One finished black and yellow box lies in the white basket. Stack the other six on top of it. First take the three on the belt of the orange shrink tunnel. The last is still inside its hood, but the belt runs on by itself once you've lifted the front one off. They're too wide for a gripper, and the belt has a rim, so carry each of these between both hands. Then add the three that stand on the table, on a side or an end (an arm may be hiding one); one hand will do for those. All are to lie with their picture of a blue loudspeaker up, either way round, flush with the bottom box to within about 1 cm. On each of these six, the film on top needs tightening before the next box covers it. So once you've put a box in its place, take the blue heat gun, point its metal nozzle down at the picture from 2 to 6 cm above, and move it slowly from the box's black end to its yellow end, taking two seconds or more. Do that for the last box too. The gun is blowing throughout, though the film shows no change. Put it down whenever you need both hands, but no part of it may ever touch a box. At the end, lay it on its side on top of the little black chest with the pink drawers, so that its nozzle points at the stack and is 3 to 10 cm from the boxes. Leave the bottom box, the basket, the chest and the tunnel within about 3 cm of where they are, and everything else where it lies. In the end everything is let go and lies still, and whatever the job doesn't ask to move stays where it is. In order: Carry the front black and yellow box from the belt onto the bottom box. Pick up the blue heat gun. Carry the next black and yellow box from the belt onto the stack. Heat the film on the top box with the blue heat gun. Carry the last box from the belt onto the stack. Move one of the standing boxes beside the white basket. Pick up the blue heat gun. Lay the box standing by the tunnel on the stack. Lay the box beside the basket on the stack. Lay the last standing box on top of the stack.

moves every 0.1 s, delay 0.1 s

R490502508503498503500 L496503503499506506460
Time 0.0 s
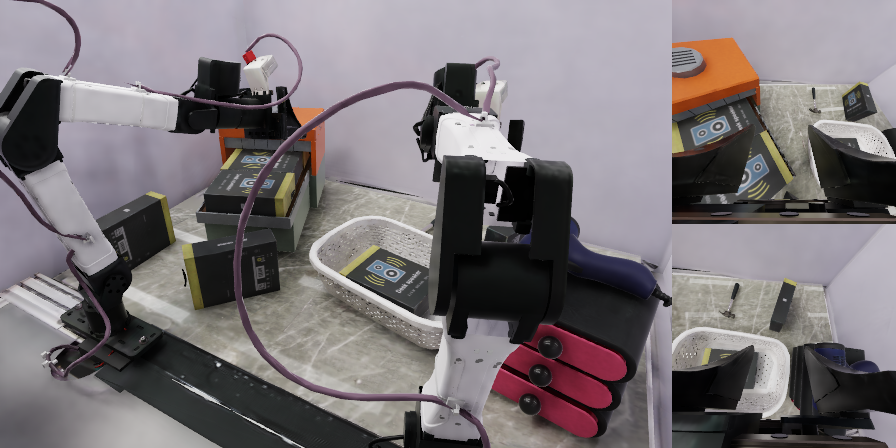C532 R563587426558544569581478446083 L473588484566525571575479438083

R479505516505497506500 L491505506497512511460
R468508523507495508500 L485502511497517514460
R460510529508494510500 L481493516498519514463
R464507528508494509500 L484489511499520512469
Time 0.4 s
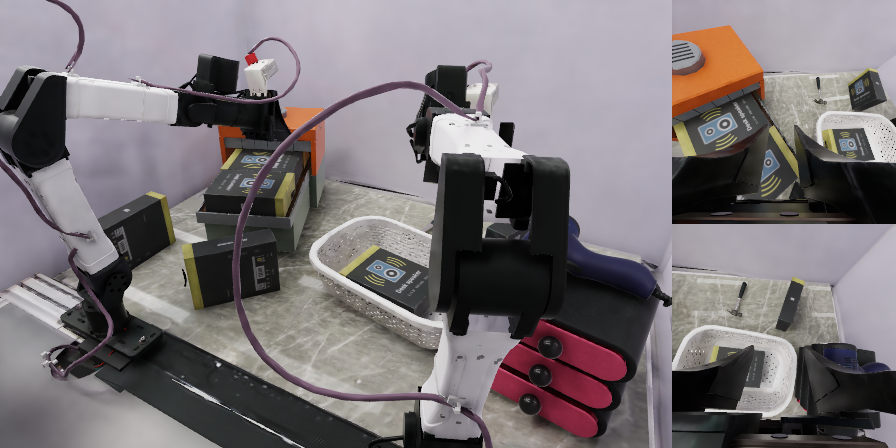C532 R556589430552545572585483449083 L468590488568535565572484433025

R464505527509495510500 L482489507499521511484
R463503527509495510500 L478491504498523510500
R459502528510494511500 L473490505498523509500
R456502529509494511500 L469490503499523508500
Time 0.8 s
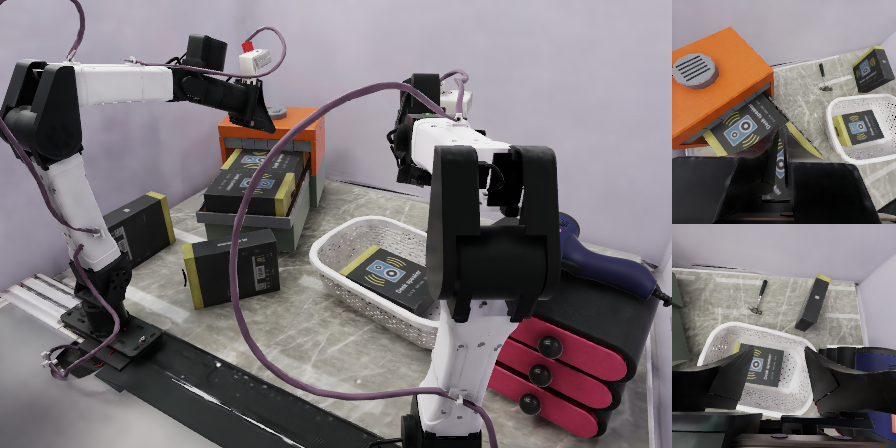C532 R544594436543547577589492455083 L460588494572544554563490423009

R456500529509494511500 L469490499500523507500
R456498530509494512500 L468492495500524506500
R468491525510496510500 L479493493500519503500
R467486526511496510500 L480497490500519503500
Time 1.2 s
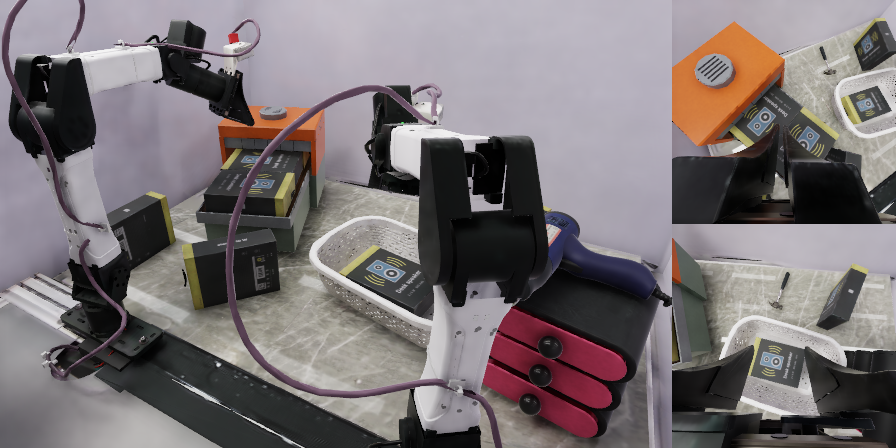C532 R532601441534551579592500461083 L448586498576549543552494415009

R465483528511495510500 L479501487500519503500
R457485532511494511500 L474500489501520503500
R465485527509495510500 L478498492502515501500
R465487526508495510500 L483503486501516501500
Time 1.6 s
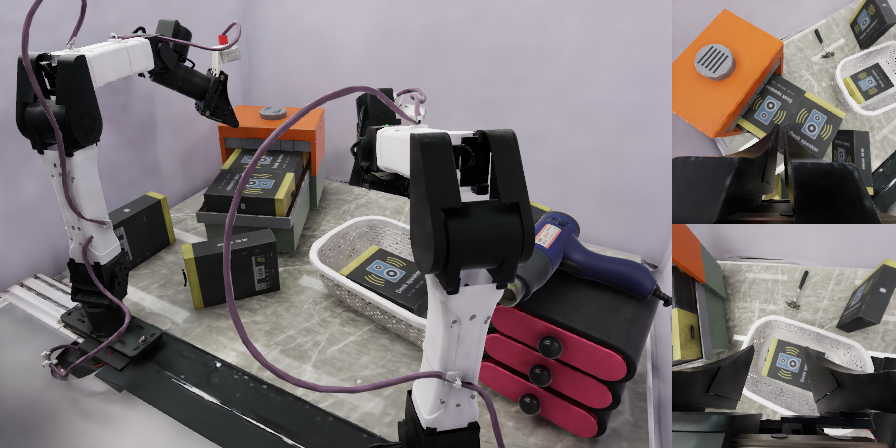C532 R522603447526551582594508466083 L440588497577554534542497409009

R464485527508495511500 L487507481500517502500
R457485531509494512500 L485510480500519503500
R463486526508495510500 L487506485500514501500
R463488525507495510500 L490507481499515501500
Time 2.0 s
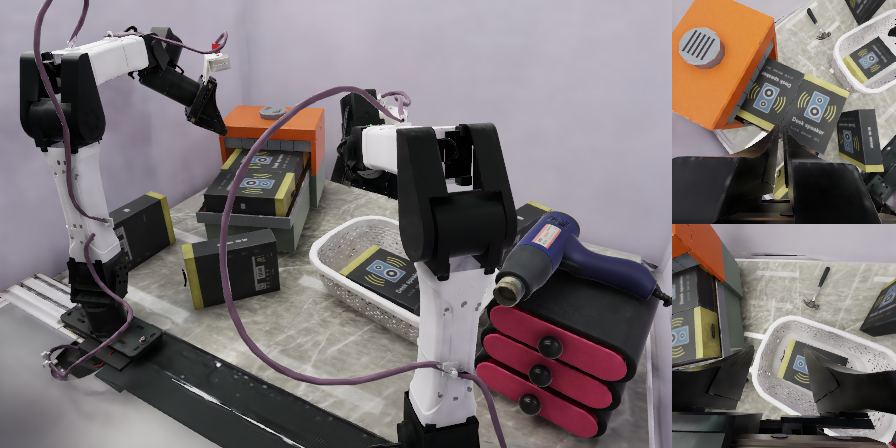C532 R512605452517552584595515471083 L435593494577559524530498405009

R463486526507495511500 L493508477498517502500
R457485531508494512500 L493511475497518503500
R464485525507495510500 L494507480497514501500
R463487525507495511500 L491506484499514501500
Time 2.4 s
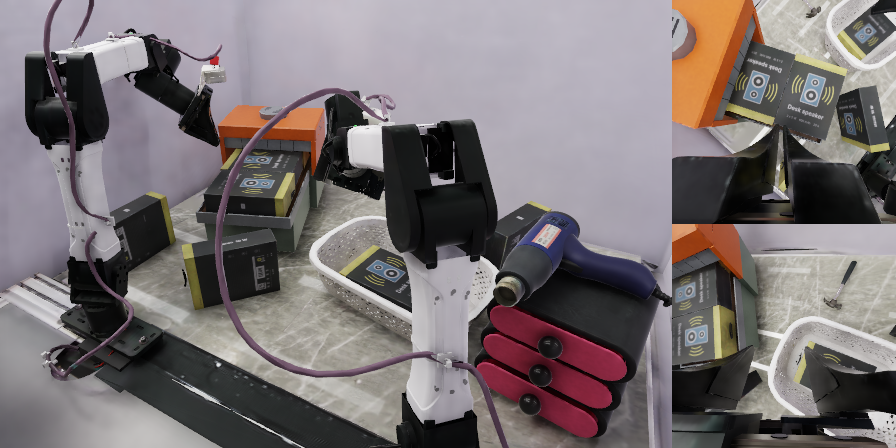C532 R503607458509552585595522476083 L432598489576564512517498402009

R462486526507494511500 L488505489502515502500
R456485531507493513500 L485507492504517503500
R463485525507495510500 L489505493503514502500
R461486524506494511500 L487510489502514502500
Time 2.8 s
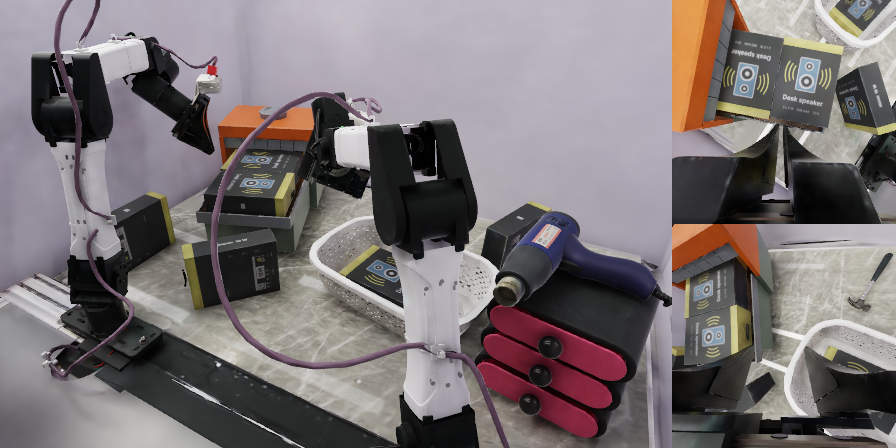C532 R493609464501552585594530481083 L428602488575566504504501400009

R461485525506494512500 L485515486502514503500
R458483529507494513500 L483518484502515503500
R464485524506495511500 L485518484500512503500
R468488519506495509500 L490517483496508501500
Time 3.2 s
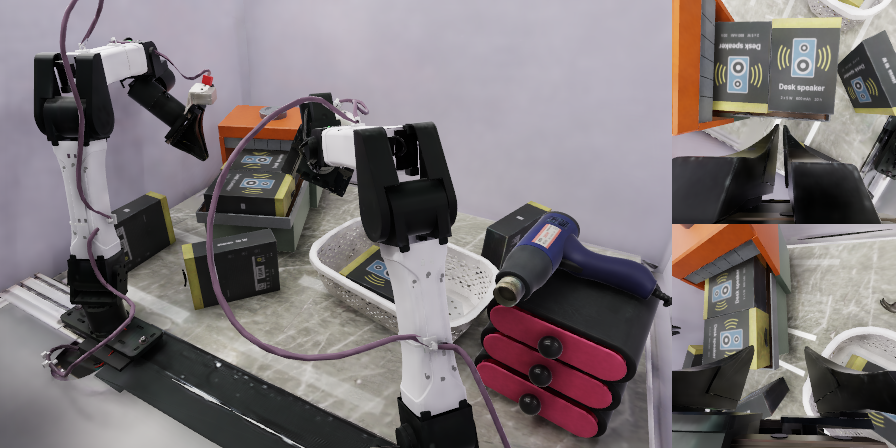C532 R483611469492552585592537486083 L424606487572569499492508401009

R472486517506496508500 L494513484494505500500
R474483518507497507500 L496509485493502499500
R476481518507497507500 L497507486493501499500
R479482516507497506500 L497506486492500499500
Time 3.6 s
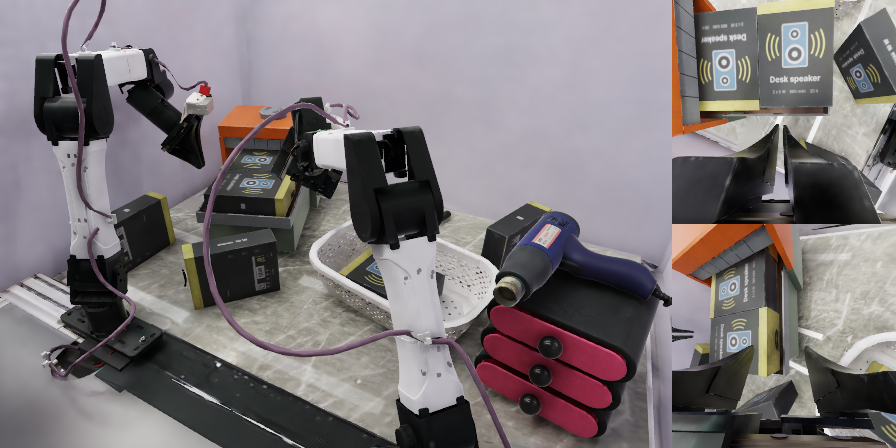C532 R478613472488551585591541488083 L423609485571570496488507401009

R481482514507498506500 L497505487492500499500
R483481514507498505500 L497505487492499499500
R483481514507498505500 L497505487492499499500
R483481514507498505500 L497505487492499498500
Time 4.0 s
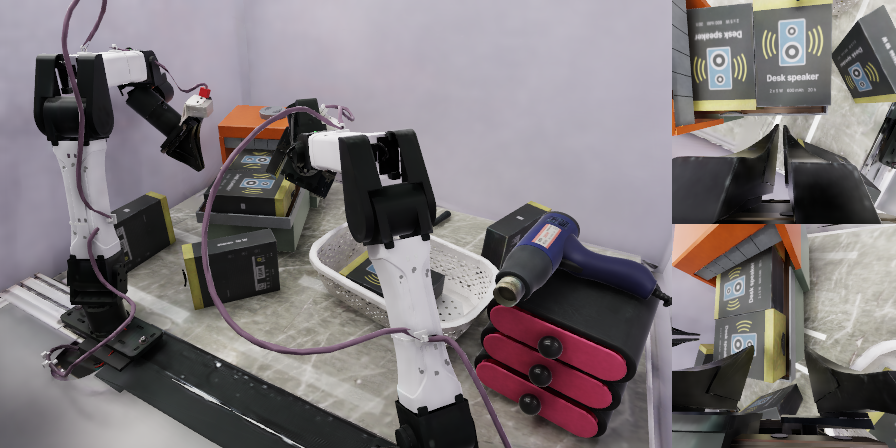C532 R475613474485551585590542490083 L423610484571570495487505401009

R485482512506498505500 L498504488493499498500
R487481510506499504500 L498502489493499498500
R489481509506499504500 L499501489494500498500
R490480507506499504500 L499500491494500498500
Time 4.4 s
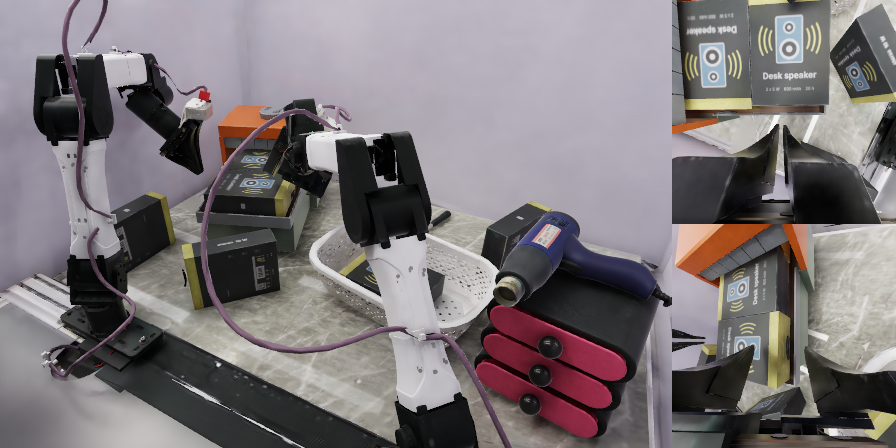C532 R473613476484550585590544491083 L422611483571570494488504401009

R491481507506499504500 L499500490494500498500
R491481507506499504500 L500500492495499498500
R491481507506500503500 L501499494496499498500
R492482507505500503500 L502498496
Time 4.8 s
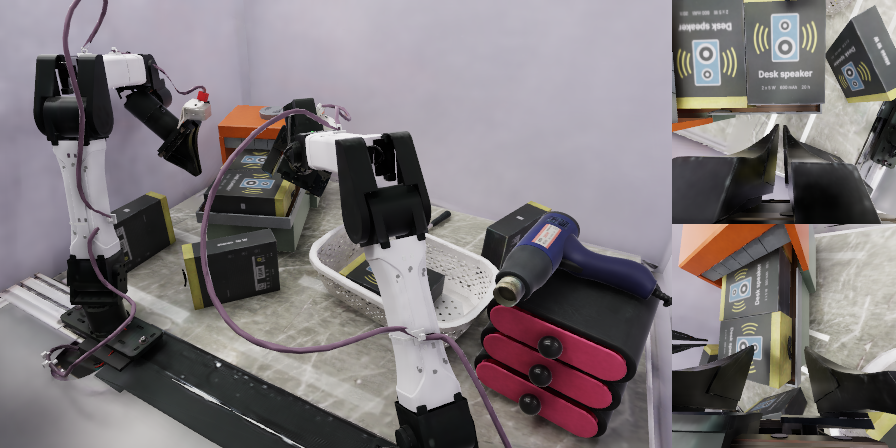C532 R472612476483549586589545492083 L422612482571570492488501401009

R494487505504500502500 L502498497
R498494503 L502499499
R502502501 L502499501
R503504500 L502499501
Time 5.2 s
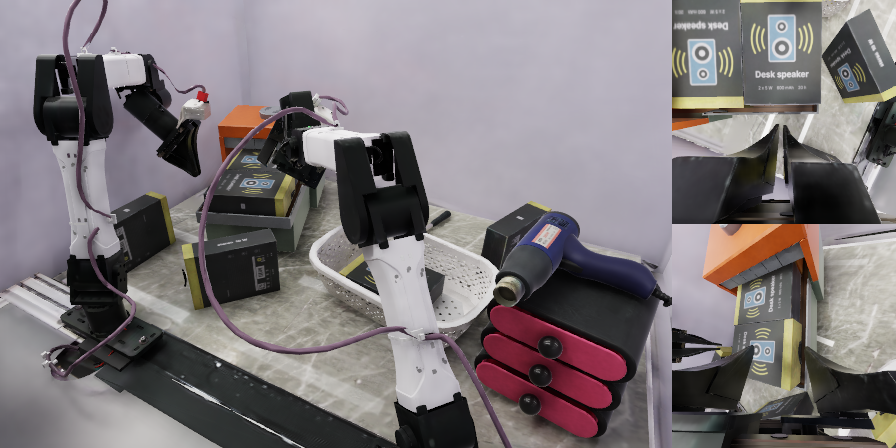C532 R470608477481545588588547495083 L422611481571570491488499401009

R503504500 L502499501
R502503500
R502503500
R502503500
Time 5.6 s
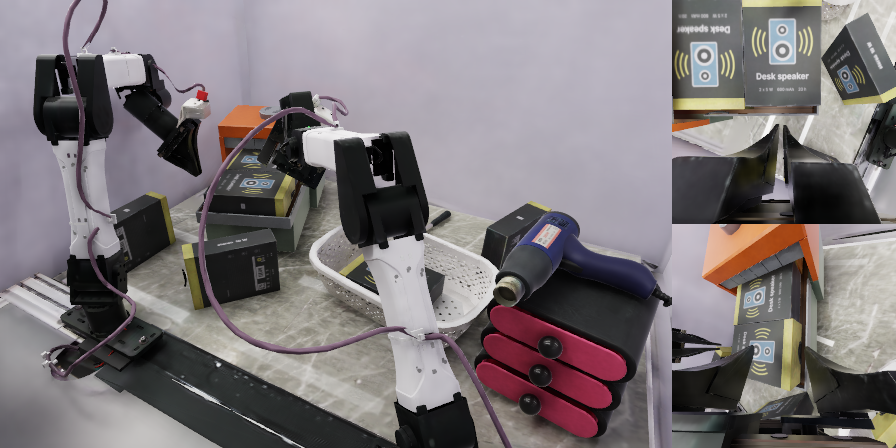C532 R470608478481545587588547495083 L422611481572569491488499401009

R502502500
R502501499
R502501499
R502501499
R502501499
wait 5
R498504500501500500500 L503507503502500500500
R495508500502501501500 L506514506503500500500
R495507500 L506513505503500500500
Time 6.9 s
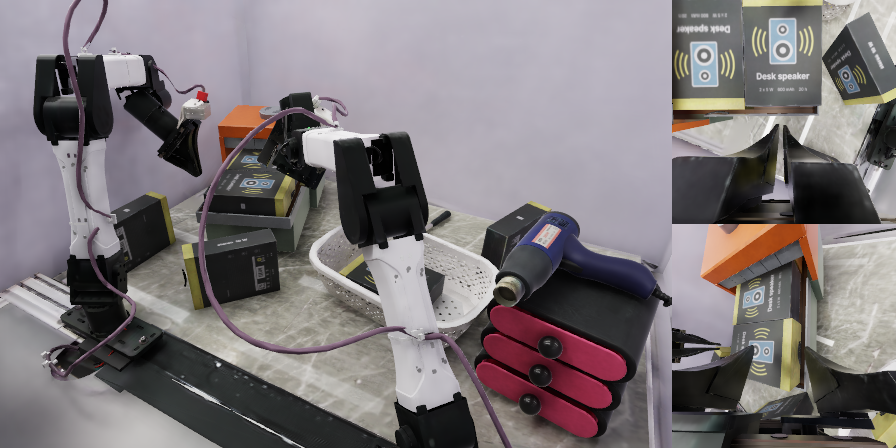C532 R470609478482545588588547494083 L422613481572569491489499401009

R494510499 L507510504503499500500
R492509499501500501500 L508508503503499500500
R490511498 L509508500
R491509498 L508503501
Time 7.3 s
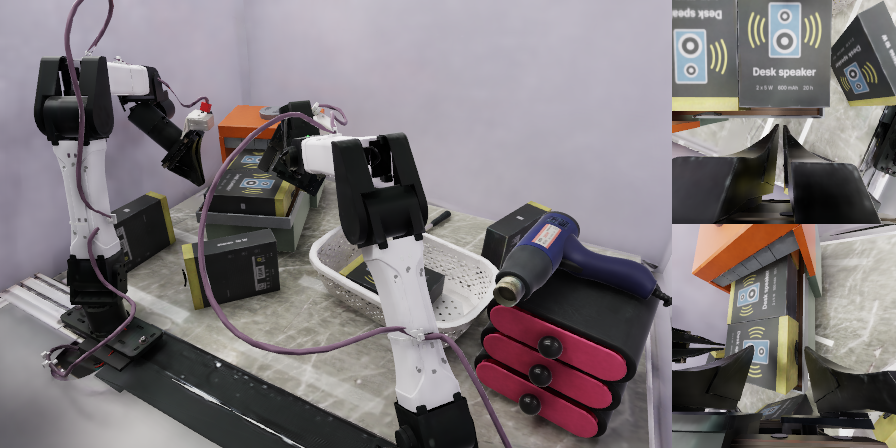C532 R470612477483545588588547493083 L423619481572569491489498401009

R491509499 L508498501503500500500
R490509499 L508494500503500500500
R488509500 L510495497
R487511500 L510496495502501500500
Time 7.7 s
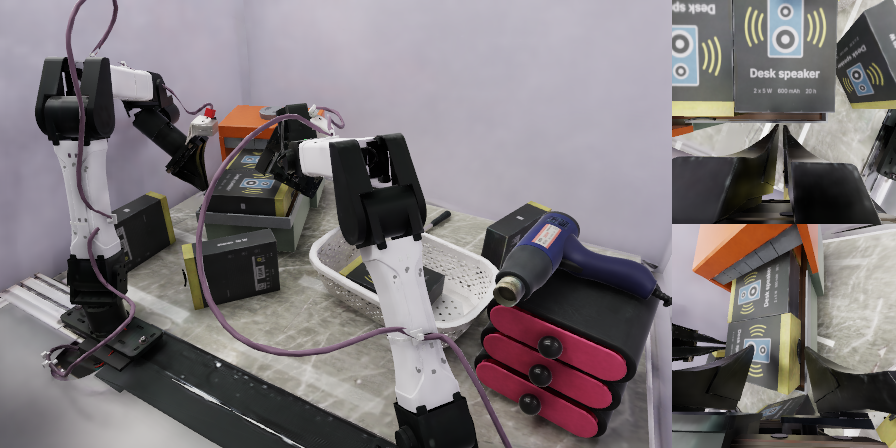C532 R468613477482544588588547494083 L425621481572569491490497401009

R487513501499499499500 L510495495
R489510501 L508491498504501500500
R492506502 L506489499504501500500
R495499502 L504488500504500500500
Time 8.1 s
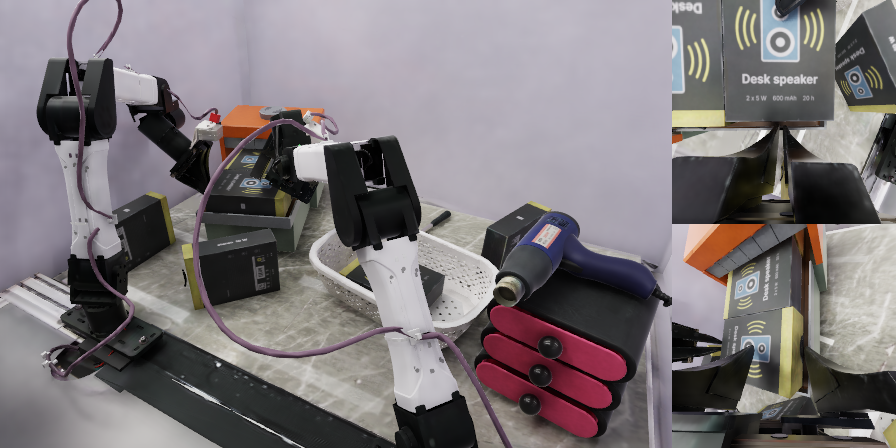C532 R466617476482546587588546493083 L427623480572569489489496401009

R495495502 L503488500504500500500
R495495502 L502488500504500500500
R495495502 L503488500504500500500
R495495502 L502489500504501500500
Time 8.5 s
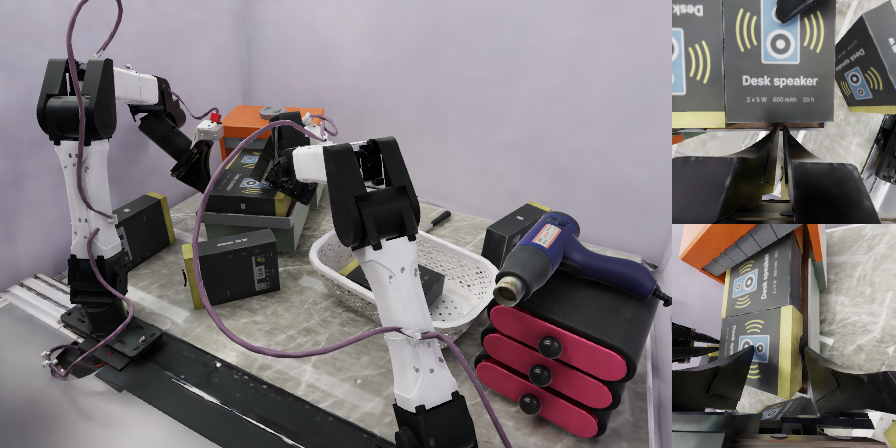C532 R466617476483546587588546493083 L427622479572569489489497401009

R496495502 L502492500503500500500
R498497502 L500496501
hold
hold
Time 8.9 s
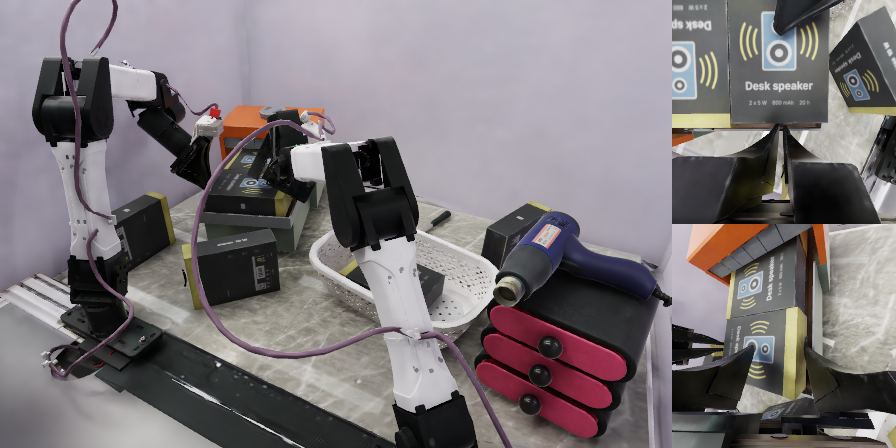C532 R465616477482545588588547494083 L428620479572569491489499401009

hold
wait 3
R487493498502496504500 L507497500500501496500
R473486495503492508500 L515492499500501492500
R469483495504491509500 L517491498499501491500
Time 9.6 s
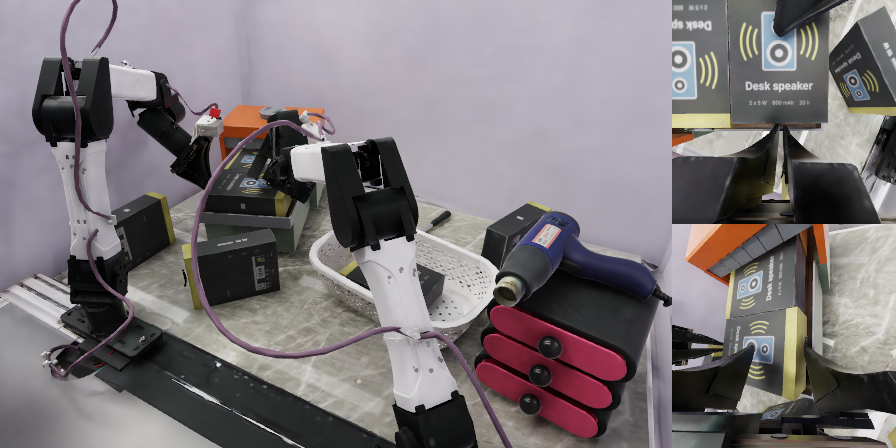C532 R464616477481545587588547495083 L428619479573568491488499401009

R462483491503489509500 L519489492496502491500
R456482487502487509500 L522486485494503490500
R456471486501487509500 L522472485494503490500
R457460485501487509500 L522457484494503490500
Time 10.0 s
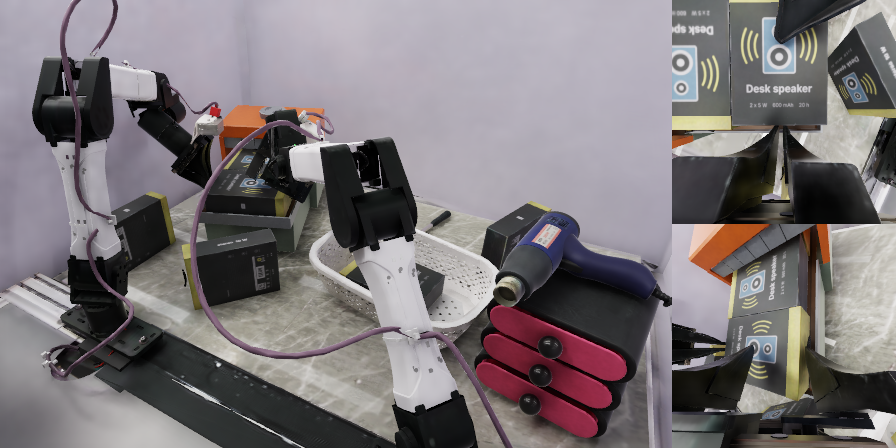C532 R464616477482546587588547494083 L429619479573568490489498401009

R455443488504487510500 L522443492497503490500
R454430490508487512500 L522437498501503490500
R454441489508487512500 L522454495500503490500
R454458487506486512500 L521474491496503490500
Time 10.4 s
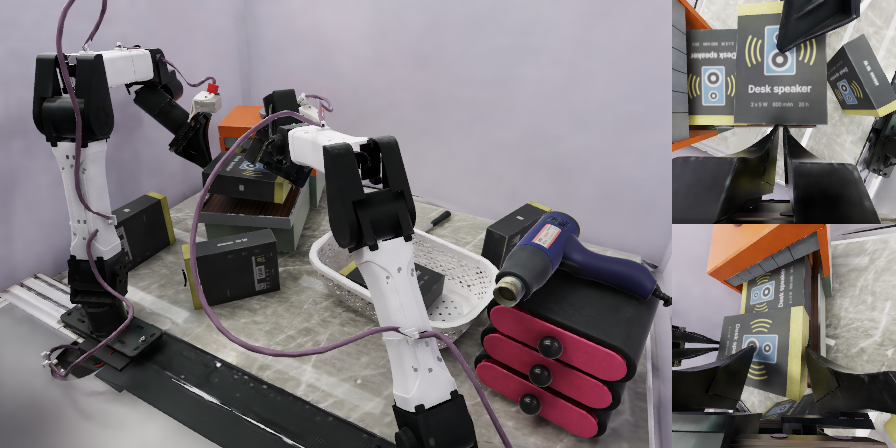C532 R464603478482544588588547494083 L429603482573568495488505401009

R454474485504486511500 L520491486493503491500
R454477485504486511500 L520493486493503491500
R453476485505486511500 L520493488494503491500
R453475486505486511500 L520493489494503491500
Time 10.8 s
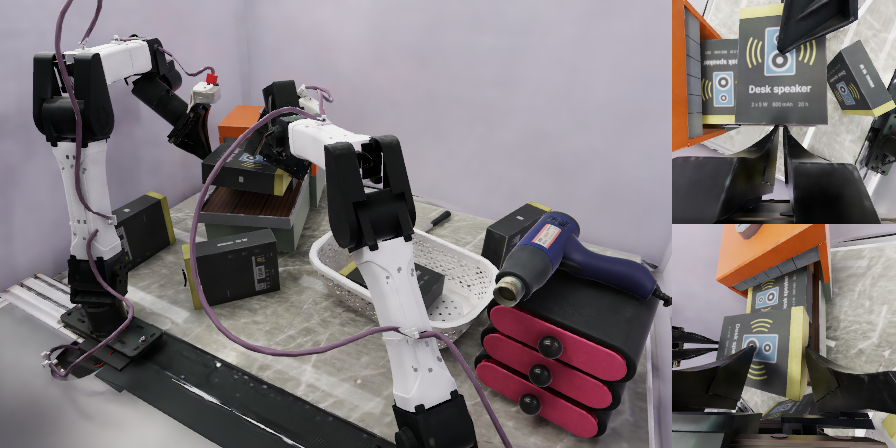C532 R464603478483544588588547494083 L430602481573568494488504401009

R453475486505486511500 L520493489494503491500
R453475486505486511500 L520493489494503491500
R453475486506486511500 L519493490494503491500
R453474486506486512500 L519493491495503491500
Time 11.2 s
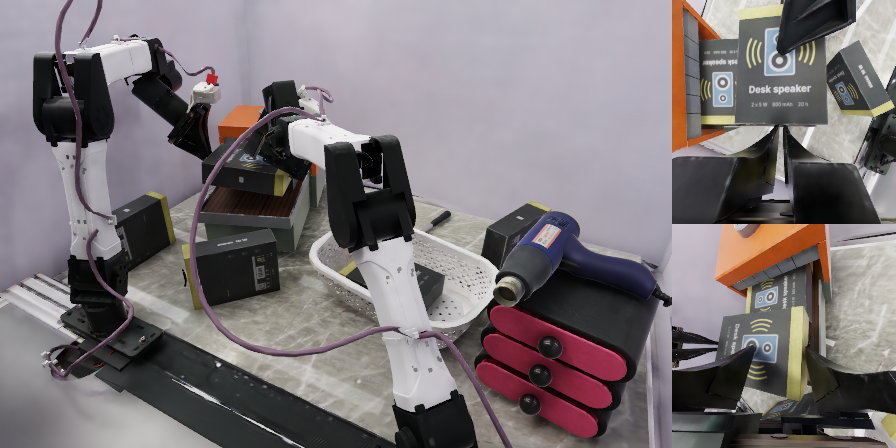C532 R464604478483545588588547493083 L430602481573568493488503401009

R453474487506486512500 L519493491495503490500
R458471486507487512500 L524494491495503490500
R462467485508489513500 L529494490496503490500
R475464478508491513500 L540493485496505490500
R487461471509494513500 L551491479496508490500
R485452472510493514500 L548490479497508490500
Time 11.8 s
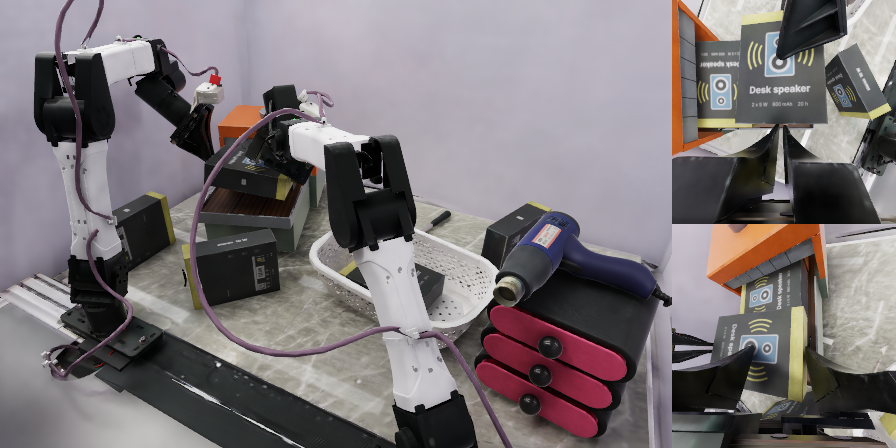C532 R467607476486547587588546489083 L433604479573568491487500401009

R489446470511494513500 L551485476498509490500
R490447471512494514500 L551484476499509490500
R493450467512494514500 L554486474499510490500
R498452467512495514500 L558489473499512490500
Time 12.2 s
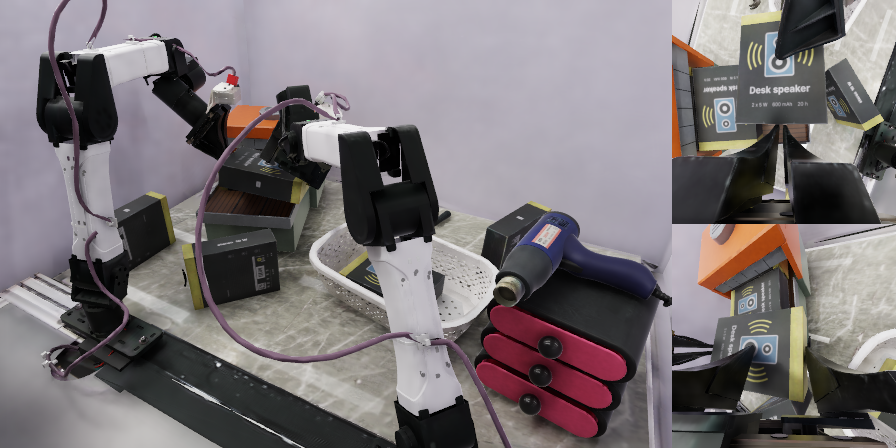C532 R478604469494547588588545482083 L444601474572568486480501402009

R498453469513495514500 L558490474500512490500
R496454472513496515500 L556491475500512490500
R497458473514496515500 L556494475500513490500
R498460473514497515500 L557496474500513490500
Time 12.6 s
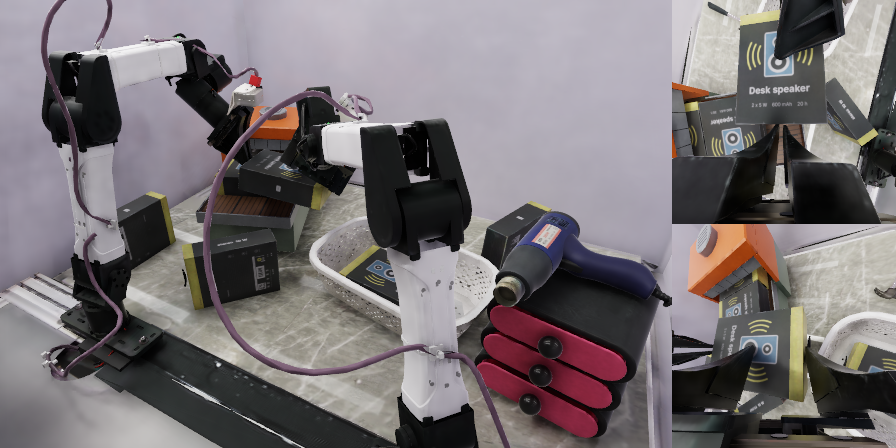C532 R490603461502548588586543475083 L457600469571567480471503404009

R497463475514497516500 L556498474500514491500
R498465475514497515500 L557501473500514491500
R500468477514497515500 L558503472499514492500
R500470479514498515500 L557506473498514492500
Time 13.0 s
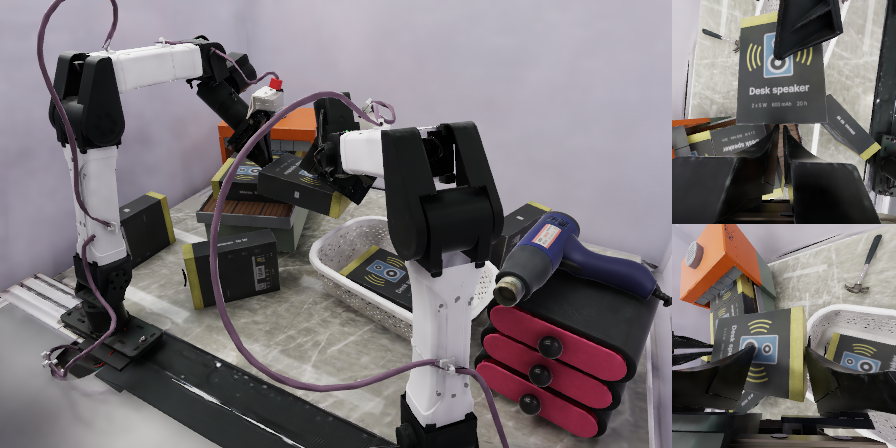C532 R500602452510547588584544467083 L468600463570567475461506408009

R502472479514498514500 L559509472497515493500
R503473481514499514500 L560510471497516493500
R502472482515498514500 L559507472497515493500
R503468485517498514500 L561504472499515492500
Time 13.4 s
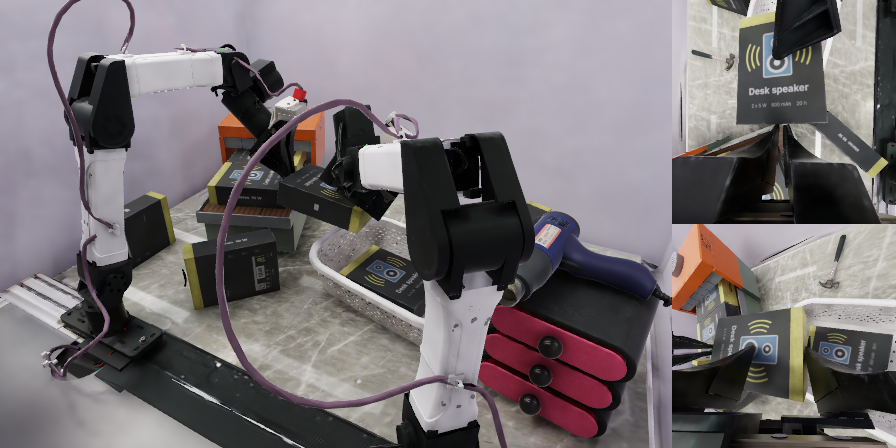C532 R511606443518549585580543459083 L480604457567567467452505413009

R503467486519498514500 L561503472499515491500
R502467489519498513500 L561503473500515491500
R500469492521496513500 L562507474500514490500
R498470495522494513500 L562510475501513489500
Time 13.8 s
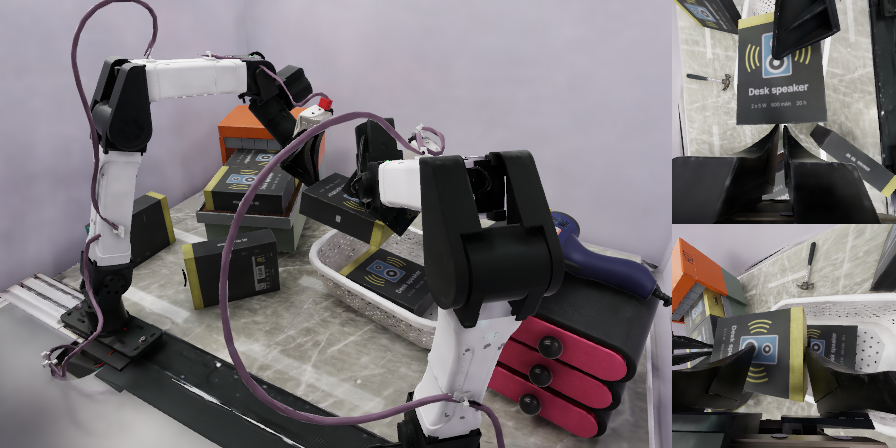C532 R522608435526548584577542452083 L493606452564566461444506418009

R494470498523492513500 L560512476502511489500
R492477500522490512500 L556519475501510490500
R489481503522488511500 L551523475500509491500
R485484506522486511500 L545525475500508492500
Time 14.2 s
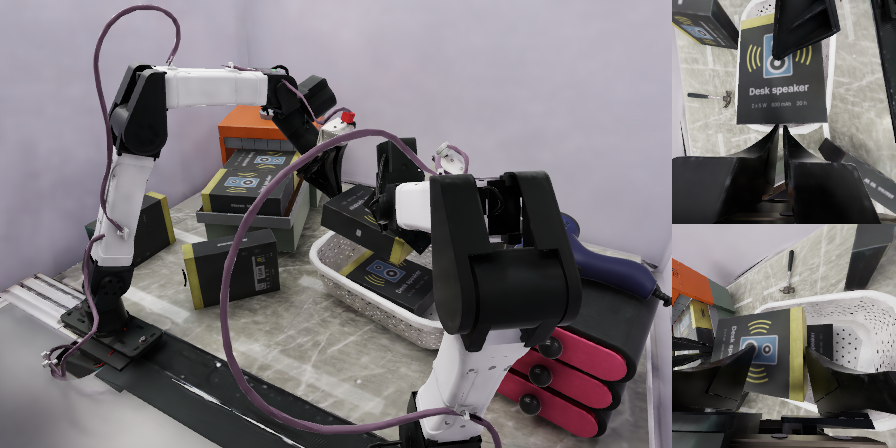C532 R532613429533546583572544447083 L503610448564565459440510421008

R479485507520485511500 L537528475498507494500
R475484509518484510500 L531526476498507495500
R473480510518484510500 L528522477497507495500
R473477511518484509500 L525519477497507495500
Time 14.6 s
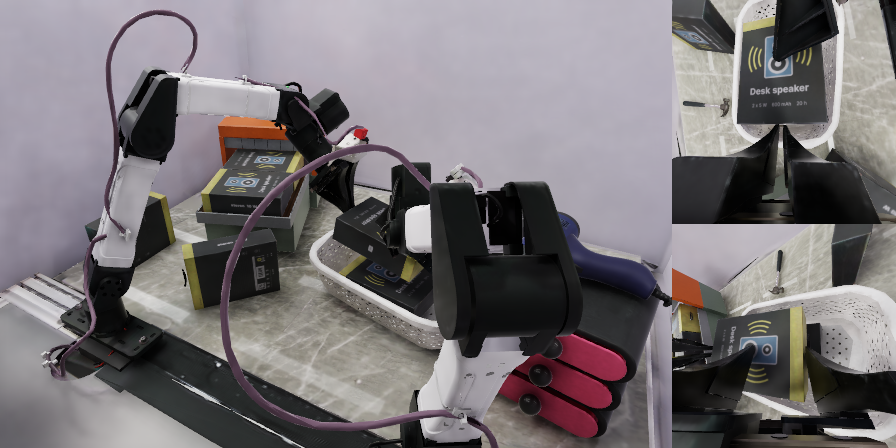C532 R536619426534546582571545446083 L508617446564565458439510422008

R471477511518483509500 L524518477497507495500
R470474512517483509500 L521516478497507495500
R469474512517484509500 L520515478497507496500
R469474512516484509500 L519514478497507496500
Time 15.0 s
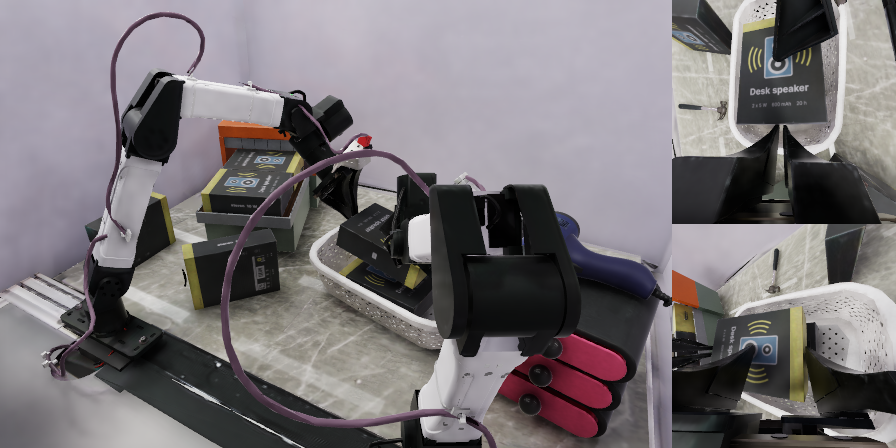C532 R538622425534546582571545446083 L509619445564564458439510422008

R470476512516485509500 L518515478497507496500
R471477511515485509500 L518516477497507497500
R471477511515485509500 L518515477497507497500
R470475512515485509500 L518514479497507497500
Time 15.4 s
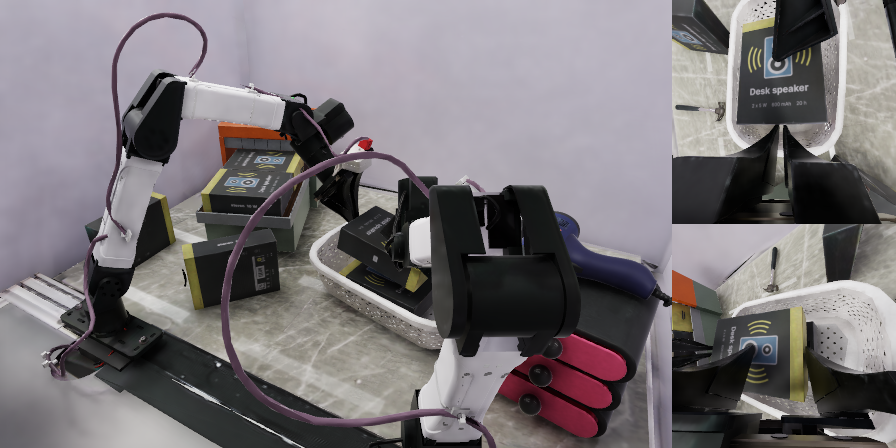C532 R538623425534546582571545446083 L510620444564564457438509422008

R470474513515485509500 L517512479497507496500
R469473514516485509500 L516511480497507496500
R469472514516485509500 L516510480498507496500
R469472514516485509500 L516510480497507496500
R469472514516485509500 L516510480497507496500
R469472514516485509500 L516510480497507496500
R469472514516485509500 L516510480497507496500
R470474516518487509500 L517518481498509495500
R471476518520490509500 L518525482498511495500
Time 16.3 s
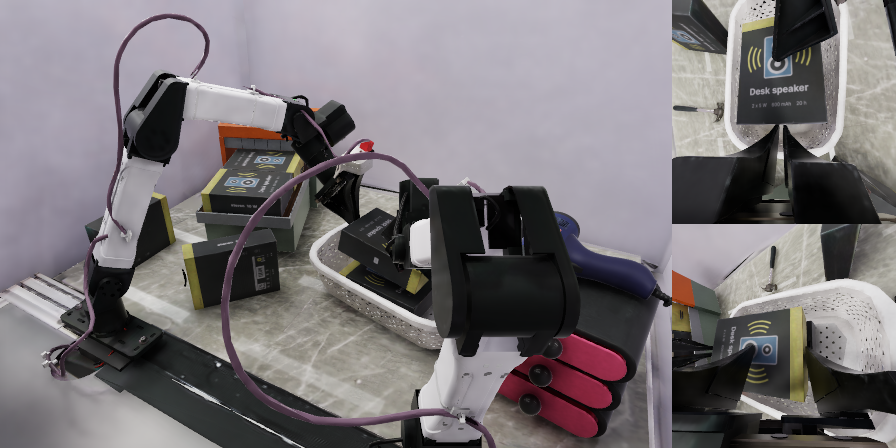C532 R538624424534546582571545446083 L510621444563565457438509422008

R470482519519490510500 L520532483498511495500
R468486520519490510500 L520536485498511495500
R467484520519489510500 L519532483498511494500
R466481520520489510500 L517526482498510494500
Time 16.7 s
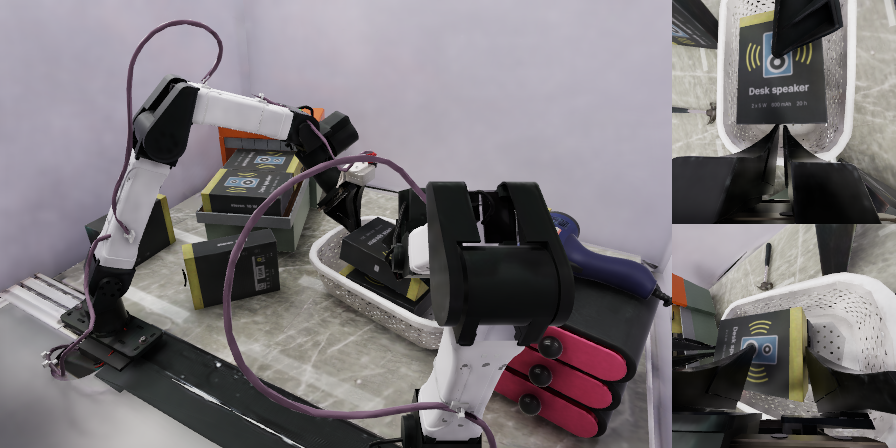C532 R539629424536547581570543444083 L511629444561566456436507423008

R466480519519488510500 L516522481498509493500
R466483518518488511500 L515520480497509493500
R465486515515486510500 L513519481497508495500
R464489512511485509500 L512516481498508497500
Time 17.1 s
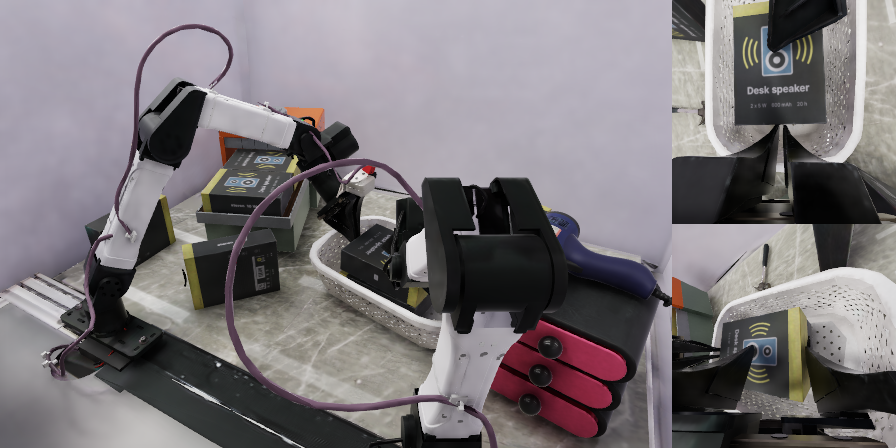C532 R540631425538544582570545444083 L510633445560566456436507423008

R472492505507486507500 L507513486499505498500
R480494500504487506500 L503510490499503500500
R485496497503487505500 L499510493500502501500
R486497497503488505500 L498510494
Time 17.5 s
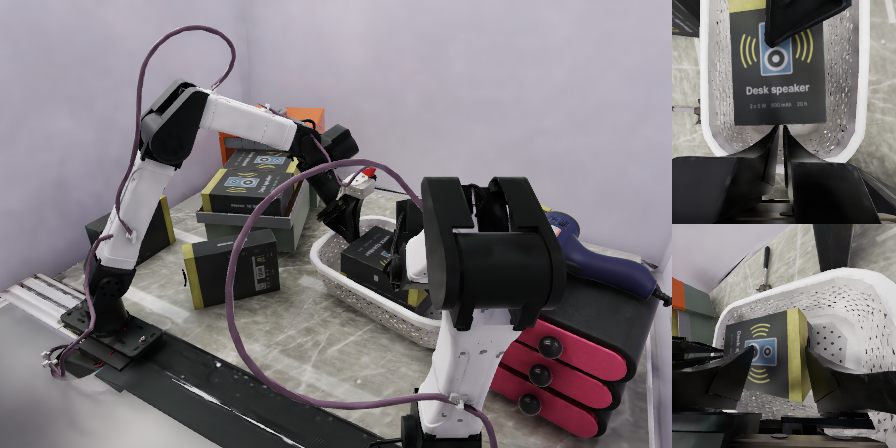C532 R540631425536544582570545445083 L510634445560567456437506423008

R490497495502490504500 L496509496500501502500
R494497494502492503500 L494509498501500502500
R497497493502493502500 L494507500
R499498492501495501500 L493506502501499502500
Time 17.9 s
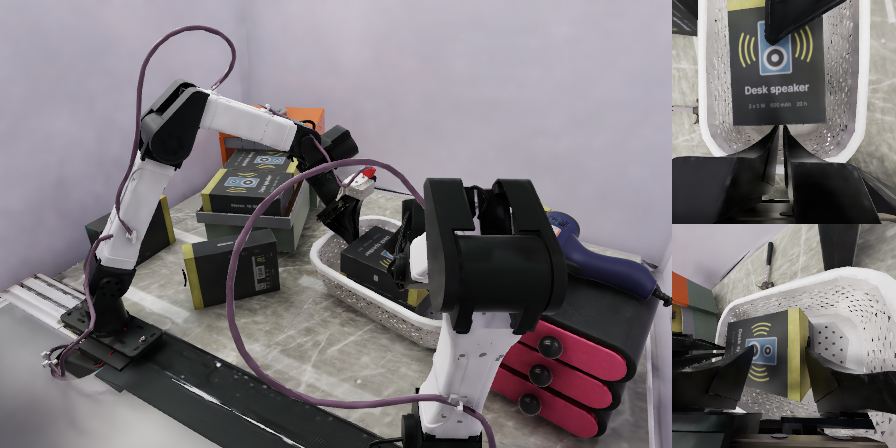C532 R539630425532544584571547448083 L509635445559567456437505423008

R501499491501496501500 L494503504502498502500
R504502489500497500500 L493502505502498502500
R506504488499498499500 L492502505502498502500
R505505488 L492501506502498502500
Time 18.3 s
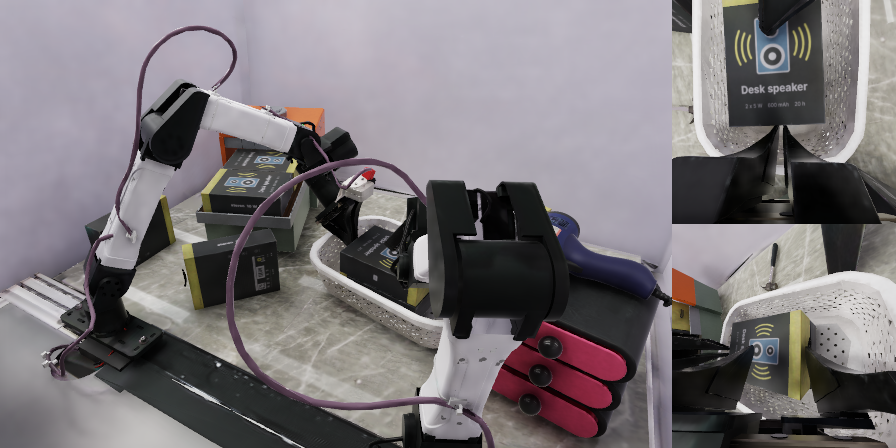C532 R540628425531543585571549450083 L509635445559567456437505423008

R502507488498498499500 L492501506502498502500
R500508488497498499500 L493501506502498502500
R500509488497498499500 L493501506502498502500
R500509488497498499500 L493501506502498502500
R500509488497498499500 L493500505502498502500
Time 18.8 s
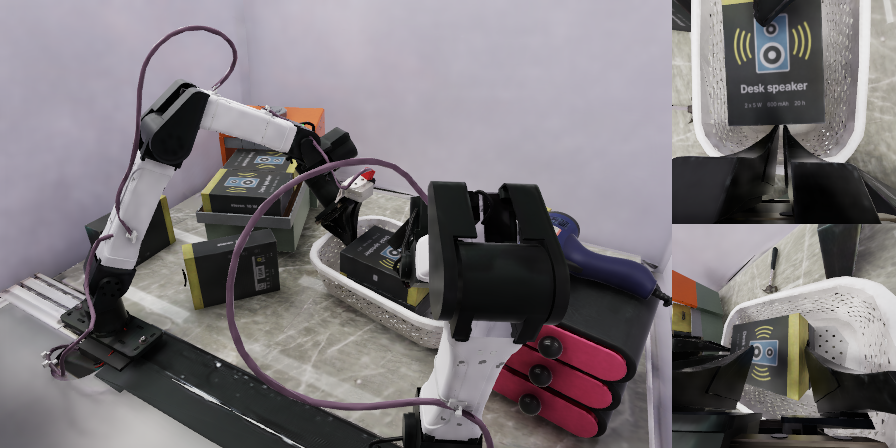C532 R541628425531543585571549450083 L508636445559568456437505422008

R500508490498498500500 L495500503502498501500
R500505494 L497499502
R500504497
R499502499 L502500501
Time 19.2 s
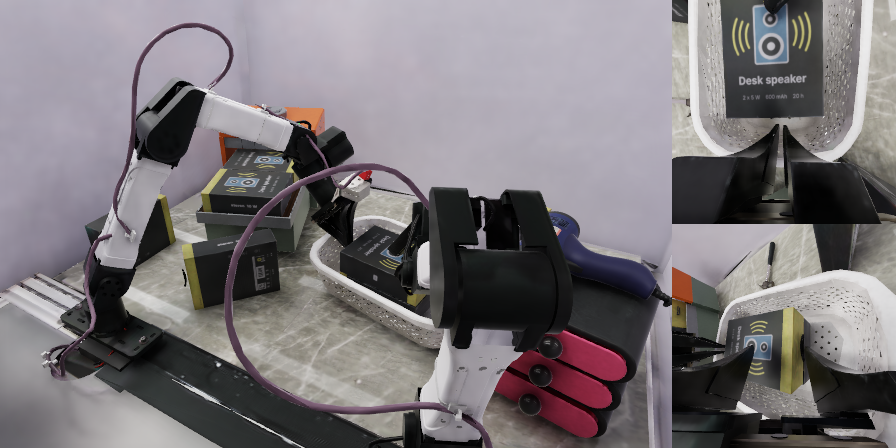C532 R541630423530544585572548450083 L507635446559569458438505422008

L502501501
L502501500
L502500500
L502501500
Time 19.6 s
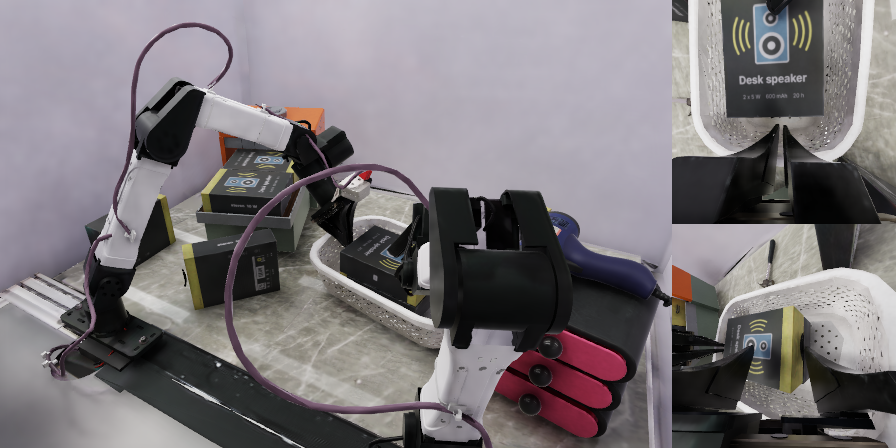C532 R541630422529544585572548450083 L507636446559569458438505421008

L502500500
hold
hold
hold
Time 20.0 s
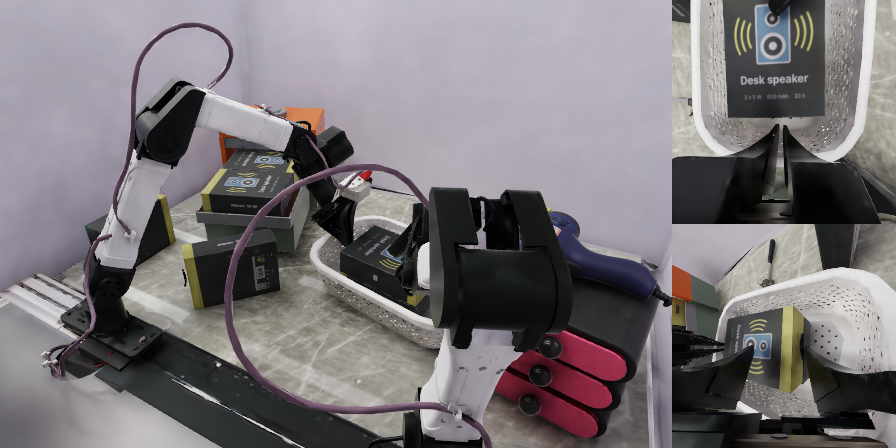C532 R541630422529544585572548450083 L507636446559569459438506421008

hold
hold
R501497490493499500500 L492487500499501502500
R503493479486497501500 L484475501498501503500
R503492479485497501500 L483472501498501504500
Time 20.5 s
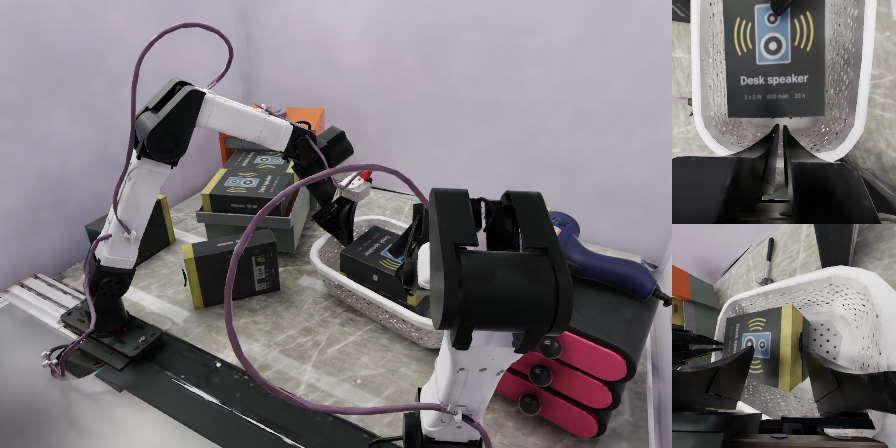C532 R541631419529548583572545448083 L505636445558570458439503421008

R503471482483495500500 L476458511501499500500
R501458484481492500500 L470451517503498498500
R501452482480491501500 L463454517503497498500
R502452479482492501500 L461460515503497498500
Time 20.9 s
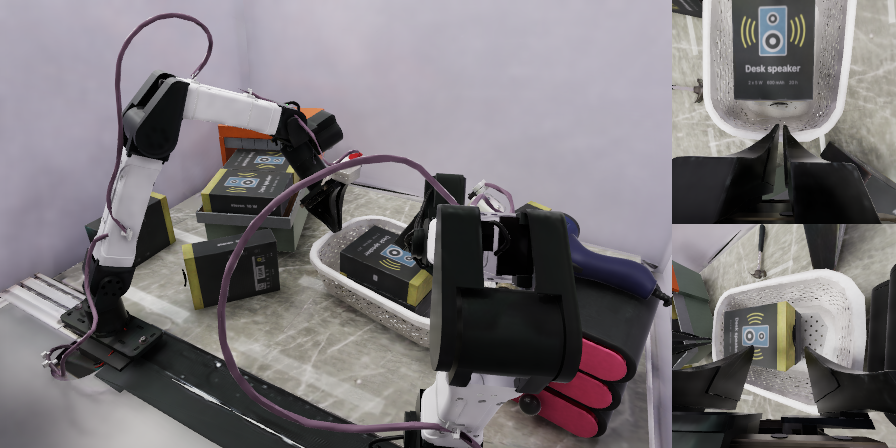C532 R543618416526558577574539446083 L498624450560570461442504418008

R499462474482492501500 L463468510502497499500
R497478476483493501500 L471481503
R498477475484493502500 L468488501499499502500
R501471475485494502500 L465490500498499502500
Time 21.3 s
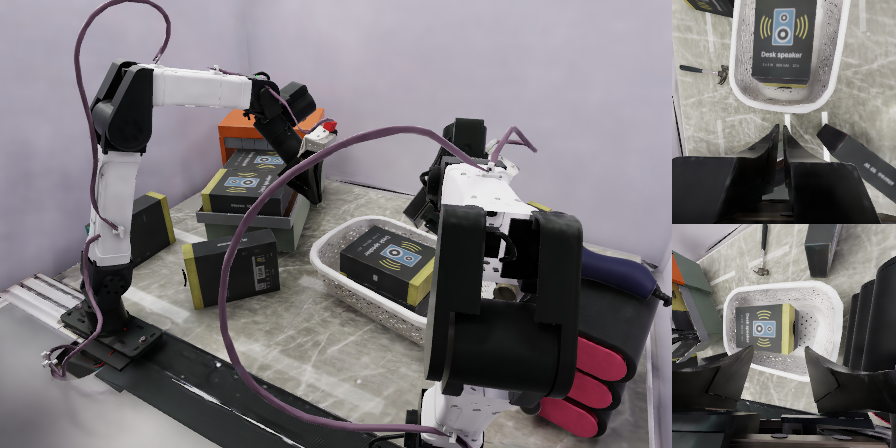C532 R544607411522567571577533445083 L489614455564570468447509416008

R504462474486494501500 L459488502498497502500
R502470480488494501500 L466488501
R506476478486494501500 L466487500499498500500
R510480475484494502500 L464490499499499500500
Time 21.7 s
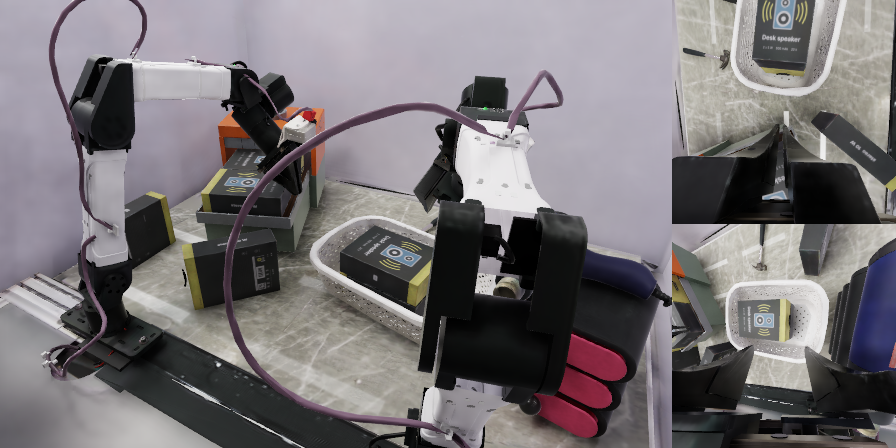C532 R547595406520572566579528445083 L479609458565570472452510413008

R516473474483495501500 L458492499498497500500
R511478480488495501500 L468493499
R512484477487495501500 L468494499498498499500
R516490473485496502500 L468496501498498500500
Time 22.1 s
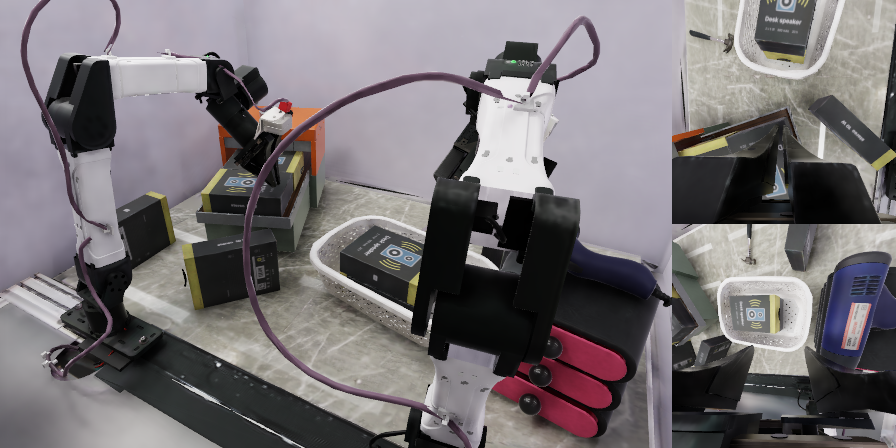C532 R553587400520579558580522444083 L467606460567571478458512410008

R525487471484498502500 L460498504497496500500
R526490470485499502500 L457496507496495500500
R522498467485498503500 L457496507496495500500
R519504466485498504500 L459497506496495499500
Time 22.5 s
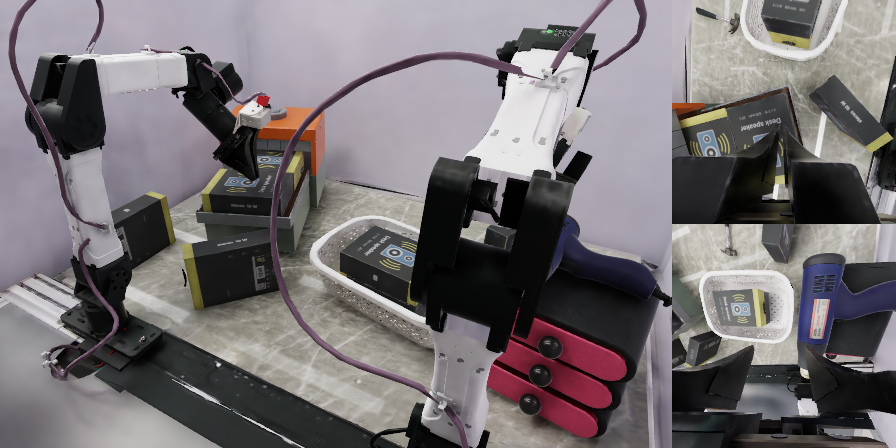C532 R563584392521586547578515439083 L454605465568572485467512406008

R518509472486499505500 L460497506496495499500
R517512480488500506500 L460496506496495498500
R516515485489501507500 L462495505495496498500
R509510492493500505500 L463496507495496497500
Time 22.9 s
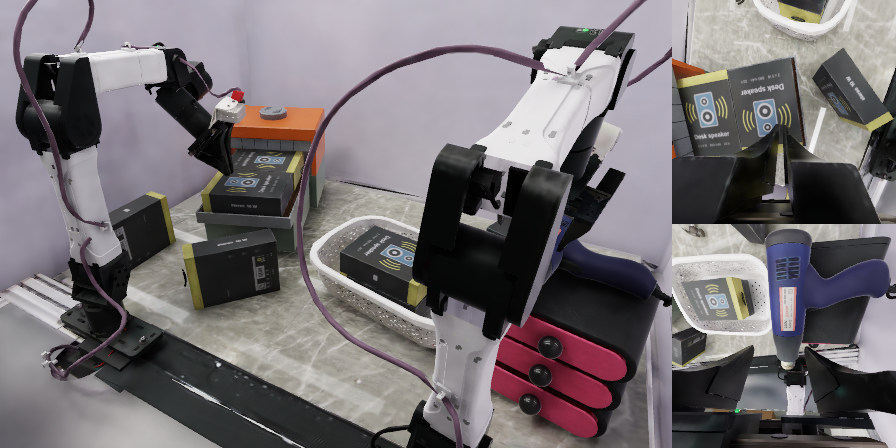C532 R570588384519592535575510435083 L439605470568573492477511403008

R503504496496499504500 L464496509495496497500
R498499500498498502500 L468498511494497496500
R497498500499498502500 L481501507494500496500
R497498500 L489507507492501495500
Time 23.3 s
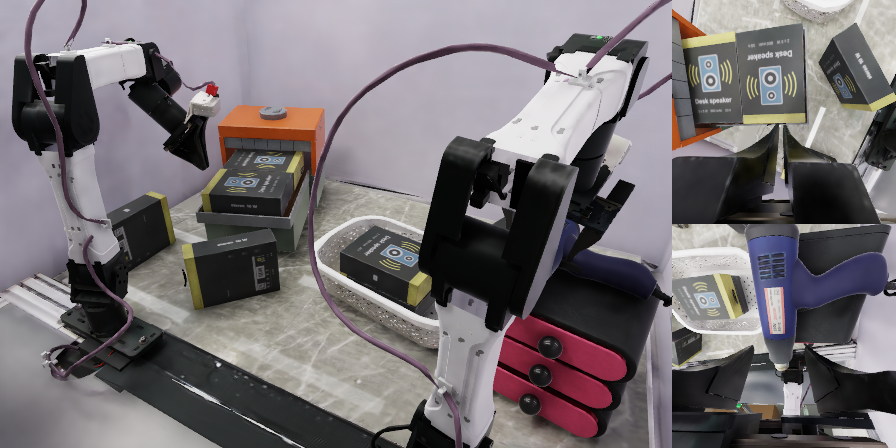C532 R571590383517593532575509434083 L427605475568573498485510402008

R498498501 L494510507492502495500
R498498501 L494509510492500495500
R499498502 L494509510493500495500
L496507508493500495500
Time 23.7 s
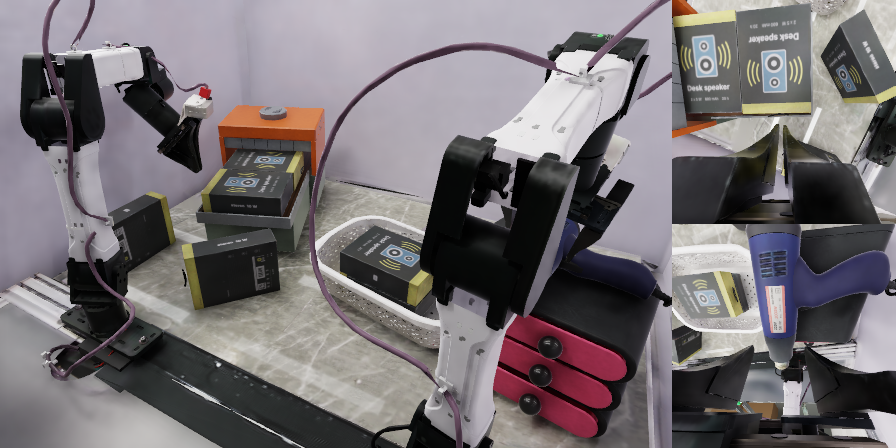C532 R571590383516594532575509435083 L423608478568573495487506401008

L498505506494501495500
L499504505494501495500
L500504504494500495500
L500504504494500495500
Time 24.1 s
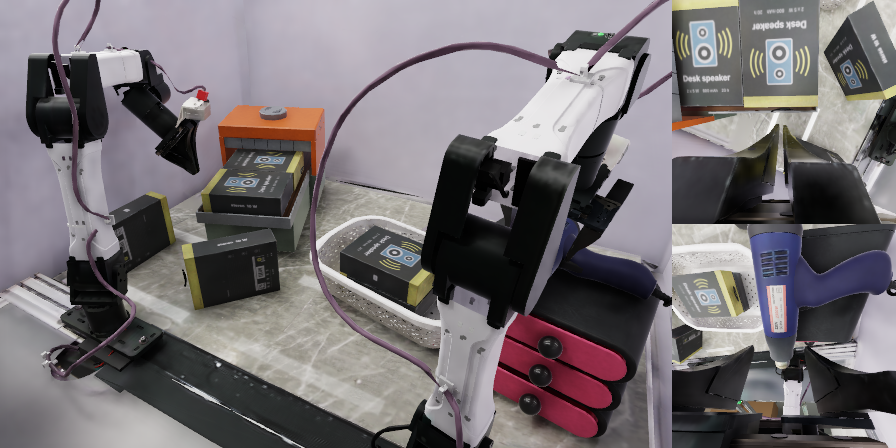C532 R571589383515594532575510435083 L421610480569573494488504401008

L500504504494500495500
L501503503494501495500
L502502501495501495500
L504500500495501495500
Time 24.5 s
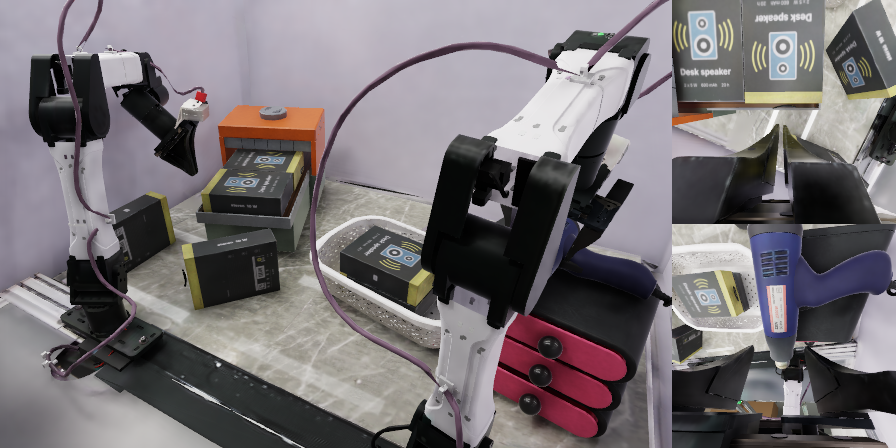C532 R571589383515594532575510435083 L420611481569572494489503401008

L504499499495501495500
L505499499495501495500
L505499499495501495500
L504500498496501496500
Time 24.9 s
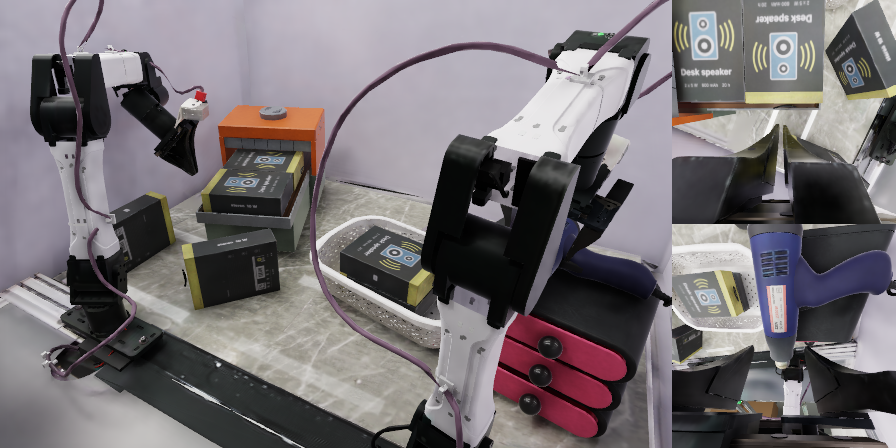C532 R571590383515594532575510435083 L420611482570571493488501401008

L502500497497501497500
L501499498
hold
hold
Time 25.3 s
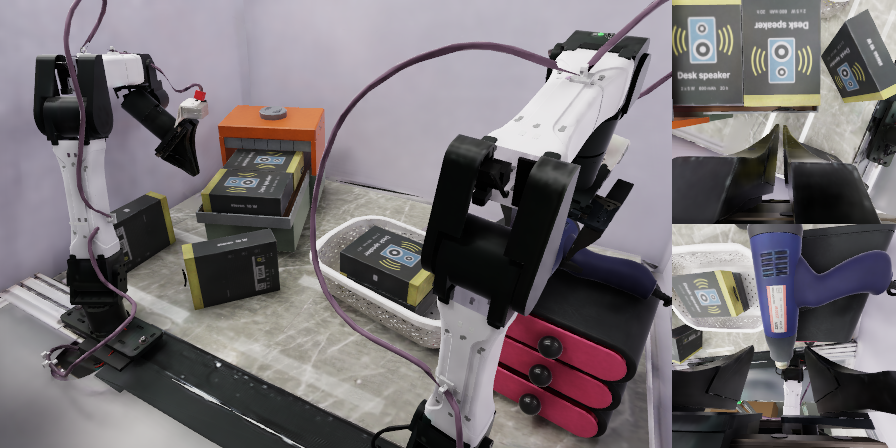C532 R571590383515594532575510435083 L421611481572569490488499401008

hold
hold
R507509509502498498500
R512518517504496497500
R512519517503496497500
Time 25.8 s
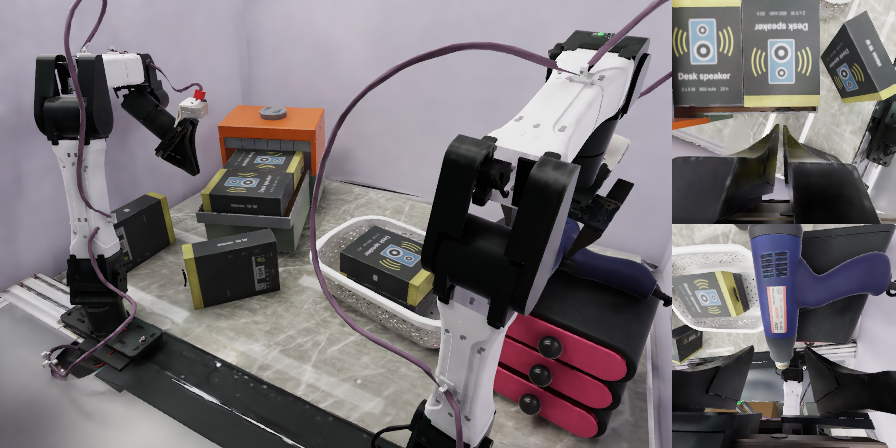C532 R572590385517593534576510436083 L421611481572569490488499401008

R510527515502496499500
R508528513
R507529511
R504522508
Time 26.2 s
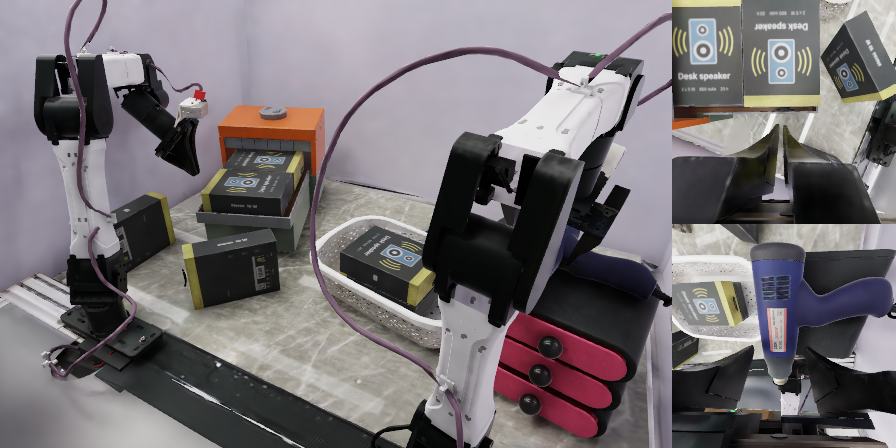C532 R575596388517592535577510438083 L421611481572569490488499401008

R502519506500499500500
R500519503499499501500
R498520501497499502500
R497520500497499503500
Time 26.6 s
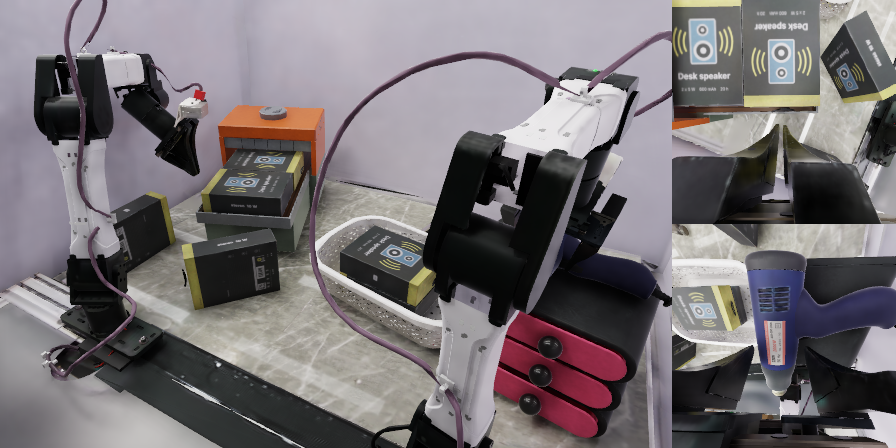C532 R576600390517592535578510438083 L421611481572569490488499401008

R497519500497499502500
R496521499497499503500
R496520499497499503500
R496518499497499502500
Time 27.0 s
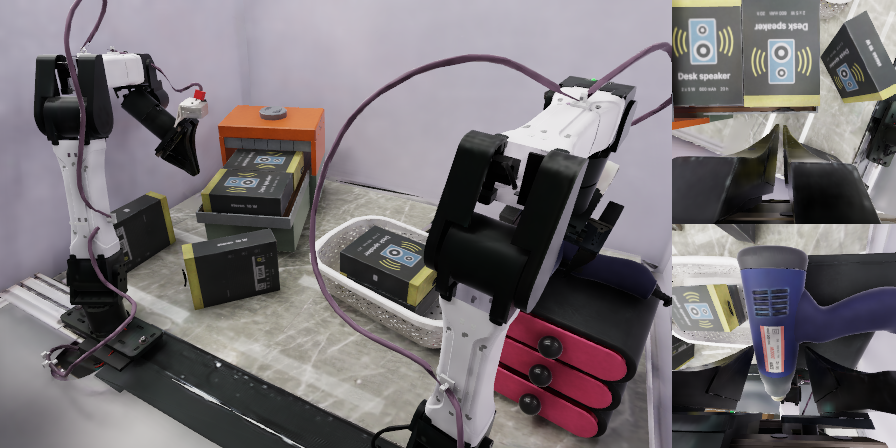C532 R576603390516593534577510438083 L421611481572569490488499401008

R496515499498499502500
R496513499
R496511499
R496510499
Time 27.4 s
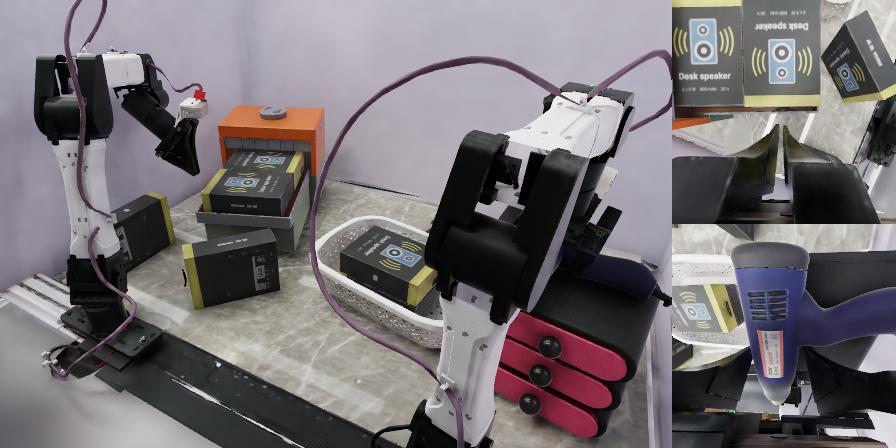C532 R576604390516593534577510438083 L421611481572569490488499401008

R495510499
R495510498
R496509498
R497505499
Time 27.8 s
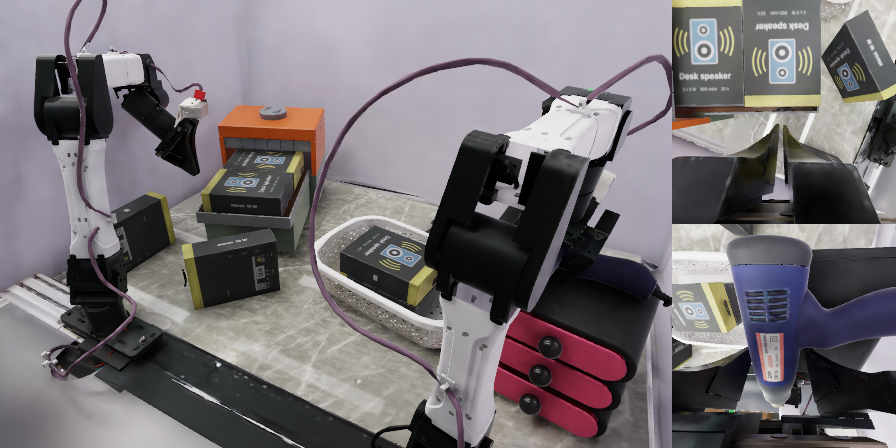C532 R575606389514594532578510438083 L421611481572569490488499401008

hold
hold
hold
hold
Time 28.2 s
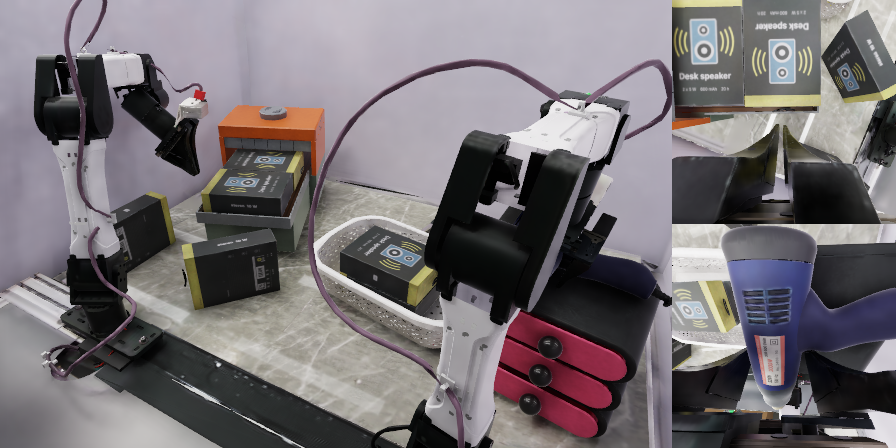C532 R575607390514594532578510438083 L421611481572569490488499401008

hold
R500499499500500500460
R500499500500500500460
R500499500500500500460
R502499500500500499460
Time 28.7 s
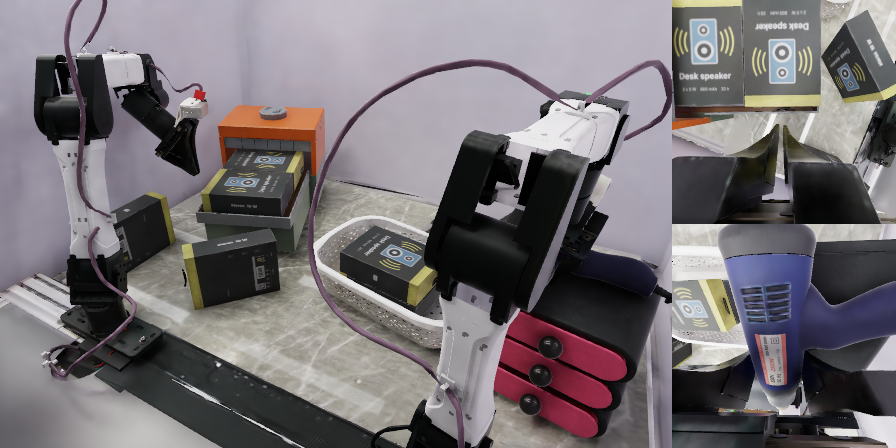C532 R574607389513594532578510438064 L421611481572569490487499401008

R501499500500500499460
R501499500500500499460
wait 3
R500499499499500500490
R495494494497500502490
R489489488495501504490
R491469497499501502490
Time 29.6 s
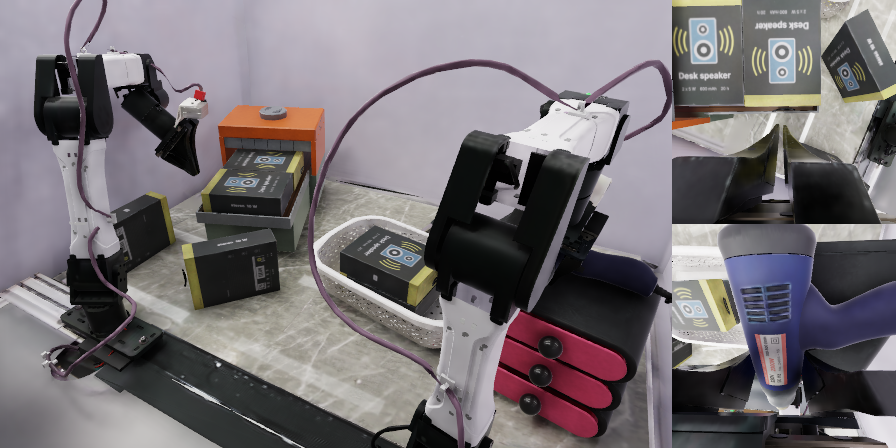C532 R574607389513594532578510438064 L421611481572569490487499401008

R493450506504501499490
R494441520514501494490
R495439532523501488490
R488450536527501487490
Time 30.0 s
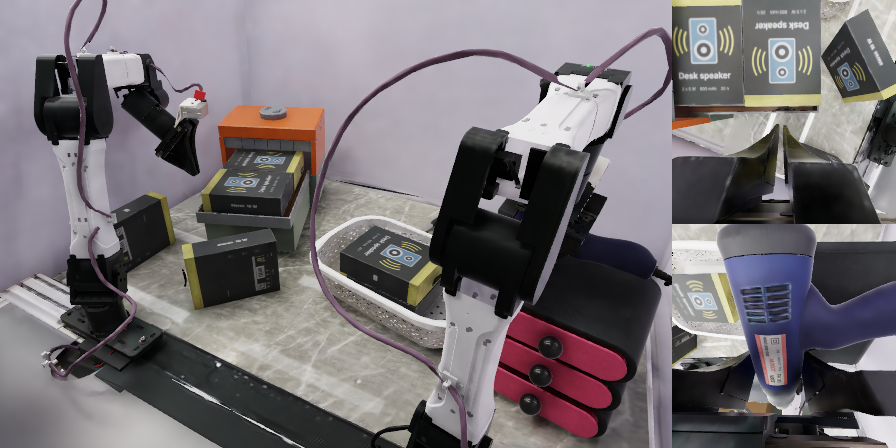C532 R571597392512593534579511440064 L421611481572569490487499401008

R484453539531501486490
R483455545535500484490
R484461547537501483490
R486466552537501483490
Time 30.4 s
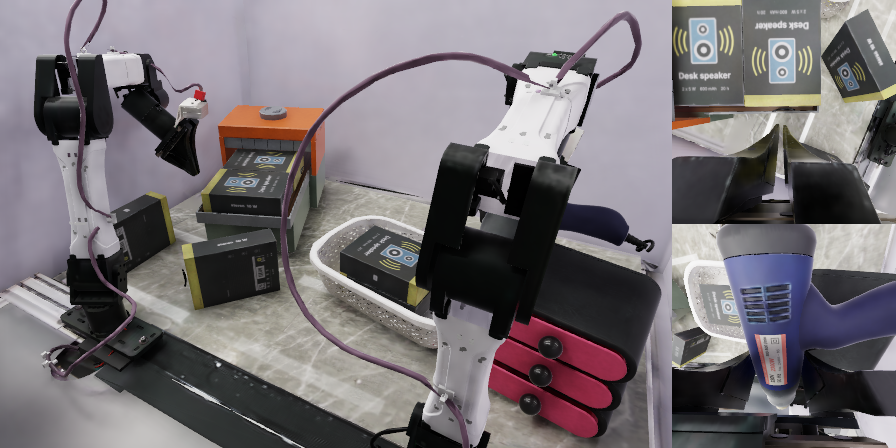C532 R561592399517584552584515448064 L421611481572569490487499401008

R488467557539501483490
R498464550534503486490
R497459550537503486490
R494455550540503486490
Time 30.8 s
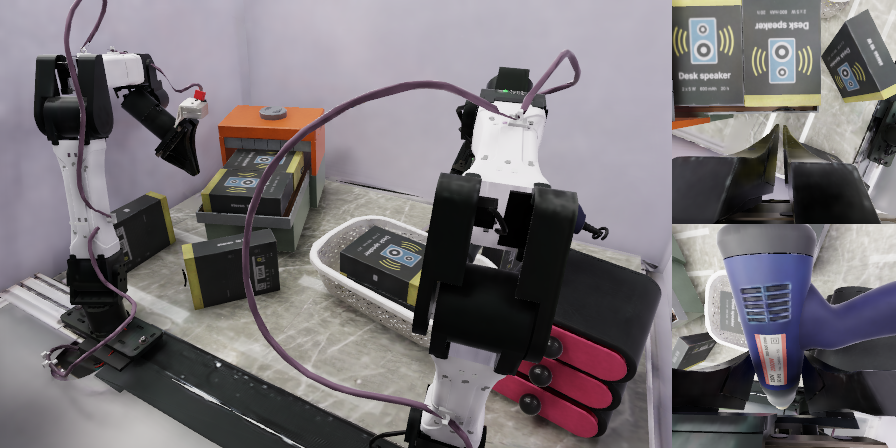C532 R553596408519574565588516455064 L421611481572569490487499401008

R486455550544502484490
R478451550545500485490
R479443551548500486490
R493436543543503489490
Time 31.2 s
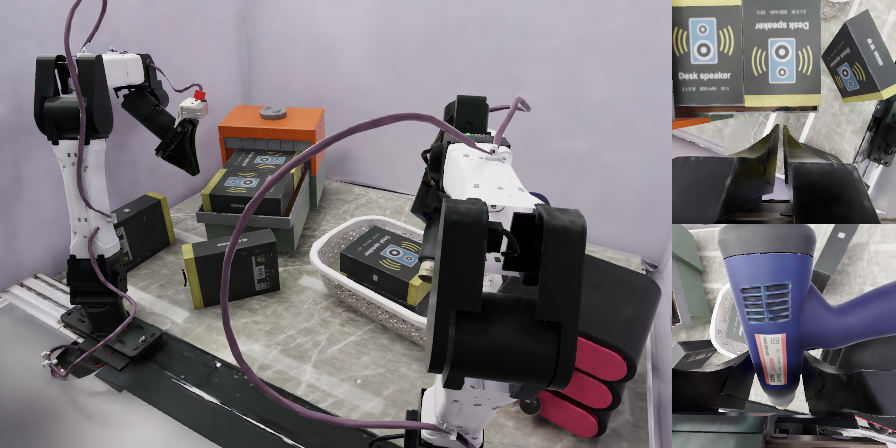C532 R542602416520559578593514465064 L421611481572569490487499401008

R505431535538506493490
R514428526533508495490
R515431522530508496490
R502436525533505494490
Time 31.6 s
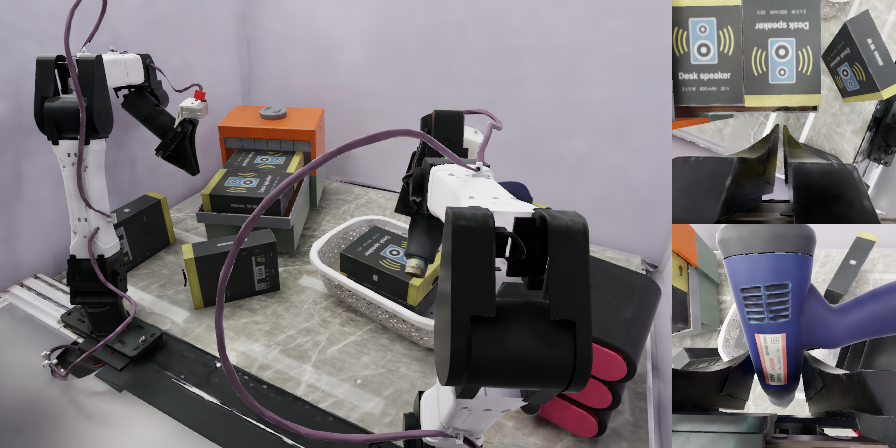C532 R540600420522549584594514468064 L421611481572569490487499401008

R489437530538501492490
R478438534543498489490
R469438538543494488490
R470433540545494489490
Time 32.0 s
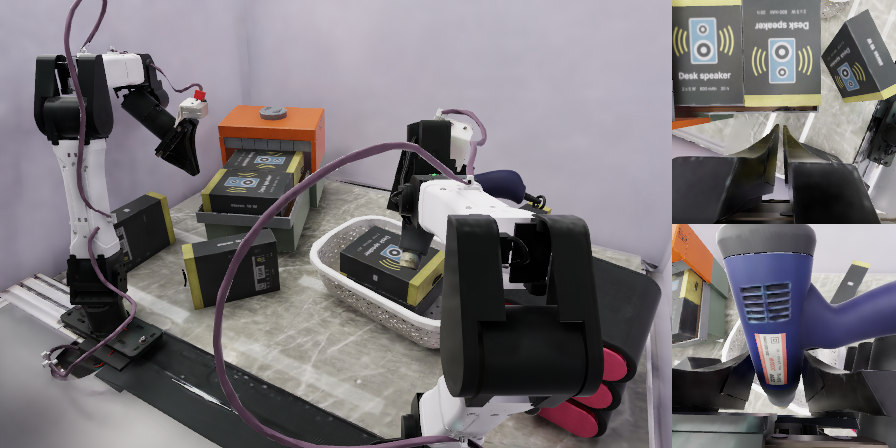C532 R534599425521533592596512474064 L421611481572569490487499401008

R485432534540498492490
R486430534540499493490
R483430532541498493490
R475431535543496492490
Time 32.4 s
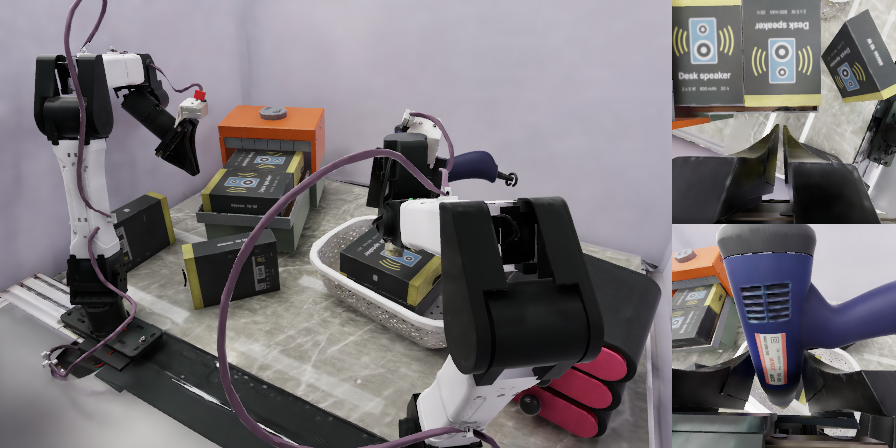C532 R527594434517512598598507482064 L421611481572569490487499401008

R468434534544493492490
R468439529543493492490
R470439524544493493490
R476446517540494496490
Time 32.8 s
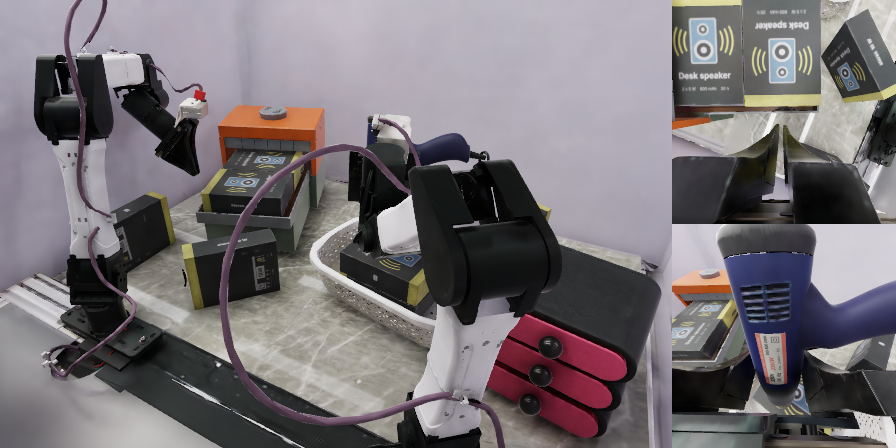C532 R518595445510493599600500490064 L421611481572569490487499401008

R481451510535495499490
R486452504531495501490
R491453499527496502490
R493455497524496502490
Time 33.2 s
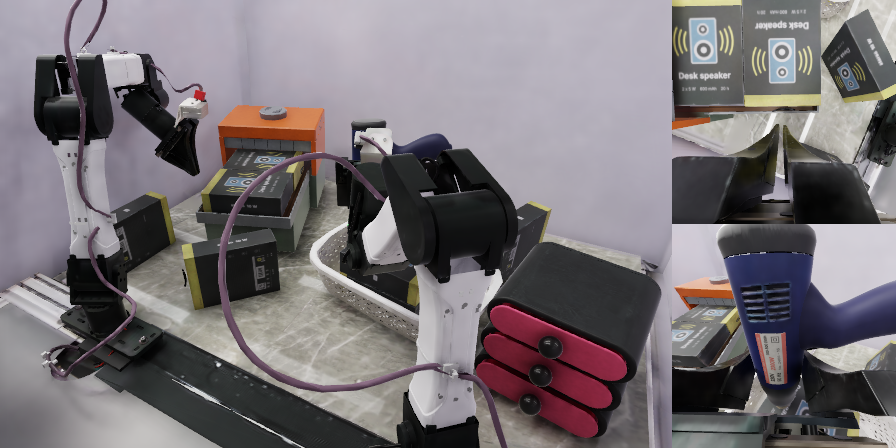C532 R514598450507482598600498492064 L421611481572569490487499401008

R494459496521496502490
R494464496519496502490
R494469496517496501490
R493472496515496501490
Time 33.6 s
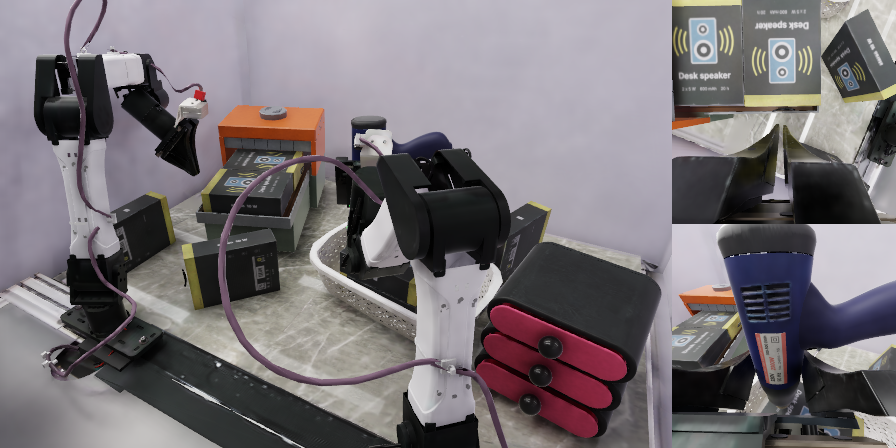C532 R514597450507479597600498492064 L421611481572569490487499401008

R493473496515496501490
R493472497515496501490
R493468497516496501490
R494466496516496502490
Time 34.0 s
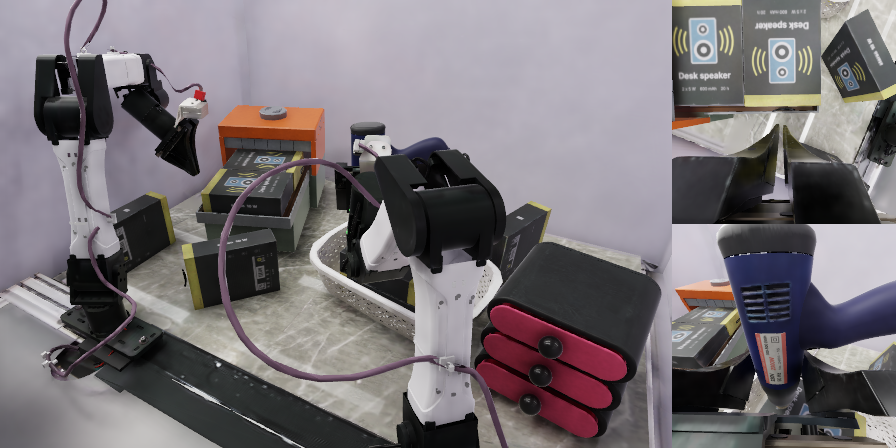C532 R514600450507481598600497492064 L421611481572569490487499401008

R494463496517496502490
R494461496517496502490
R494461496517496502490
R494462496517496502490
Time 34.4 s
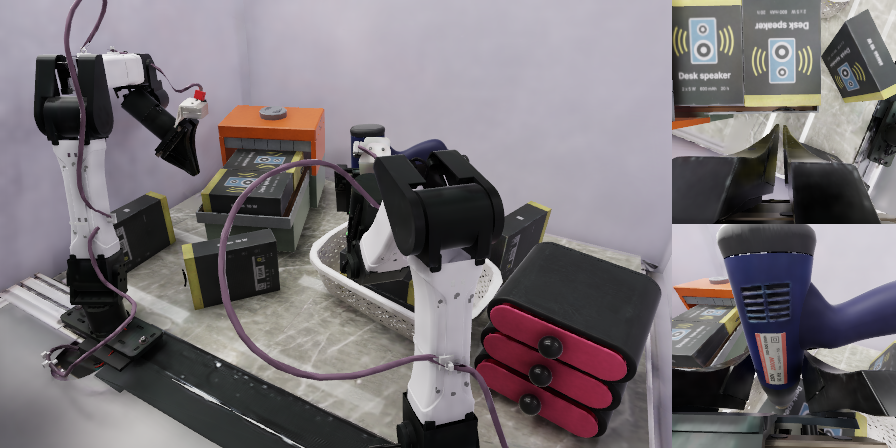C532 R514600450507480598600497492064 L421611481572569490487499401008

R494463496516496502490
R495466496515497502490
R497471496513498502490
R499475497511499502490
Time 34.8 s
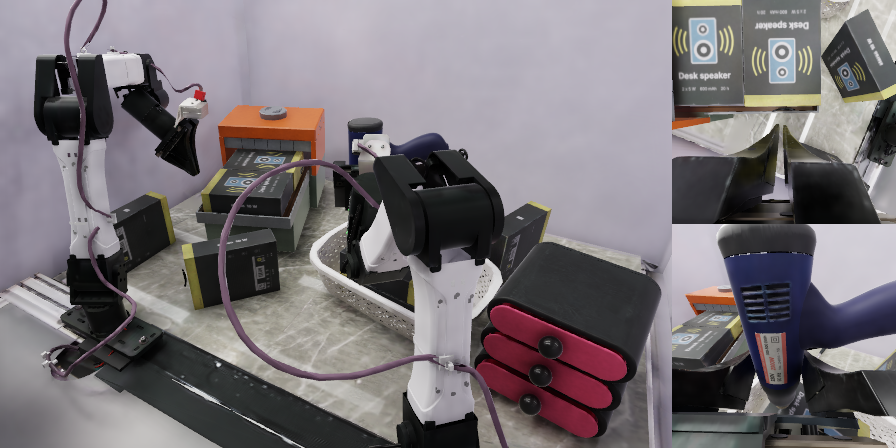C532 R512596450504474596600498495064 L421611481572569490487499401008

R501481498508500502490
R501486499506500502490
R501491500503500501490
R501494500
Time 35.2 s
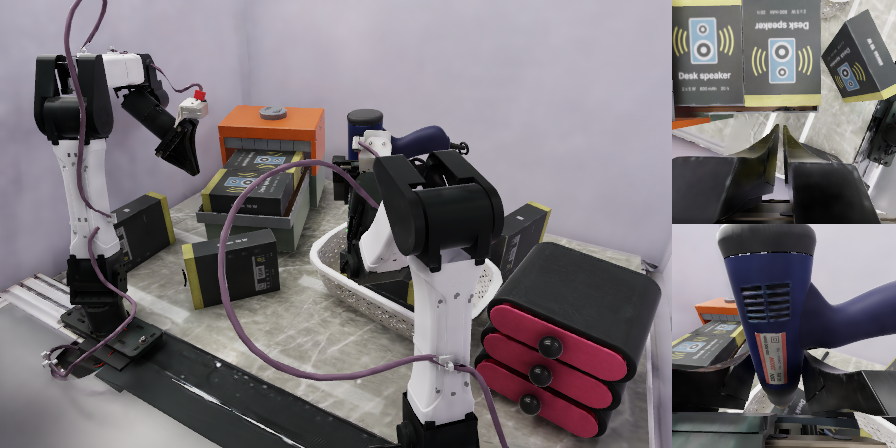C532 R512592449504468595600499496064 L421611481572569490487499401008

R501495501
R501496501
R501496501
R502496499
R503495497502499501490
R507496494
R510496490
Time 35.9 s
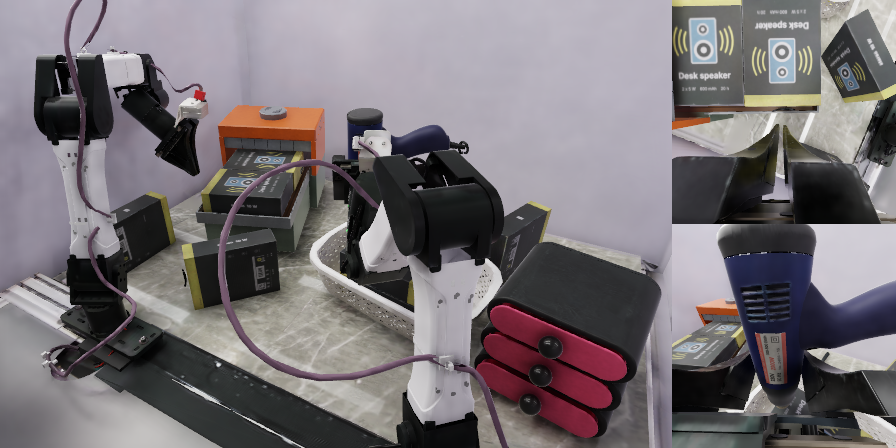C532 R511592449502468595600499497064 L421611481572569490487499401008

R514496487
R519497483
R520495481
R518491480502500502490
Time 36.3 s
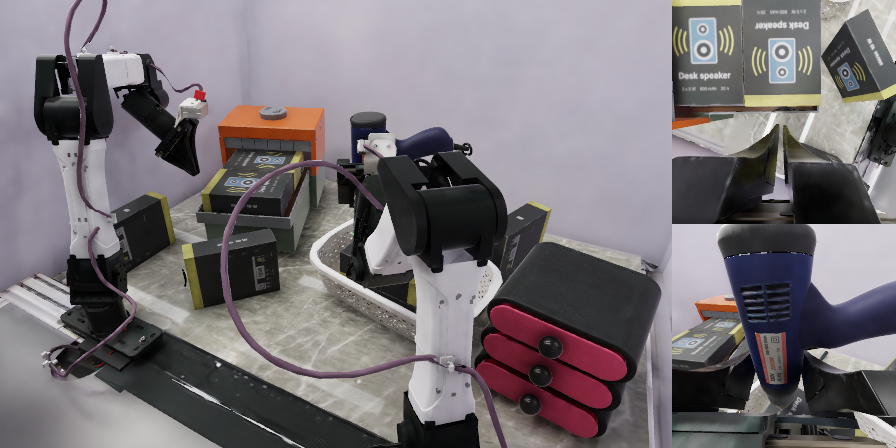C532 R515594448502469595600497497064 L421611481572569490487499401008

R517489480503500503490
R516490480503500502490
R516494480502499502490
R517498481
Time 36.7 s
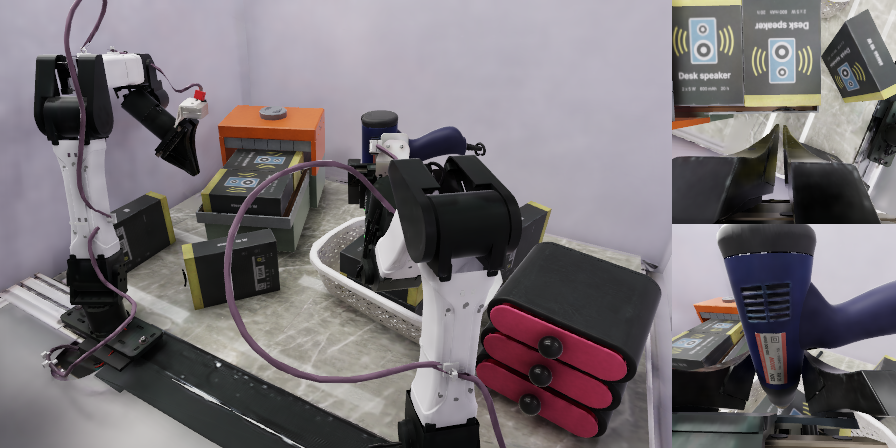C532 R519592444502468595600498497064 L421611481572569490487499401008

R517498481
R516497481501500503490
R515496481502500503490
R515497481502500503490
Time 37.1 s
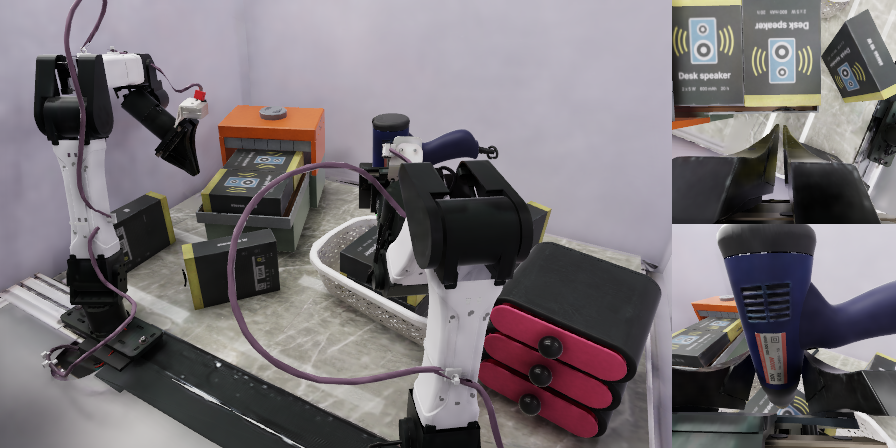C532 R523591441502468595600498497064 L421611481572569490487499401008

R516499481
R517499481
R517497480
R516495480
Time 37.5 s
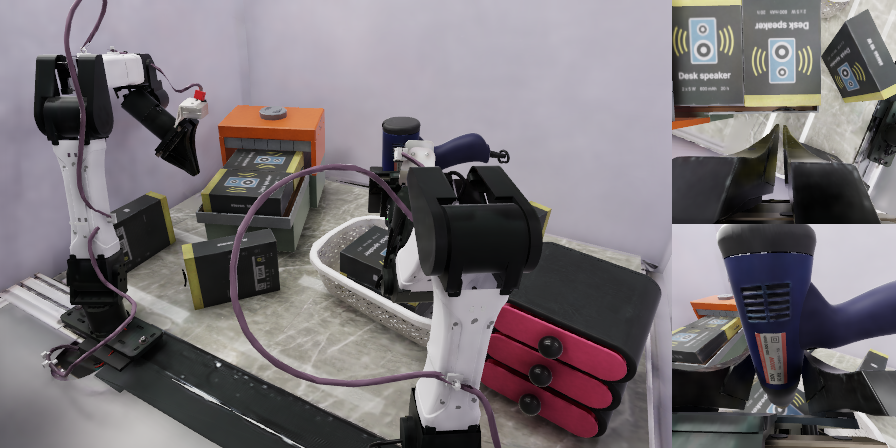C532 R528592438502468595600498497064 L421611481572569490487499401008

R515496480502499502490
R515498481
R515500481
R515501481
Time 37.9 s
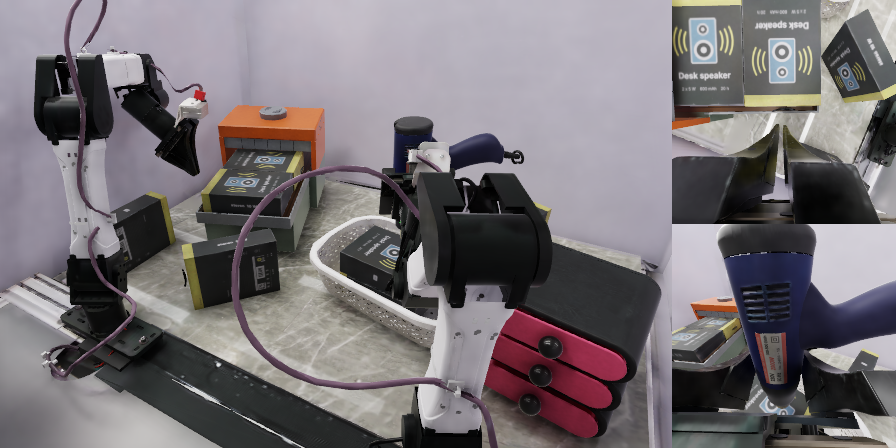C532 R532591434501467594600498498064 L421611481572569490487499401008

R514502481
R514502481
R514503482
R513504483
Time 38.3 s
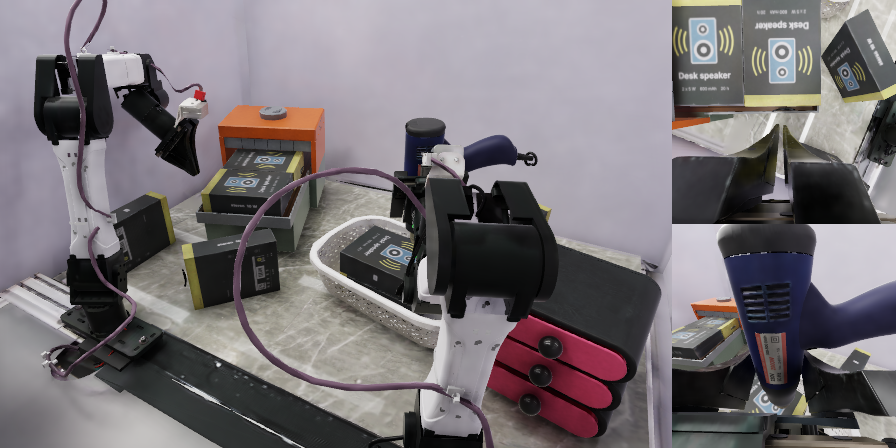C532 R536590431501466594600498499064 L421611481572569490487499401008

R511504486
R510505487499501503490
R509505488499501503490
R510507488498502503490
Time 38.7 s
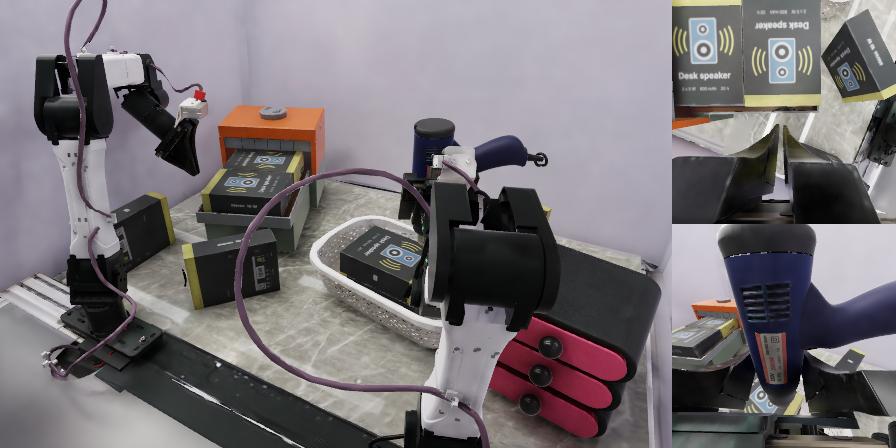C532 R539589429500465594600498499064 L421611481572569490487499401008

R511507488498503503490
R511507489498503503490
R508508490498503503490
R506510492497503504490
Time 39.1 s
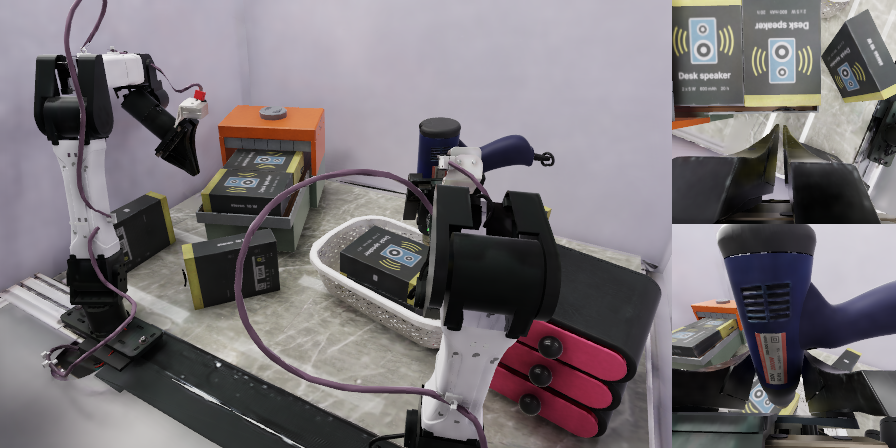C532 R541588427501464593600497498064 L421611481572569490487499401008

R505511493497502504490
R505510493497502504490
R505510493497502503490
R505509495498502503490
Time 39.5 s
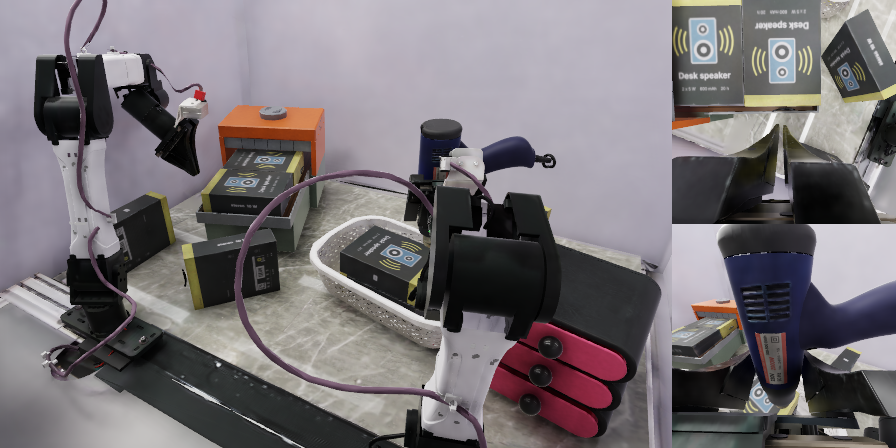C532 R541589426501465594600499499064 L421611481572569490487499401008

R504506497498502502490
R503504500
R502503500
R502503501
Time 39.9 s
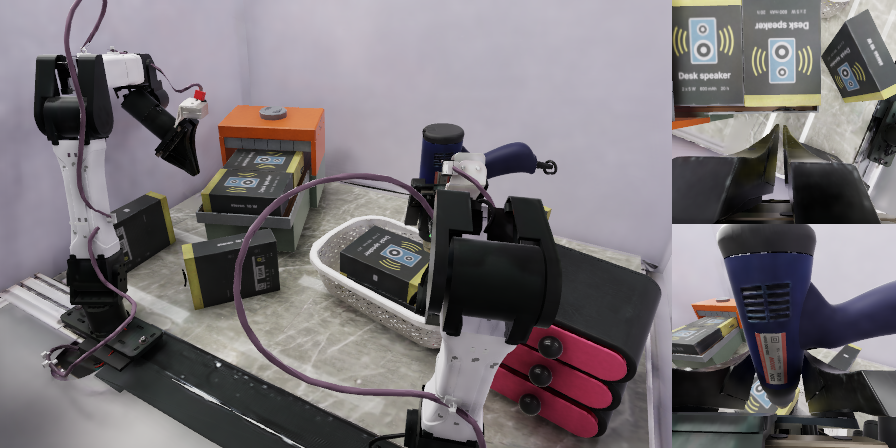C532 R541590426501466594600500498064 L421611481572569490487499401008

R502503501
R502503501
R501503501
R500503501
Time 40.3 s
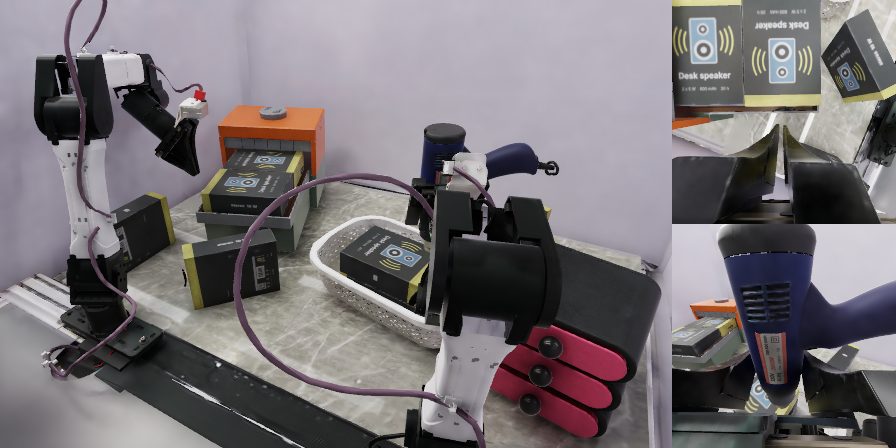C532 R542590426503466594600500497064 L421611481572569490487499401008

R500503501
R500502501
R500502500
hold
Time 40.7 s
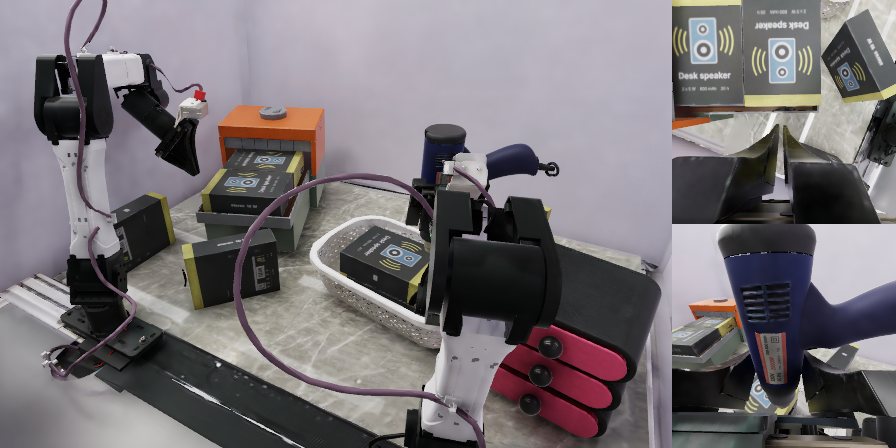C532 R542591426503467594600500497064 L421611481572569490487499401008

hold
hold
hold
R502507502493501503490
R504515504485501506490
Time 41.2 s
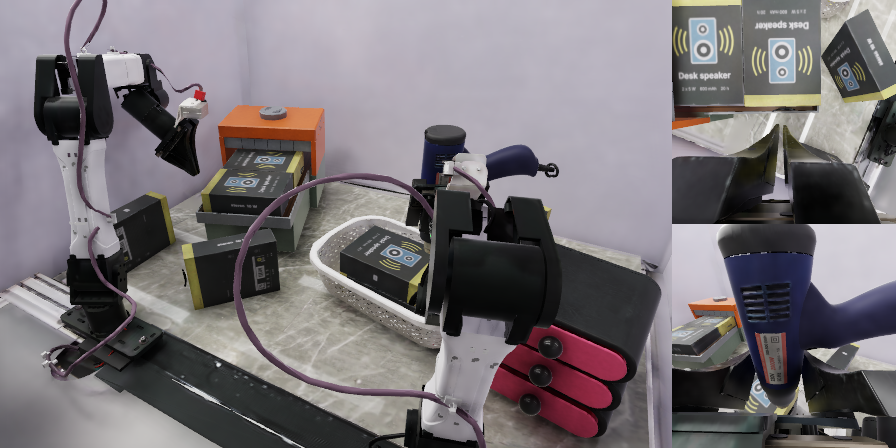C532 R542591426503468595600501497064 L421611481572569490487499401008

R509511500481504510490
R515503496481507514490
R520497492481510516490
R522494489482512517490
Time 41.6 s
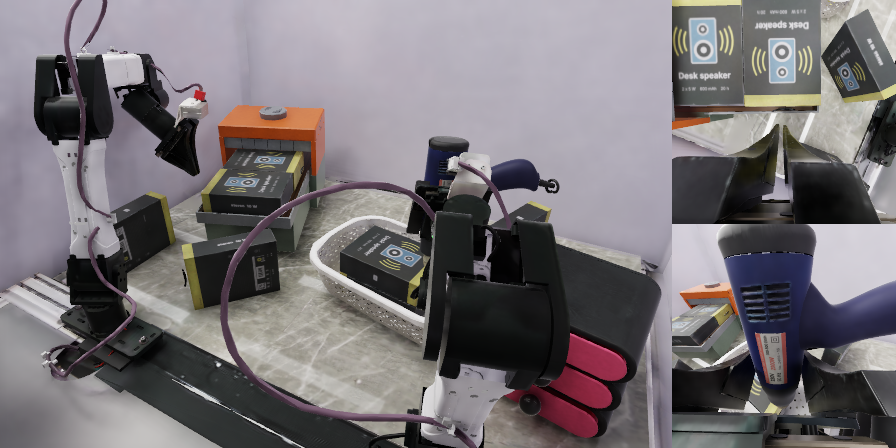C532 R544596423509487599599509492064 L421611481572569490487499401008

R521497486481512517490
R518503484479512518490
R516506484477512518490
R514505484476511517490
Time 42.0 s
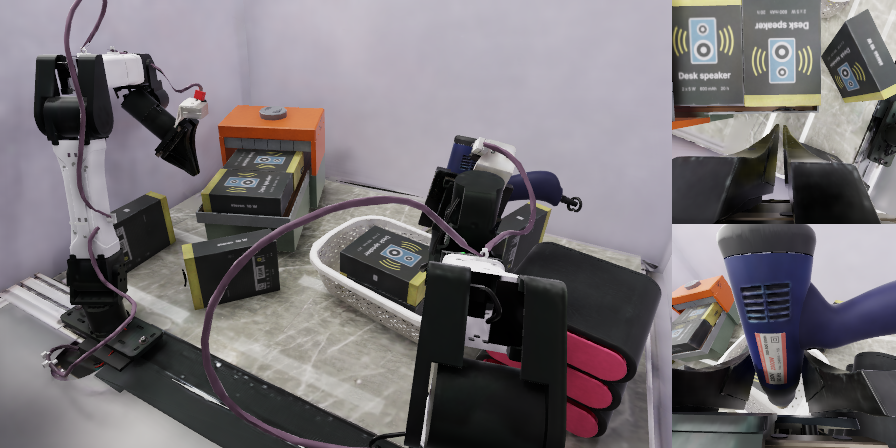C532 R550596417522507597595520477064 L421611481572569490487499401008

R513501484477511516490
R513497484477510515490
R512493484477510515490
R512492485477510515490
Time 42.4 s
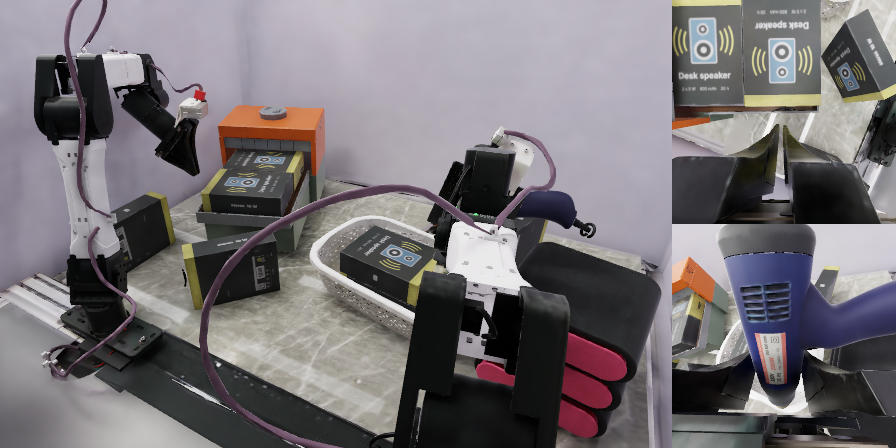C532 R554596412528532590589526463064 L421611481572569490487499401008

R512494485475509515490
R512498483473509515490
R513500477472509515490
R512498473472508515490
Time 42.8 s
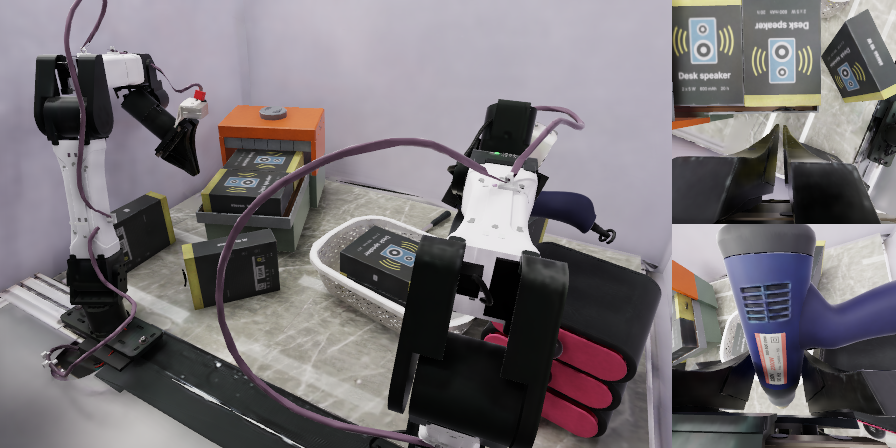C532 R559593409531554578582527449064 L421611481572569490487499401008

R512497467473508515490
R512497463473508516490
R511501460474508516490
R510505457473508516490
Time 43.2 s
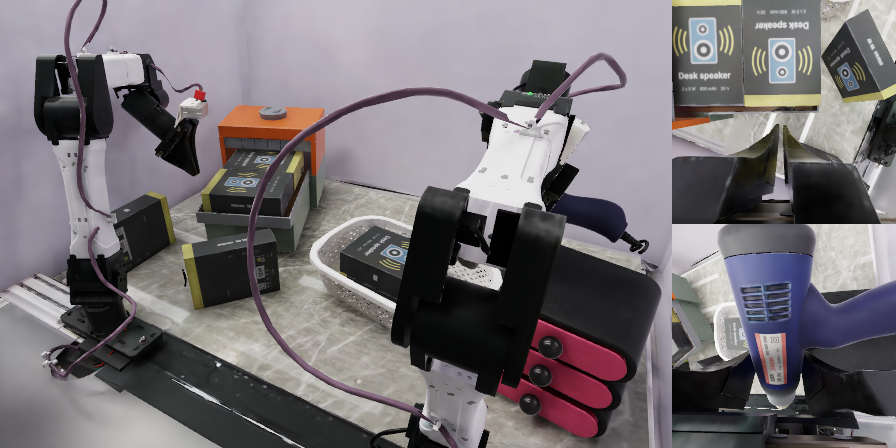C532 R566589401531572562573524436064 L421611481572569490487499401008

R509511461474507515490
R508513465475506514490
R508516470477505513490
R508517473478504513490
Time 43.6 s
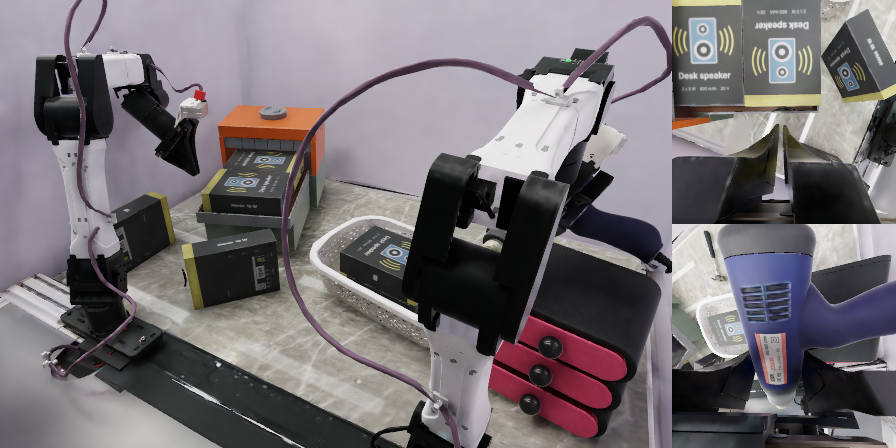C532 R573591393529585545564518425064 L421611481572569490487499401008

R508518479482503510490
R506517484486502508490
R502515488489501506490
R497513488490501506490
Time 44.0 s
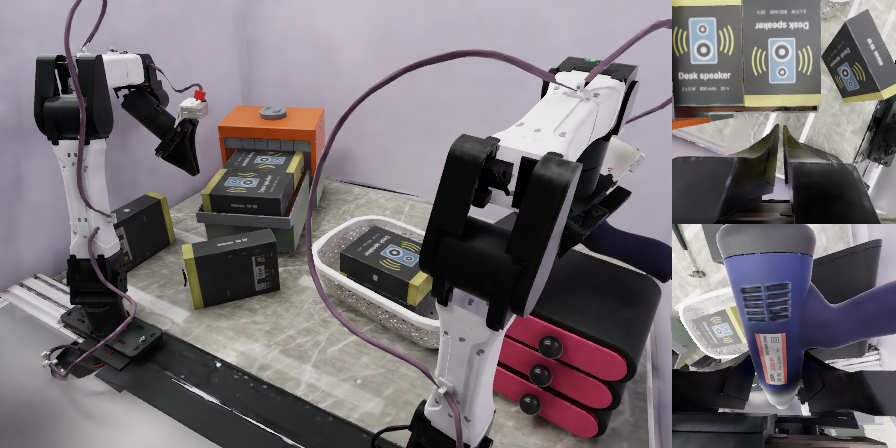C532 R577595391526590536560514421064 L421611481572569490487499401008

R495514487491500506490
R493516487490500506490
R492519486490500506490
R491522486490500507490
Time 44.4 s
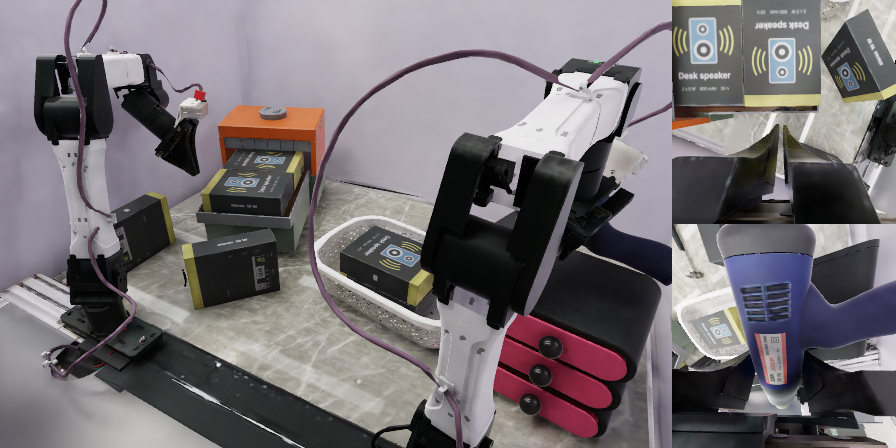C532 R578595391526590536560514421064 L421611481572569490487499401008

R491523485489500507490
R491518486490500506490
R492513487491500505490
R493511488492500505490
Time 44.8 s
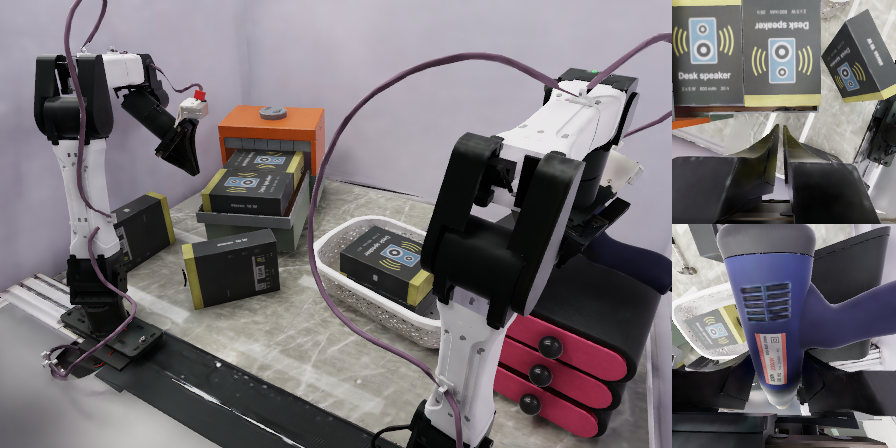C532 R577598390524591534559514421064 L421611481572569490487499401008

R492511487492500505490
R492511487491500505490
R492511486491500505490
R492511486491500505490
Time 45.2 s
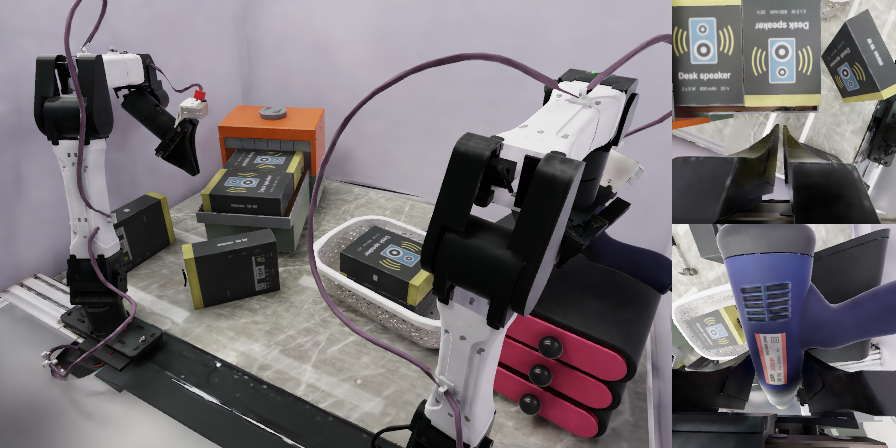C532 R577599390525591534559513421064 L421611481572569490487499401008

R492510487492500505490
R492509489493500505490
R494507492495500504490
R496504495497500502490
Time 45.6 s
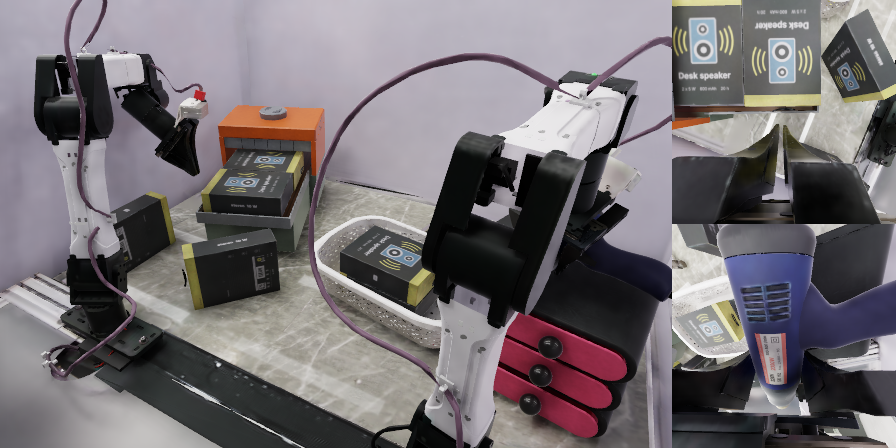C532 R576601388522593528559511420064 L421611481572569490487499401008

R498501497
hold
hold
hold
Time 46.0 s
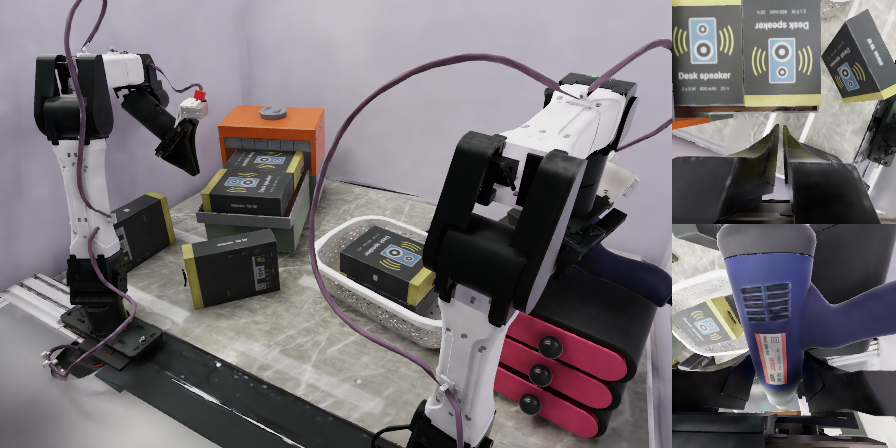C532 R575601387521594527559510420064 L421611481572569490487499401008

hold
R502504503
R503508504502500499490
R504510505503500498490
R504510505503500498490
R504505505503500497490
R504502505504500497490
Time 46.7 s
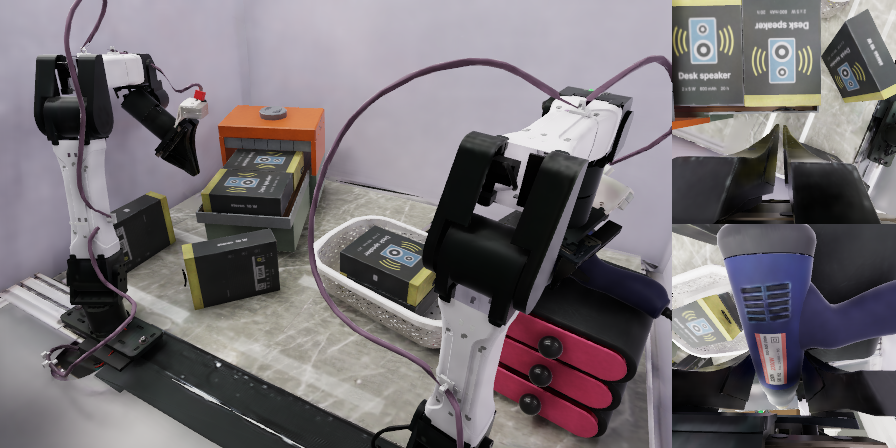C532 R575606386519595525559509420064 L421611481572569490487499401008

R502503503503500498490
R501505501
R501505501
R501505502
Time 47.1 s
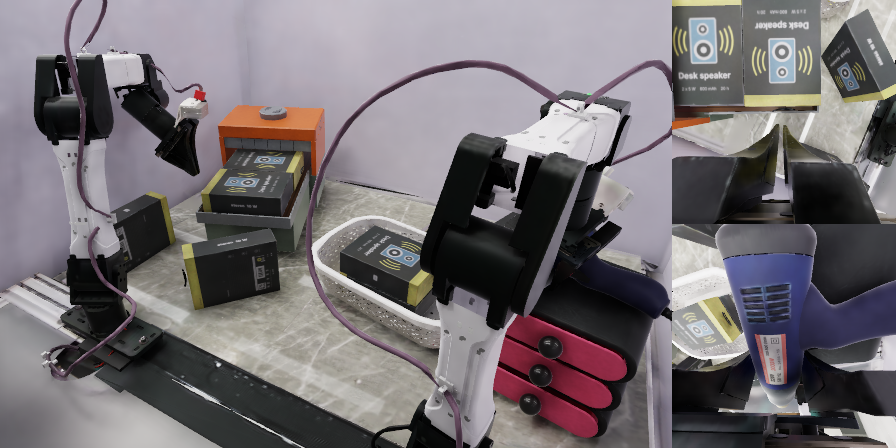C532 R575606387521594527559510420064 L421611481572569490487499401008

R501504502
R500504501
R500504501
R501504502
R501504502
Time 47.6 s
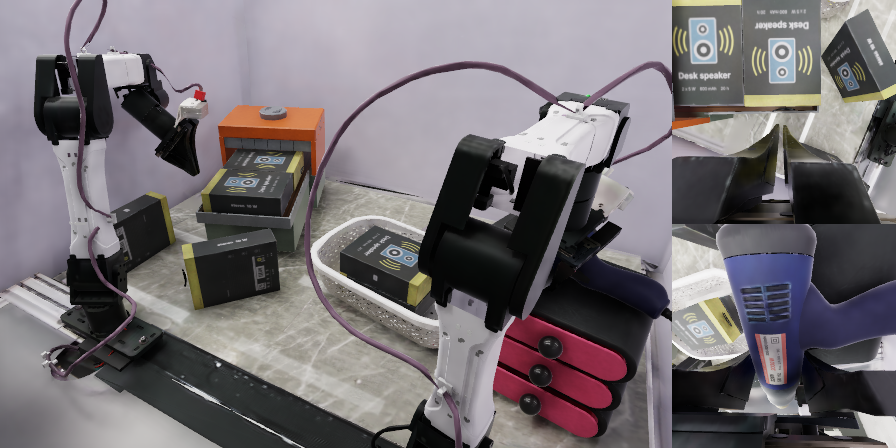C532 R575606387521594527559510420064 L421611481572569490487499401008

R500504501
R500504501
R500504501
R500504501
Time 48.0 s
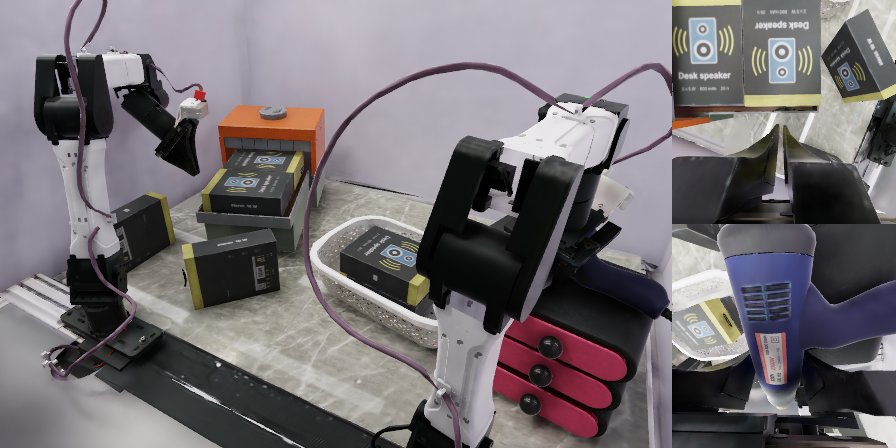C532 R575606387522593528559510420064 L421611481572569490487499401008

R500504501
R500504501499500501520
R500504501499500501520
R500504501499500501519
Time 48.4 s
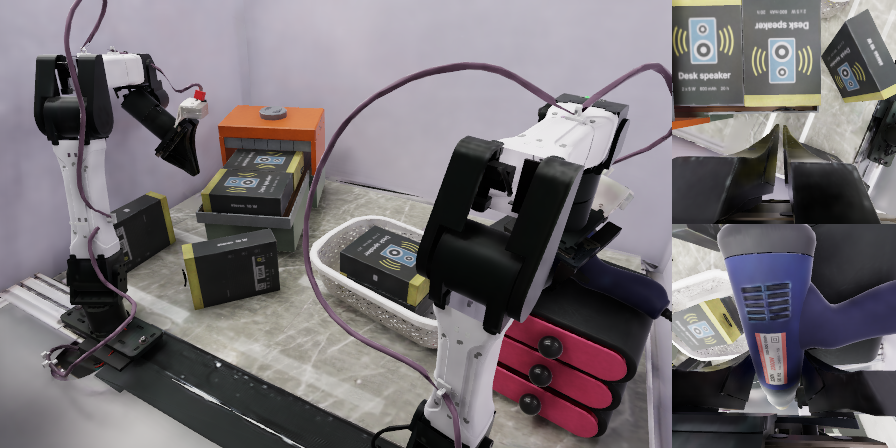C532 R576607387523593529559511420081 L421611481572569490487499401008

R498503499
R498502498498500502500
R498502498498500502500
R498502499
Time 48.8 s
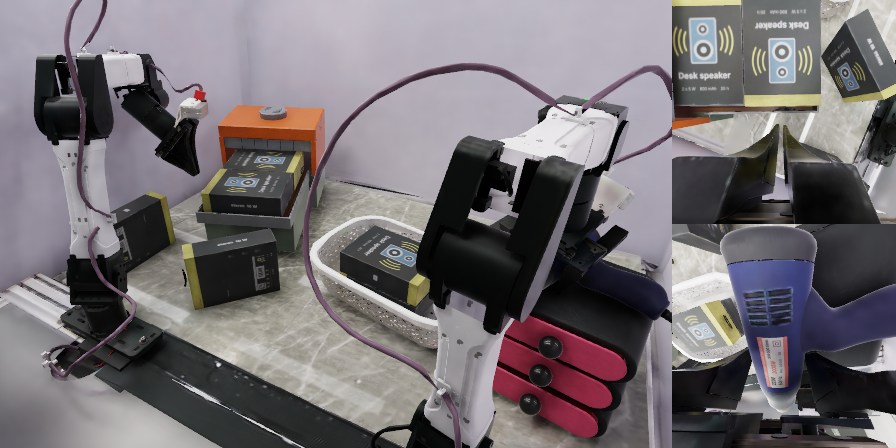C532 R576607387522593528559510420082 L421611481572569490487499401008

R491492491496500504500
R485483483493500507500
R484462484493501506500
R484442487495502503500
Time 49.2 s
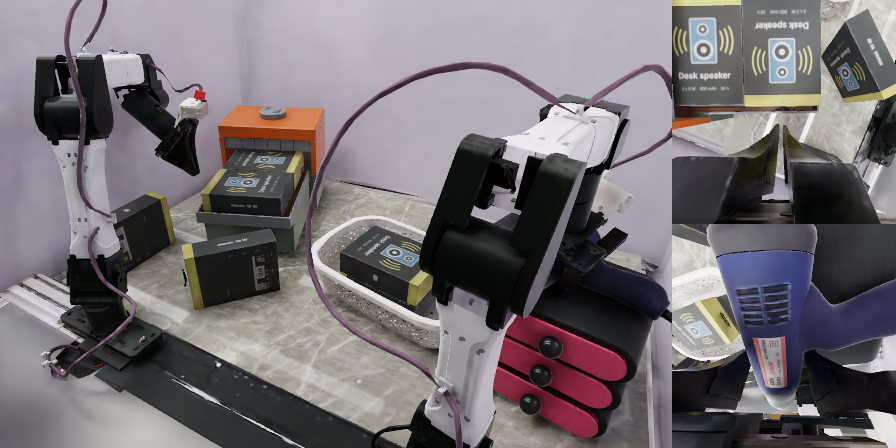C532 R575606385519595524559508419082 L421611481572569490487499401008

R479434507501500499500
R471438522504498497500
R461460530505495500500
R461476530505496501500
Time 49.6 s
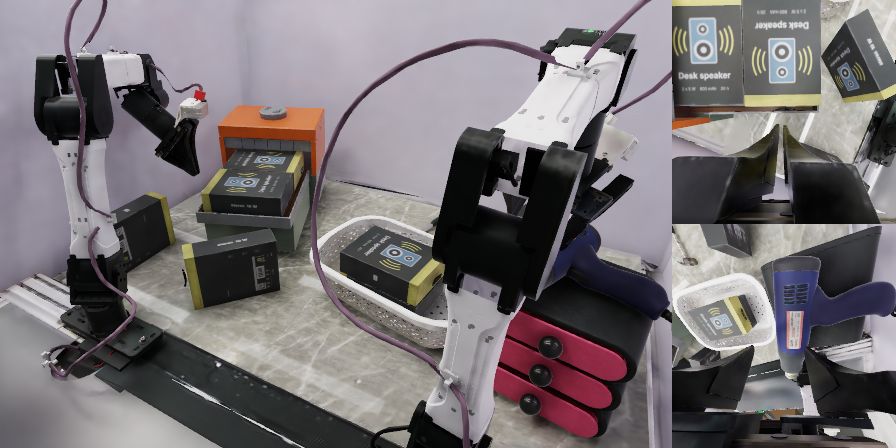C532 R570586395523592532564511424082 L421611481572569490487499401008

R466486526506497502500
R475486519506499501500
R475487523509499501500
R473489528511498501500
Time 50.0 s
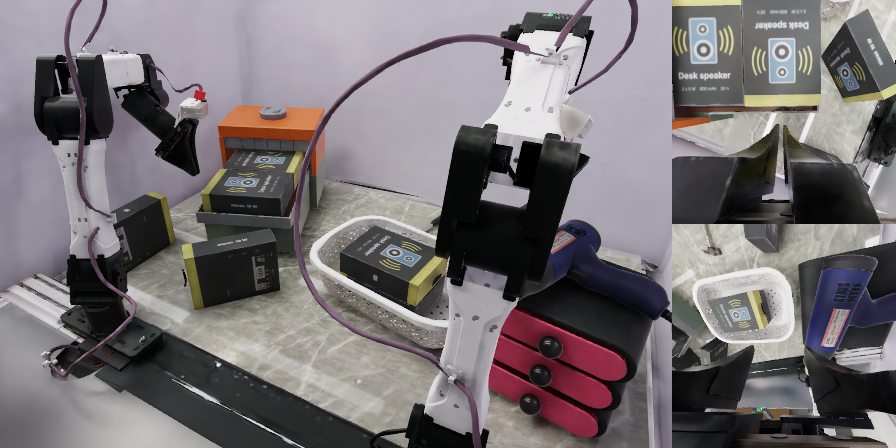C532 R561586402519592535568514428082 L421611481572569490487499401008

R468490535513496501500
R473492529511497501500
R472498528511497503500
R470502528510497504500
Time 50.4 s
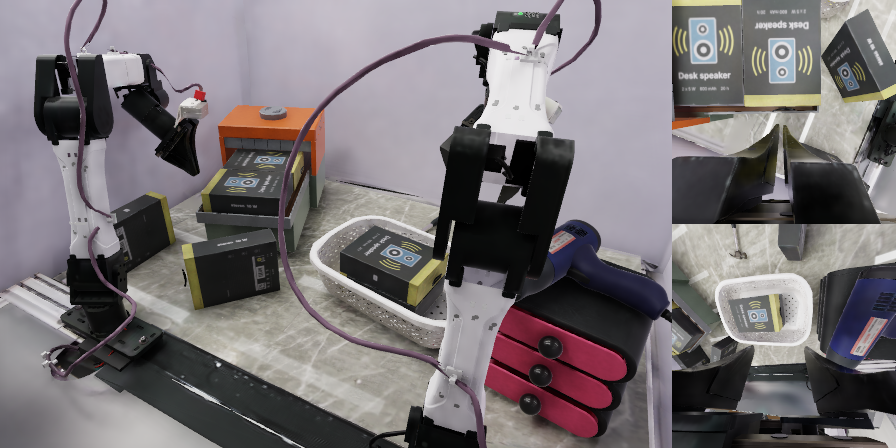C532 R554585411517588545572520433082 L421611481572569490487499401008

R464505532511496504500
R467499527511496504500
R467499528512496504500
R467498527512496504500
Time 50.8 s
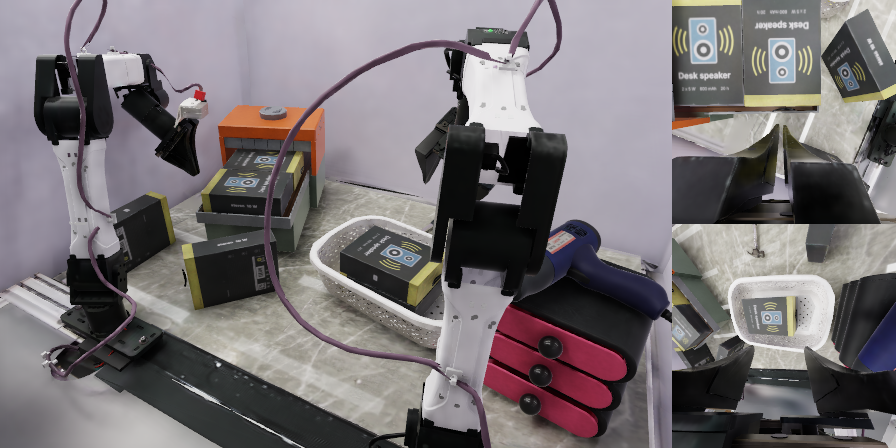C532 R545589419512585551575526439082 L421611481572569490487499401008

R461501530512495504500
R466497524511496504500
R467498525511496503500
R468499526511497503500
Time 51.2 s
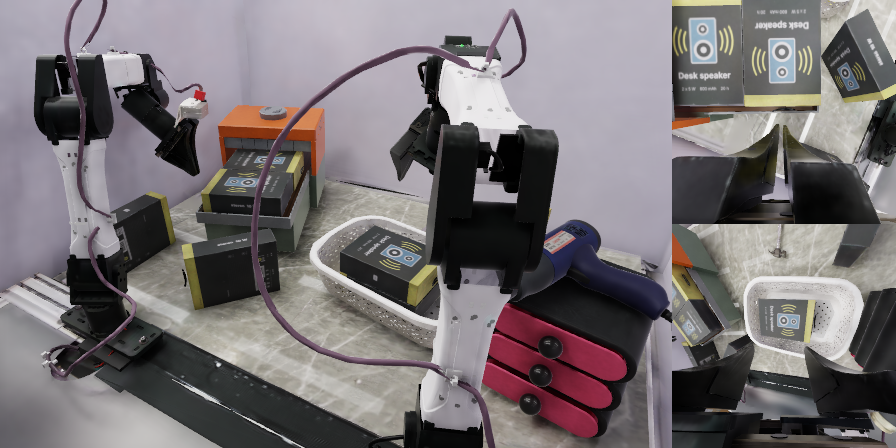C532 R535591426508581558578531446082 L421611481572569490487499401008

R462503528511496503500
R468501523509497502500
R470501525509498502500
R470500527510499501500
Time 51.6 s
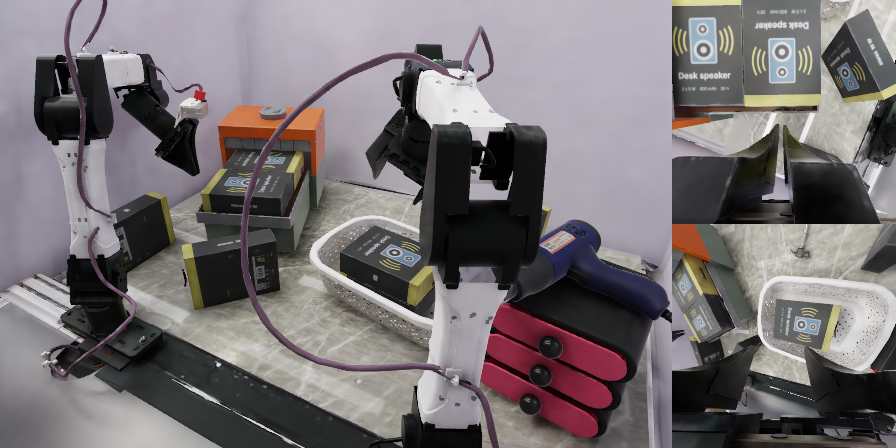C532 R525594433502577564581536453082 L421611481572569490487499401008

R465501530511498500500
R470501523509498500500
R471499525509498500500
R472497527510499500500
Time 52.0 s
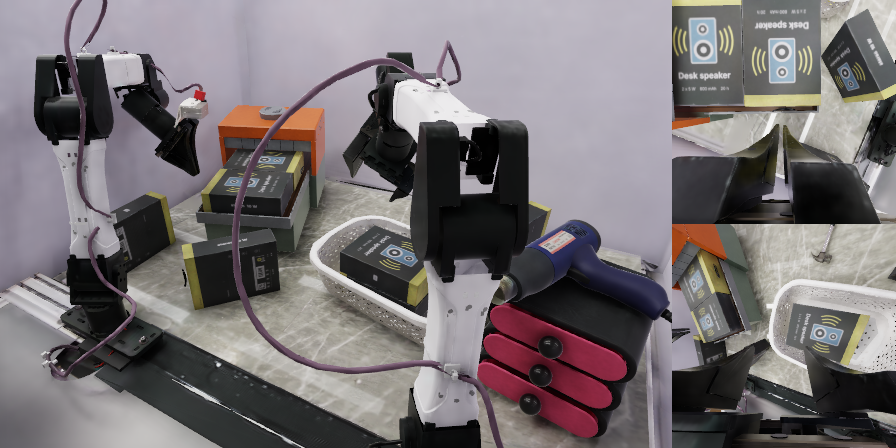C532 R515597440499573568583538460082 L421611481572569490487499401008

R466497531511498500500
R470495525510498501500
R470491527511498501500
R471486530513499501500
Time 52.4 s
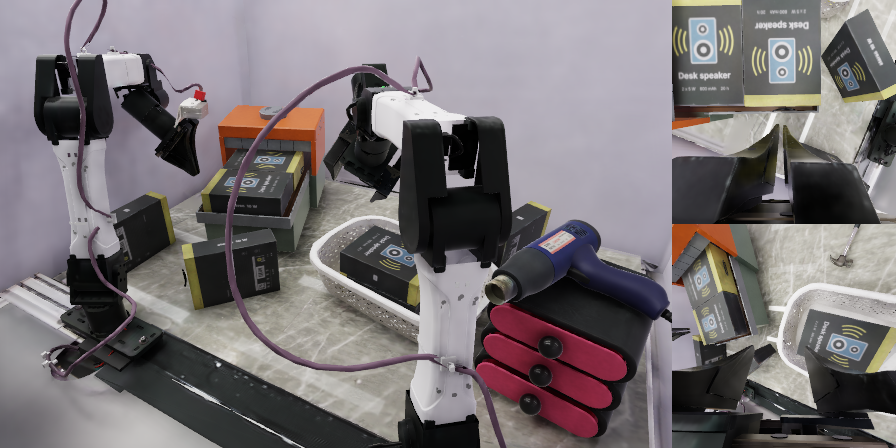C532 R506601447497570572586539466082 L421611481572569490487499401008

R466485534514499501500
R468483530513498501500
R467478531514498502500
R469474533515498503500
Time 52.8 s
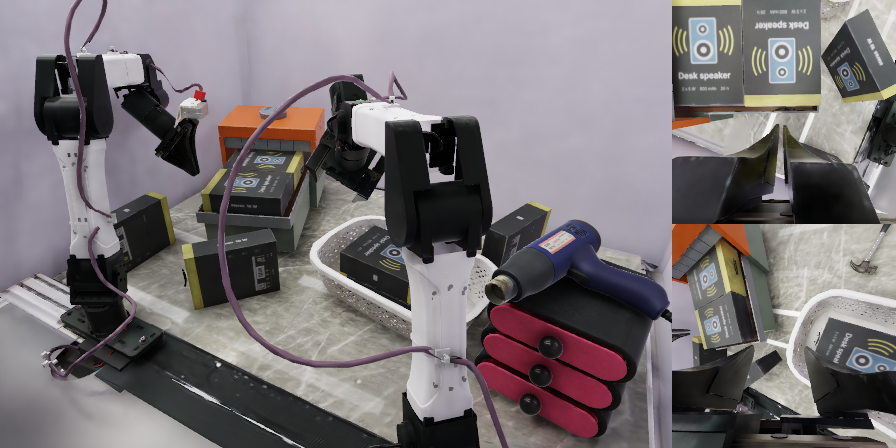C532 R497606454495566575587539471082 L421611481572569490487499401008

R465473538517497503500
R468475532515497503500
R466479530514496503500
R465478530515496503500
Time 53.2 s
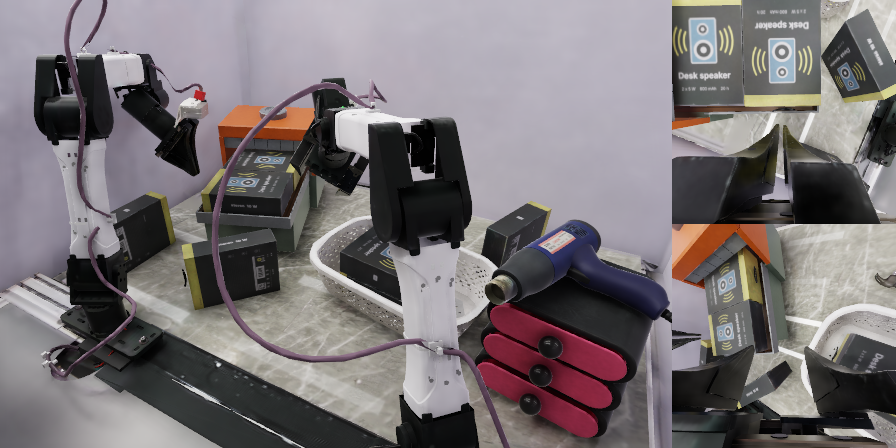C532 R488607462492560579588542477082 L421611481572569490487499401008

R463476534517495503500
R466476529515495502500
R470479524513496502500
R474479519511496502500
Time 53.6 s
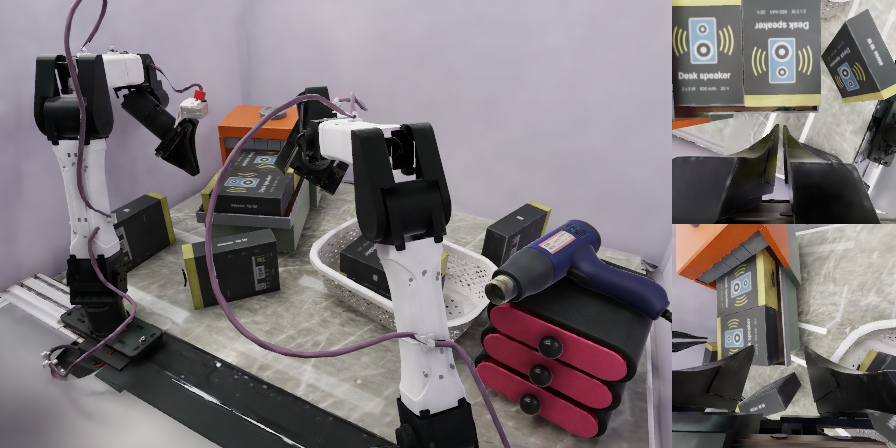C532 R479609470487554583588544485082 L421611481572569490487499401008

R477479517511497502500
R479480515510497502500
R481480512509497502500
R483479511508498502500
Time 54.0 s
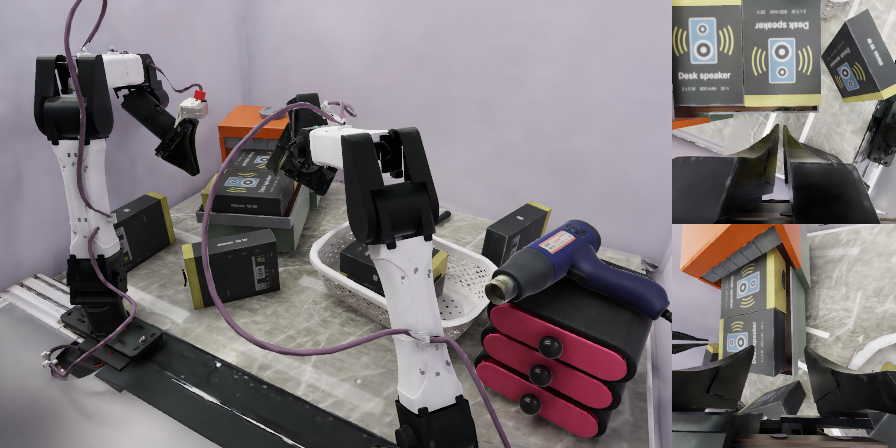C532 R475612473485551584589545488082 L421611481572569490487499401008

R484477510508498502500
R484476510508498502500
R484477509508498502500
R484478509507498502500
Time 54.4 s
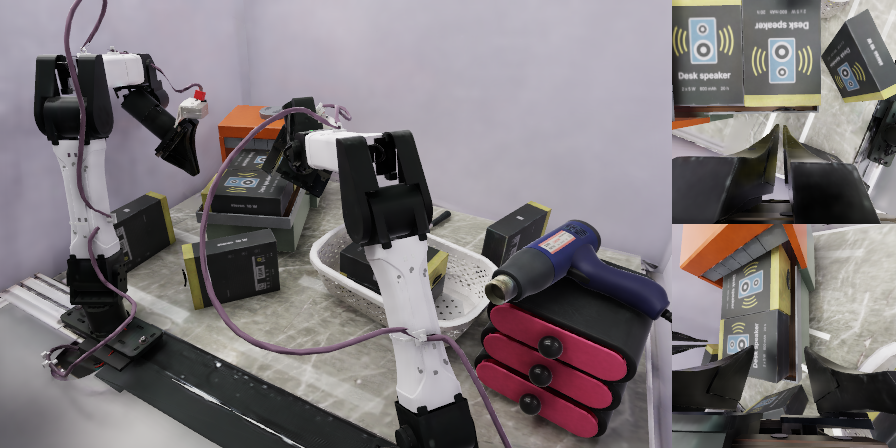C532 R472613475484550585589545490082 L421611481572569490487499401008

R487477507507498502500
R489476506507499502500
R491475504506499502500
R491475504506499502500
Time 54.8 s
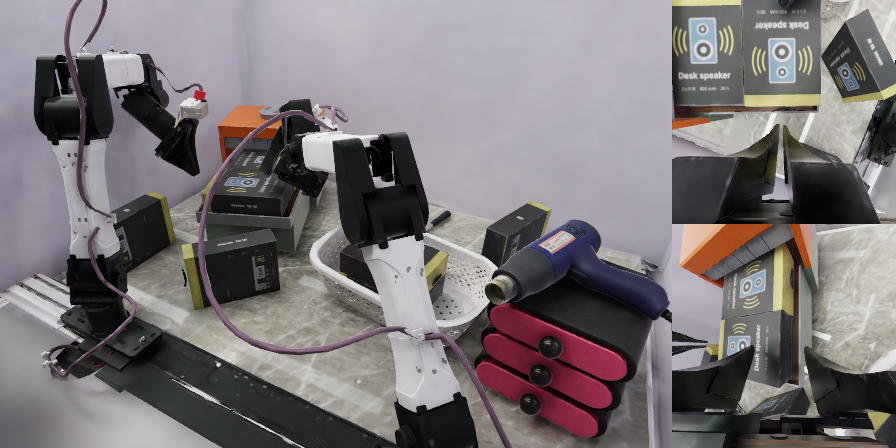C532 R471613476483550585589545491082 L421611481572569490487499401008

R492475504506499502500
R492475503506499502500
R493479503505499502500
R495485501504499501500
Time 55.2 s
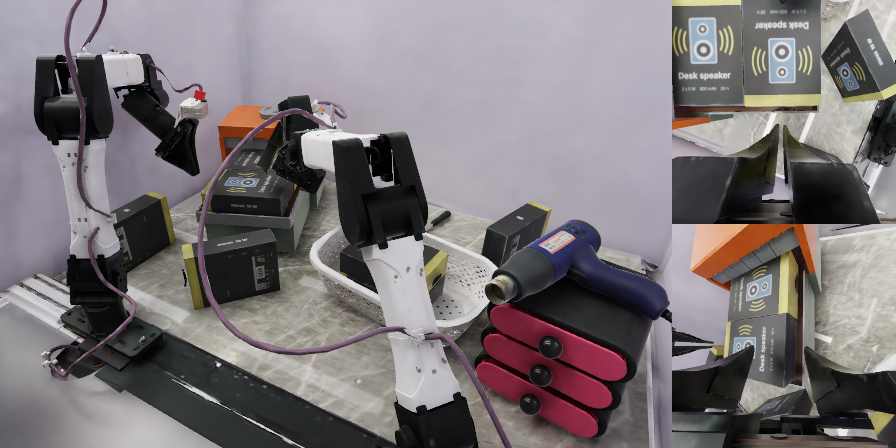C532 R469610476482547587588546493082 L421611481572569490487499401008

R498490501
R501494500
R502495500
R501495500
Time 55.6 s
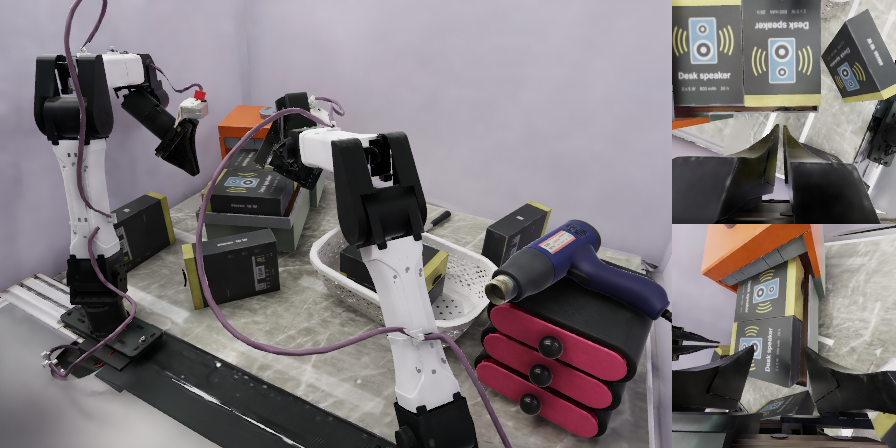C532 R469608477481545587588547495082 L421611481572569490487499401008

R501495500
R501496500
R501496500
R501496500
R501496500
R501496500
R501496500
R501496500
R501496500
R501496500
R501497499
R501497499
R501498499
R501498499
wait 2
R500502500
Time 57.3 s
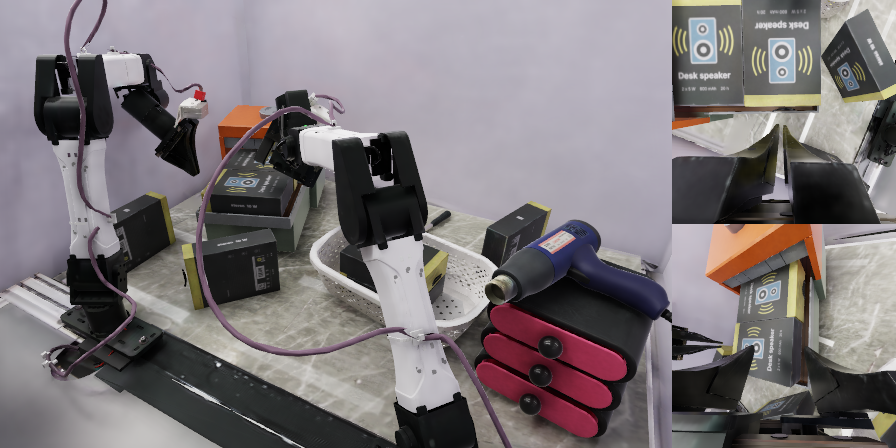C532 R469607477481544588588547495082 L421611481572569490487499401008

R500503500
R500503500
R497508501500501501500 L503507503502499500500
R494512503501501501500 L506513505503499500500
R494518502 L508517504503498500500
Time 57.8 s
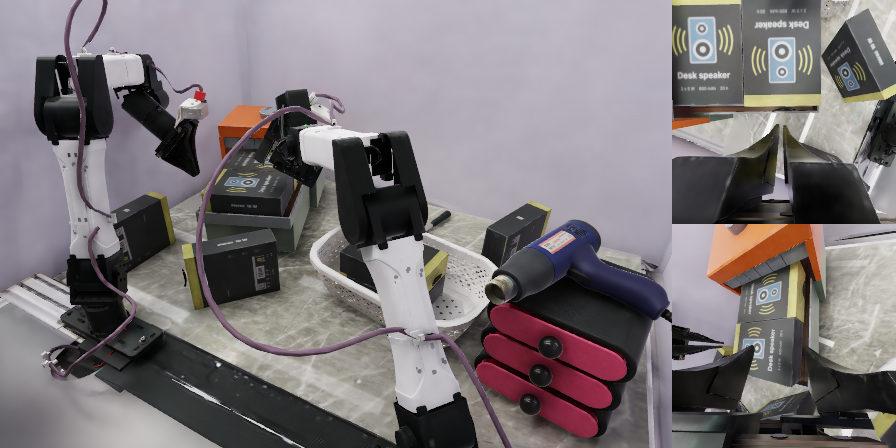C532 R469606477482543588588547495082 L421613481572569490488498401008

R493526500499501500500 L508513505503498500500
R493534498496501499500 L508508504504498500500
R493533497495501499500 L506501505504498500500
R491531498495500499500 L506499502504498500500
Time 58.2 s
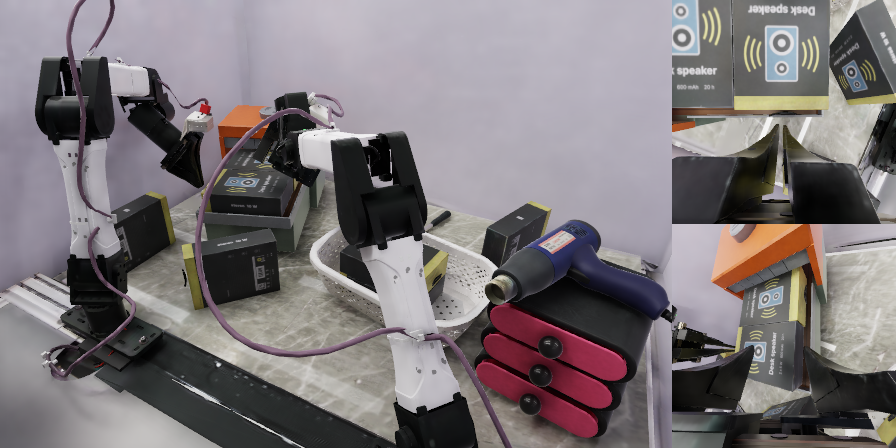C532 R468606478482540590588548496082 L422620481572569490489497401008

R490533498495500499500 L508496501504499500500
R489536498494500499500 L509496498503500500500
R488537498494500499500 L510496498503500500500
R487539499493499499500 L509496498503500499500
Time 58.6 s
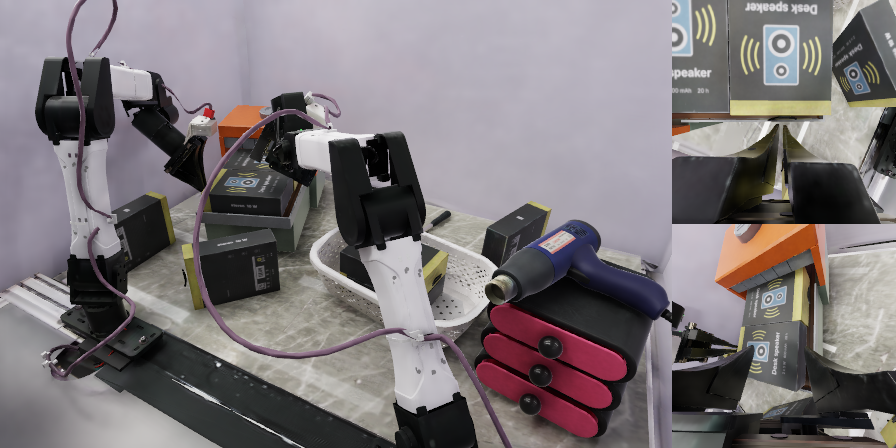C532 R466605477482539590588548497082 L424621480572569489489496401008

R489540500493500499500 L507495499503500499500
R492539501493500499500 L505493501504500499500
R494535501494500500500 L504491502504500499500
R495530501495500500500 L503491502504499499500
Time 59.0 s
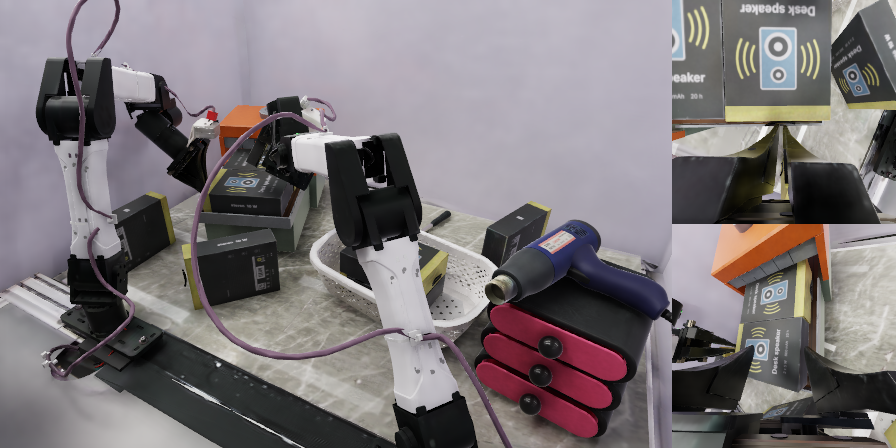C532 R465608477482541589588547497082 L425622479571569489488496401008

R495529501495500500500 L503491501504499499500
R495529500495500500500 L503491501504499499500
R495528500495500500500 L503492501503500499500
R496522499496500500500 L502495501
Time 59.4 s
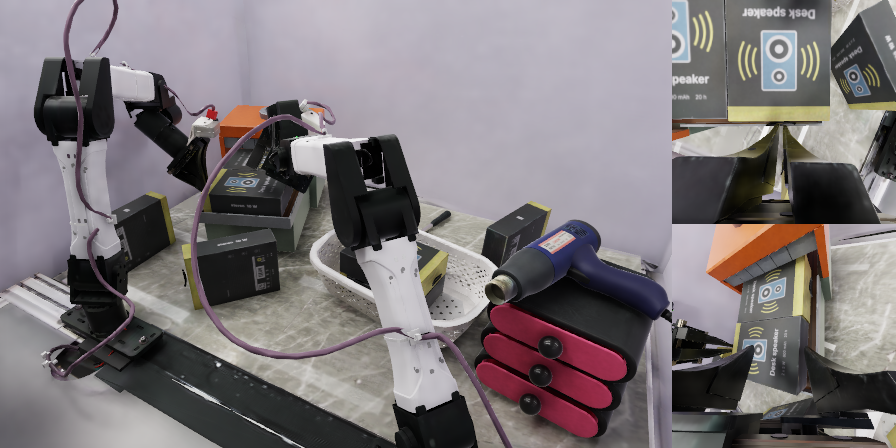C532 R464612478482543589588547495082 L426620480571569491489499401008

R497512498 L502499501
R499503498
hold
hold
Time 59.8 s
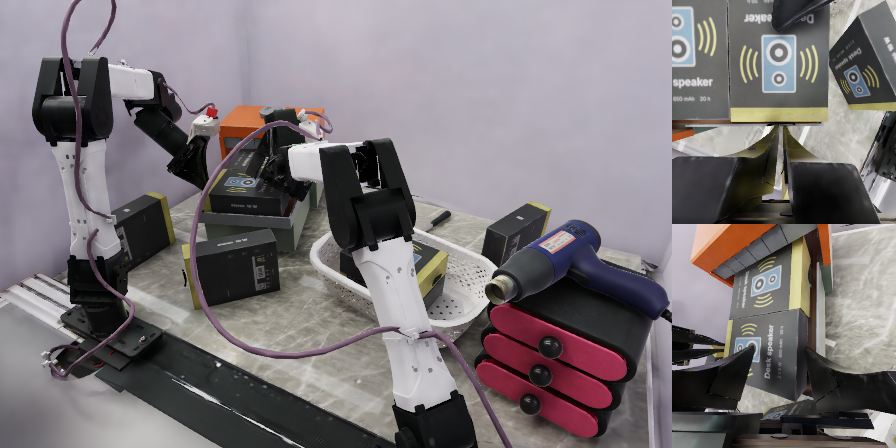C532 R463615477482544588588547495082 L426620480571569491488499401008

hold
hold
R501497500
R501496500
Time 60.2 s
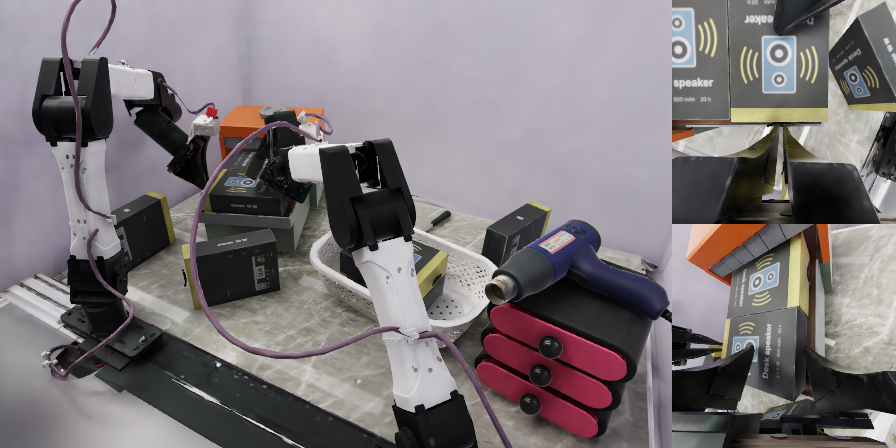C532 R463616477482545588588547494082 L426619480572569491488499401008

R500496500
R501496500
R500496500
R500496500
R500496500
R500496500
R500496500
R500496500
R500496500
R500496500
R487490497502496504500 L507497499500500497500
R473483495503492507500 L514493498499500493500
R469480494504491509500 L517491497499500492500
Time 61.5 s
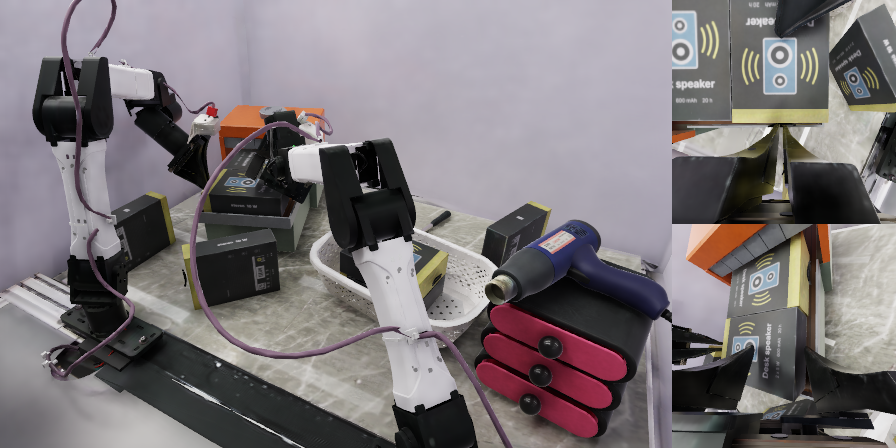C532 R462616477481545587588548495082 L427619480573568491488499401008

R463479491503489508500 L517489491496501492500
R455478487502487509500 L521486485494502491500
R455468486502487509500 L521471484494502491500
R456457485501488509500 L520457483493502491500
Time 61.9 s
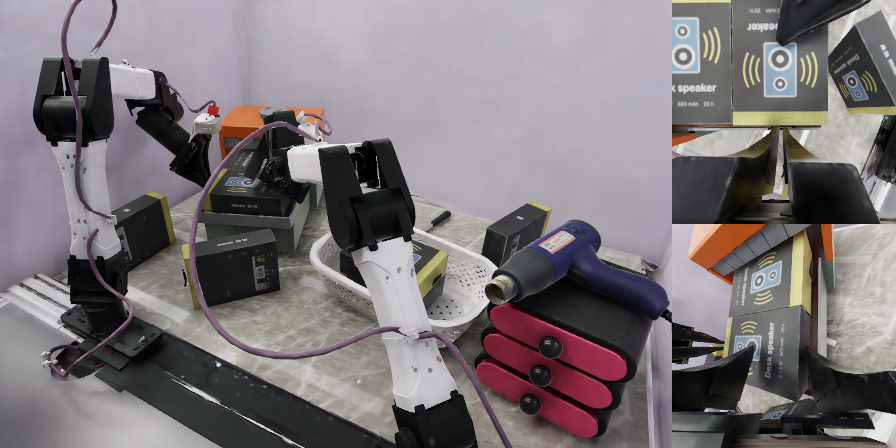C532 R463616476481546587588547494083 L428618479573568490488498401008

R454439489505488510500 L520445490497502491500
R454442490506488511500 L518456491497501491500
R453435493509488512500 L517458494499501491500
R453449491508487512500 L517473489496501491500
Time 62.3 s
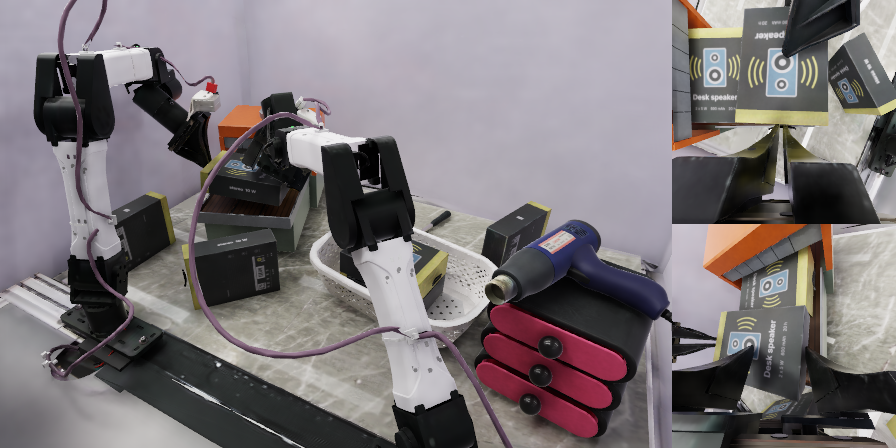C532 R462608476482547586588547494083 L429606481573568493488503401008

R453455492508487512500 L517479489495502491500
R453466492508487512500 L517489487494502491500
R453470491507487511500 L517493486493502491500
R453470491507487511500 L517493487494502491500
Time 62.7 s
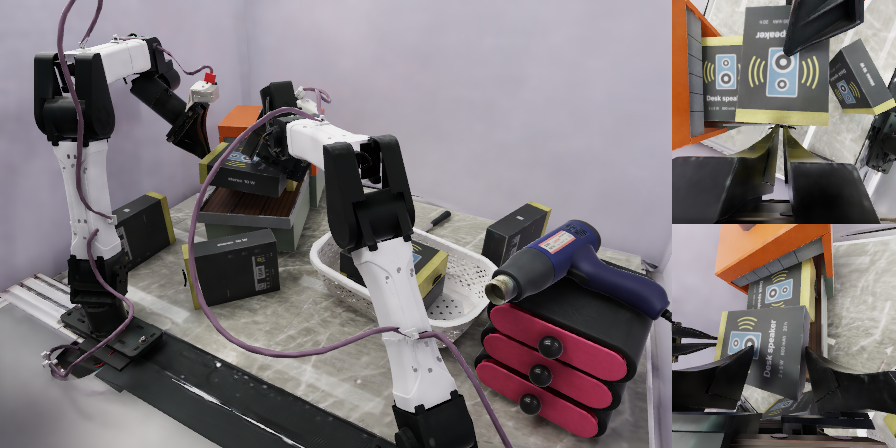C532 R463604477482546587588547494083 L429602482573568494488504401008

R453470491507487512500 L517493488494502491500
R453470492507487512500 L517493488494502491500
R453470492508487512500 L517493488494502491500
R457466491509488512500 L521493488495502491500
R461462490510490513500 L525492488495502491500
R474459484510492513500 L537491482495504491500
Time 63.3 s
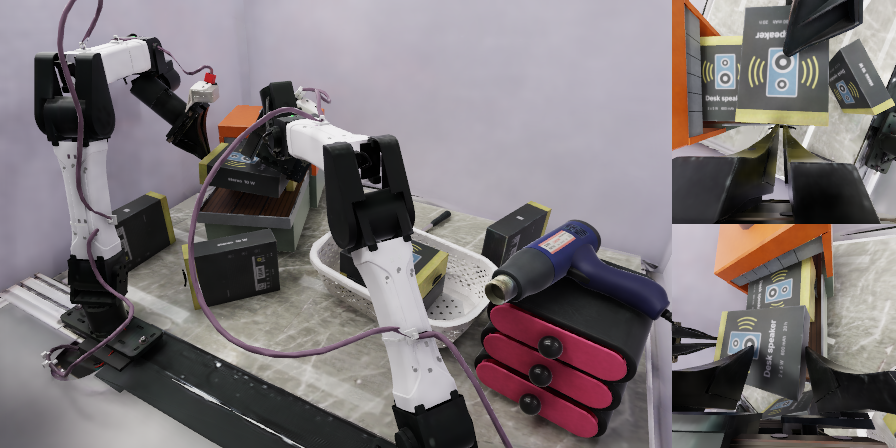C532 R463604476482546587588547493083 L429602481573568493488503401008

R487456477510495513500 L549490477496506491500
R497451472511496513500 L557488472496509491500
R499450471512497513500 L559485470498510491500
R494448476513496515500 L553482472499509490500
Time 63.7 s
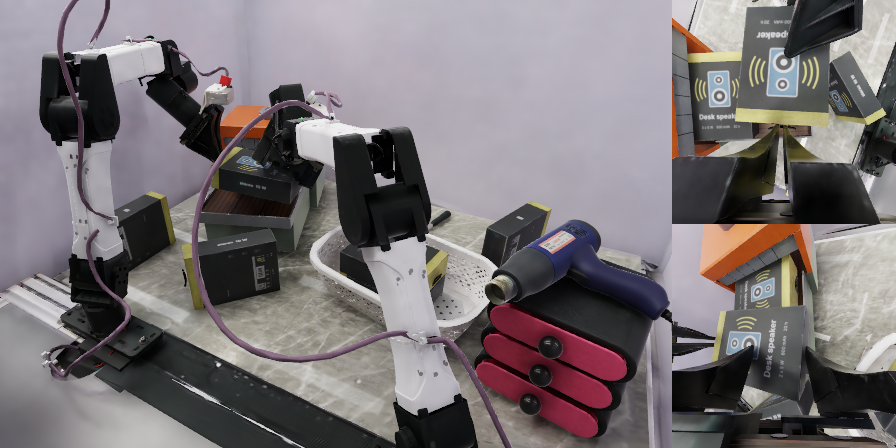C532 R473605469490549586589544486083 L440603477572568485481499402008

R494449479514496515500 L551482472500508490500
R496451482515497516500 L552483471500509490500
R495454484515497516500 L551485471500509490500
R498456484515498516500 L552487470500511491500
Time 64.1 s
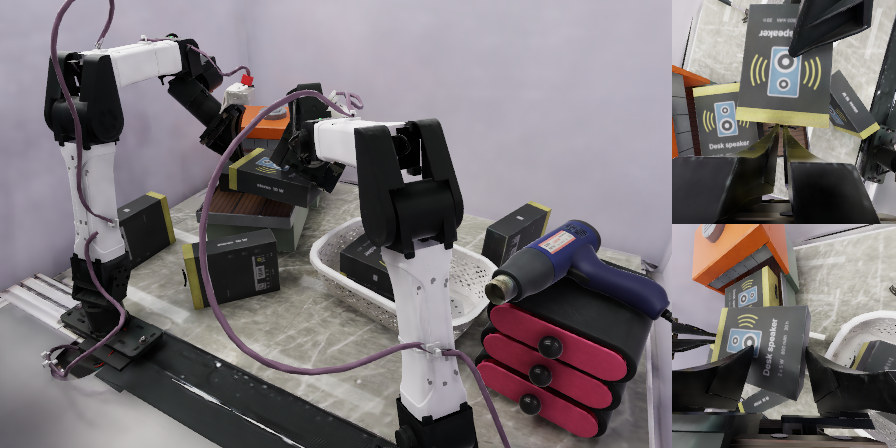C532 R484602460496549587588543479083 L452601472572567481474501404008

R499458486515499516500 L552489470500511491500
R496460488516498516500 L549490471500511491500
R498461488516499515500 L550492470499512492500
R499463489516499515500 L551494470499512492500
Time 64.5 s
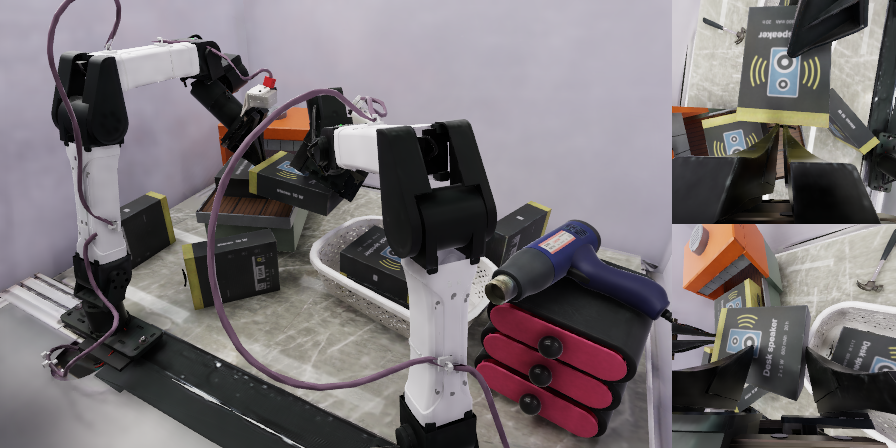C532 R495602452504549587586543472083 L464600466571566475465503406008

R498464491516499515500 L549496471498512493500
R502466492515500514500 L552498471498512493500
R503467492516500514500 L553498473498512494500
R500467494516499514500 L551498475499511493500
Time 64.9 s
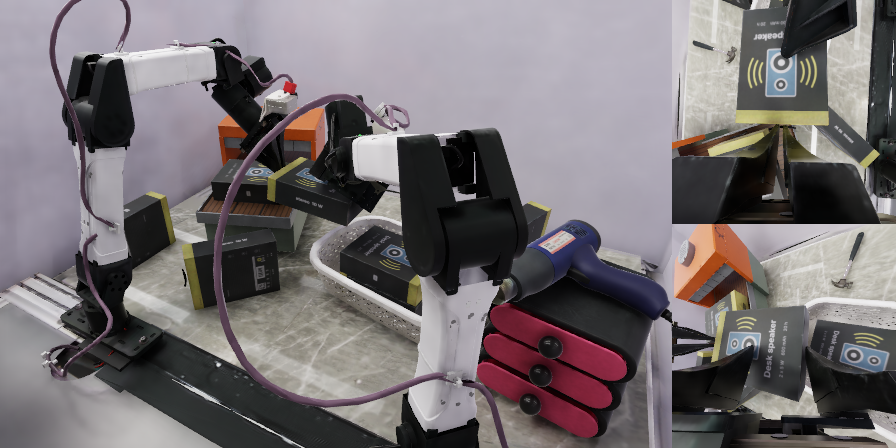C532 R506603444512549586583543465083 L475602459568566468456502410008

R501466494517499514500 L553497475500512493500
R502466495517499514500 L553497474500512493500
R500468497517499514500 L552496476500511493500
R500468497517498513500 L554498476501511493500
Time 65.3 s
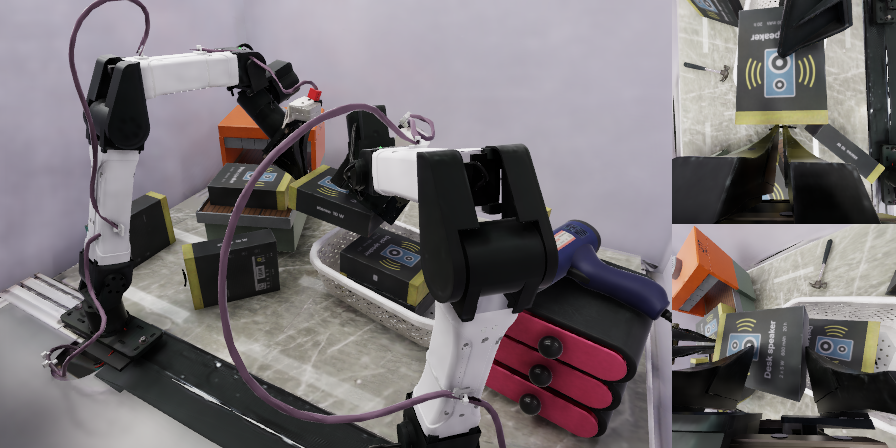C532 R517604437519548585580543458083 L487603454565565461447501415008

R499469499518497513500 L555499476502510492500
R498469501518495513500 L554499477502510492500
R498473502519494512500 L554503476502509491500
R495475505519492512500 L551505476502508491500
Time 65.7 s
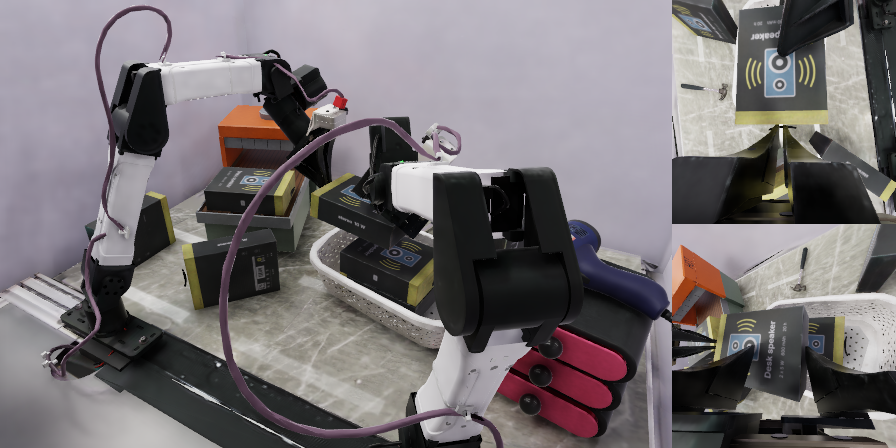C532 R527605430527547584576543451083 L499605449562565456441502419008

R491477507519489511500 L547505477502507491500
R482474513518487511500 L537501482502505492500
R478474516517486510500 L532500483502505492500
R475475517516485509500 L528499484502504492500
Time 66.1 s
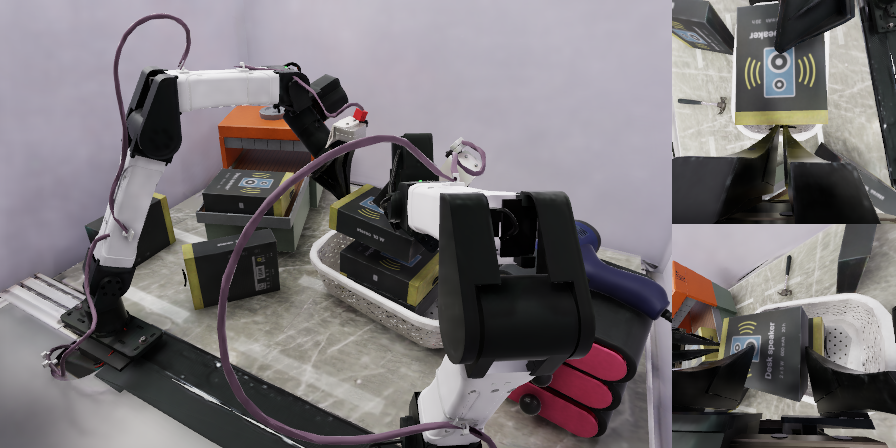C532 R534607426531546583573545448083 L506609446561565455439502421008

R476477516516485509500 L528499482501505492500
R476479514515485509500 L527501481501505493500
R474480515514485509500 L525503481500506493500
R472479516514484509500 L523502482500505494500
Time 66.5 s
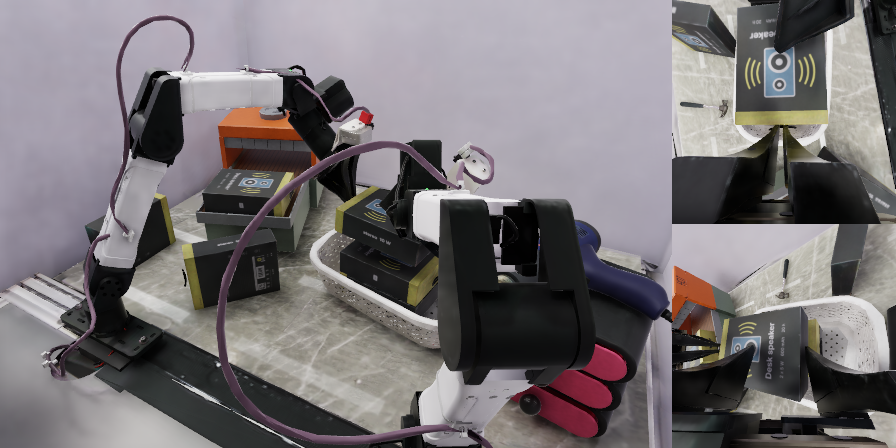C532 R537609424532545584572546448083 L508610444562565455439503421008

R472478517513485509500 L521501482500505494500
R472478517513485509500 L520501482500505494500
R473479516513486508500 L520502481500506494500
R473480516513486508500 L519502481499506494500
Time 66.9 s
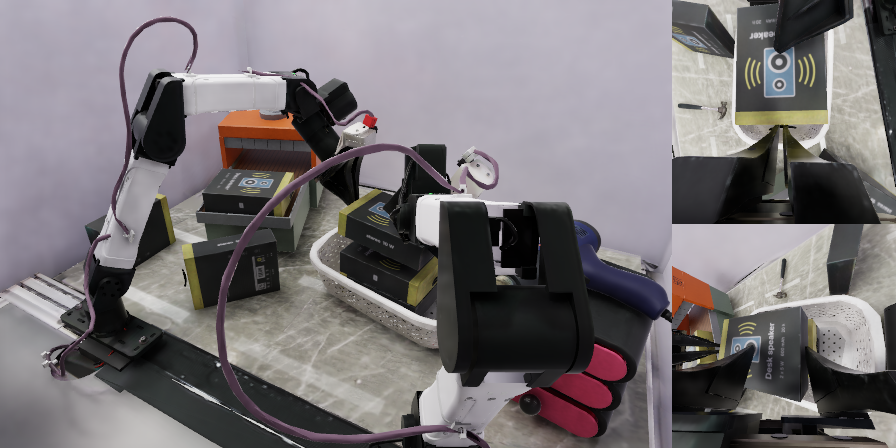C532 R538610424532545584572546448083 L509611444561565455439503421008

R472479516513485508500 L518502482499506494500
R471477518513485508500 L517500483500505494500
R471475519513485508500 L516499484500505493500
R470475519513485508500 L516499484500505493500
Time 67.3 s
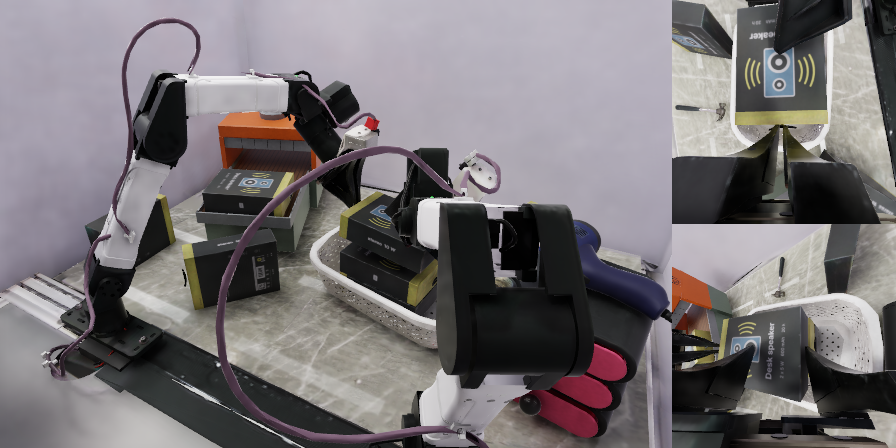C532 R539611423532545583572546448083 L510612443561565455439503421008

R470475519513485508500 L516498484500505494500
R470474519514485508500 L515497484500505494500
R469474519514486508500 L515497484500505494500
R469475519514486508500 L515497484500505494500
R470477522515487508500 L516503486500507493500
R470479526517488508500 L517508488500508492500
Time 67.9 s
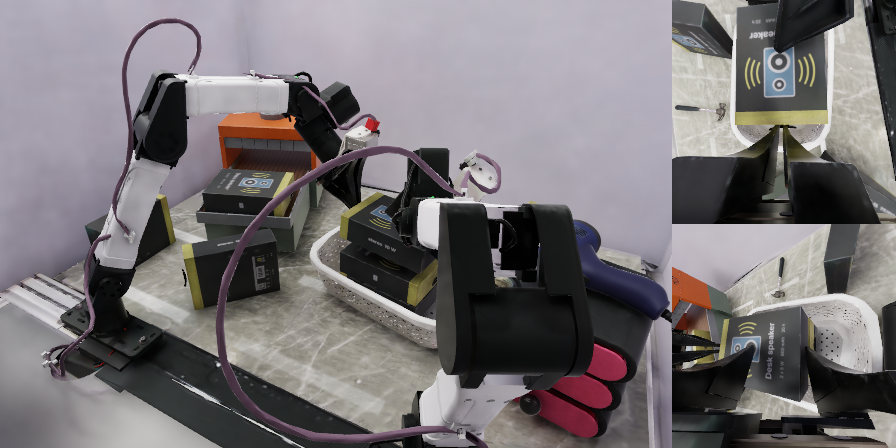C532 R539611423532545583572546448083 L510612443561565455439503421008

R469484528516488509500 L518514491500508492500
R468488529516488509500 L519518494500508492500
R468489529516488509500 L518519492500507492500
R468487527516488509500 L517516490500507491500
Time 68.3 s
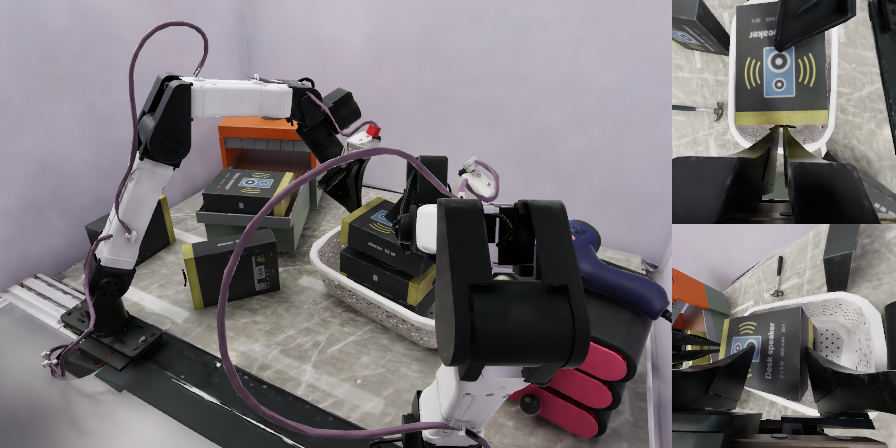C532 R539615424532545583572545448083 L511617445560566454438502422008

R468487525515488509500 L515513487500507491500
R468488524515488509500 L515511486500507492500
R468488522512488508500 L513507487500506493500
R469490519510488507500 L511506487500506495500
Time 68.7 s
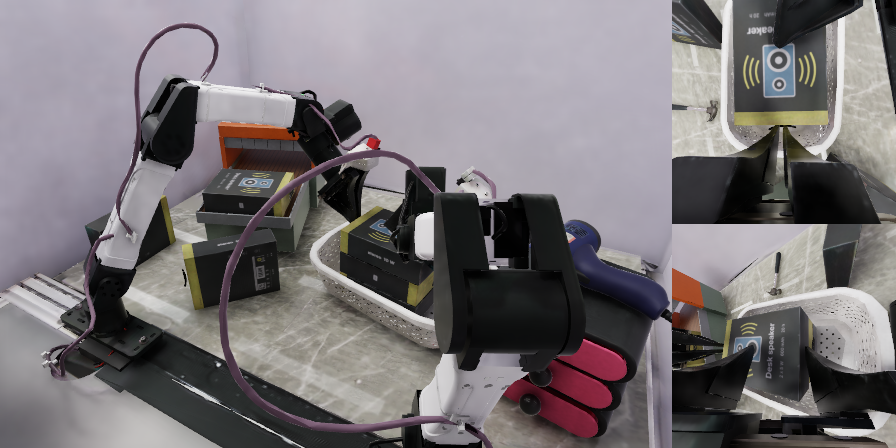C532 R539619424532545583572546448083 L510622445559566454438501422008

R478491513507489505500 L506505492501504497500
R485493508505491504500 L502505495502503498500
R490495505504492503500 L498506498502502500500
R491495504503492503500 L497506499
R495496502503494503500 L495506501503501501500
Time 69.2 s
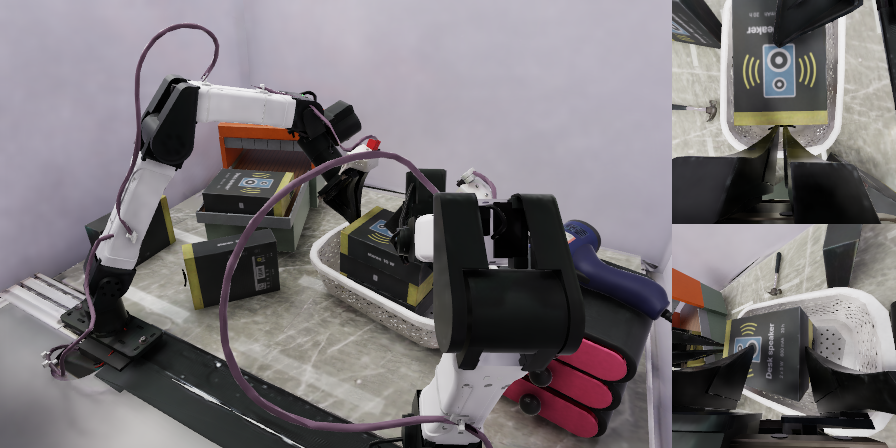C532 R539618424531545584572547449083 L510622445559566454438501422008

R499496501502496502500 L494506503503500501500
R501498500501497501500 L493506505503499502500
R502499499 L492506506503499502500
R505502498499498500500 L491505507503499502500
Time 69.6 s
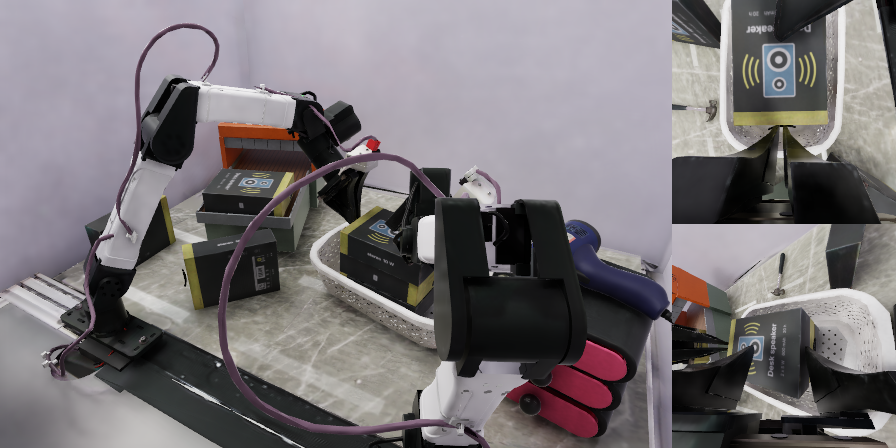C532 R539616424529543586572549451083 L510622445559566454438501422008

R507504497498500499500 L490505507504498503500
R508507496497500498500 L489505508504498503500
R507509496497500498500 L489505508504498503500
R506510496496500498500 L490505508504498503500
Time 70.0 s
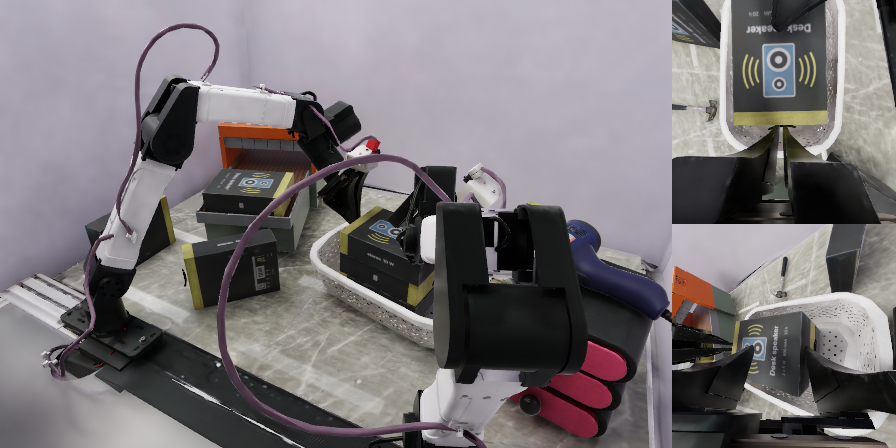C532 R540615424529542586572550452083 L510622445559566454438501422008

R504511497496499499500 L490505508504498503500
R502512497496499499500 L490505508504498503500
R503512497496499499500 L490505508504498503500
R502512497496499499500 L490505508504498503500
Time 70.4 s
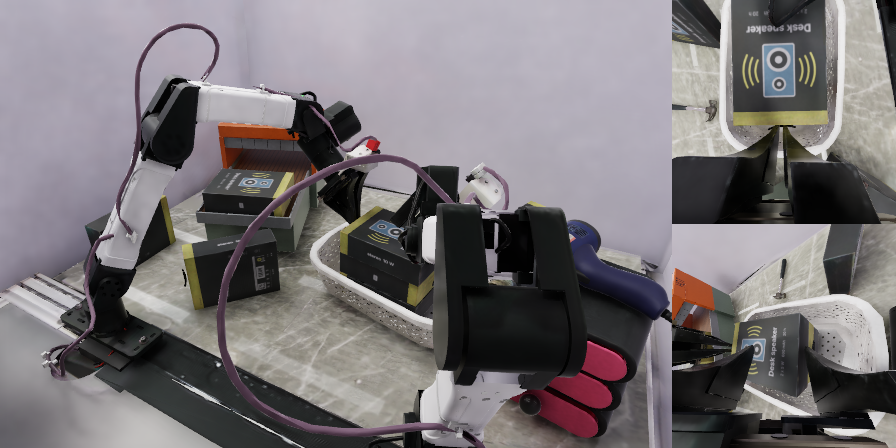C532 R541615424529542586572550452083 L510622445559567454438501422008

R502511498496499499500 L491503508504498502500
R501509499497499499500 L493499506503499501500
R500507500 L497495504
R500506500 L500492501
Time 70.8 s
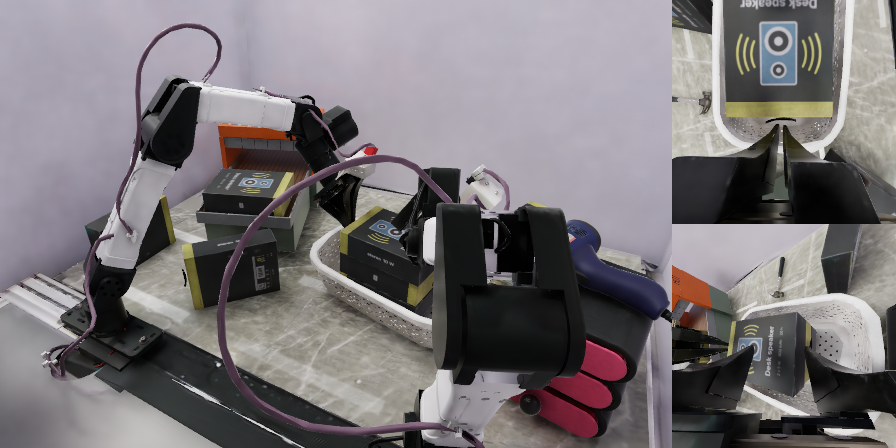C532 R541616423529543586573548451083 L507625447557570456439500421008

R500505500 L501491499
R500502500 L501492499
L501495499
L501498499
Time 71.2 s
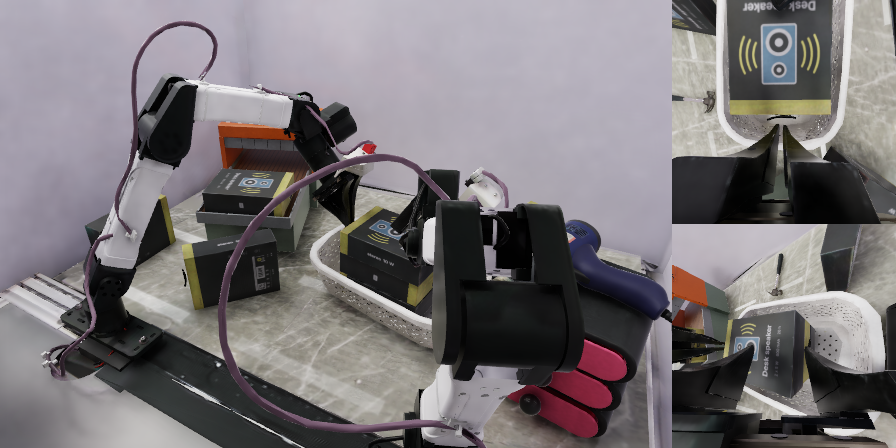C532 R541617423529544585573547451083 L507623447558570457439502421008

hold
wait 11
R502496489493500501500 L493488501499500501500
R505492478486499501500 L485475502498501502500
R505489476485498501500 L483472502498501502500
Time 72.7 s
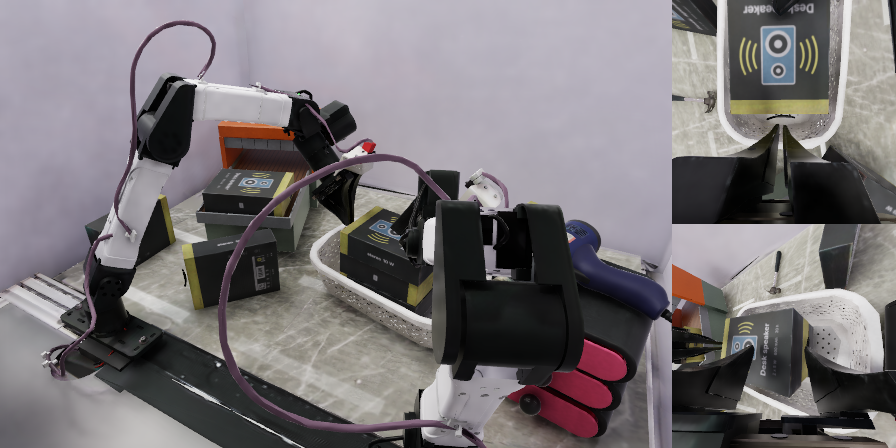C532 R542620420529551581572544447083 L506621447557570457439501421008

R506469476487498500500 L474474508498499502500
R506462475487498500500 L466480509498498502500
R508458472484498500500 L461478512499497501500
R506469477488498500500 L471481508
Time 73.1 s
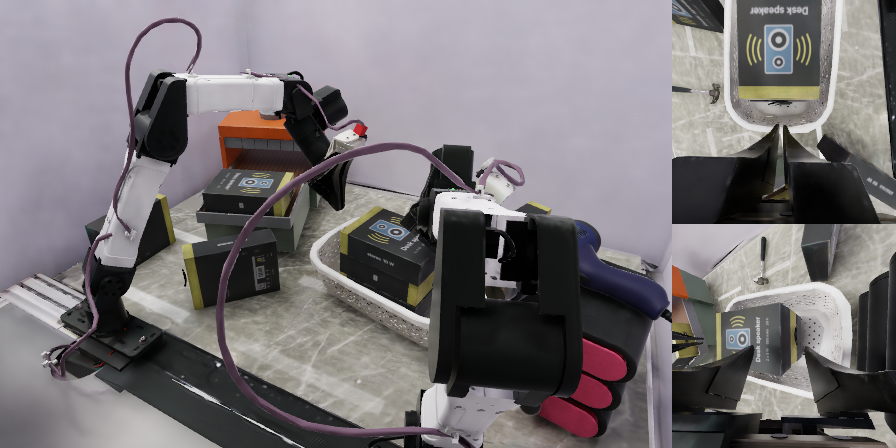C532 R545611415529560574572538442083 L499614452557571459441501419008

R505471475488498500500 L469484505499497499500
R504472473487498501500 L466491503498497500500
R506460473488499501500 L459494505497496501500
R506461480492499501500 L464496506498496501500
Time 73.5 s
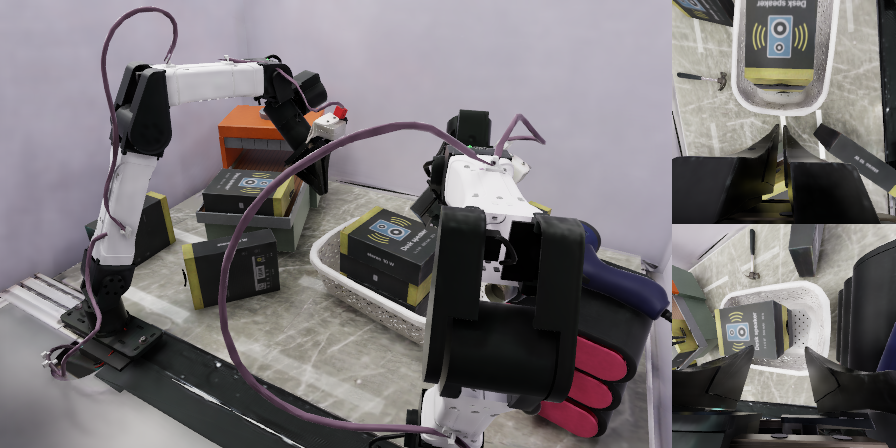C532 R548601409529568568571531437083 L490608455560571462444503417008

R508469477489498501500 L463496505498496500500
R511476472486498502500 L461498503498497500500
R515471469484498502500 L454498504497496500500
R510474475489498501500 L463499504498497500500
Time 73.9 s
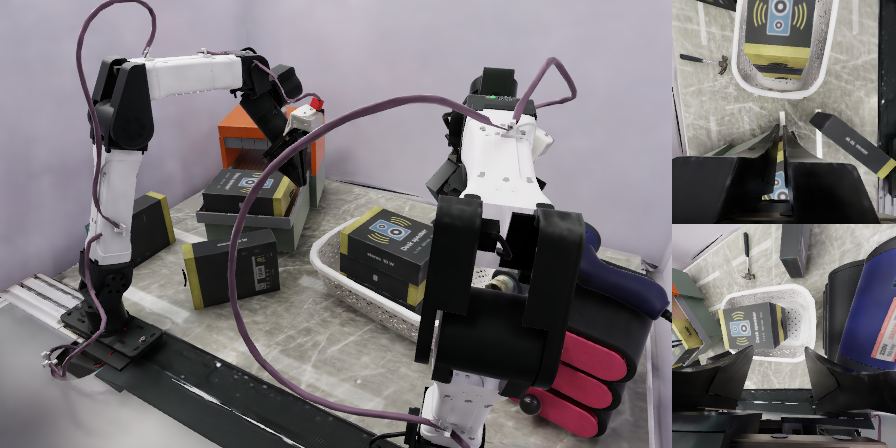C532 R554591403530574560570526433083 L479606459562571467449504414008

R510479471489498501500 L463500503498496500500
R511487467488498502500 L463503502498496500500
R518486463487499502500 L456505504497495500500
R513486471490499502500 L463504505497495499500
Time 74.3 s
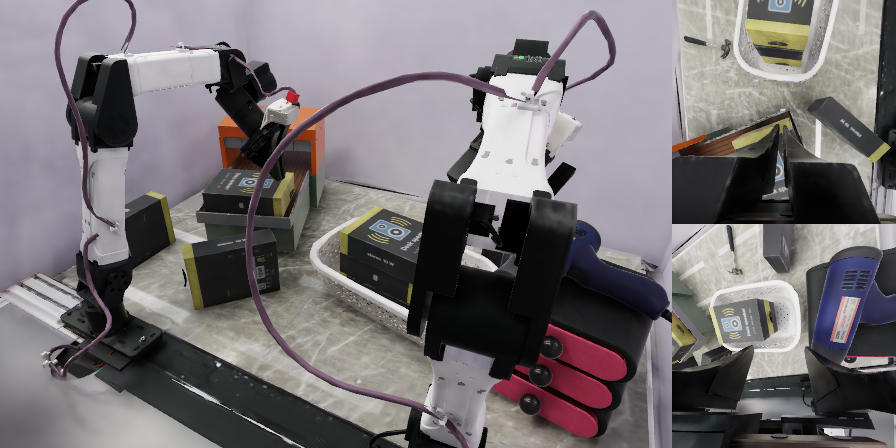C532 R560586395530580551568520429083 L468605463564571472455505411008

R511492473490498502500 L464503505497495499500
R512498474490499503500 L464504502497495499500
R518501472490501504500 L459505503496494500500
R515499478493501503500 L465505502496494500500
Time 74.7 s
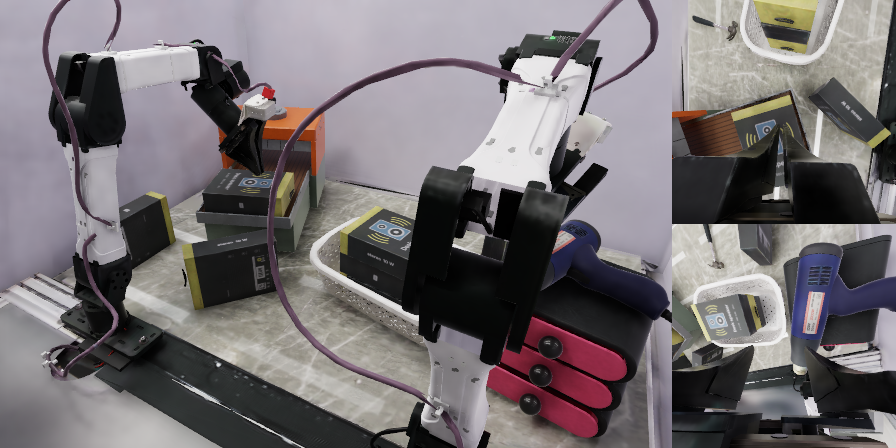C532 R566586388530586542565514425083 L456604468567571478462507408008

R511502485494500503500 L465504501496494499500
R509505490495500503500 L464505499495494499500
R512508492495502504500 L457504500494492499500
R510506493496502503500 L466503499495494499500
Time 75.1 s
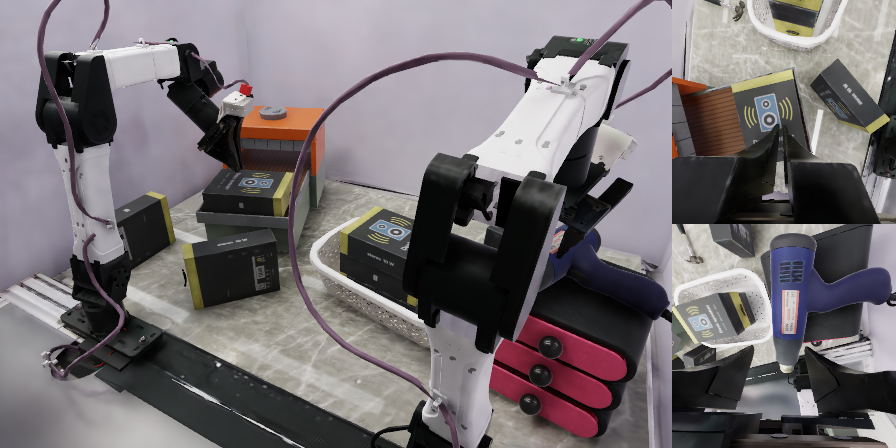C532 R571589383528590534562511422083 L444603472569571485471508405008

R504502496 L468504498495495497500
R498497498 L468505499495495496500
R497495499 L464505502495494494500
R497495499 L471506501494495495500
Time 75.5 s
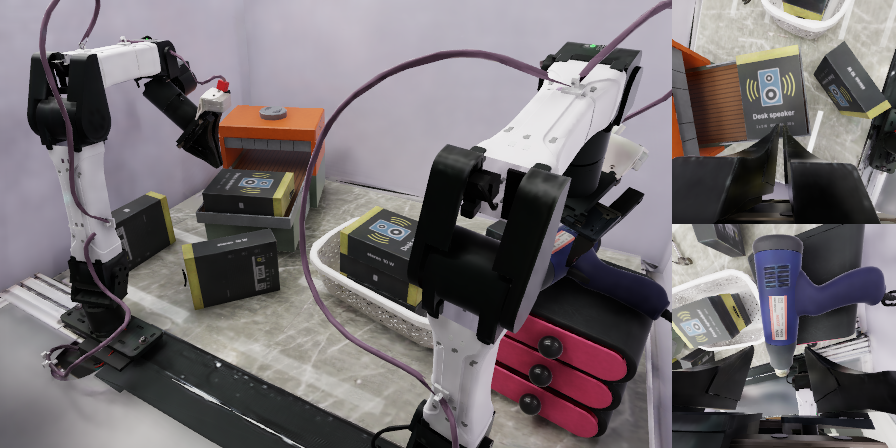C532 R573591382527591532561509421083 L432603475572569491479509403008

R498495499 L481512501493497495500
R499495500 L489517502491499495500
R499496501 L490520505490498495500
R500497501 L489521507490497496500
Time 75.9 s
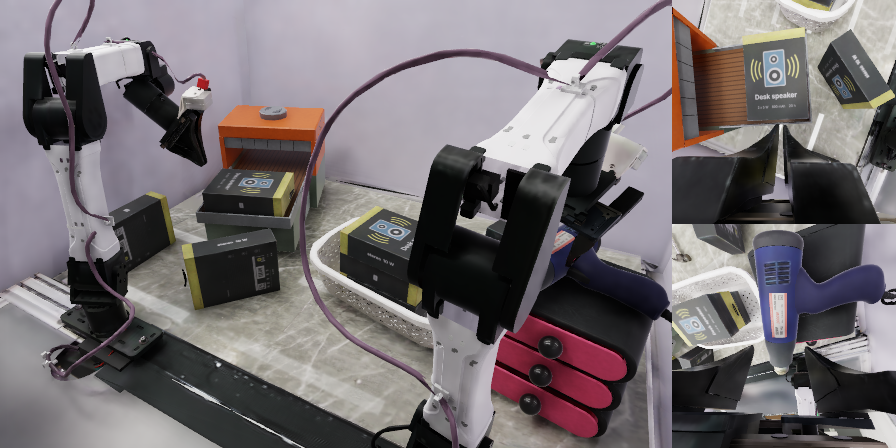C532 R572590382527591532561509422083 L426605477574567492483507402008

L491517507492497496500
L494512505494498496500
L495510504494498496500
L495510504494498496500
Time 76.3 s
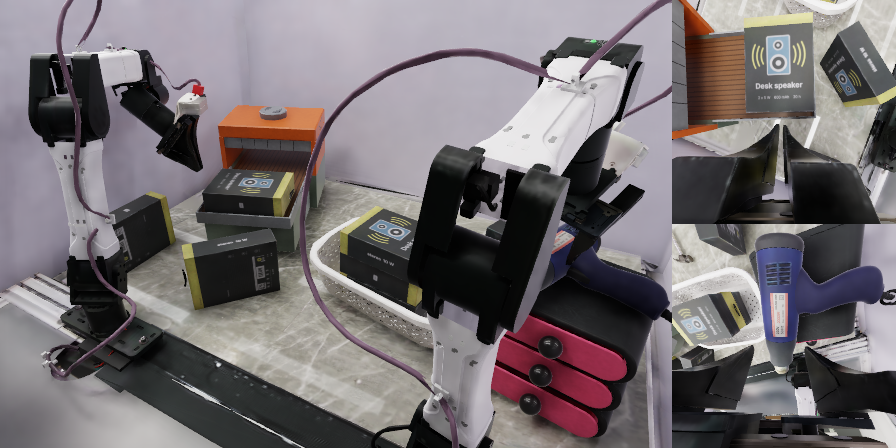C532 R572589382527591532561510422083 L423608480575566492486505401008

L495510503493498496500
L496510502493499496500
L498510501493499497500
L499509499493499497500
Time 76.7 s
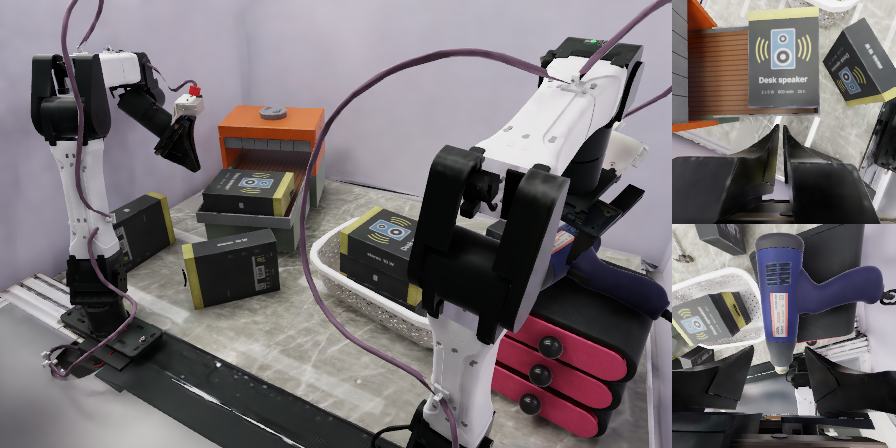C532 R572589382527591532561510422083 L421609482576565493487504401008

L500508498494499497500
L500507498494499497500
L500507497494499497500
L501507497494499498500
L501507497494499498500
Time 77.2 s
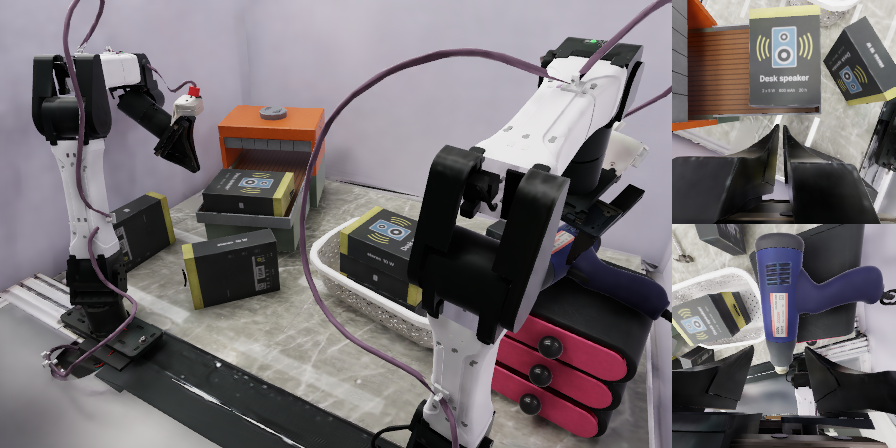C532 R572589382527591532561510422083 L421609482576564492487504401008

L501506497494499498500
L500504497496499498500
L500502498
hold
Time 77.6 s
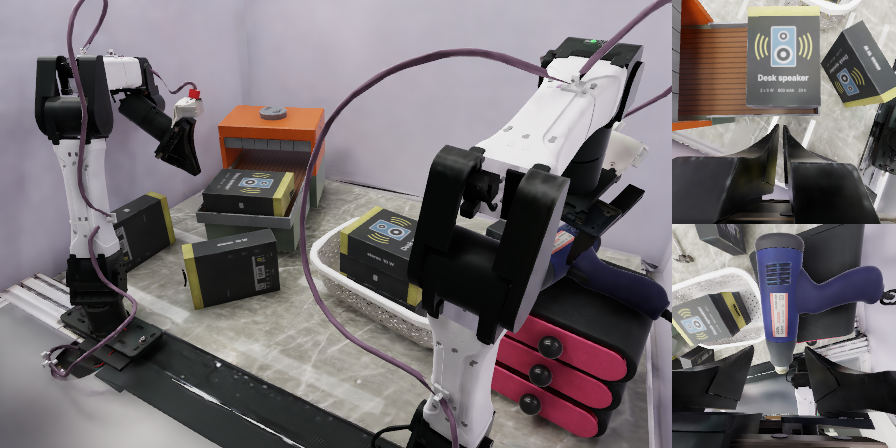C532 R572589382527591532561510422083 L421611482577563491488500401008

L501501498
L501501498
hold
L500501498
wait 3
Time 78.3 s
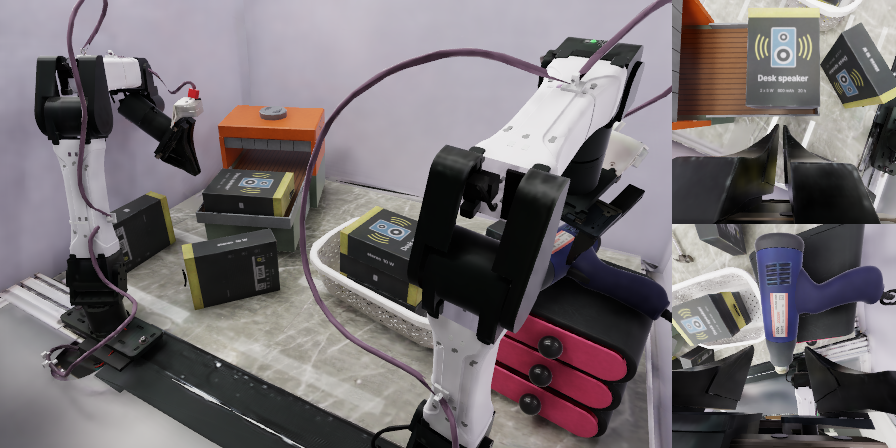C532 R572589382527591532561510422083 L421611481578562490488499401008

hold
R505510506502499498500
R509519512504497497500
R509519511503497497500
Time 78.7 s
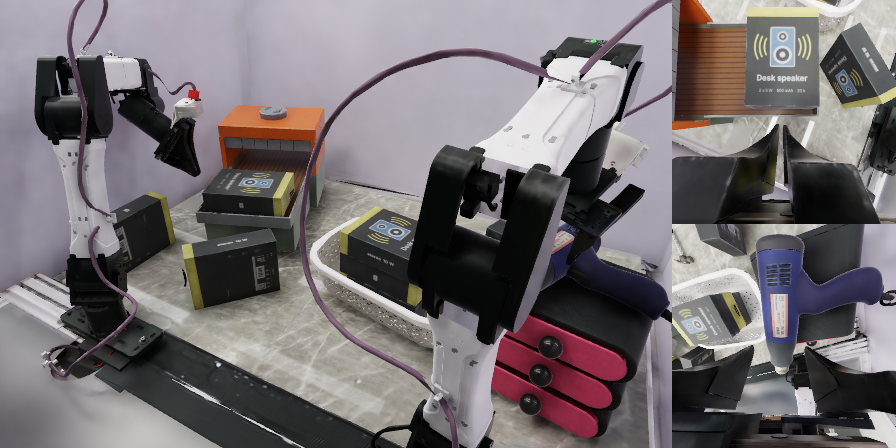C532 R573590383528590533562510422083 L421611481578562490488499401008

R508523510502498498500
R508521509502499498500
R507525508
R505524505
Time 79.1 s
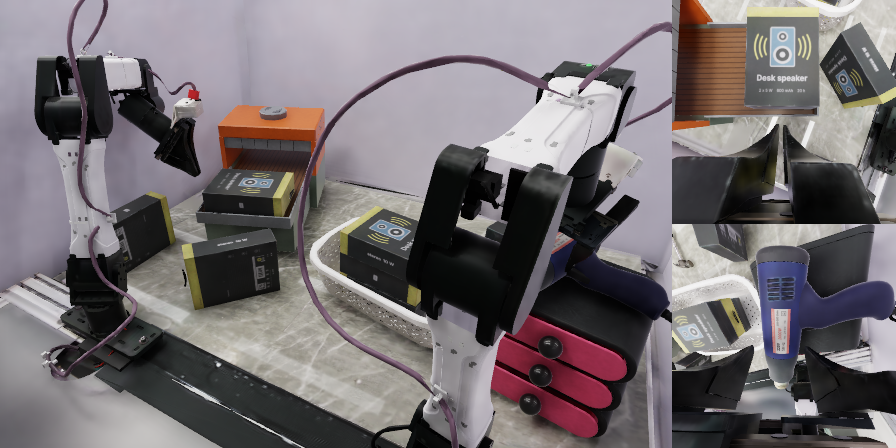C532 R575597386528590534563510423083 L421611481578562490488499401008

R503519503500499500500
R502517502
R501515500499499501500
R500517499
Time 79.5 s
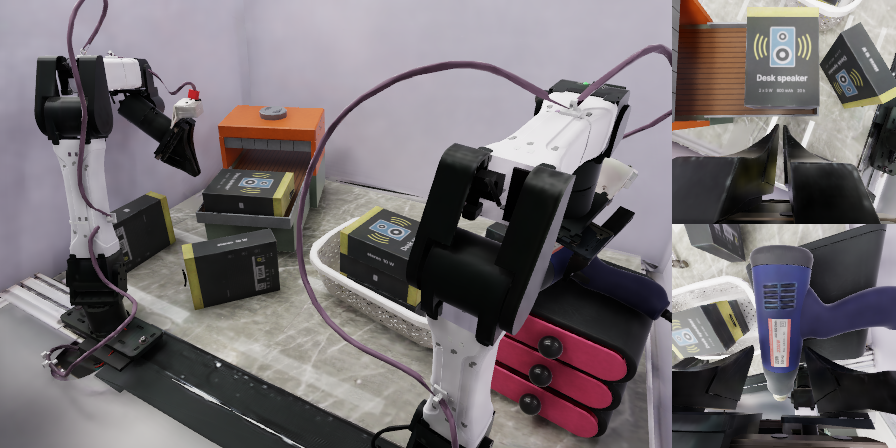C532 R576601387528590535563510423083 L421611481578562490488499401008

R500517499
R500518498498500502500
R500515498
R500512498
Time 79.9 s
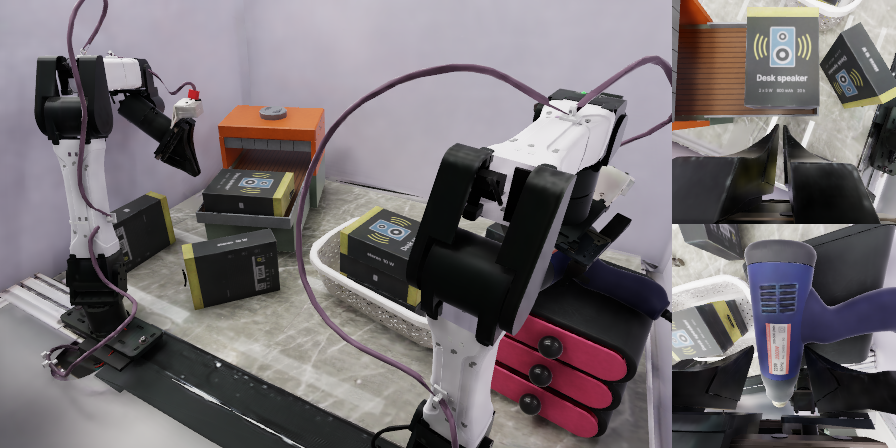C532 R576603387527590534563510423083 L421611481578562490488499401008

R500511498
R499511498
R499511497
R499509497
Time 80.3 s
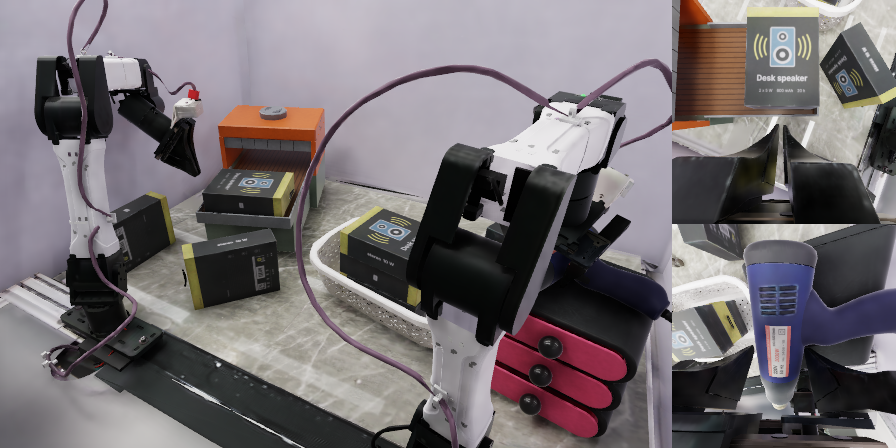C532 R576605387527590534563510423083 L421611481578562490488499401008

R500505499
hold
hold
hold
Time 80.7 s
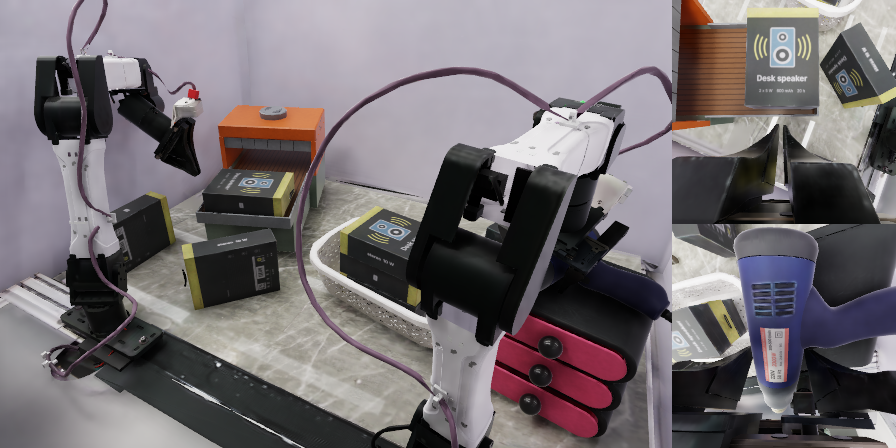C532 R576606387526591533563510423083 L421611481578562490488499401008

hold
hold
R500500499499500500460
R500500499499500500460
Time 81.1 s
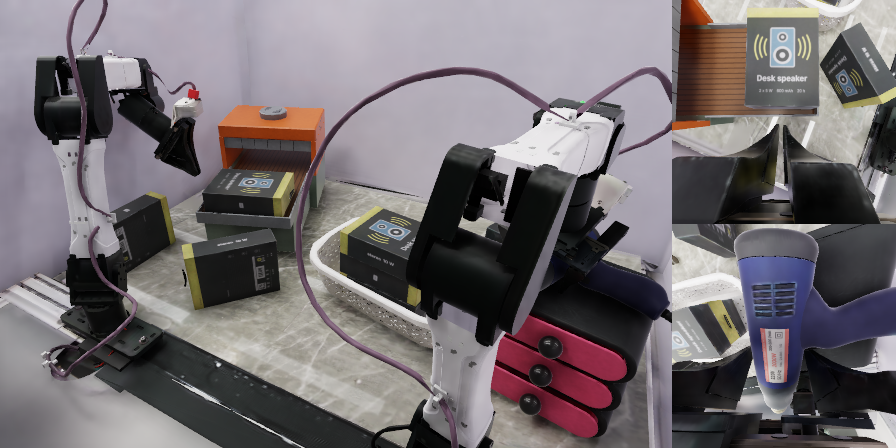C532 R576606387526591533563510423071 L421611481578562490488499401008

R500500499499500500460
R500500500500500500460
R499500500500500500460
R500500500500500500460
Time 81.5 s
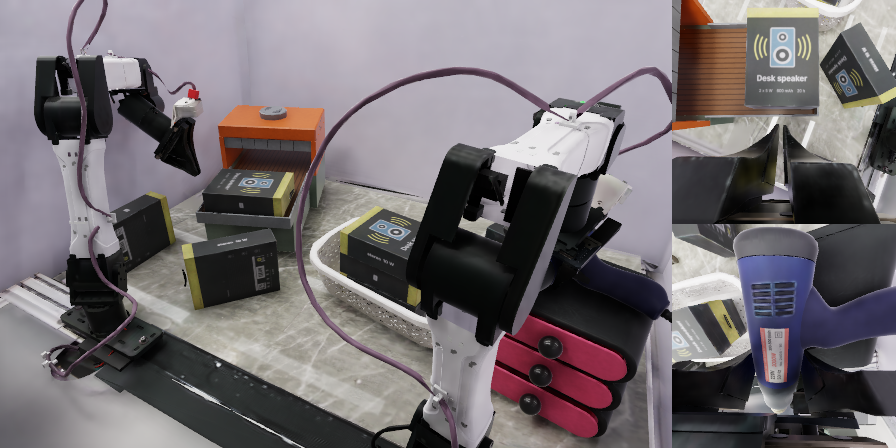C532 R576606387526591533563510423064 L421611481578562490488499401008

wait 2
R499500499499500501490
R498501498
R494495494497500503490
R490490490494500505490
R495470500499500502490
R499450509503500498490
R498440519513499492490
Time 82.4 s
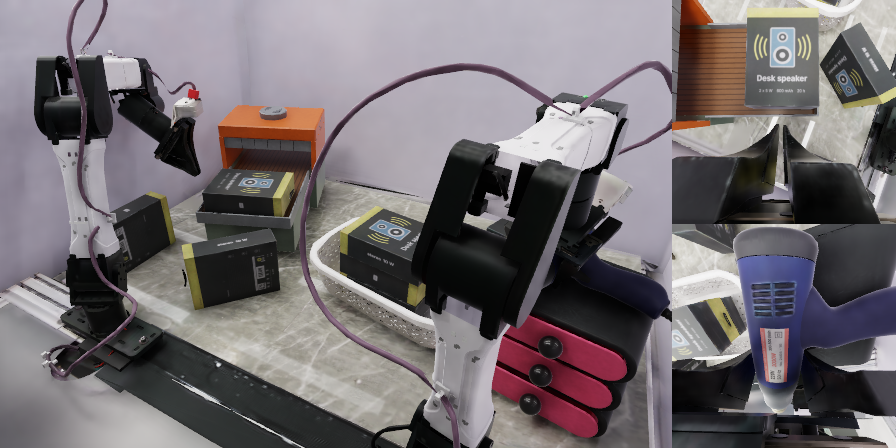C532 R575604386522593529563509423064 L421611481578562490488499401008

R499435530522498485490
R493440536529497481490
R489441537532497479490
R491440540537497477490
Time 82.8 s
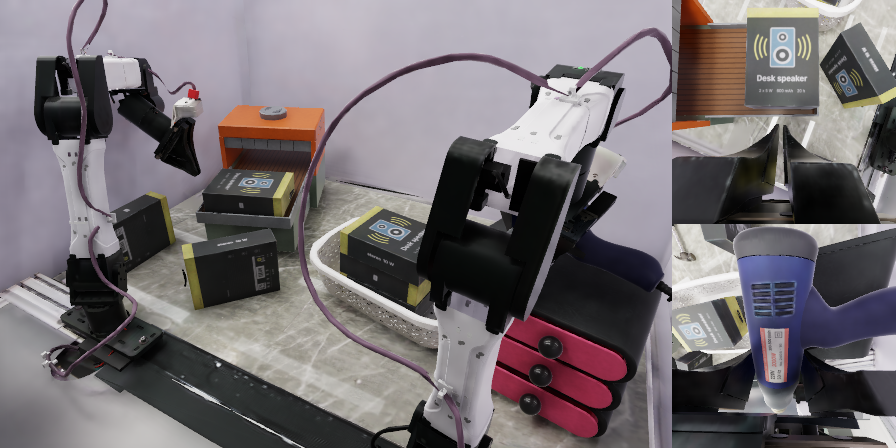C532 R571595393526588540568513428064 L421611481578562490488499401008

R493443541538497477490
R497446543538498477490
R500446546539499477490
R501443547541499476490
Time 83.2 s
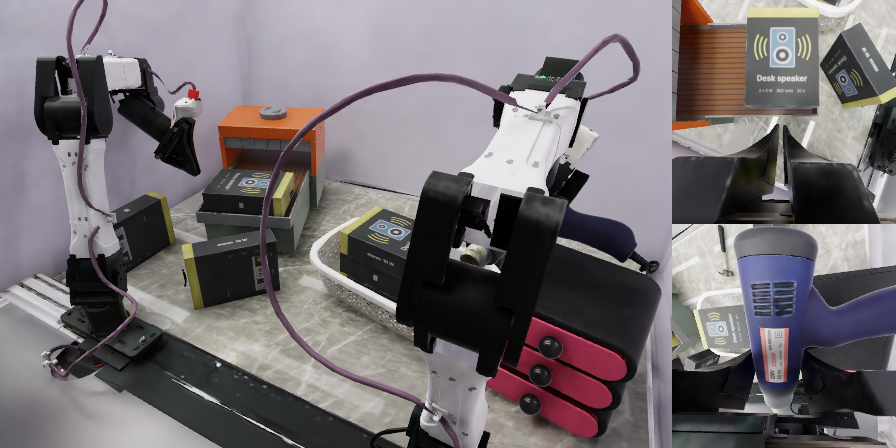C532 R565592399531575558575519436064 L421611481578562490488499401008

R501437546544499475490
R505435538539501478490
R510432531534502482490
R514431524530504486490
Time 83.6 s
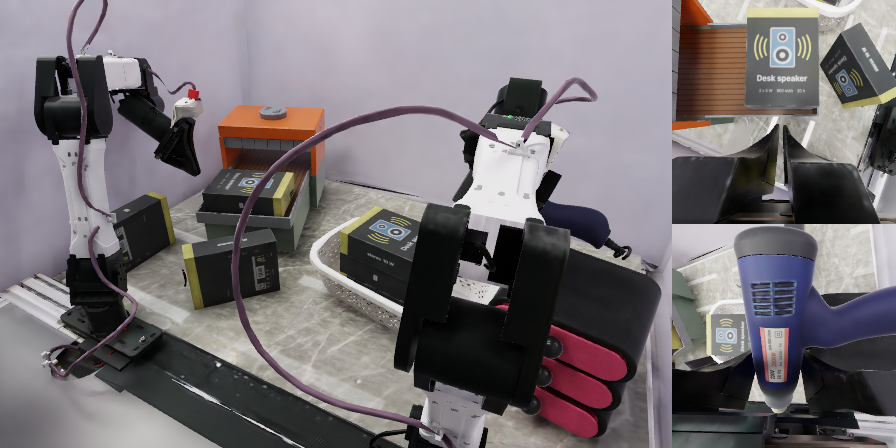C532 R561593406534562571580520444064 L421611481578562490488499401008

R510432525533503484490
R503434526536500481490
R497432527541498478490
R498429525538498481490
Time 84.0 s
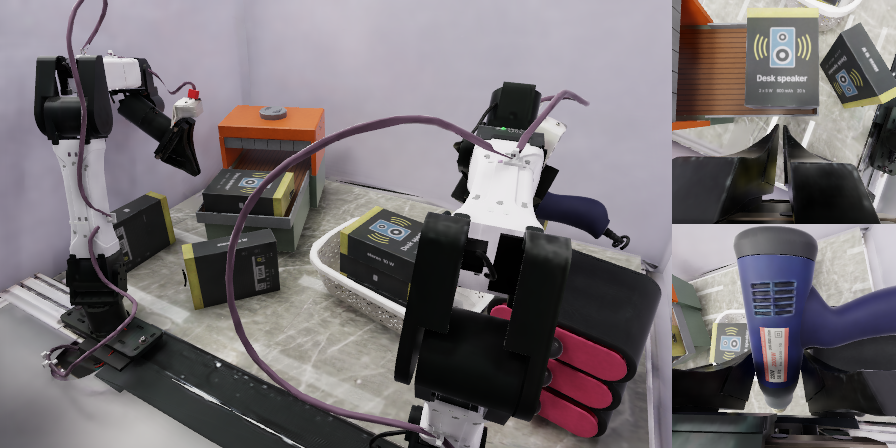C532 R560594409537553576582520447064 L421611481578562490488499401008

R504424522535500483490
R510420519532502486490
R511423516530503487490
R509429512527503489490
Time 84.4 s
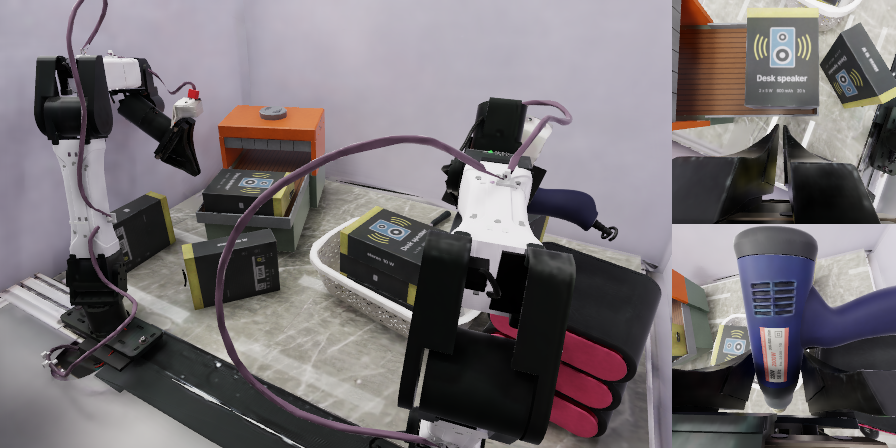C532 R559592412537545582585520451064 L421611481578562490488499401008

R504428515532501485490
R498426518537498482490
R492430522540496479490
R488437524539494479490
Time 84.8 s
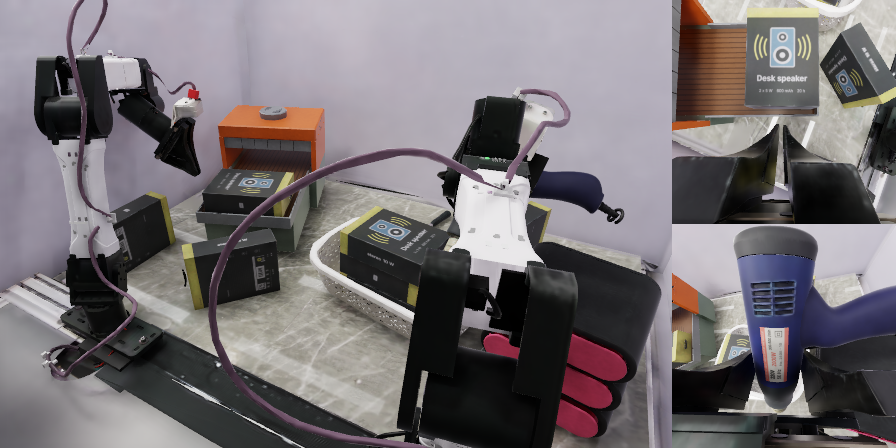C532 R558585413539528588587519455064 L421611481578562490488499401008

R488440524539493479490
R487436521540493479490
R486431518542494479490
R482427515543493478490
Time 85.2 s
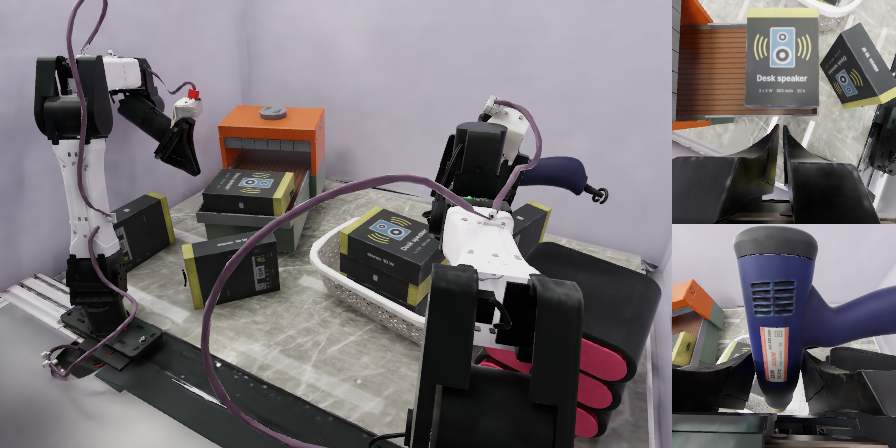C532 R554584419535507594593513465064 L421611481578562490488499401008

R480427513543493478490
R479433508541493479490
R477438503540493480490
R478450499535493484490
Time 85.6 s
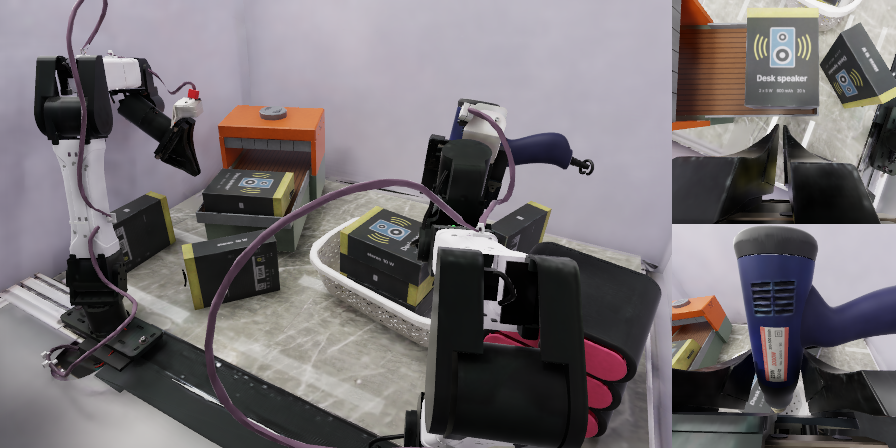C532 R550580424528483594596504472064 L421611481578562490488499401008

R480459496531494488490
R485460493527495491490
R488464493523495493490
R491466493520496495490
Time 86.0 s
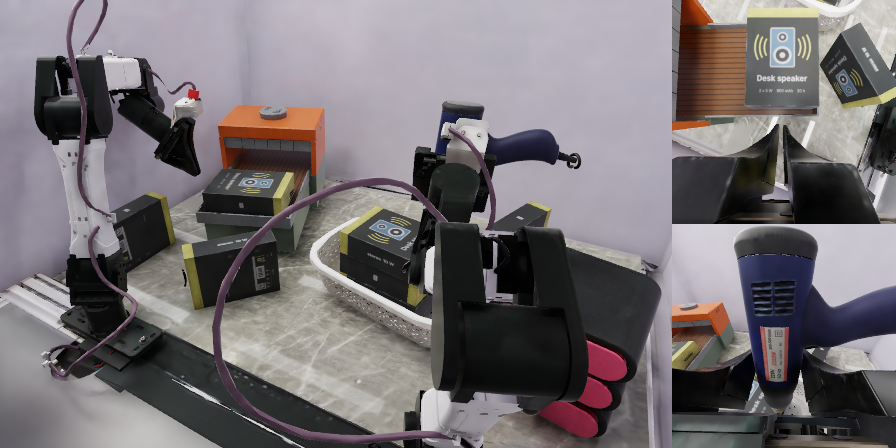C532 R547581425525472593597501475064 L421611481578562490488499401008

R491469494517496496490
R491474495515495496490
R491477496514495496490
R491479497513495496490
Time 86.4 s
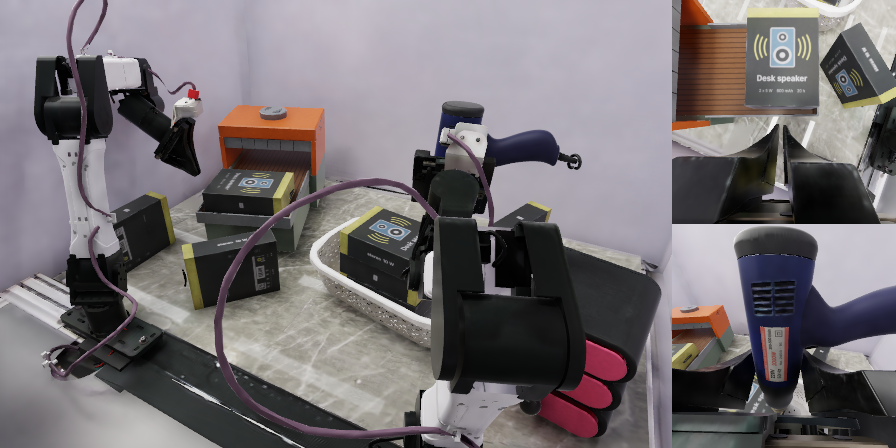C532 R547582425525470592597501474064 L421611481578562490488499401008

R491479497513495497490
R491478497513495497490
R491474496514495497490
R491471496514495497490
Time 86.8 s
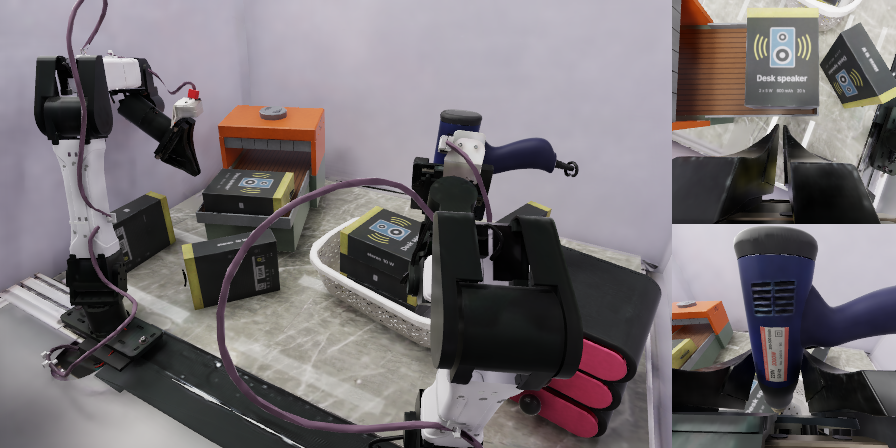C532 R547585425525472593597500474064 L421611481578562490488499401008

R491469495515495496490
R491467495515495496490
R491468495515495496490
R491468496515495497490
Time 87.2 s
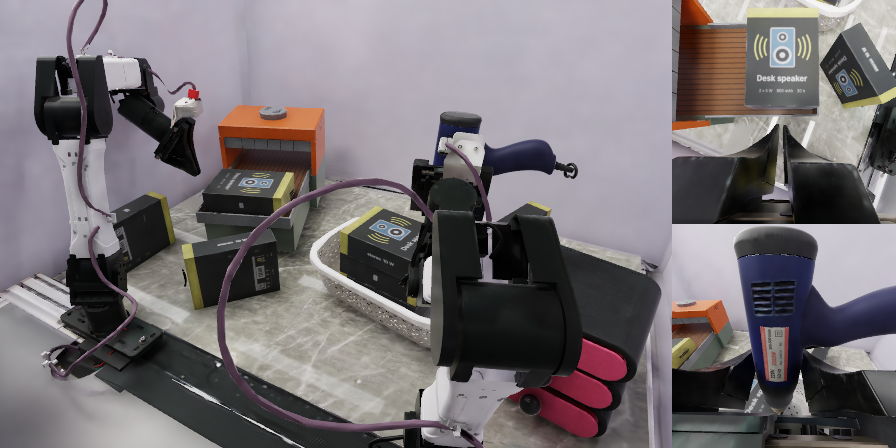C532 R547585425524472593597500475064 L421611481578562490488499401008

R492469496514496497490
R494472495513497498490
R496475495511499498490
R498478495509499499490
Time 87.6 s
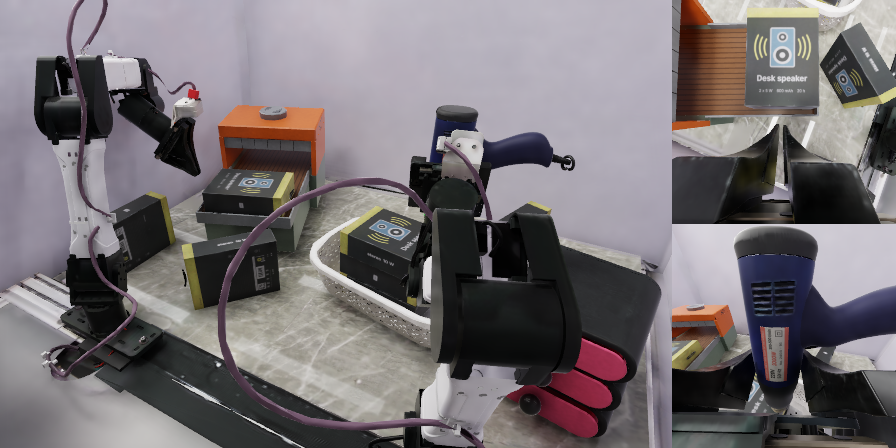C532 R545582425520466592598500478064 L421611481578562490488499401008

R499483496507500499490
R500489497505500500490
R501492498503501500490
R501495499
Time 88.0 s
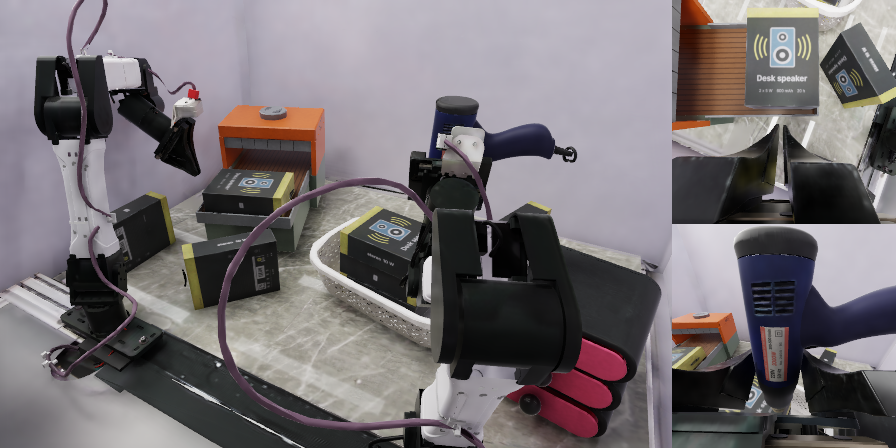C532 R544578424519460590598500479064 L421611481578562490488499401008

hold
hold
hold
R501500502500502500490
R500499503
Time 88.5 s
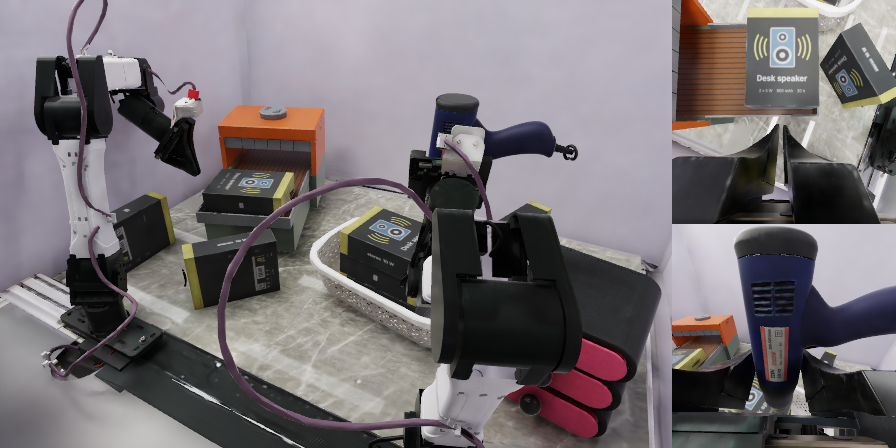C532 R544578424519460589598500479064 L421611481578562490488499401008

R496499506
R493498509
R491498512
R490495513
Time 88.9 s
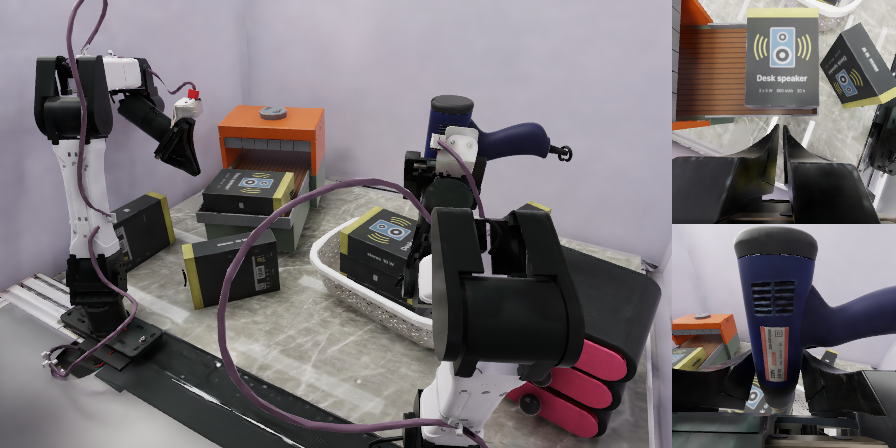C532 R541580425519462590598499479064 L421611481578562490488499401008

R491491513503503501490
R491487512504503501490
R492486512505503501490
R492487512504502500490
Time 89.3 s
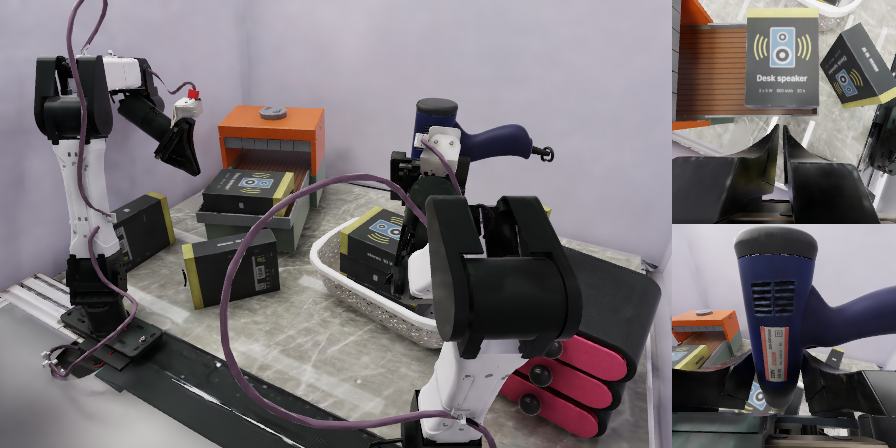C532 R537580429519463591598499479064 L421611481578562490488499401008

R492488512504502500490
R491489513503502500490
R490489513503502501490
R489490513503501501490
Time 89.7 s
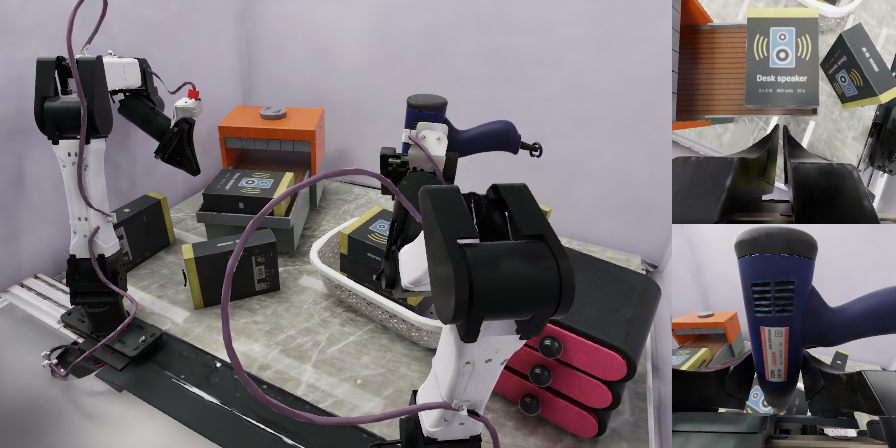C532 R533580432520462590598499478064 L421611481578562490488499401008

R490491513503501501490
R490492513
R490492513
R488492513
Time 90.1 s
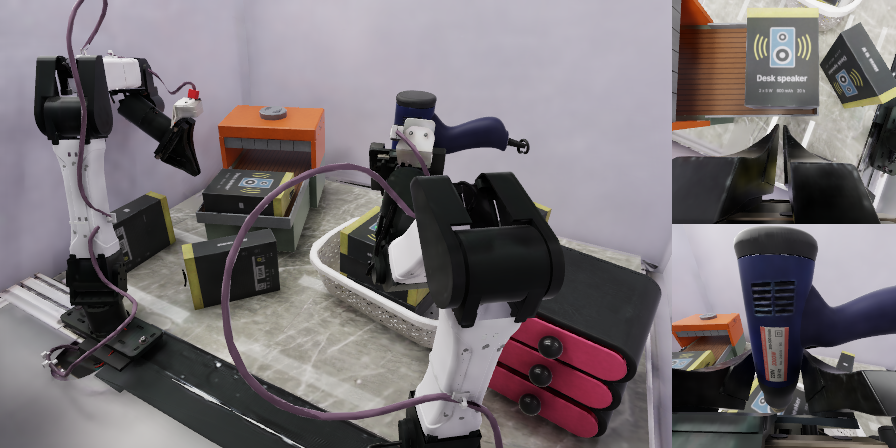C532 R529580435520461590598500478064 L421611481578562490488499401008

R488492513
R488492514
R488493514
R488494514
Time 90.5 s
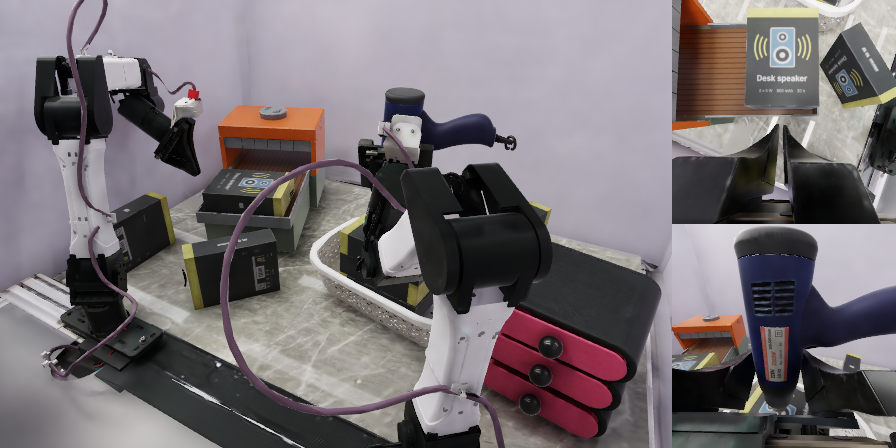C532 R525579438520461590598500478064 L421611481578562490488499401008

R488494514
R487495514
R487495514
R487495514
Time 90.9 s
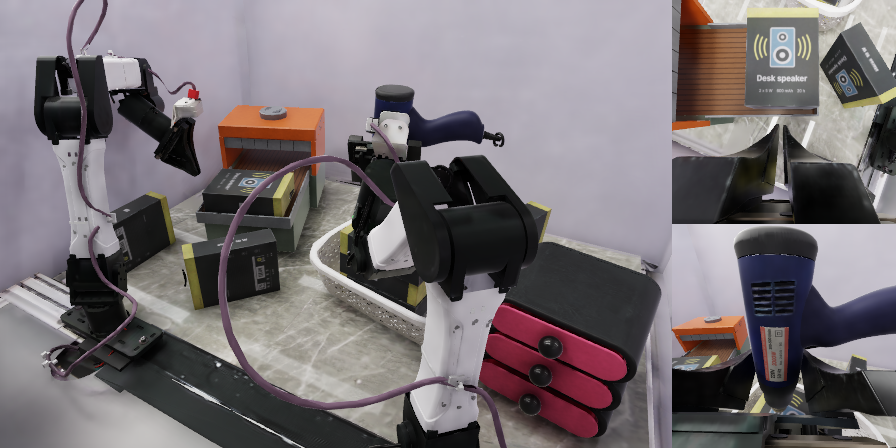C532 R521579441521460589597500478064 L421611481578562490488499401008

R487496514
R487496514
R487496514
R488497513
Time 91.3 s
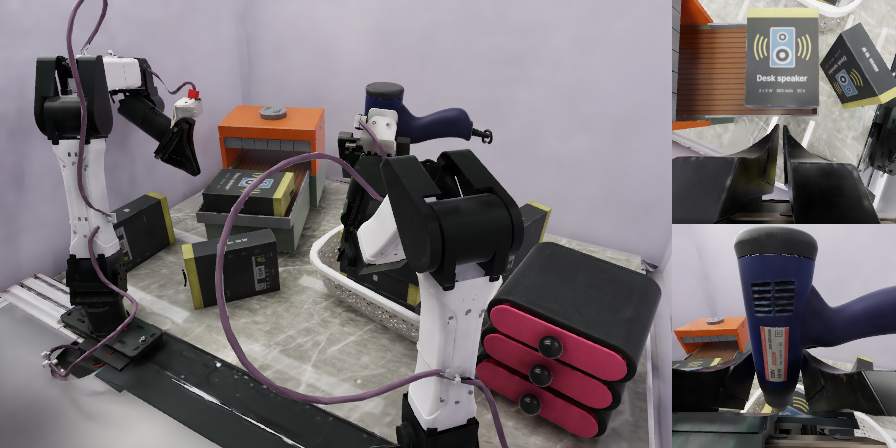C532 R517579444521460589597501477064 L421611481578562490488499401008

R489497511
R490497510
R491497510
R490497511500499499490
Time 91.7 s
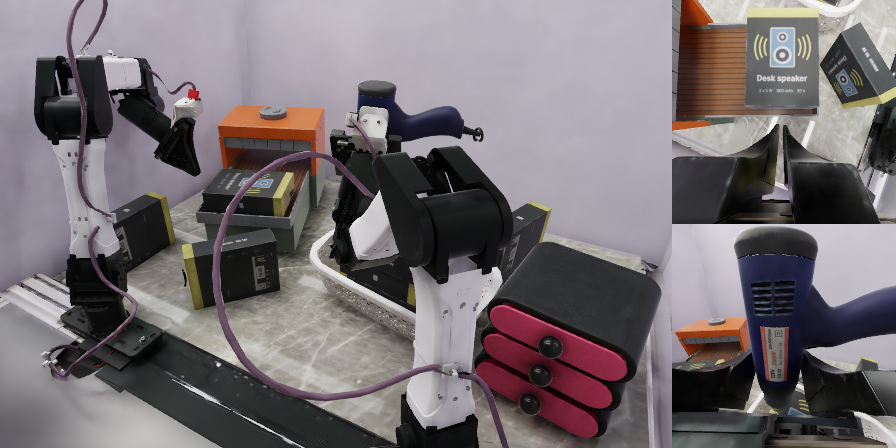C532 R515578446521460589597501477064 L421611481578562490488499401008

R491497510
R493498508
R494498507
R496499506
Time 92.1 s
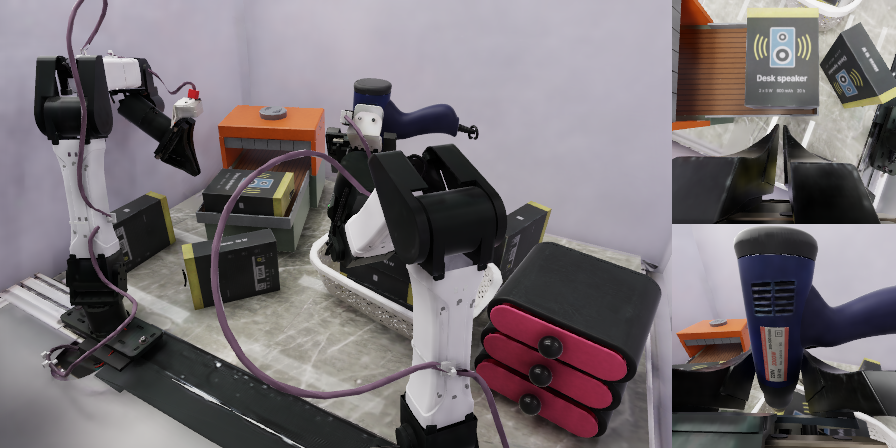C532 R513578447521459589597501477064 L421611481578562490488499401008

R496499506
R496499506
R496499506
R496500505
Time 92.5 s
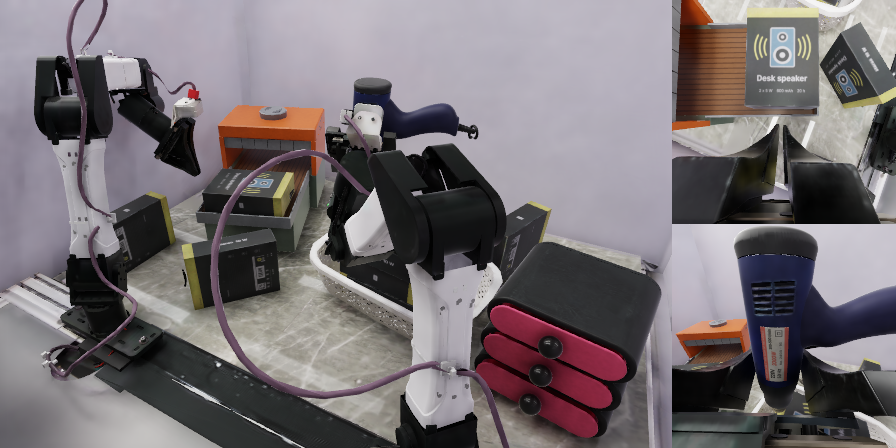C532 R513577448522459589597501477064 L421611481578562490488499401008

R496501504
R497503503498498499490
R497503502498498499490
R497503502498498499490
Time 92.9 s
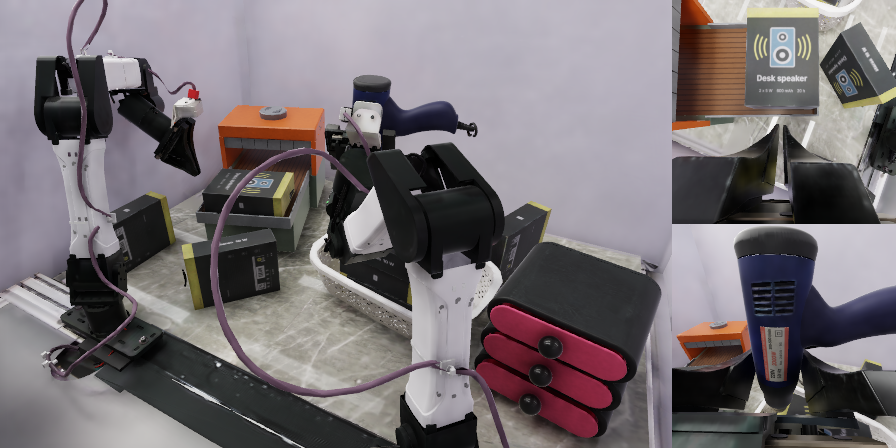C532 R513577448522459589597501477064 L421611481578562490488499401008

R497502501
R498500501
hold
R500498499
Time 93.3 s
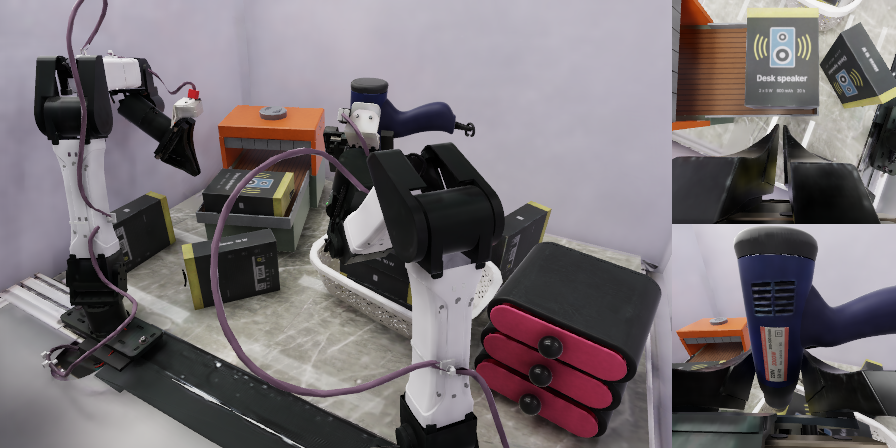C532 R512578449520461590598499478064 L421611481578562490488499401008

R501497499
R501497499
R502497499
R503501502496501502490
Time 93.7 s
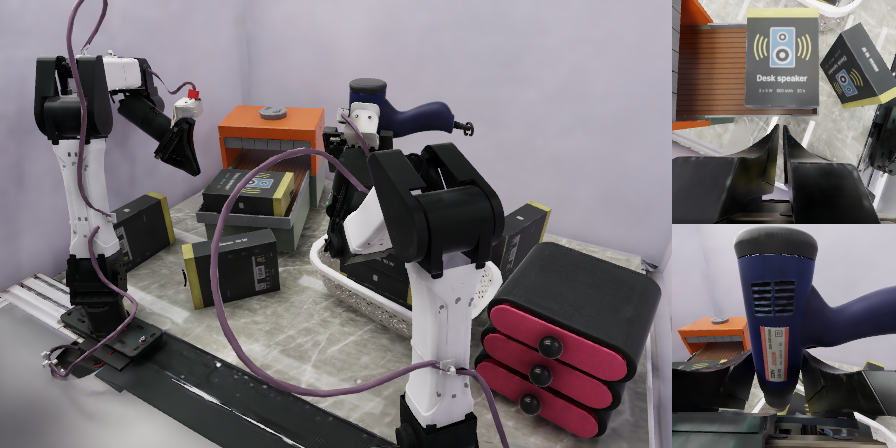C532 R512578449519461590598499479064 L421611481578562490488499401008

R504504504490501502490
R515500502486503507490
R527493497484506512490
R541488488485510516490
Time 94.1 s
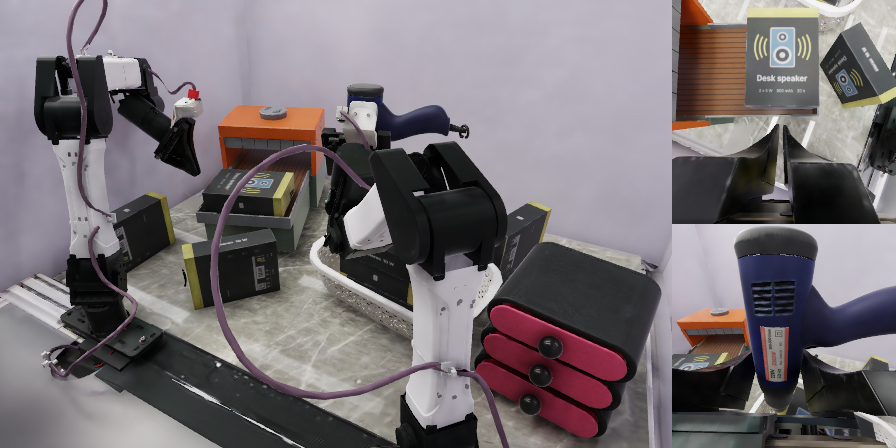C532 R511582451518473595598499481064 L421611481578562490488499401008

R554487482485515519490
R546494484489514515490
R544505481487515514490
R542514479485515514490
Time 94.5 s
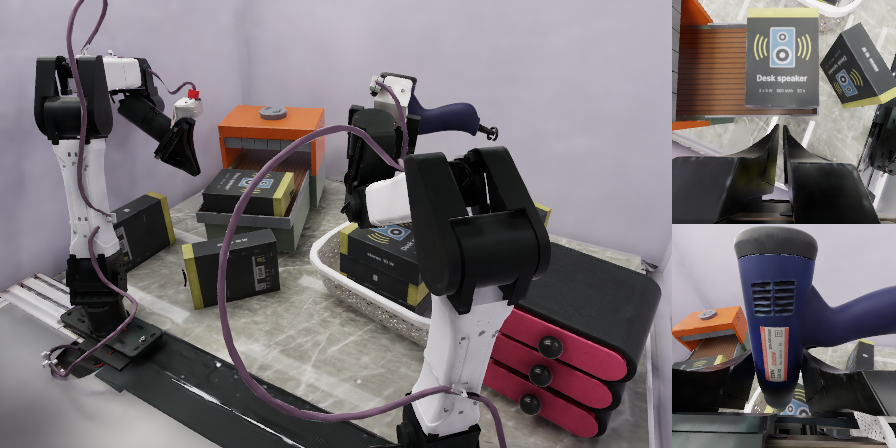C532 R524576447530486594595511471064 L421611481578562490488499401008

R535515482486513512490
R540510476487515513490
R543504472488517514490
R536499475492515511490
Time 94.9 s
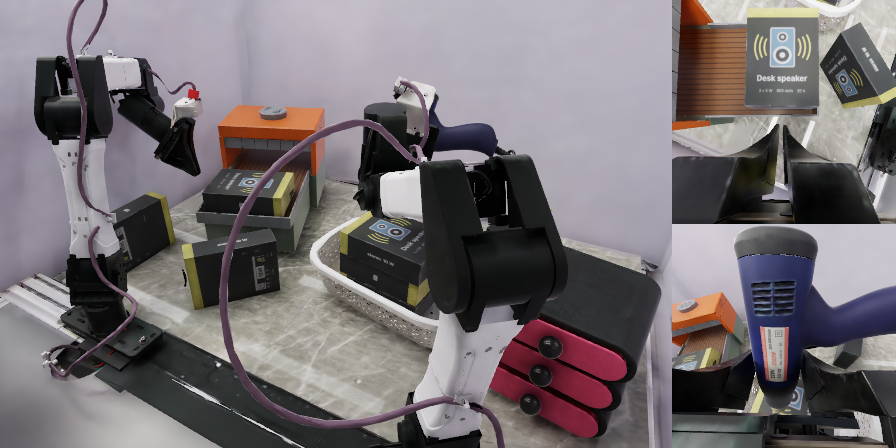C532 R531583443536506593592515464064 L421611481578562490488499401008

R539500470491517512490
R541505467489518513490
R534505472490516510490
R536507469488517511490
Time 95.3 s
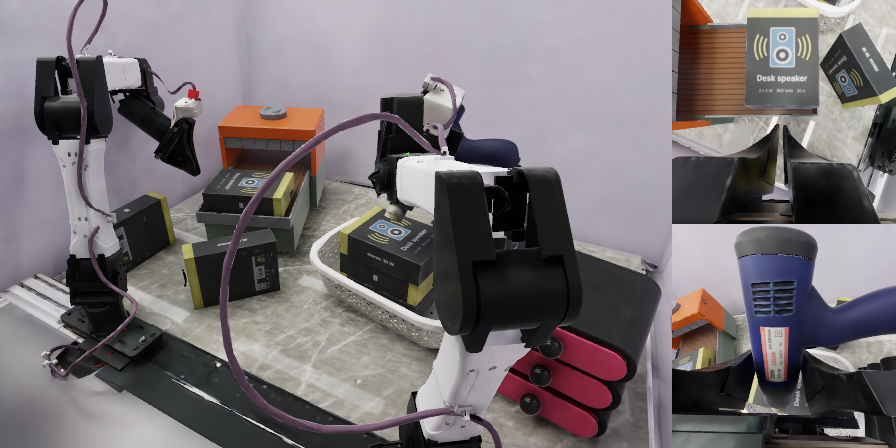C532 R540585436544521588585521452064 L421611481578562490488499401008

R535509466487517512490
R537510460485518515490
R541510455484519515490
R540509450483519515490
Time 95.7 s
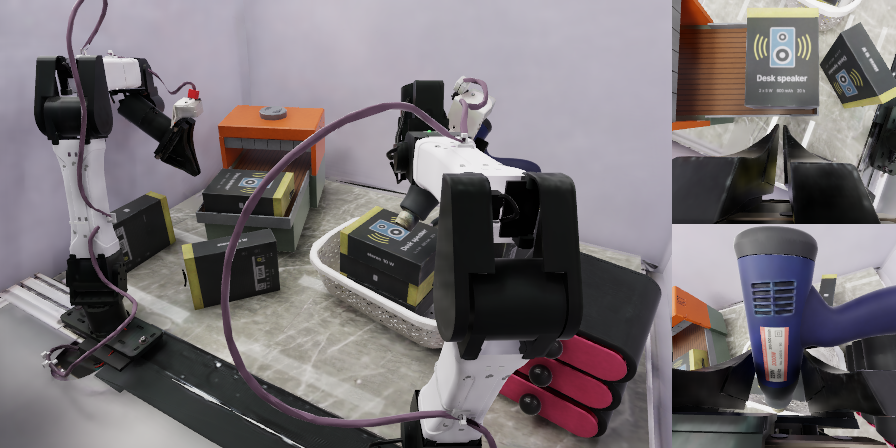C532 R548588429548539579576526441064 L421611481578562490488499401008

R536509449482518515490
R534508447481518515490
R533508445480517515490
R533509444479517514490
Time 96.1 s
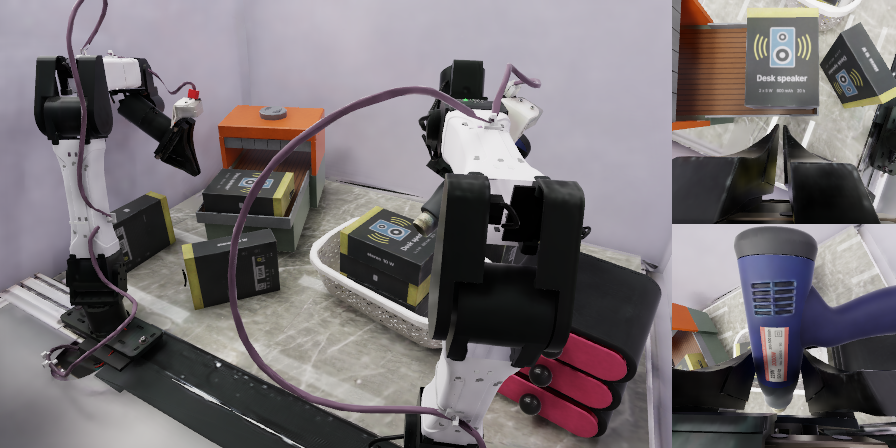C532 R557587417548558566563529428064 L421611481578562490488499401008

R533513444477516514490
R531519446475515514490
R530525447473514515490
R528530449472513515490
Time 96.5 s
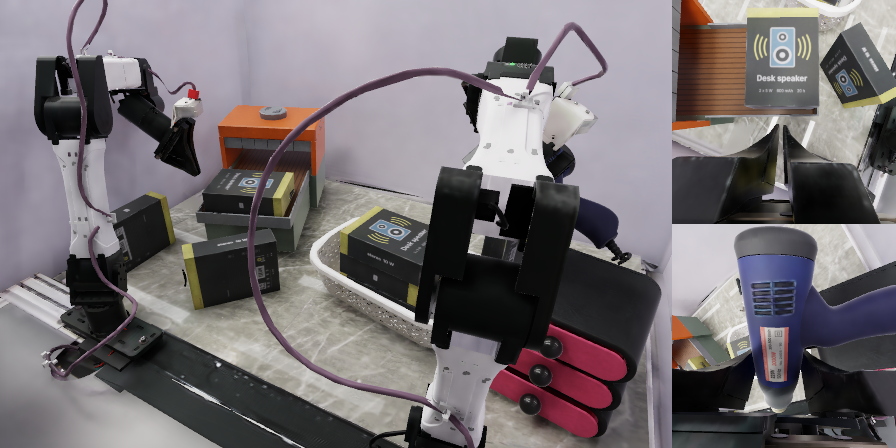C532 R567586405546573551549528417064 L421611481578562490488499401008

R525531450473512515490
R517526459477508511490
R516523466481506508490
R516520473484506505490
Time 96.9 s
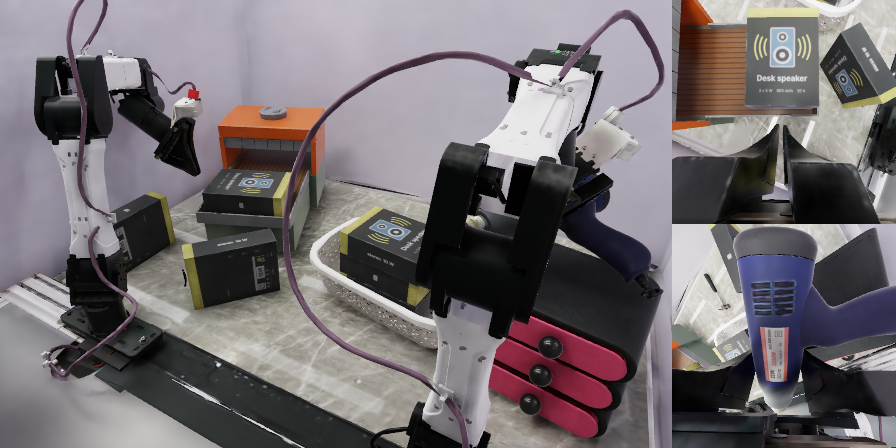C532 R574590397539585536537522410064 L421611481578562490488499401008

R519518477486506503490
R517517479487506501490
R511520478487504501490
R505521479487503501490
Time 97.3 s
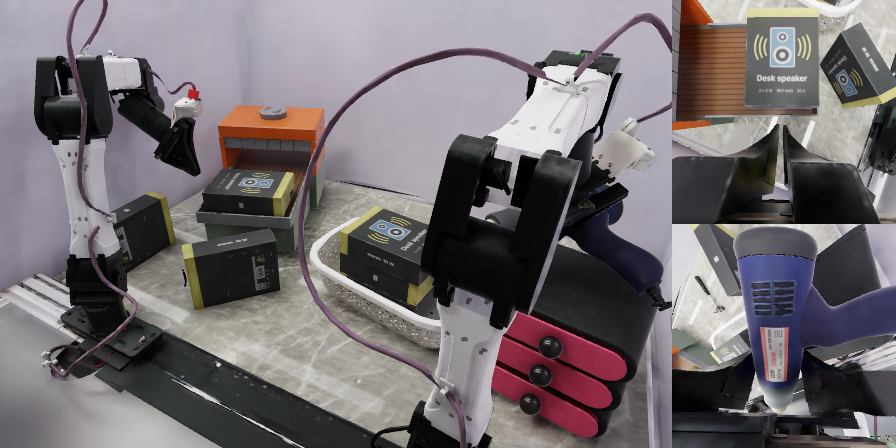C532 R578592396537587534533521408064 L421611481578562490488499401008

R503523479487502501490
R503525478486503501490
R503528477486503501490
R503531476485503501490
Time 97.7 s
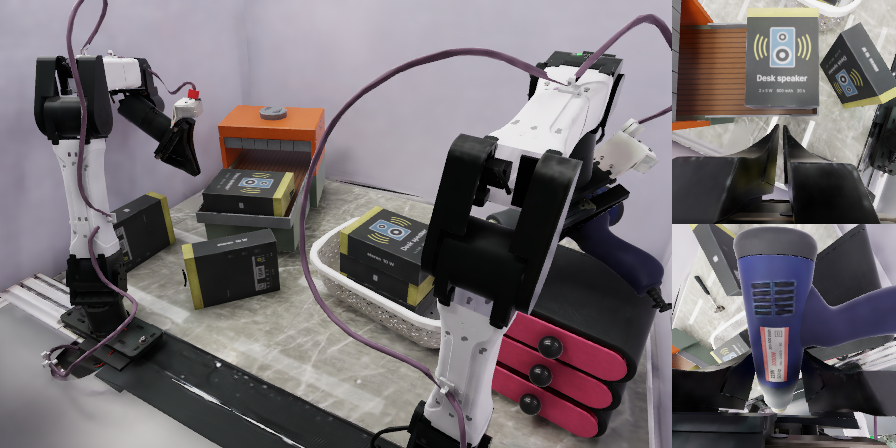C532 R577593396536587533533521408064 L421611481578562490488499401008

R503531476486503501490
R503526476486503500490
R504521478488503500490
R504518478488503499490
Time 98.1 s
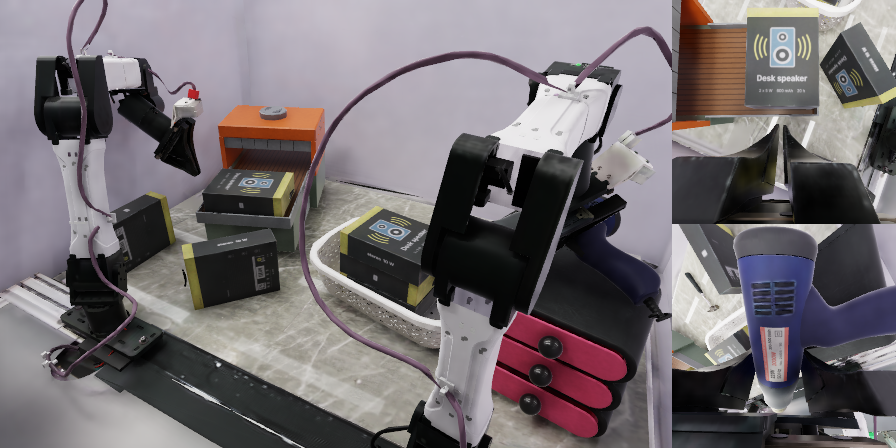C532 R577596395535588531533520408064 L421611481578562490488499401008

R504518478488503499490
R503518478488502499490
R503516479488503499490
R503511482490503498490
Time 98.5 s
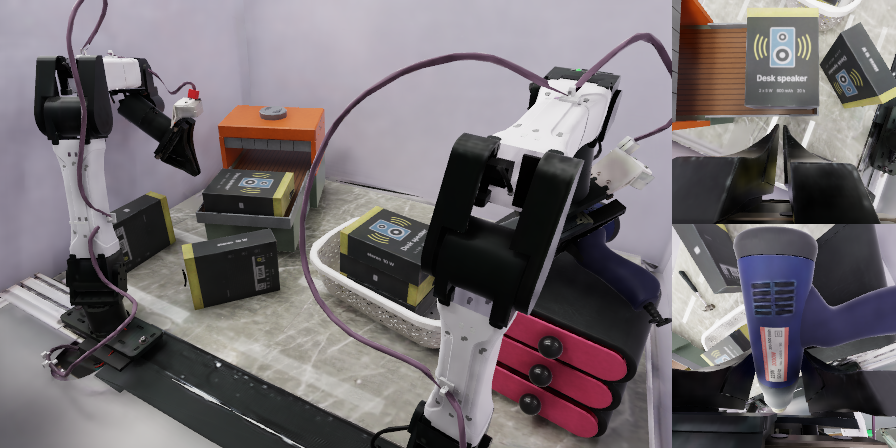C532 R577599393534590528532517407064 L421611481578562490488499401008

R503505486493502498490
R502503489495502499490
R500502492496501500490
R500501495
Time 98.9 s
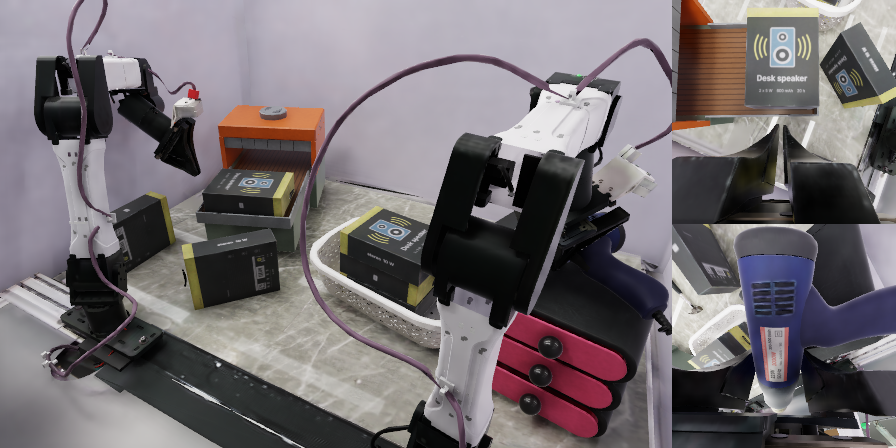C532 R579600390536590522531511406064 L421611481578562490488499401008

R499500498
hold
hold
R501504504502500499490
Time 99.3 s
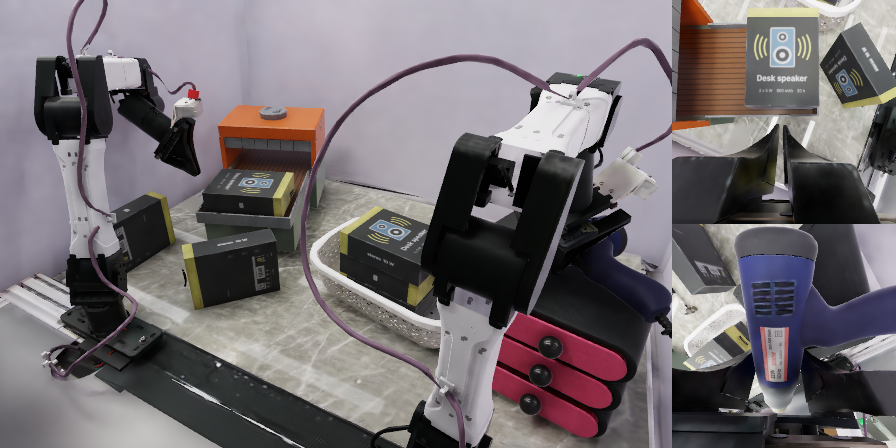C532 R578600389536591521531509405064 L421611481578562490488499401008

R503508506503500498490
R503510506503500498490
R503508506503500498490
R503505506503500498490
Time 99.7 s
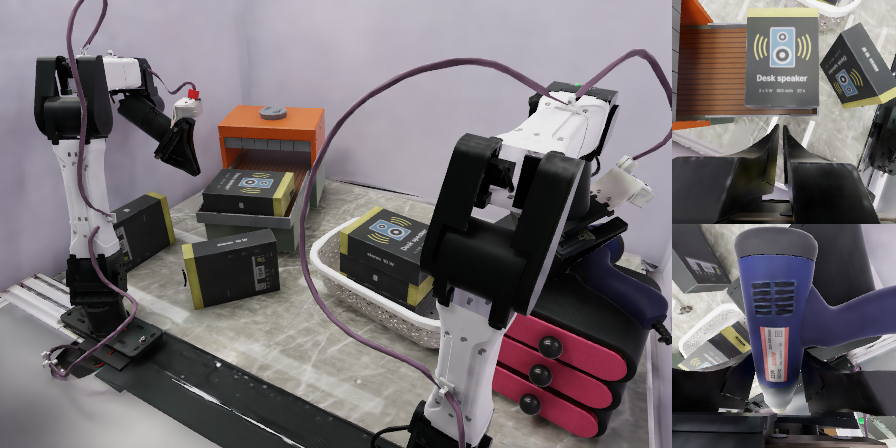C532 R578604389535592519531508405064 L421611481578562490488499401008

R503504505503500498490
R501505504503500498490
R500505503
R501505503
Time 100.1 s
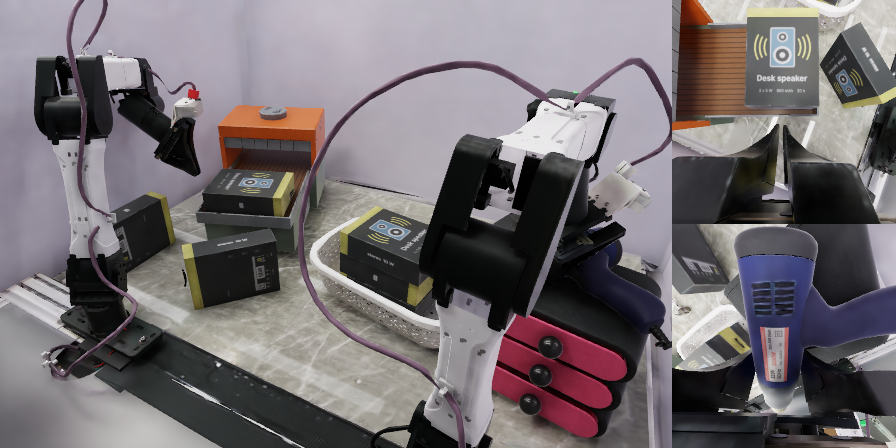C532 R578605389536591521531509405064 L421611481578562490488499401008

R501504503
R501504503
R501504503
R501504503
R501504503
R501504503
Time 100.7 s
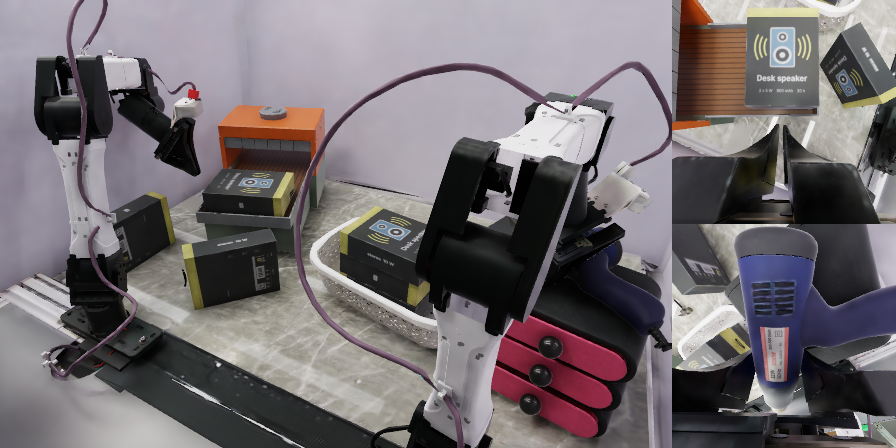C532 R578606389537590522531510405064 L421611481578562490488499401008

R501504503
R501504503
R500504503
R501504502
R501504502
R501503502
R501503502
R501503502499500501520
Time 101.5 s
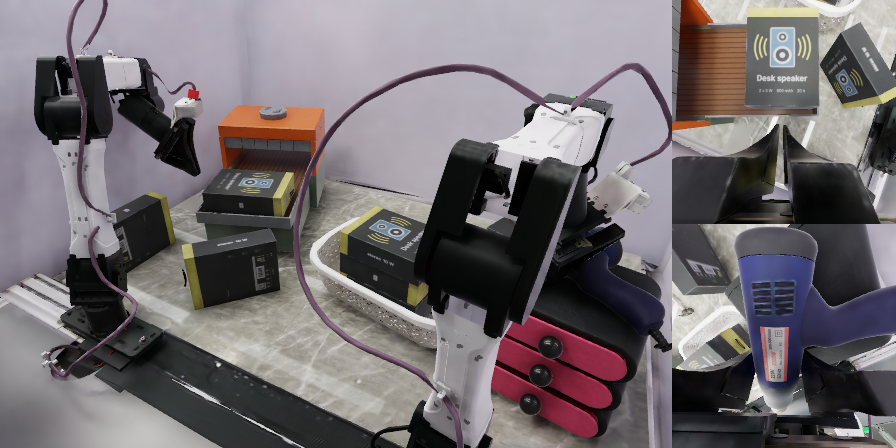C532 R578606389537590522531511405064 L421611481578562490488499401008

R501503502499500501520
R501503502499500501519
R498505499498500503500
R497505498497500503500
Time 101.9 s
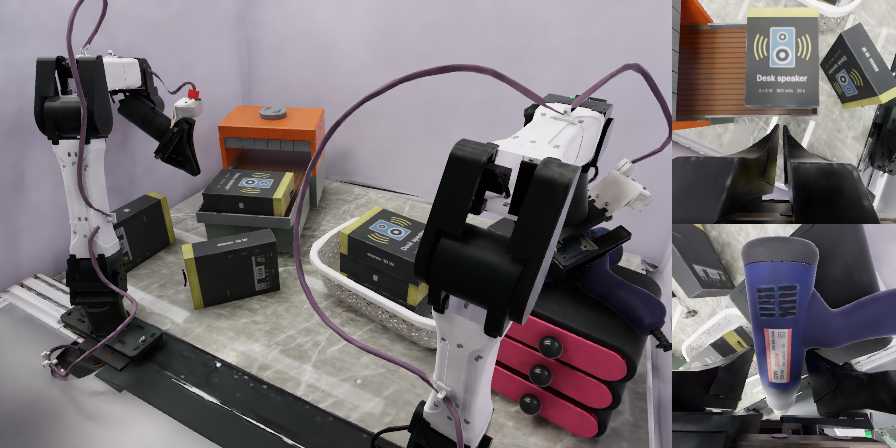C532 R579605390539589523531512405082 L421611481578562490488499401008

R497504498498499503500
R497503499
R491494491496500504500
R483486483492500507500
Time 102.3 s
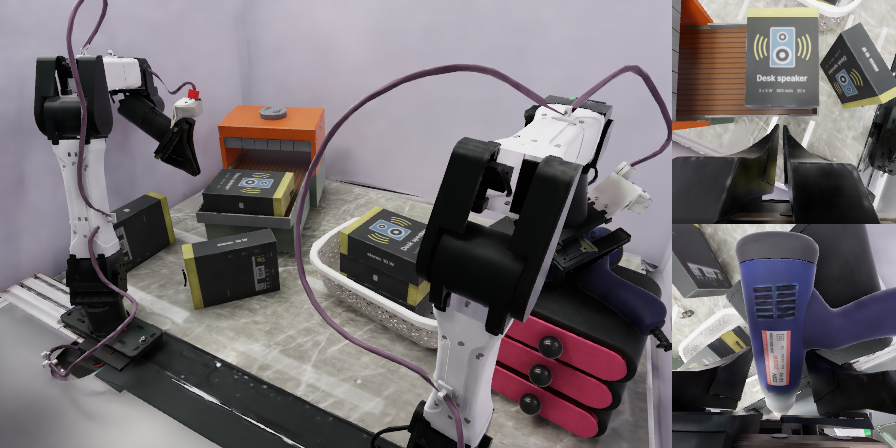C532 R579606390538590522530510405082 L421611481578562490488499401008

R482465485493500506500
R481445487495501503500
R473438504501497500500
R462443518503493499500
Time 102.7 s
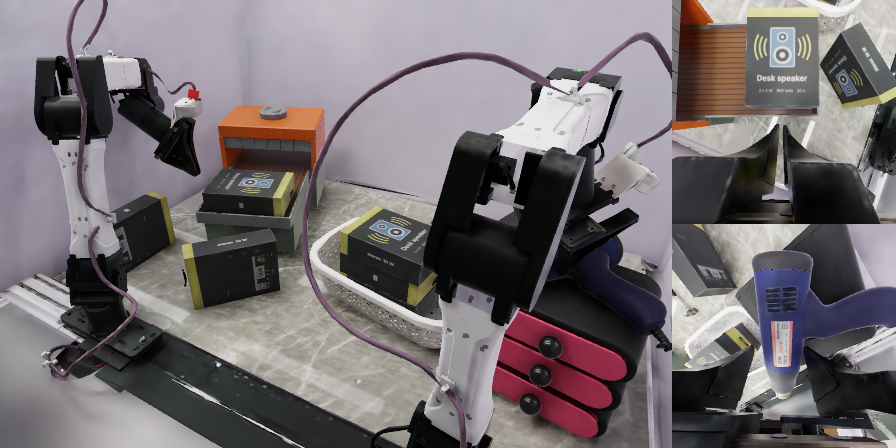C532 R579593391540589523531510406082 L421611481578562490488499401008

R456464523503491501500
R458479523503491502500
R463489520503492503500
R472490512503495503500
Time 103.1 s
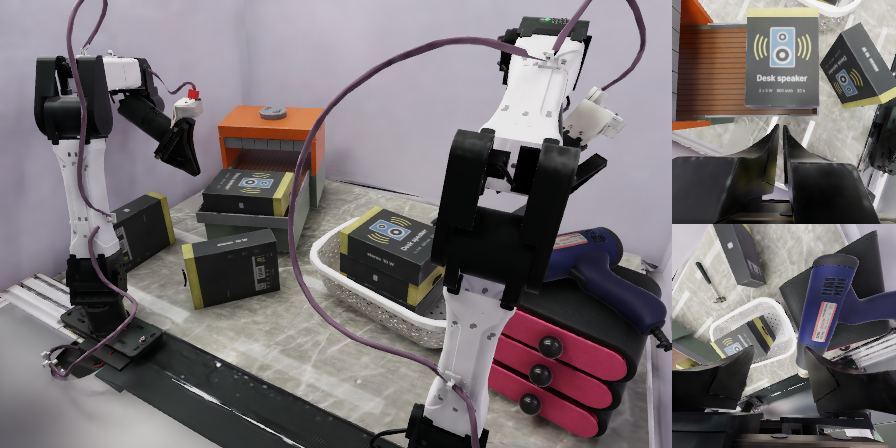C532 R567585403538587533544515411082 L421611481578562490488499401008

R472489516505495502500
R470490521507494502500
R465491528509492503500
R471491524508494503500
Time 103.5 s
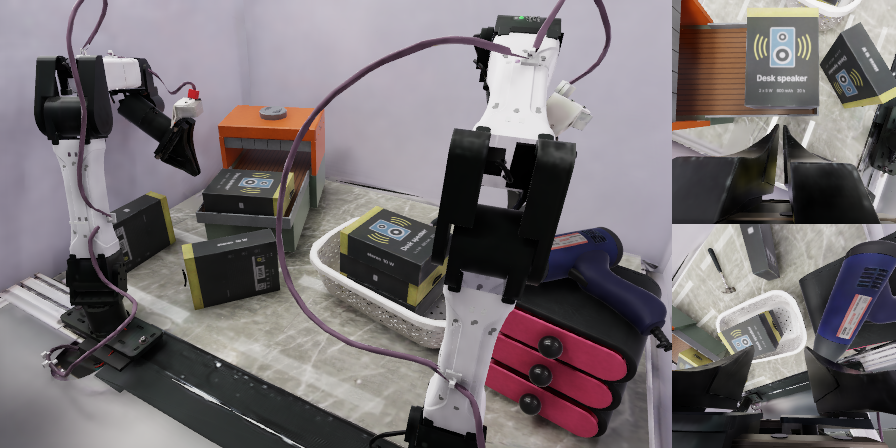C532 R559584410534585540551518416082 L421611481578562490488499401008

R471493524509494503500
R468494524509494504500
R461496527510492504500
R466499521507493505500
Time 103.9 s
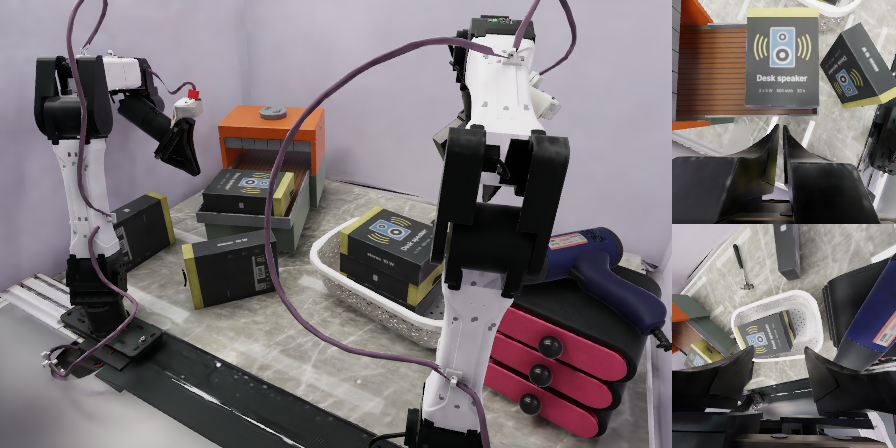C532 R551583419531581550557526422082 L421611481578562490488499401008

R465505520506493505500
R464506520505492505500
R457508523506490505500
R463505518505492505500
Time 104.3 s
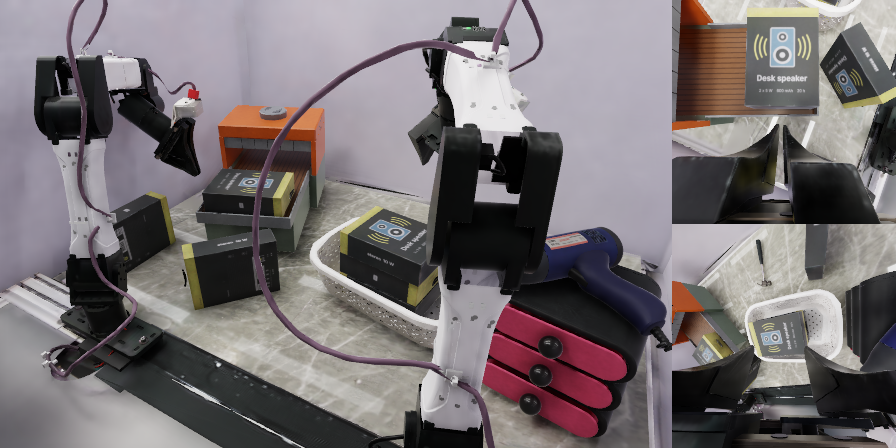C532 R542584427526578557563531429082 L421611481578562490488499401008

R464505518505492505500
R463505519505492505500
R456506521506490504500
R462506516504492504500
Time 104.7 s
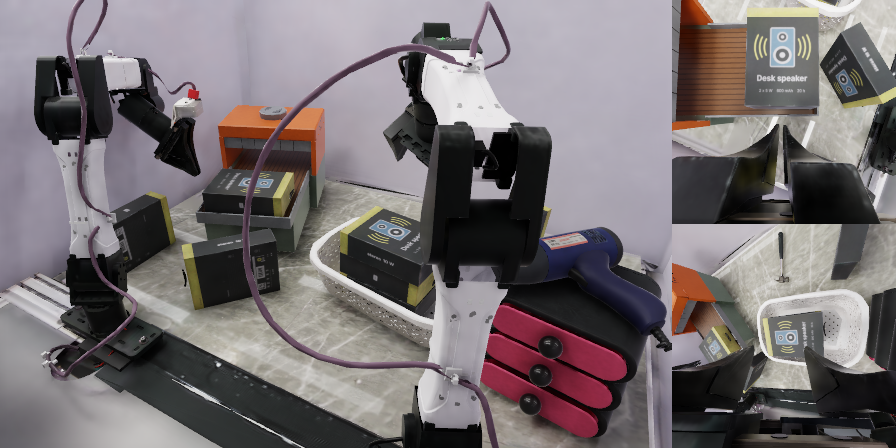C532 R532586434521574564569536437082 L421611481578562490488500401008

R463506516505492504500
R465504518505492503500
R460505522506491503500
R465505517504492502500
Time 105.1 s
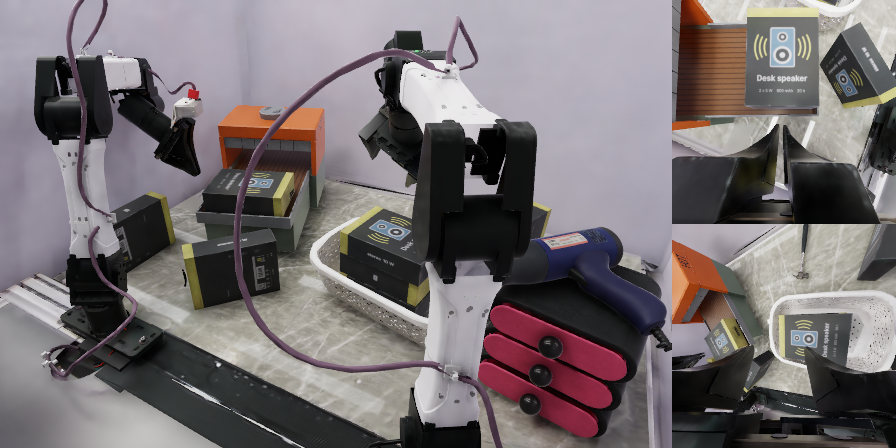C532 R521588440514570570574540445082 L421611481578562490488500401008

R466504518505492502500
R467502520506492501500
R463502523507491501500
R467503518505492500500
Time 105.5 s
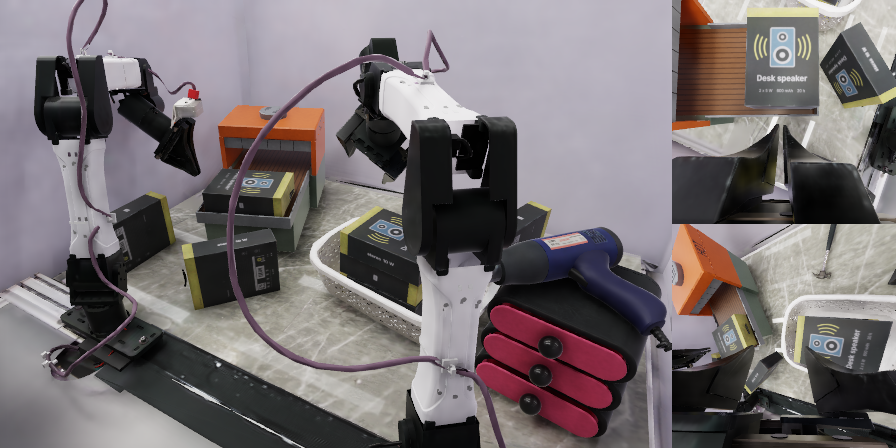C532 R511591448508566575577543453082 L421611481578562490488500401008

R468502520506492500500
R468499522508492500500
R465496527510491499500
R469495521508491499500
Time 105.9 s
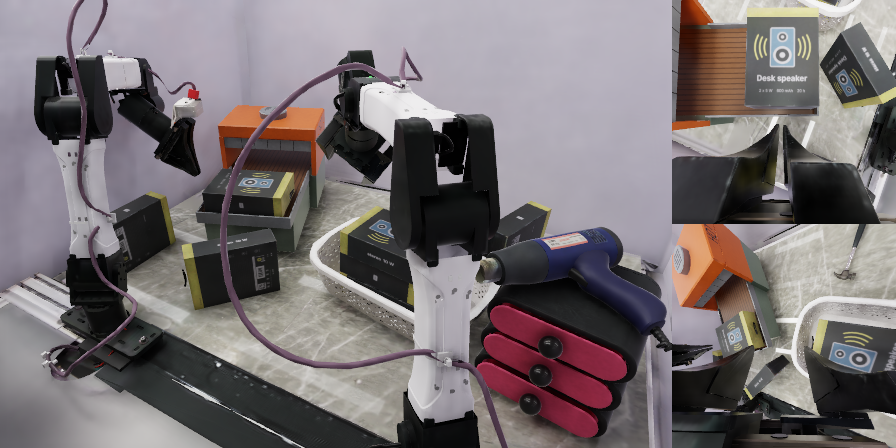C532 R502595454504562578580545461082 L421611481578562490488500401008

R468494522508491499500
R467489525510491500500
R463486530513490501500
R468485523511491501500
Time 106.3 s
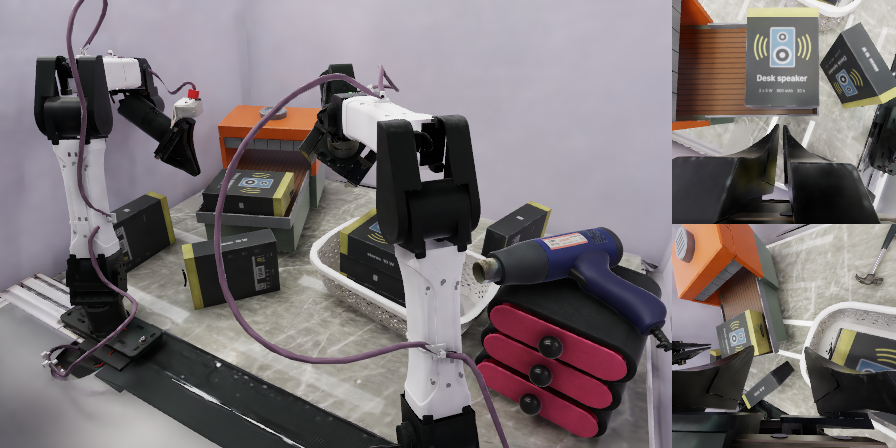C532 R493600462499558581584545469082 L421611481578562490488500401008

R466488522511490500500
R464487523512490501500
R460486526513489501500
R464487521511490501500
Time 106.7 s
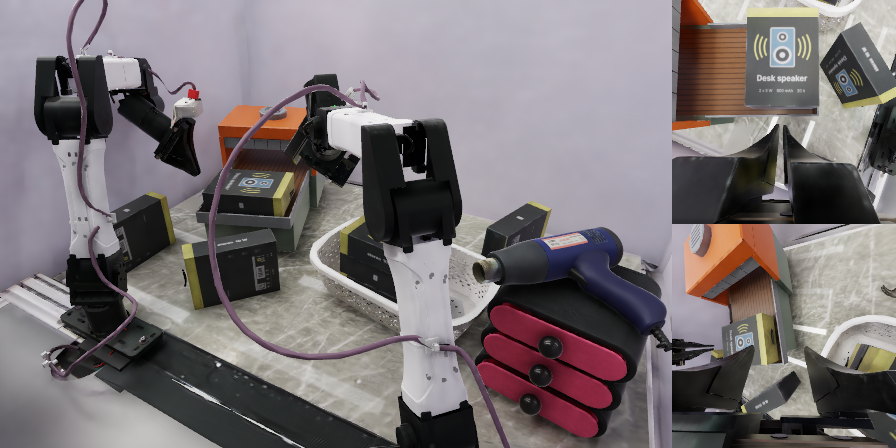C532 R485603469494552585586546478082 L421611481578562490488500401008

R468490516509491501500
R472489512507492501500
R474488510506492502500
R476488508505493502500
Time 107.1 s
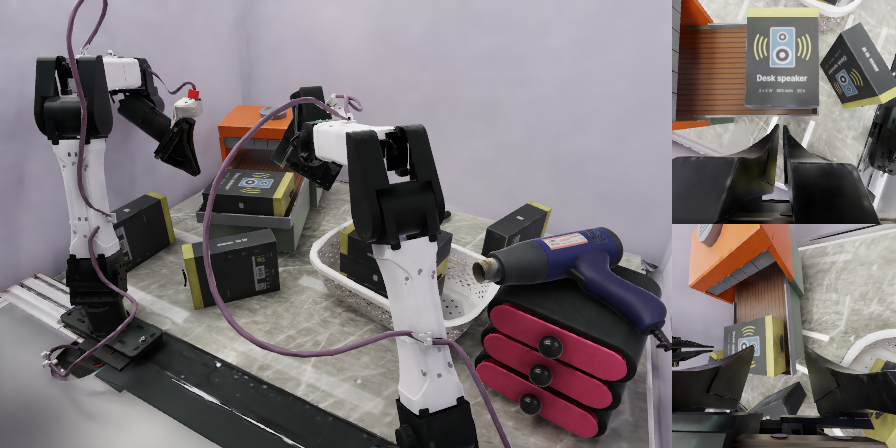C532 R478607474491548587588546484082 L421611481578562490488500401008

R478490505504493502500
R480489503504493502500
R481487503504493502500
R481486503504493502500
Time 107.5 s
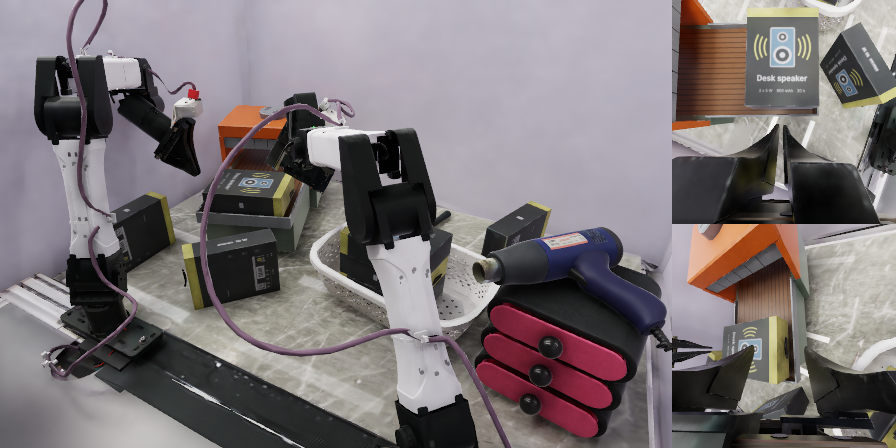C532 R475609475489547587588545486082 L421611481578562490488500401008

R481487503503493502500
R480487502503493502500
R482487501503494502500
R484485499503494502500
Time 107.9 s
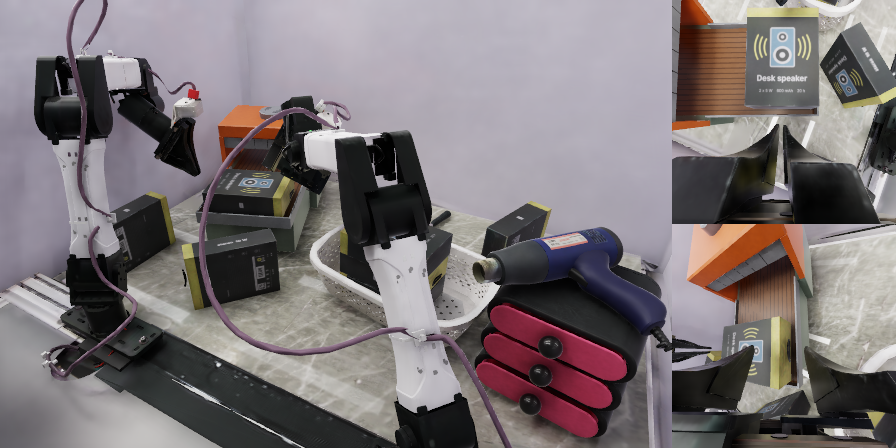C532 R473611476488547588588545488082 L421611481578562490488500401008

R486483499503495502500
R488482499502495502500
R489483499502495502500
R489483499502495502500
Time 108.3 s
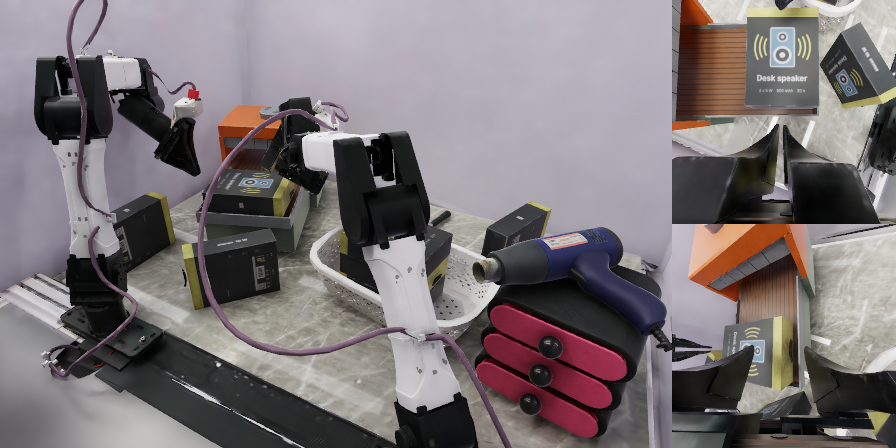C532 R472610477487545588588546490082 L421611481578562490488500401008

R490487497501496502500
R493493496500497501500
R497497496
R500498497
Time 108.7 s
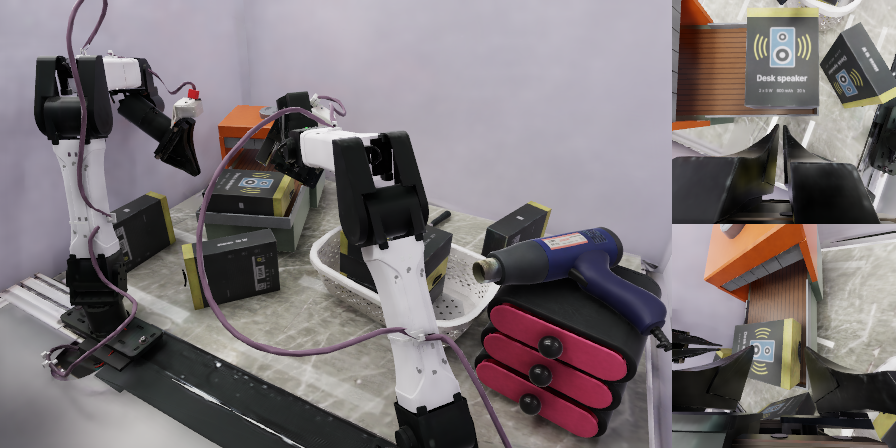C532 R469607477483544588588547494082 L421611481578562490488500401008

R502498498
R503497499
R503496500
R502495500
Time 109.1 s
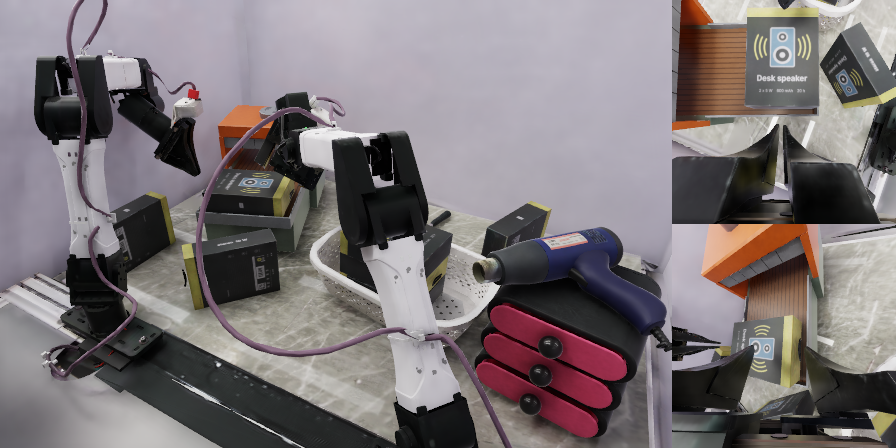C532 R469608476483545587588547493082 L421611481578562490488500401008

R502495500
R502495501
R502495501
R502495501
R501496500
R501496500
R501496500
R501496500
R500496500
R500496500
R501496500
R501496500
R498501502 L503507503501500500500
R495507503502501501500 L506514505502500501500
R494515503 L508518504
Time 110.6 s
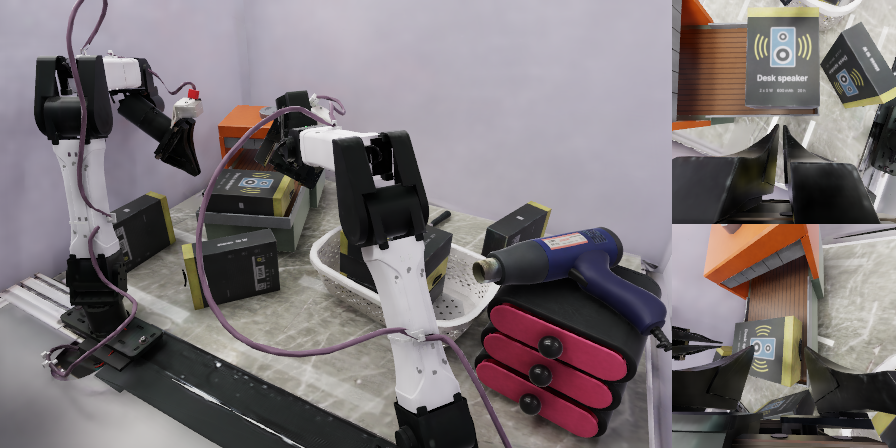C532 R469607476483545588588547494082 L421612482578562491488501401008

R494520503501502500500 L508518502
R493527501 L507514502
R494532498497501499500 L504509502500498500500
R492535498495501499500 L505506500
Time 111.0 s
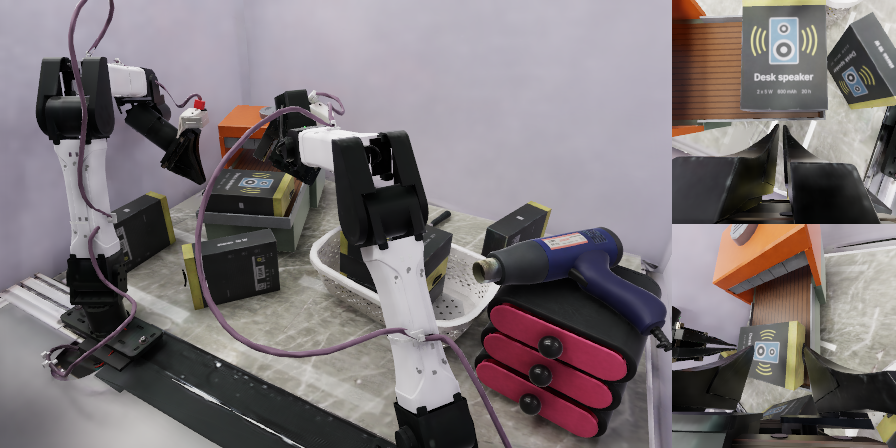C532 R468605477483540590587548495082 L423617482577563490487501401008

R492535498495501499500 L506504498500499500500
R491534499495501499500 L508503495
R489536500495500499500 L509501495500500500500
R488537501495500499500 L509500494500500500500
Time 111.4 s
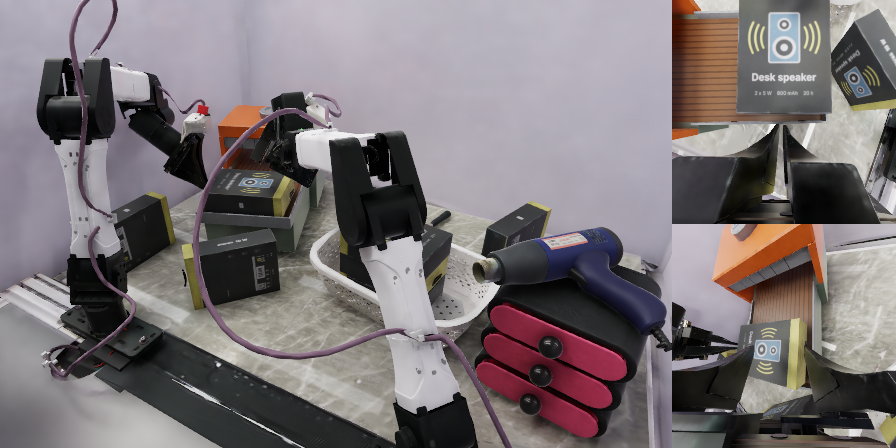C532 R467606476482541590588548495082 L425620481577563490487500401008

R490537502495500499500 L507499496
R492537502495501499500 L504498497
R494535503495501499500 L502497498
R495533503496501499500 L501497498
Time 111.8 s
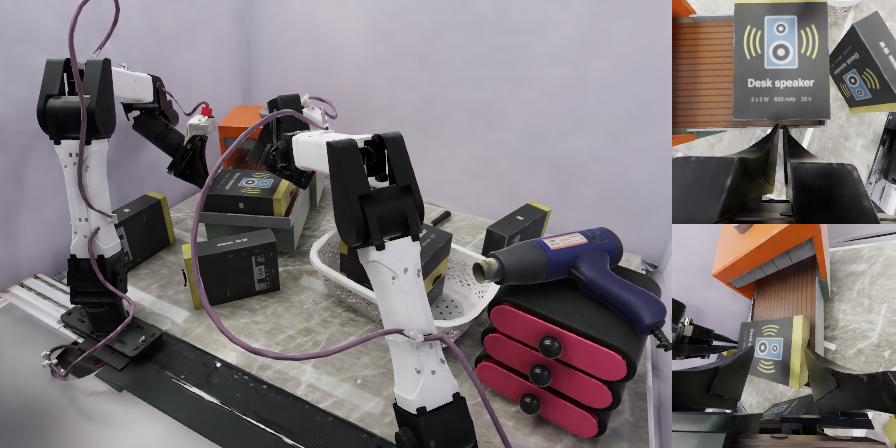C532 R465607476482541589588548496082 L426620481577563489486499401008

R496533503496501500500 L501497498
R496533503496501500500 L501497498
R496531502496501499500 L501497498
R497525500496501499500 L501498499
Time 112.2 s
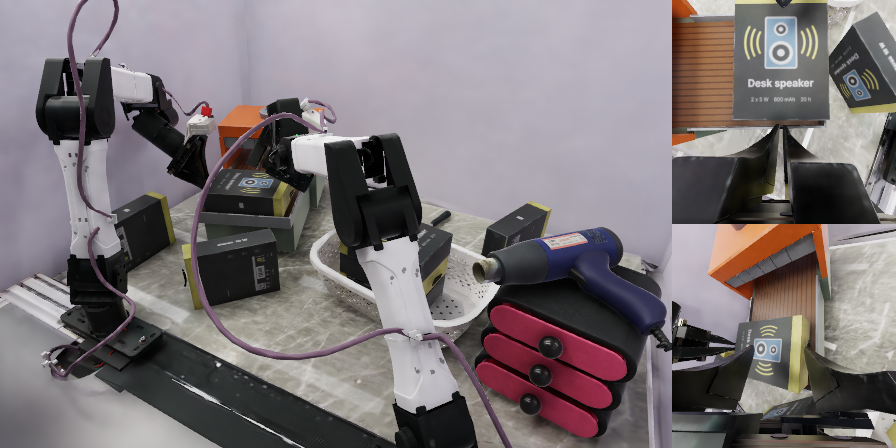C532 R465612477483542589588548494082 L426619480577563490487500401008

R499513499
R500503498
R502500499
R502500499
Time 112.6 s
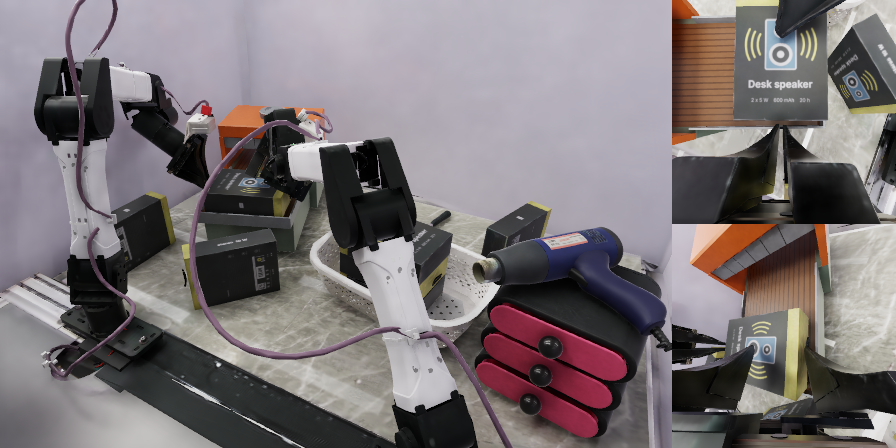C532 R464615477483544588588547493082 L427619480577563490488500401008

R502500499
R502498499
R501498499
R501497500
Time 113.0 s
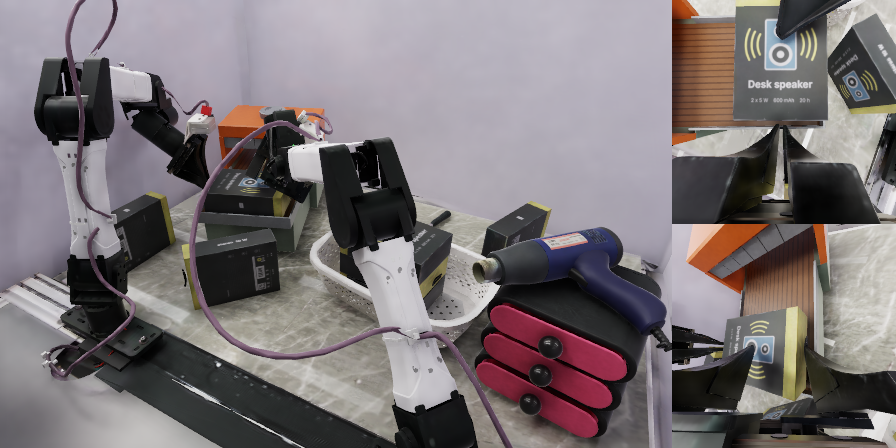C532 R464616477483545588588547493082 L427619480577563490488500401008

R501496500
R501496500
R501496500
R501496500
R501496500
R501496500
R501496500
R500496500
R500496500
R500496500
R487489497502496504500 L507496499499501496500
R472482495504492508500 L514492498498501493500
R469480494505490509500 L516490497498501491500
R462479491504489509500 L517488492496501491500
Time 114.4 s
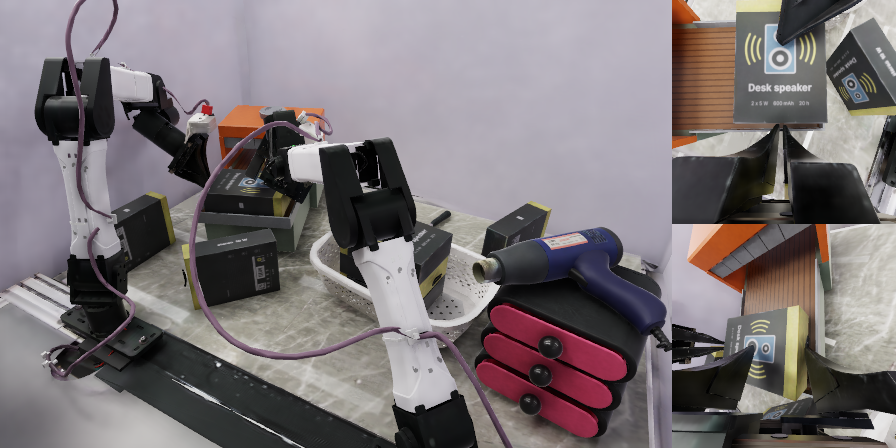C532 R463616477482545588588548493083 L428619480578562489487500401008

R455478487503487509500 L519485486493501491500
R455468486502487509500 L519471485492501491500
R456457485501487508500 L519456484492501491500
R455440488504487510500 L519442491496501491500
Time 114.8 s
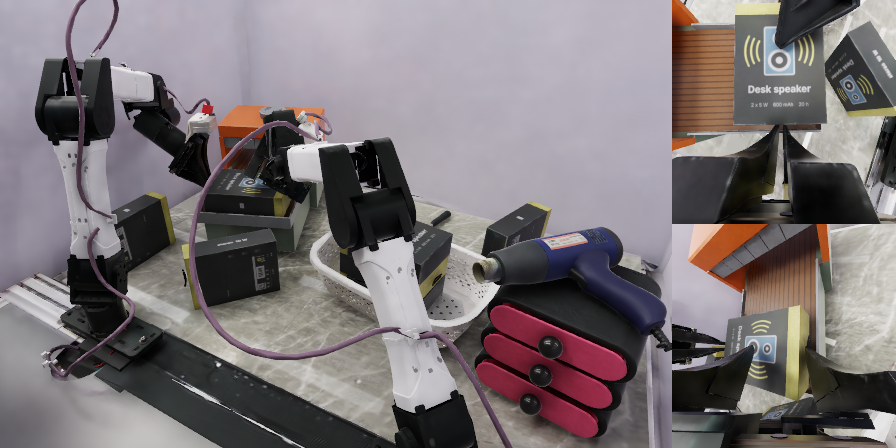C532 R463616476483547587588547492083 L429617479578561488486497401008

R455441490506487511500 L518449495498501491500
R454434493509487512500 L518448499501501491500
R454448491508487512500 L518463495498501491500
R454454491508487512500 L517470495498501491500
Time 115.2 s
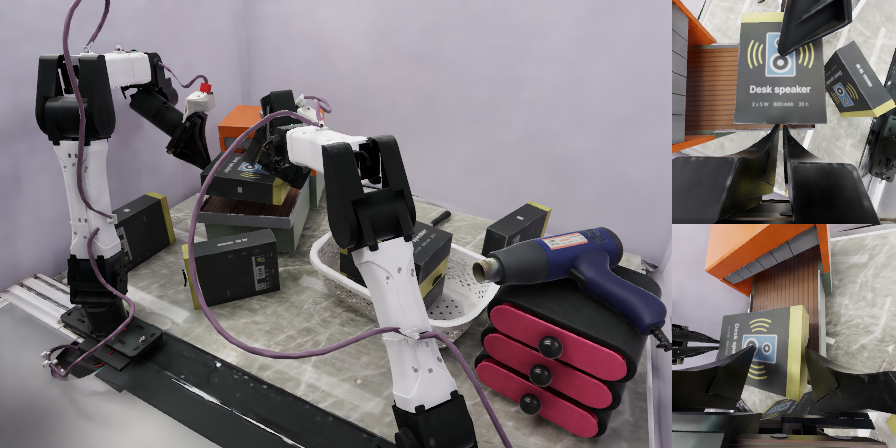C532 R463605476483546587588547492083 L429605481578562490486502401008

R453464491507487512500 L517481493496501491500
R453468490507487511500 L517486492496501491500
R454468490507487511500 L517486494496501491500
R454468491507487512500 L517486494497501491500
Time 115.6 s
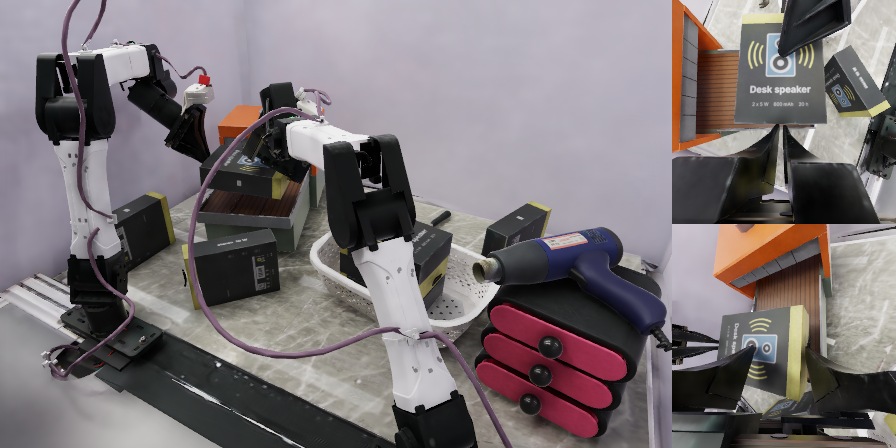C532 R463604476483546587588547492083 L429603480578562490486501401008

R455468492507487511500 L517486495497501491500
R455469492507487511500 L517487495497501491500
R455469492507487512500 L517487496497501491500
R455471492508487512500 L517487496498501491500
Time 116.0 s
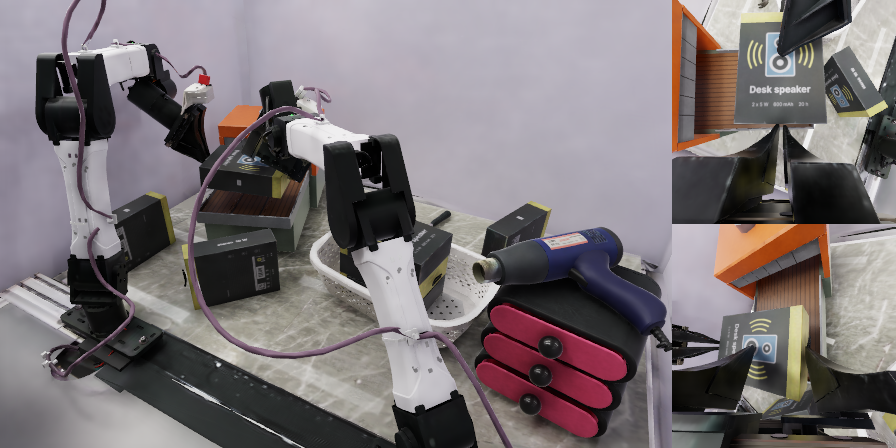C532 R463604476483546587588547492083 L429603480578562489486500401008

R454471492508487512500 L517487497498501491500
R454471492508487512500 L517487497498501491500
R459468491508488512500 L521486495497501491500
R463465490509490512500 L525486494497501491500
R476460483509492512500 L536482488497503491500
R487456476509494513500 L546478484497505491500
R496450471509495514500 L554474480499508490500
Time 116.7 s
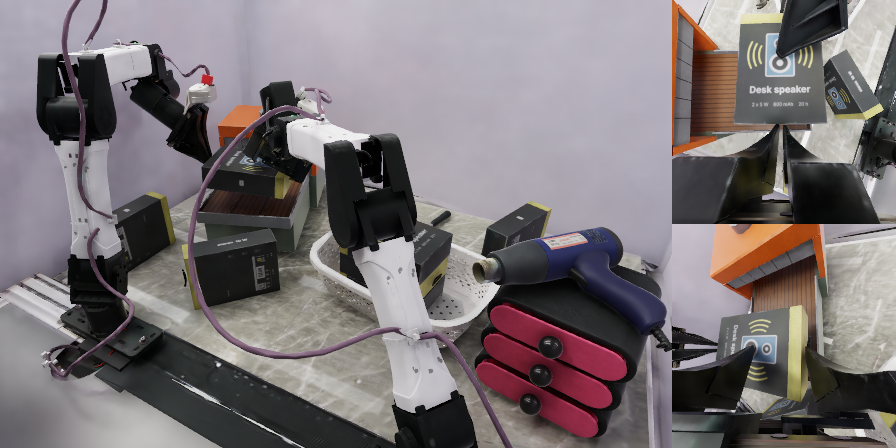C532 R467605473487549586589544489083 L433603478578561486485496401008

R500442473511496515500 L556470479501508490500
R496441478513496516500 L551468482502507490500
R496446479513497516500 L552468483503508489500
R496452480512497516500 L553468483503508489500
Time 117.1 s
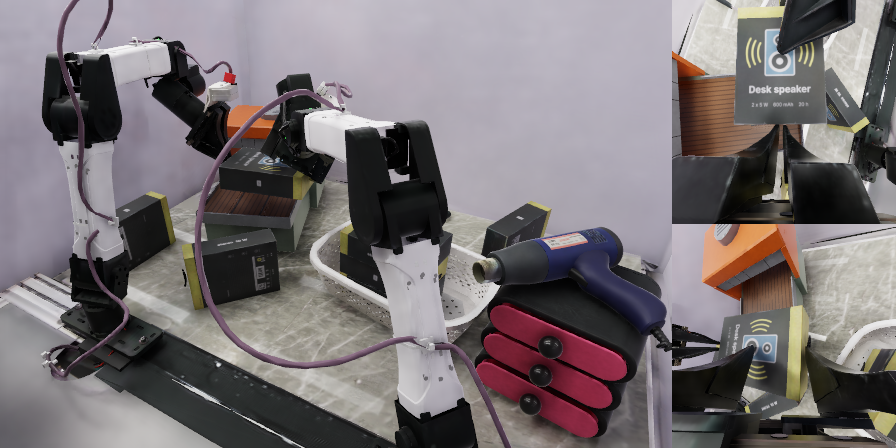C532 R479597465494548588588544482083 L445600472576562478477494403008

R495459483511497515500 L551470483503509489500
R497465483511497515500 L553471482503509489500
R498469482511497515500 L555472481503510489500
R497474483510497515500 L553475482503510489500
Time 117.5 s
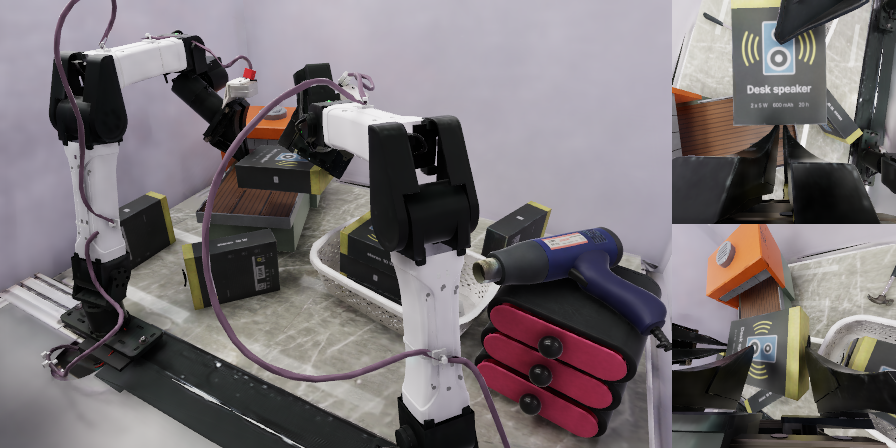C532 R490592458502545589586544476083 L456597467574561472469494405008

R499476484509497515500 L555477481503511489500
R500479485509498514500 L555480481502512489500
R499483487509498514500 L554484481501512490500
R502485486508498513500 L557487480500513491500
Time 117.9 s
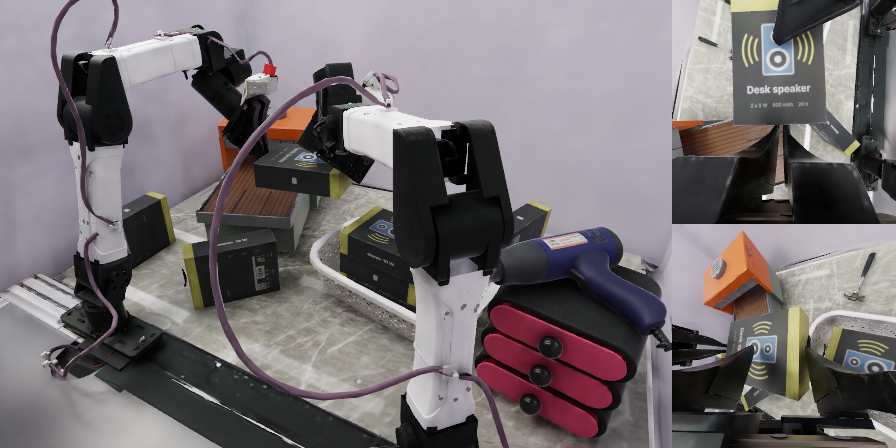C532 R500589449509544589584545469083 L467594461572561467460496408008

R503485487509499513500 L558489479500513491500
R502485489509498513500 L555489480500512491500
R503484488509498513500 L556489477500513491500
R504484489509498513500 L557488477500513491500
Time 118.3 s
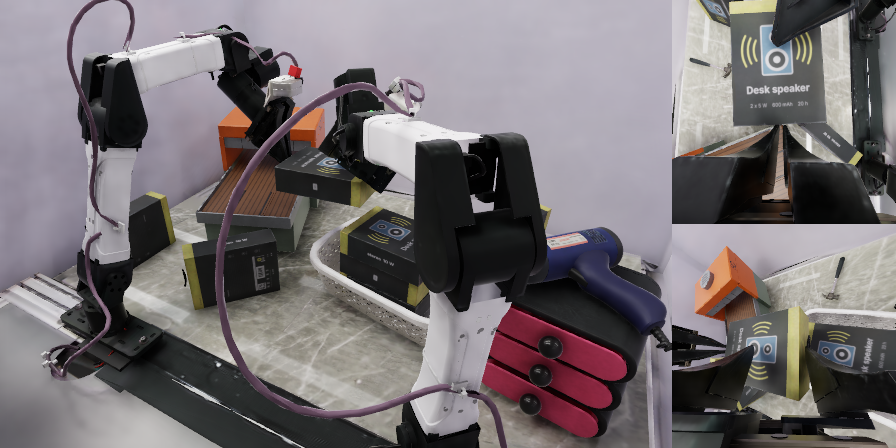C532 R511589442517543588581546462083 L479594456569560459452496412008

R502485491509498512500 L556489478500512491500
R501487491509496512500 L557491477500512491500
R499489493509495512500 L558493477501511491500
R498491495509493512500 L559492479502511490500
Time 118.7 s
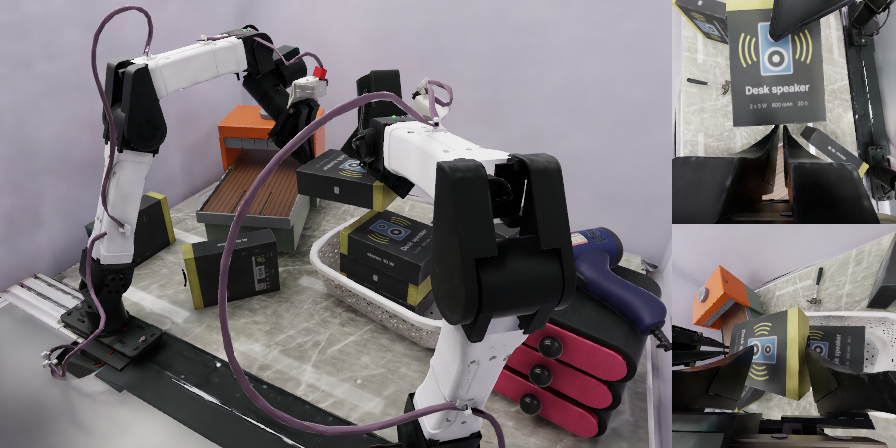C532 R522587434525541588577546456083 L491593451565560454445496417008

R498496496509492511500 L559497478502510489500
R495500498509490511500 L556499478503509488500
R491502501509488511500 L552500479503508488500
R483498508509486510500 L543497484503507488500
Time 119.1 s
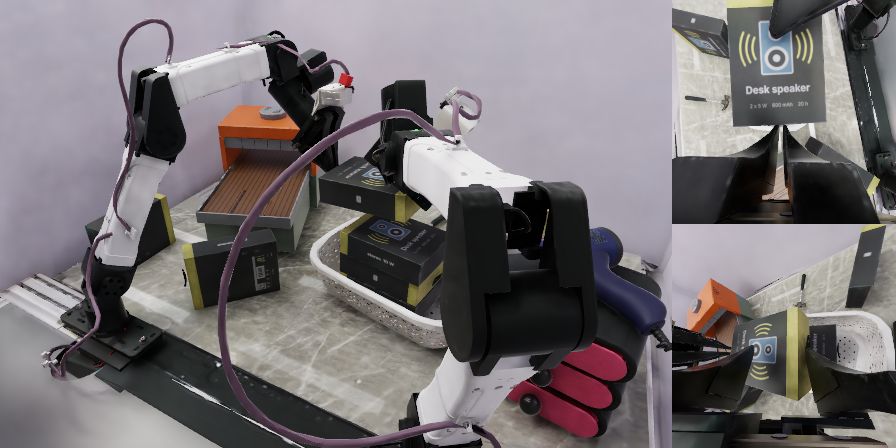C532 R532589428531540586573548451083 L501595447563560451440497420008

R479499511508485510500 L538499486502506489500
R477500512508484509500 L534499487501506490500
R477501511508484509500 L533500485501506490500
R477501510507484509500 L532502484501507490500
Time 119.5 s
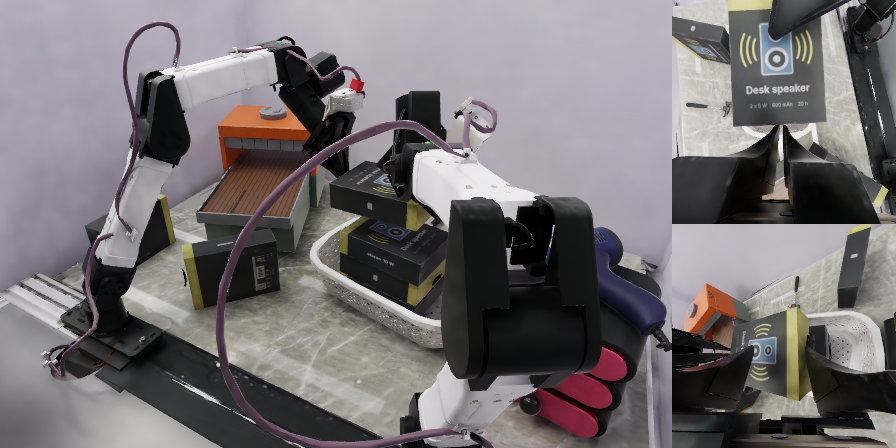C532 R535591426533540586572549450083 L505597445563560450439498421008

R476500511507484508500 L530501484501506490500
R474498513507484508500 L528500486501506491500
R474498514507484508500 L526500486501506491500
R474496513507485509500 L525498485501506491500
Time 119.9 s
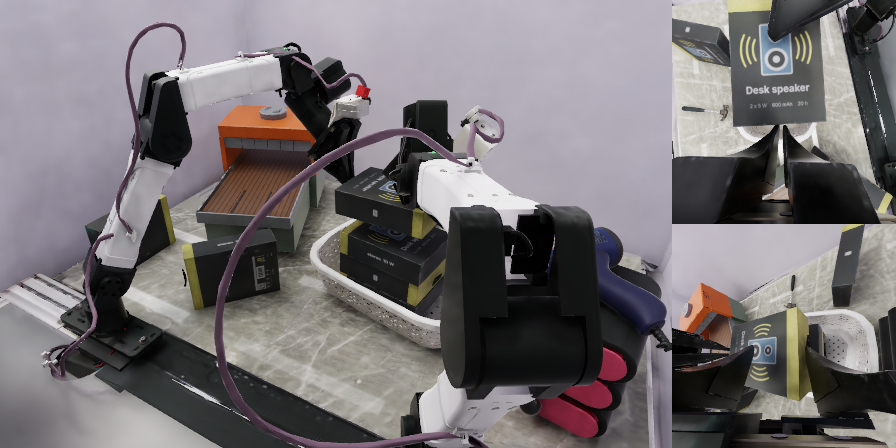C532 R537593425533541585572548449083 L507599444562560450439497421008

R476497513507485509500 L525499485501507491500
R475497513507485509500 L524499485501507491500
R474496514507485508500 L524498486501506491500
R472495514507485508500 L523498488501506491500
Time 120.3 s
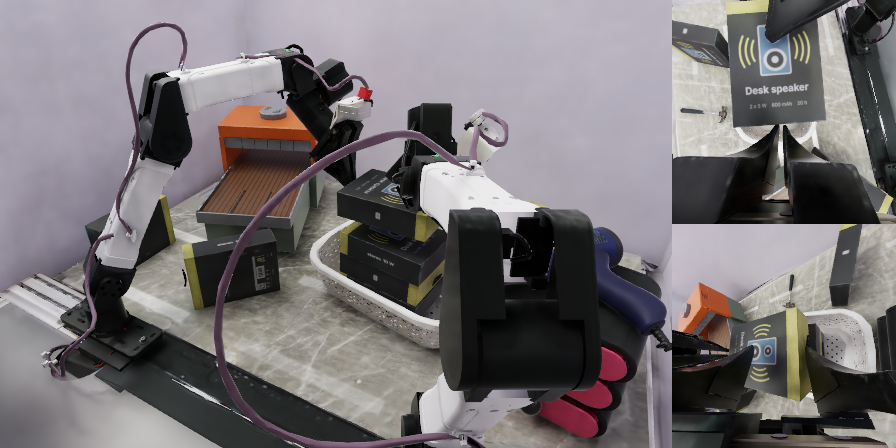C532 R538594424533541585571548449083 L508599442562560449438497422008

R472494515508485508500 L522498489501506491500
R472493515508485508500 L522497489501506491500
R472493515508485508500 L522497489501506491500
R471493515507485508500 L522497489501506491500
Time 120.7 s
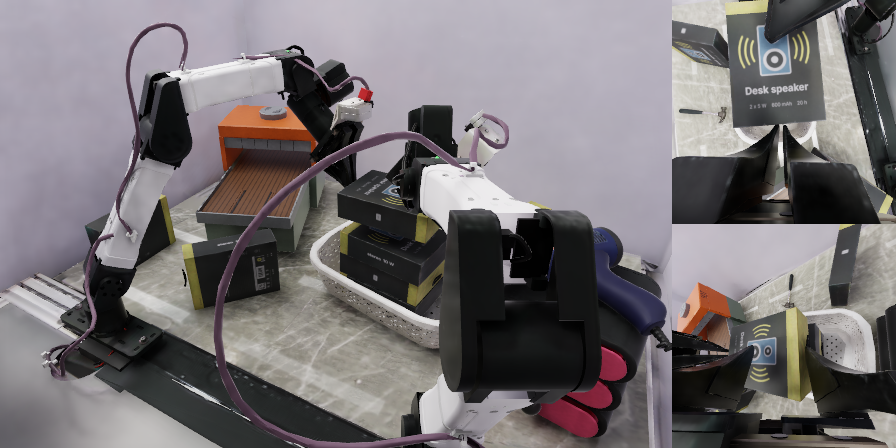C532 R538594424533541585571548449083 L508600442562560449438497422008

R471493515507485508500 L522497489501506491500
R472493515507485508500 L522497489501506491500
R474496519510488508500 L524504491501508491500
R477500523512491509500 L525512492501511491500
R477509525511492509500 L530518497501512490500
R476512526510493509500 L534519501502512488500
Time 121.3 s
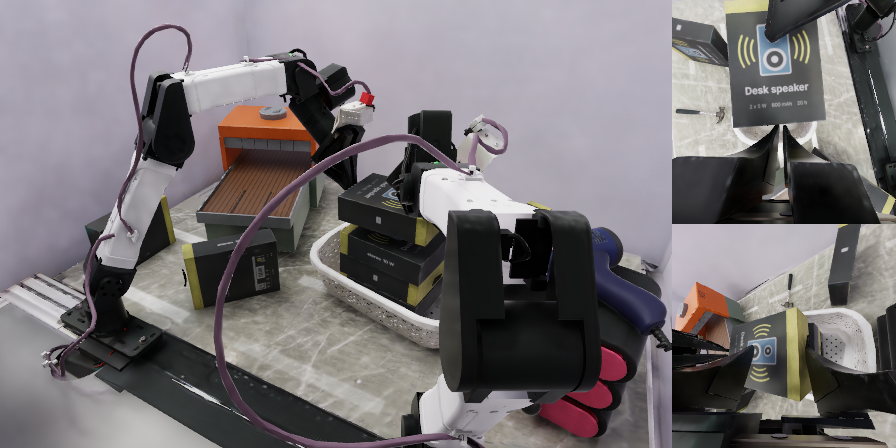C532 R539598424534541585571548448083 L509605443559561447437495423008

R474510526511492509500 L532511499502511487500
R472507524511490510500 L527502495502509486500
R470506521510488510500 L523499491501508486500
R468508520508487510500 L521504490500507488500
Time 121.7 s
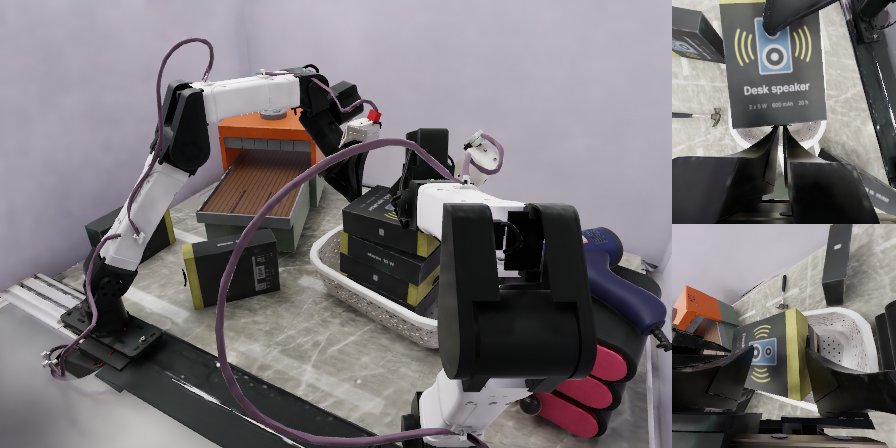C532 R541603425538540584570548446083 L511610445557561445434494425008

R467511517505486510500 L521505492501506489500
R467512514502485509500 L521504494503505490500
R475508508500486507500 L513501499504502493500
R482505503499486505500 L507500502505499495500
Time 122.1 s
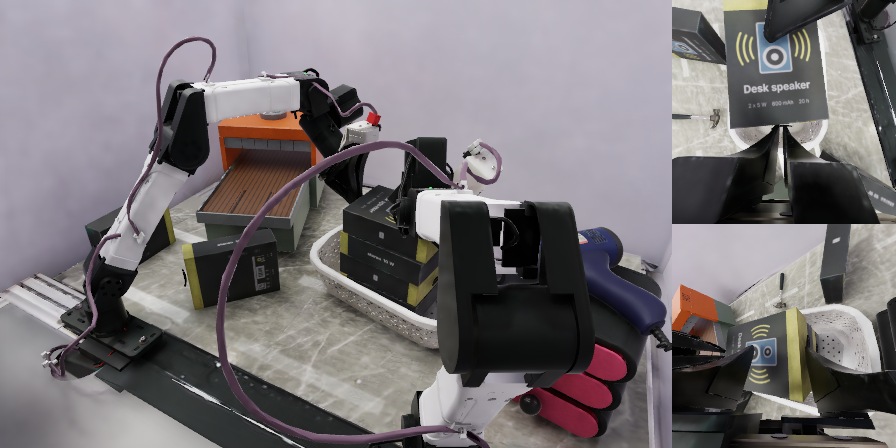C532 R541605425538541583569547445083 L511611445558560445434495425008

R486506500497487504500 L503500505505498496500
R487506500498487504500 L503500505505498497500
R492504498498490503500 L500498507505497498500
R497505498498492502500 L498496508505496499500
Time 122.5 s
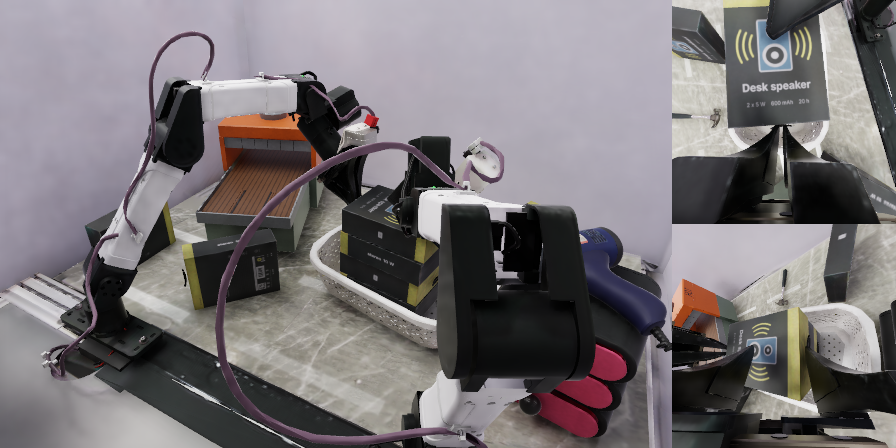C532 R540605425533541585571548449083 L510612445559560446435496424008

R500506498497494502500 L496495509505496499500
R503507497496496501500 L496493510506496499500
R506509496495498500500 L495491512506496499500
R508508496495498499500 L494490513506495499500
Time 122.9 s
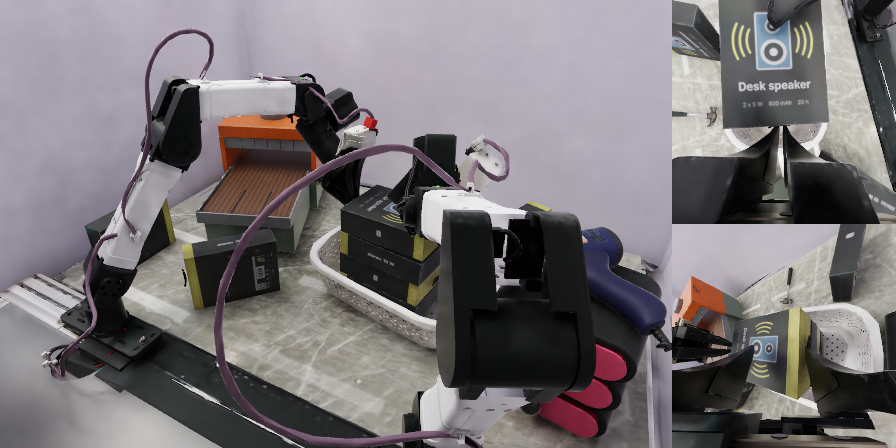C532 R539603424529541586572550452083 L509613444559560446436494424008

R511507495495500498500 L493490514507495499500
R511508495495500498500 L493490514507495499500
R510509496495500498500 L495490514507496498500
R510512496494501498500 L497491515508496498500
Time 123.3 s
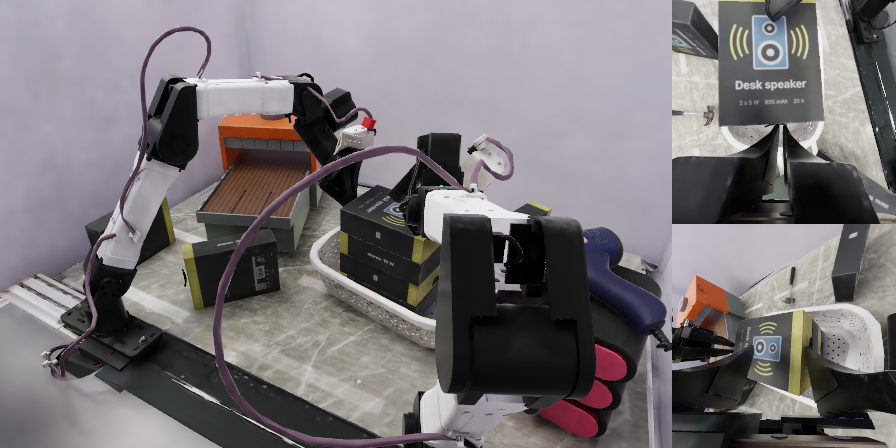C532 R539602424527540588572552454083 L508612443559560446436493423008

R510513497494501497500 L497492515507496498500
R509513497493501497500 L498493516507496498500
R510513497493501497500 L498492516508496498500
R508513497494501498500 L498492515507496498500
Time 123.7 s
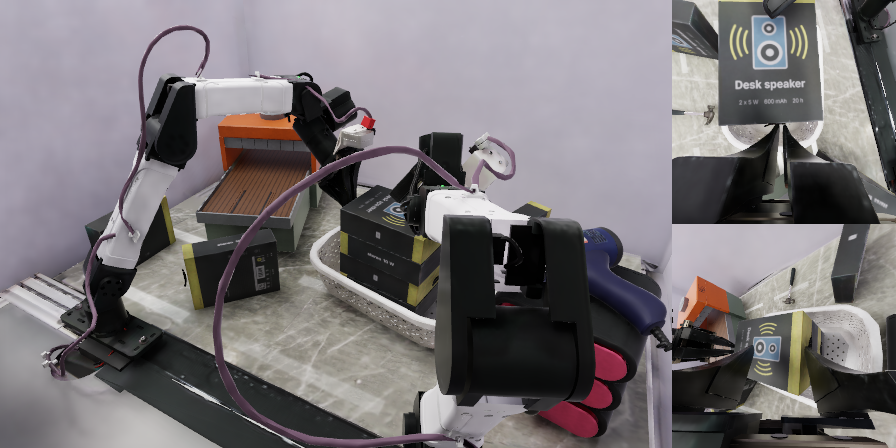C532 R540602423528540587572551453083 L508612444559561447437495423008

R506511498495501499500 L498494512505497499500
R502508500496500499500 L499499508503498500500
R500506500 L501503503
L501503501
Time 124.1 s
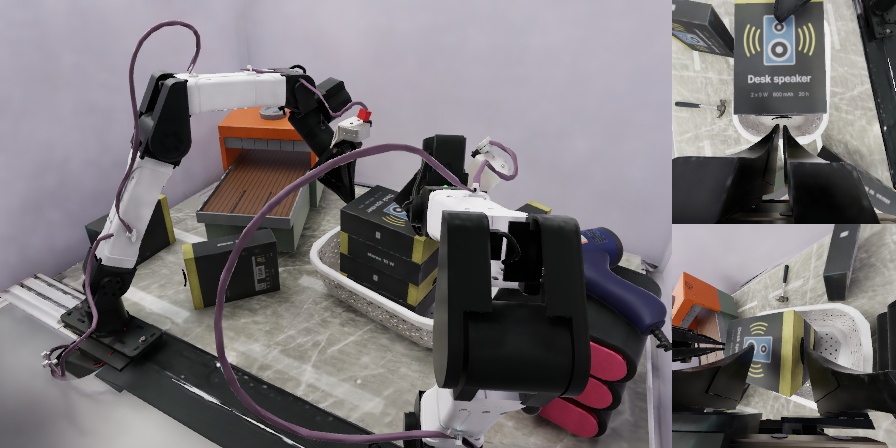C532 R542606423529545585573547450083 L507610447562563452439500421008

R500497501 L501503499
R500496501 L501502499
R500496501 L501502499
R500496501 L501502499
R500497501 L501502499
R500497501 L501502499
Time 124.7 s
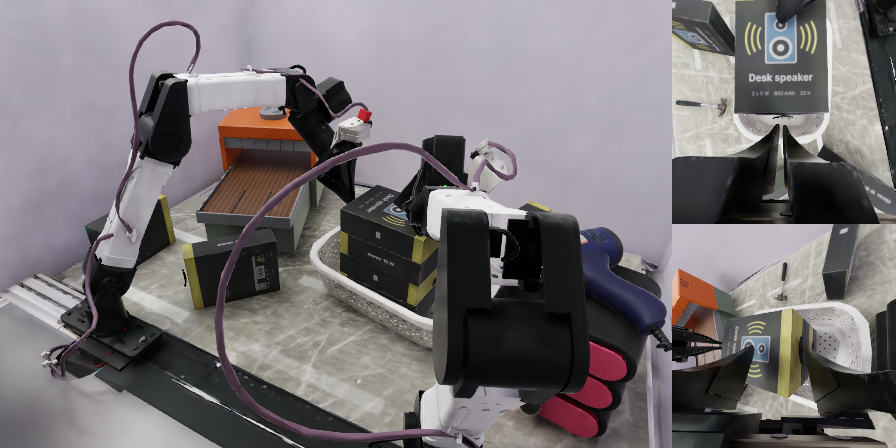C532 R542605423529545585573547450083 L507610447562563453439500421008

L501502499
L501502499
L501502499
L501502499
L501502499
L501502499
L501502499
hold
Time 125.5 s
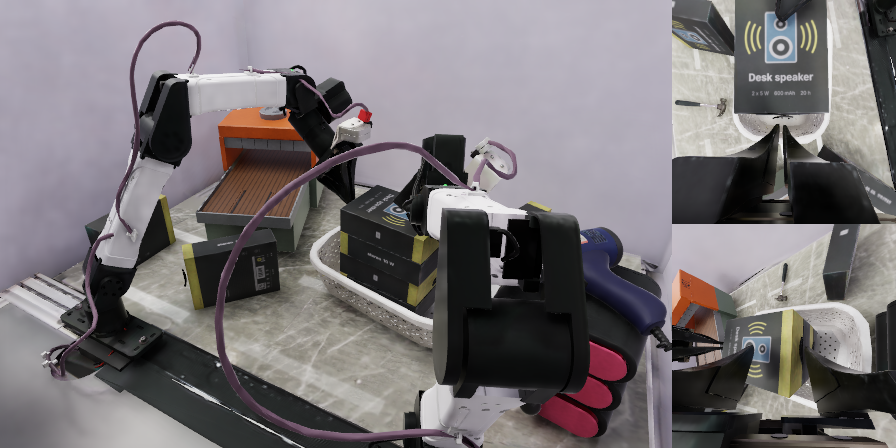C532 R542605423529544585573547450083 L507610447561563452439500421008

hold
hold
hold
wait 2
R505490495497499500500 L493486502499498503540
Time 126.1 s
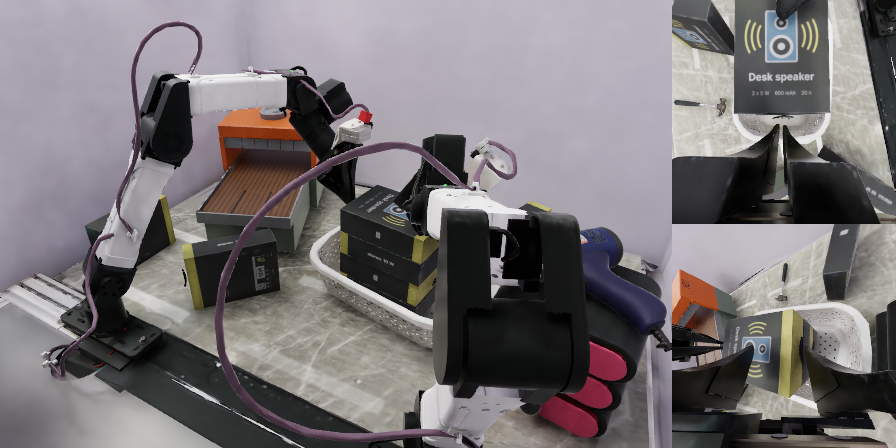C532 R542605423529544585573547450083 L507611448561563452439499421008

R509480490493499500500 L486472505499495505540
R521478498489500499500 L482471506500491507540
R528485506486501498500 L476480507501486510537
R527502509484501498500 L475494507501485512532
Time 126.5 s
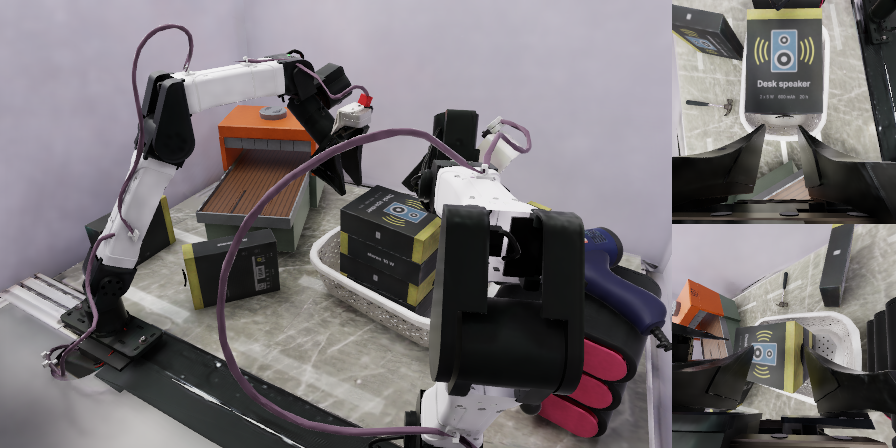C532 R548593425532544584572546448083 L506604448562564454442498418066

R527521512480501498500 L471494503503484512517
R528527512479501499500 L468493500504483511500
R532521516481502498500 L466493498504482511500
R535519518482502498500 L468493499505482509500
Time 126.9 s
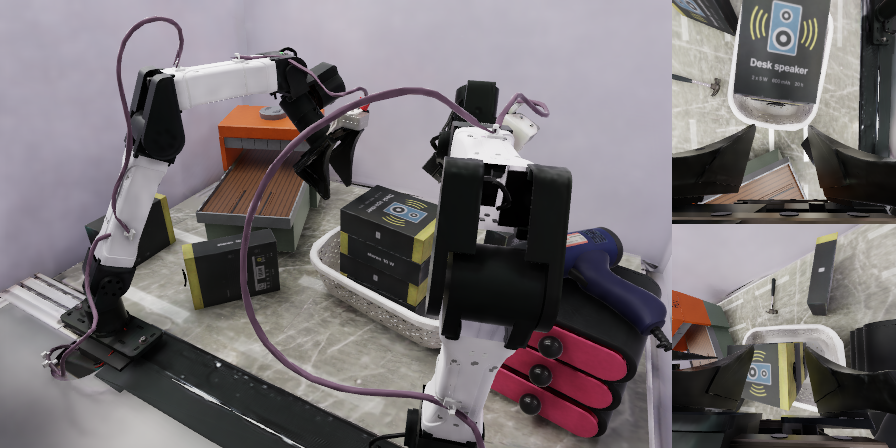C532 R558595432536555575570537439083 L498604447558572461454489412082

R535521517482501497500 L470495500506482509500
R535523516482501497500 L471499499506482509500
R535526515482501497500 L470500498506482509500
R536527514482502496500 L470501499506482509500
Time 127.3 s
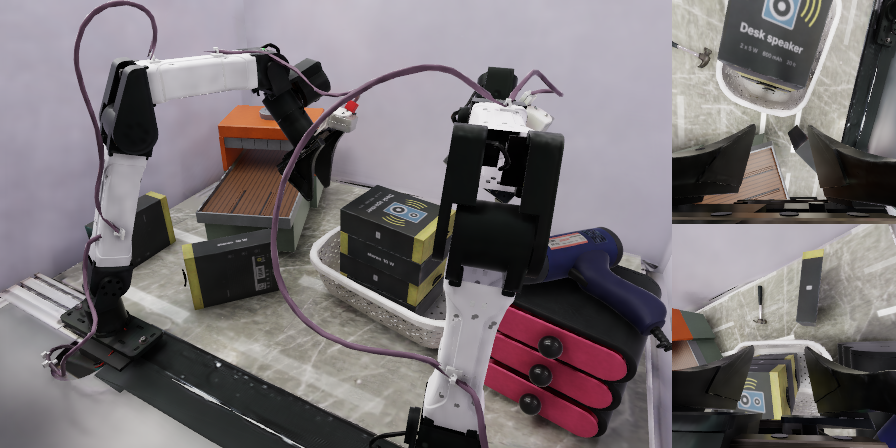C532 R569598441540563567569527433083 L490605445555578471469486406082

R537527513482502495500 L469501498507483509500
R538528512482503494500 L469501497507483509500
R539528511483503494500 L468503496507482509500
R539529510483503493500 L468504496506482509500
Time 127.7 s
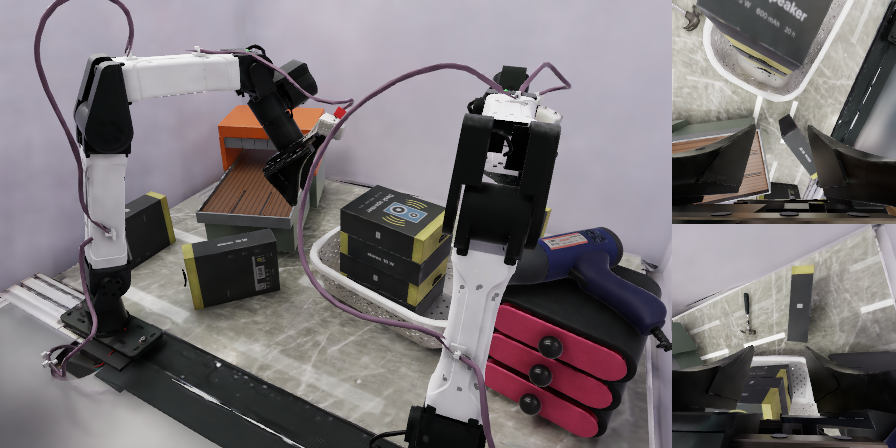C532 R580603449544568559569517429083 L481606442550584479484485402082

R528524502486502495500 L477502500506486506500
R527524503487502495500 L477502500506486506500
R528524505488502495500 L474505499506486507500
R535523513490503494500 L468507495506484509500
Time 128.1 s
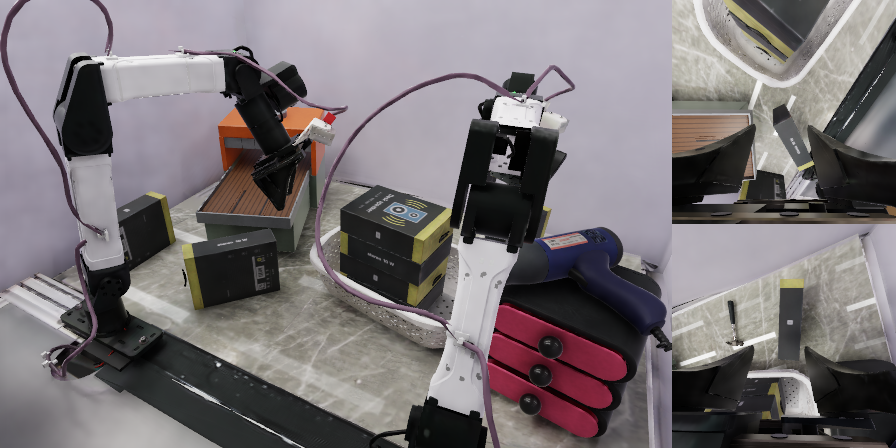C532 R588607455548570553568508427083 L474608440545588486497486401082

R528524507491503495500 L475503497506488506500
R519523500491502497500 L470504496506485507500
R511517496492502498500 L464508494506482510500
R508508497495501498500 L466509494505484510500
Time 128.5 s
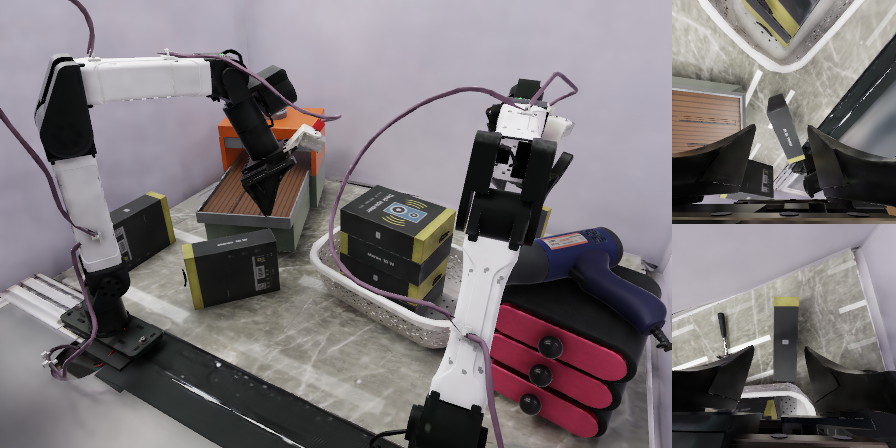C532 R595612459552570550567503426083 L466609437540591492510488401082

R507507496496501499500 L466507495506484510500
R504511493495501500500 L467507496506485509500
R504512493494501500500 L465509495505485510500
R504512493494501500500 L469507495505487509500
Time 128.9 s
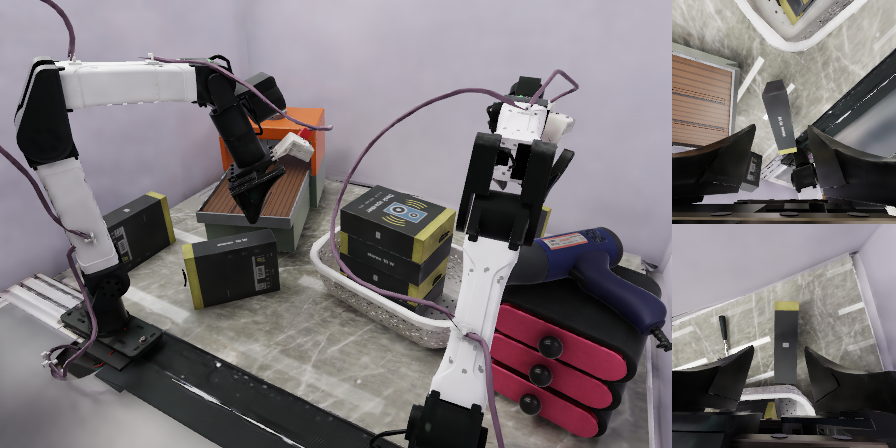C532 R596611460552569550567504426083 L459611435533594499523491403082

R504512493495501500500 L473506496505489507500
R503512493495501500500 L476507497504491507500
R502509494496501500500 L477507497504493506500
R501508495497500500500 L479505497504494505500
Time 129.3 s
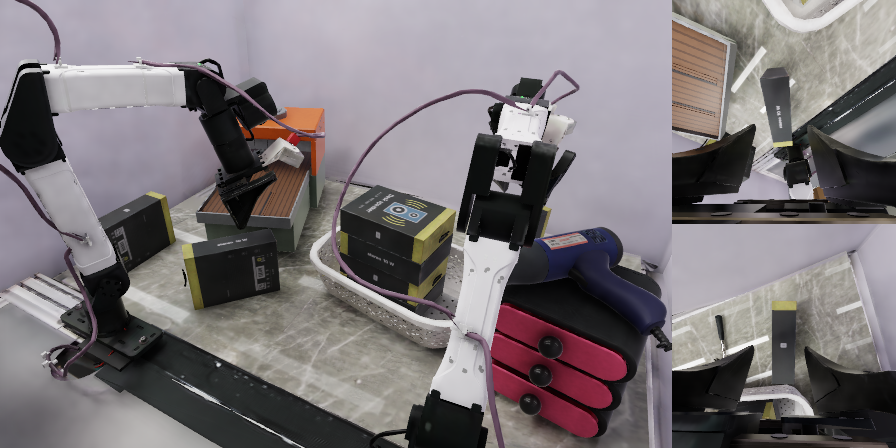C532 R597612459553570548566501425083 L454612433529596502531493405082

R499507497 L480505497504495505500
R499506498 L481505497504495505500
R499505499 L481506497504495505500
R499503500 L482506498504496505500
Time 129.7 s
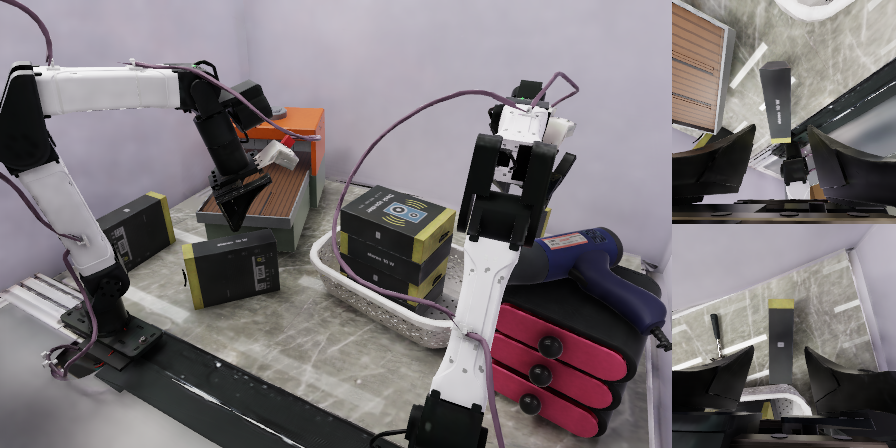C532 R597614458553571547566500425083 L452612432527596504534494406082

L484505499503497504500
L487503501504497503500
L489504501503498503500
L489504501503498503500
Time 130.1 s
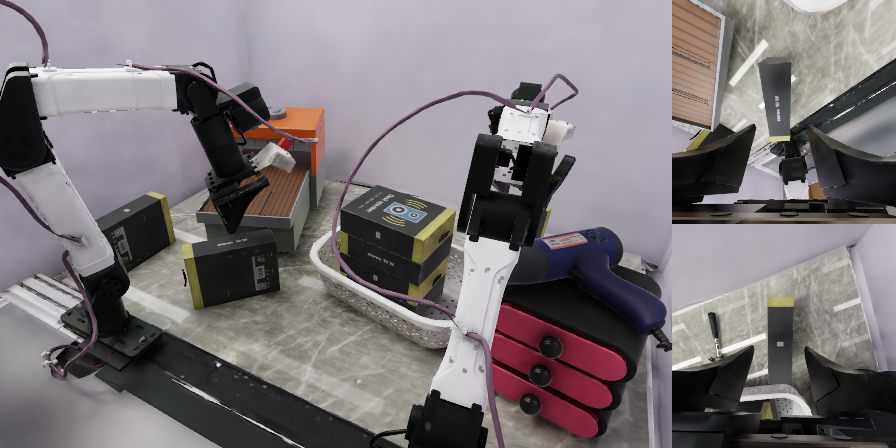C532 R597614458553571546566499425083 L450613431526596504535495406082

R500498501 L489504502503498503500
R500498501 L491503502503498502500
R500498501 L495501502503499501500
R500497502 L498500501
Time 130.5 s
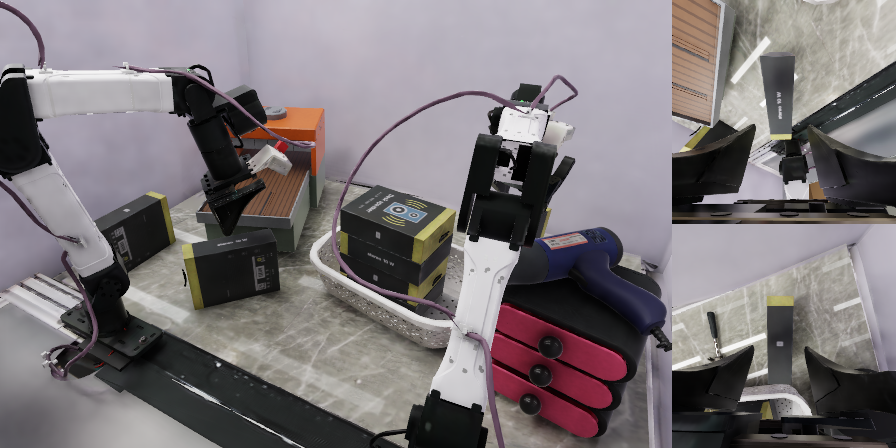C532 R597615458553571546566499425083 L448613431524597506536497407082

R500496501
R500496501
R500497501
R500497500
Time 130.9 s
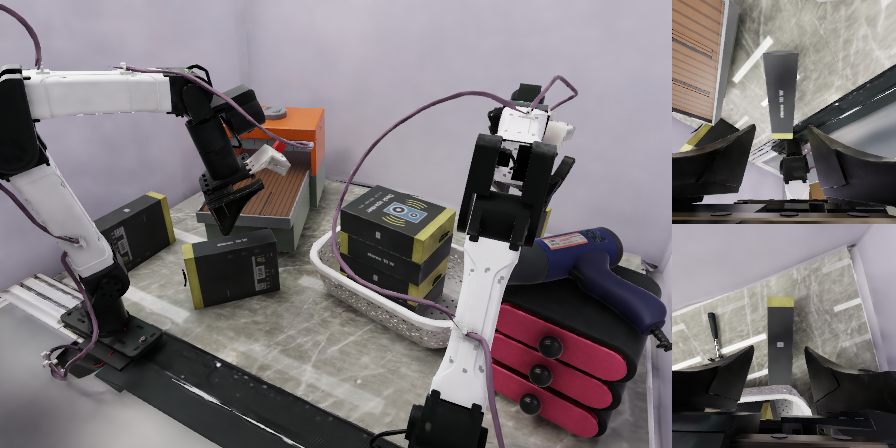C532 R597615458553571546566500425083 L448613431524597508536499407082

R500497500
R500497500
R500497500
R500497500
R500497500
R500497500
R500497500
R500498500
R500498500
R500498500
R500498500
R500498500
R500498500
R501505503502500499500
R502512506504500498500
R501520505503500499500
R501520503
R501512504503500499500
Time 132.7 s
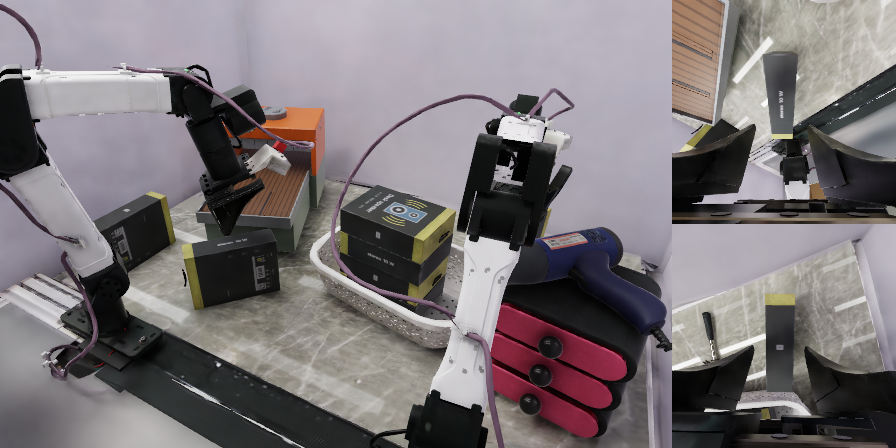C532 R597621458553571546566499425083 L448613431524597508536499407082

R501508502503500499500
R500505501
R499504500502500499500
R499503499
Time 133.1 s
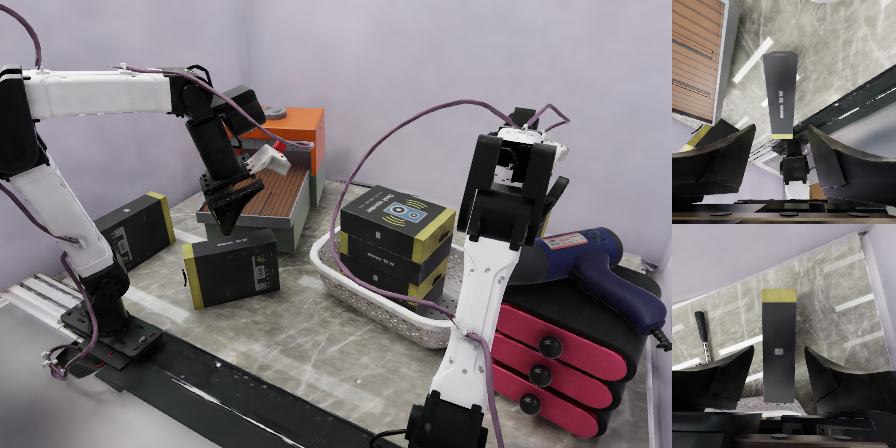C532 R597626458553571547566500425083 L448613431524597508536499407082

R499502499501500500500
R498503498
R499503498499500500500
R498503498
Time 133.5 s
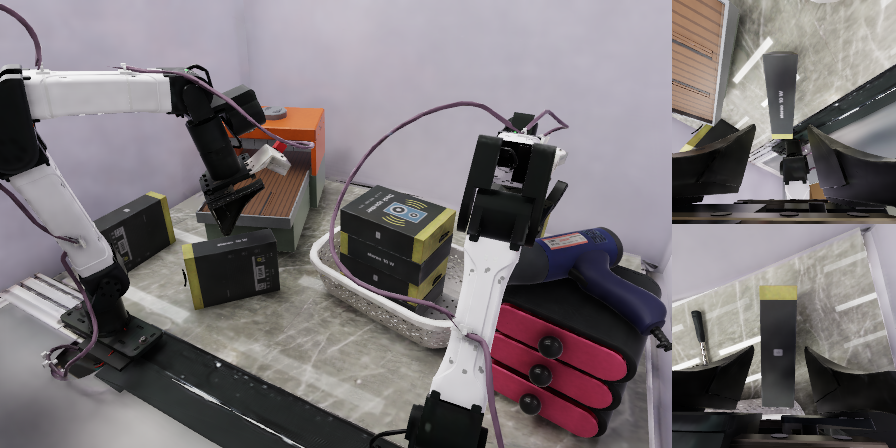C532 R597628458553571547566500425083 L448613431524597508536499407082

R499501499
hold
R499501499
R499501499
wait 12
R499500499500500500460
R500500499500500500460
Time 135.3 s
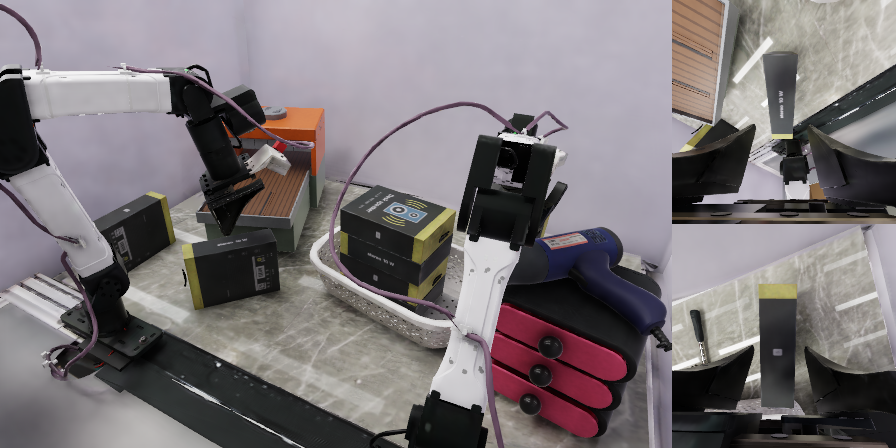C532 R597628458553571546566500425071 L448613431524597508536499407082

R500500499500500500460
R500500499500500500460
R499500499500500500460
R499500499500500500460
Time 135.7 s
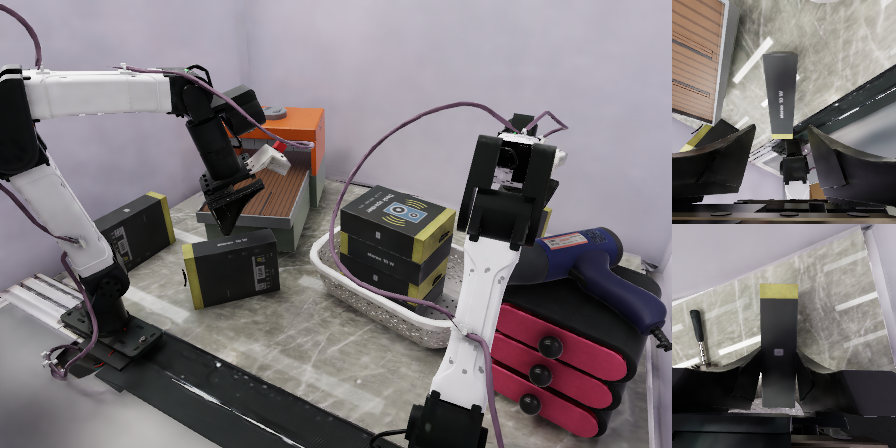C532 R597628458553571546566500425049 L448613431524597508536499407082

hold
hold
R499501498
R499502497499500501490
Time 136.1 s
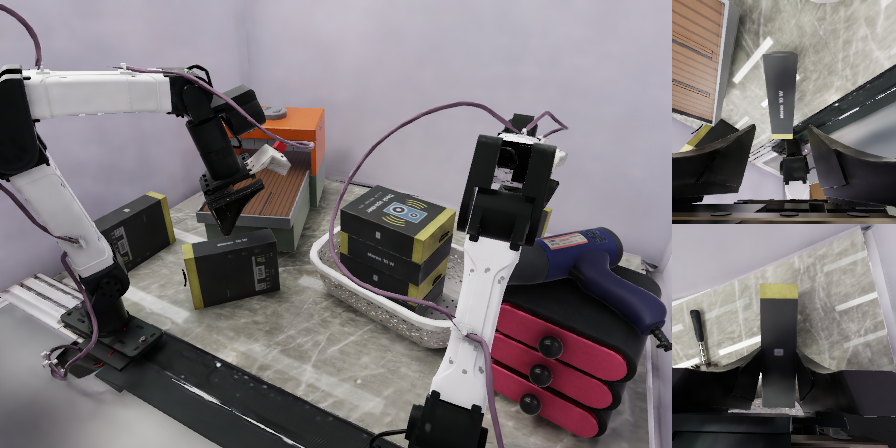C532 R597628458553571547566500425049 L448613431524597508536499407082

R498497492496499502490
R496491488493499503490
R497468488495496502490
R499445490498493501490
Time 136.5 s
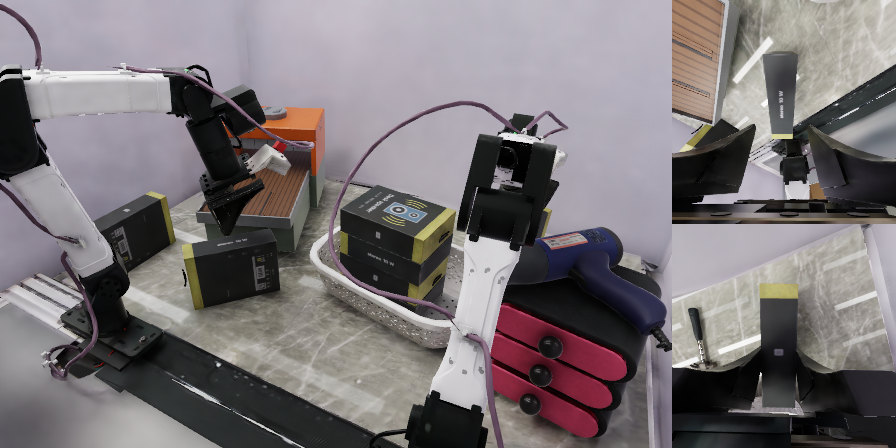C532 R596627455552573544567497426050 L448613431524597508536499407082

R499424491503490498490
R500407491509488496490
R500422494510491496490
R495420491510490496490
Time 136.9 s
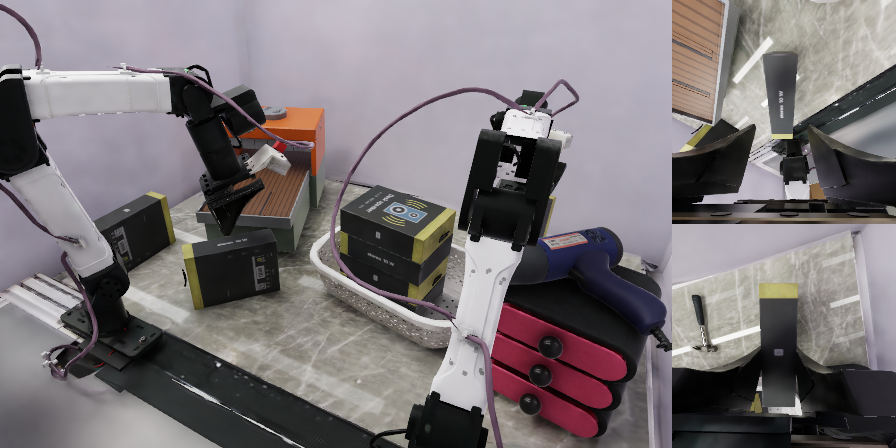C532 R595611450549574546572495431050 L448613431524597508536499407082

R491421490510488496490
R483421484509485497490
R478416479509484496490
R483430485509488497490
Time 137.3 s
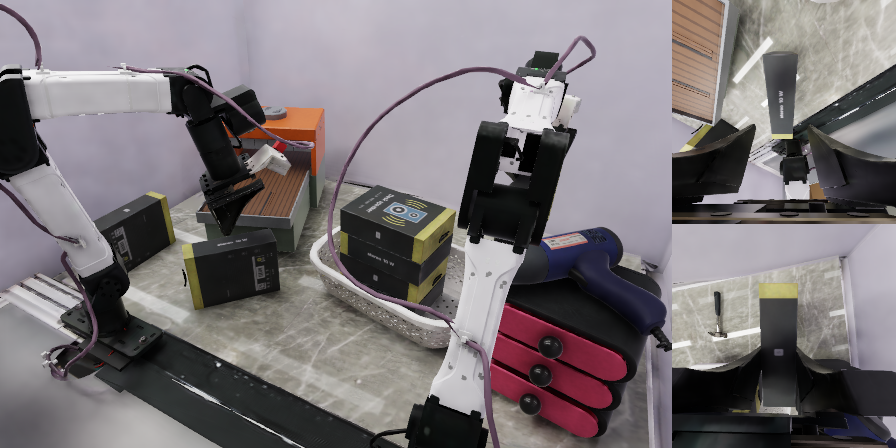C532 R591594445545572553579496439050 L448613431524597508536499407082

R477431484510487496490
R470436483509486497490
R457441478507483498490
R449437475508482499490
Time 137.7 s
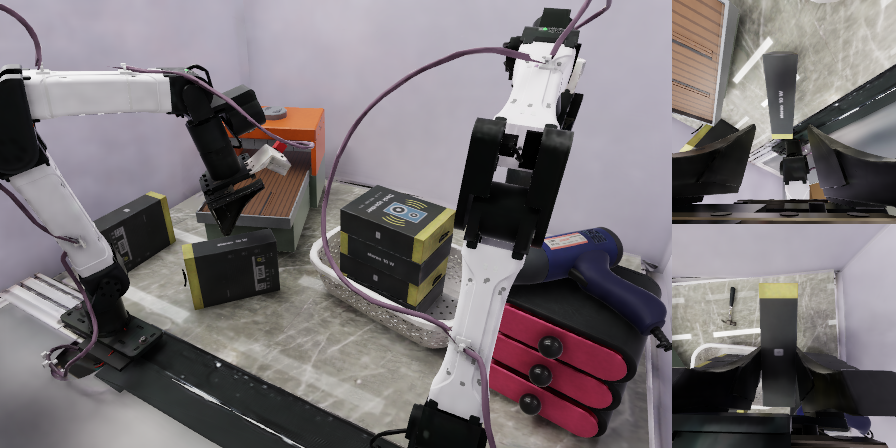C532 R586579437541569560584496446050 L448613431524597508536499407082

R446442479509482499490
R447449483509482500490
R451460486507484501490
R465472493506488501490
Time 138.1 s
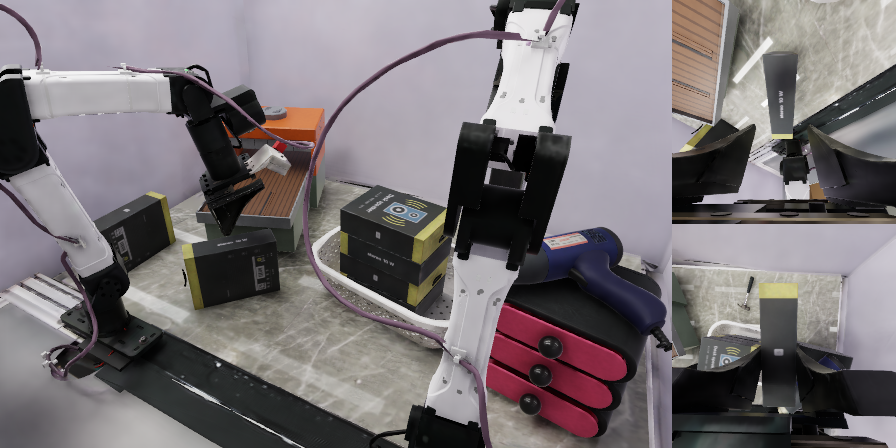C532 R571565428532566567591497459050 L448613431524597508536499407082

R465477494505488502490
R463478492505488503490
R456476489506487503490
R463477492506488503490
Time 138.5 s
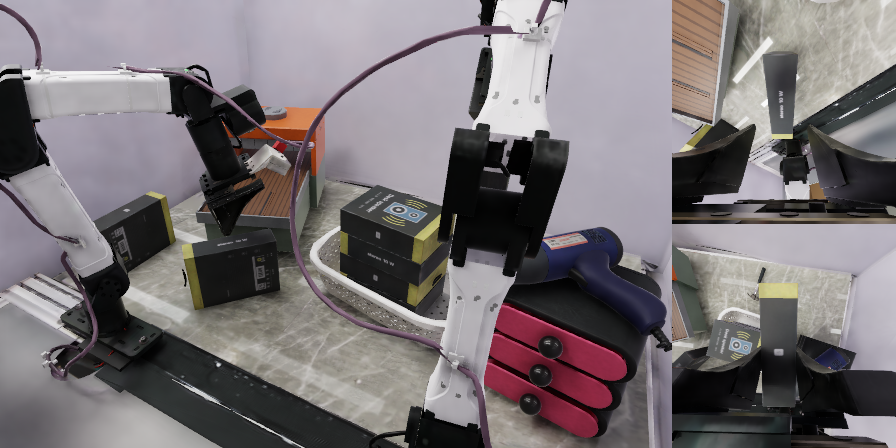C532 R562563424526568569594498467050 L448613431524597508536499407082

R462479490506488503490
R461485489504488504490
R456489489503487505490
R463492493503489504490
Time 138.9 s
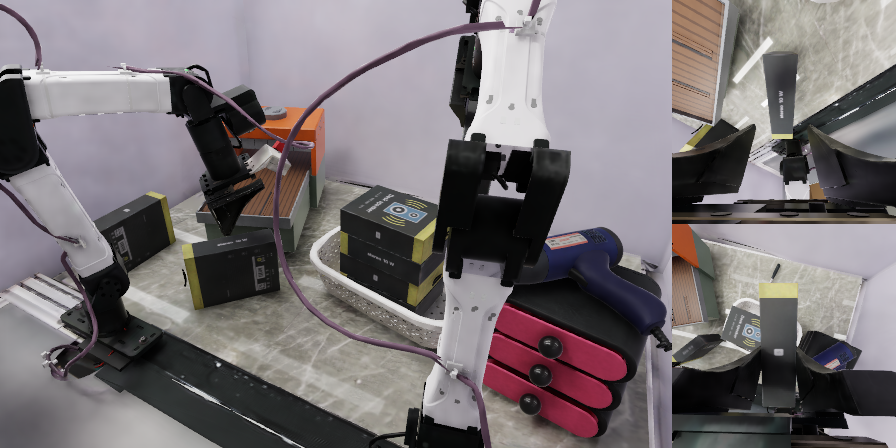C532 R551558418518567572597500476050 L448613431524597508536499407082

R463494491502489505490
R462495490502489506490
R456497487501488507490
R464497492502491507490
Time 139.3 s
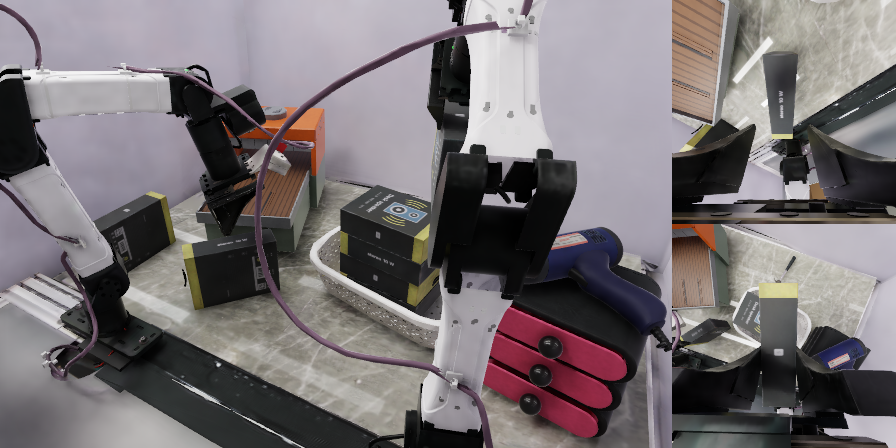C532 R540558412509568572599501487049 L448613431524597508536499407082

R464497490502491508490
R463498489502491508490
R456501487500489508490
R464499492501491507490
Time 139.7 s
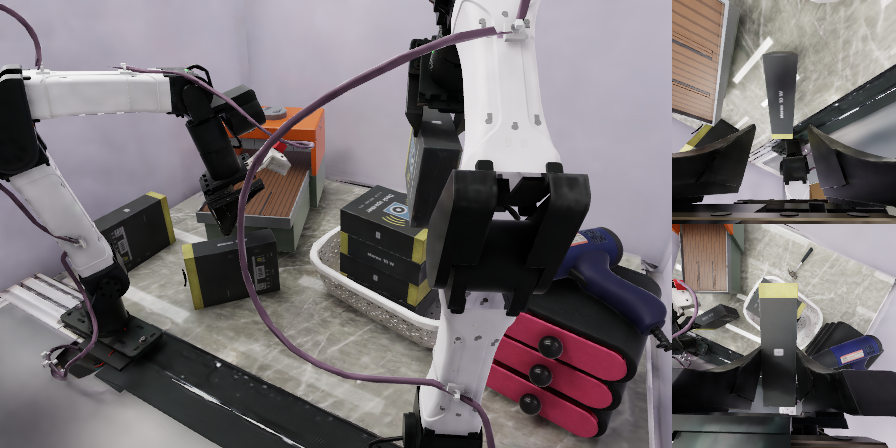C532 R530558405500570572600504496049 L448613431524597508536499407082

R465500492501491508490
R464504491501491508490
R458507488500489509490
R453508490502488509490
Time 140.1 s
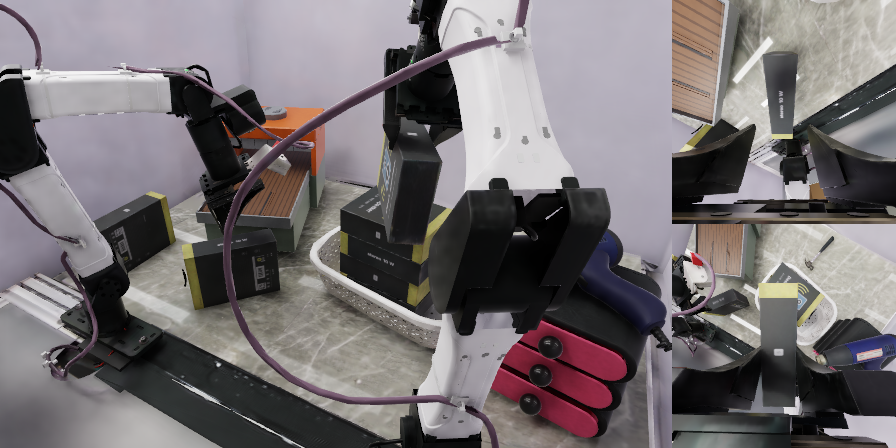C532 R521562398490572568600507506049 L448613431524597508536499407082

R453508495504489509490
R455509500505490508490
R455513508506491507490
R457515516507492507490
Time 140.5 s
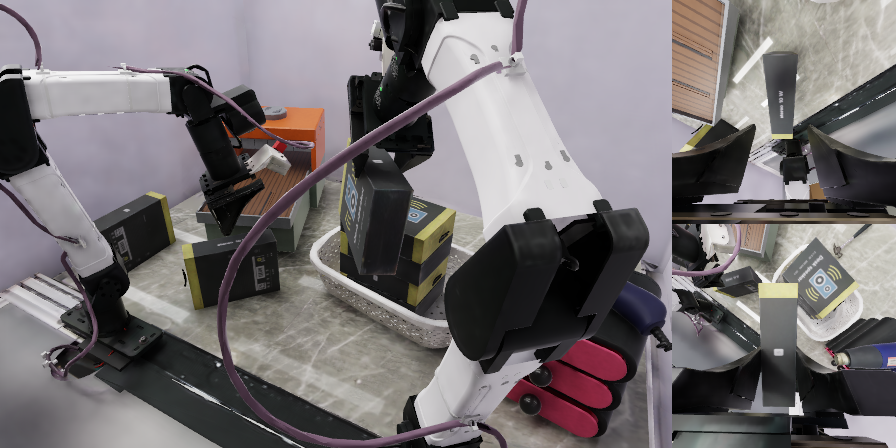C532 R509568390479573565597511519049 L448613431524597508536499407082

R458519520508493506490
R460520525509495505490
R461520529510496504490
R462519532511497504490
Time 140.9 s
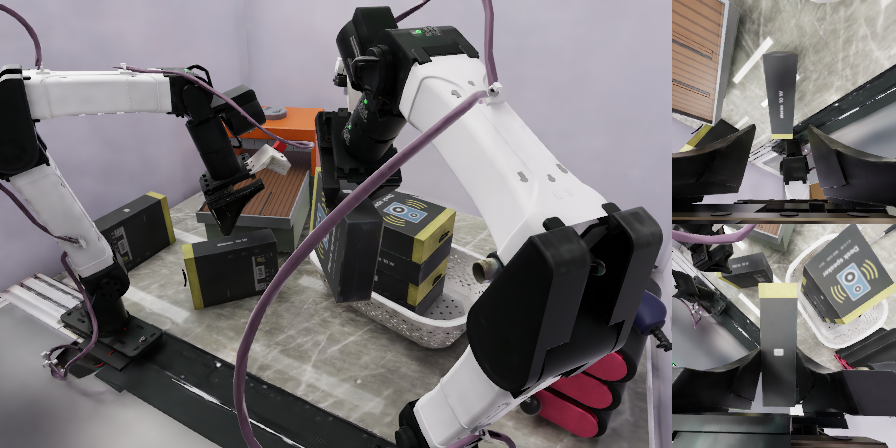C532 R500580391474574562595510528049 L448613431524597508536499407082

R469509530510499505490
R471510530511500504490
R470512531511501504490
R467522532511500503490
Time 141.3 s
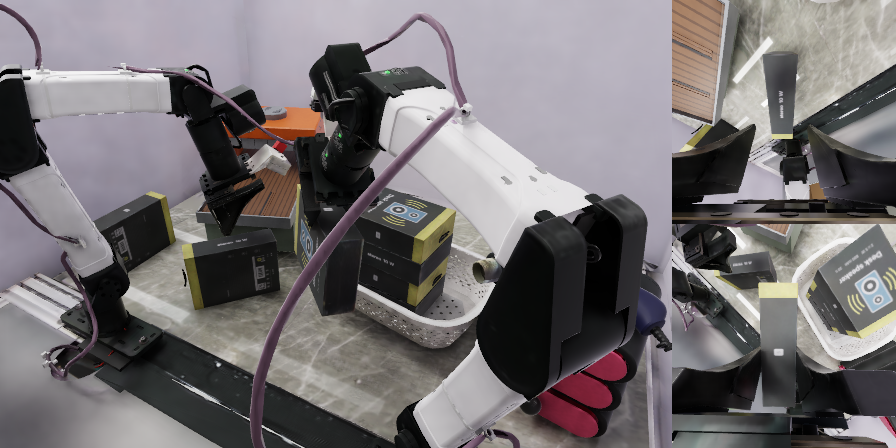C532 R494588394474572564595507531049 L448613431524597508536499407082

R472516528509501503490
R473517527509501503490
R472520527509501503490
R470529525508500502490
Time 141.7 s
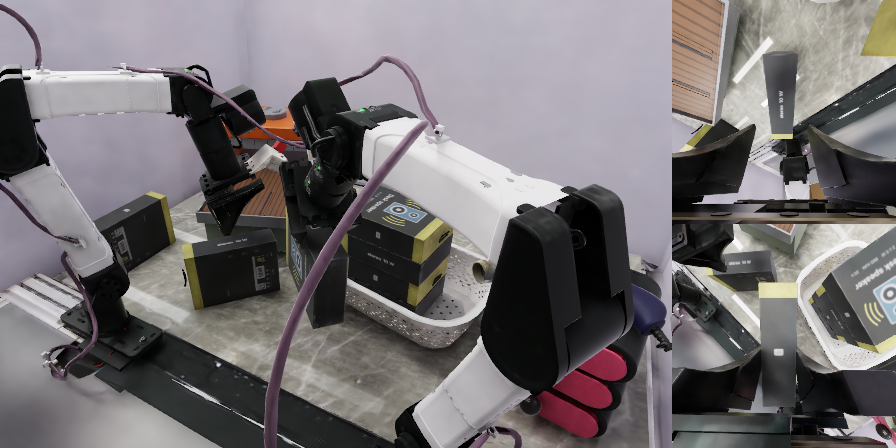C532 R489598397475570567594503533049 L448613431524597508536499407082

R473524522507501502490
R476523520506501503490
R479519518506501504490
R481520516505500505490
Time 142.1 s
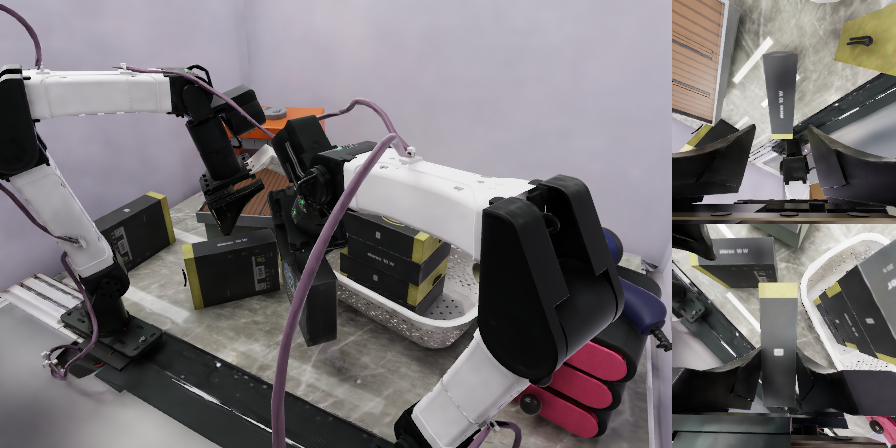C532 R485609398476571567594499535049 L448613431524597508536499407082

R482516514504500504490
R484513513503500504490
R485509512503501504490
R487508511503501504490
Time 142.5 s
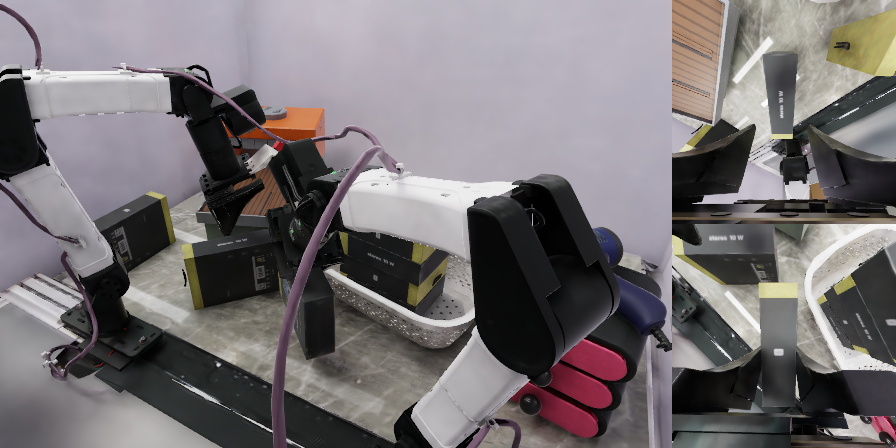C532 R485615398476571566594498535049 L448613431524597508536499407082

R488508510502501503490
R489508510502501503490
R489507510502501503490
R489507509501501503490
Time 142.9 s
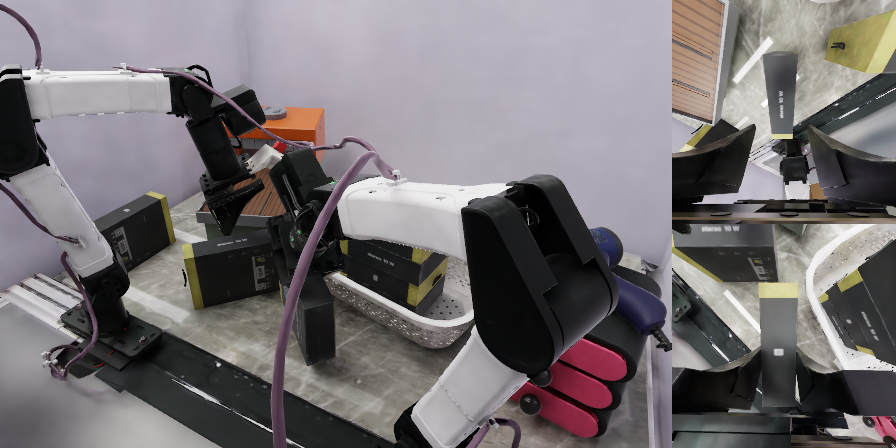C532 R485619398477572566594498535049 L448613431524597508536499407082

R489507509501501503490
R489505510501501503490
R488503510502501503490
R488501510502501504490
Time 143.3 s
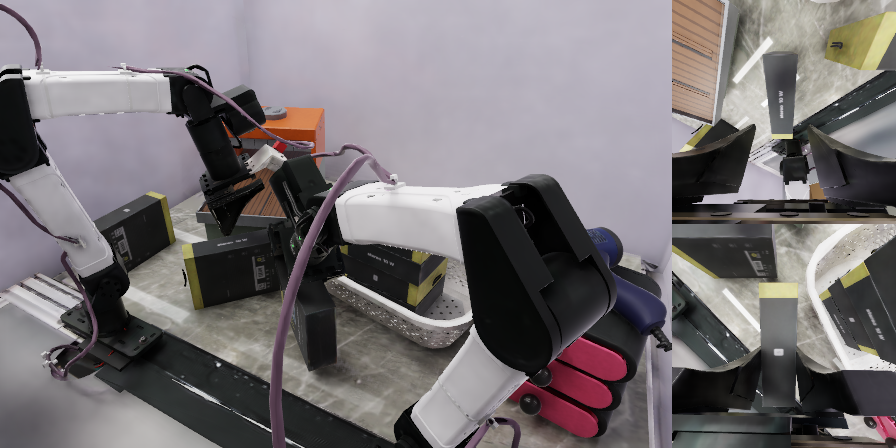C532 R485621397478573565594497535049 L448613431524597508536499407082

R488499510502501504490
R488499510502501504490
R488499510502501504490
R489498509502500503490
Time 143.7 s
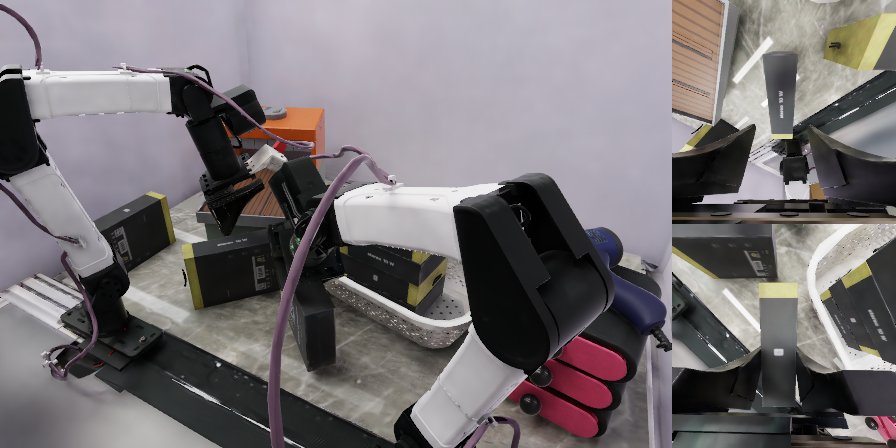C532 R484622398478573565594498535049 L448613431524597508536498407082

R492496507502500503490
R495493505502500502490
R497493504
R498494502
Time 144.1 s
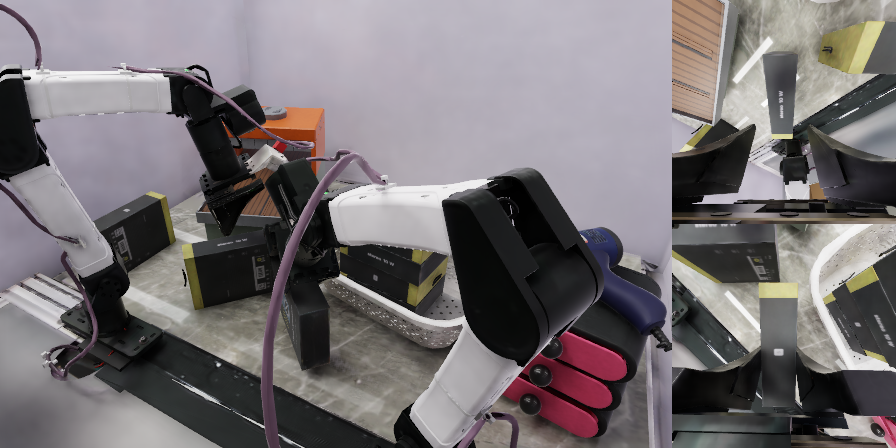C532 R483622399477572566594499534049 L448613431524597508536498407082

R498495502
R498495502
R498495502
R499496501
hold
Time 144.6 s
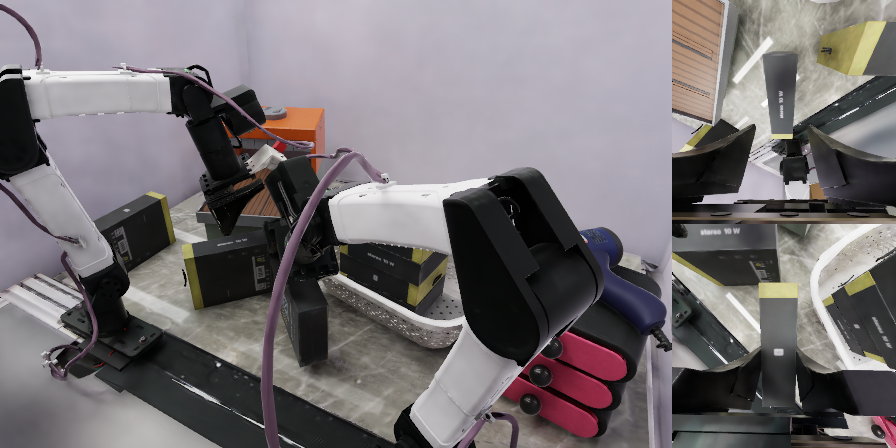C532 R482621400476570567594500534049 L448613431524597508536498407082

hold
R501502499
R501502499
R501502499
R501501499
hold
R501501499
R501501499
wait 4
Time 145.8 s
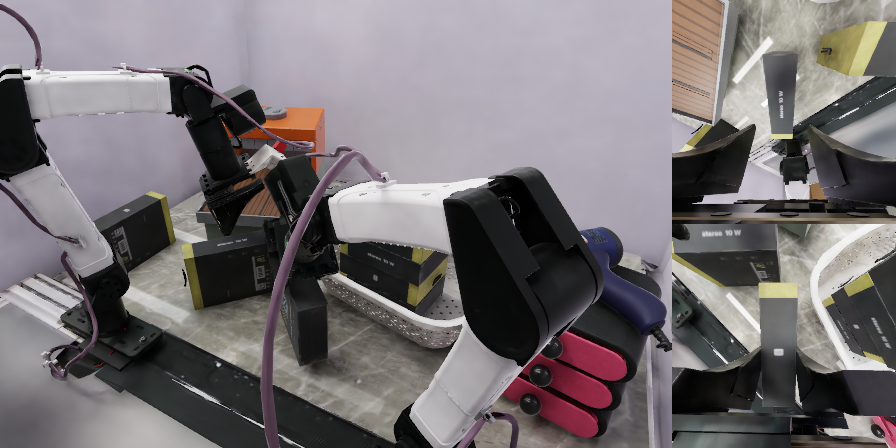C532 R482621400476571566594500534049 L448613431524597508536498407082

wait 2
R499505501
R498510501499500501490
R497511502
R498513501499501501490
R498513500
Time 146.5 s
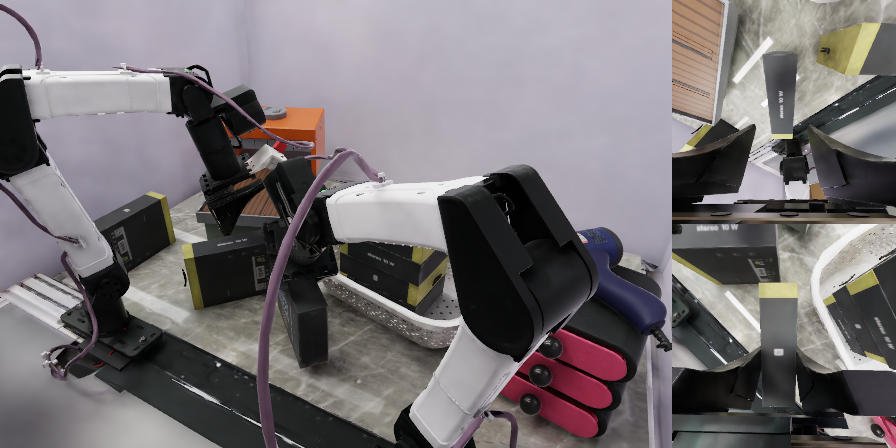C532 R482622400477572565594499534049 L448613431524597508536498407082

R499514499499500500490
R500516498498500500490
R501519496497500499490
R502518496
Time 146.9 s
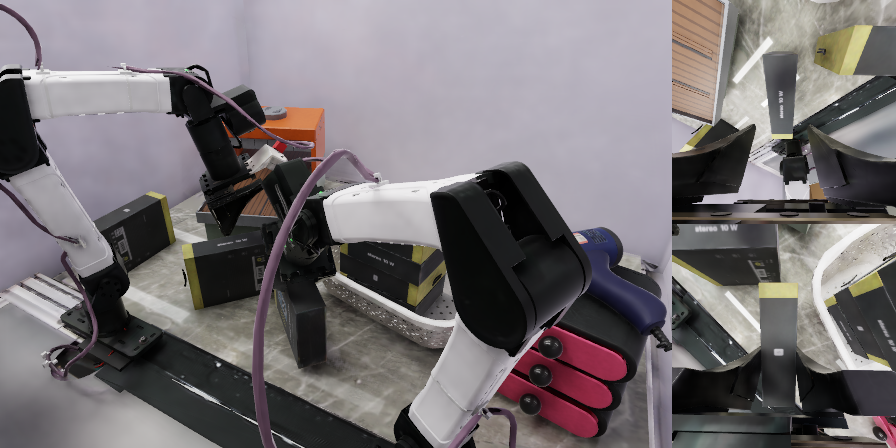C532 R481624401477572565594499534049 L448613431524597508536498407082

R502515496
R502513495
R502513495
R502513495
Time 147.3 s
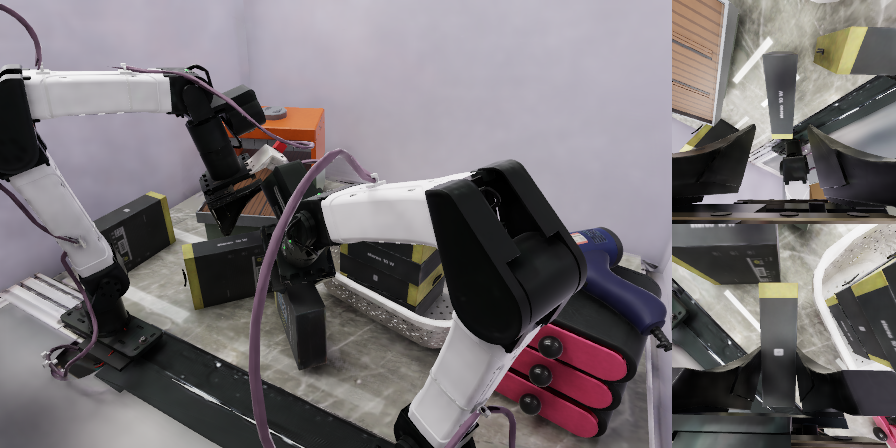C532 R481625401477573565594499534049 L448613431524597508536498407082

R502511495
R501506497
hold
hold
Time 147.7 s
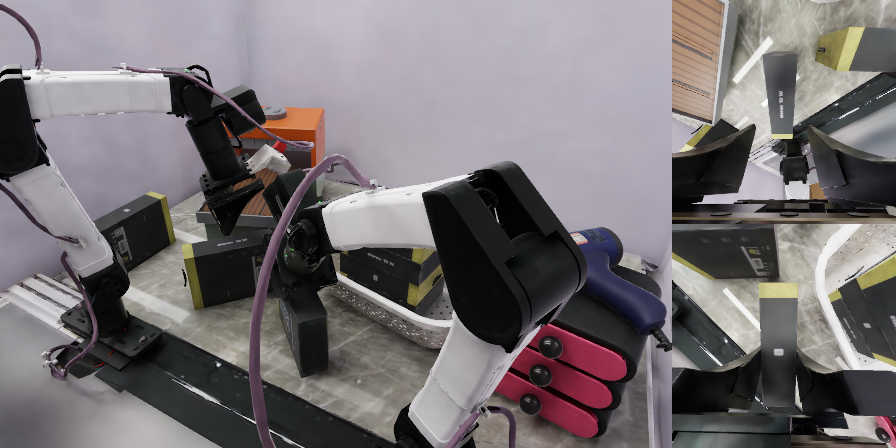C532 R482627400478573564594499534049 L448613431524597508536498407082

hold
hold
hold
R500500499500500500534
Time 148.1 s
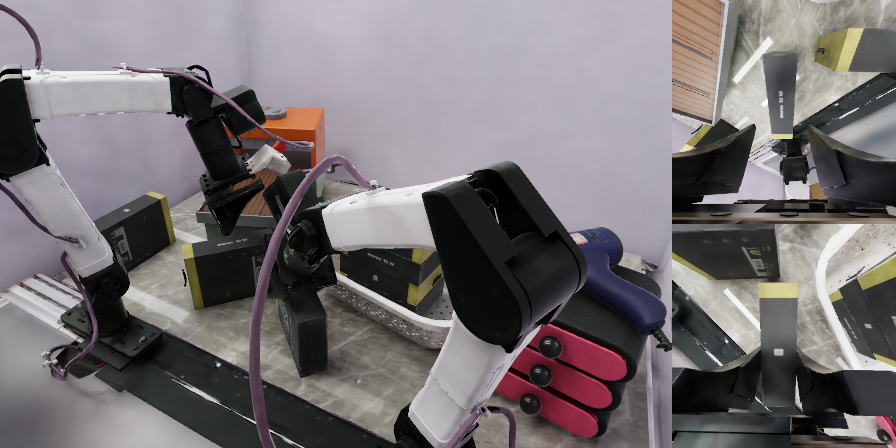C532 R482628400477573564594499534049 L448613431524597508536498407082

R500500499500500500534
R500500499500500500532
R501501498
R502502497
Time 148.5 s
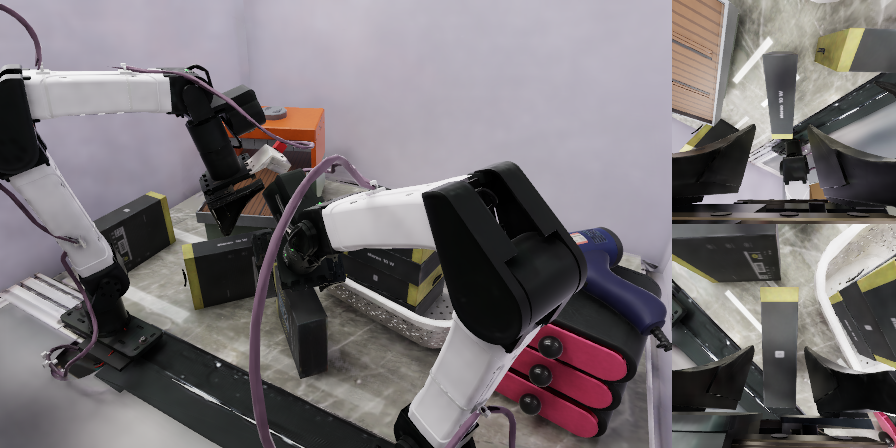C532 R481627400477572565594500534082 L448613431524597508536498407082

R502502497
R502502497
R507497492495500496500
R511493486492500494500
R514474488493503496500
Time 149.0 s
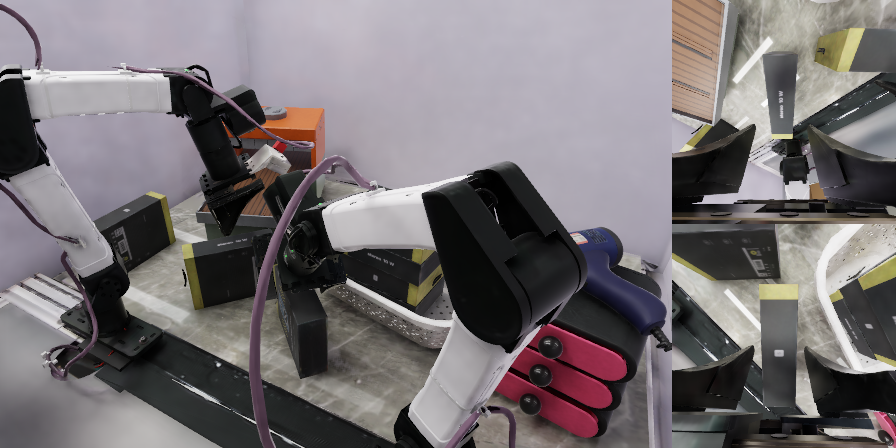C532 R483629398479576562594498534082 L448613431524597508536498407082

R512452495496507501500
R521443499498514505500
R534448497497519506500
R546463491494523505500
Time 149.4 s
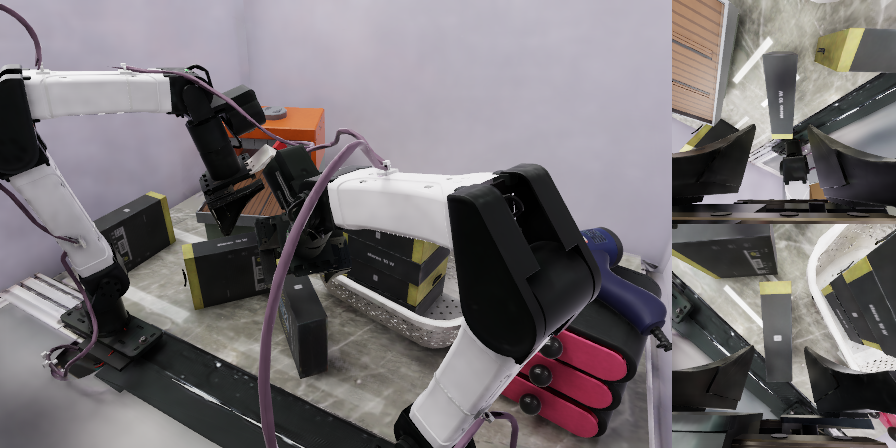C532 R487615397481576563596502526082 L448613431524597508536498407082

R549472488491524504500
R537479488492519503500
R535477488493519504500
R536476487494520505500
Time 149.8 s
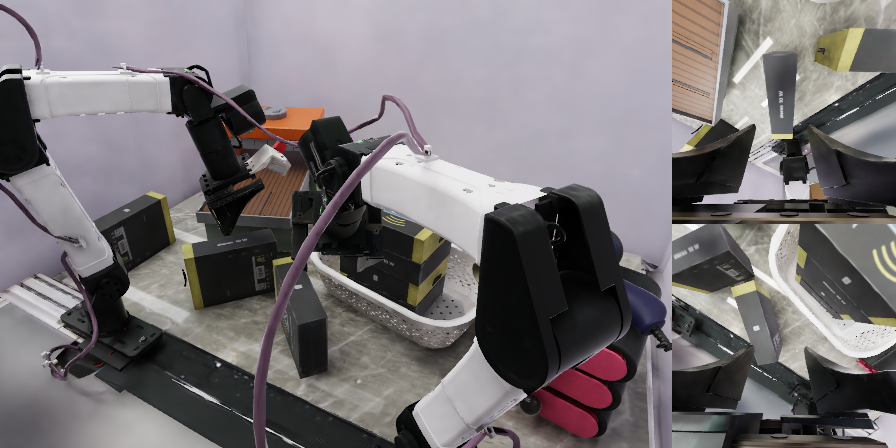C532 R499609395491579560600507505082 L448613431524597508536498407082

R530478490495516504500
R532475489496518505500
R533475488495519505500
R540473487494523506500
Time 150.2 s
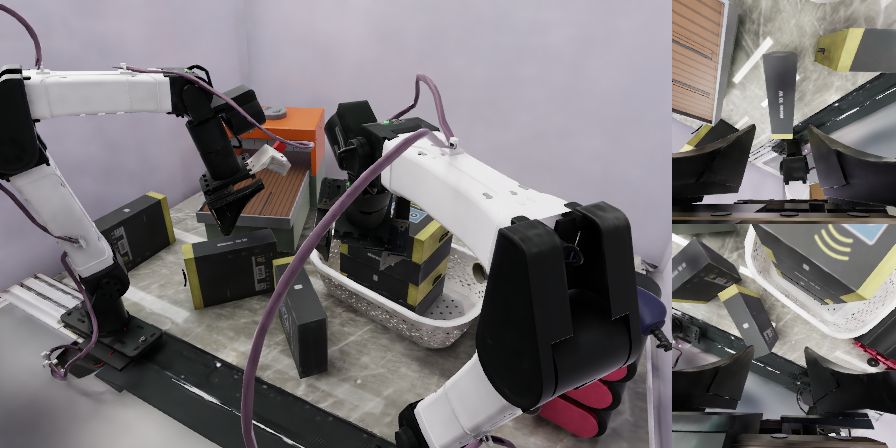C532 R509603392498582558598512487082 L448613431524597508536498407082

R543470487493524506500
R543471486493523506500
R542473484492522506500
R531482486493516504500
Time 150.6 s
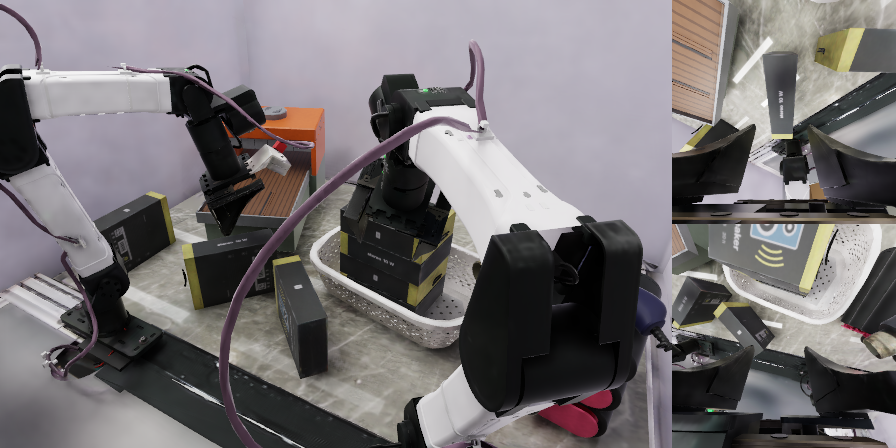C532 R522595390508584554591517462082 L448613431524597508536498407082

R530484486492515504500
R531485486492515505500
R529485488493514505500
R533484487494516505500
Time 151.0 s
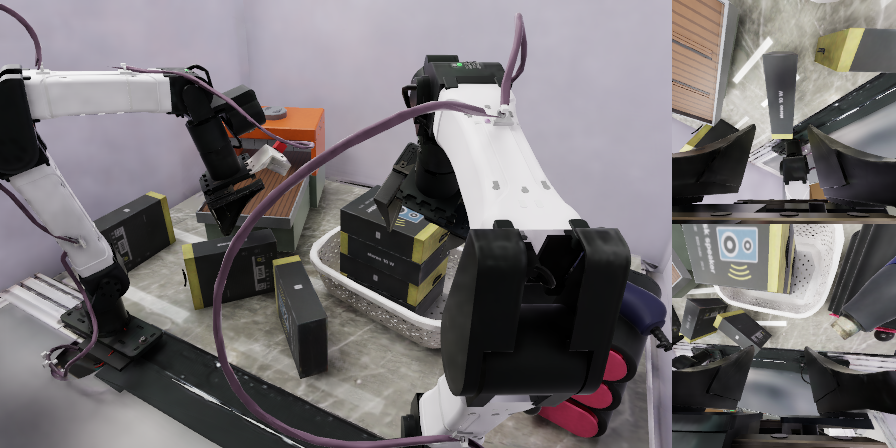C532 R533590387513586549581519445082 L448613431524597508536498407082

R533484485494516505500
R529486487495513505500
R533486488495516504500
R534487488495516505500
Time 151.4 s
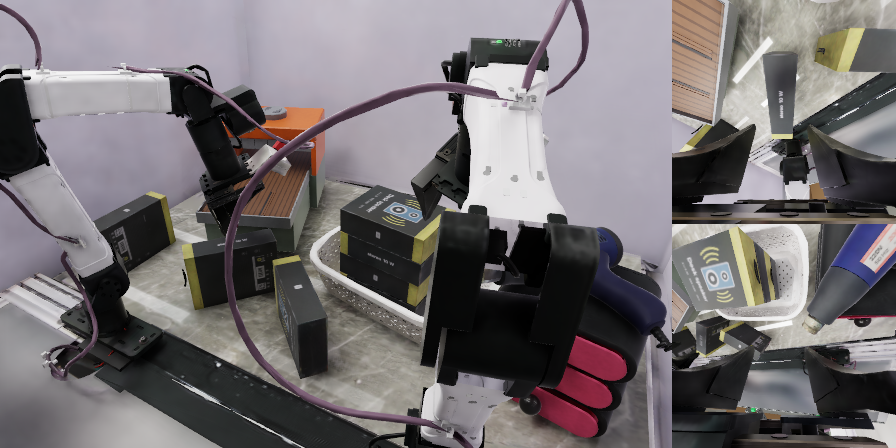C532 R543586384518588544569521431082 L448613431524597508536498407082

R528489490496513504500
R533492492496515504500
R534495494496516505500
R530495496496513504500
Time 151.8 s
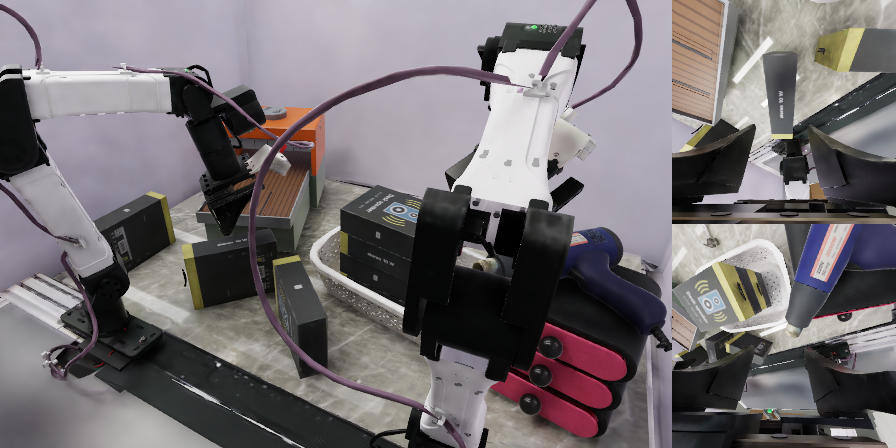C532 R553584383521590538554521419082 L448613431524597508536498407082

R535499499496515504500
R531502502496514504500
R532502503497515504500
R524501502498512503500
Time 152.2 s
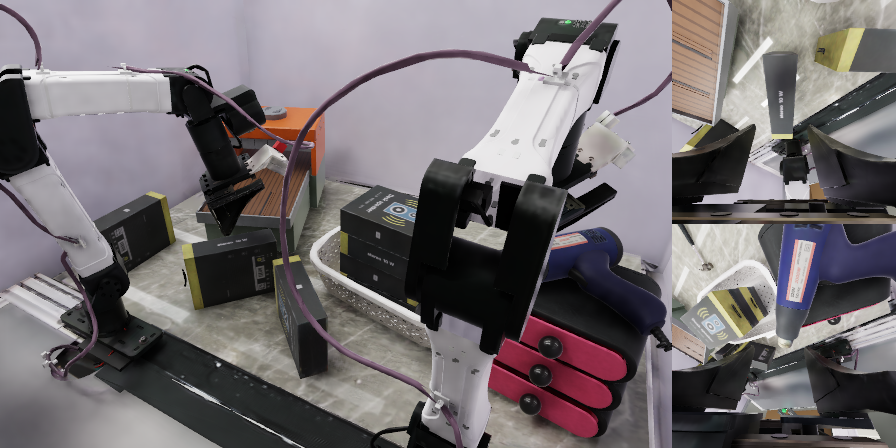C532 R564585383523592531540520411082 L448613431524597508536498407082

R520501501498509502500
R518501502499508502500
R520501502498508502500
R519502503498507502500
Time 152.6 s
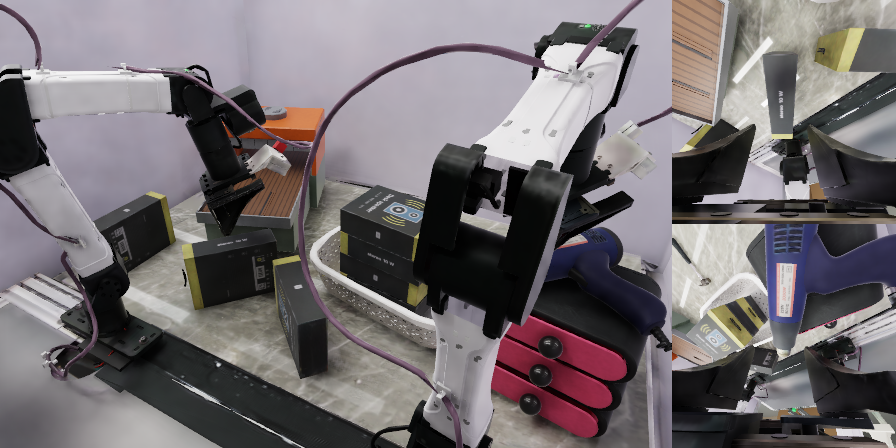C532 R568587384523594527532519407082 L448613431524597508536498407082

R517501503499506501500
R515500502499505501500
R515499502499505500500
R515499503499505500500
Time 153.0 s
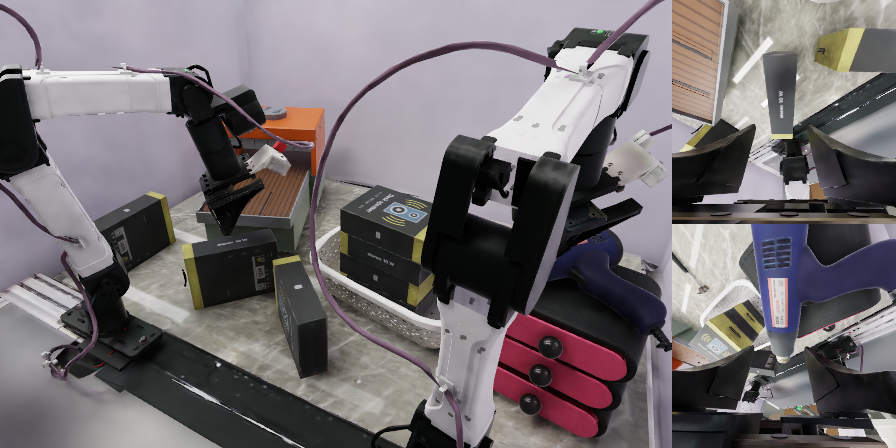C532 R571589384522594524528518406082 L448613431524597508536498407082

R515500502499505500500
R513498501500505500500
R512496501500504499500
R510495501
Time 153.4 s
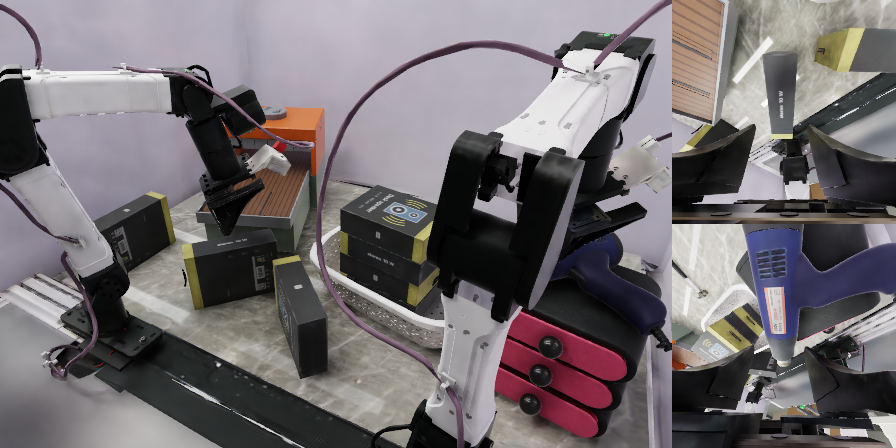C532 R573590385521595523525517405082 L448613431524597508536498407082

R509495501
R508496501
R508496501
R507497500
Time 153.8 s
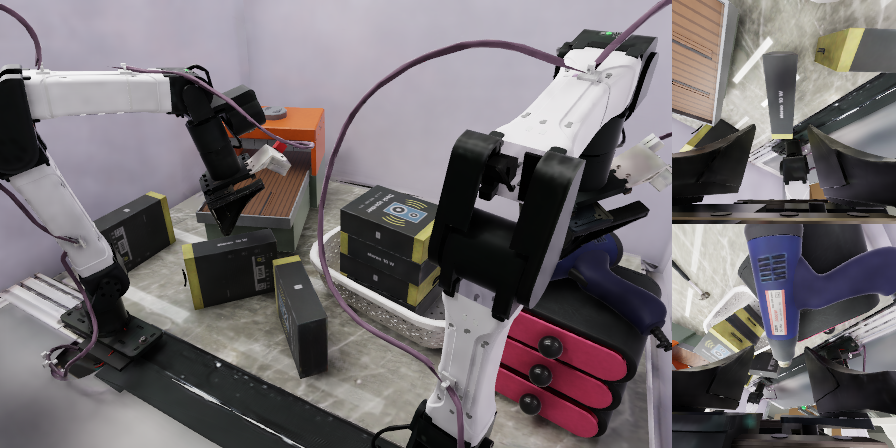C532 R574589386522595523524518405082 L448613431524597508536498407082

R504499498
R501500497
R500500497
R499500498
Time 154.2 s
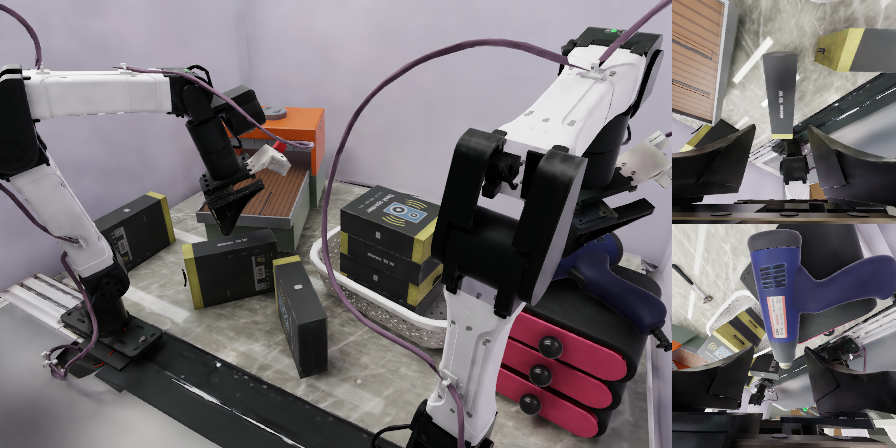C532 R575589386523595523523518404082 L448613431524597508536498407082

R499500498
hold
hold
hold
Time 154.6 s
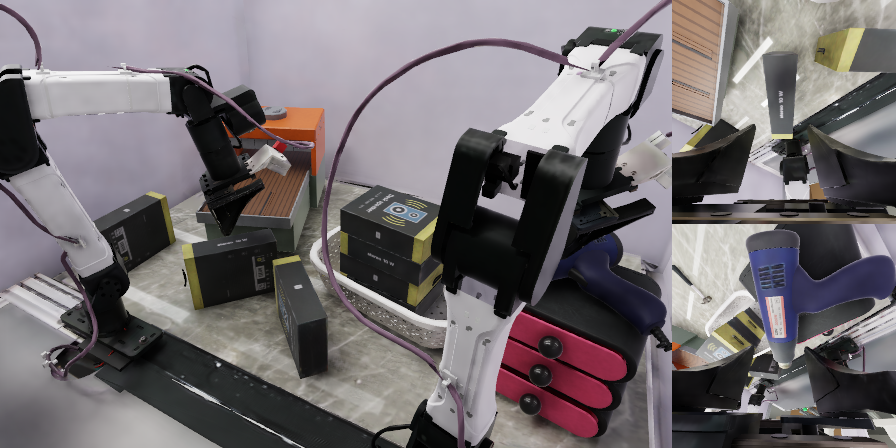C532 R575589385523595522523517404082 L448613431524597508536498407082

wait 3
R505510506502495498500
R510520512504490496500
R510520511504490497500
R509524511503492498500
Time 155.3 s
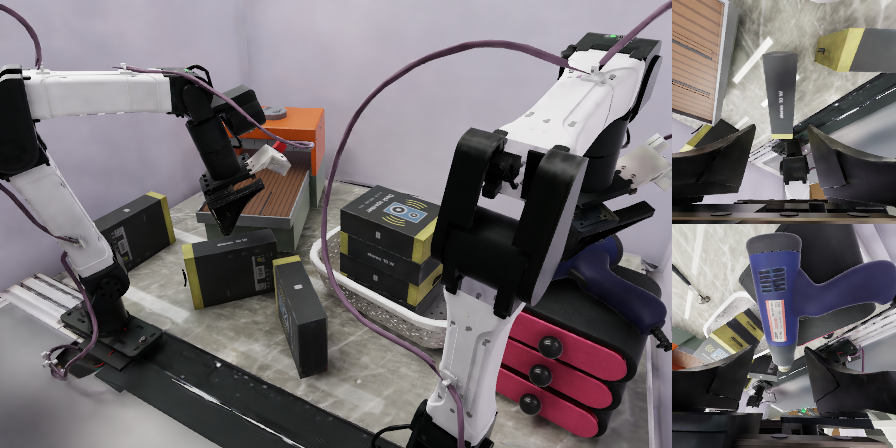C532 R577593386523595522526516405082 L448613431524597508536498407082

R507520511504494498500
R505523510503495498500
R502518507503496499500
R501514506503496499500
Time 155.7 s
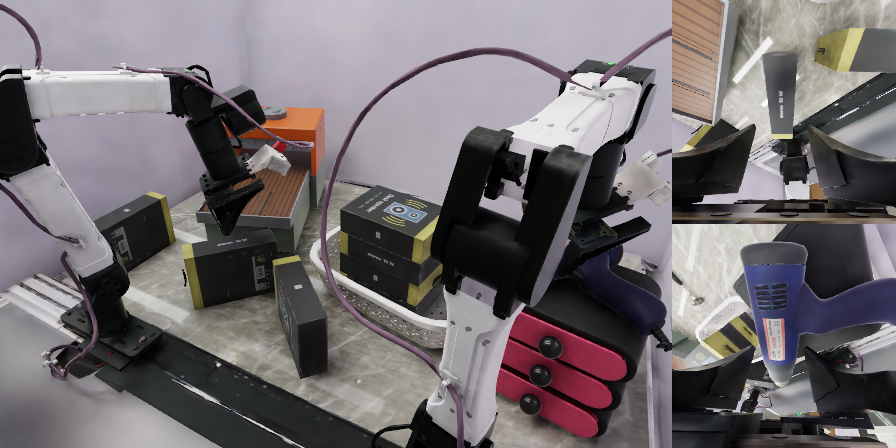C532 R579599388523595523529516405082 L448613431524597508536498407082

R499512504503496500500
R498513503502496501500
R497513502501497501500
R497512501502497501500
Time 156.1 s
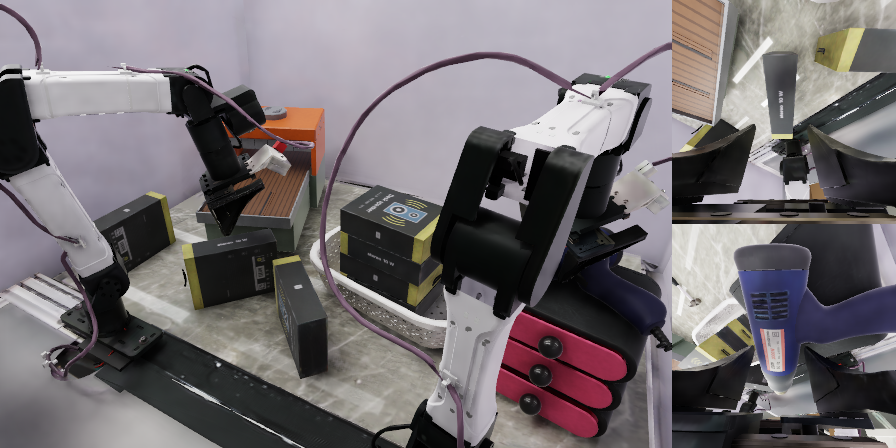C532 R579602388523595523529516406082 L448613431524597508536498407082

R497513501501497501500
R496514501501497502500
R496510501501497501500
R497508501502497501500
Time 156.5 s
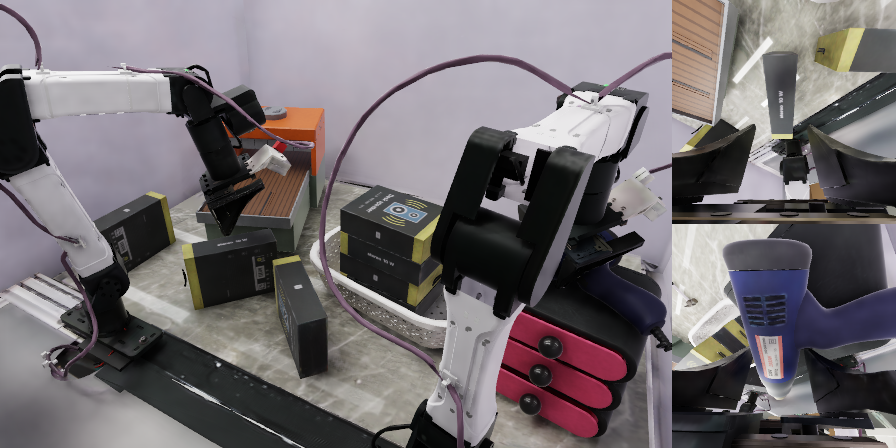C532 R579604388522595522529515406082 L448613431524597508536498407082

R497506501502497501500
R496505501502497501500
R496505501502497501500
R496505501502497501500
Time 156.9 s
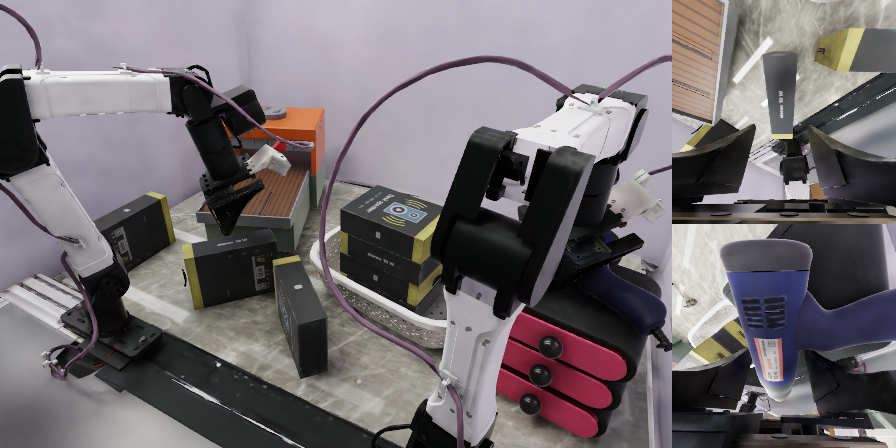C532 R579605388522595522529515406082 L448613431524597508536498407082

R497504501502497501500
R499501501
hold
hold
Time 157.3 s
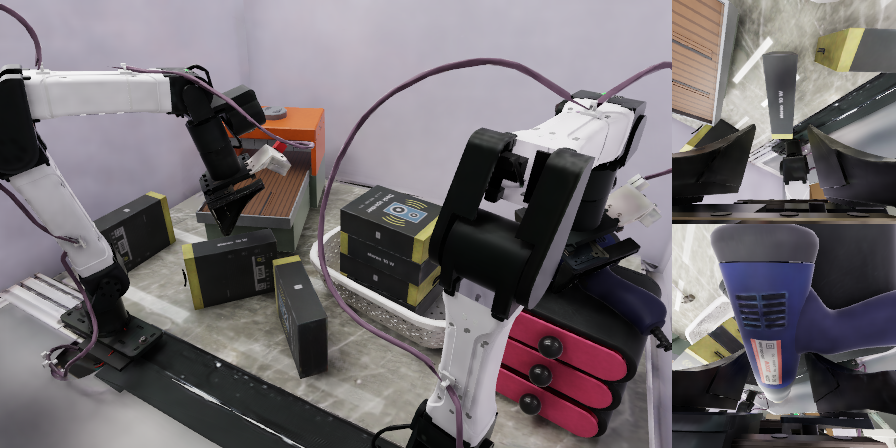C532 R578606388520595524531517407082 L448613431524597508536498407082

hold
hold
hold
hold
R501499501500501499460
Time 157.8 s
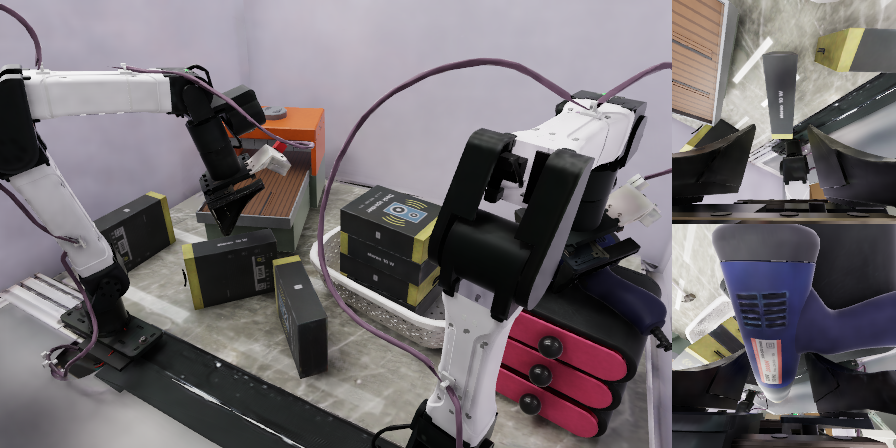C532 R578606388520595524532517407082 L448613431524597508536498407082

R501499501500501499460
R501500502500500499460
R501500501500500499460
R501500501500500499460
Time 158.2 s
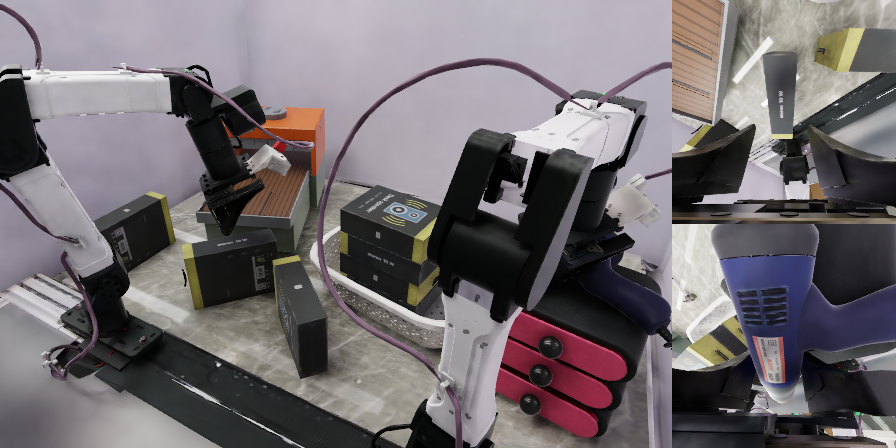C532 R578606388520595525531518407063 L448613431524597508536498407082

R501500501500500499460
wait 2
R501501499499501500490
R500501498
R494494492496501502490
R489487487494501504490
R495467496498502499490
R501447505502504494490
R499439522509502486490
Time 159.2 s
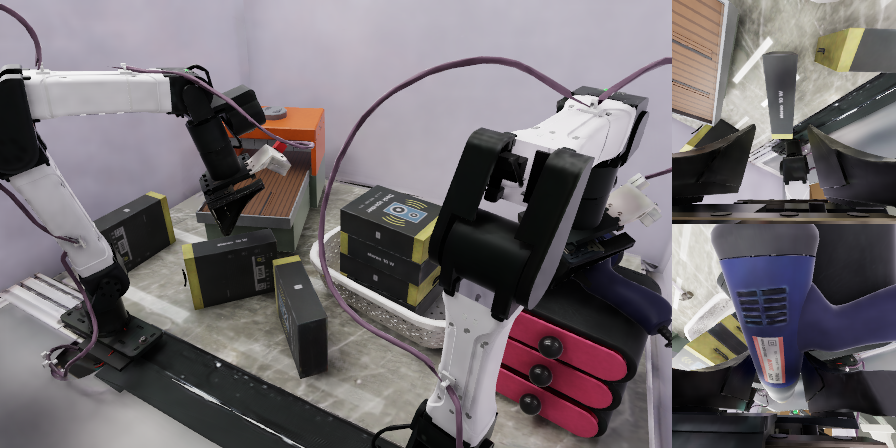C532 R577602387519596522531515406063 L448613431524597508536498407082

R495440536515500481490
R485452538517498481490
R482454538519498481490
R489453531520500482490
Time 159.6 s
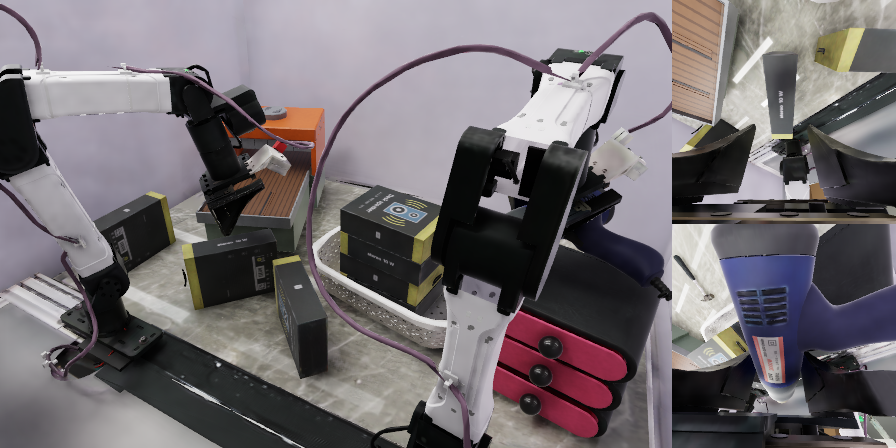C532 R572593398530590531539519410063 L448613431524597508536498407082

R491449532523501479490
R490448536524501478490
R488449540525499476490
R486449544527498477490
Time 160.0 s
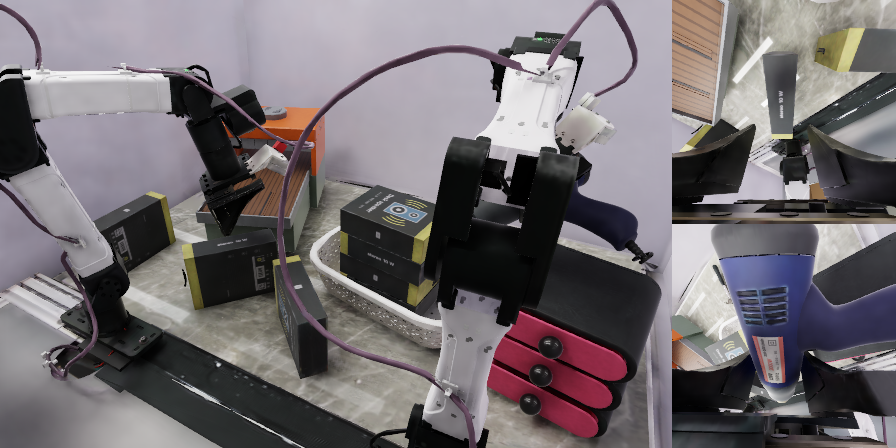C532 R565585407540580545547524415063 L448613431524597508536498407082

R495454535524500481490
R497450534526502480490
R497446535528502478490
R499448528525503481490
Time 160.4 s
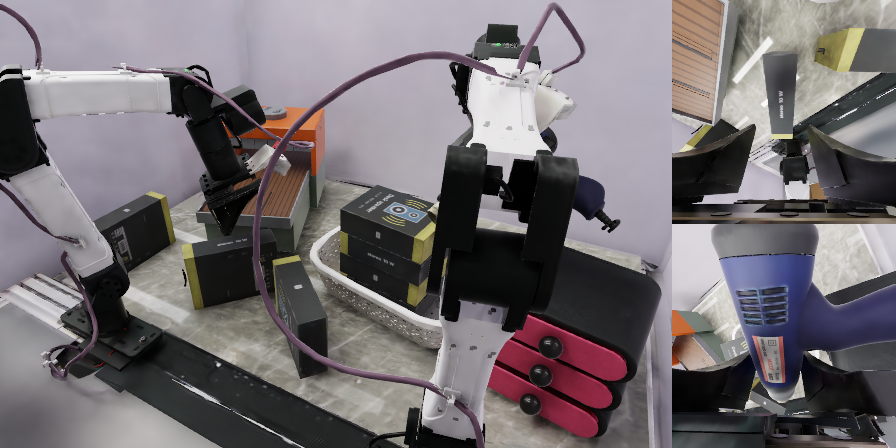C532 R560583417547568556556526421063 L448613431524597508536498407082

R492443532527500480490
R492438533529499478490
R488437535531498475490
R482435536532496474490
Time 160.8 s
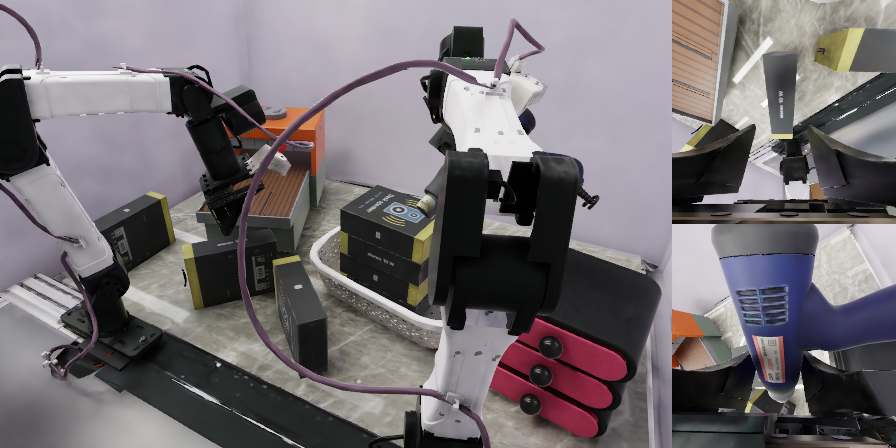C532 R553580425551554567566526429063 L448613431524597508536498407082

R479430535533496475490
R490431525530499481490
R490428523531499482490
R486429522532498482490
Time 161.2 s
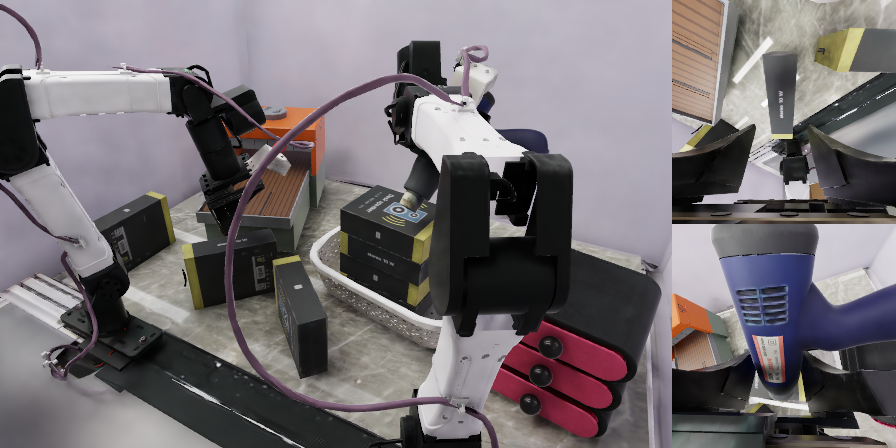C532 R544576434550535579578522441063 L448613431524597508536498407082

R477432523532496480490
R481436516528497485490
R476434517529495485490
R475434517530496485490
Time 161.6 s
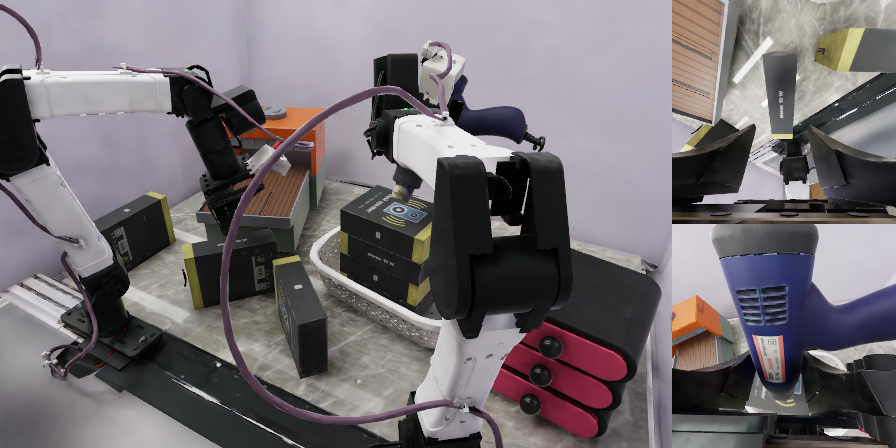C532 R535572440546517587586515452063 L448613431524597508536498407082

R483442513527498488490
R475447513526496487490
R468447513526494486490
R462446511528493484490
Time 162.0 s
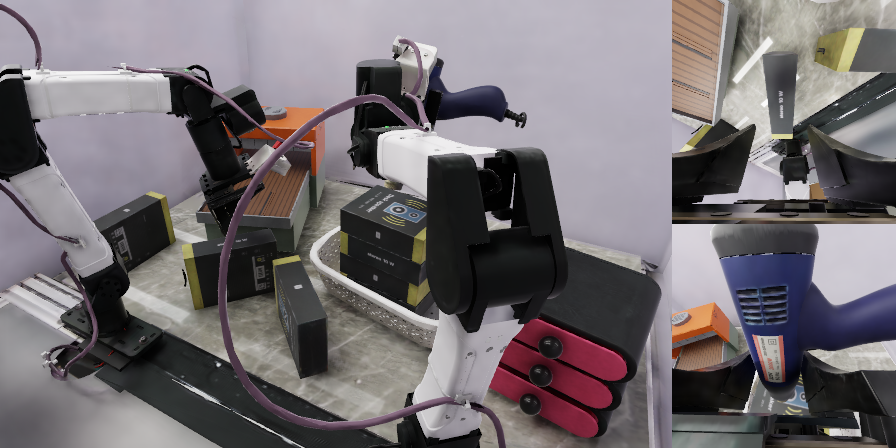C532 R529569444543501590590507457063 L448613431524597508536498407082

R457447509529491484490
R469448503526493489490
R477454500524495493490
R483458498522496497490
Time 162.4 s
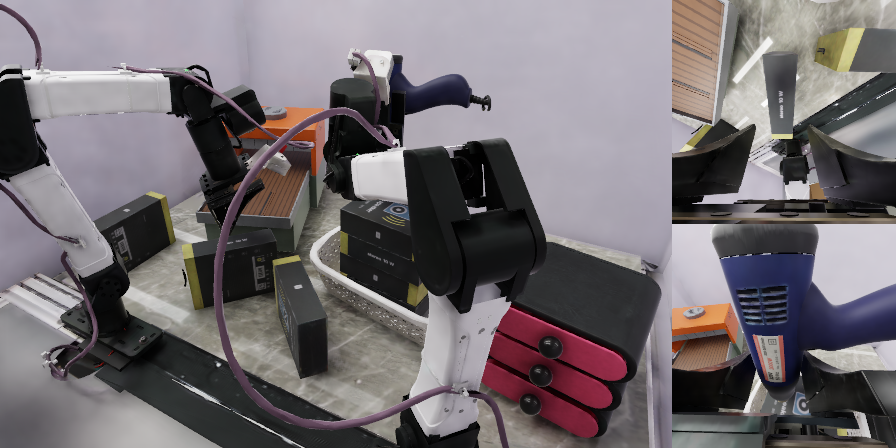C532 R517569448535487593594496465063 L448613431524597508536498407082

R484463497521495499490
R487471497517495500490
R489475497514495501490
R492474498513496501490
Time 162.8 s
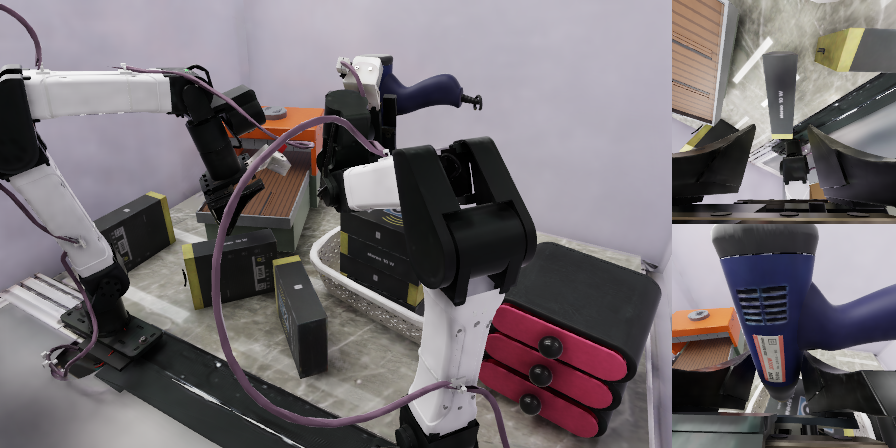C532 R515571448533482592594495465063 L448613431524597508536498407082

R492472498513496502490
R492472498513496502490
R492473498513496502490
R492474498512496502490
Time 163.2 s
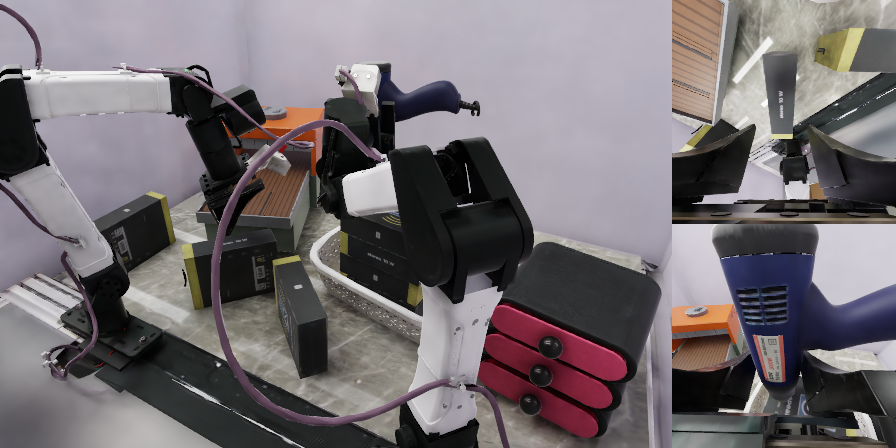C532 R515573448533482593594494465063 L448613431524597508536498407082

R492473499512496502490
R493470498513496502490
R493467498513496502490
R493465498514496502490
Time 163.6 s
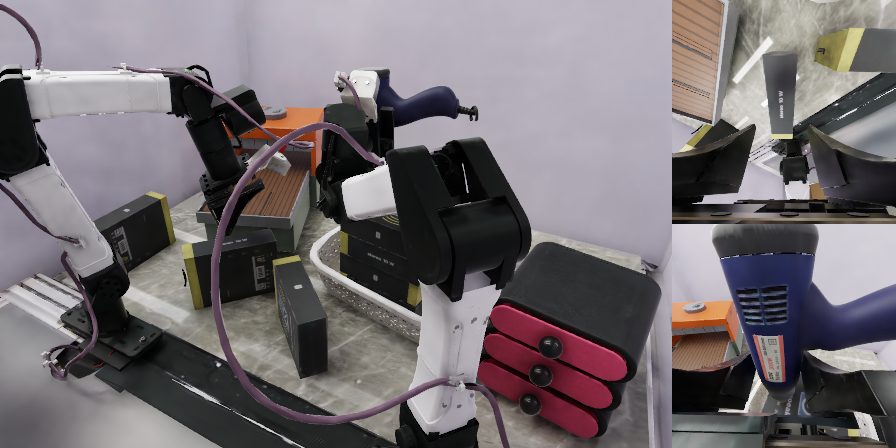C532 R515575448533483593594494465063 L448613431524597508536498407082

R493464498514496502490
R493464498514496502490
R493466498513496503490
R493470499511496502490
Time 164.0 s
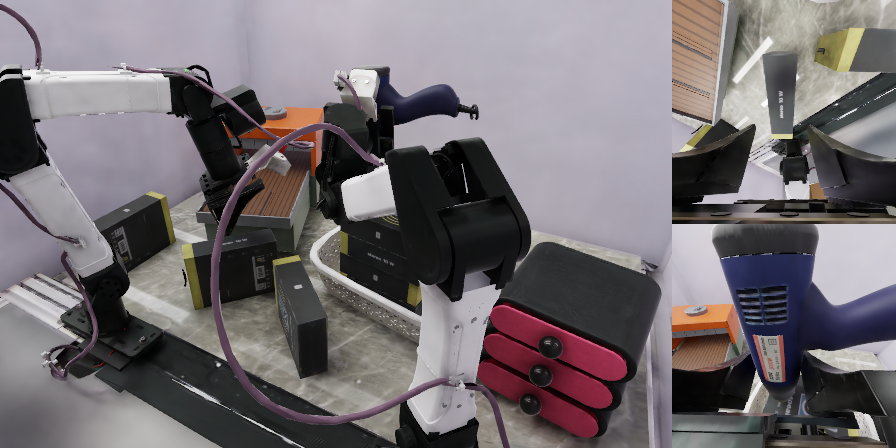C532 R515573448533479592594495466063 L448613431524597508536498407082

R495475500509496502490
R497479500507497502490
R499483500505499502490
R500486500503500502490
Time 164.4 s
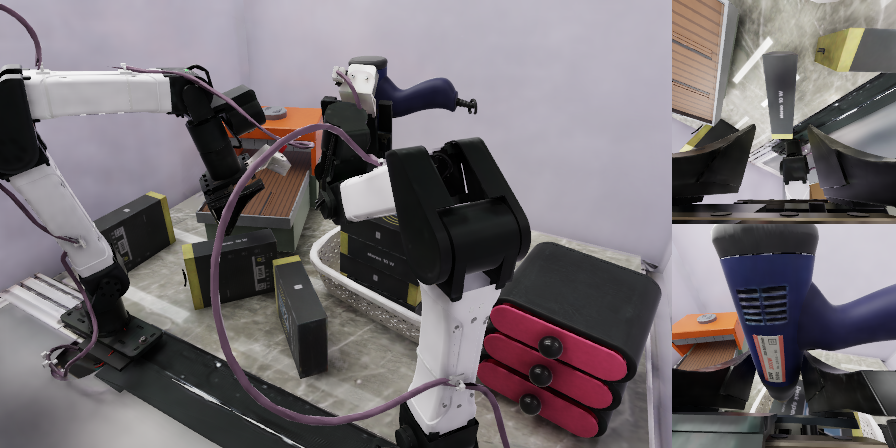C532 R513569448530475592595498468063 L448613431524597508536498407082

R501490500
R501495499
hold
R501502499
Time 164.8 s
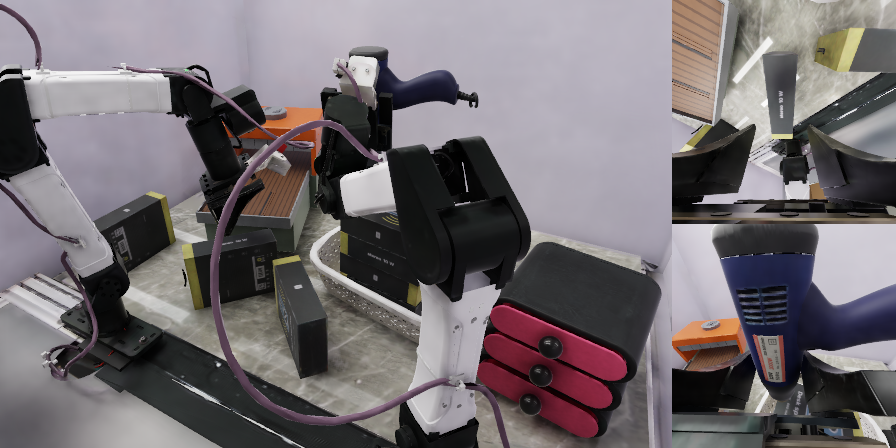C532 R513566448530473591595500468063 L448613431524597508536498407082

R501502499
R502502498499500500490 L504510503501500499500
R504502496 L508521506502500497500
R508502493 L508531506502500497500
R512503490 L507535506502500497500
R515504487 L504530503501500498500
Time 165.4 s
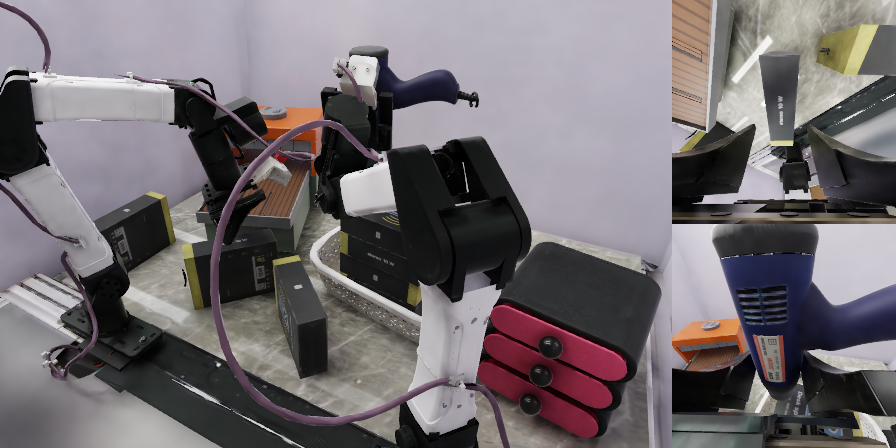C532 R513565448530472591595500468063 L448621431523597507536498407082

R516509486 L501525501500500499500
R518515487496499499490 L501516501
R517520489495499498490 L502509501
R515522490494498498490 L503504502
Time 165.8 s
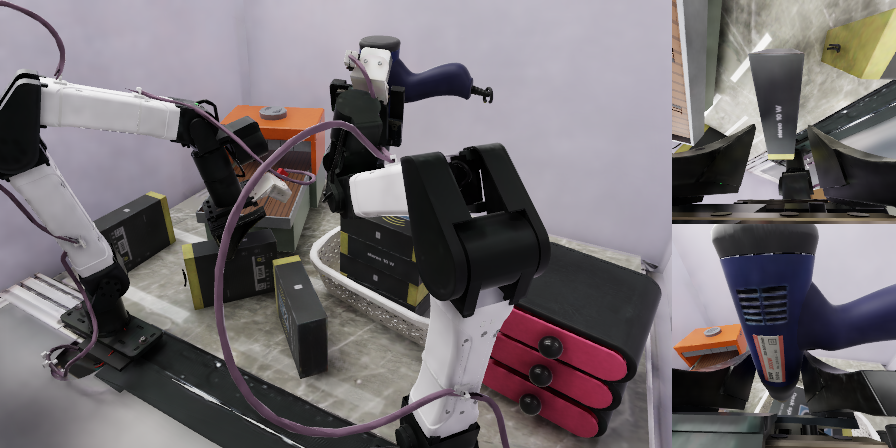C532 R518561443531469590595503468063 L447627431522597507536498407082

R514523490494498498490 L503502502
R514522490494498498490 L501503501
R514522490494499498490 L501503501
R514521490494499498490 L501502501
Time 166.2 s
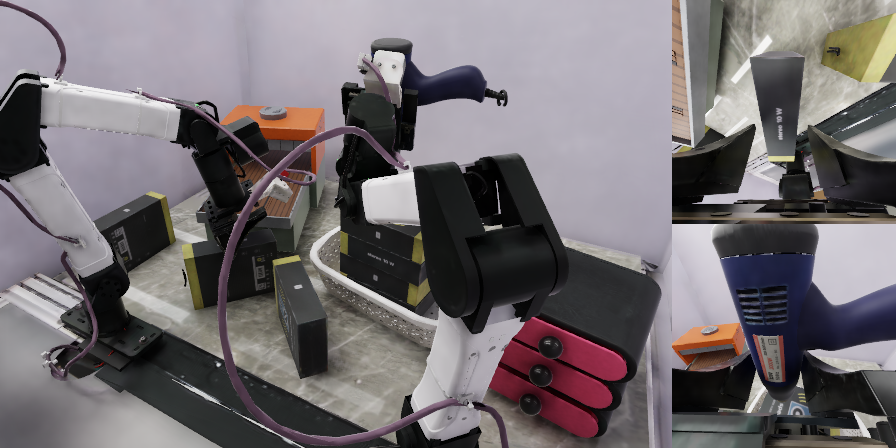C532 R522561440530469590595502469063 L448627431523597507536498407082

R514522490494499498490
R515523490494499498490
R515523491494499499490
R515523491494499499490
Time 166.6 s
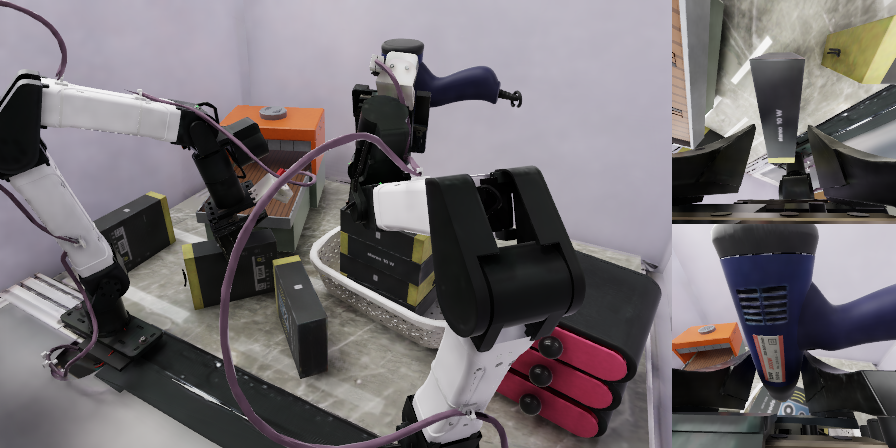C532 R526561437530469590595502469063 L448628431524597507536498407082

R514523491494499499490
R514524491494499499490
R514524491494499499490
R514524491494499499490
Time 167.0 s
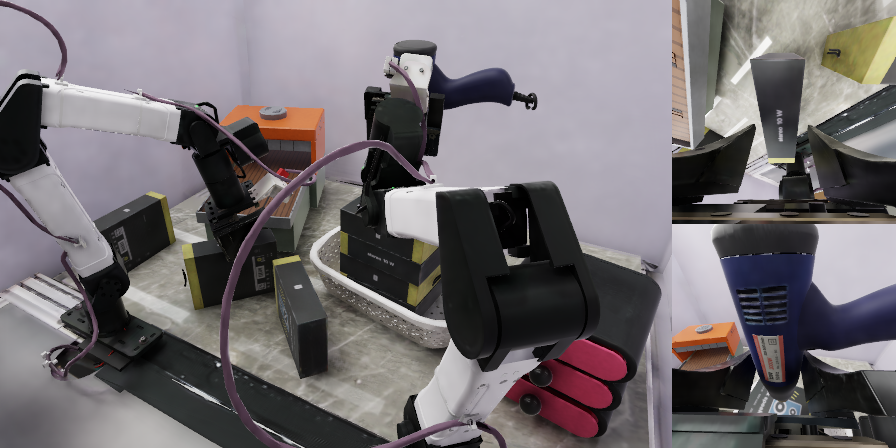C532 R530561433530469590595502469063 L448628431524597507536498407082

R515524491494499499490
R514524491494499499490
R514524491494499500490
R514524491494499500490
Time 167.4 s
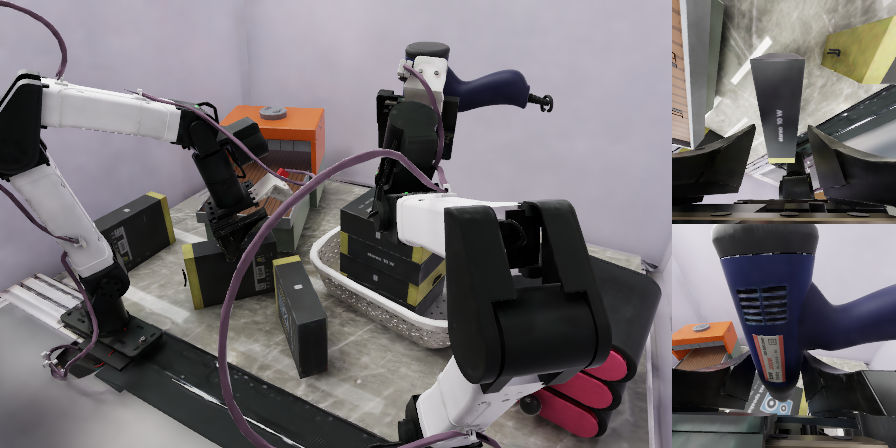C532 R535561430529469590595501470063 L448628431524597507536498407082

R514525491494499500490
R514525492494499500490
R513525493494500500490
R510525495494500500490
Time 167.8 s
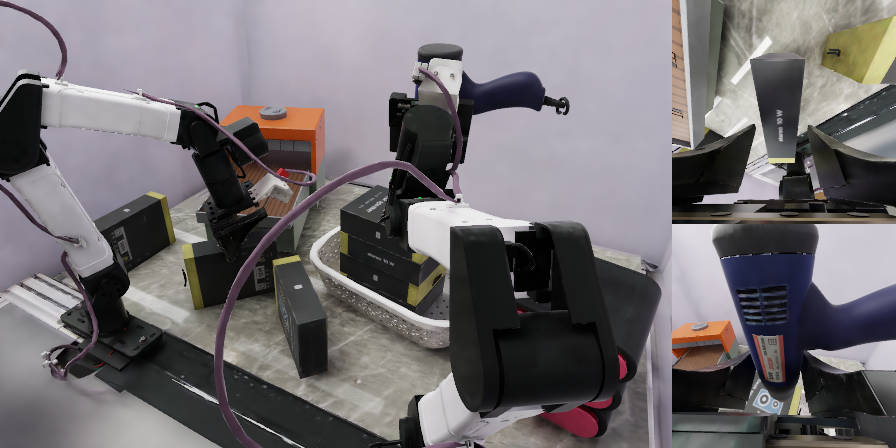C532 R539561427528469591595501470063 L448628431524597507536498407082

R509524497494500501490
R509524497495501501490
R511524497495501501490
R512523496495502501490
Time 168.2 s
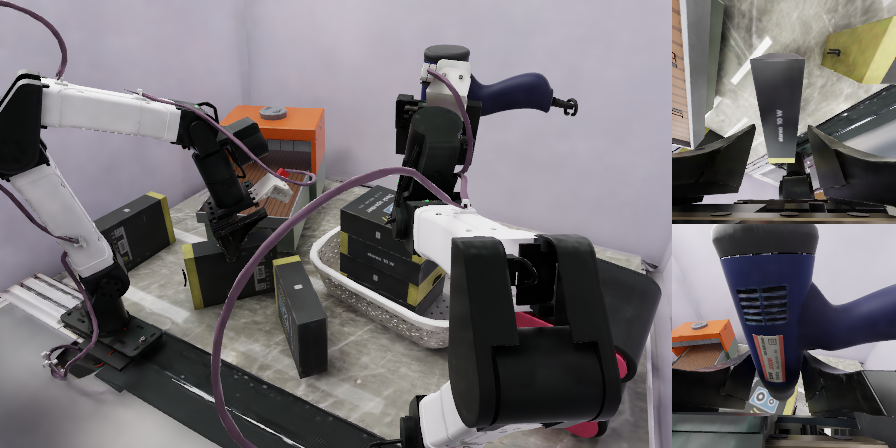C532 R540561425528469591596501471063 L448628431524597507536498407082

R511522497495502501490
R508521498496502501490
R506521499496502501490
R505523501495501501490
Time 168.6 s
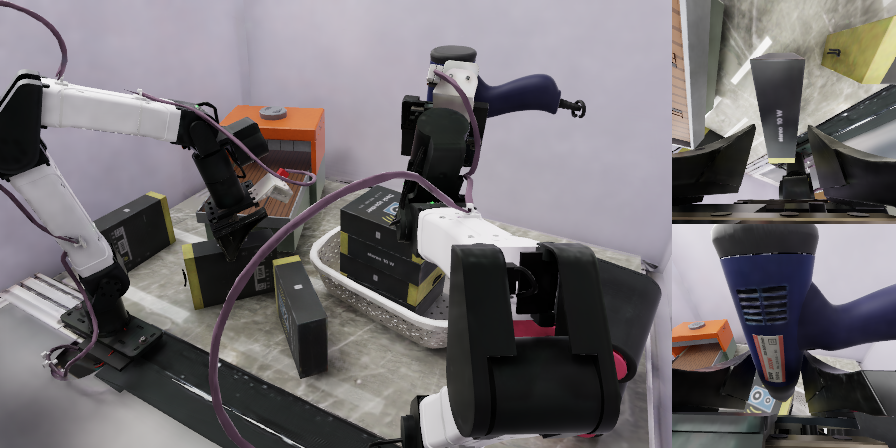C532 R542561424528469591595501470063 L448628431524597507536498407082

R505522501495502501490
R505521501496502501490
R505521501496502501490
R505519500496502501490
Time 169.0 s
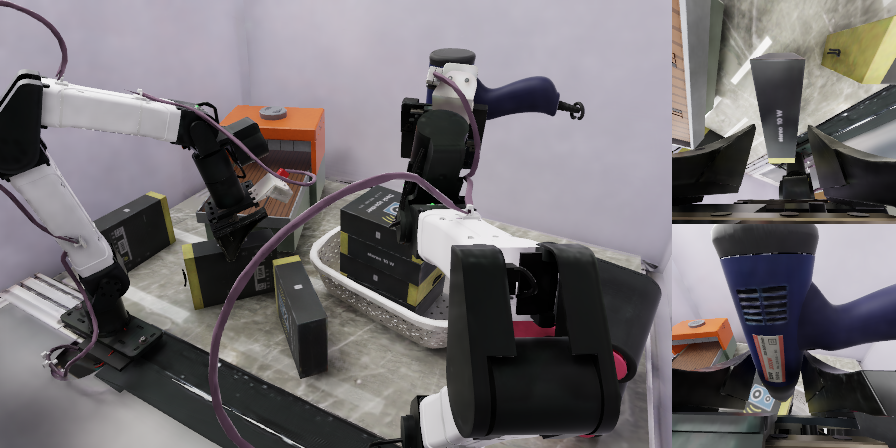C532 R542564424528471592596500470063 L448628431524597507536498407082

R505511500
R504503500
R502499500
hold
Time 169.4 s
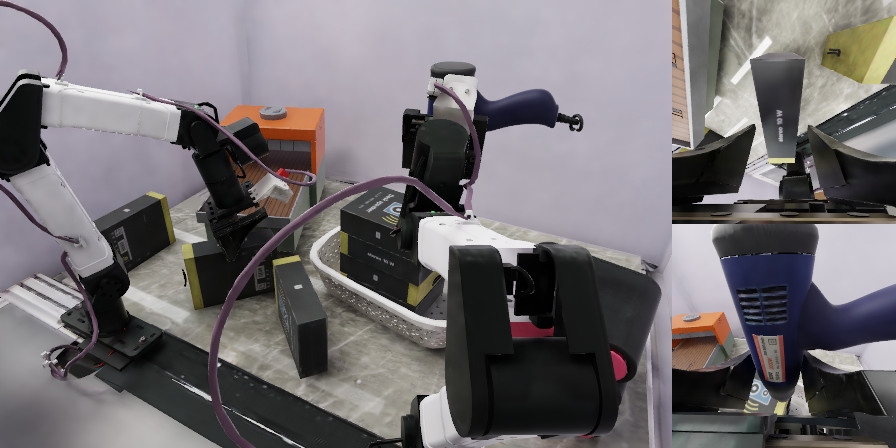C532 R543567424529473592595500470063 L448628431524597507536498407082

hold
R503499501500495500490 L499500500500500500460
R505499502499490500490 L499500500500500500460
R518495499499490500490 L500500500500500500460
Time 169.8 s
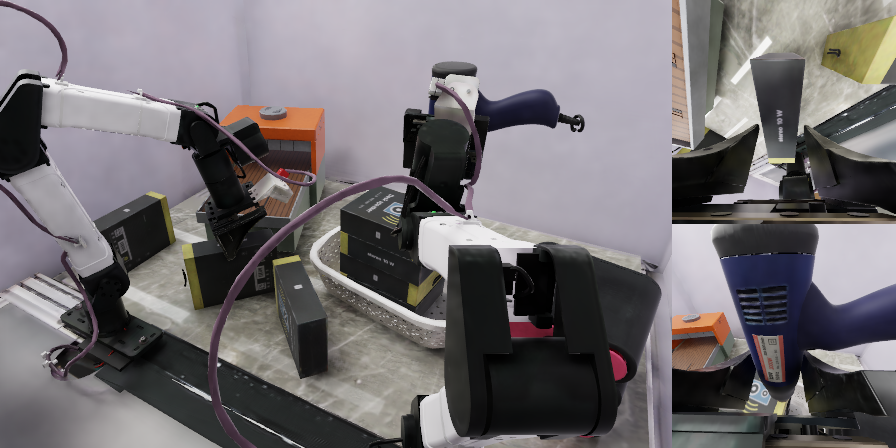C532 R545567424529473592596500470063 L448628431524597507536498407050

R526492495499491500490 L500500499500500500460
R529486492500492499490 L500500499500500500460
R517482494502492499490 L500500499500500500460
R515476494503493499490 L499500499
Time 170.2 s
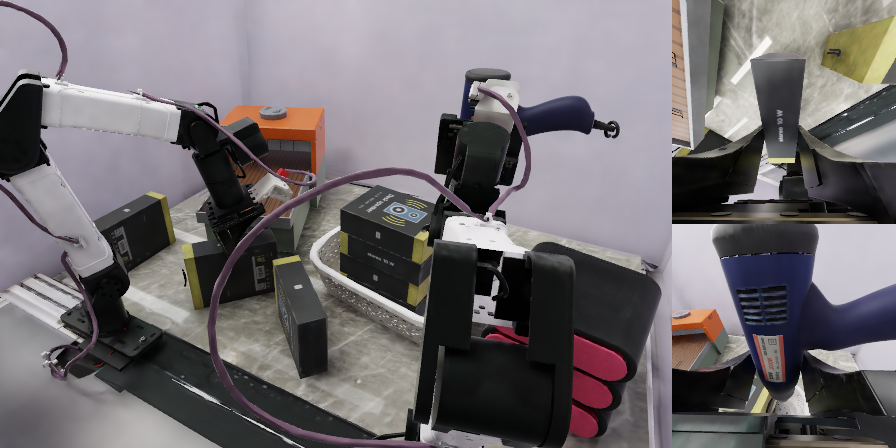C532 R559570422529478593596501470063 L448628431524597507536498407050

R517470494504495498490
R526465492505497497490 L498500499500500501490
R525463492506499497490 L498500499
R526464493507501497490 L491494495498500504490
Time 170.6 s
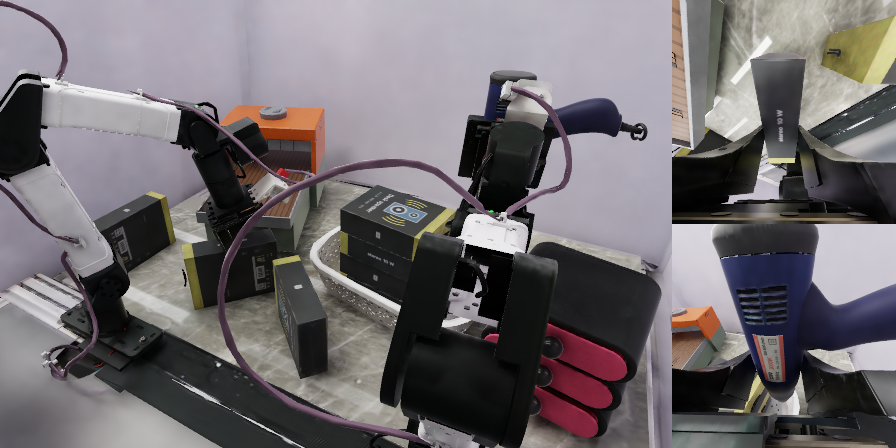C532 R568567419529478593595501470063 L448628431524597507536498407050

R523468496505502497490 L484488492497500507490
R514474499504500498490 L484473494502500506490
R507476501504499497490 L489459499507500504490
R501478501504499498490 L495456504511500501490
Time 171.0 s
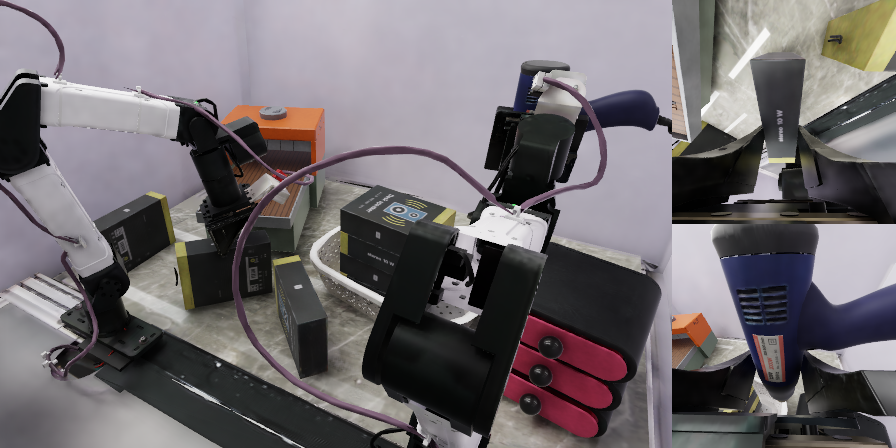C532 R574565418532477592595502468063 L444624430518598504536497407050

R498478502504498497490 L500450501517502497490
R499478502504499497490 L499449495520504496490
R499478502504499497490 L498455493519503496490
R500480501504500498490 L498452494520503494490
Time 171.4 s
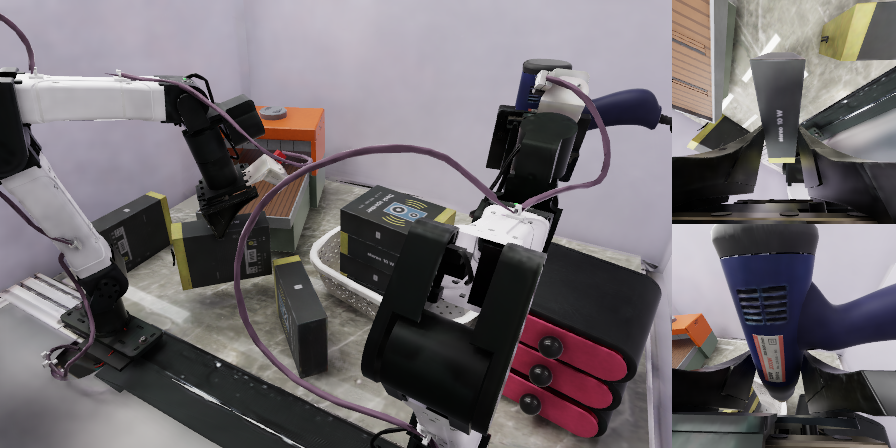C532 R573563418530476592595501469063 L446612427521596516528510404050

R500486500503500498490 L498451496521502493490
R500494500 L498454497520501493490
L501449496521503490490
L502447497522503489490
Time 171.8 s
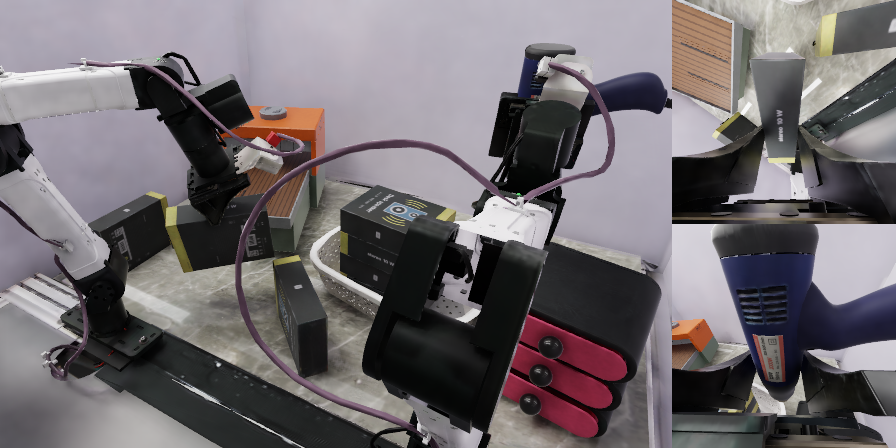C532 R573559418530473592595501469063 L447602423527592527520522405050

L502452500520502489490
L507450499521503487490
L511450501521504486490
L510454503519502487490
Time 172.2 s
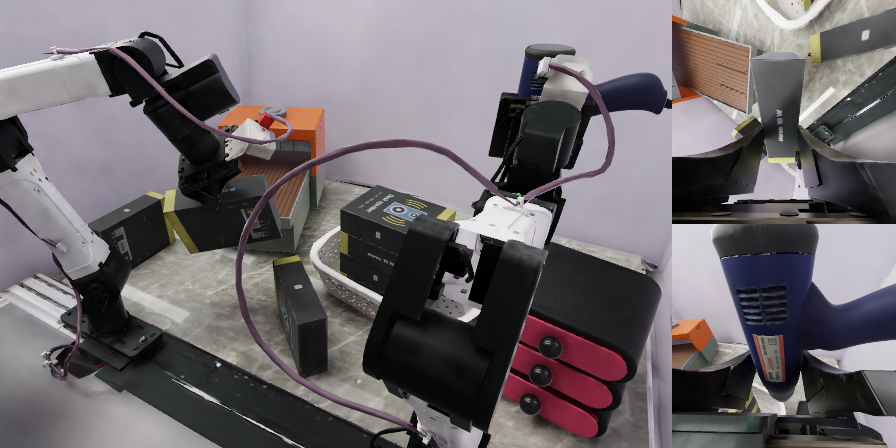C532 R573559418530473592595501469063 L450591420537585538512536407050

L518453503519504487490
L524454505520505488490
L524459505519505489490
L532461505520507490490
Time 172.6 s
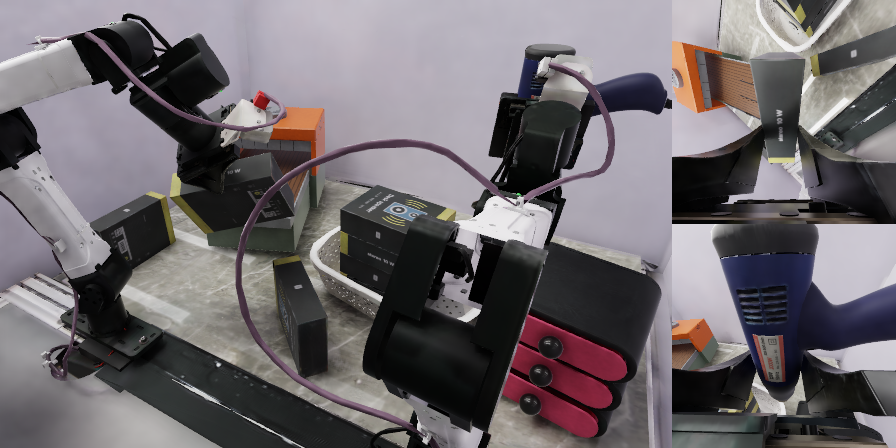C532 R573559418530473592595501469063 L455582417546577544506546412050

L538461507521507489490
L540460507521507488490
L546461508521507487490
L549461508521508488490
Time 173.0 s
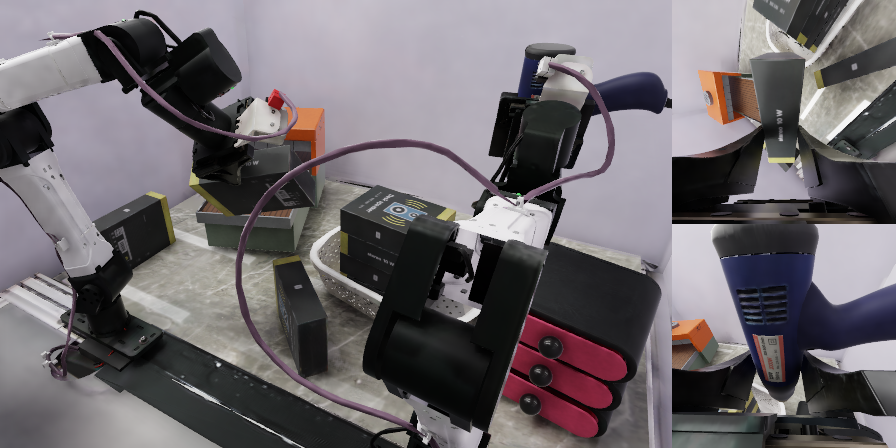C532 R573559418530473591595500469063 L464578417552571548496558419050

L552460509521508488490
L555461509521508488490
R500502500 L555463510520508487490
R500502500 L556463510520507487490
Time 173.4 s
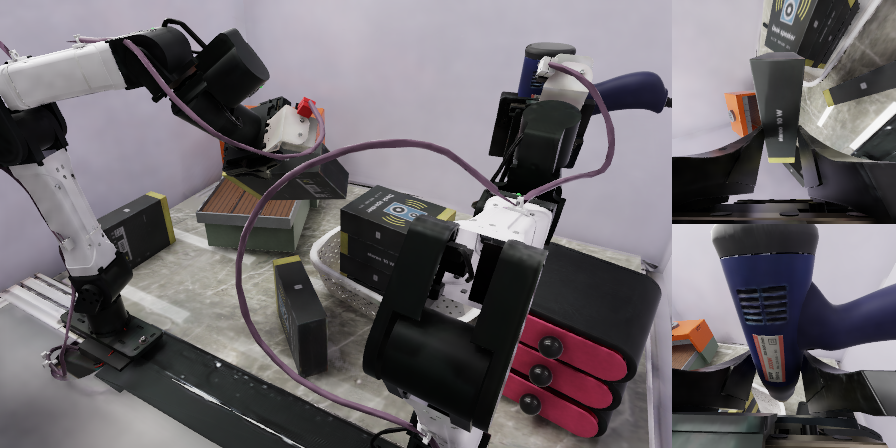C532 R573559418530472591595500469063 L478576418558564551486569429050

L545463509517505487490
R500502500 L545464510517504487490
L545464512517504487490
L550464513518504487490
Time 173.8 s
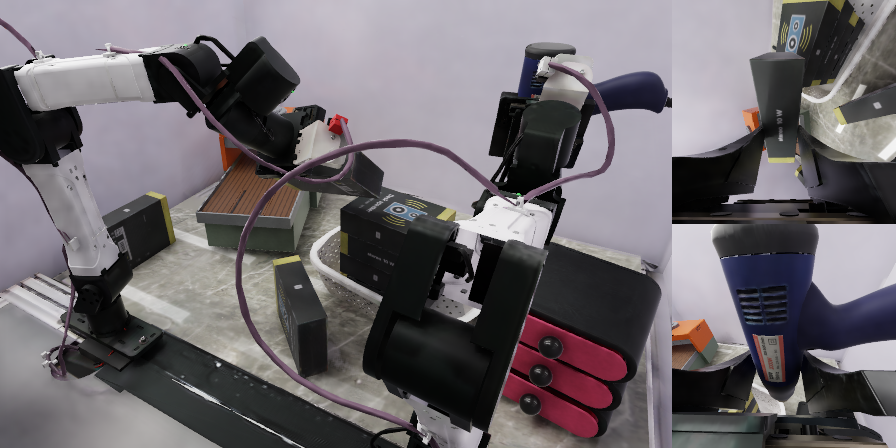C532 R573559418530472591595500469063 L491576418563558551478577440050

R500502500 L542465511515502487490
R500502500 L543465511515503486490
L544464510516503486490
L549464512517504485490
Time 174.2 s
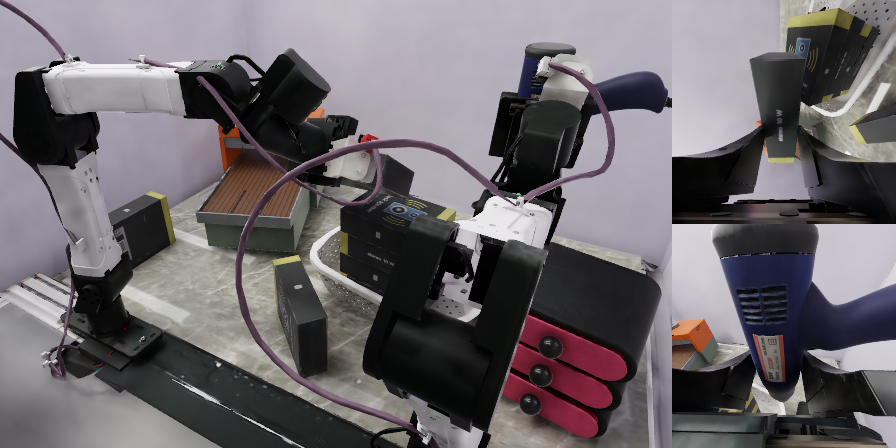C532 R573559418530472591595500469063 L503577420567552552473583452050

L541465510514503486490
L541470509513502486490
L541471509512502485490
L543471509512502484490
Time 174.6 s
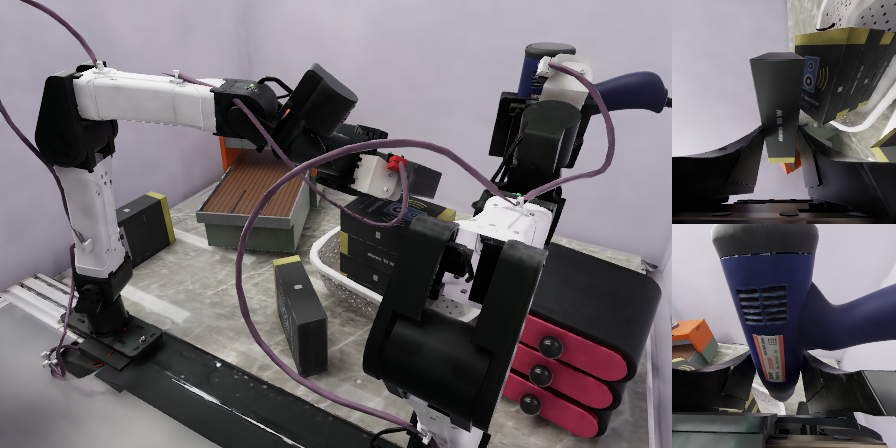C532 R573559418530472591595500469063 L515579422570547554469588464050

L536481508509501485490
L526485506506500485490
L517483504504499484490
L509487504503498486490
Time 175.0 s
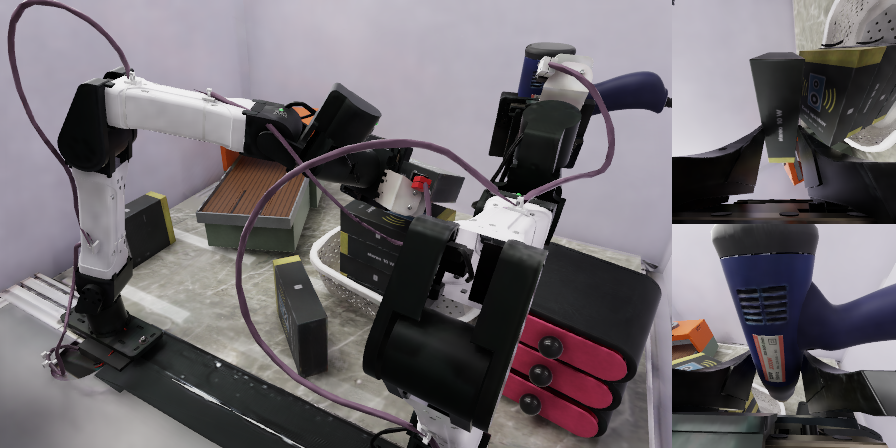C532 R573559418530472591595500469063 L523583423573542554470591471050

L506492503502498489490
L504493504501498491490
L503492503501498491490
L503491503501497491490
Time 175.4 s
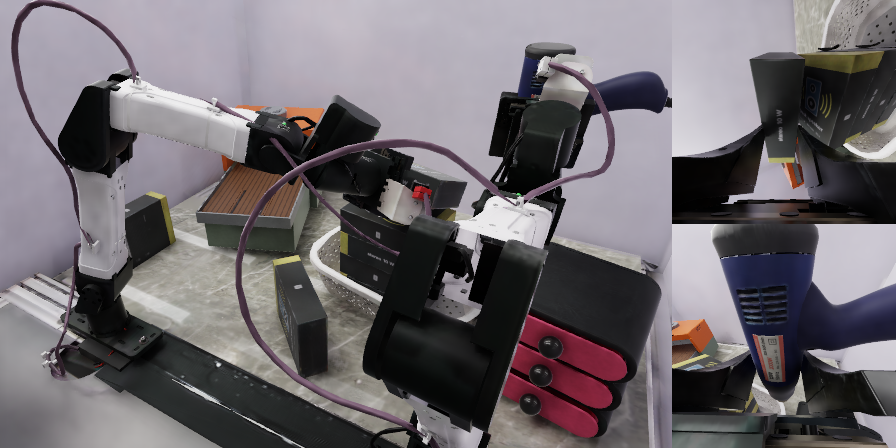C532 R573559418530472591595500469063 L523587423573541554469591472050

L503491503501497491490
L503489503501497491490
L502490503501498491490
L502491503501498492490
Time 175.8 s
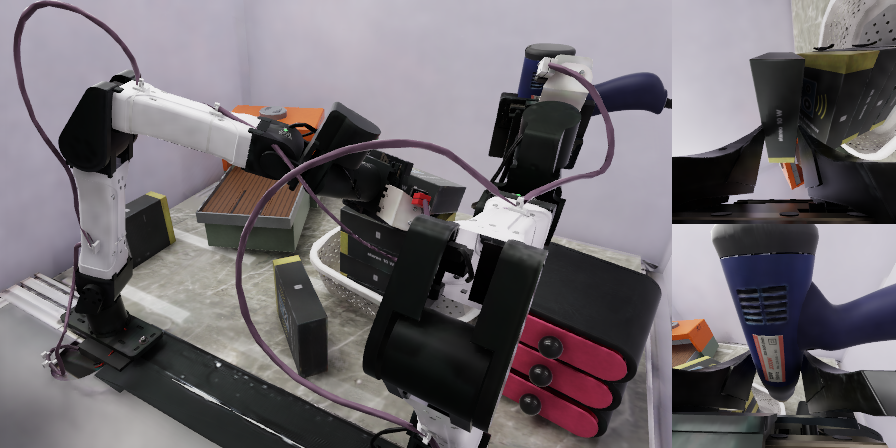C532 R573559418530473591595500469063 L524588423573541554470591472050

L501490503501498492490
L501489502501498493490
L501488502501498493490
L500488502501498494490
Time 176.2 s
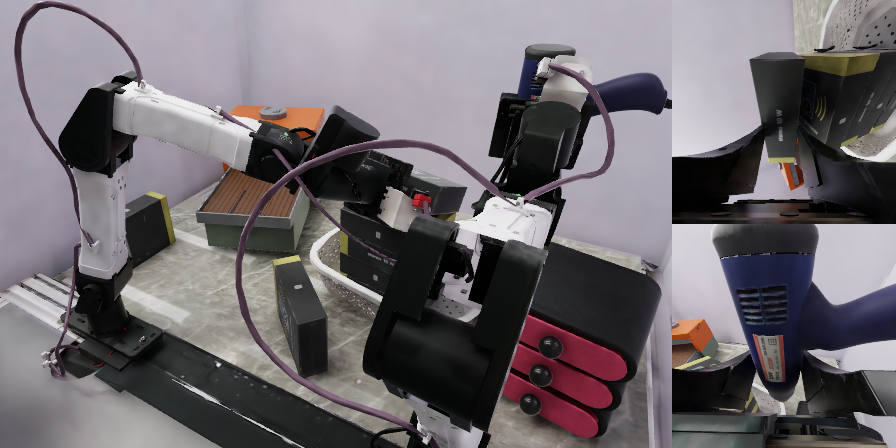C532 R573559418530473591595500469063 L524589424574540555471591472050

L500488502501498494490
L500488502501498494490
L500488502501498494490
L500488502501498494490
L500487502501498495490
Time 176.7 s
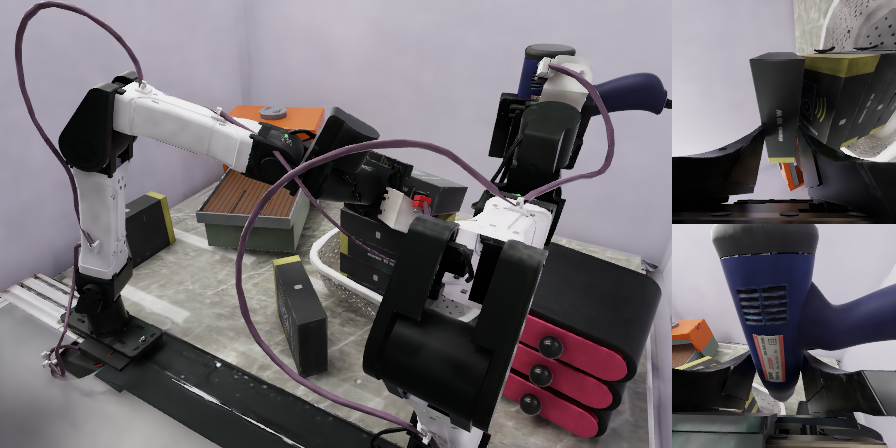C532 R573559418530473591595500469063 L524589424574539555472592472050

L499488502501498495490
L499489502500498496490
L499491501500499497490
L498493501
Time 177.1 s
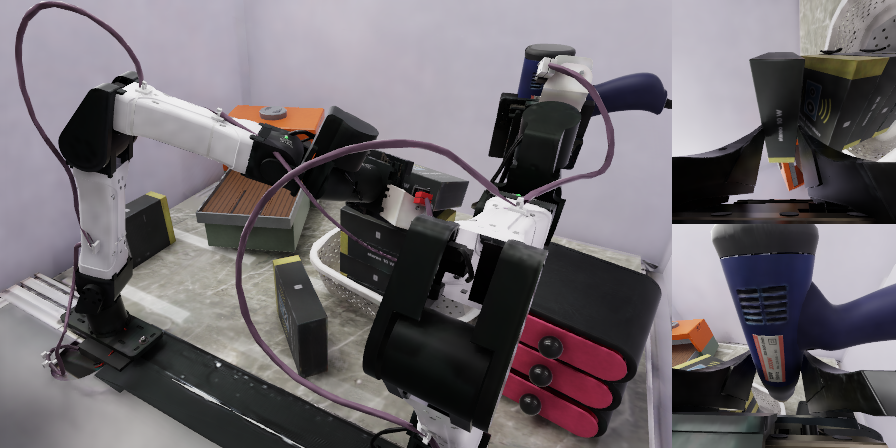C532 R573559418530473591595500469063 L524588424574536556475593473050

L499494500
L499495500
L499495500
L499495500
L499495500
L499495500
L499497500
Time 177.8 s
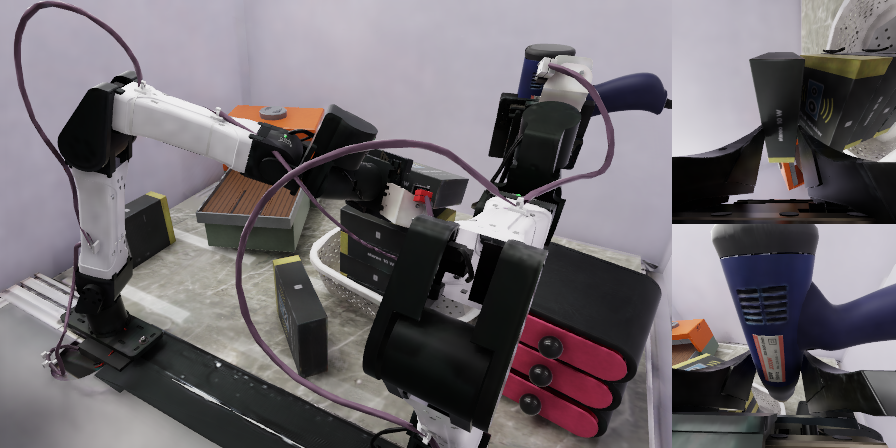C532 R573559418530473591595500469063 L524586424575536556476593472050

hold
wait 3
L500505500500498500490
L499508500501497499490
L499508500
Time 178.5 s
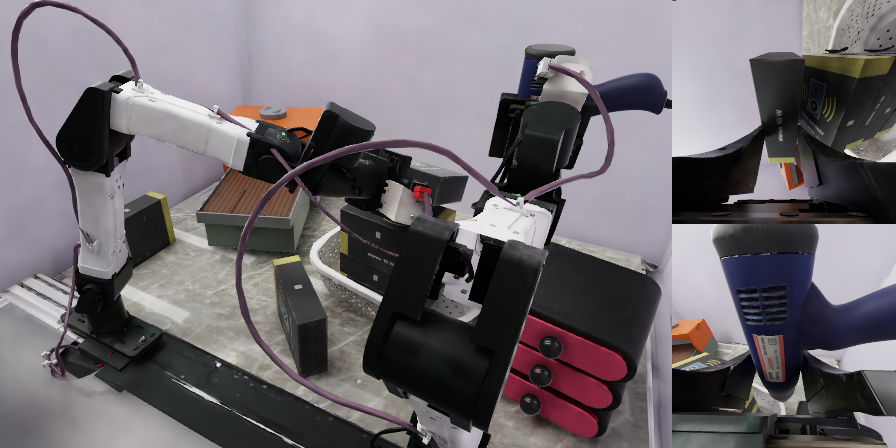C532 R573559418530473591595500469063 L524586424575535557477593473050

L498511500
L498515498500498502490
L498517497
L498517497
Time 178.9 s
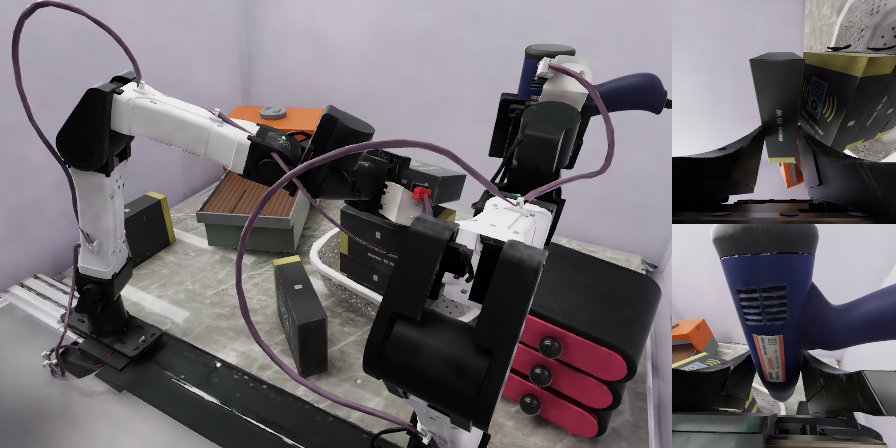C532 R573559418530473591595500469063 L523586425574534558479594473050

L498518497
L499516497
L499512497
L500510497
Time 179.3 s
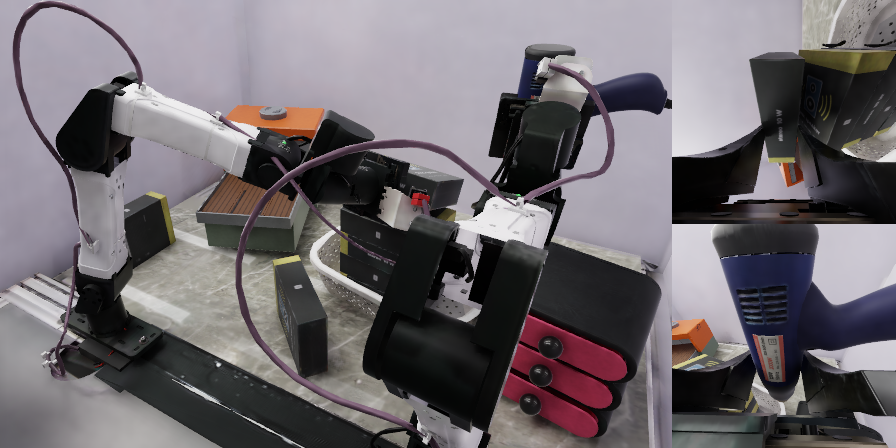C532 R573559418530473591595500469063 L523588425573535558477594473050

L500510497
L500510497
L500510498
L500508498
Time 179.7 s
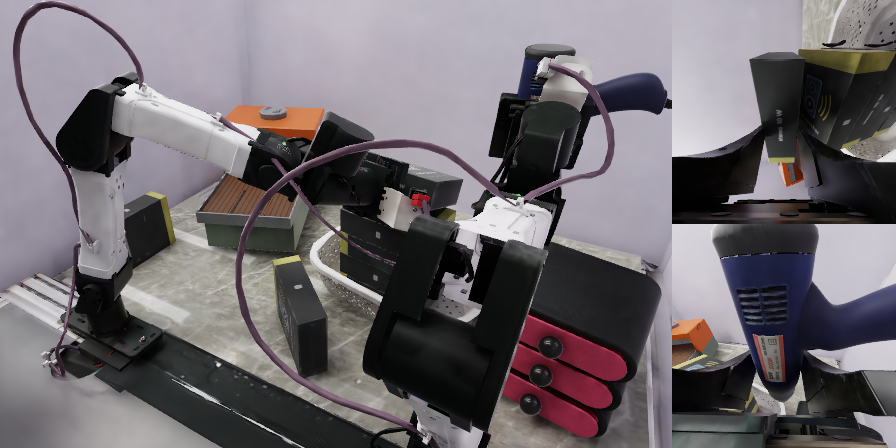C532 R573559418530473591595500469063 L522589425573535559478594472050

L501506498
L501505498
L502504499
L501504500
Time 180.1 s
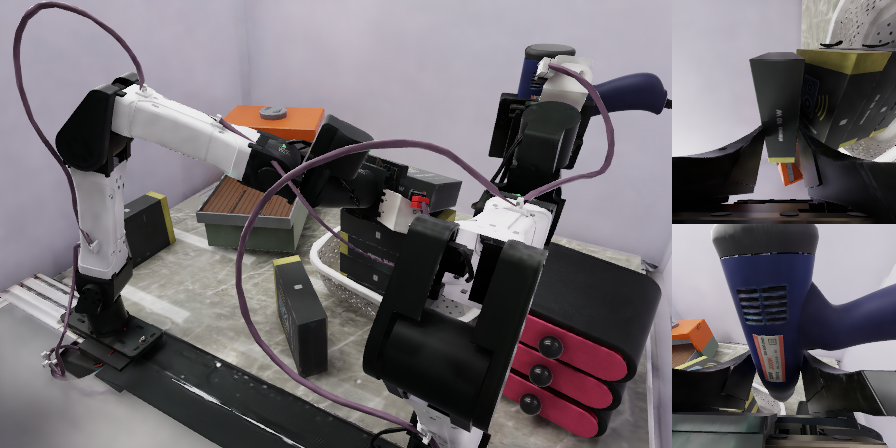C532 R573559418530473591595500469063 L522590425573535559478594472050

L501504500
L501504500
L501504500
L501504500
L501504500
L501503500
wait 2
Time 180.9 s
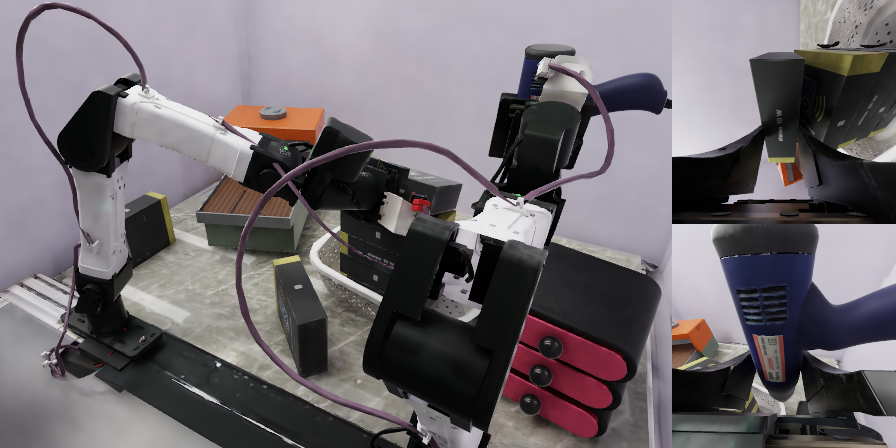C532 R573559418530473591595500469063 L523591425573535559477593472050

L500499500501500500534
L500498500501500499534
L499501499501500499532
L499508497
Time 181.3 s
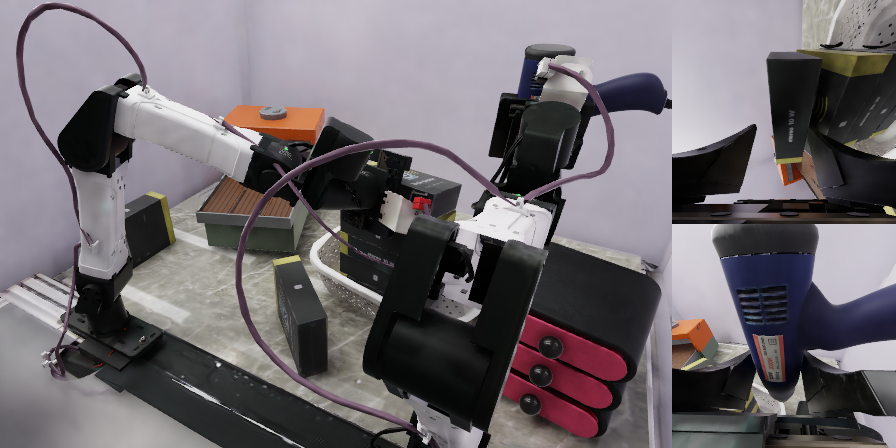C532 R573559418530473591595500469063 L523590425573533560480594472082

L494513496500500502500
L491515496500498503500
L489511491500499503500
L489506488
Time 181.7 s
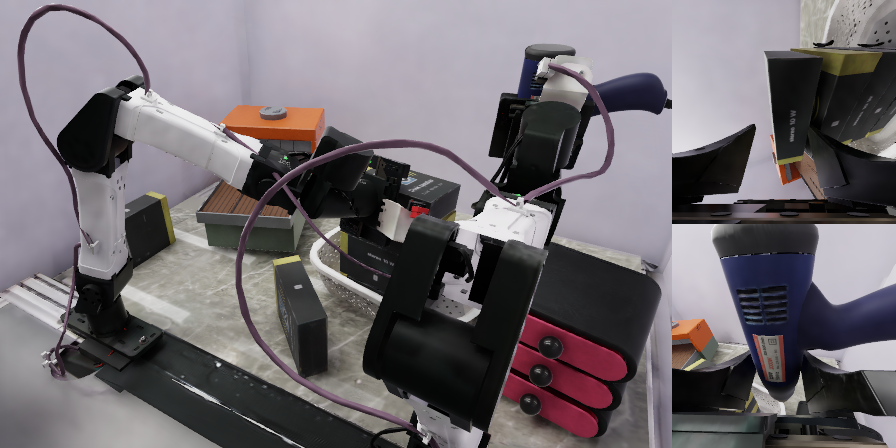C532 R573559418530473591595500469063 L521594424572534561478594473082

L489502486
L490499488499501500500
L490496490
L489496493
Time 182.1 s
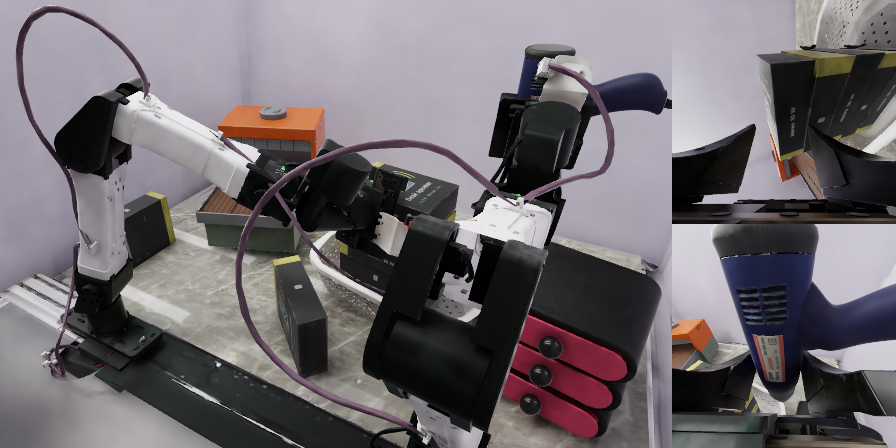C532 R573559418530473591595500469063 L520596419572535560476594474082

L489493493
L488492492498501499500
L489493493
L490494497
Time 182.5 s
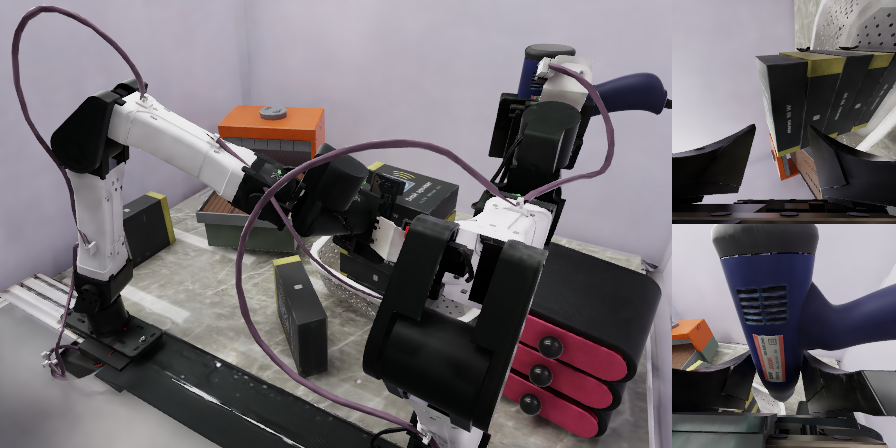C532 R573559418530473591595500469063 L519596417572534560477594474082

L492495499
L493496501
L493496501
L493496501
L493497500
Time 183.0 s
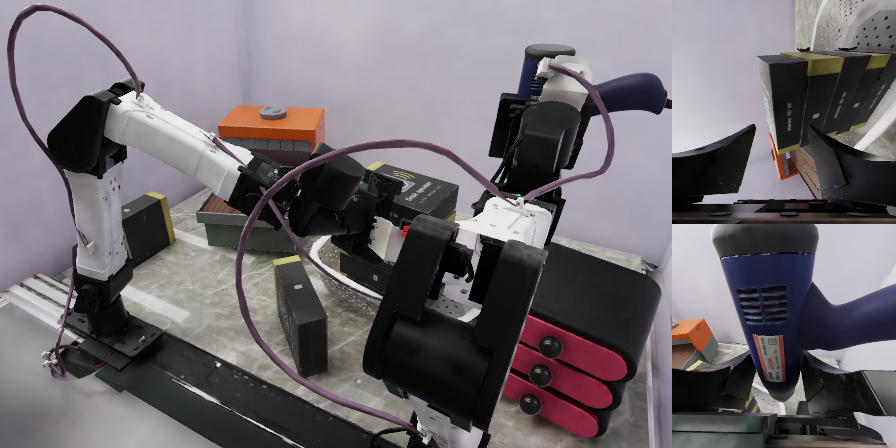C532 R573559418530473591595500469063 L518595416573534560478594473082

L495499500
L497503500
L499506499500501503500
L500506499
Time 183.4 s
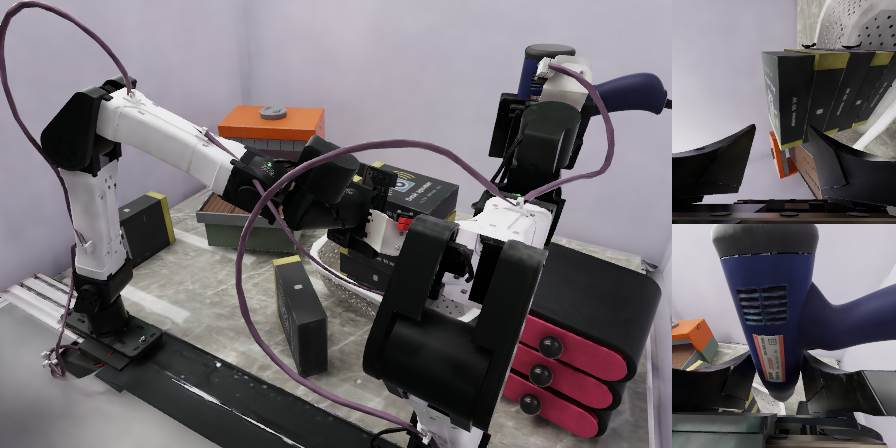C532 R573559418530473591595500469063 L517593417572534560478594473082

L501504499
L502502499
L502501499
L502501498
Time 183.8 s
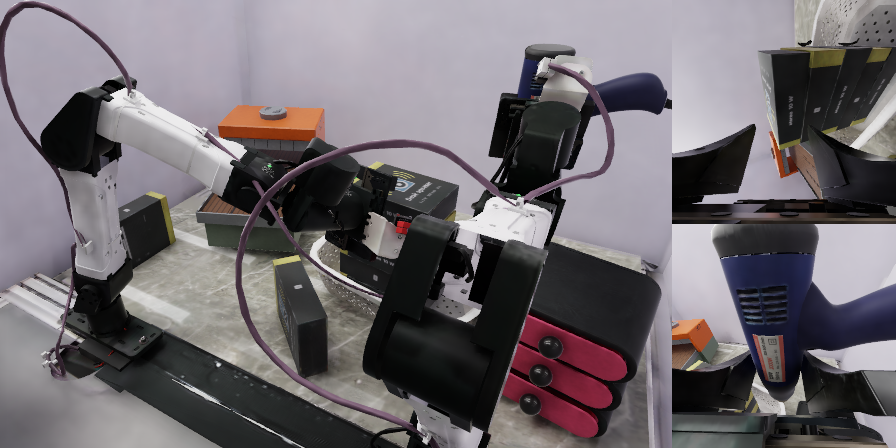C532 R573559418530473591595500469063 L516594417572535560477593473082

L502501499
hold
hold
R495501502498497501490 L493502500495494499500
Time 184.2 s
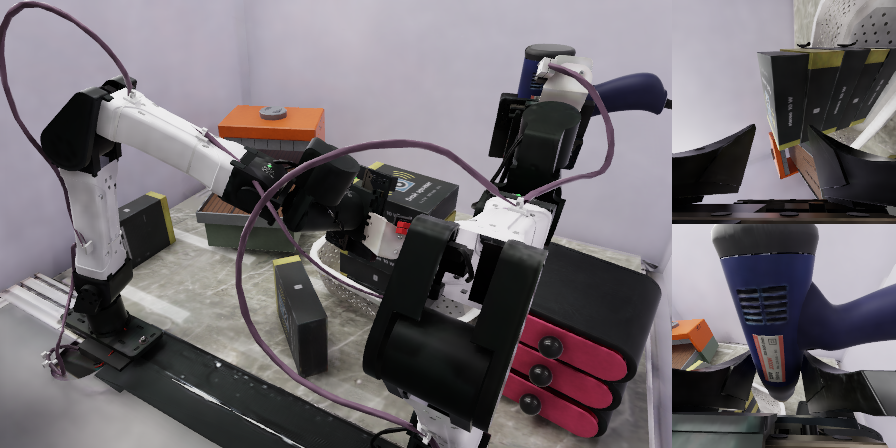C532 R573559418530473591595500469063 L517594416572535559477593473082

R489503505496493502490 L484504501489488498500
R477496509495486503490 L478500501485482496500
R466489512493480503490 L475491501483479493500
R469485510494482503490 L480486502487481492500
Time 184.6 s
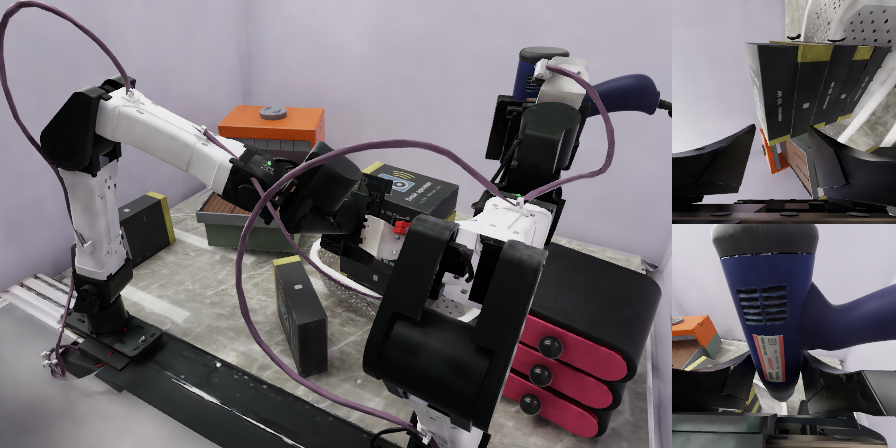C532 R570562420523478595597500476063 L513597416567542561481589460082

R464471510498480502490 L479487502489482492500
R461465509500479502490 L478489503490481493500
R464466509500480503490 L480486502491482492500
R462465509502478503490 L480484502489481490500
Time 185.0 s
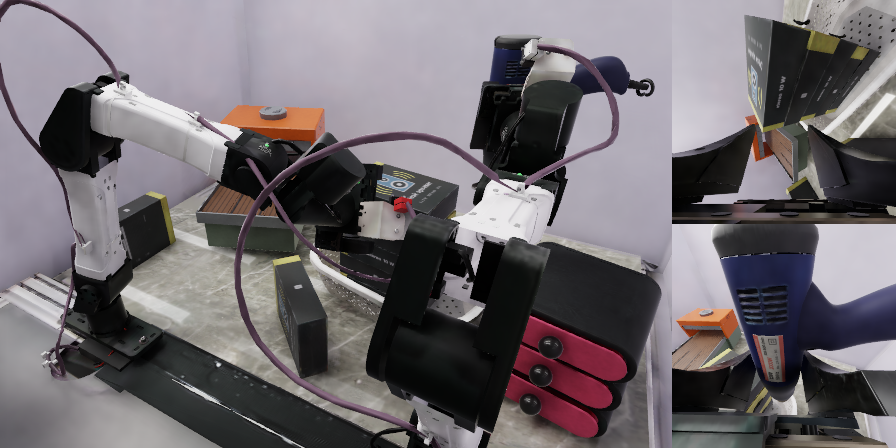C532 R560554422504478597600499495063 L508595415560546565493584447082

R460465508504477504490 L480487501488479490500
R468474506503481504490 L482490502491482493500
R467480505505481505490 L484493502490481492500
R466483503506481505490 L484501501490480494500
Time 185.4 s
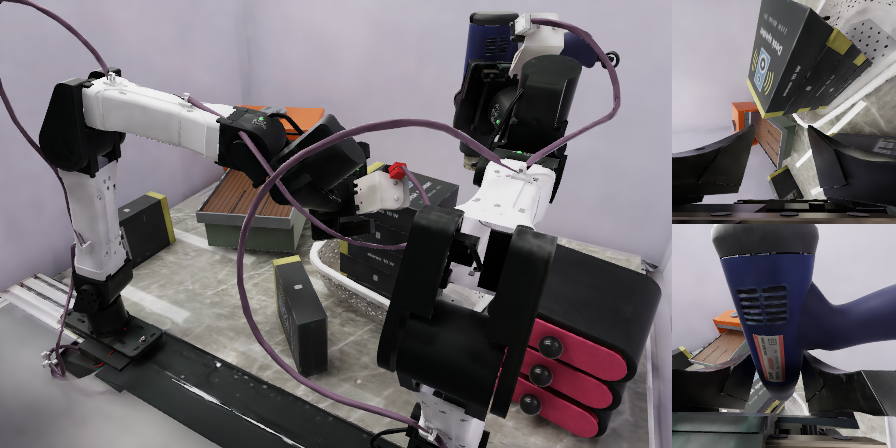C532 R551549424486476596599501515063 L504591414555549567509576436082

R470491503507484504490 L485508501488478494500
R475503503506487503490 L486511500486476494500
R486518503501493504490 L486514500486475494500
R496532505496497506490 L487516500485475494500
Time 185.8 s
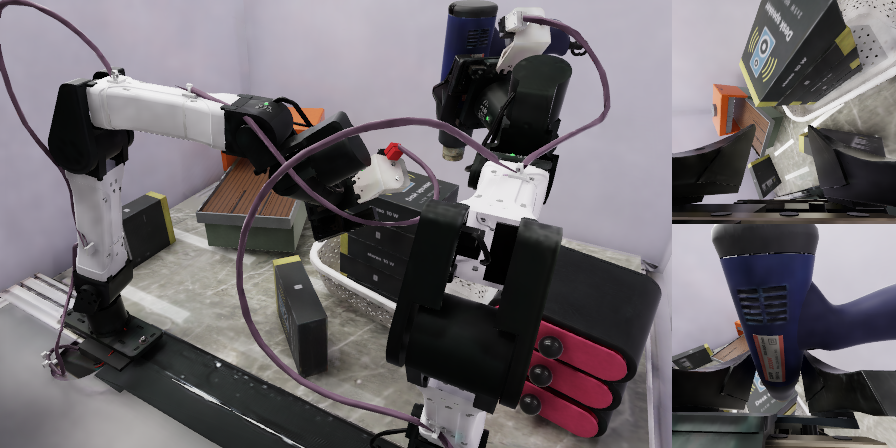C532 R542547424472468591596499529063 L501593413546556569527565429082

R501528506494499506490 L487518499485476494500
R502518506495500506490 L487520499484476495500
R502509505496500505490 L486519500483475495500
R502504503498501504490 L487518500483475495500
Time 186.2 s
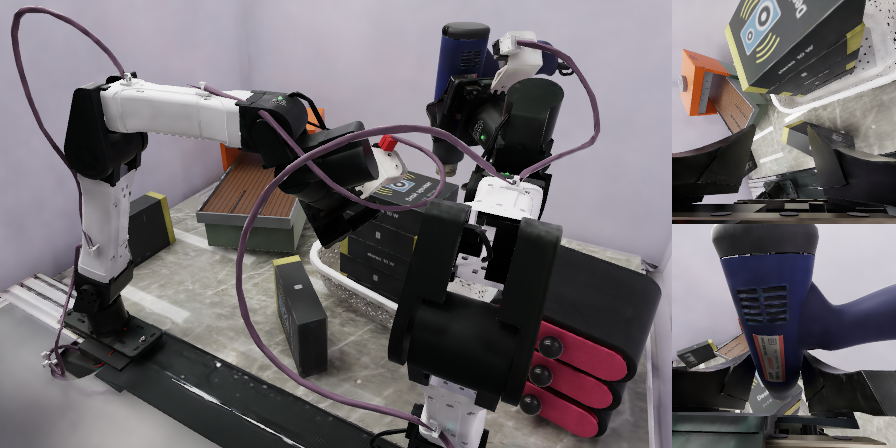C532 R542553425472471591595502530063 L498598411536564568547551427082

R502504503497501504490 L486517499484475495500
R502505503497501504490 L485516498484475495500
R502505503497501504490 L485514497484475495500
R502505503497501504490 L486512496484475494500
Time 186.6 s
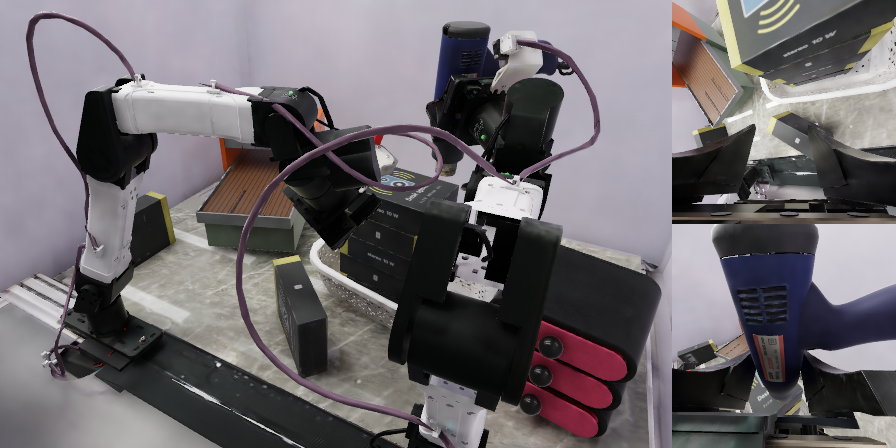C532 R542553425472471591595503530063 L495602410526573563566534433082

R502505503497501503490 L486511496485475494500
R503505503498501502490 L486510496485475495500
R503504503498502502490 L486508495485475495500
R503503502 L486507496485475495500
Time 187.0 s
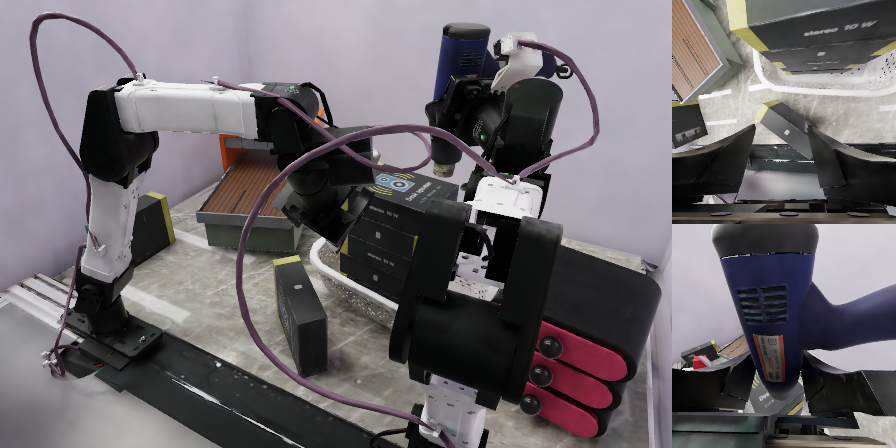C532 R542554425472472592595505530063 L491605408519581556581519445082

R502501501 L486505495485475495500
L486505495485475495500
L485504495485475496500
R499498499 L483504495485475496500
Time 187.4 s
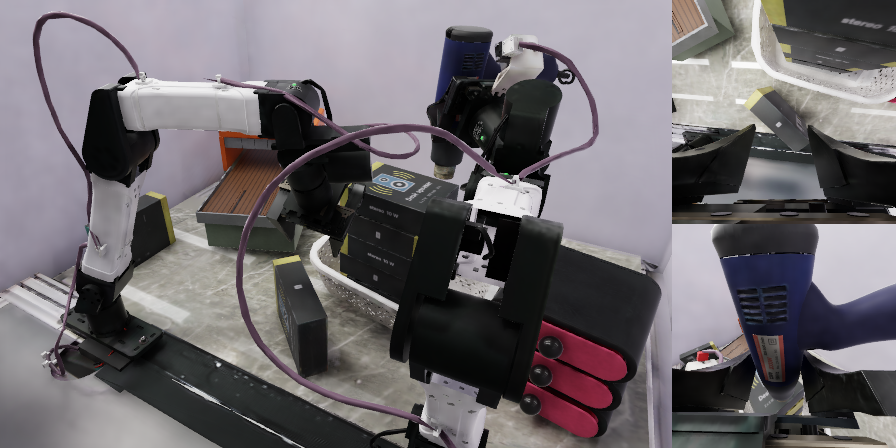C532 R543555426474473593596507529063 L490608405513587547593505463082

R499498499 L481504495484475497500
R499498499 L480503495484475498500
R499498499 L483503495484475498500
R499498499 L484504494484475499500
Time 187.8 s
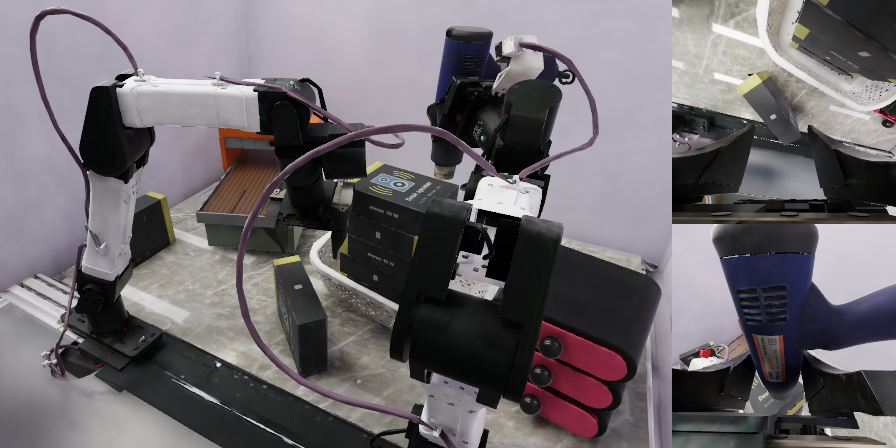C532 R543555426474473593596507529063 L488609403509593535599496485082

R499498499 L484506494484475500500
R499499499 L485506494484475500500
R499498499 L487505494484475501500
R499498499 L488504494485476501500
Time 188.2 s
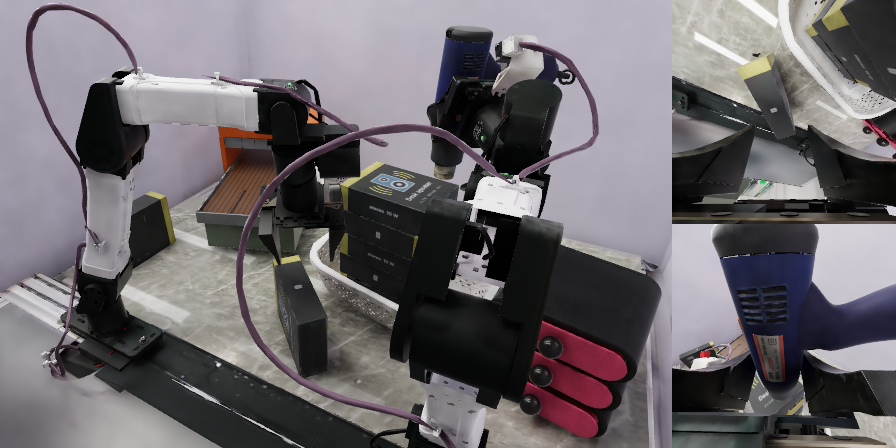C532 R543555426474473593596507529063 L485613401503598521599495509082

L491502496488481501500
L489503498491484502500
L489502501492487502500
L489502503493488502500
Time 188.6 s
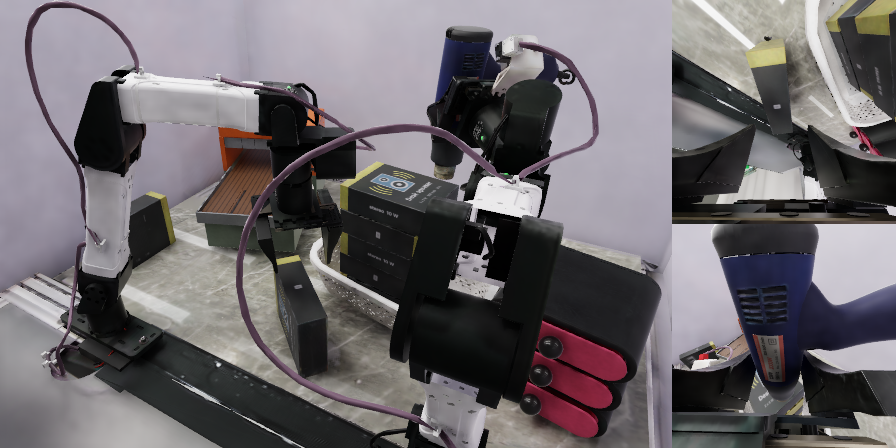C532 R543555426474473593596507529063 L483614400500599511597497526082

L491500503495491502500
L493499503498494501500
L494498501499497501500
L494498501
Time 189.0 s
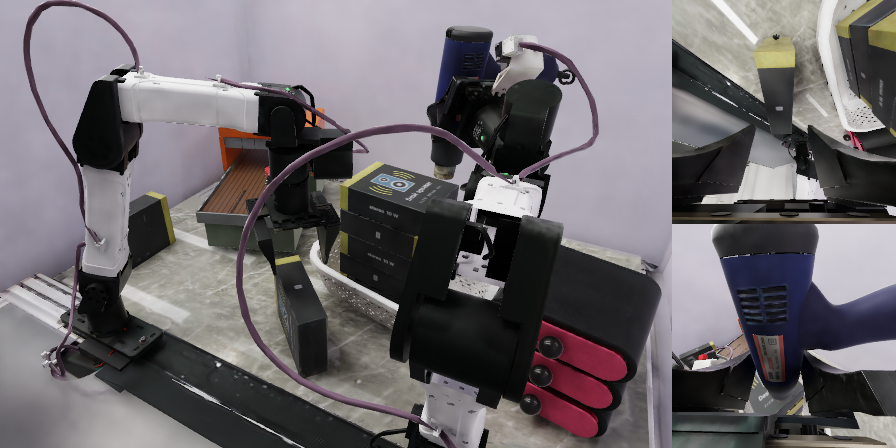C532 R543555426474473593596507529063 L483615400499600508595499532082

L493497502
L493497502
L494497502
L495498502
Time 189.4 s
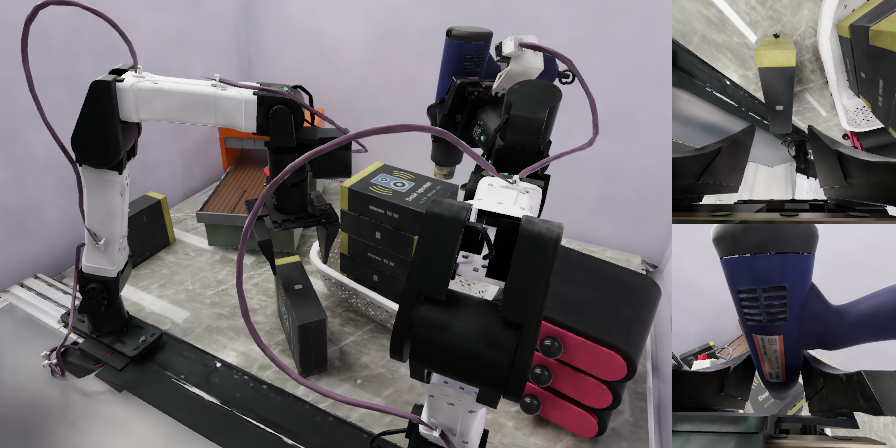C532 R543555426474473593596507529063 L483615400500600507594498533082

L496500502
L496501501
L496501500
L497501499
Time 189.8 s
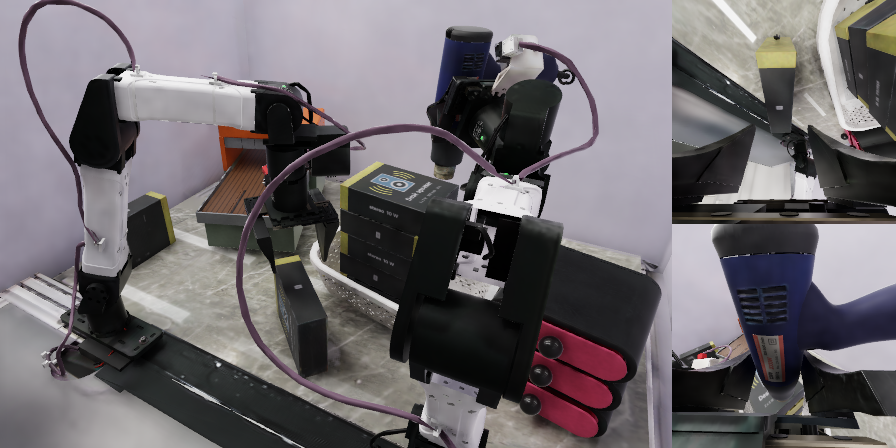C532 R542555426474473593596507529063 L482614401500600507594498533082

L498501500
hold
hold
hold
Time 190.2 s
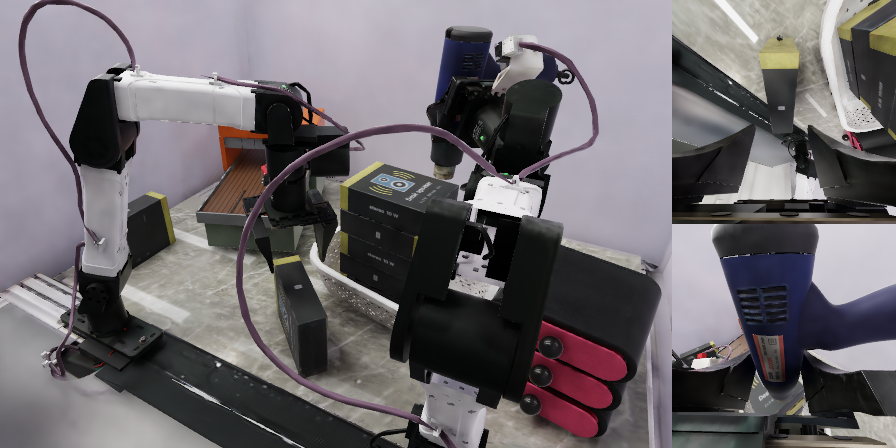C532 R542555426474472592595507529063 L482614401499600507594499533082

hold
R499500502 L505512500500500498500
R499500504500502500490 L510523500500500496500
R495500506 L510531500500500495500
R492500509 L513531500500500494500
R493500511500503500490 L511524500500500494500
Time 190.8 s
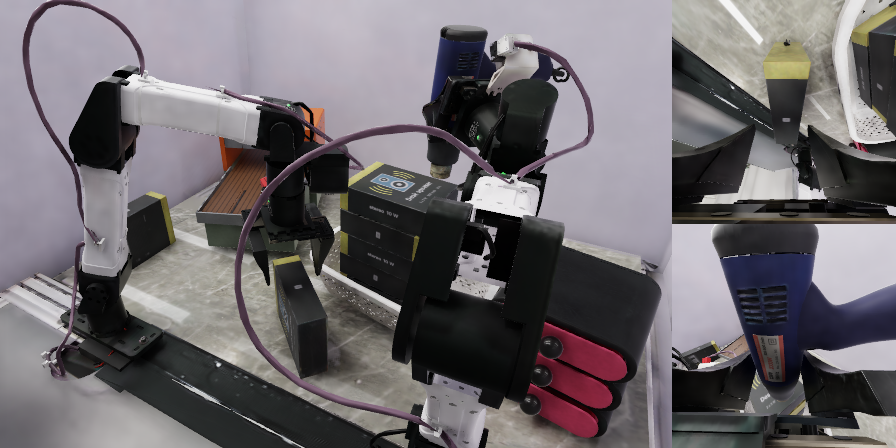C532 R539554426472472592595506531063 L480624400495600507594503533082

R494500512500504501490 L507519500500500496500
R496501513499505501490 L507510500501500496500
R497501515499505501490 L508504501501500496500
R497502516498505501490 L509499501501500495500
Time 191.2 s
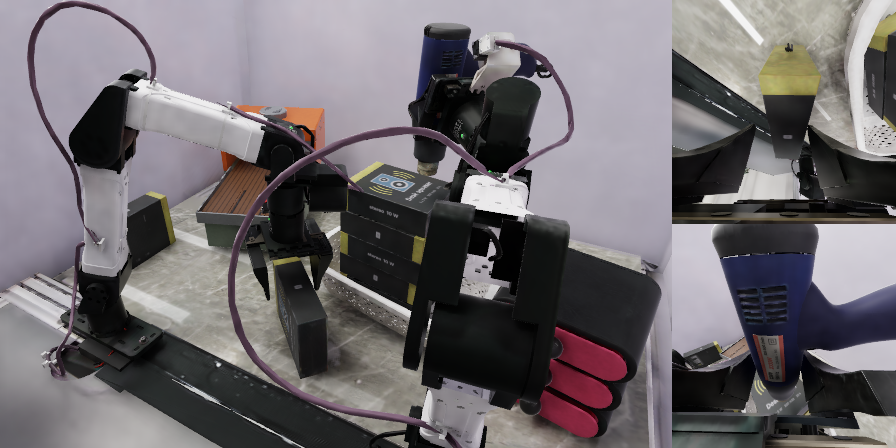C532 R534554428471471591595504532063 L479629400494600507594503533082

R497502518498505502490 L509498500500500496500
R497501518498505502490 L507498500500500496500
R496499518498505501490 L507498500500500496500
R496497517499505501490 L506498500500500497500
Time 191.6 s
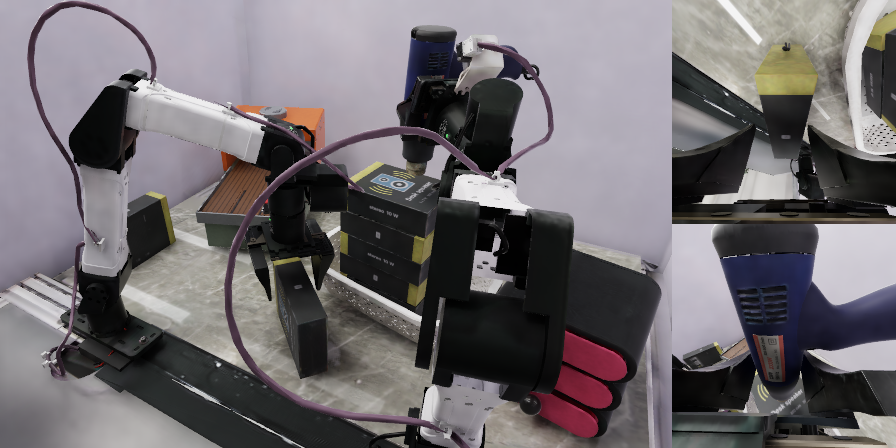C532 R530556431471472591595505532063 L480629400496600507594501533082

R496495517500505501490 L505498500
R496495516500504501490 L502499500
R495495517500504500490
R495493516500504500490
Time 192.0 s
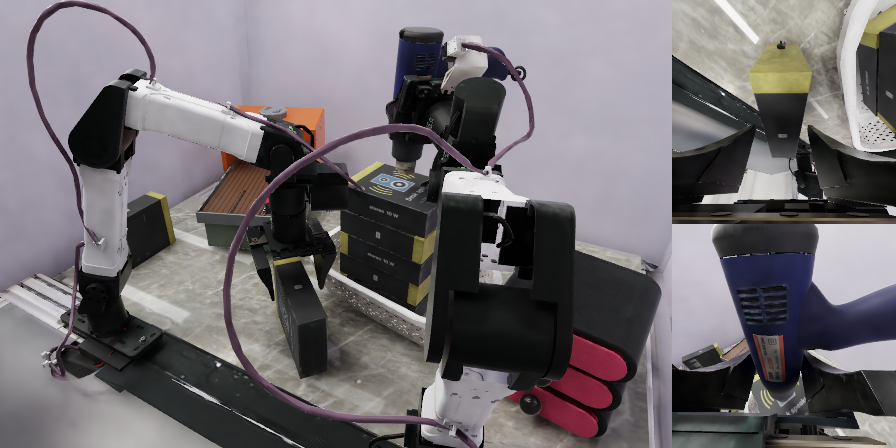C532 R526557434472473592595506531063 L481629400498600507594500533082

R494492516501504500490
R493492515501504500490
R493493516500504500490
R493493516500503500490
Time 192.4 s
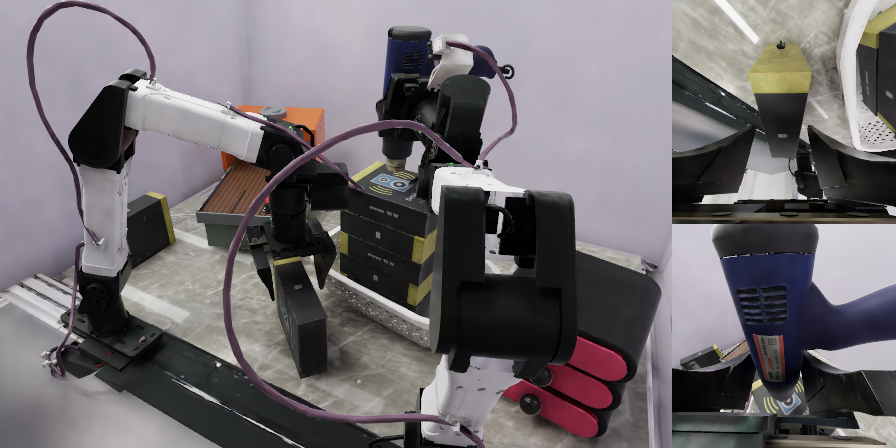C532 R522556437472473592595506531063 L481629400498600507594500533082

R493492516500503500490
R493493516501503500490
R492494516500503500490
R491494516
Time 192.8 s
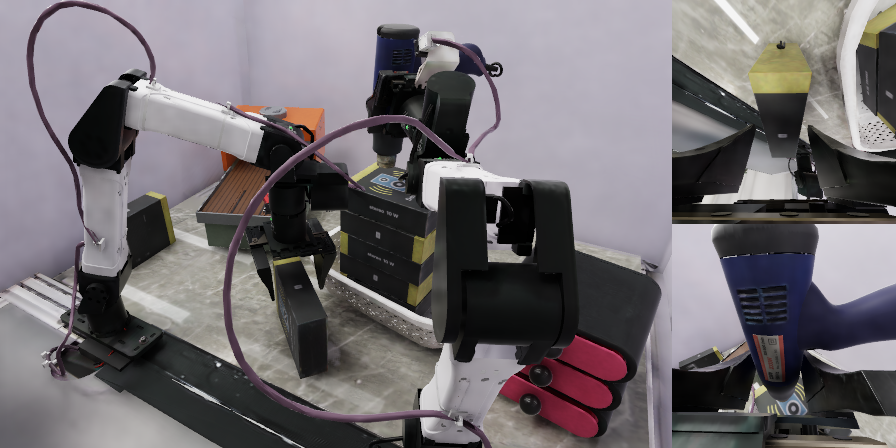C532 R518557440472473592595506530063 L481629400498600507594500533082

R491492515
R492491515501503500490
R492491515502503500490
R492492515501503500490
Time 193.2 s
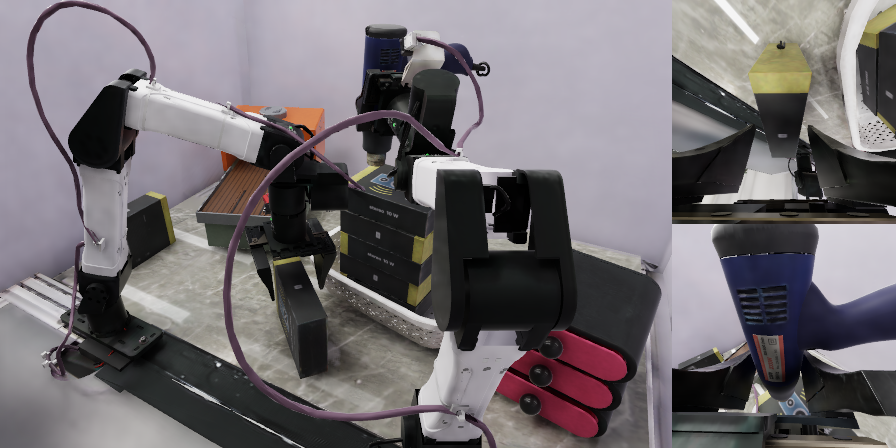C532 R514557443472473592595506530063 L481629401498600507594500533082

R493492514
R494491512
R495489510
R495489509502501500490
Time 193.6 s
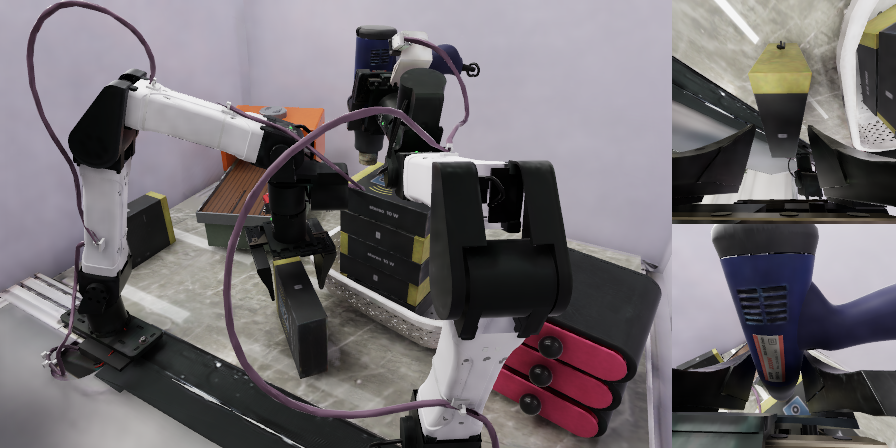C532 R511557445473474593595506529063 L481629401498600507594500533082

R494490509
R494491509
R496491508
R498490507
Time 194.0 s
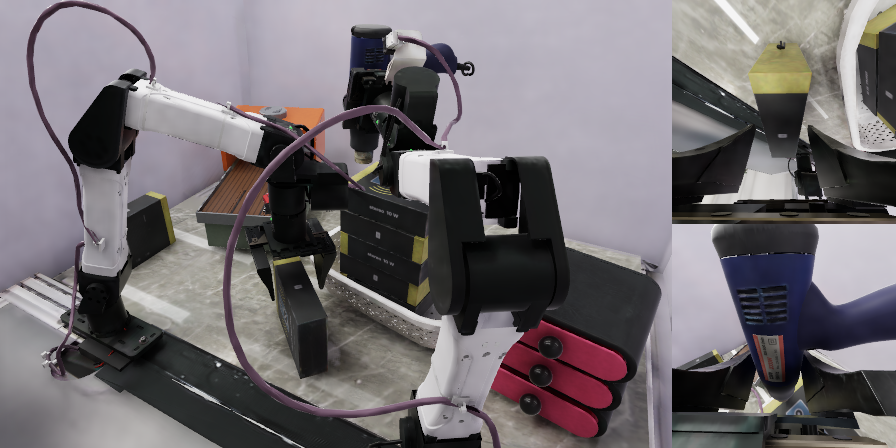C532 R509558446473475593595506530063 L481629401498600507594500533082

R500489506
R501488505
R501488505
R500489505
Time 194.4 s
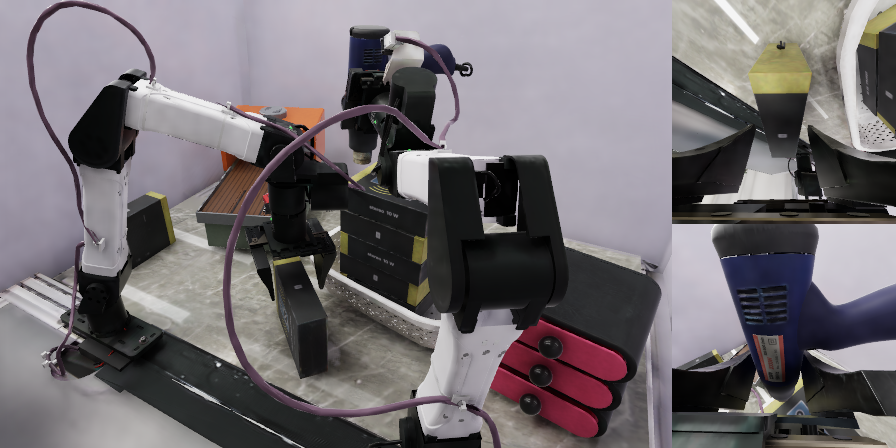C532 R509557447473474593595506529063 L481629401498600507594500533082

R500490504
R500495502
hold
R500502500
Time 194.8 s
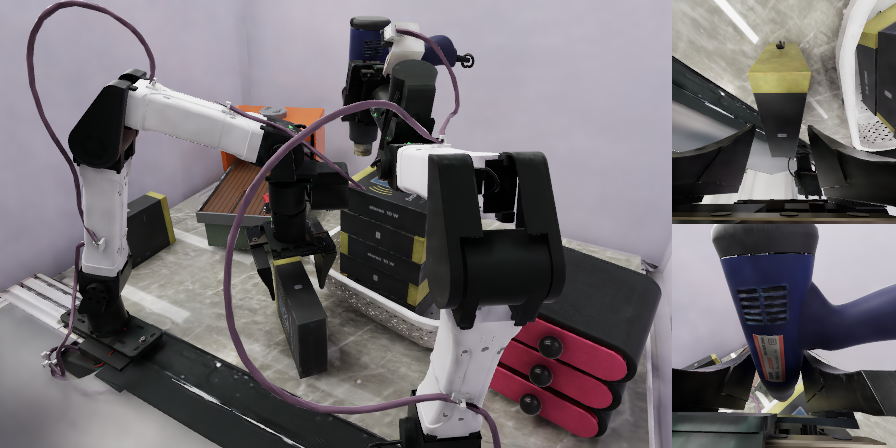C532 R509554448474472592596505529063 L481629401498600507594500533082

R500502500
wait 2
R508502496497500500490 L500500500500500500460
R517502492495501500490 L500500500500500500460
R529496486495503500490 L500500500500500500460
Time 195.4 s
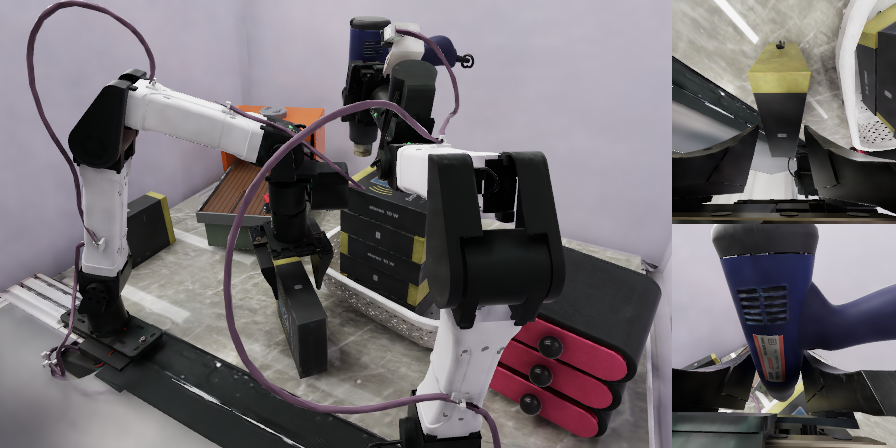C532 R509556448474474593596505529063 L481629401498600507594499533050

R537485479497505500490 L499500500500500500460
R543473473500506501490 L499500500500500500460
R531469473503504501490 L499500500500500500460
R528467473504503502490 L498500500
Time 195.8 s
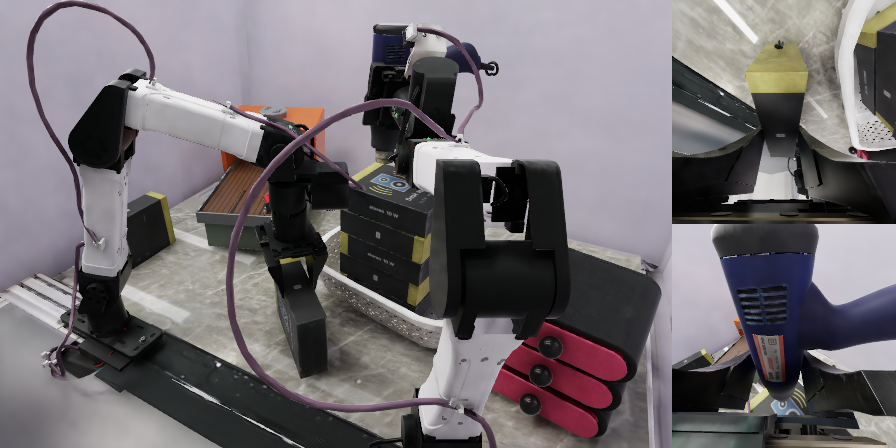C532 R523555445482479596598506519063 L481629401498600507594499533050

R526469474503502502490 L497500500500501501490
R531471473502502502490 L496500500
R526477477 L496500500
R527475476502503502490 L491495501500501503490
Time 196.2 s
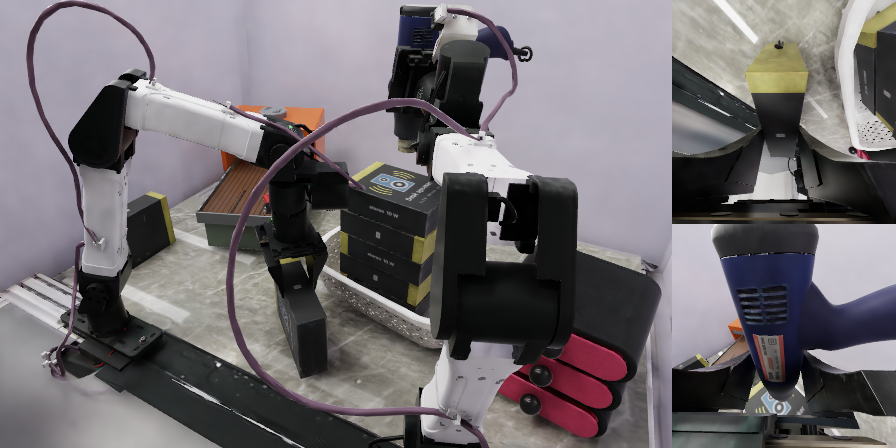C532 R532548440487477597599506514063 L481629401498600507594499533050

R526474476502502502490 L485489502500502504490
R530473474501503502490 L479484504501503506490
R524476477 L481484503500503505490
R525475476502503501490 L484479507503505503490
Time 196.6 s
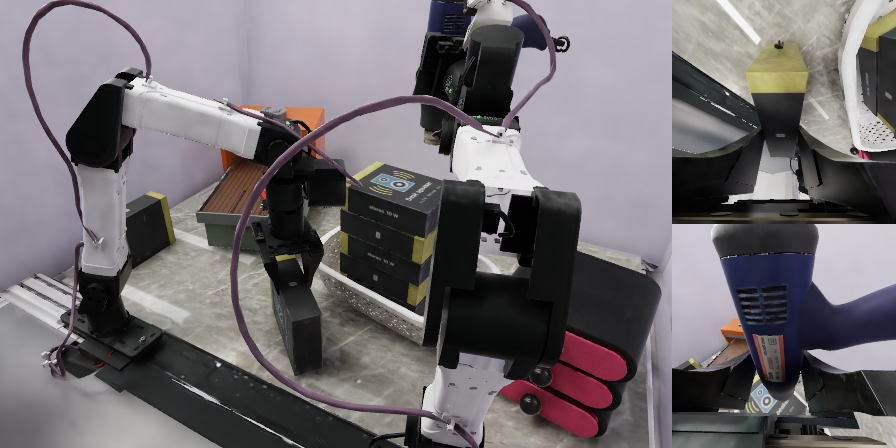C532 R543542436494477597599506508063 L478626401496600507594501533050

R524476476501502501490 L486478511505508502490
R529476475501502501490 L486474515508510501490
R524479478500502502490 L488479514508509501490
R524478477501503502490 L486482515510511503490
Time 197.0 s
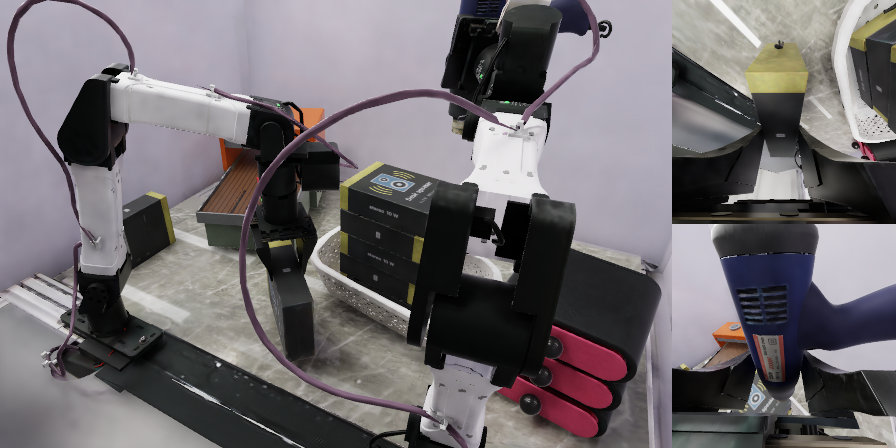C532 R553536431499475597600505502063 L477619404499599510596498528050

R522478477502504501490 L485486515511514505490
R525477476502504501490 L484487517513516506490
R522479479502504500490 L482483520515519506490
R516482482502504501490 L481479522518522507490
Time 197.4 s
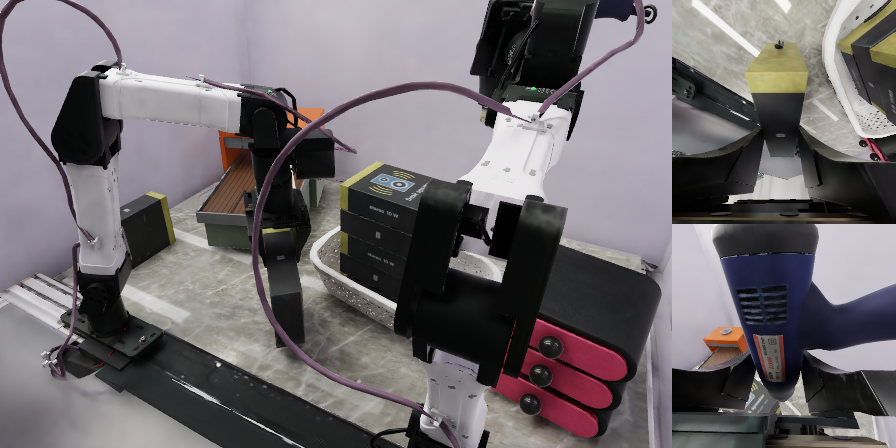C532 R562530426505474596600505496063 L474616407498598518599499517050

R505489488 L480475524520525508490
R499497493 L480474525521526509490
R497501494499498502490 L481474526522527510490
R497501495 L482473526522527511490
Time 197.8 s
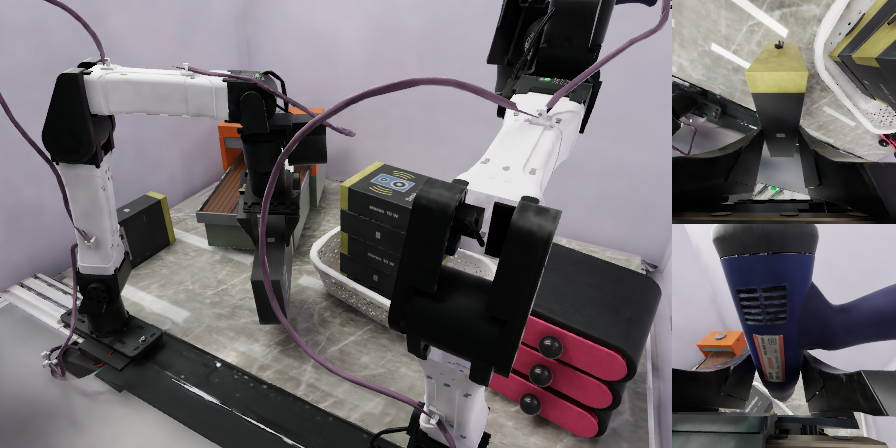C532 R564527425507472596600504494063 L470609413500595533600502496050

R498500494 L484471527522527511490
R498499494 L487470528523526511490
R499499495 L490468528523526511490
R499499495 L493467528524526512490
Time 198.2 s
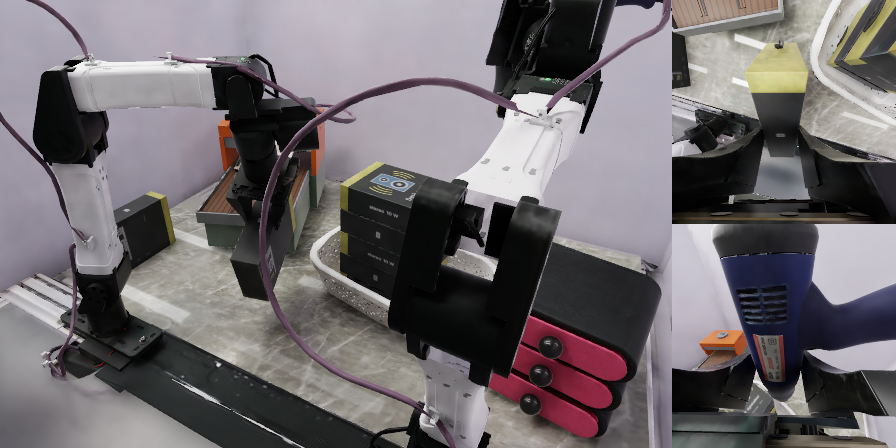C532 R564528424506473596600505495063 L467602418503589546596510474050

R499498496 L497465527524526512490
R499499498 L499464527525526512490
L503463526525526512490
R501502501 L505461525525526512490
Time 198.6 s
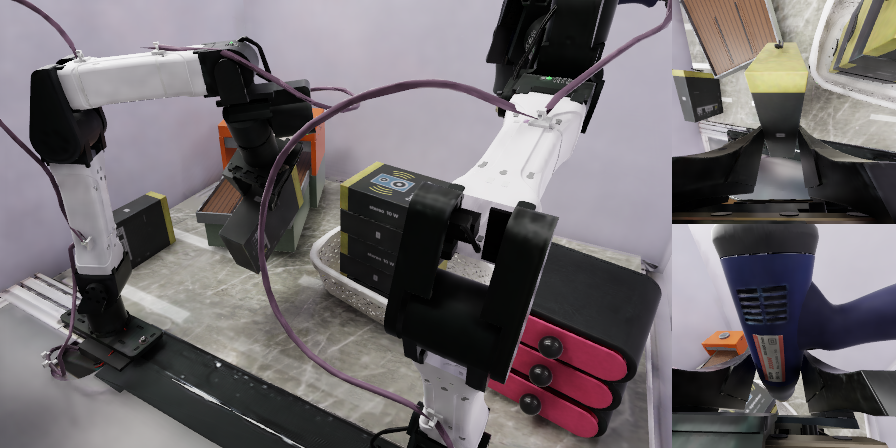C532 R563526423505472596600505496063 L466594424508581558586524455050

R502503502 L511459524525525511490
R502503502 L515458523526525510490
R502503502 L520457522526524510490
R502503502 L524457520527523510490
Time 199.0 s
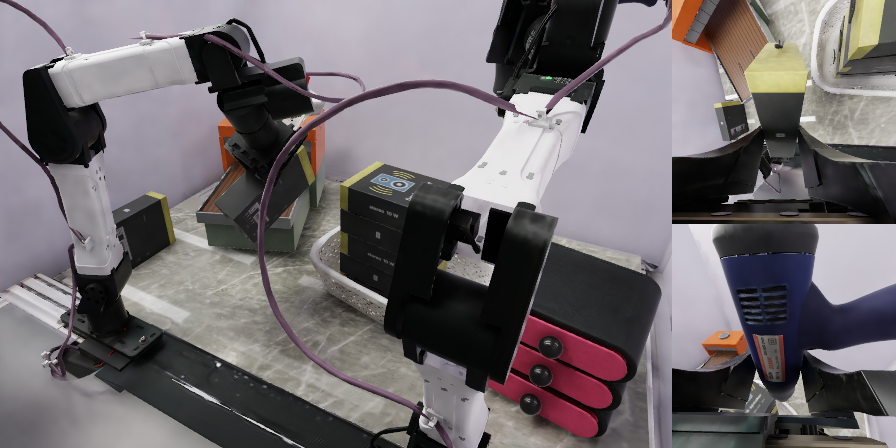C532 R563526423505472596600505496063 L469584428517572567570539440050

R502503502 L527456518527523510490
R501503502 L531459516527522511490
R501503502 L535463513527521513490
R501503502 L539464511527520513490
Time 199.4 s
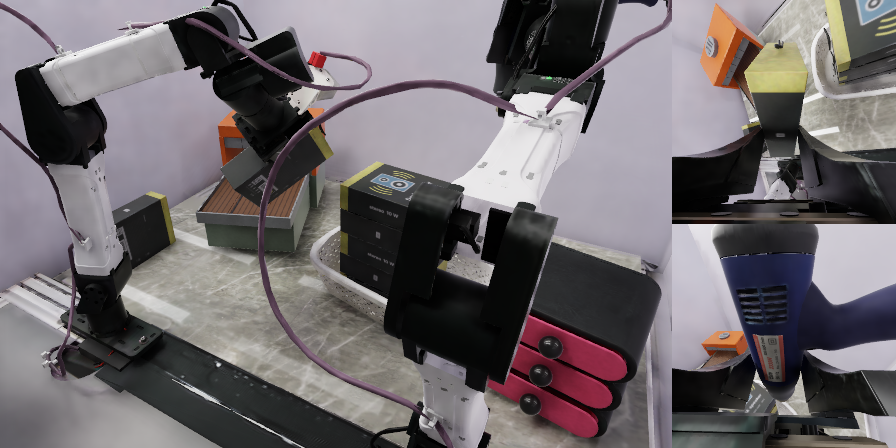C532 R563526423506472596600505496063 L474573431528562573552554434050

R501503502 L543467508526519513490
R501503502 L545468506526519513490
R501503502 L548470504525519513490
R501502502 L550472501525519513490
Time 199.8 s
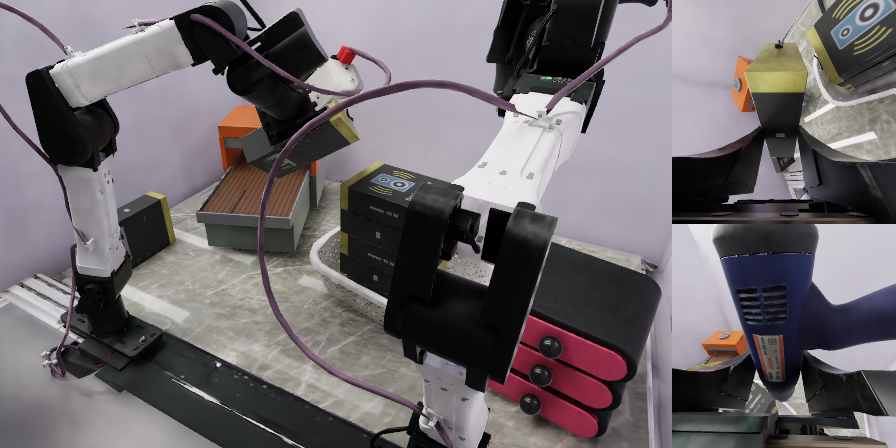C532 R563526423506472596600505496063 L484566432538554575529571435050

R501502502 L554476498524519512490
R501503502 L557479495524518512490
R501502502 L559483493523518510490
R501502501 L560486491522518509490
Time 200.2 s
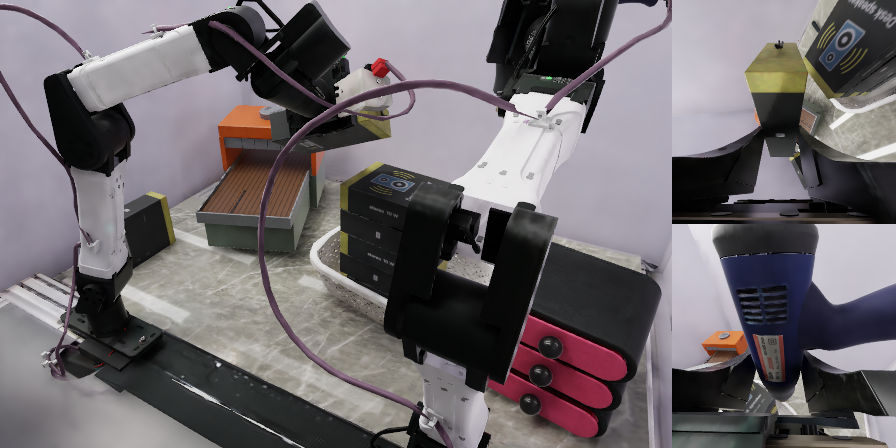C532 R563526423506472596600505496063 L498562430547547574504583444050

R501502501 L547488493518513506490
R501502501 L547489491516513505490
L551491489516514504490
L546492488513512502490
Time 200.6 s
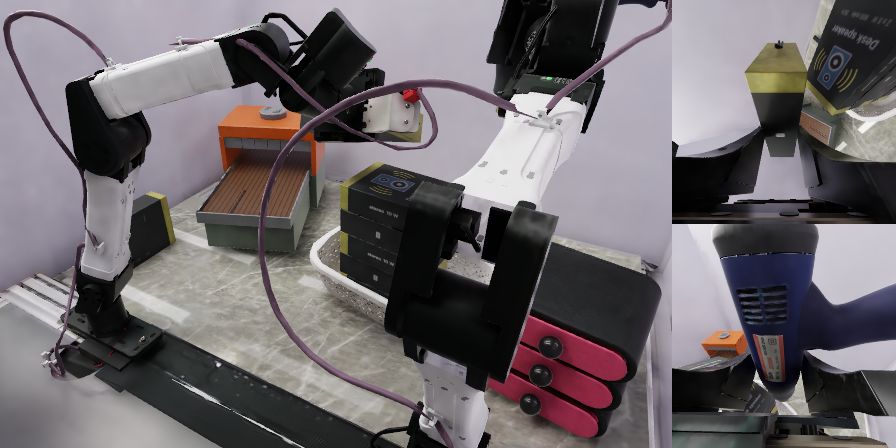C532 R563527423506472596600505496063 L509561429553542573488589457050

L550498485512512501490
L551500484511512499490
L542498487509509497490
L533506489506506495490
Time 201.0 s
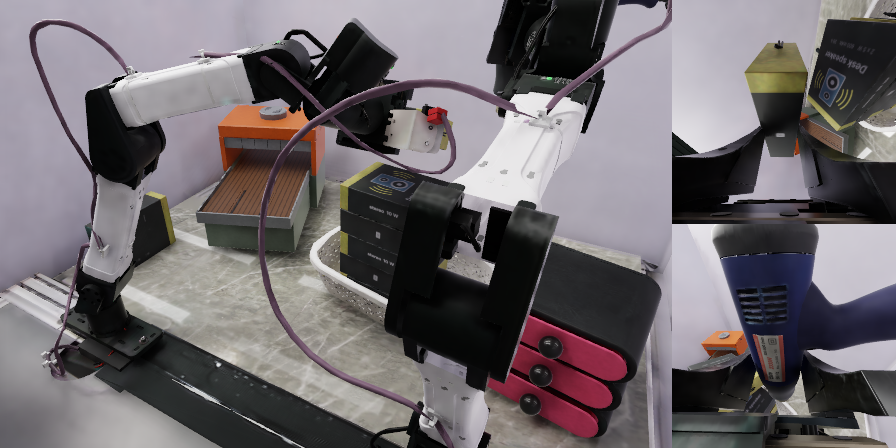C532 R563527423506472596600505496063 L520563427559539570478592467050

L525512491504504494490
L520515492503502494490
L514516493503502496490
L509507494502501494490
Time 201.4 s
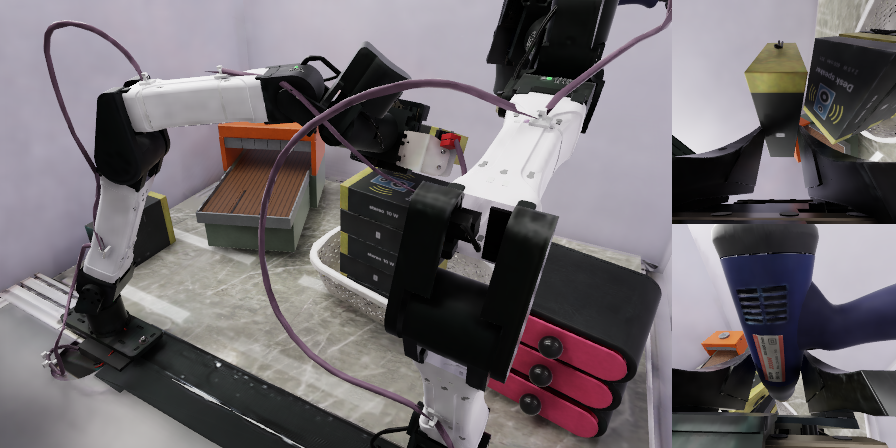C532 R563527423506472596600505496063 L524569426560539570474592470050

L506503495502501494490
L504498495501500494490
L502494495501500493490
L501491495501500492490
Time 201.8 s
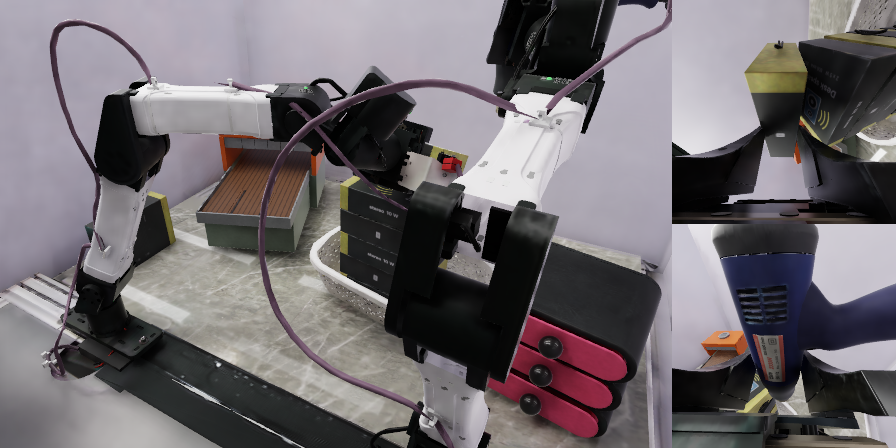C532 R563527423506472596600506496063 L525575426559541569472591471050

L501494496501500493490
L501495496501500494490
L502492495501500493490
L502491495501500493490
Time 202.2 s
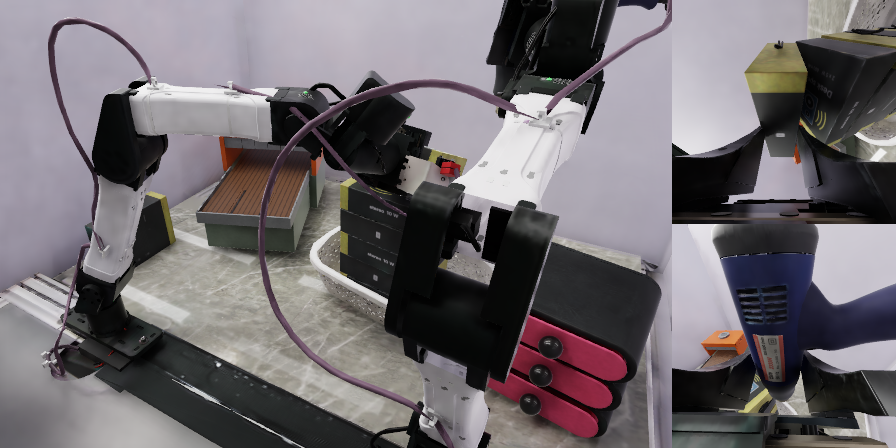C532 R564527423506473596600506496063 L524576426560541569472591471050

L502491496501500494490
L502491496501500494490
L502491496501500494490
L502491495501500494490
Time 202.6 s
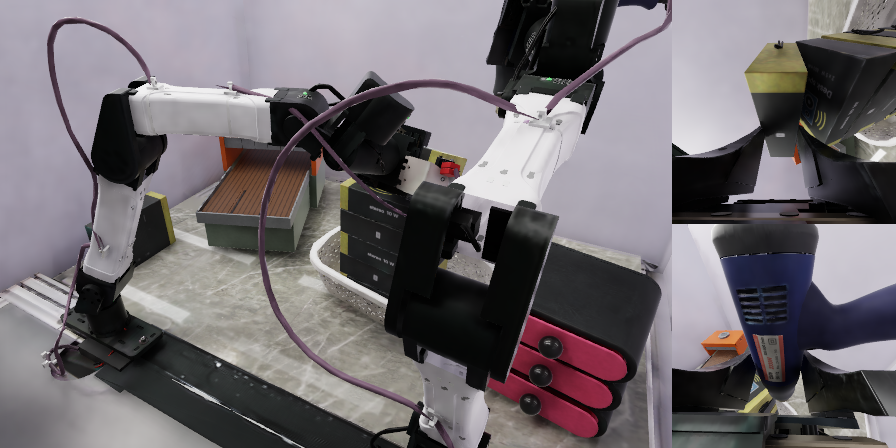C532 R564527423506473596600506496063 L524576426560540569472591471050

L502491496501500494490
L501490497501500495490
L500491500501499496490
L499492502501498497490
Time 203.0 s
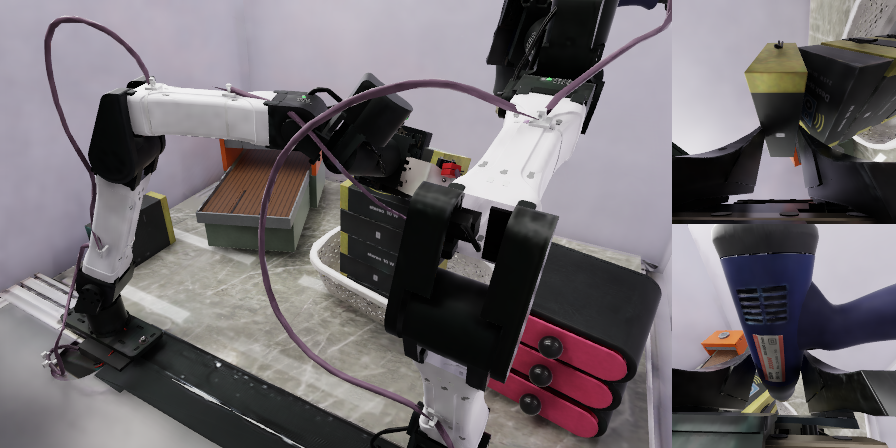C532 R564527423506473596600506496063 L525575424562538568475592471050

L498495503
L498498503
L499499502
hold
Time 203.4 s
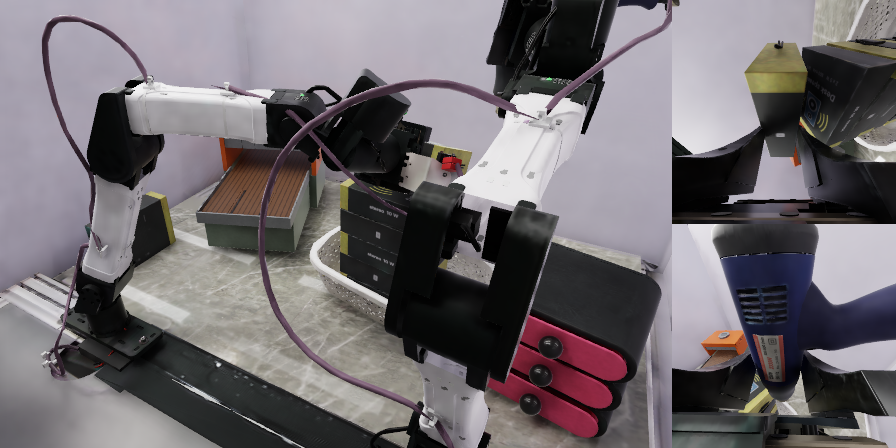C532 R564527423506473596600506496063 L525574424562537569477593472050

hold
hold
hold
hold
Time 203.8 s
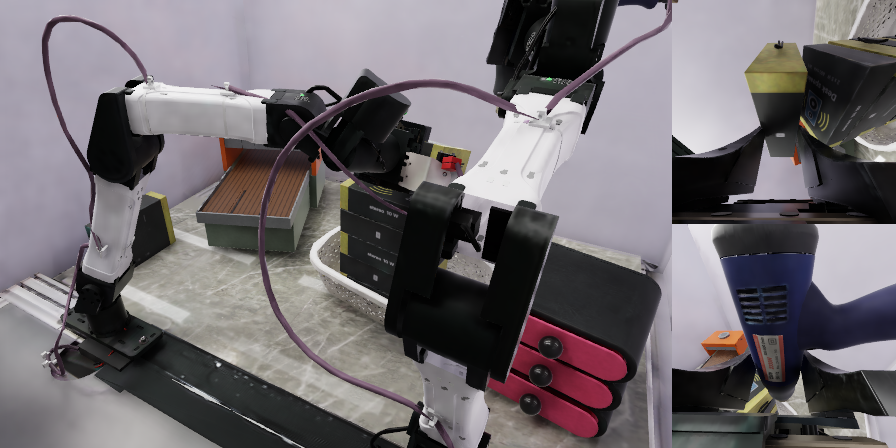C532 R563527423506472596600506496063 L525574424562536570477593472050

L501504499500501499490
L502506498500502498490
L502507498
L500509498
L500508498500502500490
L499509497
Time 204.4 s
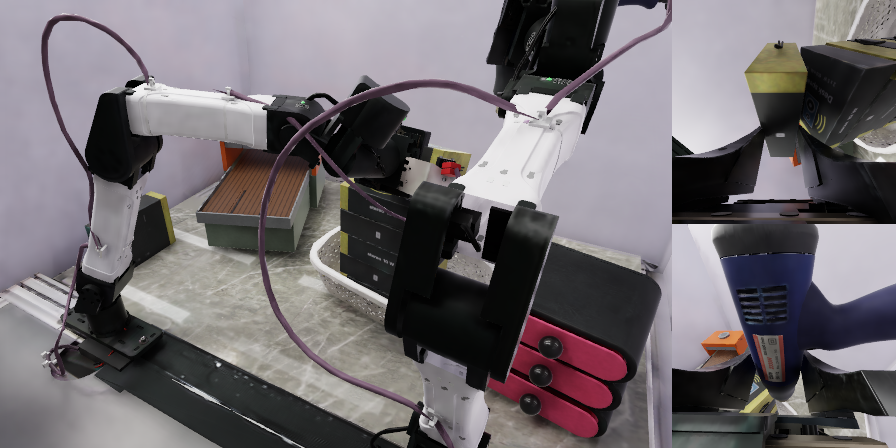C532 R564527423506472596600506496063 L525576424562536570478593472050

L498509497500502501490
L499507497
L499505497
L500503497
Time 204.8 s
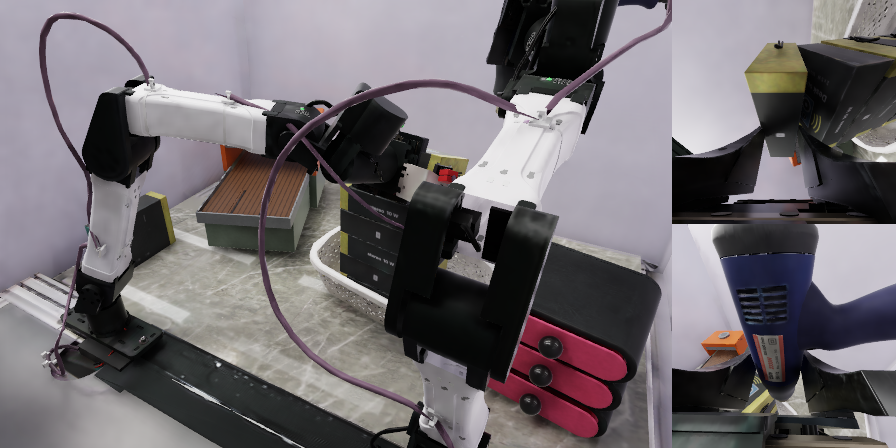C532 R564527423506472596600506496063 L524578424562536570477593473050

L500503497
L500503497
L500503497
L500503498
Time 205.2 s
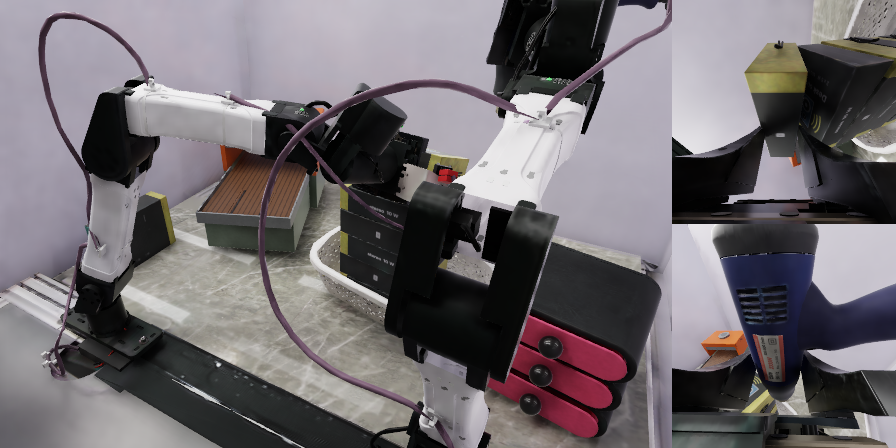C532 R564527423506472596600506496063 L524578424562536570477593473050

L501502498
L501502499
L501501499
L501502499
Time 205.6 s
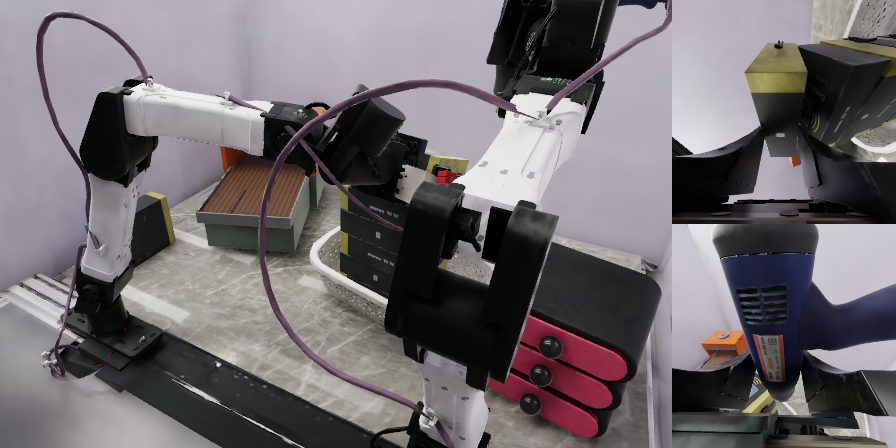C532 R564527423506472596600505496063 L524578424563536569477593473050

L501501499
L501501499
L501501499
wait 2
L501501499499500500533
L501501500499500499533
L500504498500500499532
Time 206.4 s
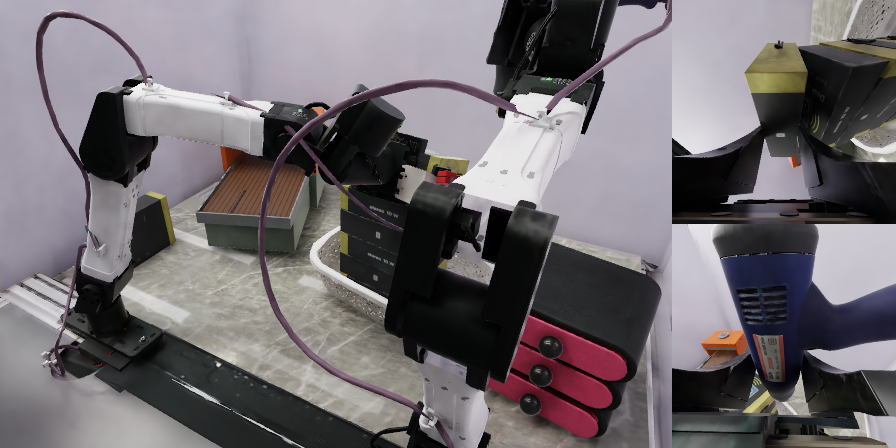C532 R564527423506472596600505496063 L524578424563536569477593473079

L500507498
L495512496500498500500
L491516496500497501500
L489513491500497501500
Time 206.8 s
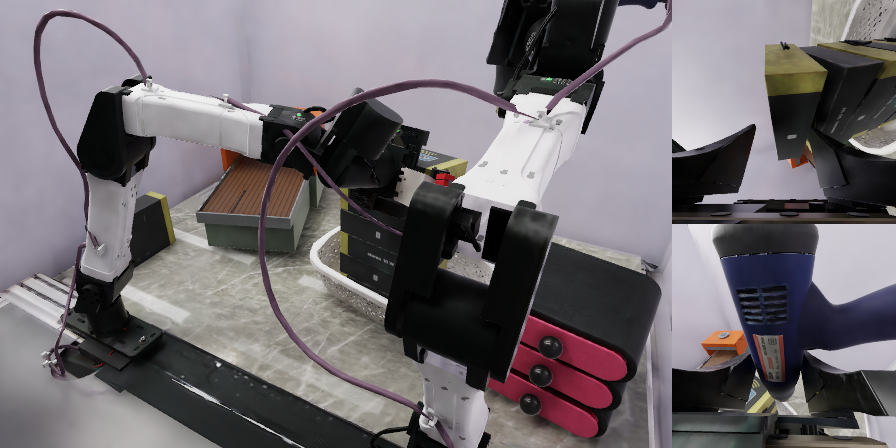C532 R564527423506472596600505496063 L524580422564536568476593473082

L488508490
L489502490500497499500
L489501492500497499500
L489502494500496500500
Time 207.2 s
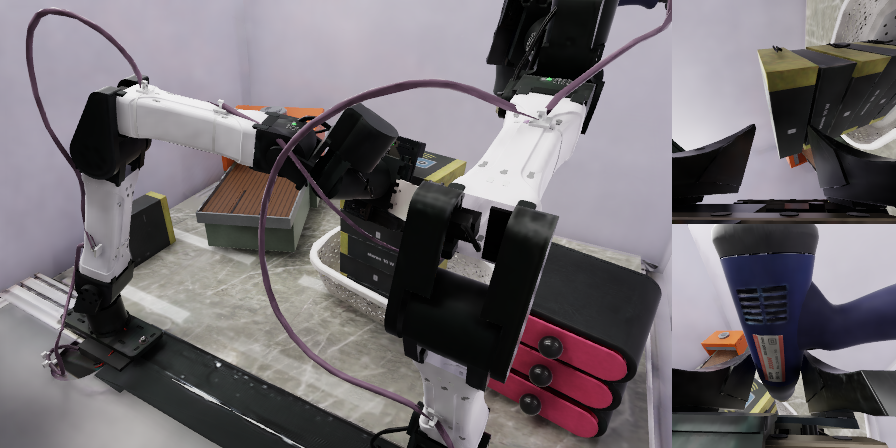C532 R564527423506472596600505496063 L522581418565536567476593473082

L490506495500496501500
L491510496500496502500
L491512496500496503500
L491512498501496503500
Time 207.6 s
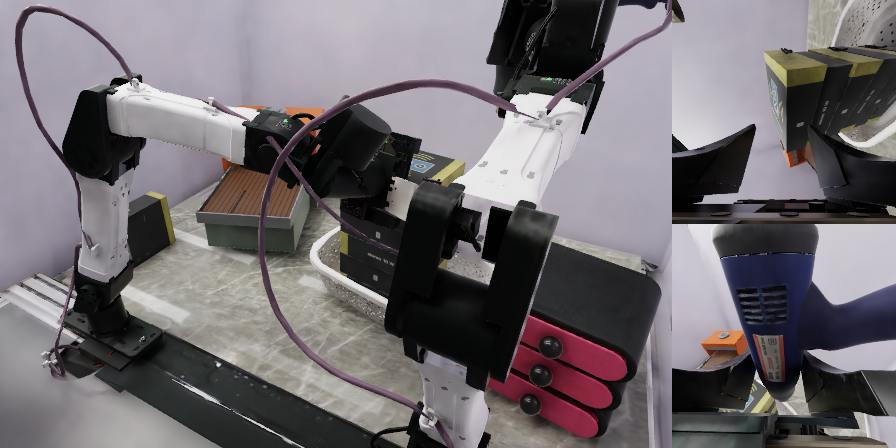C532 R564527423506472596600505496063 L521579415566535566478594473082

L491512501501496504500
L492512503501496504500
L493511504501496504500
L493511504501496504500
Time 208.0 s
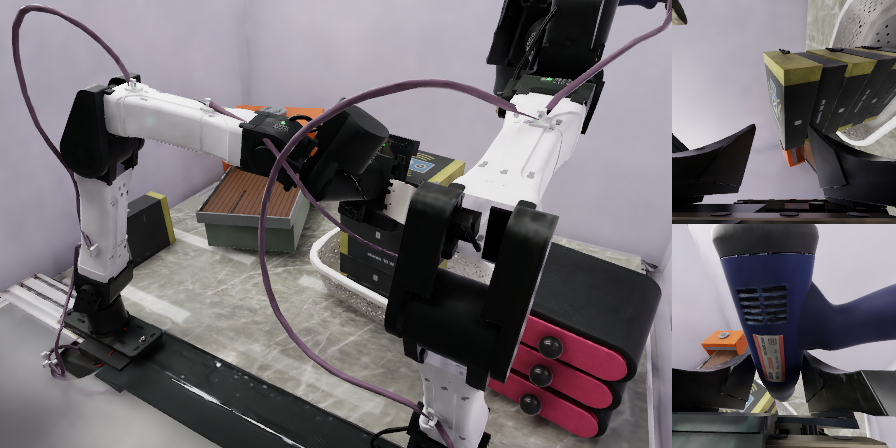C532 R564527423506472596600505496063 L520579414567534566478594473082

L493511504501496504500
L494511504501496504500
L496509503500497503500
L498506502
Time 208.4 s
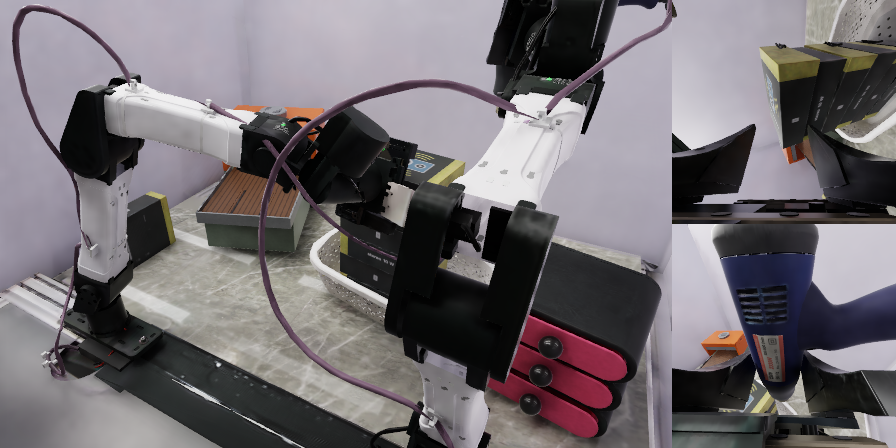C532 R564527423506472596600505496063 L519581415564535568477593473082

L500505501
L502504500
L503503499
L503502499
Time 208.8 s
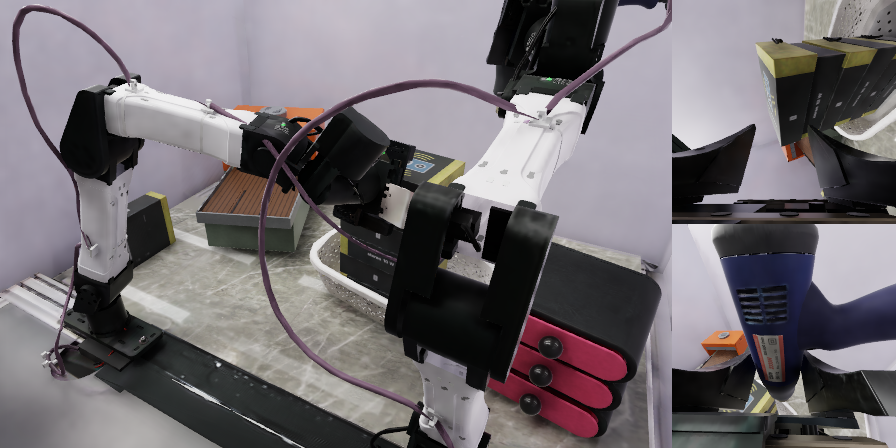C532 R564527423506472596600505496063 L518581415563536569477593472082

L503502499
L503502499
L503502499
L503502499
L503502499
L502501500
hold
L501497500
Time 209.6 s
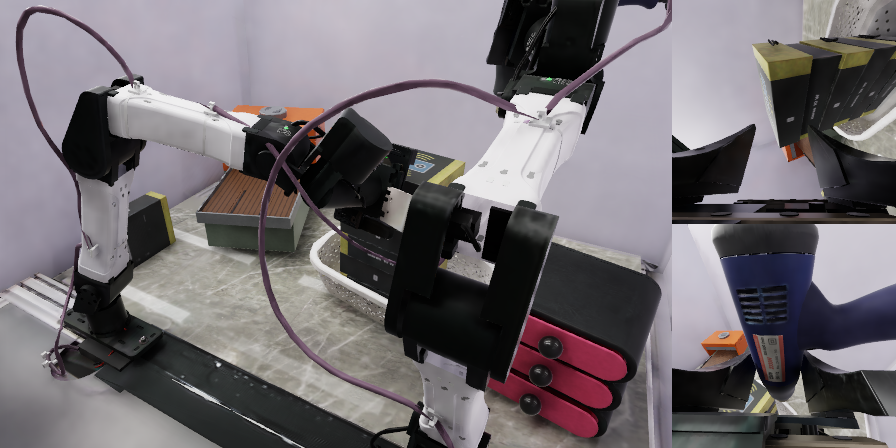C532 R564527423506472596600505496063 L518583415562537569476593472082

L501497499
L501497499
L501497500
L501497500
L500498500
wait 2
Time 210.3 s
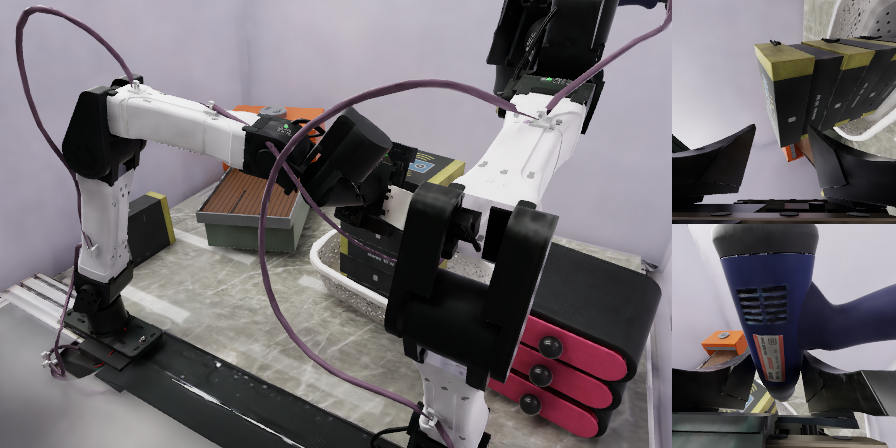C532 R564527423506472596600505496063 L519582415563536569476593472082

hold
R498500502501501500490 L486500505495497499500
R497500503501503500490 L471499510490494497500
R496499504501503500490 L463499513487492497500
R485501510502503500490 L452495517485490495500
R472502515 L447494521483488494500
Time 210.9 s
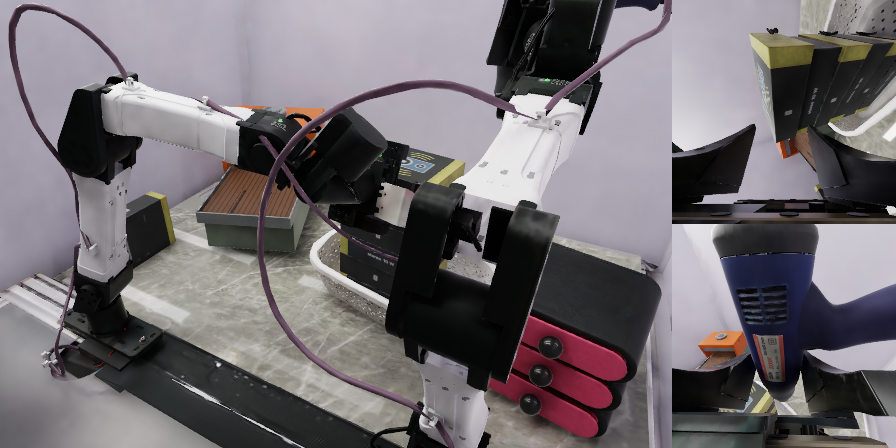C532 R564527424509472596600506493063 L513581417560540569481591464082

R466504518502500500490 L447499521483488495500
R462504517502498500490 L450506521484489496500
R464502516502499500490 L452513520484490498500
R464501517503500500490 L453517520484490498500
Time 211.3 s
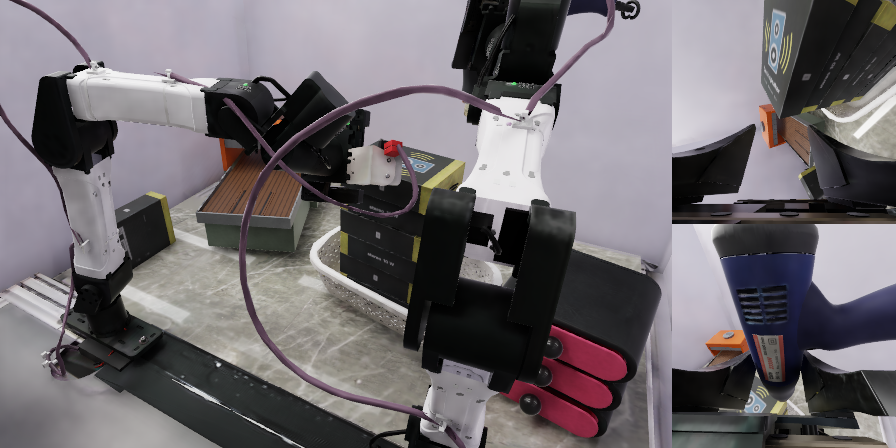C532 R551530430504473596600506497063 L499578423555545570493586450082

R474499513 L465514514488492499500
R473500514502499499490 L465515513488492499500
R472501515502499499490 L465517514487492499500
R465501517502498500490 L459521518486491500500
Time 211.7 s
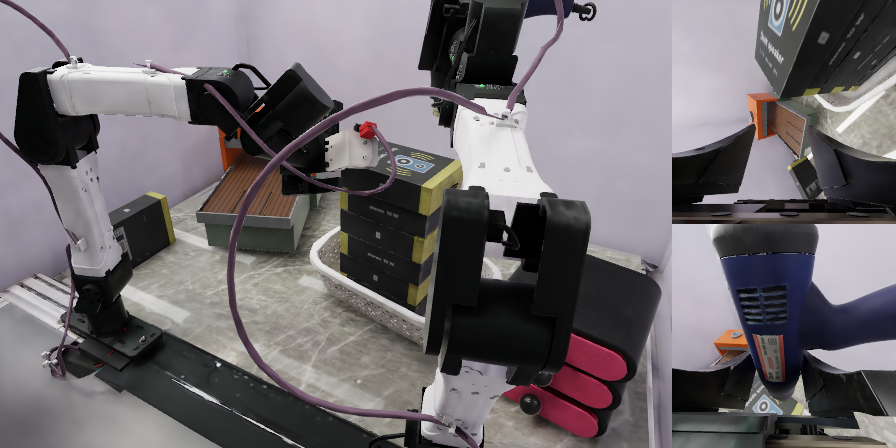C532 R541532435503473596600506499063 L491581428551551570501581441082

R468499514502498500490 L465516516488493500500
R465497513502497499490 L465516514488493499500
R466494513503497499490 L465519513487493499500
R461491514505497500490 L459524516486491500500
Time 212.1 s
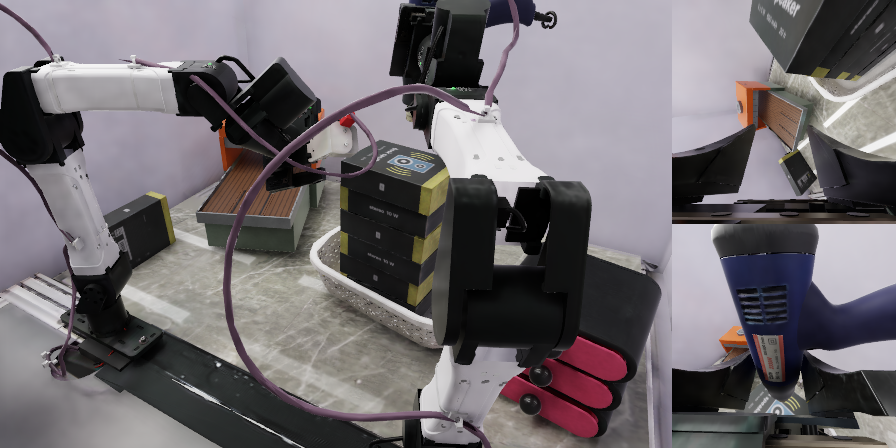C532 R530536440499476597600506502063 L482583433546556569509574434082

R467487510505497500490 L466520512488493500500
R465483508507495500490 L464519511487493499500
R466478506509495500490 L462520511486492499500
R464472506511495501490 L457523513485491499500
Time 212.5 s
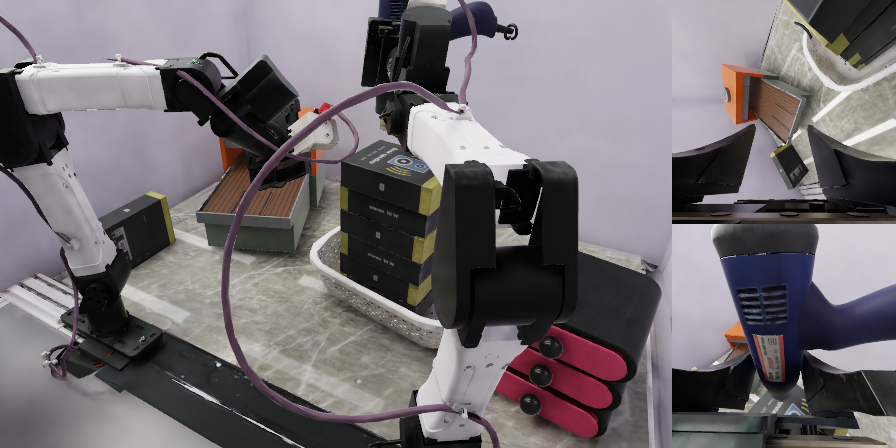C532 R520542445495479598600506506063 L472587439541562567517567428082

R469478503510495501490 L453523513485490499500
R477484500509495501490 L453524510484491498500
R486486496508496501490 L455524508484491498500
R492488495508498500490 L455525507484491498500
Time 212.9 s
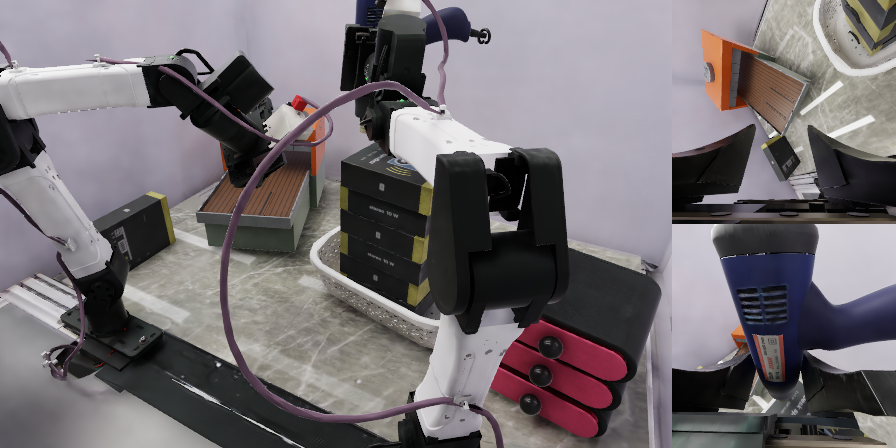C532 R512542448491476597599506511063 L458590446535568564529557424082

R493496496505498500490 L455525505483491497500
R494501496 L457525502484492498500
R493498496 L456524501484492497500
R493494495502498500490 L457524499484492497500
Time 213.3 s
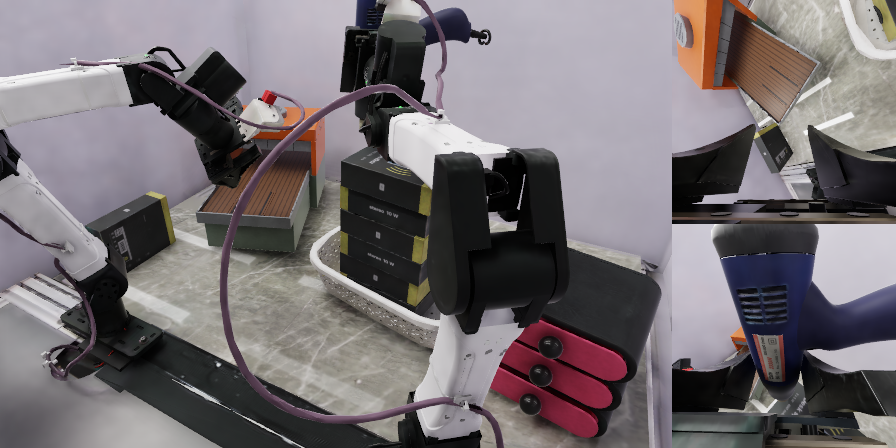C532 R512545448492476597599505510063 L445594450530574561542547422082

R493490495503498500490 L459524499484492497500
R493489495503497500490 L459524499484492498500
R493489495503497500490 L460524499484493498500
R492489495503497500490 L463523497485495498500
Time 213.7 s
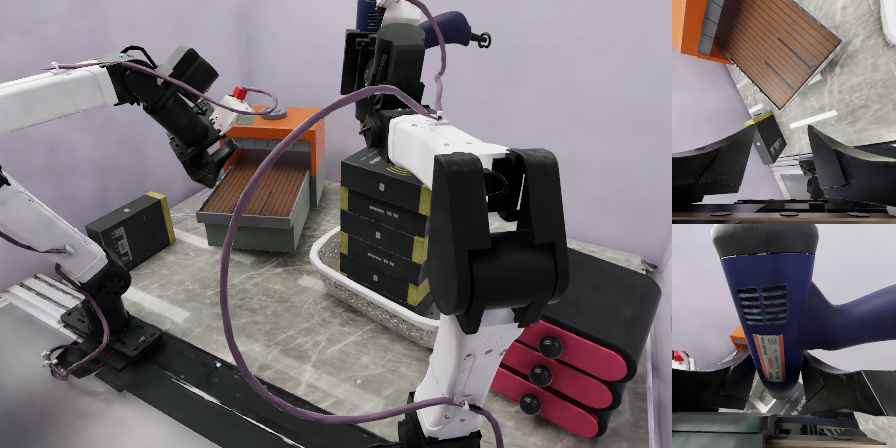C532 R512545448492476597599506509063 L431597454524579557556536426082

R493489495503497500490 L463523498485495498500
R494489495503498500490 L463523498484495498500
R497490496503498500490 L467522498485495498500
R499490496503499500490 L467524499484495498500
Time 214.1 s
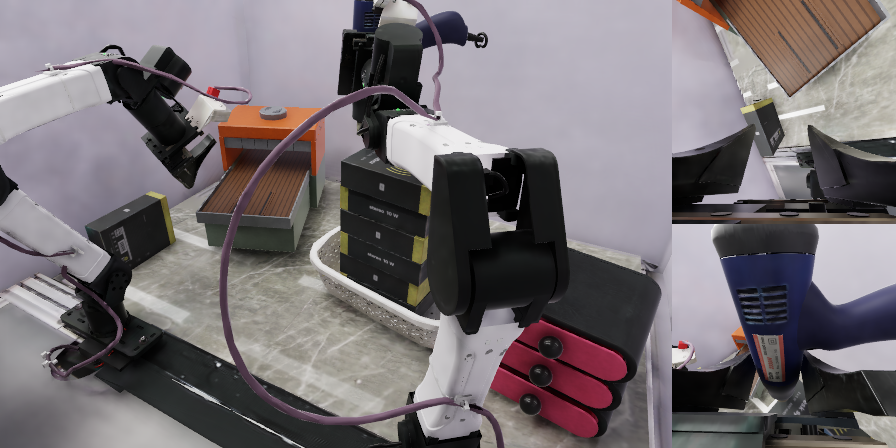C532 R511545448491476597599505511063 L417600457518583552568528432082

R500490496503499500490 L468525500483496497500
R500491496 L469525501483496497500
R500492497 L468523501484495495500
R500493497 L470520501486496493500
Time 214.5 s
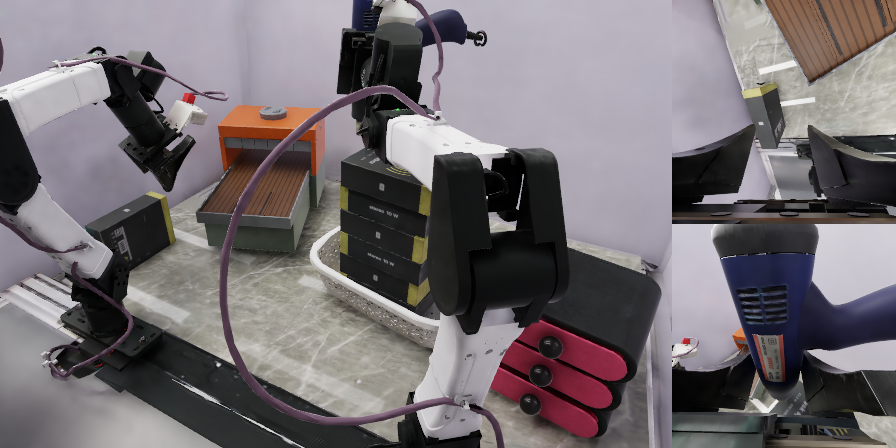C532 R511544448490475596599505511063 L405606460513590542577518439082

R501493497 L470517502487495492500
R501494497 L483510500491499493500
R501495498 L488507499493500493500
R501497499 L491506498494500493500
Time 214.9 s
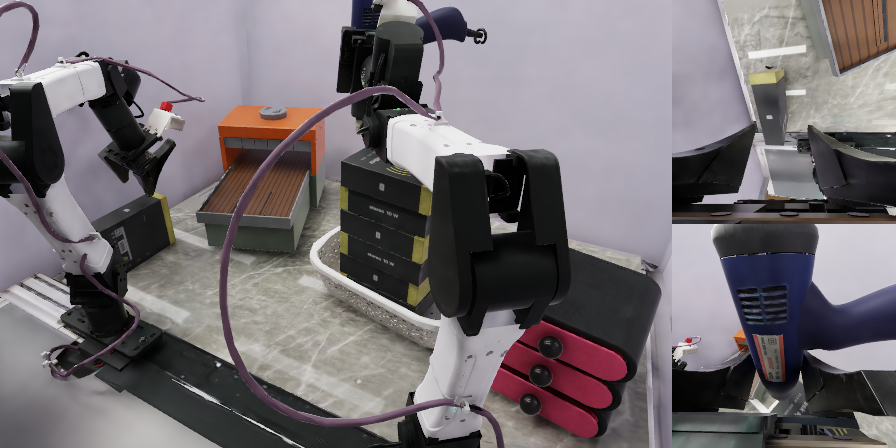C532 R510543447490473596599505512063 L395610462512593535583510445082

L488506498494498493500
L488508498494498494500
L492507497495499494500
L496505496496500494500
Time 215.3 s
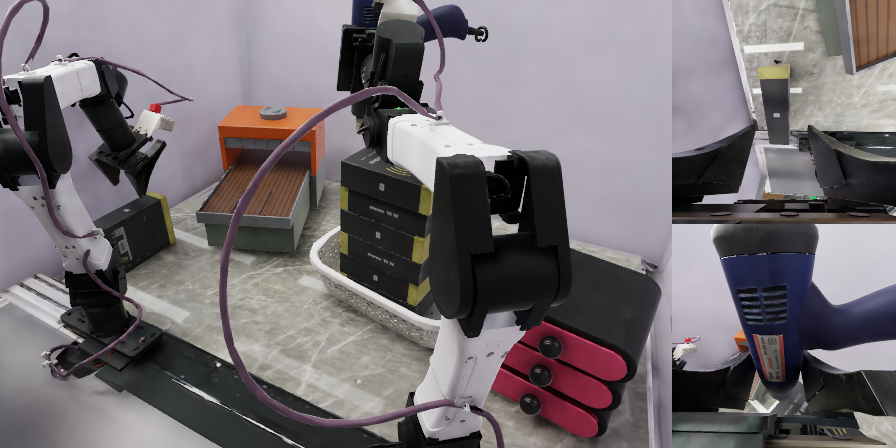C532 R511542447490473596599505512063 L389612463512594532587506450082

L497503496496501494500
L498503497496501494500
L501503496497502494500
L501503496497501494500
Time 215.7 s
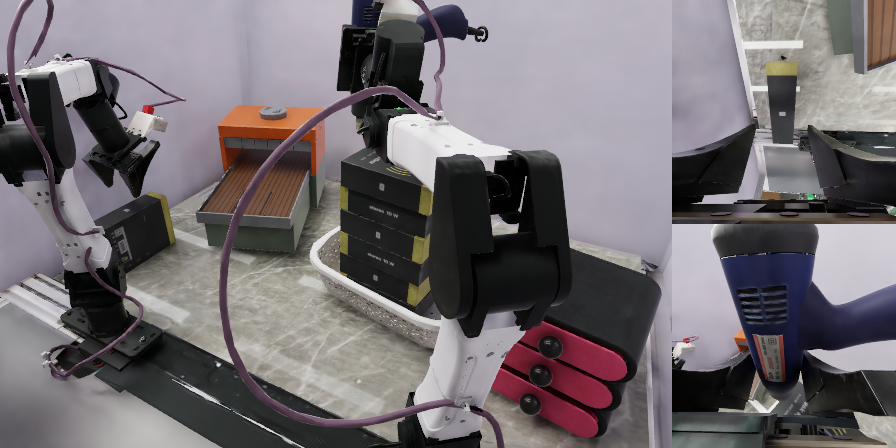C532 R511542447490473596599505512063 L385613464512594531588504453082

L501503495497500494500
L501503495497500495500
L503503495497501495500
L506502495498502495500
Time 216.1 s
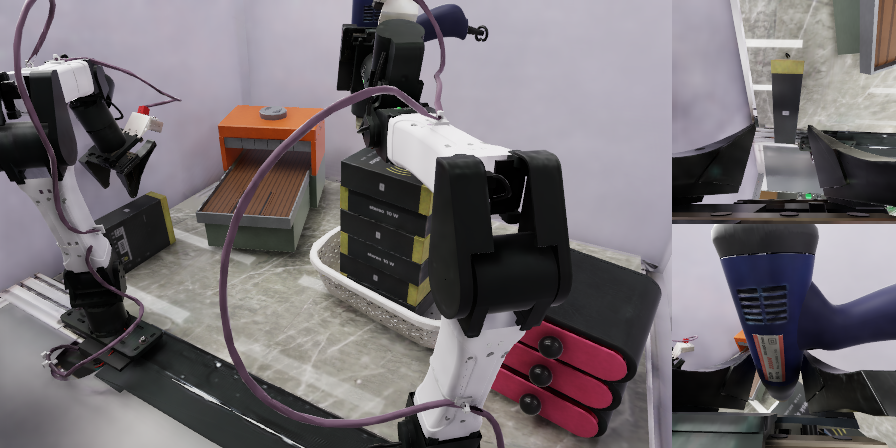C532 R511542447490473596599505512063 L384613464512595530589503455082

R500501501 L506502495498503495500
R500502501 L506502495498503495500
R500502501 L506502495498503495500
R501502501 L506501496498502496500
R500502501 L505501497498502497500
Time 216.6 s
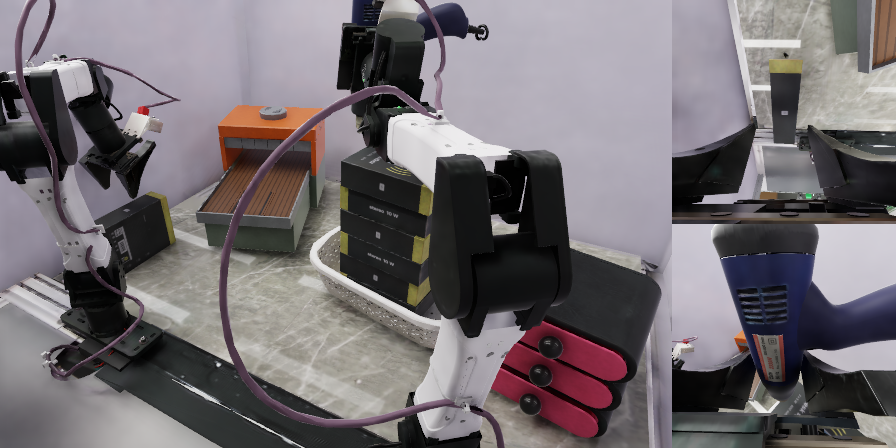C532 R511542447490472596599505512063 L385614463514594529589501454082

R500502501 L504501498
R500502501 L502500499
R501502501
R500502501
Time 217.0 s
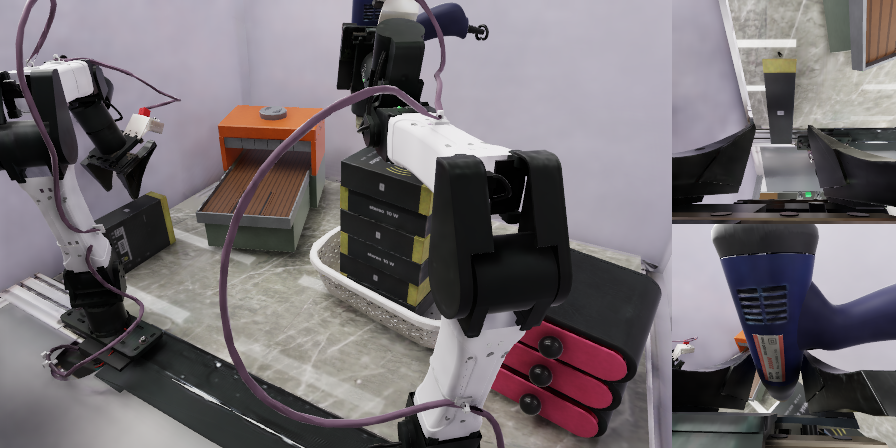C532 R511542447490472596599505512063 L386614462517595528588498453082

R500502501
R500502501
R501503500 L498510506503500501500
R502503498499499500490 L496520511505501501500
R505503495 L496531510505501501500
R509503492 L497538507503501501500
R512503489 L498535501501500500500
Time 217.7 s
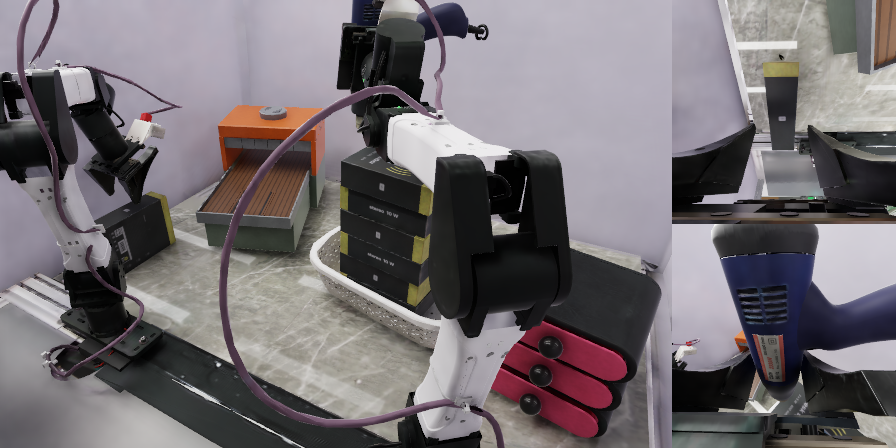C532 R511542447489472596599505512063 L385620463517594529588499452082

R514504486 L499530498500500500500
R514505484 L499521498
R512509484498498501490 L499514499
R511516487496497501490 L499509501
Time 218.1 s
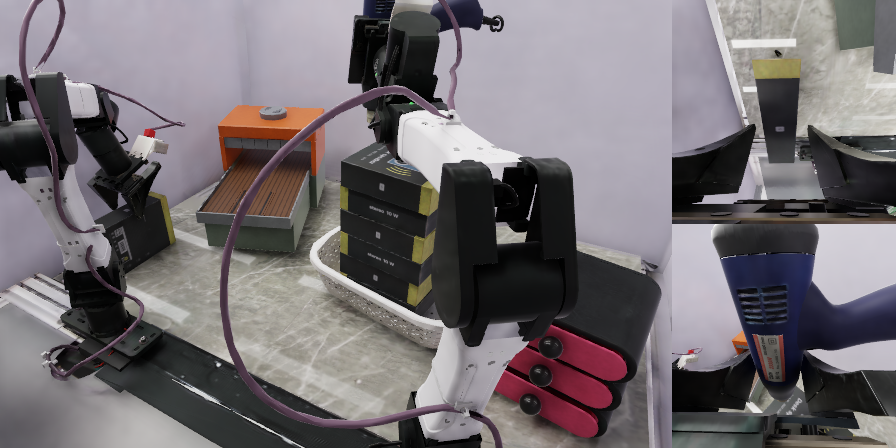C532 R516537443491469594599504511063 L385626463517595528587499451082

R510522490495497501490 L499508501
R510527492493497501490 L499508499
R510528492493497501490 L499508498
R510527491493497501490 L500507498
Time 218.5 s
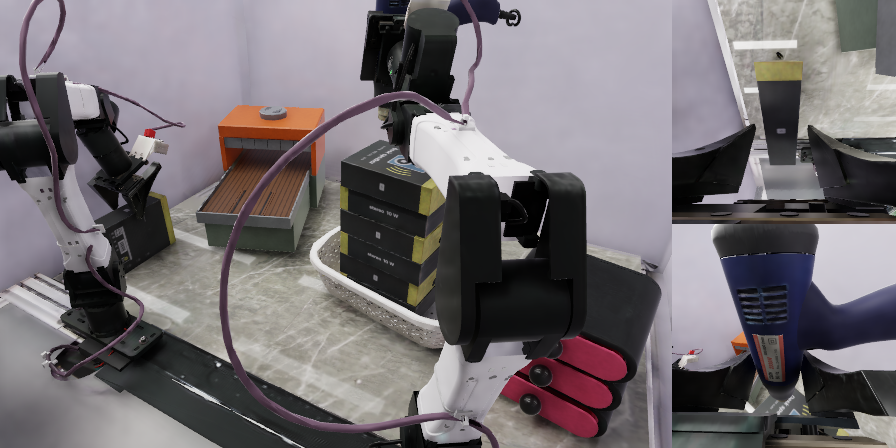C532 R520536440490468594599504511063 L385627463517594528587499451082

R510525490494497501490 L500504499
R510523490494497502490
R510522490494497502490
R510523491494497502490
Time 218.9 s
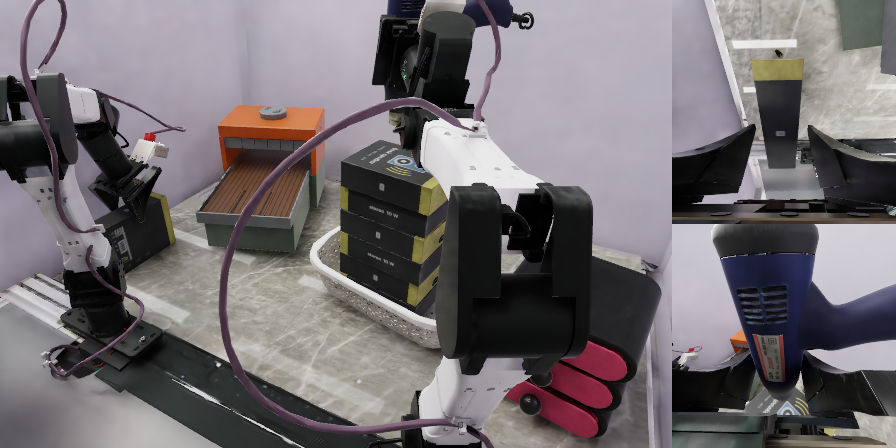C532 R525536436490468594599503512063 L385628463517594529587499452082

R510525491494497502490
R510526492493498502490
R510527492493498502490
R510526492493498502490
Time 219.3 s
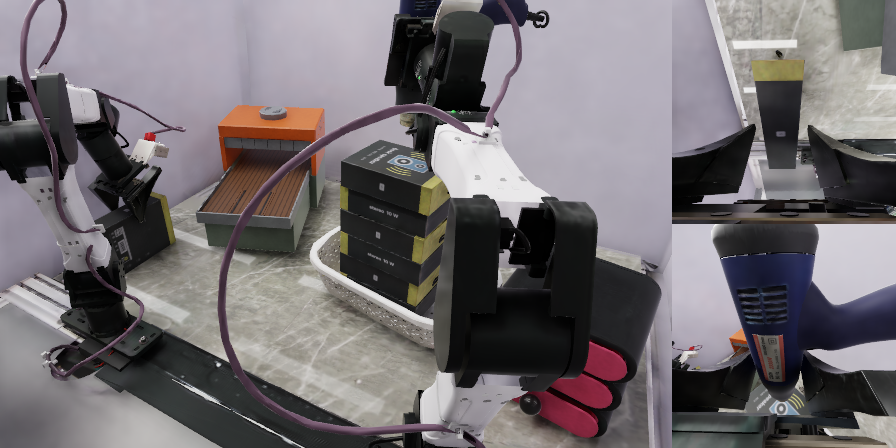C532 R529535433489468594599503512063 L385628463517594529587499452082

R511527492493498502490
R512527493493498503490
R512527493493498503490
R511527494493498503490
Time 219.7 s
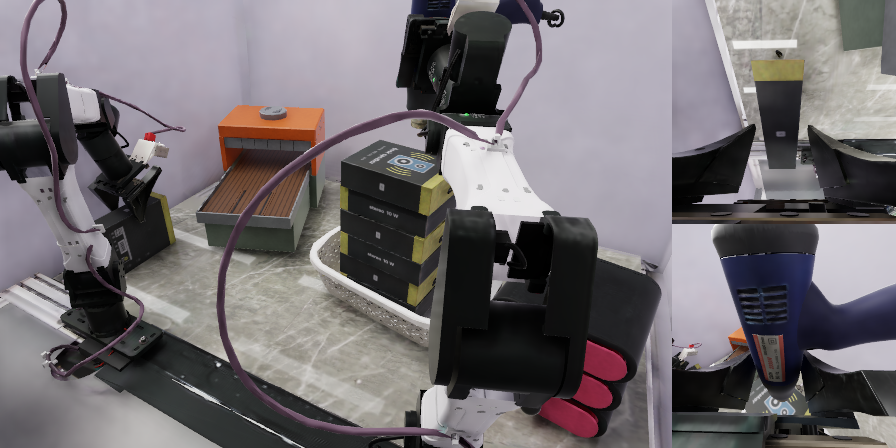C532 R533535430489467594599502513063 L385628463517594529587499452082

R511528494493498503490
R511528494493498504490
R512528494493498504490
R512527494493498504490
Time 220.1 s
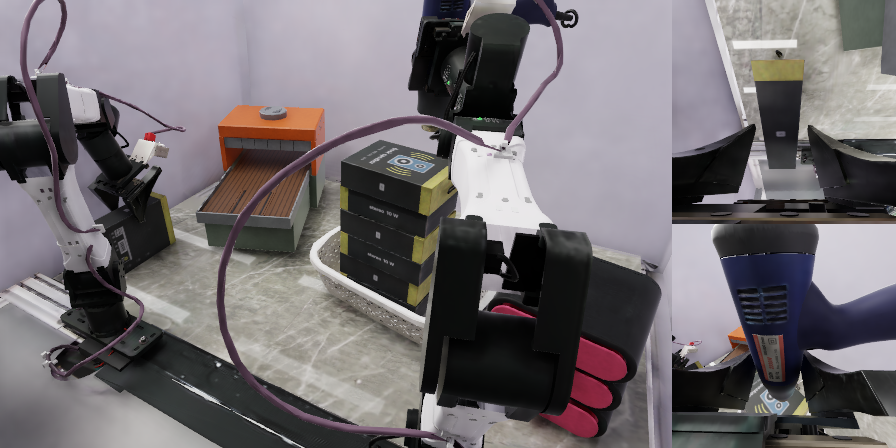C532 R536535427488467594599501513063 L385628463517594529587499452082

R511527495493498504490
R508527497493498504490
R507528499493499504490
R508528500493499504490
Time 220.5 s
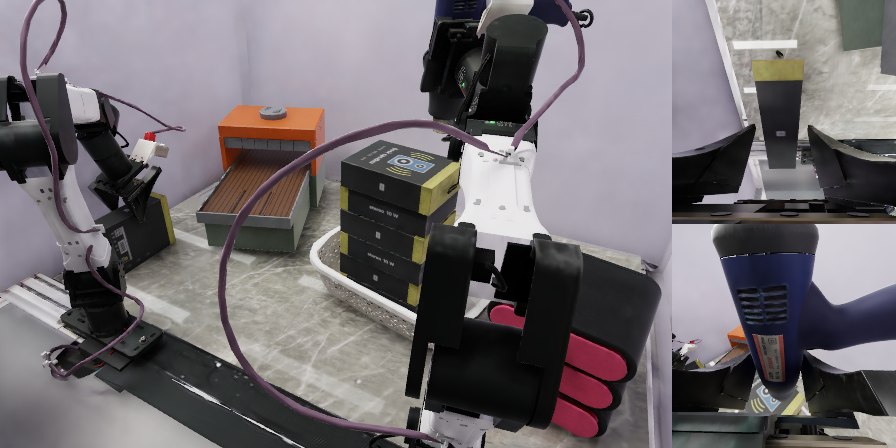C532 R539535424487467593599501514063 L385628463517594529587499452082

R510529501493500505490
R512528501493501505490
R510527502493501505490
R506526502493501505490
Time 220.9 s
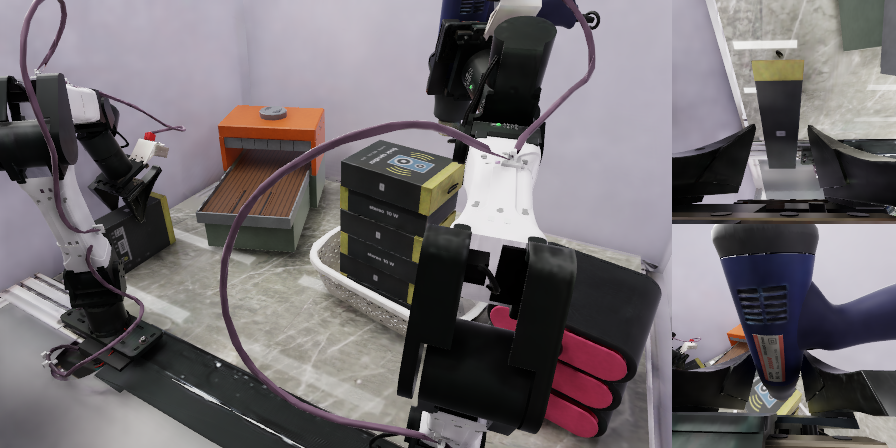C532 R542535423487468594599501514063 L385628463517594529587499452082

R504526503494501505490
R503526503494501505490
R504527504493501505490
R504527505493501505490
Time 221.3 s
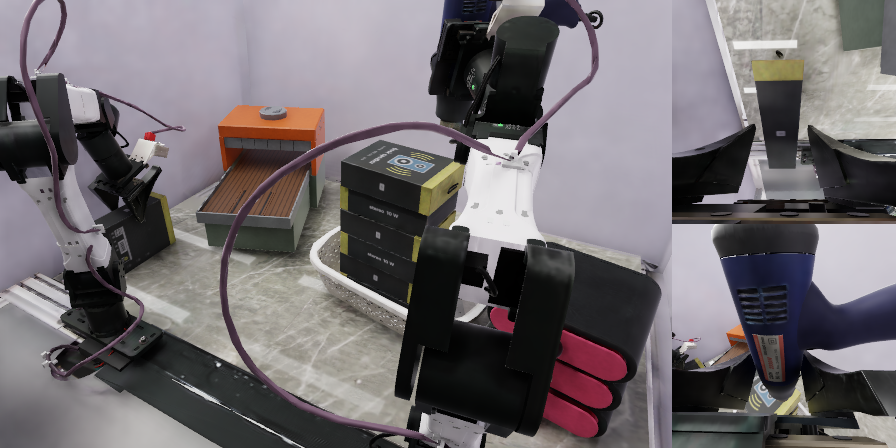C532 R541536422487468594599501514063 L385628463517594529587499452082

R504524505494501504490
R504518504495501503490
R503509502497501502490
R503501501
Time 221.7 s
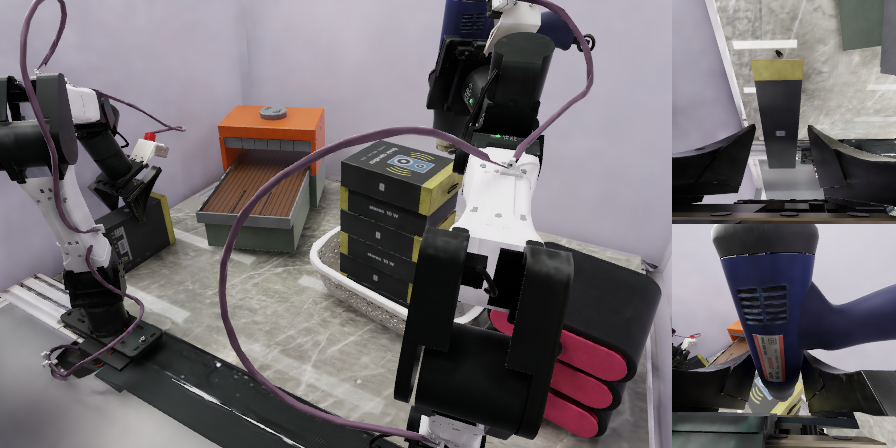C532 R542543424488473596599506514063 L385628463517594529587499452082

R503497500
R503497500
R502497500
R501497500
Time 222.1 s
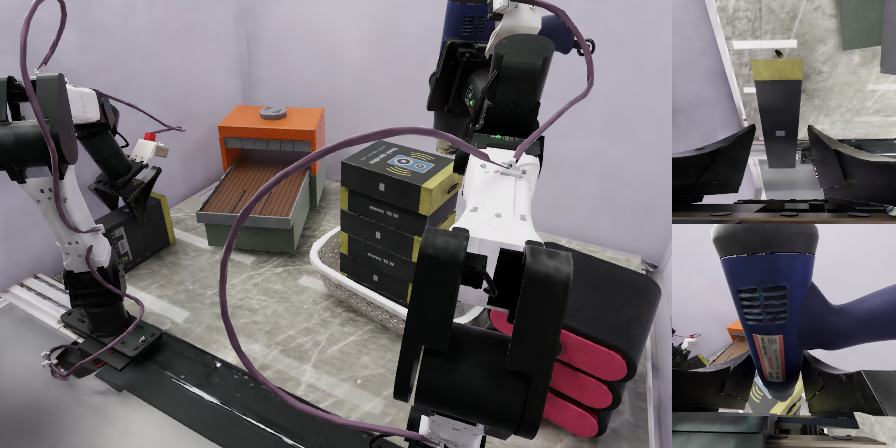C532 R542543424489474596599506513063 L385628463517594529587499452082

R500497500
R500497500
R500497500
R499494491502494500490 L500500501500500500460
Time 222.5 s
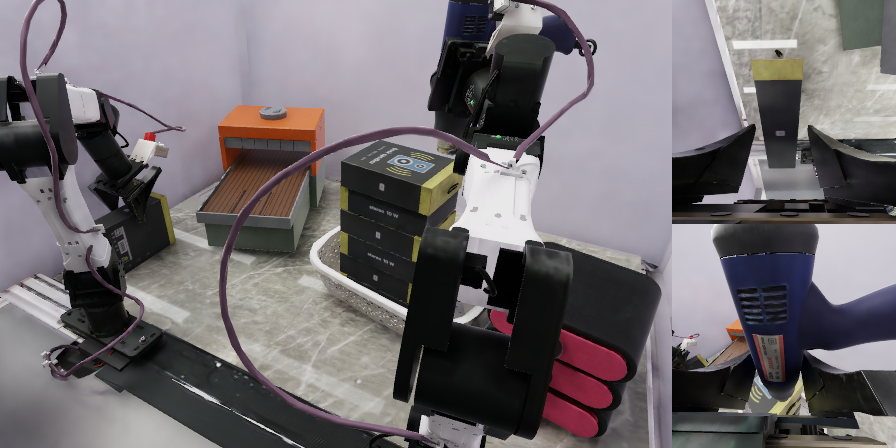C532 R543543424489474596599506513063 L385628463517594529587499452082

R499490482502488501490 L500500501500500500460
R509488473502488501490 L500500501500500500460
R514484468502489500490 L500500500500500500460
R515481464503491498490 L500500500500500500460
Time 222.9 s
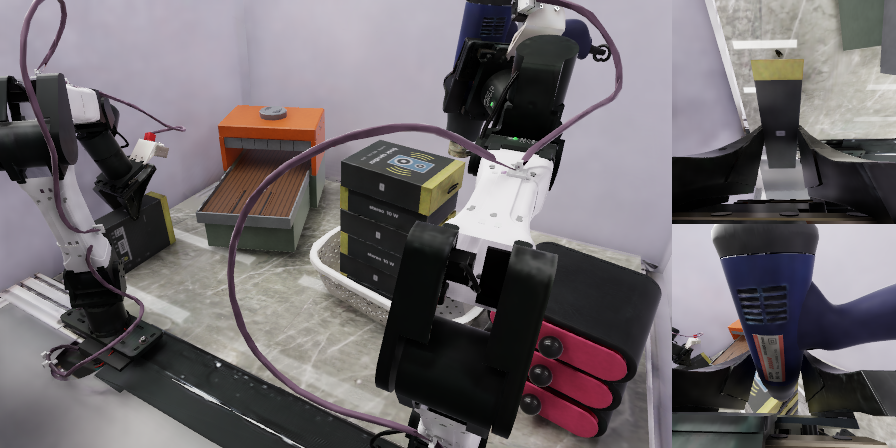C532 R550542419488474596598510515063 L385628463517594529587499452050

R505483472503491497490 L500500500500500500460
R506482475502493497490 L500500499499500500490
R511482477501496497490 L500500498
R520481475500499496490 L500500497498499500490
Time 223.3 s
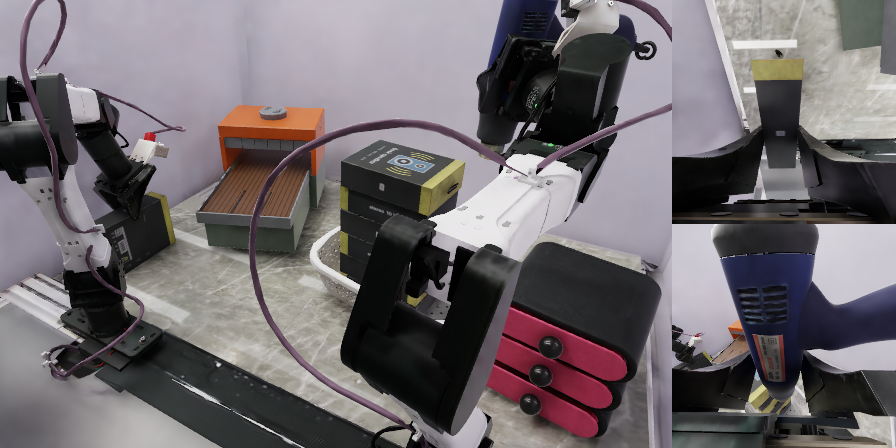C532 R557540411486473595598509517063 L385628463517594529587499452050

R517481481501501497490 L500500497
R511483488501500497490 L502492490495499499490
R507489495501500499490 L504484483492499499490
R504495498 L507469486494500502490
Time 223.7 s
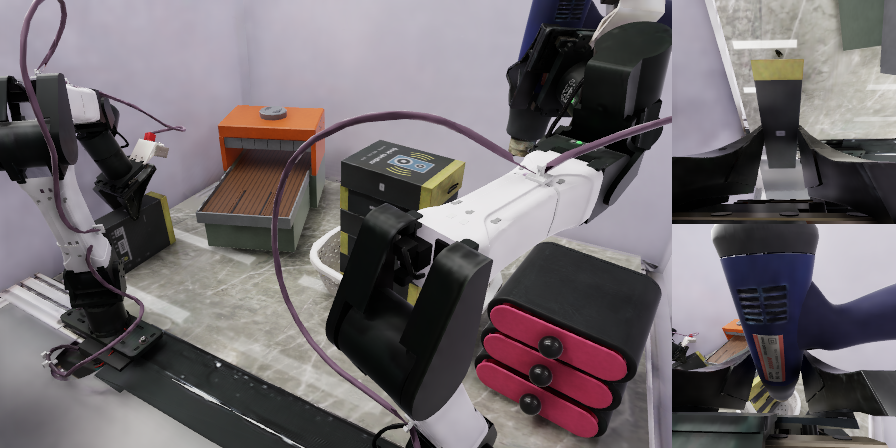C532 R563535405489471595599505513063 L385628461517595527587498452050

R506497500 L508456492499501505490
R505498502 L507450500504502508490
R503499503 L509448501507503510490
R503499503 L511449499508504511490
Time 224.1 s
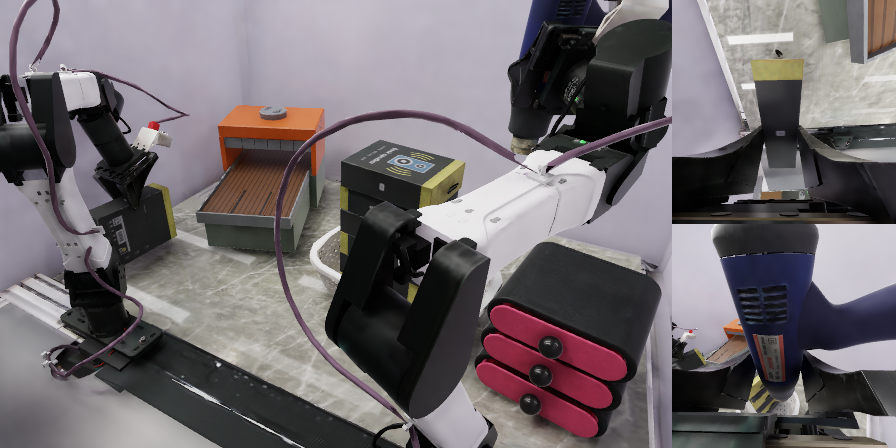C532 R564534405489471595599504513063 L389616460516595525585500448050

R503499503 L515451497508506512490
R503499502 L509462498507503510490
R502500502 L508462497508503509490
L509461497509503509490
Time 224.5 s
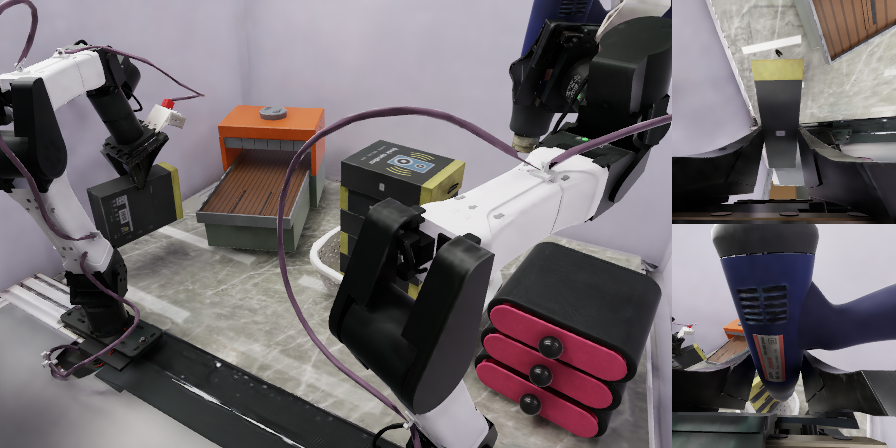C532 R565534405489471595599505513063 L396605458513595529579508439050

L513454497511505510490
R501502501 L511459499511504508490
R501502501 L511459498512504507490
L512460498512504507490
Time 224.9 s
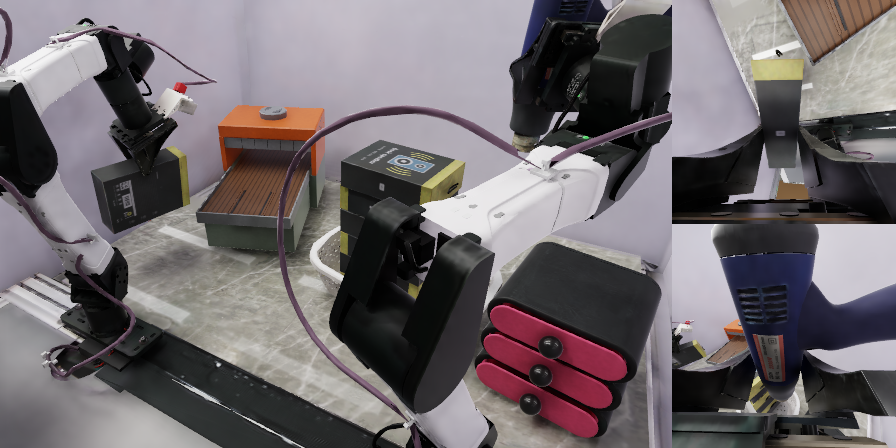C532 R565534405489472595599506513063 L402596457511593534572516433050

L517455498514507507490
L514461501514505505490
L514462501514505504490
L515463501514505504490
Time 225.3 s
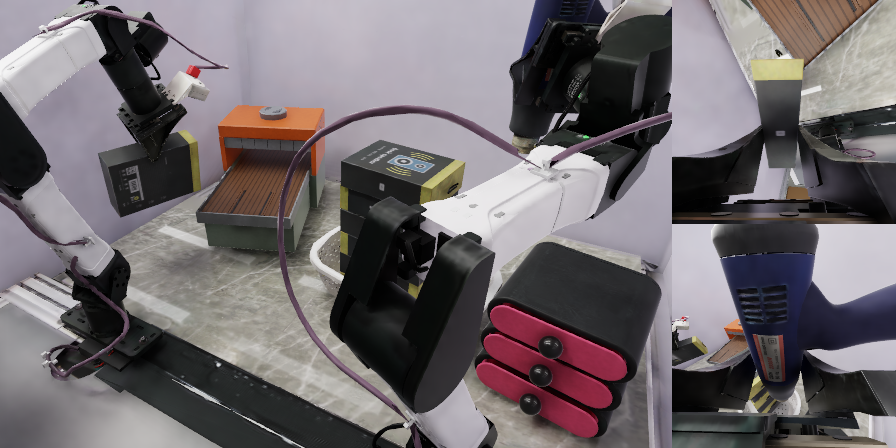C532 R565534405489472595599507513063 L410587455512591540563524426050

L522458502516507504490
L529457503517509502490
L529460505516508502490
L529464507515508502490
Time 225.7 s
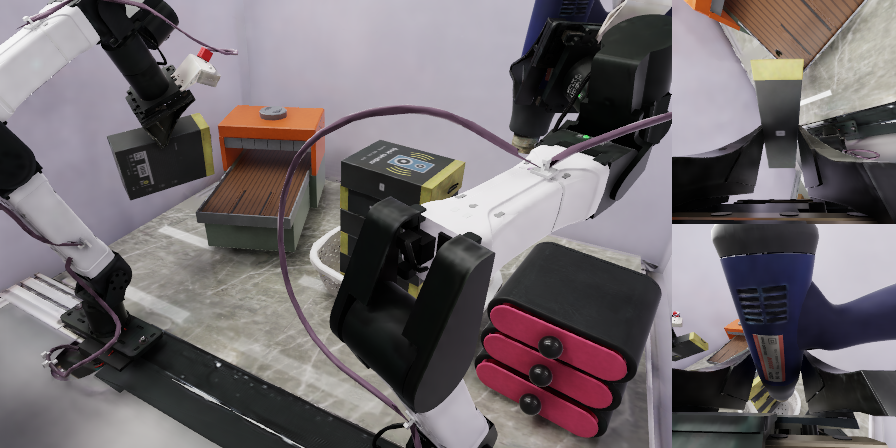C532 R565534405489472595599507513063 L420576452518586548550533420050

L532466508515508502490
L534467508516508501490
L536466507516508499490
L524472510514503499490
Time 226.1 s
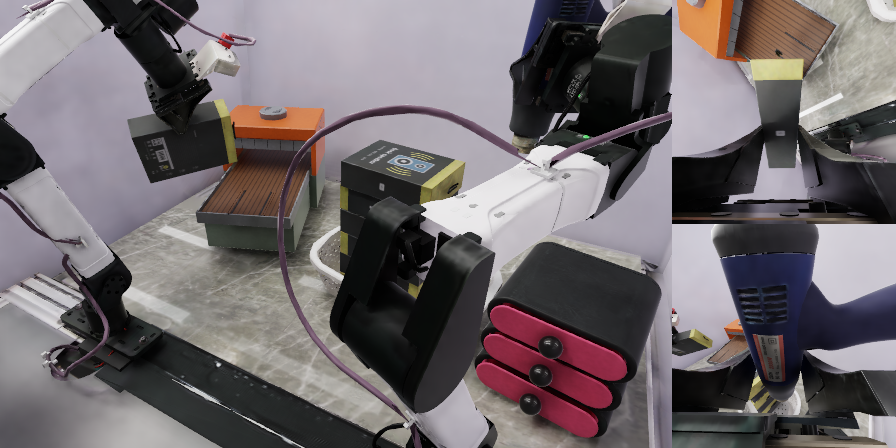C532 R565534405489472595599507513063 L432570450525582551535541416050

L525472510515502498490
L529472508515503498490
L538468507517506497490
L533471508515504496490
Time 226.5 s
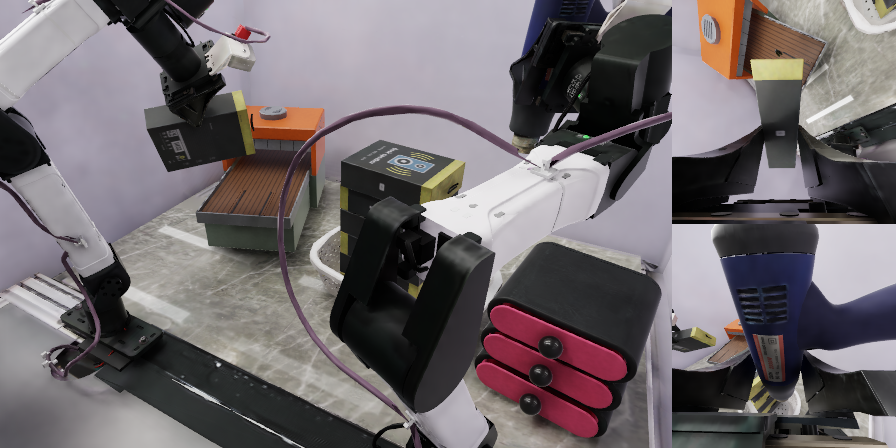C532 R565534405489472595599507513063 L441565448531579553525547415050

L532471508516503495490
L535469507517504494490
L543464506519507493490
L537467508517504492490
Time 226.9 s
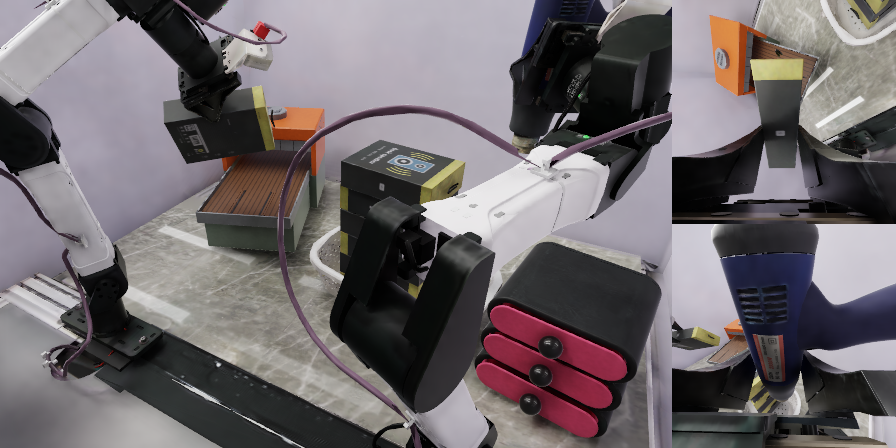C532 R565534405489472595599507513063 L450562445536576554515552416050

L538467509518504492490
L539466507519505492490
L545462504521507492490
L551461501521509491490
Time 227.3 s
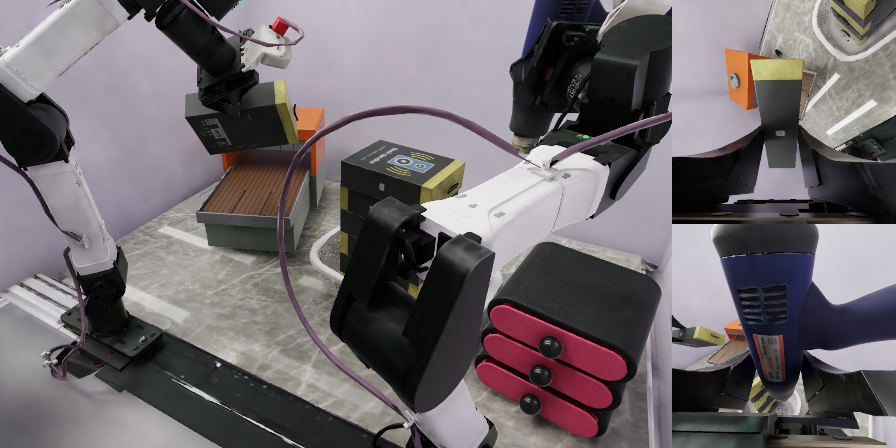C532 R565534405489472595599507513063 L460559442543571556506559420050

L551460502522508491490
L549461503521507490490
L549460502522507490490
L550460501522507489490
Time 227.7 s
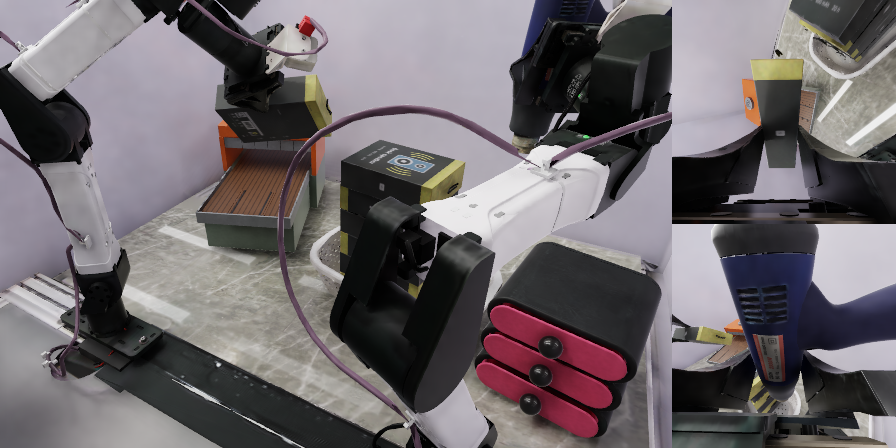C532 R565534405489472595599507513063 L474555439552564556495568427050

L548460500521507489490
L550462499520507488490
L550462499520507488490
L550463498520507488490
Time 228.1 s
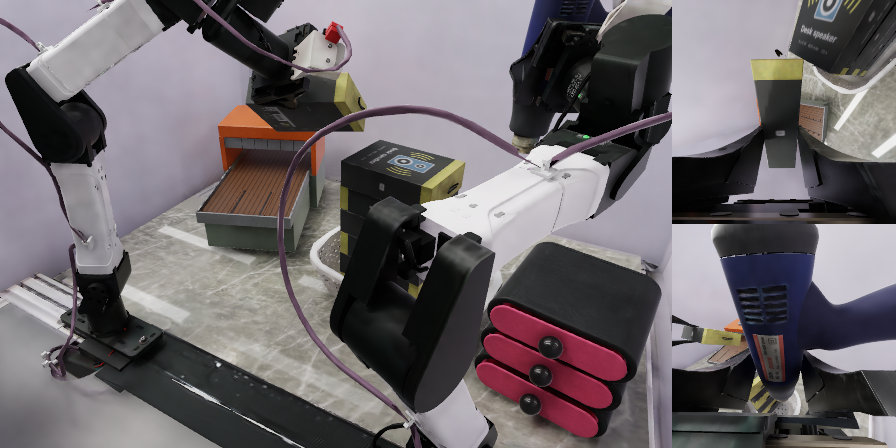C532 R565534405489472595599506513063 L488553435560557556486577437050

L551465496519508488490
L551466495519508488490
L550466494518508488490
L551468492518508488490
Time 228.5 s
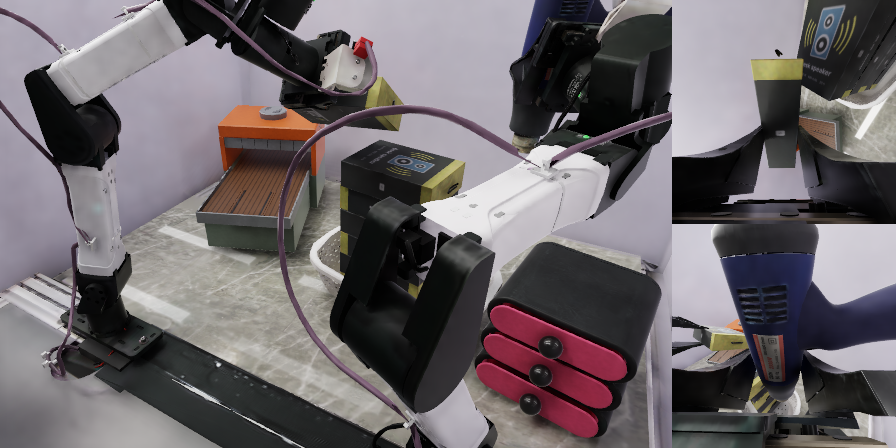C532 R565534405489472595599506513063 L501552431568551553477583450050

L551470490517508488490
L550470489516508487490
L548473488514507485490
L546476488512506484490
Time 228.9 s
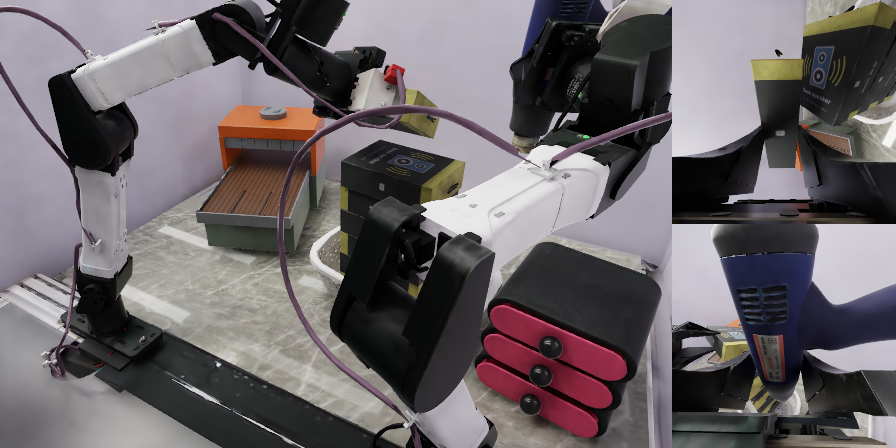C532 R565534405489472595599506513063 L515554427573546550470588463050

L537476491509504484490
L528488494507502486490
L520497497505500488490
L514499499504499489490
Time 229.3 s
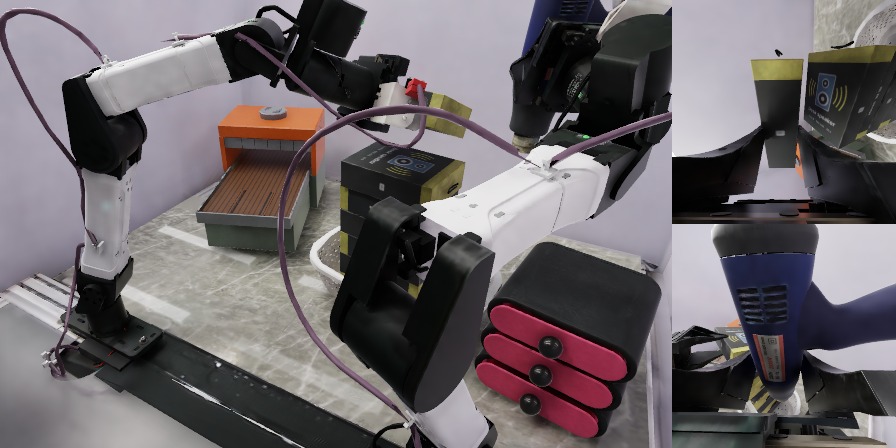C532 R565534405489472595599506513063 L523558424577541548471591470050

L507490500503499489490
L503477501502498486490
L499477502502498487490
L497479502502498489490
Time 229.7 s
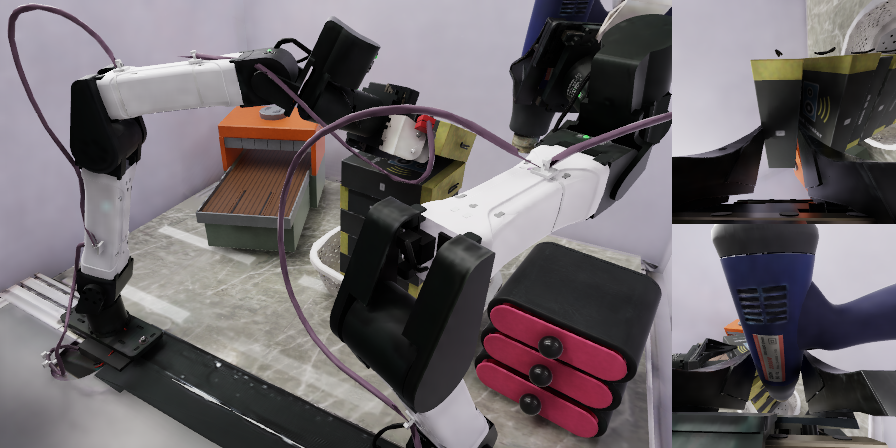C532 R565534405489472595599506513063 L525564424577541548470591471050

L497480502502498490490
L497482502502498492490
L497485502502498493490
L496487502502498493490
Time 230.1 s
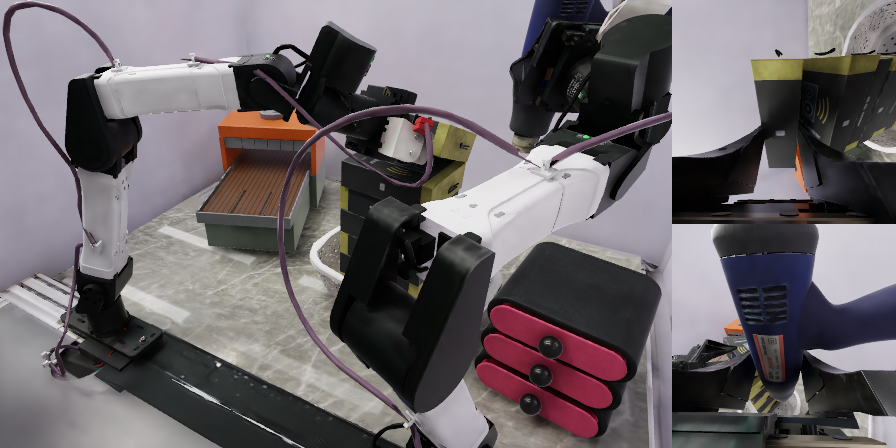C532 R565534405489472595599506513063 L525564424578540548472591471050

L497487502502498494490
L497486502502498494490
L497486502502498495490
L497486502502498495490
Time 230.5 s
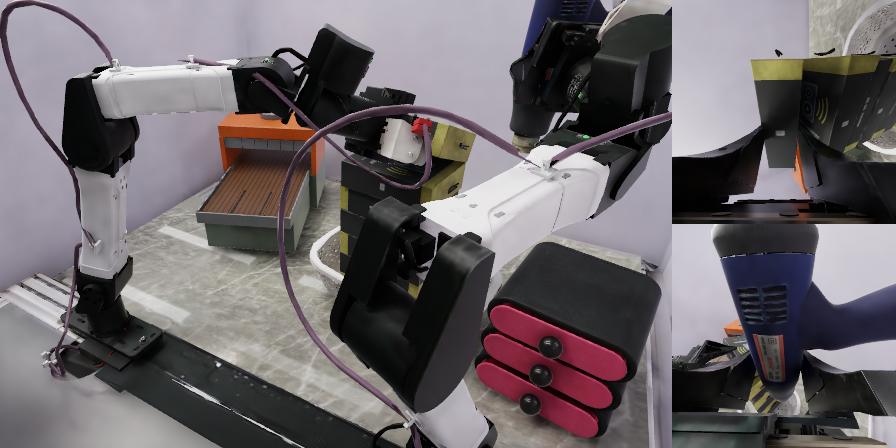C532 R565534405489472595599506513063 L525565424578539548472592471050

L497485502502498495490
L497485502502498495490
L497486502502498495490
L497486502502498495490
L498486502502498495490
L498486502501498495490
L498487502501498495490
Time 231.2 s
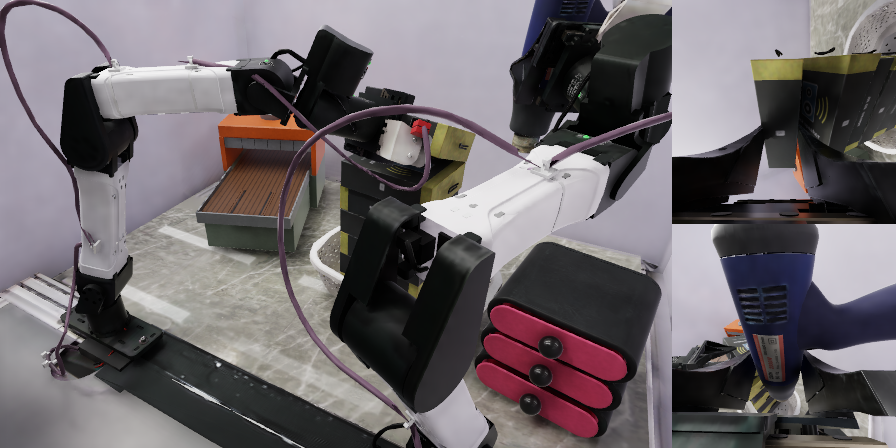C532 R565534405489472595599506513063 L524564424578538549473592472050

L499488502500499495490
L500491501500499496490
L501496500
hold
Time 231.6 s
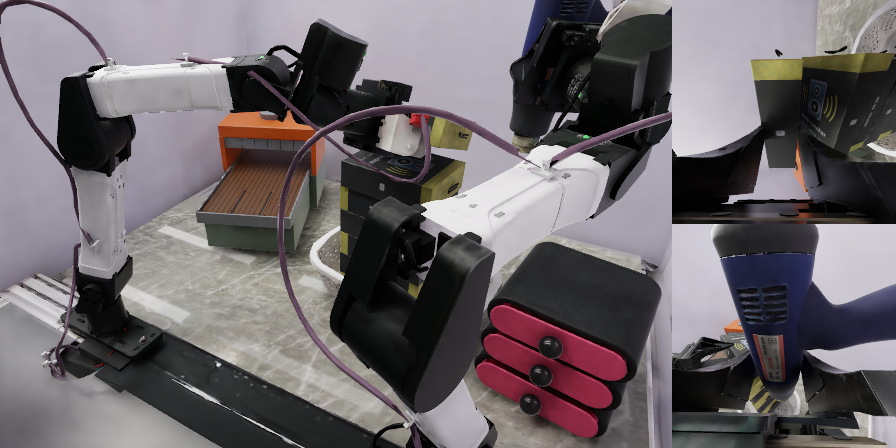C532 R565534405489472595599506513063 L524561424579534551478593472050

L501502500
L501503499
L501503499
L501503499
L501503499
L501503499
L501503500
L501503500
L501503500
L501503500
L501505498500501500490
L501508497501502499490
L501511497
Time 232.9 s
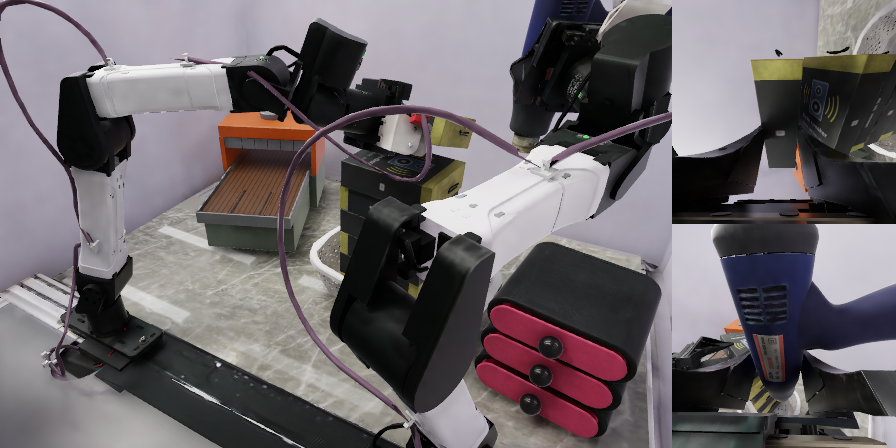C532 R565534405489472595599506513063 L524563424579534551477593473050

L499506497
L497497497500502497490
L495498497501502499490
L495500497
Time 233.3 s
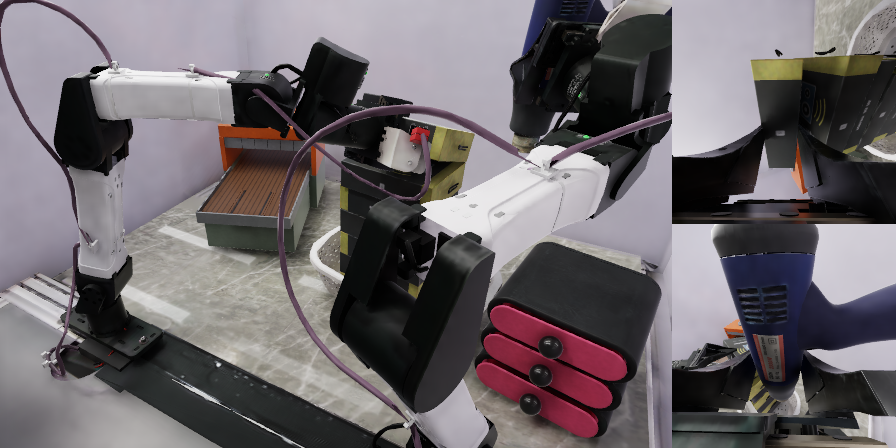C532 R565534405489472595599506513063 L524566424579534551477593473050

L496500497
L497500497
L498499497
L498499497
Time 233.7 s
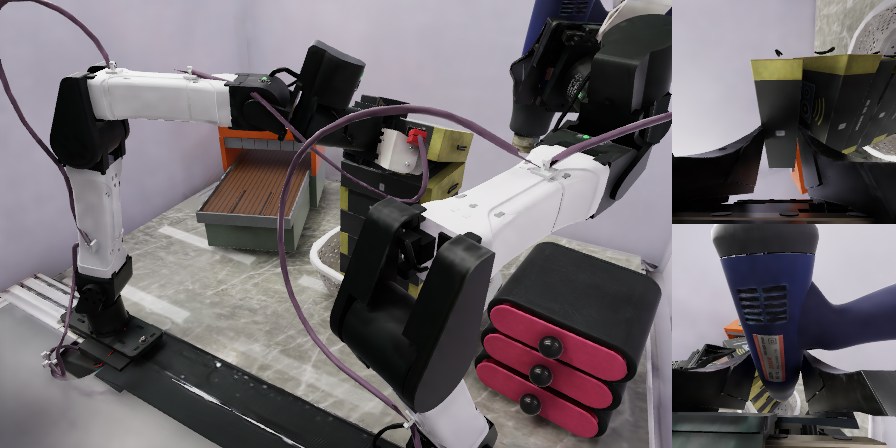C532 R565534405489472595599506513063 L524567424580533550478594473050

L498499497
L498499497
L498499497
L498499498
L498500499
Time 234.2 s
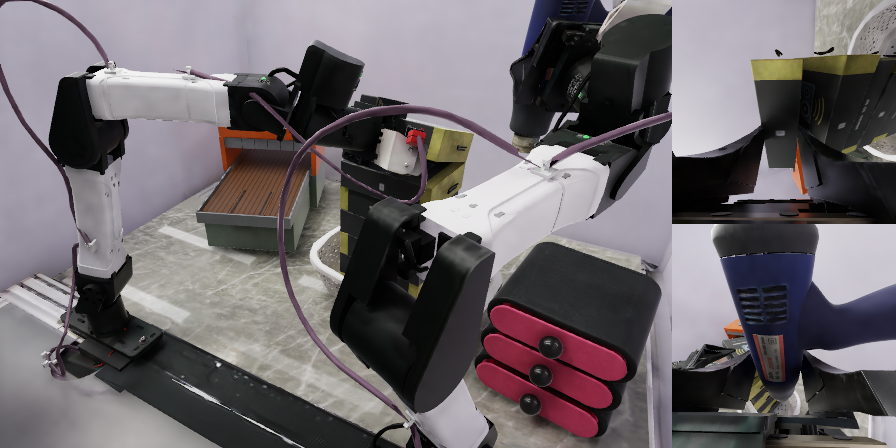C532 R565534405489472595599506513063 L523566423580533550477594474050

hold
hold
hold
hold
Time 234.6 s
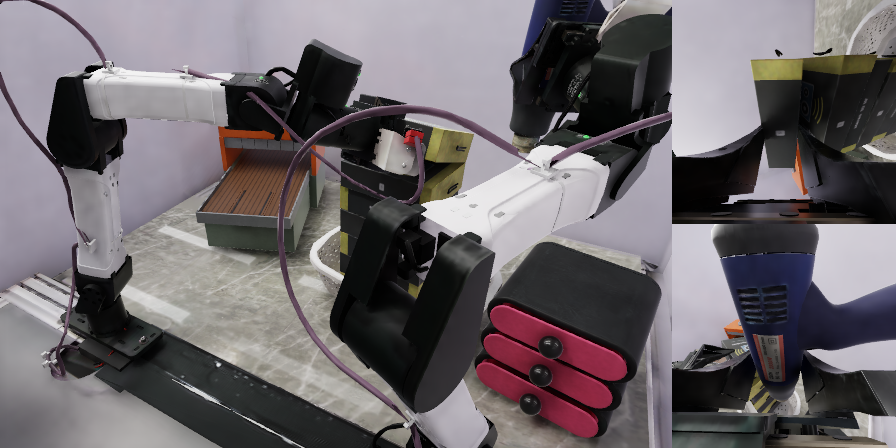C532 R565534405489472595599506513063 L523566423580533549477594474050

L500500501499500500534
L501499500499500500534
L500502499499500499532
L499506498
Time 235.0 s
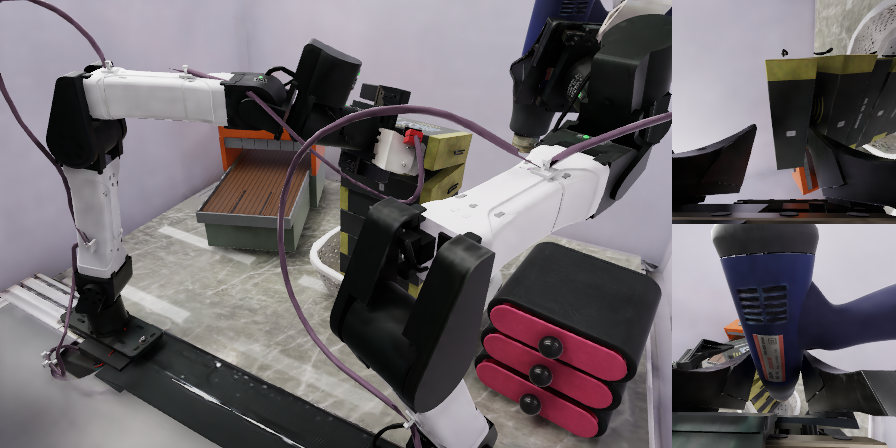C532 R565534405489472595599506513063 L523566423580533549477594474082

L496511497500498500500
L493515497500497500500
L493511492
L492506489499498499500
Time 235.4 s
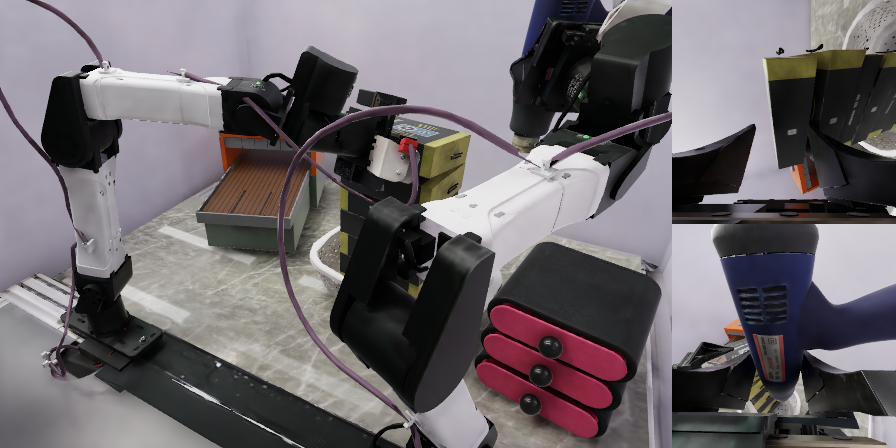C532 R565534405489472595599506513063 L521570422580535549474593475082

L493500489499498498500
L493498491499498497500
L494502493499497498500
L496507494499497499500
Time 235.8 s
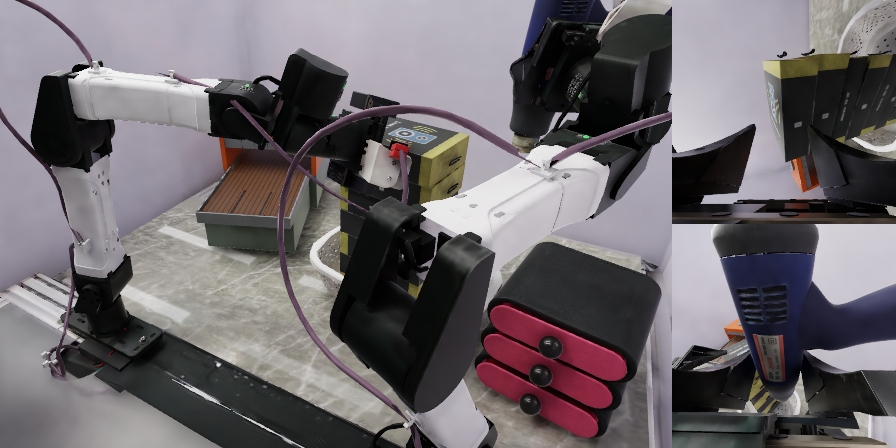C532 R565534405489472595599506513063 L518567417581533548476594476082

L497510494498497500500
L497511494498497501500
L497509495498497500500
L498509498498496500500
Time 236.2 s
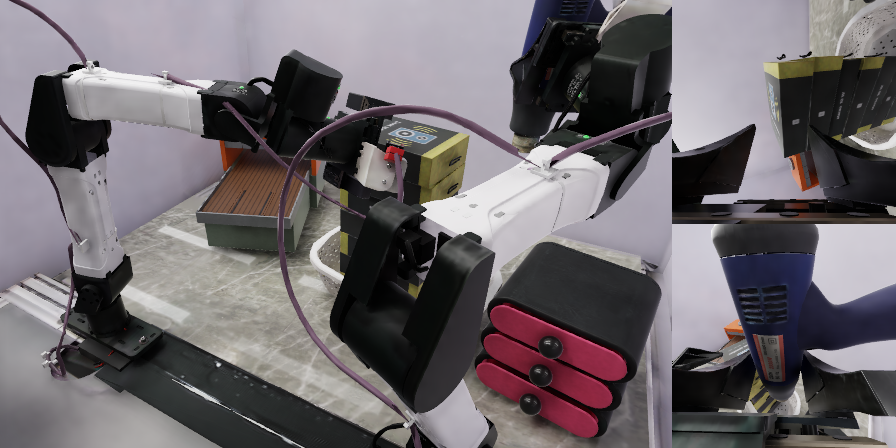C532 R565534405489472595599506513063 L518568415582533547476594476082

L498510500498496501500
L500511502498496501500
L500511502498496501500
L500511502498497501500
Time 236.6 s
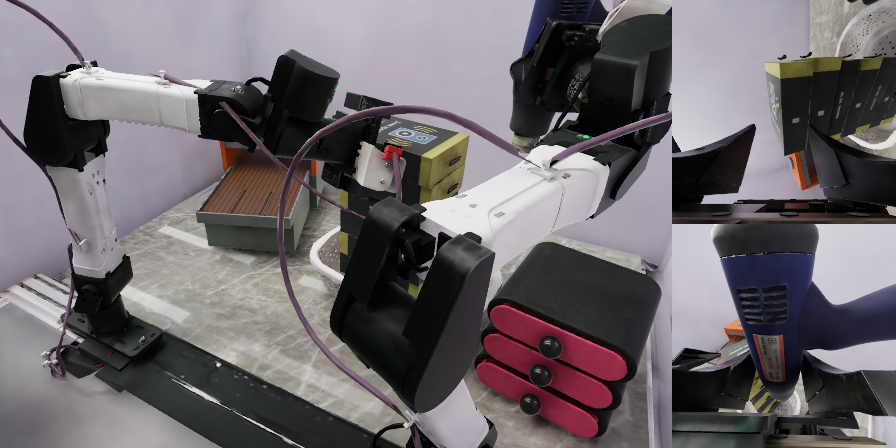C532 R565534405489472595599506513063 L517567415582533547476594476082

L500511502498497501500
L501511501499497501500
L501509501
L502507500
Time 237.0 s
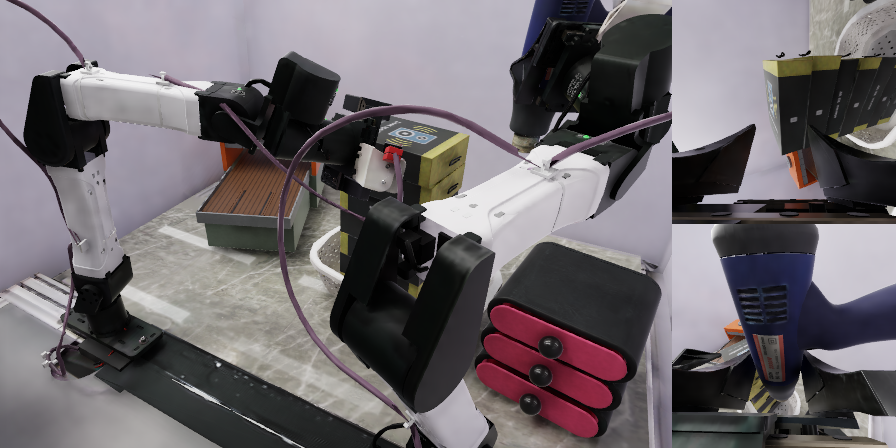C532 R565534405489472595599506513063 L516568415581533549477594474082

L503506499
L503505499
L503505499
L503505499
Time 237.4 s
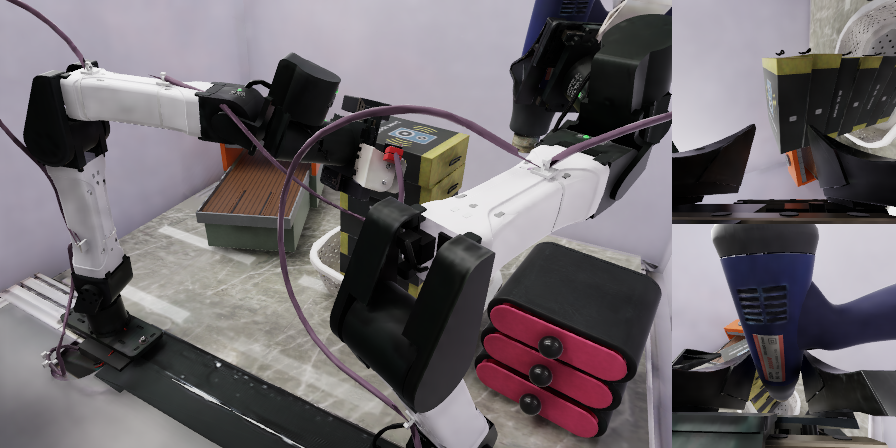C532 R565534405489472595599506513063 L516569415580533550478594474082

L503505499
L503504499
L502501500
hold
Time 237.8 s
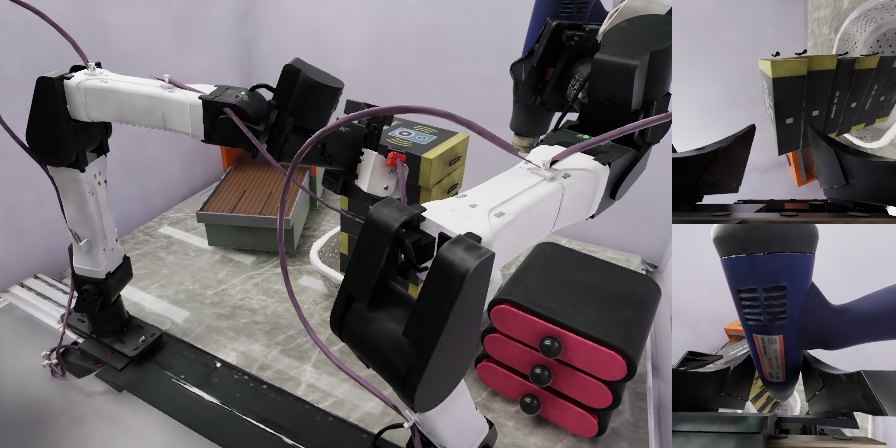C532 R565534405489472595599506513063 L517570415580534550476594474082

L500498500
L500497500
L500498500
hold
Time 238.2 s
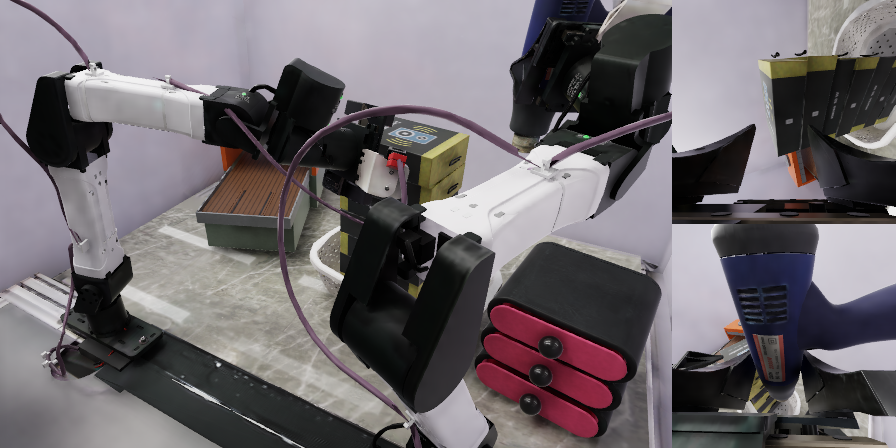C532 R565534405490472595599506513063 L517570415580534550476594474082

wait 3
R500500503498501500490 L486496506500497500500
R500500506497502501490 L472493511501494500500
R501500509496504502490 L458490516501491499500
R501501508497504502490 L459484516501492498500
R491495513497501500490 L455482519500491497500
R481488518497499499490 L455487522499490498500
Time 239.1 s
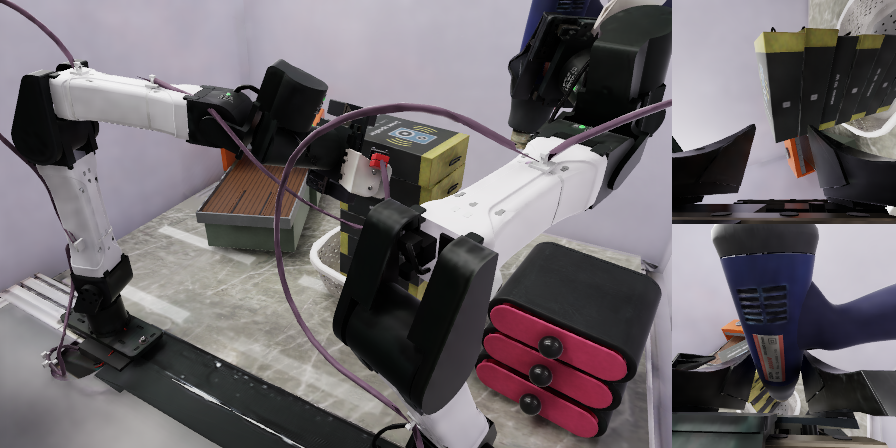C532 R565534407493474596599507510063 L508568418578532554479594475082

R472480522497498497490 L451496524499489500500
R476483515498498496490 L461499521499491501500
R477486515498498496490 L462500524499490501500
R477490518498497497490 L463502527499490501500
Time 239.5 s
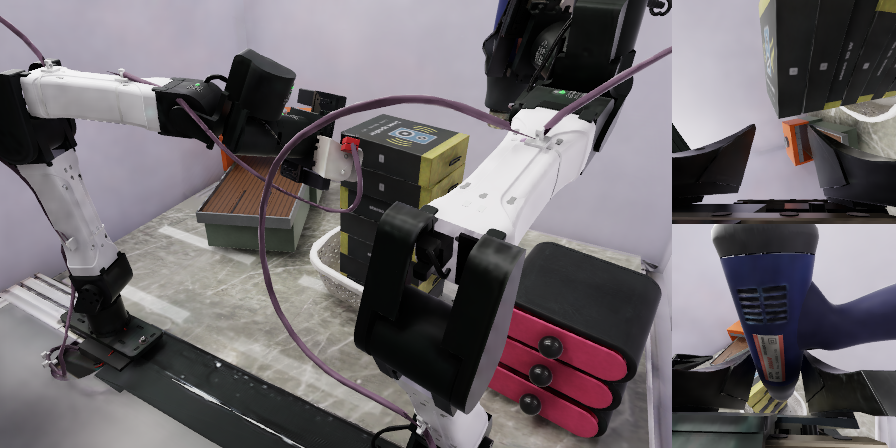C532 R555527413487475596599504515063 L498567423574531559482595473082

R472490524498496498490 L459506531499490502500
R473492520498495498490 L464505526499491502500
R471492519499495498490 L463502526499491501500
R471490519500495497490 L463502526499491501500
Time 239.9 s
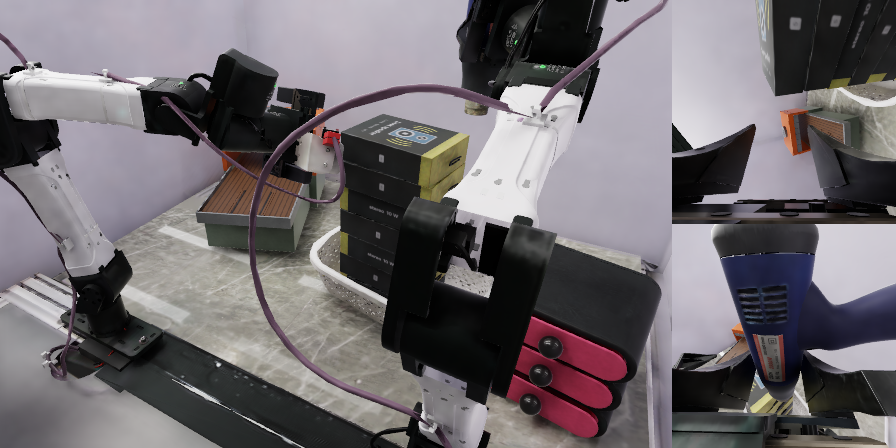C532 R547526421482478596598505519063 L489568430569532565483594472082

R468487522501494497490 L460506528498491502500
R463487525501493498490 L459504529498490502500
R462488525502494498490 L462502526498491501500
R466488523503495499490 L466504522498492501500
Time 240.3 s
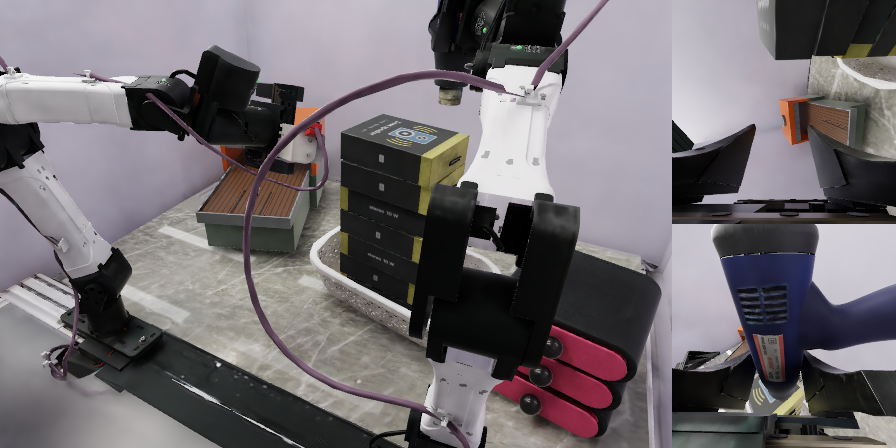C532 R537524430478480595597506524063 L478568439563532571486594470082

R465486523505495499490 L476506514498495501500
R465483522507495500490 L486506507498498502500
R465480521508495500490 L493504502
R462478519510494500490 L495504501
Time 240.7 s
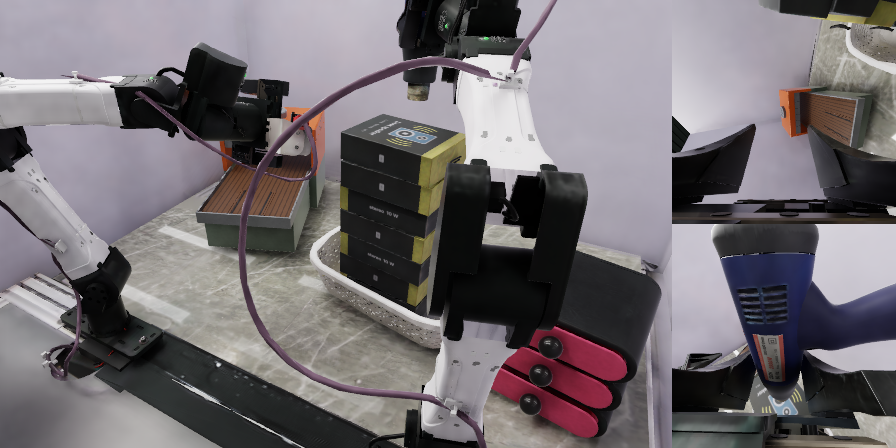C532 R527527440475482595596508527063 L473568442560532574488594469082

R460475517513493500490 L495504501
R462471514515493499490 L495504501
R465473508516492499490 L495503501
R470473503516493499490 L496501500
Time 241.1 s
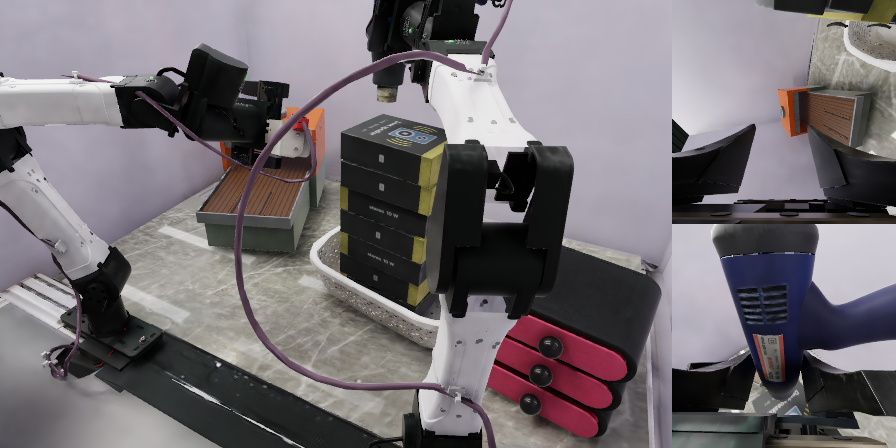C532 R516530448471483594595510531063 L473570442559534573486594469082

R476474498516493499490 L497500500
R482478494514494499490
R487485493512495499490
R490492493509495499490
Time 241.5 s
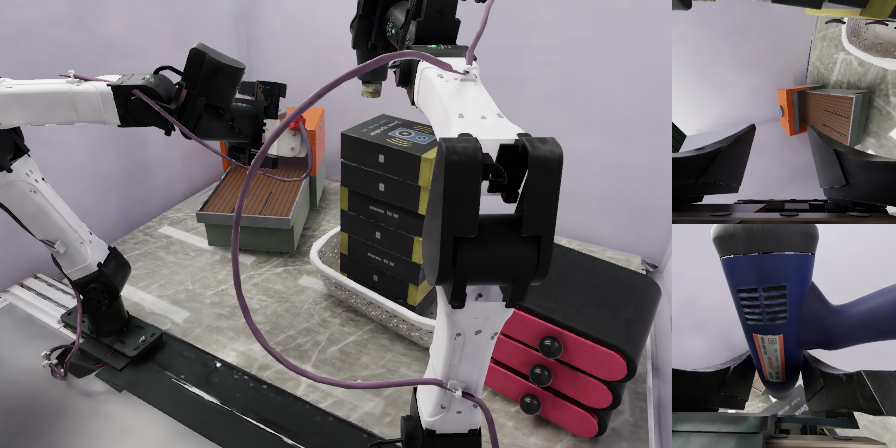C532 R512527450469476592594508533063 L472570442559534573486594468082

R491499494507495498490
R490502493505495498490
R490500492505495498490
R490498491506495498490
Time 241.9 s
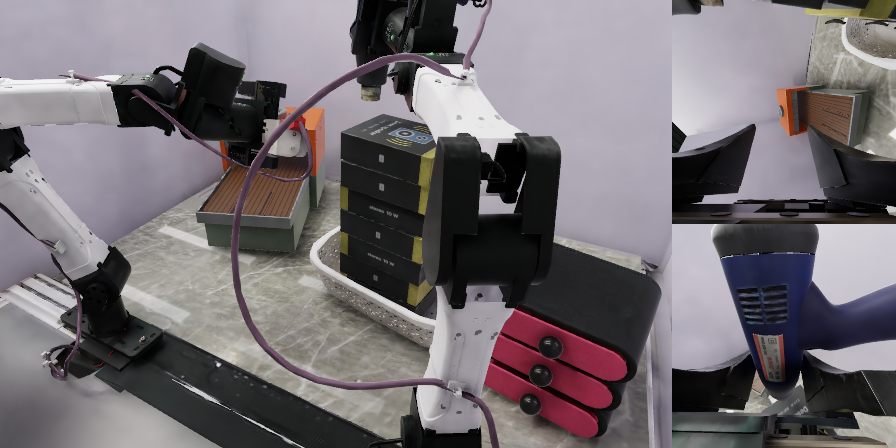C532 R512531451470478593594509533063 L472570442559534573486594468082

R489494490507495498490
R489490489508494498490
R489487488508494499490
R489484487509494499490
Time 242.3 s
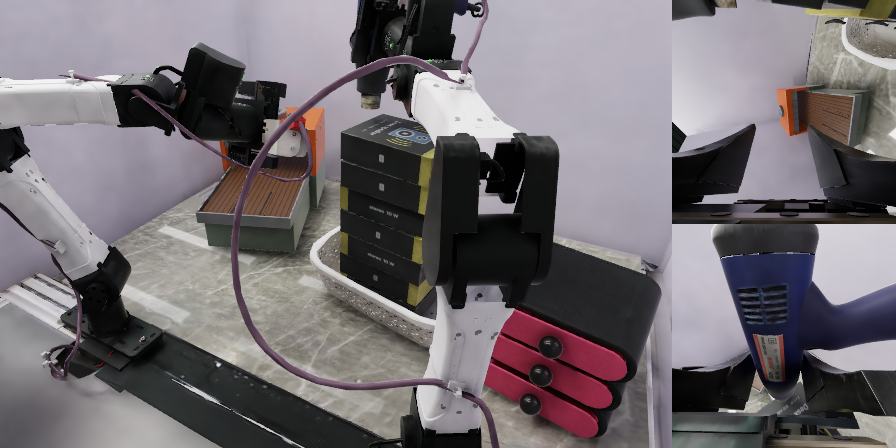C532 R512534452470480593594509532063 L472570442559534573486594468082

R489484487509494499490
R489485487508494499490
R490485487508494499490
R492483487507495499490
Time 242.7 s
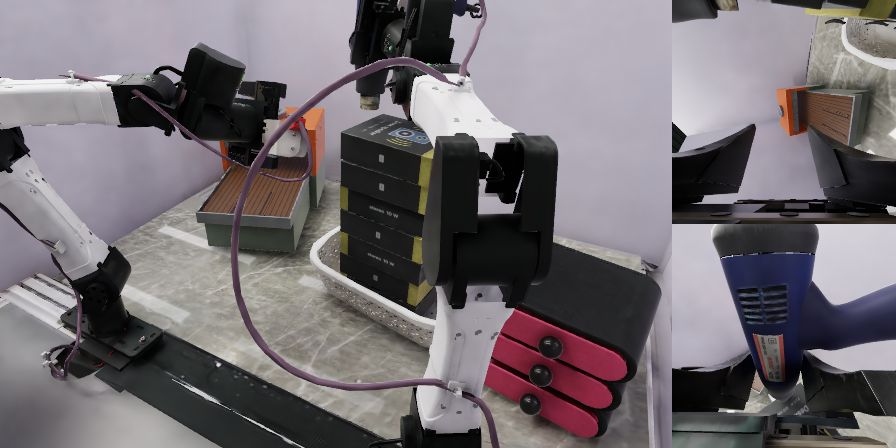C532 R511535452469478593594509533063 L472570442559534573486594468082

R494482488507496499490
R496484490506498499490
R499490495503499500490
hold
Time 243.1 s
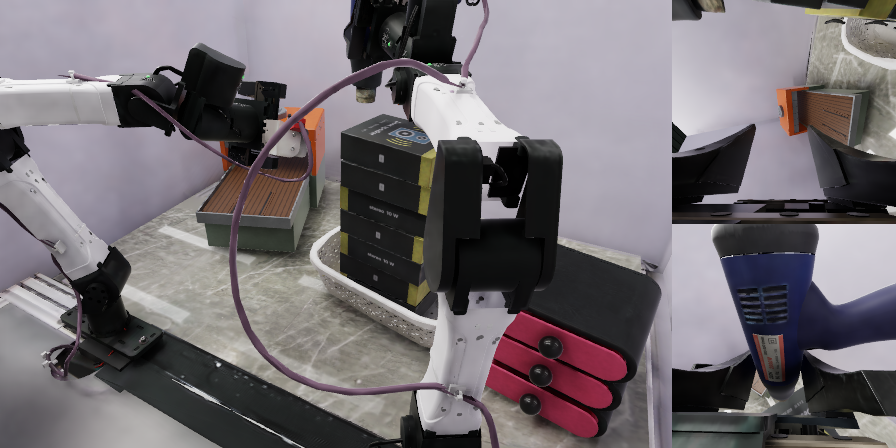C532 R509528447465471589592505538063 L472570442559534573486594468082

R502506505
R503510507496501500490
R502510507496501500490
R503509505497501500490
R504509503497500500490
R508509500497500500490
R510509496497500500490
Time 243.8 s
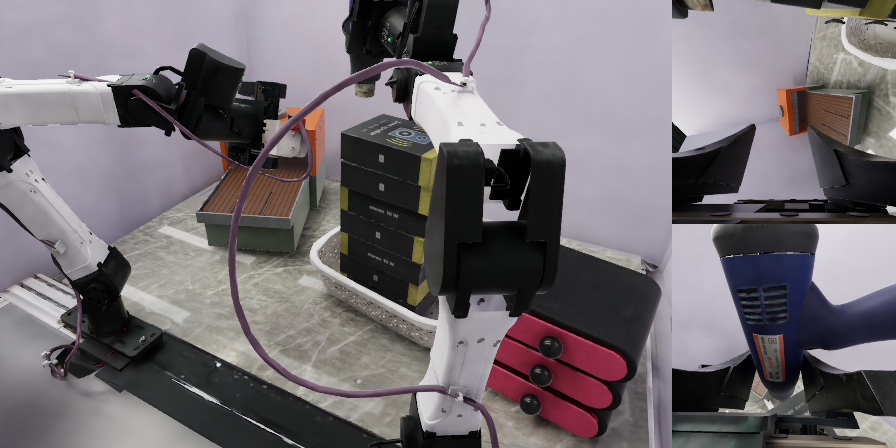C532 R509528447464470588592504539063 L472570442559534573486594468082

R513509493497500500490
R516508490497500500490
R516502486
R515498483
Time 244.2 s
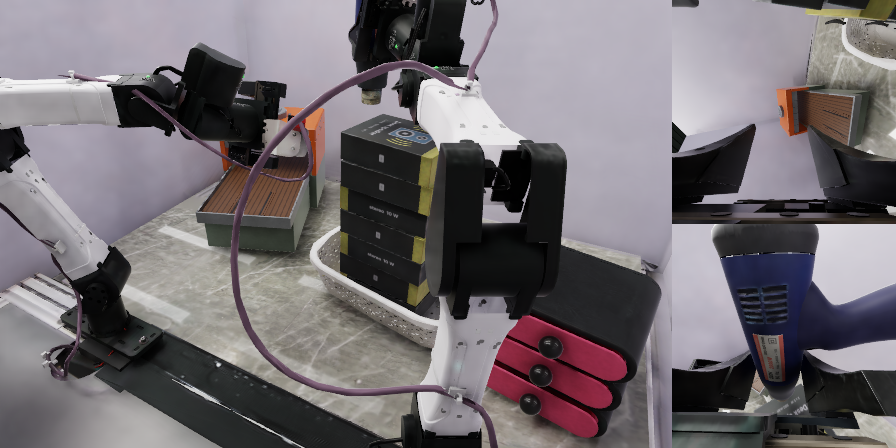C532 R513531446464473589592504538063 L472570442559534573486594468082

R513496481
R513498482
R513500484
R513503486498499502490
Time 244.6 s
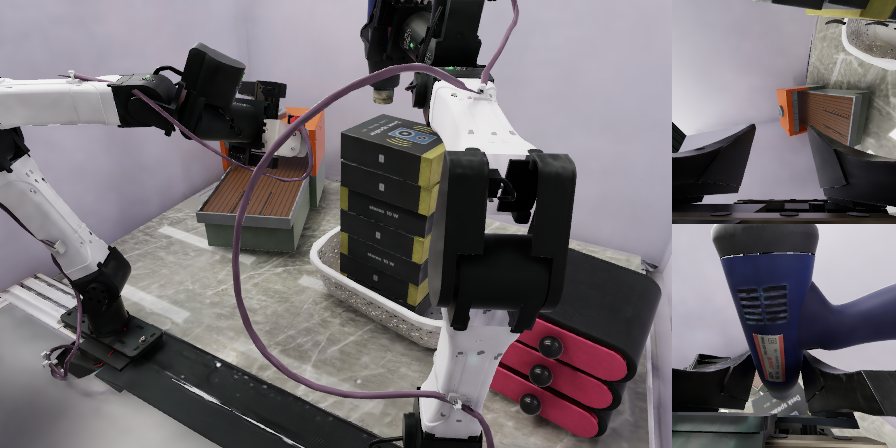C532 R517529442464472589592503539063 L472570442559534573486594468082

R513504487498499502490
R513505487498499502490
R513503487498499502490
R513502486498499502490
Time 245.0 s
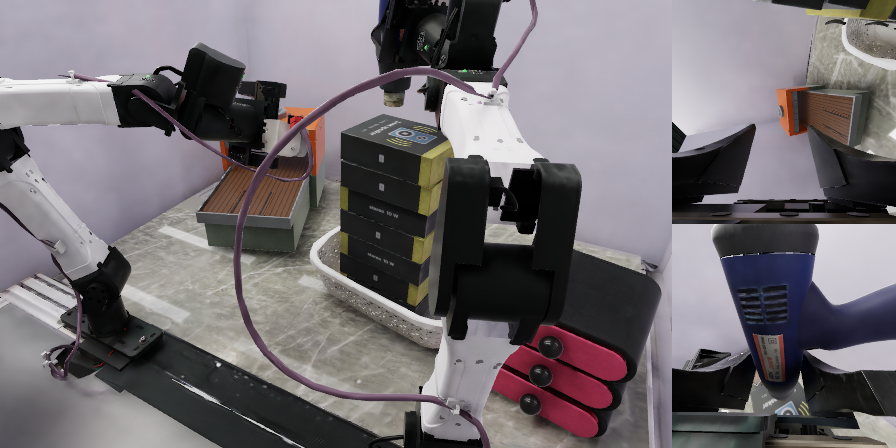C532 R521529439464472589592503539063 L472570442559534573486594468082

R513501486
R513502486498499502490
R513504487498499502490
R513505488498499503490
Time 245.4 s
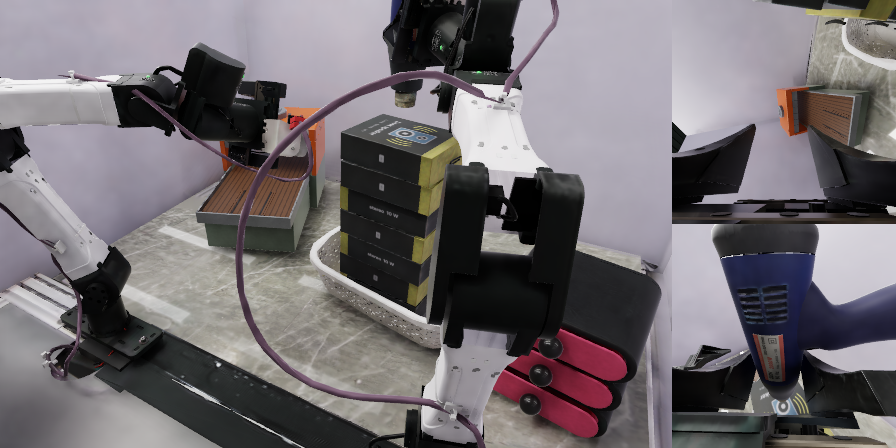C532 R525528435463472589592503539063 L472570442559534573486594468082

R513506488498499503490
R513505488498499503490
R513502488
R513500488
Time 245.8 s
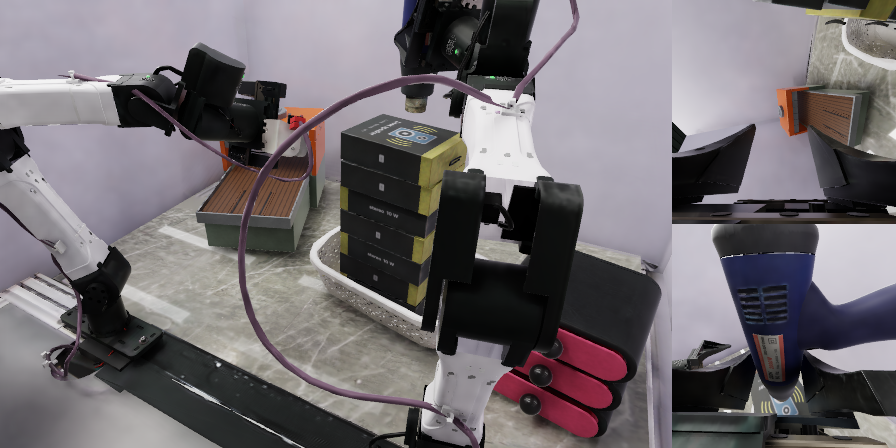C532 R529530432463473589592504539063 L472570442559534573486594468082

R513500487
R513501487
R513503488
R513503489
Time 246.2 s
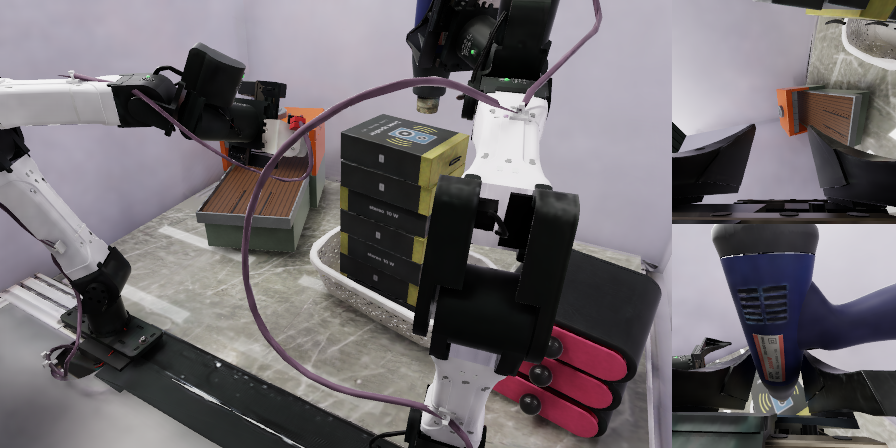C532 R533528429463472589592504540063 L472570442559534573486594468082

R513504490
R512505491
R510505493498500502490
R510506495498500503490
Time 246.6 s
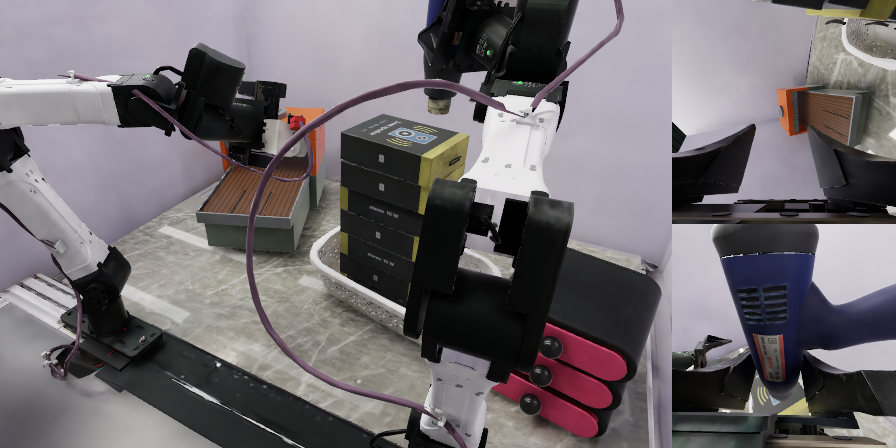C532 R536528425462471588592503540063 L472570442559534573486594468082

R510507497498501503490
R512507497497502503490
R513508498497503504490
R511507499497503504490
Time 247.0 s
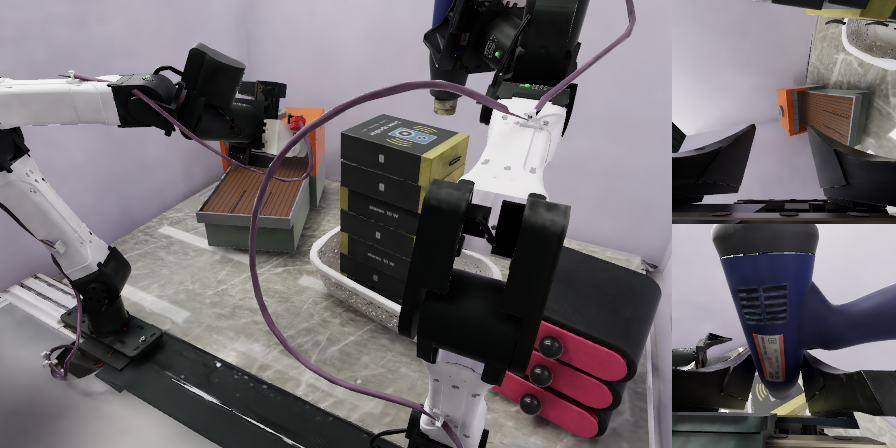C532 R538527424462471588591502540063 L472570442559534573486594468082

R509507500497502504490
R506508501497502504490
R506508502496502504490
R507508503496502504490
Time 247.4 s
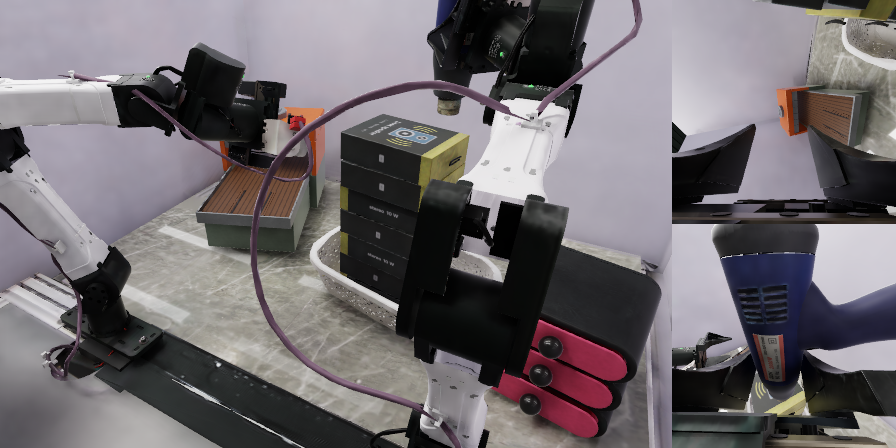C532 R539527423462471588591501540063 L472570442559534573486594468082

R507508503496502504490
R507508503496502504490
R505508503496502504490
R504507503497502503490
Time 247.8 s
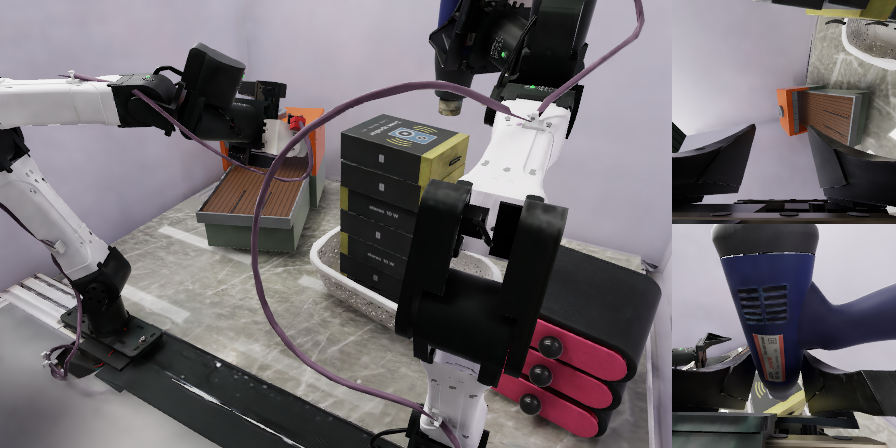C532 R540528423463471588592503540063 L472570442559534573486594468082

R503505502498502502490
R502503502
R502500501
R501498500
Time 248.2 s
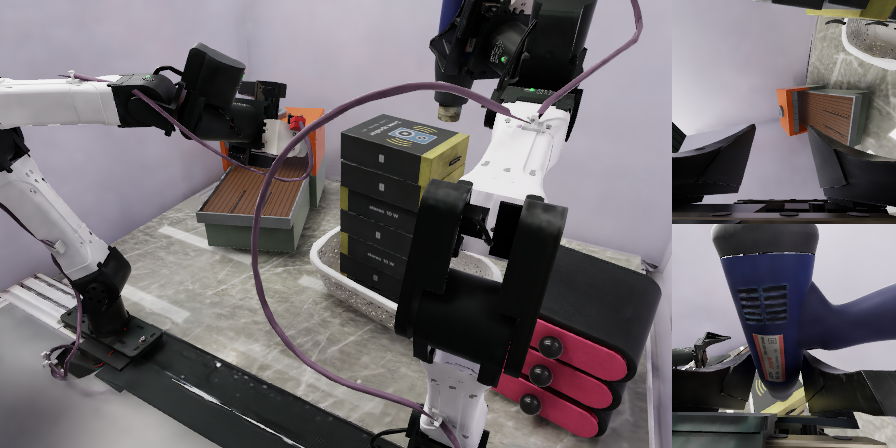C532 R540530424464473589592506539063 L472570442559534573486594468082

R500497499
R499498499
R499498499
hold
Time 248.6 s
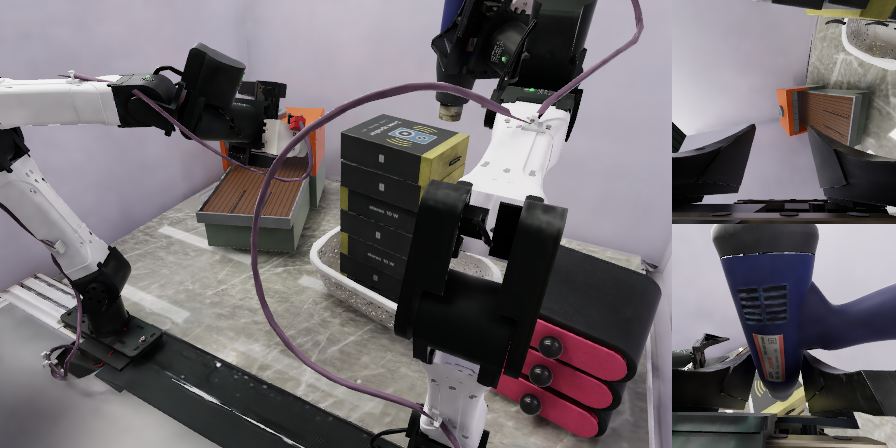C532 R541529424465472590592506538063 L472570442559534573486594468082

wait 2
R502498502496501503490
R506496503492502506490
R513491500490507510490
R519482496490511513490
R526482491490515514490
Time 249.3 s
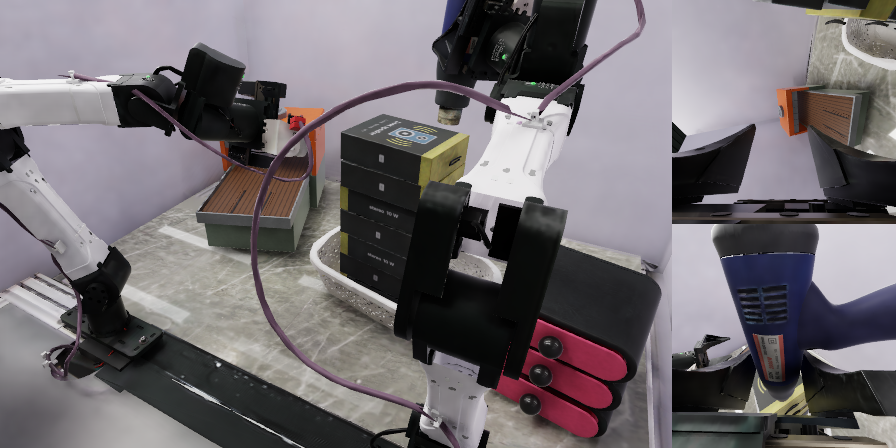C532 R542530424471478593593515533063 L472570442559534573486594468082

R530489488488518516490
R531498485486519518490
R528502481486518518490
R524502478487518518490
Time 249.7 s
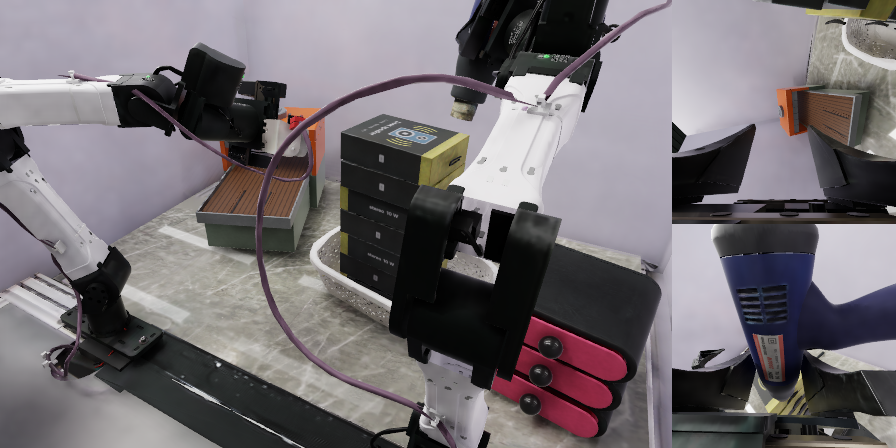C532 R552531421492489599594533511063 L472570442559534573486594468082

R522499476489517517490
R519497476490517516490
R519496477491516515490
R518498478491516515490
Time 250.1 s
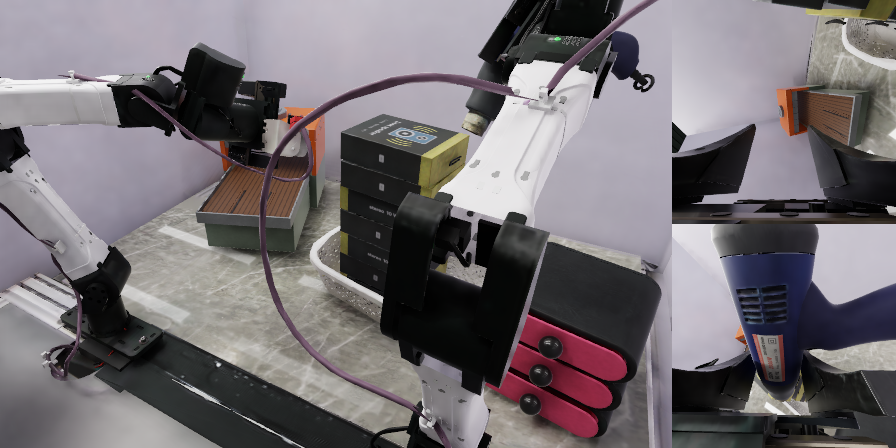C532 R561535416513505599587548486063 L472570442559534573486594468082

R518501480491516516490
R518504483491516516490
R519508487490516517490
R521512491490516517490
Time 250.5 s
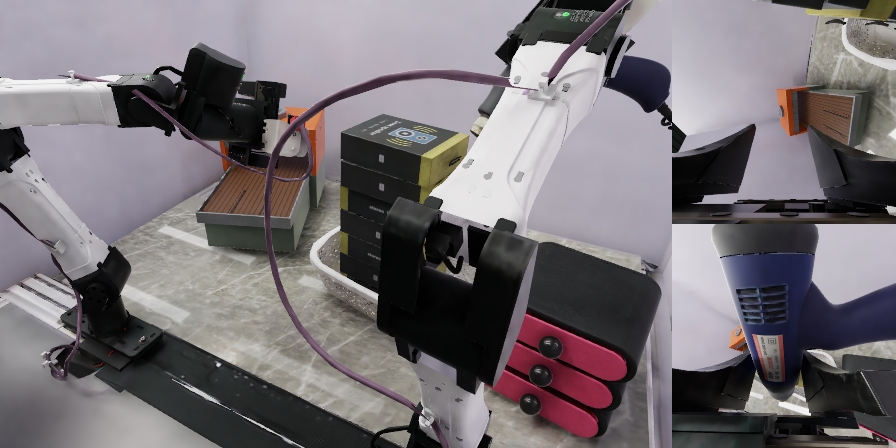C532 R566538409530520593574556464063 L472570442559534573486594468082

R522516494490516518490
R522520495490516518490
R520520495490517518490
R518519495491517518490
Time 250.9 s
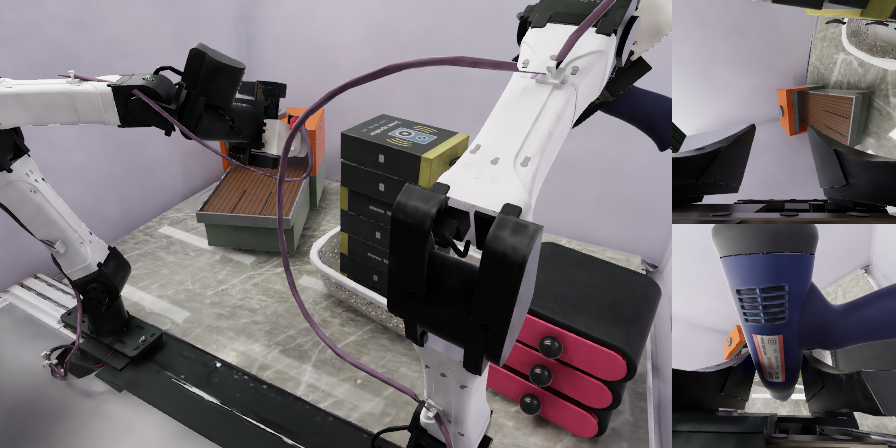C532 R573546406542538582557560443063 L472570442559534573486594468082

R517518495491518517490
R516520496492518517490
R515522496491518517490
R513526496491519518490
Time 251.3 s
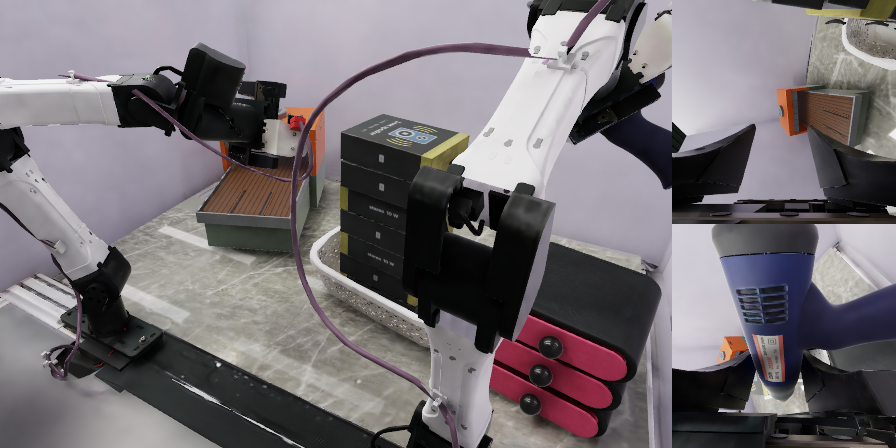C532 R578554403550554568536558427063 L472570442559534573486594468082

R511527496491519518490
R510530496491520518490
R508531496490520518490
R508533496490521518490
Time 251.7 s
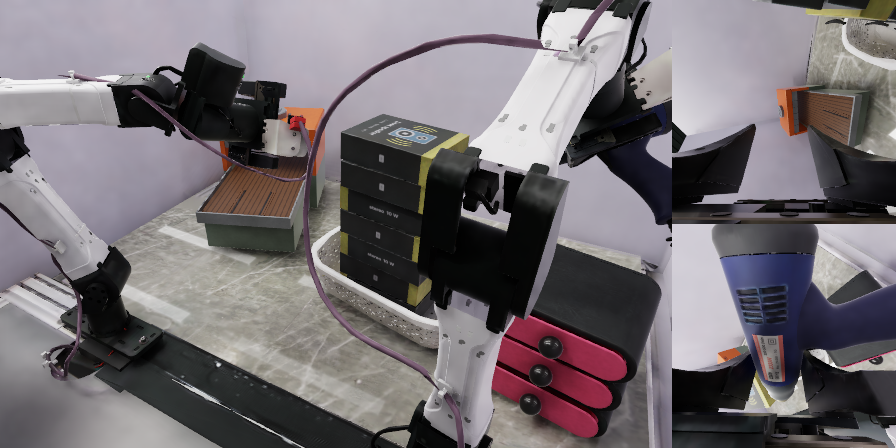C532 R582563401552569551512553416063 L472570442559534573486594468082

R507535496490521518490
R505537496489521518490
R503538495489521518490
R502540494488522519490
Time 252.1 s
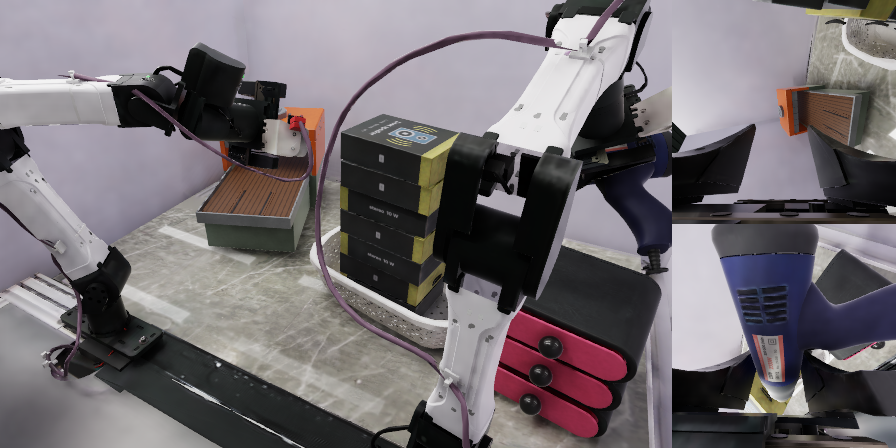C532 R586574401549580534489544411063 L472570442559534573486594468082

R501541493488522519490
R500542491487523519490
R500542490486523519490
R501539492488520515490
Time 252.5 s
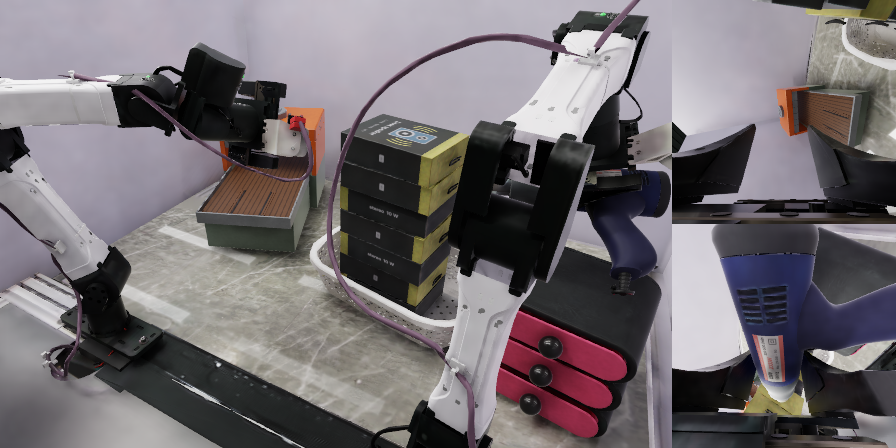C532 R588585402542589518467534412063 L472570442559534573486594468082

R502533493490516512490
R501528493491512509490
R499522491492509508490
R496524488491507508490
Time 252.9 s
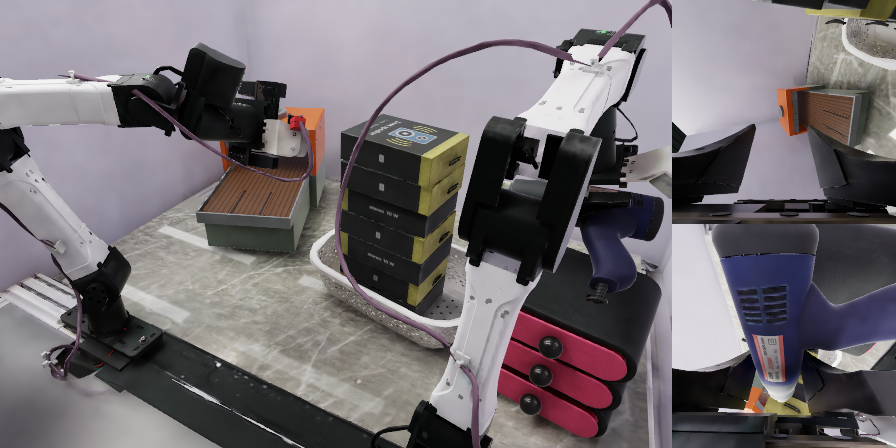C532 R589590404539591512456530415063 L472570442559534573486594468082

R494526486490505508490
R492528483489504509490
R491527482489504509490
R491524482490504508490
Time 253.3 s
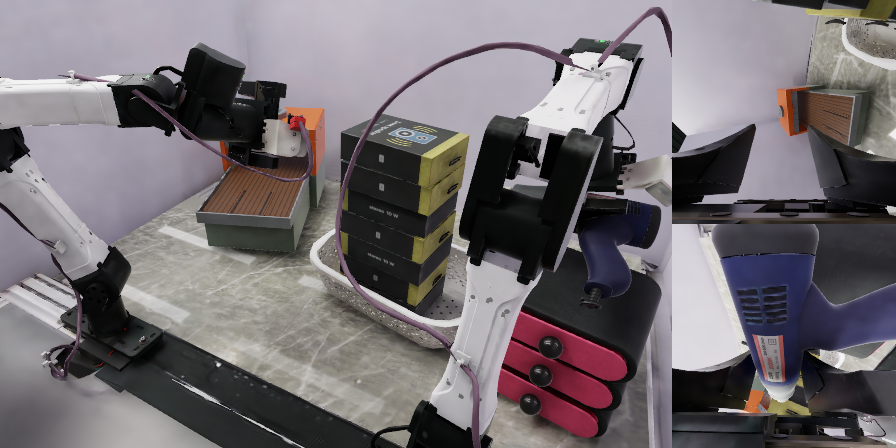C532 R589594404537592510454527416063 L472570442559534573486594468082

R491522482490503508490
R491521481490503508490
R491517481491503507490
R491514481491503507490
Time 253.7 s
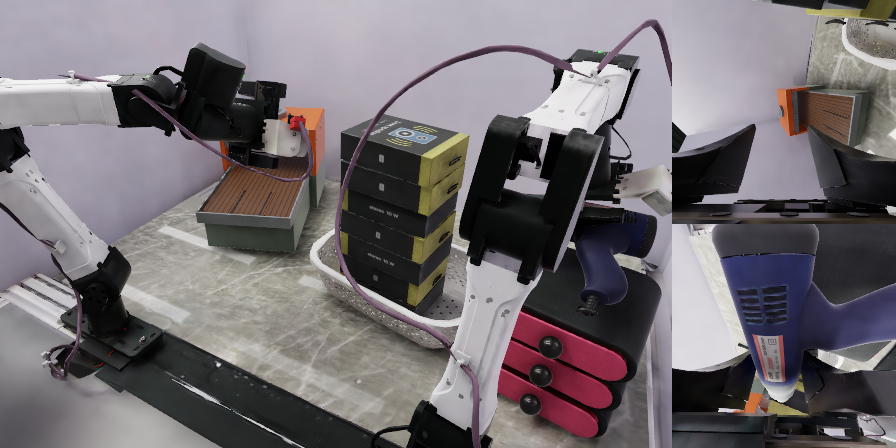C532 R590598403536593508453525415063 L472570442559534573486594468082

R490512481491503507490
R490510482492503506490
R490510482492503506490
R490510481492503506490
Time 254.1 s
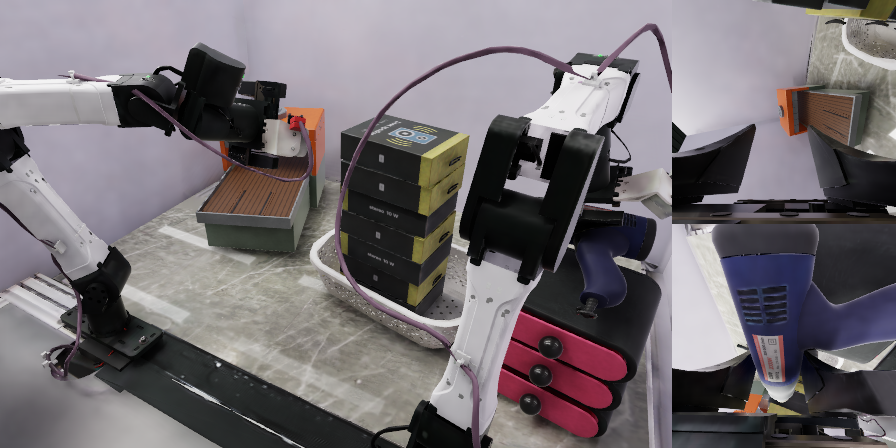C532 R590599403536593508453525415063 L472570442559534573486594468082

R490509482492502506490
R490507483492502506490
R490505485493501505490
R491504488494501504490
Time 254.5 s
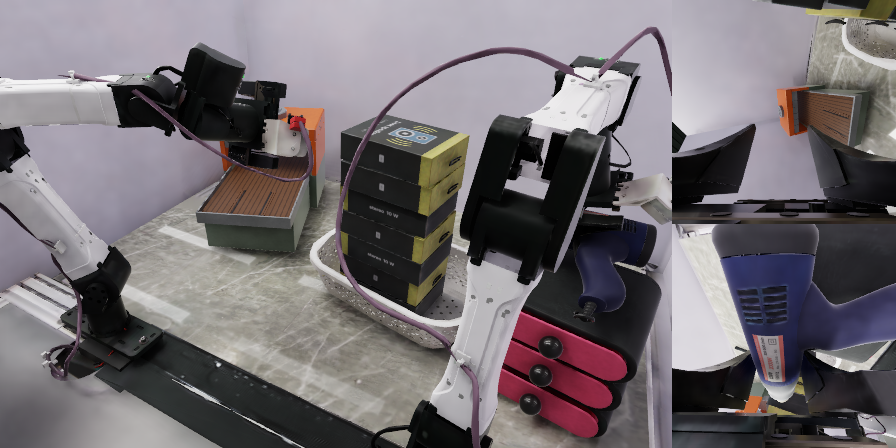C532 R589600401533594503450521416063 L472570442559534573486594468082

R494503492496500503490
R496502495497500502490
R498501498
hold
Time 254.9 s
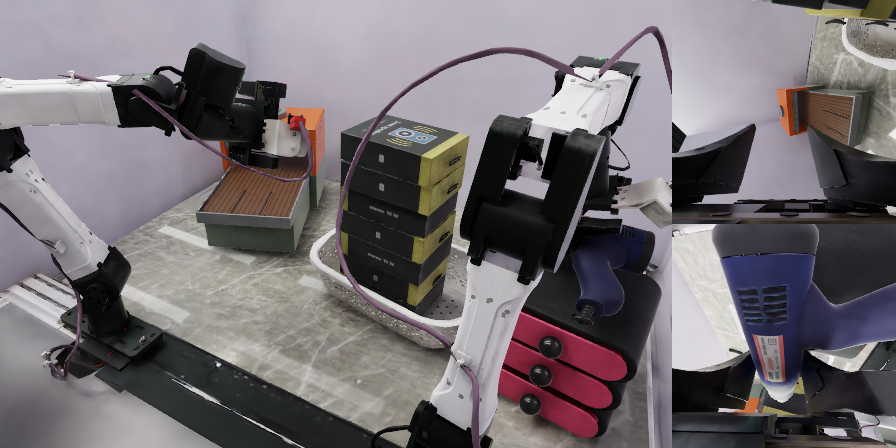C532 R587601398531595500449516415063 L472570442559534573486594468082

hold
R501500502
R501500502
R503505505502500499490
R504509506502499498490
R505511507503499498490
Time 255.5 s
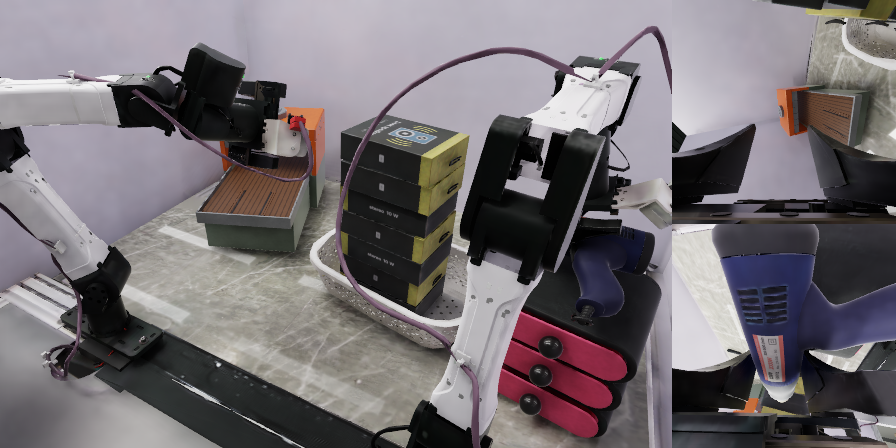C532 R587601398531595500449516415063 L472570442559534573486594468082

R503512505
R502509503502500499490
R501507502
R500505500
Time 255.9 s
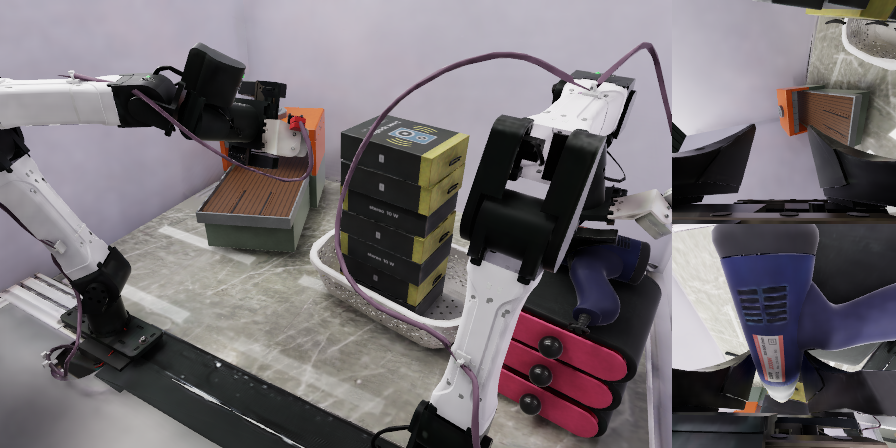C532 R587606399530595499449515415063 L472570442559534573486594468082

R499506499501500499490
R499505499
R499505499
R499505499
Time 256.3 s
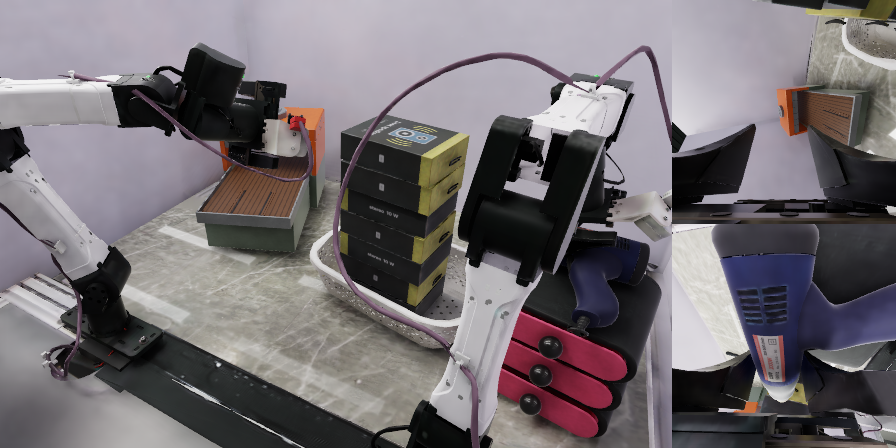C532 R587606399531595500449516415063 L472570442559534573486594468082

R499505499
R499505499
R499505499
R499505499
R499505499
R499505499
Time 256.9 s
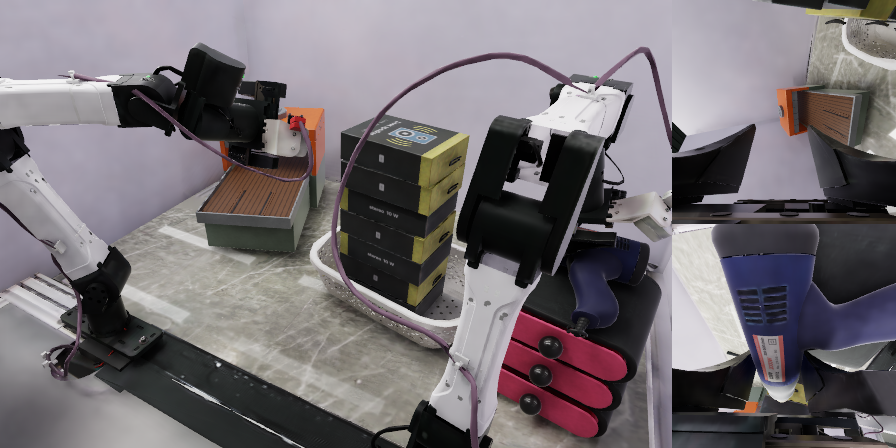C532 R587606399532595501450518415063 L472570442559534573486594468082

R499505499
R499505499499499502520
R499505499499500502520
R499505499499500502519
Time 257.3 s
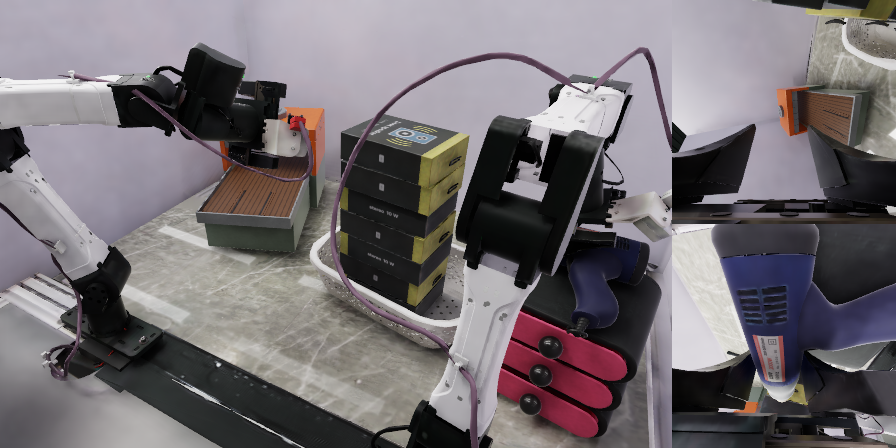C532 R587606399533594500450518415081 L472570442559534573486594468082

R498502500
R498501501
R498501501
R498501501
R493495495498500504500
R488488490495500506500
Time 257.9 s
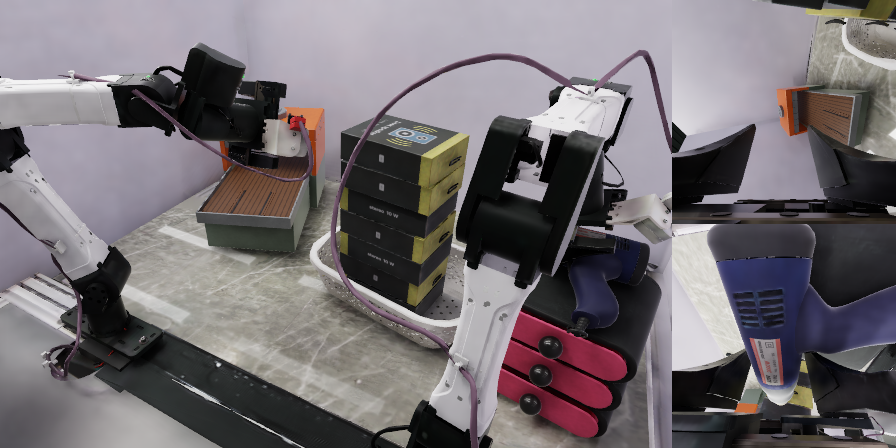C532 R588607398532595499449517415082 L472570442559534573486594468082

R490471494498499503500
R494456502503499499500
R495448504509499495500
R494446501511499493500
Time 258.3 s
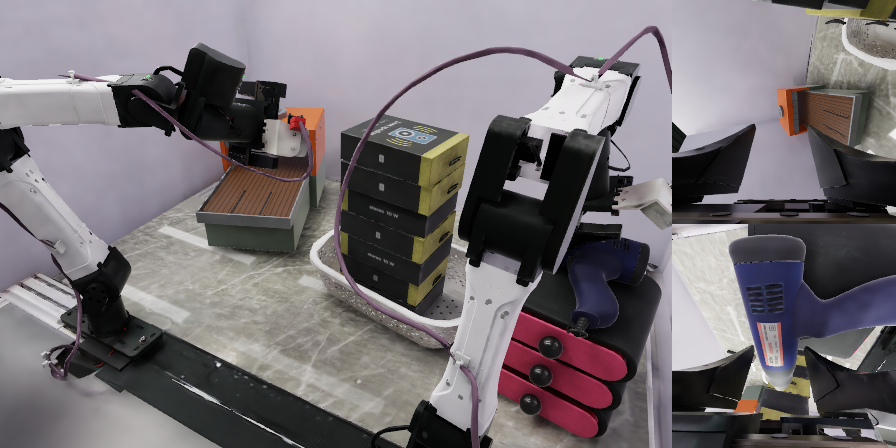C532 R587596398534594501450519416082 L472570442559534573486594468082

R490448495513499492500
R488442492515499490500
R488452492513499492500
R490464496510499494500
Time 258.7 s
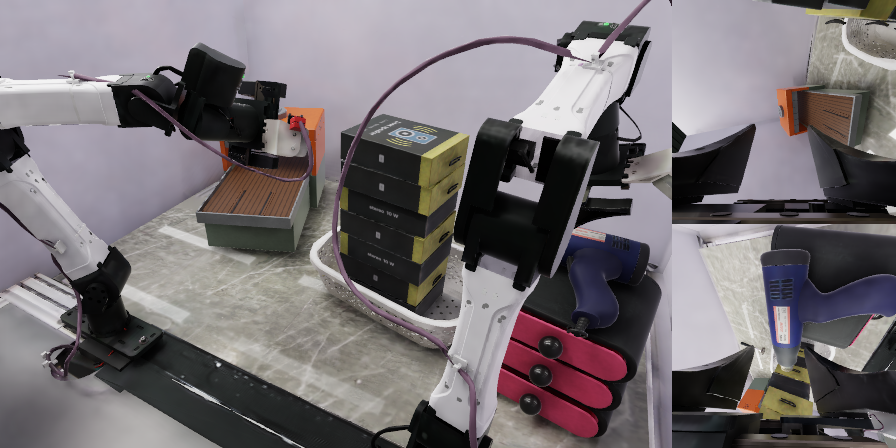C532 R586583396541590511452532419082 L472570442559534573486594468082

R493482500505499498500
R495493503
R497493503
R497493504
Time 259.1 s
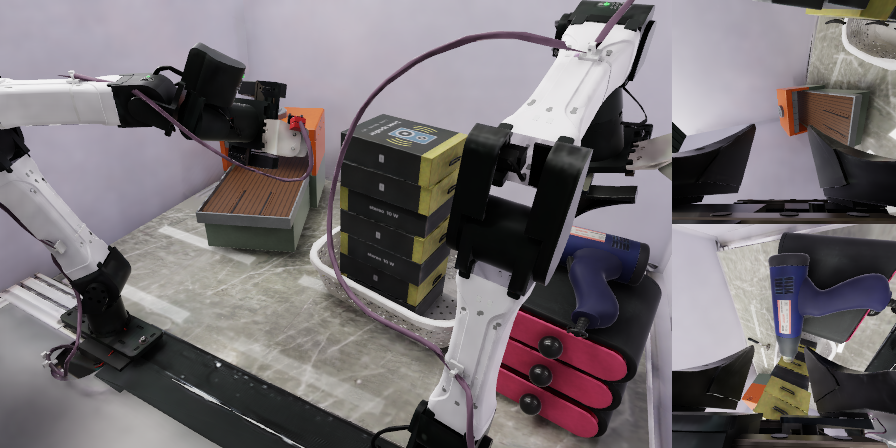C532 R585580395543589513452535419082 L472570442559534573486594468082

R498494504
R498498504
R498500503
R498501503
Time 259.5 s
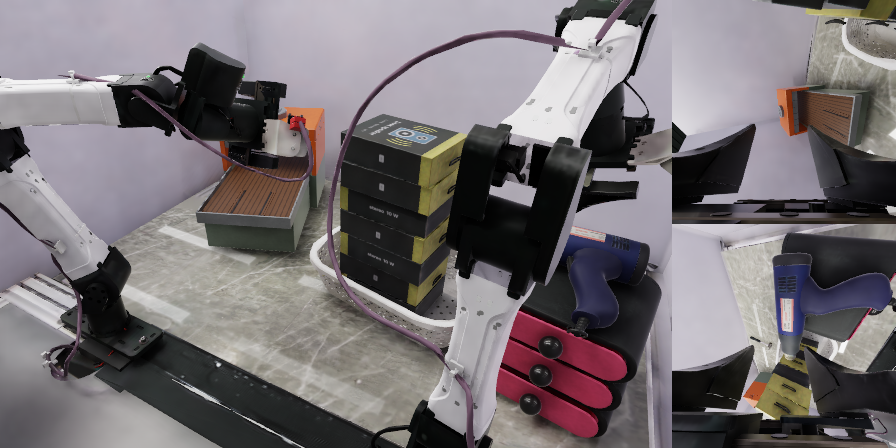C532 R585579395543589515453536420082 L472570442559534573486594468082

R499501502
hold
hold
hold
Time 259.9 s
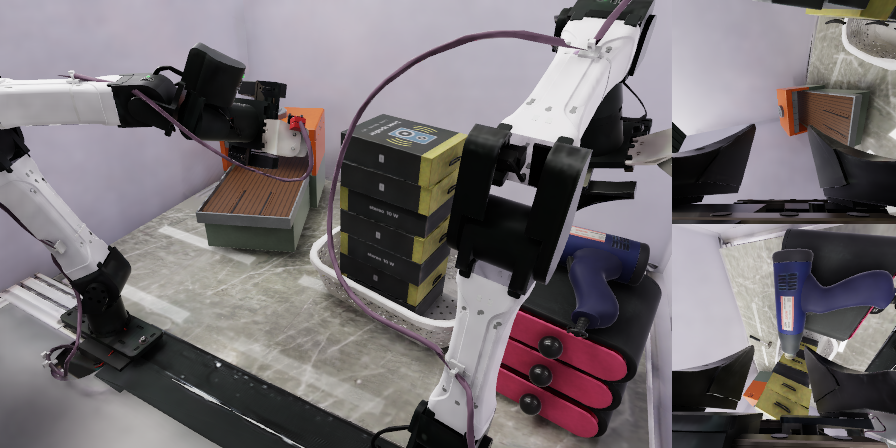C532 R585579396542589515453536420082 L472570442559534573486594468082

hold
hold
hold
hold
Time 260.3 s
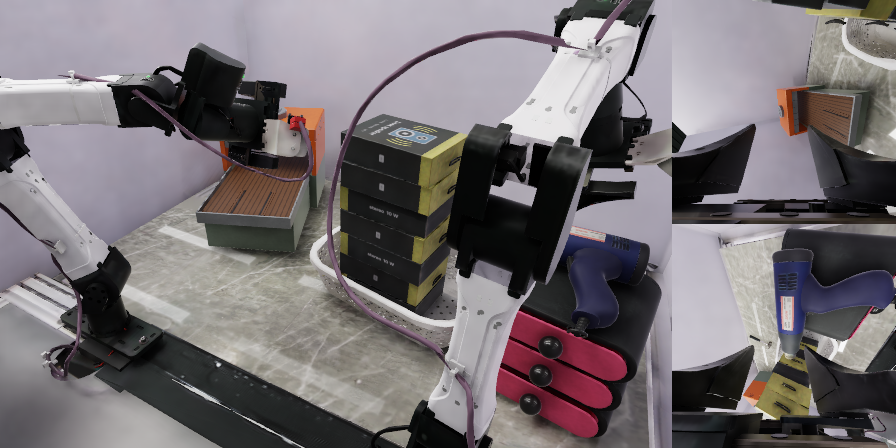C532 R585579396542589515453536420082 L472570442559534573486594468082

hold
hold
hold
hold
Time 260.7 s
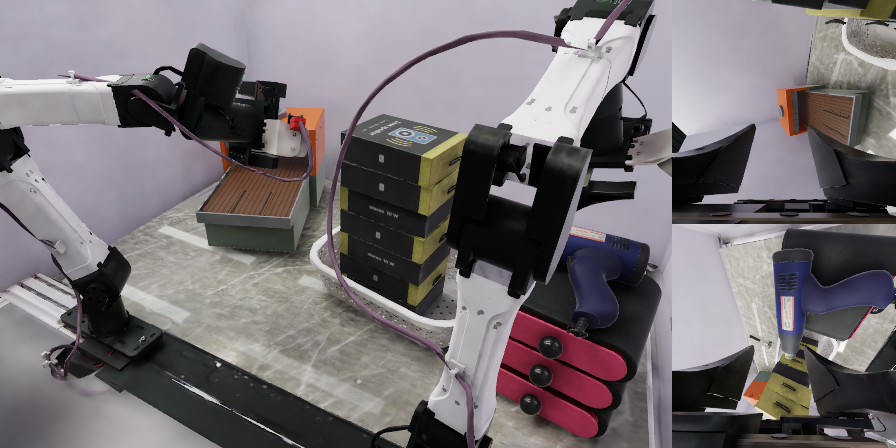C532 R585579396542589515453536420082 L472570442559534573486594468082

hold
hold
hold
hold
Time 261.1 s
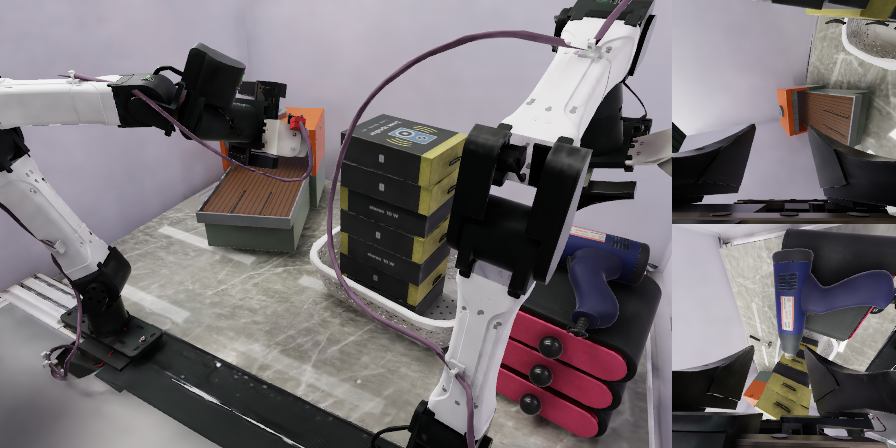C532 R585579396542589515453536420082 L472570442559534573486594468082

done
